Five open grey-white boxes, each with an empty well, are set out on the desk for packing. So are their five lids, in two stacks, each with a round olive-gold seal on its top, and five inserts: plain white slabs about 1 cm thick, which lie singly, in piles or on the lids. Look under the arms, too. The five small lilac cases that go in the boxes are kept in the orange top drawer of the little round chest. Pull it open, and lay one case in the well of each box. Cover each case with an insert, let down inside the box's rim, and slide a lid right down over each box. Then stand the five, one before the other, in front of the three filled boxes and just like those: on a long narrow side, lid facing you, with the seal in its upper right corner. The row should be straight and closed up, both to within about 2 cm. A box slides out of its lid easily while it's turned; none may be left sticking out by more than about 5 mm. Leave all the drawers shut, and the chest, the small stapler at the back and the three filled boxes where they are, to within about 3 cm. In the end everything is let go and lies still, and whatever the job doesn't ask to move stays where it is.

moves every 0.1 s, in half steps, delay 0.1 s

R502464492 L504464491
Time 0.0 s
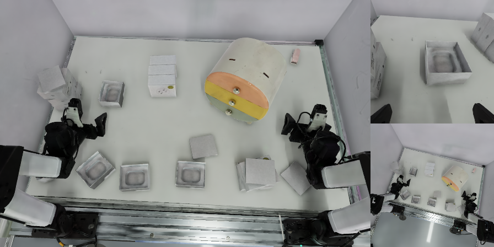C565 R601693343505536593401491509096 L412696347519539590598489484096

R506430483 L508430481
R493384486498494498500 L530390474
R479362495495490497500 L552368468504504501500
R463394508481484494500 L576414472498506500500
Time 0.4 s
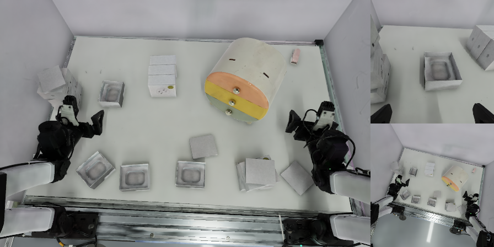C565 R601676341505530595401490508096 L416680345520533592598490482096

R455432517471480492500 L577462476489504502500
R448468513463478490500 L576498482487502503500
R460492506467482491500 L552506489489498504500
R459472509475482491500 L554484497500496500500
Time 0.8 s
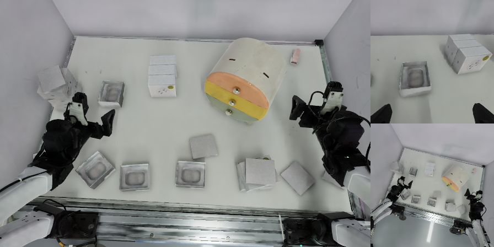C565 R595664345498538592400492501096 L430675340527537589596491475096

R456454515480480489500 L559474503504496499500
R450434524484478488500 L579468503507500497500
R456442521488480491500 L565470504507500497500
R455450519486480491476 L562470505509498498460
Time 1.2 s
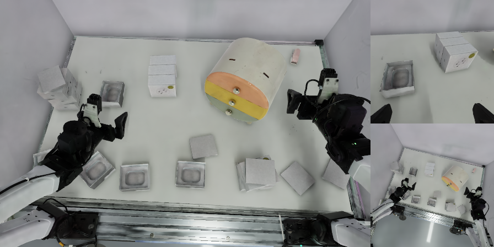C565 R589655349492544589400494494096 L441674339529537588596492472096

R453456518482478490476 L564468506509498498460
R442442524482474488485 L583464504511500498464
R451446520488478489500 L568462507511500496488
R449452518486476489500 L566462506511498494493
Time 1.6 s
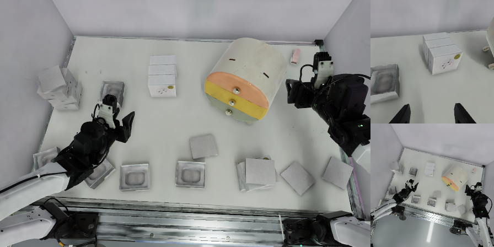C565 R582647353486551585401496485072 L453673338532536588595494468046

R445460519482474488500 L569460505513498495500
R434452529480472487500 L587456503514502493500
R444458521486474491500 L573456504514502493500
R443468518486474491500 L570454507514500491500
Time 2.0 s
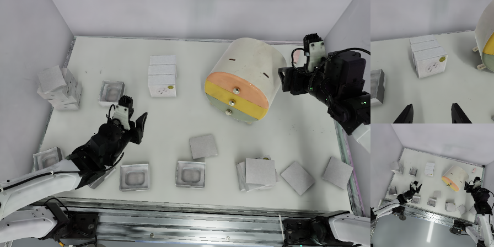C565 R574639359479557579403498476072 L464671336535535587593496465046

R441478516482472490500 L572454506514498493500
R429472527480468487500 L591452504514502493500
R438476519486472491500 L575458502512502492500
R442482514484472490500 L571460501512500492500
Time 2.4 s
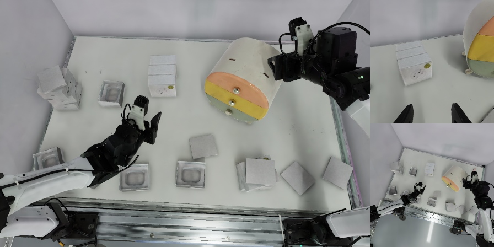C565 R565635364472563572406499465072 L476668336538532587592497461046

R443484510482472490500 L573460502512500492500
R431474524482468488500 L592456500512502492500
R441482516486472491500 L576460498510502492500
R464498494486478491500 L572462497510502492500
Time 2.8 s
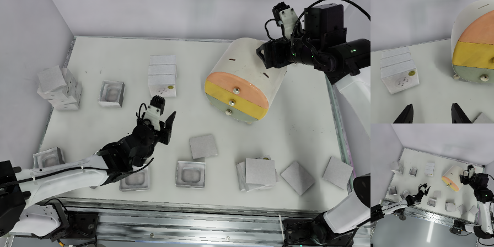C565 R556631371467568565411500455072 L488666335540529587591498459046

R488510479487486493500 L574464498510502494500
R496500479495490495500 L591464497511504494500
R496490489500492498500 L577470496509504496500
R495488493502492498500 L573472493509504498500
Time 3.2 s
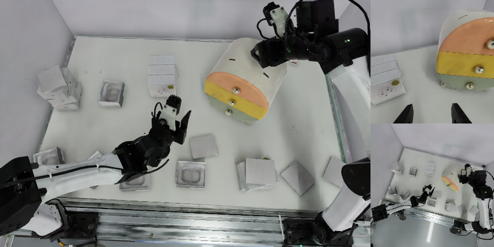C565 R555634369467573560412499452072 L500663335544525586590497456046

R495486495502494500500 L575468494509504498500
R495486495502494500500 L592464493511506498500
R496486499 L575474492508506500500
R496492499 L573482493507504504500
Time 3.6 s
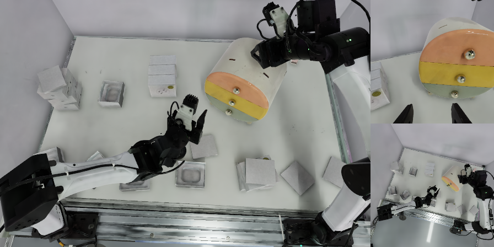C565 R555632368465573559413500450072 L512659334547521586588496452046

L574482498507504504500
L586476500509504504500
L573482495507506504500
L556488506505504505500
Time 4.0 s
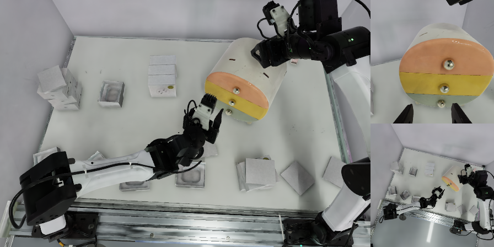C565 R554632368465573559414500449072 L523657334550519585587497450046

L541492519503502505500
L537490529
L531494527
L526498522
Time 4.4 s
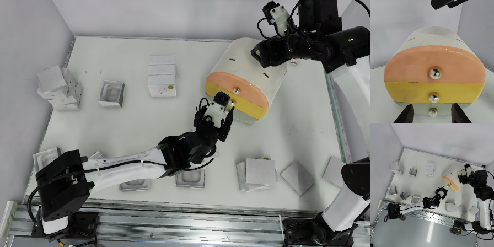C565 R554632368465573559414500449072 L529656336550518585586498449046

L520496523
L517494524
L515494524
L515494524
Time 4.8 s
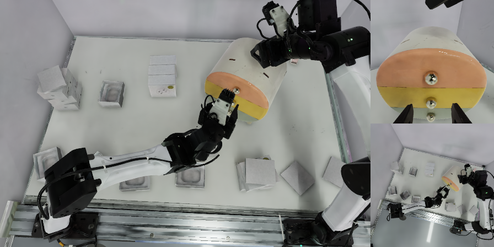C565 R554632368465573559414500449072 L532657339550519585586498449046

L516496522503502503500
L513496517
L507496514
L506492510
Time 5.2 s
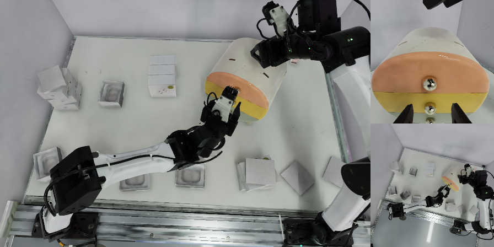C565 R554632368465573559414500449072 L533657340550519584586499449046

L504490509
L504490509
L504490509
L502492509
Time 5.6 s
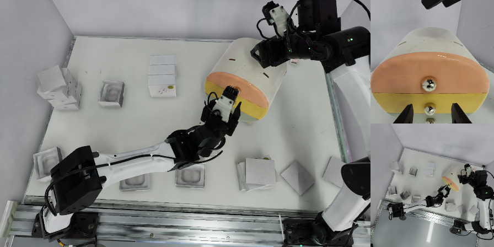C565 R554632368465573559414500449072 L534656341550518584586500449046

L501496506
hold
hold
hold
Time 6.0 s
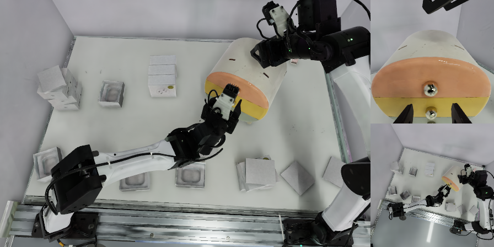C565 R554632368465573559414500449072 L534656341550518584586500449046

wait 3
R493522513
R487542524
R483558529
R483572531
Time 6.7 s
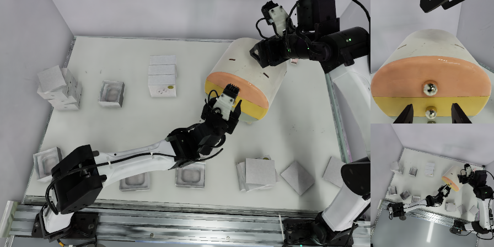C565 R553635369465572559414500449072 L534656341550518584586501449046

R488570526
R493556521
R497546516
R497542512506504501500
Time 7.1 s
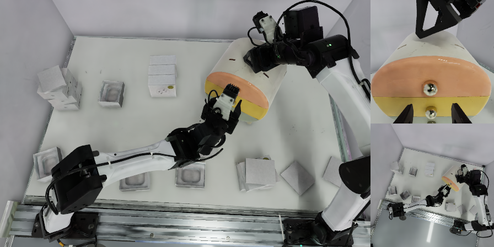C565 R551644372465574557414499449072 L534656341550518584586501449046

R499528506 L506500511
R503526497 L510500521
R505526495 L512504527
R506528493495502495500 L507510524
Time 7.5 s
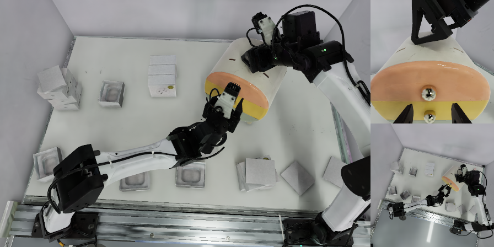C565 R551645373463570561414499449072 L536655343551517584586499449046

R506528491495502495500 L505514522
R506528491495502495500 L506512518
R506526491493502494500 L507506516
R506526491491500494500 L507506516
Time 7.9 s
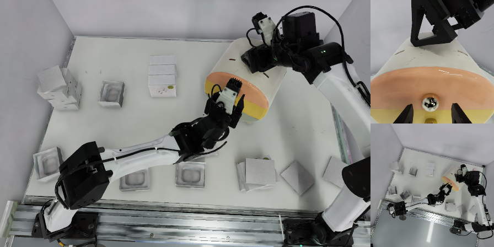C565 R550645373463569562414500449072 L537656346551517585586499449046

R506526491491500494500 L506508518
R506526491491500494500 L507508516
R506526491491500494500 L504510511
R506526491491500494500 L499510506
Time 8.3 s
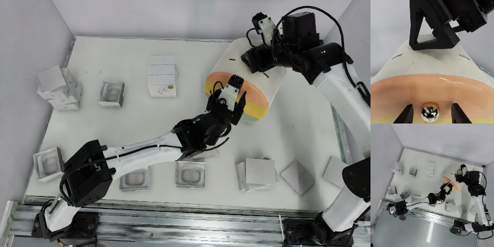C565 R550645373463569562414500449072 L538656349551517585586499449046

R506526491491500494500 L498508502
R506526491491500494500 L498506502
R506526491491500494500 L498504502
R506526491491500494500 L498504502
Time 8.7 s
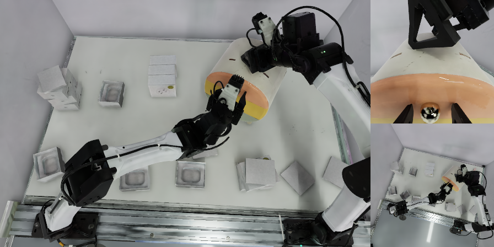C565 R550645373463569562414500449072 L538656349551518584586500449046

R506526491491500494500 L498504502
R506526491491500494500
R506526491491500494500
R506526491491500494500
R506536491491500494500 L500502500500500500460
R506548491491500494500 L500502498500500500460
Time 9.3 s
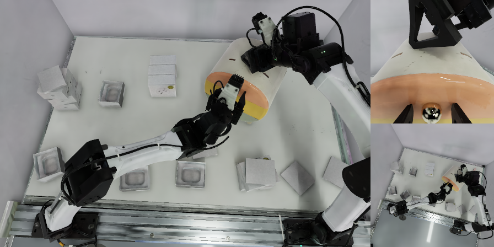C565 R550645373463569562414500449072 L538656349551518584586500449030

R506558491491500494500 L500502498500500500470
R506570491489500494500 L500502500500500500478
R506580491487500493500 L500502500500500500478
R506592491483500492500 L500502500500500500478
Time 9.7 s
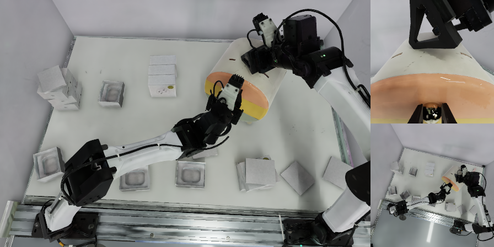C565 R550645373462566565414500449072 L538656349551518584586500449023

R506590491481500492500
R509594496478500489500 L496502491
R511594498476500489500 L493502486
R513596499476500489500 L490502481
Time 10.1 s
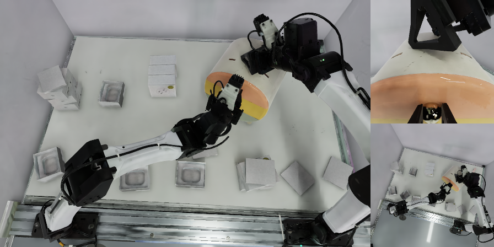C565 R550645374461563567414501449072 L538656349551517584586500448023

R513596499476500489500 L490502481
R514596501476500489500 L486502479
R516596501474500488500 L484502478
R518596504474500488500 L483502474
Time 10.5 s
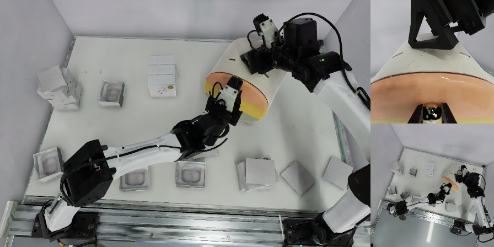C565 R550645374461563567414500449072 L537656348551516584585500448023

R516596503474500486500 L483504476
R516594501474500486500 L486502481
R516594500474500486500 L487502487
R517594498474500486500 L488502489
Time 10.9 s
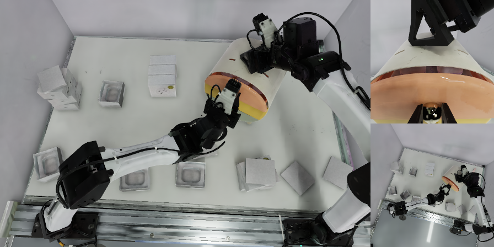C565 R550645375461563567414501449072 L536656346551516584585500448023

R517596498474500488500 L490502490
R517596498474500488500 L490502490
R517596498474500486500 L490504490
R517594498474500486500 L490504492
R517594498474500486500 L491502494
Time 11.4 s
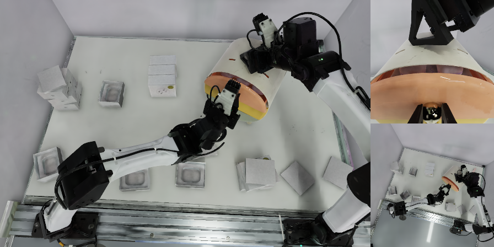C565 R550645375460563567414501449072 L535656345551516584585500448023

R517594498474500488500 L495502497
R517594498474500486500 L496502499
R517596498474500486500 L496502501
R517594498474500486500 L498502502
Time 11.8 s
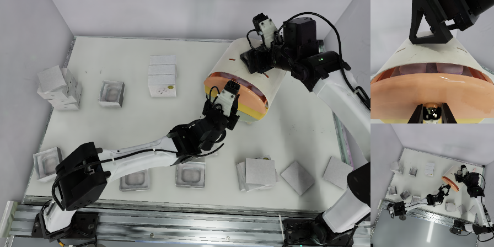C565 R550645375460563567414501449072 L535656345551517584585500448023

R517594498474500486500
R517596498474500486500
R517596498474500486500
R517594498474500486500
R517594498474500486500
R517594498474500486500 L486502479
R517596498474500486500 L471502455
R517594498474500486500 L457502433
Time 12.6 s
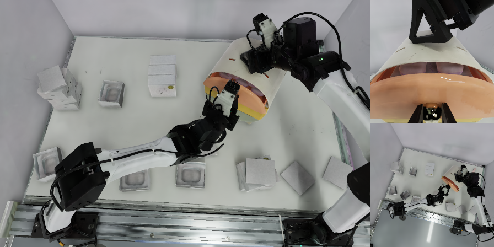C565 R550645375460563567414501449072 L534656342551518584585500448023

R517594498474500486500 L453502424
R517594498474500486500 L456502431
R517594498474500486500 L462502440
R517596498474500486500 L469500452
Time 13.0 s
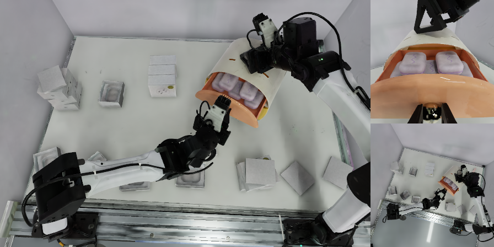C565 R550645375460563567414501449072 L527656330551520584585500448023

R517594498474500486500 L475500464
R517596498474500486500 L480500471
R517596498474500486500 L483500474
R517596498474500486500 L488500481
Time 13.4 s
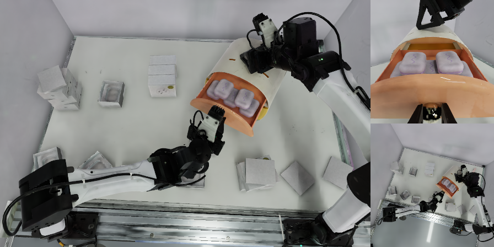C565 R550645375460563567414501449072 L523656325551520584585500448023

R517594498474500486500 L489500485
R517594498474500488500 L489500485
R517596498474500486500 L489500483
R517596498474500486500 L487500483
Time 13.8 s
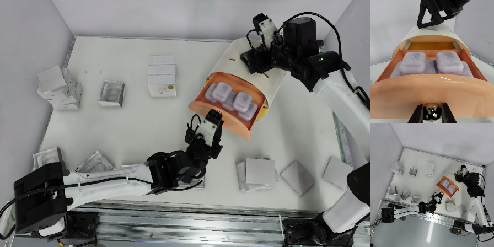C565 R550645375460563567414501449072 L522656322551520584585501448023

R517596498474500488500 L489500485
R517594498474500488500 L492500490
R517596498474500486500 L495500495
R517596498474500486500
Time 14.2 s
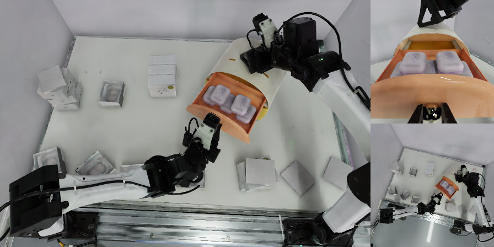C565 R550645375460563567414501449072 L521656320551520584585501448023

R517596498474500486500
R517594498474500488500
R517596498474500488500
R517596498474500486500
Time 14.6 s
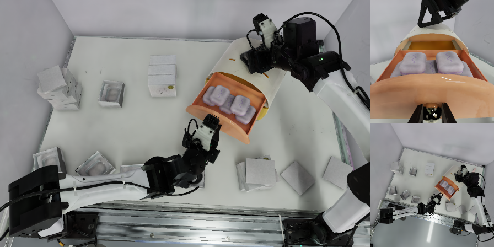C565 R550645375460563567414501449072 L520656320551519584585501448023

R517596498474500488500
R517594498474500488500 L501498504
R513576499478500489500 L501498504
R511558498483500492500 L501498504
R506530499493500496500
R502502502500500500500
R500468498
R503434497498498500500
R502412464493486492500
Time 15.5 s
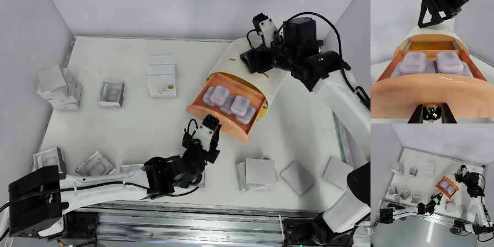C565 R550644374461564566414500449072 L520656320551518584585501448023

R498392436492474490500
R494420405489464485500
R487454389483456484500
R486484403483460486500
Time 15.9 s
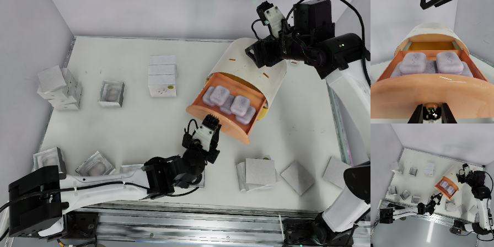C565 R550633367460570559419503441072 L520656320551518584585501448023

R489484399486458489500
R489468399493456492500
R489460410499460496500
R487460401498458498500
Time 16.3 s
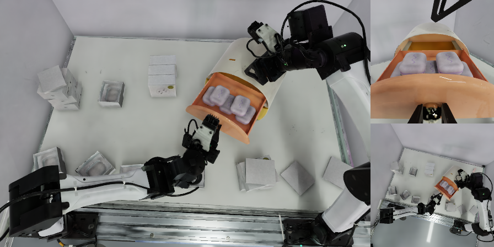C565 R549638355458580543430502428072 L520656320551518584585501448023

R486470397495458497500
R488480407495462497500
R487492411491462494500
R487498417492464492500
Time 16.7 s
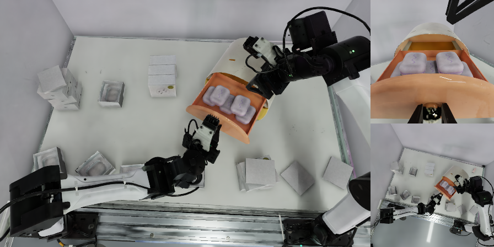C565 R547638343457585531442501418072 L520656320551518584586501448023

R487498421492466492500
R490490441495474497500
R492490459497482497500
R493494476498488498500
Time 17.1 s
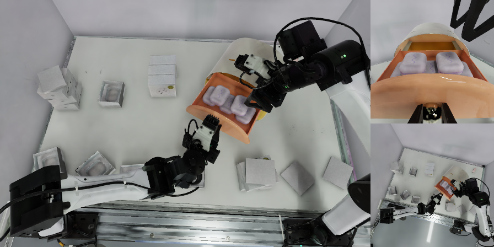C565 R546642335460589521452499412072 L521656320551518584586501448023

R491498484499490496500
R490502492499492496500
R493506496499494494500
R493508503499496494500
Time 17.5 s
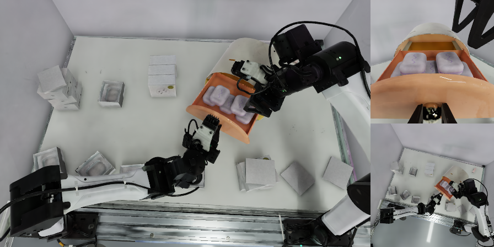C565 R544644332463591517455498411072 L521656320551518584586501448023

R493504505499496496500
R493502505499496496500
R493496505
R495488505
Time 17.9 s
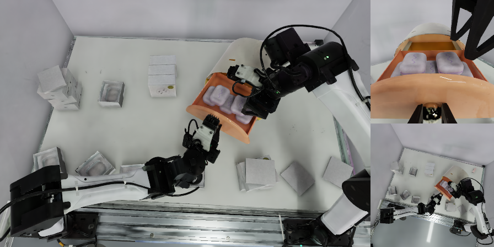C565 R544648333468594514455498411072 L521656320551518584586501448023

R495480503503496503500
R497480503505498503500
R495478503505498505500
R495480503505498505500
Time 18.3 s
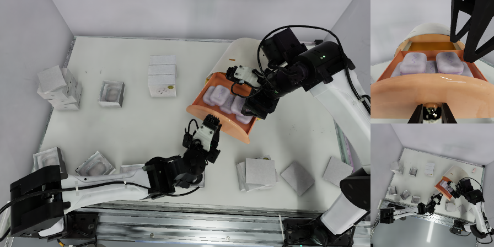C565 R544648332469594514455498411072 L521656320551518584586501448023

R495480503505498505500
R495482503503498505500
R496490499
hold
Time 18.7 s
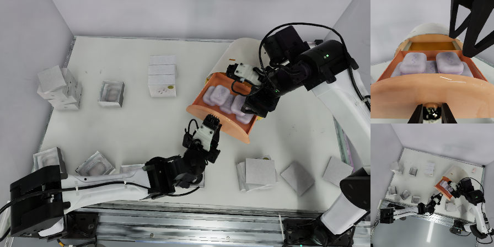C565 R543645333467593517456500410072 L521656320551518584586501448023

R498504498
R498504498
R498504500
R500504500
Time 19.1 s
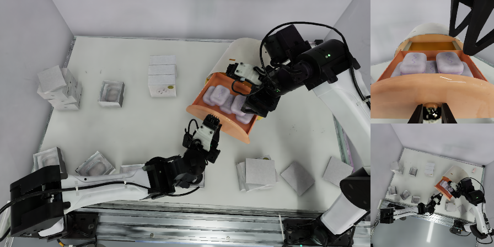C565 R543645333466593516456499410072 L521656320551518584586501448023

hold
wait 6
R492518507500500498500
R487532513501500496500
R489534514
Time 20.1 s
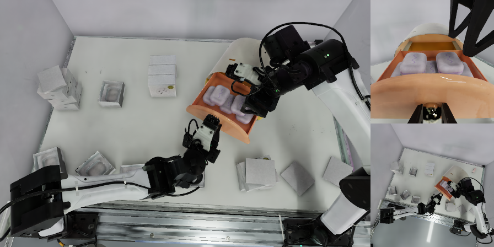C565 R543646333466593515457498410072 L521656320551518584586501448023

R486540515501502494500
R487536513503502495500
R487534513503502495500
R491524512505504495500
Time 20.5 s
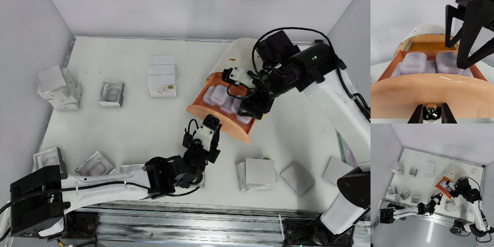C565 R541652333468594512458497409072 L521656320551518584586501448023

R495522515505504497500
R495520513505504497500
R495518513503504497500
R495518511503504497500
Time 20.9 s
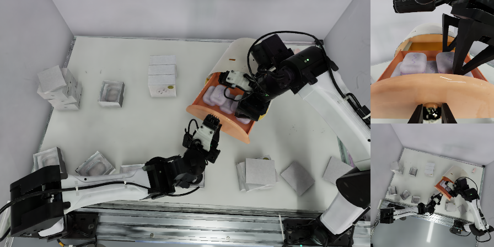C565 R540654334469594512458497409072 L521656320551518584586501448023

R495520511503504497500
R495520511505504497500
R498516508503504497500
R499512506503506497500
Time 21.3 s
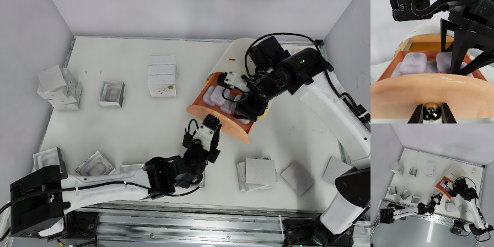C565 R540657334469595511459497409072 L521656320551518584586501448023

R501506506505506497500
R500506508505506497500
R500504508505506497500
R502502509504506499500
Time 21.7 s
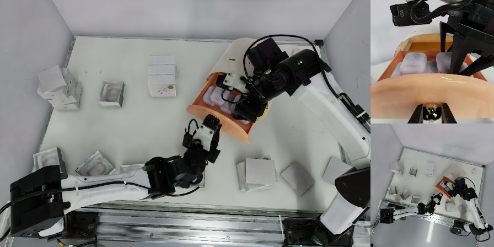C565 R539657334470595511459497409072 L521656320551518584586501448023

R502502509504506499500
R501502506
R501498504
R502494502
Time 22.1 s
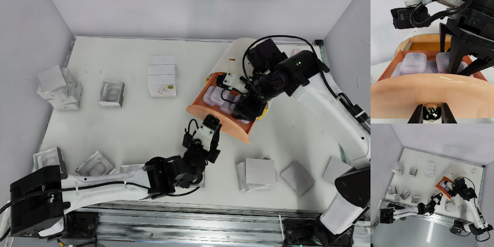C565 R540658335471595512457498410072 L521656320551518584586501448023

R500494500
R502494498
R500496498
R502494498
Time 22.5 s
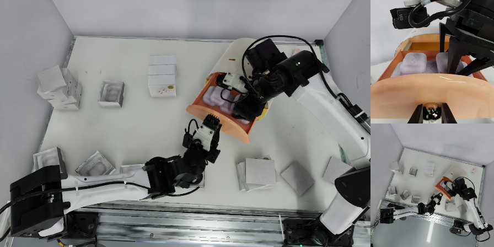C565 R539659335471595513456499410072 L521656320551518584586501448023

R502494498
R502494498
R502494498
R502494498
R500494500
R500496500
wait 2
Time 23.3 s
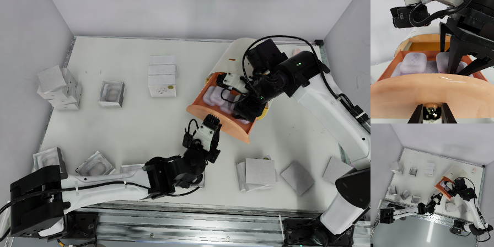C565 R540658335471595513456499410072 L521656320551518584586501448023

hold
R500498500500500500460
R500498500500500500460
R500498500500500500460
R500498500500500500460
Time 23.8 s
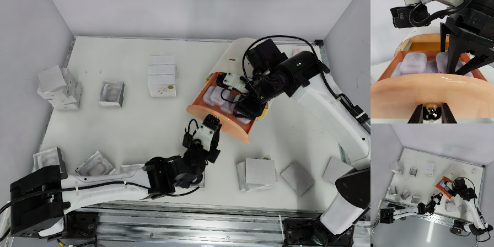C565 R540658335471595513456499410061 L521656320551518584586501448023

R500498500500500500460
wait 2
R498468498503500507490
R497440497506500511490
R521426488509506516490
R542426476508512518490
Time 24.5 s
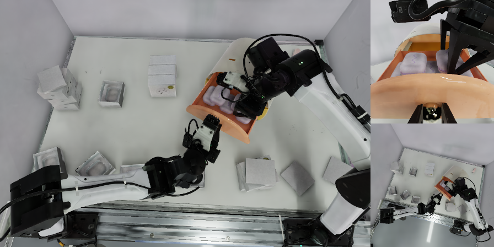C565 R539653335468594516456500410061 L521656320551518584586501448023

R569456464503520513490
R584486463498526508490
R583516467493528505490
R559524484493522505490
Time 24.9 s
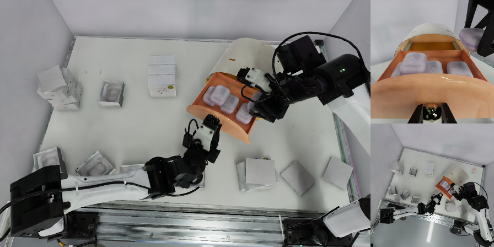C565 R552646328467592522447501415061 L521656320551518584586501448023

R557526490495522503490
R561524491497524503490
R573526485497526503490
R562518489500522502490
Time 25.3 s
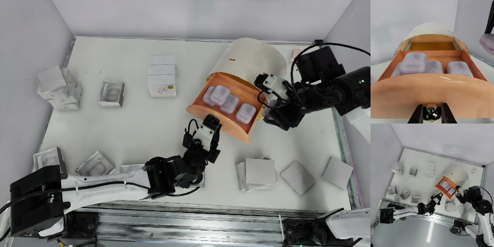C565 R563650324470593523437499422062 L521656320551518584586501448023

R562520497500524502490
R565530504500524502490
R579544505496530499490
R564538506498524500490
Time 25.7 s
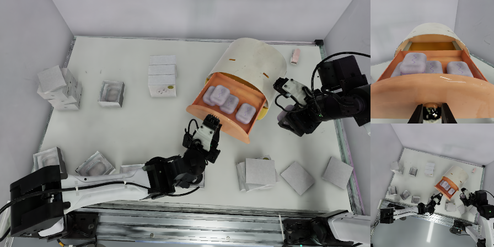C565 R575653322473593526427498431062 L521656320551518584586501448023

R558538517500522500490
R557544529500522500490
R570556536498528500490
R558550533498522500490
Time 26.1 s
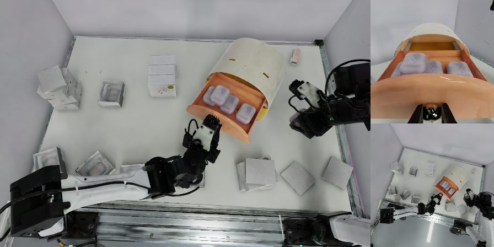C565 R585658323477593528419498441062 L521656320551518584586501448023

R550554542500520500490
R544560553500518498490
R550574562496522499490
R543570556494518499490
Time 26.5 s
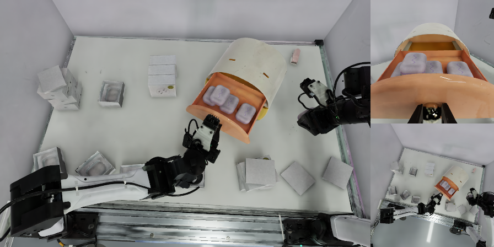C565 R592663328480593531414499450062 L521656320551518584586501448023

R542570558496520499490
R542570560498520498490
R547576566498524498490
R541570556496520499490
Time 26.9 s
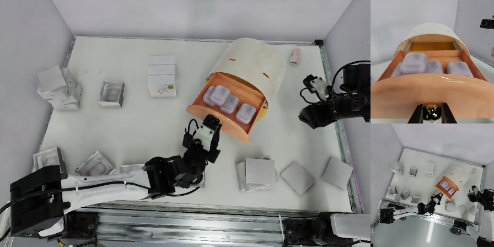C565 R598671335484593532409499458062 L521656320551518584586501448023

R543572556496520499490
R544572559498522500490
R551576564498524498490
R545566557498520498490
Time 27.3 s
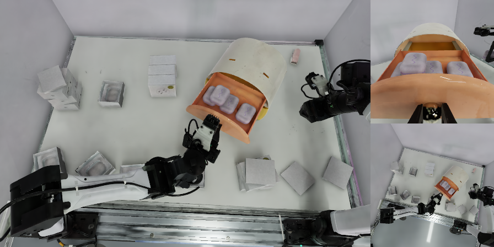C565 R603680342487594531406498466062 L521656320551518584586501448023

R543566556498520498490
R544564561500520498490
R548566570502522498490
R542574560502520498490
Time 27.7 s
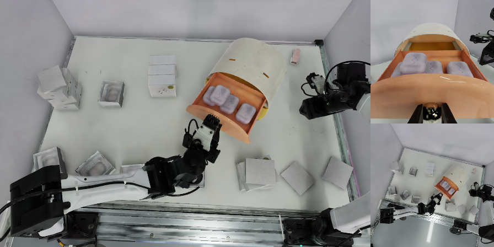C565 R609689348490595529403498474062 L521656320551518584586501448023

R532572548504516499490
R523564536505510497490
R517550526504508499490
R514554511
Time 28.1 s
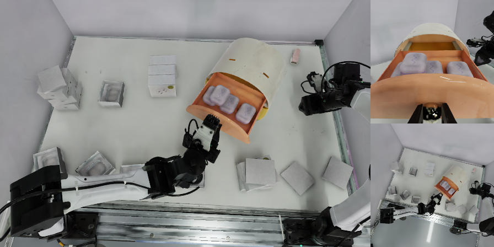C565 R612696354493594533402499479062 L521656320551518584586501448023

R512558503
R509562498
R509560498496504499490
R509552498
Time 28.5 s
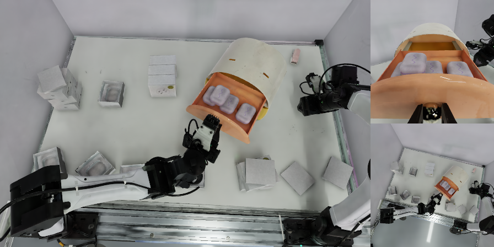C565 R612700355493594533402500480062 L521656320551518584586501448023

R509548498
R509548498
R507552495494502501490
R508554493494502501490
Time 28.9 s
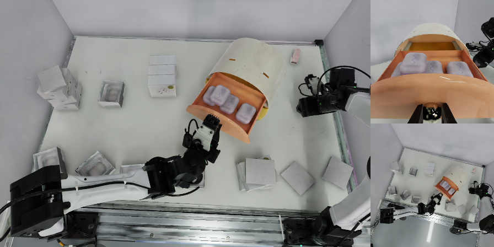C565 R612702355493594534402500480062 L521656320551518584586501448023

R508548493494502501490
R506540493494502501490
R507534495494504501490
R508534493494504501490
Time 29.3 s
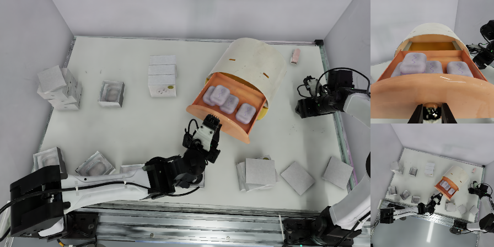C565 R612704355493594534402500480062 L521656320551518584586501448023

R508534493494502501490
R508532493
R506528493
R503518495
R500508498
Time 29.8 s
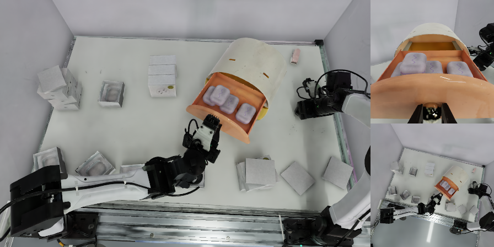C565 R613708355493595531402499481062 L521656320551518584586501448023

hold
hold
hold
hold
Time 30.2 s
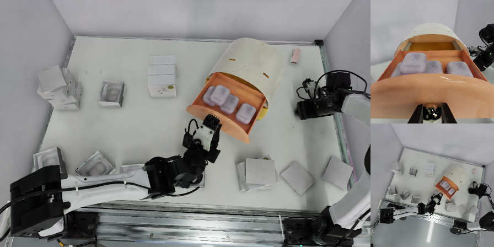C565 R613708355493595532402499481062 L521656320551518584586501448023

R499502496500500500514
R499502496500500500513
R499502496500500500513
R499502494
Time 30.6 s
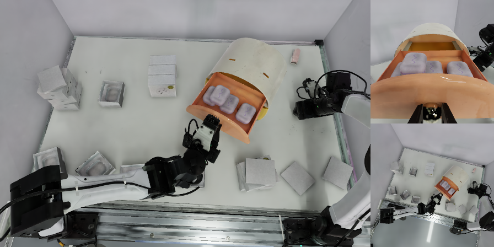C565 R613708356493594533402500481073 L521656320551518584586501448023

R499502494
R500502492
R498468479
R499434467
R473398455500490502500
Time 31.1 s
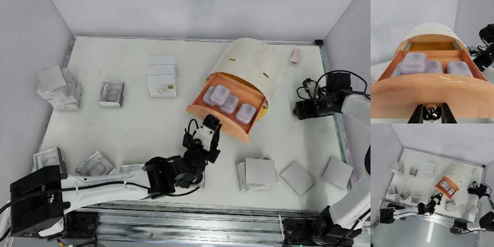C565 R613707353493595531402499481074 L521656320551518584586501448023

R448364458504482501500
R420354462509474504500
R396360461509466504500
R383368462507460506500
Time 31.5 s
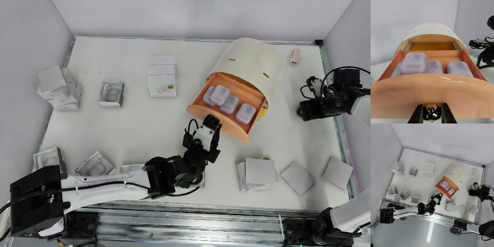C565 R606690347491594532403499475074 L521656320551518584586501448023

R384368467508460508500
R388362469510460508500
R389360465512460509500
R386358461510460508500
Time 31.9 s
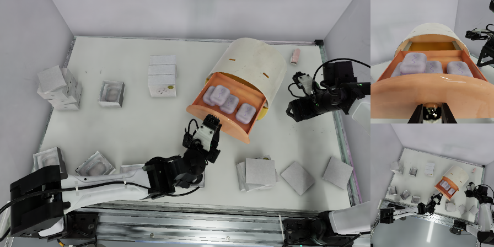C565 R589675342484593531409498458074 L521656320551518584586501448023

R384360458510460508500
R385360456510460508500
R387364453510462508500
R386368452508460510500
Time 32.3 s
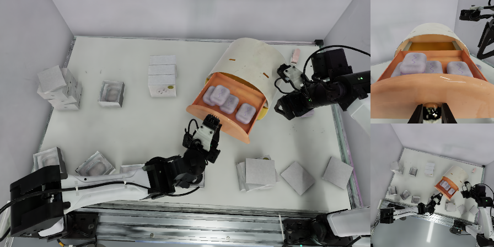C565 R572658338476592532418499442074 L521656320551518584586501448023

R383372456508460510500
R390398470506464510500
R398432482503466507500
R406458490499468504500
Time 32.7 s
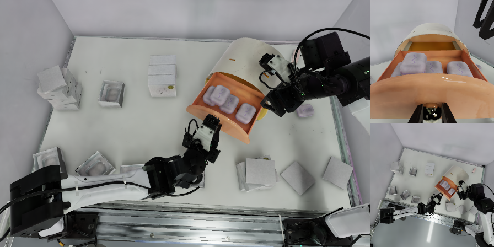C565 R555641334467589532430500428074 L521656320551518584586501448023

R432468493499476504500
R427472505503476507500
R424476512505474507500
R412478520507470508500
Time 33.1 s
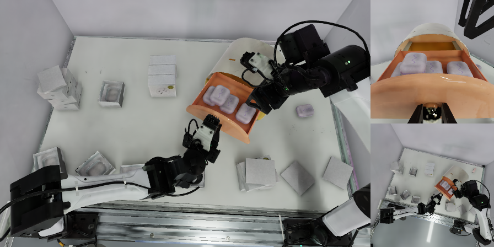C565 R546640336465589528436499423074 L521656320551518584586501448023

R419482515507472508500
R437496509503478505500
R454500504503482503500
R460500506503486503500
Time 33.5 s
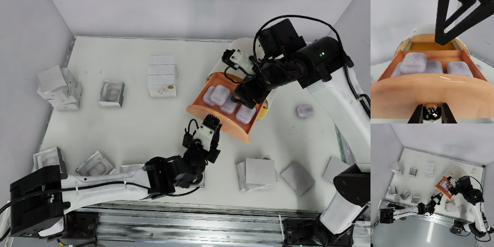C565 R537642339463590524443499418074 L521656320551518584586501448023

R462502506503486503500
R464498506505488503500
R468492507507488504500
R470488508509490506500
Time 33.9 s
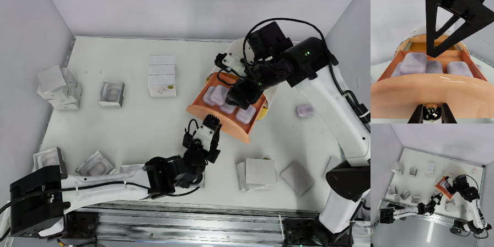C565 R534647340464591521445497417074 L521656320551518584586501448023

R469486510509490506500
R469486512509490506500
R467490511509490506500
R471486510509490506500
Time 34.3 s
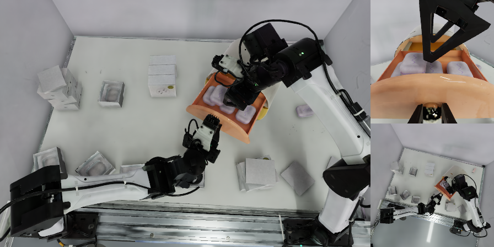C565 R532649340465591519446497416074 L521656320551518584586501448023

R474478509511492506500
R478474507511492506500
R478474507511492506500
R480474508511492506500
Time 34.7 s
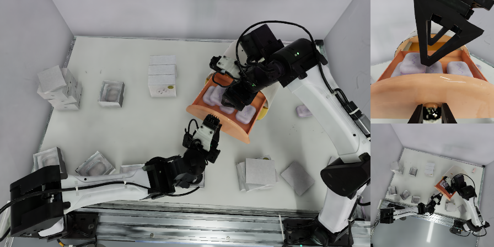C565 R532649340465592519446497416074 L521656320551518584586501448023

R480474508511492506500
R482478506509494506500
R487484505507496506500
R493494503
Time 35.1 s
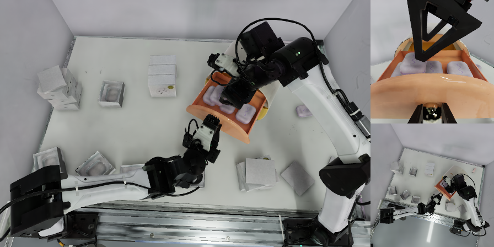C565 R529646341462590522448499414074 L521656320551518584586501448023

hold
hold
hold
R501502496
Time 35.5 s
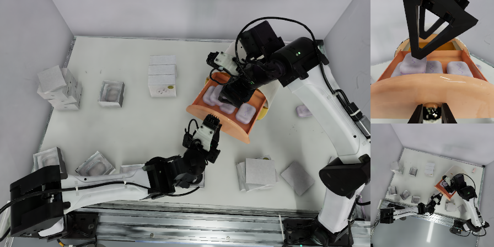C565 R529646342461589523449500414074 L521656320551518584586501448023

R501504496
R503504497
R503504497
R503502497
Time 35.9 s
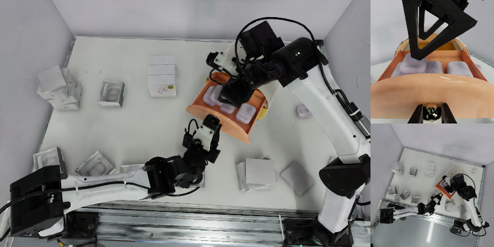C565 R529647341461589522449499414074 L521656320551518584586501448023

R502498498
R502496498
R502494498
R502494498
R500494498
R502494498
R500494498
R502494498
R495510505500500498500
R488524510499500496500
R487524512
R485536513497500493500
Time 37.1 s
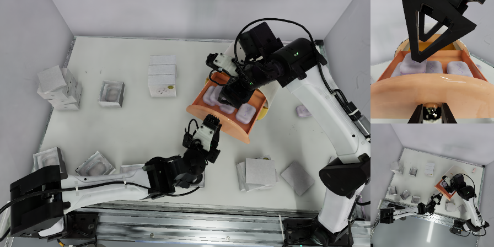C565 R528647341461589522449499414074 L521656320551518584586501448023

R482546515497500493500
R482554517496502491500
R484556517496502491500
R486556517496502491500
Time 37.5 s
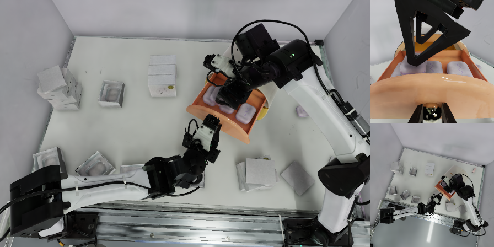C565 R526649342461589522450499413074 L521656320551518584586501448023

R490550516496502491500
R490548516496504491500
R491550514495504493500
R491548514495504493500
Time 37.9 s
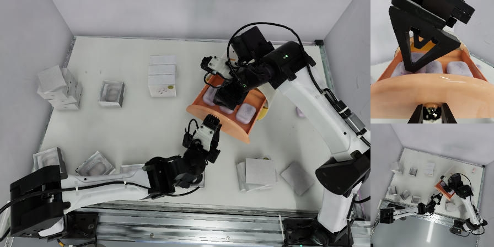C565 R525652342461590521451499413074 L521656320551518584586501448023

R494544511495504493500
R496536509495504493500
R496534509495504493500
R498534508495502493500
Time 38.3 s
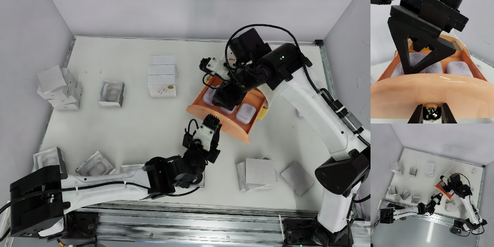C565 R525653343462590521451499413074 L521656320551518584586501448023

R498534508495502493500
R498534508496504491500
R498532508495502493500
R499524506497502493500
R501510504
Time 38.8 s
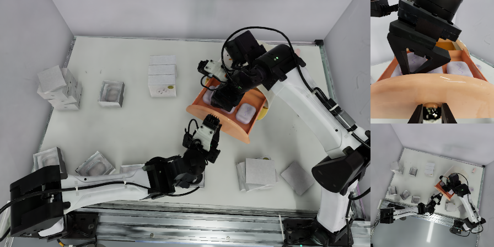C565 R524657343464591519451499413074 L521656320551518584586501448023

R503500505
R503496503
R504494501
R502494500
R502494500
R502494500
R500494500
R502494500
R502496500
R500496500
R500494500
R500496500
R500496500
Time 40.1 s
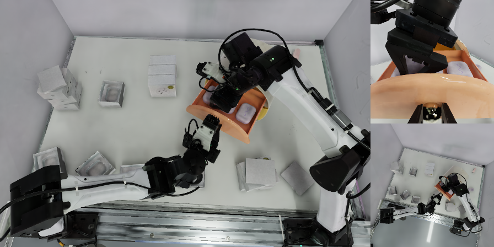C565 R524657343465592519450499413074 L521656320551518584586501448023

hold
hold
R500498500500500500460
R500498500500500500460
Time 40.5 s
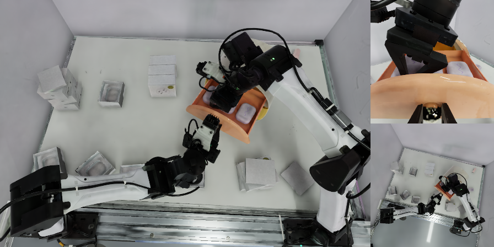C565 R524657343465592519450500413061 L521656320551518584586501448023

R500498498500500502460
R500500498500500502460
R500500498500500502460
R500502498
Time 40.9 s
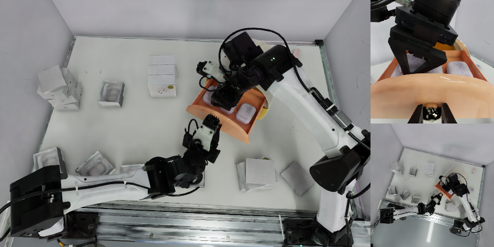C565 R524657343466592520450500413062 L521656320551518584586501448023

hold
R498472498501500504490
R497442495503500507490
R521428480504506509490
R541432464504512509490
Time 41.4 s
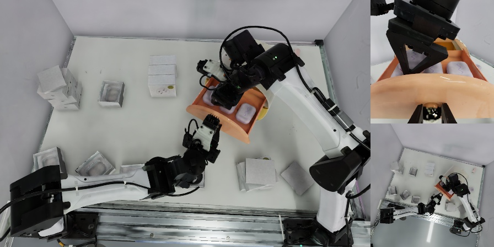C565 R524651344463590523450502414062 L521656320551518584586501448023

R543468460497512505490
R554474459499516506490
R557478463505518507490
R571496456503522505490
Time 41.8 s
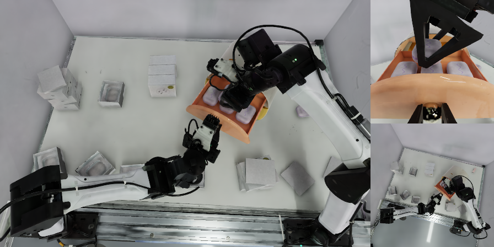C565 R532650336465591522444498417062 L521656320551518584586501448023

R556490469505518505490
R554484477509520506490
R556488477511522505490
R571504466506524501490
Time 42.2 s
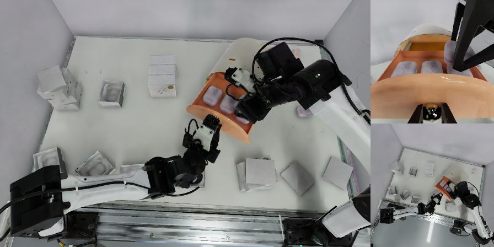C565 R542651329466591524437497422062 L521656320551518584586501448023

R559498474506520501490
R560494480507522504490
R563502481508522502490
R575514474506526501490
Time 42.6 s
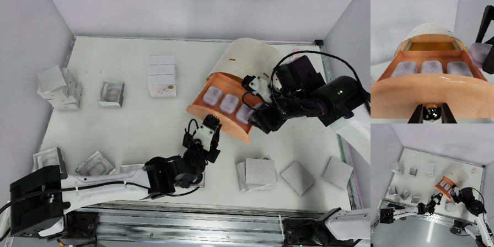C565 R552652323469591527430497429062 L521656320551518584586501448023

R562508479506520501490
R562508489506520501490
R566516498506522501490
R579532497502524498490
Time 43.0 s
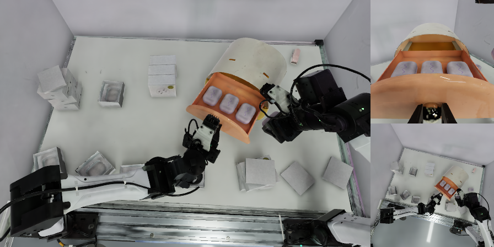C565 R563655319472591531423498437062 L521656320551518584586501448023

R564526498502520498490
R558524507506518499490
R559530519506516499490
R571544524504518499490
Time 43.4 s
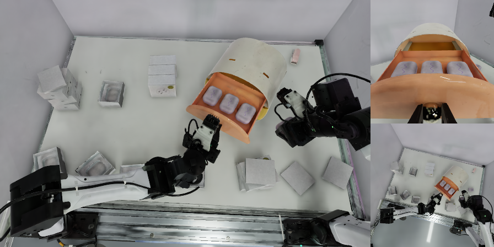C565 R574660318477591533415497447062 L521656320551518584586501448023

R556534523504512499490
R549532529506508499490
R546532535508506502490
R555542541508510502490
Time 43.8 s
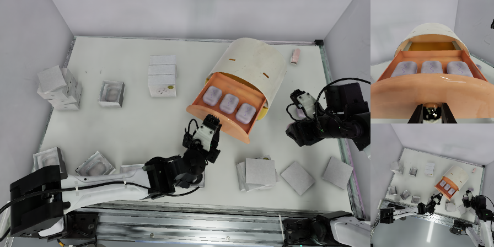C565 R585666320481592535410498456062 L521656320551518584586501448023

R543538536506506501490
R540542540504504501490
R542548544504504501490
R553556546502508500490
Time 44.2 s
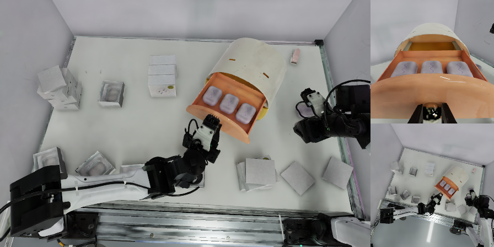C565 R593672325484592537407498464062 L521656320551518584586501448023

R543548538502506498490
R542546540504506499490
R546546543504506499490
R559556548504510501490
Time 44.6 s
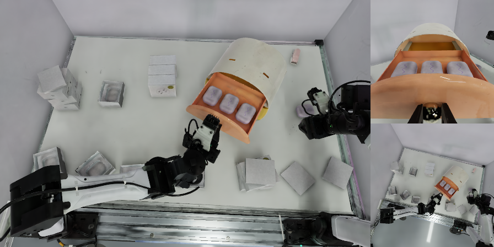C565 R601679329487592538404499471062 L521656320551518584586501448023

R549548539502506500490
R545552538504506501490
R542552540504504499490
R548558541504506501490
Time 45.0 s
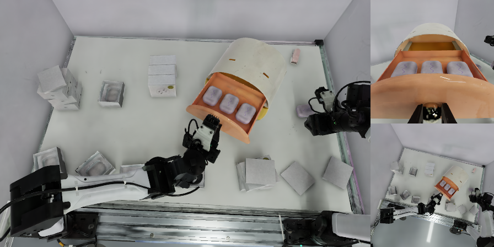C565 R610687334491592538402499479062 L521656320551518584586501448023

R540570533502504500490
R525570526504502501490
R510562519
R502542517506496499490
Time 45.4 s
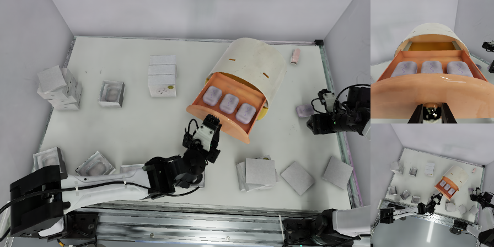C565 R616697337492593537401498483062 L521656320551518584586501448023

R502532517506496499490
R501530515506496499490
R500534510
R499538504
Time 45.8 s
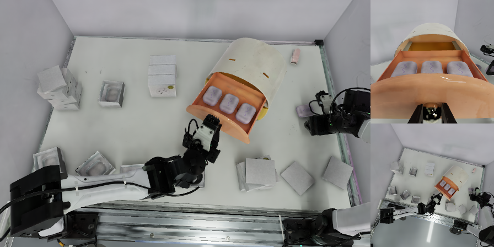C565 R616701338493592539401499483062 L521656320551518584586501448023

R499528504
R499524506
R499524506
R499528504
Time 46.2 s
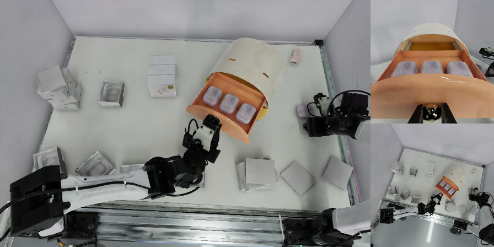C565 R616704339493591540401500483062 L521656320551518584586501448023

R498532502
R498524502
R498518502
R498512502
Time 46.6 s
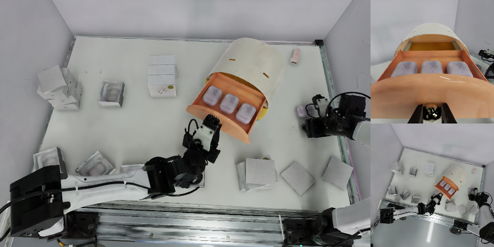C565 R616706339493591540401499483062 L521656320551518584586501448023

R498512500
R498512500
R497512497
R496510499
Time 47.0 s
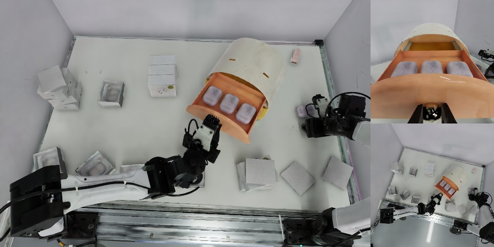C565 R616707339493591540401500483062 L521656320551518584586501448023

R498508500
R498502500
R500500500
hold
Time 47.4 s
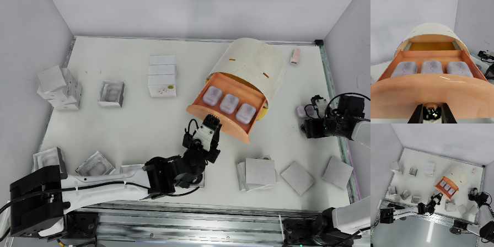C565 R616708339492591540402499482062 L521656320551518584586501448023

hold
R500500500498500500514
R500500500498500500513
R500500500498500500513
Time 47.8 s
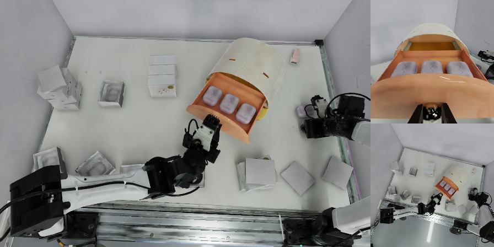C565 R616708339492591540402499482073 L521656320551518584586501448023

hold
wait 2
R500464484
R501430467
R476394452498488500500
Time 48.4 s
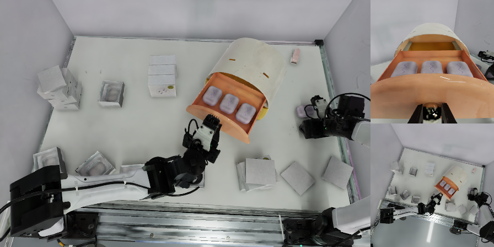C565 R615707337491592538402498481074 L521656320551518584586501448023

R452364449502480498500
R424360446502468498500
R403372440498462500500
R390386433493458503500
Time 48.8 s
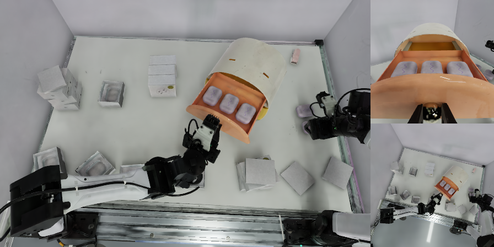C565 R608686332489591541404502471074 L521656320551518584586501448023

R390390431489460502500
R391390437492460500500
R388390443492460500500
R383396454492458500500
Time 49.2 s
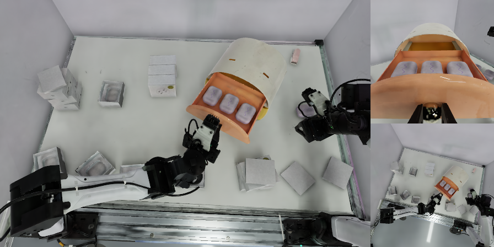C565 R591669326480591536414501450074 L521656320551518584586501448023

R383400462492458498500
R382410478490460498500
R381424490489460495500
R398442498489466495500
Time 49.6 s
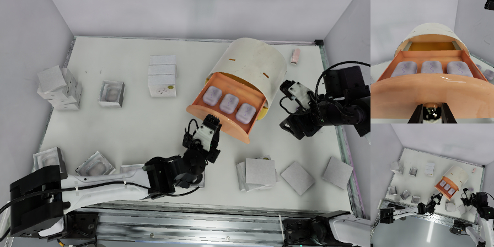C565 R570653325471591530429501430074 L521656320551518584586501448023

R414452500489472495500
R433460498491476496500
R448466495493480496500
R457490493493484494500
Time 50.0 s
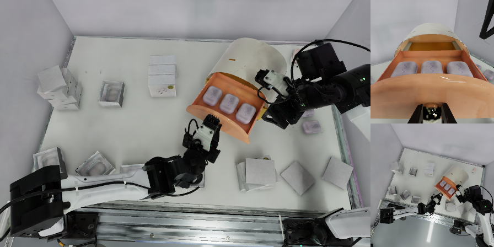C565 R557646328469592524439500421074 L521656320551518584586501448023

R465508490493488494500
R471518494493490494500
R476518499495492495500
R479510502499494496500
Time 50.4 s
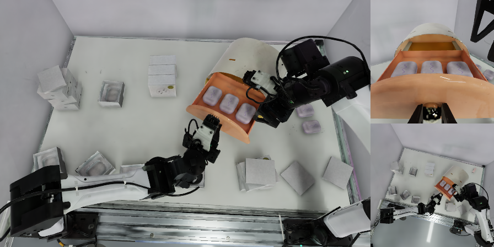C565 R552649328470594518444498418074 L521656320551518584586501448023

R481504502501494496500
R483500502503496497500
R485500505503496497500
R485502505503496497500
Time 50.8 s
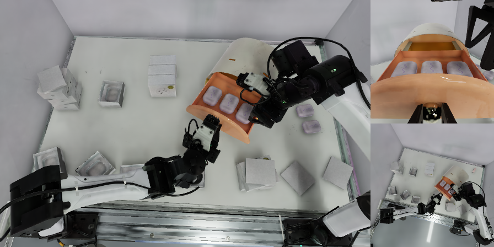C565 R550651328471594515445497416074 L521656320551518584586501448023

R486500507503498497500
R490496506505498497500
R495492505507498497500
R497490503507500497500
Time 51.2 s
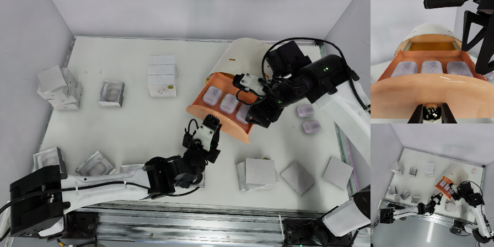C565 R549653328471595514446496416074 L521656320551518584586501448023

R497490503507500497500
R498490502506500499500
R498490502
R499490504
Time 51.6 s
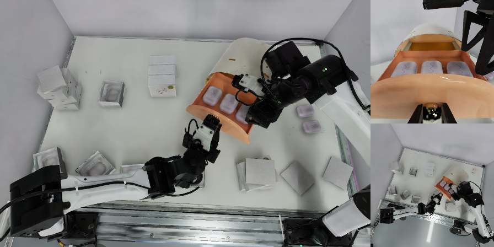C565 R548653328473595515447498415074 L521656320551518584586501448023

R499490504
R500490502
R498492500
R500494500
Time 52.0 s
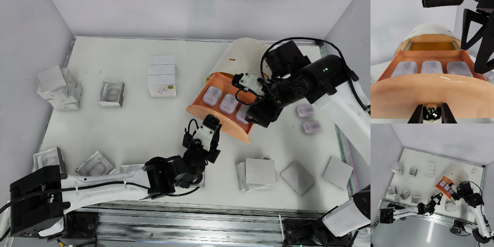C565 R548652329473595516447499415074 L521656320551518584586501448023

R500496498
R500496498
R500496498
R500496498
R501498496
hold
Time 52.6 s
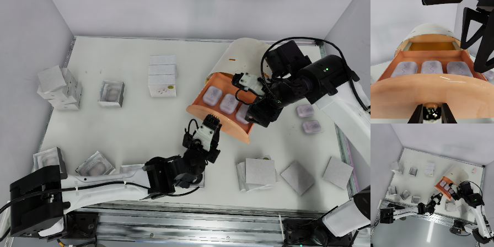C565 R548652329472595517447499415074 L521656320551518584586501448023

hold
hold
R500504500
R500504500
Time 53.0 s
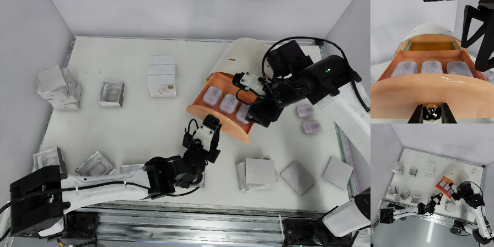C565 R548651329472594517447500415074 L521656320551518584586501448023

R492520508500500500500
R484534517503500503500
R484534517
R485540513
R487534512500500500500
R488538508
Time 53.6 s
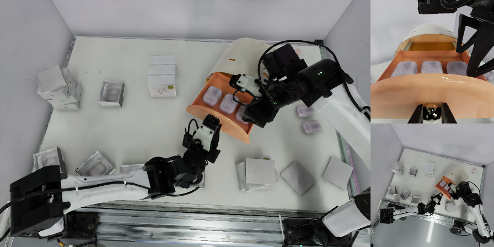C565 R546655331471594519447500415074 L521656320551518584586501448023

R493530505
R495532503
R495532503
R498532502
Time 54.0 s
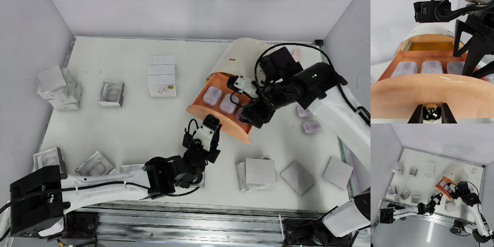C565 R545658331470594519447500415074 L521656320551518584586501448023

R498530502495500497500
R496530501
R496532501
R498532500495500495500
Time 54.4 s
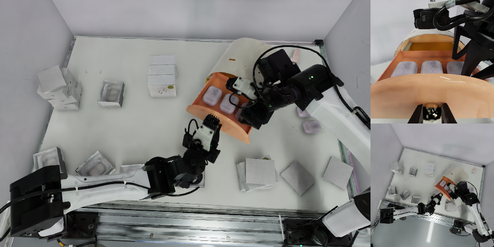C565 R545660331470594519447500415074 L521656320551518584586501448023

R500530498493500494500
R502524498495500495500
R502524498495502495500
R502524498495502495500
R502524498495502495500
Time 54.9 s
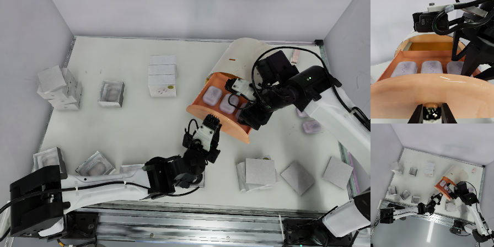C565 R544660331470594518447500415074 L521656320551518584586501448023

R502524500495500495500
R502522500495500497500
R502518502
R500516500
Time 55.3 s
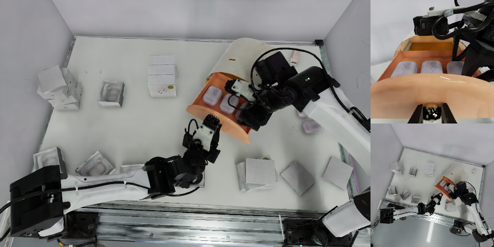C565 R545662331472594517447500415074 L521656320551518584586501448023

R500510500
hold
hold
hold
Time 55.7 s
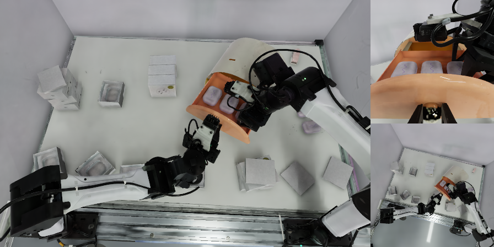C565 R545663331472595516447499415074 L521656320551518584586501448023

R500500502500500500460
R500500500500500500460
R500500500500500500460
R502500500500500500460
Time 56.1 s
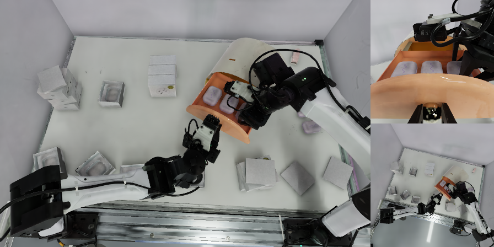C565 R545663331472595516447499415062 L521656320551518584586501448023

R502500500500500500460
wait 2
R498470500502500502490
R498442498
R498414498503500505490
R499390496507500508490
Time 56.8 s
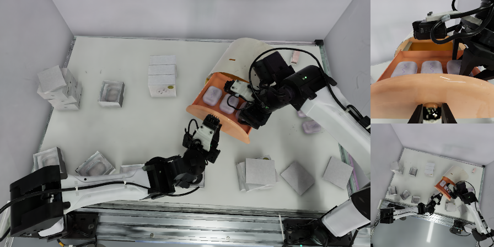C565 R544659332472594517447499415062 L521656320551518584586501448023

R530412476503510507490
R558444458499518504490
R561470454493518503490
R576476451497524503490
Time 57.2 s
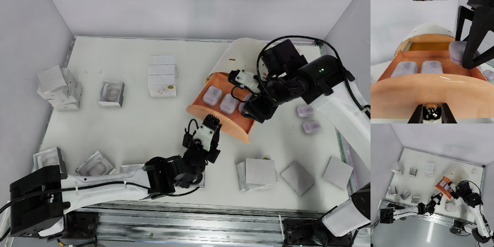C565 R548652329471594519443499418062 L521656320551518584586501448023

R579478456501528504490
R588494452502530502490
R568490468505526503490
R568492478507526504490
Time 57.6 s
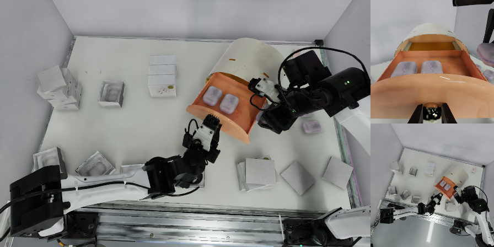C565 R560653321474595519433497426062 L521656320551518584586501448023

R569498482509526504490
R582510479508530502490
R567500484508524502490
R563502491510524502490
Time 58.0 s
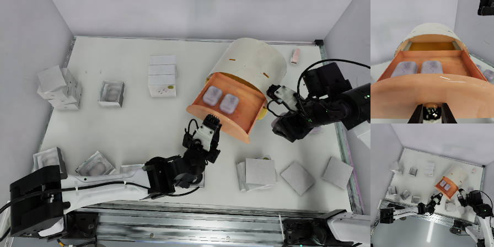C565 R571656317478595521424497435062 L521656320551518584586501448023

R564512498510524502490
R577528494508528502490
R562518495508522502490
R556516504510520500490
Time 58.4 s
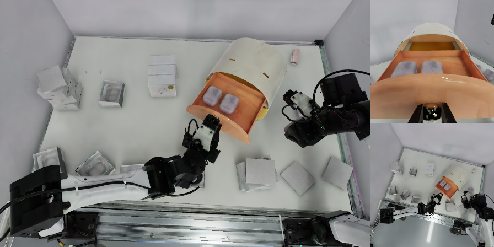C565 R582662315481595523416496446062 L521656320551518584586501448023

R555522512512518501490
R567538513510520500490
R555528512510516500490
R551526517512512501490
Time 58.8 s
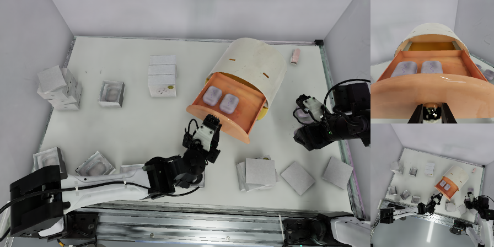C565 R592670315484596524410496457062 L521656320551518584586501448023

R548526523513512499490
R560540523513514499490
R549530521510510500490
R548532525510510500490
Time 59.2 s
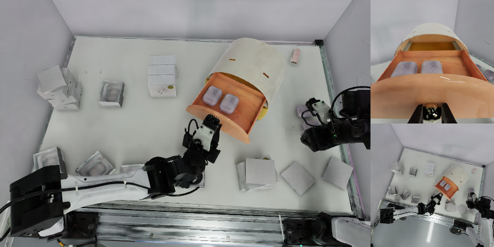C565 R600677316488596526406497466062 L521656320551518584586501448023

R549536529510510500490
R557552529508512500490
R546542524506510499490
R543542526508508500490
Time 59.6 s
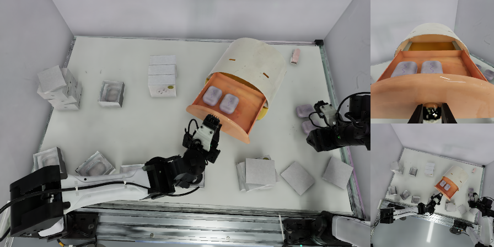C565 R608685318491596527403497475062 L521656320551518584586501448023

R545542530511508498490
R551552528510510500490
R540560523508508500490
R525554524510504500490
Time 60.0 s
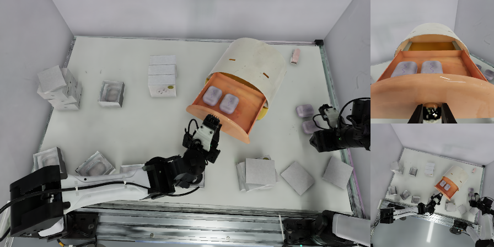C565 R615694319493596527402498482062 L521656320551518584586501448023

R513544523511498498490
R509522523513498499490
R507516522513498499490
R506514518511496498490
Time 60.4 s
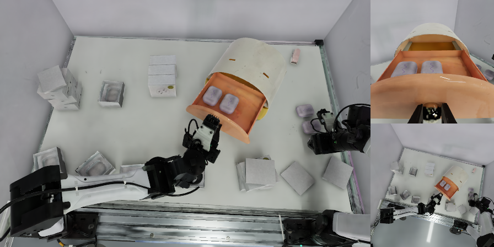C565 R616701320493596528401498483062 L521656320551518584586501448023

R505518515508496500490
R504520511506496501490
R504510511506496501490
R504508511506498499490
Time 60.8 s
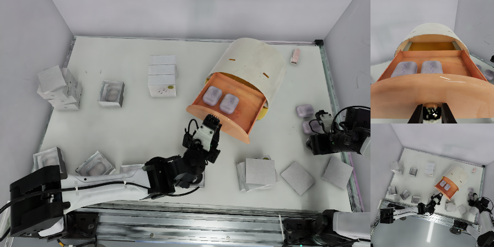C565 R616705321494596529401499483062 L521656320551518584586501448023

R502506511506496499490
R500512508506496501490
R501514506
R501508506
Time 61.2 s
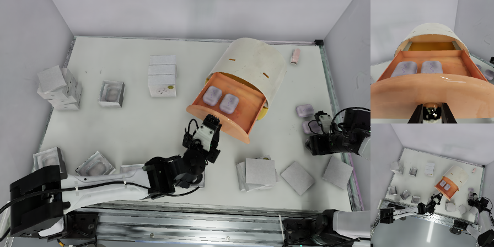C565 R617708321494595529401499483062 L521656320551518584586501448023

R500500508506496501490
hold
hold
hold
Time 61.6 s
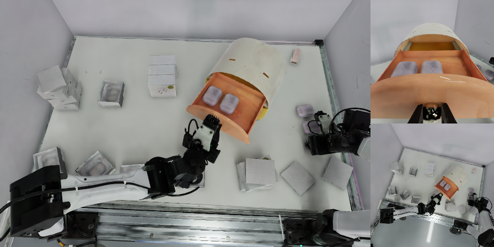C565 R617708322494595531402499483062 L521656320551518584586501448023

hold
R500500500502498500514
R498500500500498500513
R498500500500498500513
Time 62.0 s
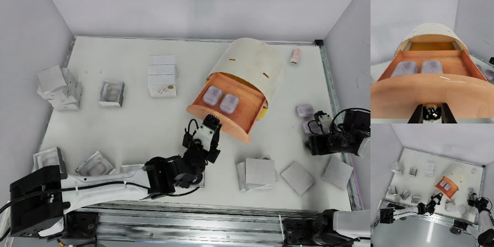C565 R617708322493595532402499482073 L521656320551518584586501448023

hold
hold
hold
R499464487
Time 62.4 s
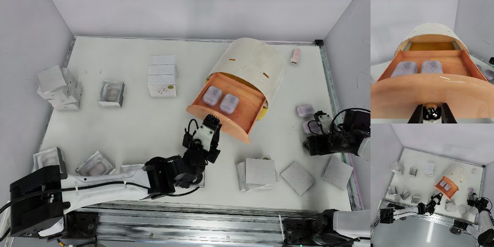C565 R617708322493595532402499481074 L521656320551518584586501448023

R497428475
R465394472502488502500
R436368484506478501500
R401368495505468503500
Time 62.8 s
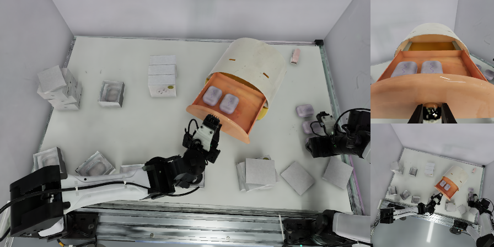C565 R615697319493594533402500479074 L521656320551518584586501448023

R377382492499462504500
R372392484495464505500
R377394483495468505500
R383390485497470503500
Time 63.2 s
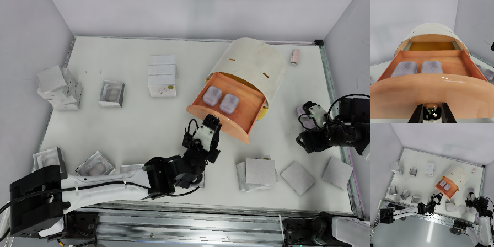C565 R595681320483593532411500455074 L521656320551518584586501448023

R385388485499472504500
R386388485499472504500
R388392488500474502500
R389402494498472502500
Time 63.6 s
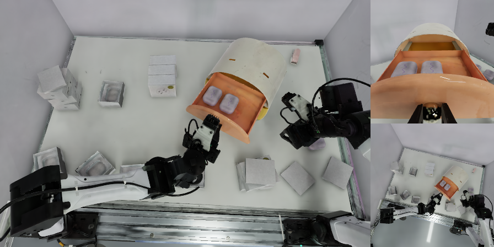C565 R575664320474592531422499437074 L521656320551518584586501448023

R388408498496472499500
R404422508496476499500
R419434515498478500500
R431446518498480500500
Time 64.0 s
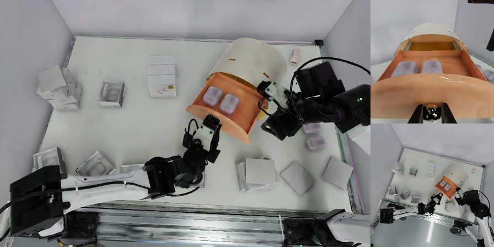C565 R557651323468591526435499424074 L521656320551518584586501448023

R451460510498486500500
R448462521498482500500
R443466528500478500500
R436464539502476500500
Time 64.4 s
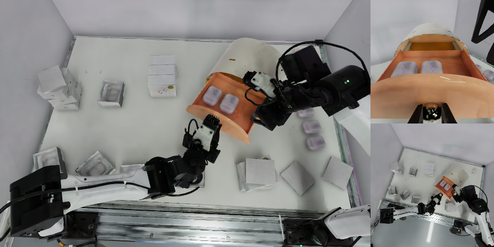C565 R549646328467591523440499420074 L521656320551518584586501448023

R446474533500478500500
R457494517497482495500
R468506507495486493500
R473514500494490490500
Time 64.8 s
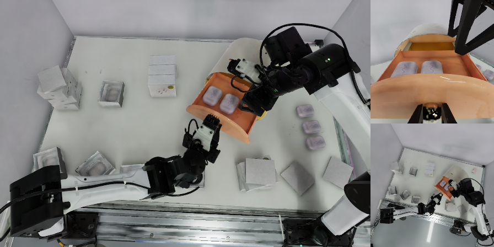C565 R542646335466592520447499415074 L521656320551518584586501448023

R477514501496492491500
R483508502498494491500
R487504503499496494500
R489500504501496494500
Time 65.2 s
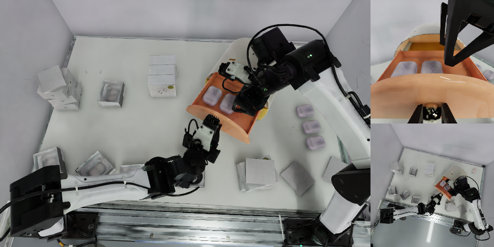C565 R538650336468594515450497413074 L521656320551518584586501448023

R489500506502496492500
R489500506502496492500
R490500506502498492500
R496498501504498493500
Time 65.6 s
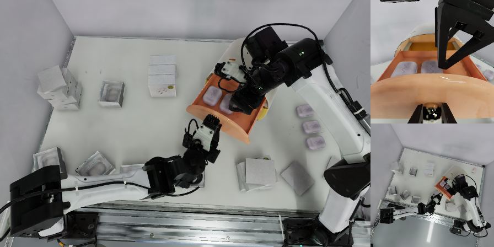C565 R536652337469594513451496413074 L521656320551518584586501448023

R500494498503498495500
R500488498505500497500
R500488498
R500488498
R500488498
R500488498
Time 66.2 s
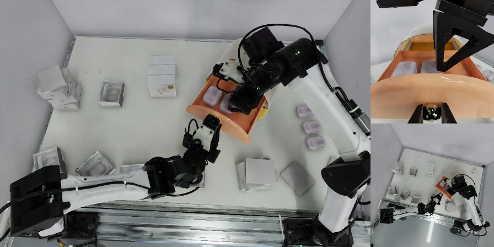C565 R536652337471595513452497412074 L521656320551518584586501448023

R500488498
R500490498
R502494498
R500496500
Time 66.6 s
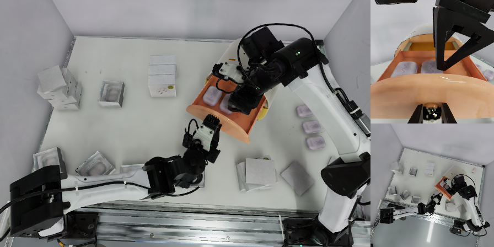C565 R536651337471595514452499412074 L521656320551518584586501448023

R500496500
hold
hold
hold
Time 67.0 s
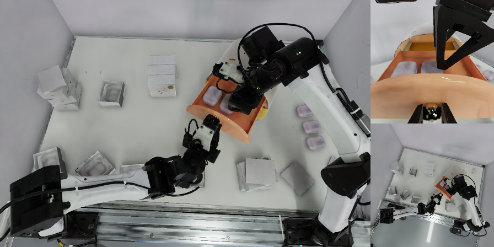C565 R536651337471595515452499412074 L521656320551518584586501448023

R490514508503500503500
R482528517505500503500
R482528519505500503500
R482530515505500503500
R484528515505502503500
R488534510
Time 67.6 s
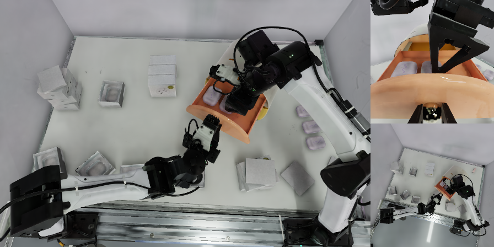C565 R534656338471595514453499412074 L521656320551518584586501448023

R492522510
R495516511
R497514512503502503500
R498516510
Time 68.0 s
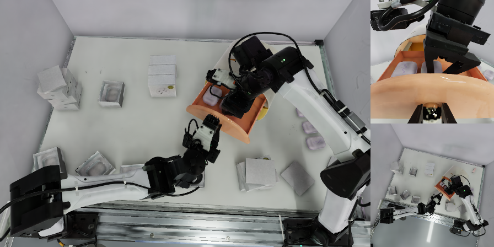C565 R533659338471595514453499412074 L521656320551518584586501448023

R498520510
R496526507
R496526507500502500500
R500520508
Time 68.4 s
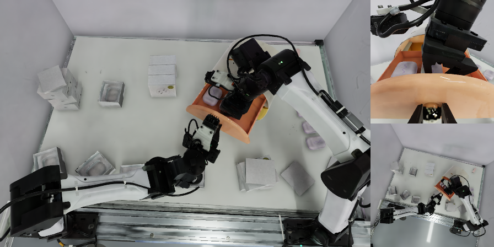C565 R532661338471595514453498412074 L521656320551518584586501448023

R503512507
R503512507
R503512507
R503510507
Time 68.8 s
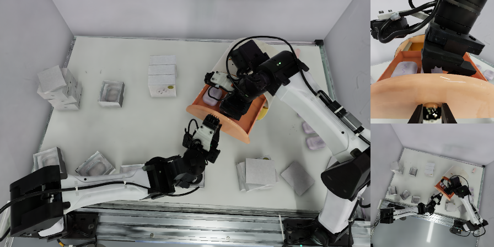C565 R532662338471595514453498412074 L521656320551518584586501448023

R503510507
R503510507
R503508507
R503502507
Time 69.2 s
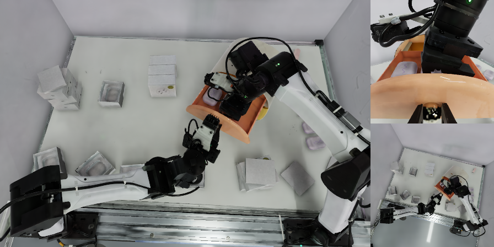C565 R532663338471595513453498412074 L521656320551518584586501448023

R503498507
R503500507
R503500505
R503498505
R503500505
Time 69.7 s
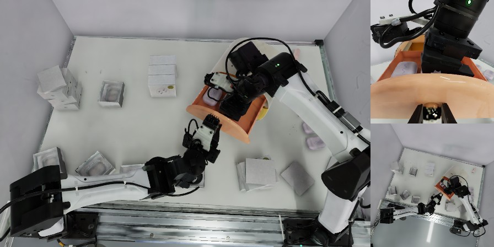C565 R531663338471595514453499412074 L521656320551518584586501448023

R503500505
R503498505
R503500505
R501500504
R501498504
R502498502
R502498502
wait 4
R502500502500500500460
R502500502500500500460
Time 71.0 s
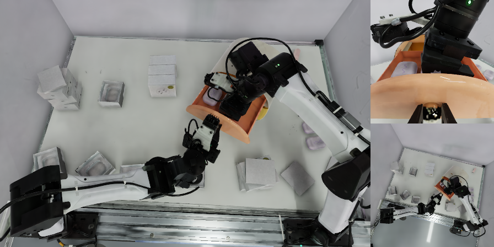C565 R532663339471595515452499412061 L521656320551518584586501448023

R498500498498498500460
R493502492498496498460
R493500492498496498460
R493500492
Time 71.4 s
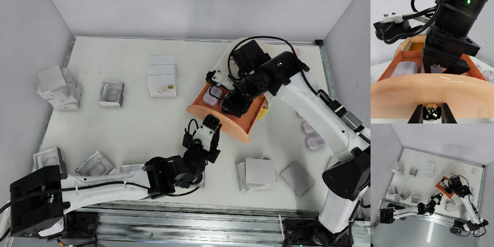C565 R532663339470594515451499413062 L521656320551518584586501448023

R495500493
R494472490502496502490
R490446488503496507490
R491420486506498511490
R494410482505498513490
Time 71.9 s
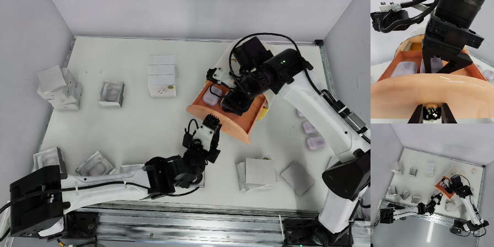C565 R532656340468593519451501413062 L521656320551518584586501448023

R521438462500508510490
R547464443494518507490
R557484435492524507490
R569486439494530507490
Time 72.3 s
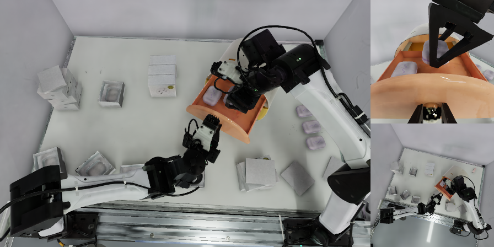C565 R537650334468593519448500415062 L521656320551518584586501448023

R570488452501534506490
R575502457501538504490
R558508468501532504490
R558508470501534504490
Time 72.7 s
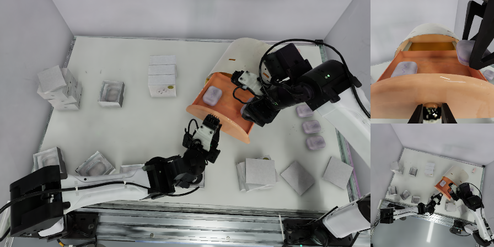C565 R548650326472593522436499423062 L521656320551518584586501448023

R560510470501534504490
R572516460500538502490
R561512466500532502490
R562514471502534502490
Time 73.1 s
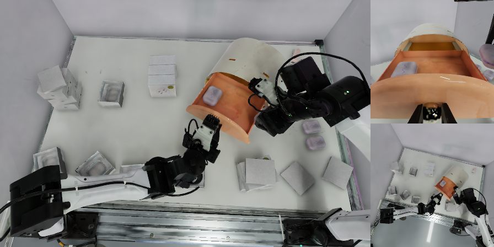C565 R558652320476593526425499434062 L521656320551518584586501448023

R565524475500534502490
R578540472498538502490
R562532481498532500490
R555538494500530500490
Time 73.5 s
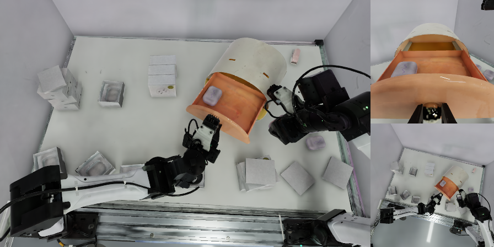C565 R569655316481594528416499446062 L521656320551518584586501448023

R552548507502528502490
R563568512500532502490
R551554511500526500490
R538550525504520501490
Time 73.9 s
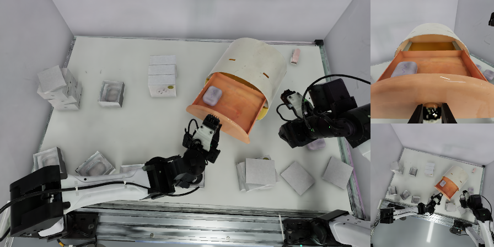C565 R578664316486595528409499458062 L521656320551518584586501448023

R528554539505516503490
R535572547503518503490
R528564539502516502490
R521568545502512502490
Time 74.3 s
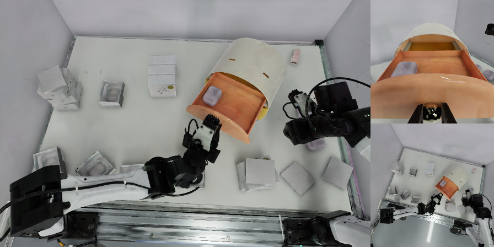C565 R584671321489595530406499467062 L521656320551518584586501448023

R518568549502510502490
R523580556502512502490
R519570545500510500490
R517572543502508500490
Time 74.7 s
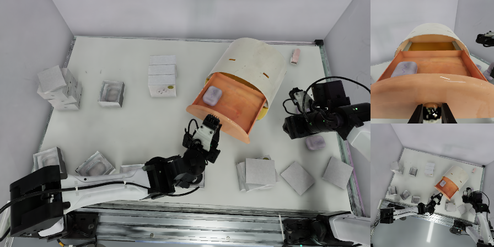C565 R587680328491595530404499473062 L521656320551518584586501448023

R517570545504508501490
R523580546502510500490
R519588535500508500490
R511584525
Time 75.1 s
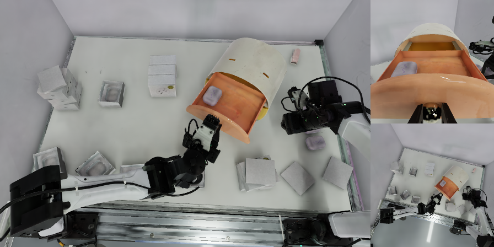C565 R590690335492595530403499477062 L521656320551518584586501448023

R505572513
R502548509
R503542507
R502538502
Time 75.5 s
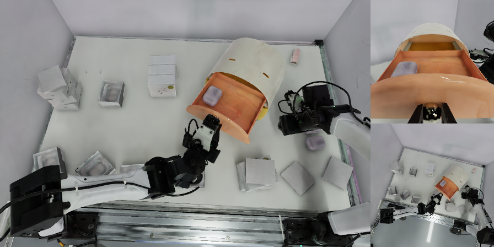C565 R591698337492595531403499478062 L521656320551518584586501448023

R503544497
R502546492
R502536490
R502532492
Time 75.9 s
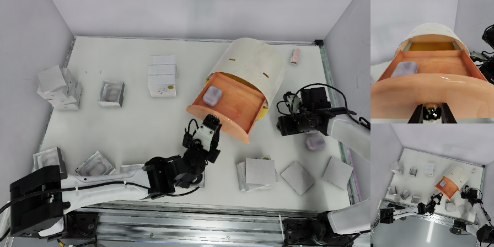C565 R591702337492595531402499478062 L521656320551518584586501448023

R502532492
R502536490
R503540488
R503534486
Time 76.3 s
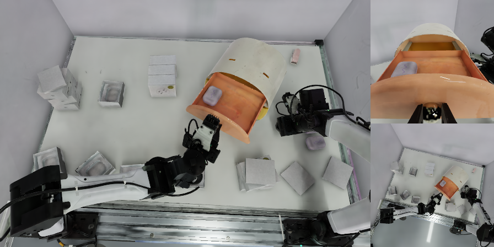C565 R591704338492594532402499478062 L521656320551518584586501448023

R503526488
R503520488
R503518488
R503518486
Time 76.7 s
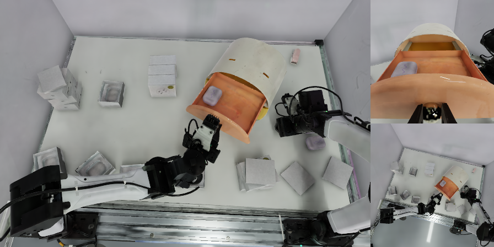C565 R591705338492594533402499478062 L521656320551518584586501448023

R503516486
R502510492
R500504498
hold
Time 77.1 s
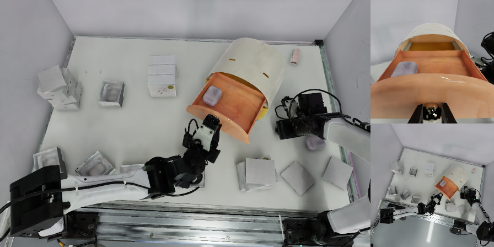C565 R591707336492595531402499478062 L521656320551518584586501448023

hold
hold
hold
R498500500500500500514
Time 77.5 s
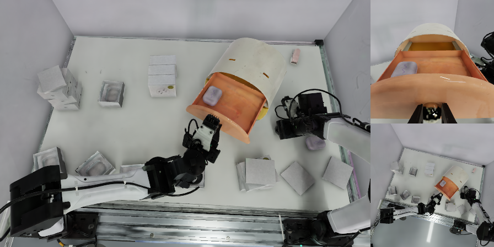C565 R591707336492595531403499478062 L521656320551518584586501448023

R498500500500500500513
R498500500500500500513
R498500498
hold
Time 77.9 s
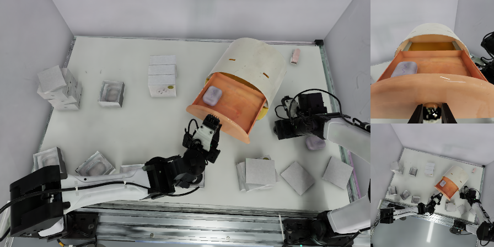C565 R591707336492595531403499478074 L521656320551518584586501448023

hold
R501466486
R502432474
R488390461500496502500
R475354456503492503500
R458340456503486503500
R447342454502482502500
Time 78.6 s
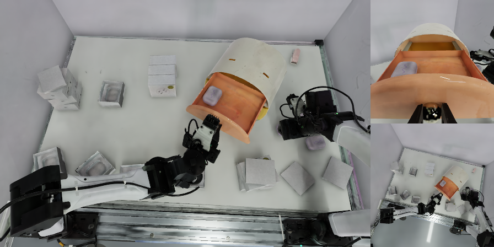C565 R590690332491593535403500476074 L521656320551518584586501448023

R438354447497480503500
R435362443493478503500
R428368447495476503500
R420368454497474503500
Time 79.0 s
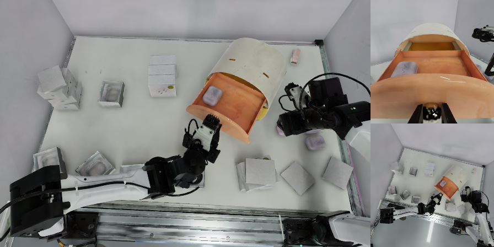C565 R579669329486592536407500463074 L521656320551518584586501448023

R410374462497470505500
R404378469499468506500
R398392480497464505500
R393408485495462505500
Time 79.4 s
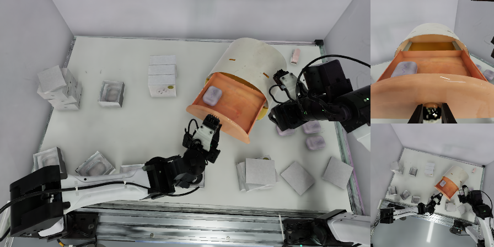C565 R564648328477590538415500448074 L521656320551518584586501448023

R388414490495458503500
R384416495499454504500
R395440504499454504500
R408466509499458504500
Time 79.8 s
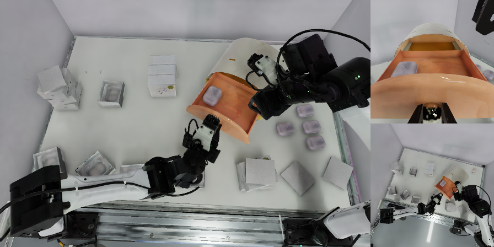C565 R545635331467588534428500431074 L521656320551518584586501448023

R419488513498460502500
R444494502498470502500
R451510510498472502500
R456526513498474502500
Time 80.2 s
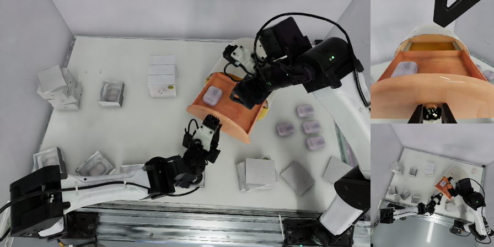C565 R535636336463588529438500421074 L521656320551518584586501448023

R453534527501476504500
R455530527501480504500
R458526524502484502500
R464522517500488502500
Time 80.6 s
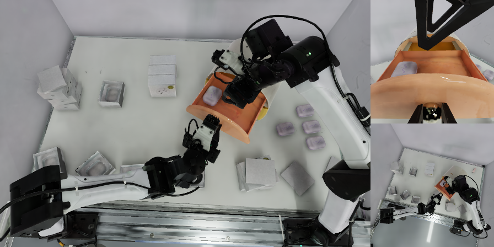C565 R531644340463590524445499417074 L521656320551518584586501448023

R466518515500490500500
R467514509500490500500
R470506506502492500500
R477502501502492500500
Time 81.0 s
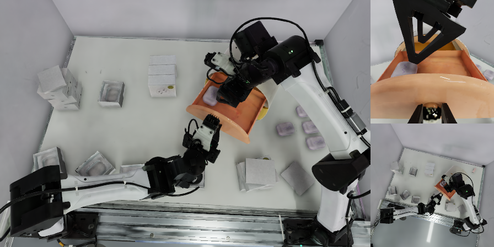C565 R527649343464591521447499415074 L521656320551518584586501448023

R482500498
R484498500502496500500
R483500502500496500500
R481504504
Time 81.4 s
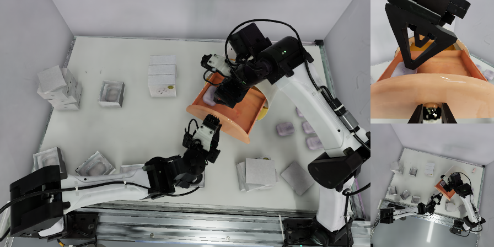C565 R526651344465591520448499415074 L521656320551518584586501448023

R485504501
R493498492
R494490490
R494490490
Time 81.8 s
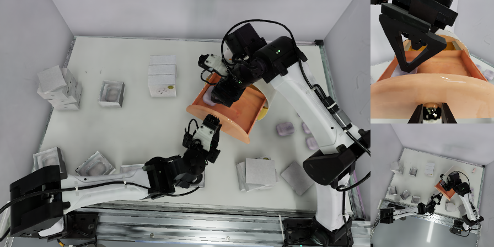C565 R525652345465592520448498414074 L521656320551518584586501448023

R494490490
R494490490
R495490493
R497490495
R500492498
R500496498
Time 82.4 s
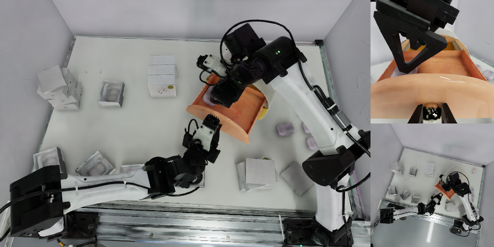C565 R524651344464591520449499414074 L521656320551518584586501448023

hold
hold
hold
hold
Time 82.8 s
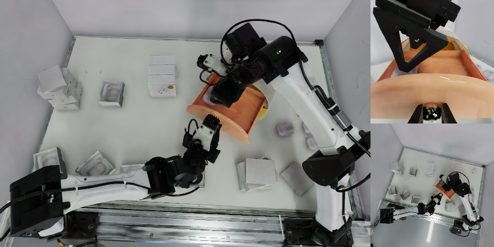C565 R524651344464591520449499414074 L521656320551518584586501448023

R490514510502500500500
R480526518505500503500
R480528518
R478538518
R480526516505502503500
R482522517505502503500
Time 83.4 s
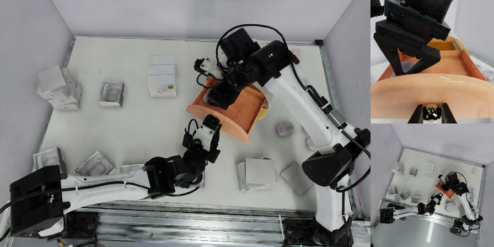C565 R521657344465592518450498413074 L521656320551518584586501448023

R489514514
R493514515
R494518511
R496516509502504500500
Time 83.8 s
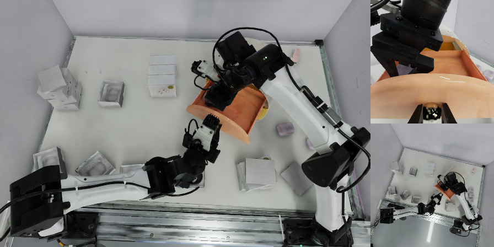C565 R520660345464592519451499413074 L521656320551518584586501448023

R494514509
R494510511
R494512511
R496512507502504500500
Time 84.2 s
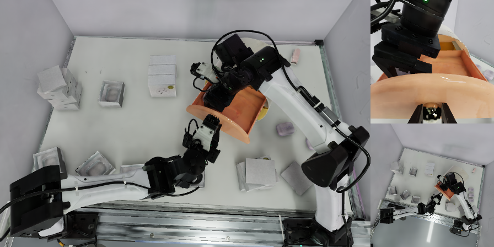C565 R520662345465592518451499413074 L521656320551518584586501448023

R499506506
R499502506
R499502506
R499502506
R499502506
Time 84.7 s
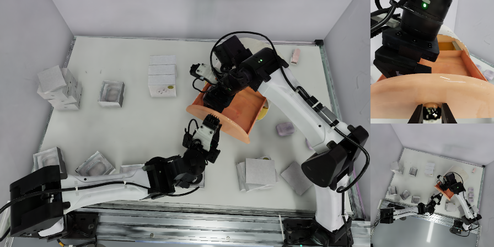C565 R520663345465592518451499413074 L521656320551518584586501448023

R499502506
R499498504
R499496504
hold
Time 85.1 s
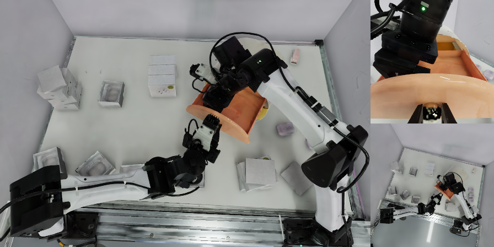C565 R519663346465592519450499413074 L521656320551518584586501448023

hold
hold
hold
R502498500500500500460
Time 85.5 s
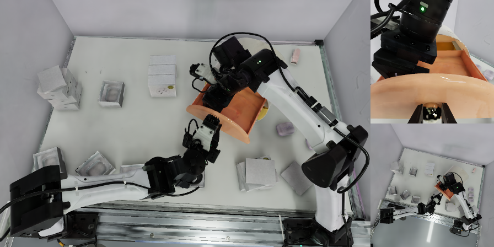C565 R519663346465592519450499414074 L521656320551518584586501448023

R502498500500500500460
R502498500498498500460
R500498498498498500460
R500498498498498500460
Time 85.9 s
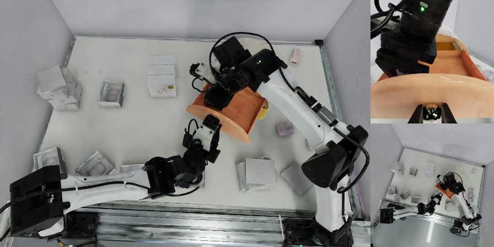C565 R519663346465592520449500414061 L521656320551518584586501448023

hold
hold
R497470497501498504490
R493446494504498509490
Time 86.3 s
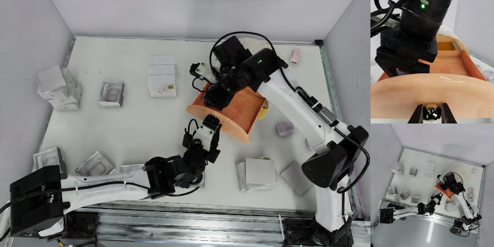C565 R519662346465591520449500414061 L521656320551518584586501448023

R494424490506500511490
R495416487505500513490
R523432470502508511490
R549454455496514507490
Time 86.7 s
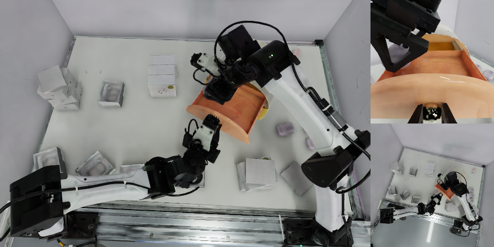C565 R519649346459587526449502414062 L521656320551518584586501448023

R560478450493518503490
R566466451499522506490
R570460462507526508490
R581472465505530505490
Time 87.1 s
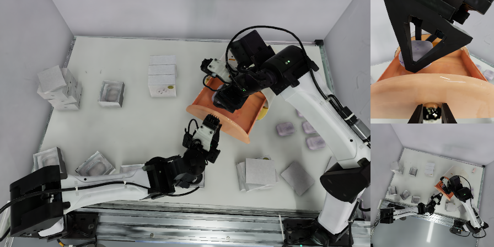C565 R528648336463590523444498418062 L521656320551518584586501448023

R566480480505526503490
R565482482507526504490
R568488478506528501490
R581496467502530500490
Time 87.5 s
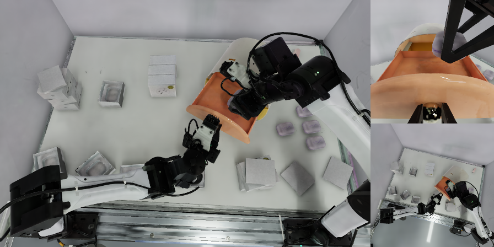C565 R538646330465590527435497424062 L521656320551518584586501448023

R567488476504526501490
R569490476506526501490
R573502473504528499490
R586516463500530498490
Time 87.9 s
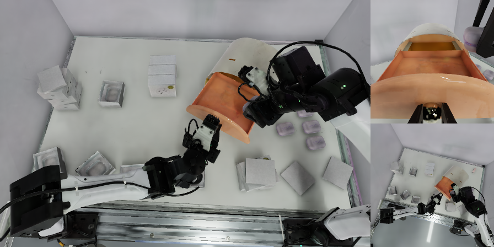C565 R548644324468590530427497432062 L521656320551518584586501448023

R571508475502526498490
R569514482502526498490
R569530484502526498490
R582552481499528496490
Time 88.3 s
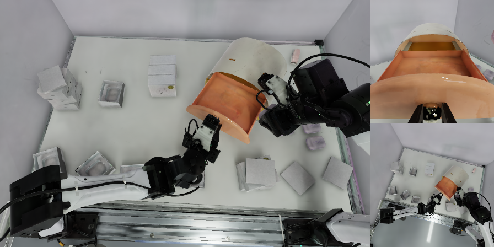C565 R559646319472590533420497440062 L521656320551518584586501448023

R566542488501522496490
R556542498504520499490
R547554508506516499490
R556576508504518499490
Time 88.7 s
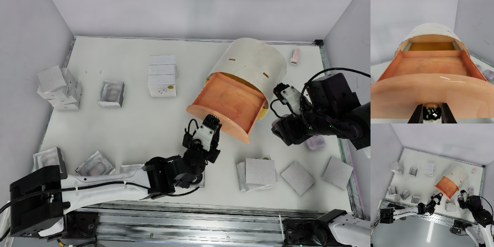C565 R568653316477592533414498448062 L521656320551518584586501448023

R545560510504514499490
R537556516508512502490
R532560523510508500490
R536578522508508500490
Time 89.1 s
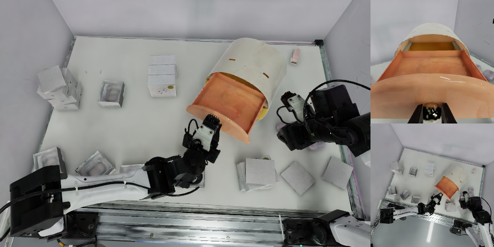C565 R576663315481592534410498456062 L521656320551518584586501448023

R529566519508504500490
R526564522510504500490
R527564524512504501490
R532576523510504500490
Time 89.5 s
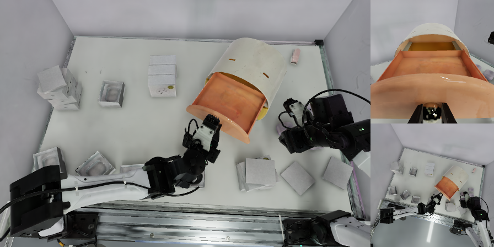C565 R581675316484593534408499460062 L521656320551518584586501448023

R526562520508502502490
R522564523508502502490
R522572523508502502490
R524588520
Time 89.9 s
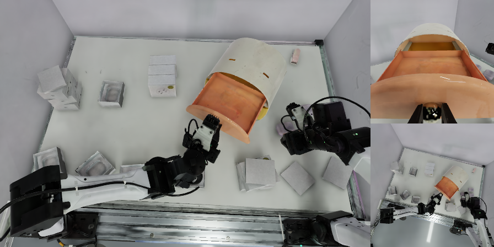C565 R585684318485592536407499464062 L521656320551518584586501448023

R522592513
R511578517506498501490
R504564517510498502490
R501542515510498502490
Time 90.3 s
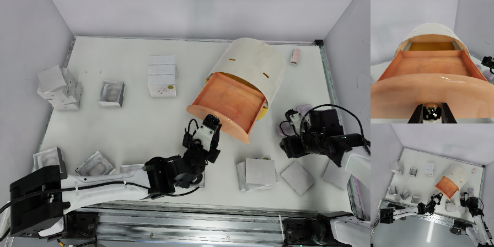C565 R588697319486593534406499466062 L521656320551518584586501448023

R502536511508498502490
R500534508506498501490
R501540504
R500542498
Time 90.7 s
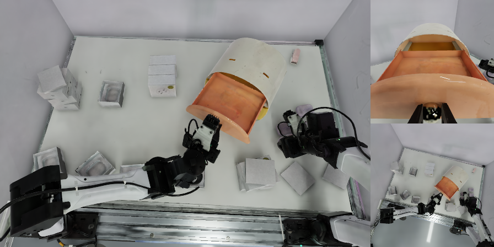C565 R588700320486592537406499466062 L521656320551518584586501448023

R500532498
R500528498
R501528496
R501534494
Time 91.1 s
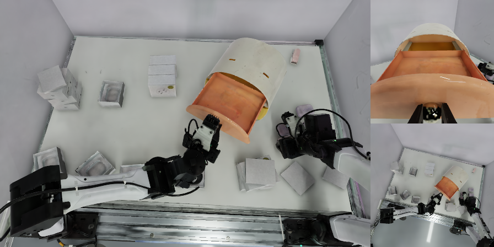C565 R588703321486592538406500466062 L521656320551518584586501448023

R502536492
R501528494
R501522494
R501516494
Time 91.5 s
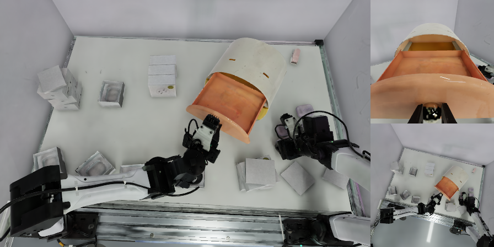C565 R588705321486592537406499466062 L521656320551518584586501448023

R502516492
R502516490
R502518490
R502514490
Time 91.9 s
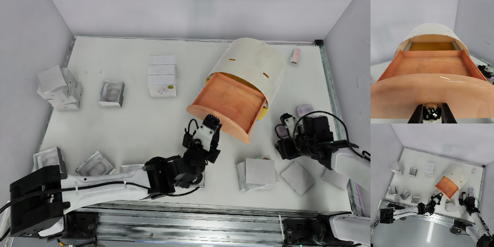C565 R588706320486592538406499466062 L521656320551518584586501448023

R501508496
hold
hold
hold
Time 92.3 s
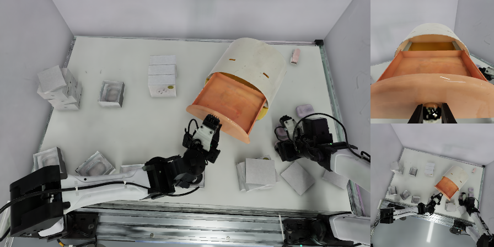C565 R588707320485592537406499465062 L521656320551518584586501448023

hold
hold
hold
R500500498500500500514
R502500498500500500513
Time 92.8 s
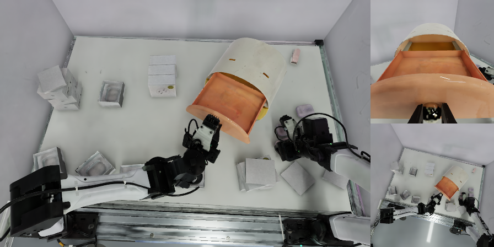C565 R588707320485592538406499465062 L521656320551518584586501448023

R502502498500500500513
hold
hold
hold
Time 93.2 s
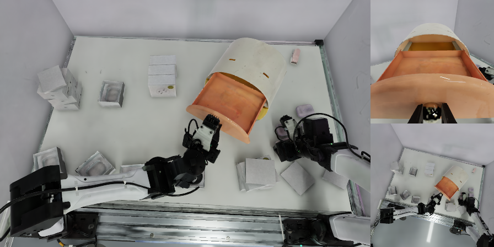C565 R588707320485592538406499465074 L521656320551518584586501448023

R503466486
R508430475
R504388491504498501500
R499360516505496503500
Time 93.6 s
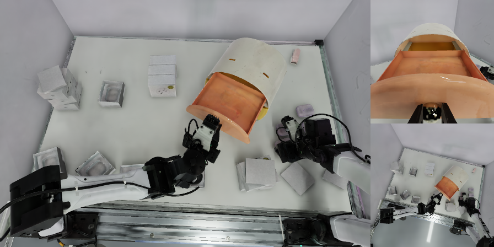C565 R589701318485591539406500465074 L521656320551518584586501448023

R488352545505494503500
R483362551501494504500
R482374547497494503500
R480382547495494503500
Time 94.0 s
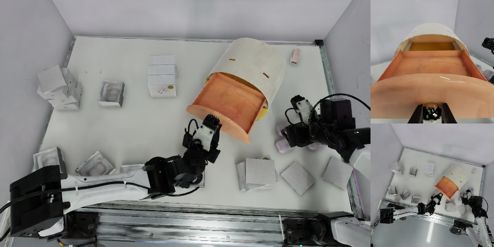C565 R587677329482586547407501463074 L521656320551518584586501448023

R477382548497492503500
R477378550499492504500
R468376552501492504500
R461380555501490504500
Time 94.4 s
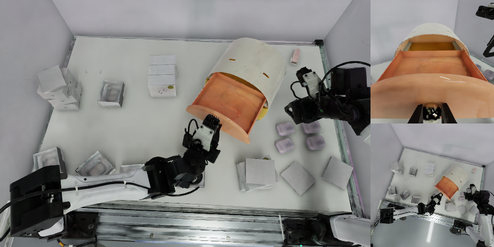C565 R584657341479584550408500461074 L521656320551518584586501448023

R445390556503490505500
R428400556505488507500
R420428546505490507500
R420448540505492507500
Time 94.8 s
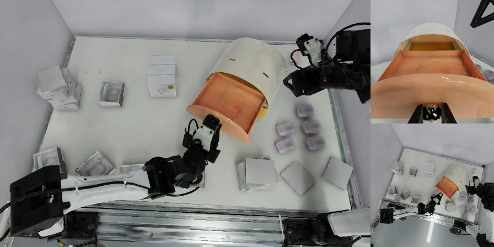C565 R576640353474580554411501455074 L521656320551518584586501448023

R423462534505496507500
R443472524503498507500
R442472530507500508500
R439472534509502506500
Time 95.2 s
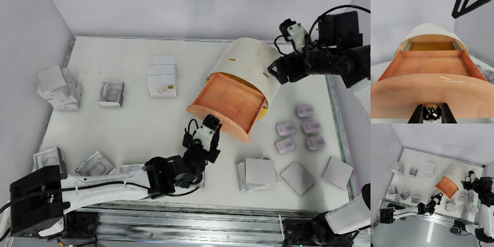C565 R565637358469578554413500450074 L521656320551518584586501448023

R423468543511500506500
R435470537511500506500
R448494542511504506500
R464512543509506506500
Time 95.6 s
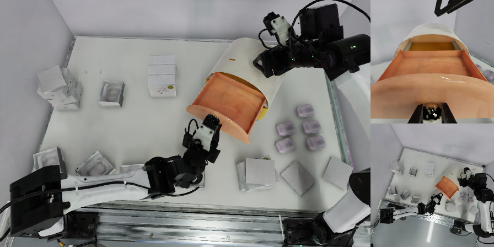C565 R554637362465576554416499446074 L521656320551518584586501448023

R465520548509506504500
R467530546507506504500
R472526535505506503500
R481524522505506503500
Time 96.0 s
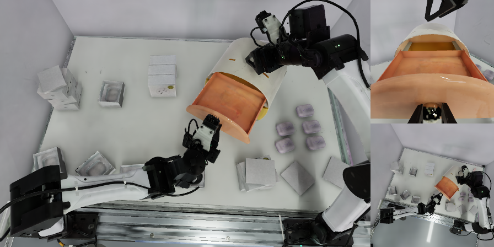C565 R551641368464574556415499447074 L521656320551518584586501448023

R489516514505506503500
R494516511506506501500
R494502507506506501500
R495504503504506501500
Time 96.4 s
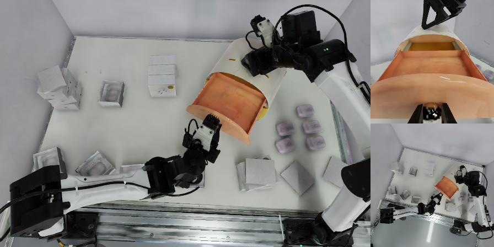C565 R550645370463573558415499447074 L521656320551518584586501448023

R498510500502506500500
R498514498
R499520496
R499526496497506497500
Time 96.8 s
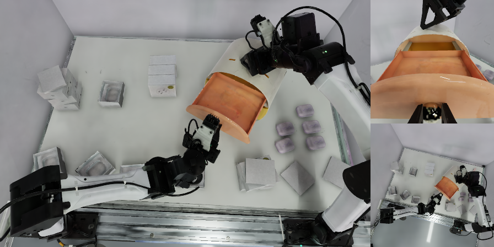C565 R550645371462571560415499447074 L521656320551518584586501448023

R499524494497506497500
R499524494495506497500
R502524492493504494500
R502524492493504494500
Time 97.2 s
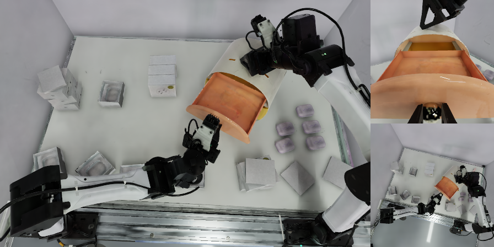C565 R550645371462570561415499448074 L521656320551518584586501448023

R502524492493504494500
R502524492493504494500
R502524492493504494500
R502524492493504494500
R502524492493504494500
R502524492493504494500
R502524492493504494500
R502524492493504494500
R502524492493504494500
R502524492493504494500
R499536487493504494500 L508500512
R496548481493504494500 L515500524
R493560476491504494500 L526500540
R490572471489504494500 L533500554
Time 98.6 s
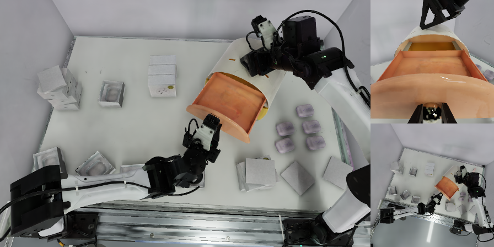C565 R550644371462567564414500448074 L522656322551518584586501448023

R486584468483502492500 L541500566
R483596464479502491500 L546500571
R483596466475500491500 L548500578
R485596466474498488500 L548502578
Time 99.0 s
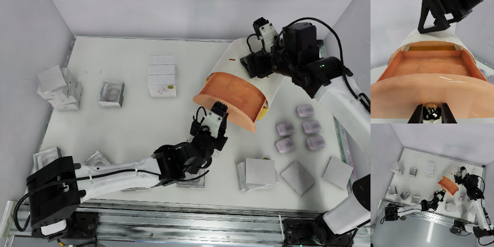C565 R550644371463562569413502451074 L528656332551518584586501448023

R485594466470496487500 L535502555
R487596464470496487500 L531502548
R489596465468496487500 L527502543
R489596465468496487500 L527502543
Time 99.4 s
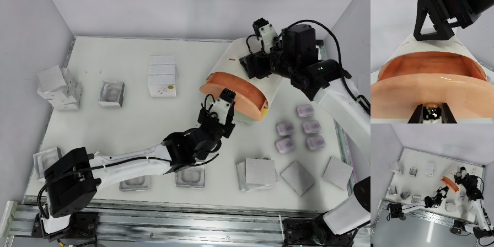C565 R549644371462561570413502451074 L532656340551518584586501448023

R489596465468496487500 L524502538
R489596465468496487500 L522504531
R489596465468496487500 L518504529
R489596465468496487500 L517504526
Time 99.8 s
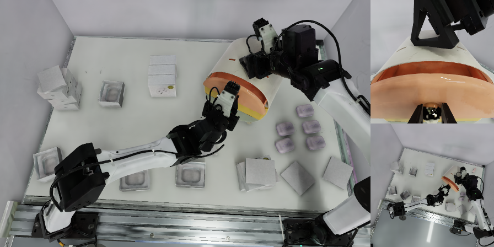C565 R549644371462561570413502451074 L535656345551518584586501448023

R489596465468496487500 L515504524
R489596465468496487500 L515502524
R489596465468496487500 L515504524
R489596465468496487500 L515504524
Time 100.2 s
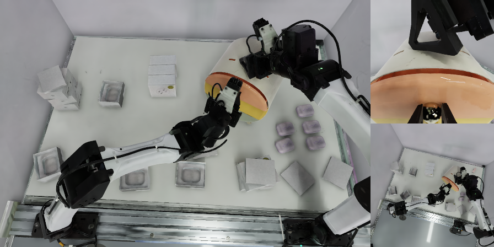C565 R549644371462561570413502451074 L537656348551518584586501449023

R489596465468496487500 L511504517
R489596465468496487500 L508504512
R489596465468496487500 L507504508
R489596465468496487500 L507504508
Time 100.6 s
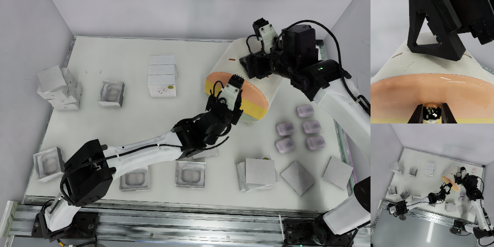C565 R549644371462561570413502451074 L538656349551518584586501449023

R489596465468496487500 L507504508
R489596465468496487500 L505504507
R487596464468496487500 L505504505
R488596463468496487500 L505504505
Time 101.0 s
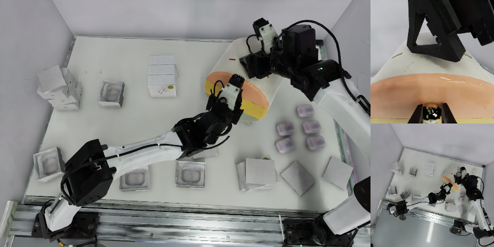C565 R549644371463561570413502452074 L538656349550518584586501449023

R488596463468496487500 L503504505
R488598463466496486500 L503504505
R490596463466496486500 L505504505
R490596463466496486500 L503504505
R489596465468496487500 L503504505
R487596464468496487500 L503504505500500500528
R487596464468496487500 L505504505500500500528
R490596463466496486500 L503504505500500500526
R489596465466496486500 L501508504
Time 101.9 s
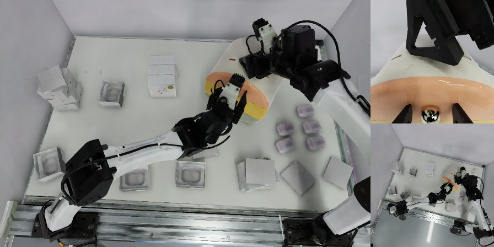C565 R549644371463561570412502452074 L538655349550518584586500449049

R490596463466496486500 L501510504
R489596465468496487500 L501510504
R489594465468496487500 L499510504
R489594465468496487500 L499510504
R490596463466496486500 L499510504
R490596463466496486500 L486508479
R490596463466496486500 L471506455
R489596465468496487500 L442510446493498503500
R489594465468496487500 L418492445487494503500
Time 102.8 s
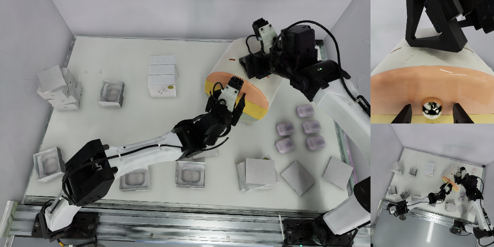C565 R549644371463561570412502452074 L535665347549524584586504449049

R489596465468496487500 L436444455493494492500
R493584468470496487500 L432430475490492490500
R493572474475496491500 L422454493482490496500
R495560478479496491500 L403496505474488507500
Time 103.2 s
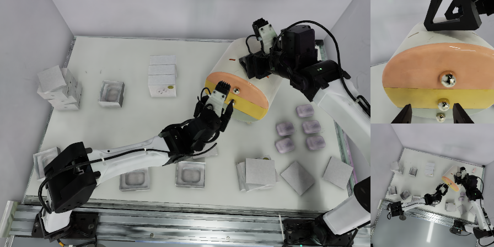C565 R549644371463561570412502452074 L527659343548526583587498450049

R495560478479496491500 L415510506476490509500
R495542485485498495500 L410514511473488511500
R498524491491498496500 L408514507471490510500
R500506498498500500500 L399516504467490511500
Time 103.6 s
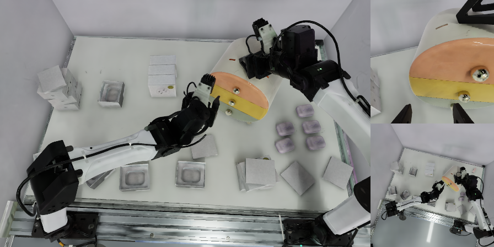C565 R549644371463561570412502452074 L516662347542539582590496456049

R500504500 L414508500474492509500
R501482496 L412506501474492509500
R502458492 L411512497471492510500
R503434488 L400518501466492513500
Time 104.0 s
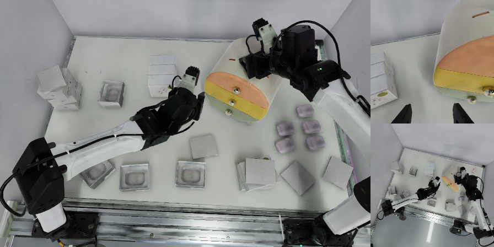C565 R549644370463562569412502452074 L504664351537550578592494461049

R502434492 L412510499473492511500
R517450471494500499500 L412508499471492510500
R532480448487502495500 L417502496472494508500
R547488426481504494500 L408500500470492508500
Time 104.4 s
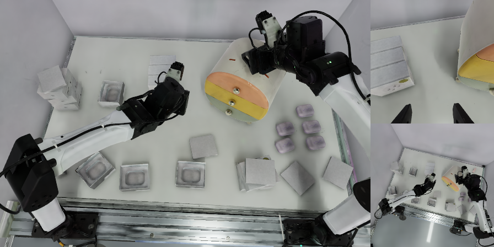C565 R550640368464565567412502452074 L492670353529564571594494467049

R545474434489504495500 L422486499476494505500
R550478429491504496500 L422480499477492503500
R553494428491504496500 L425480496476494505500
R556518422485506495500 L414484500472492506500
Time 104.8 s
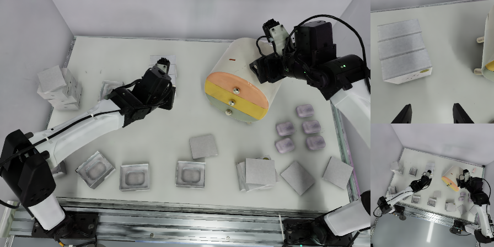C565 R557640359467571563412501453074 L480672357523574564596493473049

R547512437489504495500 L425486498478494505500
R544510440491504496506 L420494499476494509500
R544512438493504496506 L422506493471496510500
R550522429489504495500 L415508498467496511500
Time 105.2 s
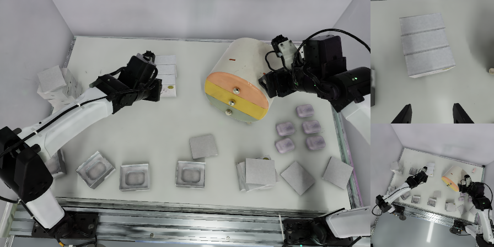C565 R563646349471577557410500456079 L469671360519580557598491480049

R541512442493504496500 L427516498471498512500
R541510443493502496500 L422532493466498515500
R541518442493502496500 L423540487464500517500
R548530431489504495500 L416534492462498516500
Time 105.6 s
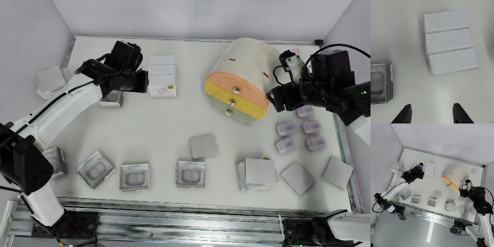C565 R570651341475581553409499458079 L457672364514587548599492486049

R540520441491502496500 L426526490468498514500
R537518443491502496500 L423528489466498515500
R537524445491502496500 L425532486464500515500
R545538434487502495500 L418534492460500514500
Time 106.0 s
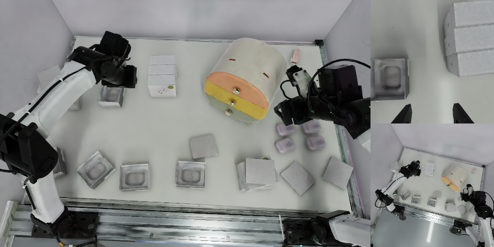C565 R576657332479585548408499460079 L446675368508592538600494492049

R537528443489502495500 L427532486464500513500
R534528446491500496500 L443550481469502512500
R534532446491500496500 L464566476476504509500
R540546437489502495500 L477578483480506508500
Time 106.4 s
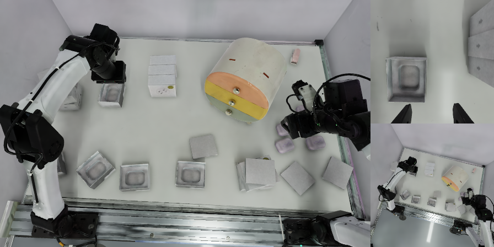C565 R582664323482589542407500462079 L435680371503596527600497497049

R533534450490502498500 L485572486482506506500
R529536453492500498500 L488554487487506505500
R526544457492500498500 L491530486491504504500
R529556453491500496500 L493512484493504503500
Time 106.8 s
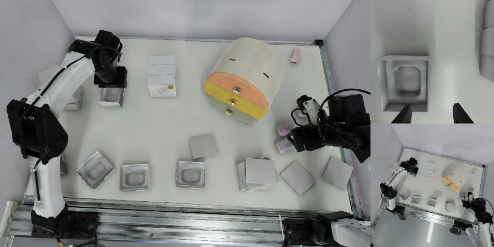C565 R588672315486592536407499464079 L435688371502597522600498496049

R522542466 L496508483493506503500
R512534492502498500500 L496508481493506503500
R504528511 L494508480493504503500
R498528518506498501500 L494508480493504503500
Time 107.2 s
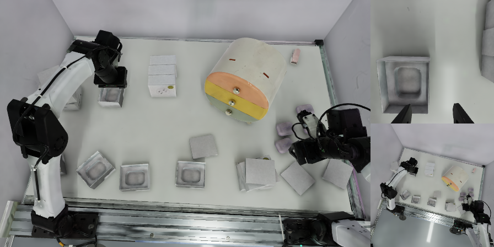C565 R591681309487594531406499465079 L435689370502598522600499495049

R496526520 L495502485
R496522520 L498494491
R496518518 L499490494
R496514518 L499492494
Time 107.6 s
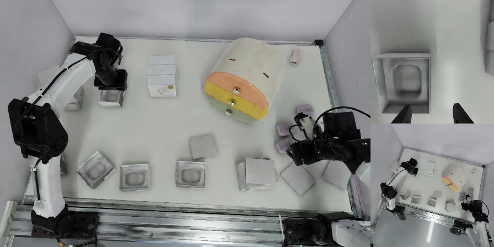C565 R591686310487594531406499465079 L434691369502598520600499494049

R497512516 L499492496
R497512514 L499492496
R497512512502500500500 L498490498
R497508512 L500490500
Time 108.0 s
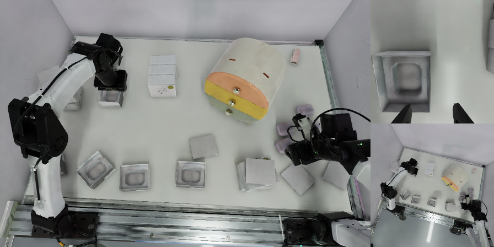C565 R591689311487594532406499465079 L434691368502598519600500494049

R497502512 L500490502
R498498510 L500490502
R498496508 L502492502
R497498505 L500496502
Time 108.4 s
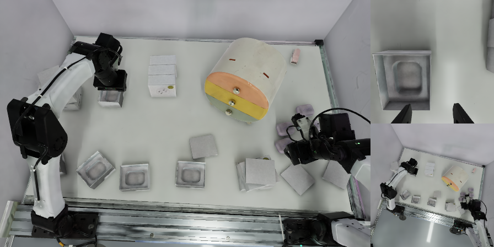C565 R591690312487594532406499465079 L434690368502598519600499494049

R497498505
R499498504
R499498504
hold
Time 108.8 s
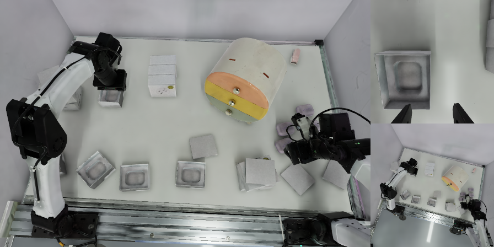C565 R591690312487594533406499465079 L434689368502598519600499494050

hold
hold
R502496502
R502496502
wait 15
R497516516506500501500 L502516511502500500500
R493530531510500502500 L502534519504500499500
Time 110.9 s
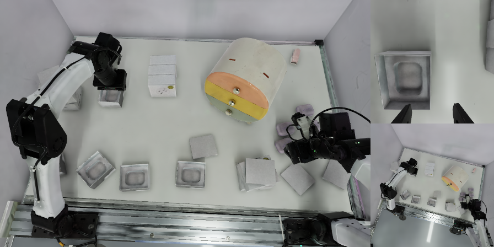C565 R591689313487593533406500465079 L434690369502598520600499494050

R490550537508500502500 L502550521
R490566528 L499560516
R493556513 L499550514
R494550509 L500546510498500502500
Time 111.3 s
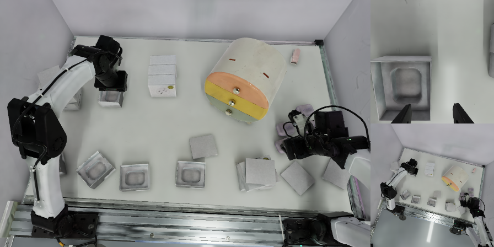C565 R590696318487593535406500465079 L434694370503597522600499494050

R496544507502500500500 L502542509
R497546503 L501546504495500503500
R497548497 L500552502493500503500
R497540493498498500500 L498556500491500504500
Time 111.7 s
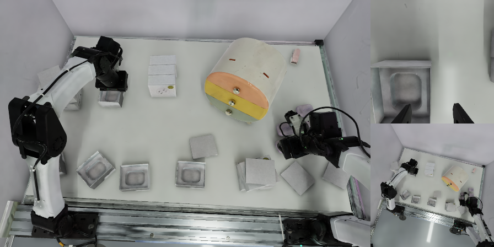C565 R590700320487592536406500465079 L434695372503597524600498494050

R497534493 L498554500491500504500
R498534491496500499500 L498548498491500504500
R498536489 L498540498493500503500
R499538487494500499500 L497534495493500503500
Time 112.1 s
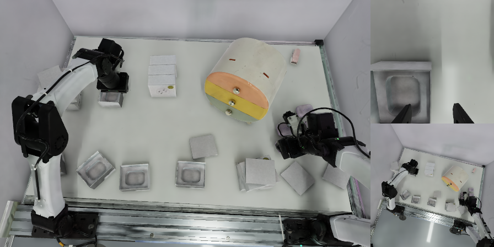C565 R589702321486592536406500465079 L434697372503597523600499495050

R500534484494500499500 L497534495493500503500
R500526482494500499500 L497532495493500503500
R500522482 L498530498493500503500
R500520482 L498530498493500503500
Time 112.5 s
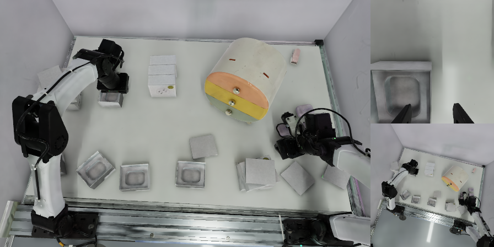C565 R589704321486593535407500464079 L434698371503597523600499495050

R500520482 L498528498493500503500
R502520482 L498520498
R502520482 L500506500
R501518484 L500494502
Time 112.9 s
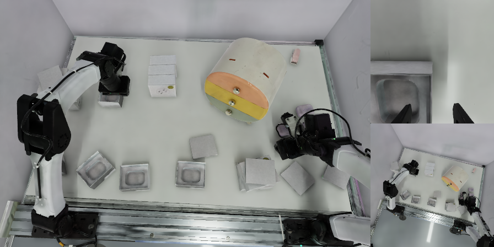C565 R589705320487593534407500464079 L434703371502598519600499495050

R502512490 L499492504
R501504496 L501492504
L502492502
L502492502
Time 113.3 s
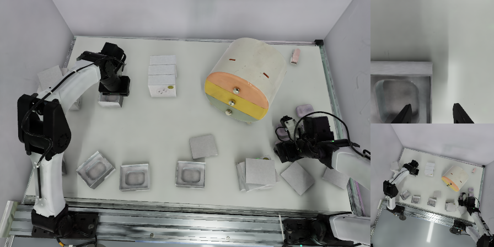C565 R589707318487593533407499464079 L434702371502598519600499495050

L500496500
L500496500
hold
hold
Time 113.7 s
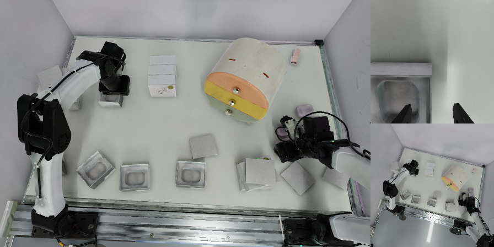C565 R589707318487593533407499464079 L434702371502598519600499495050

hold
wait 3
R500500500500500500460 L500498500500500500460
R500500500500500500460 L500498500500500500460
R500500500500500500460 L500498500500500500464
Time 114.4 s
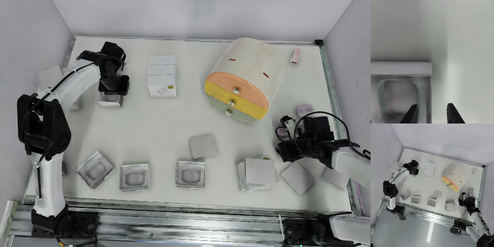C565 R589707318487593533407499465061 L434702371502598519600499495011

R500500500500500500460 L500498500502500500489
R500500500500500500460
R500500500500500500460
hold
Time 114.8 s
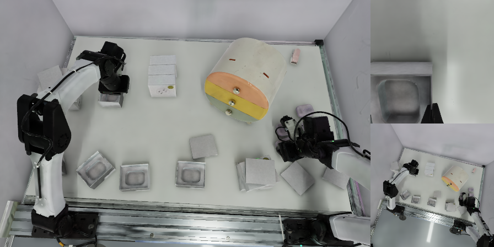C565 R589707318487593533407499465061 L434702371502598519600499495002

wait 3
R500470500
R500440500
R498434502
R488412510
R477408509
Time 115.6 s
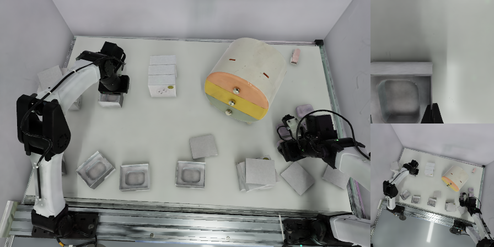C565 R589700318487593534407499464061 L434702371502598520600499495002

R473410500
R459390499 L500470498500502500499
R450374495498506500490 L501440494500506500499
R444376494496508499490 L501440486500516500499
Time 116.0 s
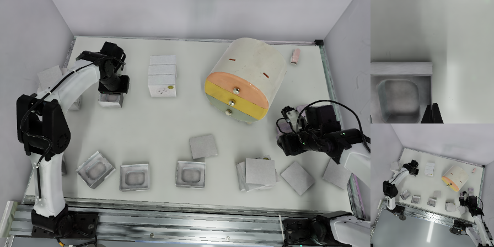C565 R582686320486593534407500462061 L433702370502598519600499495002

R451388491496510499490 L504440482500524500499
R460408485494512499490 L505450477502532498499
R479438485493512496490 L505464479500528498499
R470446489493510496490 L506480471498530498499
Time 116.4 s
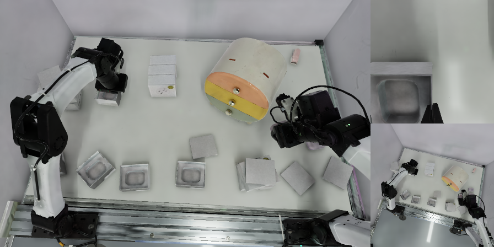C565 R573670319485592535407499463061 L433695368502598520599501484002

R459450493493510496490 L508486475498532498499
R441442497495508497490 L508488471498536498499
R453450500498508498490 L510482482503532497499
R451456500498510498490 L511478486505532495499
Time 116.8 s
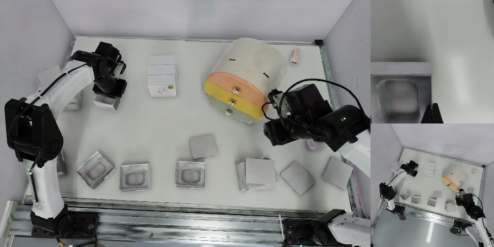C565 R563663319485593534407499463061 L433696363504599516596501472002

R447466499497512497490 L513478487506534493499
R430464501498512498490 L514480483506536493499
R442468502500510498490 L513482487504532493499
R444476502500512498490 L513482487503532495499
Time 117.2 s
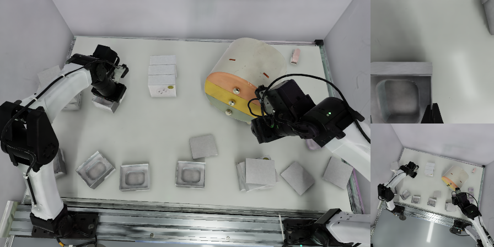C565 R552659318486594533407498465061 L433696360507599515591500459002

R442480504501514496490 L513482487505534495499
R425480506501512496490 L513484480503536495499
R437484507502510498490 L512484482503532495499
R439486505502510498490 L516480485504532493499
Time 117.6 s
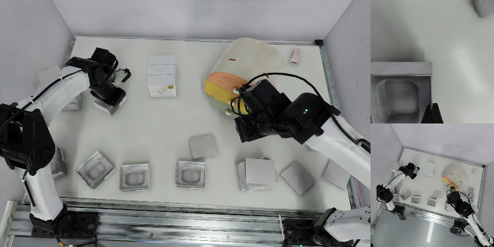C565 R540657317487594532406499466061 L433695357509599514585500447002

R441486506502512498490 L516482485504534493499
R425482508503512497490 L515484479504538493499
R437486507503510497490 L514484483504532493499
R438496503501510496490 L514486483504532493499
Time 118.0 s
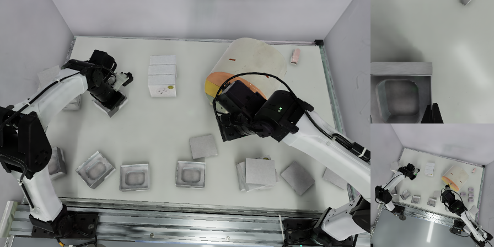C565 R528657318488594533405498469061 L433695354511599513576500435002

R444498504501512496490 L516488485504532493499
R429498505503512497490 L514494481504534493499
R443498506503510497490 L514492485501528494499
R445512500503508497490 L514502493502520492499
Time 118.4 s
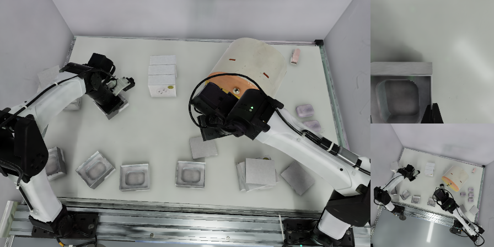C565 R516658318488594533404498471061 L433696350513599511568499426002

R448520503503510495490 L514510501504514493499
R437526507505510497490 L514522501502510492499
R447522507505508497490 L514518501501508494499
R454536502503506497490 L515514505504506493499
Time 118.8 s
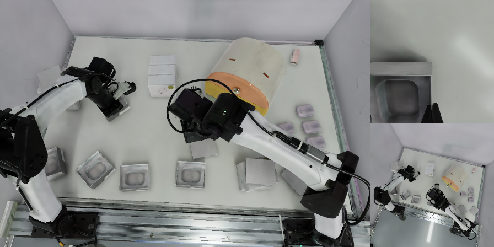C565 R506663317490594533404499473061 L434699350514598511565499424002

R460542506503508497490 L515516505502506492499
R451548510505508497490 L512522503501506494499
R456540513506506499490 L513516505499506494499
R455548511506506501490 L513512505499504494499
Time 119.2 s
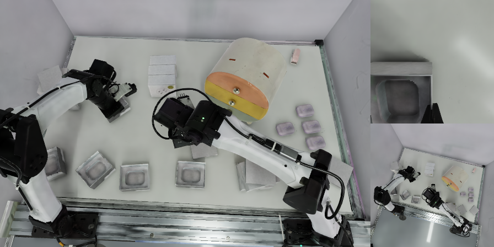C565 R500672316493595531403501475061 L434701350514598512564500423002

R458550513508506502490 L511508505499504494499
R451560516509506504490 L512508501497504493499
R460556514508506502490 L513508499497504495499
R461564512506504501490 L513508499497504495499
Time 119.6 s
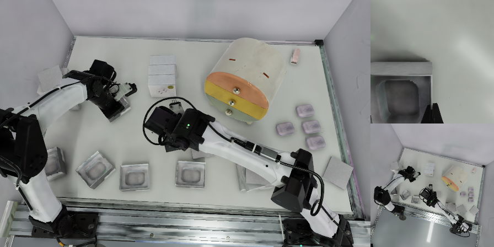C565 R494680316493595532403501476061 L434701350515598513564501423002

R463568512506504501490 L511508498497504495499
R464572513506504499490 L506506499
R473582512506504499490 L504508501
R481580510505504497490 L502506500
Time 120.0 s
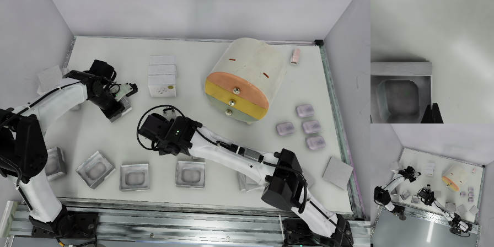C565 R488690316492594532403500477061 L435701350517598512563499422002

R490566510506504499490 L502504502
R489538514508504502490
R493532513508502502490 L501500504500500500521
R495528513508502502490 L501500504500500500521
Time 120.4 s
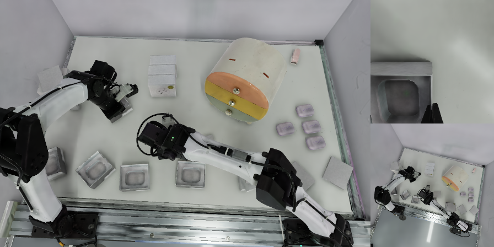C565 R487699316493594532403500478061 L435702350517598511563498422004

R497532512506502499490 L499500504500500500517
R500528510505502497490 L500494502
R497518512506502499490 L502490502
R500520510505502497490 L502492502
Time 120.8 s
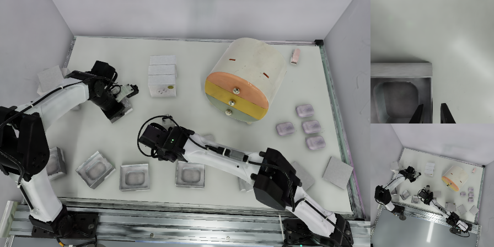C565 R487702316492594532403499478061 L435703350517598511562498422021

R502524509505502497490 L500492502
R504526509505502497490 L500494500
R505530507505502497490 L498494500
R505524507505502497490 L500496498
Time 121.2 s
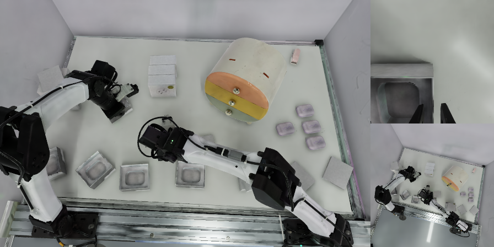C565 R487705316492594532403499478061 L435702350517598511562498422021

R502514509505502497490 L500494500
R500510510505502497490 L500496498
R502508509505502497490 L498496500
R502508509505502497490 L498496500
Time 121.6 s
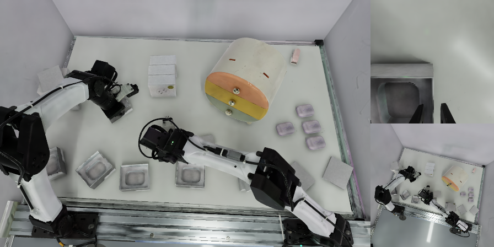C565 R487706316492594532403499478061 L435702350517598511562498422021

R502504509505502497490 L500496500
R502504509 L500496498
R501504506 L500496498
L500496500
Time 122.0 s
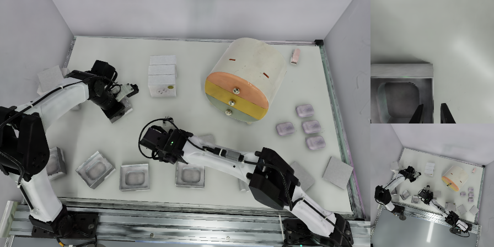C565 R487706317493594534402501478061 L435702350517598511562498422021

L498496500
L500496500
L500496500
L500496498
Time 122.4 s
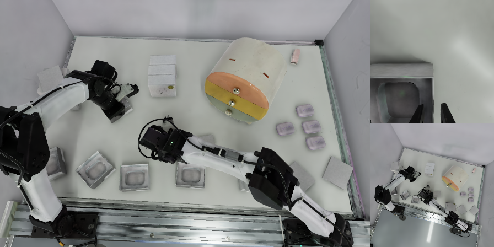C565 R487706318493593535402501479061 L435702350517598511562498422021

hold
hold
hold
hold
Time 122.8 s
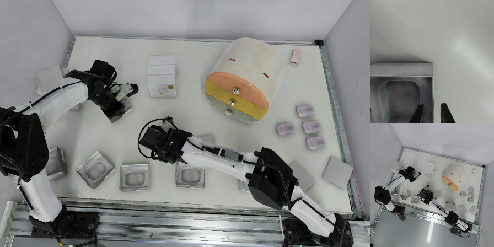C565 R487706318493593535402501479061 L435701350517598512562498422021

hold
hold
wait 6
R500500498500500500520
R500500498500500500520
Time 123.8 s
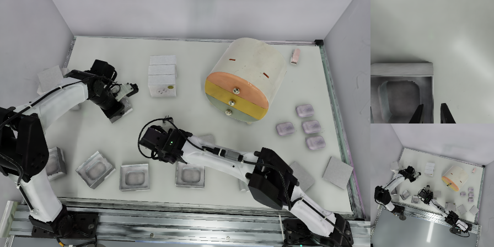C565 R487706318494593535402501479061 L435701350517598512562498422021

R500500498500500500518
hold
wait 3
L500472498
L500442498
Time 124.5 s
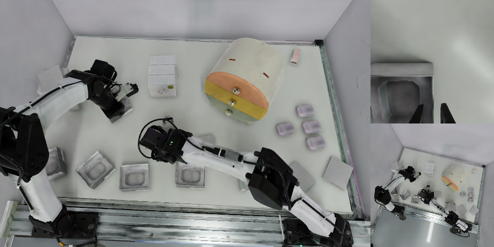C565 R487706317494594535402502479080 L435701350517598511562498422021

L500434500
R505466489 L523422489506486499500
R509432475 L544426467508472500500
R533414470 L557446453506464499500
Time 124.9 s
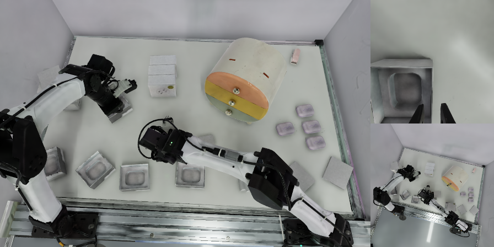C565 R488707316495594534402502479080 L437692349517598513566498425021

R553396475 L563468448504462499500
R569384482503500507500 L551490452502458500500
R555402494503500507500 L527504471502464502500
R556420496503498505500 L529502478506464501540
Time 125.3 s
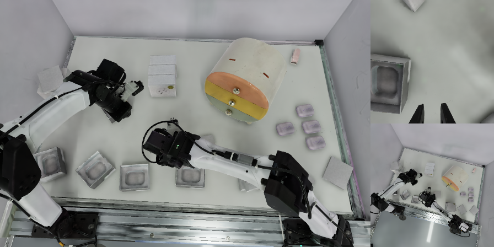C565 R495694311494594534403502478080 L447688340515598515576498435021

R566438500 L535494481510464500540
R586446498 L546490477513462499540
R566444506 L540488484513470499516
R560430507503496507500 L538490486513468499510
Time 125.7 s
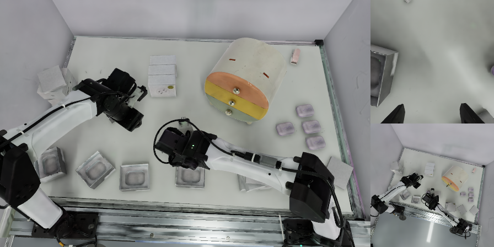C565 R505689309496594534402504479080 L453688334513597518584499445075

R565430504503494507500 L536492483513464499500
R580436497501494504500 L542492476513462499500
R563444502501494504500 L537492481513468499500
R563442502503494505500 L536490483513466499500
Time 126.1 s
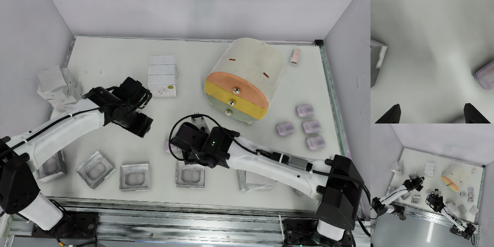C565 R514681309494594534402502479080 L459687329511597522590500456075

R568446498502494502500 L536490485513464499500
R585448494500494498500 L544490477513460499500
R570450497 L536492483512468501500
R574452500 L534490483512466501500
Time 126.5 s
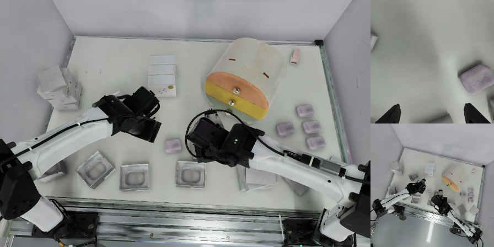C565 R523674309493593535402500479080 L466687324508596525595500469075

R580460497498494498500 L534488485512464501500
R597466497497492497500 L542488478512460501500
R580468499498494498500 L538490484510468500500
R580472501500492500500 L536496483510466502500
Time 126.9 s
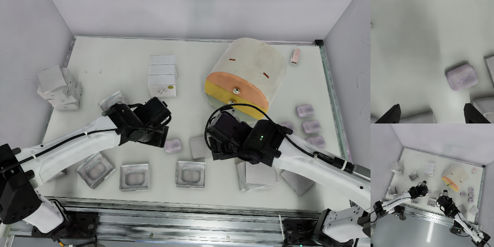C565 R535669310492593535402500479080 L472684319507595530598499482075

R579482503498490498500 L532504483509464506500
R595492506497490497500 L540506476509460506500
R576488508498492498500 L533506481509468506500
R574492510500490500500 L531508482509466506500
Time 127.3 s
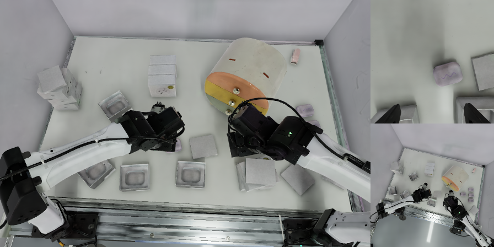C565 R547667311493594534402500479080 L479683314503595532600498495075

R571500511500488500500 L530508484509464506500
R586512517500490500500 L540508478511462506500
R566504518502490500500 L531510482509468506500
R556504523505488503500 L515534497508474508500
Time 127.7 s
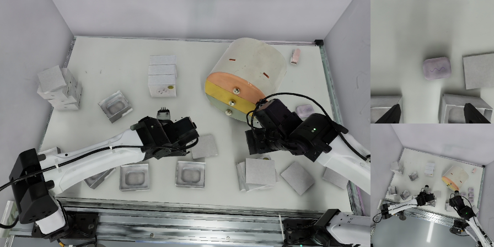C565 R560669313495594532402502480080 L485683309499594533600498509075

R556508526505486505500 L502556517508478508500
R571518532503488505500 L502576527508480508500
R559510529505490503500 L502570527508486508500
R551508530507486504500 L501554523509490506500
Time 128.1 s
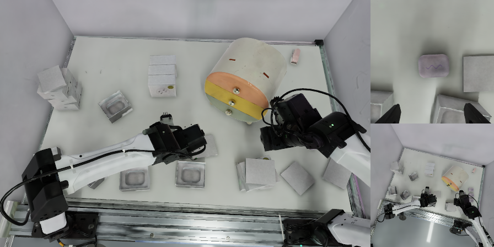C565 R572672317495595531402501481080 L486690309495594533599499517075

R551510530507484504500 L500530518509494504500
R566516533507486506500 L498518518509496504500
R557510531507488504500 L495518515509496506500
R550512532509486504500 L493518515508496508500
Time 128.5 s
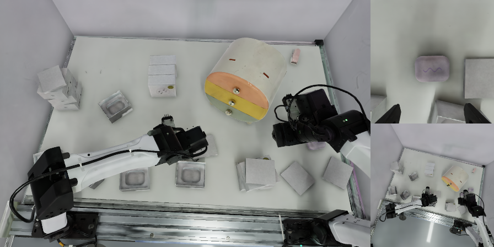C565 R582676320495595531402501480080 L487692310496594533598498518075

R548514533509484504500 L493518515508496508500
R557522537507484504500 L493518513507498508500
R552520532507488504500 L494516507503498505500
R528530533505486503500 L497508503
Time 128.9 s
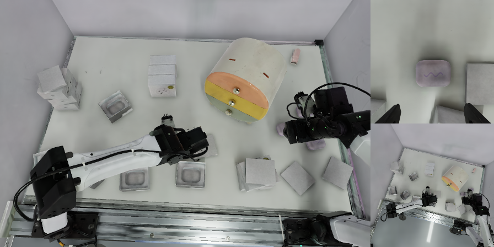C565 R591678324494594532402500479080 L486694312492593536598501520075

R506538528505486503500
R500540529505488503500
R501536525505490503500
R503526525507492504500
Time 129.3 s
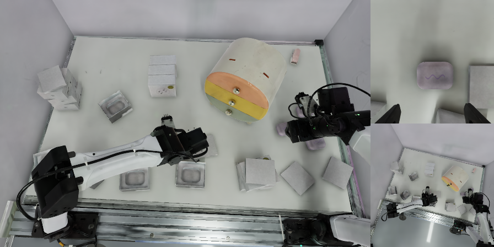C565 R592684326492595531403500475080 L486694312492593536598501520075

R503520523507494504500
R504518521505494503500
R502520519505494503500
R502520517503494503500
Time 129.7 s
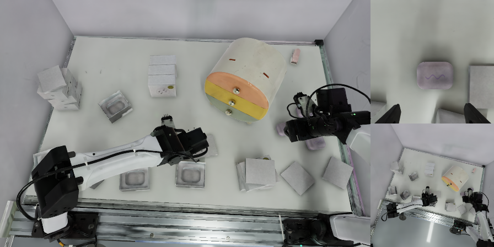C565 R593686328492594532403500475080 L486694312492593536598501520075

R503520515503494503500
R501514515503496503500
R502510511503496503500
R500506508503496503500
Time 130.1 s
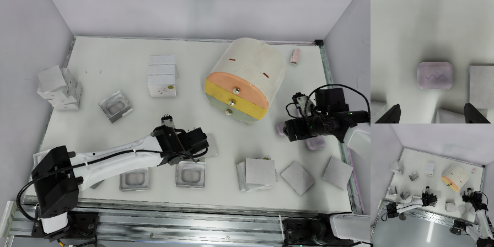C565 R593688329492594532403500474080 L486694312492593536598501520075

R501504506503496503500
R501504504503496503500
R501506504
R501504504
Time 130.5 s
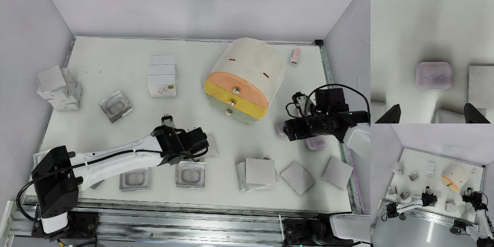C565 R593689330491594533403500474080 L486694312492593537598500520075

R499500504
R497498503
hold
hold
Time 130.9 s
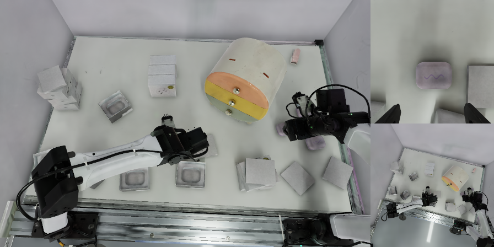C565 R593689330490593534404499473080 L486694312492593536598500520075

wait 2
L504520511502502498500
L509536523503502497500
L511536523
L505546522
L499546514
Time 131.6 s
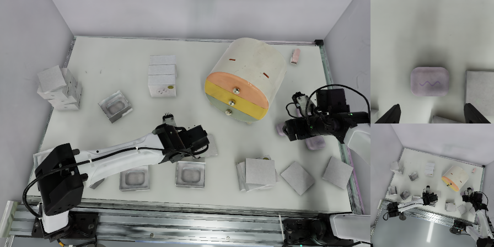C565 R593689330490593534404499473080 L488697315493593537598498521075

L497546512
L496538507
L496534507500504502500
L497530505
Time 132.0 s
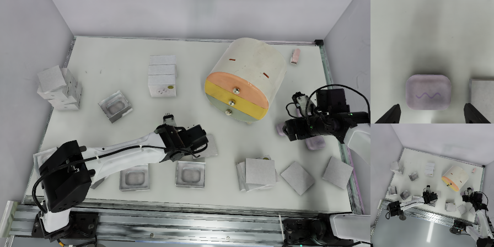C565 R593689330490593534404499473080 L488702317494593537598498521075

L495530505
L491532504499502504500
L489532502
L489532502
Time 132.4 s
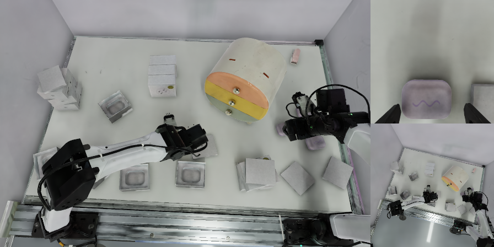C565 R593689330490593534404499473080 L487704318493593537598498522075

L490526500
L490520498
L490516498499504504500
L493514496
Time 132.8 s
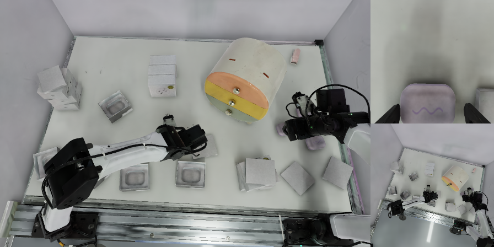C565 R593689330490593534404499473080 L487706318493593537598499522075

L493512496
L493512496
L493512496
L493510496
L495508497
hold
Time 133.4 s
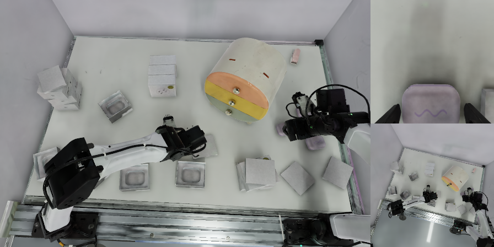C565 R593689330490593534404499473080 L486707318492593536598501520075

hold
hold
hold
hold
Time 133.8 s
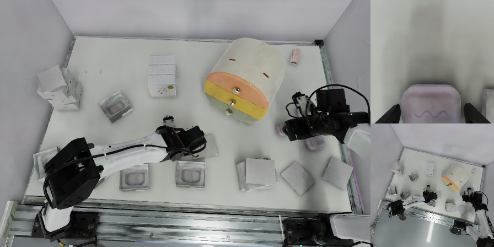C565 R593689330490594534404499473080 L486708318492593536598500520075

L498500500500500500460
L498500500500500500460
L500500500500500500460
L498500500500500500460
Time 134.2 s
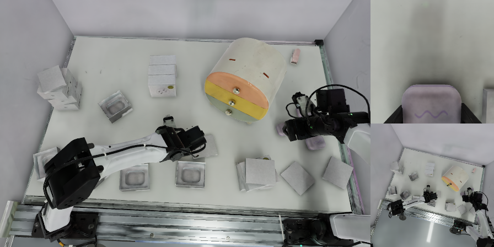C565 R593689330490594534404499473080 L486708318492593536598500520061

L500500500500500500460
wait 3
L498464502
L495426503
L472414516500494500490
L454402533502488498490
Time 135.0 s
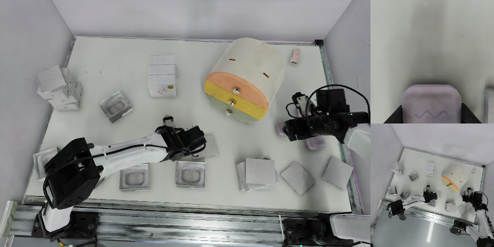C565 R593689330490594534404499473080 L484706317489593535598504520061

L439400546503484495490
L453414537504488493490
L451428536504488493490
L448442534503490495490
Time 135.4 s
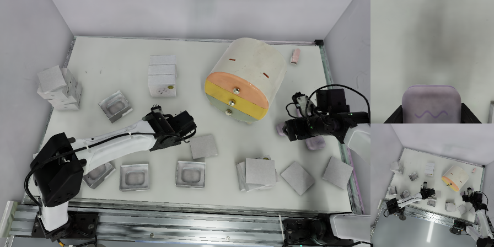C565 R593689330490594534404499473080 L475698324487593534596503529061

L434448539503488495490
L442454532503490497490
L439452534503488497490
L443452535503488495490
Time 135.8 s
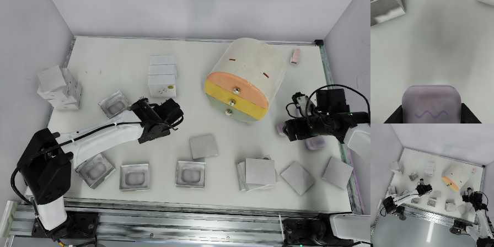C565 R593689330490594534404499473080 L465696331484593533593503536061

L432452538503486495490
L444454531503490495490
L440452532503490495490
L442452532503490495490
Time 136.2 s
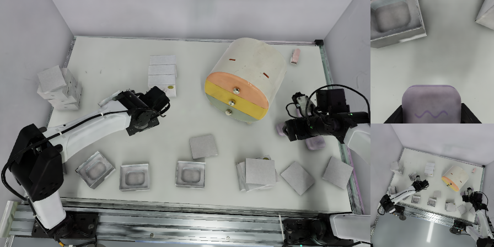C565 R593689330490594534404499473080 L455693337482593532590503543061

L433454536503488497490
L444456531503490497490
L444454533503488497490
L445448535505490495490
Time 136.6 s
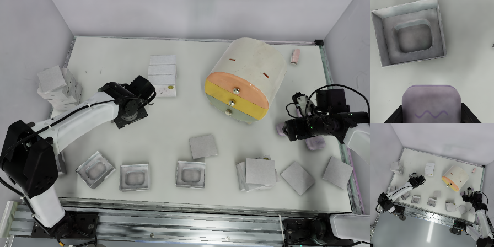C565 R593689330490594534404499473080 L445693342478593529587505550061

L437442546508488493490
L450442542508490493490
L449440546510488494490
L453442545508490493490
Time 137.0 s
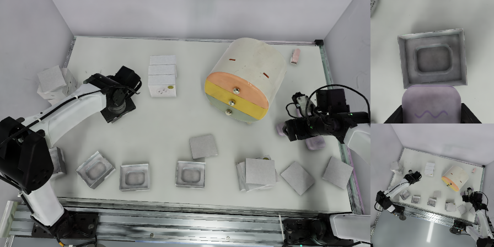C565 R593689330490594534404499473080 L434690347476593527582505557061

L449446546508490493490
L457456538505490495490
L468482532505492497490
L489500524503494497490
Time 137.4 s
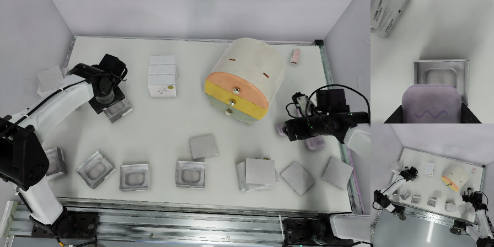C565 R593689330490594534404499473080 L426686353476593528578502562061

L499512524
L509514523
L514508519505498495490
L517504518507498495490
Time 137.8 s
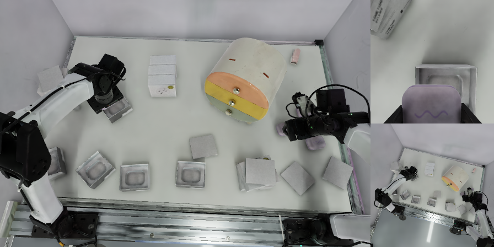C565 R593689330490594534404499473080 L425690354475593526578504562061

L519504514507498495490
L520506511505498495490
L519510508505498497490
L519512506
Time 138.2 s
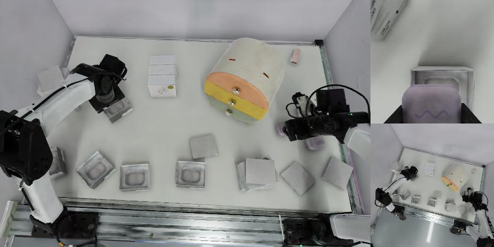C565 R593689330490594534404499473080 L426691355475593527578503563061

L520508504
L520502504505498497490
L517498506505498497490
L515494505505498497490
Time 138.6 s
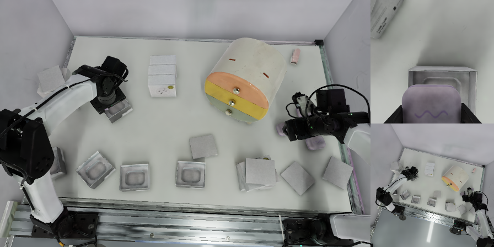C565 R593689330490594534404499473080 L426693355475593527578503563061

L515494505
L515496505
L513496505
L511494505
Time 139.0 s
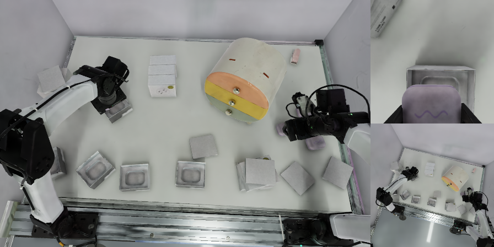C565 R593689330490594534404499473080 L427693355475593527577502563061

L505494505
L503494505
L501494504
L501494504
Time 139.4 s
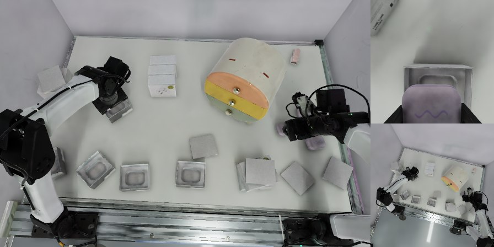C565 R593689330490594534404499473080 L428693355476593527577502564061

L501494504
L501494504
L501496504
L500496502
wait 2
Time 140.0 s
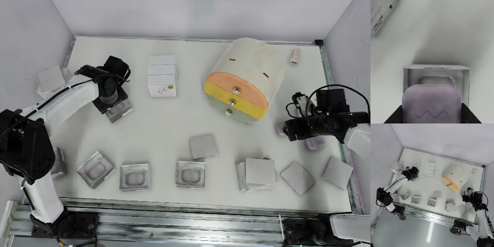C565 R593689330490594534404499473080 L428693356476593528577501564061

hold
L503516503500502502490
L509530504501502504490
L511540506501502506490
L510546502500502508490
L502542498500502508490
L495536497501500506490
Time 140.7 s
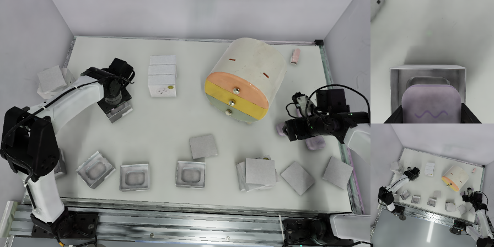C565 R593689330490594534404499473080 L431697357476592529578501562061

L490534492
L490536492497498505490
L490532490497498505490
L488528489497498505490
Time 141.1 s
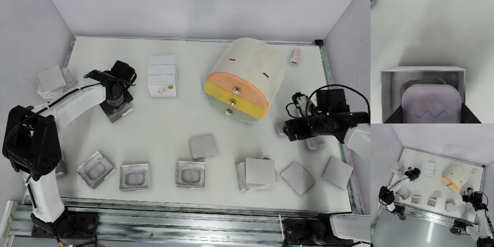C565 R593689330490594534404499473080 L431700358476592530578500562061

L488520487497498505490
L488516487497498505490
L488516487497498505514
L488516487497498505507
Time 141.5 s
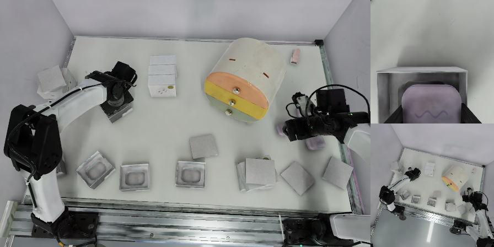C565 R593689330490594534404499473080 L431701358476592530578500562061

L490514490497498505506
L493510492
L497506495
L497506495
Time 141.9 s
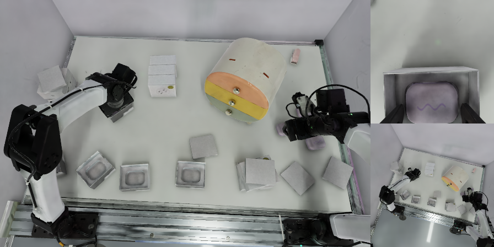C565 R593689330490594534404499473080 L430702357474592530578502563068

L499504496
L488504487
L476504478
L478500481
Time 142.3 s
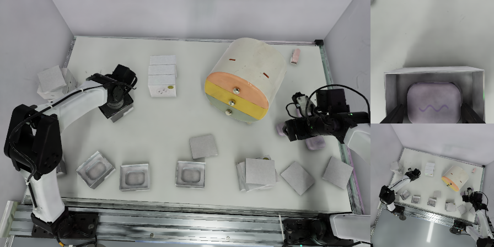C565 R593689330490594534404499473080 L430703356474592530578502563067

L480498481
L495496493494502501500
L504496499494502501500
L504476499493502503500
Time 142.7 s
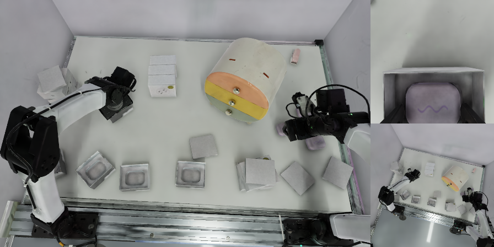C565 R593689330490594534404499473080 L429703356474591532578500563067

L503456503494502501500
L502428500
L502404502
L500420498
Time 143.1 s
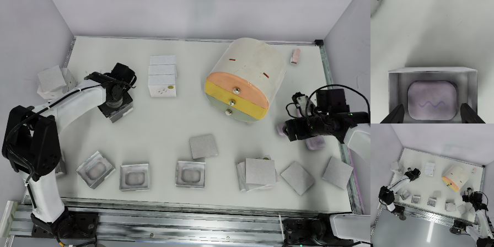C565 R593689330490594534404499473080 L430698357473592530578503563067

L499440494
L496462489
L497466493
L500464498
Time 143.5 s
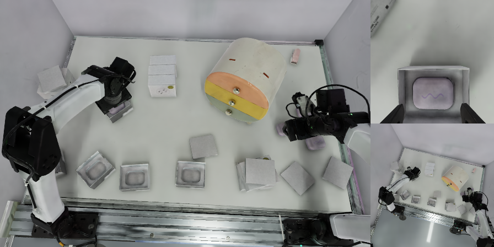C565 R593689330490594534404499473080 L429695356472592527578506563067

L503464503
L505466505505500495500
L505476505
L503494503
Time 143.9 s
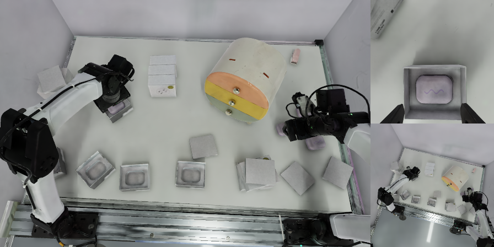C565 R593689330490594534404499473080 L430689357473592529578503563067

L500506498
L500510498
L498510500
L498510500
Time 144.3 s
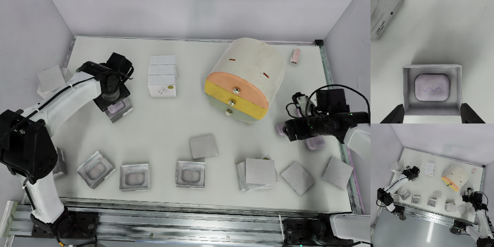C565 R593689330490594534404499473080 L430689356474592529578502563067

L498510500
L500508500
L500508500
L500508500
L498508500
L498508500
L500508500
L500508500
L500508500
L498508500
L498506500
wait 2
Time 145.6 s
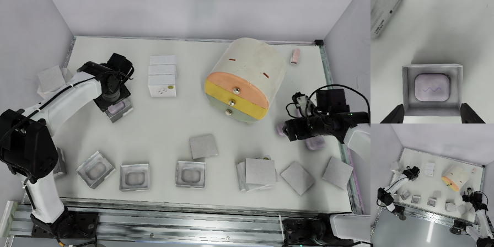C565 R593689330490594534404499473080 L430690356474592529578503563067

hold
L478474499502504500500
L457444501
L424414502502508500500
L398384500503510497500
L385358501507514495500
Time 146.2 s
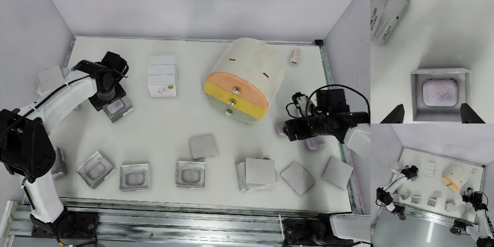C565 R593689330490594534404499473080 L421687356473593526579506561067

L424378502510514494500
L429382499507516495500
L428392492503518497525
L410384492501520496525
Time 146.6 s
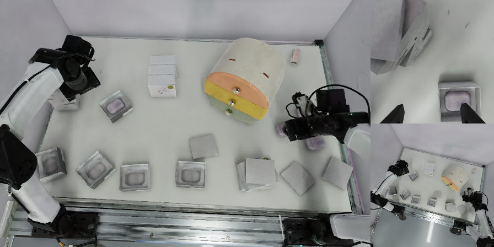C565 R593689330490594534404499473080 L408672358476592530582503557076

L387372494503518497516
L386366489505518497500
L422410491501518496500
L459460491495516495500
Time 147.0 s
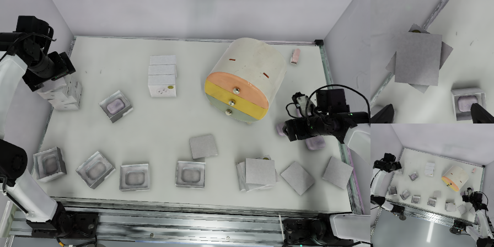C565 R593689330490594534404499473080 L388655360478591534584500555091

L485508493489514494500
L496522499489512494500
L495516505495508493500
L490506506499504496500
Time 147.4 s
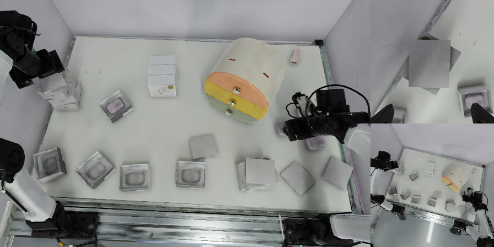C565 R593689330490594534404499473080 L386658360481594529587502550091

L489502506
L490504508501502496500
L490506510
L492504510
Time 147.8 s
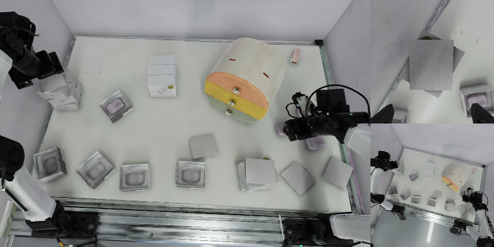C565 R593689330490594534404499473080 L385660360482594528587502549091

L494498509
L498492510505500497500
L498492510505500497500
L498492510505500497500
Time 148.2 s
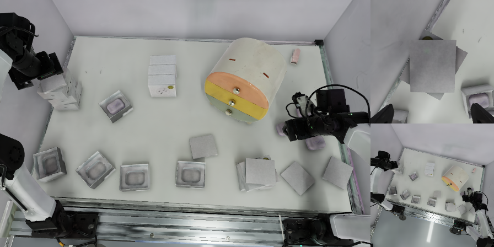C565 R593689330490594534404499473080 L384661360483595527587502549091

L498490508505500497500
L498486508507500497500
L498486508506500499500
L499490506
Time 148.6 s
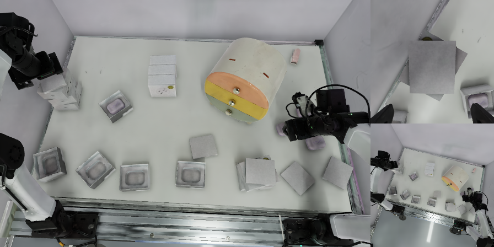C565 R593689330490594534404499473080 L384661361484595528587500549091

L499492504
L500494502
L500494500
L500496500
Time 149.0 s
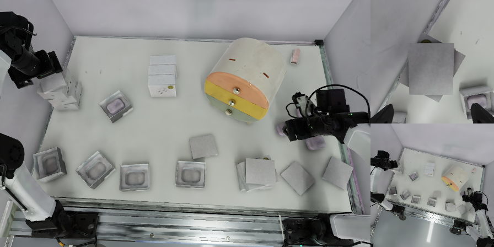C565 R593689330490594534404499473080 L384660361484594529587500548091

L500496500
L500496498
L500496498
L500496498
L500496498
L500496498
L500496498
L500496498
L500496498
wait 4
L495514513504500501500
L490528526508500500500
L490530526506500499500
L487544520
L488546516
L489556512
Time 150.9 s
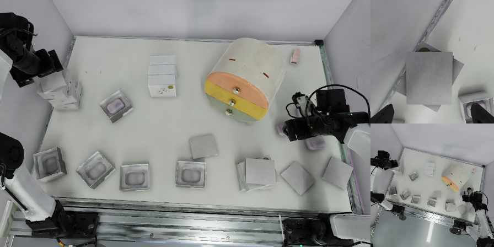C565 R593689330490594534404499473080 L383663365483593533587498549091

L492544508
L494538509496500499500
L494538509
L495542505494500499500
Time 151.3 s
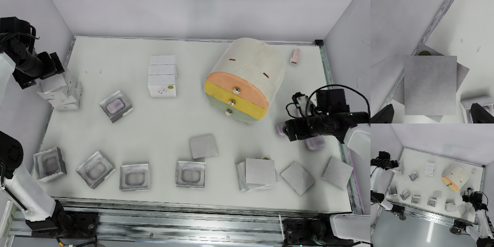C565 R593689330490594534404499473080 L382666366483593533587498549091

L495548503492500498500
L496554501490500498500
L494556501490500498500
L494554501490500498500
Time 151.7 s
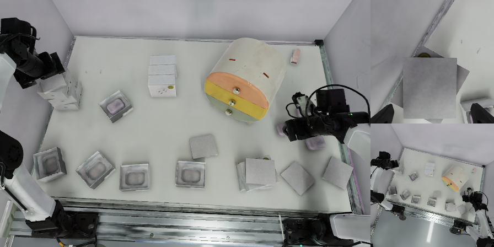C565 R593689330490594534404499473080 L382667366483593534587498549091

L497552497488500497500
L497546497490500498500
L498546498490500498500
L498546498490500498500
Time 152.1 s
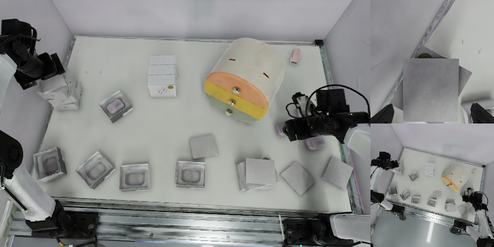C565 R593689330490594534404499473080 L381668366483593534587498549091

L498544498490500498500
L498538500490500498500
L498530500492500498500
L500518500
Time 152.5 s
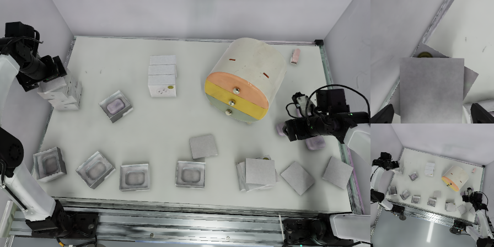C565 R593689330490594534404499473080 L381673366484594530587500549091

hold
L502496500
L502494500
L500494500
L500496500
L500496500
L500496498
L500496500
L500496500
L500496498
L500496500
L500496498
L500496500
L500496500
L500496500
L500496500
L500496500
L500496500
L500496500500500500460
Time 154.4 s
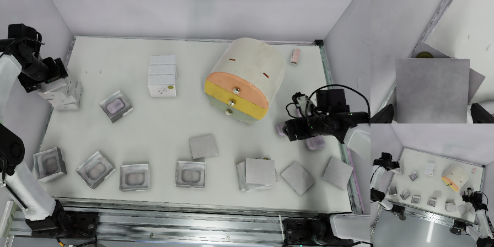C565 R593689330490594534404499473080 L381674366484594529587500549091

L500496500500500500460
L500496500500500500460
L500496500500500500460
L500496500500500500460
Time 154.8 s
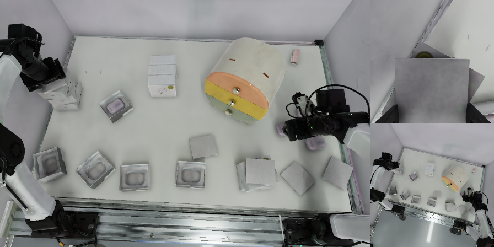C565 R593689330490594534404499473080 L381674366484594529587500549076

L500496500500500500460
hold
hold
L502468498
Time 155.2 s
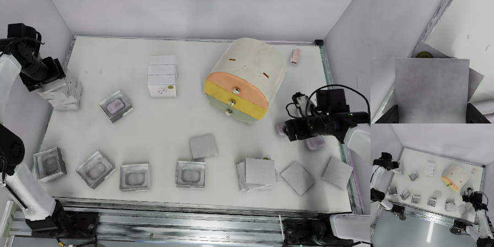C565 R593689330490594534404499473080 L381673366484594529587500549076

L504434499500504500490
L517426496497518503490
L532446484490532506490
L548496469480546508490
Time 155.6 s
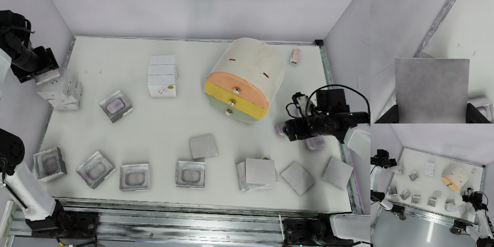C565 R593689330490594534404499473080 L381659367483592536589499545076

L557518465475554511490
L566522471481560512490
L567522474483560511490
L566524471487560512490
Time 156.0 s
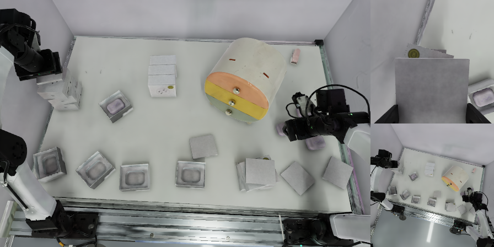C565 R593689330490594534404499473080 L388662363487595529597507521076

L562516477492560510490
L562518479494562511490
L563518485495562511490
L562522487497562512490
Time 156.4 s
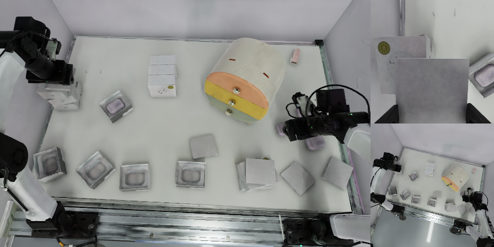C565 R593689330490594534404499473080 L396664359490596526599512493076

L562526487496562509490
L562526487496562509490
L562526489498562510490
L562532487498562510490
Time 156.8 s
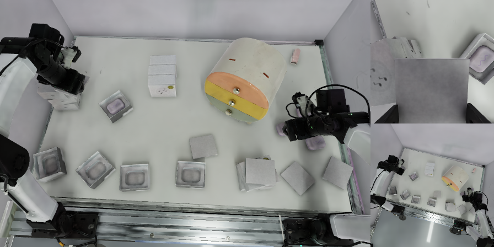C565 R593689330490594534404499473080 L403669357493597524592516465076

L563538485498562510490
L562546487498562510490
L562554487498560508490
L557562490498554508490
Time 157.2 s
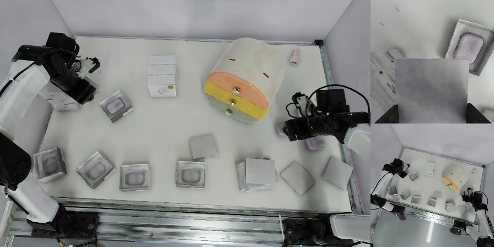C565 R593689330490594534404499473080 L411675354494597522578518440076

L553566493499548506490
L541566499502534502490
L532564503504522501490
L526554504504514499490
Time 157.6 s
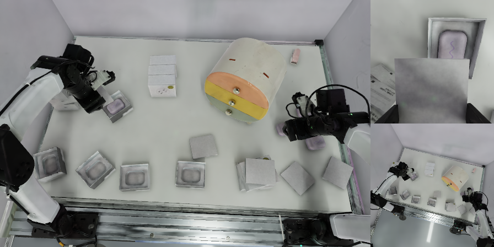C565 R593689330490594534404499473080 L416684352495598520565518426076

L523548505502508498490
L525544506500506498490
L522540503
L523542499494504499490
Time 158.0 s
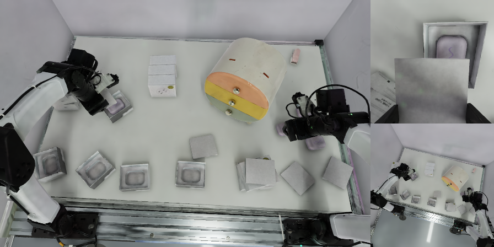C565 R593689330490594534404499473080 L418687354496597524563521426076

L523544499492504498490
L525544499490502500490
L526538502490502498490
L527530506490502498490
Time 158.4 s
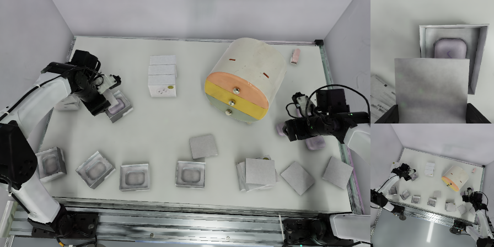C565 R593689330490594534404499473080 L419690354496598521563519424076

L527522506490500498490
L528522504490500498490
L527526498488498497490
L523528491488498497490
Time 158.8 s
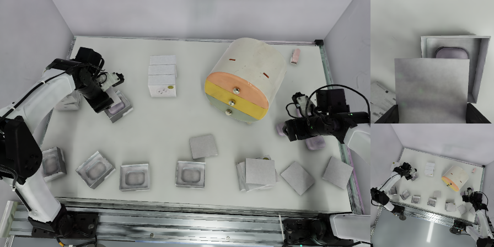C565 R593689330490594534404499473080 L421690357497598521562518424076

L519526488488498497490
L515524487490498498490
L515522489492498498490
L514522491492498498490
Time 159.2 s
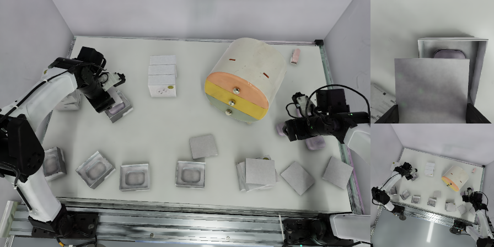C565 R593689330490594534404499473080 L421691357497598519562517424076

L514522491492498498490
L514520491492500498490
L510512494
L505504497
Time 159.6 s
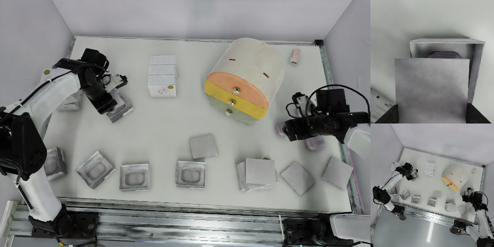C565 R593689330490594534404499473080 L423694356498599516563514423076

hold
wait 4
L506500501500498502490
L512502501
L518504500
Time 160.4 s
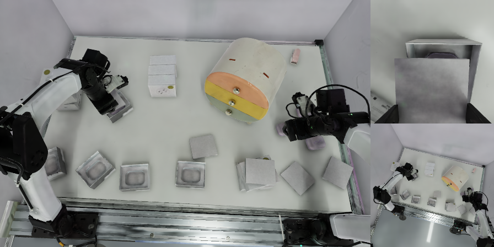C565 R593689330490594534404499473080 L424693356498599516563514424076

L521512498
L521514496495498503490
L521514496495498503490
L519512496492500500490
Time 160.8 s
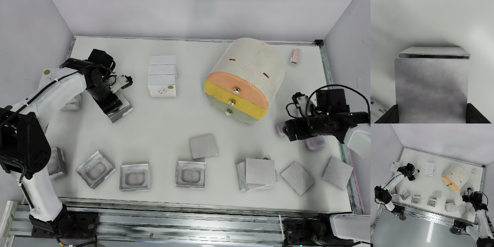C565 R593689330490594534404499473080 L428694356498599515563513424076

L514514493489500495490
L510516494486500491490
L508518493485498486490
L505516497485498484490
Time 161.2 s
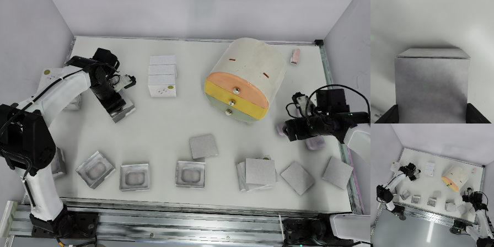C565 R593689330490594534404499473080 L431695356501599511563508423076

L503516503487498483490
L498512510496498483490
L495512513504498482490
L494510511510500482490
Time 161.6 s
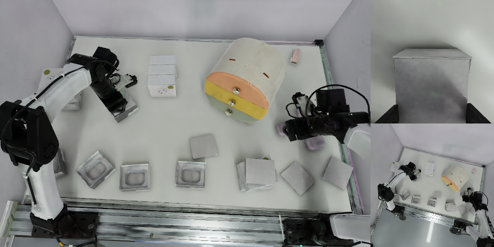C565 R593689330490594534404499473080 L432696357508599507564500424076

L494512509514500481490
L491506504516502483490
L488502499516502483490
L486504497508500490490
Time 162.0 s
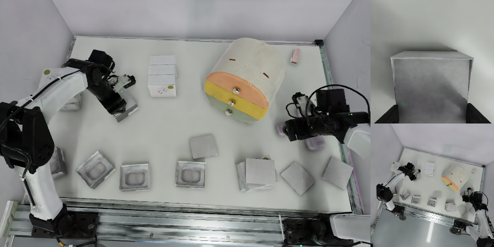C565 R593689330490594534404499473080 L432699357515598512565499424076

L485504495503500495490
L485504495
L485506495
L485506495
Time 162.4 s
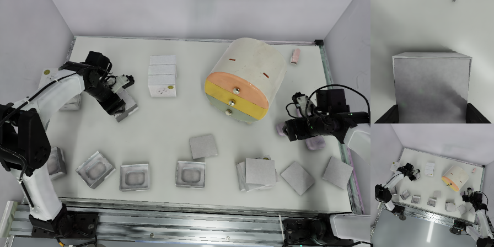C565 R593689330490594534404499473080 L432698357517598513565499424076

L485506495
L485506495500500498521
L485506495500500498521
L485506495500500500519
L490498498
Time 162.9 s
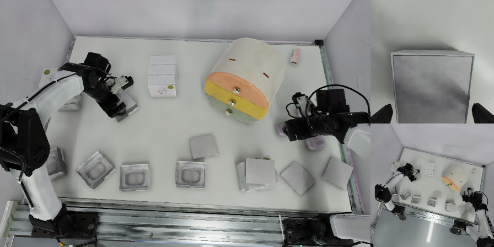C565 R593689330490594534404499473080 L430701355517598512566497425095

L503488505506502499500
L505488505506502499500
L505488503
L505488503
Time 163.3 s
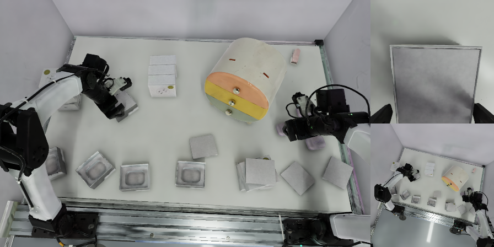C565 R593689330490594534404499473080 L430700356518598513565498424095

L503476503
L502464500
L500444500
L500424500
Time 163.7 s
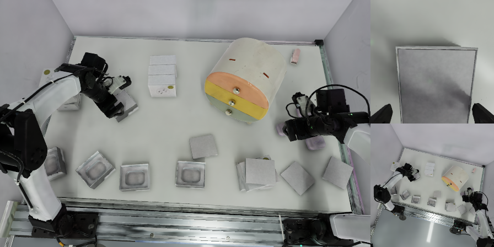C565 R593689330490594534404499473080 L430697356518597514565499424095

L500436500
L499458494
L498486489494500501500
L498498489491500502500
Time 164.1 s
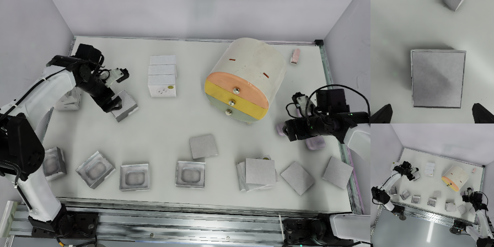C565 R593689330490594534404499473080 L430689357518597516565500424095

L499498496
hold
hold
L499510496
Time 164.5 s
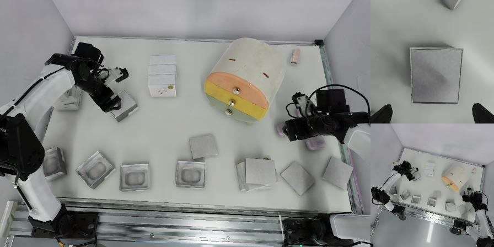C565 R593689330490594534404499473080 L430687357518597516565500424095

L499514496
L500514498
L500514500
L500512502
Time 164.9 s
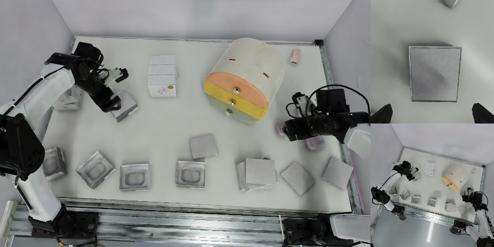C565 R593689330490594534404499473080 L430688356518597514565499424095

L500504502
hold
hold
hold
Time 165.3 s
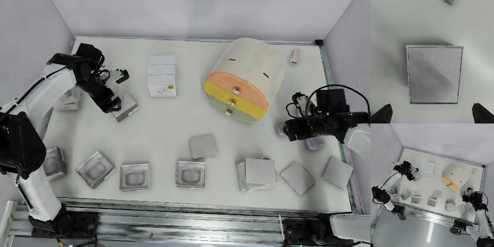C565 R593689330490594534404499473080 L430689356518598513565498424095

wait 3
L485472505504492501500
L468446507505482503500
L444422512509468506500
L422406512510456508500
L404400508510446508500
L401394503512444511500
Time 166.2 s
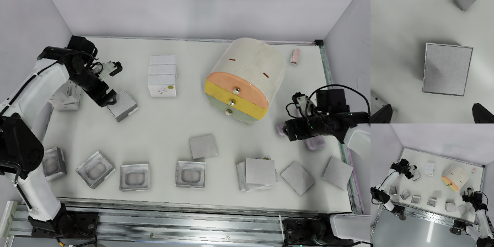C565 R593689330490594534404499473080 L422680360513597519575503434095

L403400501512442511500
L406410500510444510500
L404424497510442510500
L402432497510442510500
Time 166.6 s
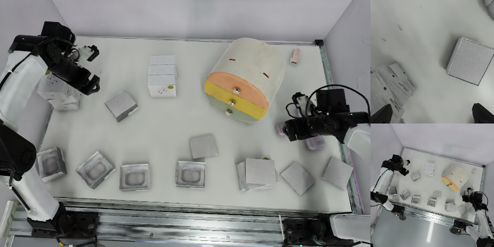C565 R593689330490594534404499473080 L409667363504596527589509455095

L402442497508440510500
L404446499510442512500
L401458505510442512500
L405480506508444512500
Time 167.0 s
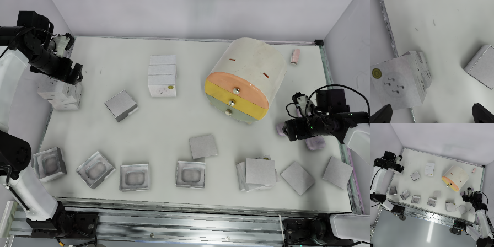C565 R593689330490594534404499473080 L397658364492594533597515479095

L423496504502454509500
L443522506501468506500
L459534509499478504500
L467542511499484504500
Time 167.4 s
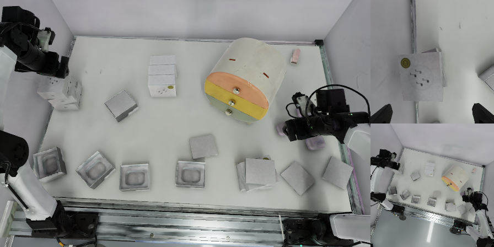C565 R593689330490594534404499473080 L388658365485593533598518495095

L468542514501488504500
L470542514501488504500
L472538514501490504500
L474532515501490504500
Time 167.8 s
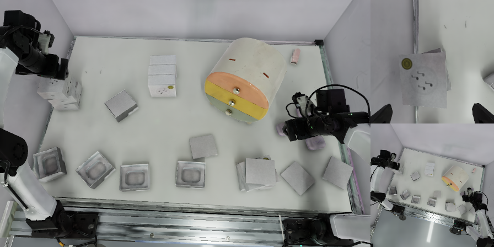C565 R593689330490594534404499473080 L386662366484593532598518497095

L475532513501490504500
L475536511499490504500
L476536509499492504500
L478528507499492504500
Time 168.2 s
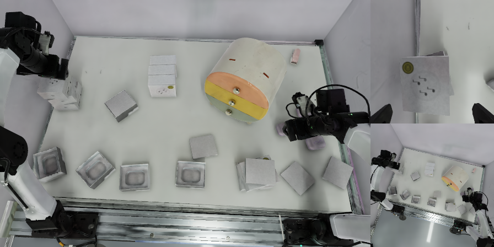C565 R593689330490594534404499473080 L385664368484593532598518498095

L481524504499492504500
L483520502499492504500
L483518502499492504500
L483518502499492504500
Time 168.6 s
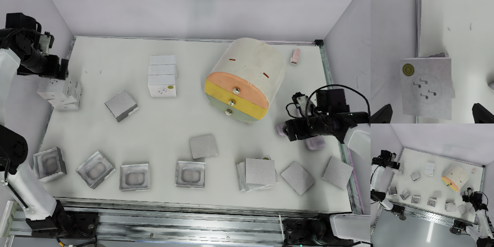C565 R593689330490594534404499473080 L384665368483593532598518498095

L484518500499492504500
L485518501500494502500
L490512500
L495504503
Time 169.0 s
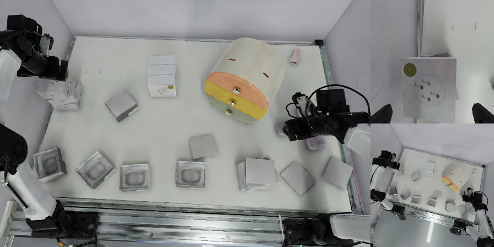C565 R593689330490594534404499473080 L382667368481593531598519501095

hold
hold
hold
hold
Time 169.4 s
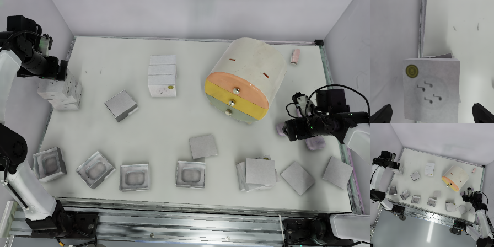C565 R593689330490594534404499473080 L382667368481593532598520502095

L497506505
L494514511502502500500
L489522512
L488526510
L486528507
L489528506
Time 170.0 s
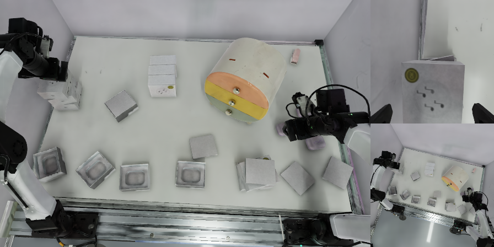C565 R593689330490594534404499473080 L380671369480593532598520503095

L493522505
L497518503499504494500
L502514502500506490500
L503510503500506490500
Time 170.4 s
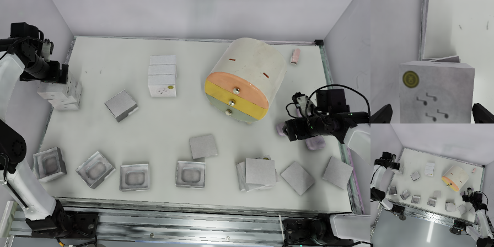C565 R593689330490594534404499473080 L379674369481593531598519504095

L506510501500506484500
L508510500500506480500
L508512500500506473500
L510510500500506471500
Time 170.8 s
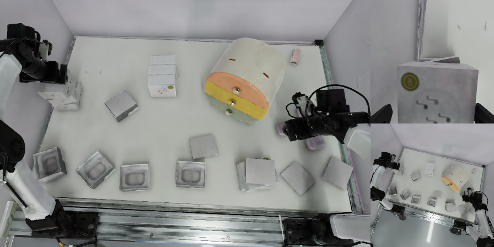C565 R593689330490594534404499473080 L379676369487594532599512504095

L512508501500506473500
L512506501501506476500
L508500500501506484500
L506494499502506490500
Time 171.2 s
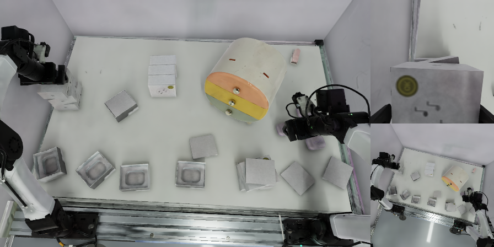C565 R593689330490594534404499473080 L378678369497595531600502505095

L508492500501506494500
L508492500501506496500
L508492500501506496500
L508492500501506496500
L508492500501506496500
L506494499501506496500
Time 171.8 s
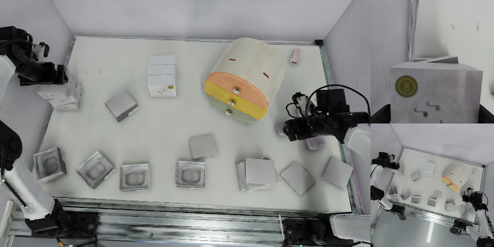C565 R593689330490594534404499473080 L379678369498595532600500504095

L504494499
L502494498
L500494500
L500494500
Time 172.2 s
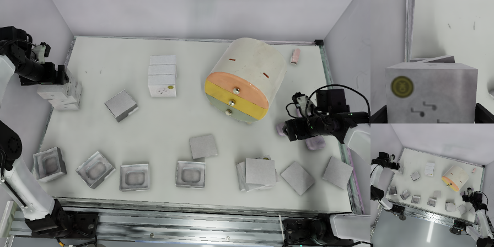C565 R593689330490594534404499473080 L379678369500595532600499502095

L500494500
hold
hold
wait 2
L500498500500500500460
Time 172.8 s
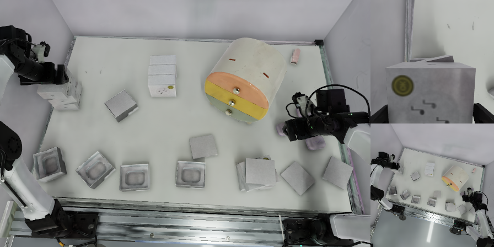C565 R593689330490594534404499473080 L379677369500595532600499502095

L500498500500500500460
L500498500500500500460
L500498502500500500460
L500498502500500500460
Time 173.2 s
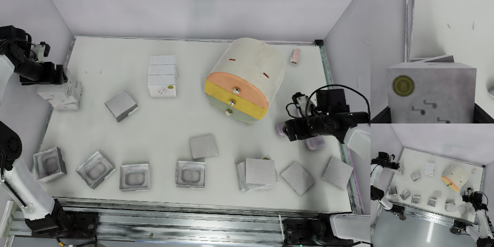C565 R593689330490594534404499473080 L379677369500595532600499502087

hold
hold
L502476500
L502446498
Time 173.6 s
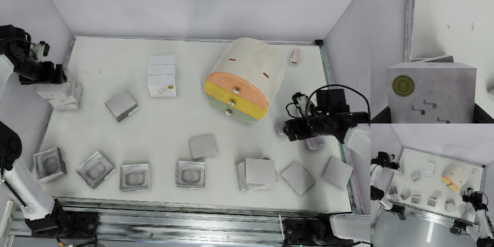C565 R593689330490594534404499473080 L379676369500595532600499502087

L523420487505512503490
L547410471509522504490
L570432450509532506490
L586428443517538508490
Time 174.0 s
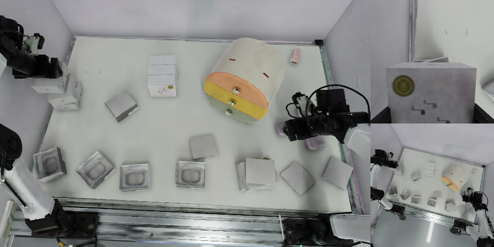C565 R593689330490594534404499473080 L381667368500594535600501498087

L587436449519538508490
L587454460525540509490
L585476469526542510490
L573496475523536507490
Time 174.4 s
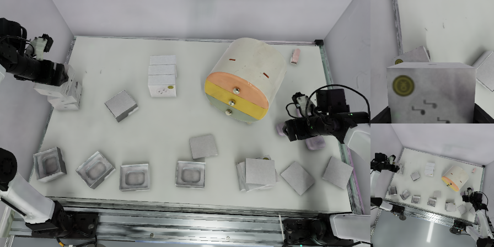C565 R593689330490594534404499473080 L393660359504592540598505480087

L576500480527538508490
L577500484531538507490
L571502485529536506490
L577502484531538507490
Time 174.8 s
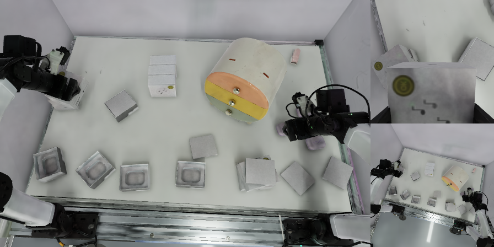C565 R593689330490594534404499473080 L404664352508590543593509463087

L579504487533540507490
L573510483531536507490
L578510480531538507490
L580508483534538505490
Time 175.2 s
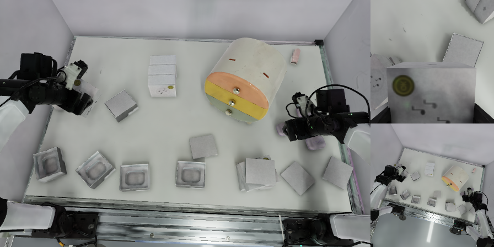C565 R593689330490594534404499473080 L413668347514586549585515449087

L573508485532536505490
L576512482532536505490
L577514484534536505490
L567510486530532504490
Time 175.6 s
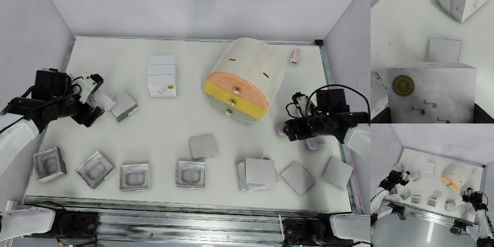C565 R593689330490594534404499473080 L424673342521582553574522437087

L554520495528526504490
L539528509526518502490
L528524510522512501490
L522528513518508500490
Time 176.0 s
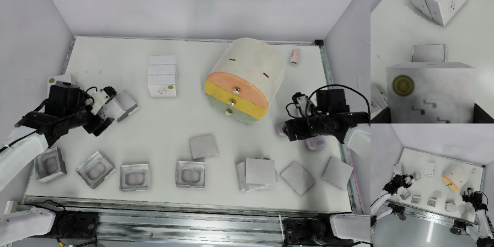C565 R593689330490594534404499473080 L430679339526579555566527430087

L516524522516504500490
L512534521514502501490
L509532514510502502490
L509528514508502502490
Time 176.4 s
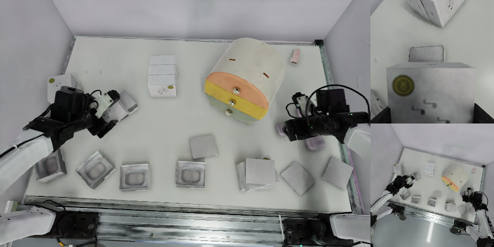C565 R593689330490594534404499473080 L431683341526578557565529430087

L509518516508502500490
L509516514506502499490
L507516514
L507512514502502500490
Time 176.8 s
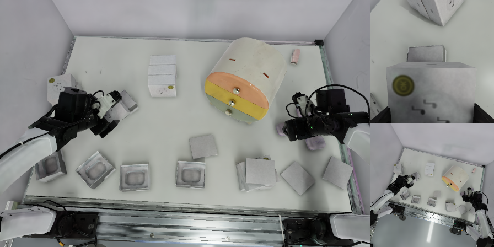C565 R593689330490594534404499473080 L431685343526577558565530430087

L508508518
L509504523500502500490
L511496527
L510490529502502498490
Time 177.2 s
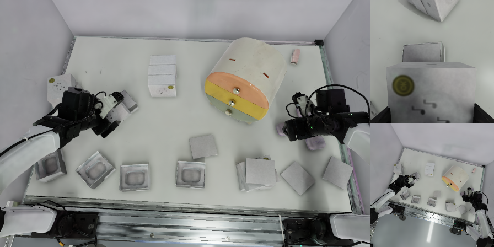C565 R593689330490594534404499473080 L432687345526579556565529429087

L508494518
L506498510
L505498505
L503498503
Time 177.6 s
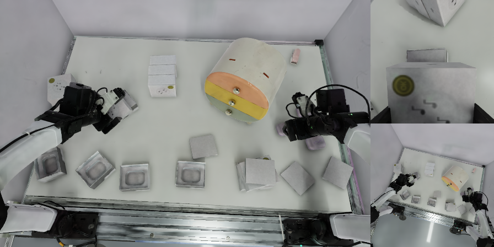C565 R593689330490594534404499473080 L432687346526579556564529429087

L505498505
L505498505
L503498505
L503496505
L503496505
L503496505
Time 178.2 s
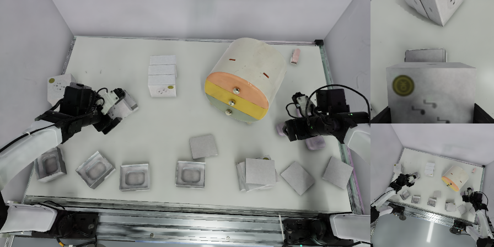C565 R593689330490594534404499473080 L433687346527579555564528429087

L503496507
L501496504
L501498504
hold
hold
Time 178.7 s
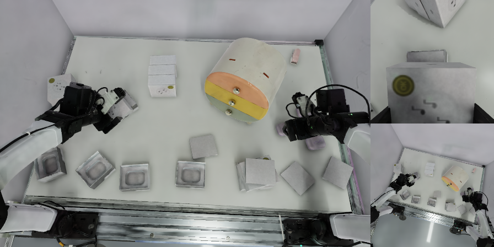C565 R593689330490594534404499473080 L433687347527578556564529429087

hold
hold
L504502511
L507506522500498502490
L510506529
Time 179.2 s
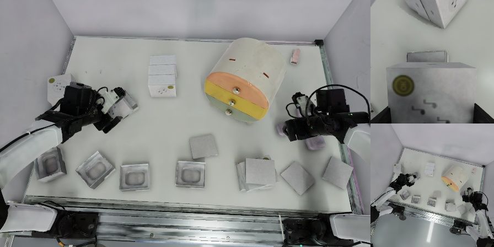C565 R593689330490594534404499473080 L433687348527578556564529429087

L512506531499498504490
L507502526
L503500523
L500502516497498503490
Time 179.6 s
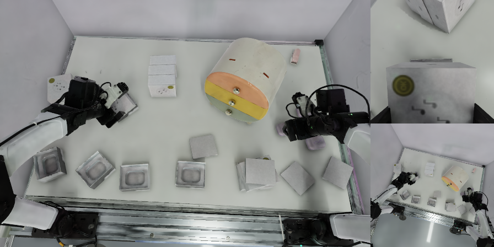C565 R593689330490594534404499473080 L434688353527579556564529429087

L499506512495498503490
L498508508489498504490
L496512499485498505490
L497514497481498504490
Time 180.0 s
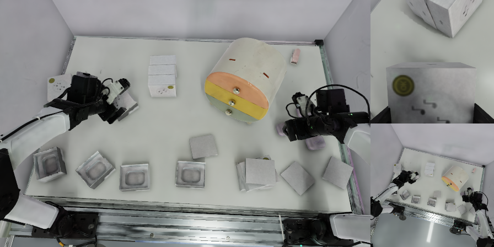C565 R593689330490594534404499473080 L435688356526579555564528429087

L495516493479498504490
L495516493477498503490
L494518490475498503490
L494518490473498502490
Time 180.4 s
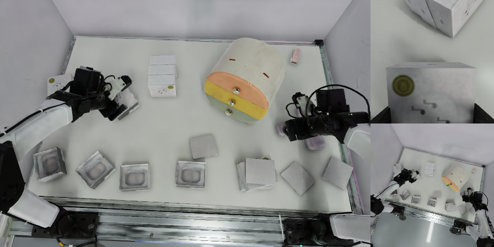C565 R593689330490594534404499473080 L436688358525583549564524427087

L492518490473498502490
L492518488471498502490
L492518488471498502490
L493518486471498502490
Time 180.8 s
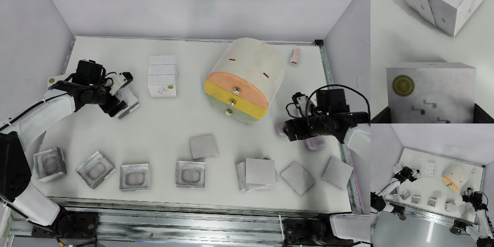C565 R593689330490594534404499473080 L436689360525587542564518425087

L493518486471498502490
L491518484471498502490
L491518484471498502490
L492518482471500502490
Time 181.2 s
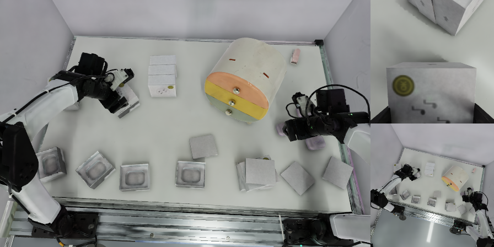C565 R593689330490594534404499473080 L436690362525591534564511424087

L492520482471500502490
L493520484471500502490
L493520484471500502490
L494522489477500501490
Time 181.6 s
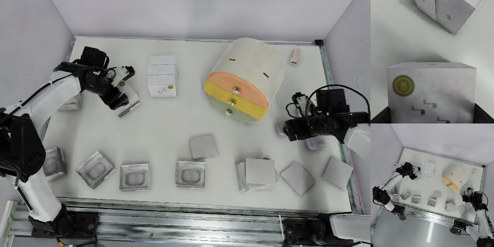C565 R593689330490594534404499473080 L436692364525593527564505423087

L494522489482500500490
L493520484485500501490
L495520485487500501490
L493522484489500502490
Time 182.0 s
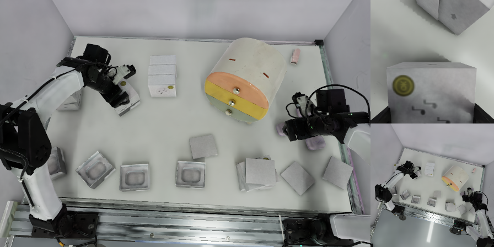C565 R593689330490594534404499473080 L436694365525594523564502423087

L495524485489500502490
L495522485491500502490
L494518482491500502490
L494512482492500500490
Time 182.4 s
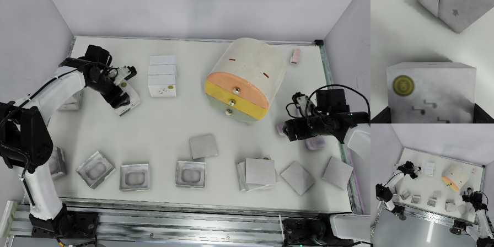C565 R593689330490594534404499473080 L436696365525594522564501423087

L494512480491500502490
L494512480491500502490
L494512480491500502490
L494512480491500502490
L494512480491500502490
L494512480491500502490
L494512480491500502490
L494512482492500500490
L495510485494498501490
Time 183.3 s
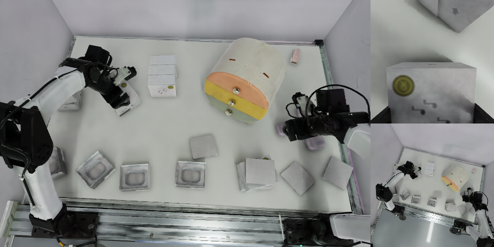C565 R593689330490594534404499473080 L436696365524595521564501423087

L495510485494498501490
L496504489
L499500496
hold
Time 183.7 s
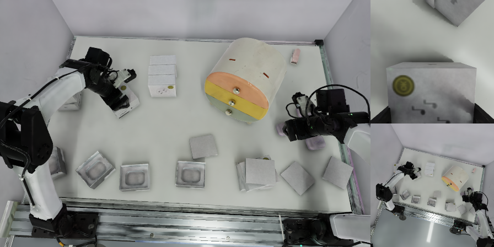C565 R593689330490594534404499473080 L435698363524595519564499423087

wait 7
L500496502
L500496502
L500496502
L502496502
L502496502
L500512502
L500526502
L500540500
L500550502
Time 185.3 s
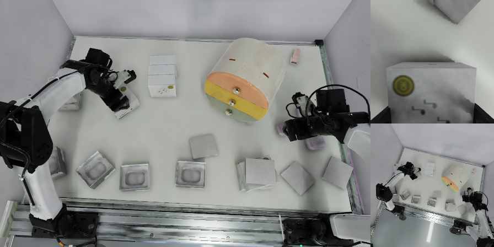C565 R593689330490594534404499473080 L435700362524596517565498424087

L502540509
L502532511
L502532511
L502532511
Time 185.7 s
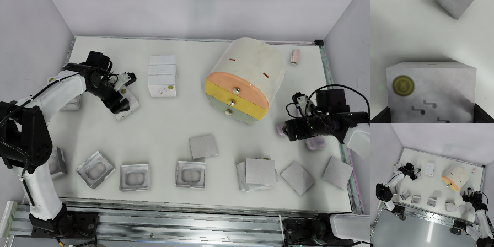C565 R593689330490594534404499473080 L435701361524595518565498424087

L502510511
L502488509503500503490
L507484506514500511490
L507482504523500517490
L510478500531500525490
L513476497538502531490
L517476496540502533490
L517478496542502534490
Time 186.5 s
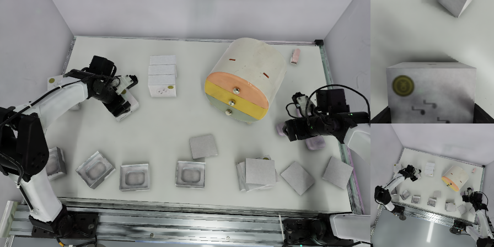C565 R593689330490594534404499473080 L436699359513595530564515425087

L520480494542502534490
L523482491542502532490
L525486489542502532490
L527488488540502531490
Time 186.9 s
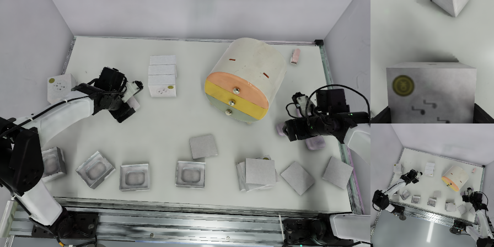C565 R593689330490594534404499473080 L438697357499589546560538429087

L528490486540502531490
L530494484538502531490
L531496482538502531490
L531500480538502531490
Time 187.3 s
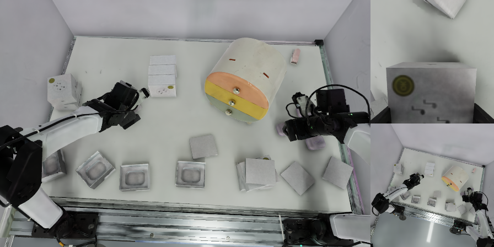C565 R593689330490594534404499473080 L440695354486578561552558438087

L534504477539502529490
L534506475537504529490
L536510475535504528490
L536512475535504528490
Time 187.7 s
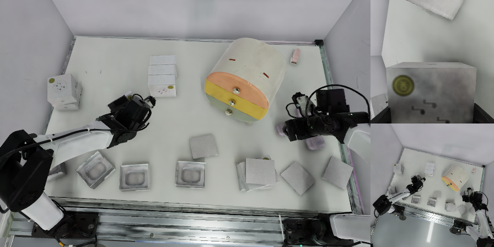C565 R593689330490594534404499473080 L444695350476564573543575449087

L536516477536504530490
L534518477536504530490
L531516482525504524490
L525514489515506516490
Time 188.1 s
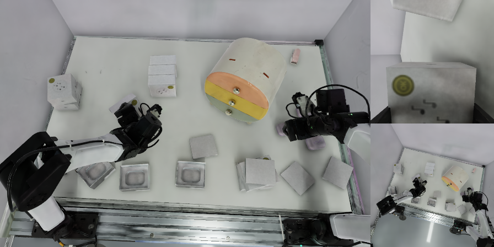C565 R593689330490594534404499473080 L446695347467545583532588465087

L520514494505508507490
L517514496501508504490
L519514496500508502514
L519514496500508502505
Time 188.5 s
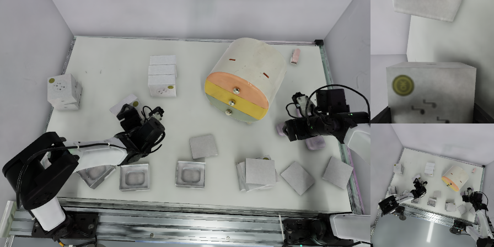C565 R593689330490594534404499473080 L447695347466543584530589466087

L517514496500506502505
L511508498
L504508499
L500506498
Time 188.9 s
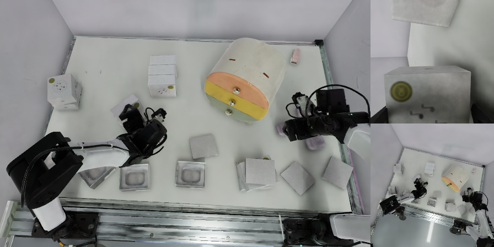C565 R593689330490594534404499473080 L449696347468541585528590467092

L500506498
L506508489
L514508481
L520508474
L521508470
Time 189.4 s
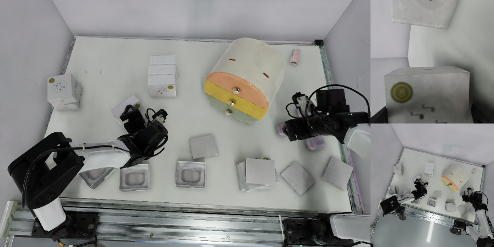C565 R593689330490594534404499473080 L451696345469541586527590467092

L516498475
L508488481
L500458492498494498500
L494428499500492498500
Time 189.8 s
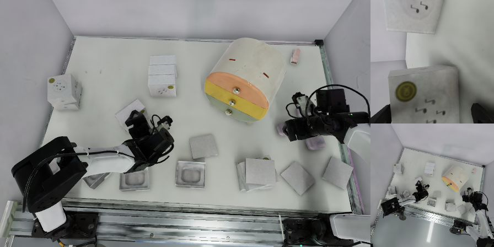C565 R593689330490594534404499473080 L454697341471544585525589463092

L491430502503492497500
L493430505507492495500
L494440507512492492500
L496448509512492492500
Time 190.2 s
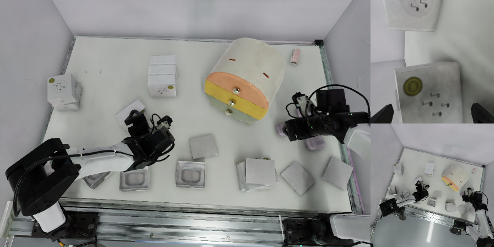C565 R593689330490594534404499473080 L454695340470547583523588459092

L498448510514492493500
L497446512514492491500
L497448512514492491500
L498458510513494495500
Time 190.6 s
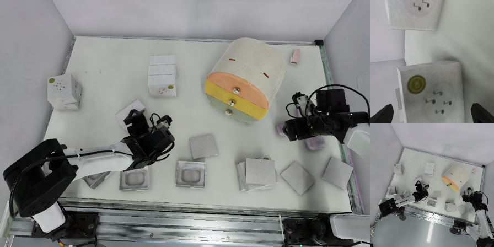C565 R593689330490594534404499473080 L454692340470546584526588460092

L494476507508494500500
L491496504503496503500
L494504501
L496506501
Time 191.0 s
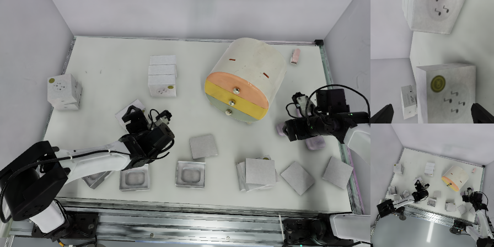C565 R593689330490594534404499473080 L454688341469543585528589465092

L496508499
L498508502
L498508500
L500508500
L500508498
L500508500
L500508500
L500508500
L500508498
L500506498
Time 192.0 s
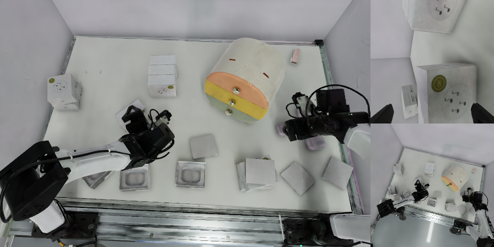C565 R593689330490594534404499473080 L454688341469543585528589465092

hold
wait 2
L506474481498500498500
L512448462495502495500
L506444464485504482500
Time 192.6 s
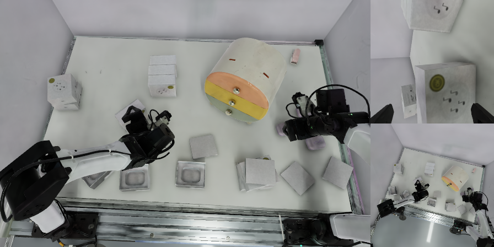C565 R593689330490594534404499473080 L453689339468544584526589463092

L503440476481506465500
L492452492475504454500
L488474499470506450500
L485492501464508451500
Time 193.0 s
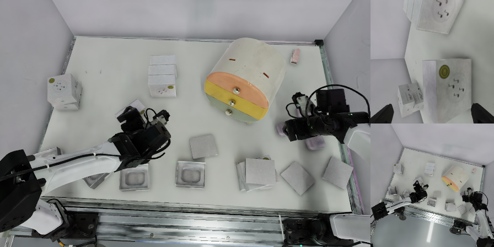C565 R593689330490594534404499473080 L453681337478555580539581456092

L490498498462510451500
L493500494462512449500
L496498491462514449500
L498498491462516449500
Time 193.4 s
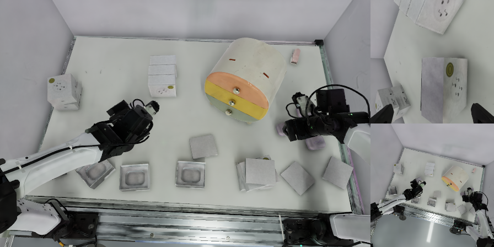C565 R593689330490594534404499473080 L449681339492571570555562444092

L501496488462518449500
L503494488463518447500
L507488487464520447500
L515482487476518458500
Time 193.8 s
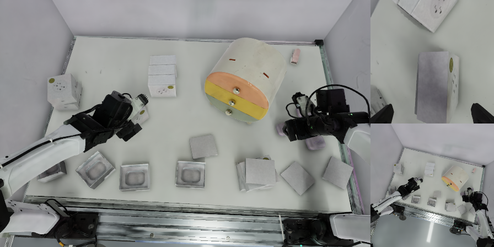C565 R593689330490594534404499473080 L445684340510582556565538434092

L521474490478518458500
L522466493481518457500
L519464496484516460500
L510464500482514459500
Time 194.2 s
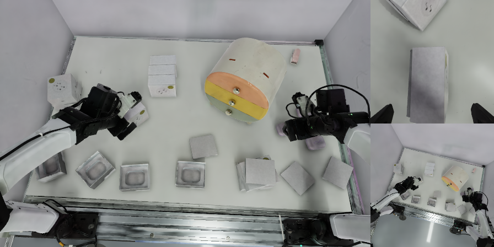C565 R593689330490594534404499473080 L444685340524585547568519429092

L513468497479516456500
L515470495482516461500
L517476496488514471500
L525486487492514482500
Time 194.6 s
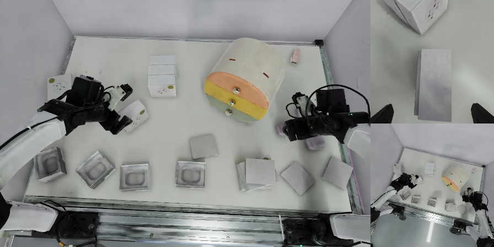C565 R593689330490594534404499473080 L443682341537584540569504428092

L525486489495512487500
L522484493498510489500
L519484496498510489500
L515484497500508492500
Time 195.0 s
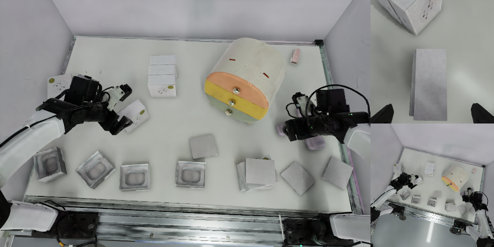C565 R593689330490594534404499473080 L444682340541583537567500426092

L511488498499506494500
L507496497
hold
hold
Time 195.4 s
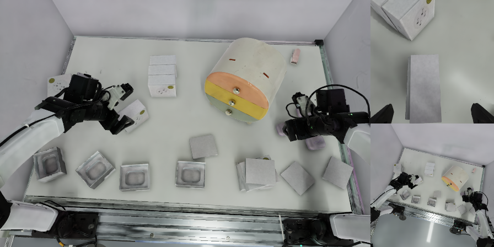C565 R593689330490594534404499473080 L446681339545582535565498424092

hold
hold
L505514515504496501486
L512524529506494499486
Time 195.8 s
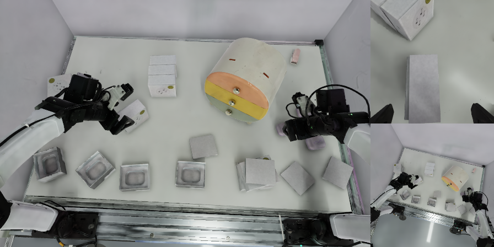C565 R593689330490594534404499473080 L446681339545582535564498424087

L512524531508494500491
L510530531508492500500
L509528526506492499500
L507532522504492501500
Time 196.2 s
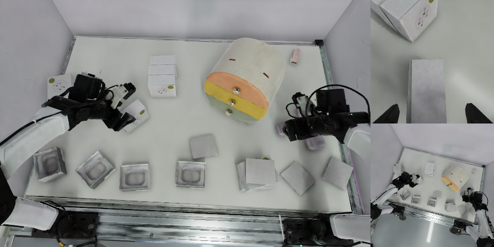C565 R593689330490594534404499473080 L448684343545581537565499424079

L505530513502494500500
L505528507502494502500
L505524505502494502500
L503526503502494502500
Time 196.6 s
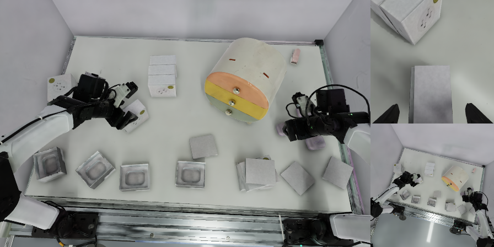C565 R593689330490594534404499473080 L449687345545581538566499425079

L504532501500494502500
L504532501500494502500
L504530501500494502500
L502526498
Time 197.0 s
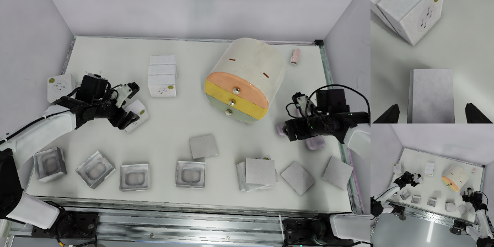C565 R593689330490594534404499473080 L449689346545581537566498425079

L499522496497496503500
L497518493
L497516493
L497514495
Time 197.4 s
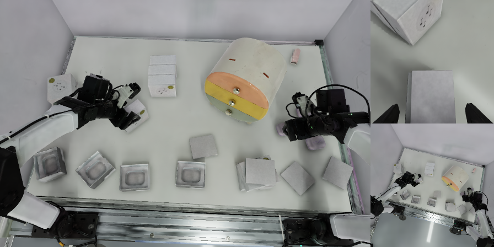C565 R593689330490594534404499473080 L450691346544582537566498425079

L497514495
L497514495
L499512494
L499512494
L498508498
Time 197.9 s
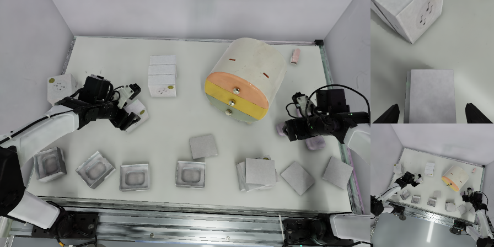C565 R593689330490594534404499473080 L450692345543583536567498425079

hold
L499498504
hold
hold
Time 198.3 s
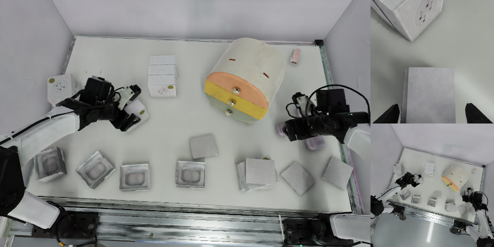C565 R593689330490594534404499473080 L449692345543583537567499426079

hold
hold
L498500500500500500460
L498500500500500500460
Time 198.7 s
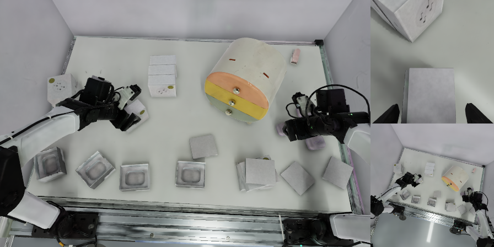C565 R593689330490594534404499473080 L449692346543583537567499426064

L500500500500500500460
L500500498500500500460
L500500498500500500460
L498500498500500500460
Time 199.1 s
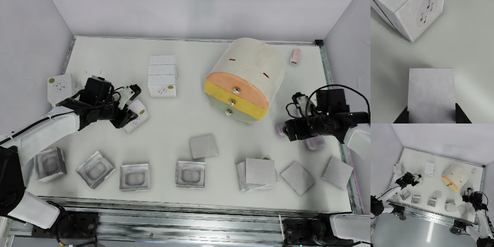C565 R593689330490594534404499473080 L449692346542582537567499426046

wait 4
L500464498
L505426497500502500490
L534418493500516500490
L563416491502532498490
L569426495507534495490
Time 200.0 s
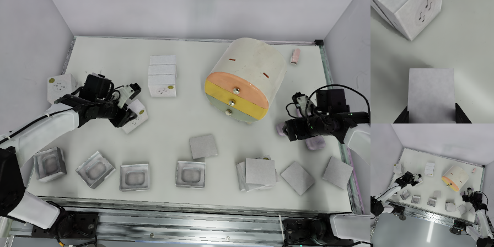C565 R593689330490594534404499473080 L451687345542584534565498424046

L581448493505544495490
L587470495501550496490
L591480514500558498490
L593476526501564496490
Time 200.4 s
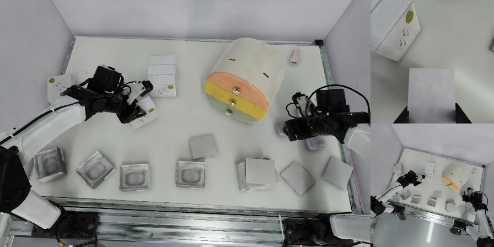C565 R593689330490594534404499473080 L463684345548584525549498413046

L578470548503566495490
L562468561503566495490
L540470540501552494490
L528478531499546494490
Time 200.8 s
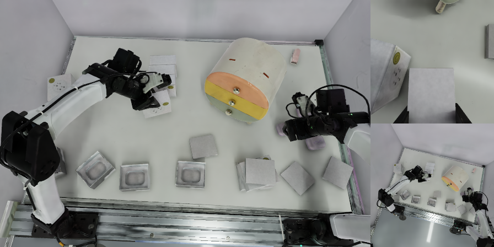C565 R593689330490594534404499473080 L475683357553584513523500403046

L515484524495542495490
L511478525497534493490
L507494522497526493490
L498508502495518495490
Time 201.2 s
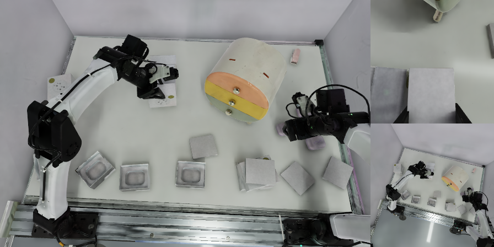C565 R593689330490594534404499473080 L477685363554584505509500400046

L500502500495514493490
L503500507498510491490
L502496509500508490490
L504492509502506490490
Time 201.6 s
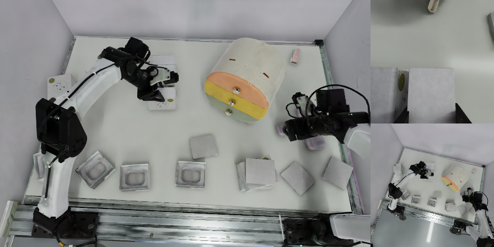C565 R593689330490594534404499473080 L477691362553585500505497400046

L505486507502504490490
L505488507502504490490
L505494505502504490490
L505500505500504490490
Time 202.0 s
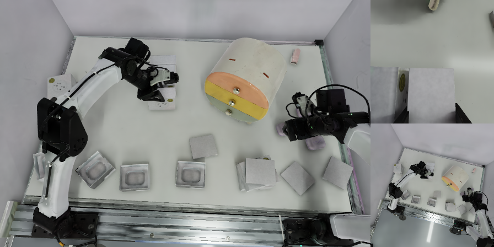C565 R593689330490594534404499473080 L477691363553585501505498400046

L503506503500504490490
L503500503500504490490
L503500503500504492490
L506498501501504494490
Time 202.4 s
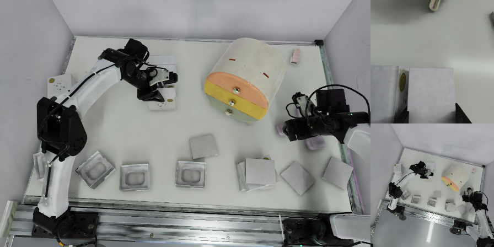C565 R593689330490594534404499473080 L476692363555583500506496400046

L503498505
L501498504503504497490
L503498503
L503498503
L504498501
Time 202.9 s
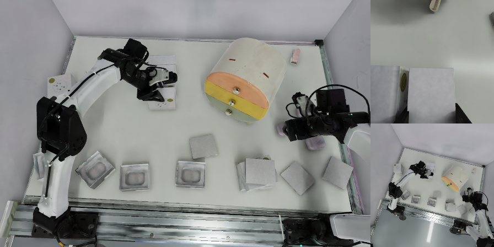C565 R593689330490594534404499473080 L477692364556583501505498400046

hold
L502498498
L504498499
L504498499
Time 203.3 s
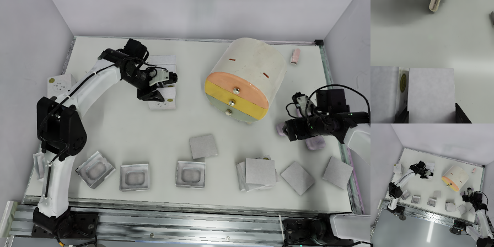C565 R593689330490594534404499473080 L477692364556583500504498400046

L502498498
hold
hold
hold
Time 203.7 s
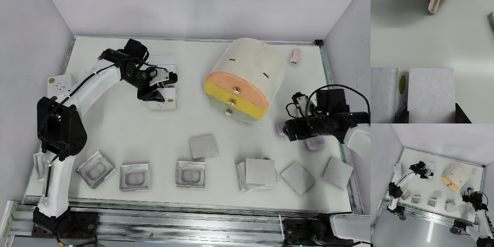C565 R593689330490594534404499473080 L477692363557582500503497400046

hold
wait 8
L500498500500500500514
L500498500500500500508
L500498500500500500507
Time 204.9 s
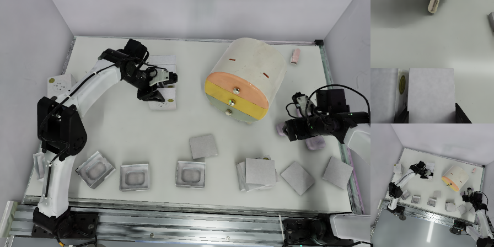C565 R593689330490594534404499473080 L477692363557582499503497400055

hold
hold
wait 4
L498466502
L498436502
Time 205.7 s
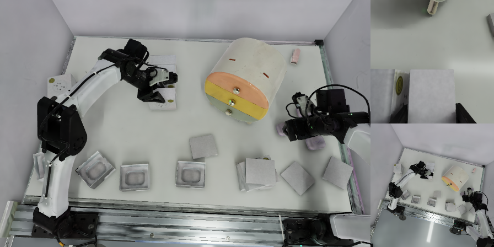C565 R593689330490594534404499473080 L477692363557582499503497400053

L502408492501500504500
L502406474496500507500
L504454435488502516500
L510494406485502521500
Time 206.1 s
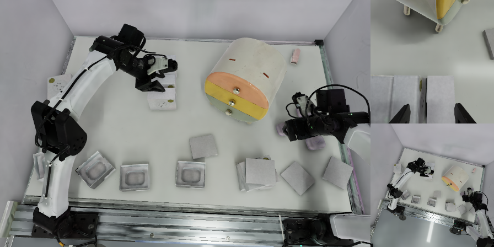C565 R593689330490594534404499473080 L478674366559581506503505400053

L521518384484504525500
L521498406492502519500
L523472425503500515500
L521470433507496514500
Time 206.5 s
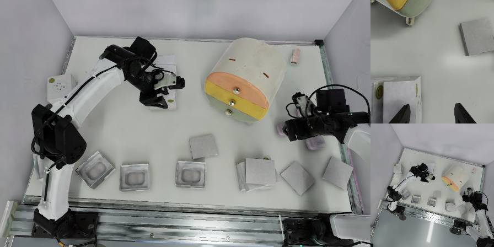C565 R593689330490594534404499473080 L483679350550587496498496400053

L520482418504496517500
L519486431503496515500
L524486429505498513500
L519488431505496513500
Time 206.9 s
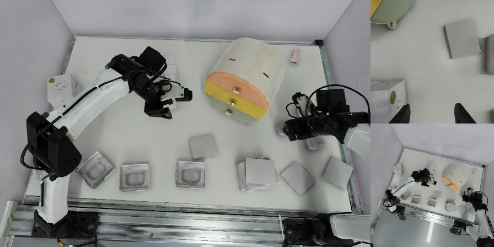C565 R593689330490594534404499473080 L487679339543590496497497400053

L518492420504496517500
L517486432503496513500
L521484433505496513500
L515488430503496515500
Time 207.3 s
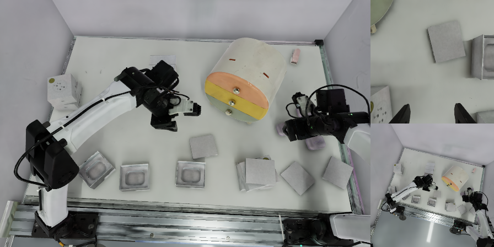C565 R593689330490594534404499473080 L491679328537593496495497400053

L514494419502496519500
L512492427503496515500
L508494424502496517500
L505496423502494519500
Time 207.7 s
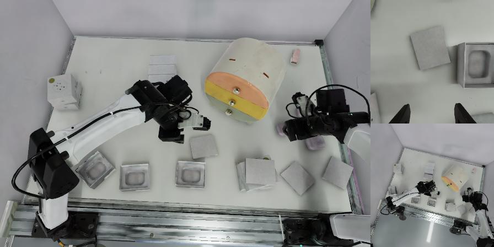C565 R593689330490594534404499473080 L496680317531595496493498400053

L507498422502494521500
L504500425500496518500
L495514446499494516500
L488524471499492512500
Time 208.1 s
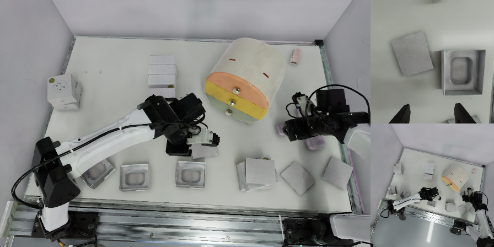C565 R593689330490594534404499473080 L501680307526597496491499400053

L486534481500492510500
L493532486502494509500
L501526486503496505500
L505520489503496503500
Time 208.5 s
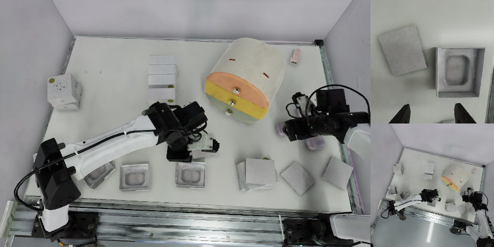C565 R593689330490594534404499473080 L500685305522597496493498400053

L501524488503496505500
L498524489501496506500
L500526490501498506500
L498528489501498506500
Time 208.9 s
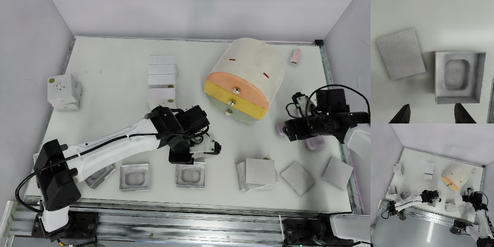C565 R593689330490594534404499473080 L501686304523597497493499400053

L496528489501498506500
L494528490500496508500
L492522492500496508500
L493518492500496508500
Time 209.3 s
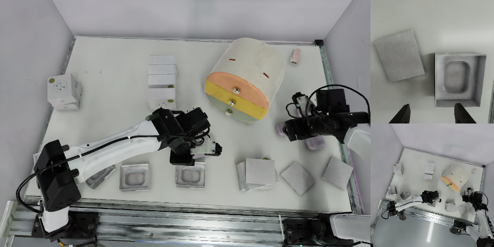C565 R593689330490594534404499473080 L501687304523597498493499400053

L492518492498498508500
L492518492498498508500
L492518492498498508500
L491518494499498506500
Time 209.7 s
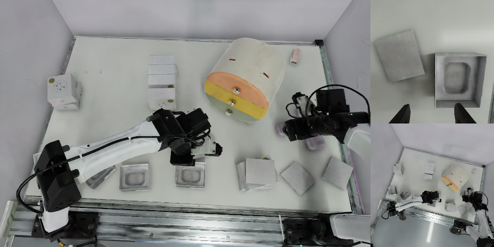C565 R593689330490594534404499473080 L501688304522598498494499400053

L493512496
L496504499
hold
hold
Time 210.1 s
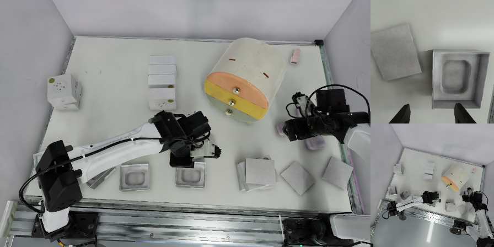C565 R593689330490594534404499473080 L500690303520598498495499400053

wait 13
R497516514504502501500 L512514503501500496500
R494532527508504500500 L522532503503498495500
R491552531508506500500 L522548501
R492566527504508501500 L518562494500500500500
R494550519502506500500 L507556487
R496540520504506501500 L503546486
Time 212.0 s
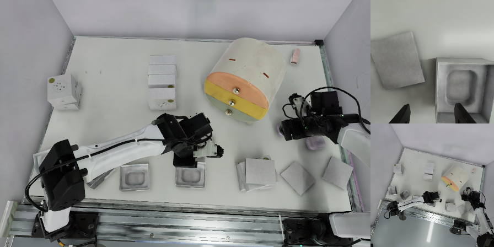C565 R592697333490593535403499475080 L504695304523597499495500400053

R496534518504506501500 L499534487
R495538511 L496530489
R497540505 L496532489497500503500
R497534503498502500500 L496534489497500505500
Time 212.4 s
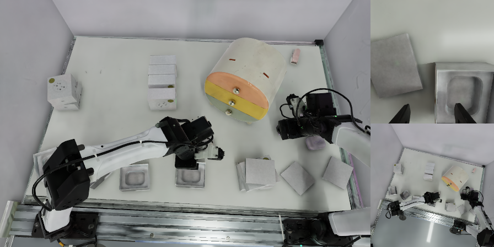C565 R592701335490593536403499477080 L504697304523597499495500400053

R497526503 L495536487496500507500
R497526503 L493532486496500507500
R497526503 L493524486497500505500
R498528502 L492516488
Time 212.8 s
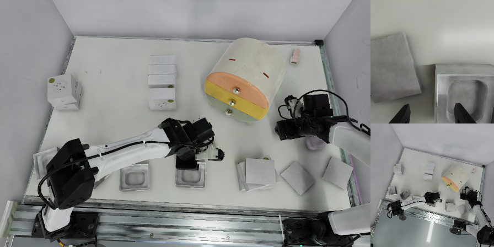C565 R592703336491593536403499477080 L505700303522598498495499400053

R498524498497500497500 L490516488
R499520494 L490516488
R499514496 L490516488
R499512496 L492512490
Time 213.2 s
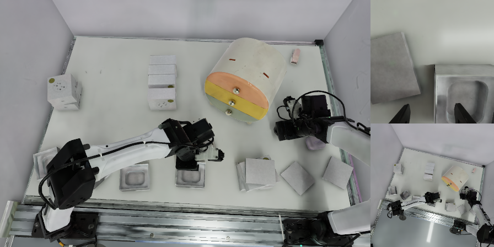C565 R592705336491593535403499477080 L504701303521598498495499400053

R499510496 L495506493
R499512496 L498502498
R499510496
R501510496
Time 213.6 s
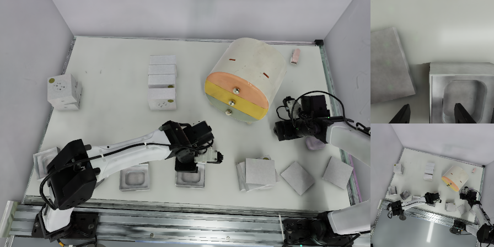C565 R591706335491593535403500477080 L503702302520598497495498400053

R500504498
hold
hold
hold
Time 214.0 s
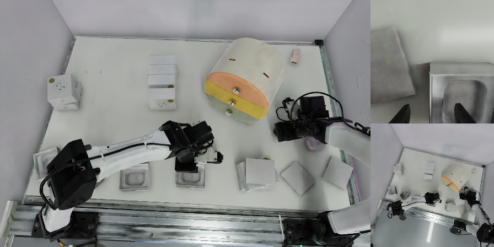C565 R592707335492594534403500477080 L503702302520598497495498400053

R500500500500500502460 L500498500500500500460
R500500500500500502460 L500498500500500500460
R500500500500500502460 L500498500500500500462
R500500500500500500460 L500498500500500500485
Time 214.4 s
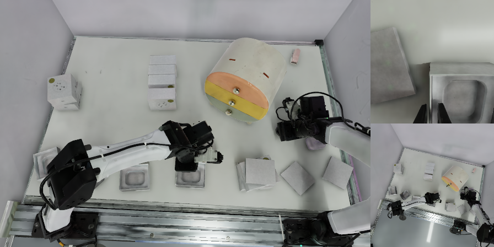C565 R592707335492594534403500477061 L503702302520598497495498400005

R500500500500500500460 L500498500500500500495
R500500500500500500460
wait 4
R500470498
R498440498
R498436498
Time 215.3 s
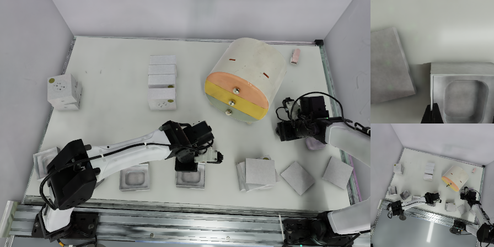C565 R592706334492594533403500477061 L503702302520598497495498400002

R490412492
R481400484
R477400474
R465388453 L500466500
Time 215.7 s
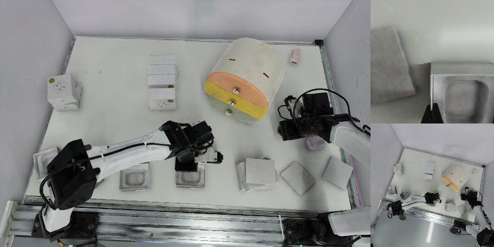C565 R589697332491594533403499477061 L503702302520598497495498400002

R457380435 L500434500
R449372417 L474406507500494500499
R448368409 L448390513502490498499
R457386417498508500490 L417402517500486500499
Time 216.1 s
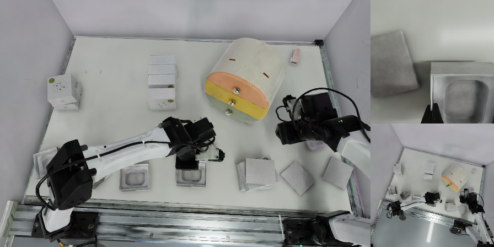C565 R580680322489593536404499474061 L503695301519598497495498400002

R465408425497510497490 L405408522502482498499
R470424430495510497490 L396430528500480500499
R483444447495510495490 L416460519499484504499
R471448457499510496490 L419474523497486503499
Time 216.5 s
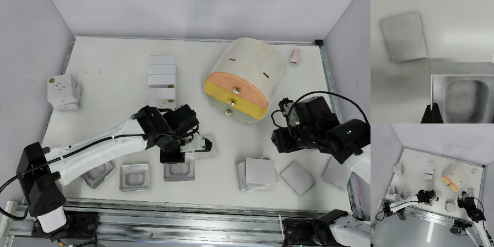C565 R572670312489594533404498473061 L490682305521598500504499400002

R459450464501510496490 L420478528500484502499
R440450466502508498490 L408476537500482502499
R452458477504508499490 L423472532500486500499
R453478490502512498490 L428476538502488498499
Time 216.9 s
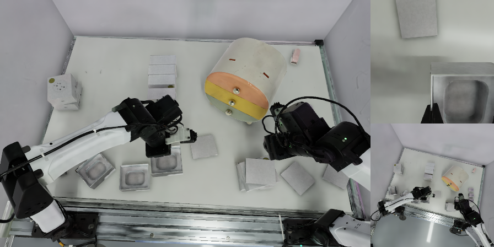C565 R562664307489594533404498472061 L479679310520598501514498401002

R449494497503512497490 L429488542500488500499
R432498503503510497490 L418496550500486500499
R439494505504508499490 L431496544500488500499
R438494513508508502490 L435498543500488498499
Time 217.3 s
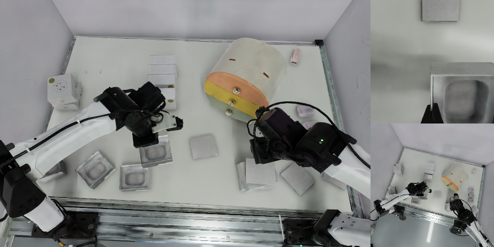C565 R553668304492595530404501473061 L469679318519598503523498403002

R436496521512510503490 L441498546501490496499
R423502526512508503490 L433502555501488496499
R431498526511506505490 L442502549501490496499
R429498527511506506490 L444508551501490496499
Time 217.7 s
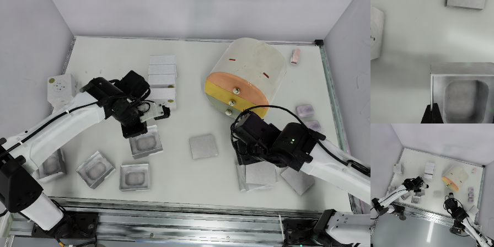C565 R543672305494595529403502475062 L460679326518598505532499405002

R428496529511506506490 L450514552501492496499
R414500528513506505490 L446518562501488496499
R425500523511504505490 L455520558501490496499
R427502523511504505490 L455520564501490496499
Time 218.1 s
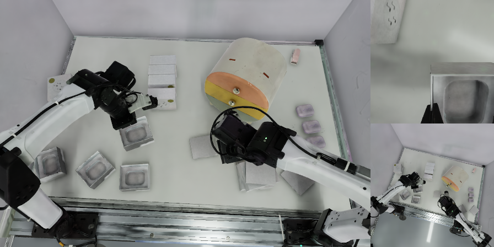C565 R532676307494595530403502476062 L451681333517598506539498408002

R429500525511506505490 L458516569503490497499
R414500530511504505490 L450514579503488495499
R427498523509504504490 L454512568503488495499
R428502521509504504490 L452514567503490495499
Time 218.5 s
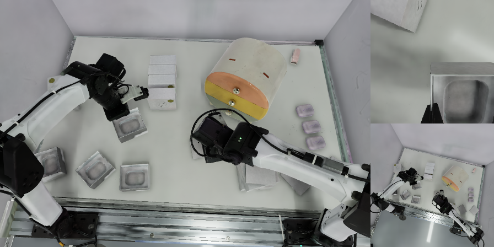C565 R521680309494595531403502476062 L443683342517598507546498411002

R430500521509504504490 L455514566503490495499
R417502525509504504490 L448514577503488495499
R432502520509502504490 L455514564503490497499
R435506518508502502490 L451516563501488496499
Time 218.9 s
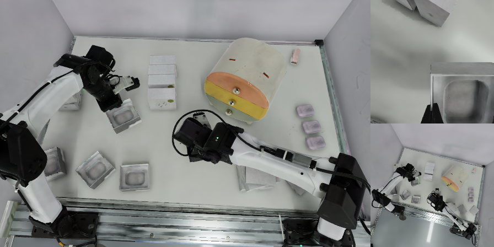C565 R509685311493595531403500477062 L436685351516598509553499415002

R435504518508504500490 L451516563501488496499
R417502525510504502490 L441516573501486496499
R437502517508502500490 L447516556501488496499
R446512511505502497490 L454528541498490498499
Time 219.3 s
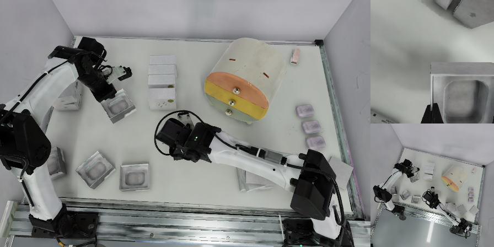C565 R497689313491594533403498477062 L428687361516598512560500420002

R448516511505502495490 L465538529497494497499
R439514515505504497490 L470542534498496498499
R455532511505502495490 L479552530
R479538504504502493490 L483550523
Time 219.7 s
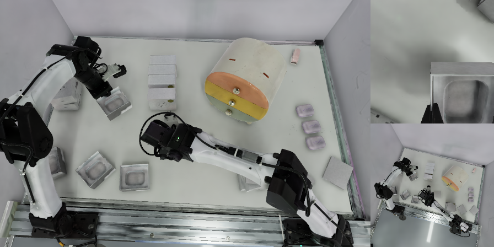C565 R487695315490594533403498477062 L424693364515598509563498422002

R498536502506502493490 L490544518505500495499
R498514508507502497490 L494534511
R498512508508502500490 L494534507
R498516508506502499490 L494530509
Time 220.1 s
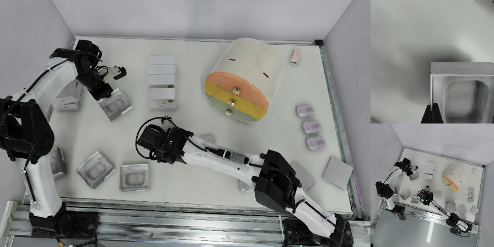C565 R486700314492594532403499478062 L424697365515598511563499422002

R503522507507502497490 L494534507
R501518506507502497490 L493534505
R501512506507502497490 L493532503
R503512507507500497490 L494528501
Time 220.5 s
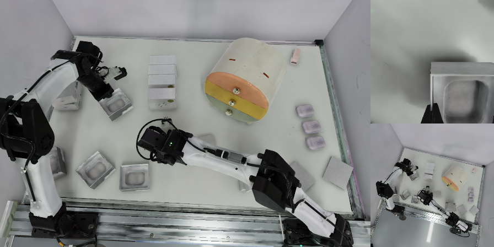C565 R486703314492594532402499478062 L424699366516598512563500422002

R503514505507500497490 L492522500
R505516505507500497490 L492520500
R503512505507500497490 L492520500
R501504506507500497490 L494518501
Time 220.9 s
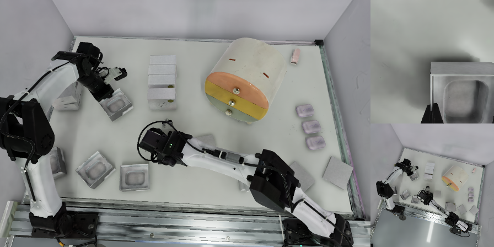C565 R486706314492594532402499478062 L423700366516598512563499422002

R501500504505500497490 L496514499
R503500503 L500506500
R503500503
R503500503505500497490 L502496500502500500521
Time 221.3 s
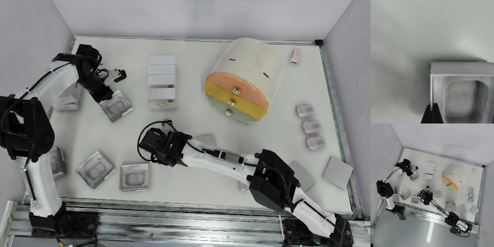C565 R486706315492594533402499478062 L423702366517598511563498422002

R503500503505500497490 L502496500500500500521
R503500503 L500496500500500500517
R504500501 L500496500
L500496500
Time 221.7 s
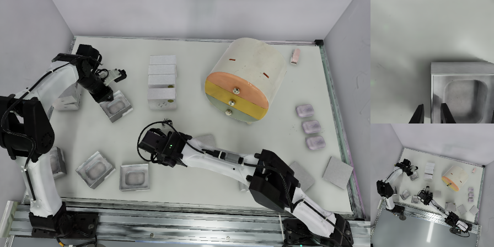C565 R486706315493594534402500478062 L423702366518598511563498422021

L500496500
L500496500
L500496500
L500496500
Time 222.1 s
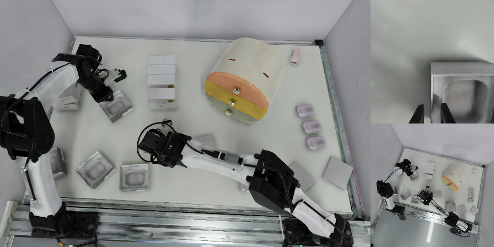C565 R486706315493593535402501478062 L423702366518598511563498422021

L500496500
L500496500
L500496500
L500496502
L500496502
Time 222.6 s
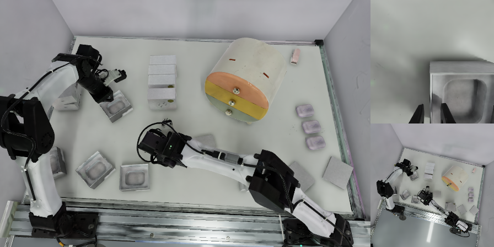C565 R486706315493593535402501478062 L423702366517598511563497422021

L500496502
hold
hold
R502500498498500498519
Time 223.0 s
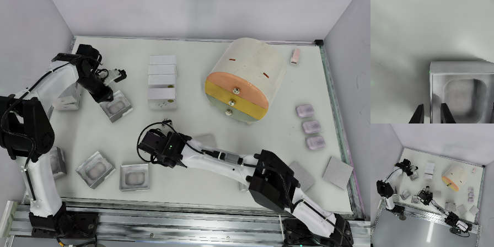C565 R486706315493593535402501478062 L423702366517598511563497422021

R502500498498500498519
R502500498498500498518
hold
R496498501
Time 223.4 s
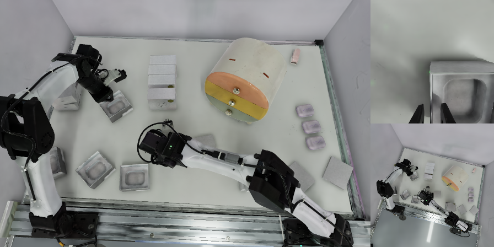C565 R487707315494594535402502478079 L423702366517598511563497422021

R493498503
R493498503
R493498503 L500468500
R493498503 L502438500
R493498503 L502424498
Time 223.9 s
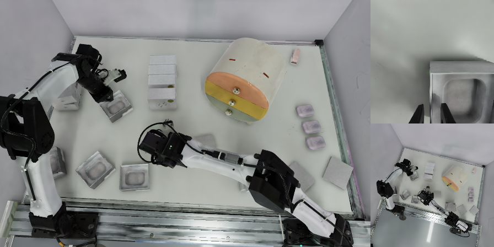C565 R488707315495594535402502478079 L423700366517598511563497422021

R498464489 L526406473502486500500
R505430477 L548398441502476500500
R532418474500496502500 L561400425502466500500
R554408477499494504500 L572410422504466499500
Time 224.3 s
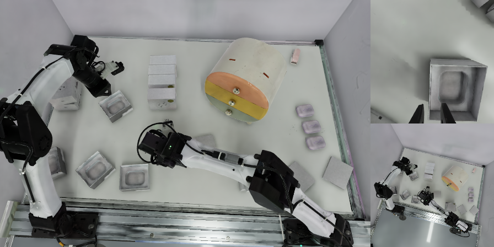C565 R488705313497594534403504478079 L427686363517597515568500426021

R573398483501492506500 L565434426502462500500
R557412490500492508500 L539470443496466501500
R560428499500490508500 L534478448496464501540
R569448505501488504500 L536474447498462502540
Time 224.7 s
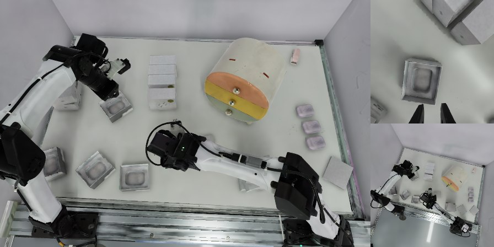C565 R497693309494594533403502476079 L437676355517597520576500435036

R587458503500486502500 L547464437500462502540
R567456504501488504500 L543460446502468500516
R560444507502486509517 L543464444504466501509
R560444505502486509517 L540476441502460502500
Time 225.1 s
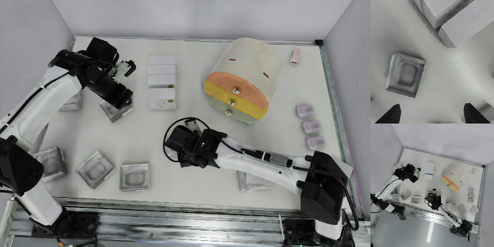C565 R509689310495595531404504472085 L445670348515596523584500445075

R580452499501484506511 L548482433502458502500
R566458500501486506500 L541486443502464502500
R566456500501486506500 L539492445503462503500
R566456500501484506500 L536498447503458503500
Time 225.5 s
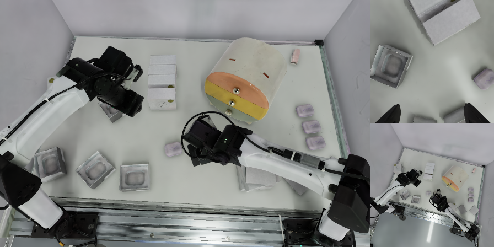C565 R520684310493595530405503469095 L454667339513596525590500457075

R583462496499484504500 L544506438505454503500
R568464497499486504500 L538504447506464501500
R571466493499484504500 L536512448506460501500
R575472486498482502500 L533518452508458502500
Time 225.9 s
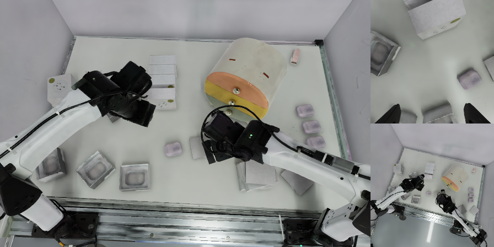C565 R530678311490595530406501465095 L463667330509596527595500469075

R593480477496482499500 L543526446510454502500
R576480482498484500500 L537524455510464502500
R575482477498482500500 L540528460510462500500
R576490472496482499500 L536536465512458501500
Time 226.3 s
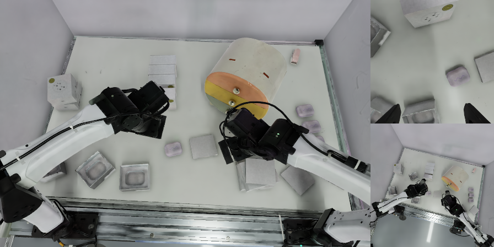C565 R541675310488595529408501461095 L470670321504596529599501483075

R592498465495482497500 L546546459512456501500
R578496470496484499500 L541548464510464502500
R575496467496482499500 L542560466507462504500
R576502461496480499500 L537564469509460504500
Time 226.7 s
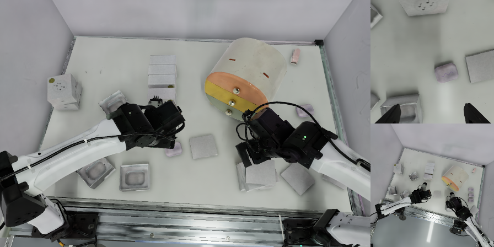C565 R554673307488595528410501457095 L478674313502595532600499498075

R587510456495480497500 L545568461511458505500
R573510459494482499500 L542556466511466505500
R569510458496480499500 L527566488512472503500
R569516454494480499500 L513574515512474501500
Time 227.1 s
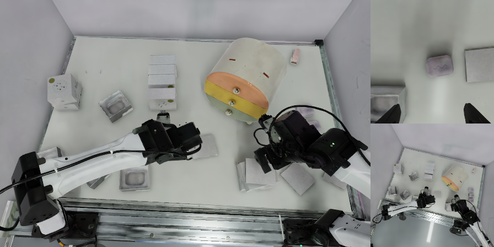C565 R565673303487596526412501453095 L484682306495595532599502511075

R581522448492480498500 L511586527512478501500
R565516455494482499500 L503582523509484504500
R561518454494480499500 L500562518509488504500
R562522450494476499500 L495534515509492504500
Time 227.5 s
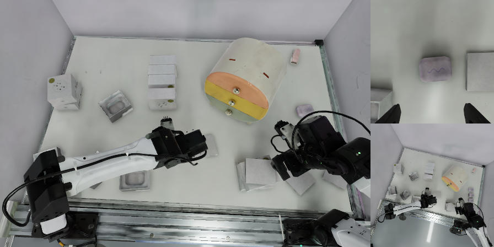C565 R576674298487596525414502449095 L486692307494594533599500517075

R577526445492478500500 L493518515509492504500
R562520452494480501500 L489516512507494506500
R556522451494476501500 L487516512507494506500
R554528448492472500500 L487516512507494506500
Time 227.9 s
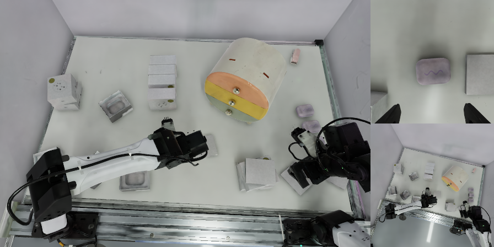C565 R588675294488596524415502447095 L487692308495594534598499518075

R561532446491472502500 L488516510507496508500
R551528452493476503500 L490514506505496507500
R522538464495472505500 L493510505
R499548475495474505500 L496506501
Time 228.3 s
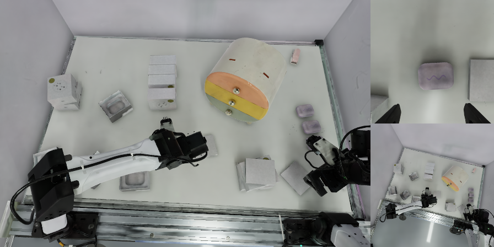C565 R600678289488597521416502445095 L486694309492593537598501520075

R491552484497478505500
R493546494501484506500
R495536503505490505500
R494532507505492505500
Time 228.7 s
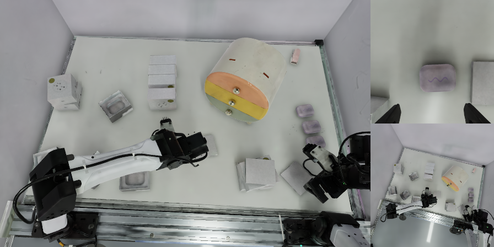C565 R600684286487598516421499439095 L485694309491592537598501521075

R492530507505492505500
R493528505505492505500
R495530503503494507500
R495528503503494507500
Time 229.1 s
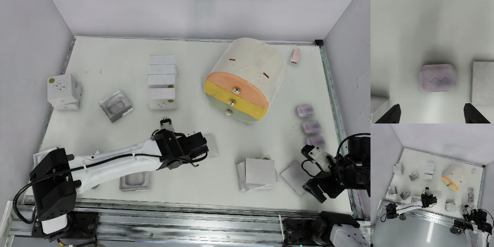C565 R600687286487598517422500438095 L485694309491592537598501521075

R493522503503494507500
R492518500503494507500
R490514500503494507500
R490514498503496507500
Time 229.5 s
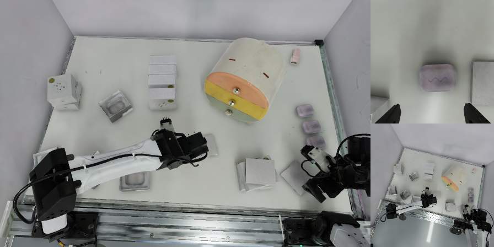C565 R600688287486598517422500437095 L485694309491592537598501521075

R490514498503496507500
R490514498503496507500
R492508498503496505500
R494502501
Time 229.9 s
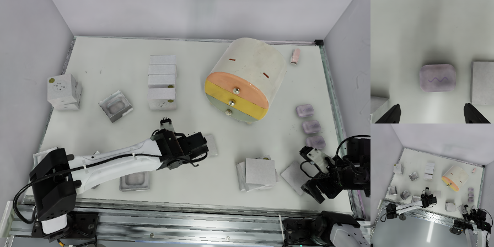C565 R600690286484597517423498437095 L485694309491592537598501521075

R495498503
hold
hold
hold
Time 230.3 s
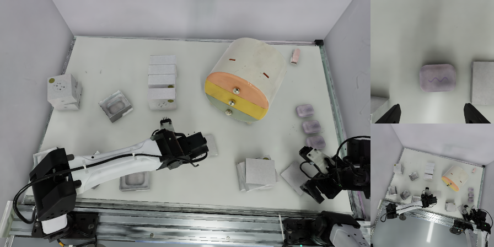C565 R599689287483597519423499436095 L485694309491592537598501521075

hold
L506518511499496496500
L511534523501492494500
L511536523501492494500
L511546525501492496500
L509548523500492498500
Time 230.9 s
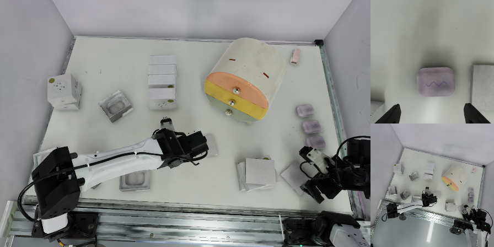C565 R599689287483597519423499436095 L486697311491593537597501523075

L510546521500494498500
L508536518500494498500
L506530518501494496500
L507524516501496496500
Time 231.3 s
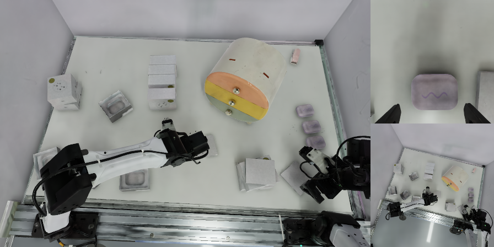C565 R599689287483597519423499436095 L486702313490593536597501524075

L505526515
L503530513
L501532513
L501530513500496500500
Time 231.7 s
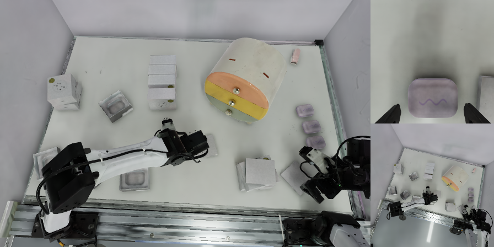C565 R599689287483597519423499436095 L486705314490593536597500525075

L501524513
L500518510
L502512509
L502510509
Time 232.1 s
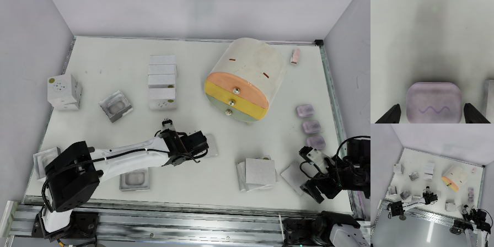C565 R599689287483597519423499436095 L486706314489593536597501525075

L502508509
L502508509
L501508506
L501508504
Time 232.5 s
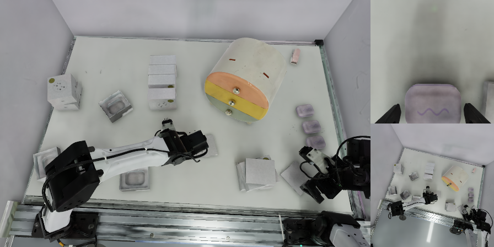C565 R599689287483597519423499436095 L486707315490593536597500526075

L502504502
hold
hold
hold
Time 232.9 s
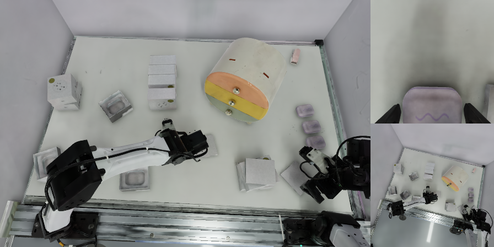C565 R599689287484597518423499436095 L486708315490593536596500527075

hold
L500498500500500502460
L500498500500500502460
L500498500500500502460
L500498500500500502460
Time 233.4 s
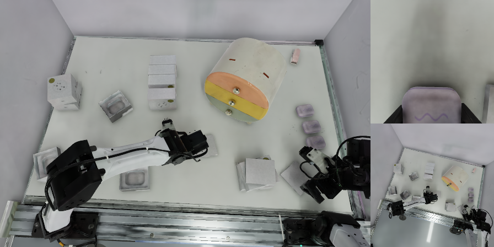C565 R599689287484597518423499436095 L486708315490593536596500527061

L500498500500500502460
hold
hold
L498460502
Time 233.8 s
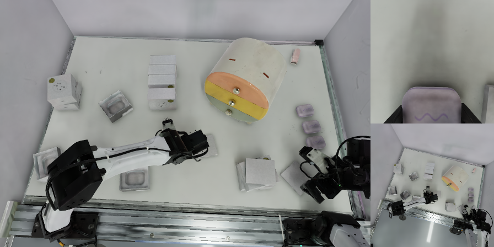C565 R599689287484597518423499436095 L487708315490593536596500527061

L495424503
L473412519500496498490
L450414534501492496490
L427420543501488496490
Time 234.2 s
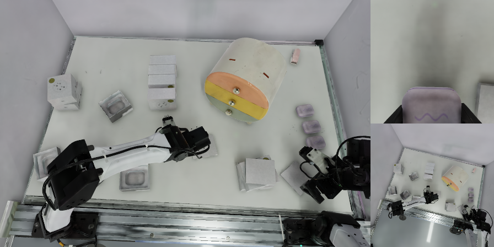C565 R599689287484597518423499436095 L484702317487593535596502529061

L439432534501492496490
L439446528500494498490
L437460525500496498490
L425464533500494498490
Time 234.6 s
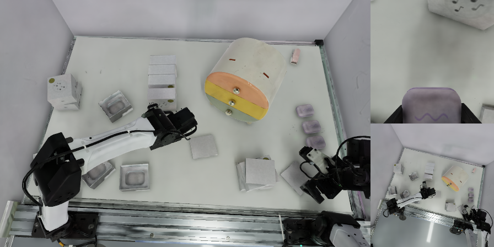C565 R599689287484597518423499436095 L475696325485593534593502537061

L436464529
L437460535503496495490
L439460534503496495490
L430462538503494497490
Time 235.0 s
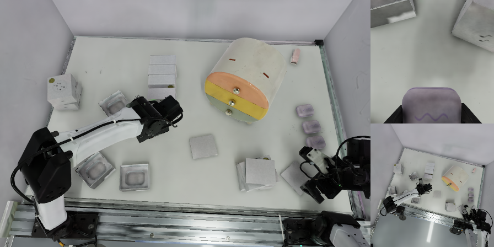C565 R599689287484597518423499436095 L464694331481593532590503543061

L442462532503496497490
L437462533503496497490
L438462531503496497490
L431460536503496495490
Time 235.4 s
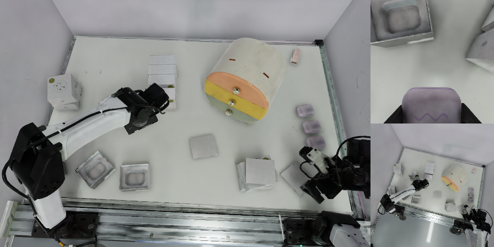C565 R599689287484597518423499436095 L454692337479593531587503549061

L442460530503496495490
L442460532505496495490
L443458535505496495490
L437454544505496495490
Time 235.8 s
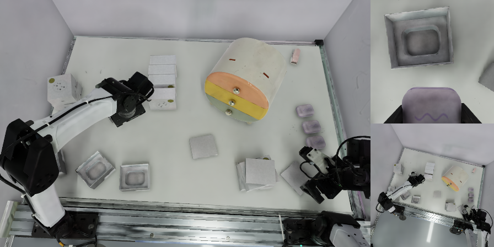C565 R599689287484597518423499436095 L443691343477593528583504555061

L448454540507496495490
L447452544507496495490
L450456542507498495490
L445460545505496495490
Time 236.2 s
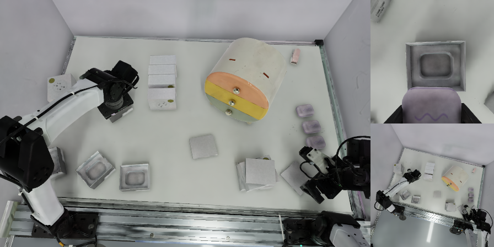C565 R599689287484597518423499436095 L433687350476593527580503561061

L453468539505498497490
L466492534502498498490
L484514525500500498490
L493524521
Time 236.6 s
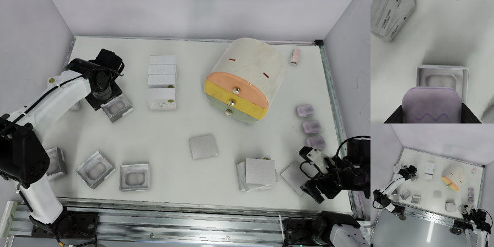C565 R599689287484597518423499436095 L425686355474593527576502565061

L506522518
L513512517507504497490
L517510514507504495490
L520512511507504497490
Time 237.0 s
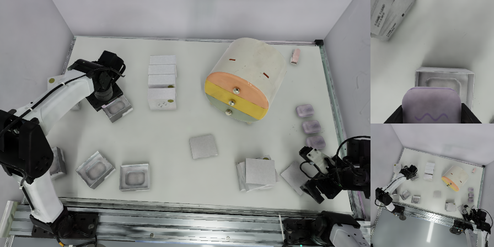C565 R599689287484597518423499436095 L425689356474593526576503565061

L519516508505504497490
L517520506505504497490
L520522502
L520516502
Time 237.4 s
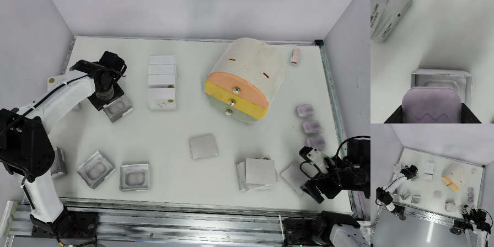C565 R599689287484597518423499436095 L425691357474593526576503565061

L520510502505504497490
L520506502505504497490
L518504502505504497490
L516504501
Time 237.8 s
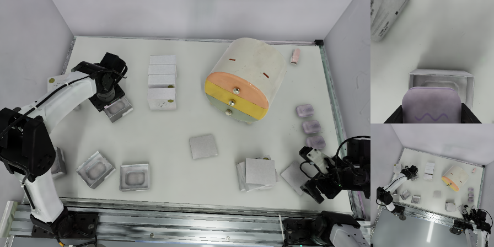C565 R599689287484597518423499436095 L426692357475593526576502565061

L516504500
L515502499
L510498500
L505494503
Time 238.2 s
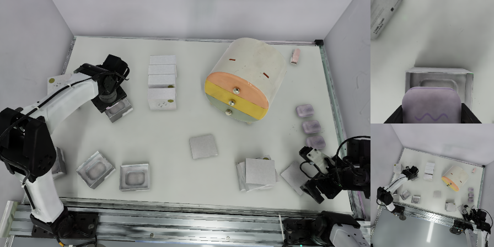C565 R599689287484597518423499436095 L427693357475593527577502564061

L502492502
L500492502
L498492500
L498494500
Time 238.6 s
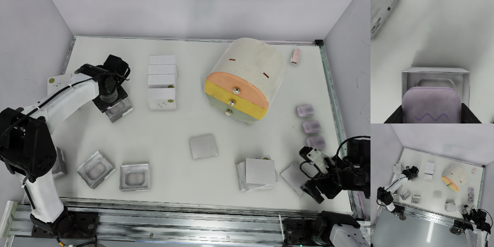C565 R599689287484597518423499436095 L428693357476593528577501564061

L498494500
L498494500
L498494500
L498494500
L498494500
L498494500
L498494500
L498494500
L498496500
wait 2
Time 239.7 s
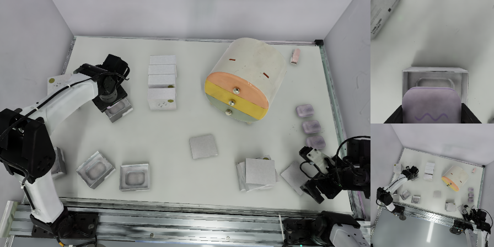C565 R599689287484597518423499436095 L428692357476593529577500564061

hold
L504518501497500503490
L510534500497500505490
L512544501497502505490
L514554501494502507490
L510558502494502507490
L507558504496500507490
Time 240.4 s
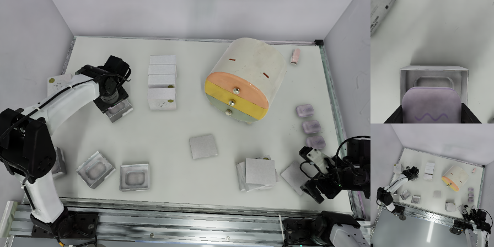C565 R599689287484597518423499436095 L429695357476593528578501563061

L503556503497500505490
L501552504499500506490
L503546505499500506490
L503540505497500505490
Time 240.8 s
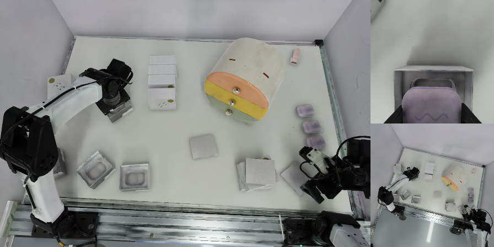C565 R599689287484597518423499436095 L429698357476593528578500563061

L503536505496500507490
L502532502496500507490
L502530502497500505514
L502528502497500505506
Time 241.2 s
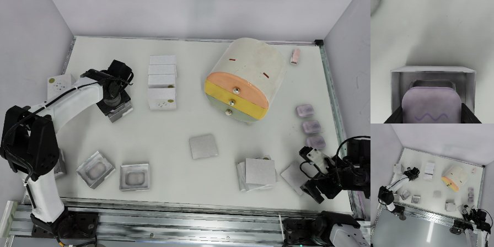C565 R599689287484597518423499436095 L429699357476593528578501563061

L502526502499500506506
L502518502
L502506502
hold
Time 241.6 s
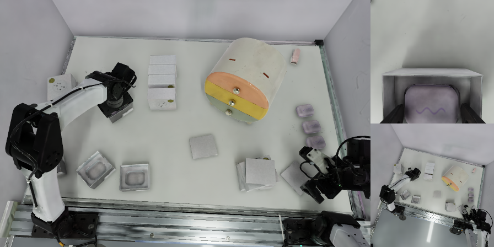C565 R599689287484597518423499436095 L430703357474593527578504563067

hold
L486498491
L474500480
L474500480
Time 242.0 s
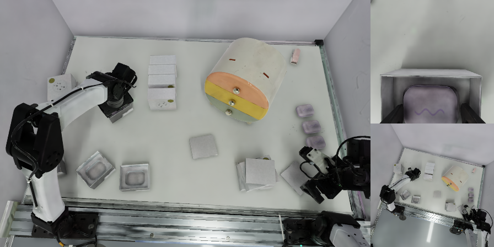C565 R599689287484597518423499436095 L430703357474592529578502563067

L478498479
L493498492
L504498499494500501500
L502478500494500501500
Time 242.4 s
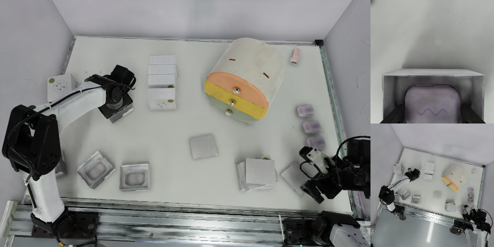C565 R599689287484597518423499436095 L429703357474592530578501563067

L502458500494500501500
L498430498494500501500
L497412495494500501500
L496428491
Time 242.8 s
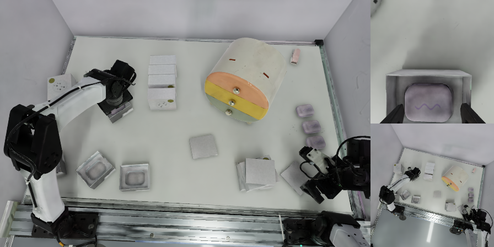C565 R599689287484597518423499436095 L430696359474592529577502563067

L493450486
L492474480494500501500
L493478484
L496476491
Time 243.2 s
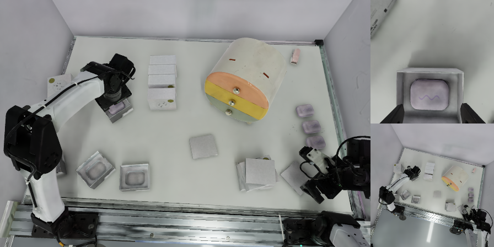C565 R599689287484597518423499436095 L430693358473592527577504563067

L497476493
L497476495
L500476500
L502478502
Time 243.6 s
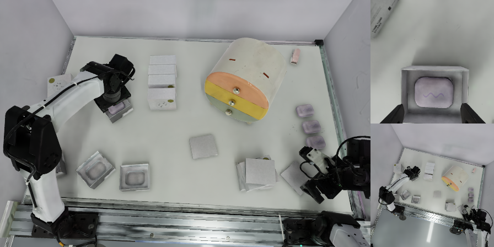C565 R599689287484597518423499436095 L429692357472593526577506563067

L501486504
hold
L500506500
L502508498
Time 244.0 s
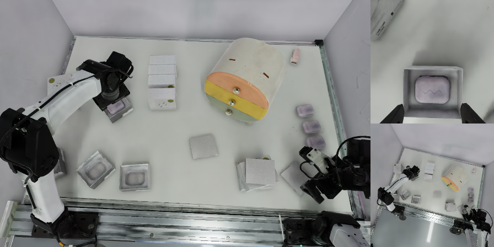C565 R599689287484597518423499436095 L430689357473592528577503563067

L502506498
L502506500
L500506500
L500506500
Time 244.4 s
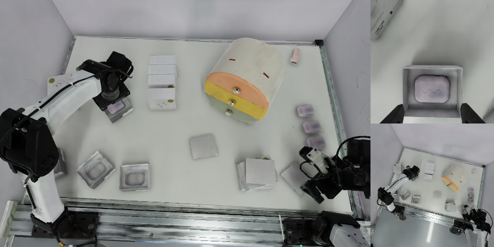C565 R599689287484597518423499436095 L430690357474593527578503563067

L500506500
L500506500
L500506500
L500506500
L500506500
L500506500
L500506500
L500504500
L514494493498510500500
L528484486498522500500
L544482475498538500500
L563482465498552500500
L573480457500560500524
L576474461503562497524
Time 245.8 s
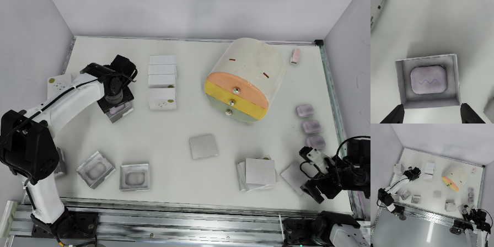C565 R599689287484597518423499436095 L436690352478593528588506548075

L575474465503564497516
L575476467503564497500
L575480465503564497500
L576482463503564497500
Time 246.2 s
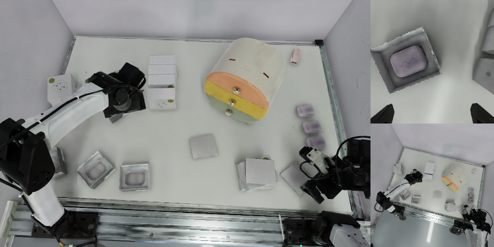C565 R599689287484597518423499436095 L446689347488594532598505521091

L576482461503564495500
L578480464503564495500
L578480462503564495500
L578478462503566495500
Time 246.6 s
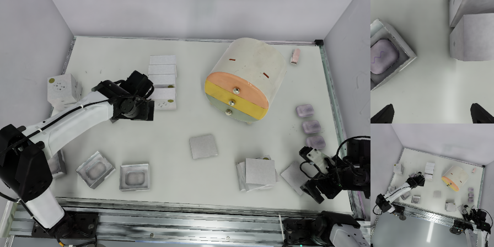C565 R599689287484597518423499436095 L457688342498594533600504492091

L576480459503566495500
L576480459501566494500
L576480459501566494500
L579478458501566494500
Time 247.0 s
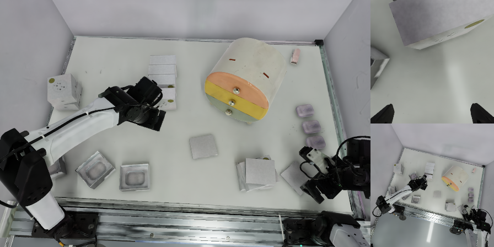C565 R599689287484597518423499436095 L466688336508595530593503464091

L581476458504566493500
L582474461504566493500
L586472463504566491500
L587472466504566491500
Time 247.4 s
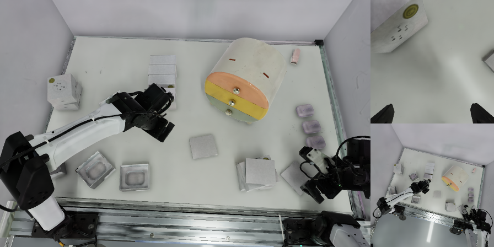C565 R599690287484597518423499436095 L476687330517595526579502439091

L586480463502566492500
L585490459499566496500
L582500454497566497500
L579502450496566499500
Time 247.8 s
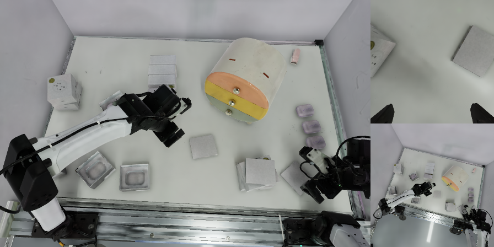C565 R599690287484597518423499436095 L488684326527594521558502419091

L575502447494566499500
L575502449494566499500
L556504459494550499500
L542522468496536501500
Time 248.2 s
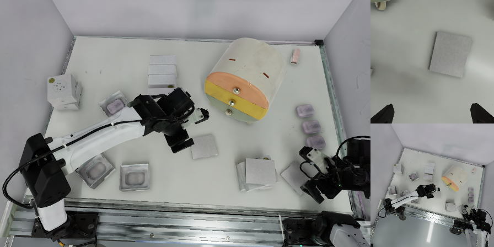C565 R599690287484597518423499436095 L498684321532594512534501406091

L528532475496524501500
L528538484496518499500
L530536486497514497500
L531530488497514495500
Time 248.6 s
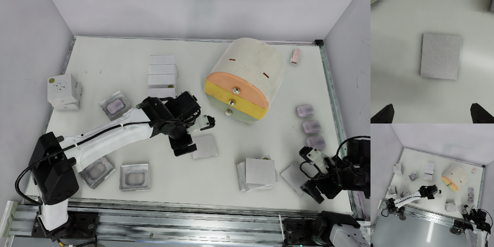C565 R599690287484597518423499436095 L500688319530595508527500404091

L531526488499512496500
L529524488499512496500
L529524488499510496500
L529522490497510493500
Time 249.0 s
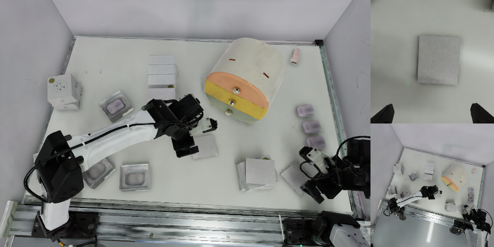C565 R599690287484597518423499436095 L502691319530595508525500403091

L527522489497510493500
L523518491497508495500
L519514490497508495500
L517510489497508495500
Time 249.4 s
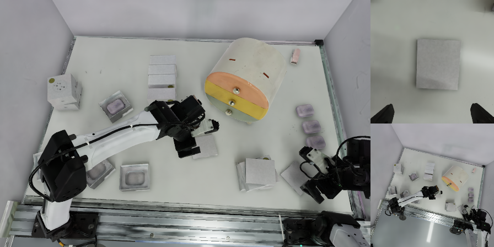C565 R599690287484597518423499436095 L503693319531595507524500403091

L517508487499508496500
L517508489499508496500
L515508489499506496500
L513508488497506497500
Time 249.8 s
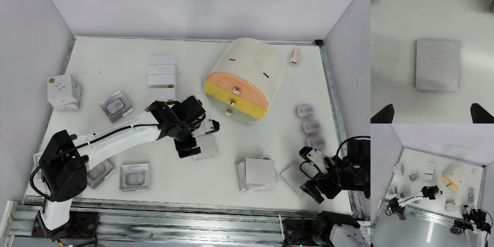C565 R599690287484597518423499436095 L504693319532594507522500403091

L508510492
L501510494
L500504498
hold
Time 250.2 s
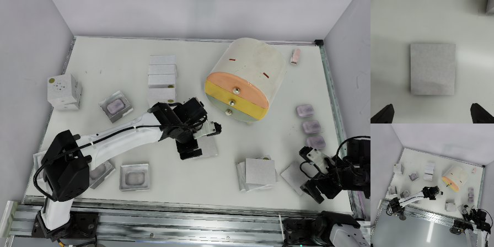C565 R599690287484597518423499436095 L505695318533594505520498402091

L500496500
L500496500
hold
L498496502
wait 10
L511514505502500498500
L523532507503500497500
L523532507
L523548505
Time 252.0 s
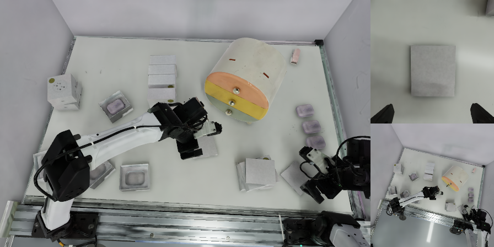C565 R599690287484597518423499436095 L507695318535594506520499402091

L520558502
L518560500
L513552499
L511546498
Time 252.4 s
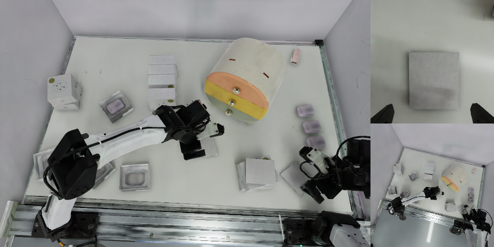C565 R599690287484597518423499436095 L509700319535594506519499402091

L510540500
L510540500
L509546498499498504500
L507546497497498505500
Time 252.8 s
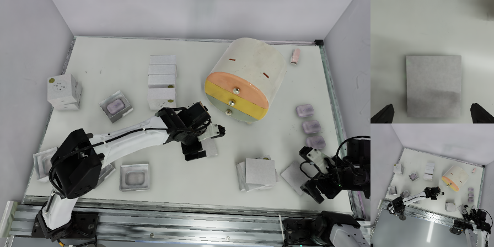C565 R599690287484597518423499436095 L510702319536593506519499402091

L507546497497498505500
L504538499
L504526499
L506516501
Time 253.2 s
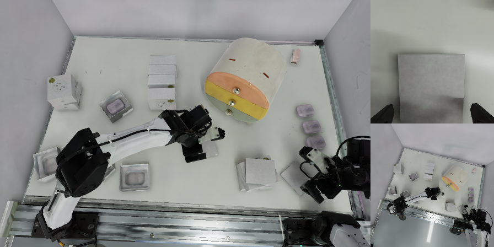C565 R599690287484597518423499436095 L510706318533594505519498402091

L506516499
L504516499
L504516499
L502516498
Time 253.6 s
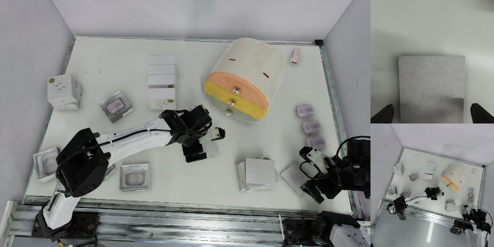C565 R599690287484597518423499436095 L510706318534594505519498402091

L500516500
L498514502
L498508502
hold
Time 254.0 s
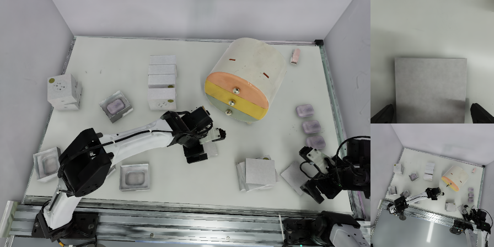C565 R599690287484597518423499436095 L511709318533594505520498402091

hold
hold
L498498500500500500460
L498498500500500500460
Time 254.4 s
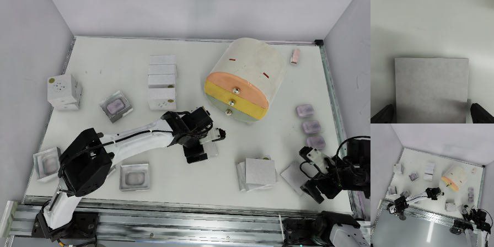C565 R599690287484597518423499436095 L511709318533594505520498402077

L498498500500500500460
L498498500500500500460
L498498500500500500460
L498498500500500500460
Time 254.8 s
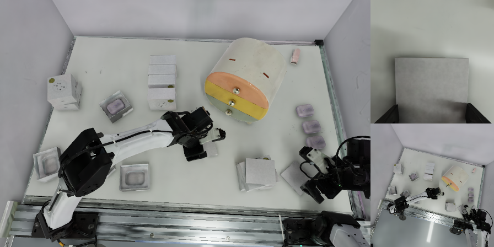C565 R599690287484597518423499436095 L511709318533594505520498402076

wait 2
L496464499
L494432499
L462402496501496504490
L432374493503492505490
L402356497505488503490
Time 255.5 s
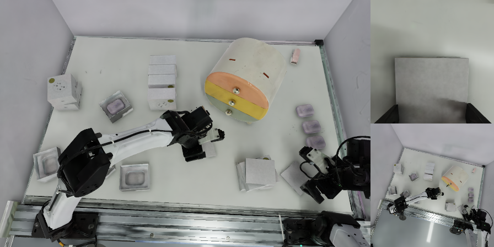C565 R599690287484597518423499436095 L507704317530595504520498402076

L420382499506490501490
L401402505505486505490
L401438511502484509490
L389456511499484514490
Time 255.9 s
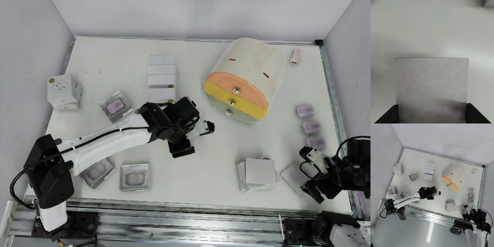C565 R599690287484597518423499436095 L495688316529595509525501403076

L391448519502484511490
L420450519505488507490
L420458521505490507490
L418466527505492507490
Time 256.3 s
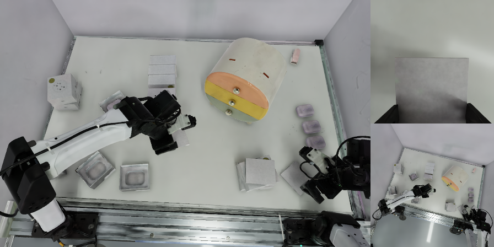C565 R599690287484597518423499436095 L483683319524596511534503406076

L404474534504490509490
L417474531505492507490
L421474534505494507490
L423476534505494507490
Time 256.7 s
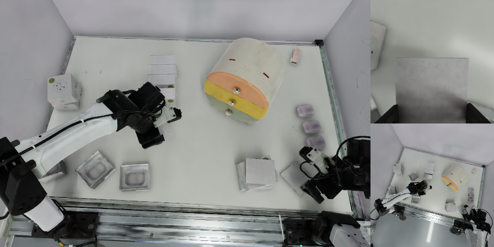C565 R599690287484597518423499436095 L471683324520597513540505408076

L411480542504492509490
L421482536505492507490
L422482536507494508490
L423482534507496508490
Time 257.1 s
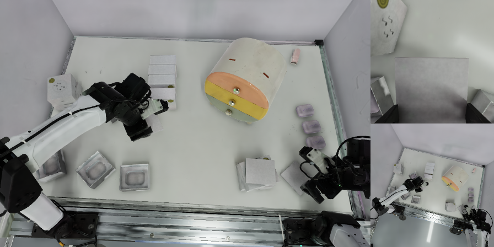C565 R599690287484597518423499436095 L460683330515598515545507411076

L415482543507494508490
L424482537505494507490
L422482536505494507490
L425484535504494509490
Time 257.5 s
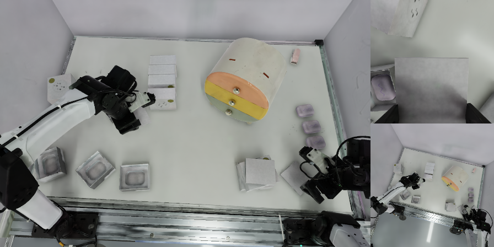C565 R599690287484597518423499436095 L449683336511598517550510414076

L415484543504492509490
L426484537505494507490
L426486541504494509490
L427486543504494509490
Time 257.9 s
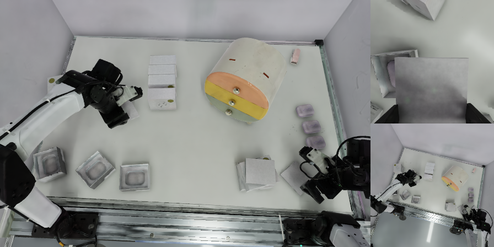C565 R599690287484597518423499436095 L438683341507598519554512417076

L419488552504492509490
L431490546504494509490
L429498546502494509490
L432504547502496509490
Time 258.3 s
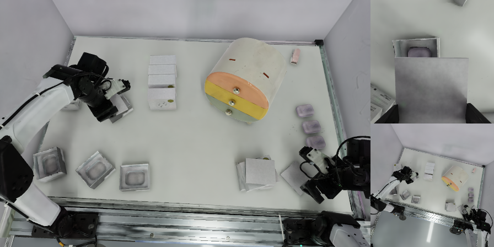C565 R599690287484597518423499436095 L427683347502598520558515420076

L439502546503496507490
L452518541505496507490
L473528531505500505490
L490524526505502503490
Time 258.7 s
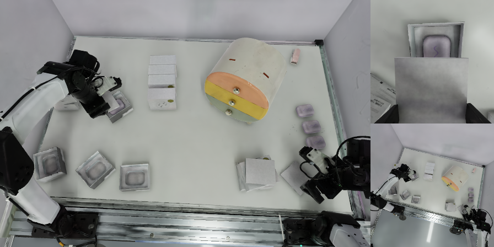C565 R599690287484597518423499436095 L420686351499598521561517422076

L496534520
L501534515
L501530513
L501520513500500502490
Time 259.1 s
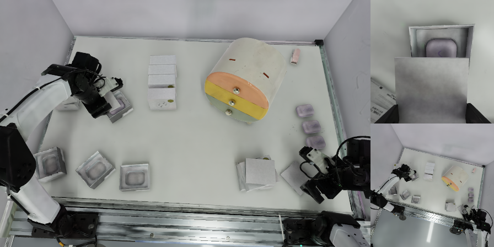C565 R599690287484597518423499436095 L420690352499598521560517422076

L505512515498500502490
L506508518
L512504519496500499490
L514496521
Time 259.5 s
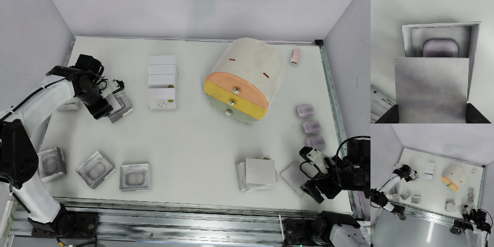C565 R599690287484597518423499436095 L420694353498598518560516422076

L516492520496500499490
L515494516
L516496512494498501490
L513496507494498501490
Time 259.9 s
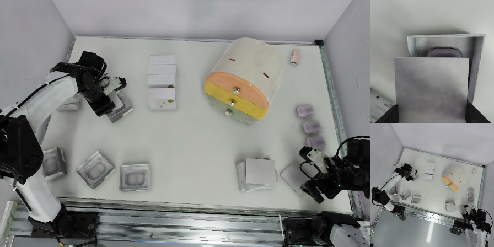C565 R599690287484597518423499436095 L422694355498598518560516422076

L509494504
L505492503
L502492502
L503492503
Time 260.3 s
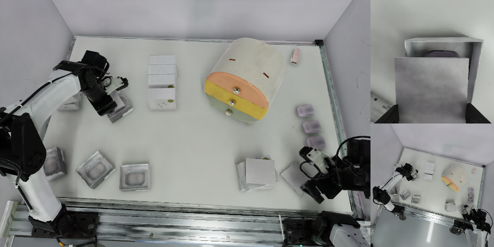C565 R599690287484597518423499436095 L423694355498599516561514422076

L503492505
L502496502
hold
hold
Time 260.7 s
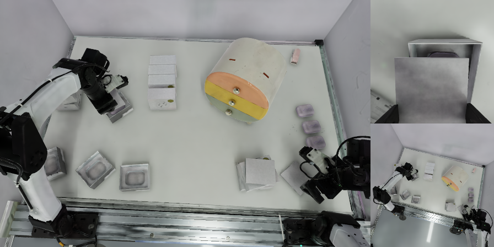C565 R599690287484597518423499436095 L423693356498599516561514422076

hold
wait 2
L508502500
L515504499500498500490
L520506500
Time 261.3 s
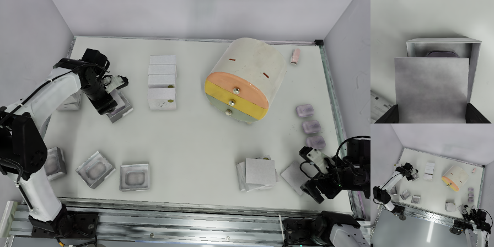C565 R599690287484597518423499436095 L424693355498599515561514422076

L524508501
L524508501498498500490
L525506499
L521506498493498494490
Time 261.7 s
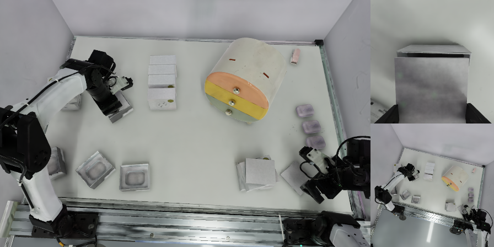C565 R599690287484597518423499436095 L428695356497599515561513422076

L518508494490498492490
L513510495487498487490
L511510494485498484490
L508510500486498481490
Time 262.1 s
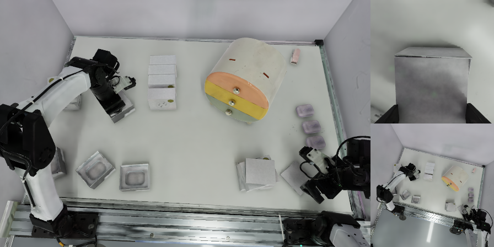C565 R599690287484597518423499436095 L430696356500599511561509421076

L507510504488498479490
L502508509496498479490
L499506512505498479490
L500504510511500478490
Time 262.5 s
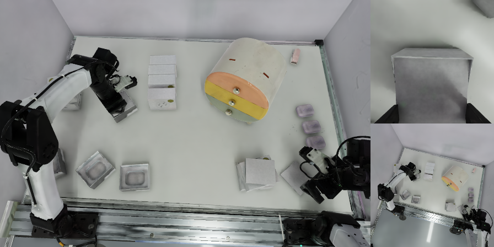C565 R599690287484597518423499436095 L432697356507600507563501422076

L498506510513502476490
L495500503515502479490
L492502500514502481490
L490502498509502486490
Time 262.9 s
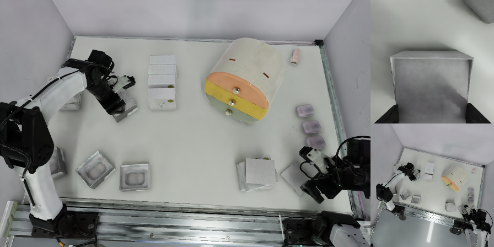C565 R599690287484597518423499436095 L432699356515598511563499423076

L489504494504500491490
L489504495
L489504494
L489504494
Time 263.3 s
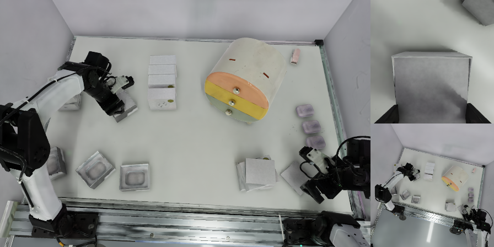C565 R599690287484597518423499436095 L432699356517598513563499423076

L489504494
L489504494501500496521
L489504494501500496521
L491504494500500498519
L494498499
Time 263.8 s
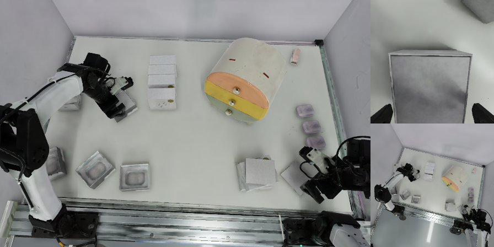C565 R599690287484597518423499436095 L430701355517598511564497423095

L502486509505504497500
L506486510505504497500
L505486507
L503486507
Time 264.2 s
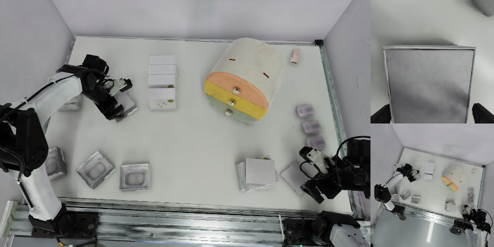C565 R599690287484597518423499436095 L430701355518598511563497422095

L502470509
L502454509
L501432506
L500420498
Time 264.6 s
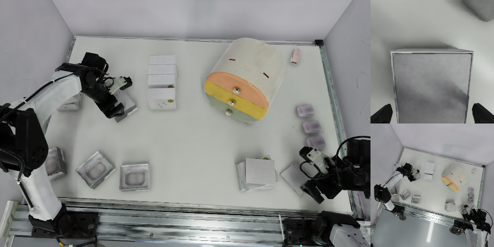C565 R599690287484597518423499436095 L431697357519597514563499422095

L498440489
L497466485
L496492481491498502500
L496502483491498502500
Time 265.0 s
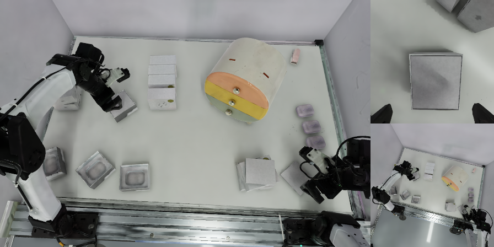C565 R599690287484597518423499436095 L431689357520597515563500422095

L496502489494498501500
L498502491
L497500493
L499500496
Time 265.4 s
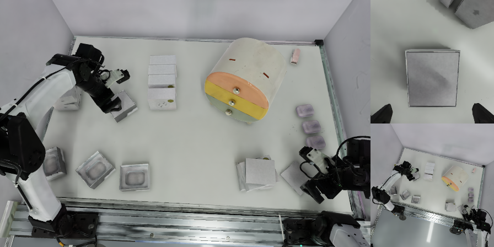C565 R599690287484597518423499436095 L430689356519597513563498422095

hold
hold
hold
hold
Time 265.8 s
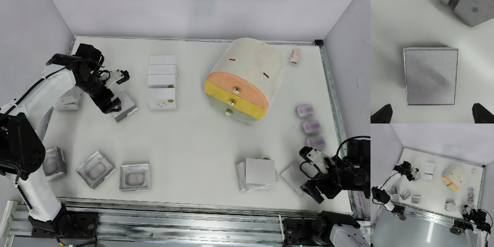C565 R599690287484597518423499436095 L430689356519597513563498422095

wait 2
L483484504503490503500
L465468509505480505500
L442458514507468508500
L422450518510458510500
L412450518512452513500
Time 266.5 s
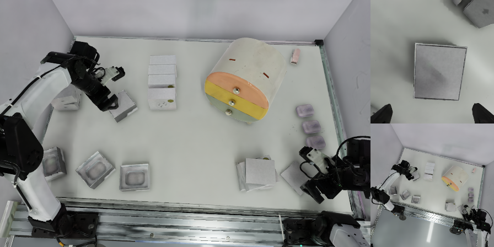C565 R599690287484597518423499436095 L424685358517597517572499430095

L408454517512448513500
L408458517511448515500
L408460519511446515500
L408460519511446515500
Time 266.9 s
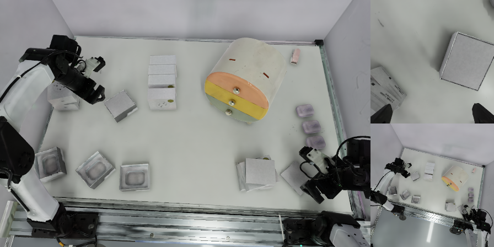C565 R599690287484597518423499436095 L411679360508597524587505451095

L408458519513446515500
L408456517513446517500
L406456516513446517500
L404460518511446517500
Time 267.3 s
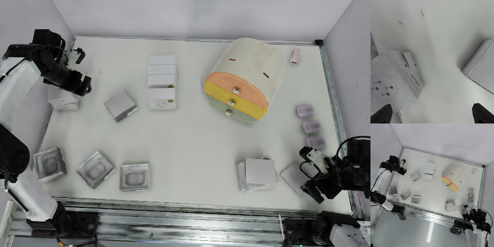C565 R599690287484597518423499436095 L399674363497595530596511474095

L406468518511448517500
L428486513505460513500
L446520511500472510500
L463546510496484509500
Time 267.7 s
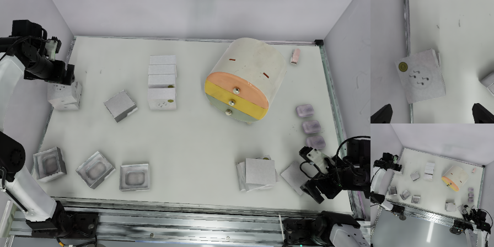C565 R599690287484597518423499436095 L388667366487593535599516496095

L468558514494490509500
L472562516494492509500
L474562517494494507500
L476560515496494507500
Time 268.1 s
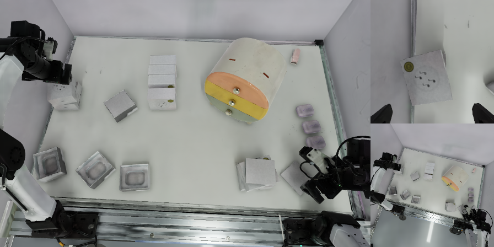C565 R599690287484597518423499436095 L385670367485593533599516499095

L477556513496496507500
L479554514496496507500
L479552514496496507500
L481552514496496507500
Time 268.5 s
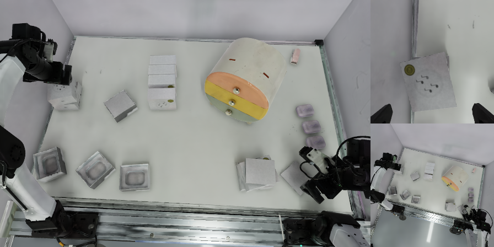C565 R599690287484597518423499436095 L384673368484593534599516501095

L482550508494496507500
L484544507494498507500
L487540505494498507500
L487540503494498507500
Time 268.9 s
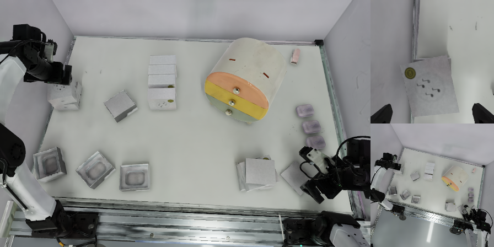C565 R599690287484597518423499436096 L383674369484593534599516501095

L489538504494498507500
L489540504494498507500
L489536502494498507500
L494524501497498505500
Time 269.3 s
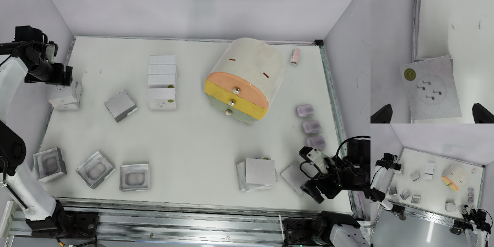C565 R599690287484597518423499436096 L382678369483593532598518501095

L496506501
L499494504
L502492502
L504494501
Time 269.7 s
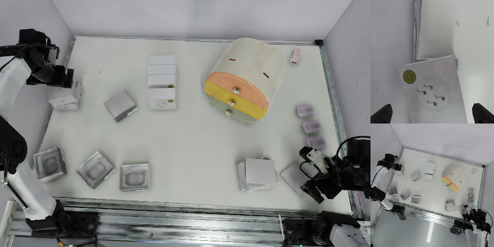C565 R599690287484597518423499436096 L381680369480593531598520502095

L504494499
L504494499
L502494500
L502494500
L502494498
L502494498
L500494500
L500494500
L500494500
L502494500
L502494498
L502494500
L500494500
R499518514504502499500 L502496498500492500500
R496536530508502500500 L504498499500482500500
R493556533508502500500 L504500501500476500500
R491564531508500500500 L502504502500474502500
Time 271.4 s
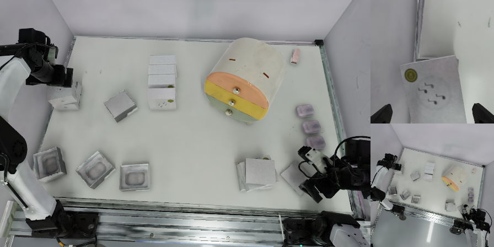C565 R598693288483597519423499436096 L381678369479593531598519508095

R492560529508502500500 L503512503498476502500
R492556525507502497500 L505522503496476501500
R495544523507502497500 L503530507493480503500
R496538518 L502536509493482503500
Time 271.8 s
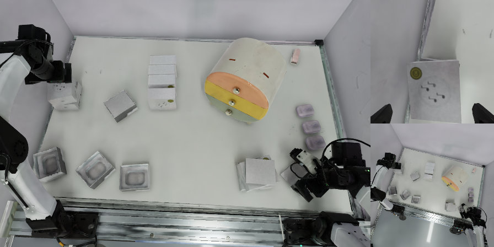C565 R596703289483597517424498435096 L381676370476592531596518520095

R499532514504502499500 L496542507495488503500
R500530510 L489546504495494503500
R501522506500500498500 L487552501
R500516502 L486560499
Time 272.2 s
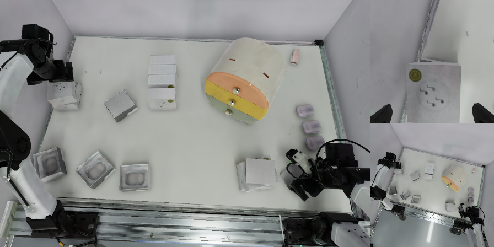C565 R596707290483597517423498436096 L381678371475592530595518524095

R500508502 L490556498
R500506500 L492550500497502497500
R502506498 L491544502497502493500
R502506498 L492542500497502493500
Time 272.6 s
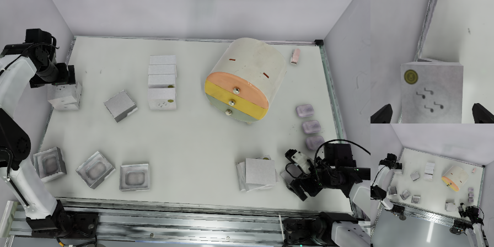C565 R596707290482597518424498435096 L381682370476593529596517524095

R502506498 L494540499499502487500
R502506498 L498540498500502482500
R502504500 L502538498501504478500
L502532500503504476500
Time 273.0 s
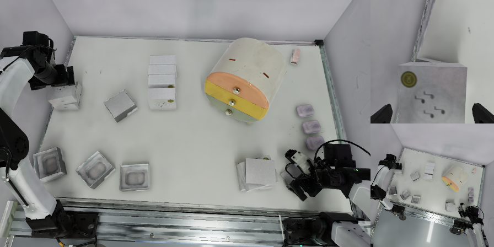C565 R596708290483597518424499435096 L380685370482594529596510525095

L502528500503504476500
R501502496 L504526501505504479500
R501502496 L502522498503504486500
R501502496 L500520498500504492500
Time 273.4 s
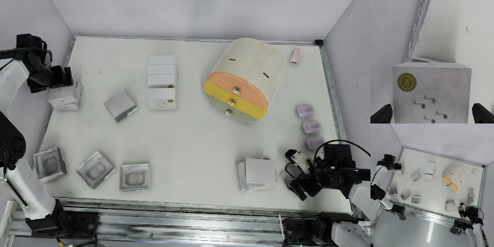C565 R596708291483597519423500436096 L380687370491595531597501526095

R501502496 L500514500
R501502496 L500510500
L498510500
R501502496 L498510500
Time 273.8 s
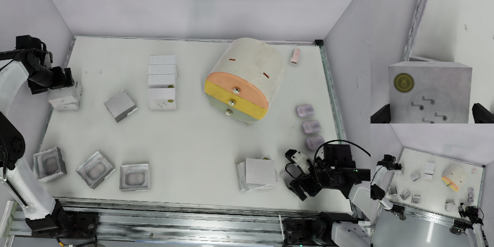C565 R596708291483597519423500436096 L380688370492595531597500525095

R499502496 L498510500
R499502496 L498510500
R499502496 L500510498
L500508500
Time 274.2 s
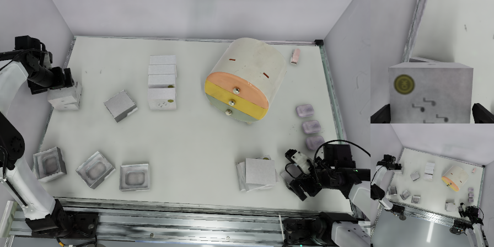C565 R596708291483597519423500436096 L380688370493595531597499524095

L500506500
hold
hold
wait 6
R501502496498500500460 L500502500500498500460
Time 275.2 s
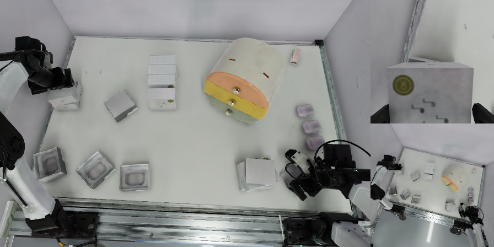C565 R596708291483597519423500436096 L380688370493595531597499524095

R501502496498500500460 L500502500500498500460
R501502496498500500460 L500502500500498500460
R501502496496500499460 L500502500500498500460
R501502496498500500460 L500502500500500500460
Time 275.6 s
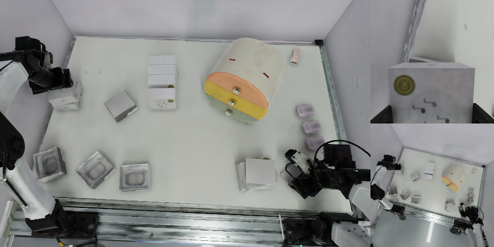C565 R596708291483597519423499436076 L380688370493595531597499524087

R501502496498500500460
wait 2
R500468500498502500490 L502472498
R501436504498506500490 L502444498
R500406516498510500490 L517430489503510503490
R499386533504514501490 L528424484507518506490
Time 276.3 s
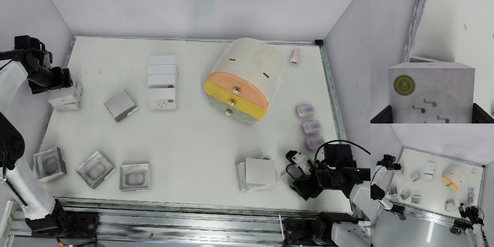C565 R597704289485598515422497437076 L380685370493595532597499524087

R497380542508518502490 L541430470509524506490
R498412528506516501490 L537434471509522506490
R496414526506516501490 L549428472513528507490
R498410528506518501490 L555432473517534508490
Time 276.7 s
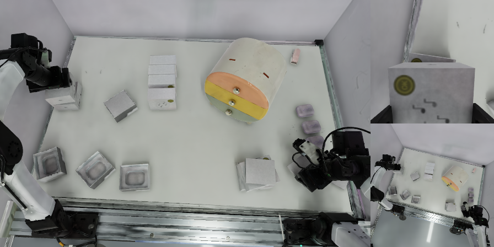C565 R597692293486598516418498443076 L382681367493594533599501517087

R498392538508520502490 L563440467517538508490
R498410538510516502490 L552444479517532506490
R483416531508518502490 L552442487521534507490
R468420526506522501490 L554448487523536507490
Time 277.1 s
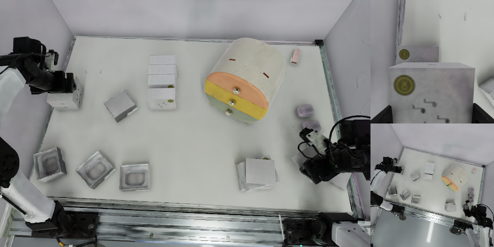C565 R596680296488598517414498449076 L389677362496593537600503504087

R456406533506526501490 L560456478523540509490
R439418536510532502490 L567454476525542508490
R429442527510536502490 L567452482529542508490
R416462519507538504490 L565454484529542508490
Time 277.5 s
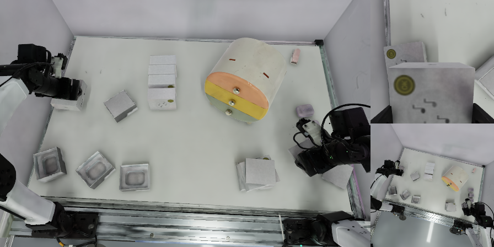C565 R587672299490598517411499455076 L396677357500591541599506488087

R440468520509534504490 L551460493523532507490
R439468528513536505490 L551462493523534505490
R432470530515536505490 L551466491523534505490
R413470532517536506490 L560470480525540508490
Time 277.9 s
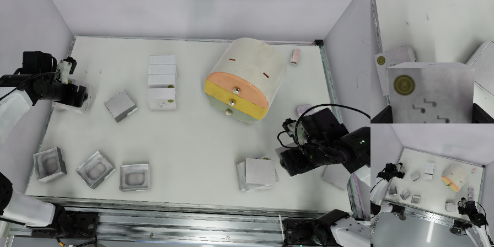C565 R578672297495599515406501465076 L402676354503589546596510475087

R425468533517528508490 L552464487523532505490
R424468537518532510490 L553460491525534506490
R418466537520534511490 L553462491525534506490
R400468537520534511490 L562470481525538506490
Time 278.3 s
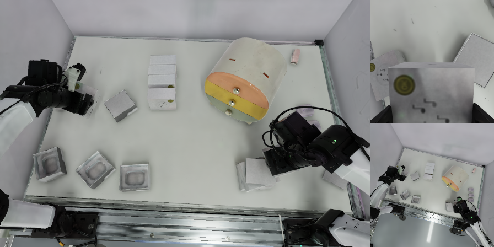C565 R568673297500599515403503475076 L408676351507586551592514462087

R415470535518526512490 L552470485521532505490
R417470535518530512490 L552466487524532503490
R415468535519532514490 L554464489524534503490
R396468535520532513490 L562470481523538505490
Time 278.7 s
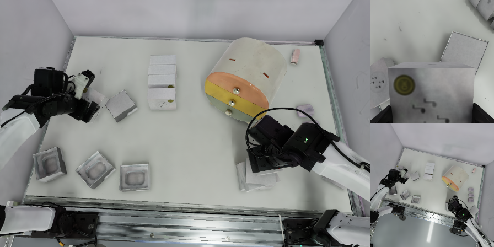C565 R556673299502599517401505485076 L415676347512584554585519451087

R414472526516524512490 L554468485522532503490
R416478527514526511490 L552468487522534503490
R417480525514528511490 L552470487524534503490
R400482525514528511490 L560474480523538505490
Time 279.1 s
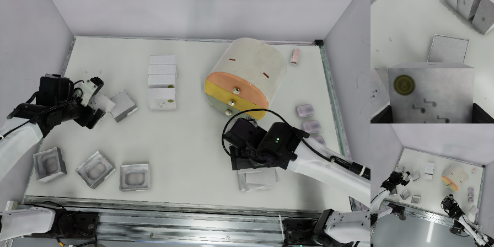C565 R545674300504598518400505495076 L421676344518581555577523441087

R420482519514520511490 L552472485522532503490
R425494516512520511490 L544480493520526500490
R426500519512522511490 L535492499520522500490
R407508523512522511490 L537506500518522500490
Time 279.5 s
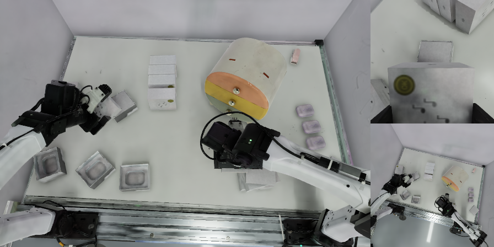C565 R534677300506598519400506503076 L426678341522579557570528434087

R422502520512516511490 L533498501516518500490
R425510516512514513490 L528496510517514498490
R426514519513514513490 L523500515515510497490
R413524522515514516490 L521516515513510497490
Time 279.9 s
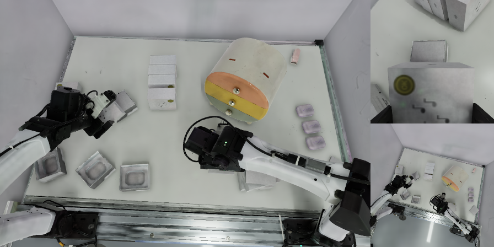C565 R526683299510598518401508509076 L428682341524578558567530432087

R422518522513512515490 L520514513511510498490
R426524519513510515490 L519512514509508498490
R425524523513512517490 L519502516509508498490
R425522523515510518490 L519498516509508498490
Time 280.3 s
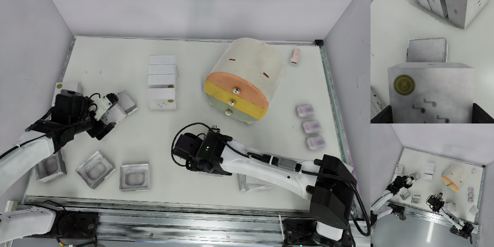C565 R519692299511598518401509513076 L428686342524578558566530431087

R434532520513508515490 L519498516507508497490
R446530521513506515490 L517494514505508497490
R454524523513504517490 L517490514503508497490
R462512522513504515490 L515486514505506497490
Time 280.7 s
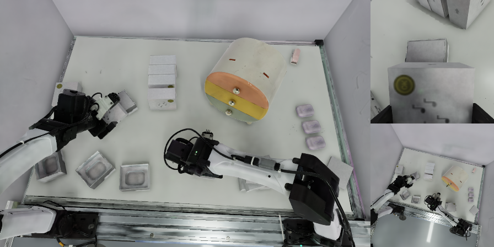C565 R514700299510598519401507516076 L428689342525579557566530431087

R471514518510502512490 L515480518505506497490
R476514517510502510490 L516476522507506497490
R478516516508500508490 L515474524507506497490
R481514514508500508490 L515472524507506497490
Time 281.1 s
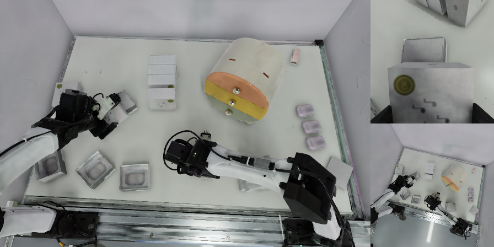C565 R513704300509598520401505516076 L429690343525579556565529430087

R478510516508502508490 L514472521507506497490
R478508516508502508490 L514474521505506497490
R478508516508500508490 L514476519503506497490
R481508514508500508490 L514478519502506498490
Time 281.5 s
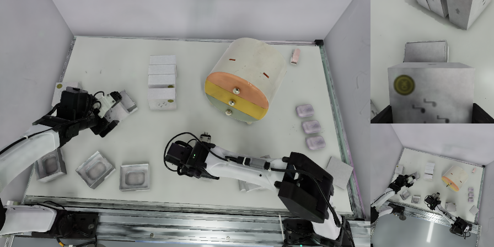C565 R513707300509598520401505516076 L430690345525579555565528430087

R481504512508500508490 L513478515502506498490
R481504510507500508490 L512478511504506499490
R481504510504502509490 L510478508504506499490
R482502508502500509490 L510478508504506499490
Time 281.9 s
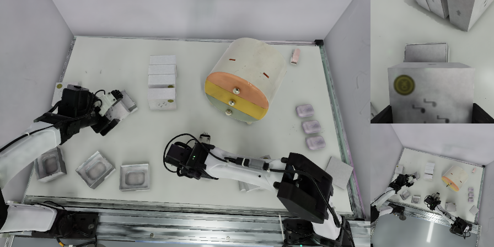C565 R512707300508597523401505516076 L430690345525580555565528429087

R486502509503500507490 L510478508505506497490
R486502507503500507490 L510478508505504497490
R487502505503500507490 L507484506
R489502504 L503490503
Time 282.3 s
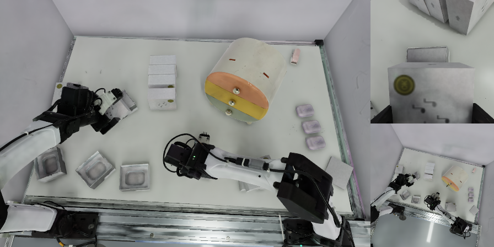C565 R512707301507597523401503516076 L431688347527579555564528429087

R491502504 L502494500
R493502503 L500496500
R496500501 L500496500
L500494500
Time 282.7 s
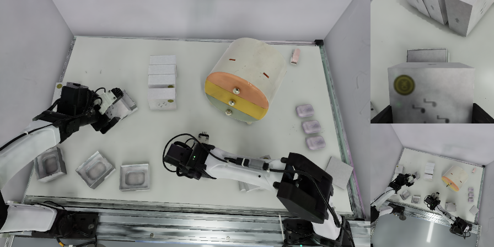C565 R510707301505597524401501516076 L431688347527579555564528428087

L500494500
L500496500
L498496502
L500496502
L500496500
L500496500
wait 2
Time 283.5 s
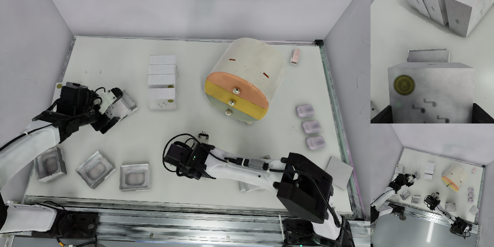C565 R510708301505597524401501516076 L431687347528578556564529429087

hold
hold
R500500500498500500521 L506504510500500502490
R500500500498500500521 L512506519499500504490
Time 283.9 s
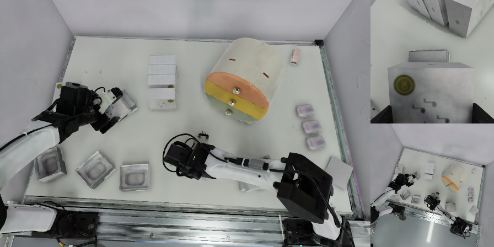C565 R510708301505597524401501516076 L431687347528578556564529429087

R500500500498500500520 L516506528
L517512532497500505490
R499470494 L515522526494502507490
R499440487 L508524520492500507490
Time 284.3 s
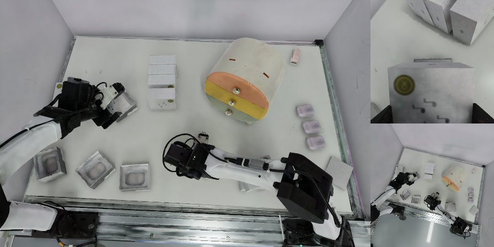C565 R510708301504597524401500516095 L433685352528577557563530429087

R499426485 L503522513495500505490
R514406501504498501500 L502522509493500505490
R521388515507498506500 L503524507493500505490
R535374526508496508500 L502524509491500504490
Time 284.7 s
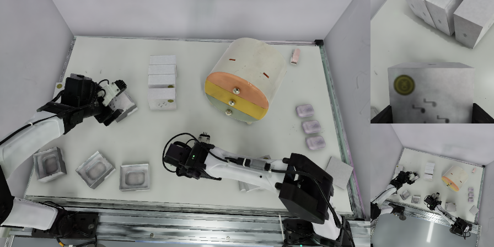C565 R513703299509597521401506516095 L434685353528577557563530429087

R527386526508494510500 L501524506491500504490
R537392537508494508500 L500526502489500506490
R547402539507492506500 L500526502487500505490
R555400541507490504500 L500526502485500505490
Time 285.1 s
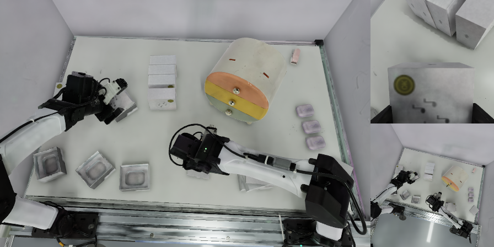C565 R518692302507597522401503515095 L434685354527579555563529428087

R546410535507492506500 L500526500487500503490
R552410532509490506484 L498526500487500503490
R559416529507488504484 L498528500485500503490
R571416530507488504490 L500528502483500502490
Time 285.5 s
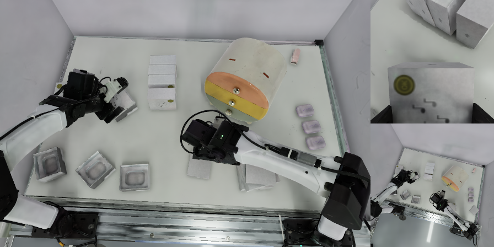C565 R525683307505597524401502512080 L434686355526581553563527427087

R562428526507490504500 L500528500485500503490
R569436521507488504500 L500528498483502502490
R574446516508486502500 L500528498483502502490
R587450515508484502500 L500528500481502502490
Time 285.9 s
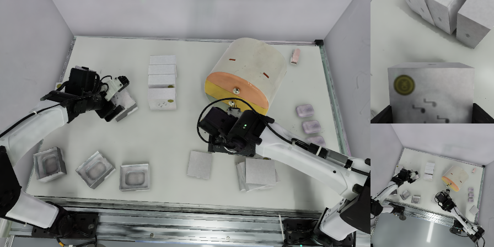C565 R536677310504597524400502509080 L435686356526583549562524426087

R570450517509486504500 L498530498483500502490
R568454515511486505500 L498530498481500502490
R571464511511484505500 L497530497481500502490
R584476508509484504500 L496528499479500502490
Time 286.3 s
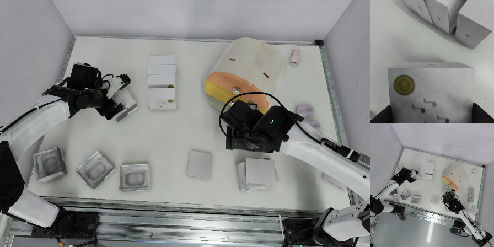C565 R548674311504597524400503505080 L435686357526585545562521425087

R567472513511486506500 L495528497484500500490
R560472515514486509500 L495528497482500500490
R560478515514484509500 L495530497482500500490
R575488512515484507500 L496530499479500502490
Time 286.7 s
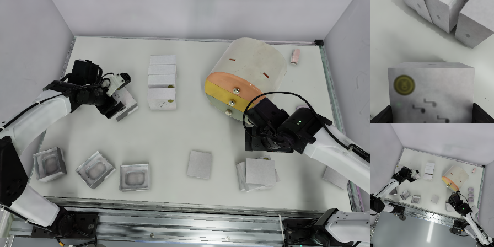C565 R561674311503597524400503502080 L435687358526587542562518424087

R561484513515486507500 L497532497481500502490
R558482515517484508500 L495532495481500502490
R558484517517482506500 L495530495481500502490
R577490515515482505500 L495530497479500502490
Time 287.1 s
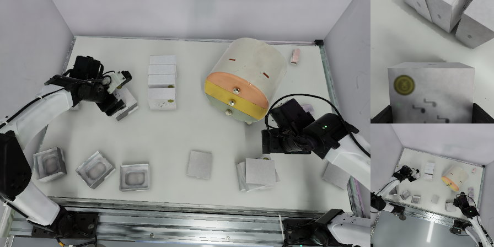C565 R573675310501597525400501499080 L435687358525589538562515423087

R560484515515484505500 L495530497481500502490
R558484517517480506500 L495530495481500502490
R560486517518478504500 L495530495481500502490
R575492514518478504500 L495530495479500502490
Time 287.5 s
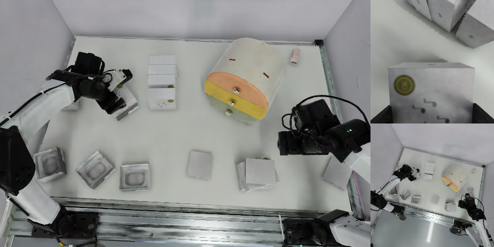C565 R584677310498597525400500495080 L435687359525591534562512423087

R562486516518482502500 L495530495482500500490
R558484517518480502500 L495532495482500500490
R560486517518478502500 L495532495480500500490
R574492516518478502500 L495534495479500502490
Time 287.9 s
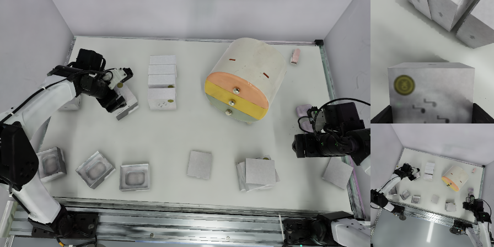C565 R596678309497596526400499492080 L435688360525592530562509422087

R564488516516480501500 L495534493479500502490
R557490519518476500500 L495534493481500502490
R561490521518474500500 L495534495481500502490
R575498521518476500500 L495534497479500502490
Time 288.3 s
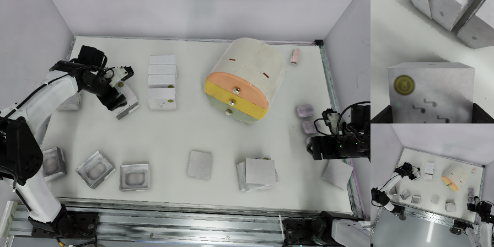C565 R607679309494596528401497488080 L436689361524593526562506422087

R563496520517480498500 L495532495482500500490
R537514529517478498500 L495534497484500500490
R515526536515480497500 L493536494485500501490
R512532539515484497500 L495536497487502501490
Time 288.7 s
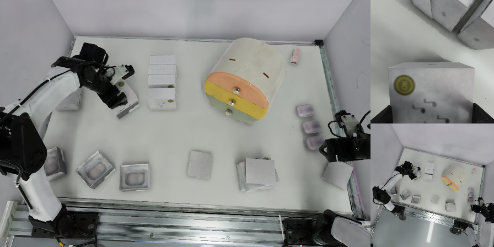C565 R616683309492595529401497484080 L436689363524594523563503422087

R514526540515488497500 L495536497488502499490
R518514541517492496500 L495534497490500500490
R516506540519494496500 L495532497490500500490
R515504536517496496500 L495530497490500500490
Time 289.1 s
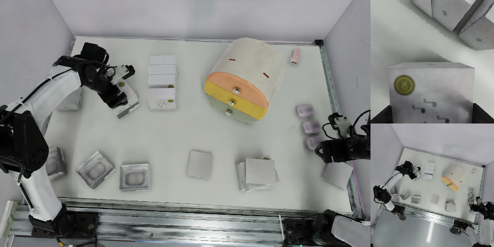C565 R617689311491595528402496480080 L436690363525594522562502422087

R512498531515496497500 L495530497492500500490
R511492527515496497500 L494534499492500500490
R509486524513496497500 L494540499492500500490
R507484522513498499500 L496546499492500500490
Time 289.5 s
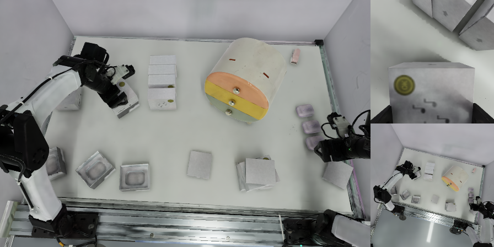C565 R617691312491595530402497480080 L436691363525594522563502422087

R506484520513498499500 L496546501492500500490
R506486520513498499500 L495544497492500500490
R506486518511498498500 L493540494491500502490
R505488513509498498500 L493538492491500502490
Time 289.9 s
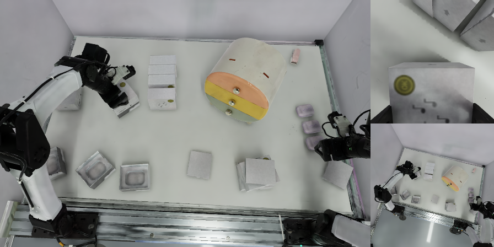C565 R618691314491594532402498479080 L436692364525594522563502422087

R502490509507498497500 L493536492491500502490
R501490506 L493536492491500502490
R501492504 L493536492491500502490
R500494502 L493536492491500502490
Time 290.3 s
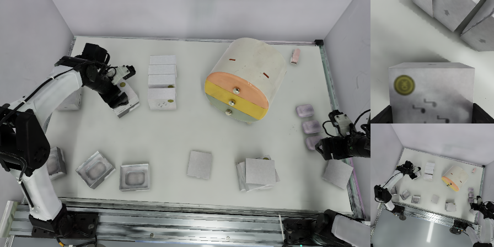C565 R618690315491594534402499478080 L436692364525594522563502422087

R500496500 L493534492491500502490
L493526492494500501490
L495514493
L495504493
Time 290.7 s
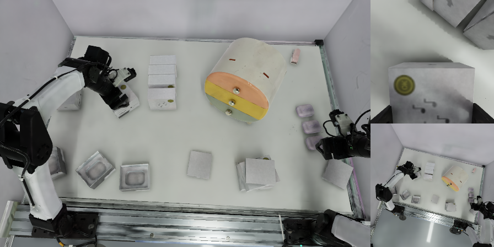C565 R618689315491593535402499478080 L435696363524595519563500422087

L499500496
L499498496
L499498496
L499498496
L499498496
L501498496
L501498496
L500496498
L500496498
L500496498
L500496498
L500496498
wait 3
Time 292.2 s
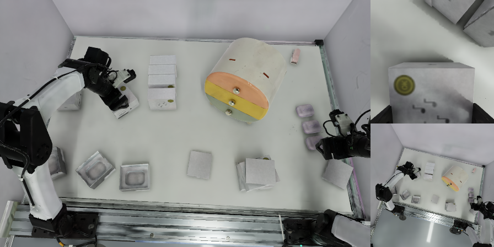C565 R618689315491593535402499478080 L435697363524595518562499422087

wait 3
L500496502
L500510502
L500526502
L500540502
L499550504
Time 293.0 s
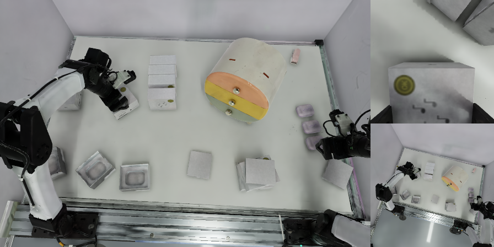C565 R618689315491593535402499478080 L435699361524596517562498422087

L502538511
L501534513
L501532513
L501532513
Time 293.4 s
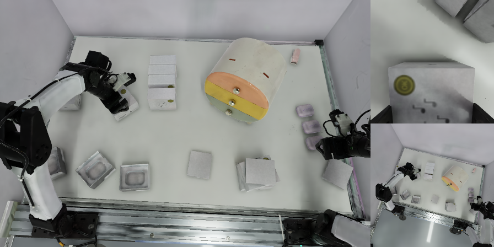C565 R618689315491593535402499478080 L435700361524595518562499422087

L502512511
L502490511503500503490
L505486507512500509490
L507482504523500517490
L508480500531500525490
L513476499539500529490
L518478500540498531490
L520480504545498530490
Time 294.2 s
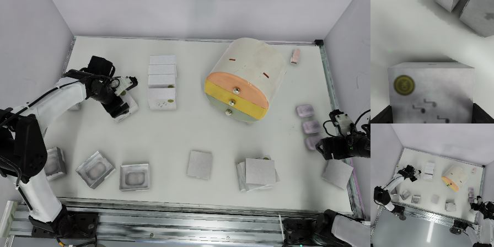C565 R618689315491593535402499478080 L435698358513595529560515422087

L522482503545496530490
L522484501545496528490
L525486499545496528490
L527488498545498528490
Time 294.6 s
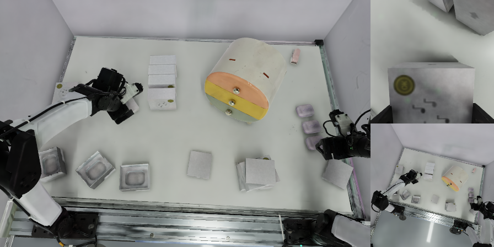C565 R618689315491593535402499478080 L437696355500589545556537426087

L528492494543498528490
L530496492543498528490
L531500490543498526490
L534502487542498525490
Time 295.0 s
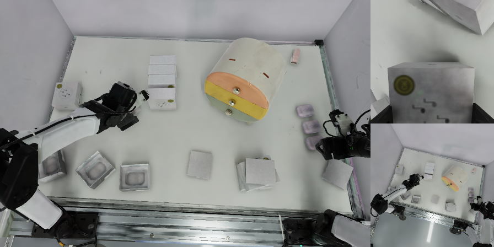C565 R618689315491593535402499478080 L440694352487578561548558435087

L534506485542498525490
L536508483540500523490
L536512483540500523490
L536516483540500525490
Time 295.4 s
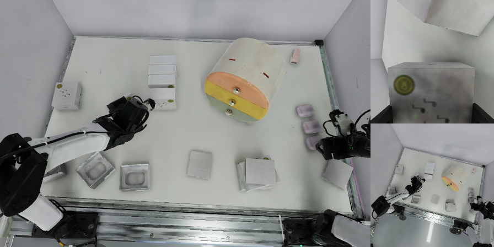C565 R618689315491593535402499478080 L443694348478564574539575447087

L534518483540500525490
L537520481539500527490
L531520488529502519490
L526518495518502510490
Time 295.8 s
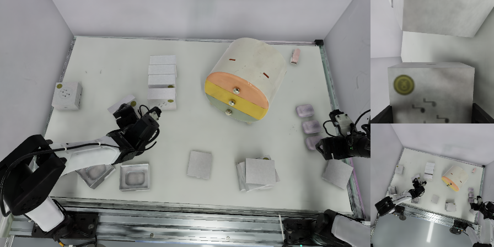C565 R618689315491593535402499478080 L446694345469546583528588462087

L520516500508504502490
L518516502504504499490
L518516500502504498514
L518516500503504497506
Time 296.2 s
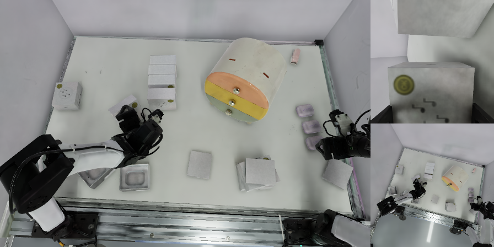C565 R618689315491593535402499478080 L446694345468543584526590464087

L516516501503504497505
L508508502
L504506499
L503506497
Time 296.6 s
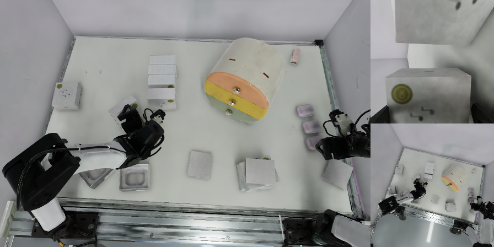C565 R618689315491593535402499478080 L448696346470542586528590466092

L509508488
L513508478
L519508471
L517508469
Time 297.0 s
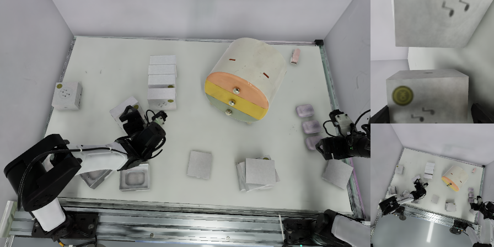C565 R618689315491593535402499478080 L451696344472541587526590466092

L510498474
L504488480498494502500
L496458491498492502500
L490428500500492500500
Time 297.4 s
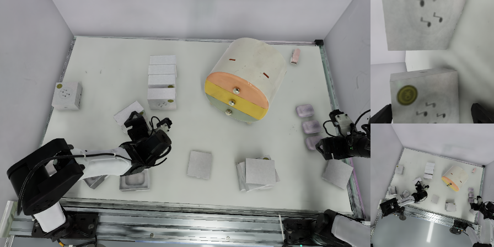C565 R618689315491593535402499478080 L454697340474544586524589462092

L489428502502492498500
L493430505507492495500
L494442509510492494500
L494454509510492494500
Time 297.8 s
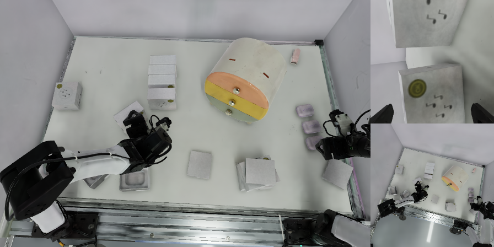C565 R618689315491593535402499478080 L454694339473546584522588459092

L494456509511492494500
L496456509512492492500
L497456512512492492500
L496462509511492494500
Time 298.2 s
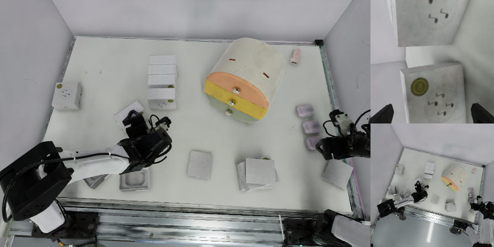C565 R618689315491593535402499478080 L454691339473546585525588460092

L494476507509494498500
L489492504503496503500
L492502500
L494504501
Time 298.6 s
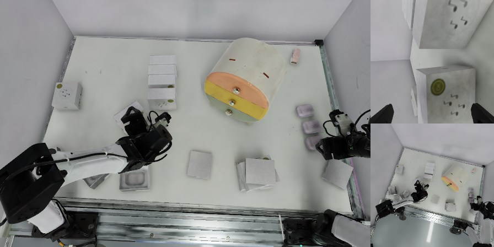C565 R618689315491593535402499478080 L454688340472543586527589464092

L498506500
L498506500
L500506500
L500506500
L500506500
L500506500
L500506498
L500506498
L500504500
L500506500
L500504500
L500504500
L500504500
L500504498
L500504500
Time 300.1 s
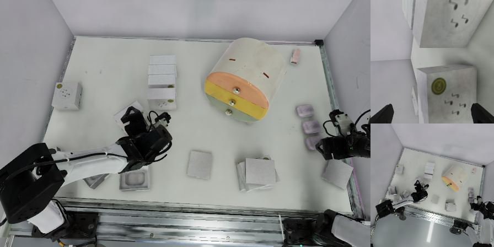C565 R618689315491593535402499478080 L454688340471543586526590464092

L500504500
L500504500
L500504500
L506478481497500497500
L511450461495500495500
L505446466483500486500
L505440479476500470500
L493450496467498462500
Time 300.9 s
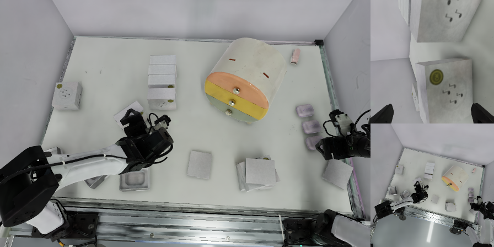C565 R618689315491593535402499478080 L454684336473548583527587459092

L485472501461498461500
L479488504455498462500
L485492501454500459500
L492488500454502457500
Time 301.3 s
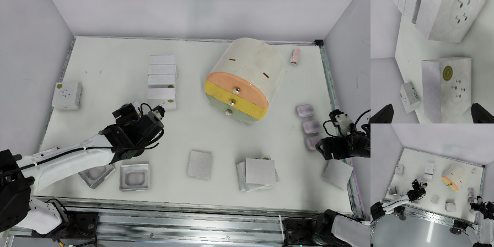C565 R618689315491593535402499478080 L450683338479567572541572445092

L496480501457504454500
L498478500457504454500
L498476498457504454500
L501476496456506456500
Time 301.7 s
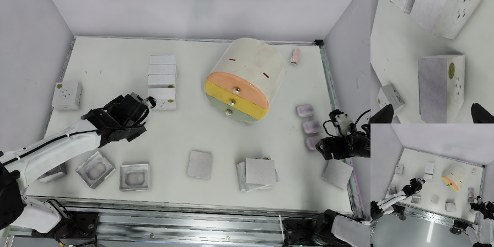C565 R618689315491593535402499478080 L447683341492582556555550434092

L503476495456508456500
L508482490466510466500
L509488486468510470500
L509496486465510472500
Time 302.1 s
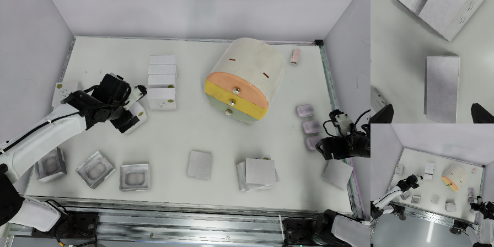C565 R618689315491593535402499478080 L445680342506590544563531428092

L506496489467508472500
L501492496468506470500
L502490492468506470500
L508488492468508470500
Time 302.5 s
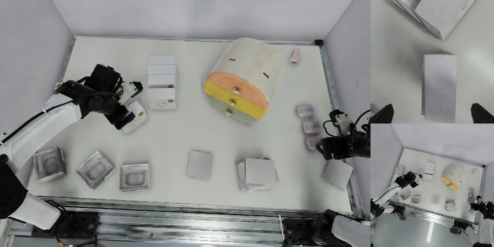C565 R618689315491593535402499478080 L444681343516594531565513425092

L511488488476508476500
L514490483483508484500
L514488481490508488500
L515486487494506490500
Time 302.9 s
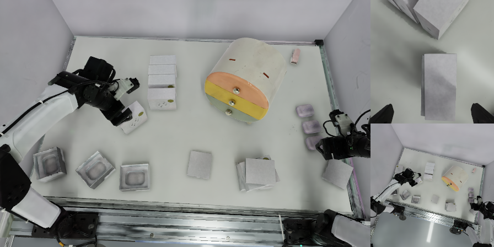C565 R618689315491593535402499478080 L443681343523595523565503424092

L512486490496504491500
L512486492495504493500
L510486494497504493500
L507488497
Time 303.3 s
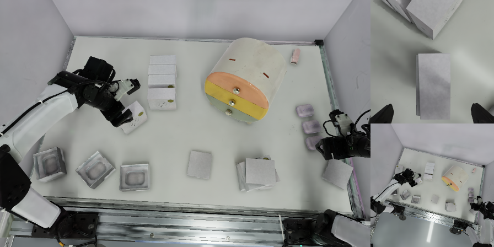C565 R618689315491593535402499478080 L445680342526594521563500423092

L503496497
hold
hold
hold
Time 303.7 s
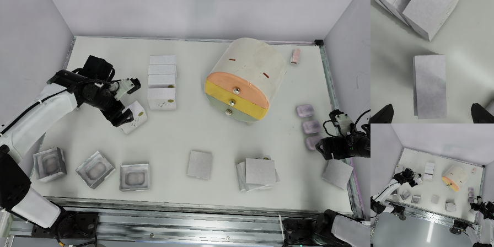C565 R618689315491593535402499478080 L445680341527594520563498422092

hold
L506514510504496499486
L513530517507494497486
L512532519507494497491
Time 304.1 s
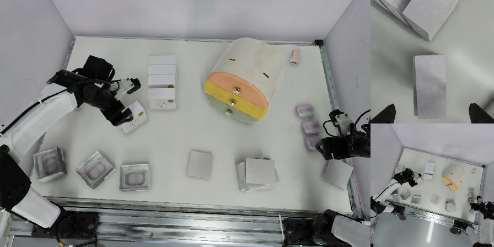C565 R618689315491593535402499478080 L446680342528594521563499422079

L512544513504494499500
L510546512502494500500
L510554508500494502500
L507546506498494502500
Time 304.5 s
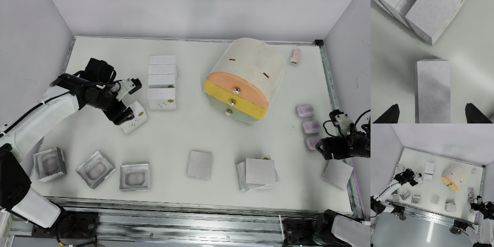C565 R618689315491593535402499478080 L446684344528593523564499423079

L507542504497494503500
L508538502497494503500
L508538502
L506542499
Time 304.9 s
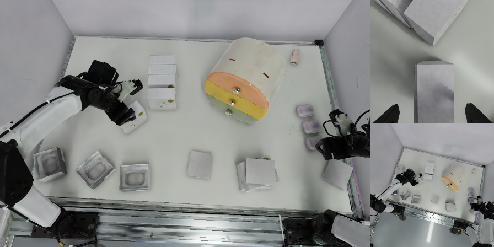C565 R618689315491593535402499478080 L446686344528593522565499424079

L509542498
L509542498
L509536498
L507530495497498505500
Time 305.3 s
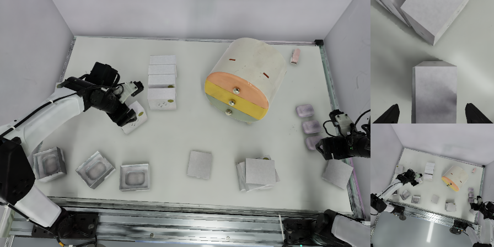C565 R618689315491593535402499478080 L447689344528593522565498424079

L505526495
L505524495
L505522495
L505520495
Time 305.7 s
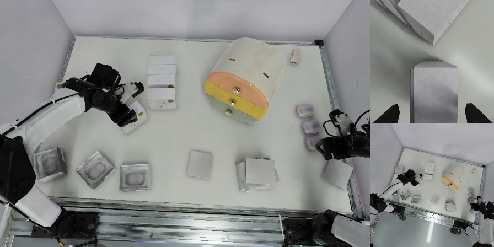C565 R618689315491593535402499478080 L447690344528594522565498424079

L505520497
L500514498
L498508500
hold
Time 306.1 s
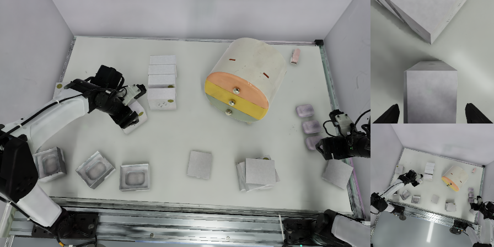C565 R618689315491593535402499478080 L447692344526594520566499425079

hold
hold
hold
hold
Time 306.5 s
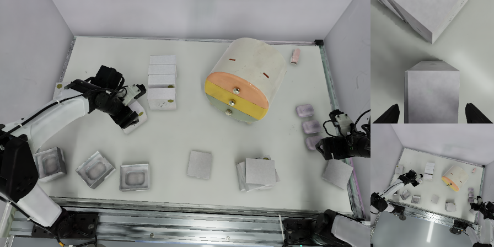C565 R618689315491593535402499478080 L447692344525594521566499425079

L500500498500502498460
L500500500500502498460
L500498500500502498460
L500498500500500500460
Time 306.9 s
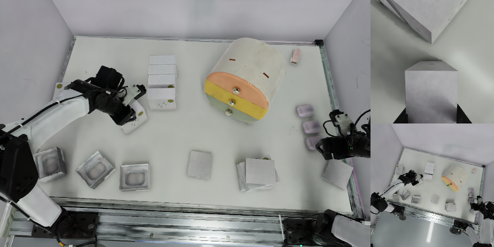C565 R618689315491593535402499478080 L447693344526594521566499425046

L500498500500500500460
L500498500500500500460
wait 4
L502460500
L502424498500502500490
L529416488500518500490
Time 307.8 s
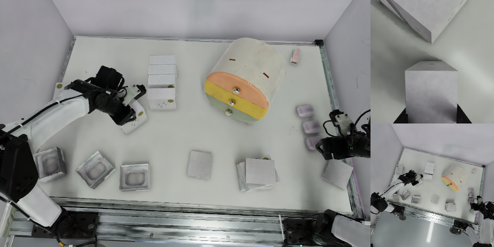C565 R618689315492593535402499478080 L447692343525595519566498425046

L556418479504534499490
L578444464502550498490
L588466452500558498490
L591474460498562498490
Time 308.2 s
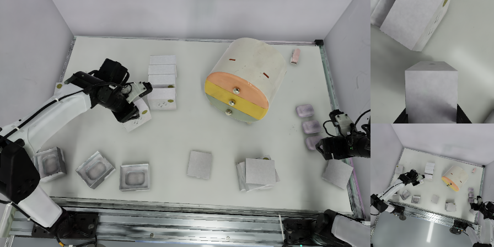C565 R618689315492593535402499478080 L456683340528595516552499414046

L588484472498562498490
L587488496498562498490
L583490512498562498490
L569492540498554498490
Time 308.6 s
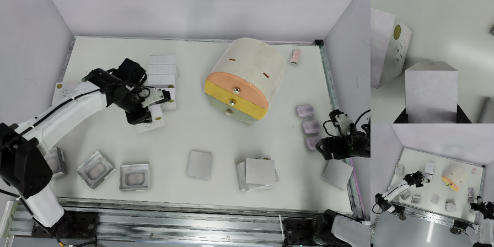C565 R618689315492593535402499478080 L469683339531595507526499404046

L552494550498546498490
L529496535497534497490
L512508519494524499490
L503514507494518499490
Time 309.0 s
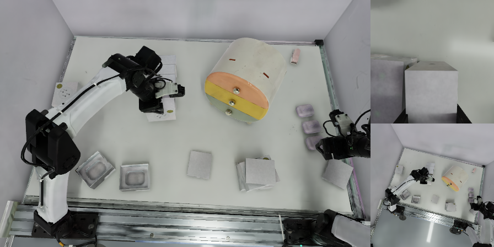C565 R618689315492593535402499478080 L477685347531595503509500400046

L502512509497512497490
L501514513497508495490
L501512513499504494490
L501508513500502492490
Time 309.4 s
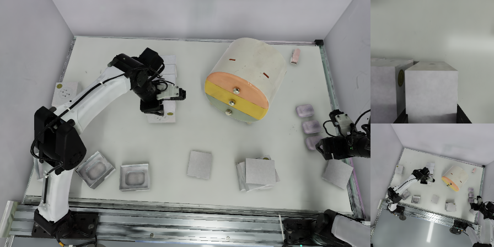C565 R618689315492593535402499478080 L476689348530596499505497400046

L503504513502502492490
L502510509499502494490
L503514505499502494490
L502518502499502494490
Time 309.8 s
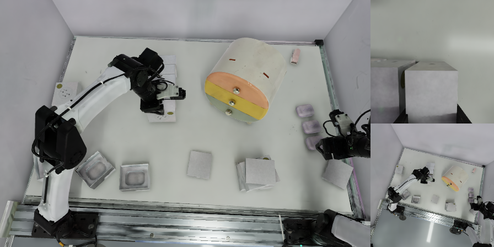C565 R618689315492593535402499478080 L477690349531595500505499400046

L502522502497502495490
L503510505499502494490
L505500507501502494490
L505500507499502494490
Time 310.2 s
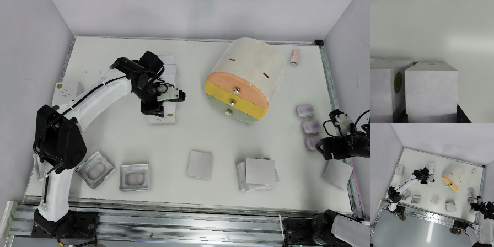C565 R618689315492593535402499478080 L476692349531595500505499400046

L503500505499502494490
L502500502499502496490
L502500502499502496490
hold
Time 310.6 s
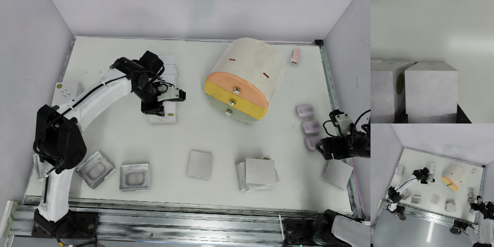C565 R618689315492593535402499478080 L477692349531595500504499400046

hold
hold
hold
hold
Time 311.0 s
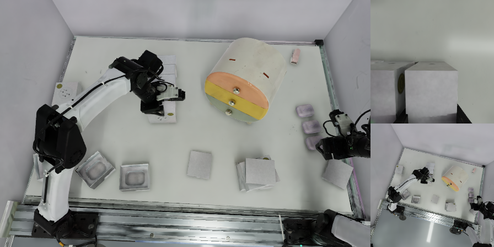C565 R618689315492593535402499478080 L477692349532595499504498400046

hold
hold
hold
L502500500500500500514
L500498500500500500508
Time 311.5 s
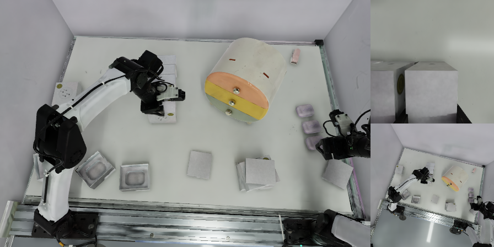C565 R618689315492593535402499478080 L477692349533595499504498400046

L500498500500500500507
hold
hold
hold
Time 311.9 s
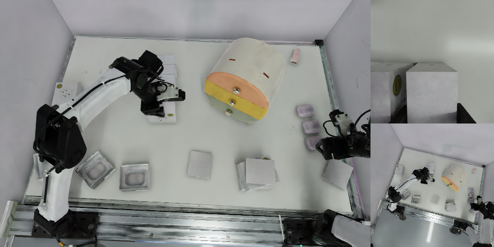C565 R618689315492593535402499478080 L477692349533594499504497400053

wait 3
L500468502
L498434502502500502500
L492406490503498505500
L483400474500498508500
L462440439495496513500
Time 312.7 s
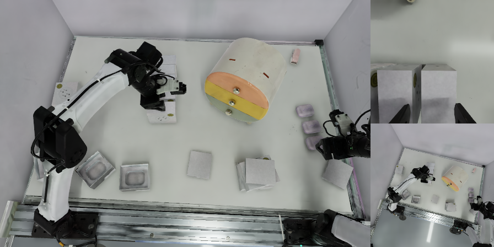C565 R618689315492593535402499478080 L478682351534594503504501400053

L449462415493496513500
L440474399495494511500
L460470422501496506500
L469470434507496504500
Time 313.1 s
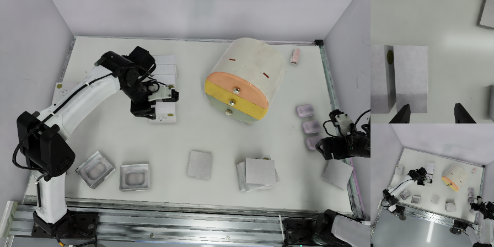C565 R618689315492593535402499478080 L468680338528596497505495400053

L473480435508496502500
L463496418503496505500
L469490434505496503500
L473482437508496502500
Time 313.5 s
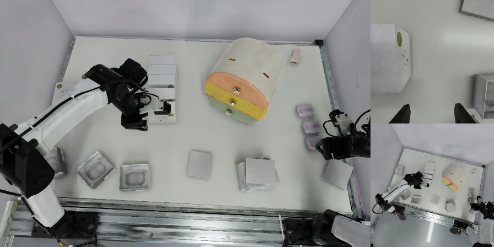C565 R618689315492593535402499478080 L463680327525597497506495400053

L469486434508494502500
L461496418503494505500
L468494432503494505500
L469494434505494505500
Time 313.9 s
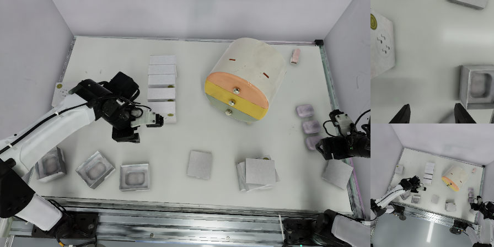C565 R618689315492593535402499478080 L458679317524597498507496400053

L466500431505494505500
L458508421503494507500
L464502433503494505500
L479514455503496503500
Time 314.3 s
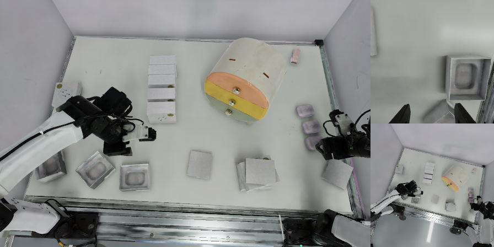C565 R618689315492593535402499478080 L452679307522598499508497400053

L492530472
L496544479
L500540484
L501530488
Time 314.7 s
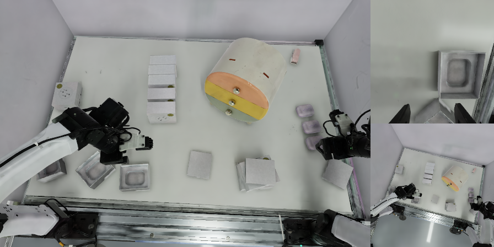C565 R618689315492593535402499478080 L451684303521598499508497400053

L502522490
L500520490
L500518490503496503500
L499518487
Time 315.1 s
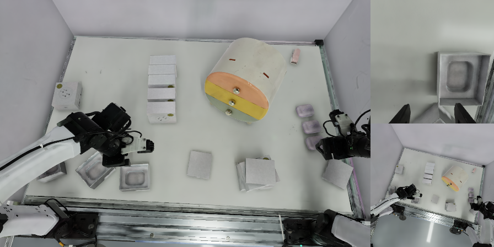C565 R618689315492593535402499478080 L452687303521598499509497400053

L499518487
L498514489
L496508491
L497504493
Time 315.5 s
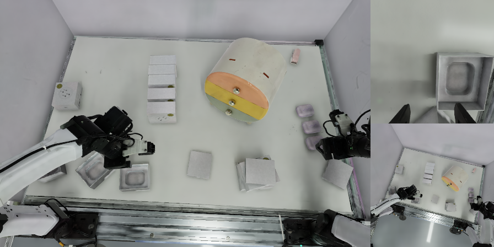C565 R618689315492593535402499478080 L452689302521598500509498400053

L496504491
L496504491
L494504490
L496502491
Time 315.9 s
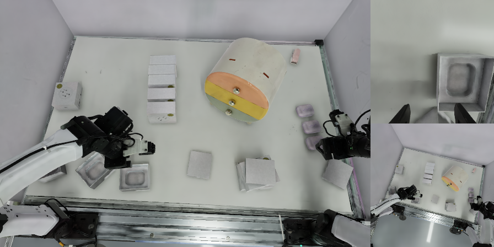C565 R618689315492593535402499478080 L452690302520598500510498400053

L497498495
L498496498
hold
hold
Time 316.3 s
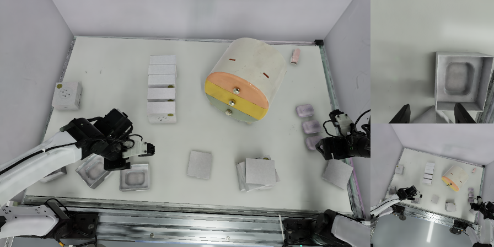C565 R618689315492593535402499478080 L452689301520598501510499401053

hold
hold
R500516518504498499500 L510518502500502498500
R499532534507496497500 L518534504503502495500
R497550540507496497500 L520548500
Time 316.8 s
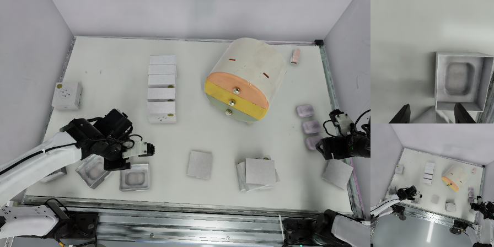C565 R619690316492593536402500478080 L452691301521598501510499401053

R495566534 L521552498501502496500
R495552521 L518538502
R498544520502500498500 L516530503
R500538518502500498500 L512524503
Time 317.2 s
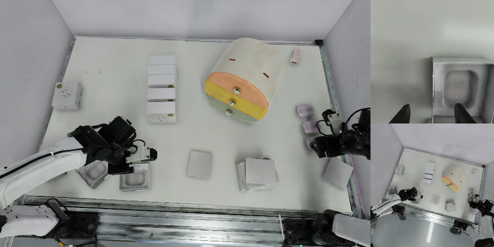C565 R618697320491593536403500476080 L453697300522598502509500400053

R497542514 L508524502498500502500
R495544505498500502500 L506528499
R495536503 L506528499
R497528503 L504526499
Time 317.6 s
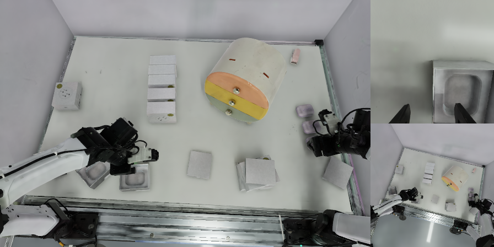C565 R617702321491593536403500475080 L454699300522598502509500400053

R495528503498500502500 L502520498
R494530501 L500516500
R492532500 L500514500497500503500
R493528496496500501500 L500512500
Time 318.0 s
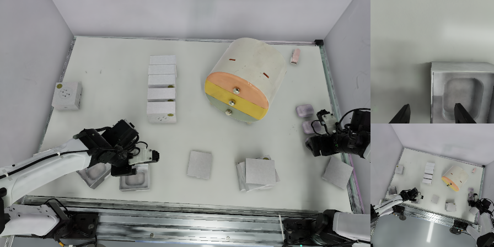C565 R617704322491593536403500474080 L454700299522598502509500400053

R493522492 L500512500
R495518493 L500510500
R496516491 L500510500
R498516491 L500508500
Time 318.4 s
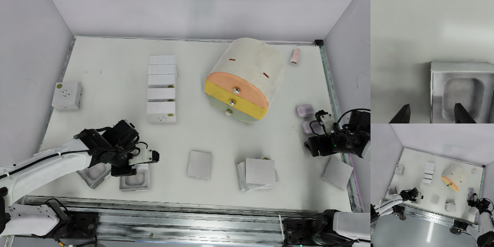C565 R617705322490593536403500474080 L454701299521598501509499400053

R496516491 L502504502
R497516493 L503500503
R497514493 L503498503
R498508498 L503498503
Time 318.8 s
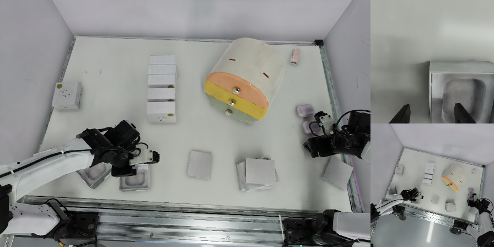C565 R616706321490593535403499474080 L454702299520598500509498400053

L503496505
L503496505
L503496503
L502496502
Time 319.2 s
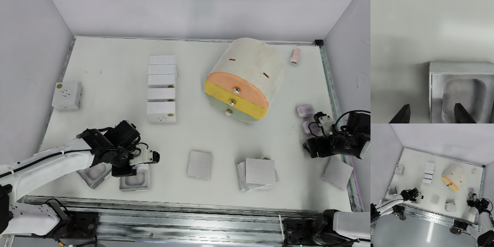C565 R616707321490593535403499475080 L454702299520598500509498400053

L502496502
L502496502
L502498502
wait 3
R500500500498500502460 L502498502500500500460
R500500500498500502460 L502498502500500500460
R500500500498500502460 L500500502500500500462
R500500500500500502460 L498502498500500500486
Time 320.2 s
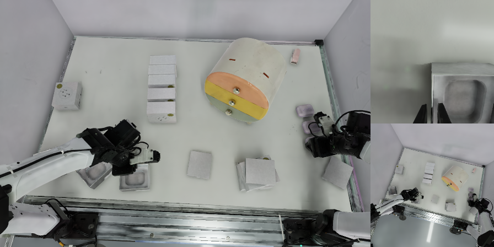C565 R616707321490593535403499475062 L455701300521598501509499400005

R500500500500500502460 L497504497498500502495
R500500500500500502460 L497504497
L497504497
L497502497
L497504497
L497504497
R496470499 L497502497
R494440499 L497502497
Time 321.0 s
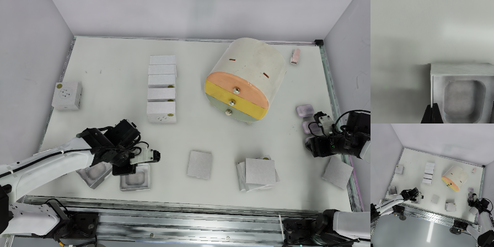C565 R616707321490593534403499475062 L455701300521598501509499400001

R494434499 L497502495
R483414502 L497502495
R467408501507502497490 L497502495
R456408496 L497502495
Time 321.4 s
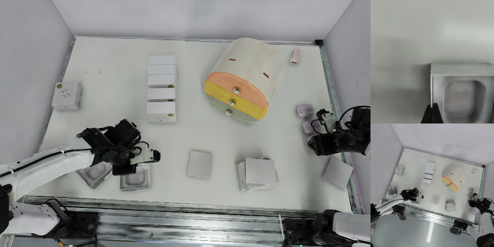C565 R614699321489594532403497474062 L455701300521598501509499400001

R434396492505504497490 L497470497
R421388485505508497490 L497438497
R401386476503510497490 L492404519500498500499
R393388473503514497490 L489382543503494497499
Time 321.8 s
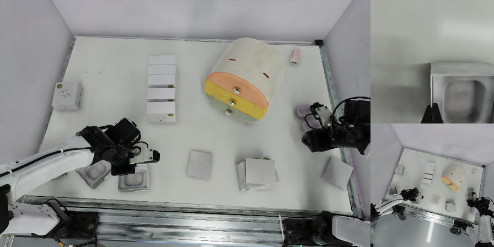C565 R600684320487594533405497470062 L454697299518598498509496400001

R407414474501518496490 L477390558505492495499
R424436475501520496490 L467410565503490497499
R437452478501522496490 L465432558500492498499
R458460487505520495490 L475454542
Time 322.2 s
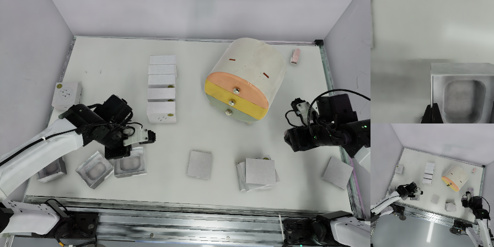C565 R583675315487595530405497470062 L451682311520598503517500401001

R454462494509520496490 L477472548498498500499
R446466496509518496490 L475482556498496498499
R431468495509516496490 L473486576501492496499
R444470502509514498490 L478486565503494495499
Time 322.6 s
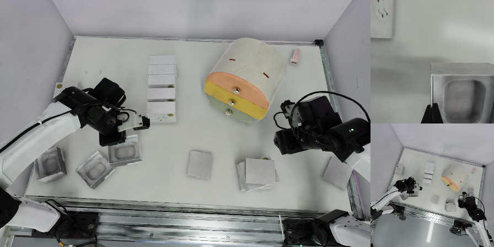C565 R572672312489595530404498472062 L446680320518598502522497403001

R446474503511518498490 L482492566503496495499
R444476502511518498490 L482496566503496495499
R430476501513516499490 L478500581503492495499
R440476503513512499490 L481502569505494495499
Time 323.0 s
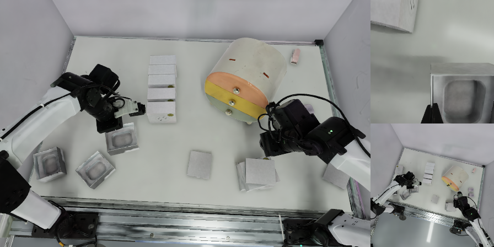C565 R560671310491595529404499474062 L442682331518598502528497404001

R443476506513516499490 L481502569505494495499
R441476506513516499490 L483502570508494493499
R427474505513516499490 L479502587508492493499
R438476503512512501490 L480504571508494493499
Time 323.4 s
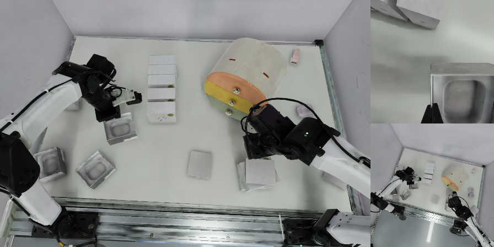C565 R549671308492595529403499476062 L438685341517598502533496406001

R440476503512514501490 L480504573508494493499
R440476503512514501490 L482502572508494493499
R426474502514514501490 L480502590510492494499
R438476503512510501490 L482500574507492495499
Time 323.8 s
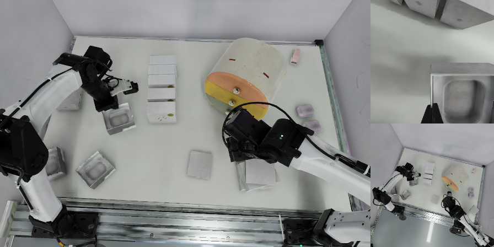C565 R537670306493595529403500478062 L434688352518598504538497408001

R440478501512512501490 L485512552505494497499
R440478503512512501490 L490516537505496497499
R428478503515512499490 L492522537505498495499
R440480503513510499490 L492516537507498495499
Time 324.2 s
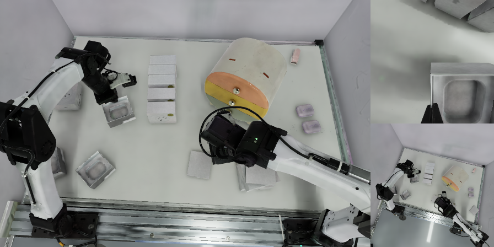C565 R525670304493595530402499480062 L432693357517598503541495409001

R441486499513510499490 L495516534509498496499
R442488502512512501490 L500512527511500494499
R430492501512510501490 L505514524513502495499
R444492504512508501490 L504516519511502494499
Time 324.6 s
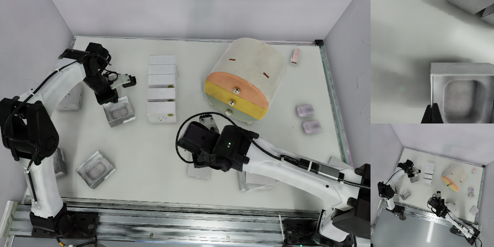C565 R513672302494595530402500481062 L431697360517598504543496410001

R443500500512508501490 L503518513507502495499
R444506502513510499490 L503516513507502495499
R432510503512510501490 L501518513507502495499
R444508504512508501490 L502516509507502495499
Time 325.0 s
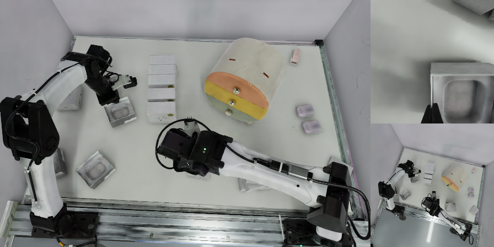C565 R502676300495595530402500483062 L431700360518598504542496410001

R451516501513506499490 L502510509507502495499
R454518504513508499490 L500504508507502497499
R439524505514508501490 L499504506
R452520506514506501490 L497504503
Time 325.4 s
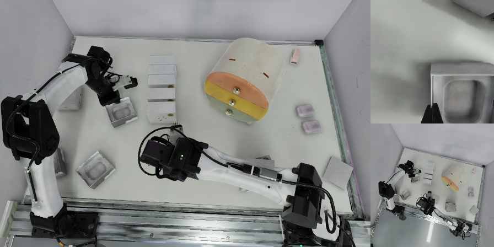C565 R492683298496595530401501484062 L432701361519598506542497409001

R456526503512506501490 L497504503
R456526505512506501490 L496504501
R443526508513506505490 L496502499
R455540509514506503490 L496504499
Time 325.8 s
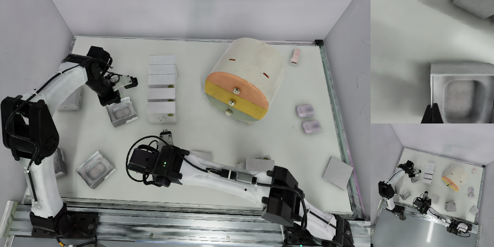C565 R484691297496595530401501485062 L432701362520598507542498409001

R476544507512504501490 L496502501
R487536512514504501490 L496502501
R488514518515504505490 L496502501
R492514519514504503490 L496502501500500500521
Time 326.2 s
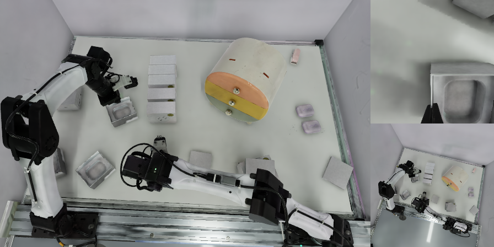C565 R481699296497595530401502485062 L432701362520598507542498409001

R494518517514504503490 L496502499500500500521
R497520516512504501490 L496502501502500500517
R501520515512502501490 L497498505
R499510516514502501490 L498494508
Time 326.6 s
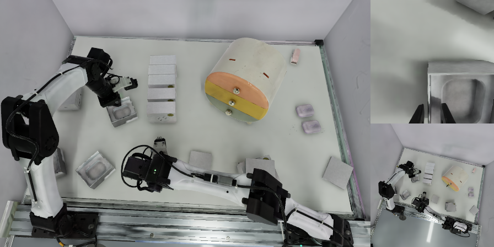C565 R481703296497595530401502486062 L432703361519598506542497409021

R499506514514502503490 L499492506
R497500516514502503490 L499492504
R495502515514502503490 L500492502
R497502516514502503490 L500492502
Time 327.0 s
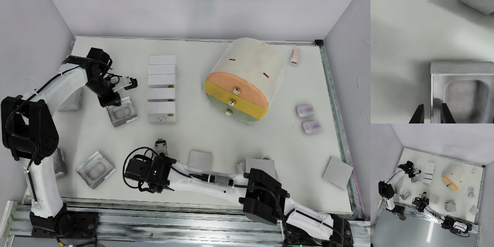C565 R481706296497595530401501486062 L431703361519598507542498409021

R499502514512502503490 L500492502
R501500513512502501490 L500492502
R506500510509502498490 L500492502
R509500506507502497490 L502492500
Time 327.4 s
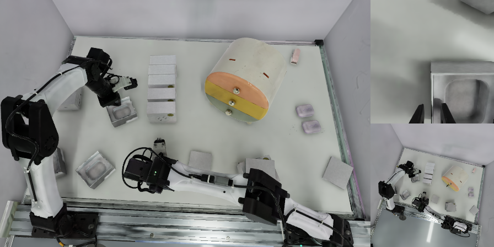C565 R479706297495594533401500486062 L431703361519598507542498409021

R509500506507502497490 L502492500
R509500506507502497490 L502492502
R509500506507502497490 L502492500
R510500502 L502492500
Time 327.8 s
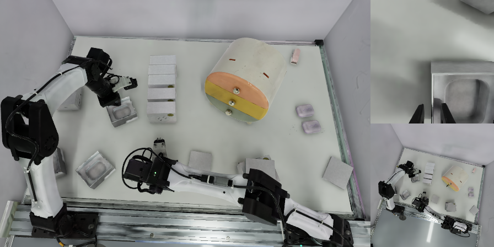C565 R479706297495594535401500487062 L431703361519598507542498409021

R512500503 L502494502
R512500501 L502494500
R512500501 L502494500
R512498501 L500494502
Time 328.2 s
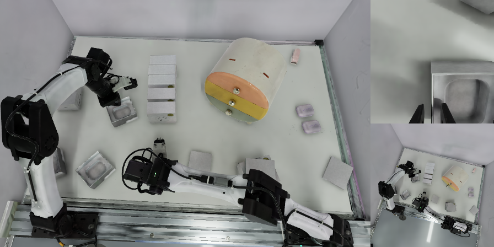C565 R479706297495593536401500487062 L431703361519598507542498409021

R512500501 L502494500
R512498501
R512500501
R512500501
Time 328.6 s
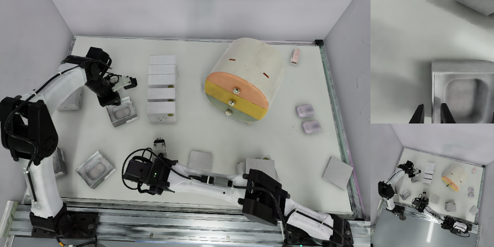C565 R479706297495593536401500487062 L431702362520598507542498409021

R512500501
R512500501499500496519 L500470498
R512500501499500496519 L500440498
R512498501499500496518 L502426498
R506494501 L509414486500494500500
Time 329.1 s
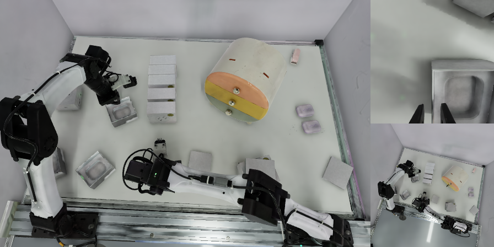C565 R480707297496593535401501487079 L431696363520598509542499409021

R502492500 L516418465498488500500
R500492502 L519424451494482501500
R500492502 L522444458494484501500
R505458489 L537434443496476499500
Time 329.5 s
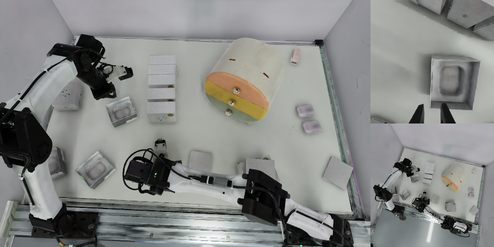C565 R480707297496593535401501487079 L433682359520597512547501412021

R510424474502496500500 L546424430496466499500
R532408474503488503500 L551428417498458498540
R545394479506480510500 L552440411497456497540
R558390488509472516500 L545466414494454499540
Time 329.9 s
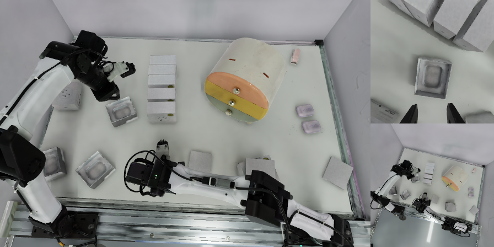C565 R488703293502594534402507484080 L441668349520596519558504419060

R524410501510476521500 L526496444492464500516
R515428507509472524500 L526518446491462502510
R518446512509468523500 L528526445492460500500
R547456510508464518500 L539524433496458499500
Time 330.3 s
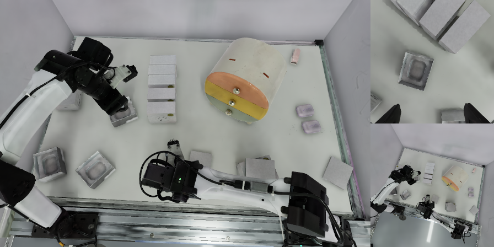C565 R497692291494593535404504472080 L445666339517597519571502429075

R523450515508472520500 L536512457500468498500
R514434519511470527474 L537514463505466497500
R515436518511466527474 L536526465505460497500
R543446511510462521483 L544542448504456499500
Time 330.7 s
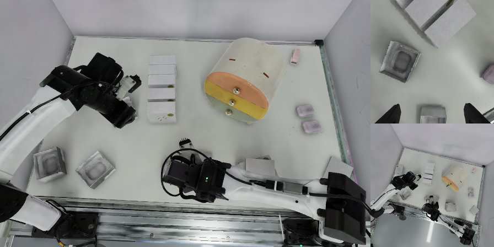C565 R507688292486592535408501460055 L450665330515596522580502440075

R526450512510470519500 L539534461504466499500
R519442514511468523500 L538530467507464497500
R522444511512464521500 L535530469509460498500
R545448510510460519500 L541540454507456497500
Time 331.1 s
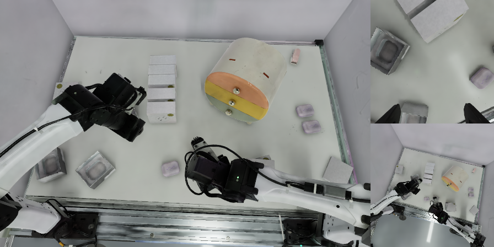C565 R517682292478591535414499449054 L456669321512596525587502451075

R526450512508468518500 L537534461504466499500
R524446511510466521500 L534532465507462497500
R527450508510464519500 L534534465509458498500
R548454504511460517500 L537542451508454500500
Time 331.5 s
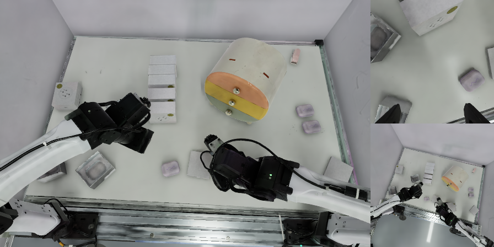C565 R527677293470590533422496438054 L461672313509595528593502464075

R529454506511468517500 L533534460506466499500
R530450504511464517500 L530532464509462498500
R536458502509460514500 L529538463508456500500
R557462500508456512500 L536544448508454502500
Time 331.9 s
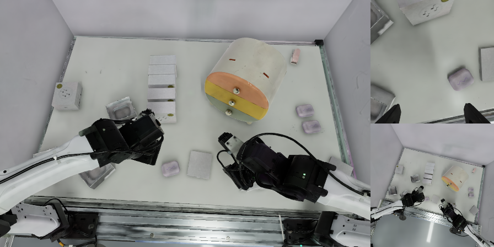C565 R535671294460586531431494428054 L467674305507595532598500478075

R568458498510454512500 L547552437508454502500
R565458494511448515500 L542564438505450505500
R561468491510448512500 L535566442507448508500
R562486489508446510500 L523582468507454508500
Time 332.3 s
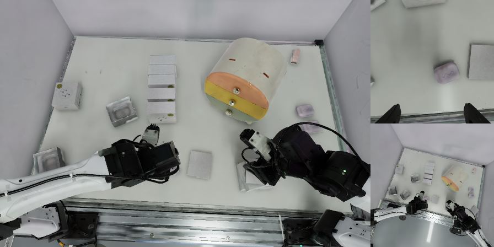C565 R550665296453583529441494420054 L476679293503594534600499494075

R558494486510444512500 L513592495507462506500
R559502484510442512500 L507602516507468504500
R555514481511440515500 L502586517507478506500
R551522482513440517500 L501564515507486506500
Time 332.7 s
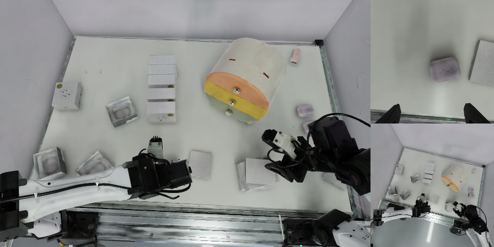C565 R563666297447582522454494411054 L478689290498594534600499508075

R551532482512440519500 L501538515507492504500
R526522485513450517500 L495530511507494506500
R521528488513450517500 L490530510504494509500
R521536490517450518500 L488530508504496509500
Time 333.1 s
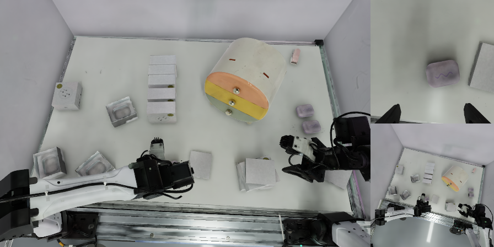C565 R573672295442581513470494405054 L479690291499593536599497510075

R534548493514452519500 L489528506504496511500
R527536498513464517500 L489522504502498509500
R511542498515462518500 L495510503
R498552498517462518500
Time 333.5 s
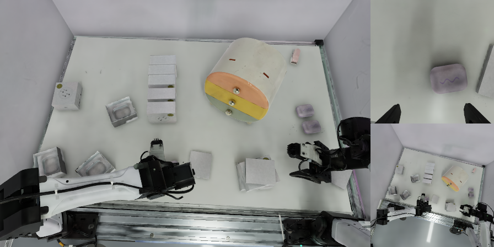C565 R580680294438579505485494401054 L478694292494593537599501512075

R496554499513468517500
R492562508513472515500
R486556517518476512500
R484556519518480512500
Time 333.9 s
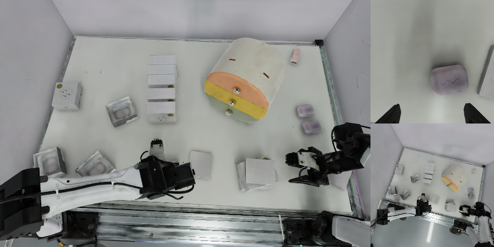C565 R581690292436577494499492400054 L478694292494593537599501512075

R484538519516486512500
R483530521516488512500
R483526521516490510500
R482528517512490511500
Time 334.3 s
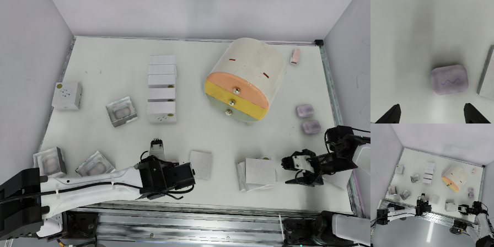C565 R580697292436576493505495400054 L478694292494593537599501512075

R483526513510490510500
R484520515510492510500
R485518513510492510500
R483516511508494510500
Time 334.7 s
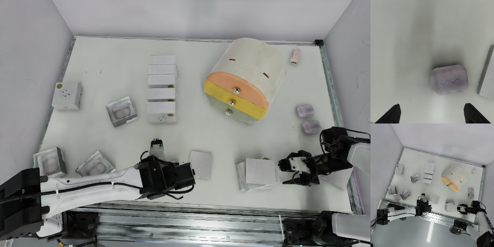C565 R580701293436576492508496400054 L478694292494593537599501512075

R483516511506494510500
R484514509506494510500
R486508509506496510500
R486504507506496510500
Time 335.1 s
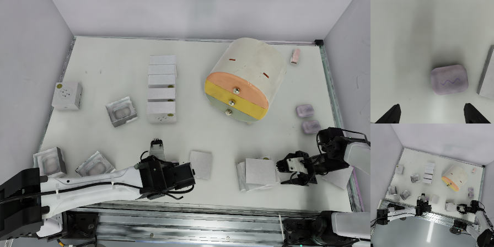C565 R579704293436576491510496401054 L478694292494593537599501512075

R488500508506498510500
R486498507506498511500
R487498505504498511500
R487498505504498511500
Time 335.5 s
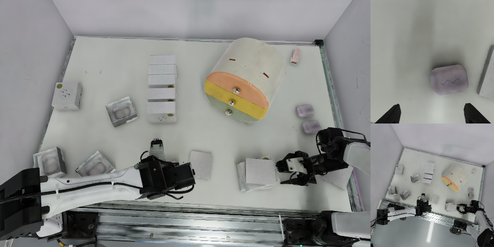C565 R579704293436576491510497401054 L478694292494593537599501512075

R489498506504498509500
R491496504505498507500
R493496503
R496498501
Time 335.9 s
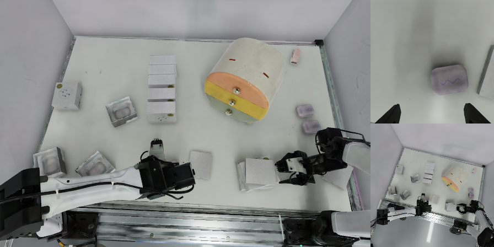C565 R578704294433574492511499401054 L478694292494593537599501512075

hold
hold
hold
hold
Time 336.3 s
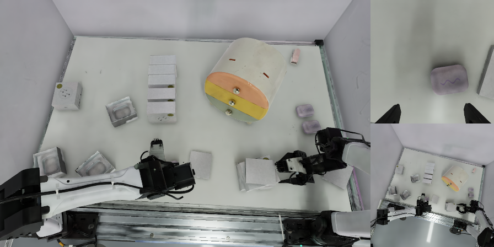C565 R577704294433573492511500401054 L478694292494593537599501512075

L514508503500486498500
L525516506500474498500
L545526512500468498500
L550538513500470500500
L533534509500478502500
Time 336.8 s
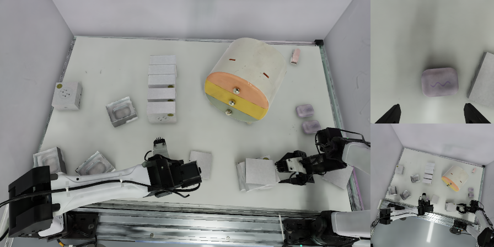C565 R577704294433573492511500401054 L484696294493593537597498523075

L516534512500486502500
L503534515502492500500
L502536519
L502534517
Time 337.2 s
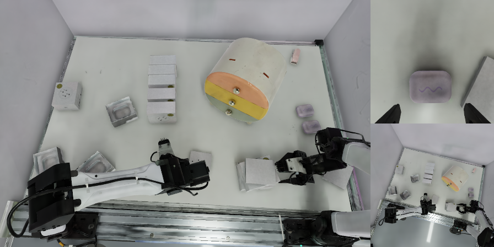C565 R577704294432573492511500401054 L486699294492593536596498527075

L497538516
L491540512
L488540510499498506500
L487540512498498508500
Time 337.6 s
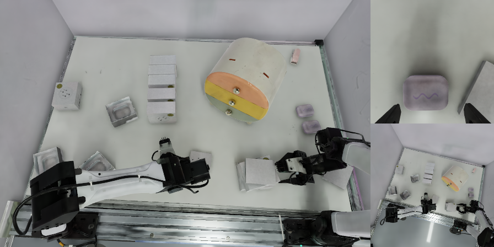C565 R577704294432573492511500401054 L487702296492593537596497528075

L487540512498500508500
L486540509498500508500
L487534505499502506500
L487528501498502508500
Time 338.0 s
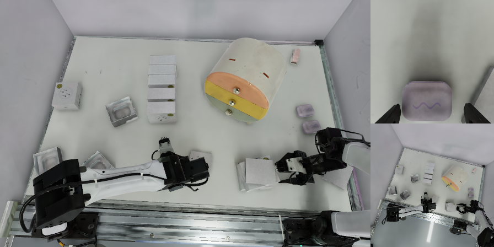C565 R577704294432573492511500401054 L486704297491593536595498530075

L489524502499502506500
L491522502499502506500
L489522502499502506500
L489522502499502506500
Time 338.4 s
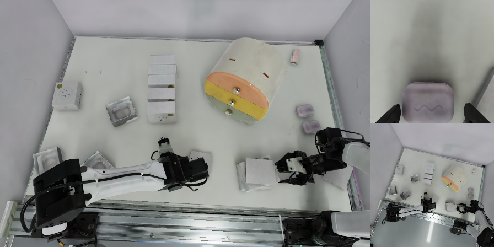C565 R577704294432573492511500401054 L486705297491593536596498529075

L489520502499500506500
L494514501
L498506502
hold
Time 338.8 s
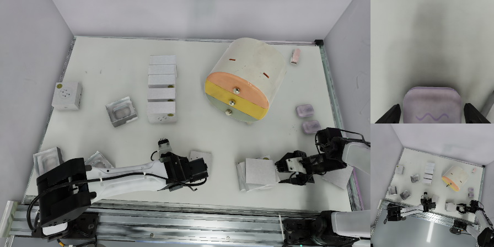C565 R577704294433573492511500401054 L484708297488593535596501529075

hold
hold
L500498500502500500460
L500498500502500500460
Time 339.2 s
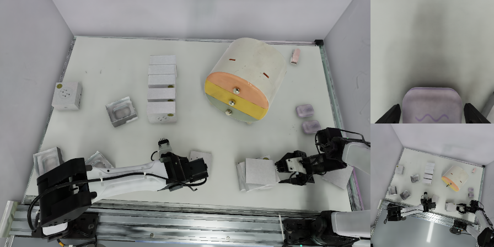C565 R577704294433574492511500401054 L484708297488593535596501529061

L500498500502500500460
L500498500502500500460
L500498500502500500460
hold
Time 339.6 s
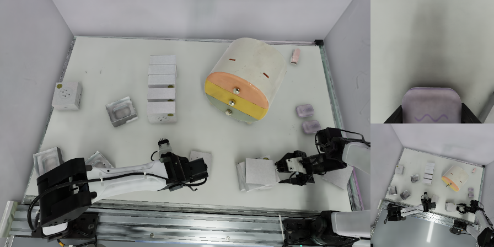C565 R577704294433574492511500401054 L484708297488593536596501529061

hold
L498464502
L497430503
L475408531500498500490
L455390558501496496490
L438400577503494495490
L430420579503496495490
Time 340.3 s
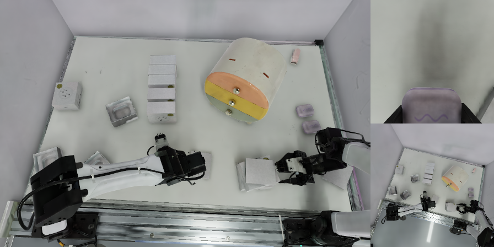C565 R577704294433574492511500401054 L479698304486593535594502533061

L434446567500500498490
L434464559500502500490
L436468560
L437466562501502496490
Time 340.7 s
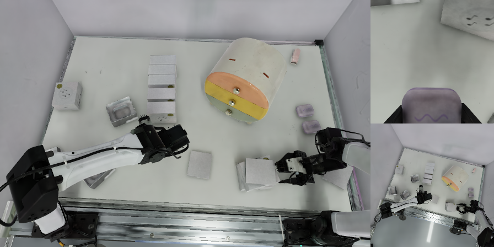C565 R577704294433574492511500401054 L467694314483593534593504536061

L443460565501502494490
L448460569502502492490
L451462567502502492490
L452460567502502490490
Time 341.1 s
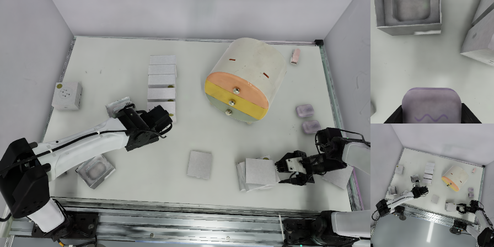C565 R577704294433574492511500401054 L455692324480593532592506540061

L456456568505504489490
L458452573507504487490
L461448577509504486490
L464444582510504484490
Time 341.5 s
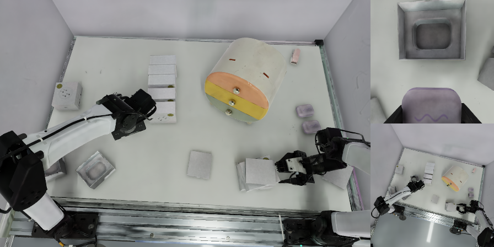C565 R577704294433574492511500401054 L444692333477593529590509542061

L463444584510504484490
L463448584509504486490
L464456580509504488490
L470466573506504489490
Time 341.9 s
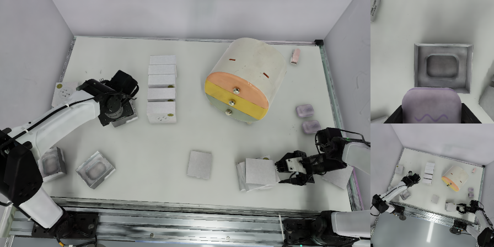C565 R577704294433574492511500401054 L434686344480593531589504545061

L486480554504504493490
L501500541502506492490
L514514532502506492490
L516516528504504491490
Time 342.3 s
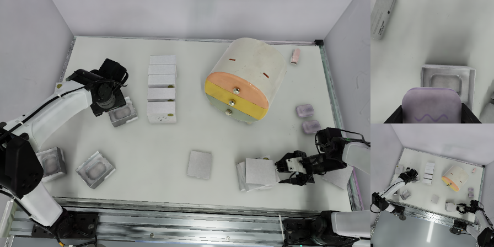C565 R577704294433574492511500401054 L430687349479593530589505545061

L521516527506502491490
L522512521506502491490
L521512515506502491490
L522516511506502491490
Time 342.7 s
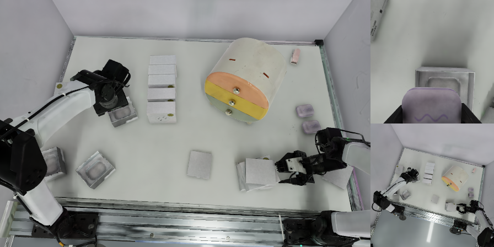C565 R577704294433574492511500401054 L431689351480593531590504544061

L523518507504502493490
L523516509504500493490
L526512510504502491490
L525508509504502491490
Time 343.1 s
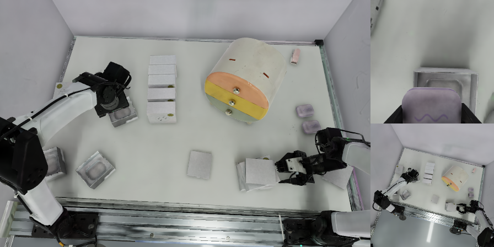C565 R577704294433574492511500401054 L431692351480593531590505544061

L525504508504502493490
L525502508504502493490
L523500507504502493490
L523500507504500491490
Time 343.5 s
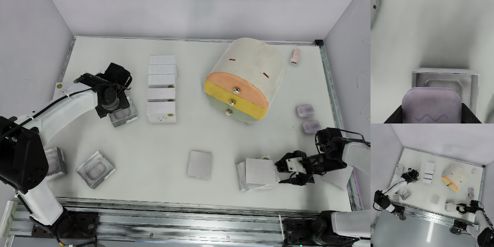C565 R577704294433574492511500401054 L432693351480593531590505544061

L521498509506500491490
L521498507504500493490
L516500503503502495490
L510500502
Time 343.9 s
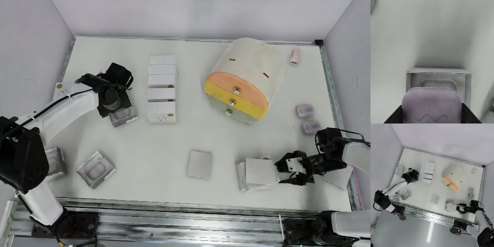C565 R577704294433574492511500401054 L434693351482593533590501544061

hold
hold
hold
hold
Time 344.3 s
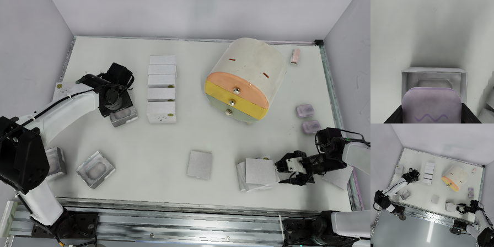C565 R577704294433574492511500401054 L435693352484593533590500544061

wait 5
L502516500502498502490
L506530499
L508540500503498505490
L511540505505498505490
L508532508507498504490
L504522511507498504490
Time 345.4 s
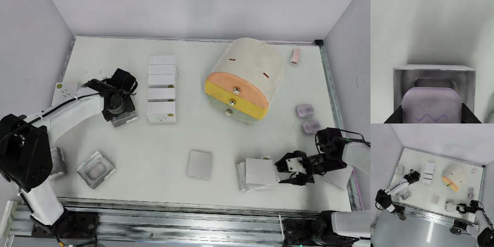C565 R577704294433574492511500401054 L436699350483593532590502543061

L499516512507498504490
L499516512505498503490
L498512508505498503490
L497508505
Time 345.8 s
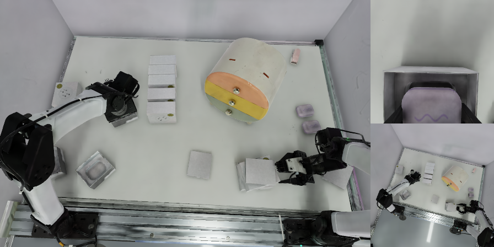C565 R577704294433574492511500401054 L436702351483593534590501544061

L497502505
L499498506
L499498506503498503514
L497498505503498503506
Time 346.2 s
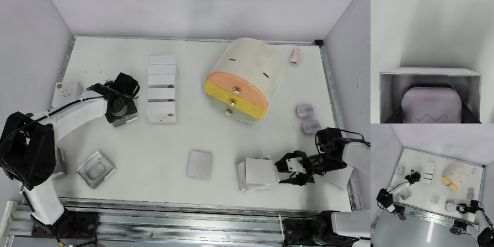C565 R577704294433574492511500401054 L436703351483592534590501544061

L497498503503498503506
hold
hold
hold
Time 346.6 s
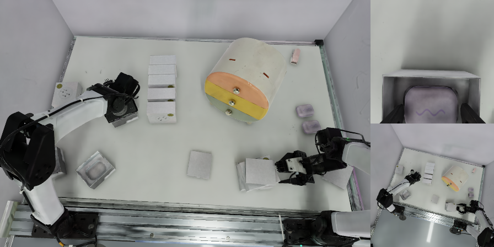C565 R577704294433574492511500401054 L436702352481592536589501545067

hold
L485502493
L470504485
L472502486
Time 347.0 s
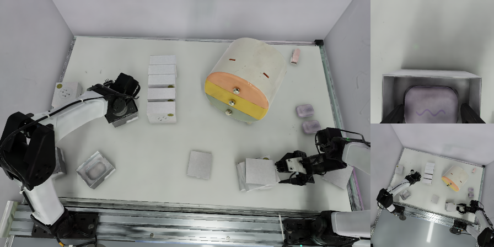C565 R577704294433574492511500401054 L436703351481591536589500545067

L478498489
L493496494
L506496501494502501500
L506478501494502501500
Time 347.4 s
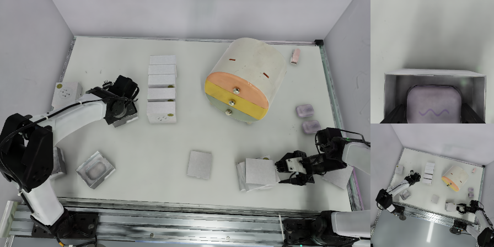C565 R577704294433574492511500401054 L435703351482591537589500545067

L503456503
L502428502
L502406500
L500420498
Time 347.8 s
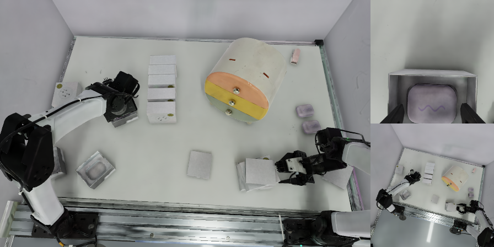C565 R577704294433574492511500401054 L436698352481592535589502545067

L499440494
L496460491
L497466493
L500464498
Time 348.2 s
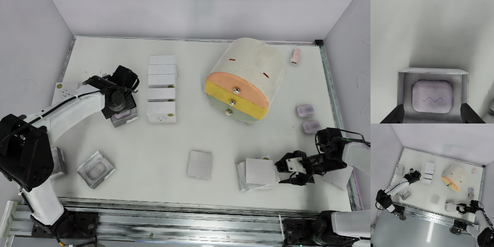C565 R577704294433574492511500401054 L436695352479592533589504545067

L502462500
L503464503505502495500
L503472505505500495500
L503486503
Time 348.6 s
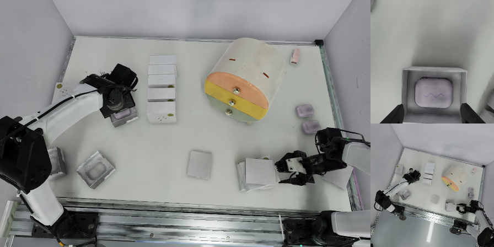C565 R577704294433574492511500401054 L436690352481591535589501545067

hold
L500508498
L500510500
L500508500
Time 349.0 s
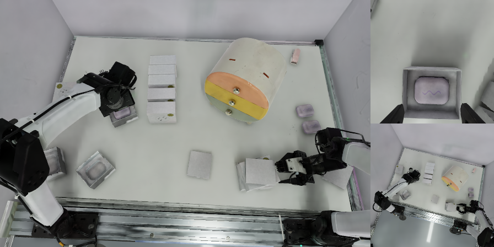C565 R577704294433574492511500401054 L436689352482592536589501545067

L498508500
L498508500
L498508500
L500508500
L500508500
L500508500
L500508500
L500508500
L498508500
L498506500
L500506500
L500506500
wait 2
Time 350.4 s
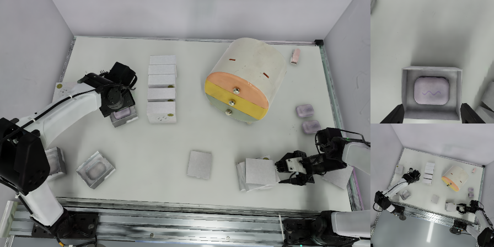C565 R577704294433574492511500401054 L436690352482592535589501545067

hold
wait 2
L514490474500506502500
L529480451498512502500
L534476448498512500500
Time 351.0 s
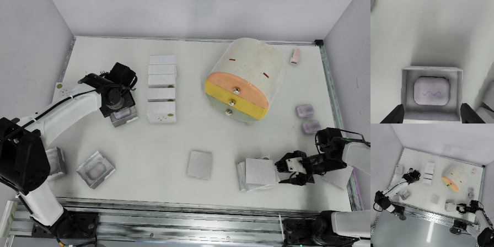C565 R577704294433574492511500401054 L437692350481592534590503544067

L544462438502514498500
L546456432505514497500
L547462418503516497500
L537468434502512498500
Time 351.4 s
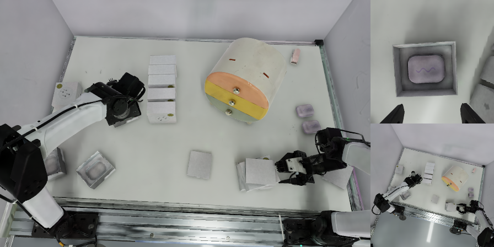C565 R577704294433574492511500401054 L444690340484592535594503535067

L537472434500512498524
L537474432500510498524
L544476420500514498516
L535474432500512498500
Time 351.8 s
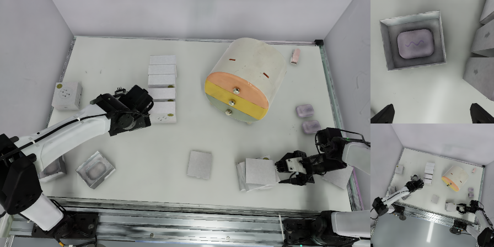C565 R577704294433574492511500401054 L452690331487593535596503527091

L536472436502510498500
L538474437500510498500
L549476427500512500500
L538476437500512500500
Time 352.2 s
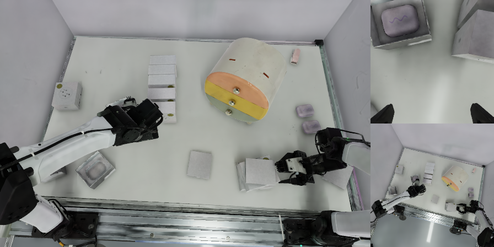C565 R577704294433574492511500401054 L460689322491593535598502519091

L540474441500510498500
L543472446502510498500
L556470439502512498500
L550470448502512498500
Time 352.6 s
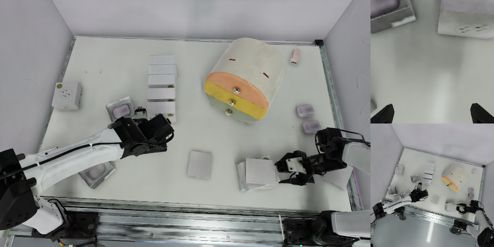C565 R577704294433574492511500401054 L467689312493594535599503511091

L556468457503510497500
L557476463500510498500
L571480456500512500500
L560486460500512502500
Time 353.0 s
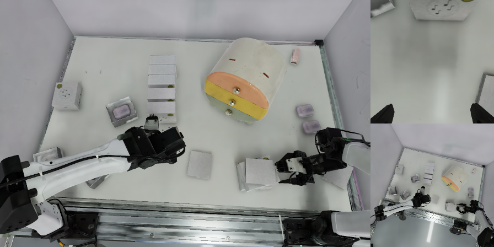C565 R577704294433574492511500401054 L477686306499593536600500504091

L558486461500512502500
L559484464500512502500
L572482460500514502500
L561484464500512502500
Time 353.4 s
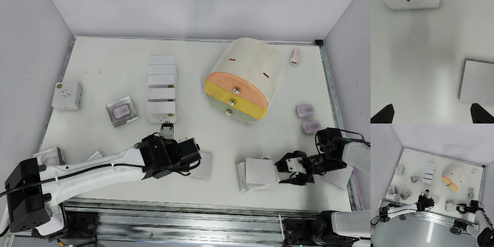C565 R577704294433574492511500401054 L488686301502593536600500496091

L560488462497512503500
L558488461497512503500
L568488462498514502500
L560490462498512502500
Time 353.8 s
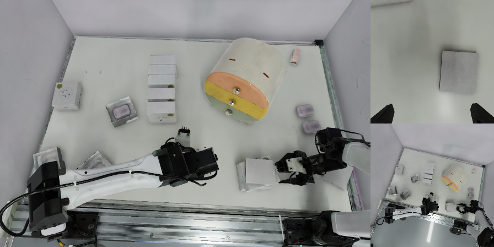C565 R577704294433574492511500401054 L499686296504593535599500489091

L538506476497508503500
L521516488497504503500
L511522496
L513522499498504500500
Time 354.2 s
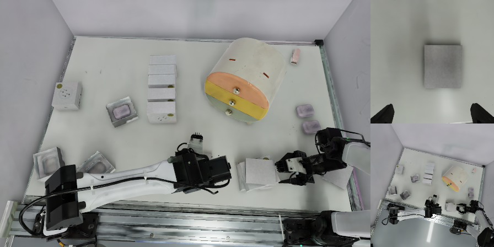C565 R577704294433574492511500401054 L503689294503594534599502485091

L516516500
L516516500
L512518501
L508522500
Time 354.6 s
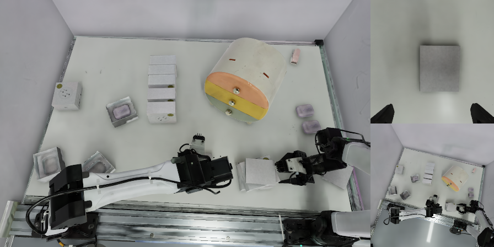C565 R577704294433574492511500401054 L506691294505594535599500485091

L508520500
L506518499498506502500
L504512499498506502500
L502506498
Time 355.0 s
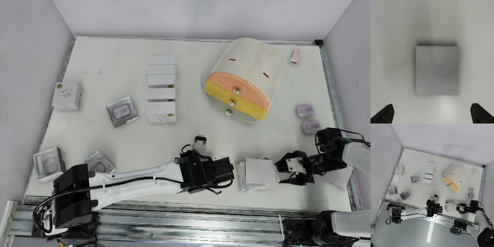C565 R577704294433574492511500401054 L507694294505594534599500485091

L498504498
L498504498
L498502498
L499502496
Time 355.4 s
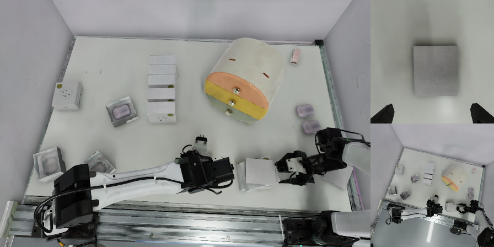C565 R577704294433574492511500401054 L507694294506594534599500484091

L498502498
L498500498
hold
hold
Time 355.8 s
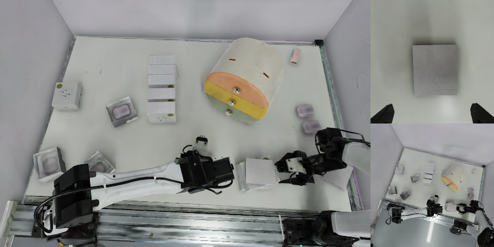C565 R577704294433574492511500401054 L507694294506594533598500482091

hold
L507518508500498500500
L517536516501496496500
L517536514
L520538519501496494500
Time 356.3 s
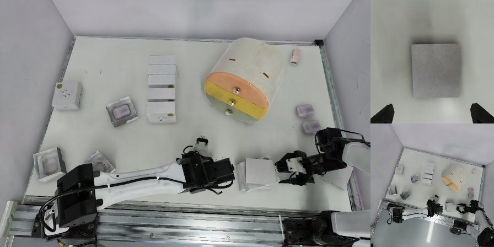C565 R577704294433574492511500401054 L508699294505594533598501482091

L516532520501496494500
L512532521503496497500
L508524518
L507522516
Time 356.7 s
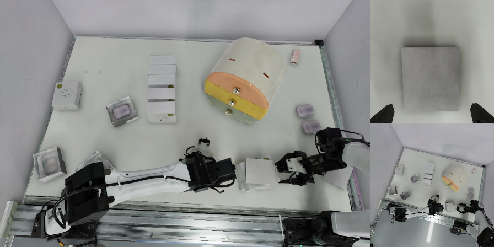C565 R577704294433574492511500401054 L510704296505594533599501483091

L505516515
L505516515
L502518517500496498500
L500520516
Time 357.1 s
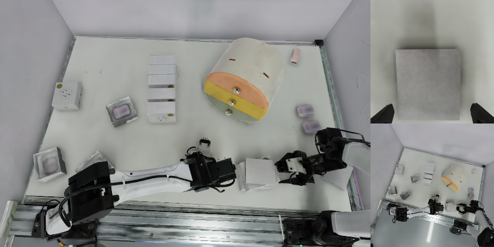C565 R577704294433574492511500401054 L510706296505594533599501483091

L500520516
L503512515
L502506511
L498504508
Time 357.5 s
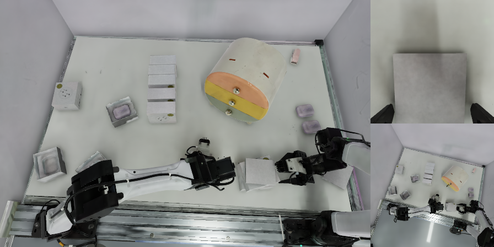C565 R577704294433574492511500401054 L510708297504594533599501484091

L499504506
L499500506
L501498506
L501498506
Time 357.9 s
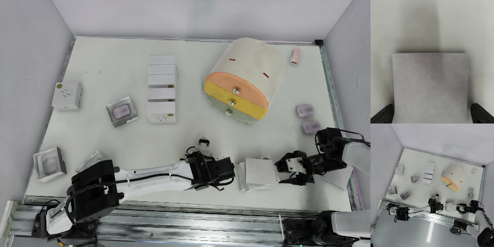C565 R577704294433574492511500401054 L510709297504594533599501484091

L501498506
L501498506
L499498506
L497496503
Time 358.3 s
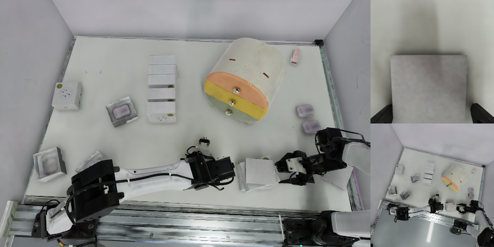C565 R577704294433574492511500401054 L510709298505594533599500484091

L496496501
L496496499
L496496499
L496496499
L496496499
L496496499
L496496499
L496498499
L498496500
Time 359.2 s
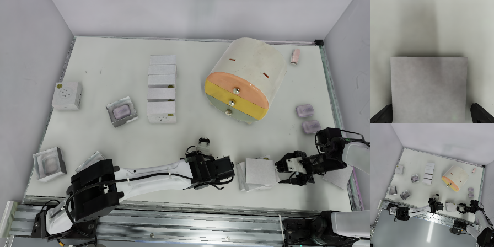C565 R577704294433574492511500401054 L510709298505594533599500485091

L498496500
hold
hold
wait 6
L504498501
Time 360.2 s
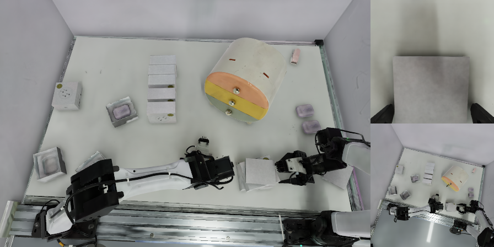C565 R577704294433574492511500401054 L510709298505594533599500485091

L504498501
L504498501502500500460
L504498501502500500460
L504498501502500500460
L506498501502500498460
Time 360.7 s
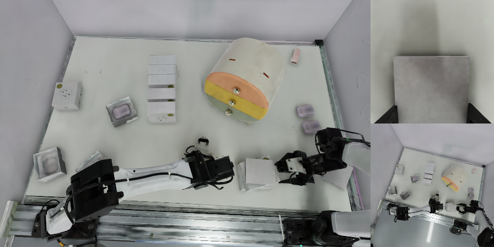C565 R577704294433574492511500401054 L509709298504594533599501485076

L506498501502500498460
L506498501502500498460
L504498501
L504498501
L501466504
L497434505500502500490
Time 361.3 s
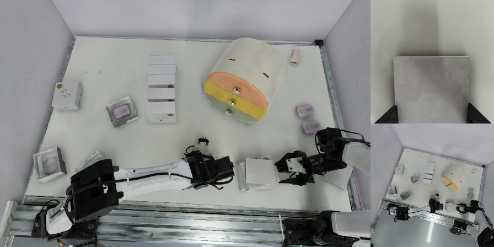C565 R577704294433574492511500401054 L509709298504594533599501485076

L472422514500510502490
L450420524500516502490
L428430531499522504490
L413454534498526510490
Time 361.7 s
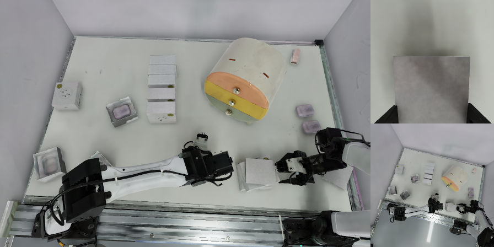C565 R577704294433574492511500401054 L504697301505594534598501481076

L412476530495532511490
L413488524493536513490
L437494515494532509490
L447486519495532503490
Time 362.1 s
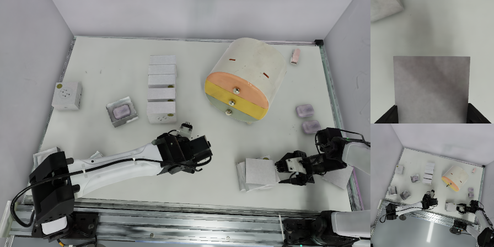C565 R577704294433574492511500401054 L489693307501595533595509471076

L448484521496532501490
L433484524493534503490
L445486525496528501490
L448486523496532501490
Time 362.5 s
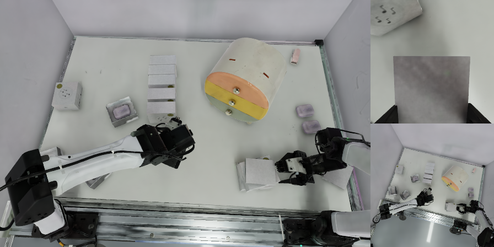C565 R577704294433574492511500401054 L478689311502595531592511461076

L446488521495534503490
L434490522493536505490
L446490521495530503490
L445490519495532503490
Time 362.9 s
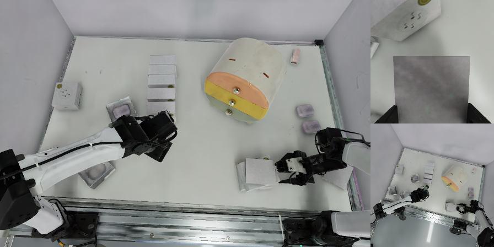C565 R577704294433574492511500401054 L468686316502595530587513452076

L441492516493536505490
L428492519492538507490
L439494515493532505490
L441494518492534507490
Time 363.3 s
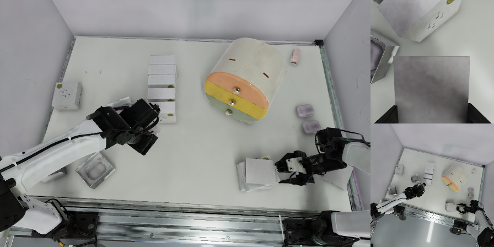C565 R577704294433574492511500401054 L457682321503595530580516443076

L443498516492536507490
L433498524490538508490
L442500520493532505490
L447500525493534505490
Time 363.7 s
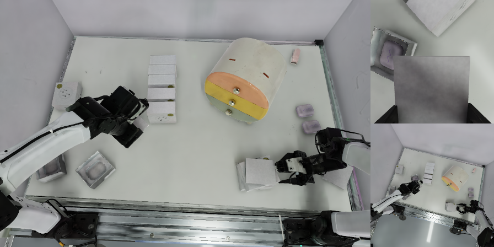C565 R577704294433574492511500401054 L446680326501596528573518434076

L452500531493538505490
L446500541493540505490
L457498538494534501490
L468504550496536501490
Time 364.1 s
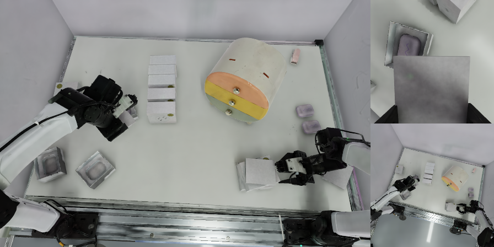C565 R577704294433574492511500401054 L435678332500596527564520426076

L475516558493538503490
L470524571491538502490
L475524560491532502490
L477530558492532500490
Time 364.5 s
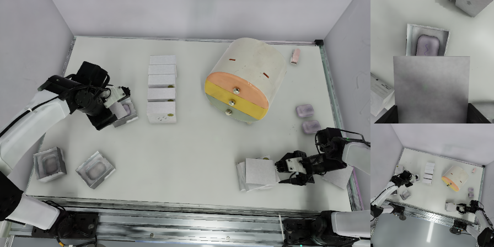C565 R577704294433574492511500401054 L428679341499597525554521419076

L483534558494534501490
L490534553494530499490
L497550540495522497490
L509558526497518495490
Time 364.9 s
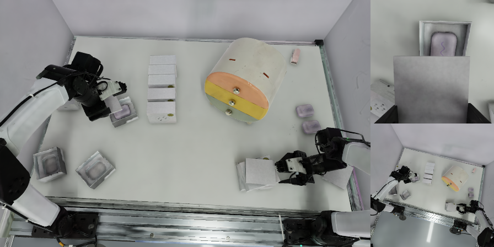C565 R577704294433574492511500401054 L423682347498598522545521413076

L518550520500514492490
L521556515498510491490
L523560509496508491490
L523556507495506493490
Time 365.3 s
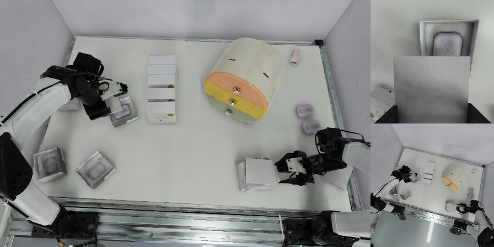C565 R577704294433574492511500401054 L424686349499597523542522412076

L525550508493506492490
L527542508493506492490
L528536510493504492490
L532532511493504492490
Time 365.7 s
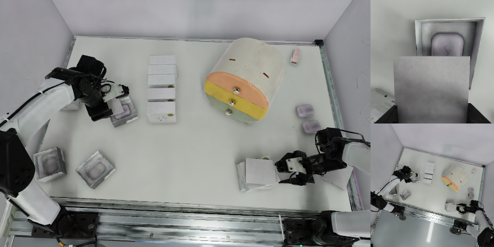C565 R577704294433574492511500401054 L424690349498598521542520411076

L536524514493504492490
L540520515493504492490
L539520511492504492490
L536524504490502492490
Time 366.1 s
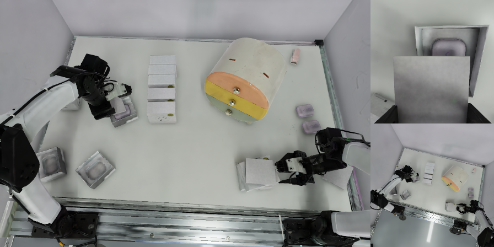C565 R577704294433574492511500401054 L426690352498598520541519411076

L531524499490502492490
L527524498492502492490
L525522497492502492490
L525520497493502492490
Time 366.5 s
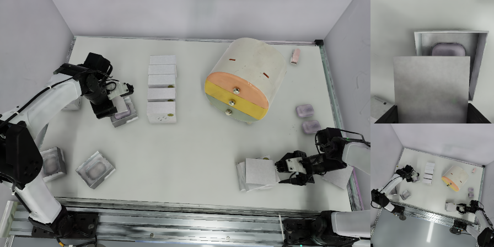C565 R577704294433574492511500401054 L426691352498598519541518411076

L527520500493502492490
L525520499493502492490
L523518499495502493490
L515512499497502493490
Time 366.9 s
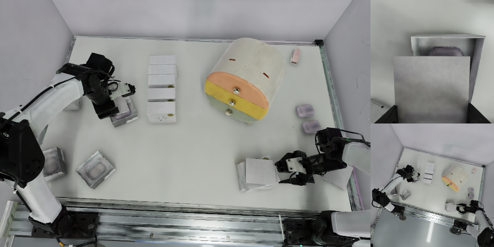C565 R577704294433574492511500401054 L429693351500599516541515410076

L508502500
L503500503
hold
hold
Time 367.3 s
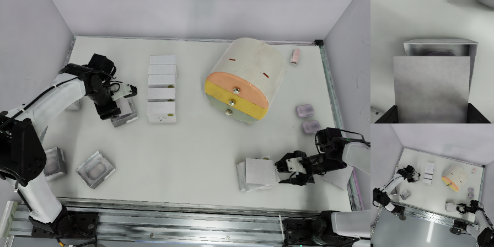C565 R577704294433574492511500401054 L430693351502599515541513410076

hold
hold
hold
hold
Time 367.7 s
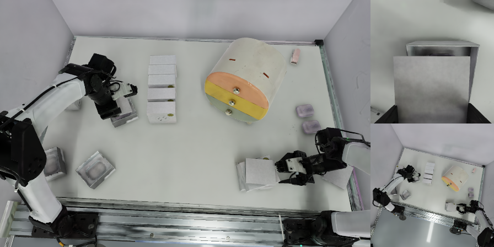C565 R577704294433574492511500401054 L430693352503599516541514410076

L497500497
L497502497
L497502497
L497502497
L497500497
hold
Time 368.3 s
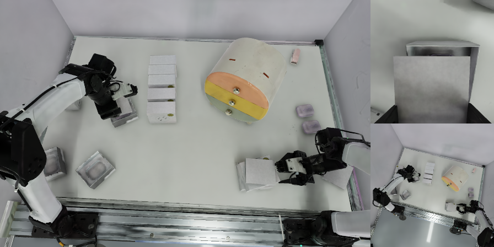C565 R577704294433574492511500401054 L430693352502599516541514410076

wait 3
L504500499
L511504496498498502490
L517508496
L524510493
L527514489495500503490
L527518488493500503490
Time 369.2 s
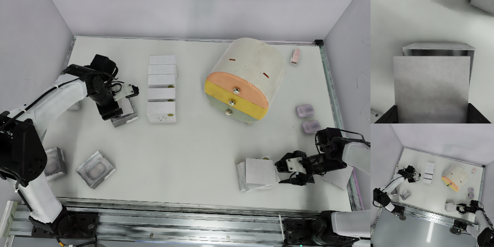C565 R577704294433574492511500401054 L432694351502599516541514410076

L521520488488500497490
L515522489483500494490
L512520492479498491490
L513516495478498489490
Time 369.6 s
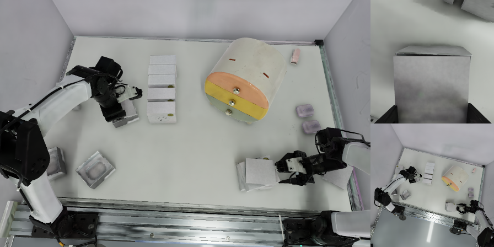C565 R577704294433574492511500401054 L435696350503599512540510409076

L514510501481498486490
L511510505483498484490
L508508508492498482490
L508508512498500479490
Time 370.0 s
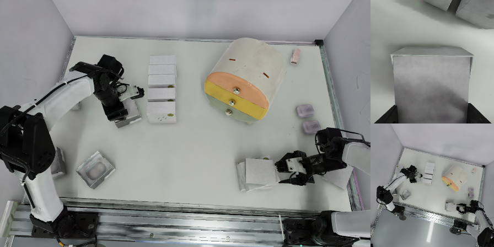C565 R577704294433574492511500401054 L436697350508599506542502409076

L508508510503500478490
L507510508505502477490
L503506503507502479490
L502508502506502481490
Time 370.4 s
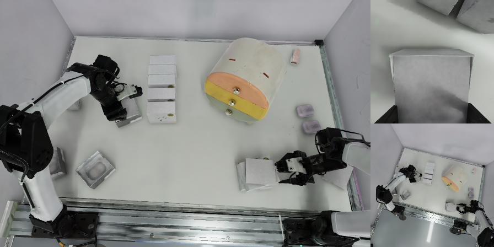C565 R577704294433574492511500401054 L436699351517598507543499410076

L500508500503502486490
L497508497500502492490
L497510497
L497508497
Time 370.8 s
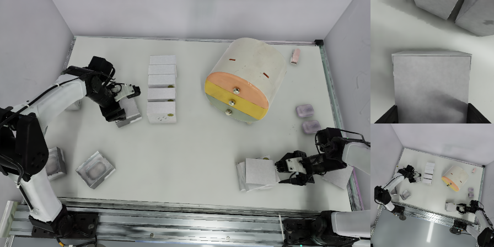C565 R577704294433574492511500401054 L436698351521597509542499409076

L497508497
L497508497
L497508497498500498521
L497510497498500498521
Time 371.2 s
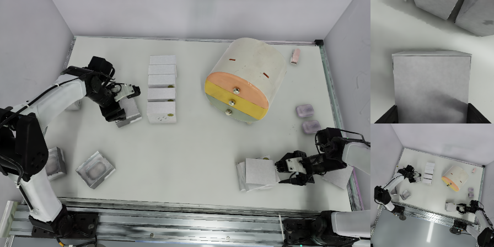C565 R577704294433574492511500401054 L436698351522597509542499409076

L498508498498500500519
L500504498
L505498503
L505498503
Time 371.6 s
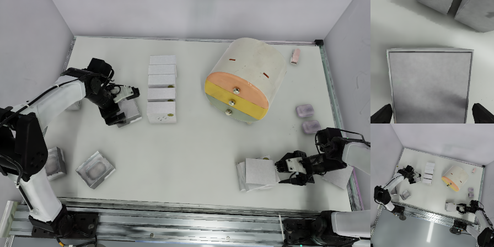C565 R577704294433574492511500401054 L435700350521597508543498410095

L505498503
L503498503
L503482503
L503466503
L503442503
L502426500
L501440494
L499458487
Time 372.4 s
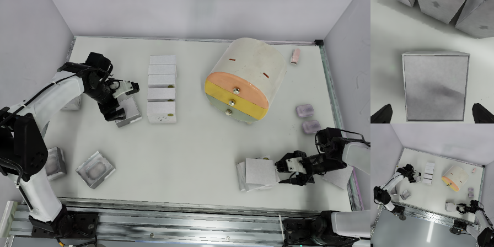C565 R577704294433574492511500401054 L436693353522597510543500409095

L498476483
L497480485
L500480490
L500478492
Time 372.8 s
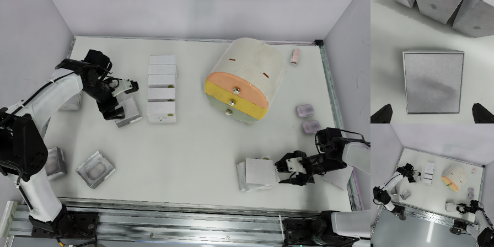C565 R577704294433574492511500401054 L436692351521597507543497410095

L501478496
L500480498
L502482502
L500490502
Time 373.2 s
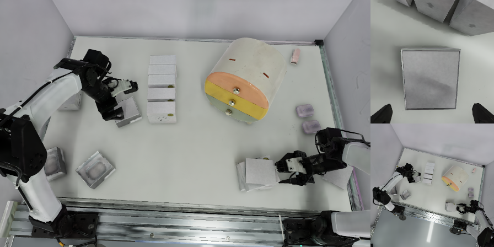C565 R577704294433574492511500401054 L436690350521597508543498410095

hold
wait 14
R492500500 L489490506502490500500
R482500498 L475478511502480502500
R474500498 L455476517505464503500
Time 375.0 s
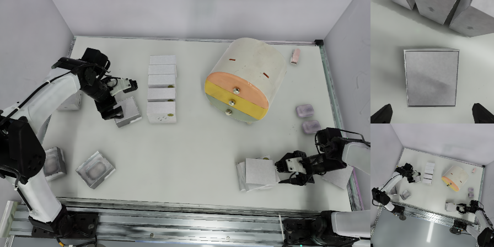C565 R577704293433574491512499401054 L436689350522597508543498410095

R471500500 L438474523507450506500
R471498500 L426470529510442508500
R471498502 L422474528510438510500
R467498503 L423480526510438510500
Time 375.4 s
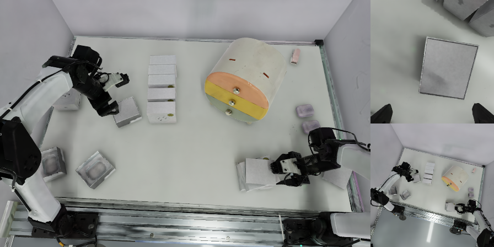C565 R572704292434574490514499401054 L427686354518597515561501421095

R464498504502506502500 L423486524508436510500
R454498504501506504500 L421486526510436510500
R442498502501506504500 L420484528510436510500
R434496502501506504500 L420482528512436513500
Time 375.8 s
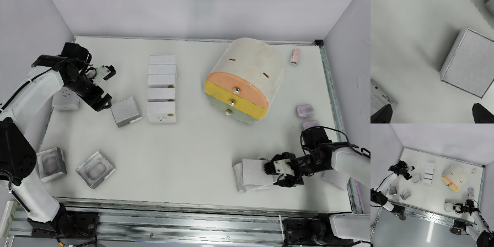C565 R567704291435575489514498401054 L418686357509597521580505440095

R432496503503506505500 L418480527512436513500
R433494508503508505500 L420476530513434513500
R434496510503510505500 L419474533514434511500
R434496512503510503500 L418470537516434512500
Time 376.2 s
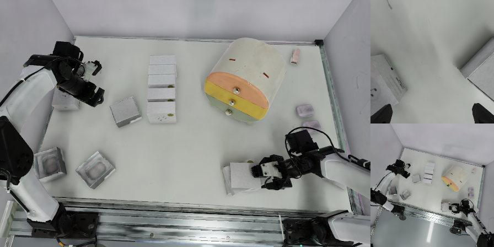C565 R556704289435574487515496401054 L408685359499597524593510464095

R433496514505510503500 L416472539516434512500
R433496516507510504500 L415482535512434513500
R433498516508510502500 L415490531510434512500
R438498519508510502500 L414504528505434513500
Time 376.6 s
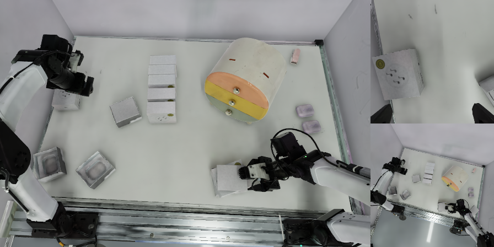C565 R547704287434574487515496401054 L398679365489594531599514491095

R441500518506510501500 L411512524503434513500
R458500524505510503500 L431512514500448510500
R467496528507508504500 L443526510500462510500
R473492531509508504500 L454536506498476508500
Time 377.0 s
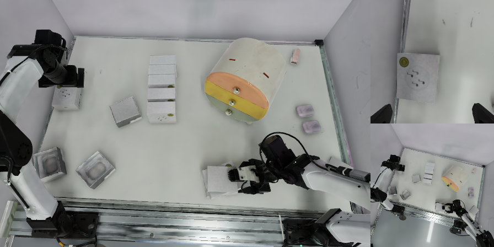C565 R542705286435575486514494401054 L390680368480594529598516514095

R473490531511506505500 L459542508498482508500
R473488531513504505500 L459546509498484508500
R475488531513504505500 L463548508498486508500
R475488531513502505500 L468544507498488508500
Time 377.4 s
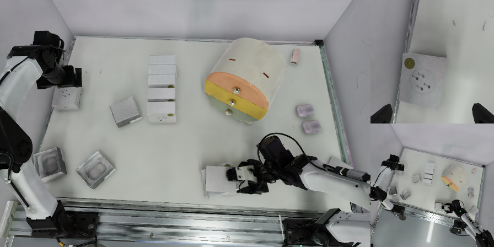C565 R541705286436575487512493401054 L387683369479594528597516518095

R475488531513502507500 L470540508498490508500
R475488531513502507500 L470538508498490508500
R475488529513502507500 L468538505496488507500
R475488529513502507500 L469540503496488507500
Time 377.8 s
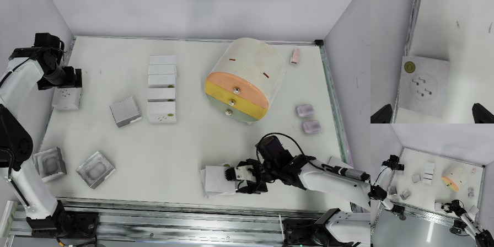C565 R540705286436575487512493401054 L386686370478593529597516519095

R477488530513502507500 L471536502496490507500
R477488530513502507500 L475528501498490508500
R479488528511502506500 L478524499498492508500
R479486528511502506500 L480522498496492507500
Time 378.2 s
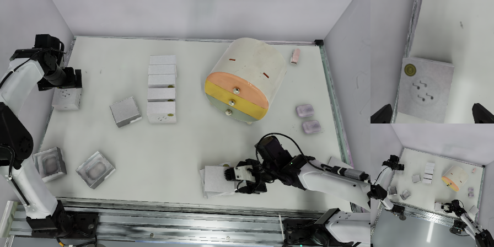C565 R539705286435575487512494401054 L385688371478593529597516520095

R482488527511502505500 L480520498496492507500
R487490522509502504500 L480520498496492507500
R493494513505502503500 L480518498496492507500
R499498506 L486514499499494506500
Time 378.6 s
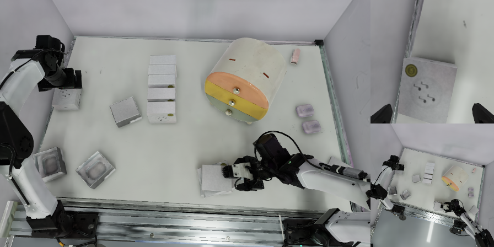C565 R537704289433574491511499401054 L383690371476593527596519522095

L492508498
hold
R502502498
R502502498 L502496500
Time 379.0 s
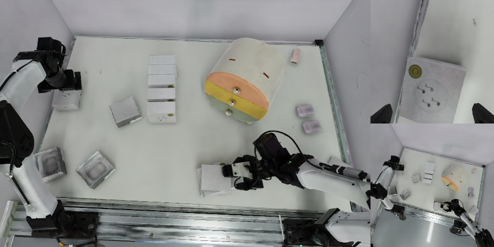C565 R537704290433574492511499401054 L382691370473593526595521523095

R503502497 L502496500
R503502497 L502496500
R503502497 L502496500
R501502496
R501502496
R501502496
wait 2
R503502497
R503502497
R503502497
R501502496
R501502496
L503498503500510498500
L503500505500520498500
L501500504502524500500
L498500502502526500500
L496496501504526501500
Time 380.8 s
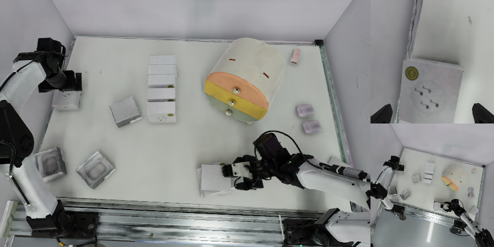C565 R537704290433574492511499401054 L382693370476593526597520515095

L495486505506526499500
L492486508508520500500
L492488510510514500500
L490498508510508500500
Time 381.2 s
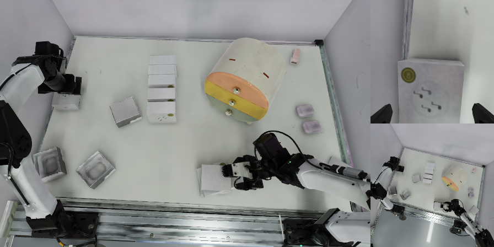C565 R537704290433574492511499401054 L381695370479594528598520507095

L489506506508506500500
L489508506508504500500
L490506508509504498500
L494502507506504499500
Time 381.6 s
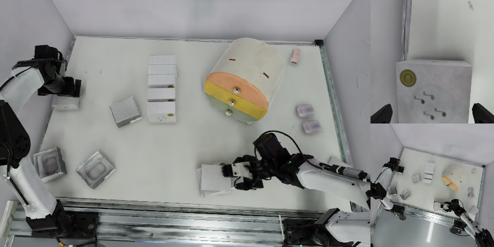C565 R537704290433574492511499401054 L380698369479594528598520506095

L499500506506504493500
L501502504505504487500
L502504502504502480500
L502506502505502479500
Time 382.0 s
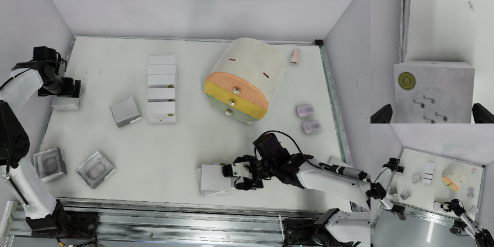C565 R537704290433574492511499401054 L379699369483594530599516506095

L503506503505502477500
L509508504504504474500
L509510504503504476500
L507510504503504476500
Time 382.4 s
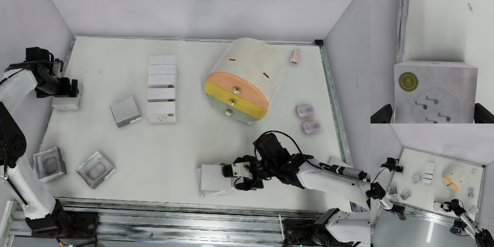C565 R537704290433574492511499401054 L379699369493595531600506507095

L505510503501504484500
L503510503500502492500
L503510503
L503510503
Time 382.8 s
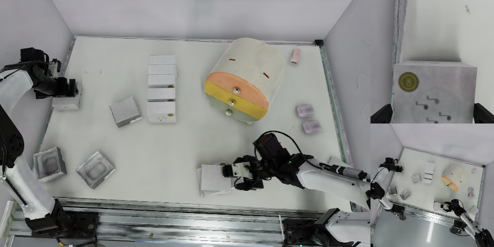C565 R537704290433574492511499401054 L379699369497595532600501507095

L503510503
L503510503
L505510503
L503510503
L503508503
L503504505
L501498504
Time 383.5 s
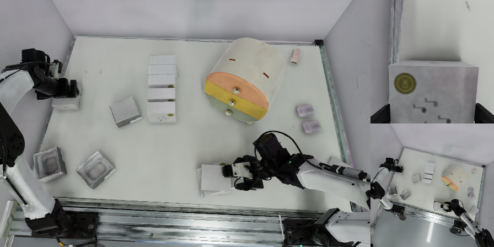C565 R537704290433574492511499401054 L379701369498595530600500507095

L499496506
L499494506
L499496504
hold
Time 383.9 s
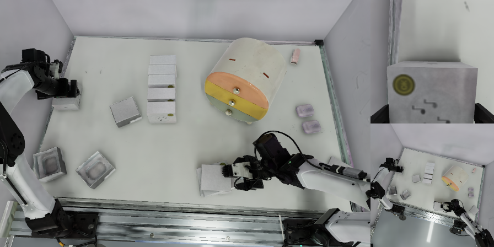C565 R537704290433574492511499401054 L379701369499595531600499506095

hold
hold
R528490504 L500500502502500500460
R556480506 L500500500502500500460
R566474506 L500500500502500500460
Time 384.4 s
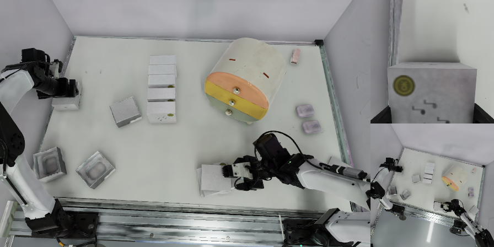C565 R539704290434575491510496401054 L379700370499595532600499506087

R575464512504504499500 L500500498500500500460
R576464508502506498500 L501500496500500500460
R579466511499512496500 L501502496
R582466518497522493500 L501474494
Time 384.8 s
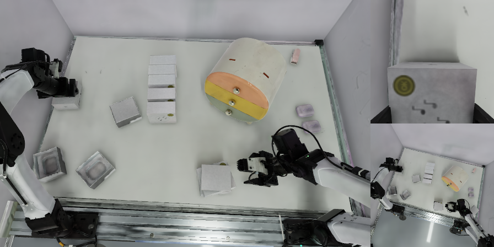C565 R552700294434575497501497400054 L379700370498595532600500506087

R579466523495530493500 L503448495
R555468520497522495500 L503446495
R555468530497528493526 L519424488506512501490
R559466538498532489526 L534410477512522503490
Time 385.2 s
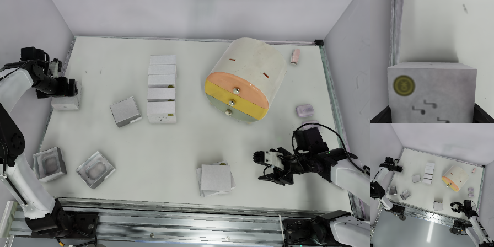C565 R562697295436577502486491401063 L379699370499595531600499506087

R553468540502528490517 L534414475512524503490
R562464544503534488500 L548414466514530503490
R566466545499536485500 L566424461516538503490
R561468540499534487500 L564448461510536502490
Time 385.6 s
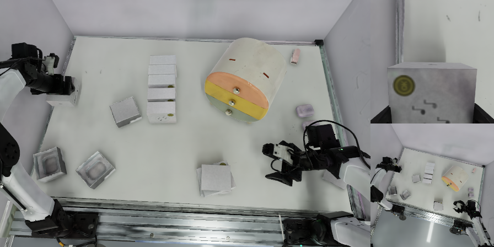C565 R570695300440579511470490405079 L383688365501593536600501495087

R568466546499538485500 L570448462516540503490
R574464545497542485500 L570444468521544505490
R563468538499536485500 L557458472518536504490
R568464544499538485500 L563454473521540505490
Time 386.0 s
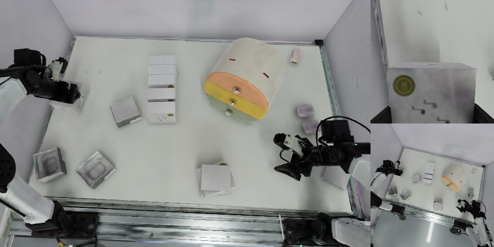C565 R579692306447582519452489413079 L392684358507592539597503476087

R573466542498540483500 L566456478526542504490
R565468539499536485500 L556468477520534504490
R573468542498540483500 L565464475522540503490
R577470541495542485500 L568462478526542504490
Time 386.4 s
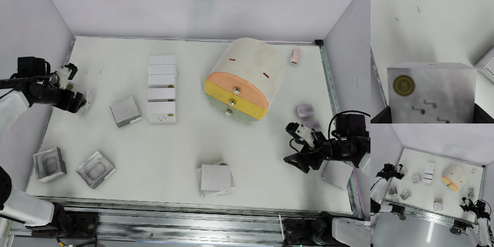C565 R587689310454585526438490422079 L400681354512589544592507461087

R566474535495536487500 L556472477520536502490
R575472541495540485500 L563470473522540503490
R577470541493544484500 L567466476524542503490
R568474535495538485500 L558474478520536502490
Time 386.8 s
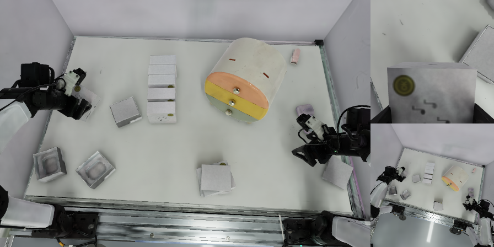C565 R596686315463588530424490435079 L407679349518586548584512446087

R577470541496542483500 L566470471522540503490
R581470540494546482500 L570468472524542501490
R572472536495538485500 L559476474520536500490
R581470540495542485500 L566472471522540501490
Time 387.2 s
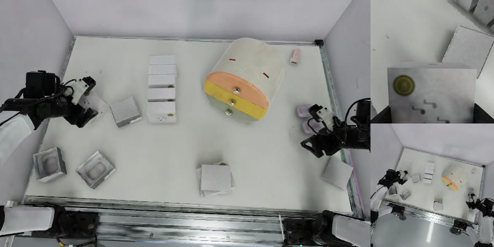C565 R605683320473591533413492451079 L416678344525583550572518433087

R586472539496546483500 L568472470524542501490
R572474534495538485500 L559478474520536502490
R557504539499532485500 L559478474518534500490
R540534542499524487500 L553478481518532500490
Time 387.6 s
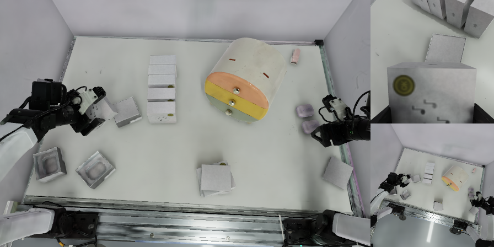C565 R613682325482593533406494466079 L423676340532580551560525424087

R536554549501522488500 L552484477516532500490
R530542541503516488500 L551504481516530500490
R524518530506512489500 L545522489515524499490
R520494523508506490500 L533538499513518499490
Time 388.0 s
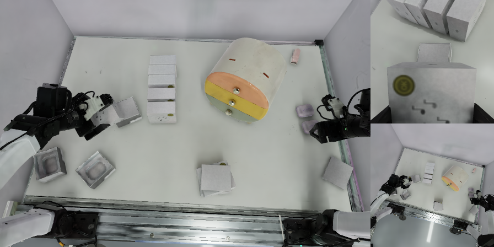C565 R616691328485594530404493474079 L429678336538578550549529418087

R516488520508504490500 L525538508511512498490
R513488515506502489500 L519532516509508496490
R513488513506502489500 L517520516507506495490
R512490513506502491500 L517512516505504495490
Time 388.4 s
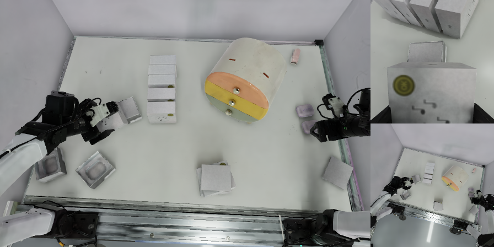C565 R617690329488594532403496475079 L430685336539577550547531417087

R510490510505502495500 L519508516503504497490
R507490508 L519506516
R503492505 L519508516498504498490
R502492502 L519500518498504498490
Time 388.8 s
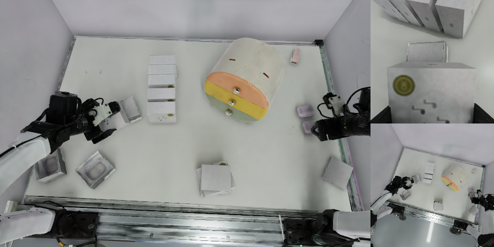C565 R618690330490594533403498476079 L431688337539578550546530417087

R502492502 L520492523
R502492502 L521484527500504498490
R502492502 L523482527
R500494502 L520484523
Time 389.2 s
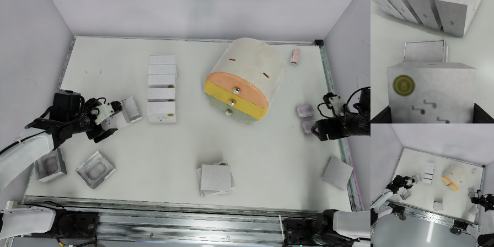C565 R618690330490594533403499476079 L432688340539578548546529416087

R500494502 L516488512
R498496502 L513490507
L513488507
L513488507
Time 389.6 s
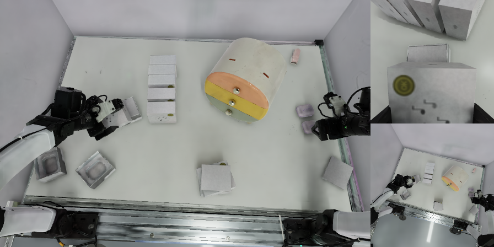C565 R618689330490594534403499476079 L432688341539578548546529416087

L513488507
L511490505
L506496501
L503502497
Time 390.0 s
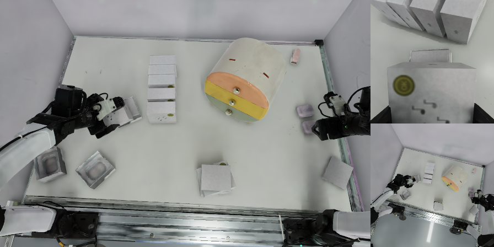C565 R618689330491594534403499476079 L434687342540578549545530416087

hold
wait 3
L508502508498498502490
L515504518497496503490
L521506525497496503490
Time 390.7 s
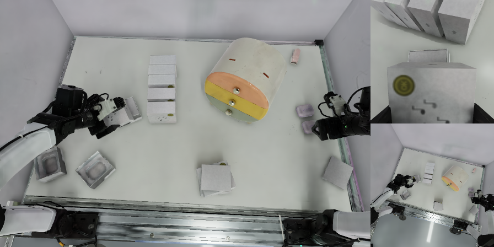C565 R618689330491594534403499476079 L435687342541578547544529415087

L519506527499494504490
L509506524499494504490
L503502525501494504490
L499500524501494504490
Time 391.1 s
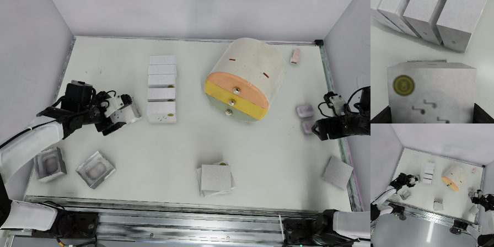C565 R618689330490594534403499476079 L439688345541579545543527414087

L497502522499494506490
L497504516494494507490
L494508511490496508490
L492508508488496508490
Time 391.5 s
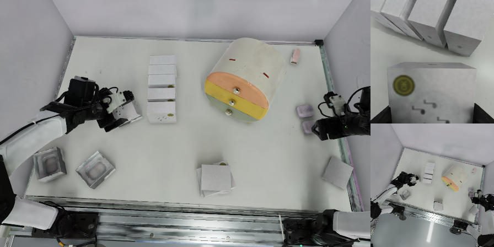C565 R618689330490594534403499476079 L440688348540581544543526414087

L492510507486496509490
L492510507484496509490
L492512507481496510490
L491512504481496510490
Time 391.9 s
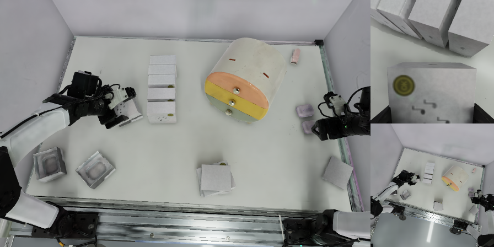C565 R618689330490594534403499476079 L441689350538584538543521412087

L491514502481496510490
L492514500479496510490
L492514500479496512490
L492514500479496512490
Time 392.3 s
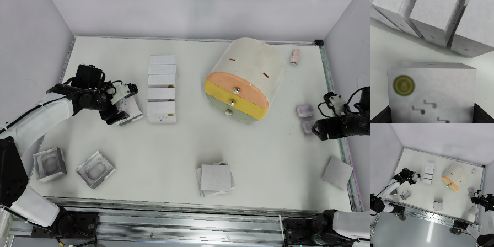C565 R618689330490594534403499476079 L441689352536588532543515411087

L491516496477496511490
L489518494477496511490
L489520494477496511490
L490522492477498511490
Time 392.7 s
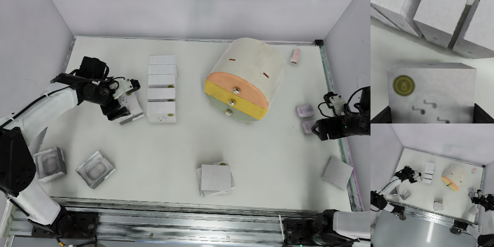C565 R618689330490594534403499476079 L442690354534591524543509410087

L489520494477498511490
L491518496477498511490
L492516498479498512490
L494518501483498511490
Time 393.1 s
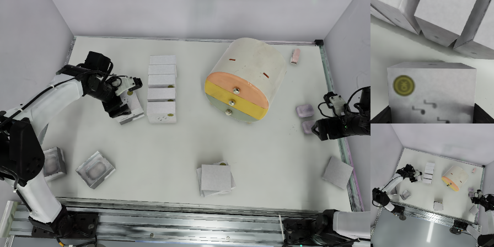C565 R618689330490594534403499476079 L442692356531594516543502409087

L492520500488498510490
L492518498492498508490
L491520496494498507490
L491522496497498505490
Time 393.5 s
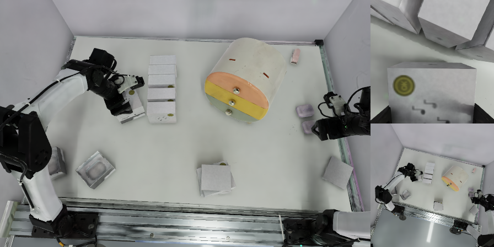C565 R618689330490594534403499476079 L443694356530594513542499409087

L490524498499498506490
L490524498499498506490
L491524496497498505490
L490522492496498507490
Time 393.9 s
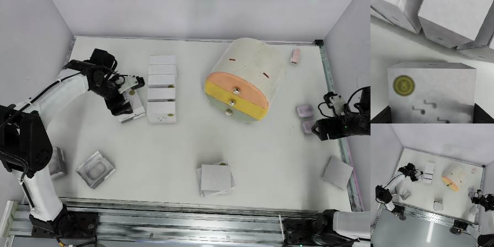C565 R618689330490594534403499476079 L443695357530594513542499409087

L490520492497498505490
L490518492497498505490
L488516491497498505490
L488518491497498505490
L490516492497498505490
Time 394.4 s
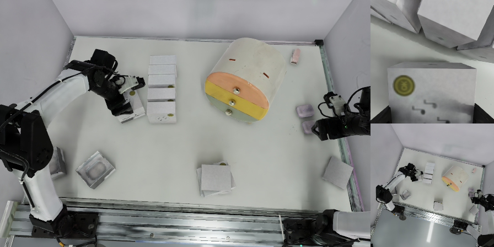C565 R618689330490594534403499476079 L443696357530595512542499409087

L491512494
L493506496
L495504497
L497504497
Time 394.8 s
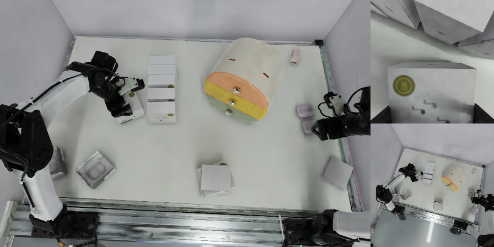C565 R618689330490594534403499476079 L442697356528595512543499410087

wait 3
L500514500
L500530500
L500544500
L502550502
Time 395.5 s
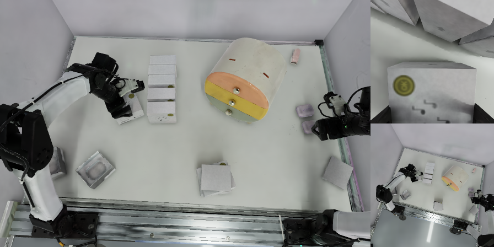C565 R618689330490594534403499476079 L441700355527596511543498410087

L501534506
L503532507
L503530507
L503530507
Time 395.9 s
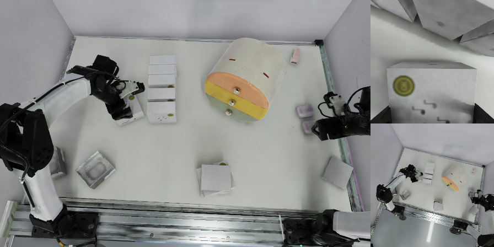C565 R618689330490594534403499476079 L441701355527596511543498410087

L503508505502500500490
L503488505504500501490
L504484501515500505490
L507480497526500512490
L510476492535500516490
L512474490541502519490
L511476486543502520490
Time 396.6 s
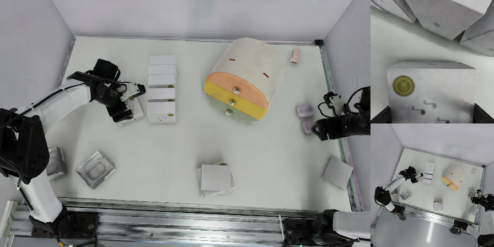C565 R618689330490594534403499476080 L442699354522595523543512411087

L514478483543502520490
L514480481543502520490
L517482479543500520490
L515484477541500519490
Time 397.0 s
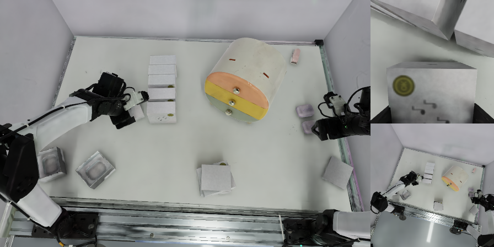C565 R618689330490594534403499476080 L443697351513590543541535415087

L516486475541502519490
L516490473541502519490
L519492471541502519490
L519496467539502519490
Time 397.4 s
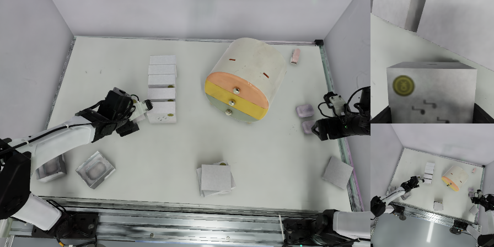C565 R618689330490594534403499476080 L445696347504579561537556426087

L519498467537504518490
L520502465537504518490
L520504463535506520490
L521508462535506520490
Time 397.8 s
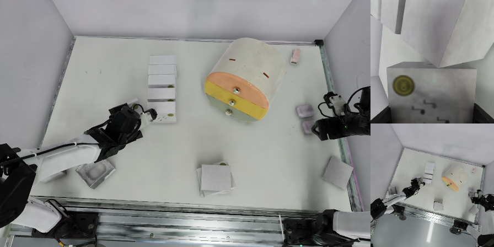C565 R618689330490594534403499476080 L447695343496564577531574440087

L521510460535506520490
L520514463536504522490
L516516467536502522490
L509514479525502518490
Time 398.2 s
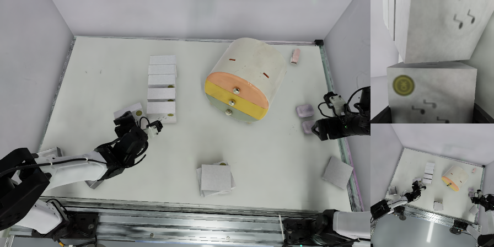C565 R618689330490594534403499476080 L450695338492547588523587456087

L505512487512504511490
L502512492501504506490
L501512494497504505490
L503512495495504503514
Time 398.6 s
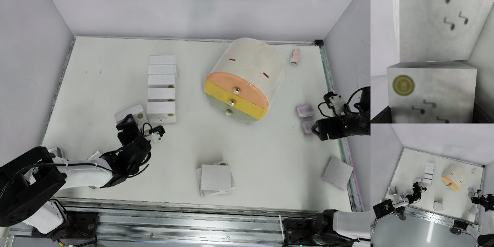C565 R618689330490594534403499476080 L451695337491541591520590461087

L503512495495504503505
L503512495495504503505
L501508496
L501506496
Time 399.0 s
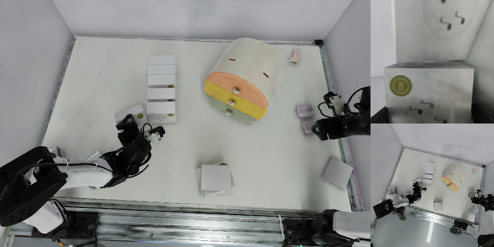C565 R618689330490594534403499476080 L451696336491542590520590461092

L501508496
L505508487
L509508477
L513508468
L514510464
L511500468
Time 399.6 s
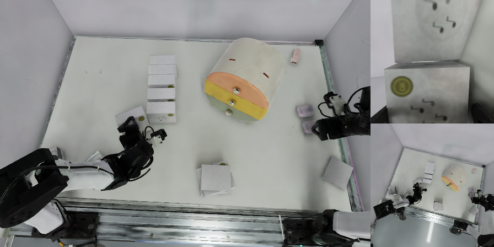C565 R618689330490594534403499476080 L453696333491541591517590461092

L506490475
L501460484
L497432493
L495432503501494494500
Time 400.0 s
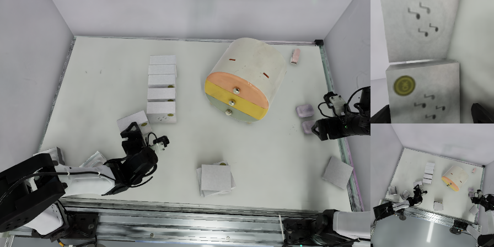C565 R618689330490594534403499476080 L453697328492546589512589455092

L504432511508494490500
L509446516511494488500
L507458516511494488500
L511456517511494486500
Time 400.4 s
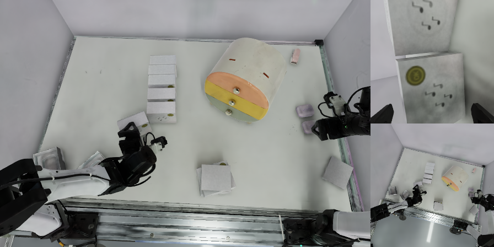C565 R618689330490594534403499476080 L453694327491547588511588454092

L511454517514494485500
L511454517512494484500
L507460514511494488500
L502472511508494492500
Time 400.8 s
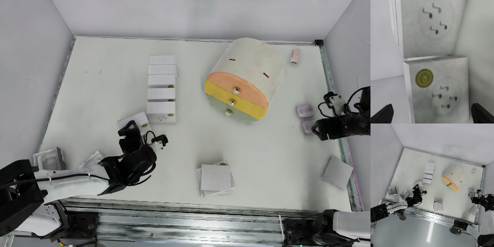C565 R618689330490594534403499476080 L455690329493545589516589457092

L496490507505494497500
L493500503
L494502501
L496504499
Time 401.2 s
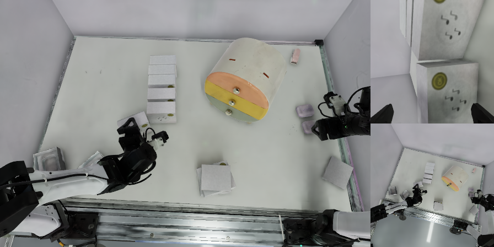C565 R618689330490594534403499476080 L455688329492543590518589459092

L498504500
L498506500
L500506500
L500506500
L500506500
L500506500
L500506500
L500506500
L500504500
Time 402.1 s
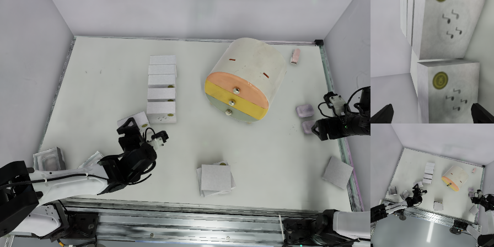C565 R618689330490594534403499476080 L455688329492543590518590459092

hold
hold
hold
L502474480498502500500
L502446462495502497500
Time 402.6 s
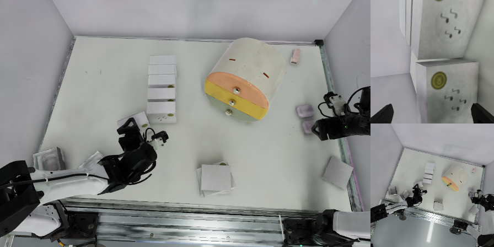C565 R618689330490594534403499476080 L454688329492543590518589459092

L497442467482500490500
L495442478469500481500
L487470495458500478500
L478506497447502482500
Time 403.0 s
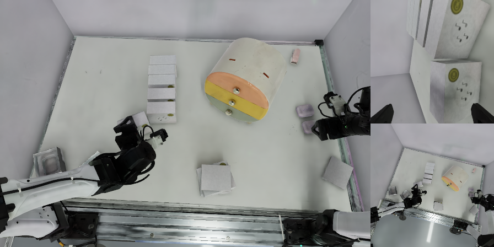C565 R618689330490594534403499476080 L456678327496550587526584453092

L474520496440504483500
L483516492439508479500
L490506492442510473500
L494500490443510471500
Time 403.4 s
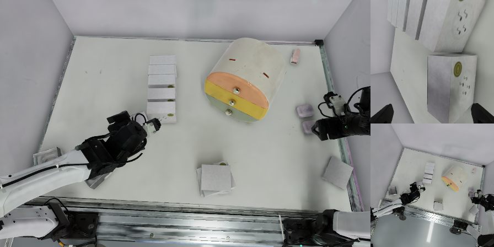C565 R618689330490594534403499476080 L451680331499570572533568434092

L497498487443510471500
L499496487443510471500
L499504485440512473500
L498514481438514474500
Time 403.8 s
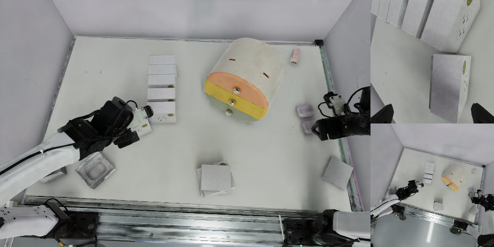C565 R618689330490594534403499476080 L449678334510583555543547423092

L499516477440514475500
L502512474444516475500
L506506471452516477500
L508502473454514478500
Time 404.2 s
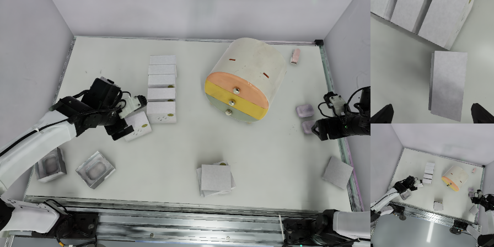C565 R618689330490594534403499476080 L446679336519591536546524415092

L506500475454514478500
L505498477458512478500
L506498473467512483500
L510500465476512487500
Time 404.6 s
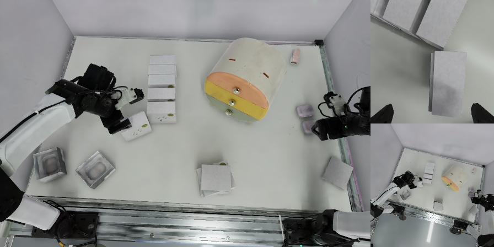C565 R618689330490594534403499476080 L445680337526594521547507412092

L514496464484512490500
L512494472488510491500
L511494476491508494500
L511492478491508494500
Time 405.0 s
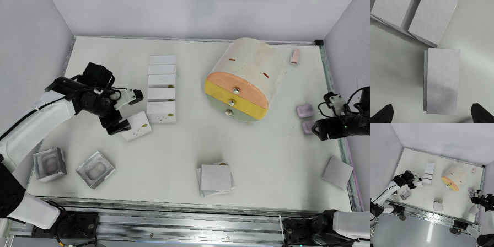C565 R618689330490594534403499476080 L446680335528594516545502411092

L508494483493506494500
L507494487495504495500
L504496493
L503498497
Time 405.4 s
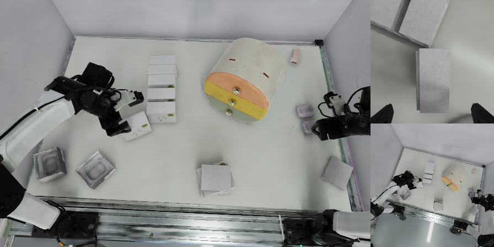C565 R618689330490594534403499476080 L447680333531594512542498409092

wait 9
L499498504
L499498504
hold
hold
hold
hold
L512514511504498499485
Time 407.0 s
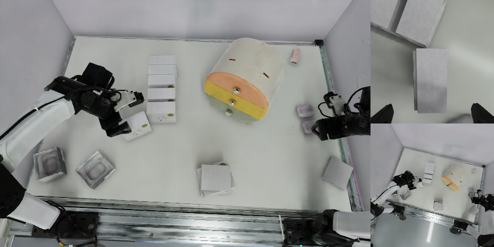C565 R618689330490594534403499476080 L447680333531594512542497409092

L522530519509498498485
L521532517507498497491
L521548509
L517560498495500503500
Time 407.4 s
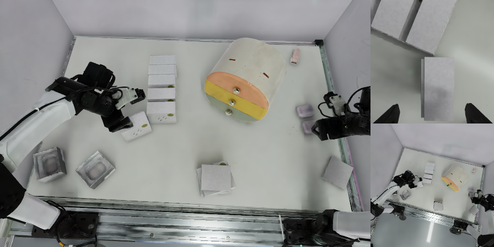C565 R618689330490594534403499476080 L449680337534592518543502410078

L516566493491500504500
L510560490490500506500
L507554487490498506500
L505548487491498504500
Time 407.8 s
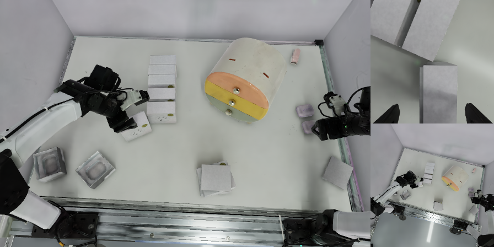C565 R618689330490594534403499476080 L451684337534592518543502410078

L503550484491500504500
L503552484490500506500
L504554482489500506500
L504554482489502506500
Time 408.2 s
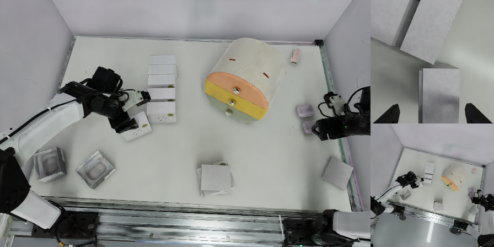C565 R618689330490594534403499476080 L452686338533593518544502410078

L502550480489502506500
L498544479489502506500
L499538477490500506500
L498536479491500504500
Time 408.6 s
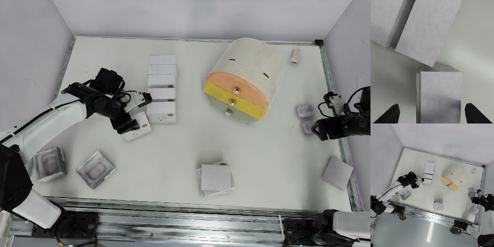C565 R618689330490594534403499476080 L452688338533593517544501410078

L498536479491500504500
L498532481491502504500
L498530481491502504500
L498528483491500504500
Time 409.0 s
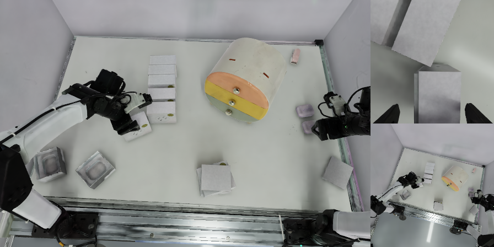C565 R618689330490594534403499476080 L452690337532593516544500410078

L499522487493500503500
L499512494
hold
hold
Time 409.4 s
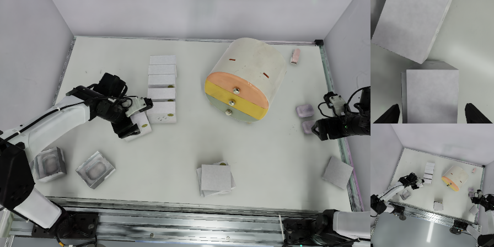C565 R618689330490594534403499476080 L452693335531594513543498410078

hold
L500498500500500500460
L500498500500500500460
L500498500500500500460
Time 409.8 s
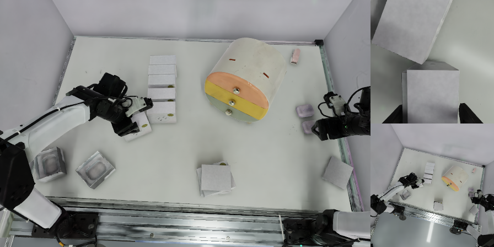C565 R618689330490594534403499476080 L452693335531594513543498410047

L500498500500500500460
L500498500500500500460
L500498500500500500460
hold
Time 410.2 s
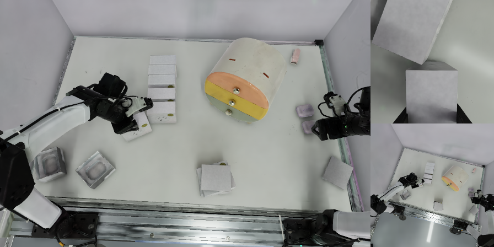C565 R618689330490594534403499476080 L452693335531594513543498410046

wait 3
L500462498
L501426496
L513420468500508500490
L526422444504514499490
L532438417504520499490
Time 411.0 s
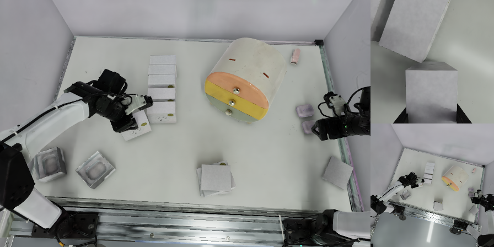C565 R618689330490594534403499476080 L454687333530595511541497409046

L550450423502528498490
L560464439502534498490
L557478465502532498490
L566478500503534497490
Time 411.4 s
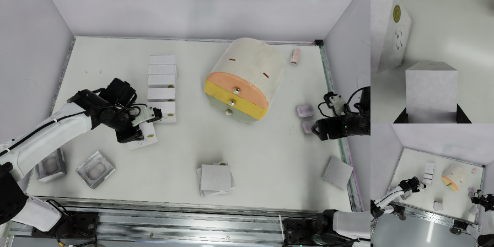C565 R618689330490594534403499476080 L462684321531595506527497404046

L573478530503536497490
L571480540503534495490
L563486549501532494490
L545490545499528496490
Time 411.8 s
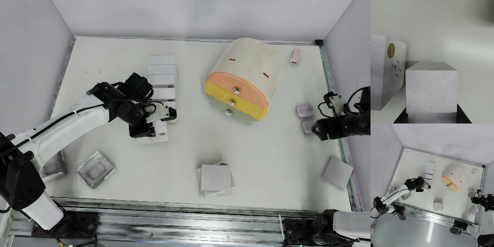C565 R618689330490594534403499476080 L472684327531595503514499401046

L533486538499522496490
L518498531499516494490
L506506520499510496490
L502504517499508494490
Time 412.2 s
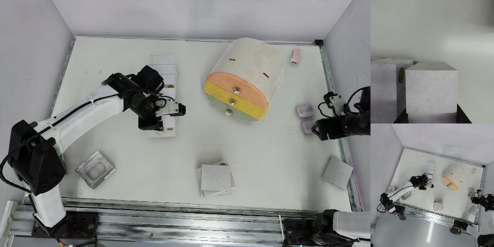C565 R618689330490594534403499476080 L477687332531595500506498400046

L502508519499506494490
L504504521502504492490
L505500522504504491490
L506496518505504489490
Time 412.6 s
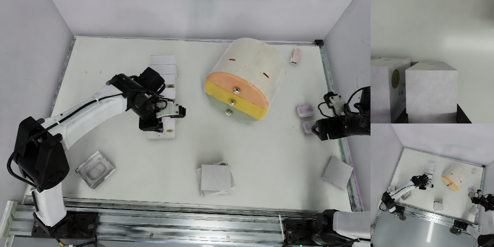C565 R618689330490594534403499476080 L477690333530596499505497400046

L505498515502504490490
L502504511502502492490
L500510508500502492490
L498512508499502494490
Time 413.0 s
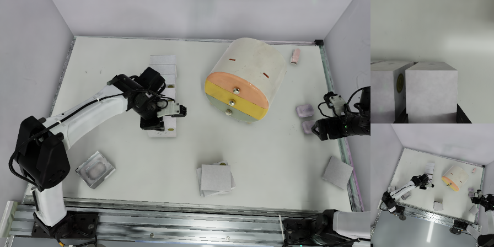C565 R618689330490594534403499476080 L477692334531595500505498400046

L498506508499502494490
L500502508499502494490
L500502508499502494490
L500502508499502494490
L500502508499502494490
L500502508499502494490
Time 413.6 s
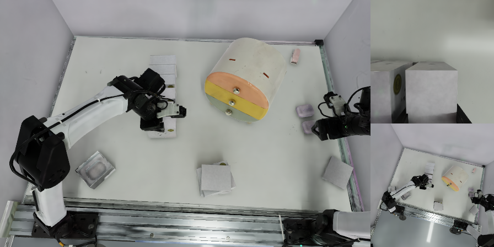C565 R618689330490594534403499476080 L477692334531595499505498400046

L500502508501502494490
L501502506
L503500507
L503500505
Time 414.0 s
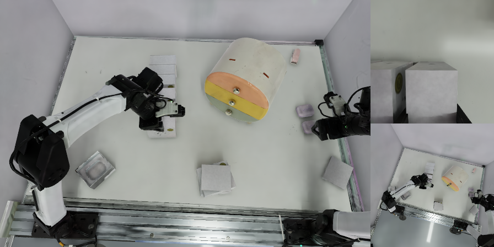C565 R618689330490594534403499476080 L477692334534594498504496400046

L503500505
L503500505
L503500505504500501514
L503500505504500501508
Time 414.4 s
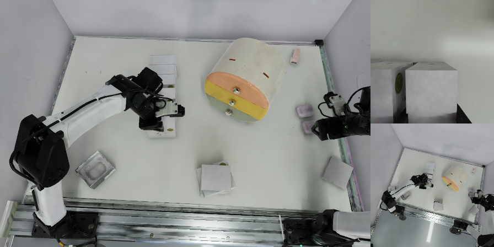C565 R618689330490594534403499476080 L477692334534594498504496400046

L503500505504500501507
L499502504
L496504499
L496504499
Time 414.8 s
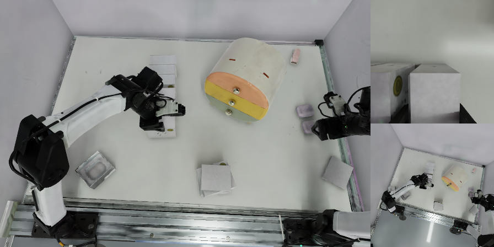C565 R618689330490594534403499476080 L478692335535594499504498400053

L496504501
L494502501
L494504501
L494472499
L494442499497498503500
L491412494
L488386487495496503500
L466410460493488503500
L441438432491478504500
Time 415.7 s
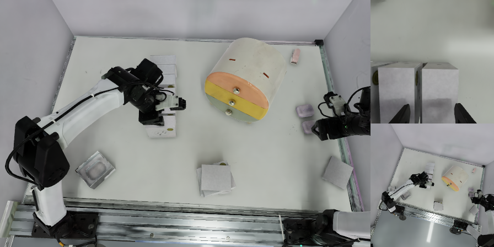C565 R618689330490594534403499476080 L478682337534594503505501400053

L425460414489472506500
L423458413491466502500
L430456425498464500500
L429464429498462500500
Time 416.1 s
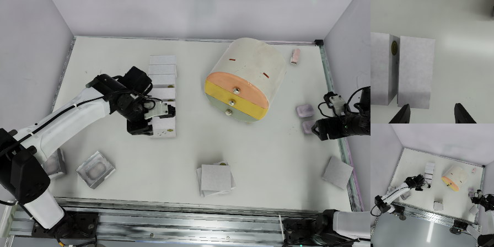C565 R618689330490594534403499476080 L466681324528596501517497401053

L451470452498470498500
L452472457501470496500
L447476454500468498500
L432482436498466500500
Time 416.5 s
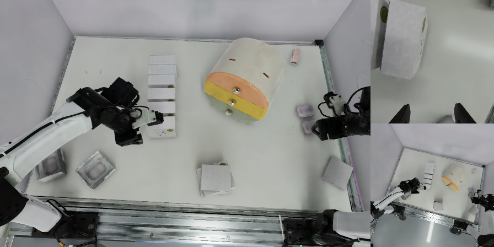C565 R618689330490594534403499476080 L458681317526597505529497404053

L449474452498472498500
L451472452501470496500
L446480447498468498500
L429490429496464501500
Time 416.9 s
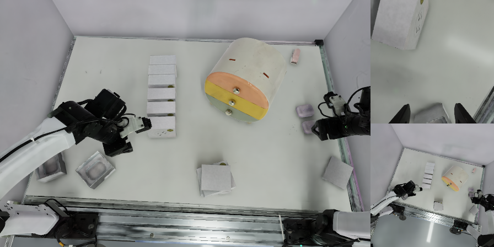C565 R618689330490594534403499476080 L450680310524597509540498409053

L446484447496472499500
L444482447496470501500
L439490440493470503500
L425498422489464506500
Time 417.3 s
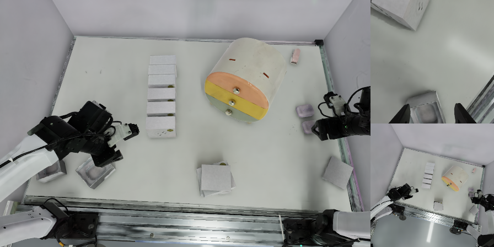C565 R618689330490594534403499476080 L442679303522597513551500414053

L440492436491472502500
L440492438491470502500
L436502435491470504500
L430510425489468506500
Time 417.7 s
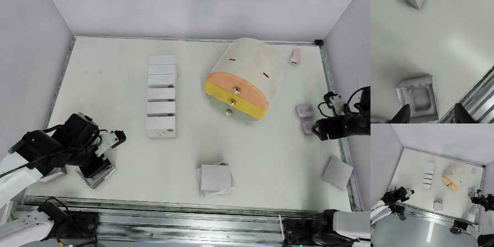C565 R618689330490594534403499476080 L434679296519597516562501421053

L439504433491472504500
L459514452491478502500
L473528465489484504500
L481538473489486504500
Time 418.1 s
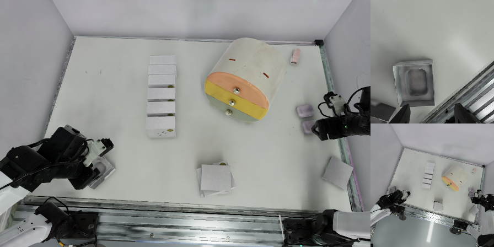C565 R618689330490594534403499476080 L427682290516597517569501427053

L490530481492488500500
L496520491497490497500
L497514493499492496500
L497512493499494496500
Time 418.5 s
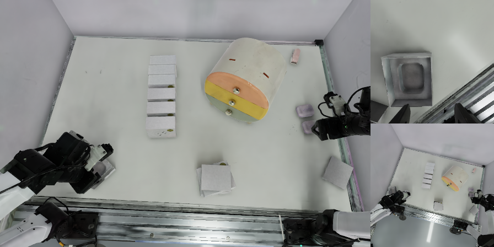C565 R618689330490594534403499476080 L426687288514598514571500429053

L497512493499494496500
L497510493499492496500
L499508494501492496500
L499502494501494496500
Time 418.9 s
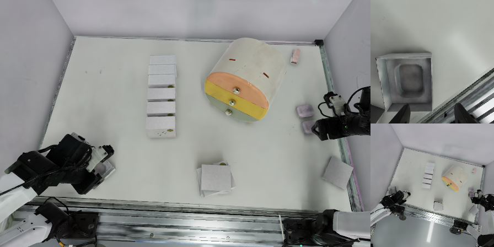C565 R618689330490594534403499476080 L426690288514598514572500430053

L499496494499494496500
L499492494
L500492492
L498492491
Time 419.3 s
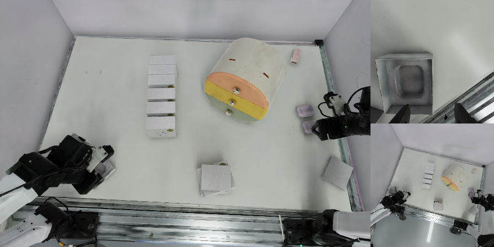C565 R618689330490594534403499476080 L426691288514598515572500431053

L498492491
L498492491
L500494492
L500496492
L502498492
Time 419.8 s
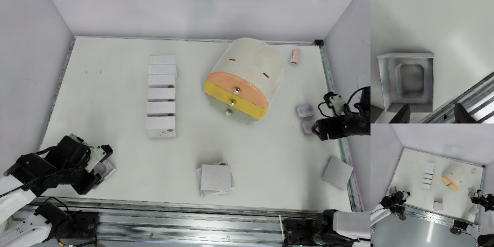C565 R618689330490594534403499476080 L425690287514598515573500432053

L503498497
L502496498
L504496501
L503496503
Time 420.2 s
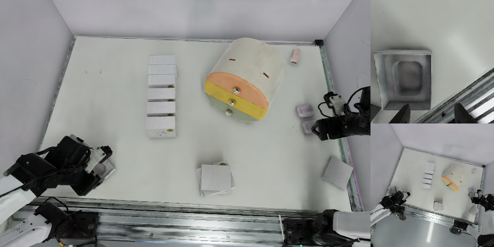C565 R618689330490594534403499476080 L425690286514598513574499432053

L503496505
L503496505
L501498504
hold
hold
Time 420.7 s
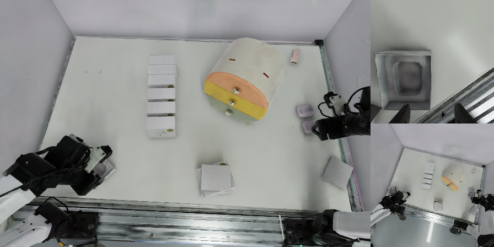C565 R618689330490594534403499476080 L425690287515598514574499432053

hold
R500516516504498499500 L509520514504500499500
R501532531507498497500 L517542526509500496500
R500550537507498497500 L517556524507502497500
R495568534 L512566513
R495558521 L508546508
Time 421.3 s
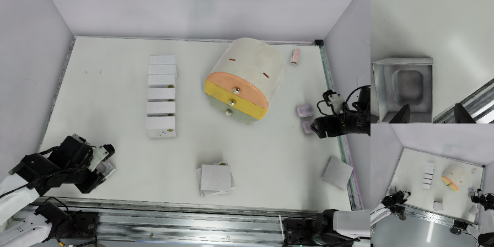C565 R618693334490593536403500475080 L427695289515598515574499432053

R496550520500498500500 L505538505502500500500
R498542518 L505530503
R497544514 L501534496499502504500
R494546507496498499500 L496532491
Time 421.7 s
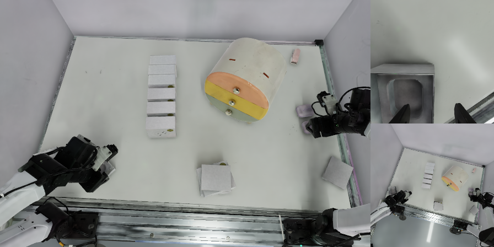C565 R617699337490592537404500474080 L428698290516597516574499433053

R493540505 L496524489497502505500
R495534503 L494520490
R497534503 L494518490
R498534500 L494518490
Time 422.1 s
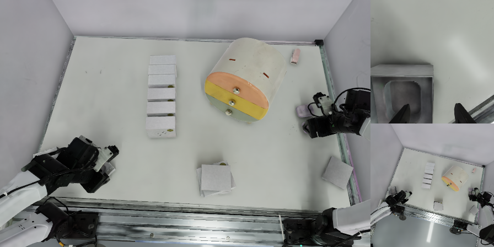C565 R617702338490593536404500473080 L428699290516597516574499432053

R496538499496500501500 L494516490
R497534495494500501500 L494516490
R497526495494500501500 L493516492
R497522493 L497510495
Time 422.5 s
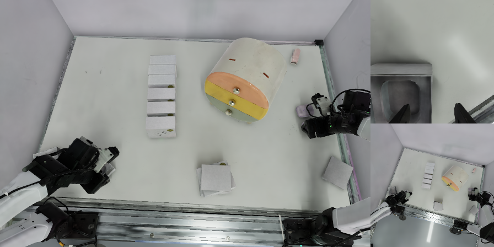C565 R617704338489593535404499473080 L427701289515598514573499432053

R497518495 L498504500
R497516495
R497516495
R497516495
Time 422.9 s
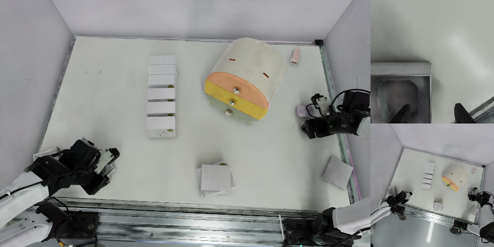C565 R617705338489593535404499473080 L427701289514598514573499432053

R497516495
R499512496
R501506496
hold
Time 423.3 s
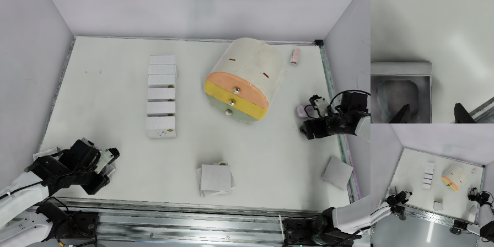C565 R616706337489593534404499472080 L427701289514598514573499432053

hold
hold
R500500498500502500460 L500500500500500500460
R500500500500500500460 L500500500500500500460
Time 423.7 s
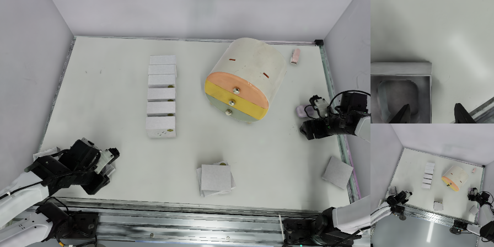C565 R616707337489594534404499473066 L427701289514598514573499432038

R500500500500500500460 L500500500500500500462
R500500500500500500460 L500500500500500500485
R500500500500500500460 L500500500500500500495
R500500500500500500460
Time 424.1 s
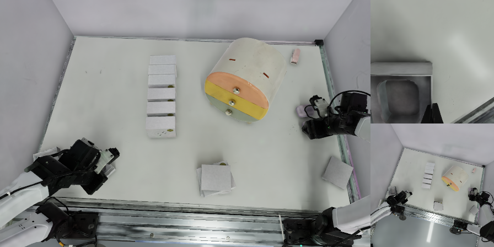C565 R616707337489594534404499473063 L427701289514598515573500432001

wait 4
R498470498
R498440498
R497436497
R477418491
R460412487506500499490
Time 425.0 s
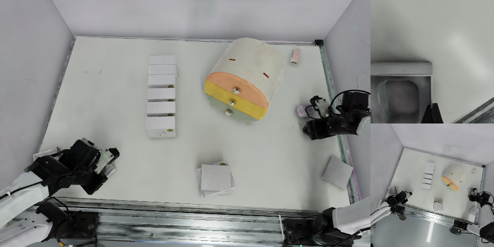C565 R616703336489594532404498473063 L427701289514598515573500432001

R447414478
R439422468 L500480500
R436438457 L500460500
R431450450498506500490 L500440502
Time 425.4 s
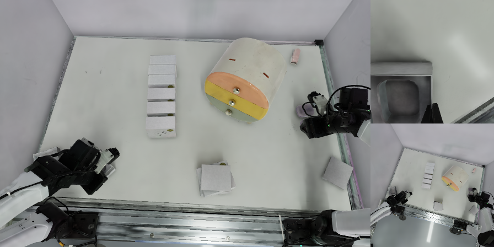C565 R606692333489593535404500471063 L427701288514598514573499432001

R447466454496506501490 L501438504
R449468454496508501490 L494438519
R449468452498510500490 L481444529
R438462446498508500490 L476440544
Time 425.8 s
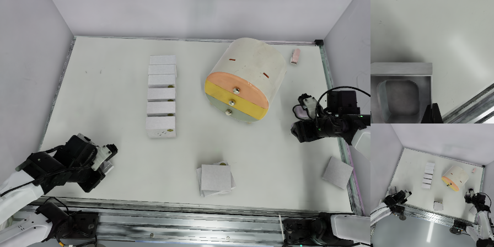C565 R596688327489594534404499471063 L427692291514598516574500433002

R448464456500506500490 L482452537498506500499
R452464457500508500490 L482458543496510499499
R455468455498510500490 L481460551497514497499
R443464451498510500490 L475454568497512497499
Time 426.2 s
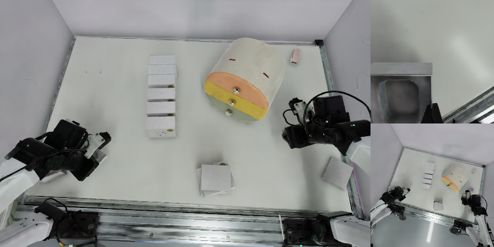C565 R586683321489593534404500471063 L423686299513598515575500434002

R452466459498508500490 L483460560499514496499
R456462460500510500490 L483464558499516496499
R455456463500512498490 L483468560499516496499
R443444463504512499490 L476466574499514496499
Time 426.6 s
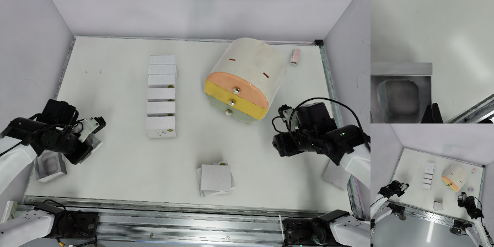C565 R577682313489595531405499470063 L418682309513598514574500433002

R451444473506510501490 L482470564501512496499
R455442474508512502490 L480478563501512496499
R455446472506514501490 L480486563499512496499
R444440465506512499490 L473488578499512496499
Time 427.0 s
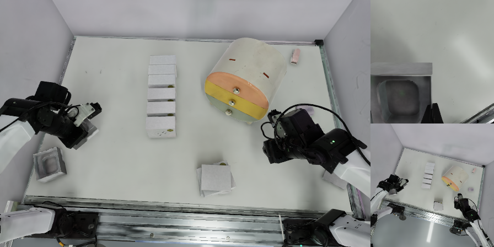C565 R567677307490595531404499470063 L414679320513598514573500431002

R451446473508510502490 L479492567499510496499
R457450474506512499490 L480500565501512496499
R457458472503514497490 L480504565501512494499
R446452468503512497490 L475510578503510495499
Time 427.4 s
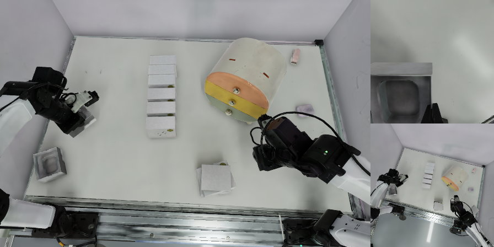C565 R557672302489594532404499470063 L410681331513598512571499430002

R452456475504510499490 L479508569503508495499
R458456476504512499490 L480512571505510495499
R458456475505514497490 L479512575506510493499
R446452468505512497490 L474516591508510493499
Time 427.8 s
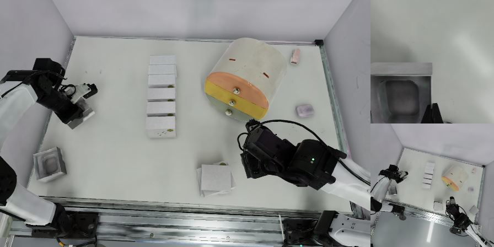C565 R547667296489594532404499471063 L406685340513599510570498428002

R453458473505510497490 L477514575507508495499
R454464476505512497490 L485520558507508495499
R453466480505512497490 L492522545507508495499
R440464477505510497490 L489528549507506495499
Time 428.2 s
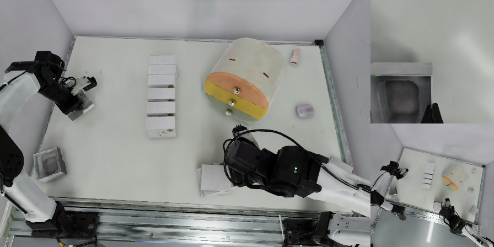C565 R537663290490594532404499472063 L403690348514599510568498427002

R451468481506508499490 L490524545508506493499
R449480489507510497490 L492524535508504493499
R447490499507510497490 L497520524508504493499
R429494499507508497490 L502524521510504494499
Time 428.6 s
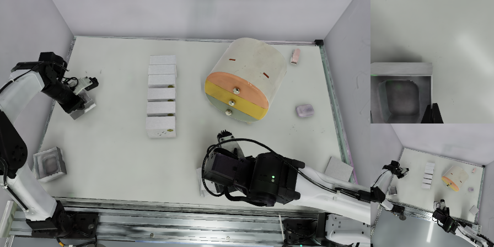C565 R526662286491594532404499473063 L401695352514598510568498427002

R442496502507506497490 L503524513505504495499
R447504509506506499490 L503530505501504494499
R449512519506506499490 L503528505501504494499
R437520527508506500490 L503528505501504494499
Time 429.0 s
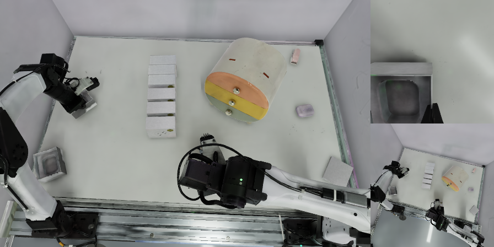C565 R516666286492595531403501474063 L401698354514598512568499427002

R443516524508504502490 L502524502501504494499
R441520528507504504490 L503516505501504494499
R438520529509502506490 L502510502501504494499
R426524537508502508490 L502506502501502494499
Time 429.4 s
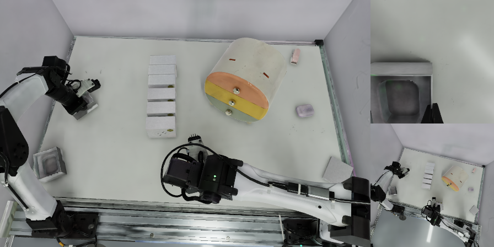C565 R508673288495595531403503475063 L401701354514598512568500426002

R439520534509502506490 L502506500501502494499
R441524536509502506490 L502506500499502494499
R437522535509502506490 L502504498
R427526541509502506490
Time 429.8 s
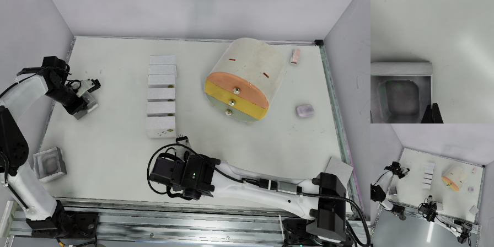C565 R499681290494595531403502475063 L401701354516598512568499426002

R439520538509502506490
R445528537507502504490
R448528540507502504490
R439530544509502504490
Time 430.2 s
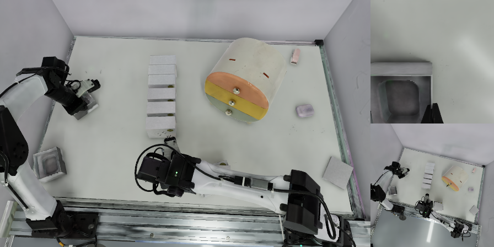C565 R490689293494595531403502475062 L401701354516598512567498426002

R452542541507502504490 L502500500500500500521
R470546532508502502490 L502500500500500500521
R486538528508502502490 L502500500500500500517
R490516526507500504490
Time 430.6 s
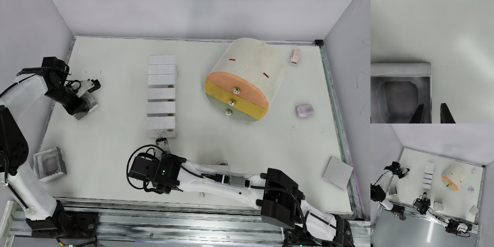C565 R484698295493595532403501476062 L401702354517598512567497426021

R497518524508500502490
R502522521506500499490
R505526522507500497490
R506526520507500497490
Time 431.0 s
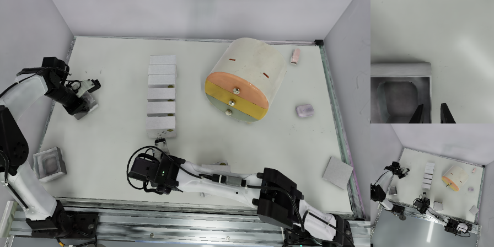C565 R483701295491594532403499476062 L401702354517598512567497426021

R506518520507500497490
R506514520507500497490
R504512521507500497490
R505516522507500497490
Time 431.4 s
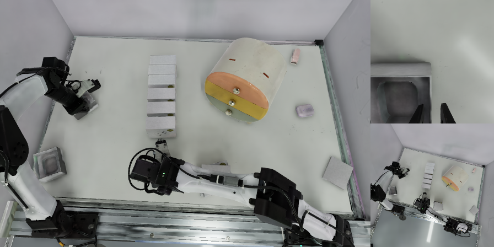C565 R482704295491594532403499476062 L401702354517598512567497426021

R506520520507500495490
R508516520505500495490 L496498501
R508508520505500495490
R508500520507500497490
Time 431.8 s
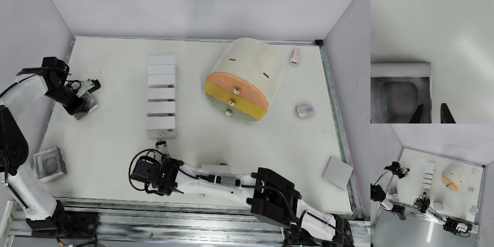C565 R482706296491594532403499476062 L401702354517598512567498426021

R508500518505500495490
R510500519505500495490
R511500517505500495490
R511500517505500495490
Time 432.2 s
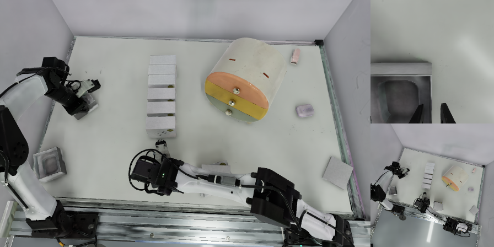C565 R482706296491594533403499476062 L401702354517598512567498426021

R510500512
R507500508
hold
hold
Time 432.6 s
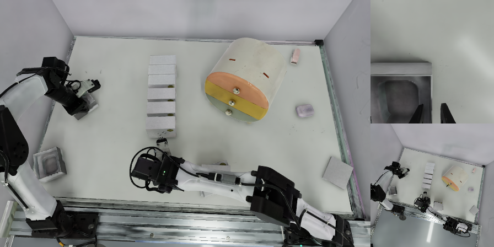C565 R483706298492593535403501476062 L401702354517598512567498426021

hold
hold
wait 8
R498500498500500500518
R498500498500500500518
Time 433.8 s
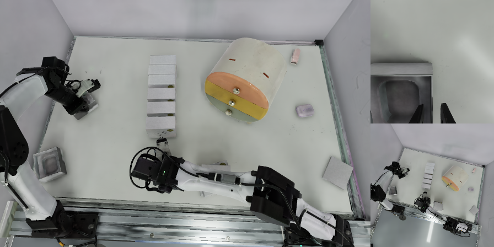C565 R483706298492593535403501476063 L401701354517598512567498426021

R498500498500500502517
R496500499
R494500499
R494500499
R494498499
R496498501 L502470498
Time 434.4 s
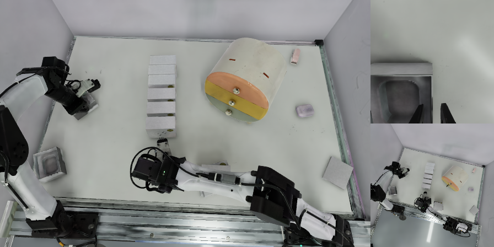C565 R484707298493594535403502476079 L401701354517598512567498426021

R496498501 L503440497
R496496499 L503426497
R499464487 L516408463502490500500
R503434478 L533396425502482498500
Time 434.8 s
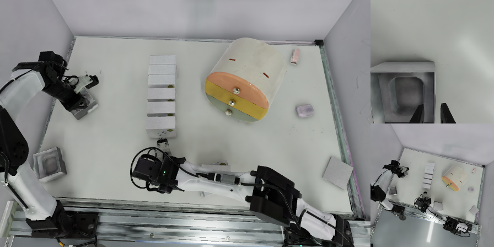C565 R484707298493593535403502476079 L401695355516598513567498426021

R506416473 L543402405504476499500
R506396471 L550420400502474498500
R500380471501502506500 L549448406500472498500
R501390478503502507500 L534480428494474499500
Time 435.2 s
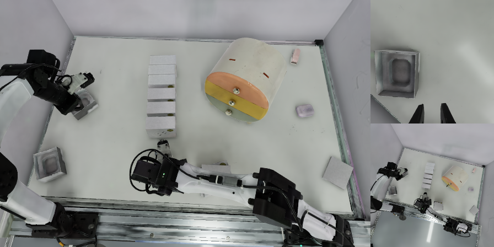C565 R485701295495594534403504475079 L408678343516597520574502433021

R519394490503506507500 L538492430494472499540
R539400498502508502500 L545492434496470499540
R552396505502510502500 L555488424500468500540
R548408506502510502500 L546486440502474500516
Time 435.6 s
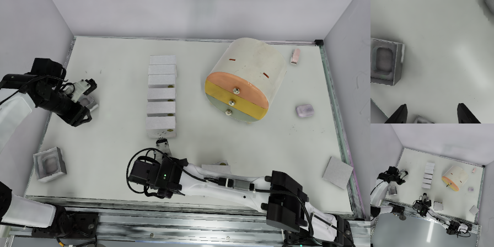C565 R486691293494594534403502476079 L415676333514597520581500441066

R557412510502510502500 L547490445504470499510
R570418517500512498500 L550502448502466500500
R583418524500516498500 L562512440500464500500
R569424521500514498500 L553508454502468500500
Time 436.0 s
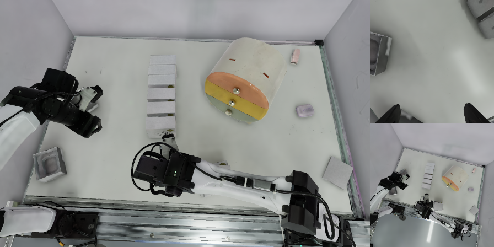C565 R493681295494594535402501479079 L425674324512597522586501449075

R574426518500514500500 L549508462506464499500
R579430515500514498500 L550514466506462499500
R591430516500514498500 L566520459506462499500
R579438515500514498500 L555514471509466498500
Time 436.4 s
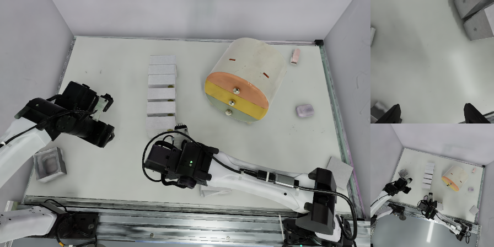C565 R502673297496594535401501485079 L435675316509597523591501459075

R585444513502514500500 L553514475511464498500
R590454509502516500500 L553514475511460498500
R605462509500516498500 L566516467511460498500
R581460512502514500500 L557518474511466498500
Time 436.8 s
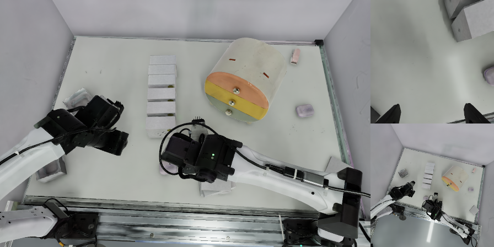C565 R514668299499594535401502490079 L445675310507596527596501470075

R581468512503516503500 L554522477508462500500
R587480507504516501500 L556524479510460500500
R602492504502516498500 L570522472510460500500
R580484509505514503500 L562514481511466498500
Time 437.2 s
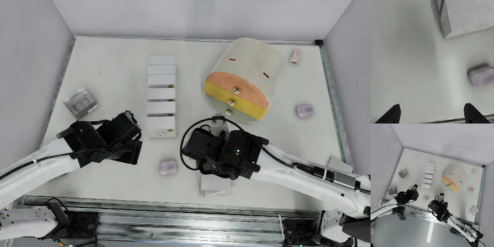C565 R527666299502594534400504496079 L455679303503596528598502483075

R575480512507514506514 L561508485513464497500
R576486510507514506514 L559508482513462499500
R588494509505516503509 L571510473512462501500
R574492510505514503500 L557512476510468502500
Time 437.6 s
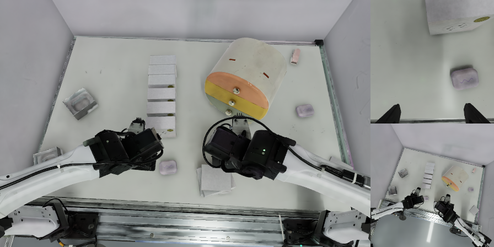C565 R539666299504594534400503503092 L467680299501595531600501495075

R574488510507514504500 L550516476510464502500
R576492510508512502500 L546516475512462503500
R590498508506514499500 L562518469512462503500
R574494508506510499500 L551518472509470504500
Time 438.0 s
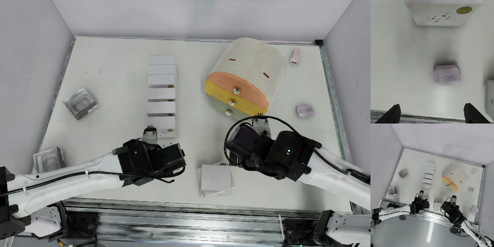C565 R551667300505594535401502511092 L478682294497594533600500509075

R574492508506508501500 L528538492509474504500
R576496508504508499500 L506556511509476506500
R592500508502510498500 L504574521509480504500
R572496506502506498500 L502570519509486506500
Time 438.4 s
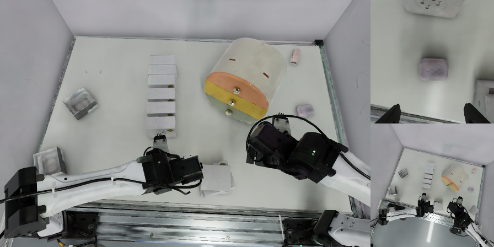C565 R563667301508593536402501519092 L483687292494594533598500519075

R571498503502504498500 L499552516509490504500
R571502501502504498500 L495528513509494504500
R588508501500508498500 L493514513510496502500
R569502501 L489514512507496504500
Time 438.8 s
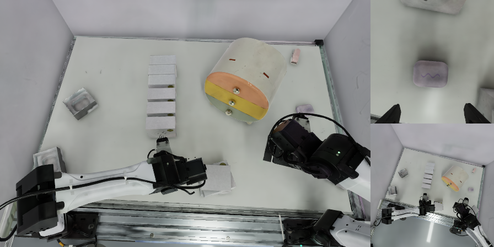C565 R576668301511592536403502526092 L484692293493594534598500521075

R564502496500504502500 L488514510507496506500
R563506493500502502500 L486514509507498506500
R578514488498506502500 L487514505505498505500
R561508491 L489510506503498505500
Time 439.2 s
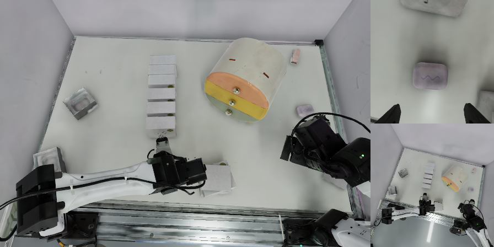C565 R589669301514592536406502533092 L483693293492593535597500522075

R558508488497500503500 L495504503
R559514484497500503500
R572520479497504503500
R555514481497502503500
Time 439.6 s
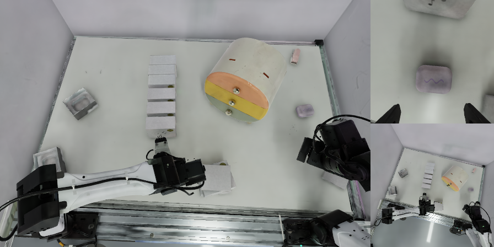C565 R601671298516593534408501540092 L483694294490593536597501523075

R548514478497498503500
R549518474497498505500
R561528464495502505500
R547518471
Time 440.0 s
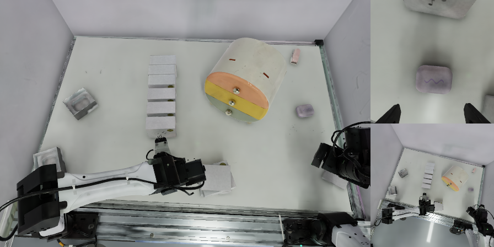C565 R611674293518593531412501548092 L483694294490593536597501523075

R540522476499496504500
R542528478501494504500
R551534474501498504500
R544524479503498503500
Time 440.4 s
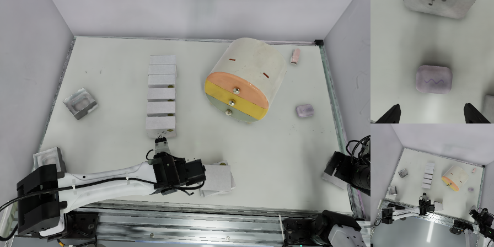C565 R621679286520594527416502554092 L483694294490593536597501523075

R524526501511490498500
R511528517515486497500
R507532524517486496500
R509522526518490494500
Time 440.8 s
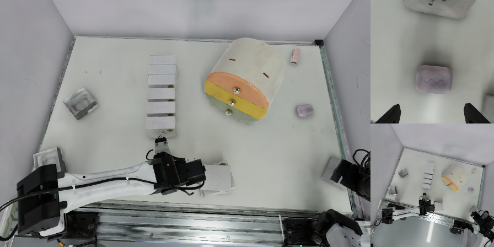C565 R624685284520594529416502553092 L483694294490593536597501523075

R511514527518492494500
R509510524516494493500
R509508523515496495500
R508508520515496497500
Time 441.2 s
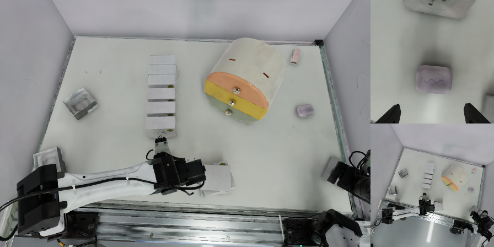C565 R625689285523591534415502552092 L483694294490593536597501523075

R510508521513496497500
R508506520513496497500
R504502519511494498500
R502496517511494498500
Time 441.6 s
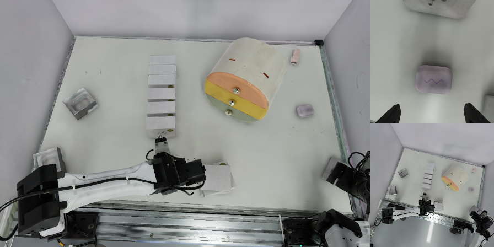C565 R626691286524590536415502553092 L483694294490593536597501523075

R501492515508496500500
R499492514508496502500
R497494512506496501500
R497494512506496501500
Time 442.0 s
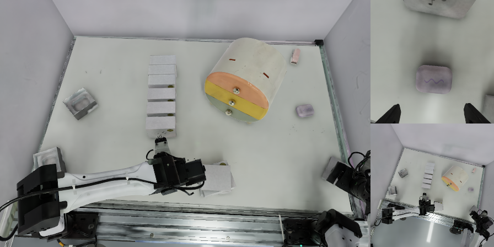C565 R627691286525589538415501553092 L483694294490593536597501523075

R500494510506496501500
R498496508
R499498506
R499498504
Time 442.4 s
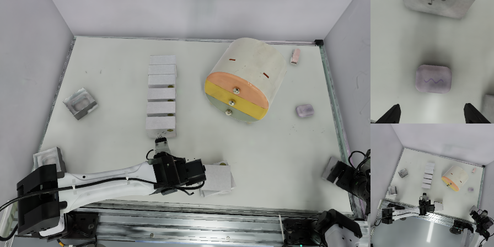C565 R627690288524589540414500551092 L483694294491593536597501523075

hold
hold
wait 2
L510520510503508497500
L519536518504514493500
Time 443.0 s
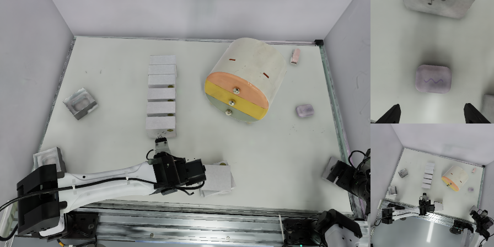C565 R627690288524588541414499551092 L483694294491593536597501523075

L517538518503514495500
L502548517502512498500
L495548515500510502500
L489548514500510502500
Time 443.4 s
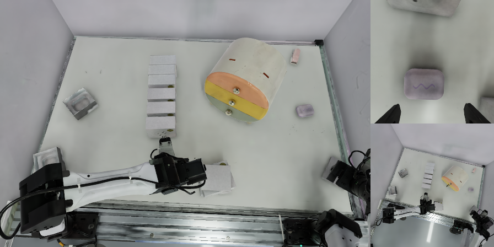C565 R627690288524588541414499551092 L486699296496593538598497518075

L490536510500508502500
L490532508500506502500
L490528506
L488530508499504504500
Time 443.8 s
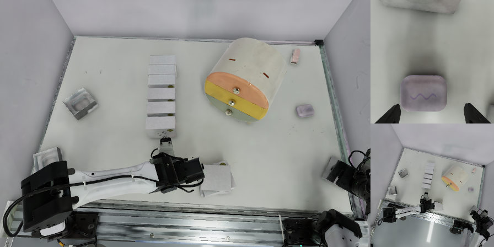C565 R627690288524588541414499551092 L486702297497593538599497515075

L482532506499502506500
L482530506499502506500
L482530506
L483524504
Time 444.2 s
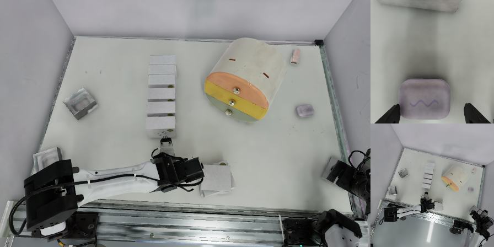C565 R627690288524588541414499551092 L485705298496593538599498515075

L483520502499502506500
L484516500
L484514500
L485512501
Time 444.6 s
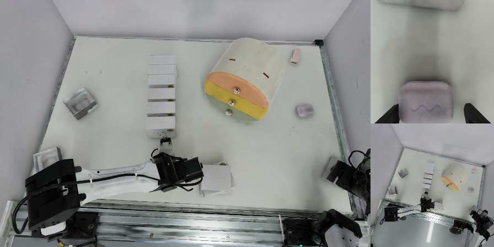C565 R627690288524588541414499551092 L484706298495593537599499515075

L485512501
L485510501
L485510501
L489508502
L496502501
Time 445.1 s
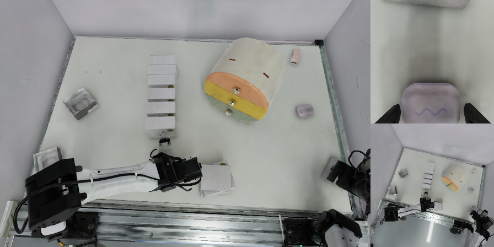C565 R627690288524588541414499551092 L482708298494593537599501514075

hold
hold
hold
L500498500500500500460
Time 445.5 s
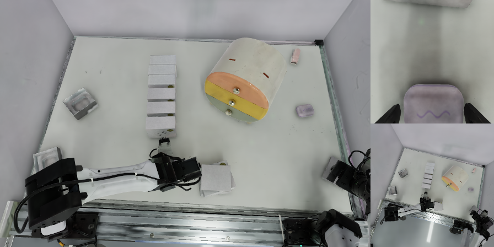C565 R627690288524588541414499551092 L482708298494593537599501514075

L502498500500500500460
L500498500500500500460
L500498500500500500460
L500498500500500500460
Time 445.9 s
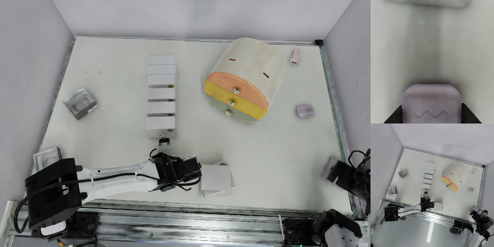C565 R627690288524588541414499551092 L482708298494593537599501514061

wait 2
L498462502
L495424503
L475414519500494498490
L457408536503490495490
L436416548503486495490
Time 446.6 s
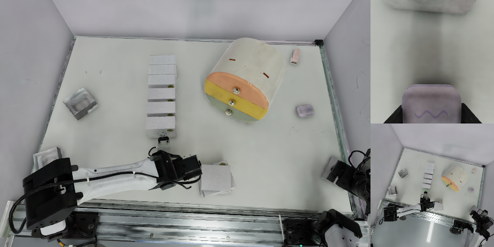C565 R627690288524588541414499551092 L480701300492593536599502516061

L445440535501490496490
L436464531500492500490
L430478530498492502490
L422480536498490502490
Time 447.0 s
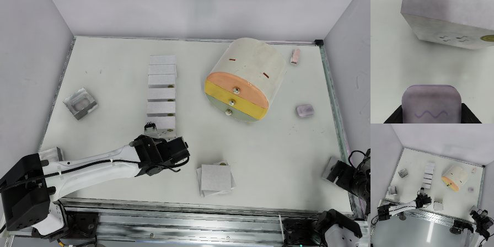C565 R627690288524588541414499551092 L471696306490593536597501523061

L439474536500492498490
L441472534503494497490
L441474534503494497490
L431474542503492497490
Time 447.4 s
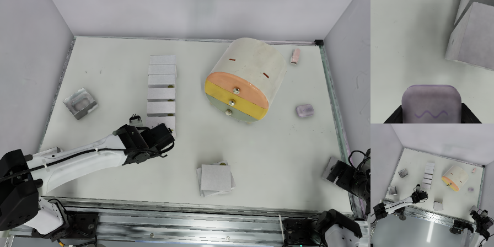C565 R627690288524588541414499551092 L460694312486593534596503529061

L446474541503492495490
L446476541503492495490
L448476540503494495490
L439476546503492495490
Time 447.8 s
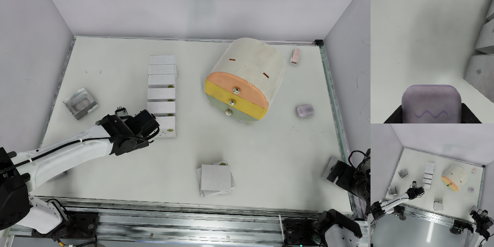C565 R627690288524588541414499551092 L449692319484593533593504535061

L448476540505494495490
L450474542506494493490
L450476542506494493490
L440474550506492493490
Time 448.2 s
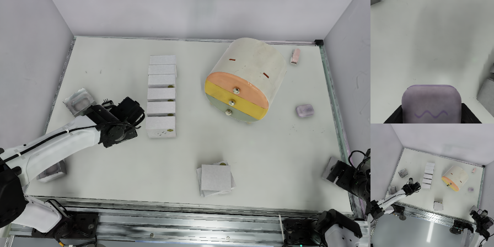C565 R627690288524588541414499551092 L439691325482593531591504541061

L449474544508494493490
L453472545508494493490
L456468550510496494490
L446464560510492492490
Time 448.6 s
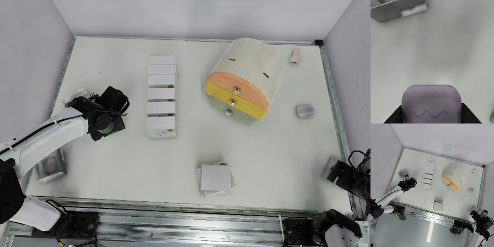C565 R627690288524588541414499551092 L428691330479594528588506547061

L455464558512494492490
L456464562512494492490
L456470560510496494490
L446470568510492494490
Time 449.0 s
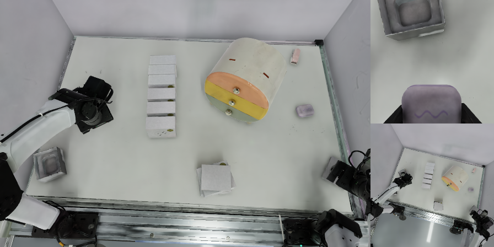C565 R627690288524588541414499551092 L419688337479594528585504552061

L454476560507494495490
L453480557507494497490
L453480557507494497490
L441478563507492497490
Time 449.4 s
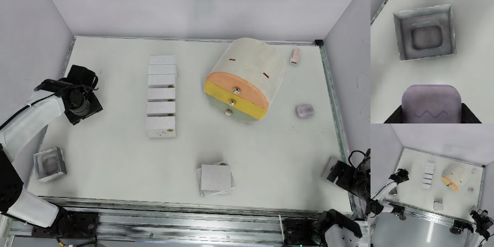C565 R627690288524588541414499551092 L409687344478593528582503557061

L449480554505492497490
L448480552504492499490
L450480552502494498490
L443480555505492497490
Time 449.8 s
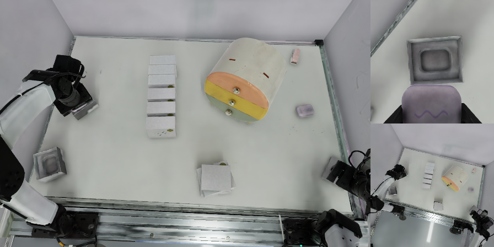C565 R627690288524588541414499551092 L400685351476593527578502562061

L451482547505494497490
L468500536502494498490
L487512532
L495518532502498498490
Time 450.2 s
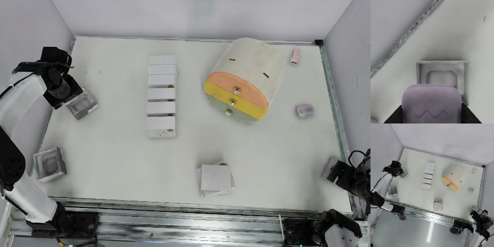C565 R627690288524588541414499551092 L392686356475593525575502566061

L504518528
L511508527509498498490
L514502528513498497490
L515502526513498497490
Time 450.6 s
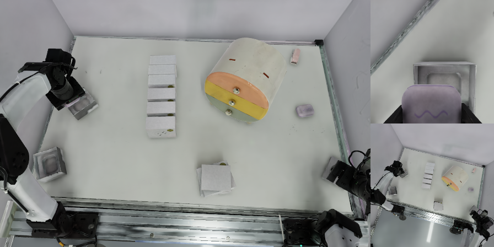C565 R627690288524588541414499551092 L392690357475594523575504566061

L516508522511498498490
L517516516509498498490
L520520513507498497490
L520516513507498497490
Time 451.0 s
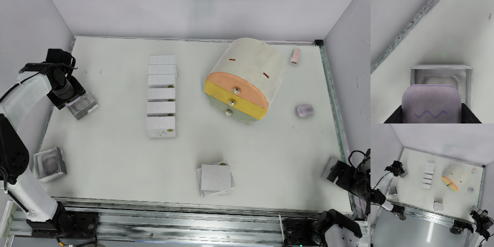C565 R627690288524588541414499551092 L392691358475594525575503567061

L517508514506500499490
L517502516506500499490
L515502514506500499490
L513502513506500499490
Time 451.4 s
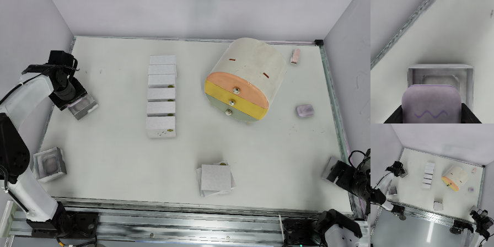C565 R627690288524588541414499551092 L393692358475594525575503566061

L513500513506498499490
L510500510
L507502508
L501500504
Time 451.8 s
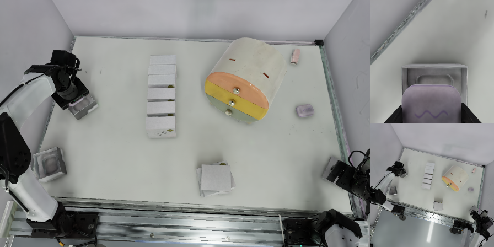C565 R627690288524588541414499551092 L394692359475593527575501567061

hold
hold
hold
hold
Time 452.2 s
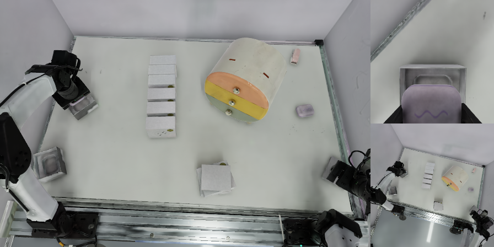C565 R627690288524588541414499551092 L394693360475593527574500567061

L500514500
L502532502501498504490
L503542503
L504544501499496506490
L503534505
L501522506
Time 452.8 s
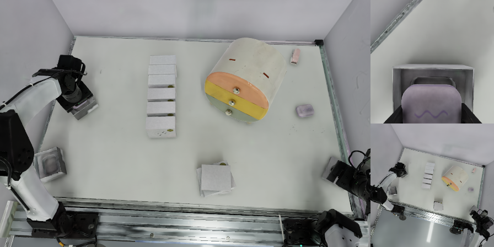C565 R627690288524588541414499551092 L395699359473593526573503568061

L499518504
L498520502
L498516500
L500512500
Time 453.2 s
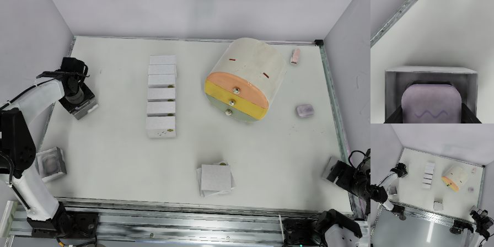C565 R627690288524588541414499551092 L395702360472592526573502569061

L500504500
hold
L500502498500500500514
L500502498500500500506
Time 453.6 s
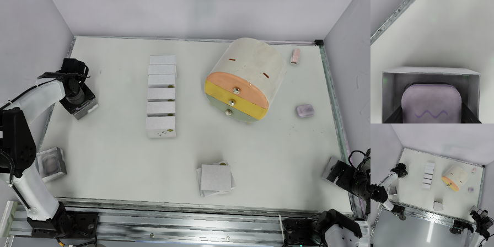C565 R627690288524588541414499551092 L395702360472592527573502569061

L500502498500500500506
hold
hold
hold
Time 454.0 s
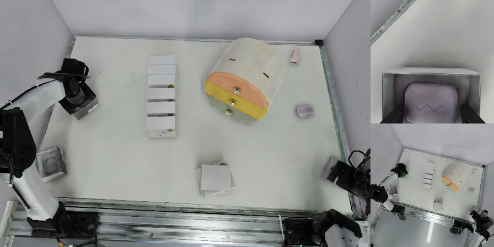C565 R627690288524588541414499551092 L395702360472592527573502569067

hold
L488500487
L476500478
L478498479
L482498480
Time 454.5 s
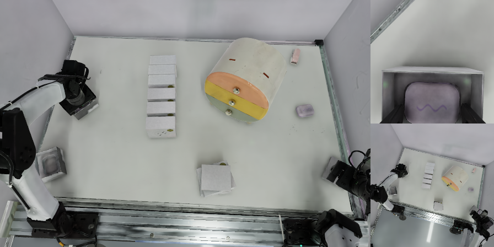C565 R627690288524588541414499551092 L395703359472592529573501569067

L493498492
L504498501494502501500
L504476501494502501500
L502456502494502501500
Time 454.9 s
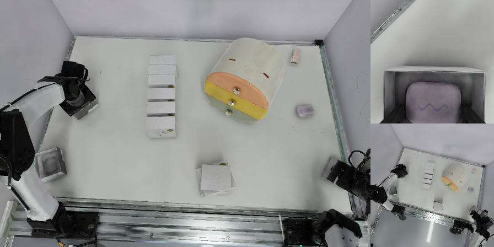C565 R627690288524588541414499551092 L395703359472592528573501569067

L499428504
L501408504
L500422500
L499442494
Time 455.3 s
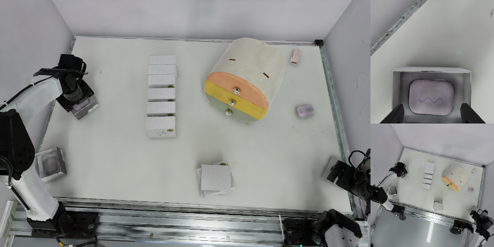C565 R627690288524588541414499551092 L395695361472592527572502569067

L500462490
L499464494
L500464500
L500462502
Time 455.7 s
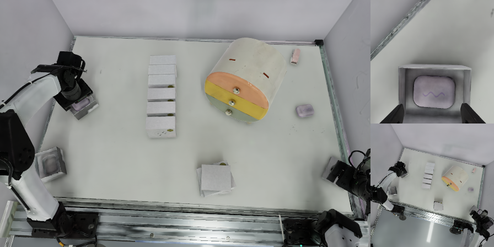C565 R627690288524588541414499551092 L395695359472593524572505569067

L501464504506502499500
L501470506506502499500
L501484504
hold
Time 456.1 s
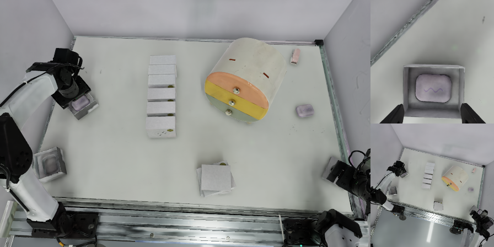C565 R627690288524588541414499551092 L395689360472592528573502569067

L500508498
L500508500
L500508500
L500508500
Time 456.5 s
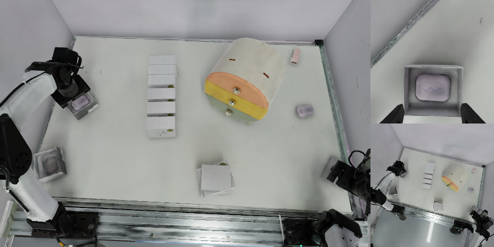C565 R627690288524588541414499551092 L395689360472592527573502568067

L500508500
L500508500
L500508500
L500508500
L500508500
L500508500
L500508500
L500508500
L500508500
L500506500
L500506500
hold
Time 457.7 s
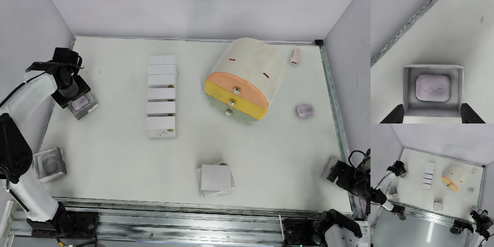C565 R627690288524588541414499551092 L395690360472592527573503568067

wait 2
L519486488500510500500
L538472476500522500500
L562466460500536500500
L581456450502546498500
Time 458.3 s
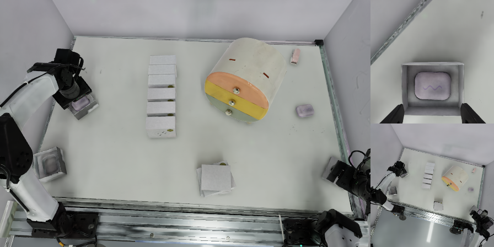C565 R627690288524588541414499551092 L398691357474593526577505563067

L570450460504540499500
L568450462507540497524
L568460460504542499524
L558472458502538500516
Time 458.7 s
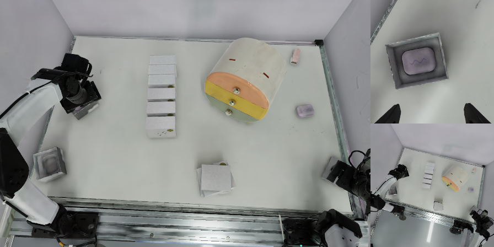C565 R627690288524588541414499551092 L408686351480593531589504546090

L567468457502542498500
L571464456504544499500
L560468460502538498500
L567466457502540498500
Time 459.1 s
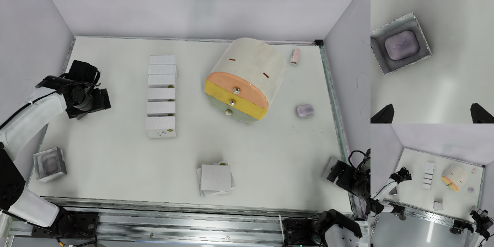C565 R627690288524588541414499551092 L419684345487593534596504527091

L568466453502542498500
L557474455500538500500
L563472446500542500500
L565470445500542500500
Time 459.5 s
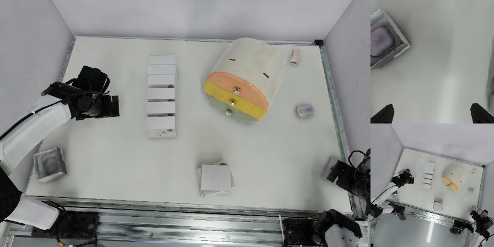C565 R627690288524588541414499551092 L429681341494593537600503509091

L554476448498536500500
L559474443498540500500
L560474441498542500500
L551476446498538500500
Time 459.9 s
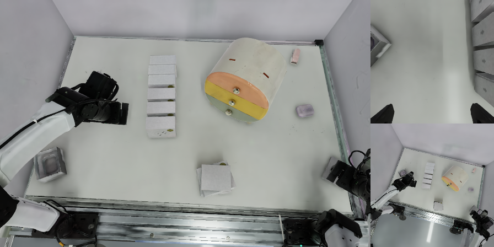C565 R627690288524588541414499551092 L438679335501593537599503490091

L558474441498542500500
L560474441498542500500
L550478448498536502500
L559474445498540500500
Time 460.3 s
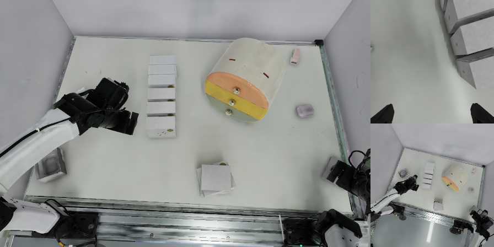C565 R627690288524588541414499551092 L448677328508593535595503469091

L561466446498542500500
L555464455500538498500
L564458452501540496500
L566460451501542496500
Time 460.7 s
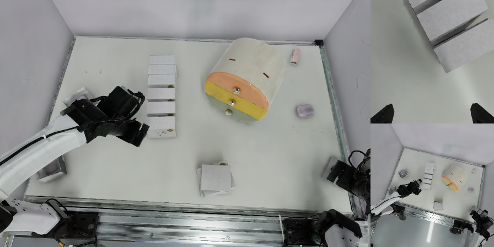C565 R627690288524588541414499551092 L457676322513594531588503452091

L557462455501538496500
L564464452501540496500
L566468451498542498500
L556472457498538500500
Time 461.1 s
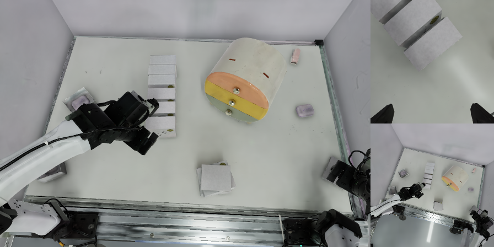C565 R627690288524588541414499551092 L466672316520594529577503437091

L564474452496542499500
L564478449496544501500
L555480453496538501500
L563478448496542501500
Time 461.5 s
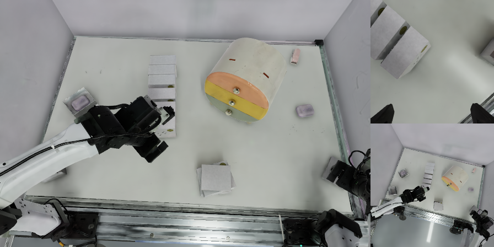C565 R627690288524588541414499551092 L477669310526594524563502422091

L563478446496544501500
L555478453496538501500
L561480448496542501500
L561478444496544501500
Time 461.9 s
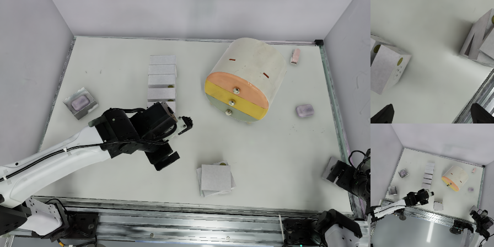C565 R627690288524588541414499551092 L486667305529594518548502412091

L554478450496538501500
L559478445496542499500
L559478443496544501500
L552480450496540501500
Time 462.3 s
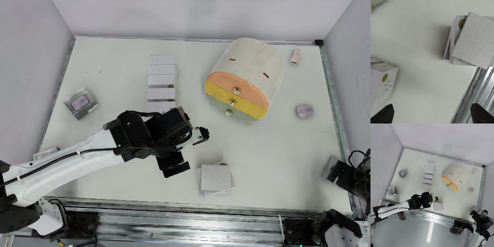C565 R627690288524588541414499551092 L496664299532594512530501405091

L559482445496542501500
L554486442493542503500
L548484447493540503500
L540502456494532501500
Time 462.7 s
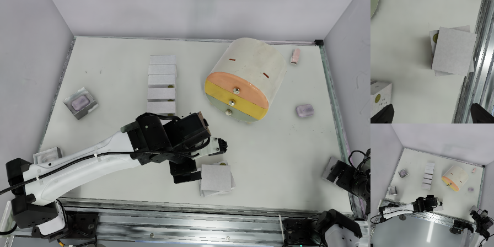C565 R627690288524588541414499551092 L507663293534594505511501401091

L524520464495522503500
L516528473495514503500
L517528477496512501500
L519528480496510499500
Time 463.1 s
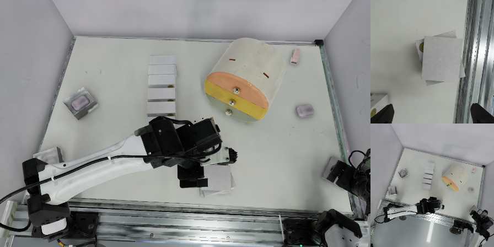C565 R627690288524588541414499551092 L510665290533595502504500400091

L516524481496508499500
L516520483497508497500
L518518483497508497500
L516520483497506497500
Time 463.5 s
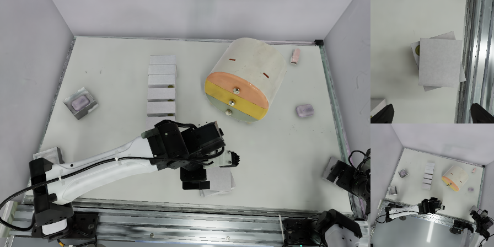C565 R627690288524588541414499551092 L511668290533595501502500400091

L516520483496506499500
L512516482496506499500
L510510484496506499500
L507504485497504497500
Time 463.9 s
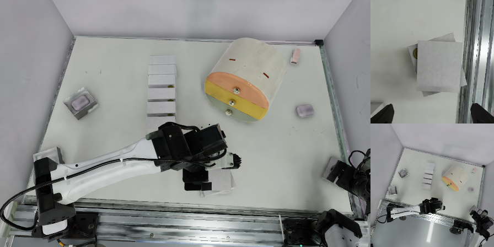C565 R627690288524588541414499551092 L513671289532595500501500400091

L507502485497504497500
L505502485496504499500
L505502485496504499500
L503502486
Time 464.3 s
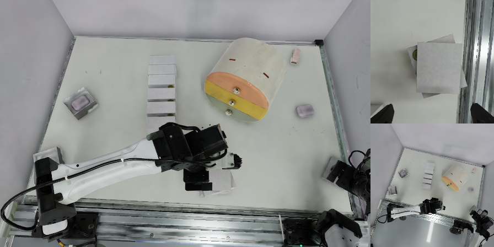C565 R627690288524588541414499551092 L513671289533594500500500400091

L502502490
L501502496
hold
hold
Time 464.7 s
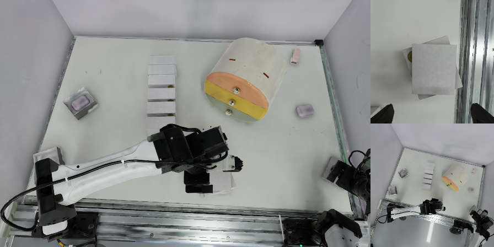C565 R627690288524588541414499551092 L514671287533594498499499400091

hold
L514520503501500496500
L526536504501500494500
L526534504501500494500
L527534500
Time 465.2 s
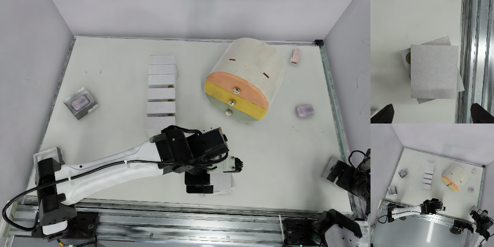C565 R627690288524588541414499551092 L515675287533594498498498400091

L523528499503500495500
L519528498501500496500
L516520501
L514518503
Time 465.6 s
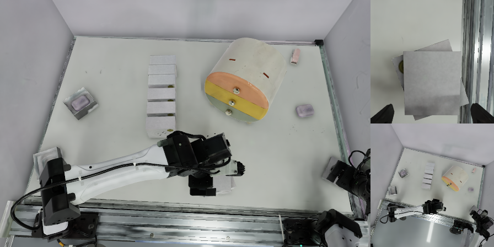C565 R627690288524588541414499551092 L518680287534594498497499400091

L510516502
L506516499500498500500
L506516499
L508518500
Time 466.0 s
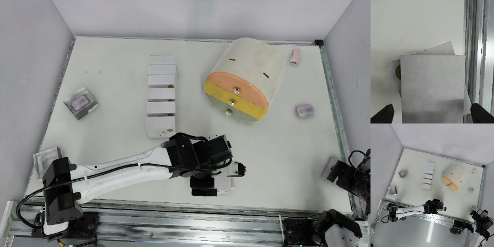C565 R627690288524588541414499551092 L518683287534594498497499400091

L506518501
L504512501
L502506502
L502500500500498500500
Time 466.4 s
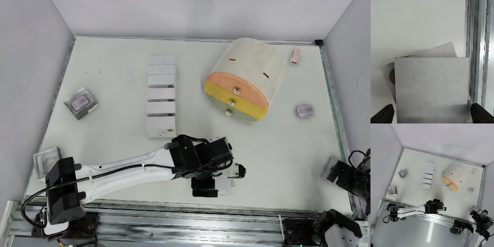C565 R627690288524588541414499551092 L519686287533594497496498400091

L502498500
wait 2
L502496502
L502496502
L502496502
L502496502
L500496502
L502494502
L502494502
L502494502
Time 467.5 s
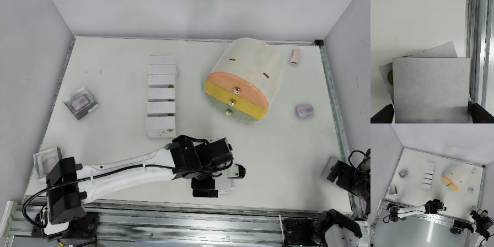C565 R627690288524588541414499551092 L519686286534594497497498400091

hold
hold
L496502499
hold
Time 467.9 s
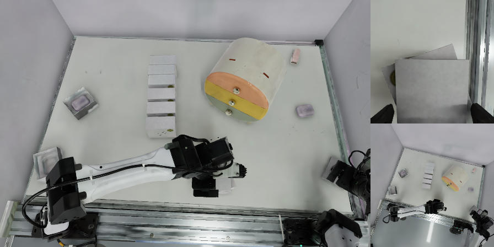C565 R627690288524588541414499551092 L519685287534594497497498400091

hold
hold
L498502502500500502460
L498500502500500502460
L498500502500500502460
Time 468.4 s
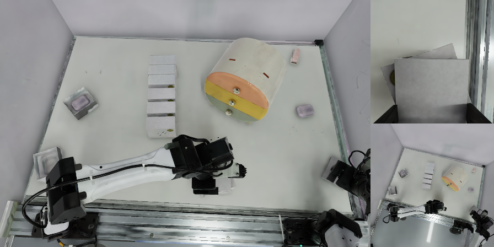C565 R627690288524588541414499551092 L519685286533594497497498400076

L500500502502500500460
L500502502502500500460
L502502502502500500460
L502502500
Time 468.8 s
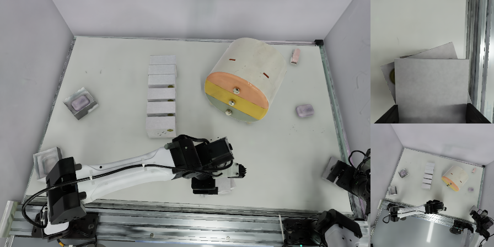C565 R627690288524588541414499551092 L519685287533594498497498400076

hold
L498468502
L495436503
L461416520502494502490
L425414535501488504490
L394434544500484508490
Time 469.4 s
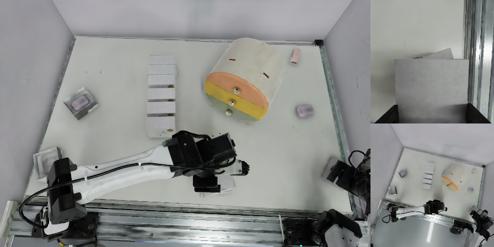C565 R627690288524588541414499551092 L518678287532595499498499400076

L386434553501482506490
L390434552503484503490
L417450533503490503490
L418466527503492505490
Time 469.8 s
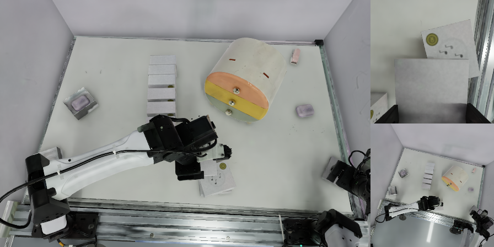C565 R627690288524588541414499551092 L504670296530595503509500400076

L414472528501492504490
L402472538503490507490
L415468535503492503490
L417468533504492501490
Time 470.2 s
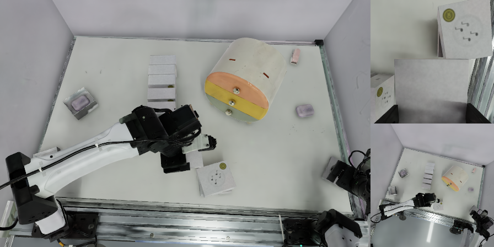C565 R627690288524588541414499551092 L493668302526596505515501401076

L414476530503494503490
L402484534503492505490
L417484531503492503490
L416488529503492503490
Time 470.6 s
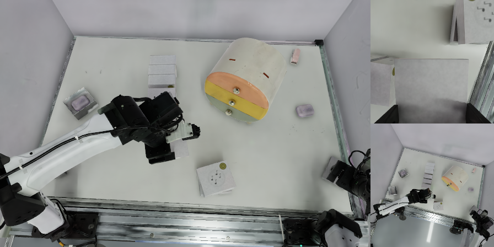C565 R627690288524588541414499551092 L482666307524597507521502402076

L416490529503494503490
L407496533503492503490
L420494530503492503490
L420496528505492503490
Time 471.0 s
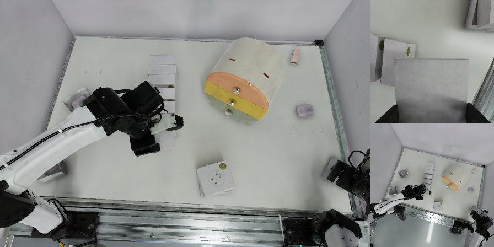C565 R627690288524588541414499551092 L470667313521597509527503404076

L422500528505494503490
L409506531505492503490
L422502530506492501490
L425500533506494499490
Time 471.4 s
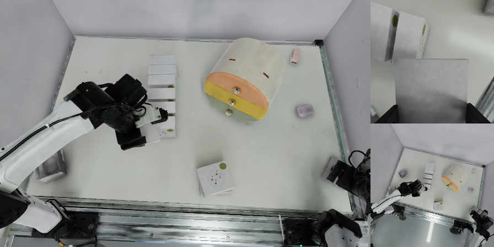C565 R627690288524588541414499551092 L459669318517598510533504406076

L429500534508496500490
L418504539508494500490
L430502532508494500490
L430502532508494500490
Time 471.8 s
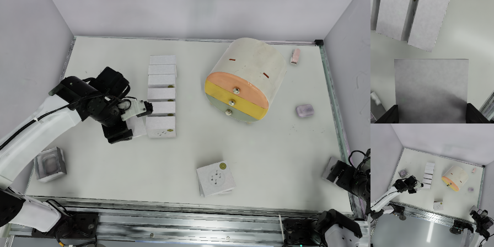C565 R627690288524588541414499551092 L448671323514598511539505408076

L432502532510494500490
L418504537508492502490
L430502532508494502490
L429502534508494502490
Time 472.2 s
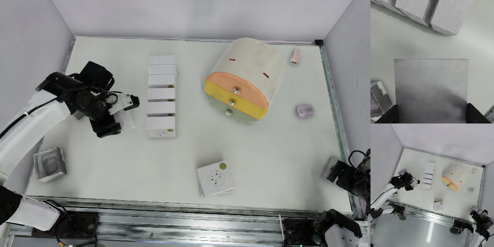C565 R627690288524588541414499551092 L437672329512598513544507411076

L430508532508496502490
L418512537507494504490
L430514530505494503490
L432514532505494503490
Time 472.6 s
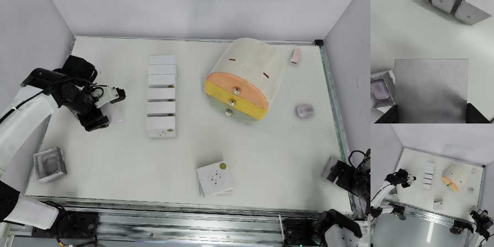C565 R627690288524588541414499551092 L426672334509598517549510414076

L432520532503494505490
L420526540503492505490
L429524534501494504490
L431518536503494505490
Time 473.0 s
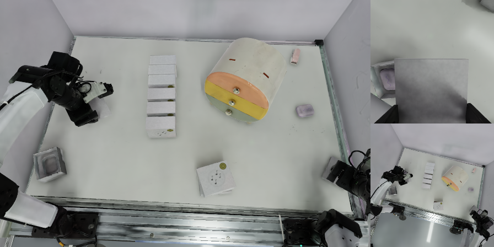C565 R627690288524588541414499551092 L415675339506598517554511417076

L430514540505496505490
L420512548507492504490
L429506544509492504490
L429506544509494504490
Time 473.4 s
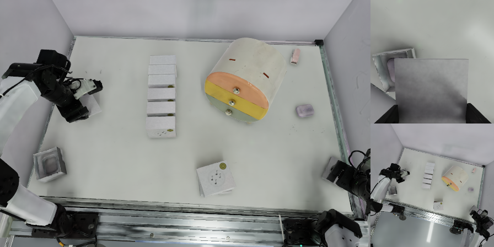C565 R627690288524588541414499551092 L405679344503599517559512420076

L431504546509494506490
L419506552509492506490
L427506543507492506490
L427512541507492506490
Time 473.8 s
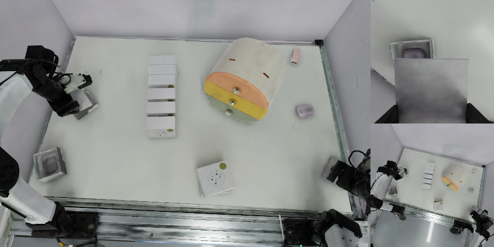C565 R627690288524588541414499551093 L395681350500598518563515423076

L431516542507494506490
L440514538507494504490
L452530531507496504490
L473538521508498502490
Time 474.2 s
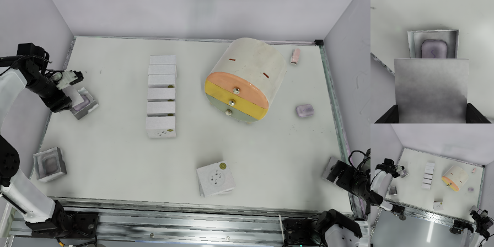C565 R627690288524588541414499551093 L386684354497598519566516426076

L486532515508502502490
L494540507
L497540505
L497534503
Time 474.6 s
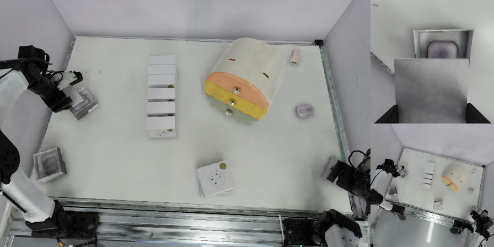C565 R627690288524588541414499551093 L386688356496598521566518427076

L499528504498500500490
L501520504
L505516505496498499490
L508508510496500499490
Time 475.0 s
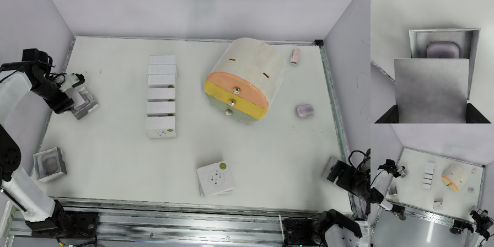C565 R627690288524588541414499551093 L386692356496598519566517426076

L512502513
L514498511496498499490
L515500505494498499490
L513502505492498498490
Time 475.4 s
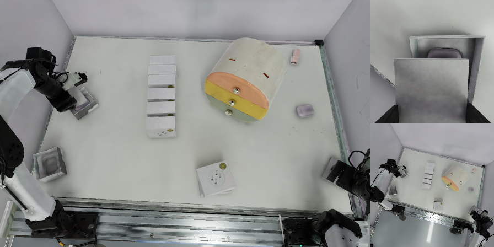C565 R627690288524588541414499551093 L387693359496598518565516426076

L511502498495498497490
L507502495
L504500493
L504498493
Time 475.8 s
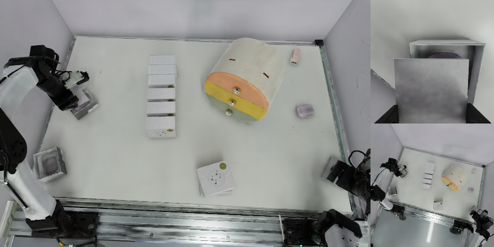C565 R627690288524588541414499551093 L388693360496599517566515426076

L503498495
L503498495
L503498495
L503498497
L502498498
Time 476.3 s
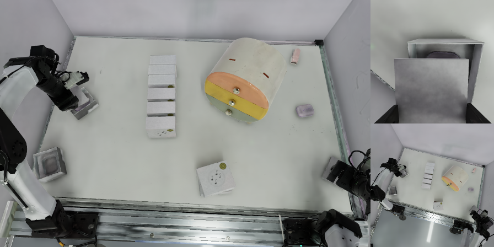C565 R627690288524588541414499551093 L388693359496599516566514426076

L502498498
L502498498
hold
hold
hold
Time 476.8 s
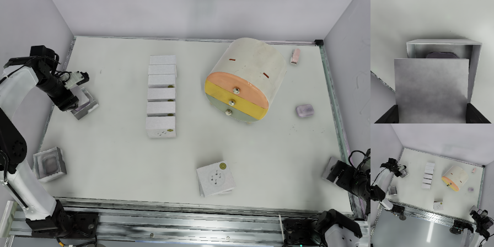C565 R627690288524588541414499551093 L388693359497599516566514426076

hold
L506500499
L514502501500498502490
L520506500
L526508502
L527510500496500501490
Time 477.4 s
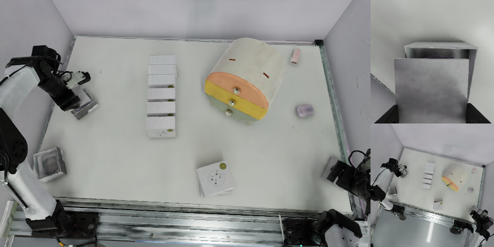C565 R627690288524588541414499551093 L391693359498599516567513427076

L525514497
L520516494490500498490
L516518493487500493490
L511520494484500488490
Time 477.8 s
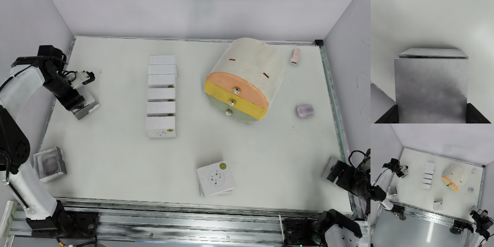C565 R627690288524588541414499551093 L394694359499599514567512426076

L511522496483500486490
L510522502485498484490
L507520506487498483490
L504518511496500483490
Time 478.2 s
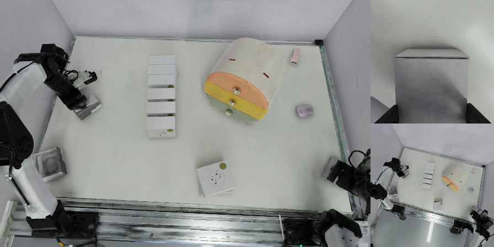C565 R627690288524588541414499551093 L396695360504600509567504426076

L497516514504500482490
L494516511510500482490
L494516509514502483490
L493518505514502485490
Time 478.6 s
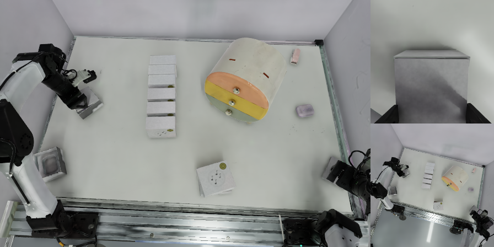C565 R627690288524588541414499551093 L396698360512599509569498427076

L493504505516502485490
L491504502510502490490
L492504498505502495490
L492506498
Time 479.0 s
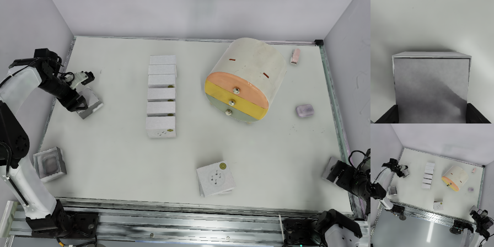C565 R627690288524588541414499551093 L396698360518597514569497427076

L492506498
L492506498
L490506498
L490506498502502500521
L492506498502502500521
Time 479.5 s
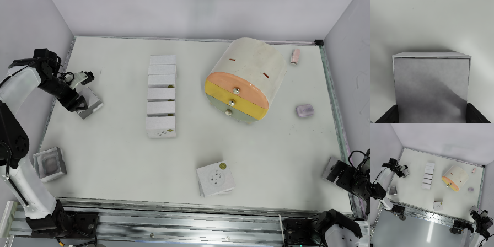C565 R627690288524588541414499551093 L396698360518597514569498427076

L492506498502502500519
L494502501
L495496505
L499494506
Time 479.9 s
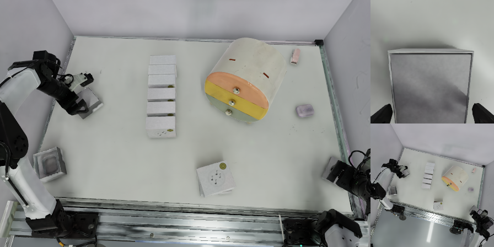C565 R627690288524588541414499551093 L395700359518597514568498427095

L501494504
L502494502
L502478502
L502464502
L502440502
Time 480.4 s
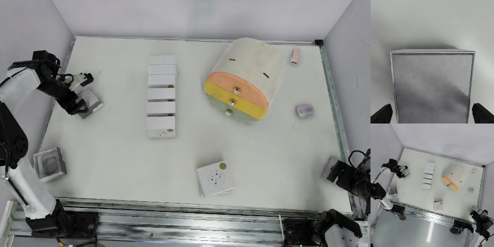C565 R627690288524588541414499551093 L395699359518597514568498427095

L502418502
L502428500
L502450492
L503474486
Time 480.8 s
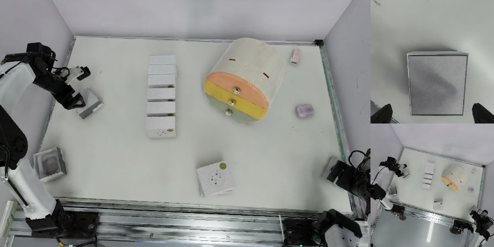C565 R627690288524588541414499551093 L395691361518597516568500427095

L503486488
L502488492
L501488494
L502488498
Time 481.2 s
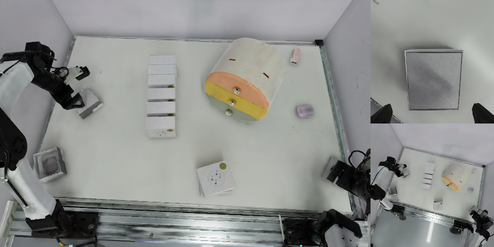C565 R627690288524588541414499551093 L395691360518597514568498427095

L502488500
L502490502
L502492502
L502496502
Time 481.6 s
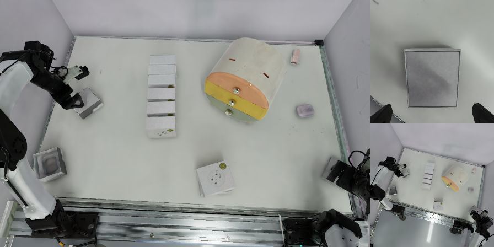C565 R627690288524588541414499551093 L395689359518597514568498427095

hold
hold
hold
L524488485502502498500
L547476471502504498500
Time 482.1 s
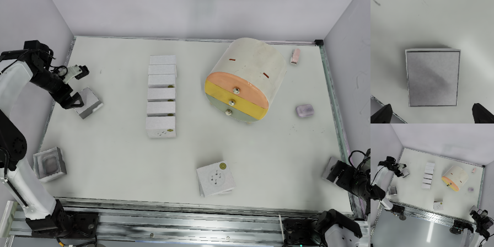C565 R627690288524588541414499551093 L395689360518597514568498427095

L548476468
L565484463502506498500
L573500457500506500500
L580516444
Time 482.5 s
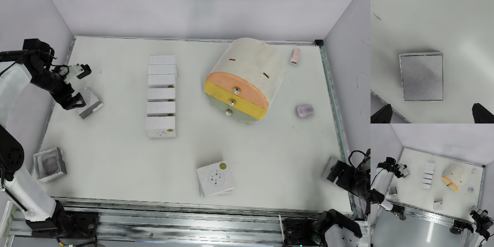C565 R627690288524588541414499551093 L403682354519597517565501424095

L561514462498502500500
L560508468502502500500
L558508470503500503500
L571512456502502502500
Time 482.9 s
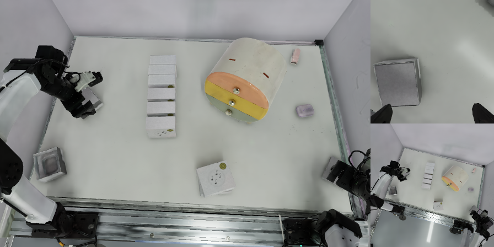C565 R627690288524588541414499551093 L413681348520596517562501422095

L559512466
L556510469503500503500
L552512470503498505500
L564514459503500507500
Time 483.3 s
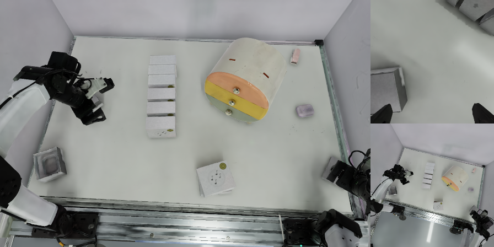C565 R627690288524588541414499551093 L423679341521596518559502419095

L554512469
L554510469503500505500
L552512468503496505500
L562516458503498505500
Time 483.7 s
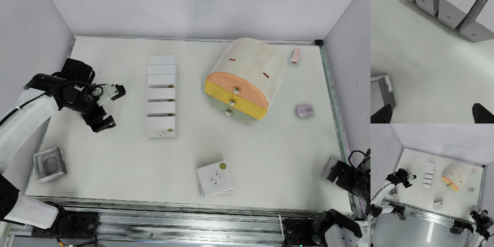C565 R627690288524588541414499551093 L433678335522596519556504417095

L552516466
L552512470503498505500
L551512472503496505500
L563514463503498507500
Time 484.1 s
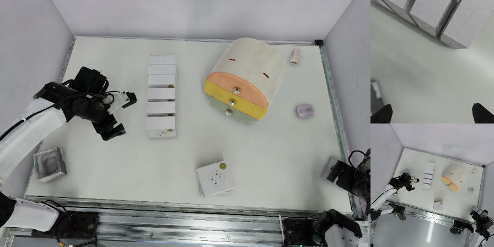C565 R627690288524588541414499551093 L443676329523595520553505415095

L554516469503500507500
L552514470503498507500
L550514470503496507500
L563512463505498505500
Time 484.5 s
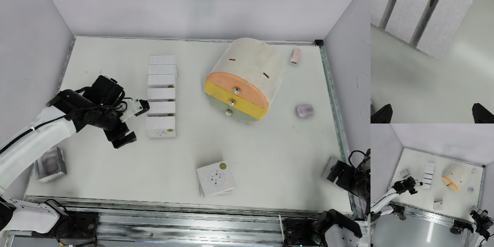C565 R627690288524588541414499551093 L453675323522595520550506413095

L553512471505498505500
L553506475505496503500
L554504477507494504500
L570500470509498504500
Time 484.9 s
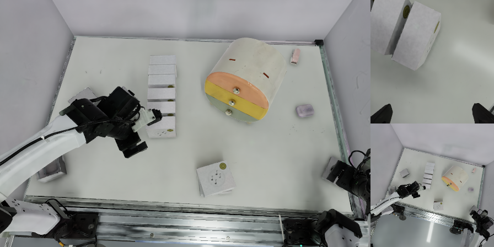C565 R627690288524588541414499551093 L462675316522596519547507412095

L560500476507498504500
L560502480507496504500
L558510480505494507500
L570514470506498510500
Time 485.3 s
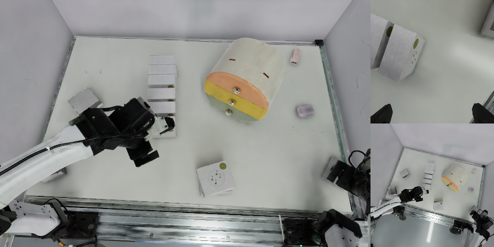C565 R627690288524588541414499551093 L472671310525594523544510411095

L559520474504498509500
L555522475504496509500
L554520477504494509500
L570516470506498510500
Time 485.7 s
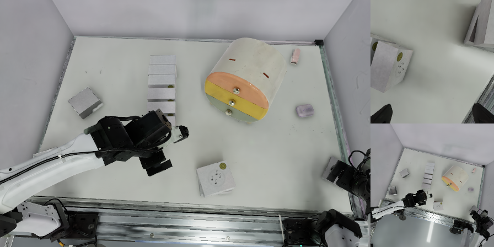C565 R627690288524588541414499551093 L481670304526594523541511410095

L561520474504498509500
L557522476504498511500
L556522477506496511500
L570518468508498510500
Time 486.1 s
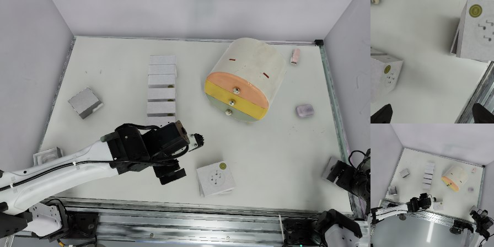C565 R627690288524588541414499551093 L491668298527594523538512408095

L557522472506500510500
L555524471506498511500
L555522475508496512500
L570520468510498510500
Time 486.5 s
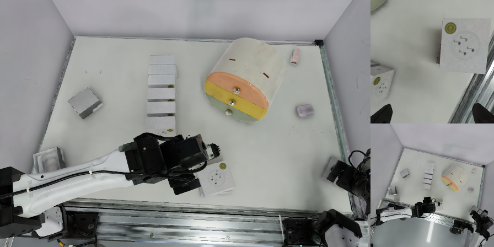C565 R627690288524588541414499551093 L501666292528593523535513407095

L556526469508500510500
L553532471508498512500
L556532477508498512500
L569530476510498510500
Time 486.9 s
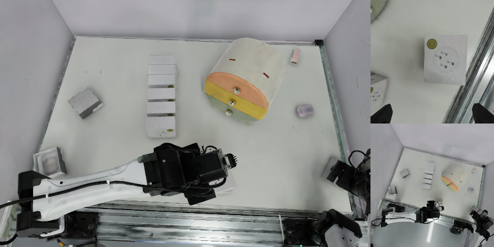C565 R627690288524588541414499551093 L511665286528593524532514406095

L557536476508500512500
L535556489507498514500
L518566510508494512500
L516570520508494510500
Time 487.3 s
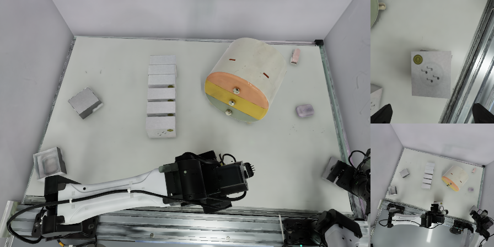C565 R627690288524588541414499551093 L519666282528593524529515406095

L518570520508494510500
L520574521506494510500
L520574521506494510500
L520568521507496508500
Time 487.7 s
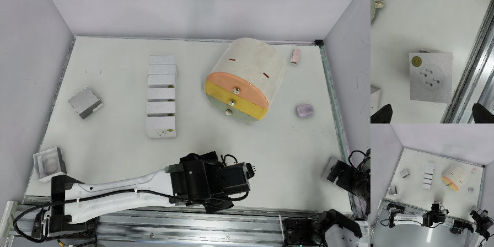C565 R627690288524588541414499551093 L520670282527593524529516406095

L518562520507496506500
L518562520507496506500
L516564520507496508500
L512562519507496508500
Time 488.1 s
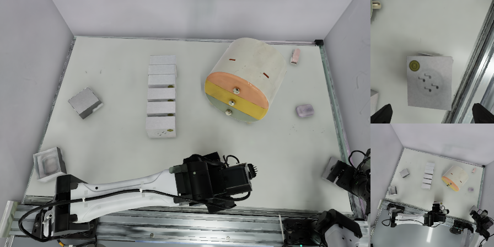C565 R627690288524588541414499551093 L522672282528593524529516406095

L508558518507496508500
L506554518507496508500
L506548518507496508500
L506546518507496508500
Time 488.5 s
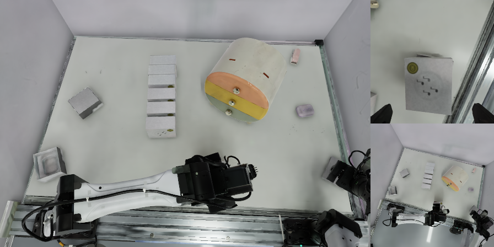C565 R627690288524588541414499551093 L523673283528593525529516406095

L505544515507496508500
L501534513505496505500
L500514508
L501496504
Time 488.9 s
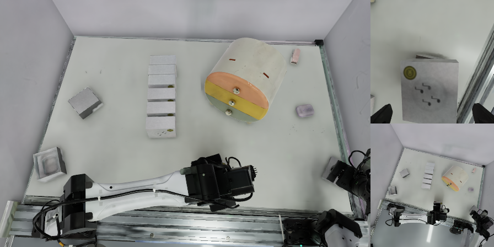C565 R627690288524588541414499551093 L523680284523593527529520406095

L502490502
L500492500
L498492500
L498492500
L498492500
L498492498
L498492498
L498492498
L498492498
L498494498
L498494498
L498494498
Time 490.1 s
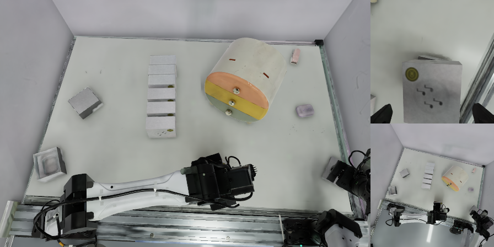C565 R627690288524588541414499551093 L523680285524593528530520407095

L498494498
L498494498
L498494498
L498496498
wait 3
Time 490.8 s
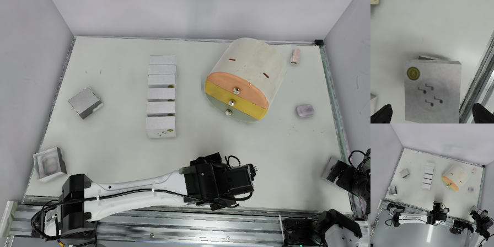C565 R627690288524588541414499551093 L523679285525593528530520407095

hold
R508514512 L503510503
R517530526498500502500 L509518506500504498500
R520548531493500503500 L506526510
R518564529489500506500 L507532514
R515562524489500506500 L507526516
R516550522493502505500 L511518515499504494500
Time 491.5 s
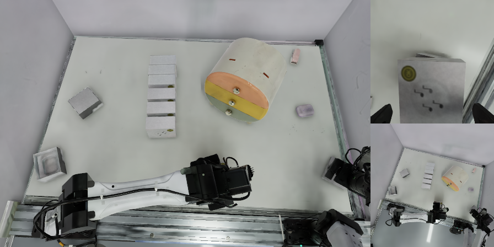C565 R628699291518593532414499551093 L522684286523594527530520407095

R514532519 L512512513499504494500
R509528514500502500500 L512506509495504493500
R506526510498500500500 L511508505492504492500
R503522505 L510506502493504494500
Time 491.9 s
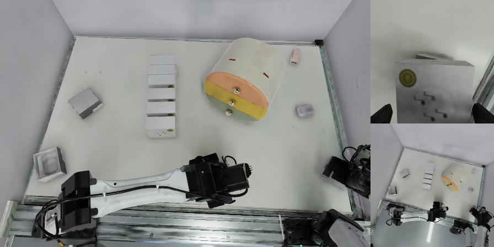C565 R630703293517594531414499551093 L522687287524594525531517406095

R502524500 L508504502489504494500
R502522500498502500500 L510498500488506491500
R500524498 L510500500488506491500
R499522496496502501500 L508500500484504490500
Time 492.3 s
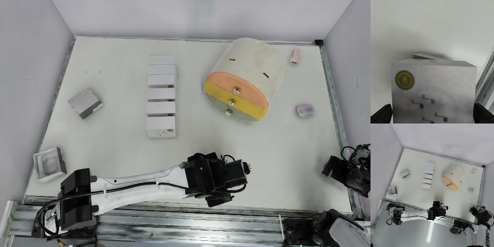C565 R630706294516594529414499551093 L522688287525595520531511406095

R497516493 L511500498482504490500
R497512493 L511502498482504490500
R498510491 L510502500482504490500
R498510491 L508502500490504492500
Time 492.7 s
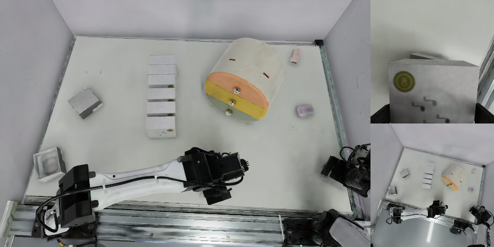C565 R630707294516594529414499551093 L521689287527596512532502405095

R497510493 L508498502495504493500
R497508493 L508494500499504496500
R497508493 L510492500499504494500
R497508493 L510492502501504494500
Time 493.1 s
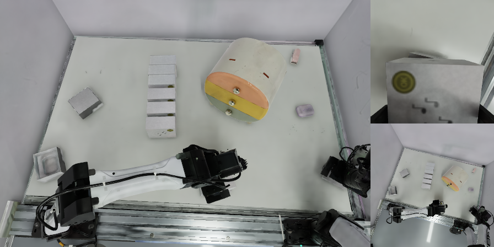C565 R630707293516594529414499551093 L521690287528596509533500405095

R499504496 L512492503501504494500
L510492502501504496500
L508494502
L508494502
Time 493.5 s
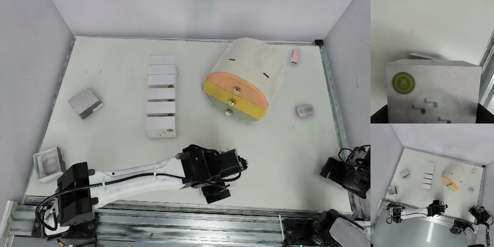C565 R630708292517595528414500552093 L522690287529595509532500405095

L508494502
L507496504
L507494504
L505496503
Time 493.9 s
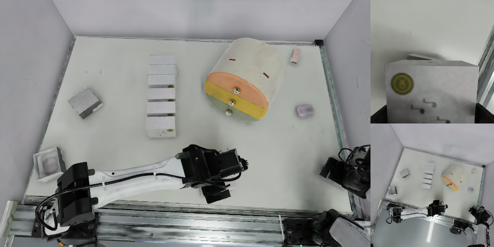C565 R630708292517595528414500552093 L522689287529595509531499405095

hold
L500504500
L498506500
L498506500
L498506500
L498506500
L498506500
L498506500
L500504500
L500504500
L500504500
L500504500
L498504500
L498504500
R500500500500498502460 L500504500500500500460
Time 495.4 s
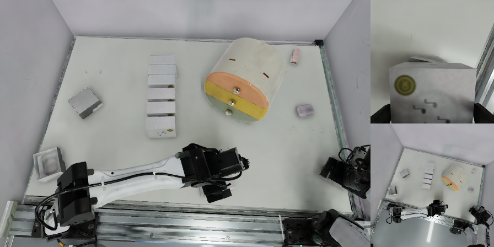C565 R630708293517595528414500552093 L523688287530595509531499405095

R500500500500498502460 L498504500500500500460
R500500500500500502460 L498504500500500500460
R500500502500498502460 L498504500500500500460
R500500502500498502460 L498504500500500500460
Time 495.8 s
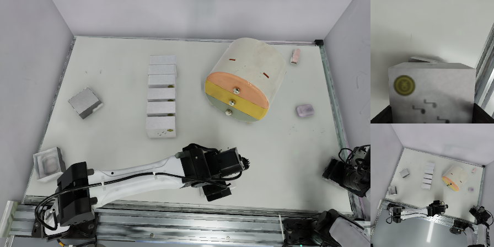C565 R630708293517595528414500552076 L523688287531595509531499405087

R500500500500498502460 L498504500
L498504500
L496504499
R485474503 L494476501
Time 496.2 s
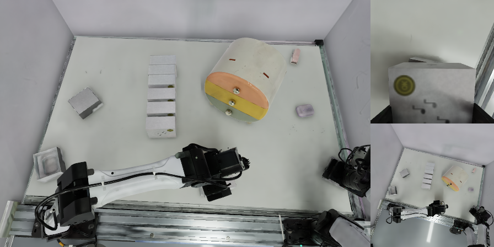C565 R630708293516595528414500551076 L523688287531595509531499405087

R473448502 L494446501
R447440509 L476426509502498500490
R430440513500502498490 L459408518504496499490
R425460504496506499490 L444410523506494499490
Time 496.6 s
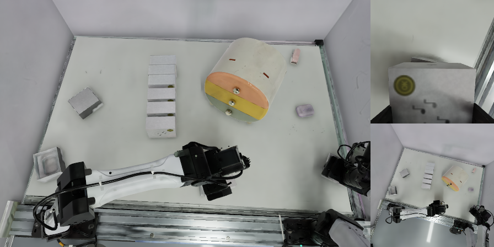C565 R623700296514594532411498545076 L522685288530595509532499405087

R427474496494512501490 L431404526508494500490
R433474498494516499490 L423406526509494498490
R433470506499516496490 L416414527510496500490
R451472508501516496490 L430436521508496502490
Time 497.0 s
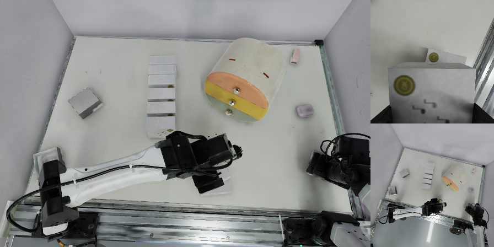C565 R608697297511595529408498540076 L513672292532594513535501407087

R453474508501520494490 L429440523509496504490
R451476510501520494490 L425446525509496504490
R437472515501516494490 L414444528509496504490
R452474514503514495490 L425446525510496502490
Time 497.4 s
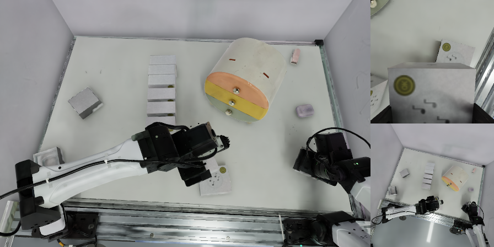C565 R597695299510596528408499539076 L504666296531594516538503408087

R456472515505518495490 L425446526512496501490
R452472514506516493490 L421456526512496501490
R437470517504512493490 L408464529512496503490
R448474515506512493490 L425466526510496502490
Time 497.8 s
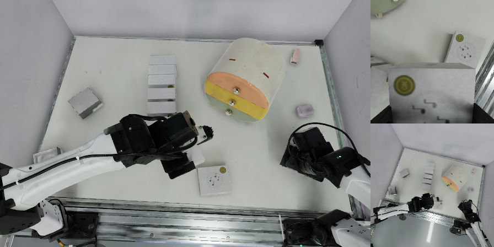C565 R586692301510596527408499538076 L493661301531593521542506409087

R453474516506514493490 L426468529512496501490
R451472516506514493490 L426478529512496501490
R438468519506510493490 L411488532512494501490
R447472517506508493490 L432482532513496499490
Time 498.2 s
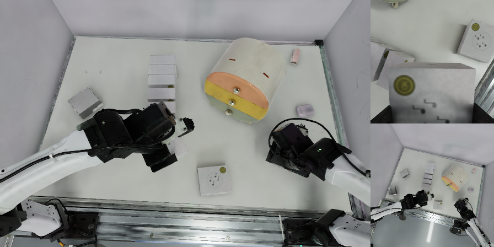C565 R575689303511596527408499538076 L480660305529593524545509411087

R451474516506510493490 L437480535515496495490
R450474516506510493490 L439488536517498496490
R437470519506508493490 L426500539517496498490
R448474515506506493490 L439494534515498497490
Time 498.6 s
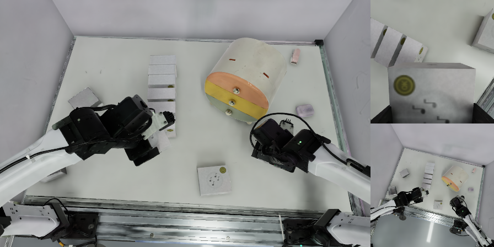C565 R564686306510596527407499538076 L468661310528591529549513414087

R450478516506506493490 L443490535516498493490
R450482514506506491490 L443492537516500493490
R437480519506506491490 L429502542515498495490
R448482515508504493490 L446494533513500495490
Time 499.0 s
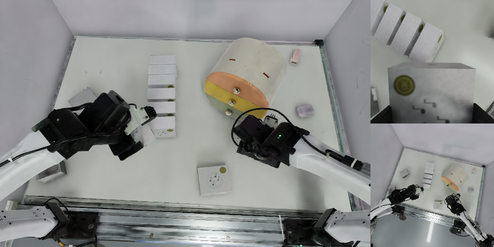C565 R552684309510596527407499536076 L456662316527590535554517417087

R450488516508506493490 L452494532515502495490
R450492516508506493490 L450494532516502493490
R432496520506504491490 L437502537514500493490
R445496517506504493490 L448496534513500495490
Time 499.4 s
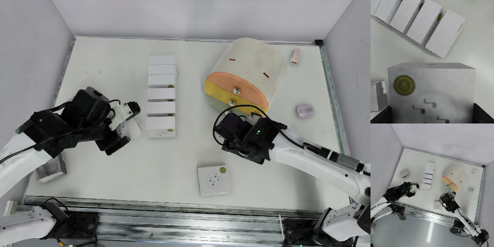C565 R541684311509596527406499535076 L445665320526588540557520420087

R448504515508504493490 L452494534513502495490
R452510514508504492490 L452496534515504495490
R437516519508502492490 L439500538516502493490
R448514515508502493490 L448496532513502495490
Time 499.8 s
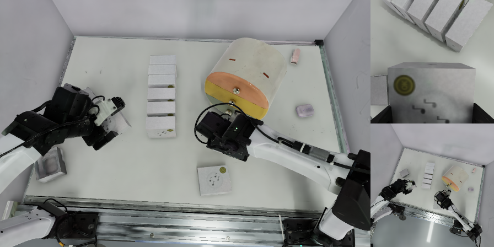C565 R530686314509596527406499533076 L434667325524586544561522424087

R454518514508504493490 L454492533515504495490
R458520515508504493490 L453494537515506495490
R444524521509504496490 L440500540516504493490
R458522515508504493490 L449496536515502495490
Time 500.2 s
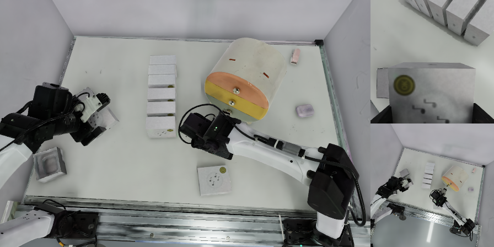C565 R520691316509596527405500532076 L423669330523584549564524427087

R477528509508504493490 L453496535515506495490
R490528508509504496490 L455496539517506496490
R492534508509504496490 L442500542517504496490
R494532509509504496490 L449502538513502497490
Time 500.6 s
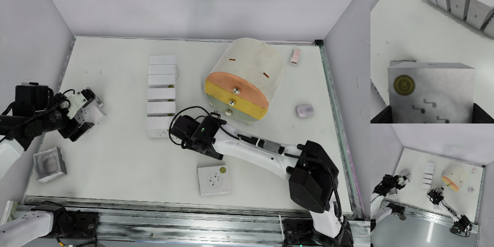C565 R516696316509596527405500532076 L412670334522581554567528431087

R501538504510504494490 L455508539513506497490
R505538503509504496490 L454512543511506494490
R508538502509506496490 L441516546513504495490
R507542504507506495490 L445530545513502497490
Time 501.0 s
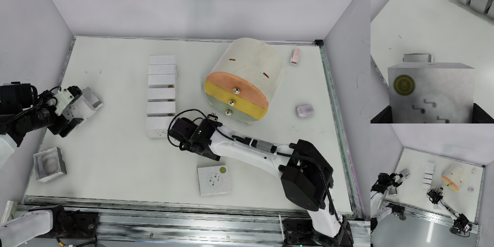C565 R515702317509596527405500531076 L401673339521579558570530435087

R507542504508506493490 L462540543513506497490
R510532502508504493490 L489528532511510496490
R512520501508504493490 L500528529509510496490
R512508501507504495490 L507526526511508498490
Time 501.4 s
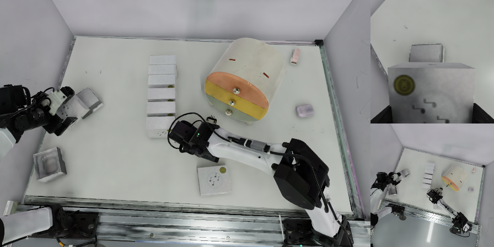C565 R515707317509596527405500532076 L396679342521578560570530436087

R510504502509504496490 L509532524509508498490
R512504501508504493490 L509532523505506497490
R512502501506504493490 L509522526505506497490
R511500498503504495490 L509508524505506497490
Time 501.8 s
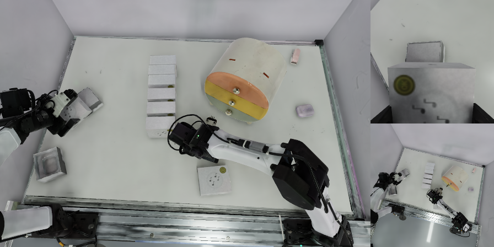C565 R515707317510595530405500532076 L395685344521577560570531435087

R511500498 L509504523503506497490
R509500498 L511502523501506496490
R504500499 L511500525498506498490
L510494531
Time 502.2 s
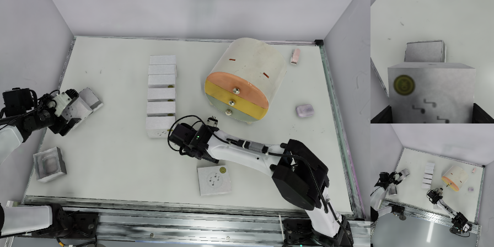C565 R516707317512594531406500534076 L395688345522578558570529435087

L508486537500504498490
L508482537
L510484529
L512488519
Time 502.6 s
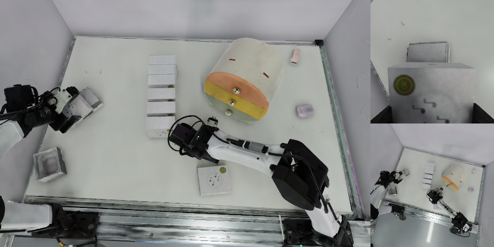C565 R516707317512594531406501534076 L395688348522578559570529435087

L513490513
L513488513
L513488513
L512490511
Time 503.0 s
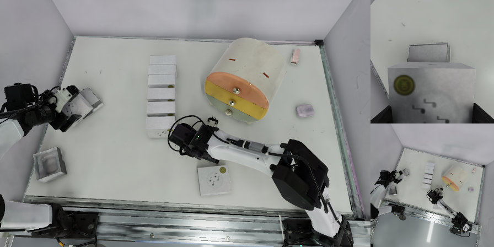C565 R516707317512594531406501534076 L395687349522578559569530434087

L507494506
L504500501
hold
hold
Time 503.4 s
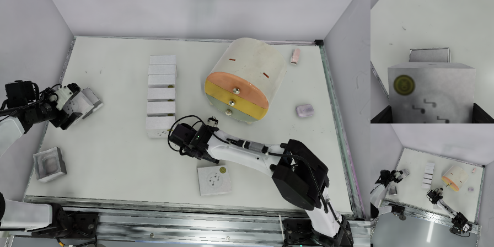C565 R516707317512594531406501534076 L396687350523578558569529434087

hold
L504498501
hold
hold
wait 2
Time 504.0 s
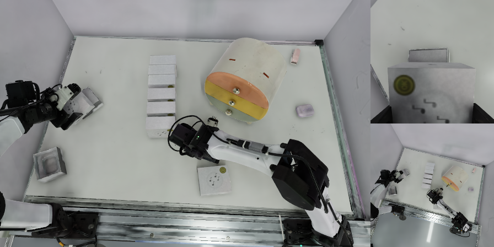C565 R516707317512594531406501534076 L396687350523578558569529433087

hold
R498498500500500500518 L504500511500498502490
R498498500500500500518 L507502522499496504490
R498498500500500500517 L512504531
R496500501 L509506533497496505490
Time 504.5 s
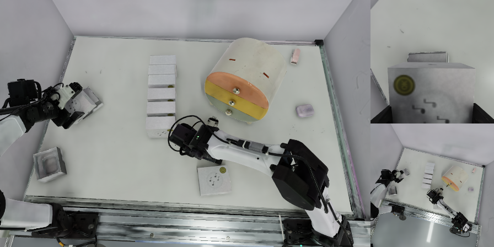C565 R517707317513594530406502534093 L399687352525578557568528433087

R492472492 L500506529499496506490
R487444483 L492502527501496506490
R487442483 L488502518501494506490
R488424479 L489502514499494506490
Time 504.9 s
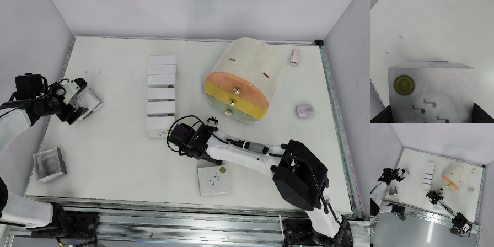C565 R515704315514594530405503532093 L400687355525579557568527432087

R495410476 L489504514497496505490
R496408481503502505500 L489504512497496505490
R517400489504500509500 L488508508493496505490
R544404495505496507500 L489510502489496504490
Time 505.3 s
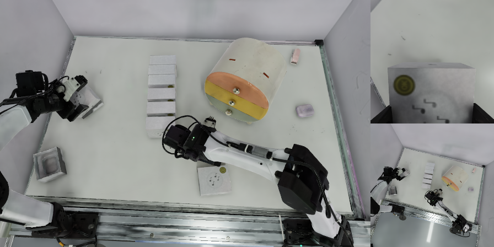C565 R514696312514594529405504532093 L400687357524579556568527432087

R562412497503496507500 L489510502489496506490
R578422499502492502500 L492510500487496505490
R587436507502490502500 L492512500487498505490
R594446510500488500500 L492512500487498505490
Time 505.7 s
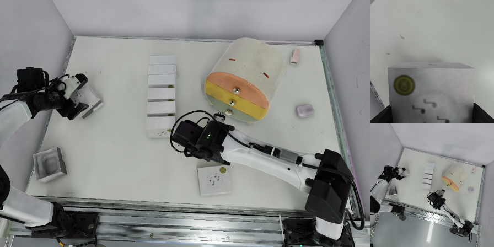C565 R523684311511594531405501530093 L400688358524581553569524431087

R572460508500488500500 L490512498489498506490
R564456508502486502487 L491512496489498506490
R564456506502484502487 L491512496487498505490
R581454503500484502491 L490512498485498505490
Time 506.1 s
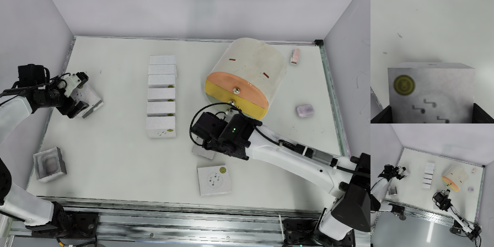C565 R534679312511594532403503526081 L400688359524583550569521430087

R564458506501488504500 L491512496487498505490
R566458506501486504500 L491512496487498505490
R567462502500484502500 L491512496487498505490
R579464503498482502500 L492512498485498505490
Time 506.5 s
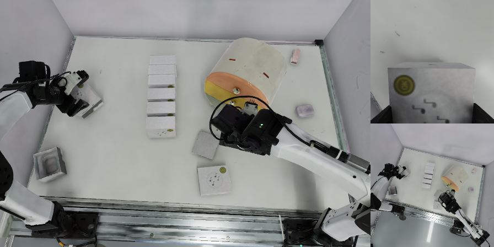C565 R544672314509594533402502521080 L400688360525585546569518430087

R565468504500486502500 L491514496487498505490
R567468504500484502500 L493514494487498505490
R569476505500482502500 L493514494485498505490
R584478508498480502500 L493514496484498507490
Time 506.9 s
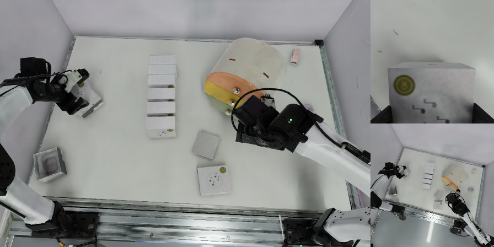C565 R555666315507594533401502517080 L400689361525587542569515429087

R568482509500484502500 L491514494485498505490
R563484512502482502500 L492514492485498505490
R562496516500478502500 L492514492485498505490
R577502523500478502500 L491516494483498504490
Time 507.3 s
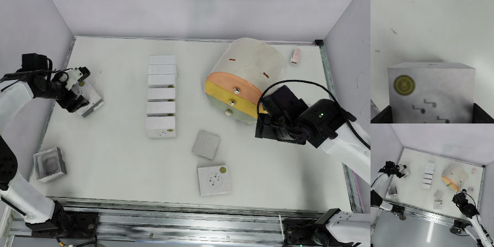C565 R567664317507594533401503513080 L400689362525589538569512428087

R560498523503482505500 L492516492485498505490
R552502532507478508500 L493516492485498505490
R547508537507476508500 L494516490483498504490
R560516546507476508500 L493514492482498506490
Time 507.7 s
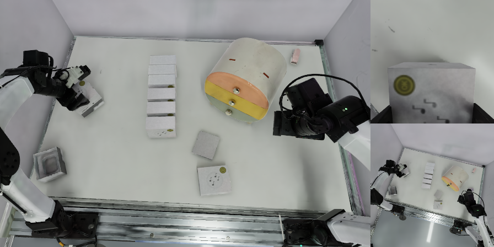C565 R579665320505595530400503508080 L400690363525591534569508428087

R548510541509480506500 L492514490485498505490
R542514544511476506500 L492516490485500505490
R540518550511474506500 L492516490485500505490
R553526557511476506500 L492516492483500504490
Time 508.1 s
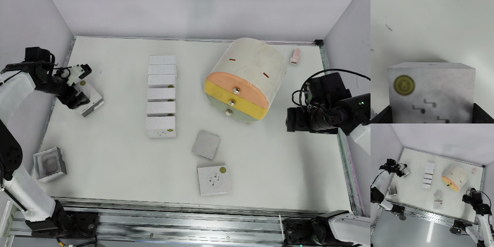C565 R588667325503595530400502503080 L400690364525592530569505428087

R544522551511482506500 L492516488485500505490
R542528552509478506500 L494516490485500505490
R541530554509476506500 L493514492485500505490
R556534561509476506500 L493514496484500507490
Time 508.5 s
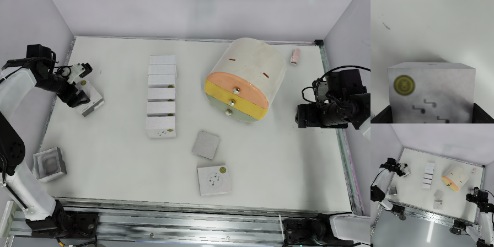C565 R598670330501595530400501498080 L400691365525593526569502427087

R548526553511482505500 L492516492487500505490
R543526556513480505500 L492518492489500506490
R542524562515478505500 L491520494490500506490
R551530566513478505500 L490520498490500506490
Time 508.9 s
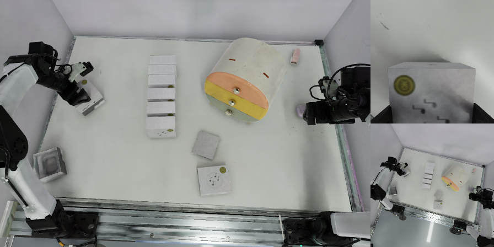C565 R606676335498596529400500493080 L400692366525594524569500427087

R548524560514482503500 L490518498492500507490
R528518559518484504500 L491518496492500507490
R510512559522486503500 L491518494494500507490
R504516558520488502500 L491518494495500505490
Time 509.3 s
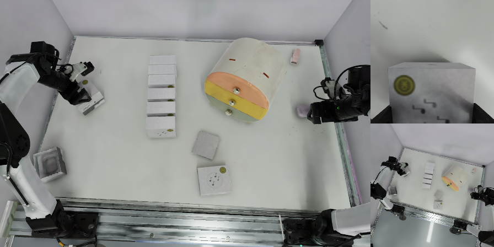C565 R613682339496596528401500488080 L400693367525594522569499427087

R505520552518490504500 L491518494495500505490
R505520544516492503500 L491518494497500505490
R504516538516494503500 L491518496497500505490
R503514533514496503500 L491518496497500505490
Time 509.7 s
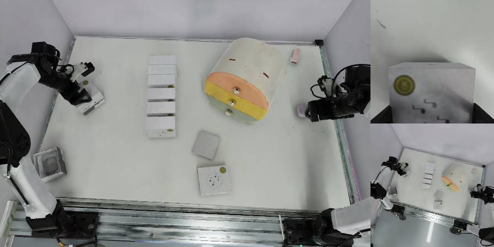C565 R614686343496595530401500486080 L400694367525594522569499427087

R504516529511496505500 L491518494497500505490
R503520525509496504500 L491520496497500505490
R503520523509496504500 L491520496497500505490
R502512521511496505500 L491522494497500505490
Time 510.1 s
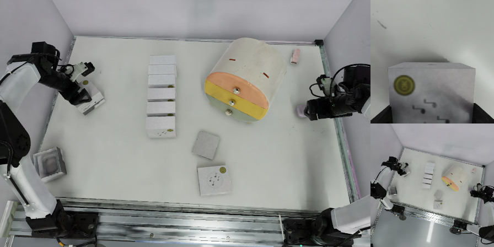C565 R614688345496595530401501486080 L400694367525594522569499427087

R502508519511496505500 L492520492495500505490
R501506515509496504500 L492520490495500505490
R499506514509496506500 L492520490495500505490
R499506512507496506500 L492520490495500505490
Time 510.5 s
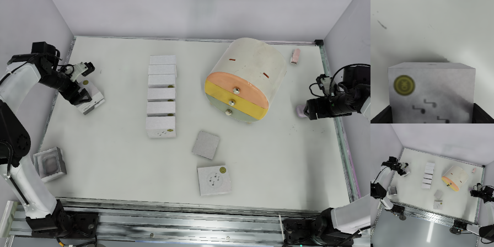C565 R614688346496595531401501485080 L400694367525594522569499427087

R499506512507496506500 L492520490495500505490
R500506510507498504500 L492520490495500505490
R498504508505498503500 L492520490495500505490
R499500506 L492516490495500505490
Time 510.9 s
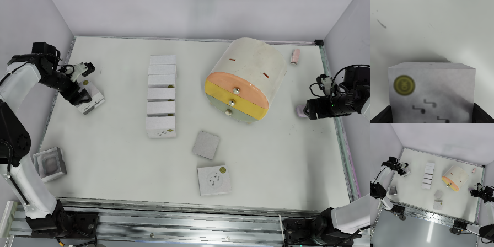C565 R614690347494594533401499484080 L400695367524595522569499427087

R499496506 L493512492
R502496502 L497506493
L497504493
L499502494
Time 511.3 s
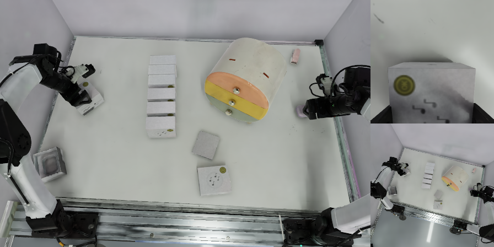C565 R614689347493594535401499484080 L399696366523595521569499428087

L501500496
hold
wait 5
L500514498
L500528500
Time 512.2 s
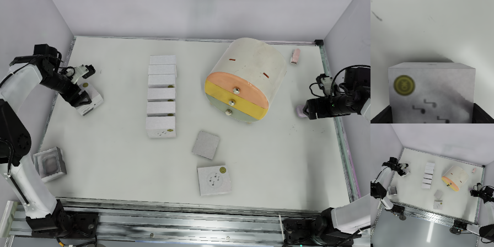C565 R614689347493594535401499484080 L399697366522595520569499428087

L500542500
L499552504
L498538508
L500532510
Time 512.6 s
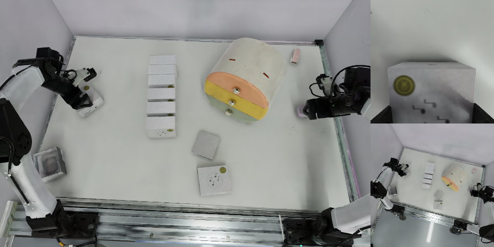C565 R614689347493594534401498484080 L399700365522596518569498428087

L500530510
L500530510
L500508510
L500488508506500501490
L503484507514500509490
L505480503523500517490
L511476498533500526490
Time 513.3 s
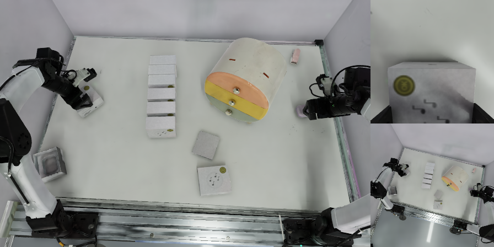C565 R614690347493594534401498484080 L399700365520596521569501427087

L513474497536500530490
L515474495538500531490
L515476495538498531490
L518480492536498530490
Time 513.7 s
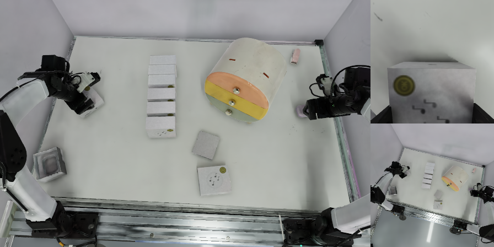C565 R614689347493594534401498484080 L401698362506593536566523429087

L521482488536498530490
L521484486536498530490
L524486485537498529490
L524490483535500528490
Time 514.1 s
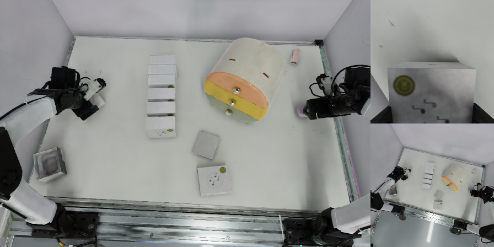C565 R614689347493594534401499484080 L404696360491585552560546435087

L527492481535500528490
L527496479533500528490
L529498478533500526490
L530502476531502525490
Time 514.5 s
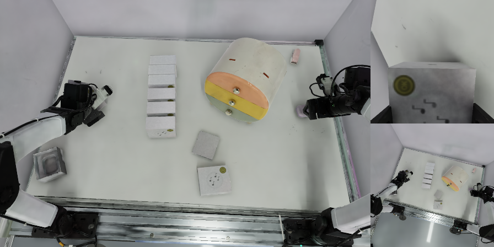C565 R614689347493594534401499484080 L406695357478573565552565445087

L530506474531504525490
L533508472531504527490
L535510473529506527490
L535512473529506529490
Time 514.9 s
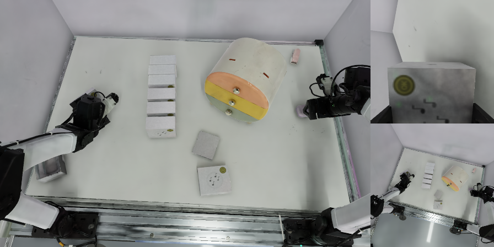C565 R614689347493594534401499484080 L410695353468557576542580458087

L530514476529506529490
L522514482520506521490
L517512489510508512490
L513510495501508506490
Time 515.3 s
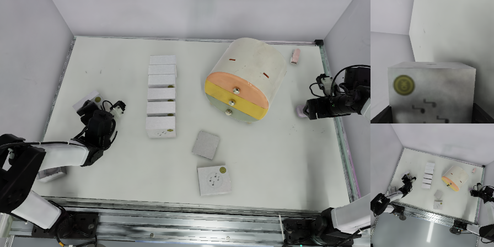C565 R614689347493594534401499484080 L412695351461542582532590470087

L511510494497508503490
L511510494498508502514
L511510494496508501506
L511510496496506501505
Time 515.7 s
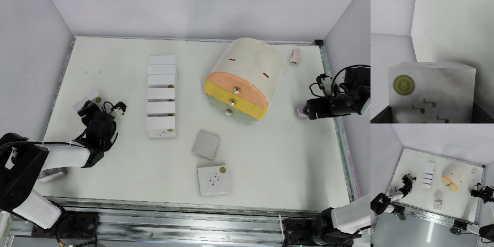C565 R614689347493594534401499484080 L413696350462542583530590468094

L506504501
L504504501
L504504501
L512506492
L519506486
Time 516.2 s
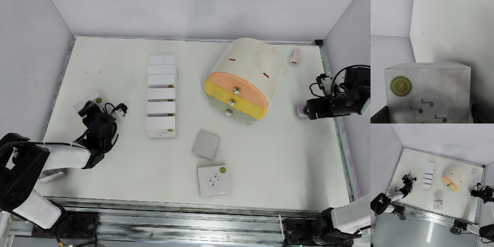C565 R614689347493594534401499484080 L413696350462541583529590468093

L526508477
L522508472
L512496474
L505486477501494496500
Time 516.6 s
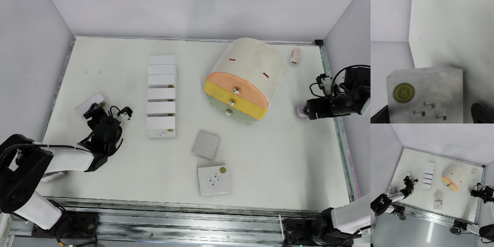C565 R614689347493594534401499484080 L419697347466542584527590466092

L496456483501492496500
L490426490503492495500
L486426497507490495500
L488432508513488495500
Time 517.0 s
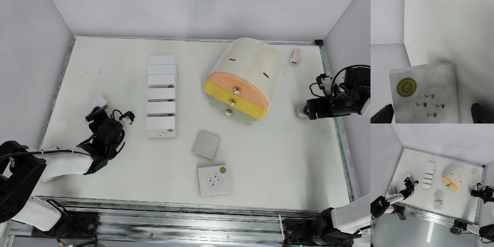C565 R614689347493594534401499484080 L420694343468547582525588460092

L491450514514488493500
L491460514514488493500
L492456517518488492500
L492452519520486492500
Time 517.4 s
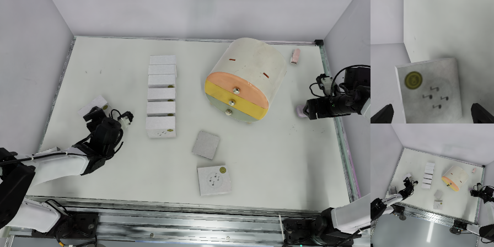C565 R614689347493594534401499484080 L420694342467549581524587457092

L492452519520488492500
L493458515518488494500
L492470508513492497500
L493484505506494499500
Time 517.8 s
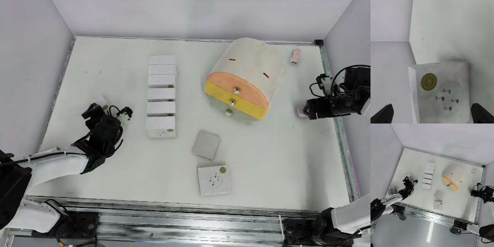C565 R614689347493594534401499484080 L420689344465544583529589465092

L495496503
hold
hold
hold
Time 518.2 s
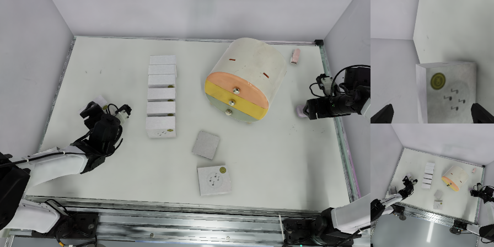C565 R614689347493594534401499484080 L419688345464542583529590467092

hold
L508476483497502497500
L514448464495502495500
L507446467485502484500
L499462475473502476500
L485504486457502472500
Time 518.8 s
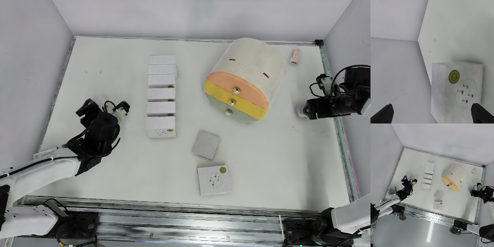C565 R614689347493594534401499484080 L422675343468543585537588470092

L478540487443506471500
L477552483439508468500
L485546482440510464500
L494538482443512461500
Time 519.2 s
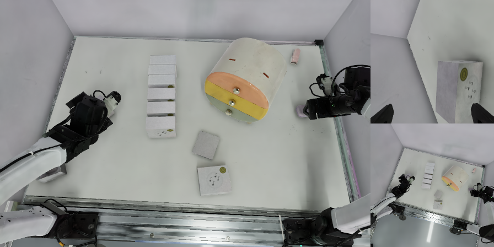C565 R614689347493594534401499484080 L416676345475562574550574455092

L498536483443512459500
L500542482442512459500
L501548478440512458500
L501548476440512458500
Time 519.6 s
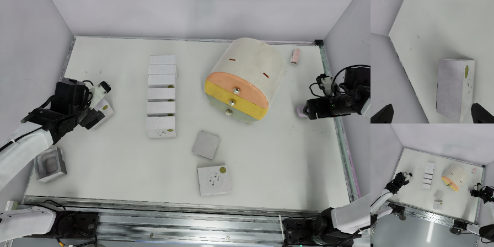C565 R614689347493594534401499484080 L413674348489578562562555443092

L504542474440514456500
L512538472452514465500
L515536468456514468500
L516536465456514468500
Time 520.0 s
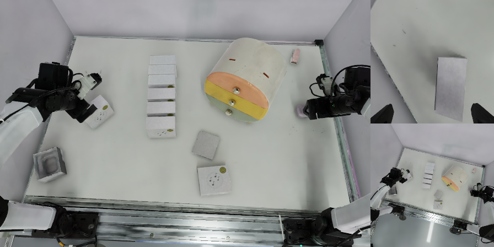C565 R614689347493594534401499484080 L410676349502588548569534436092

L512528472460514469500
L503526478458512466500
L506526475457512464500
L512524474458512466500
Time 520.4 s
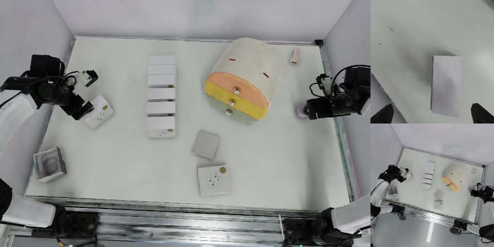C565 R614689347493594534401499484080 L409676350513592537571517432092

L517524469467512472500
L523524462474512480500
L525520462479512485500
L519518469482510488500
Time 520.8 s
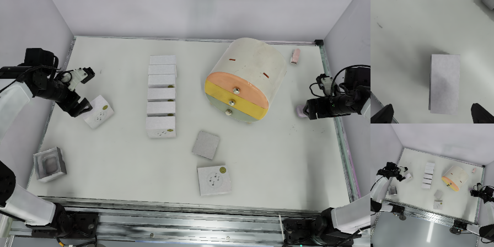C565 R614689347493594534401499484080 L409677349520594529571506430092

L518516475486510489500
L515516479488508489500
L509512486492504492500
L504508491495502495500
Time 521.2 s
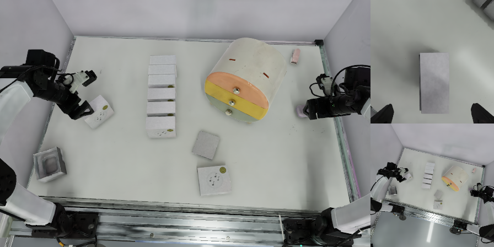C565 R614689347493594534401499484080 L411678347525594523569499427092

L501506496
L498504498
L498504500
L498504500
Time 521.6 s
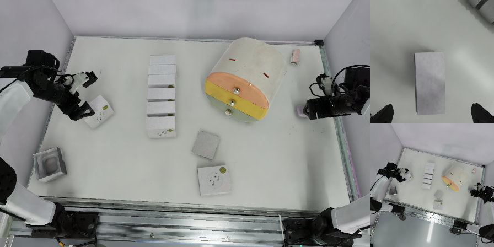C565 R614689347493594534401499484080 L411679346527594522568498427092

L498504500
L498504500
L498504500
L498504500
L498504500
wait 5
L505516515504496501486
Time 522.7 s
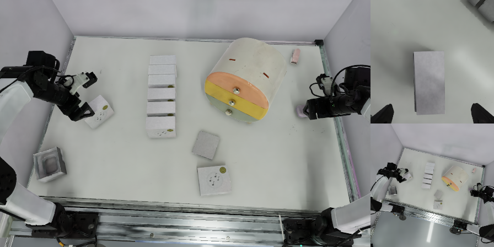C565 R614689347493594534401499484080 L411679346527594522568497427092

L511532525508494502486
L511532525506496501491
L511534523506496501500
L514528521504496501500
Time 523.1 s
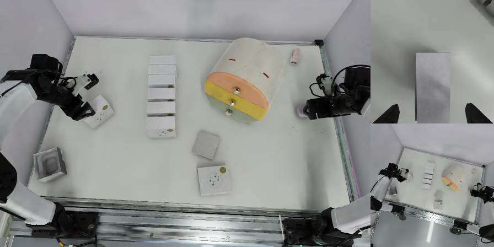C565 R614689347493594534401499484080 L411684348526594523570498429079

L517528516
L516520512
L517516508
L515512507
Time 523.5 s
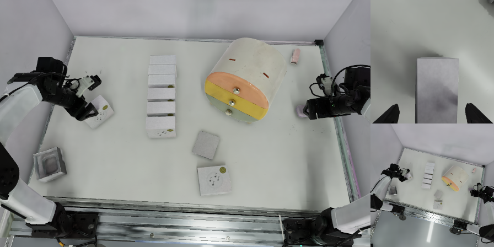C565 R614689347493594534401499484080 L412688349526594524571498430079

L515514505
L516516503500502502500
L516516503
L516516503
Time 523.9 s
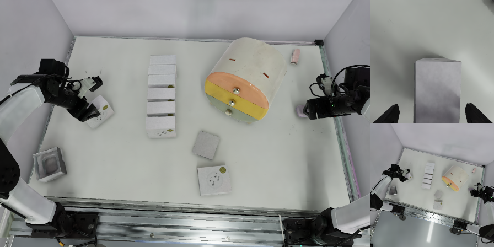C565 R614689347493594534401499484080 L412691349525594524571498430079

L516510501
L514506501
L512502501
L512500501
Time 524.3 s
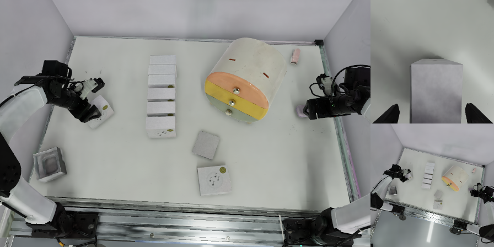C565 R614689347493594534401499484080 L413692349525594523571498430079

L512498501
L512498501
L510498502
L506498501
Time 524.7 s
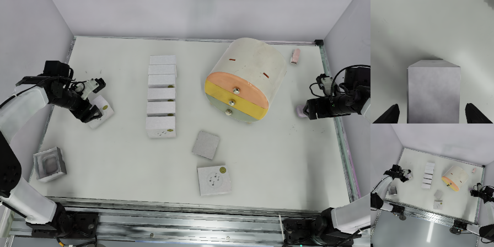C565 R614689347493594534401499484080 L414693349525594523570499429079

hold
hold
hold
L500498500498500500460
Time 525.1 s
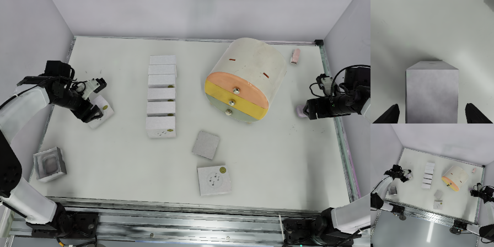C565 R614689347493594534401499484080 L414693349525594523571499429079

L500498500498500500460
L500498500498500500460
L500498500498500500460
L500498500498500500460
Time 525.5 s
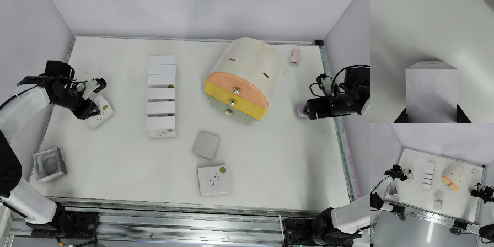C565 R614689347493594534401499484080 L414693349525594523571499429046

L500498500498500500460
hold
hold
hold
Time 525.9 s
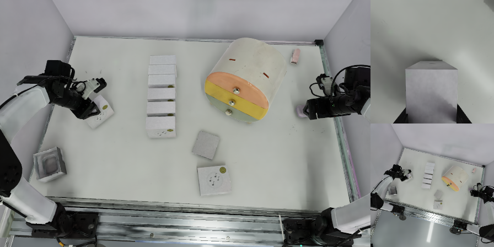C565 R614689347493594534401499484080 L414693349525594523571498429046

hold
L500462498
L503424497
L520414476502508500490
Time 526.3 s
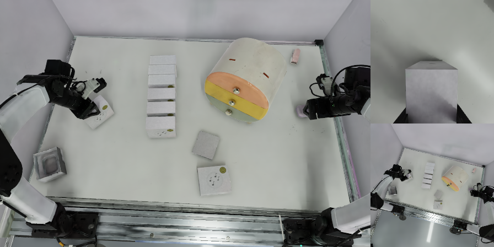C565 R614689347493594534401499484080 L414690349525595520571497429046

L534418456504516499490
L548434429504522499490
L538446439504520499490
L539456435504522499490
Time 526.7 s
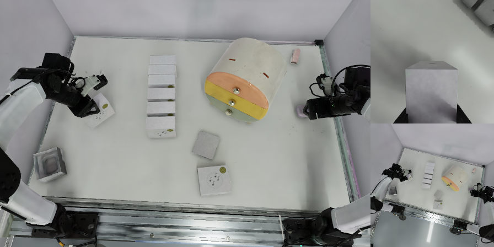C565 R614689347493594534401499484080 L420681343526595519566497425046

L542466431504524499490
L552472419504528499490
L544472432505524497490
L543466434507524497490
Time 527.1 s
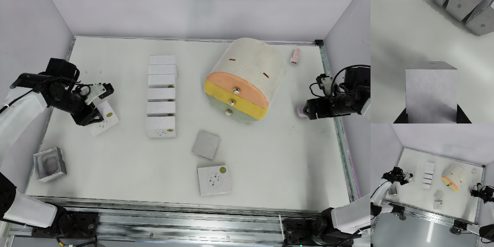C565 R614689347493594534401499484080 L427678333527595515557497418046

L541468435507524495490
L552470421505528497490
L543474434505524497490
L543472434505524495490
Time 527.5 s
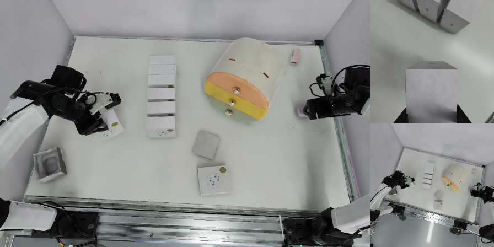C565 R614689347493594534401499484080 L434674324529595513548497412046

L543476434503524497490
L554478424503528497490
L545480436503522497490
L549484443503522497490
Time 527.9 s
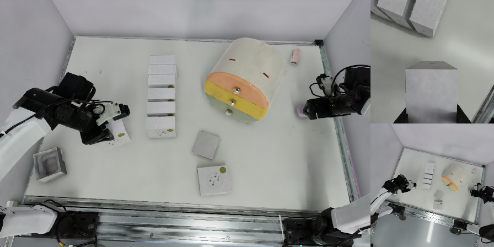C565 R614689347493594534401499484080 L442671315531595510536498407046

L556490451503520497490
L573494448501526496490
L556494461503518497490
L556504488503516497490
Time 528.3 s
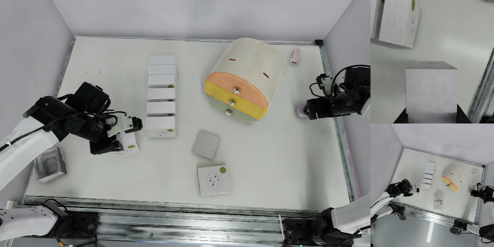C565 R614689347493594534401499484080 L451670307532595504522497403046

L563514510505514497490
L583522522505518495490
L574514524508514493490
L573510541510512490490
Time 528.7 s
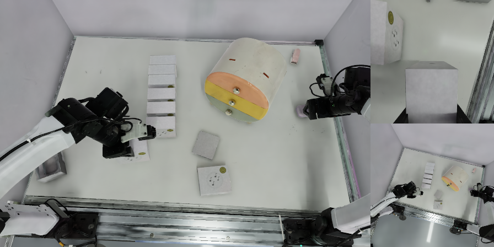C565 R614689347493594534401499484080 L460675306529596498514494401046

L573508551513510488490
L583516559513512488490
L569512548510512490490
L566516545510512490490
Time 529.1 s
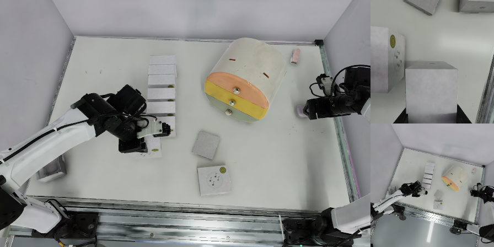C565 R614689347493594534401499484080 L469680312529596497510494401046

L562514546510512490490
L555508541511512488490
L543518538510510490490
L530520531510508490490
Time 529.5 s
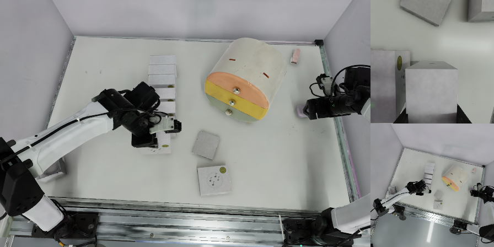C565 R614689347493594534401499484080 L474684317529596497508494400046

L525514528511508488490
L521516525508508490490
L516516522508506490490
L511518517506504491490
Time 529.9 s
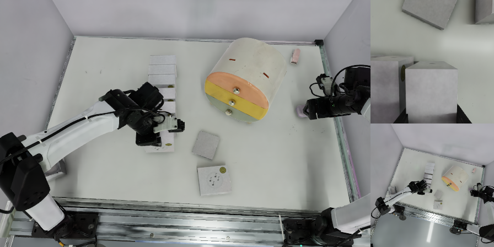C565 R614689347493594534401499484080 L476687319530595498506496400046

L509516514506504491490
L506516510504504493490
L507520508504504493490
L505522505504504493490
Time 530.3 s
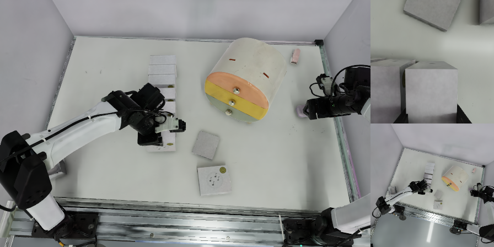C565 R614689347493594534401499484080 L477689320531595499506497400046

L505522505504504493490
L505516505504504493490
L507508508504504493490
L507504508504504493490
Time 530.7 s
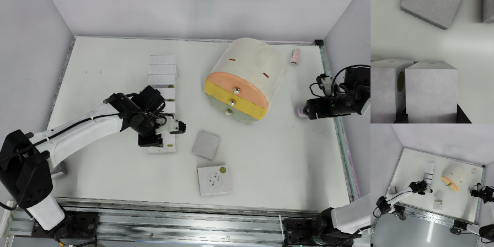C565 R614689347493594534401499484080 L477692320531595499506497400046

L505504505504504493490
L505504505504504493490
L505502505504504493490
L503500505503504495490
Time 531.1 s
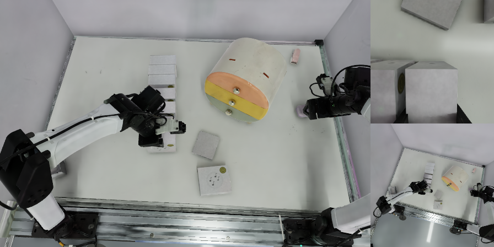C565 R614689347493594534401499484080 L477692320532595499505497400046

L505500503503502495490
L505500503
L505500503
L505500503
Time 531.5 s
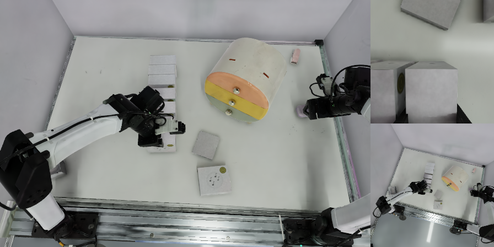C565 R614689347493594534401499484080 L477692320532595499504497400046

L505500503
L505500503501500496514
L505498503501500496508
L505498503501500496507
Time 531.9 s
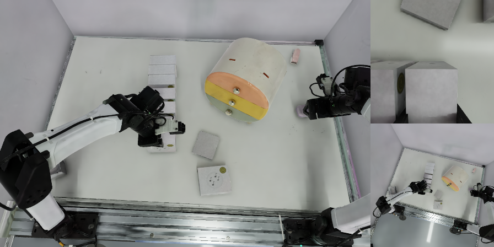C565 R614689347493594534401499484080 L478692320534594499504497400055

L501500504
hold
L496500501
L496500501
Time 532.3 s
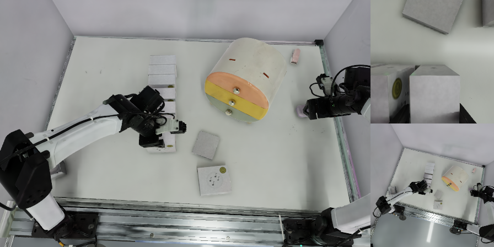C565 R614689347493594534401499484080 L478692320535594499503498400053

L496500501
L496500501
L494470499499500504500
L494438499
L488406497499496506500
L484384497499492506500
L456410486496476507500
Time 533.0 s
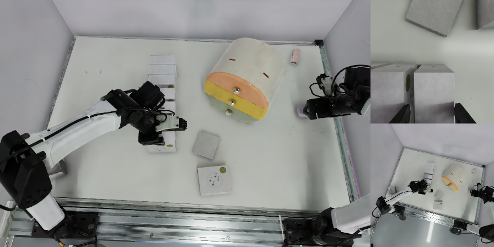C565 R614689347493594534401499484080 L479684321535594499504498400053

L426440476496462509500
L404468469494448509500
L398484470494442509500
L403490475494440507500
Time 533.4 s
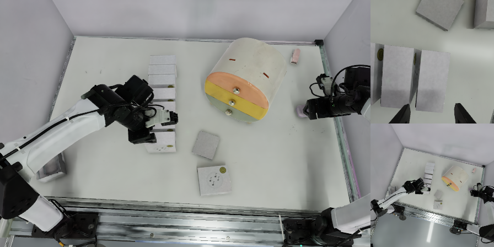C565 R614689347493594534401499484080 L468677318532595503521496402053

L410494480497438505500
L414494483499438506500
L415492486501438504500
L417490488501438504500
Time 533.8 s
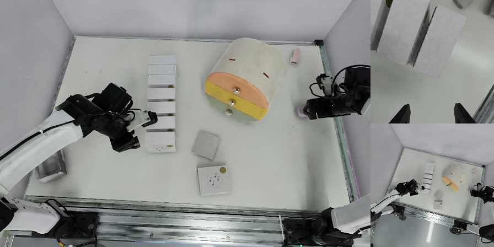C565 R614689347493594534401499484080 L455678314528596508547494412053

L415492487501438504500
L415494487501438504500
L413496485499438506500
L412498483499438506500
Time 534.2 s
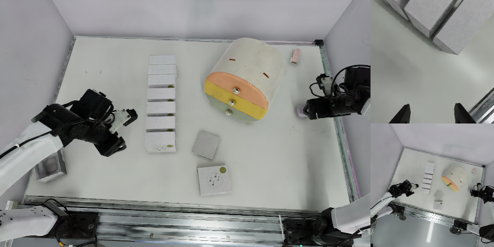C565 R614689347493594534401499484080 L442677312524596515570494429053

L410498482498438508500
L407502476496438507500
L406502473494438509500
L406502471494438509500
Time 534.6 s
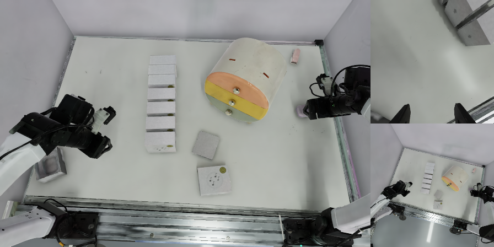C565 R614689347493594534401499484080 L430677310518596521587494452053

L406504469492440508500
L407506467492440508500
L407506467492440508500
L407504465492440508500
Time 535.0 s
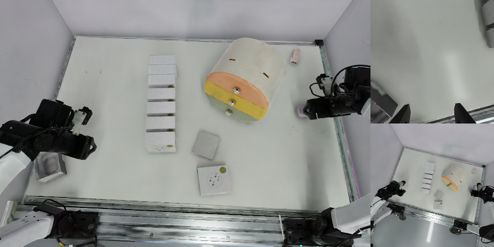C565 R614689347493594534401499484080 L417677307511596524598494479053

L407504465492442508500
L408506463490442508500
L410506464490442508500
L412510464490444508500
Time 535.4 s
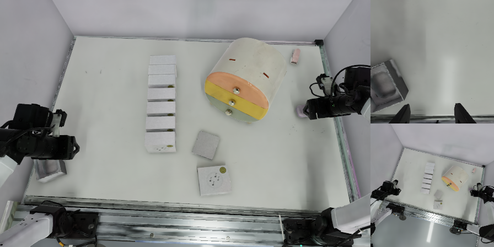C565 R614689347493594534401499484080 L403678304503597524600495508053

L415512465490446506500
L439510470492460507500
L460522479492474507500
L478532487493486505500
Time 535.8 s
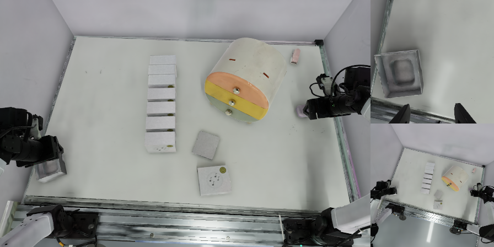C565 R614689347493594534401499484080 L393679302497598522595496530053

L483540492495490505500
L482534500499490506500
L483528504499492506500
L482524506501492506500
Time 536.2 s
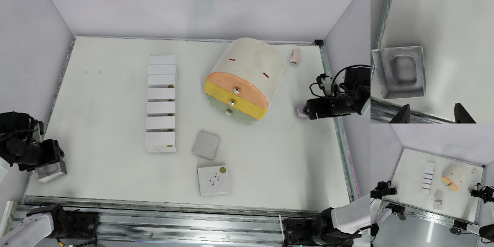C565 R614689347493594534401499484080 L392685300497598520595497532053

L482522506499492506500
L485522505499492506500
L485520503499492506500
L485520501499494506500
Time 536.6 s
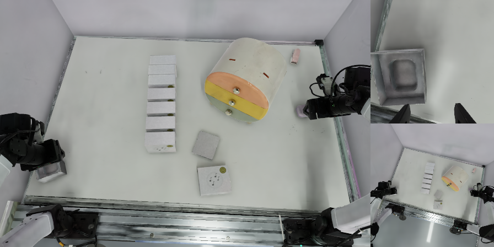C565 R614689347493594534401499484080 L391688301496598520594497533053

L486514499499494506500
L488508499499494506500
L490504500497496505500
L490504498497496505500
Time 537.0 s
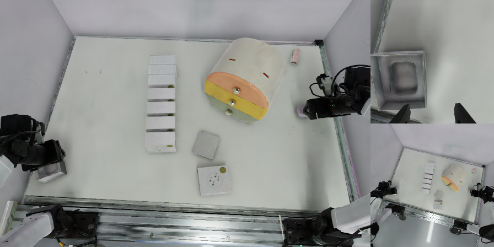C565 R614689347493594534401499484080 L391689302496598521594496534053

L491504496497496505500
L491504496497496505500
L493504496497496505500
L495504497
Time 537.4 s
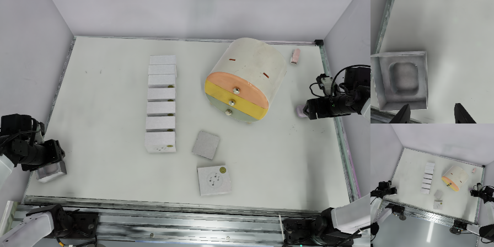C565 R614689347493594534401499484080 L390689302494598520594498535053

L497502497
hold
hold
hold
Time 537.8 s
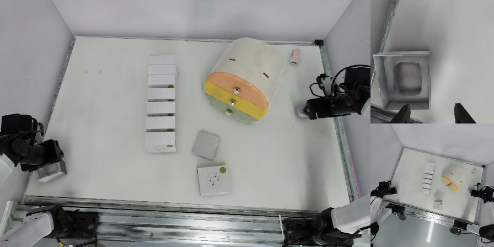C565 R614689347493594534401499484080 L389689301493598519593500536053

hold
R497516516504498499500 L497516512504500499500
R494534529507496497500 L491532523508498500500
R492552535506494499500 L489546524506498499500
R491572531500494500500 L487546524506498499500
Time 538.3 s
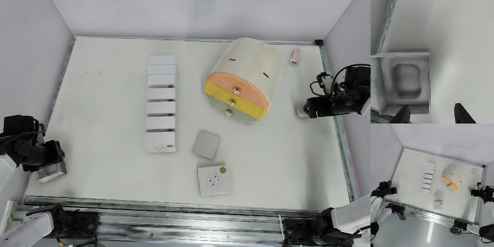C565 R615689351494592539401500484080 L389694302493598519593500537053

R490570516496494499500 L489528522506498499500
R488566510494494501500 L492516519506500499500
R486556507496494499500 L496510518506500499500
R488554508496494499500 L497510512
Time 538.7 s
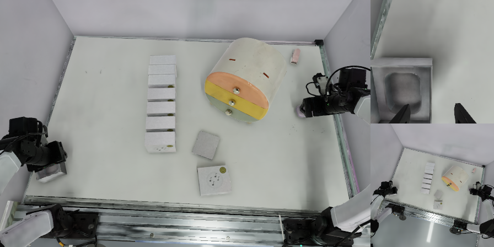C565 R615696353494592538401500483080 L388698303492598519592500539053

R489556504494494501500 L499516506
R488554499494494501500 L499516506500502500500
R488548497494494501500 L499514506
R489546495494494501500 L499508506
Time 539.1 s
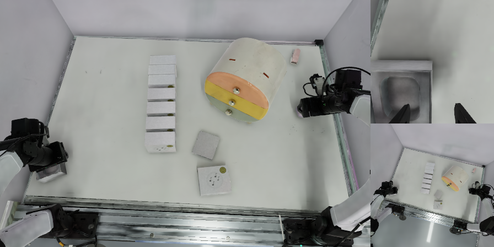C565 R615700355493592538401500483080 L388701303493598519592500539053

R487546495494494501500 L499504504
R487548495492494500500 L500500502
R486544491492494500500
R486540489492494500500
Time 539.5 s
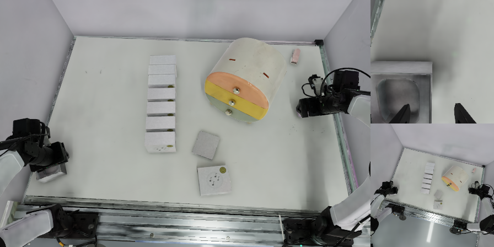C565 R614703356493593537402500483080 L388702303493598518592500539053

R488532489494494501500
R488530489494494501500 L499498504
R488532487494494501500
R488532487492494500500
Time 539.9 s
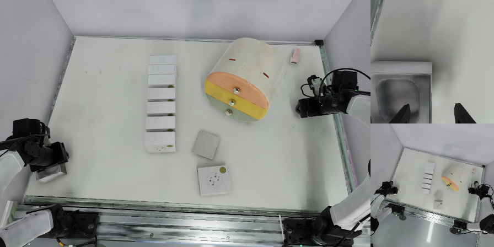C565 R614703356493592537402500482080 L387702304492598519592500539053

R490528488494496501500
R492518492496496501500
R497506495
hold
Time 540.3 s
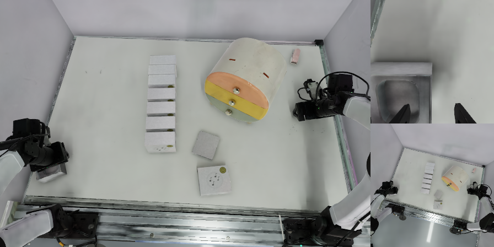C565 R613707354492594534402499481080 L387702304492598519592500538053

R500498502
hold
hold
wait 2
R500498500500500500460 L500500498498498498460
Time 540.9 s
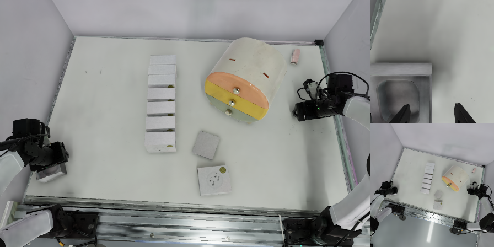C565 R613707354492594534402499480080 L387701304492598520593500538053

R500498500500500500460 L500500498498498498460
R502498500500502500460 L500500498498500498462
R502498500500502500460 L500500498498500500486
R502498500500500500460 L502500500498500500495
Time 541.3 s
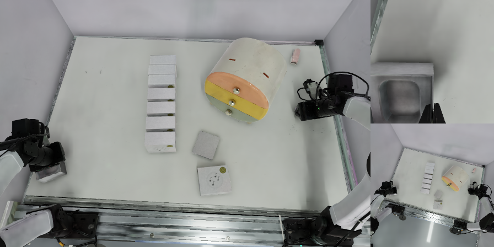C565 R613707354492594534402499480061 L387701304492598519592500538001

R500498500500500500460
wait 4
R500468500
R498438498
R498434498
R481422484
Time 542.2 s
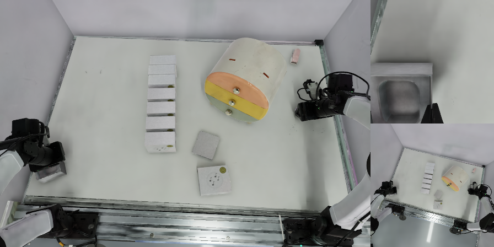C565 R612705353491595531402498480061 L387701304492598519592500538002

R466416470507502497490
R455422455507502497490
R446440439 L500480498
R448460427498506498490 L500462498
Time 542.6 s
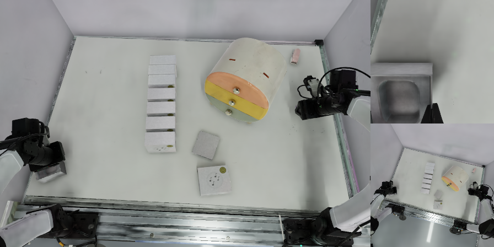C565 R606694349490593536403499477061 L387701304492598519592500538002

R450472421496508499490 L500444500
R464478439497508497490 L499446504
R464476441498510498490 L502448511506506501499
R462474440501510496490 L507454516504514501499
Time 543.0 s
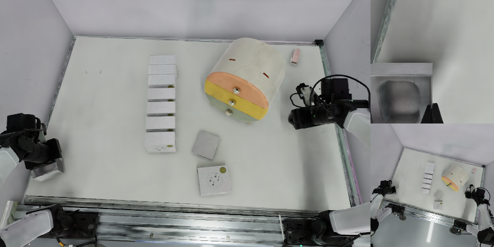C565 R597691339489593534403498476061 L387695304493598517592500539002

R454476429500510498490 L509454526504520501499
R464476441500510498490 L509460526504520501499
R467474444500512498490 L514474530502526498499
R466478441499512496490 L517484532500532498499
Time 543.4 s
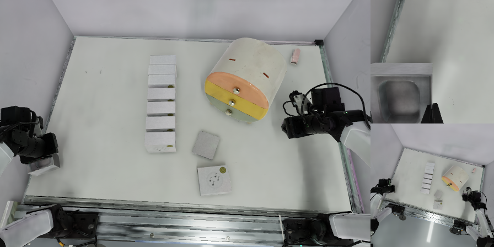C565 R589688330489593535403497475061 L387689307493598519594500534002

R456482429499512496490 L520486541502538498499
R466482439499510496490 L518486541504534499499
R470482440499514496490 L517484543506534499499
R472482441499514496490 L517482545506536501499
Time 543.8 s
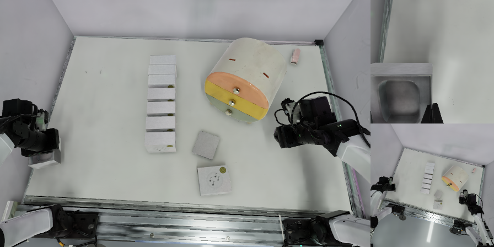C565 R580685321488593534403497474061 L388689312496598517598500521002

R464484429499514494490 L519482553506540501499
R472486439499512496490 L517484545506534499499
R474486443499516496490 L517484543504534499499
R473488447499518494490 L519484543506536499499
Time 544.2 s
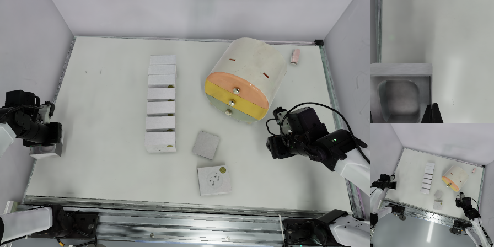C565 R572682312488593534404497474061 L390688318499598518600500508002

R460490440499516494490 L522480550506540499499
R468488450501514494490 L520484541506536499499
R468486460503518495490 L520484541504536499499
R462484467505520495490 L520484541504536499499
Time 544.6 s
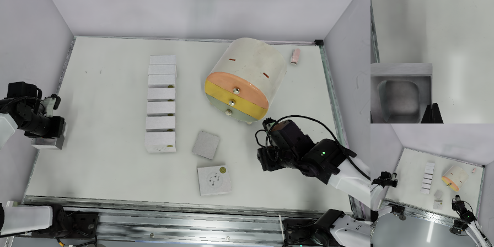C565 R563682302489594531404498473061 L391686324501598518600500494002

R446482466507518495490 L522482548505540497499
R452480477507516497490 L522484540505534497499
R451484489509518498490 L522484538505536497499
R448488495509518498490 L522484538505538497499
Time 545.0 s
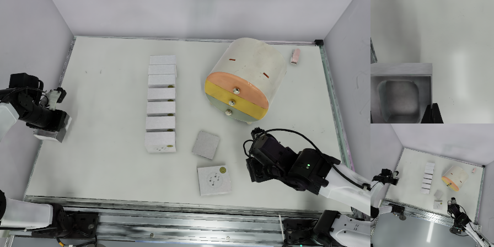C565 R554682295490595530404498474061 L392685329504598517598499481002

R432490493509516496490 L525484544505540497499
R440490493509514498490 L522486538505534497499
R440492501511516498490 L522488538504536499499
R439494507510516500490 L524490538505538497499
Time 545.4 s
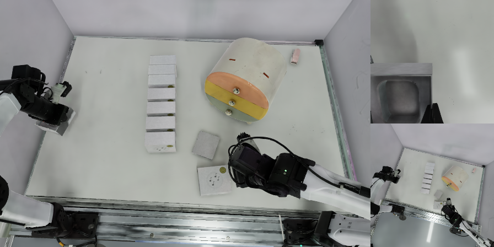C565 R543683291491595530403499475061 L394684335507598517595499468002

R423496508511514498490 L525490544505540497499
R435496506510512500490 L525492536505534497499
R433496506510510500490 L525494536505536497499
R432494510512512501490 L525496536505538497499
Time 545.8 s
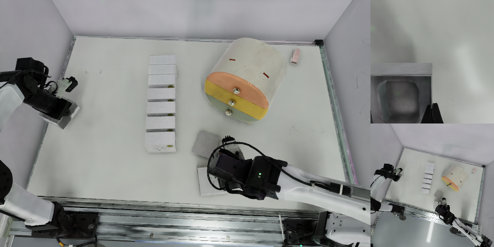C565 R533685290493595530403500477061 L395684341509598515589499455002

R416494510512510501490 L527500545505540497499
R431496507512510501490 L524500538505534497499
R435498506511510498490 L525504534503536497499
R435498508511510498490 L525506536505536495499
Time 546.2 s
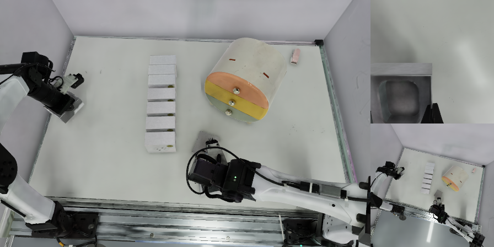C565 R520687289493595530403500477061 L397686346511598514582499443002

R418498509511510498490 L526510542505540495499
R437500507511508498490 L525508534505534495499
R442500504511508496490 L525518528505530497499
R442498504511510496490 L524524522505524495499
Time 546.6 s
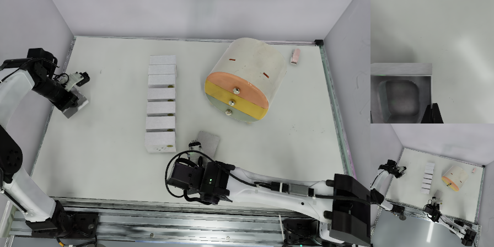C565 R508689288492595530402499478061 L398690351513598511574498433002

R423498504511508496490 L522532523507522495499
R439500505511508496490 L519528525507518495499
R446506503510508494490 L518528520509514496499
R448508503510508494490 L517528514507512495499
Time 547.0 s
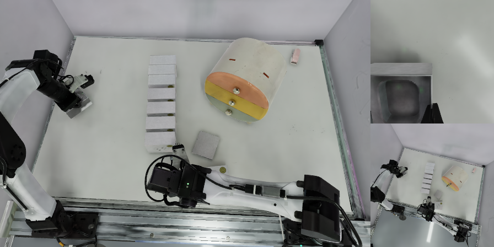C565 R495691286491595531402498478061 L398694353514599510570497429002

R432508503510508494490 L518532510507510495499
R444528504509508496490 L517536508505510495499
R471540504510508494490 L517536506505508495499
R496544507510508492490 L517530506505508495499
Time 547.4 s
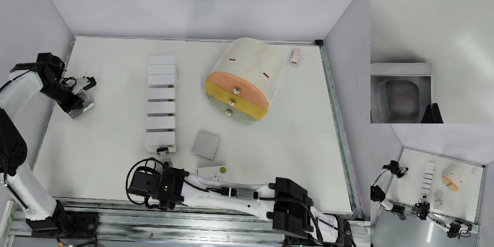C565 R484696285492595531402498479061 L398699353514598510570497428002

R501536513511508494490 L517518508507508495499
R499532514511506498490 L517510508507508495499
R499528514513506499490 L517506506507508495499
R503526513511504498490 L518506504505508495499
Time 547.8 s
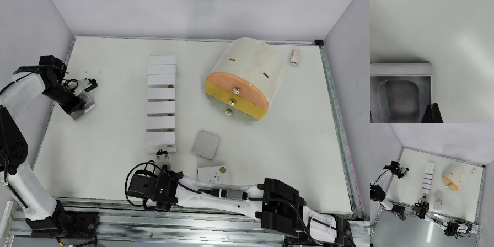C565 R484701285493595531402499480061 L398701354514598511570498428002

R505522513511504498490 L518504502503508495499
R506522511511504496490 L518502504505508495499
R506522511511504496490 L516502501503506497499
R506522511511504496490 L510502500
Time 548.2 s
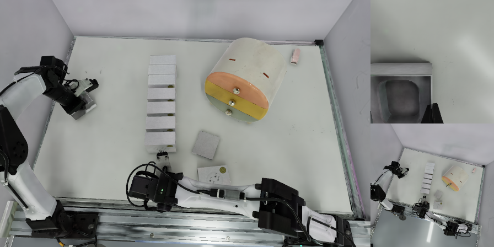C565 R483703285493595531402499480061 L400701354515598512568499427002

R508526512511504496490 L507500497
R508522512511504496490 L503498497
R508516512511504496490 L501498496
R506508511511504496490 L501498496498500500521
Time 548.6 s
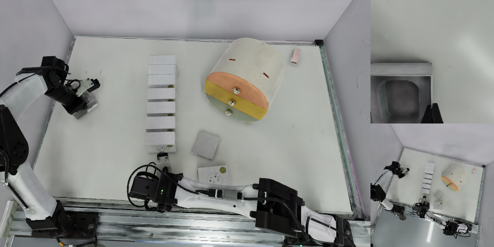C565 R483706285493595531402499480061 L401701355516598513567499426001

R508506512511504496490 L501498496498500500521
R508506512511504496490 L499498496498500500517
R510506512511504496490 L499498496
R508506510509504496490 L497498497
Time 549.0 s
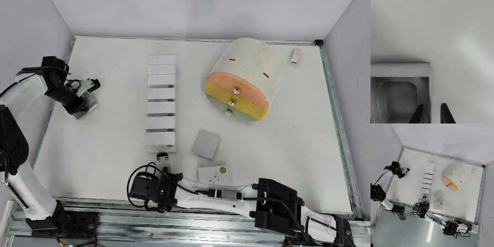C565 R483706286493594533402499480061 L401701354517598512567498426021

R507504508507504495490
R503502505
hold
L498498502
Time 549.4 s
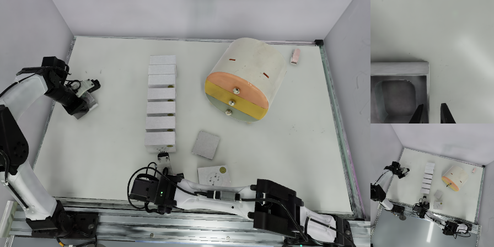C565 R484706286494593536402501482061 L401702354517598512567497426021

L497498503
L497498503
L497498503
L497498503
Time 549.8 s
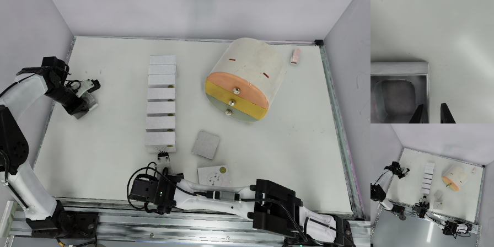C565 R484706287495593537402501482061 L401702354517598512567497426021

L497498503
L497498503
L498498502
hold
hold
L497498503
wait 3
R500500498498500502520
R500500498498500502520
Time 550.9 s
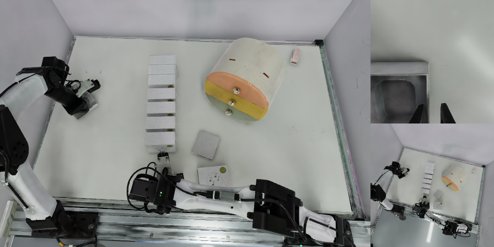C565 R484706287495593536402502482061 L401702354517598512567497426021

R500500498498500502519
hold
hold
hold
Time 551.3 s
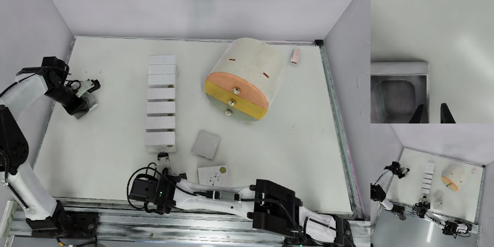C565 R484707286495594535402501482080 L401702354517598512567497426021

hold
L502468500
L502438498
L503426497
R501478494 L523430470502492500500
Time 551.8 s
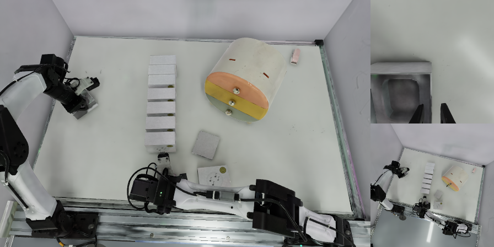C565 R485707286495594535402502482080 L401697356516598513567499426021

R499456487 L545444444500484498500
R500438480 L566458424498478498500
R500438484 L556476439497480497500
R494420480503500505500 L554492442497476497500
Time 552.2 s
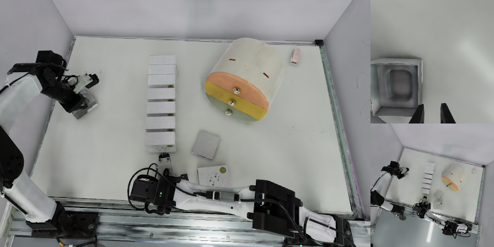C565 R486706284498594534402504482080 L408687349516597517570501428021

R494406480505500507500 L552504442497472497500
R495392478504500509500 L561512427497468497500
R498400483504502509500 L557502445502474498500
R522412495505502507500 L555494453507470497540
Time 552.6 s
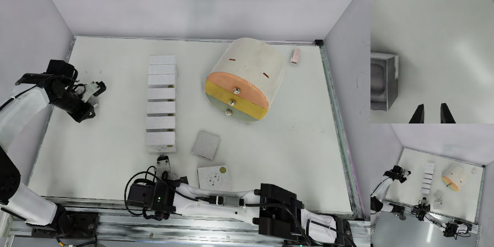C565 R485699281497594534402504481080 L417688339515598516576499435021

R544424505505502507500 L553498454507468497540
R567434513505502505500 L562504442504464499540
R557444512505502505500 L552504450502470498516
R553452520504500509500 L551502452505468497510
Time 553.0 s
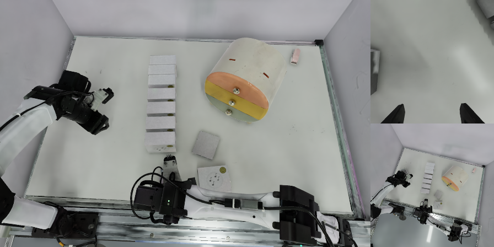C565 R495691279499594534402505481080 L426686331513597521582501443075

R555462530504500509500 L550504451505466497500
R574470535505500505500 L558508439504464499500
R555466530505498507500 L550506450502470498500
R549464529506496511516 L546504451504466499500
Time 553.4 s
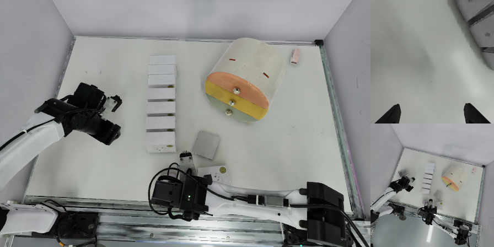C565 R507689282500594534402506483080 L436685323512596524587501451075

R553468528504496511516 L544506450504462499500
R569472529505496507510 L550508439504460499500
R554472526503496507500 L544508448504468499500
R550470525504496509500 L539508451502464498500
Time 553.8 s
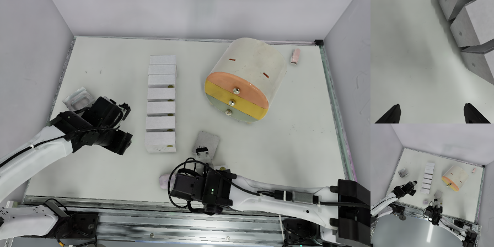C565 R518687286499594535401505484095 L446684315511596527592501460075

R554474524503494507500 L538510449502462500500
R570480526501494504500 L546510438503460503500
R556478525501494506500 L537510445502466502500
R554476524503494507500 L532508450503464503500
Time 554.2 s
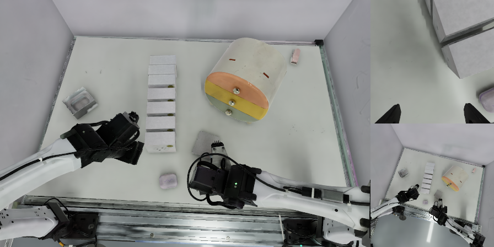C565 R529685289498594535401504484095 L455684306509595530595500470075

R556478523503494507500 L535508454503460503500
R571482524501494504500 L546506447505460505500
R557482521501494504500 L543506454503466505500
R555480520501492504500 L536506457505464505500
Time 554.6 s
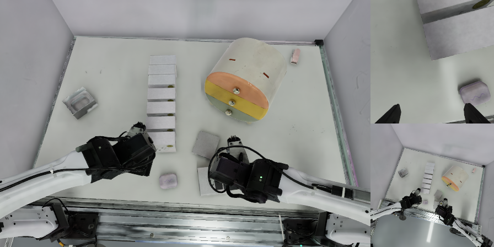C565 R540683292497594535401503485095 L464684297507595531598499481075

R557484519501492504500 L534506456505462505500
R573486522502492502500 L544504448507462506500
R559486519502492502500 L537508455505468505500
R557484521502490502500 L532510456507464508500
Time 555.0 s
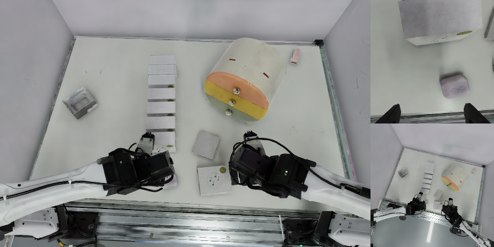C565 R551681295496593535401501486095 L473683289504594533600498492075

R559486519500490500500 L530510455507462508500
R575490521500492500500 L545508446508462508500
R560488517500490500500 L533510454507470508500
R563488514500488500500 L513534480508472508500
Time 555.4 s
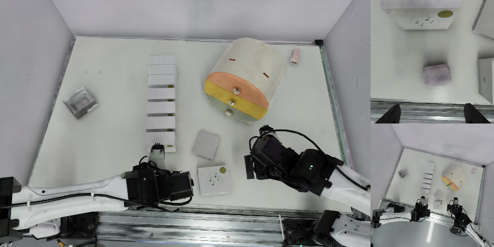C565 R562679298495593536401500487095 L483683281501594534600497504075

R566490515498488498500 L495558503508474510500
R581494516497488497500 L497578512508478510500
R561492511498488498500 L495574511508484510500
R559492509498486498500 L492556510507488508500
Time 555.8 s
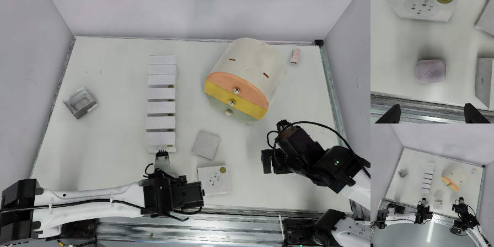C565 R574677302496593537401500489095 L484690280496594534599499513075

R561494511496484499500 L488532508507492506500
R571494513496486499500 L488518508507494506500
R559492513498486500500 L484518507507494508500
R543494507498482500500 L482518506507494508500
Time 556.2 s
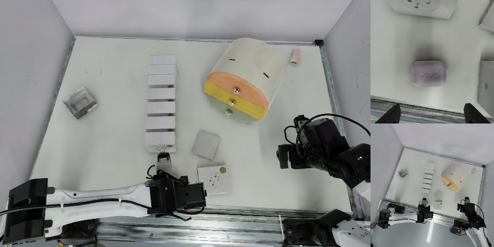C565 R586676304497593536401500490095 L485692280497594535599498515075

R534494505498482500500 L482518506506496510500
R531494507498484502500 L482518506504496509500
R529492508500488500500 L487516503503498507500
R521490509502486502500 L491510502
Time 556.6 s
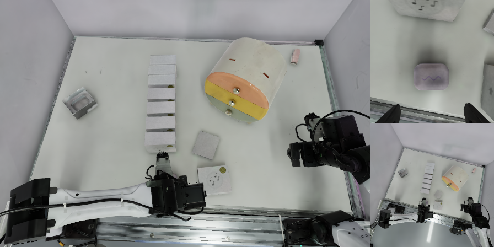C565 R592676305496594534401501487095 L483693281493593536599500517075

R514490509502486502500 L496504501
R512488509503488503500
R510488510503490503500
R508486512503490503500
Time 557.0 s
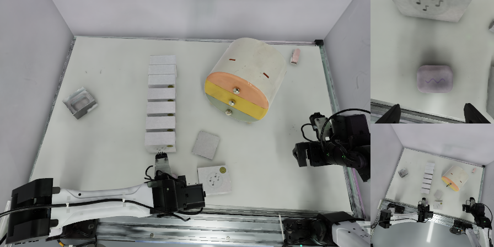C565 R595676305495594534401501485095 L483694281492593537598501517075

R510486512503492503500
R506486511503492503500
R499486512503492503500
R495486511503492503500
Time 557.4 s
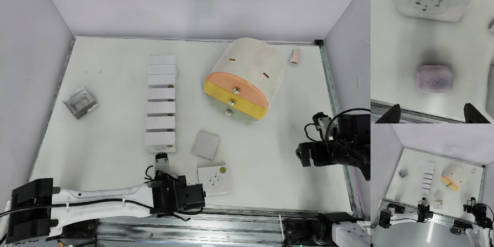C565 R597677305495594533401500484095 L483694281493593537598501517075

R494486511503494503500
R495486511503494503500
R495486511503496503500
R495486511
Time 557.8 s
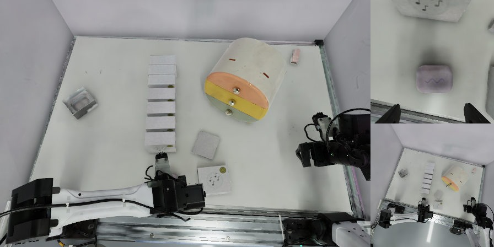C565 R597676306494594533402500483095 L483694281493593537598501517075

R497486512
R499492506
hold
hold
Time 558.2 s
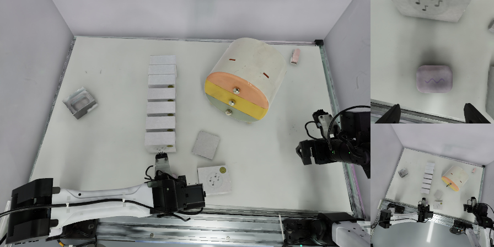C565 R597675307493594535402499482095 L483694281493593537598501517075

hold
L508518508500500498500
L515536518501500494500
L515538518
L508544518
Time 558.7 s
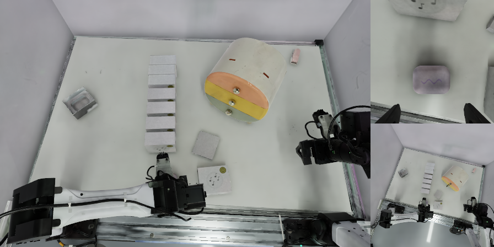C565 R597675307493594535402499482095 L484697282494593537598499517075

L506538520
L504536517
L501528513
L501524513500502502500
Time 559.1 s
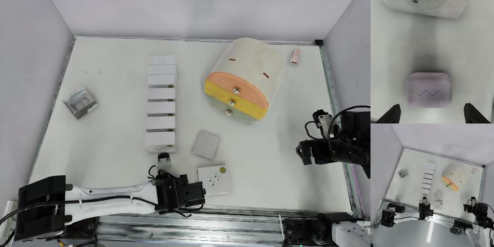C565 R597675307493594535402499482095 L484702284495593537598499518075

L500520510
L497520512
L495522511
L494522511
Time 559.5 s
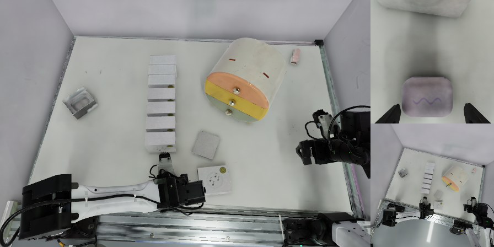C565 R597675307493594535402499482095 L485705285495593537598499518075

L494522511499502504500
L492516508
L492512507
L493506505
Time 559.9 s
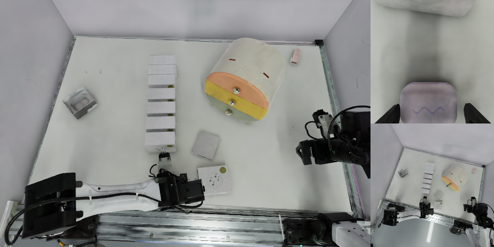C565 R597675307493594535402499482095 L484707285494593537598500517075

L495504503
L497502503
L497502503
L497502503
L497502503
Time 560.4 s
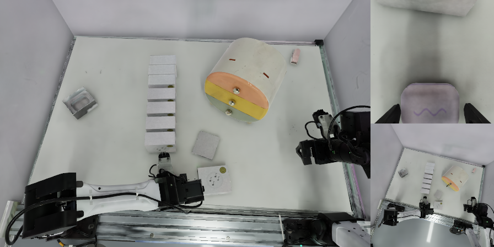C565 R597675307493594535402499482095 L484707286494593537599500517075

L497502503
hold
hold
hold
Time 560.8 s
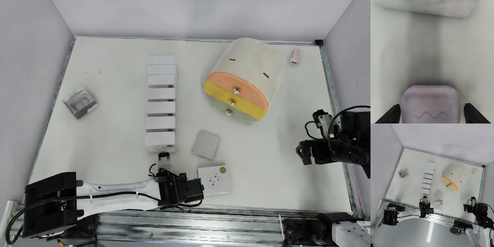C565 R597675307493594535402499482095 L483707286493593537599500517075

hold
L500500500500498502460
L500500500500498502460
L500500500500498502460
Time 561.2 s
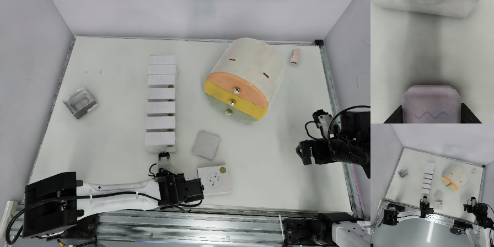C565 R597675307493594535402499482095 L483707286493593537599500517061

L502500500500498500460
L502500500500498500460
hold
hold
hold
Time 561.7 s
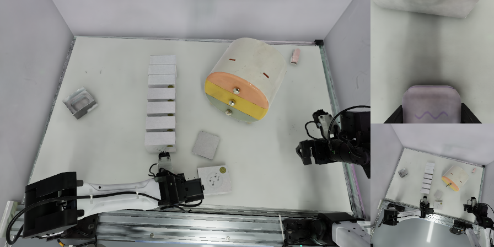C565 R597675307493594535402499482095 L484707286493593537599500517061

L498462500
L494424501
L457400511500494500490
L420386521501490496490
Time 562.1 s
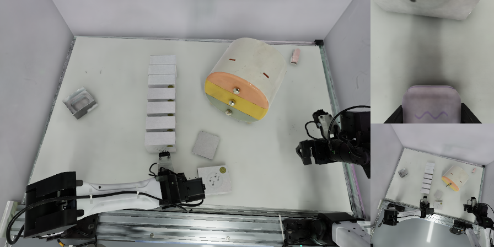C565 R597675307493594535402499482095 L483704286491593537598503517061

L394396528501486494490
L388416527501488496490
L395446522500492502490
L422470512
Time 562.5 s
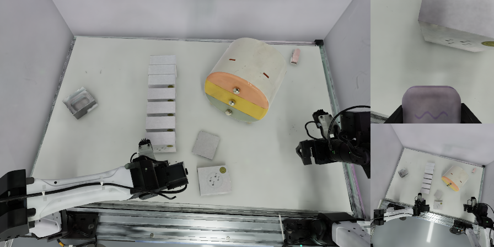C565 R597675307493594535402499482095 L469690292491593537596499527061

L423476516499498504490
L425472525500498500490
L415468533500496498490
L430468528500498498490
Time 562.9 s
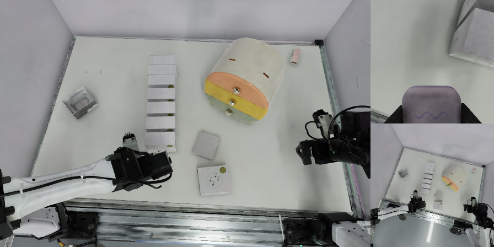C565 R597675307493594535402499482095 L457688297487593535594501533061

L434474531500498498490
L435482533500500500490
L425486543500498500490
L441484536
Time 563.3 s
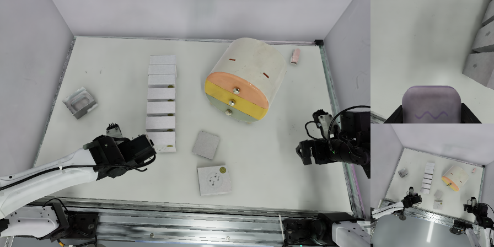C565 R597675307493594535402499482095 L446686303483593534592502539061

L446482539503502497490
L451484545503502497490
L443488555503498495490
L454488549503500495490
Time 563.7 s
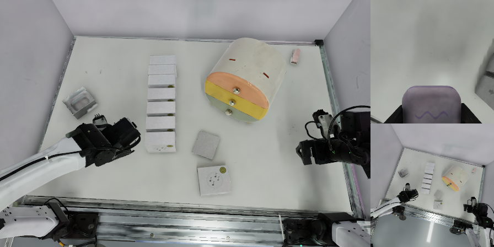C565 R597675307493594535402499482095 L436685311480593531590504544061

L460486551505502495490
L461486555506504493490
L455486566508500493490
L464484562508500493490
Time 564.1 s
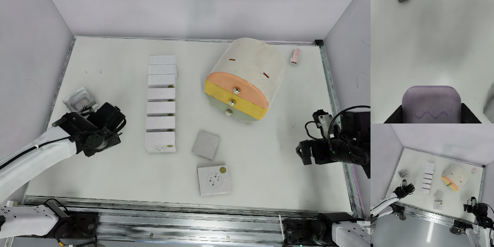C565 R597675307493594535402499482095 L426685317479593529587505549061

L471484567510502494490
L472482574510502494490
L462480582510500494490
L466480572511500494490
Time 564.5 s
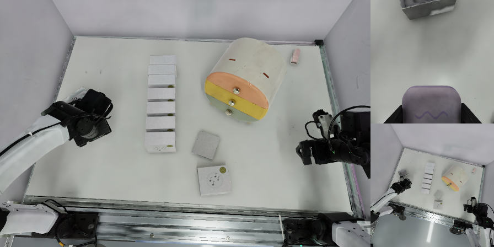C565 R597675307493594535402499482095 L418685326477594527584505554061

L466480570511502494490
L466480572511502494490
L457478583511498494490
L463478574511498496490
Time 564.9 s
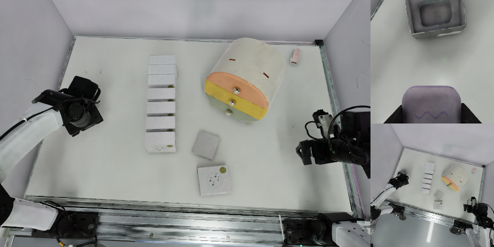C565 R597675307493594535402499482095 L410685334477594525581504558061

L464478572511500496490
L463478574511500496490
L453476582511498496490
L458478569511498498490
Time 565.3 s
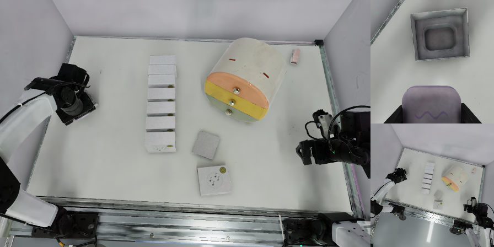C565 R597675307493594535402499482095 L403685344476594525578504562061

L461480567511500498490
L460478569511500498490
L455478576511498498490
L460480561509498498490
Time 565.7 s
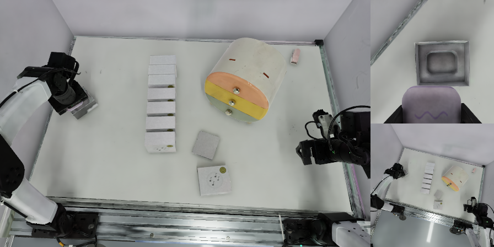C565 R597675307493594535402499482095 L395685353475594525575502566061

L478496544506500499490
L497506534506502499490
L505510534506502499490
L510510531509502498490
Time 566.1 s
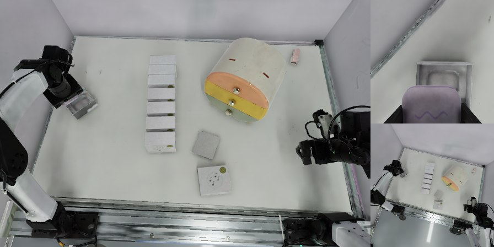C565 R597675307493594535402499482095 L391689357474594522574504568061

L514502532513502499490
L516494528516502500490
L519494527516504500490
L518500520515502499490
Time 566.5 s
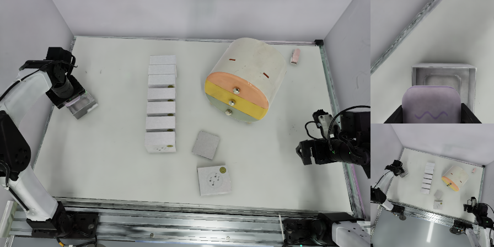C565 R597675307493594535402499482095 L391691359474594523573504568061

L521506515511502498490
L524508513510502500490
L522504513510504500490
L520500513508504500490
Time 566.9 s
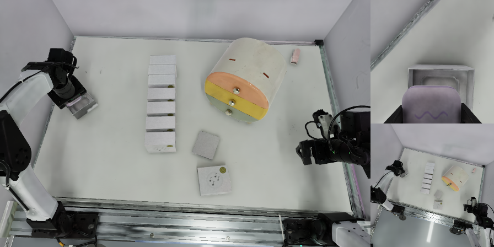C565 R597675307493594535402499482095 L392693359475594523573503568061

L515494514508502500490
L513492513510502500490
L513490515510502500490
L513488515510504500490
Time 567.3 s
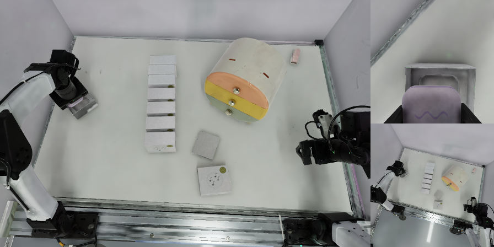C565 R597675307493594535402499482095 L392694359475594523573503568061

L512488513508502500490
L507490508506502499490
L502490502
L500492500
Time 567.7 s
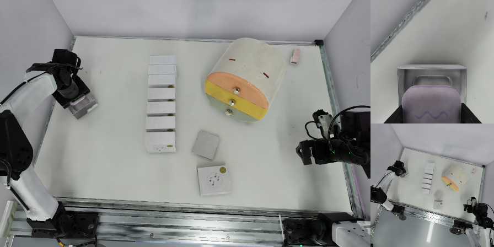C565 R597675307493594535402499482095 L394694361475593526574501567061

L500490500
L500488500
L500488500
L500488500
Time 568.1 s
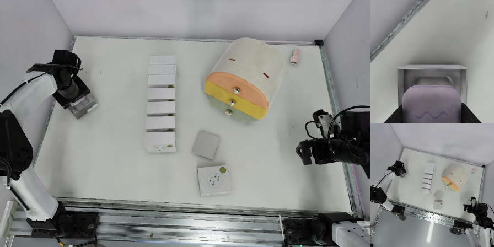C565 R597675307493594535402499482095 L394694361475593526574501567061

L500490500
L500494500
hold
hold
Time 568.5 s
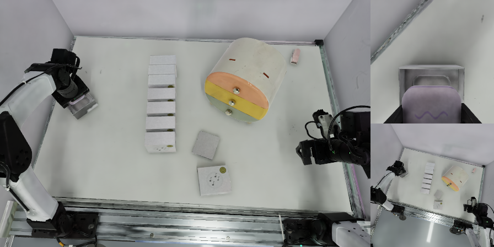C565 R597675307493594535402499482095 L394692361475593527574500567061

hold
L500518500
L502534502496498499490
L502544502
L503548505
L502554502
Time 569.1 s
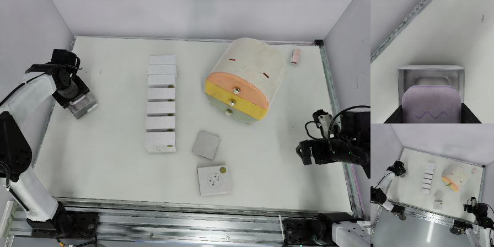C565 R597675307493594535402499482095 L394693361475593528574499567061

L502558502494500499490
L502558500494500499490
L502556500494500499490
L502548500494500499490
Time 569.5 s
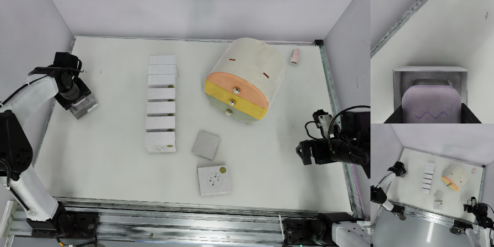C565 R597675307493594535402499482095 L394697361475593528574499567061

L502542500494500499490
L502536500494500499490
L502536498492500498490
L502536498492500498514
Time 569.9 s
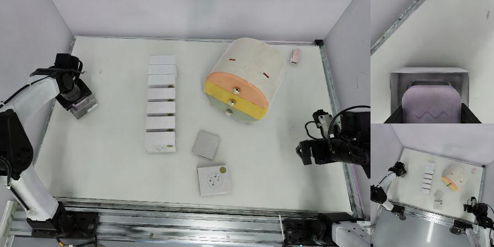C565 R597675307493594535402499482095 L394697361475593529574499567061

L502536498492500498506
L502530498494500499506
L502518498
L502504500
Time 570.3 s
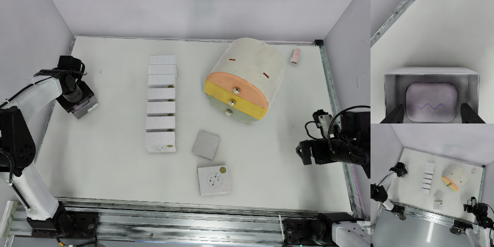C565 R597675307493594535402499482095 L394702361476594526574501567067

hold
hold
L488502487
L475504476
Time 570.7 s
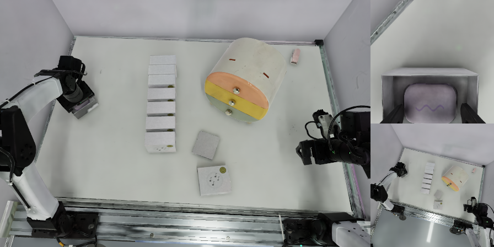C565 R597675307493594535402499482095 L394702361476594526574500567067

L476502476
L481492484
L493492494
L505492505
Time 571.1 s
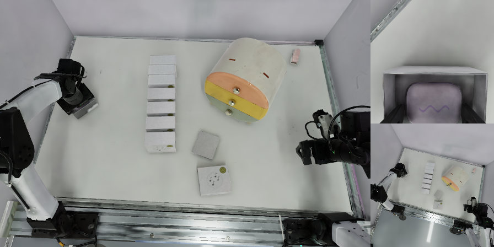C565 R597675307493594535402499482095 L394703360476593527574499567067

L505472505
L503452505
L501424504
L502404502
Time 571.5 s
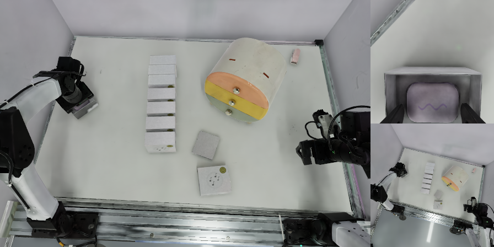C565 R597675307493594535402499482095 L394700361476594526574500567067

L500418498
L502438492
L501460486
L501466488
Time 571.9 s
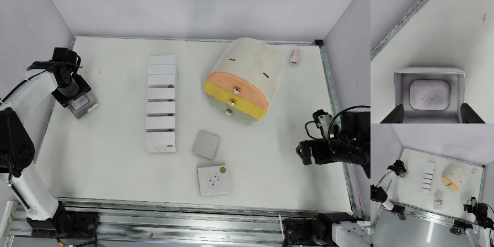C565 R597675307493594535402499482095 L394694362476594524574501567067

L501464496
L502464498
L502464500
L501468504
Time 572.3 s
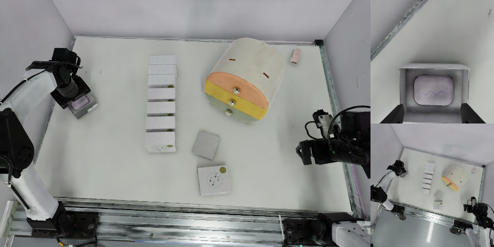C565 R597675307493594535402499482095 L394692360476594524574502567067

L501480504
L500496502
L498506500
L498508500
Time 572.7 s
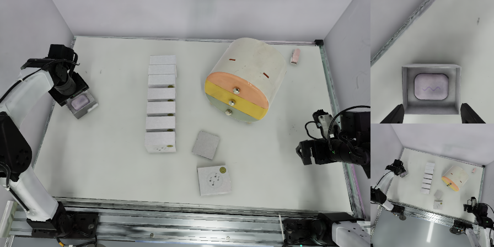C565 R597675307493594535402499482095 L394689361476594526574500567067

L498508500
L498508500
L498508500
L498508500
L498508500
L498508500
L498508500
L500508500
L500508500
L498508500
L498508500
L498508500
L500506500
L500506500
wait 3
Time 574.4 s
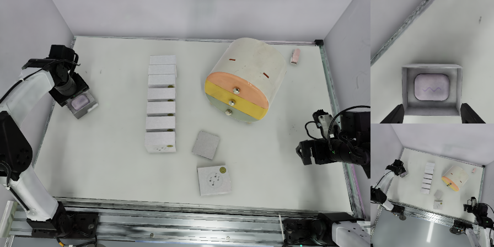C565 R597675307493594535402499482095 L394689361476594526574500567067

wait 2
L525488487498506500500
L550474476498512500500
L555470473498514500500
L565462463500516500500
L567454457502518498500
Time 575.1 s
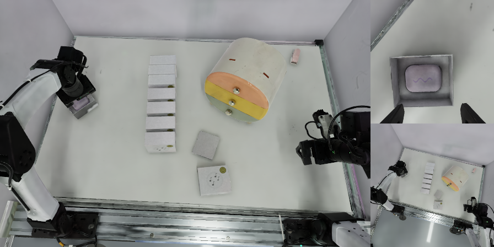C565 R597675307493594535402499482095 L402690359477594525579502562067

L574448453504520499500
L560452462504516499500
L561456462502516498524
L560460460500514498524
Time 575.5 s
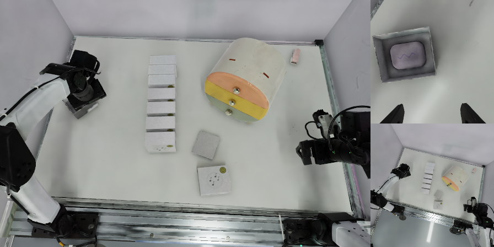C565 R597675307493594535402499482095 L414686355481594529585501553075

L570462452500518500516
L559462456500516498500
L559460456502516498500
L556458457502514498500
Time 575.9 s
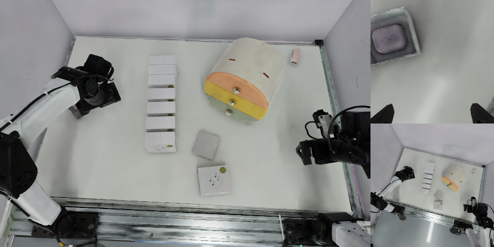C565 R597675307493594535402499482095 L425684350484594530590501544091

L568460451500518498500
L558462458500516498500
L558460458500516498500
L558458459502514498500
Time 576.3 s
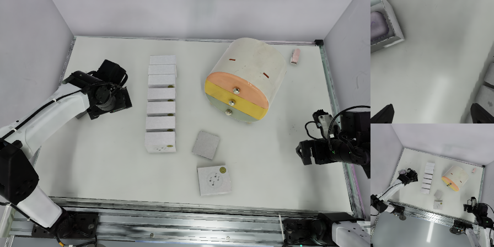C565 R597675307493594535402499482095 L435683344487594531594502535091

L571454456502518498500
L561452464505516497500
L560446470505514495500
L557444472505514495500
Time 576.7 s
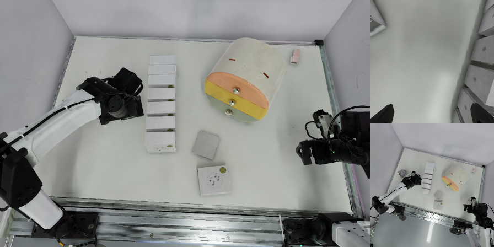C565 R597675307493594535402499482095 L446682338489595531597503525091

L571442466505518495500
L562450469505516497500
L561456466502516498500
L558462468500514500500
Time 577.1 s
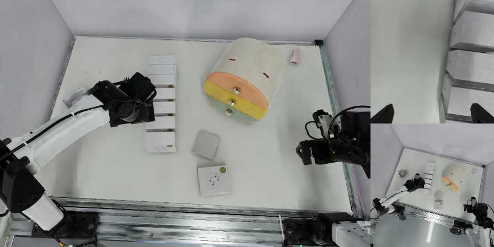C565 R597675307493594535402499482095 L457677334494594534599501515091

L569462464500518500500
L558474468500514500500
L557482465498516502500
L558486468498516502500
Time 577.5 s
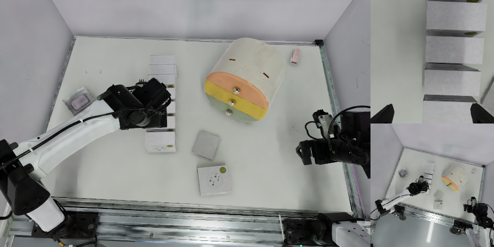C565 R597675307493594535402499482095 L468674329498594535600500505091

L573482465498518502500
L562484471498516502500
L558490468498516502500
L556494467498516502500
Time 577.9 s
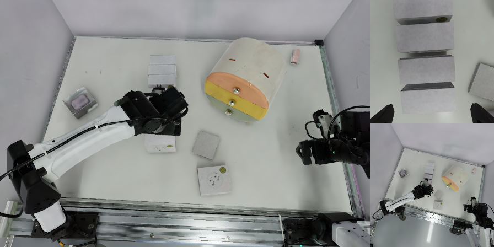C565 R597675307493594535402499482095 L480674324501594534600501495091

L570496462498518500500
L561494466500516500500
L560502468498516500500
L560508470498516500500
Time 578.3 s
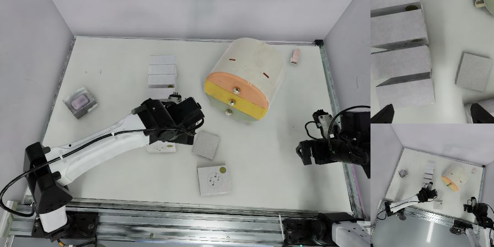C565 R597675307493594535402499482095 L490676319504594534599501486091

L570512468498520500500
L559512472498518500500
L562516471498518500500
L565518475500520498500
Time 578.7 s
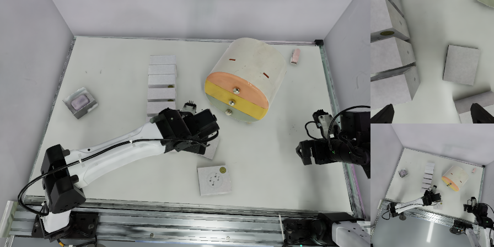C565 R597675307493594535402499482095 L499680314505594533598502478091

L575520475501522496500
L566518478501520496500
L552522489499516496500
L536520504499510494500
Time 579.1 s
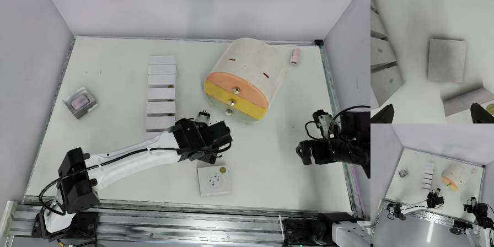C565 R597675307493594535402499482095 L508686310507595532595503470091

L528518510499508494500
L526518512499506494500
L521518509499506494500
L517516508499506496500
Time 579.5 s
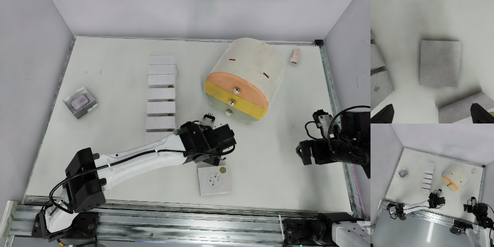C565 R597675307493594535402499482095 L510691311508594533595503469091

L515512507499506496500
L511516506497506497500
L509520506496504499500
L507520506
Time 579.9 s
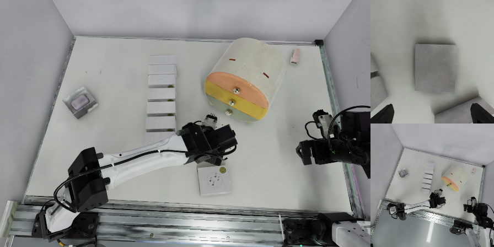C565 R597675307493594535402499482095 L512692312510594533595501468091

L505516503
L503508503
hold
hold
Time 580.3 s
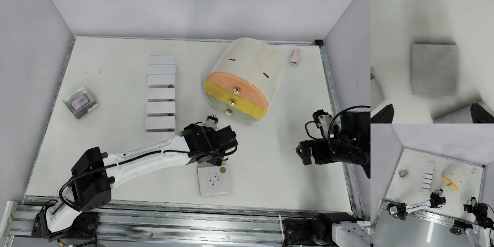C565 R597675307493594535402499482095 L513695312510594533595502468091

hold
hold
L508516508499504496500
L517534516499504494500
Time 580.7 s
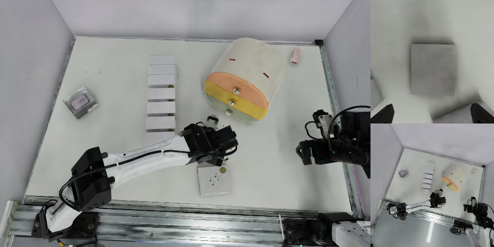C565 R597675307493594535402499482095 L514695312511594532594501466091

L515534518
L512542521
L506540520
L504538519
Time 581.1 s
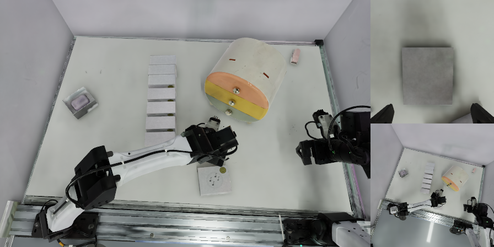C565 R597675307493594535402499482095 L516700314513594532594499465091

L501528515
L501524515500500502500
L499520512
L499520512
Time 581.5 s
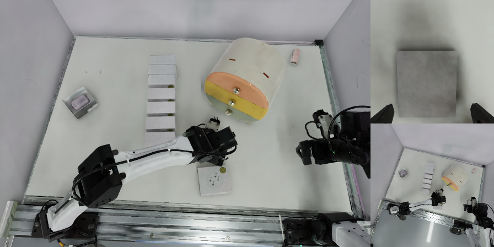C565 R597675307493594535402499482095 L516705315512594532594500465091

L501516515
L502512517
L500516516
L497514512
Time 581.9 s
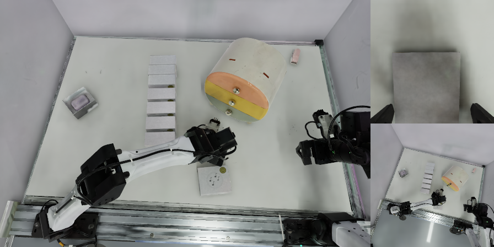C565 R597675307493594535402499482095 L516707316512594532593500464091

L494512509500498502500
L492508507
L495506505
L494504507
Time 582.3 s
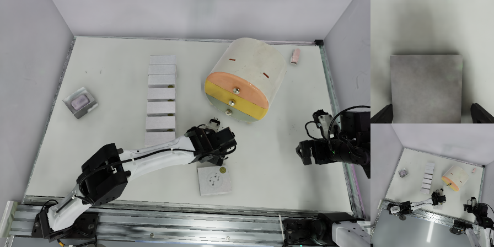C565 R597675307493594535402499482095 L516708316512594532594500465091

L494504507
L494502507
L497500505
hold
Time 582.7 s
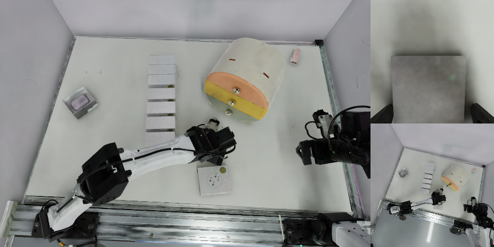C565 R597675307493594535402499482095 L515709317511594532594500465091

hold
hold
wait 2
L500496498500500500460
L500496500500500500460
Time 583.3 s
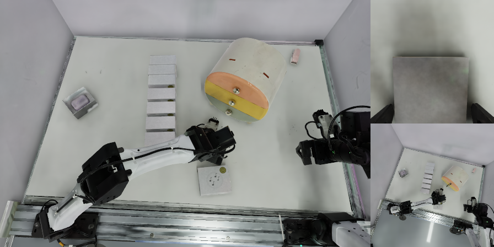C565 R597675307493594535402499482095 L515709317511594532594501465077

L502496500500500500460
L502496500500500500460
L502496500500500498460
L500500500500500500460
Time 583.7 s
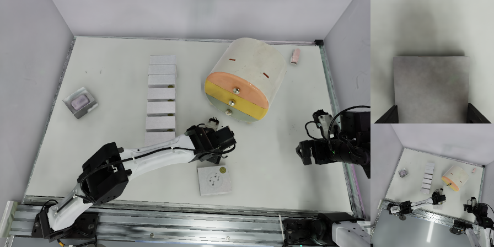C565 R597675307493594535402499482095 L515709317511594532594501465076

L500500498
hold
L498466498
L498434498
L495386497505500497490
L487352493507500495490
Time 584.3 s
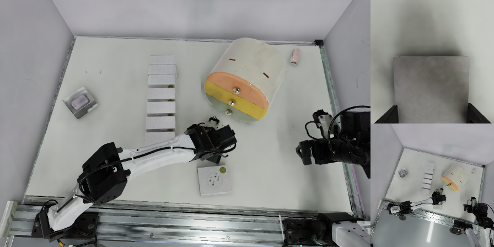C565 R597675307493594535402499482095 L516704317511594531594501465076

L469330491509500496490
L471352494510500494490
L464340498514502493490
L438352505511504498490
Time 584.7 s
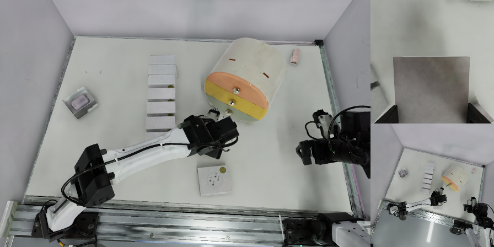C565 R597675307493594535402499482095 L513687316512593533594500465076

L413352516507508504490
L425382516506506501490
L408386529505508503490
L396394528503512505490
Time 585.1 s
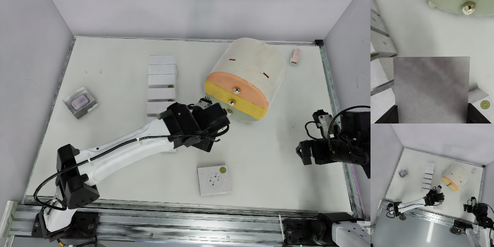C565 R597675307493594535402499482095 L503671319511593535593502464076

L390408525501514506490
L389418523499514506490
L396434516497516505490
L423456504497516505490
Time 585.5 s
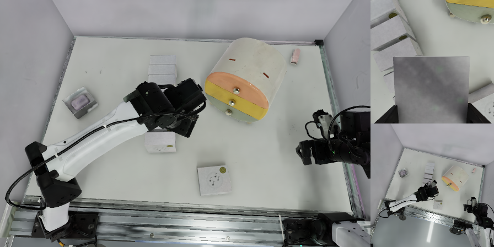C565 R597675307493594535402499482095 L488660326510593535592505460076

L426474502495516505490
L423482506497516505490
L410482511497516505490
L426474512500514502490
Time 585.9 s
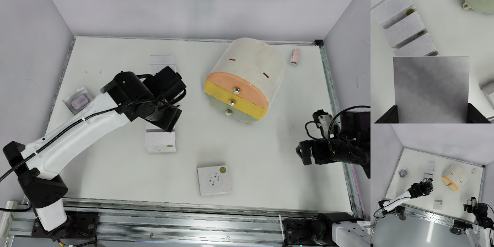C565 R597675307493594535402499482095 L476659328506595531589509455076

L430478513500514500490
L431490514500516500490
L419504513498516502490
L435498516502514498490
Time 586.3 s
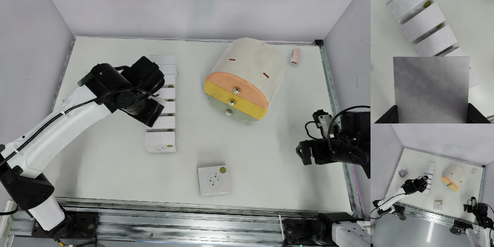C565 R597675307493594535402499482095 L463660331504596528587511452076

L438496519505514497490
L442498520505516495490
L431506524505518497490
L442502522505514497490
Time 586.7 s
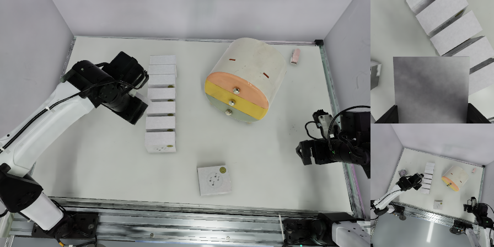C565 R597675307493594535402499482095 L452662334502597526585512448076

L443502524507516497490
L446502523507518497490
L433508524505518497490
L442502522505514497490
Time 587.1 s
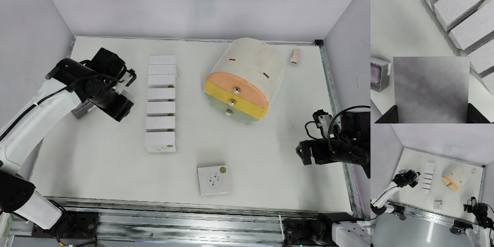C565 R597675307493594535402499482095 L440666338501597524582513444076

L442502522507514497490
L444506521507518497490
L434510522504518499490
L442504520507514497490
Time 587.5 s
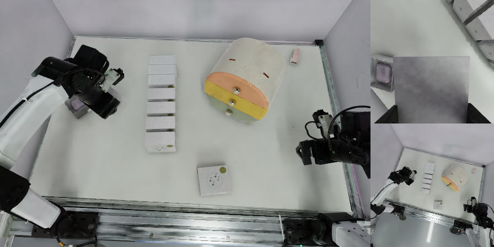C565 R597675307493594535402499482095 L429669341500597523579514441076

L442504524507514497490
L444512523506518499490
L433514526504518499490
L444512523504514499490
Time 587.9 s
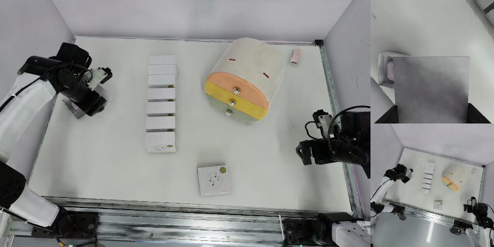C565 R597675307493594535402499482095 L418671345499597523577515438076

L443516524504516501490
L445526525502518500490
L434534529500518502490
L443534524498514502490
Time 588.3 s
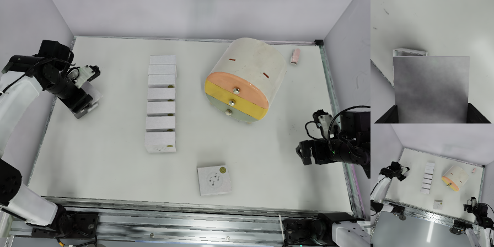C565 R597675307493594535402499482095 L407672348498597524574518435076

L442534524498516502490
L443530526500518502490
L434528533502518500490
L442520532504514501490
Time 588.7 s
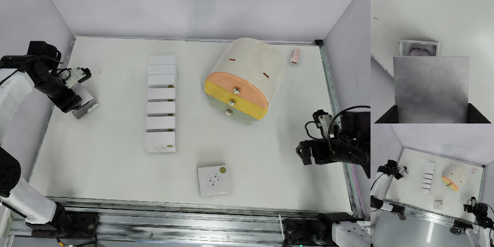C565 R597675307493594535402499482095 L396678350496598520570517431076

L445522537504514501490
L448522540506516501490
L455520537506514499490
L469534530506510499490
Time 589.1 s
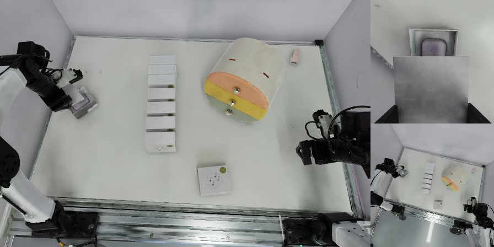C565 R597675307493594535402499482095 L386683354495598518567517427076

L487540524509508498490
L504534521509508498490
L510540512505506495490
L516540512503506495490
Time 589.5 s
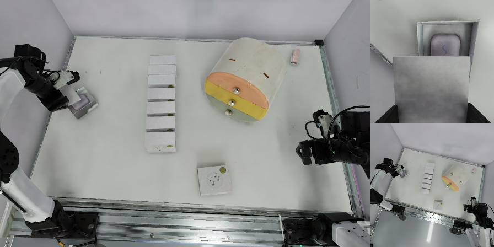C565 R597675307493594535402499482095 L383687356494598520565519426076

L516536510503504495490
L518530510499502494490
L520522511
L524516513497502493490
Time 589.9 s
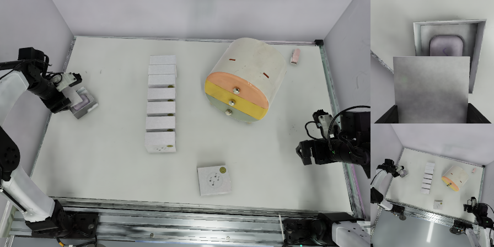C565 R597675307493594535402499482095 L383691356495598519565518426076

L525508516
L528502521499502494490
L531500517497500495490
L532502513495498495490
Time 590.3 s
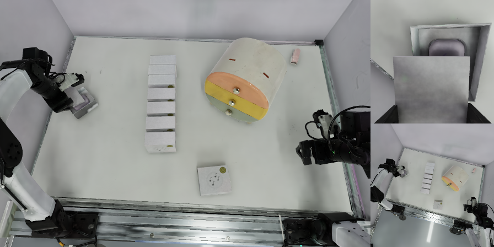C565 R597675307493594535402499482095 L384693359495598518564517425076

L531504509495498495490
L524504501495498495490
L518502500497498495490
L515500499
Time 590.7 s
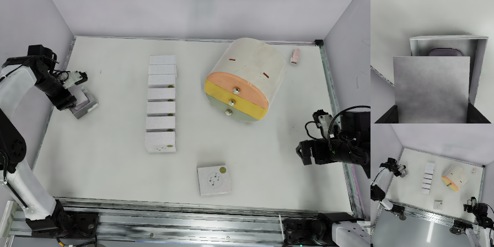C565 R597675307493594535402499482095 L386693360496599516564515425076

L514498501
L514498501
L516498501
L514500501
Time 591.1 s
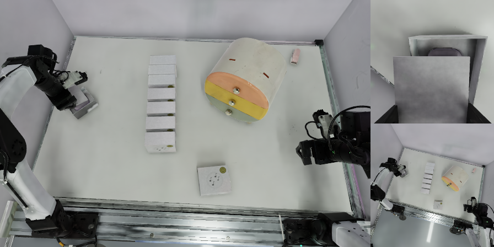C565 R597675307493594535402499482095 L386693360496599516565515425076

L512500501
L508500502
hold
hold
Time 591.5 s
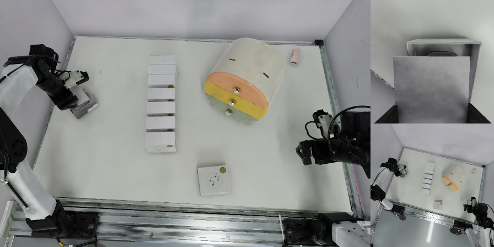C565 R597675307493594535402499482095 L388693360497599516565514425076

hold
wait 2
L506504499
L512506501498498502490
L518510500
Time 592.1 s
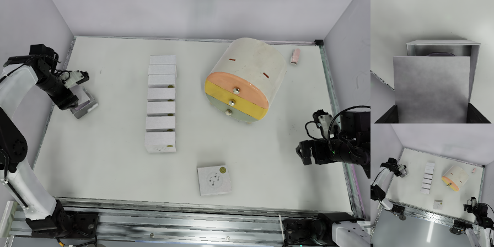C565 R597675307493594535402499482095 L388693360497599516565514425076

L523512499
L523512497496498501490
L522512495494498501490
L516514491490498498490
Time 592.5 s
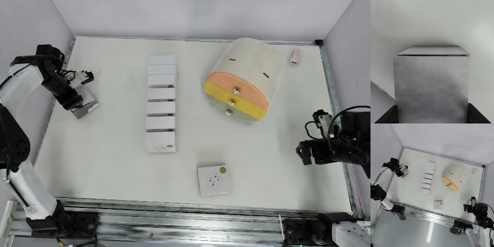C565 R597675307493594535402499482095 L393694360498599515565512425076

L512514490487500493490
L506512493486498489490
L506510493487498487490
L502510498489498483490
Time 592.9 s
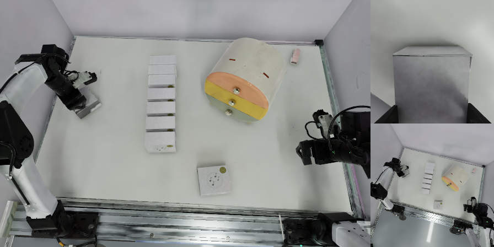C565 R597675307493594535402499482095 L395696360501600509565506425076

L502508500491498484490
L499506506500498484490
L492506507508500483490
L491506504512500482490
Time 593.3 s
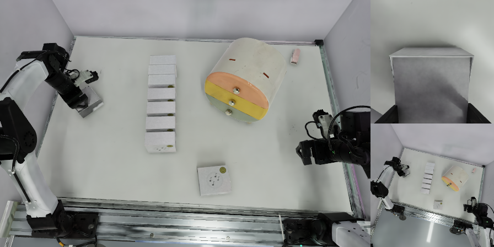C565 R597675307493594535402499482095 L396698361508599507566500425076

L491508504514500483490
L490502500516502485490
L489506495514502485490
L487508493510502490490
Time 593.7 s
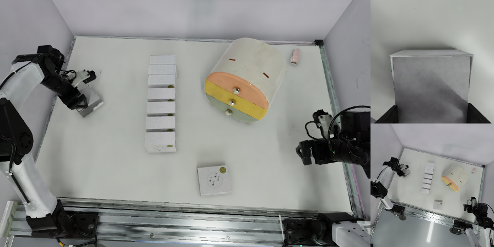C565 R597675307493594535402499482095 L396698361516598512567498426076

L488508489505500495490
L488508489
L488508489
L488508489
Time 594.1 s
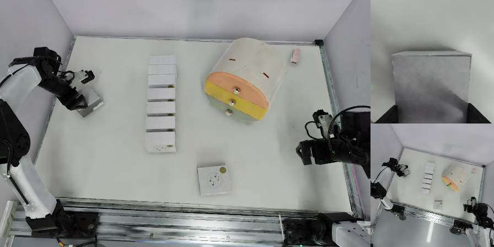C565 R597675307493594535402499482095 L396698362518597514567498426076

L488508489
L488508489500500500521
L488508489500500500521
L488508489500500500519
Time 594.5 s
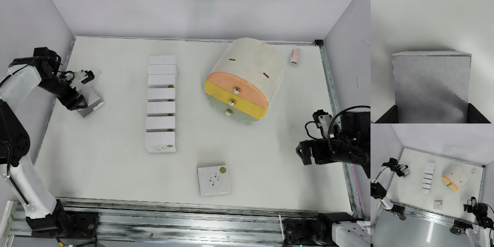C565 R597675307493594535402499482095 L396699361519597514567498426094

L487504493
L492498500
L495492505
L499492504
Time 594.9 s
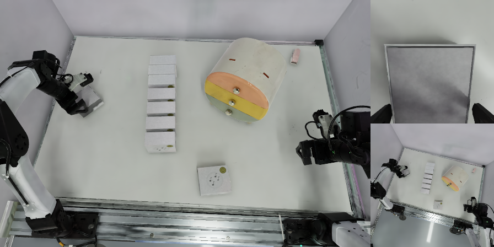C565 R597675307493594535402499482095 L395701360519597513567497426095

L502492502
L502476502
L502460500
L500436500
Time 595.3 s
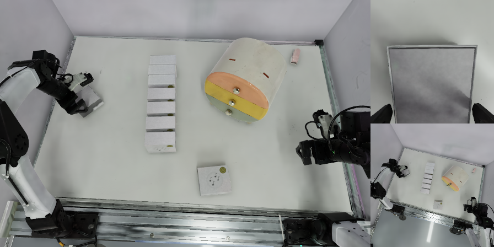C565 R597675307493594535402499482095 L395701360519597513567497426095

L502412502
L501422504
L500444498
L502472490
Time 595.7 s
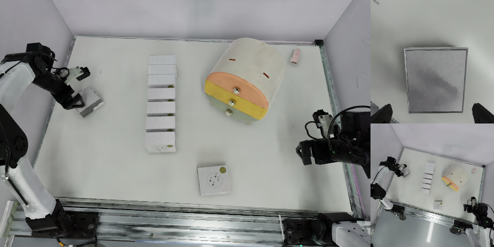C565 R597675307493594535402499482095 L394691362518597516567500426095

L502486490
L501486494
L501486496
L502486500
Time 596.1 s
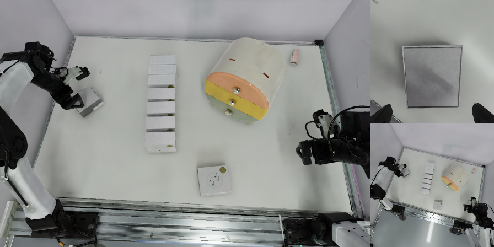C565 R597675307493594535402499482095 L394691360518597513567498426095

L502486502
L502490502
L502494500
hold
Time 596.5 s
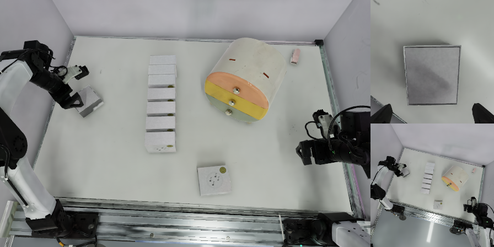C565 R597675307493594535402499482095 L394690360518597513567498426095

hold
hold
hold
hold
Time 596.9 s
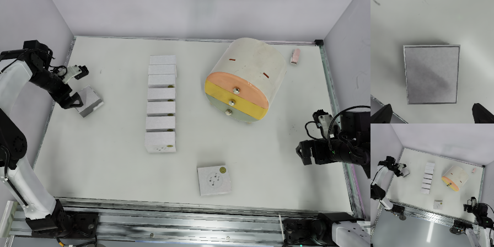C565 R597675307493594535402499482095 L394689360518597514567498426095

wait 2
L523488487500502500500
L545476473502506500500
L546474469502506500500
L565482457500510500500
L570496452498510500500
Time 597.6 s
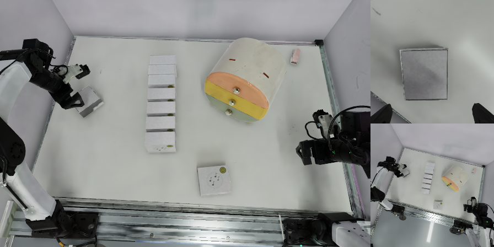C565 R597675307493594535402499482095 L400683358519597518564502423095

L578512443496510499500
L560516458498506500500
L561508466502506500500
L560506468504504501500
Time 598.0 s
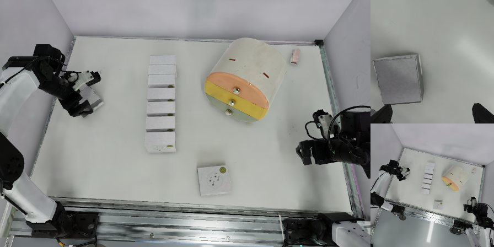C565 R597675307493594535402499482095 L410681350520597516560501420095

L573506457502506502500
L559508466
L556506467502504502500
L552510466502504502500
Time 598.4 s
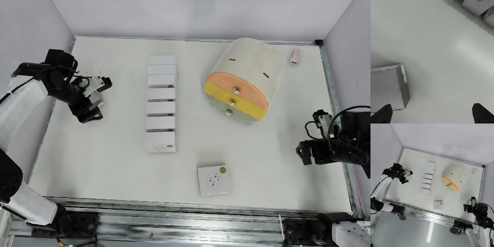C565 R597675307493594535402499482095 L421679344522596517555502417095

L563514454501506504500
L555512465501506504500
L554510467503504505500
L554510467503502505500
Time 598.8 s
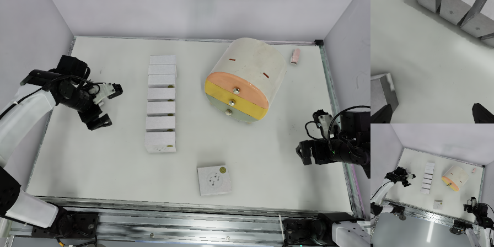C565 R597675307493594535402499482095 L431677338523596517551503414095

L565514457501504506500
L554514467501504504500
L552512468503504505500
L550514468503502505500
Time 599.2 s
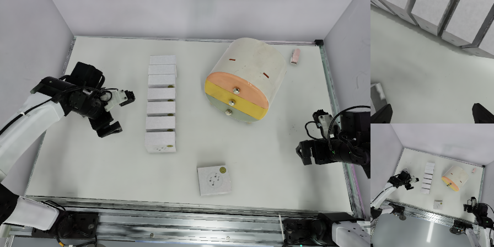C565 R597675307493594535402499482095 L441676331524595518546504411095

L562514458503504505500
L554514469503504505500
L552516470503502505500
L552518470503500505500
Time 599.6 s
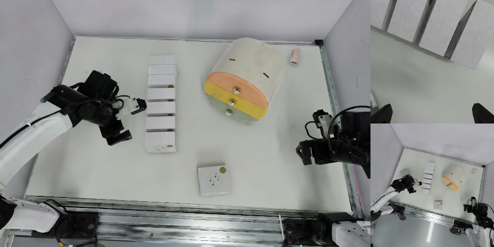C565 R597675307493594535402499482095 L450674325525595518542506409095

L566518461505504505500
L554518467503504505500
L553518471505502505500
L553520473505500505500
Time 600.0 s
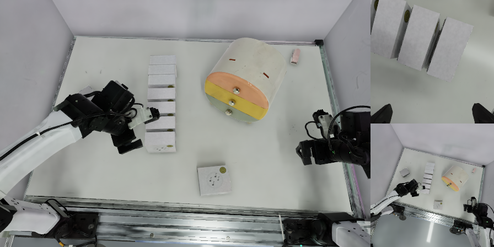C565 R597675307493594535402499482095 L460674318526595517537507407095

L566520467507502506500
L557520474505502503500
L558522478505500503500
L562522481507500504500
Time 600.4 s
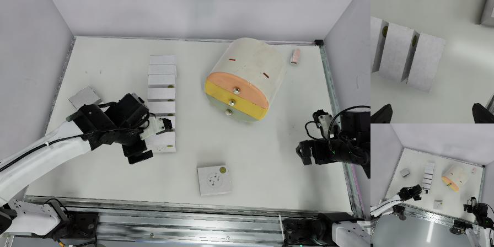C565 R597675307493594535402499482095 L469674311527595517532508406095

L575524474507502504500
L568524480505504503500
L569526484507502504500
L569526484507500504500
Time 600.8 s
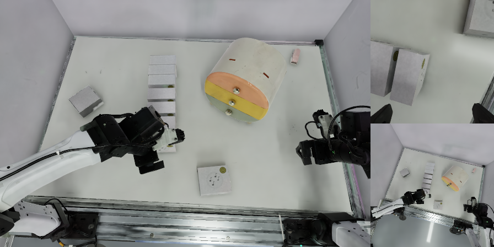C565 R597675307493594535402499482095 L478674305528595517528509404095

L583526477509502504500
L572526479507504504500
L570528480507502504500
L569528482509500504500
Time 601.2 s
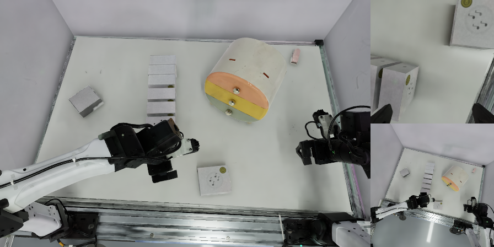C565 R597675307493594535402499482095 L487675299528594518523511403095

L584526473509504504500
L571528477507504504500
L566530478507502504500
L566530478509502504500
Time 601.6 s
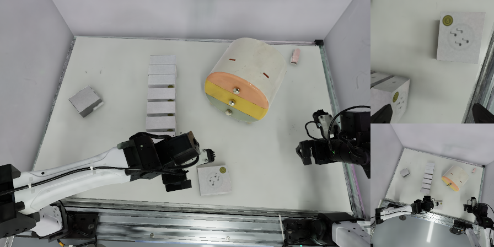C565 R597675307493594535402499482095 L498675293529594518519513403095

L582528471509504504500
L568532472509504506500
L563540475507504508500
L560544476508502508500
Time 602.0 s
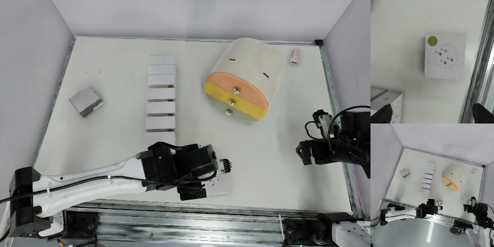C565 R597675307493594535402499482095 L508675287532593519514515402095

L571544475508504508500
L560544476508504508500
L541558491506500510500
L523566509506496510500
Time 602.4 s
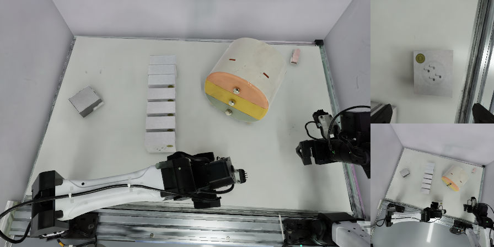C565 R597675307493594535402499482095 L518677283533593519510516402095

L519568518507496508500
L522566519507496506500
L524562520507496504500
L522560519507498504500
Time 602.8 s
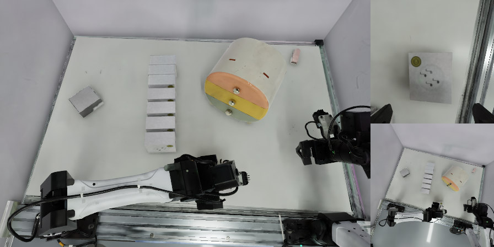C565 R597675307493594535402499482095 L520682283531593519510516402095

L520558519507498504500
L519556518507498504500
L517556518507498504500
L515556518507498506500
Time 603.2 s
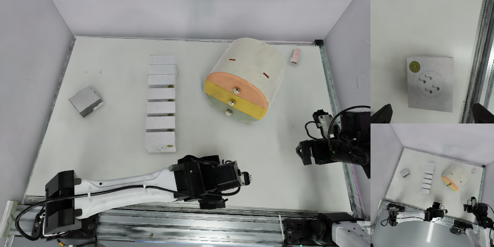C565 R597675307493594535402499482095 L522684284532593519510517402095

L513554517507498506500
L509550514505498507500
L507544514505498505500
L507540514507498506500
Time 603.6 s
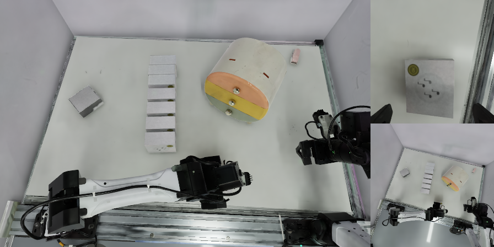C565 R597675307493594535402499482095 L522686284531593519510517402095

L508538512507498506500
L508538512507498506500
L506536511505498505500
L504522509
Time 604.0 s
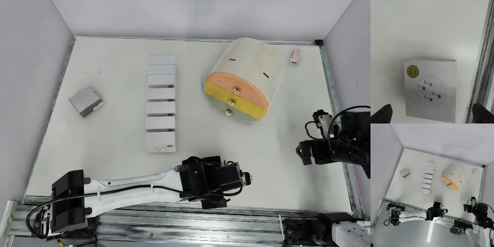C565 R597675307493594535402499482095 L523690285529593521511518402095

L503504507
L502496502
hold
hold
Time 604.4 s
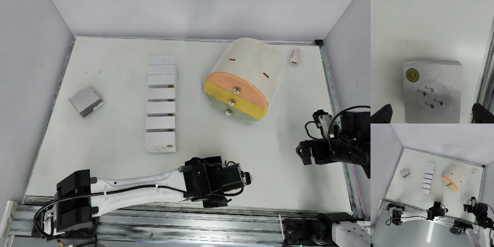C565 R597675307493594535402499482095 L523691286529593522511520403095

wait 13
L502506502500500498500
L503514505501500496500
L503522507
L504526511
L505524513499500496500
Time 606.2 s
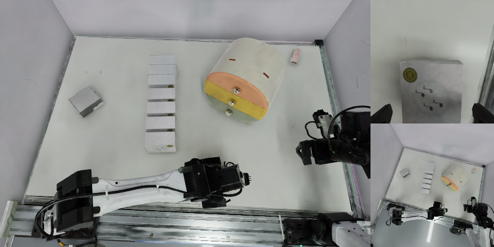C565 R597675307493594535402499482095 L522694285528593522510520403095

L507526516
L505522513
L502526509492500498500
L502528502486502499500
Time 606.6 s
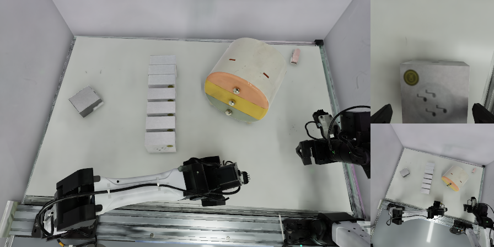C565 R597675307493594535402499482095 L523695287530593522511520403095

L502526502488502499500
L500528502484500499500
L500530500480500500500
L499532496476500499500
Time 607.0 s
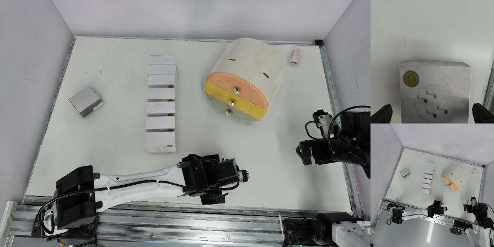C565 R597675307493594535402499482095 L523696287531594516511514402095

L500532498473500500500
L501534496475500501500
L501536496475500501500
L503530497483500502500
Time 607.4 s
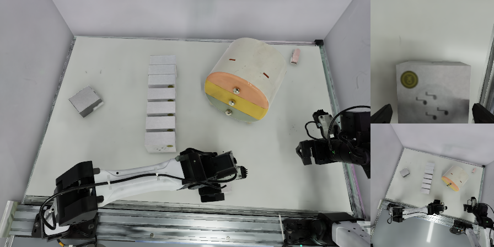C565 R597675307493594535402499482095 L522698287532594507511504401095

L502524500489500502500
L504520501493500503500
L504518501
L504518501
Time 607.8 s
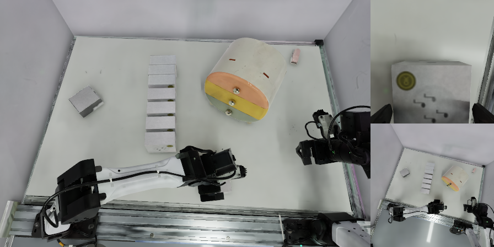C565 R597675307493594535402499482095 L522698287532594505511501401095

L503518503
L503518503
L502516502
L500510502
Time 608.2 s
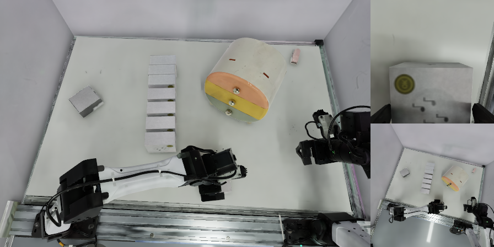C565 R597675307493594535402499482095 L523700287531595503512500401095

hold
L502496500
hold
hold
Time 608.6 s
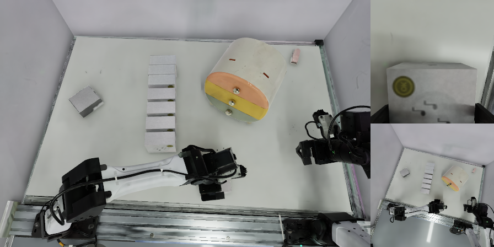C565 R597675307493594535402499482095 L523701287531595503512499401095

hold
L500500500500500500460
L500500500500500500460
L500500500500500500460
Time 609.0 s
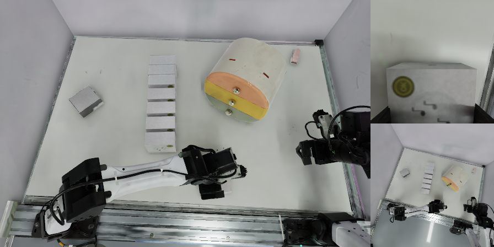C565 R597675307493594535402499482095 L523701287531595502511499401087

L500500500500500500460
L500498500500500500460
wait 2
L498470502
L496442501
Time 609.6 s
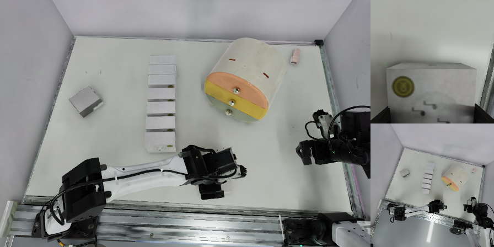C565 R597675307493594535402499482095 L522701287531595502511499401087

L473412512505496497490
L448396523507492495490
L412382536509488496490
L392366546513484495490
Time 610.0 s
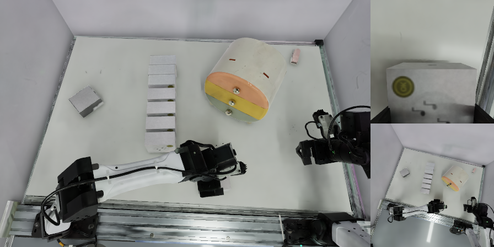C565 R597675307493594535402499482095 L518691290531595503514499401087

L378370551515484495490
L372386550517484498490
L380420543515486499490
L389446537514486501490
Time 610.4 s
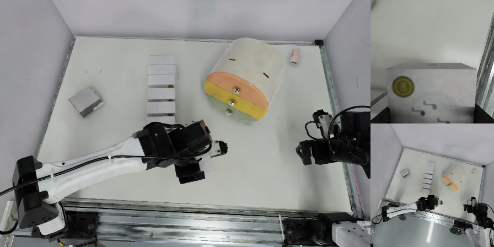C565 R597675307493594535402499482095 L502671299535593512523504403087

L401462534514488503490
L425474523512492503490
L425478526512492501490
L420482530513492499490
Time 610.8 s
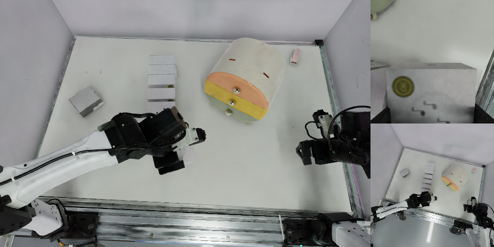C565 R597675307493594535402499482095 L490666303534592518528508404087

L408484535513490499490
L428480531513490497490
L434482533515492495490
L432494532515492495490
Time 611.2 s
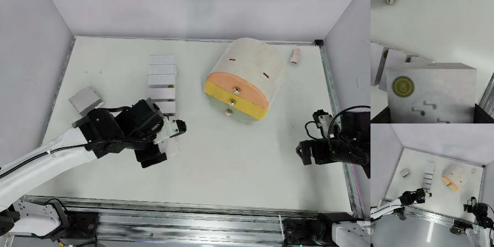C565 R597675307493594535402499482095 L477665308532592523534511407087

L418502537515490495490
L433496534516492493490
L439492536518494492490
L443494537518494492490
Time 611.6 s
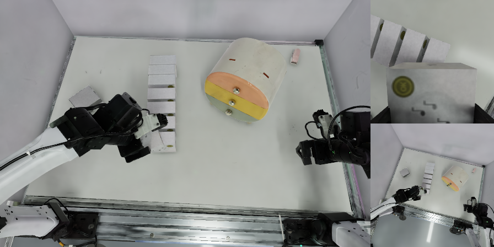C565 R597675307493594535402499482095 L465666313530591528540515409087

L430502540516492493490
L441500534514494493490
L444498533516496491490
L444500533516496491490
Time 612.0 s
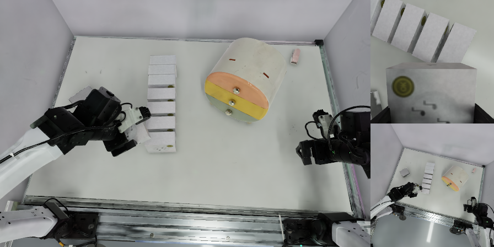C565 R597675307493594535402499482095 L453667319529590534545518413087

L433502536516494491490
L446500533516496493490
L448500532516498491490
L446500533516498491490
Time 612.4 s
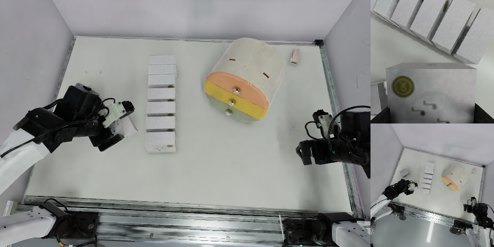C565 R597675307493594535402499482095 L442668324528588539550521416087

L432502538518494492490
L446498533518496494490
L450498532518498494490
L450500534518500494490
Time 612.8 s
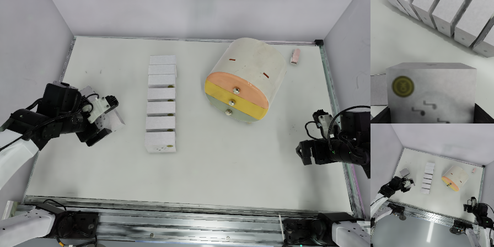C565 R597675307493594535402499482095 L431669328527586544556523420087

L436502539518496492490
L445500535518496494490
L450500534518498494490
L449500536518500494490
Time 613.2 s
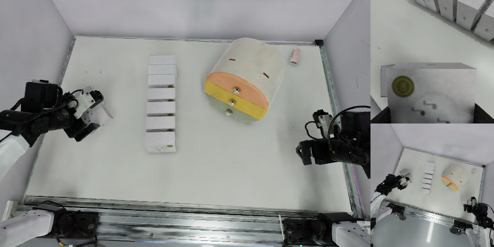C565 R597675307493594535402499482095 L419670333525583549561526425087

L436506541518498494490
L445508535515498495490
L451514536513500497490
L451516538513500495490
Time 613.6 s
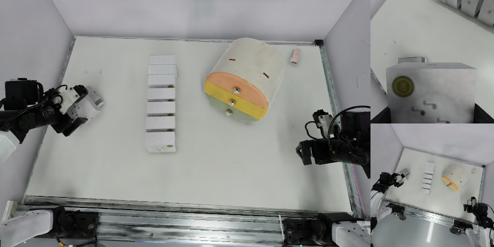C565 R597675307493594535402499482095 L408671338524580555565529430087

L437518544515496495490
L452512534513498495490
L468524532513500497490
L481538531513504497490
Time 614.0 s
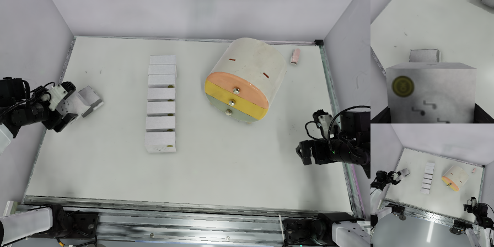C565 R597675307493594535402499482095 L398673343522578558569530434087

L488536526511504496490
L493546521509502498490
L500540520511504498490
L506540518511504498490
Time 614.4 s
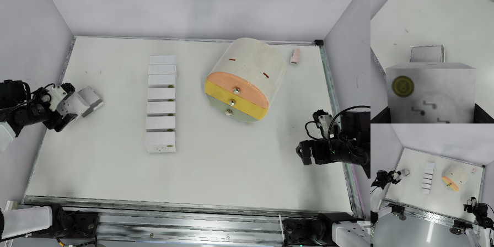C565 R597675307493594535402499482095 L396680345522577559569530434087

L508540518507504497490
L506532520507502497490
L506518518507502497490
L509512516505502497490
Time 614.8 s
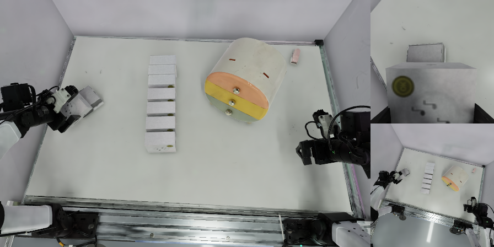C565 R597675307493594535402499482095 L396685347523577559569530434087

L511508517
L510508519500502498490
L509504524
L506496528502502498490
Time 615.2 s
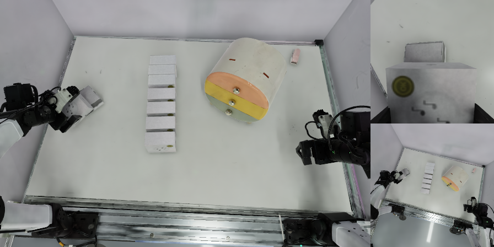C565 R597675307493594535402499482095 L396688348523579557569528433087

L508492528502502498490
L509492523
L512494513
L513496507
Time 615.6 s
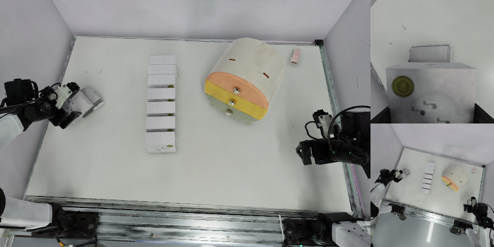C565 R597675307493594535402499482095 L395687351523579557569529433087

L513496505
L513496505
L513496507
L511496506
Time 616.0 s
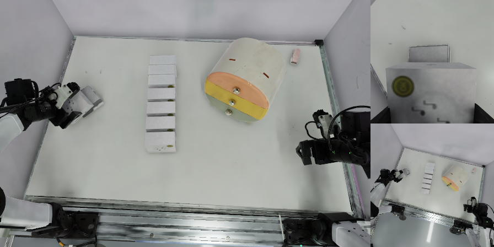C565 R597675307493594535402499482095 L396687351524579557568528433087

L507496506
L503496505
L501496504
L499496504
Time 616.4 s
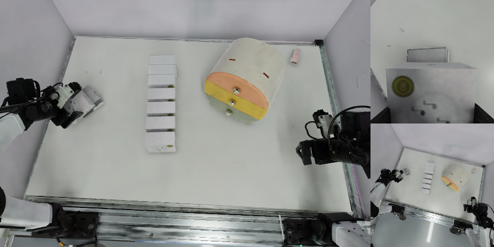C565 R597675307493594535402499482095 L397687351524579557568528432087

L499496504
L499496504
L499498504
hold
hold
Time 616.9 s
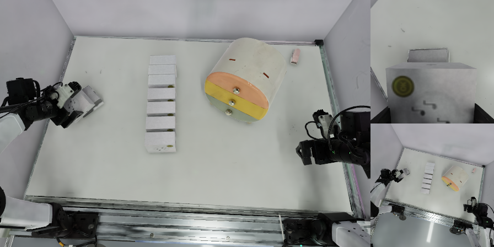C565 R597675307493594535402499482095 L396687352524578557568529433087

hold
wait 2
L504504509500498502490
L508506518497498503490
L512508527
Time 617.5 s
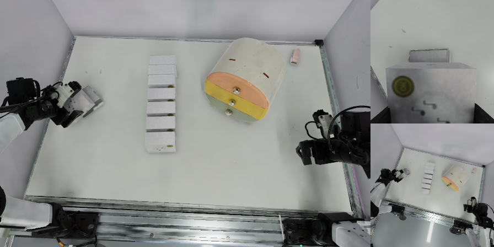C565 R597675307493594535402499482095 L397687353525578557568528432087

L514508530497498505490
L507506524499498506490
L502504521499496506490
L496502520499496506490
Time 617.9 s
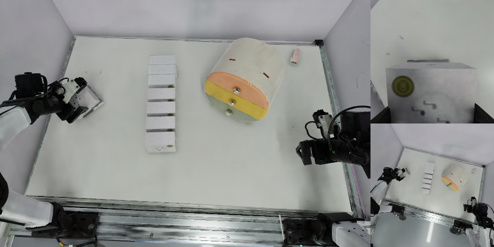C565 R597675307493594535402499482095 L400688357525579556567528431087

L494504519497496505490
L495506513493496505490
L495510505489498504490
L496512499485498505490
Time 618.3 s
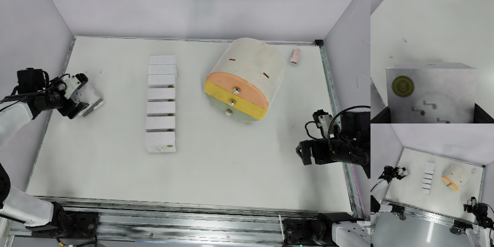C565 R597675307493594535402499482095 L400688361525579556567528432087

L497514495483498504490
L497516493479498504490
L496516491476498505490
L496518491474498505490
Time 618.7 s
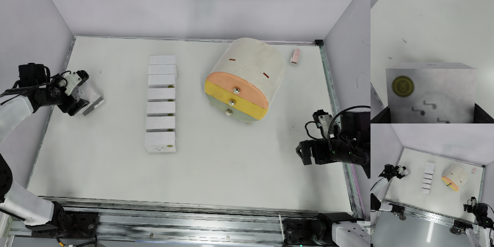C565 R597675307493594535402499482095 L400688363525582552567524430087

L496518489474498505490
L497520487472498504490
L497520487472498504490
L497520485472498504490
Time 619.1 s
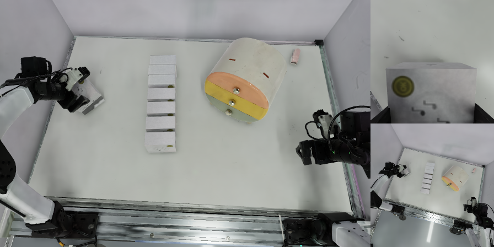C565 R597675307493594535402499482095 L400689365525586545567518428087

L497518485472498504490
L498518483471498504490
L498518483471498504490
L498518481471498504490
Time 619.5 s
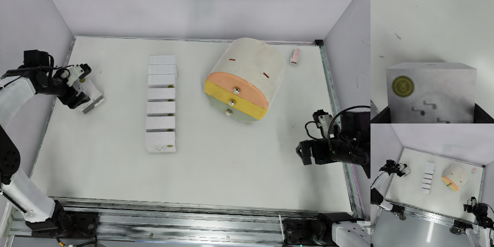C565 R597675307493594535402499482095 L400690367525589538567512427087

L496520479471498504490
L496520479471500504490
L496520479470500506490
L498520481472500506490
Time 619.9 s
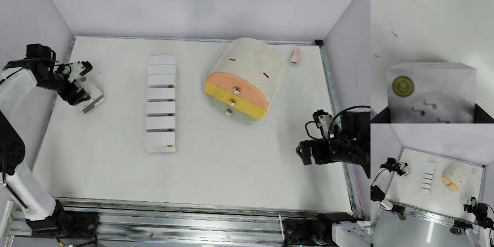C565 R597675307493594535402499482095 L400691368525592531568506427087

L498520481472500506490
L498524483478500505490
L497524485483500504490
L496524483485500505490
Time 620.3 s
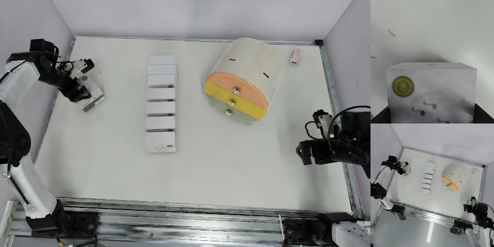C565 R597675307493594535402499482095 L400693370525594525568502426087

L496522483487500505490
L498522483489500506490
L498526481491500504490
L498522481491500504490
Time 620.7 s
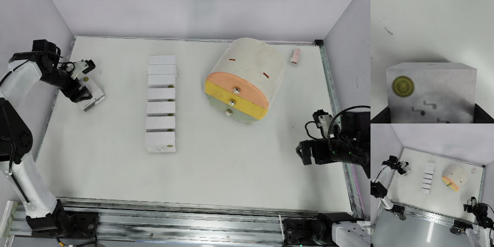C565 R597675307493594535402499482095 L400695371525594524567501426087

L496522479491500504490
L497522477489500504490
L497522477489500504490
L497522477489500504490
L497522477489500504490
L497520477489500504490
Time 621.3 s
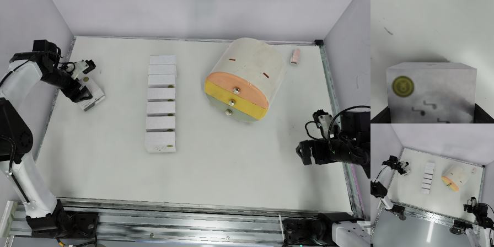C565 R597675307493594535402499482095 L400695370524594523568501426087

L498516479491500504490
L500512484491500502490
L501508486494500501490
L500504490
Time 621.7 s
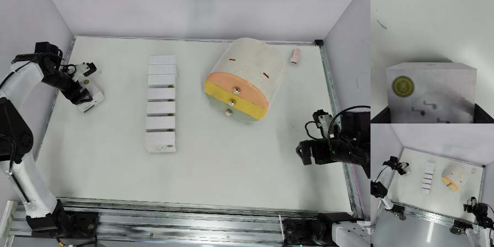C565 R597675307493594535402499482095 L399697369523595521568500426087

L500500492
L501500494
L501500496
hold
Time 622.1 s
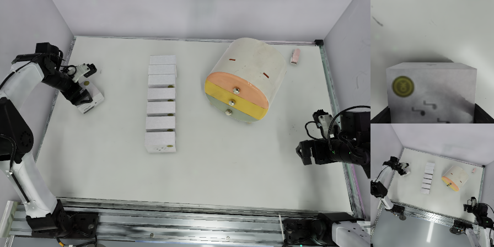C565 R597675307493594535402499482095 L399697368523595520568499426087

hold
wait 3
L500514502
L500528502
L500544502
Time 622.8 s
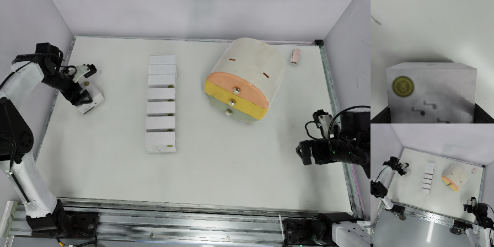C565 R597675307493594535402499482095 L400698367523596518568498426087

L498550508502500500490
L497534514
L497534514
L497534514
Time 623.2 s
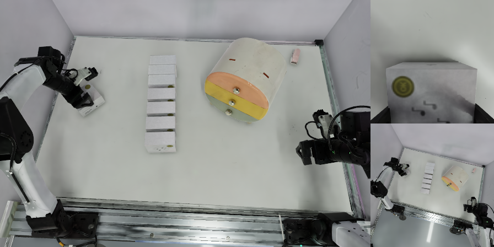C565 R597675307493594535402499482095 L400701366523596517568497426087

L497532514
L499512514505500503490
L499490514507500504490
L502486511516500512490
L505482507524500520490
L507480504533500528490
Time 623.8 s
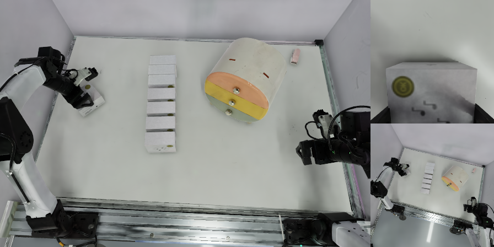C565 R597675307493594535402499482095 L400701366521596520568500426087

L510476502538500533490
L512476503539500535490
L514476501539500535490
L516478500537500535490
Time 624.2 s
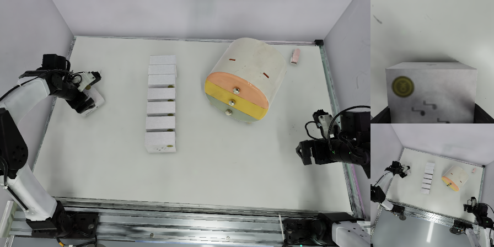C565 R597675307493594535402499482095 L401698364507593536566522428087

L517482496537500535490
L518484492538500533490
L521486490538500533490
L521490488536500532490
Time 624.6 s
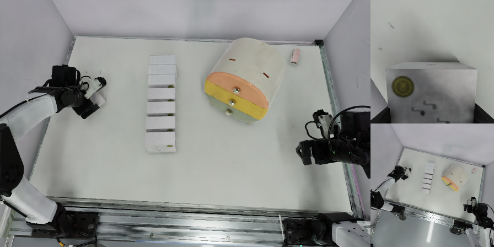C565 R597675307493594535402499482095 L404696361493586551561545434087

L523494489534500532490
L523496487534502530490
L524500485534502530490
L524502483534502530490
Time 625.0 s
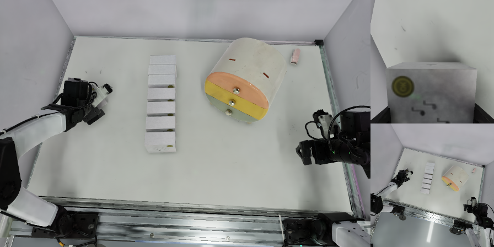C565 R597675307493594535402499482095 L406695359479573565553564444087

L527506481532504532490
L529508482530506531490
L529510480530506531490
L529514480528506533490
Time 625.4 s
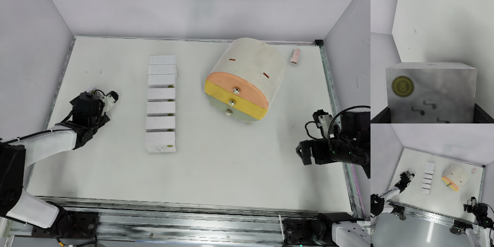C565 R597675307493594535402499482095 L409695356469557576542580457087

L529516478528506533490
L524514485520506523490
L519514490509508514490
L515512495501508506490
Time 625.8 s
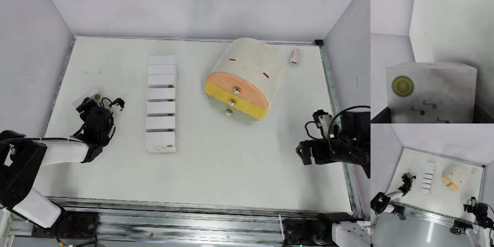C565 R597675307493594535402499482095 L411695354462542583531590469087

L513512495497508503490
L513512497495508503514
L513512497495508503505
L513512497495506503505
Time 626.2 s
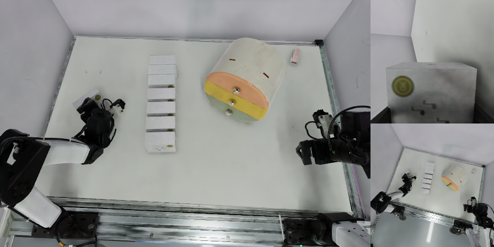C565 R597675307493594535402499482095 L412696353462541583530590468093

L509506498
L508508500
L506506499
L506506499
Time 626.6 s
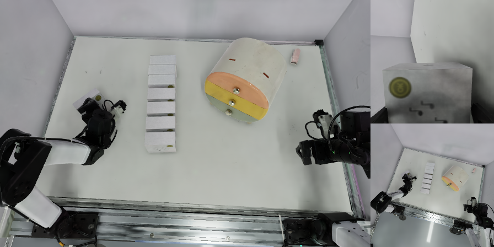C565 R597675307493594535402499482095 L412696353462541583529590468093

L514508493
L520508484
L526510477
L524510473
L522500474
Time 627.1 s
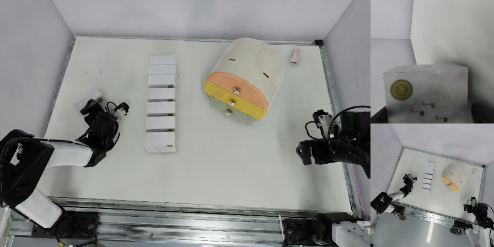C565 R597675307493594535402499482095 L416696351463540584526591468092

L515490477497500495500
L505460485497498493500
L497430493499496494500
L490428500506492493500
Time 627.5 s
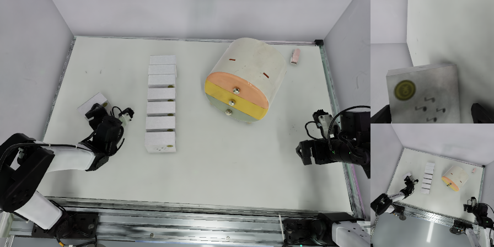C565 R597675307493594535402499482095 L419697347467546582524589460092

L490434510512490492500
L492446517516488491500
L494450519518488492500
L493446523521488490500
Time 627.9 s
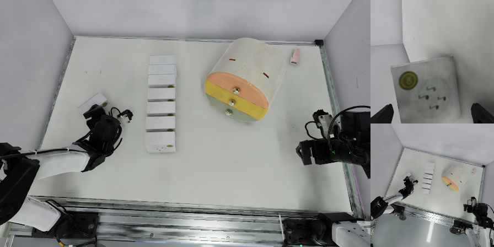C565 R597675307493594535402499482095 L419696345467549580522587456092

L494442525523488489500
L495444523523488491500
L492452519518488492500
L490470510513490497500
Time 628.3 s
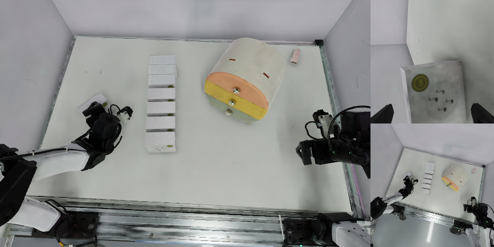C565 R597675307493594535402499482095 L419690347467545583527589462092

L491486504507494497500
L494498501
hold
hold
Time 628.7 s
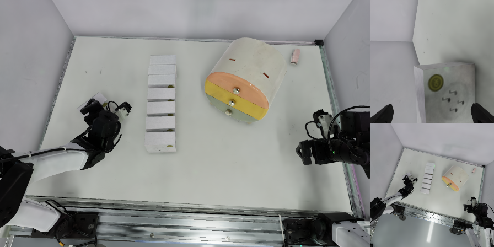C565 R597675307493594535402499482095 L419688348465543583529590466092

L496504499
L496504499
L497506497
L498506498
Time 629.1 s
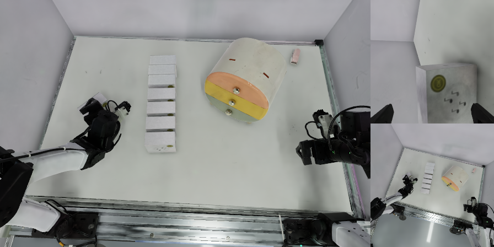C565 R597675307493594535402499482095 L419688348465542584529590467092

L501506496
L501506496
L501506496
L501506496
L501506496
L500504498
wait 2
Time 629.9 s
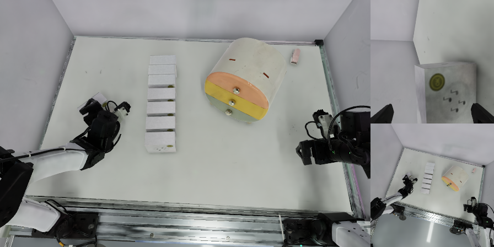C565 R597675307493594535402499482095 L418688348465543583529590466092

hold
L508474481496500499500
L514448462495500497500
L509444467485500486500
L504454480475500474500
L492484498464498470500
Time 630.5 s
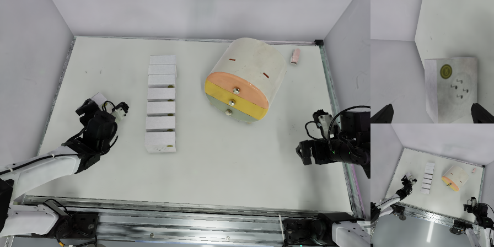C565 R597675307493594535402499482095 L420679345469546583534587464092

L486512499452500467500
L482524496448502464500
L489520495449504460500
L495514497452504459500
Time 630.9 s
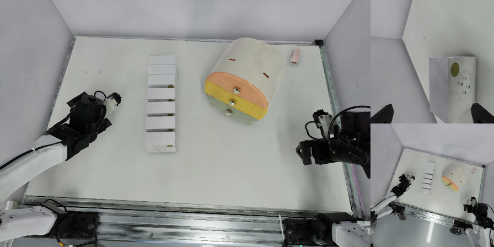C565 R597675307493594535402499482095 L415679346476565572547573450092

L499514496452504457500
L501518496450506456500
L501524494448506458500
L502522492448506458500
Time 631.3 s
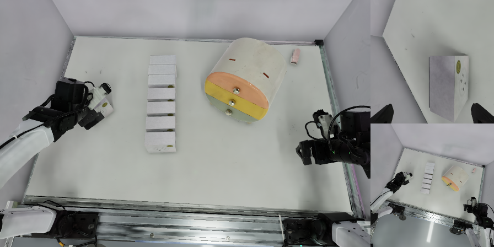C565 R597675307493594535402499482095 L412678349490580559560552439092

L504518491448506456500
L506516489452508459500
L507514487454508459500
L510516484460510467500
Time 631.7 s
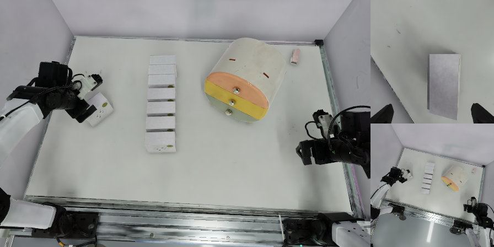C565 R597675307493594535402499482095 L410678350506590544568529432092

L512512484460510467500
L509510486460508467500
L509506488464508468500
L510508484473506476500
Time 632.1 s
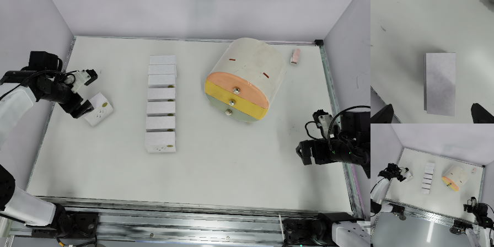C565 R597675307493594535402499482095 L408678352518593531570510429092

L515510477479508483500
L519506480484508488500
L517504489490506492500
L514504493491504494500
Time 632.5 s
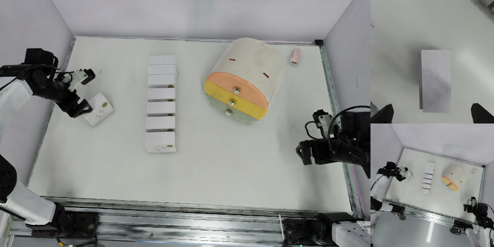C565 R597675307493594535402499482095 L409679349523594525569503428092

L513506495491504494500
L511506496493504494500
L507504497495504497500
L505502497
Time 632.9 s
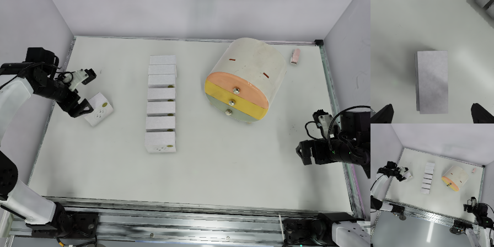C565 R597675307493594535402499482095 L410679349526594522568499427092

hold
hold
hold
hold
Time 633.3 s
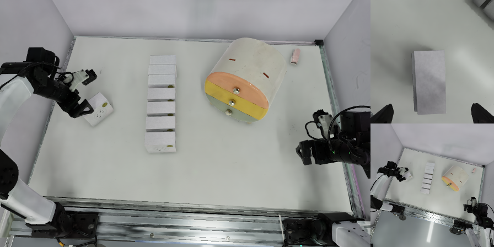C565 R597675307493594535402499482095 L410679349526594521568498427092

L505516513504496501485
L511532525508492500486
L511534525508492500491
L514546519504492501500
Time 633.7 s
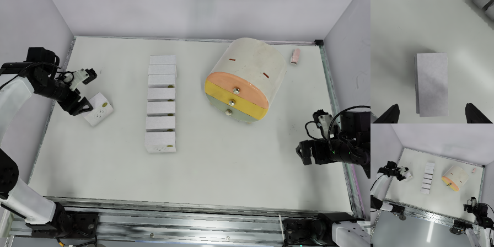C565 R597675307493594535402499482095 L411681351526594524569499427078

L513548513502494500500
L512548511500492502500
L509538506500494502500
L507534506500494502500
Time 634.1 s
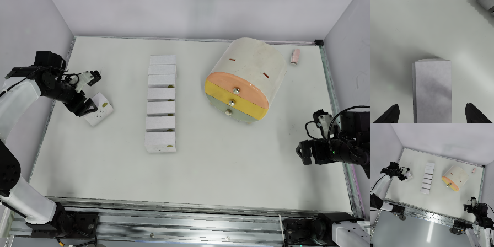C565 R597675307493594535402499482095 L412686352527593524569499428078

L505532503
L504532499
L506536499
L506534499497496503500
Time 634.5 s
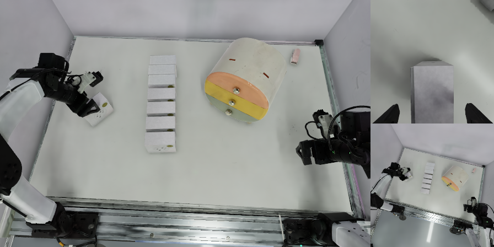C565 R597675307493594535402499482095 L413688352527593524570499428078

L506534499497496503500
L505530497497496503500
L501524494497496503500
L501520494497496503500
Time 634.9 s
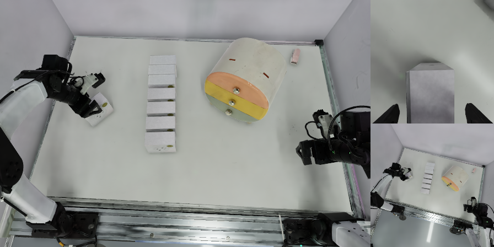C565 R597675307493594535402499482095 L414690353527593523570498428078

L499518496
L499518496
L499518496
L501516496
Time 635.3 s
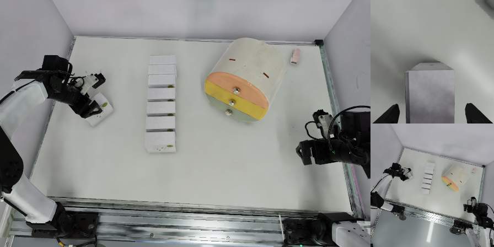C565 R597675307493594535402499482095 L414691352526594523570498429078

L500510498
L500504500
hold
hold
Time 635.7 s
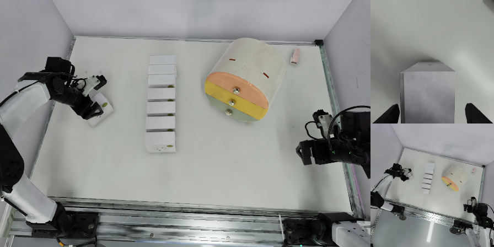C565 R597675307493594535402499482095 L414693352525594523571498429078

hold
hold
hold
L500498500500500500460
L500498500500500500460
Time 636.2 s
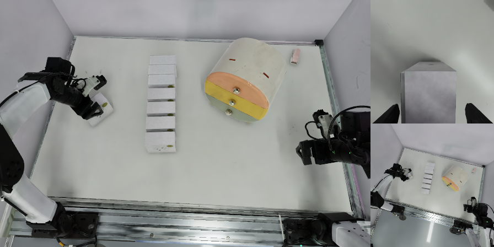C565 R597675307493594535402499482095 L414693352525594523571498430064

L500498500500500500460
L500498498500500500460
L500498498500500500460
L500498498500502500460
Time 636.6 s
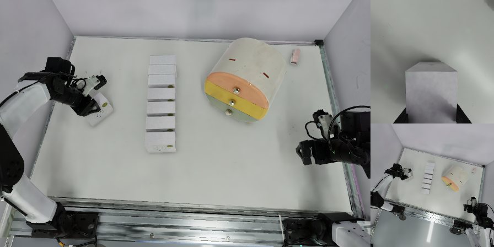C565 R597675307493594535402499482095 L414693352525594523571499430046

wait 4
L501462496
L504424493
L517420467500508500490
L532422450504516499490
L544434428506522499490
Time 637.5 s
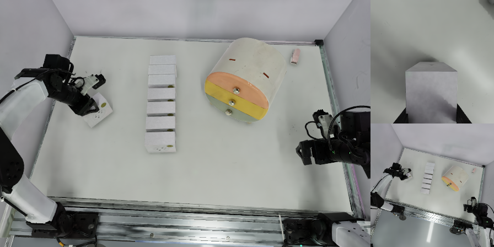C565 R597675307493594535402499482095 L415687349525595520570497429046

L536452438506520499490
L536470436504520499490
L536482436505522497490
L543486423505526497490
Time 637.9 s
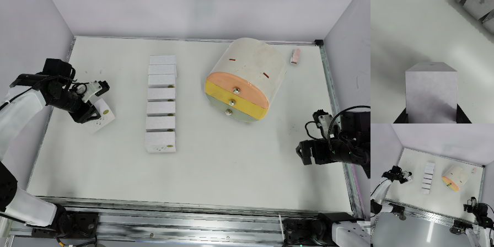C565 R597675307493594535402499482095 L420684338526595517563497422046

L540478441507522495490
L541472443509522496490
L544476440507522495490
L549484425505526495490
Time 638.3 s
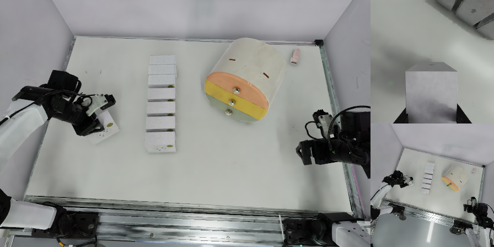C565 R597675307493594535402499482095 L426683327527595514554497416046

L542484440505522495490
L540482439505520495490
L542484438505520495490
L549488425503524495490
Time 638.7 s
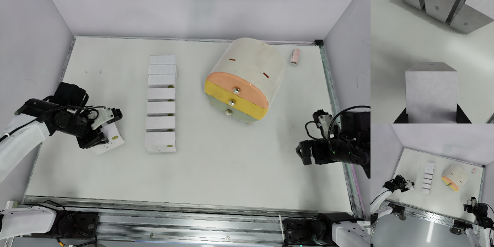C565 R597675307493594535402499482095 L432682317529595512544498410046

L540486439503518495490
L545486446503518495490
L550488448501516494490
L565492438501520496490
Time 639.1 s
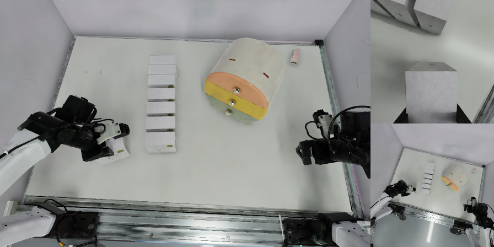C565 R597675307493594535402499482095 L439682307531595509532498405046

L551490452501514496490
L558488468503512497490
L565490484503512497490
L585490486505516497490
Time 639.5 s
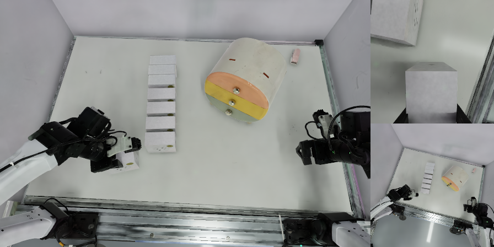C565 R597675307493594535402499482095 L448682298532595504521497402046

L576490498505512497490
L583482524508508493490
L589476544510506492490
L603476551510508490490
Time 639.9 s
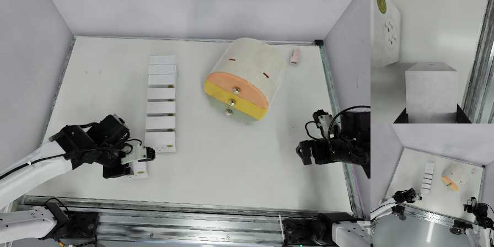C565 R597675307493594535402499482095 L458683295530596499512495401046

L589480542510506490490
L587484542508506490490
L583486543508506492490
L579484542508506492490
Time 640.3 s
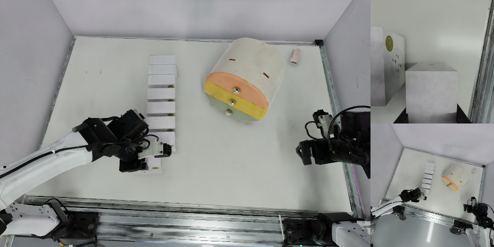C565 R597675307493594535402499482095 L470684299530595498507495400046

L561502540508506492490
L541510536508502492490
L529510535508502492490
L525512534508502492490
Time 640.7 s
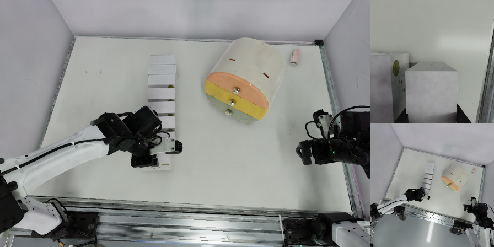C565 R597675307493594535402499482095 L475687302530595497505495400046

L522512531508502492490
L519512527506502491490
L516510522506500493490
L510512519505500495490
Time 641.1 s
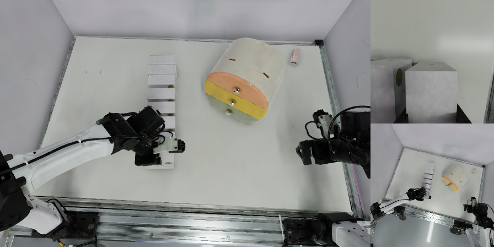C565 R597675307493594535402499482095 L477689304531595498504496400046

L509514516503500495490
L509516516503500495490
L509518516503500495490
L509514516503500495490
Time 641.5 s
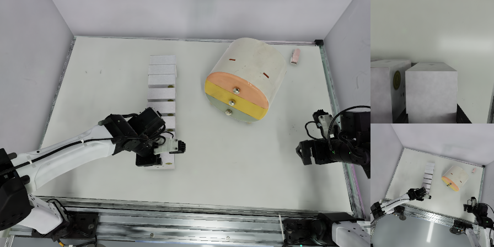C565 R597675307493594535402499482095 L477691304531595498504496400046

L510506519506500493490
L510502519506500493490
L510502519506500493490
L510500519506500493490
L510502519506500493490
L511500517506500493490
L511500517505500495490
L504500509505500495490
L500502502505500495490
L500502500505500495490
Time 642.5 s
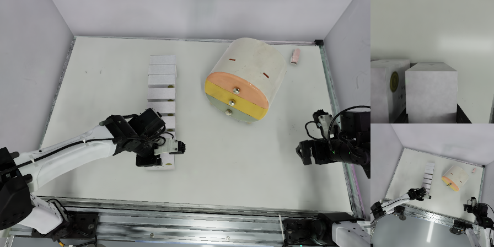C565 R597675307493594535402499482095 L477692304532595498503496400046

L502500502503500495490
L502500502503500497514
L502500502502500498508
L502500502502500498507
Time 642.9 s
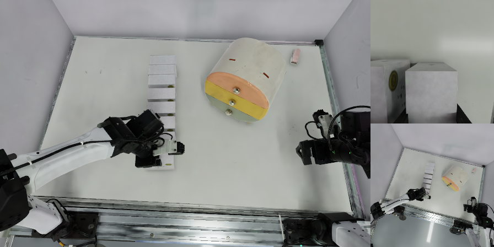C565 R597675307493594535402499482095 L477693304533594499503498400055

L502496502
L500496500
L498496500
L498496500
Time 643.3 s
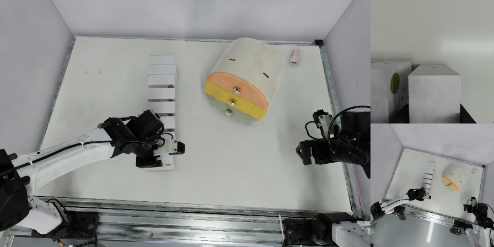C565 R597675307493594535402499482095 L477693304534594500503498400053

L498496500
L498496500
L498464500
L498432500
L500400500500496500500
L498384498503492497500
L493414484503476497500
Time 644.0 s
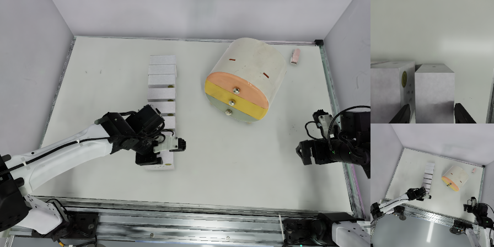C565 R597675307493594535402499482095 L479682305535594500504499400053

L489448475503460497500
L490480471502446498500
L494500470503440497500
L498504479505436495500
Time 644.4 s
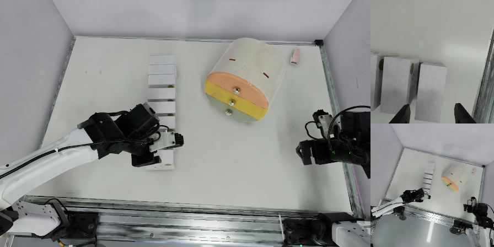C565 R597675307493594535402499482095 L477676301534594508521501402053

L503498488508432492500
L508492493511432488500
L508490493513430487500
L506492493513430487500
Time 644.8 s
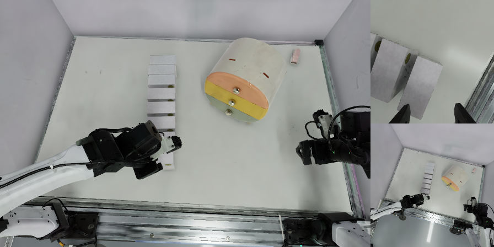C565 R597675307493594535402499482095 L477677297532593520546503411053

L505492495513430487500
L503492497513430487500
L501492496513428487500
L499494494515428487500
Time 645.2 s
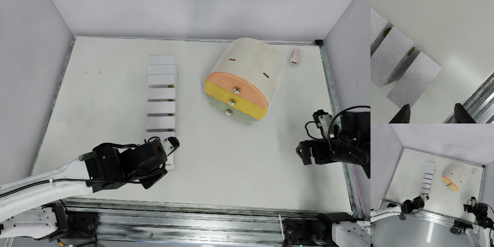C565 R597675307493594535402499482095 L478676294527591532569505428053

L495496493515428487500
L492506492515428489500
L489514494512428492500
L489524494511428494500
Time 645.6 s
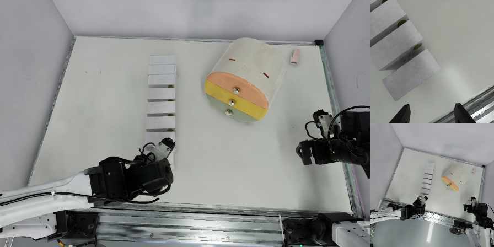C565 R597675307493594535402499482095 L478676290522587544587503451053

L489530494513428495500
L493530494516428493500
L495530493519428490500
L494548501516436491500
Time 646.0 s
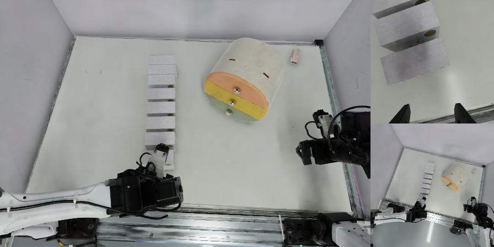C565 R597675307493594535402499482095 L478683287508586550598504479053

L492564507516444491500
L490578516514460493500
L491588521513474495500
L493596521513484497500
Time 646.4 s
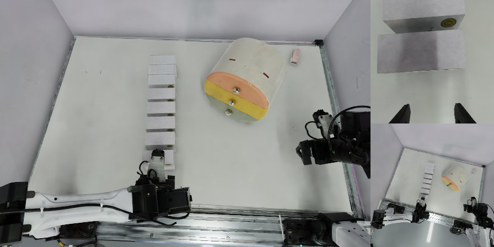C565 R597675307493594535402499482095 L477694286498585553600503499053

L500594527511490496500
L505564524511494496500
L505534522511494496500
L505508534511496496500
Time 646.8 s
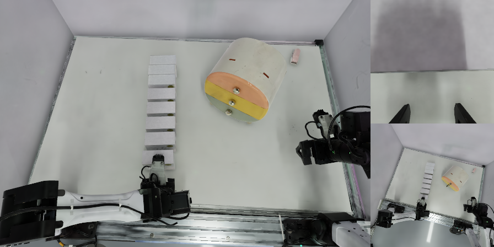C565 R597675307493594535402499482095 L477705287498584554600502501053

L498502545511496498500
L492502556510496500500
L489502559509498504500
L488504557509500506500
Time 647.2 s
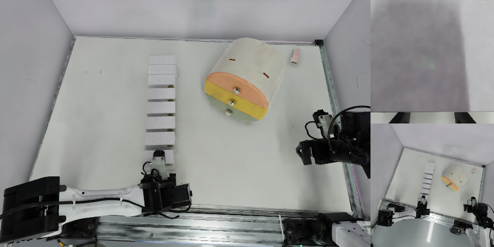C565 R597675307493594535402499482095 L478705293499584554600498504053

L488504553507500506500
L490504553507502506500
L492506554507502506500
L492506556507500506500
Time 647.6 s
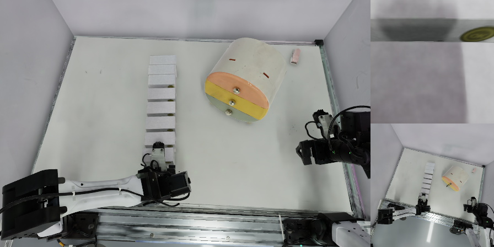C565 R597675307493594535402499482095 L477705299499583555600499503053

L494506556505500505500
L494506556505500505500
L498504557507498504500
L499502553508498502500
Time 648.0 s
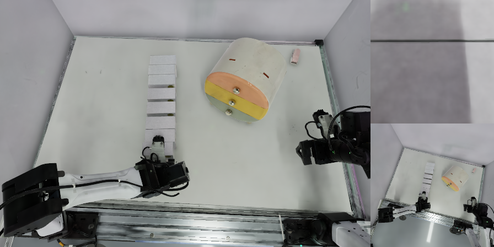C565 R597675307493594535402499482095 L476705304499584554600500502053

L500502545510498502500
L500500545510496502500
L502500548510496500500
L501498551510494500500
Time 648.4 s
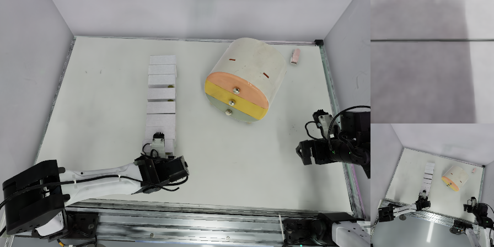C565 R597675307493594535402499482095 L476706305499585553600501501053

L500498555512494501500
L500496555512494501500
L501496549515494499500
L502496548515494499500
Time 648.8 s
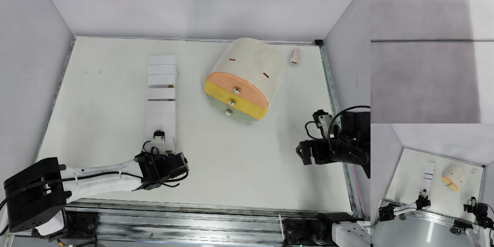C565 R597675307493594535402499482095 L476706307499586551600501500053

L501494543515492499500
L501494543515492499500
L501496543515492499500
L503494544515492499500
L501494543515492499500
L503494544515492499500
L503494544515492499500
L501494543515492499500
L501494553515492499500
L500494564515492499500
L501492570515492499500
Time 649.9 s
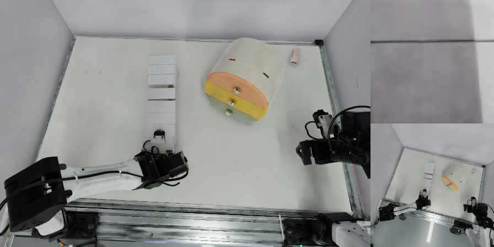C565 R597675307493594535402499482095 L476706308499586551600502500053

L501492572517492498500
L502490568517494498500
L502490568519492498500
L503488572519492498500
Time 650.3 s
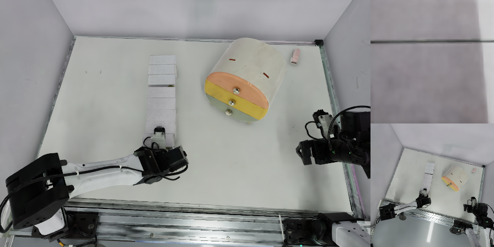C565 R597675307493594535402499482095 L476707310499587550600502499053

L502488574519492498500
L503488572519492496500
L502486566521490496500
L503486560521490496500
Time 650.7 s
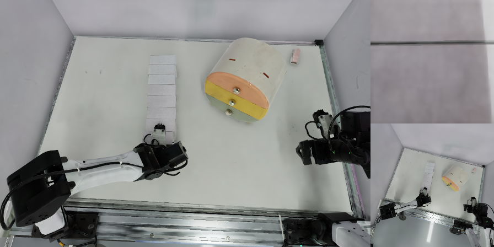C565 R597675307493594535402499482095 L476707312499587549600502499053

L503486560521490496500
L503486560521490496500
L503486560521490496500
L503486560521490496500
L503486560521490496500
L503486560521490496500
L503486560521490496500
L503486560521490496500
L501494531511494498500
L500500500500500500500
L498502500
L501492476506498499500
L502484451513494499500
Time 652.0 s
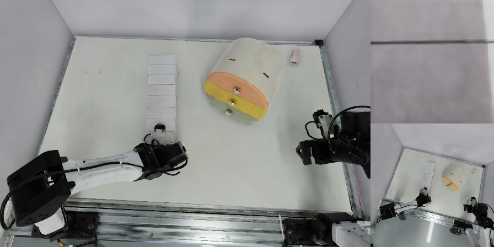C565 R597675307493594535402499482095 L476707312499588548600502498053

L494472433517490498500
L488458424521488498500
L445434453519486498500
L404418481516486500500
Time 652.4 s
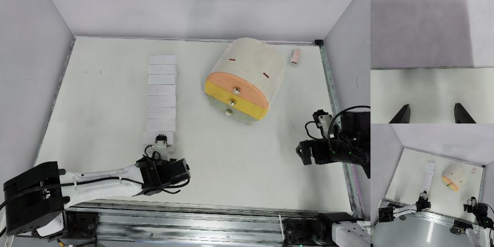C565 R597675307493594535402499482095 L478703300501585552600500498053

L369408500514486503500
L357402510511488505500
L354408511508492508540
L349418508505496513540
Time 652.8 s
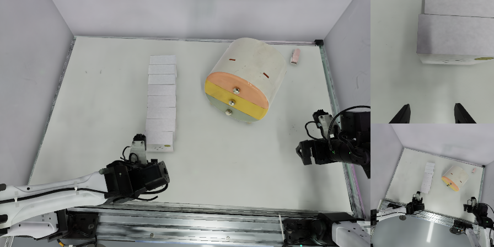C565 R597675307493594535402499482095 L461688300504583556600493503067

L348424504502500517529
L351428498500502518500
L391460493498504518500
L433492489494506519500
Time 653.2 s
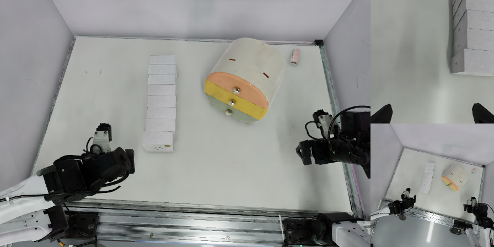C565 R597675307493594535402499482095 L441673302503580560599492506095

L470516487492506519500
L483524492492504517500
L489518494495502513500
L489514495498502510500
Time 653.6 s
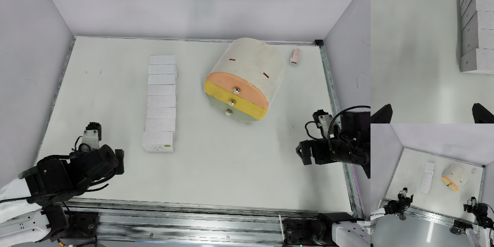C565 R597675307493594535402499482095 L438673301501582558600497504095

L490512498498500508500
L492508500
L498502502
hold
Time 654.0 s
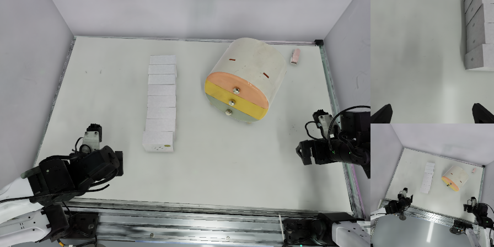C565 R597675307493594535402499482095 L437675300498583556600500503095

hold
L497498503
L497496503
hold
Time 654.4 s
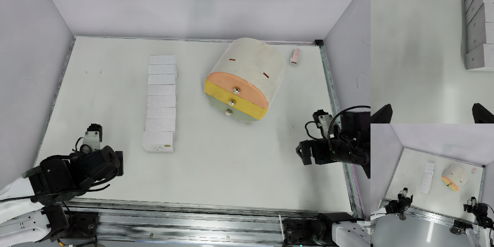C565 R597675307493594535402499482095 L437675300498582557600500503095

hold
hold
hold
hold
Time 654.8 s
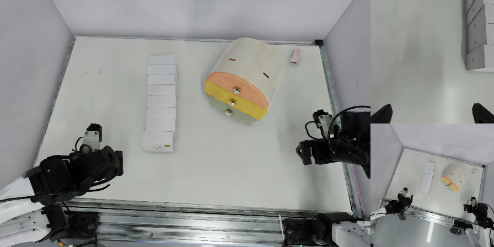C565 R597675307493594535402499482095 L437675300498582557600501504095

hold
hold
hold
hold
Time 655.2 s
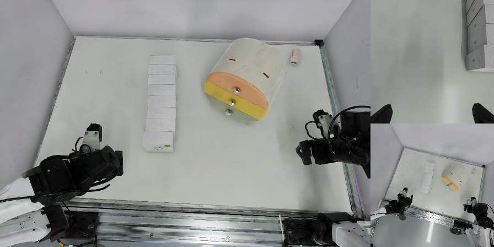C565 R597675307493594535402499482095 L437675300498582557600501504095

hold
hold
hold
hold
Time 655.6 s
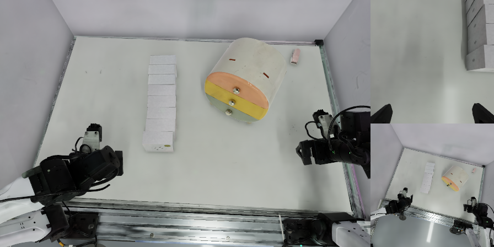C565 R597675307493594535402499482095 L437675300498582557600501504095

done
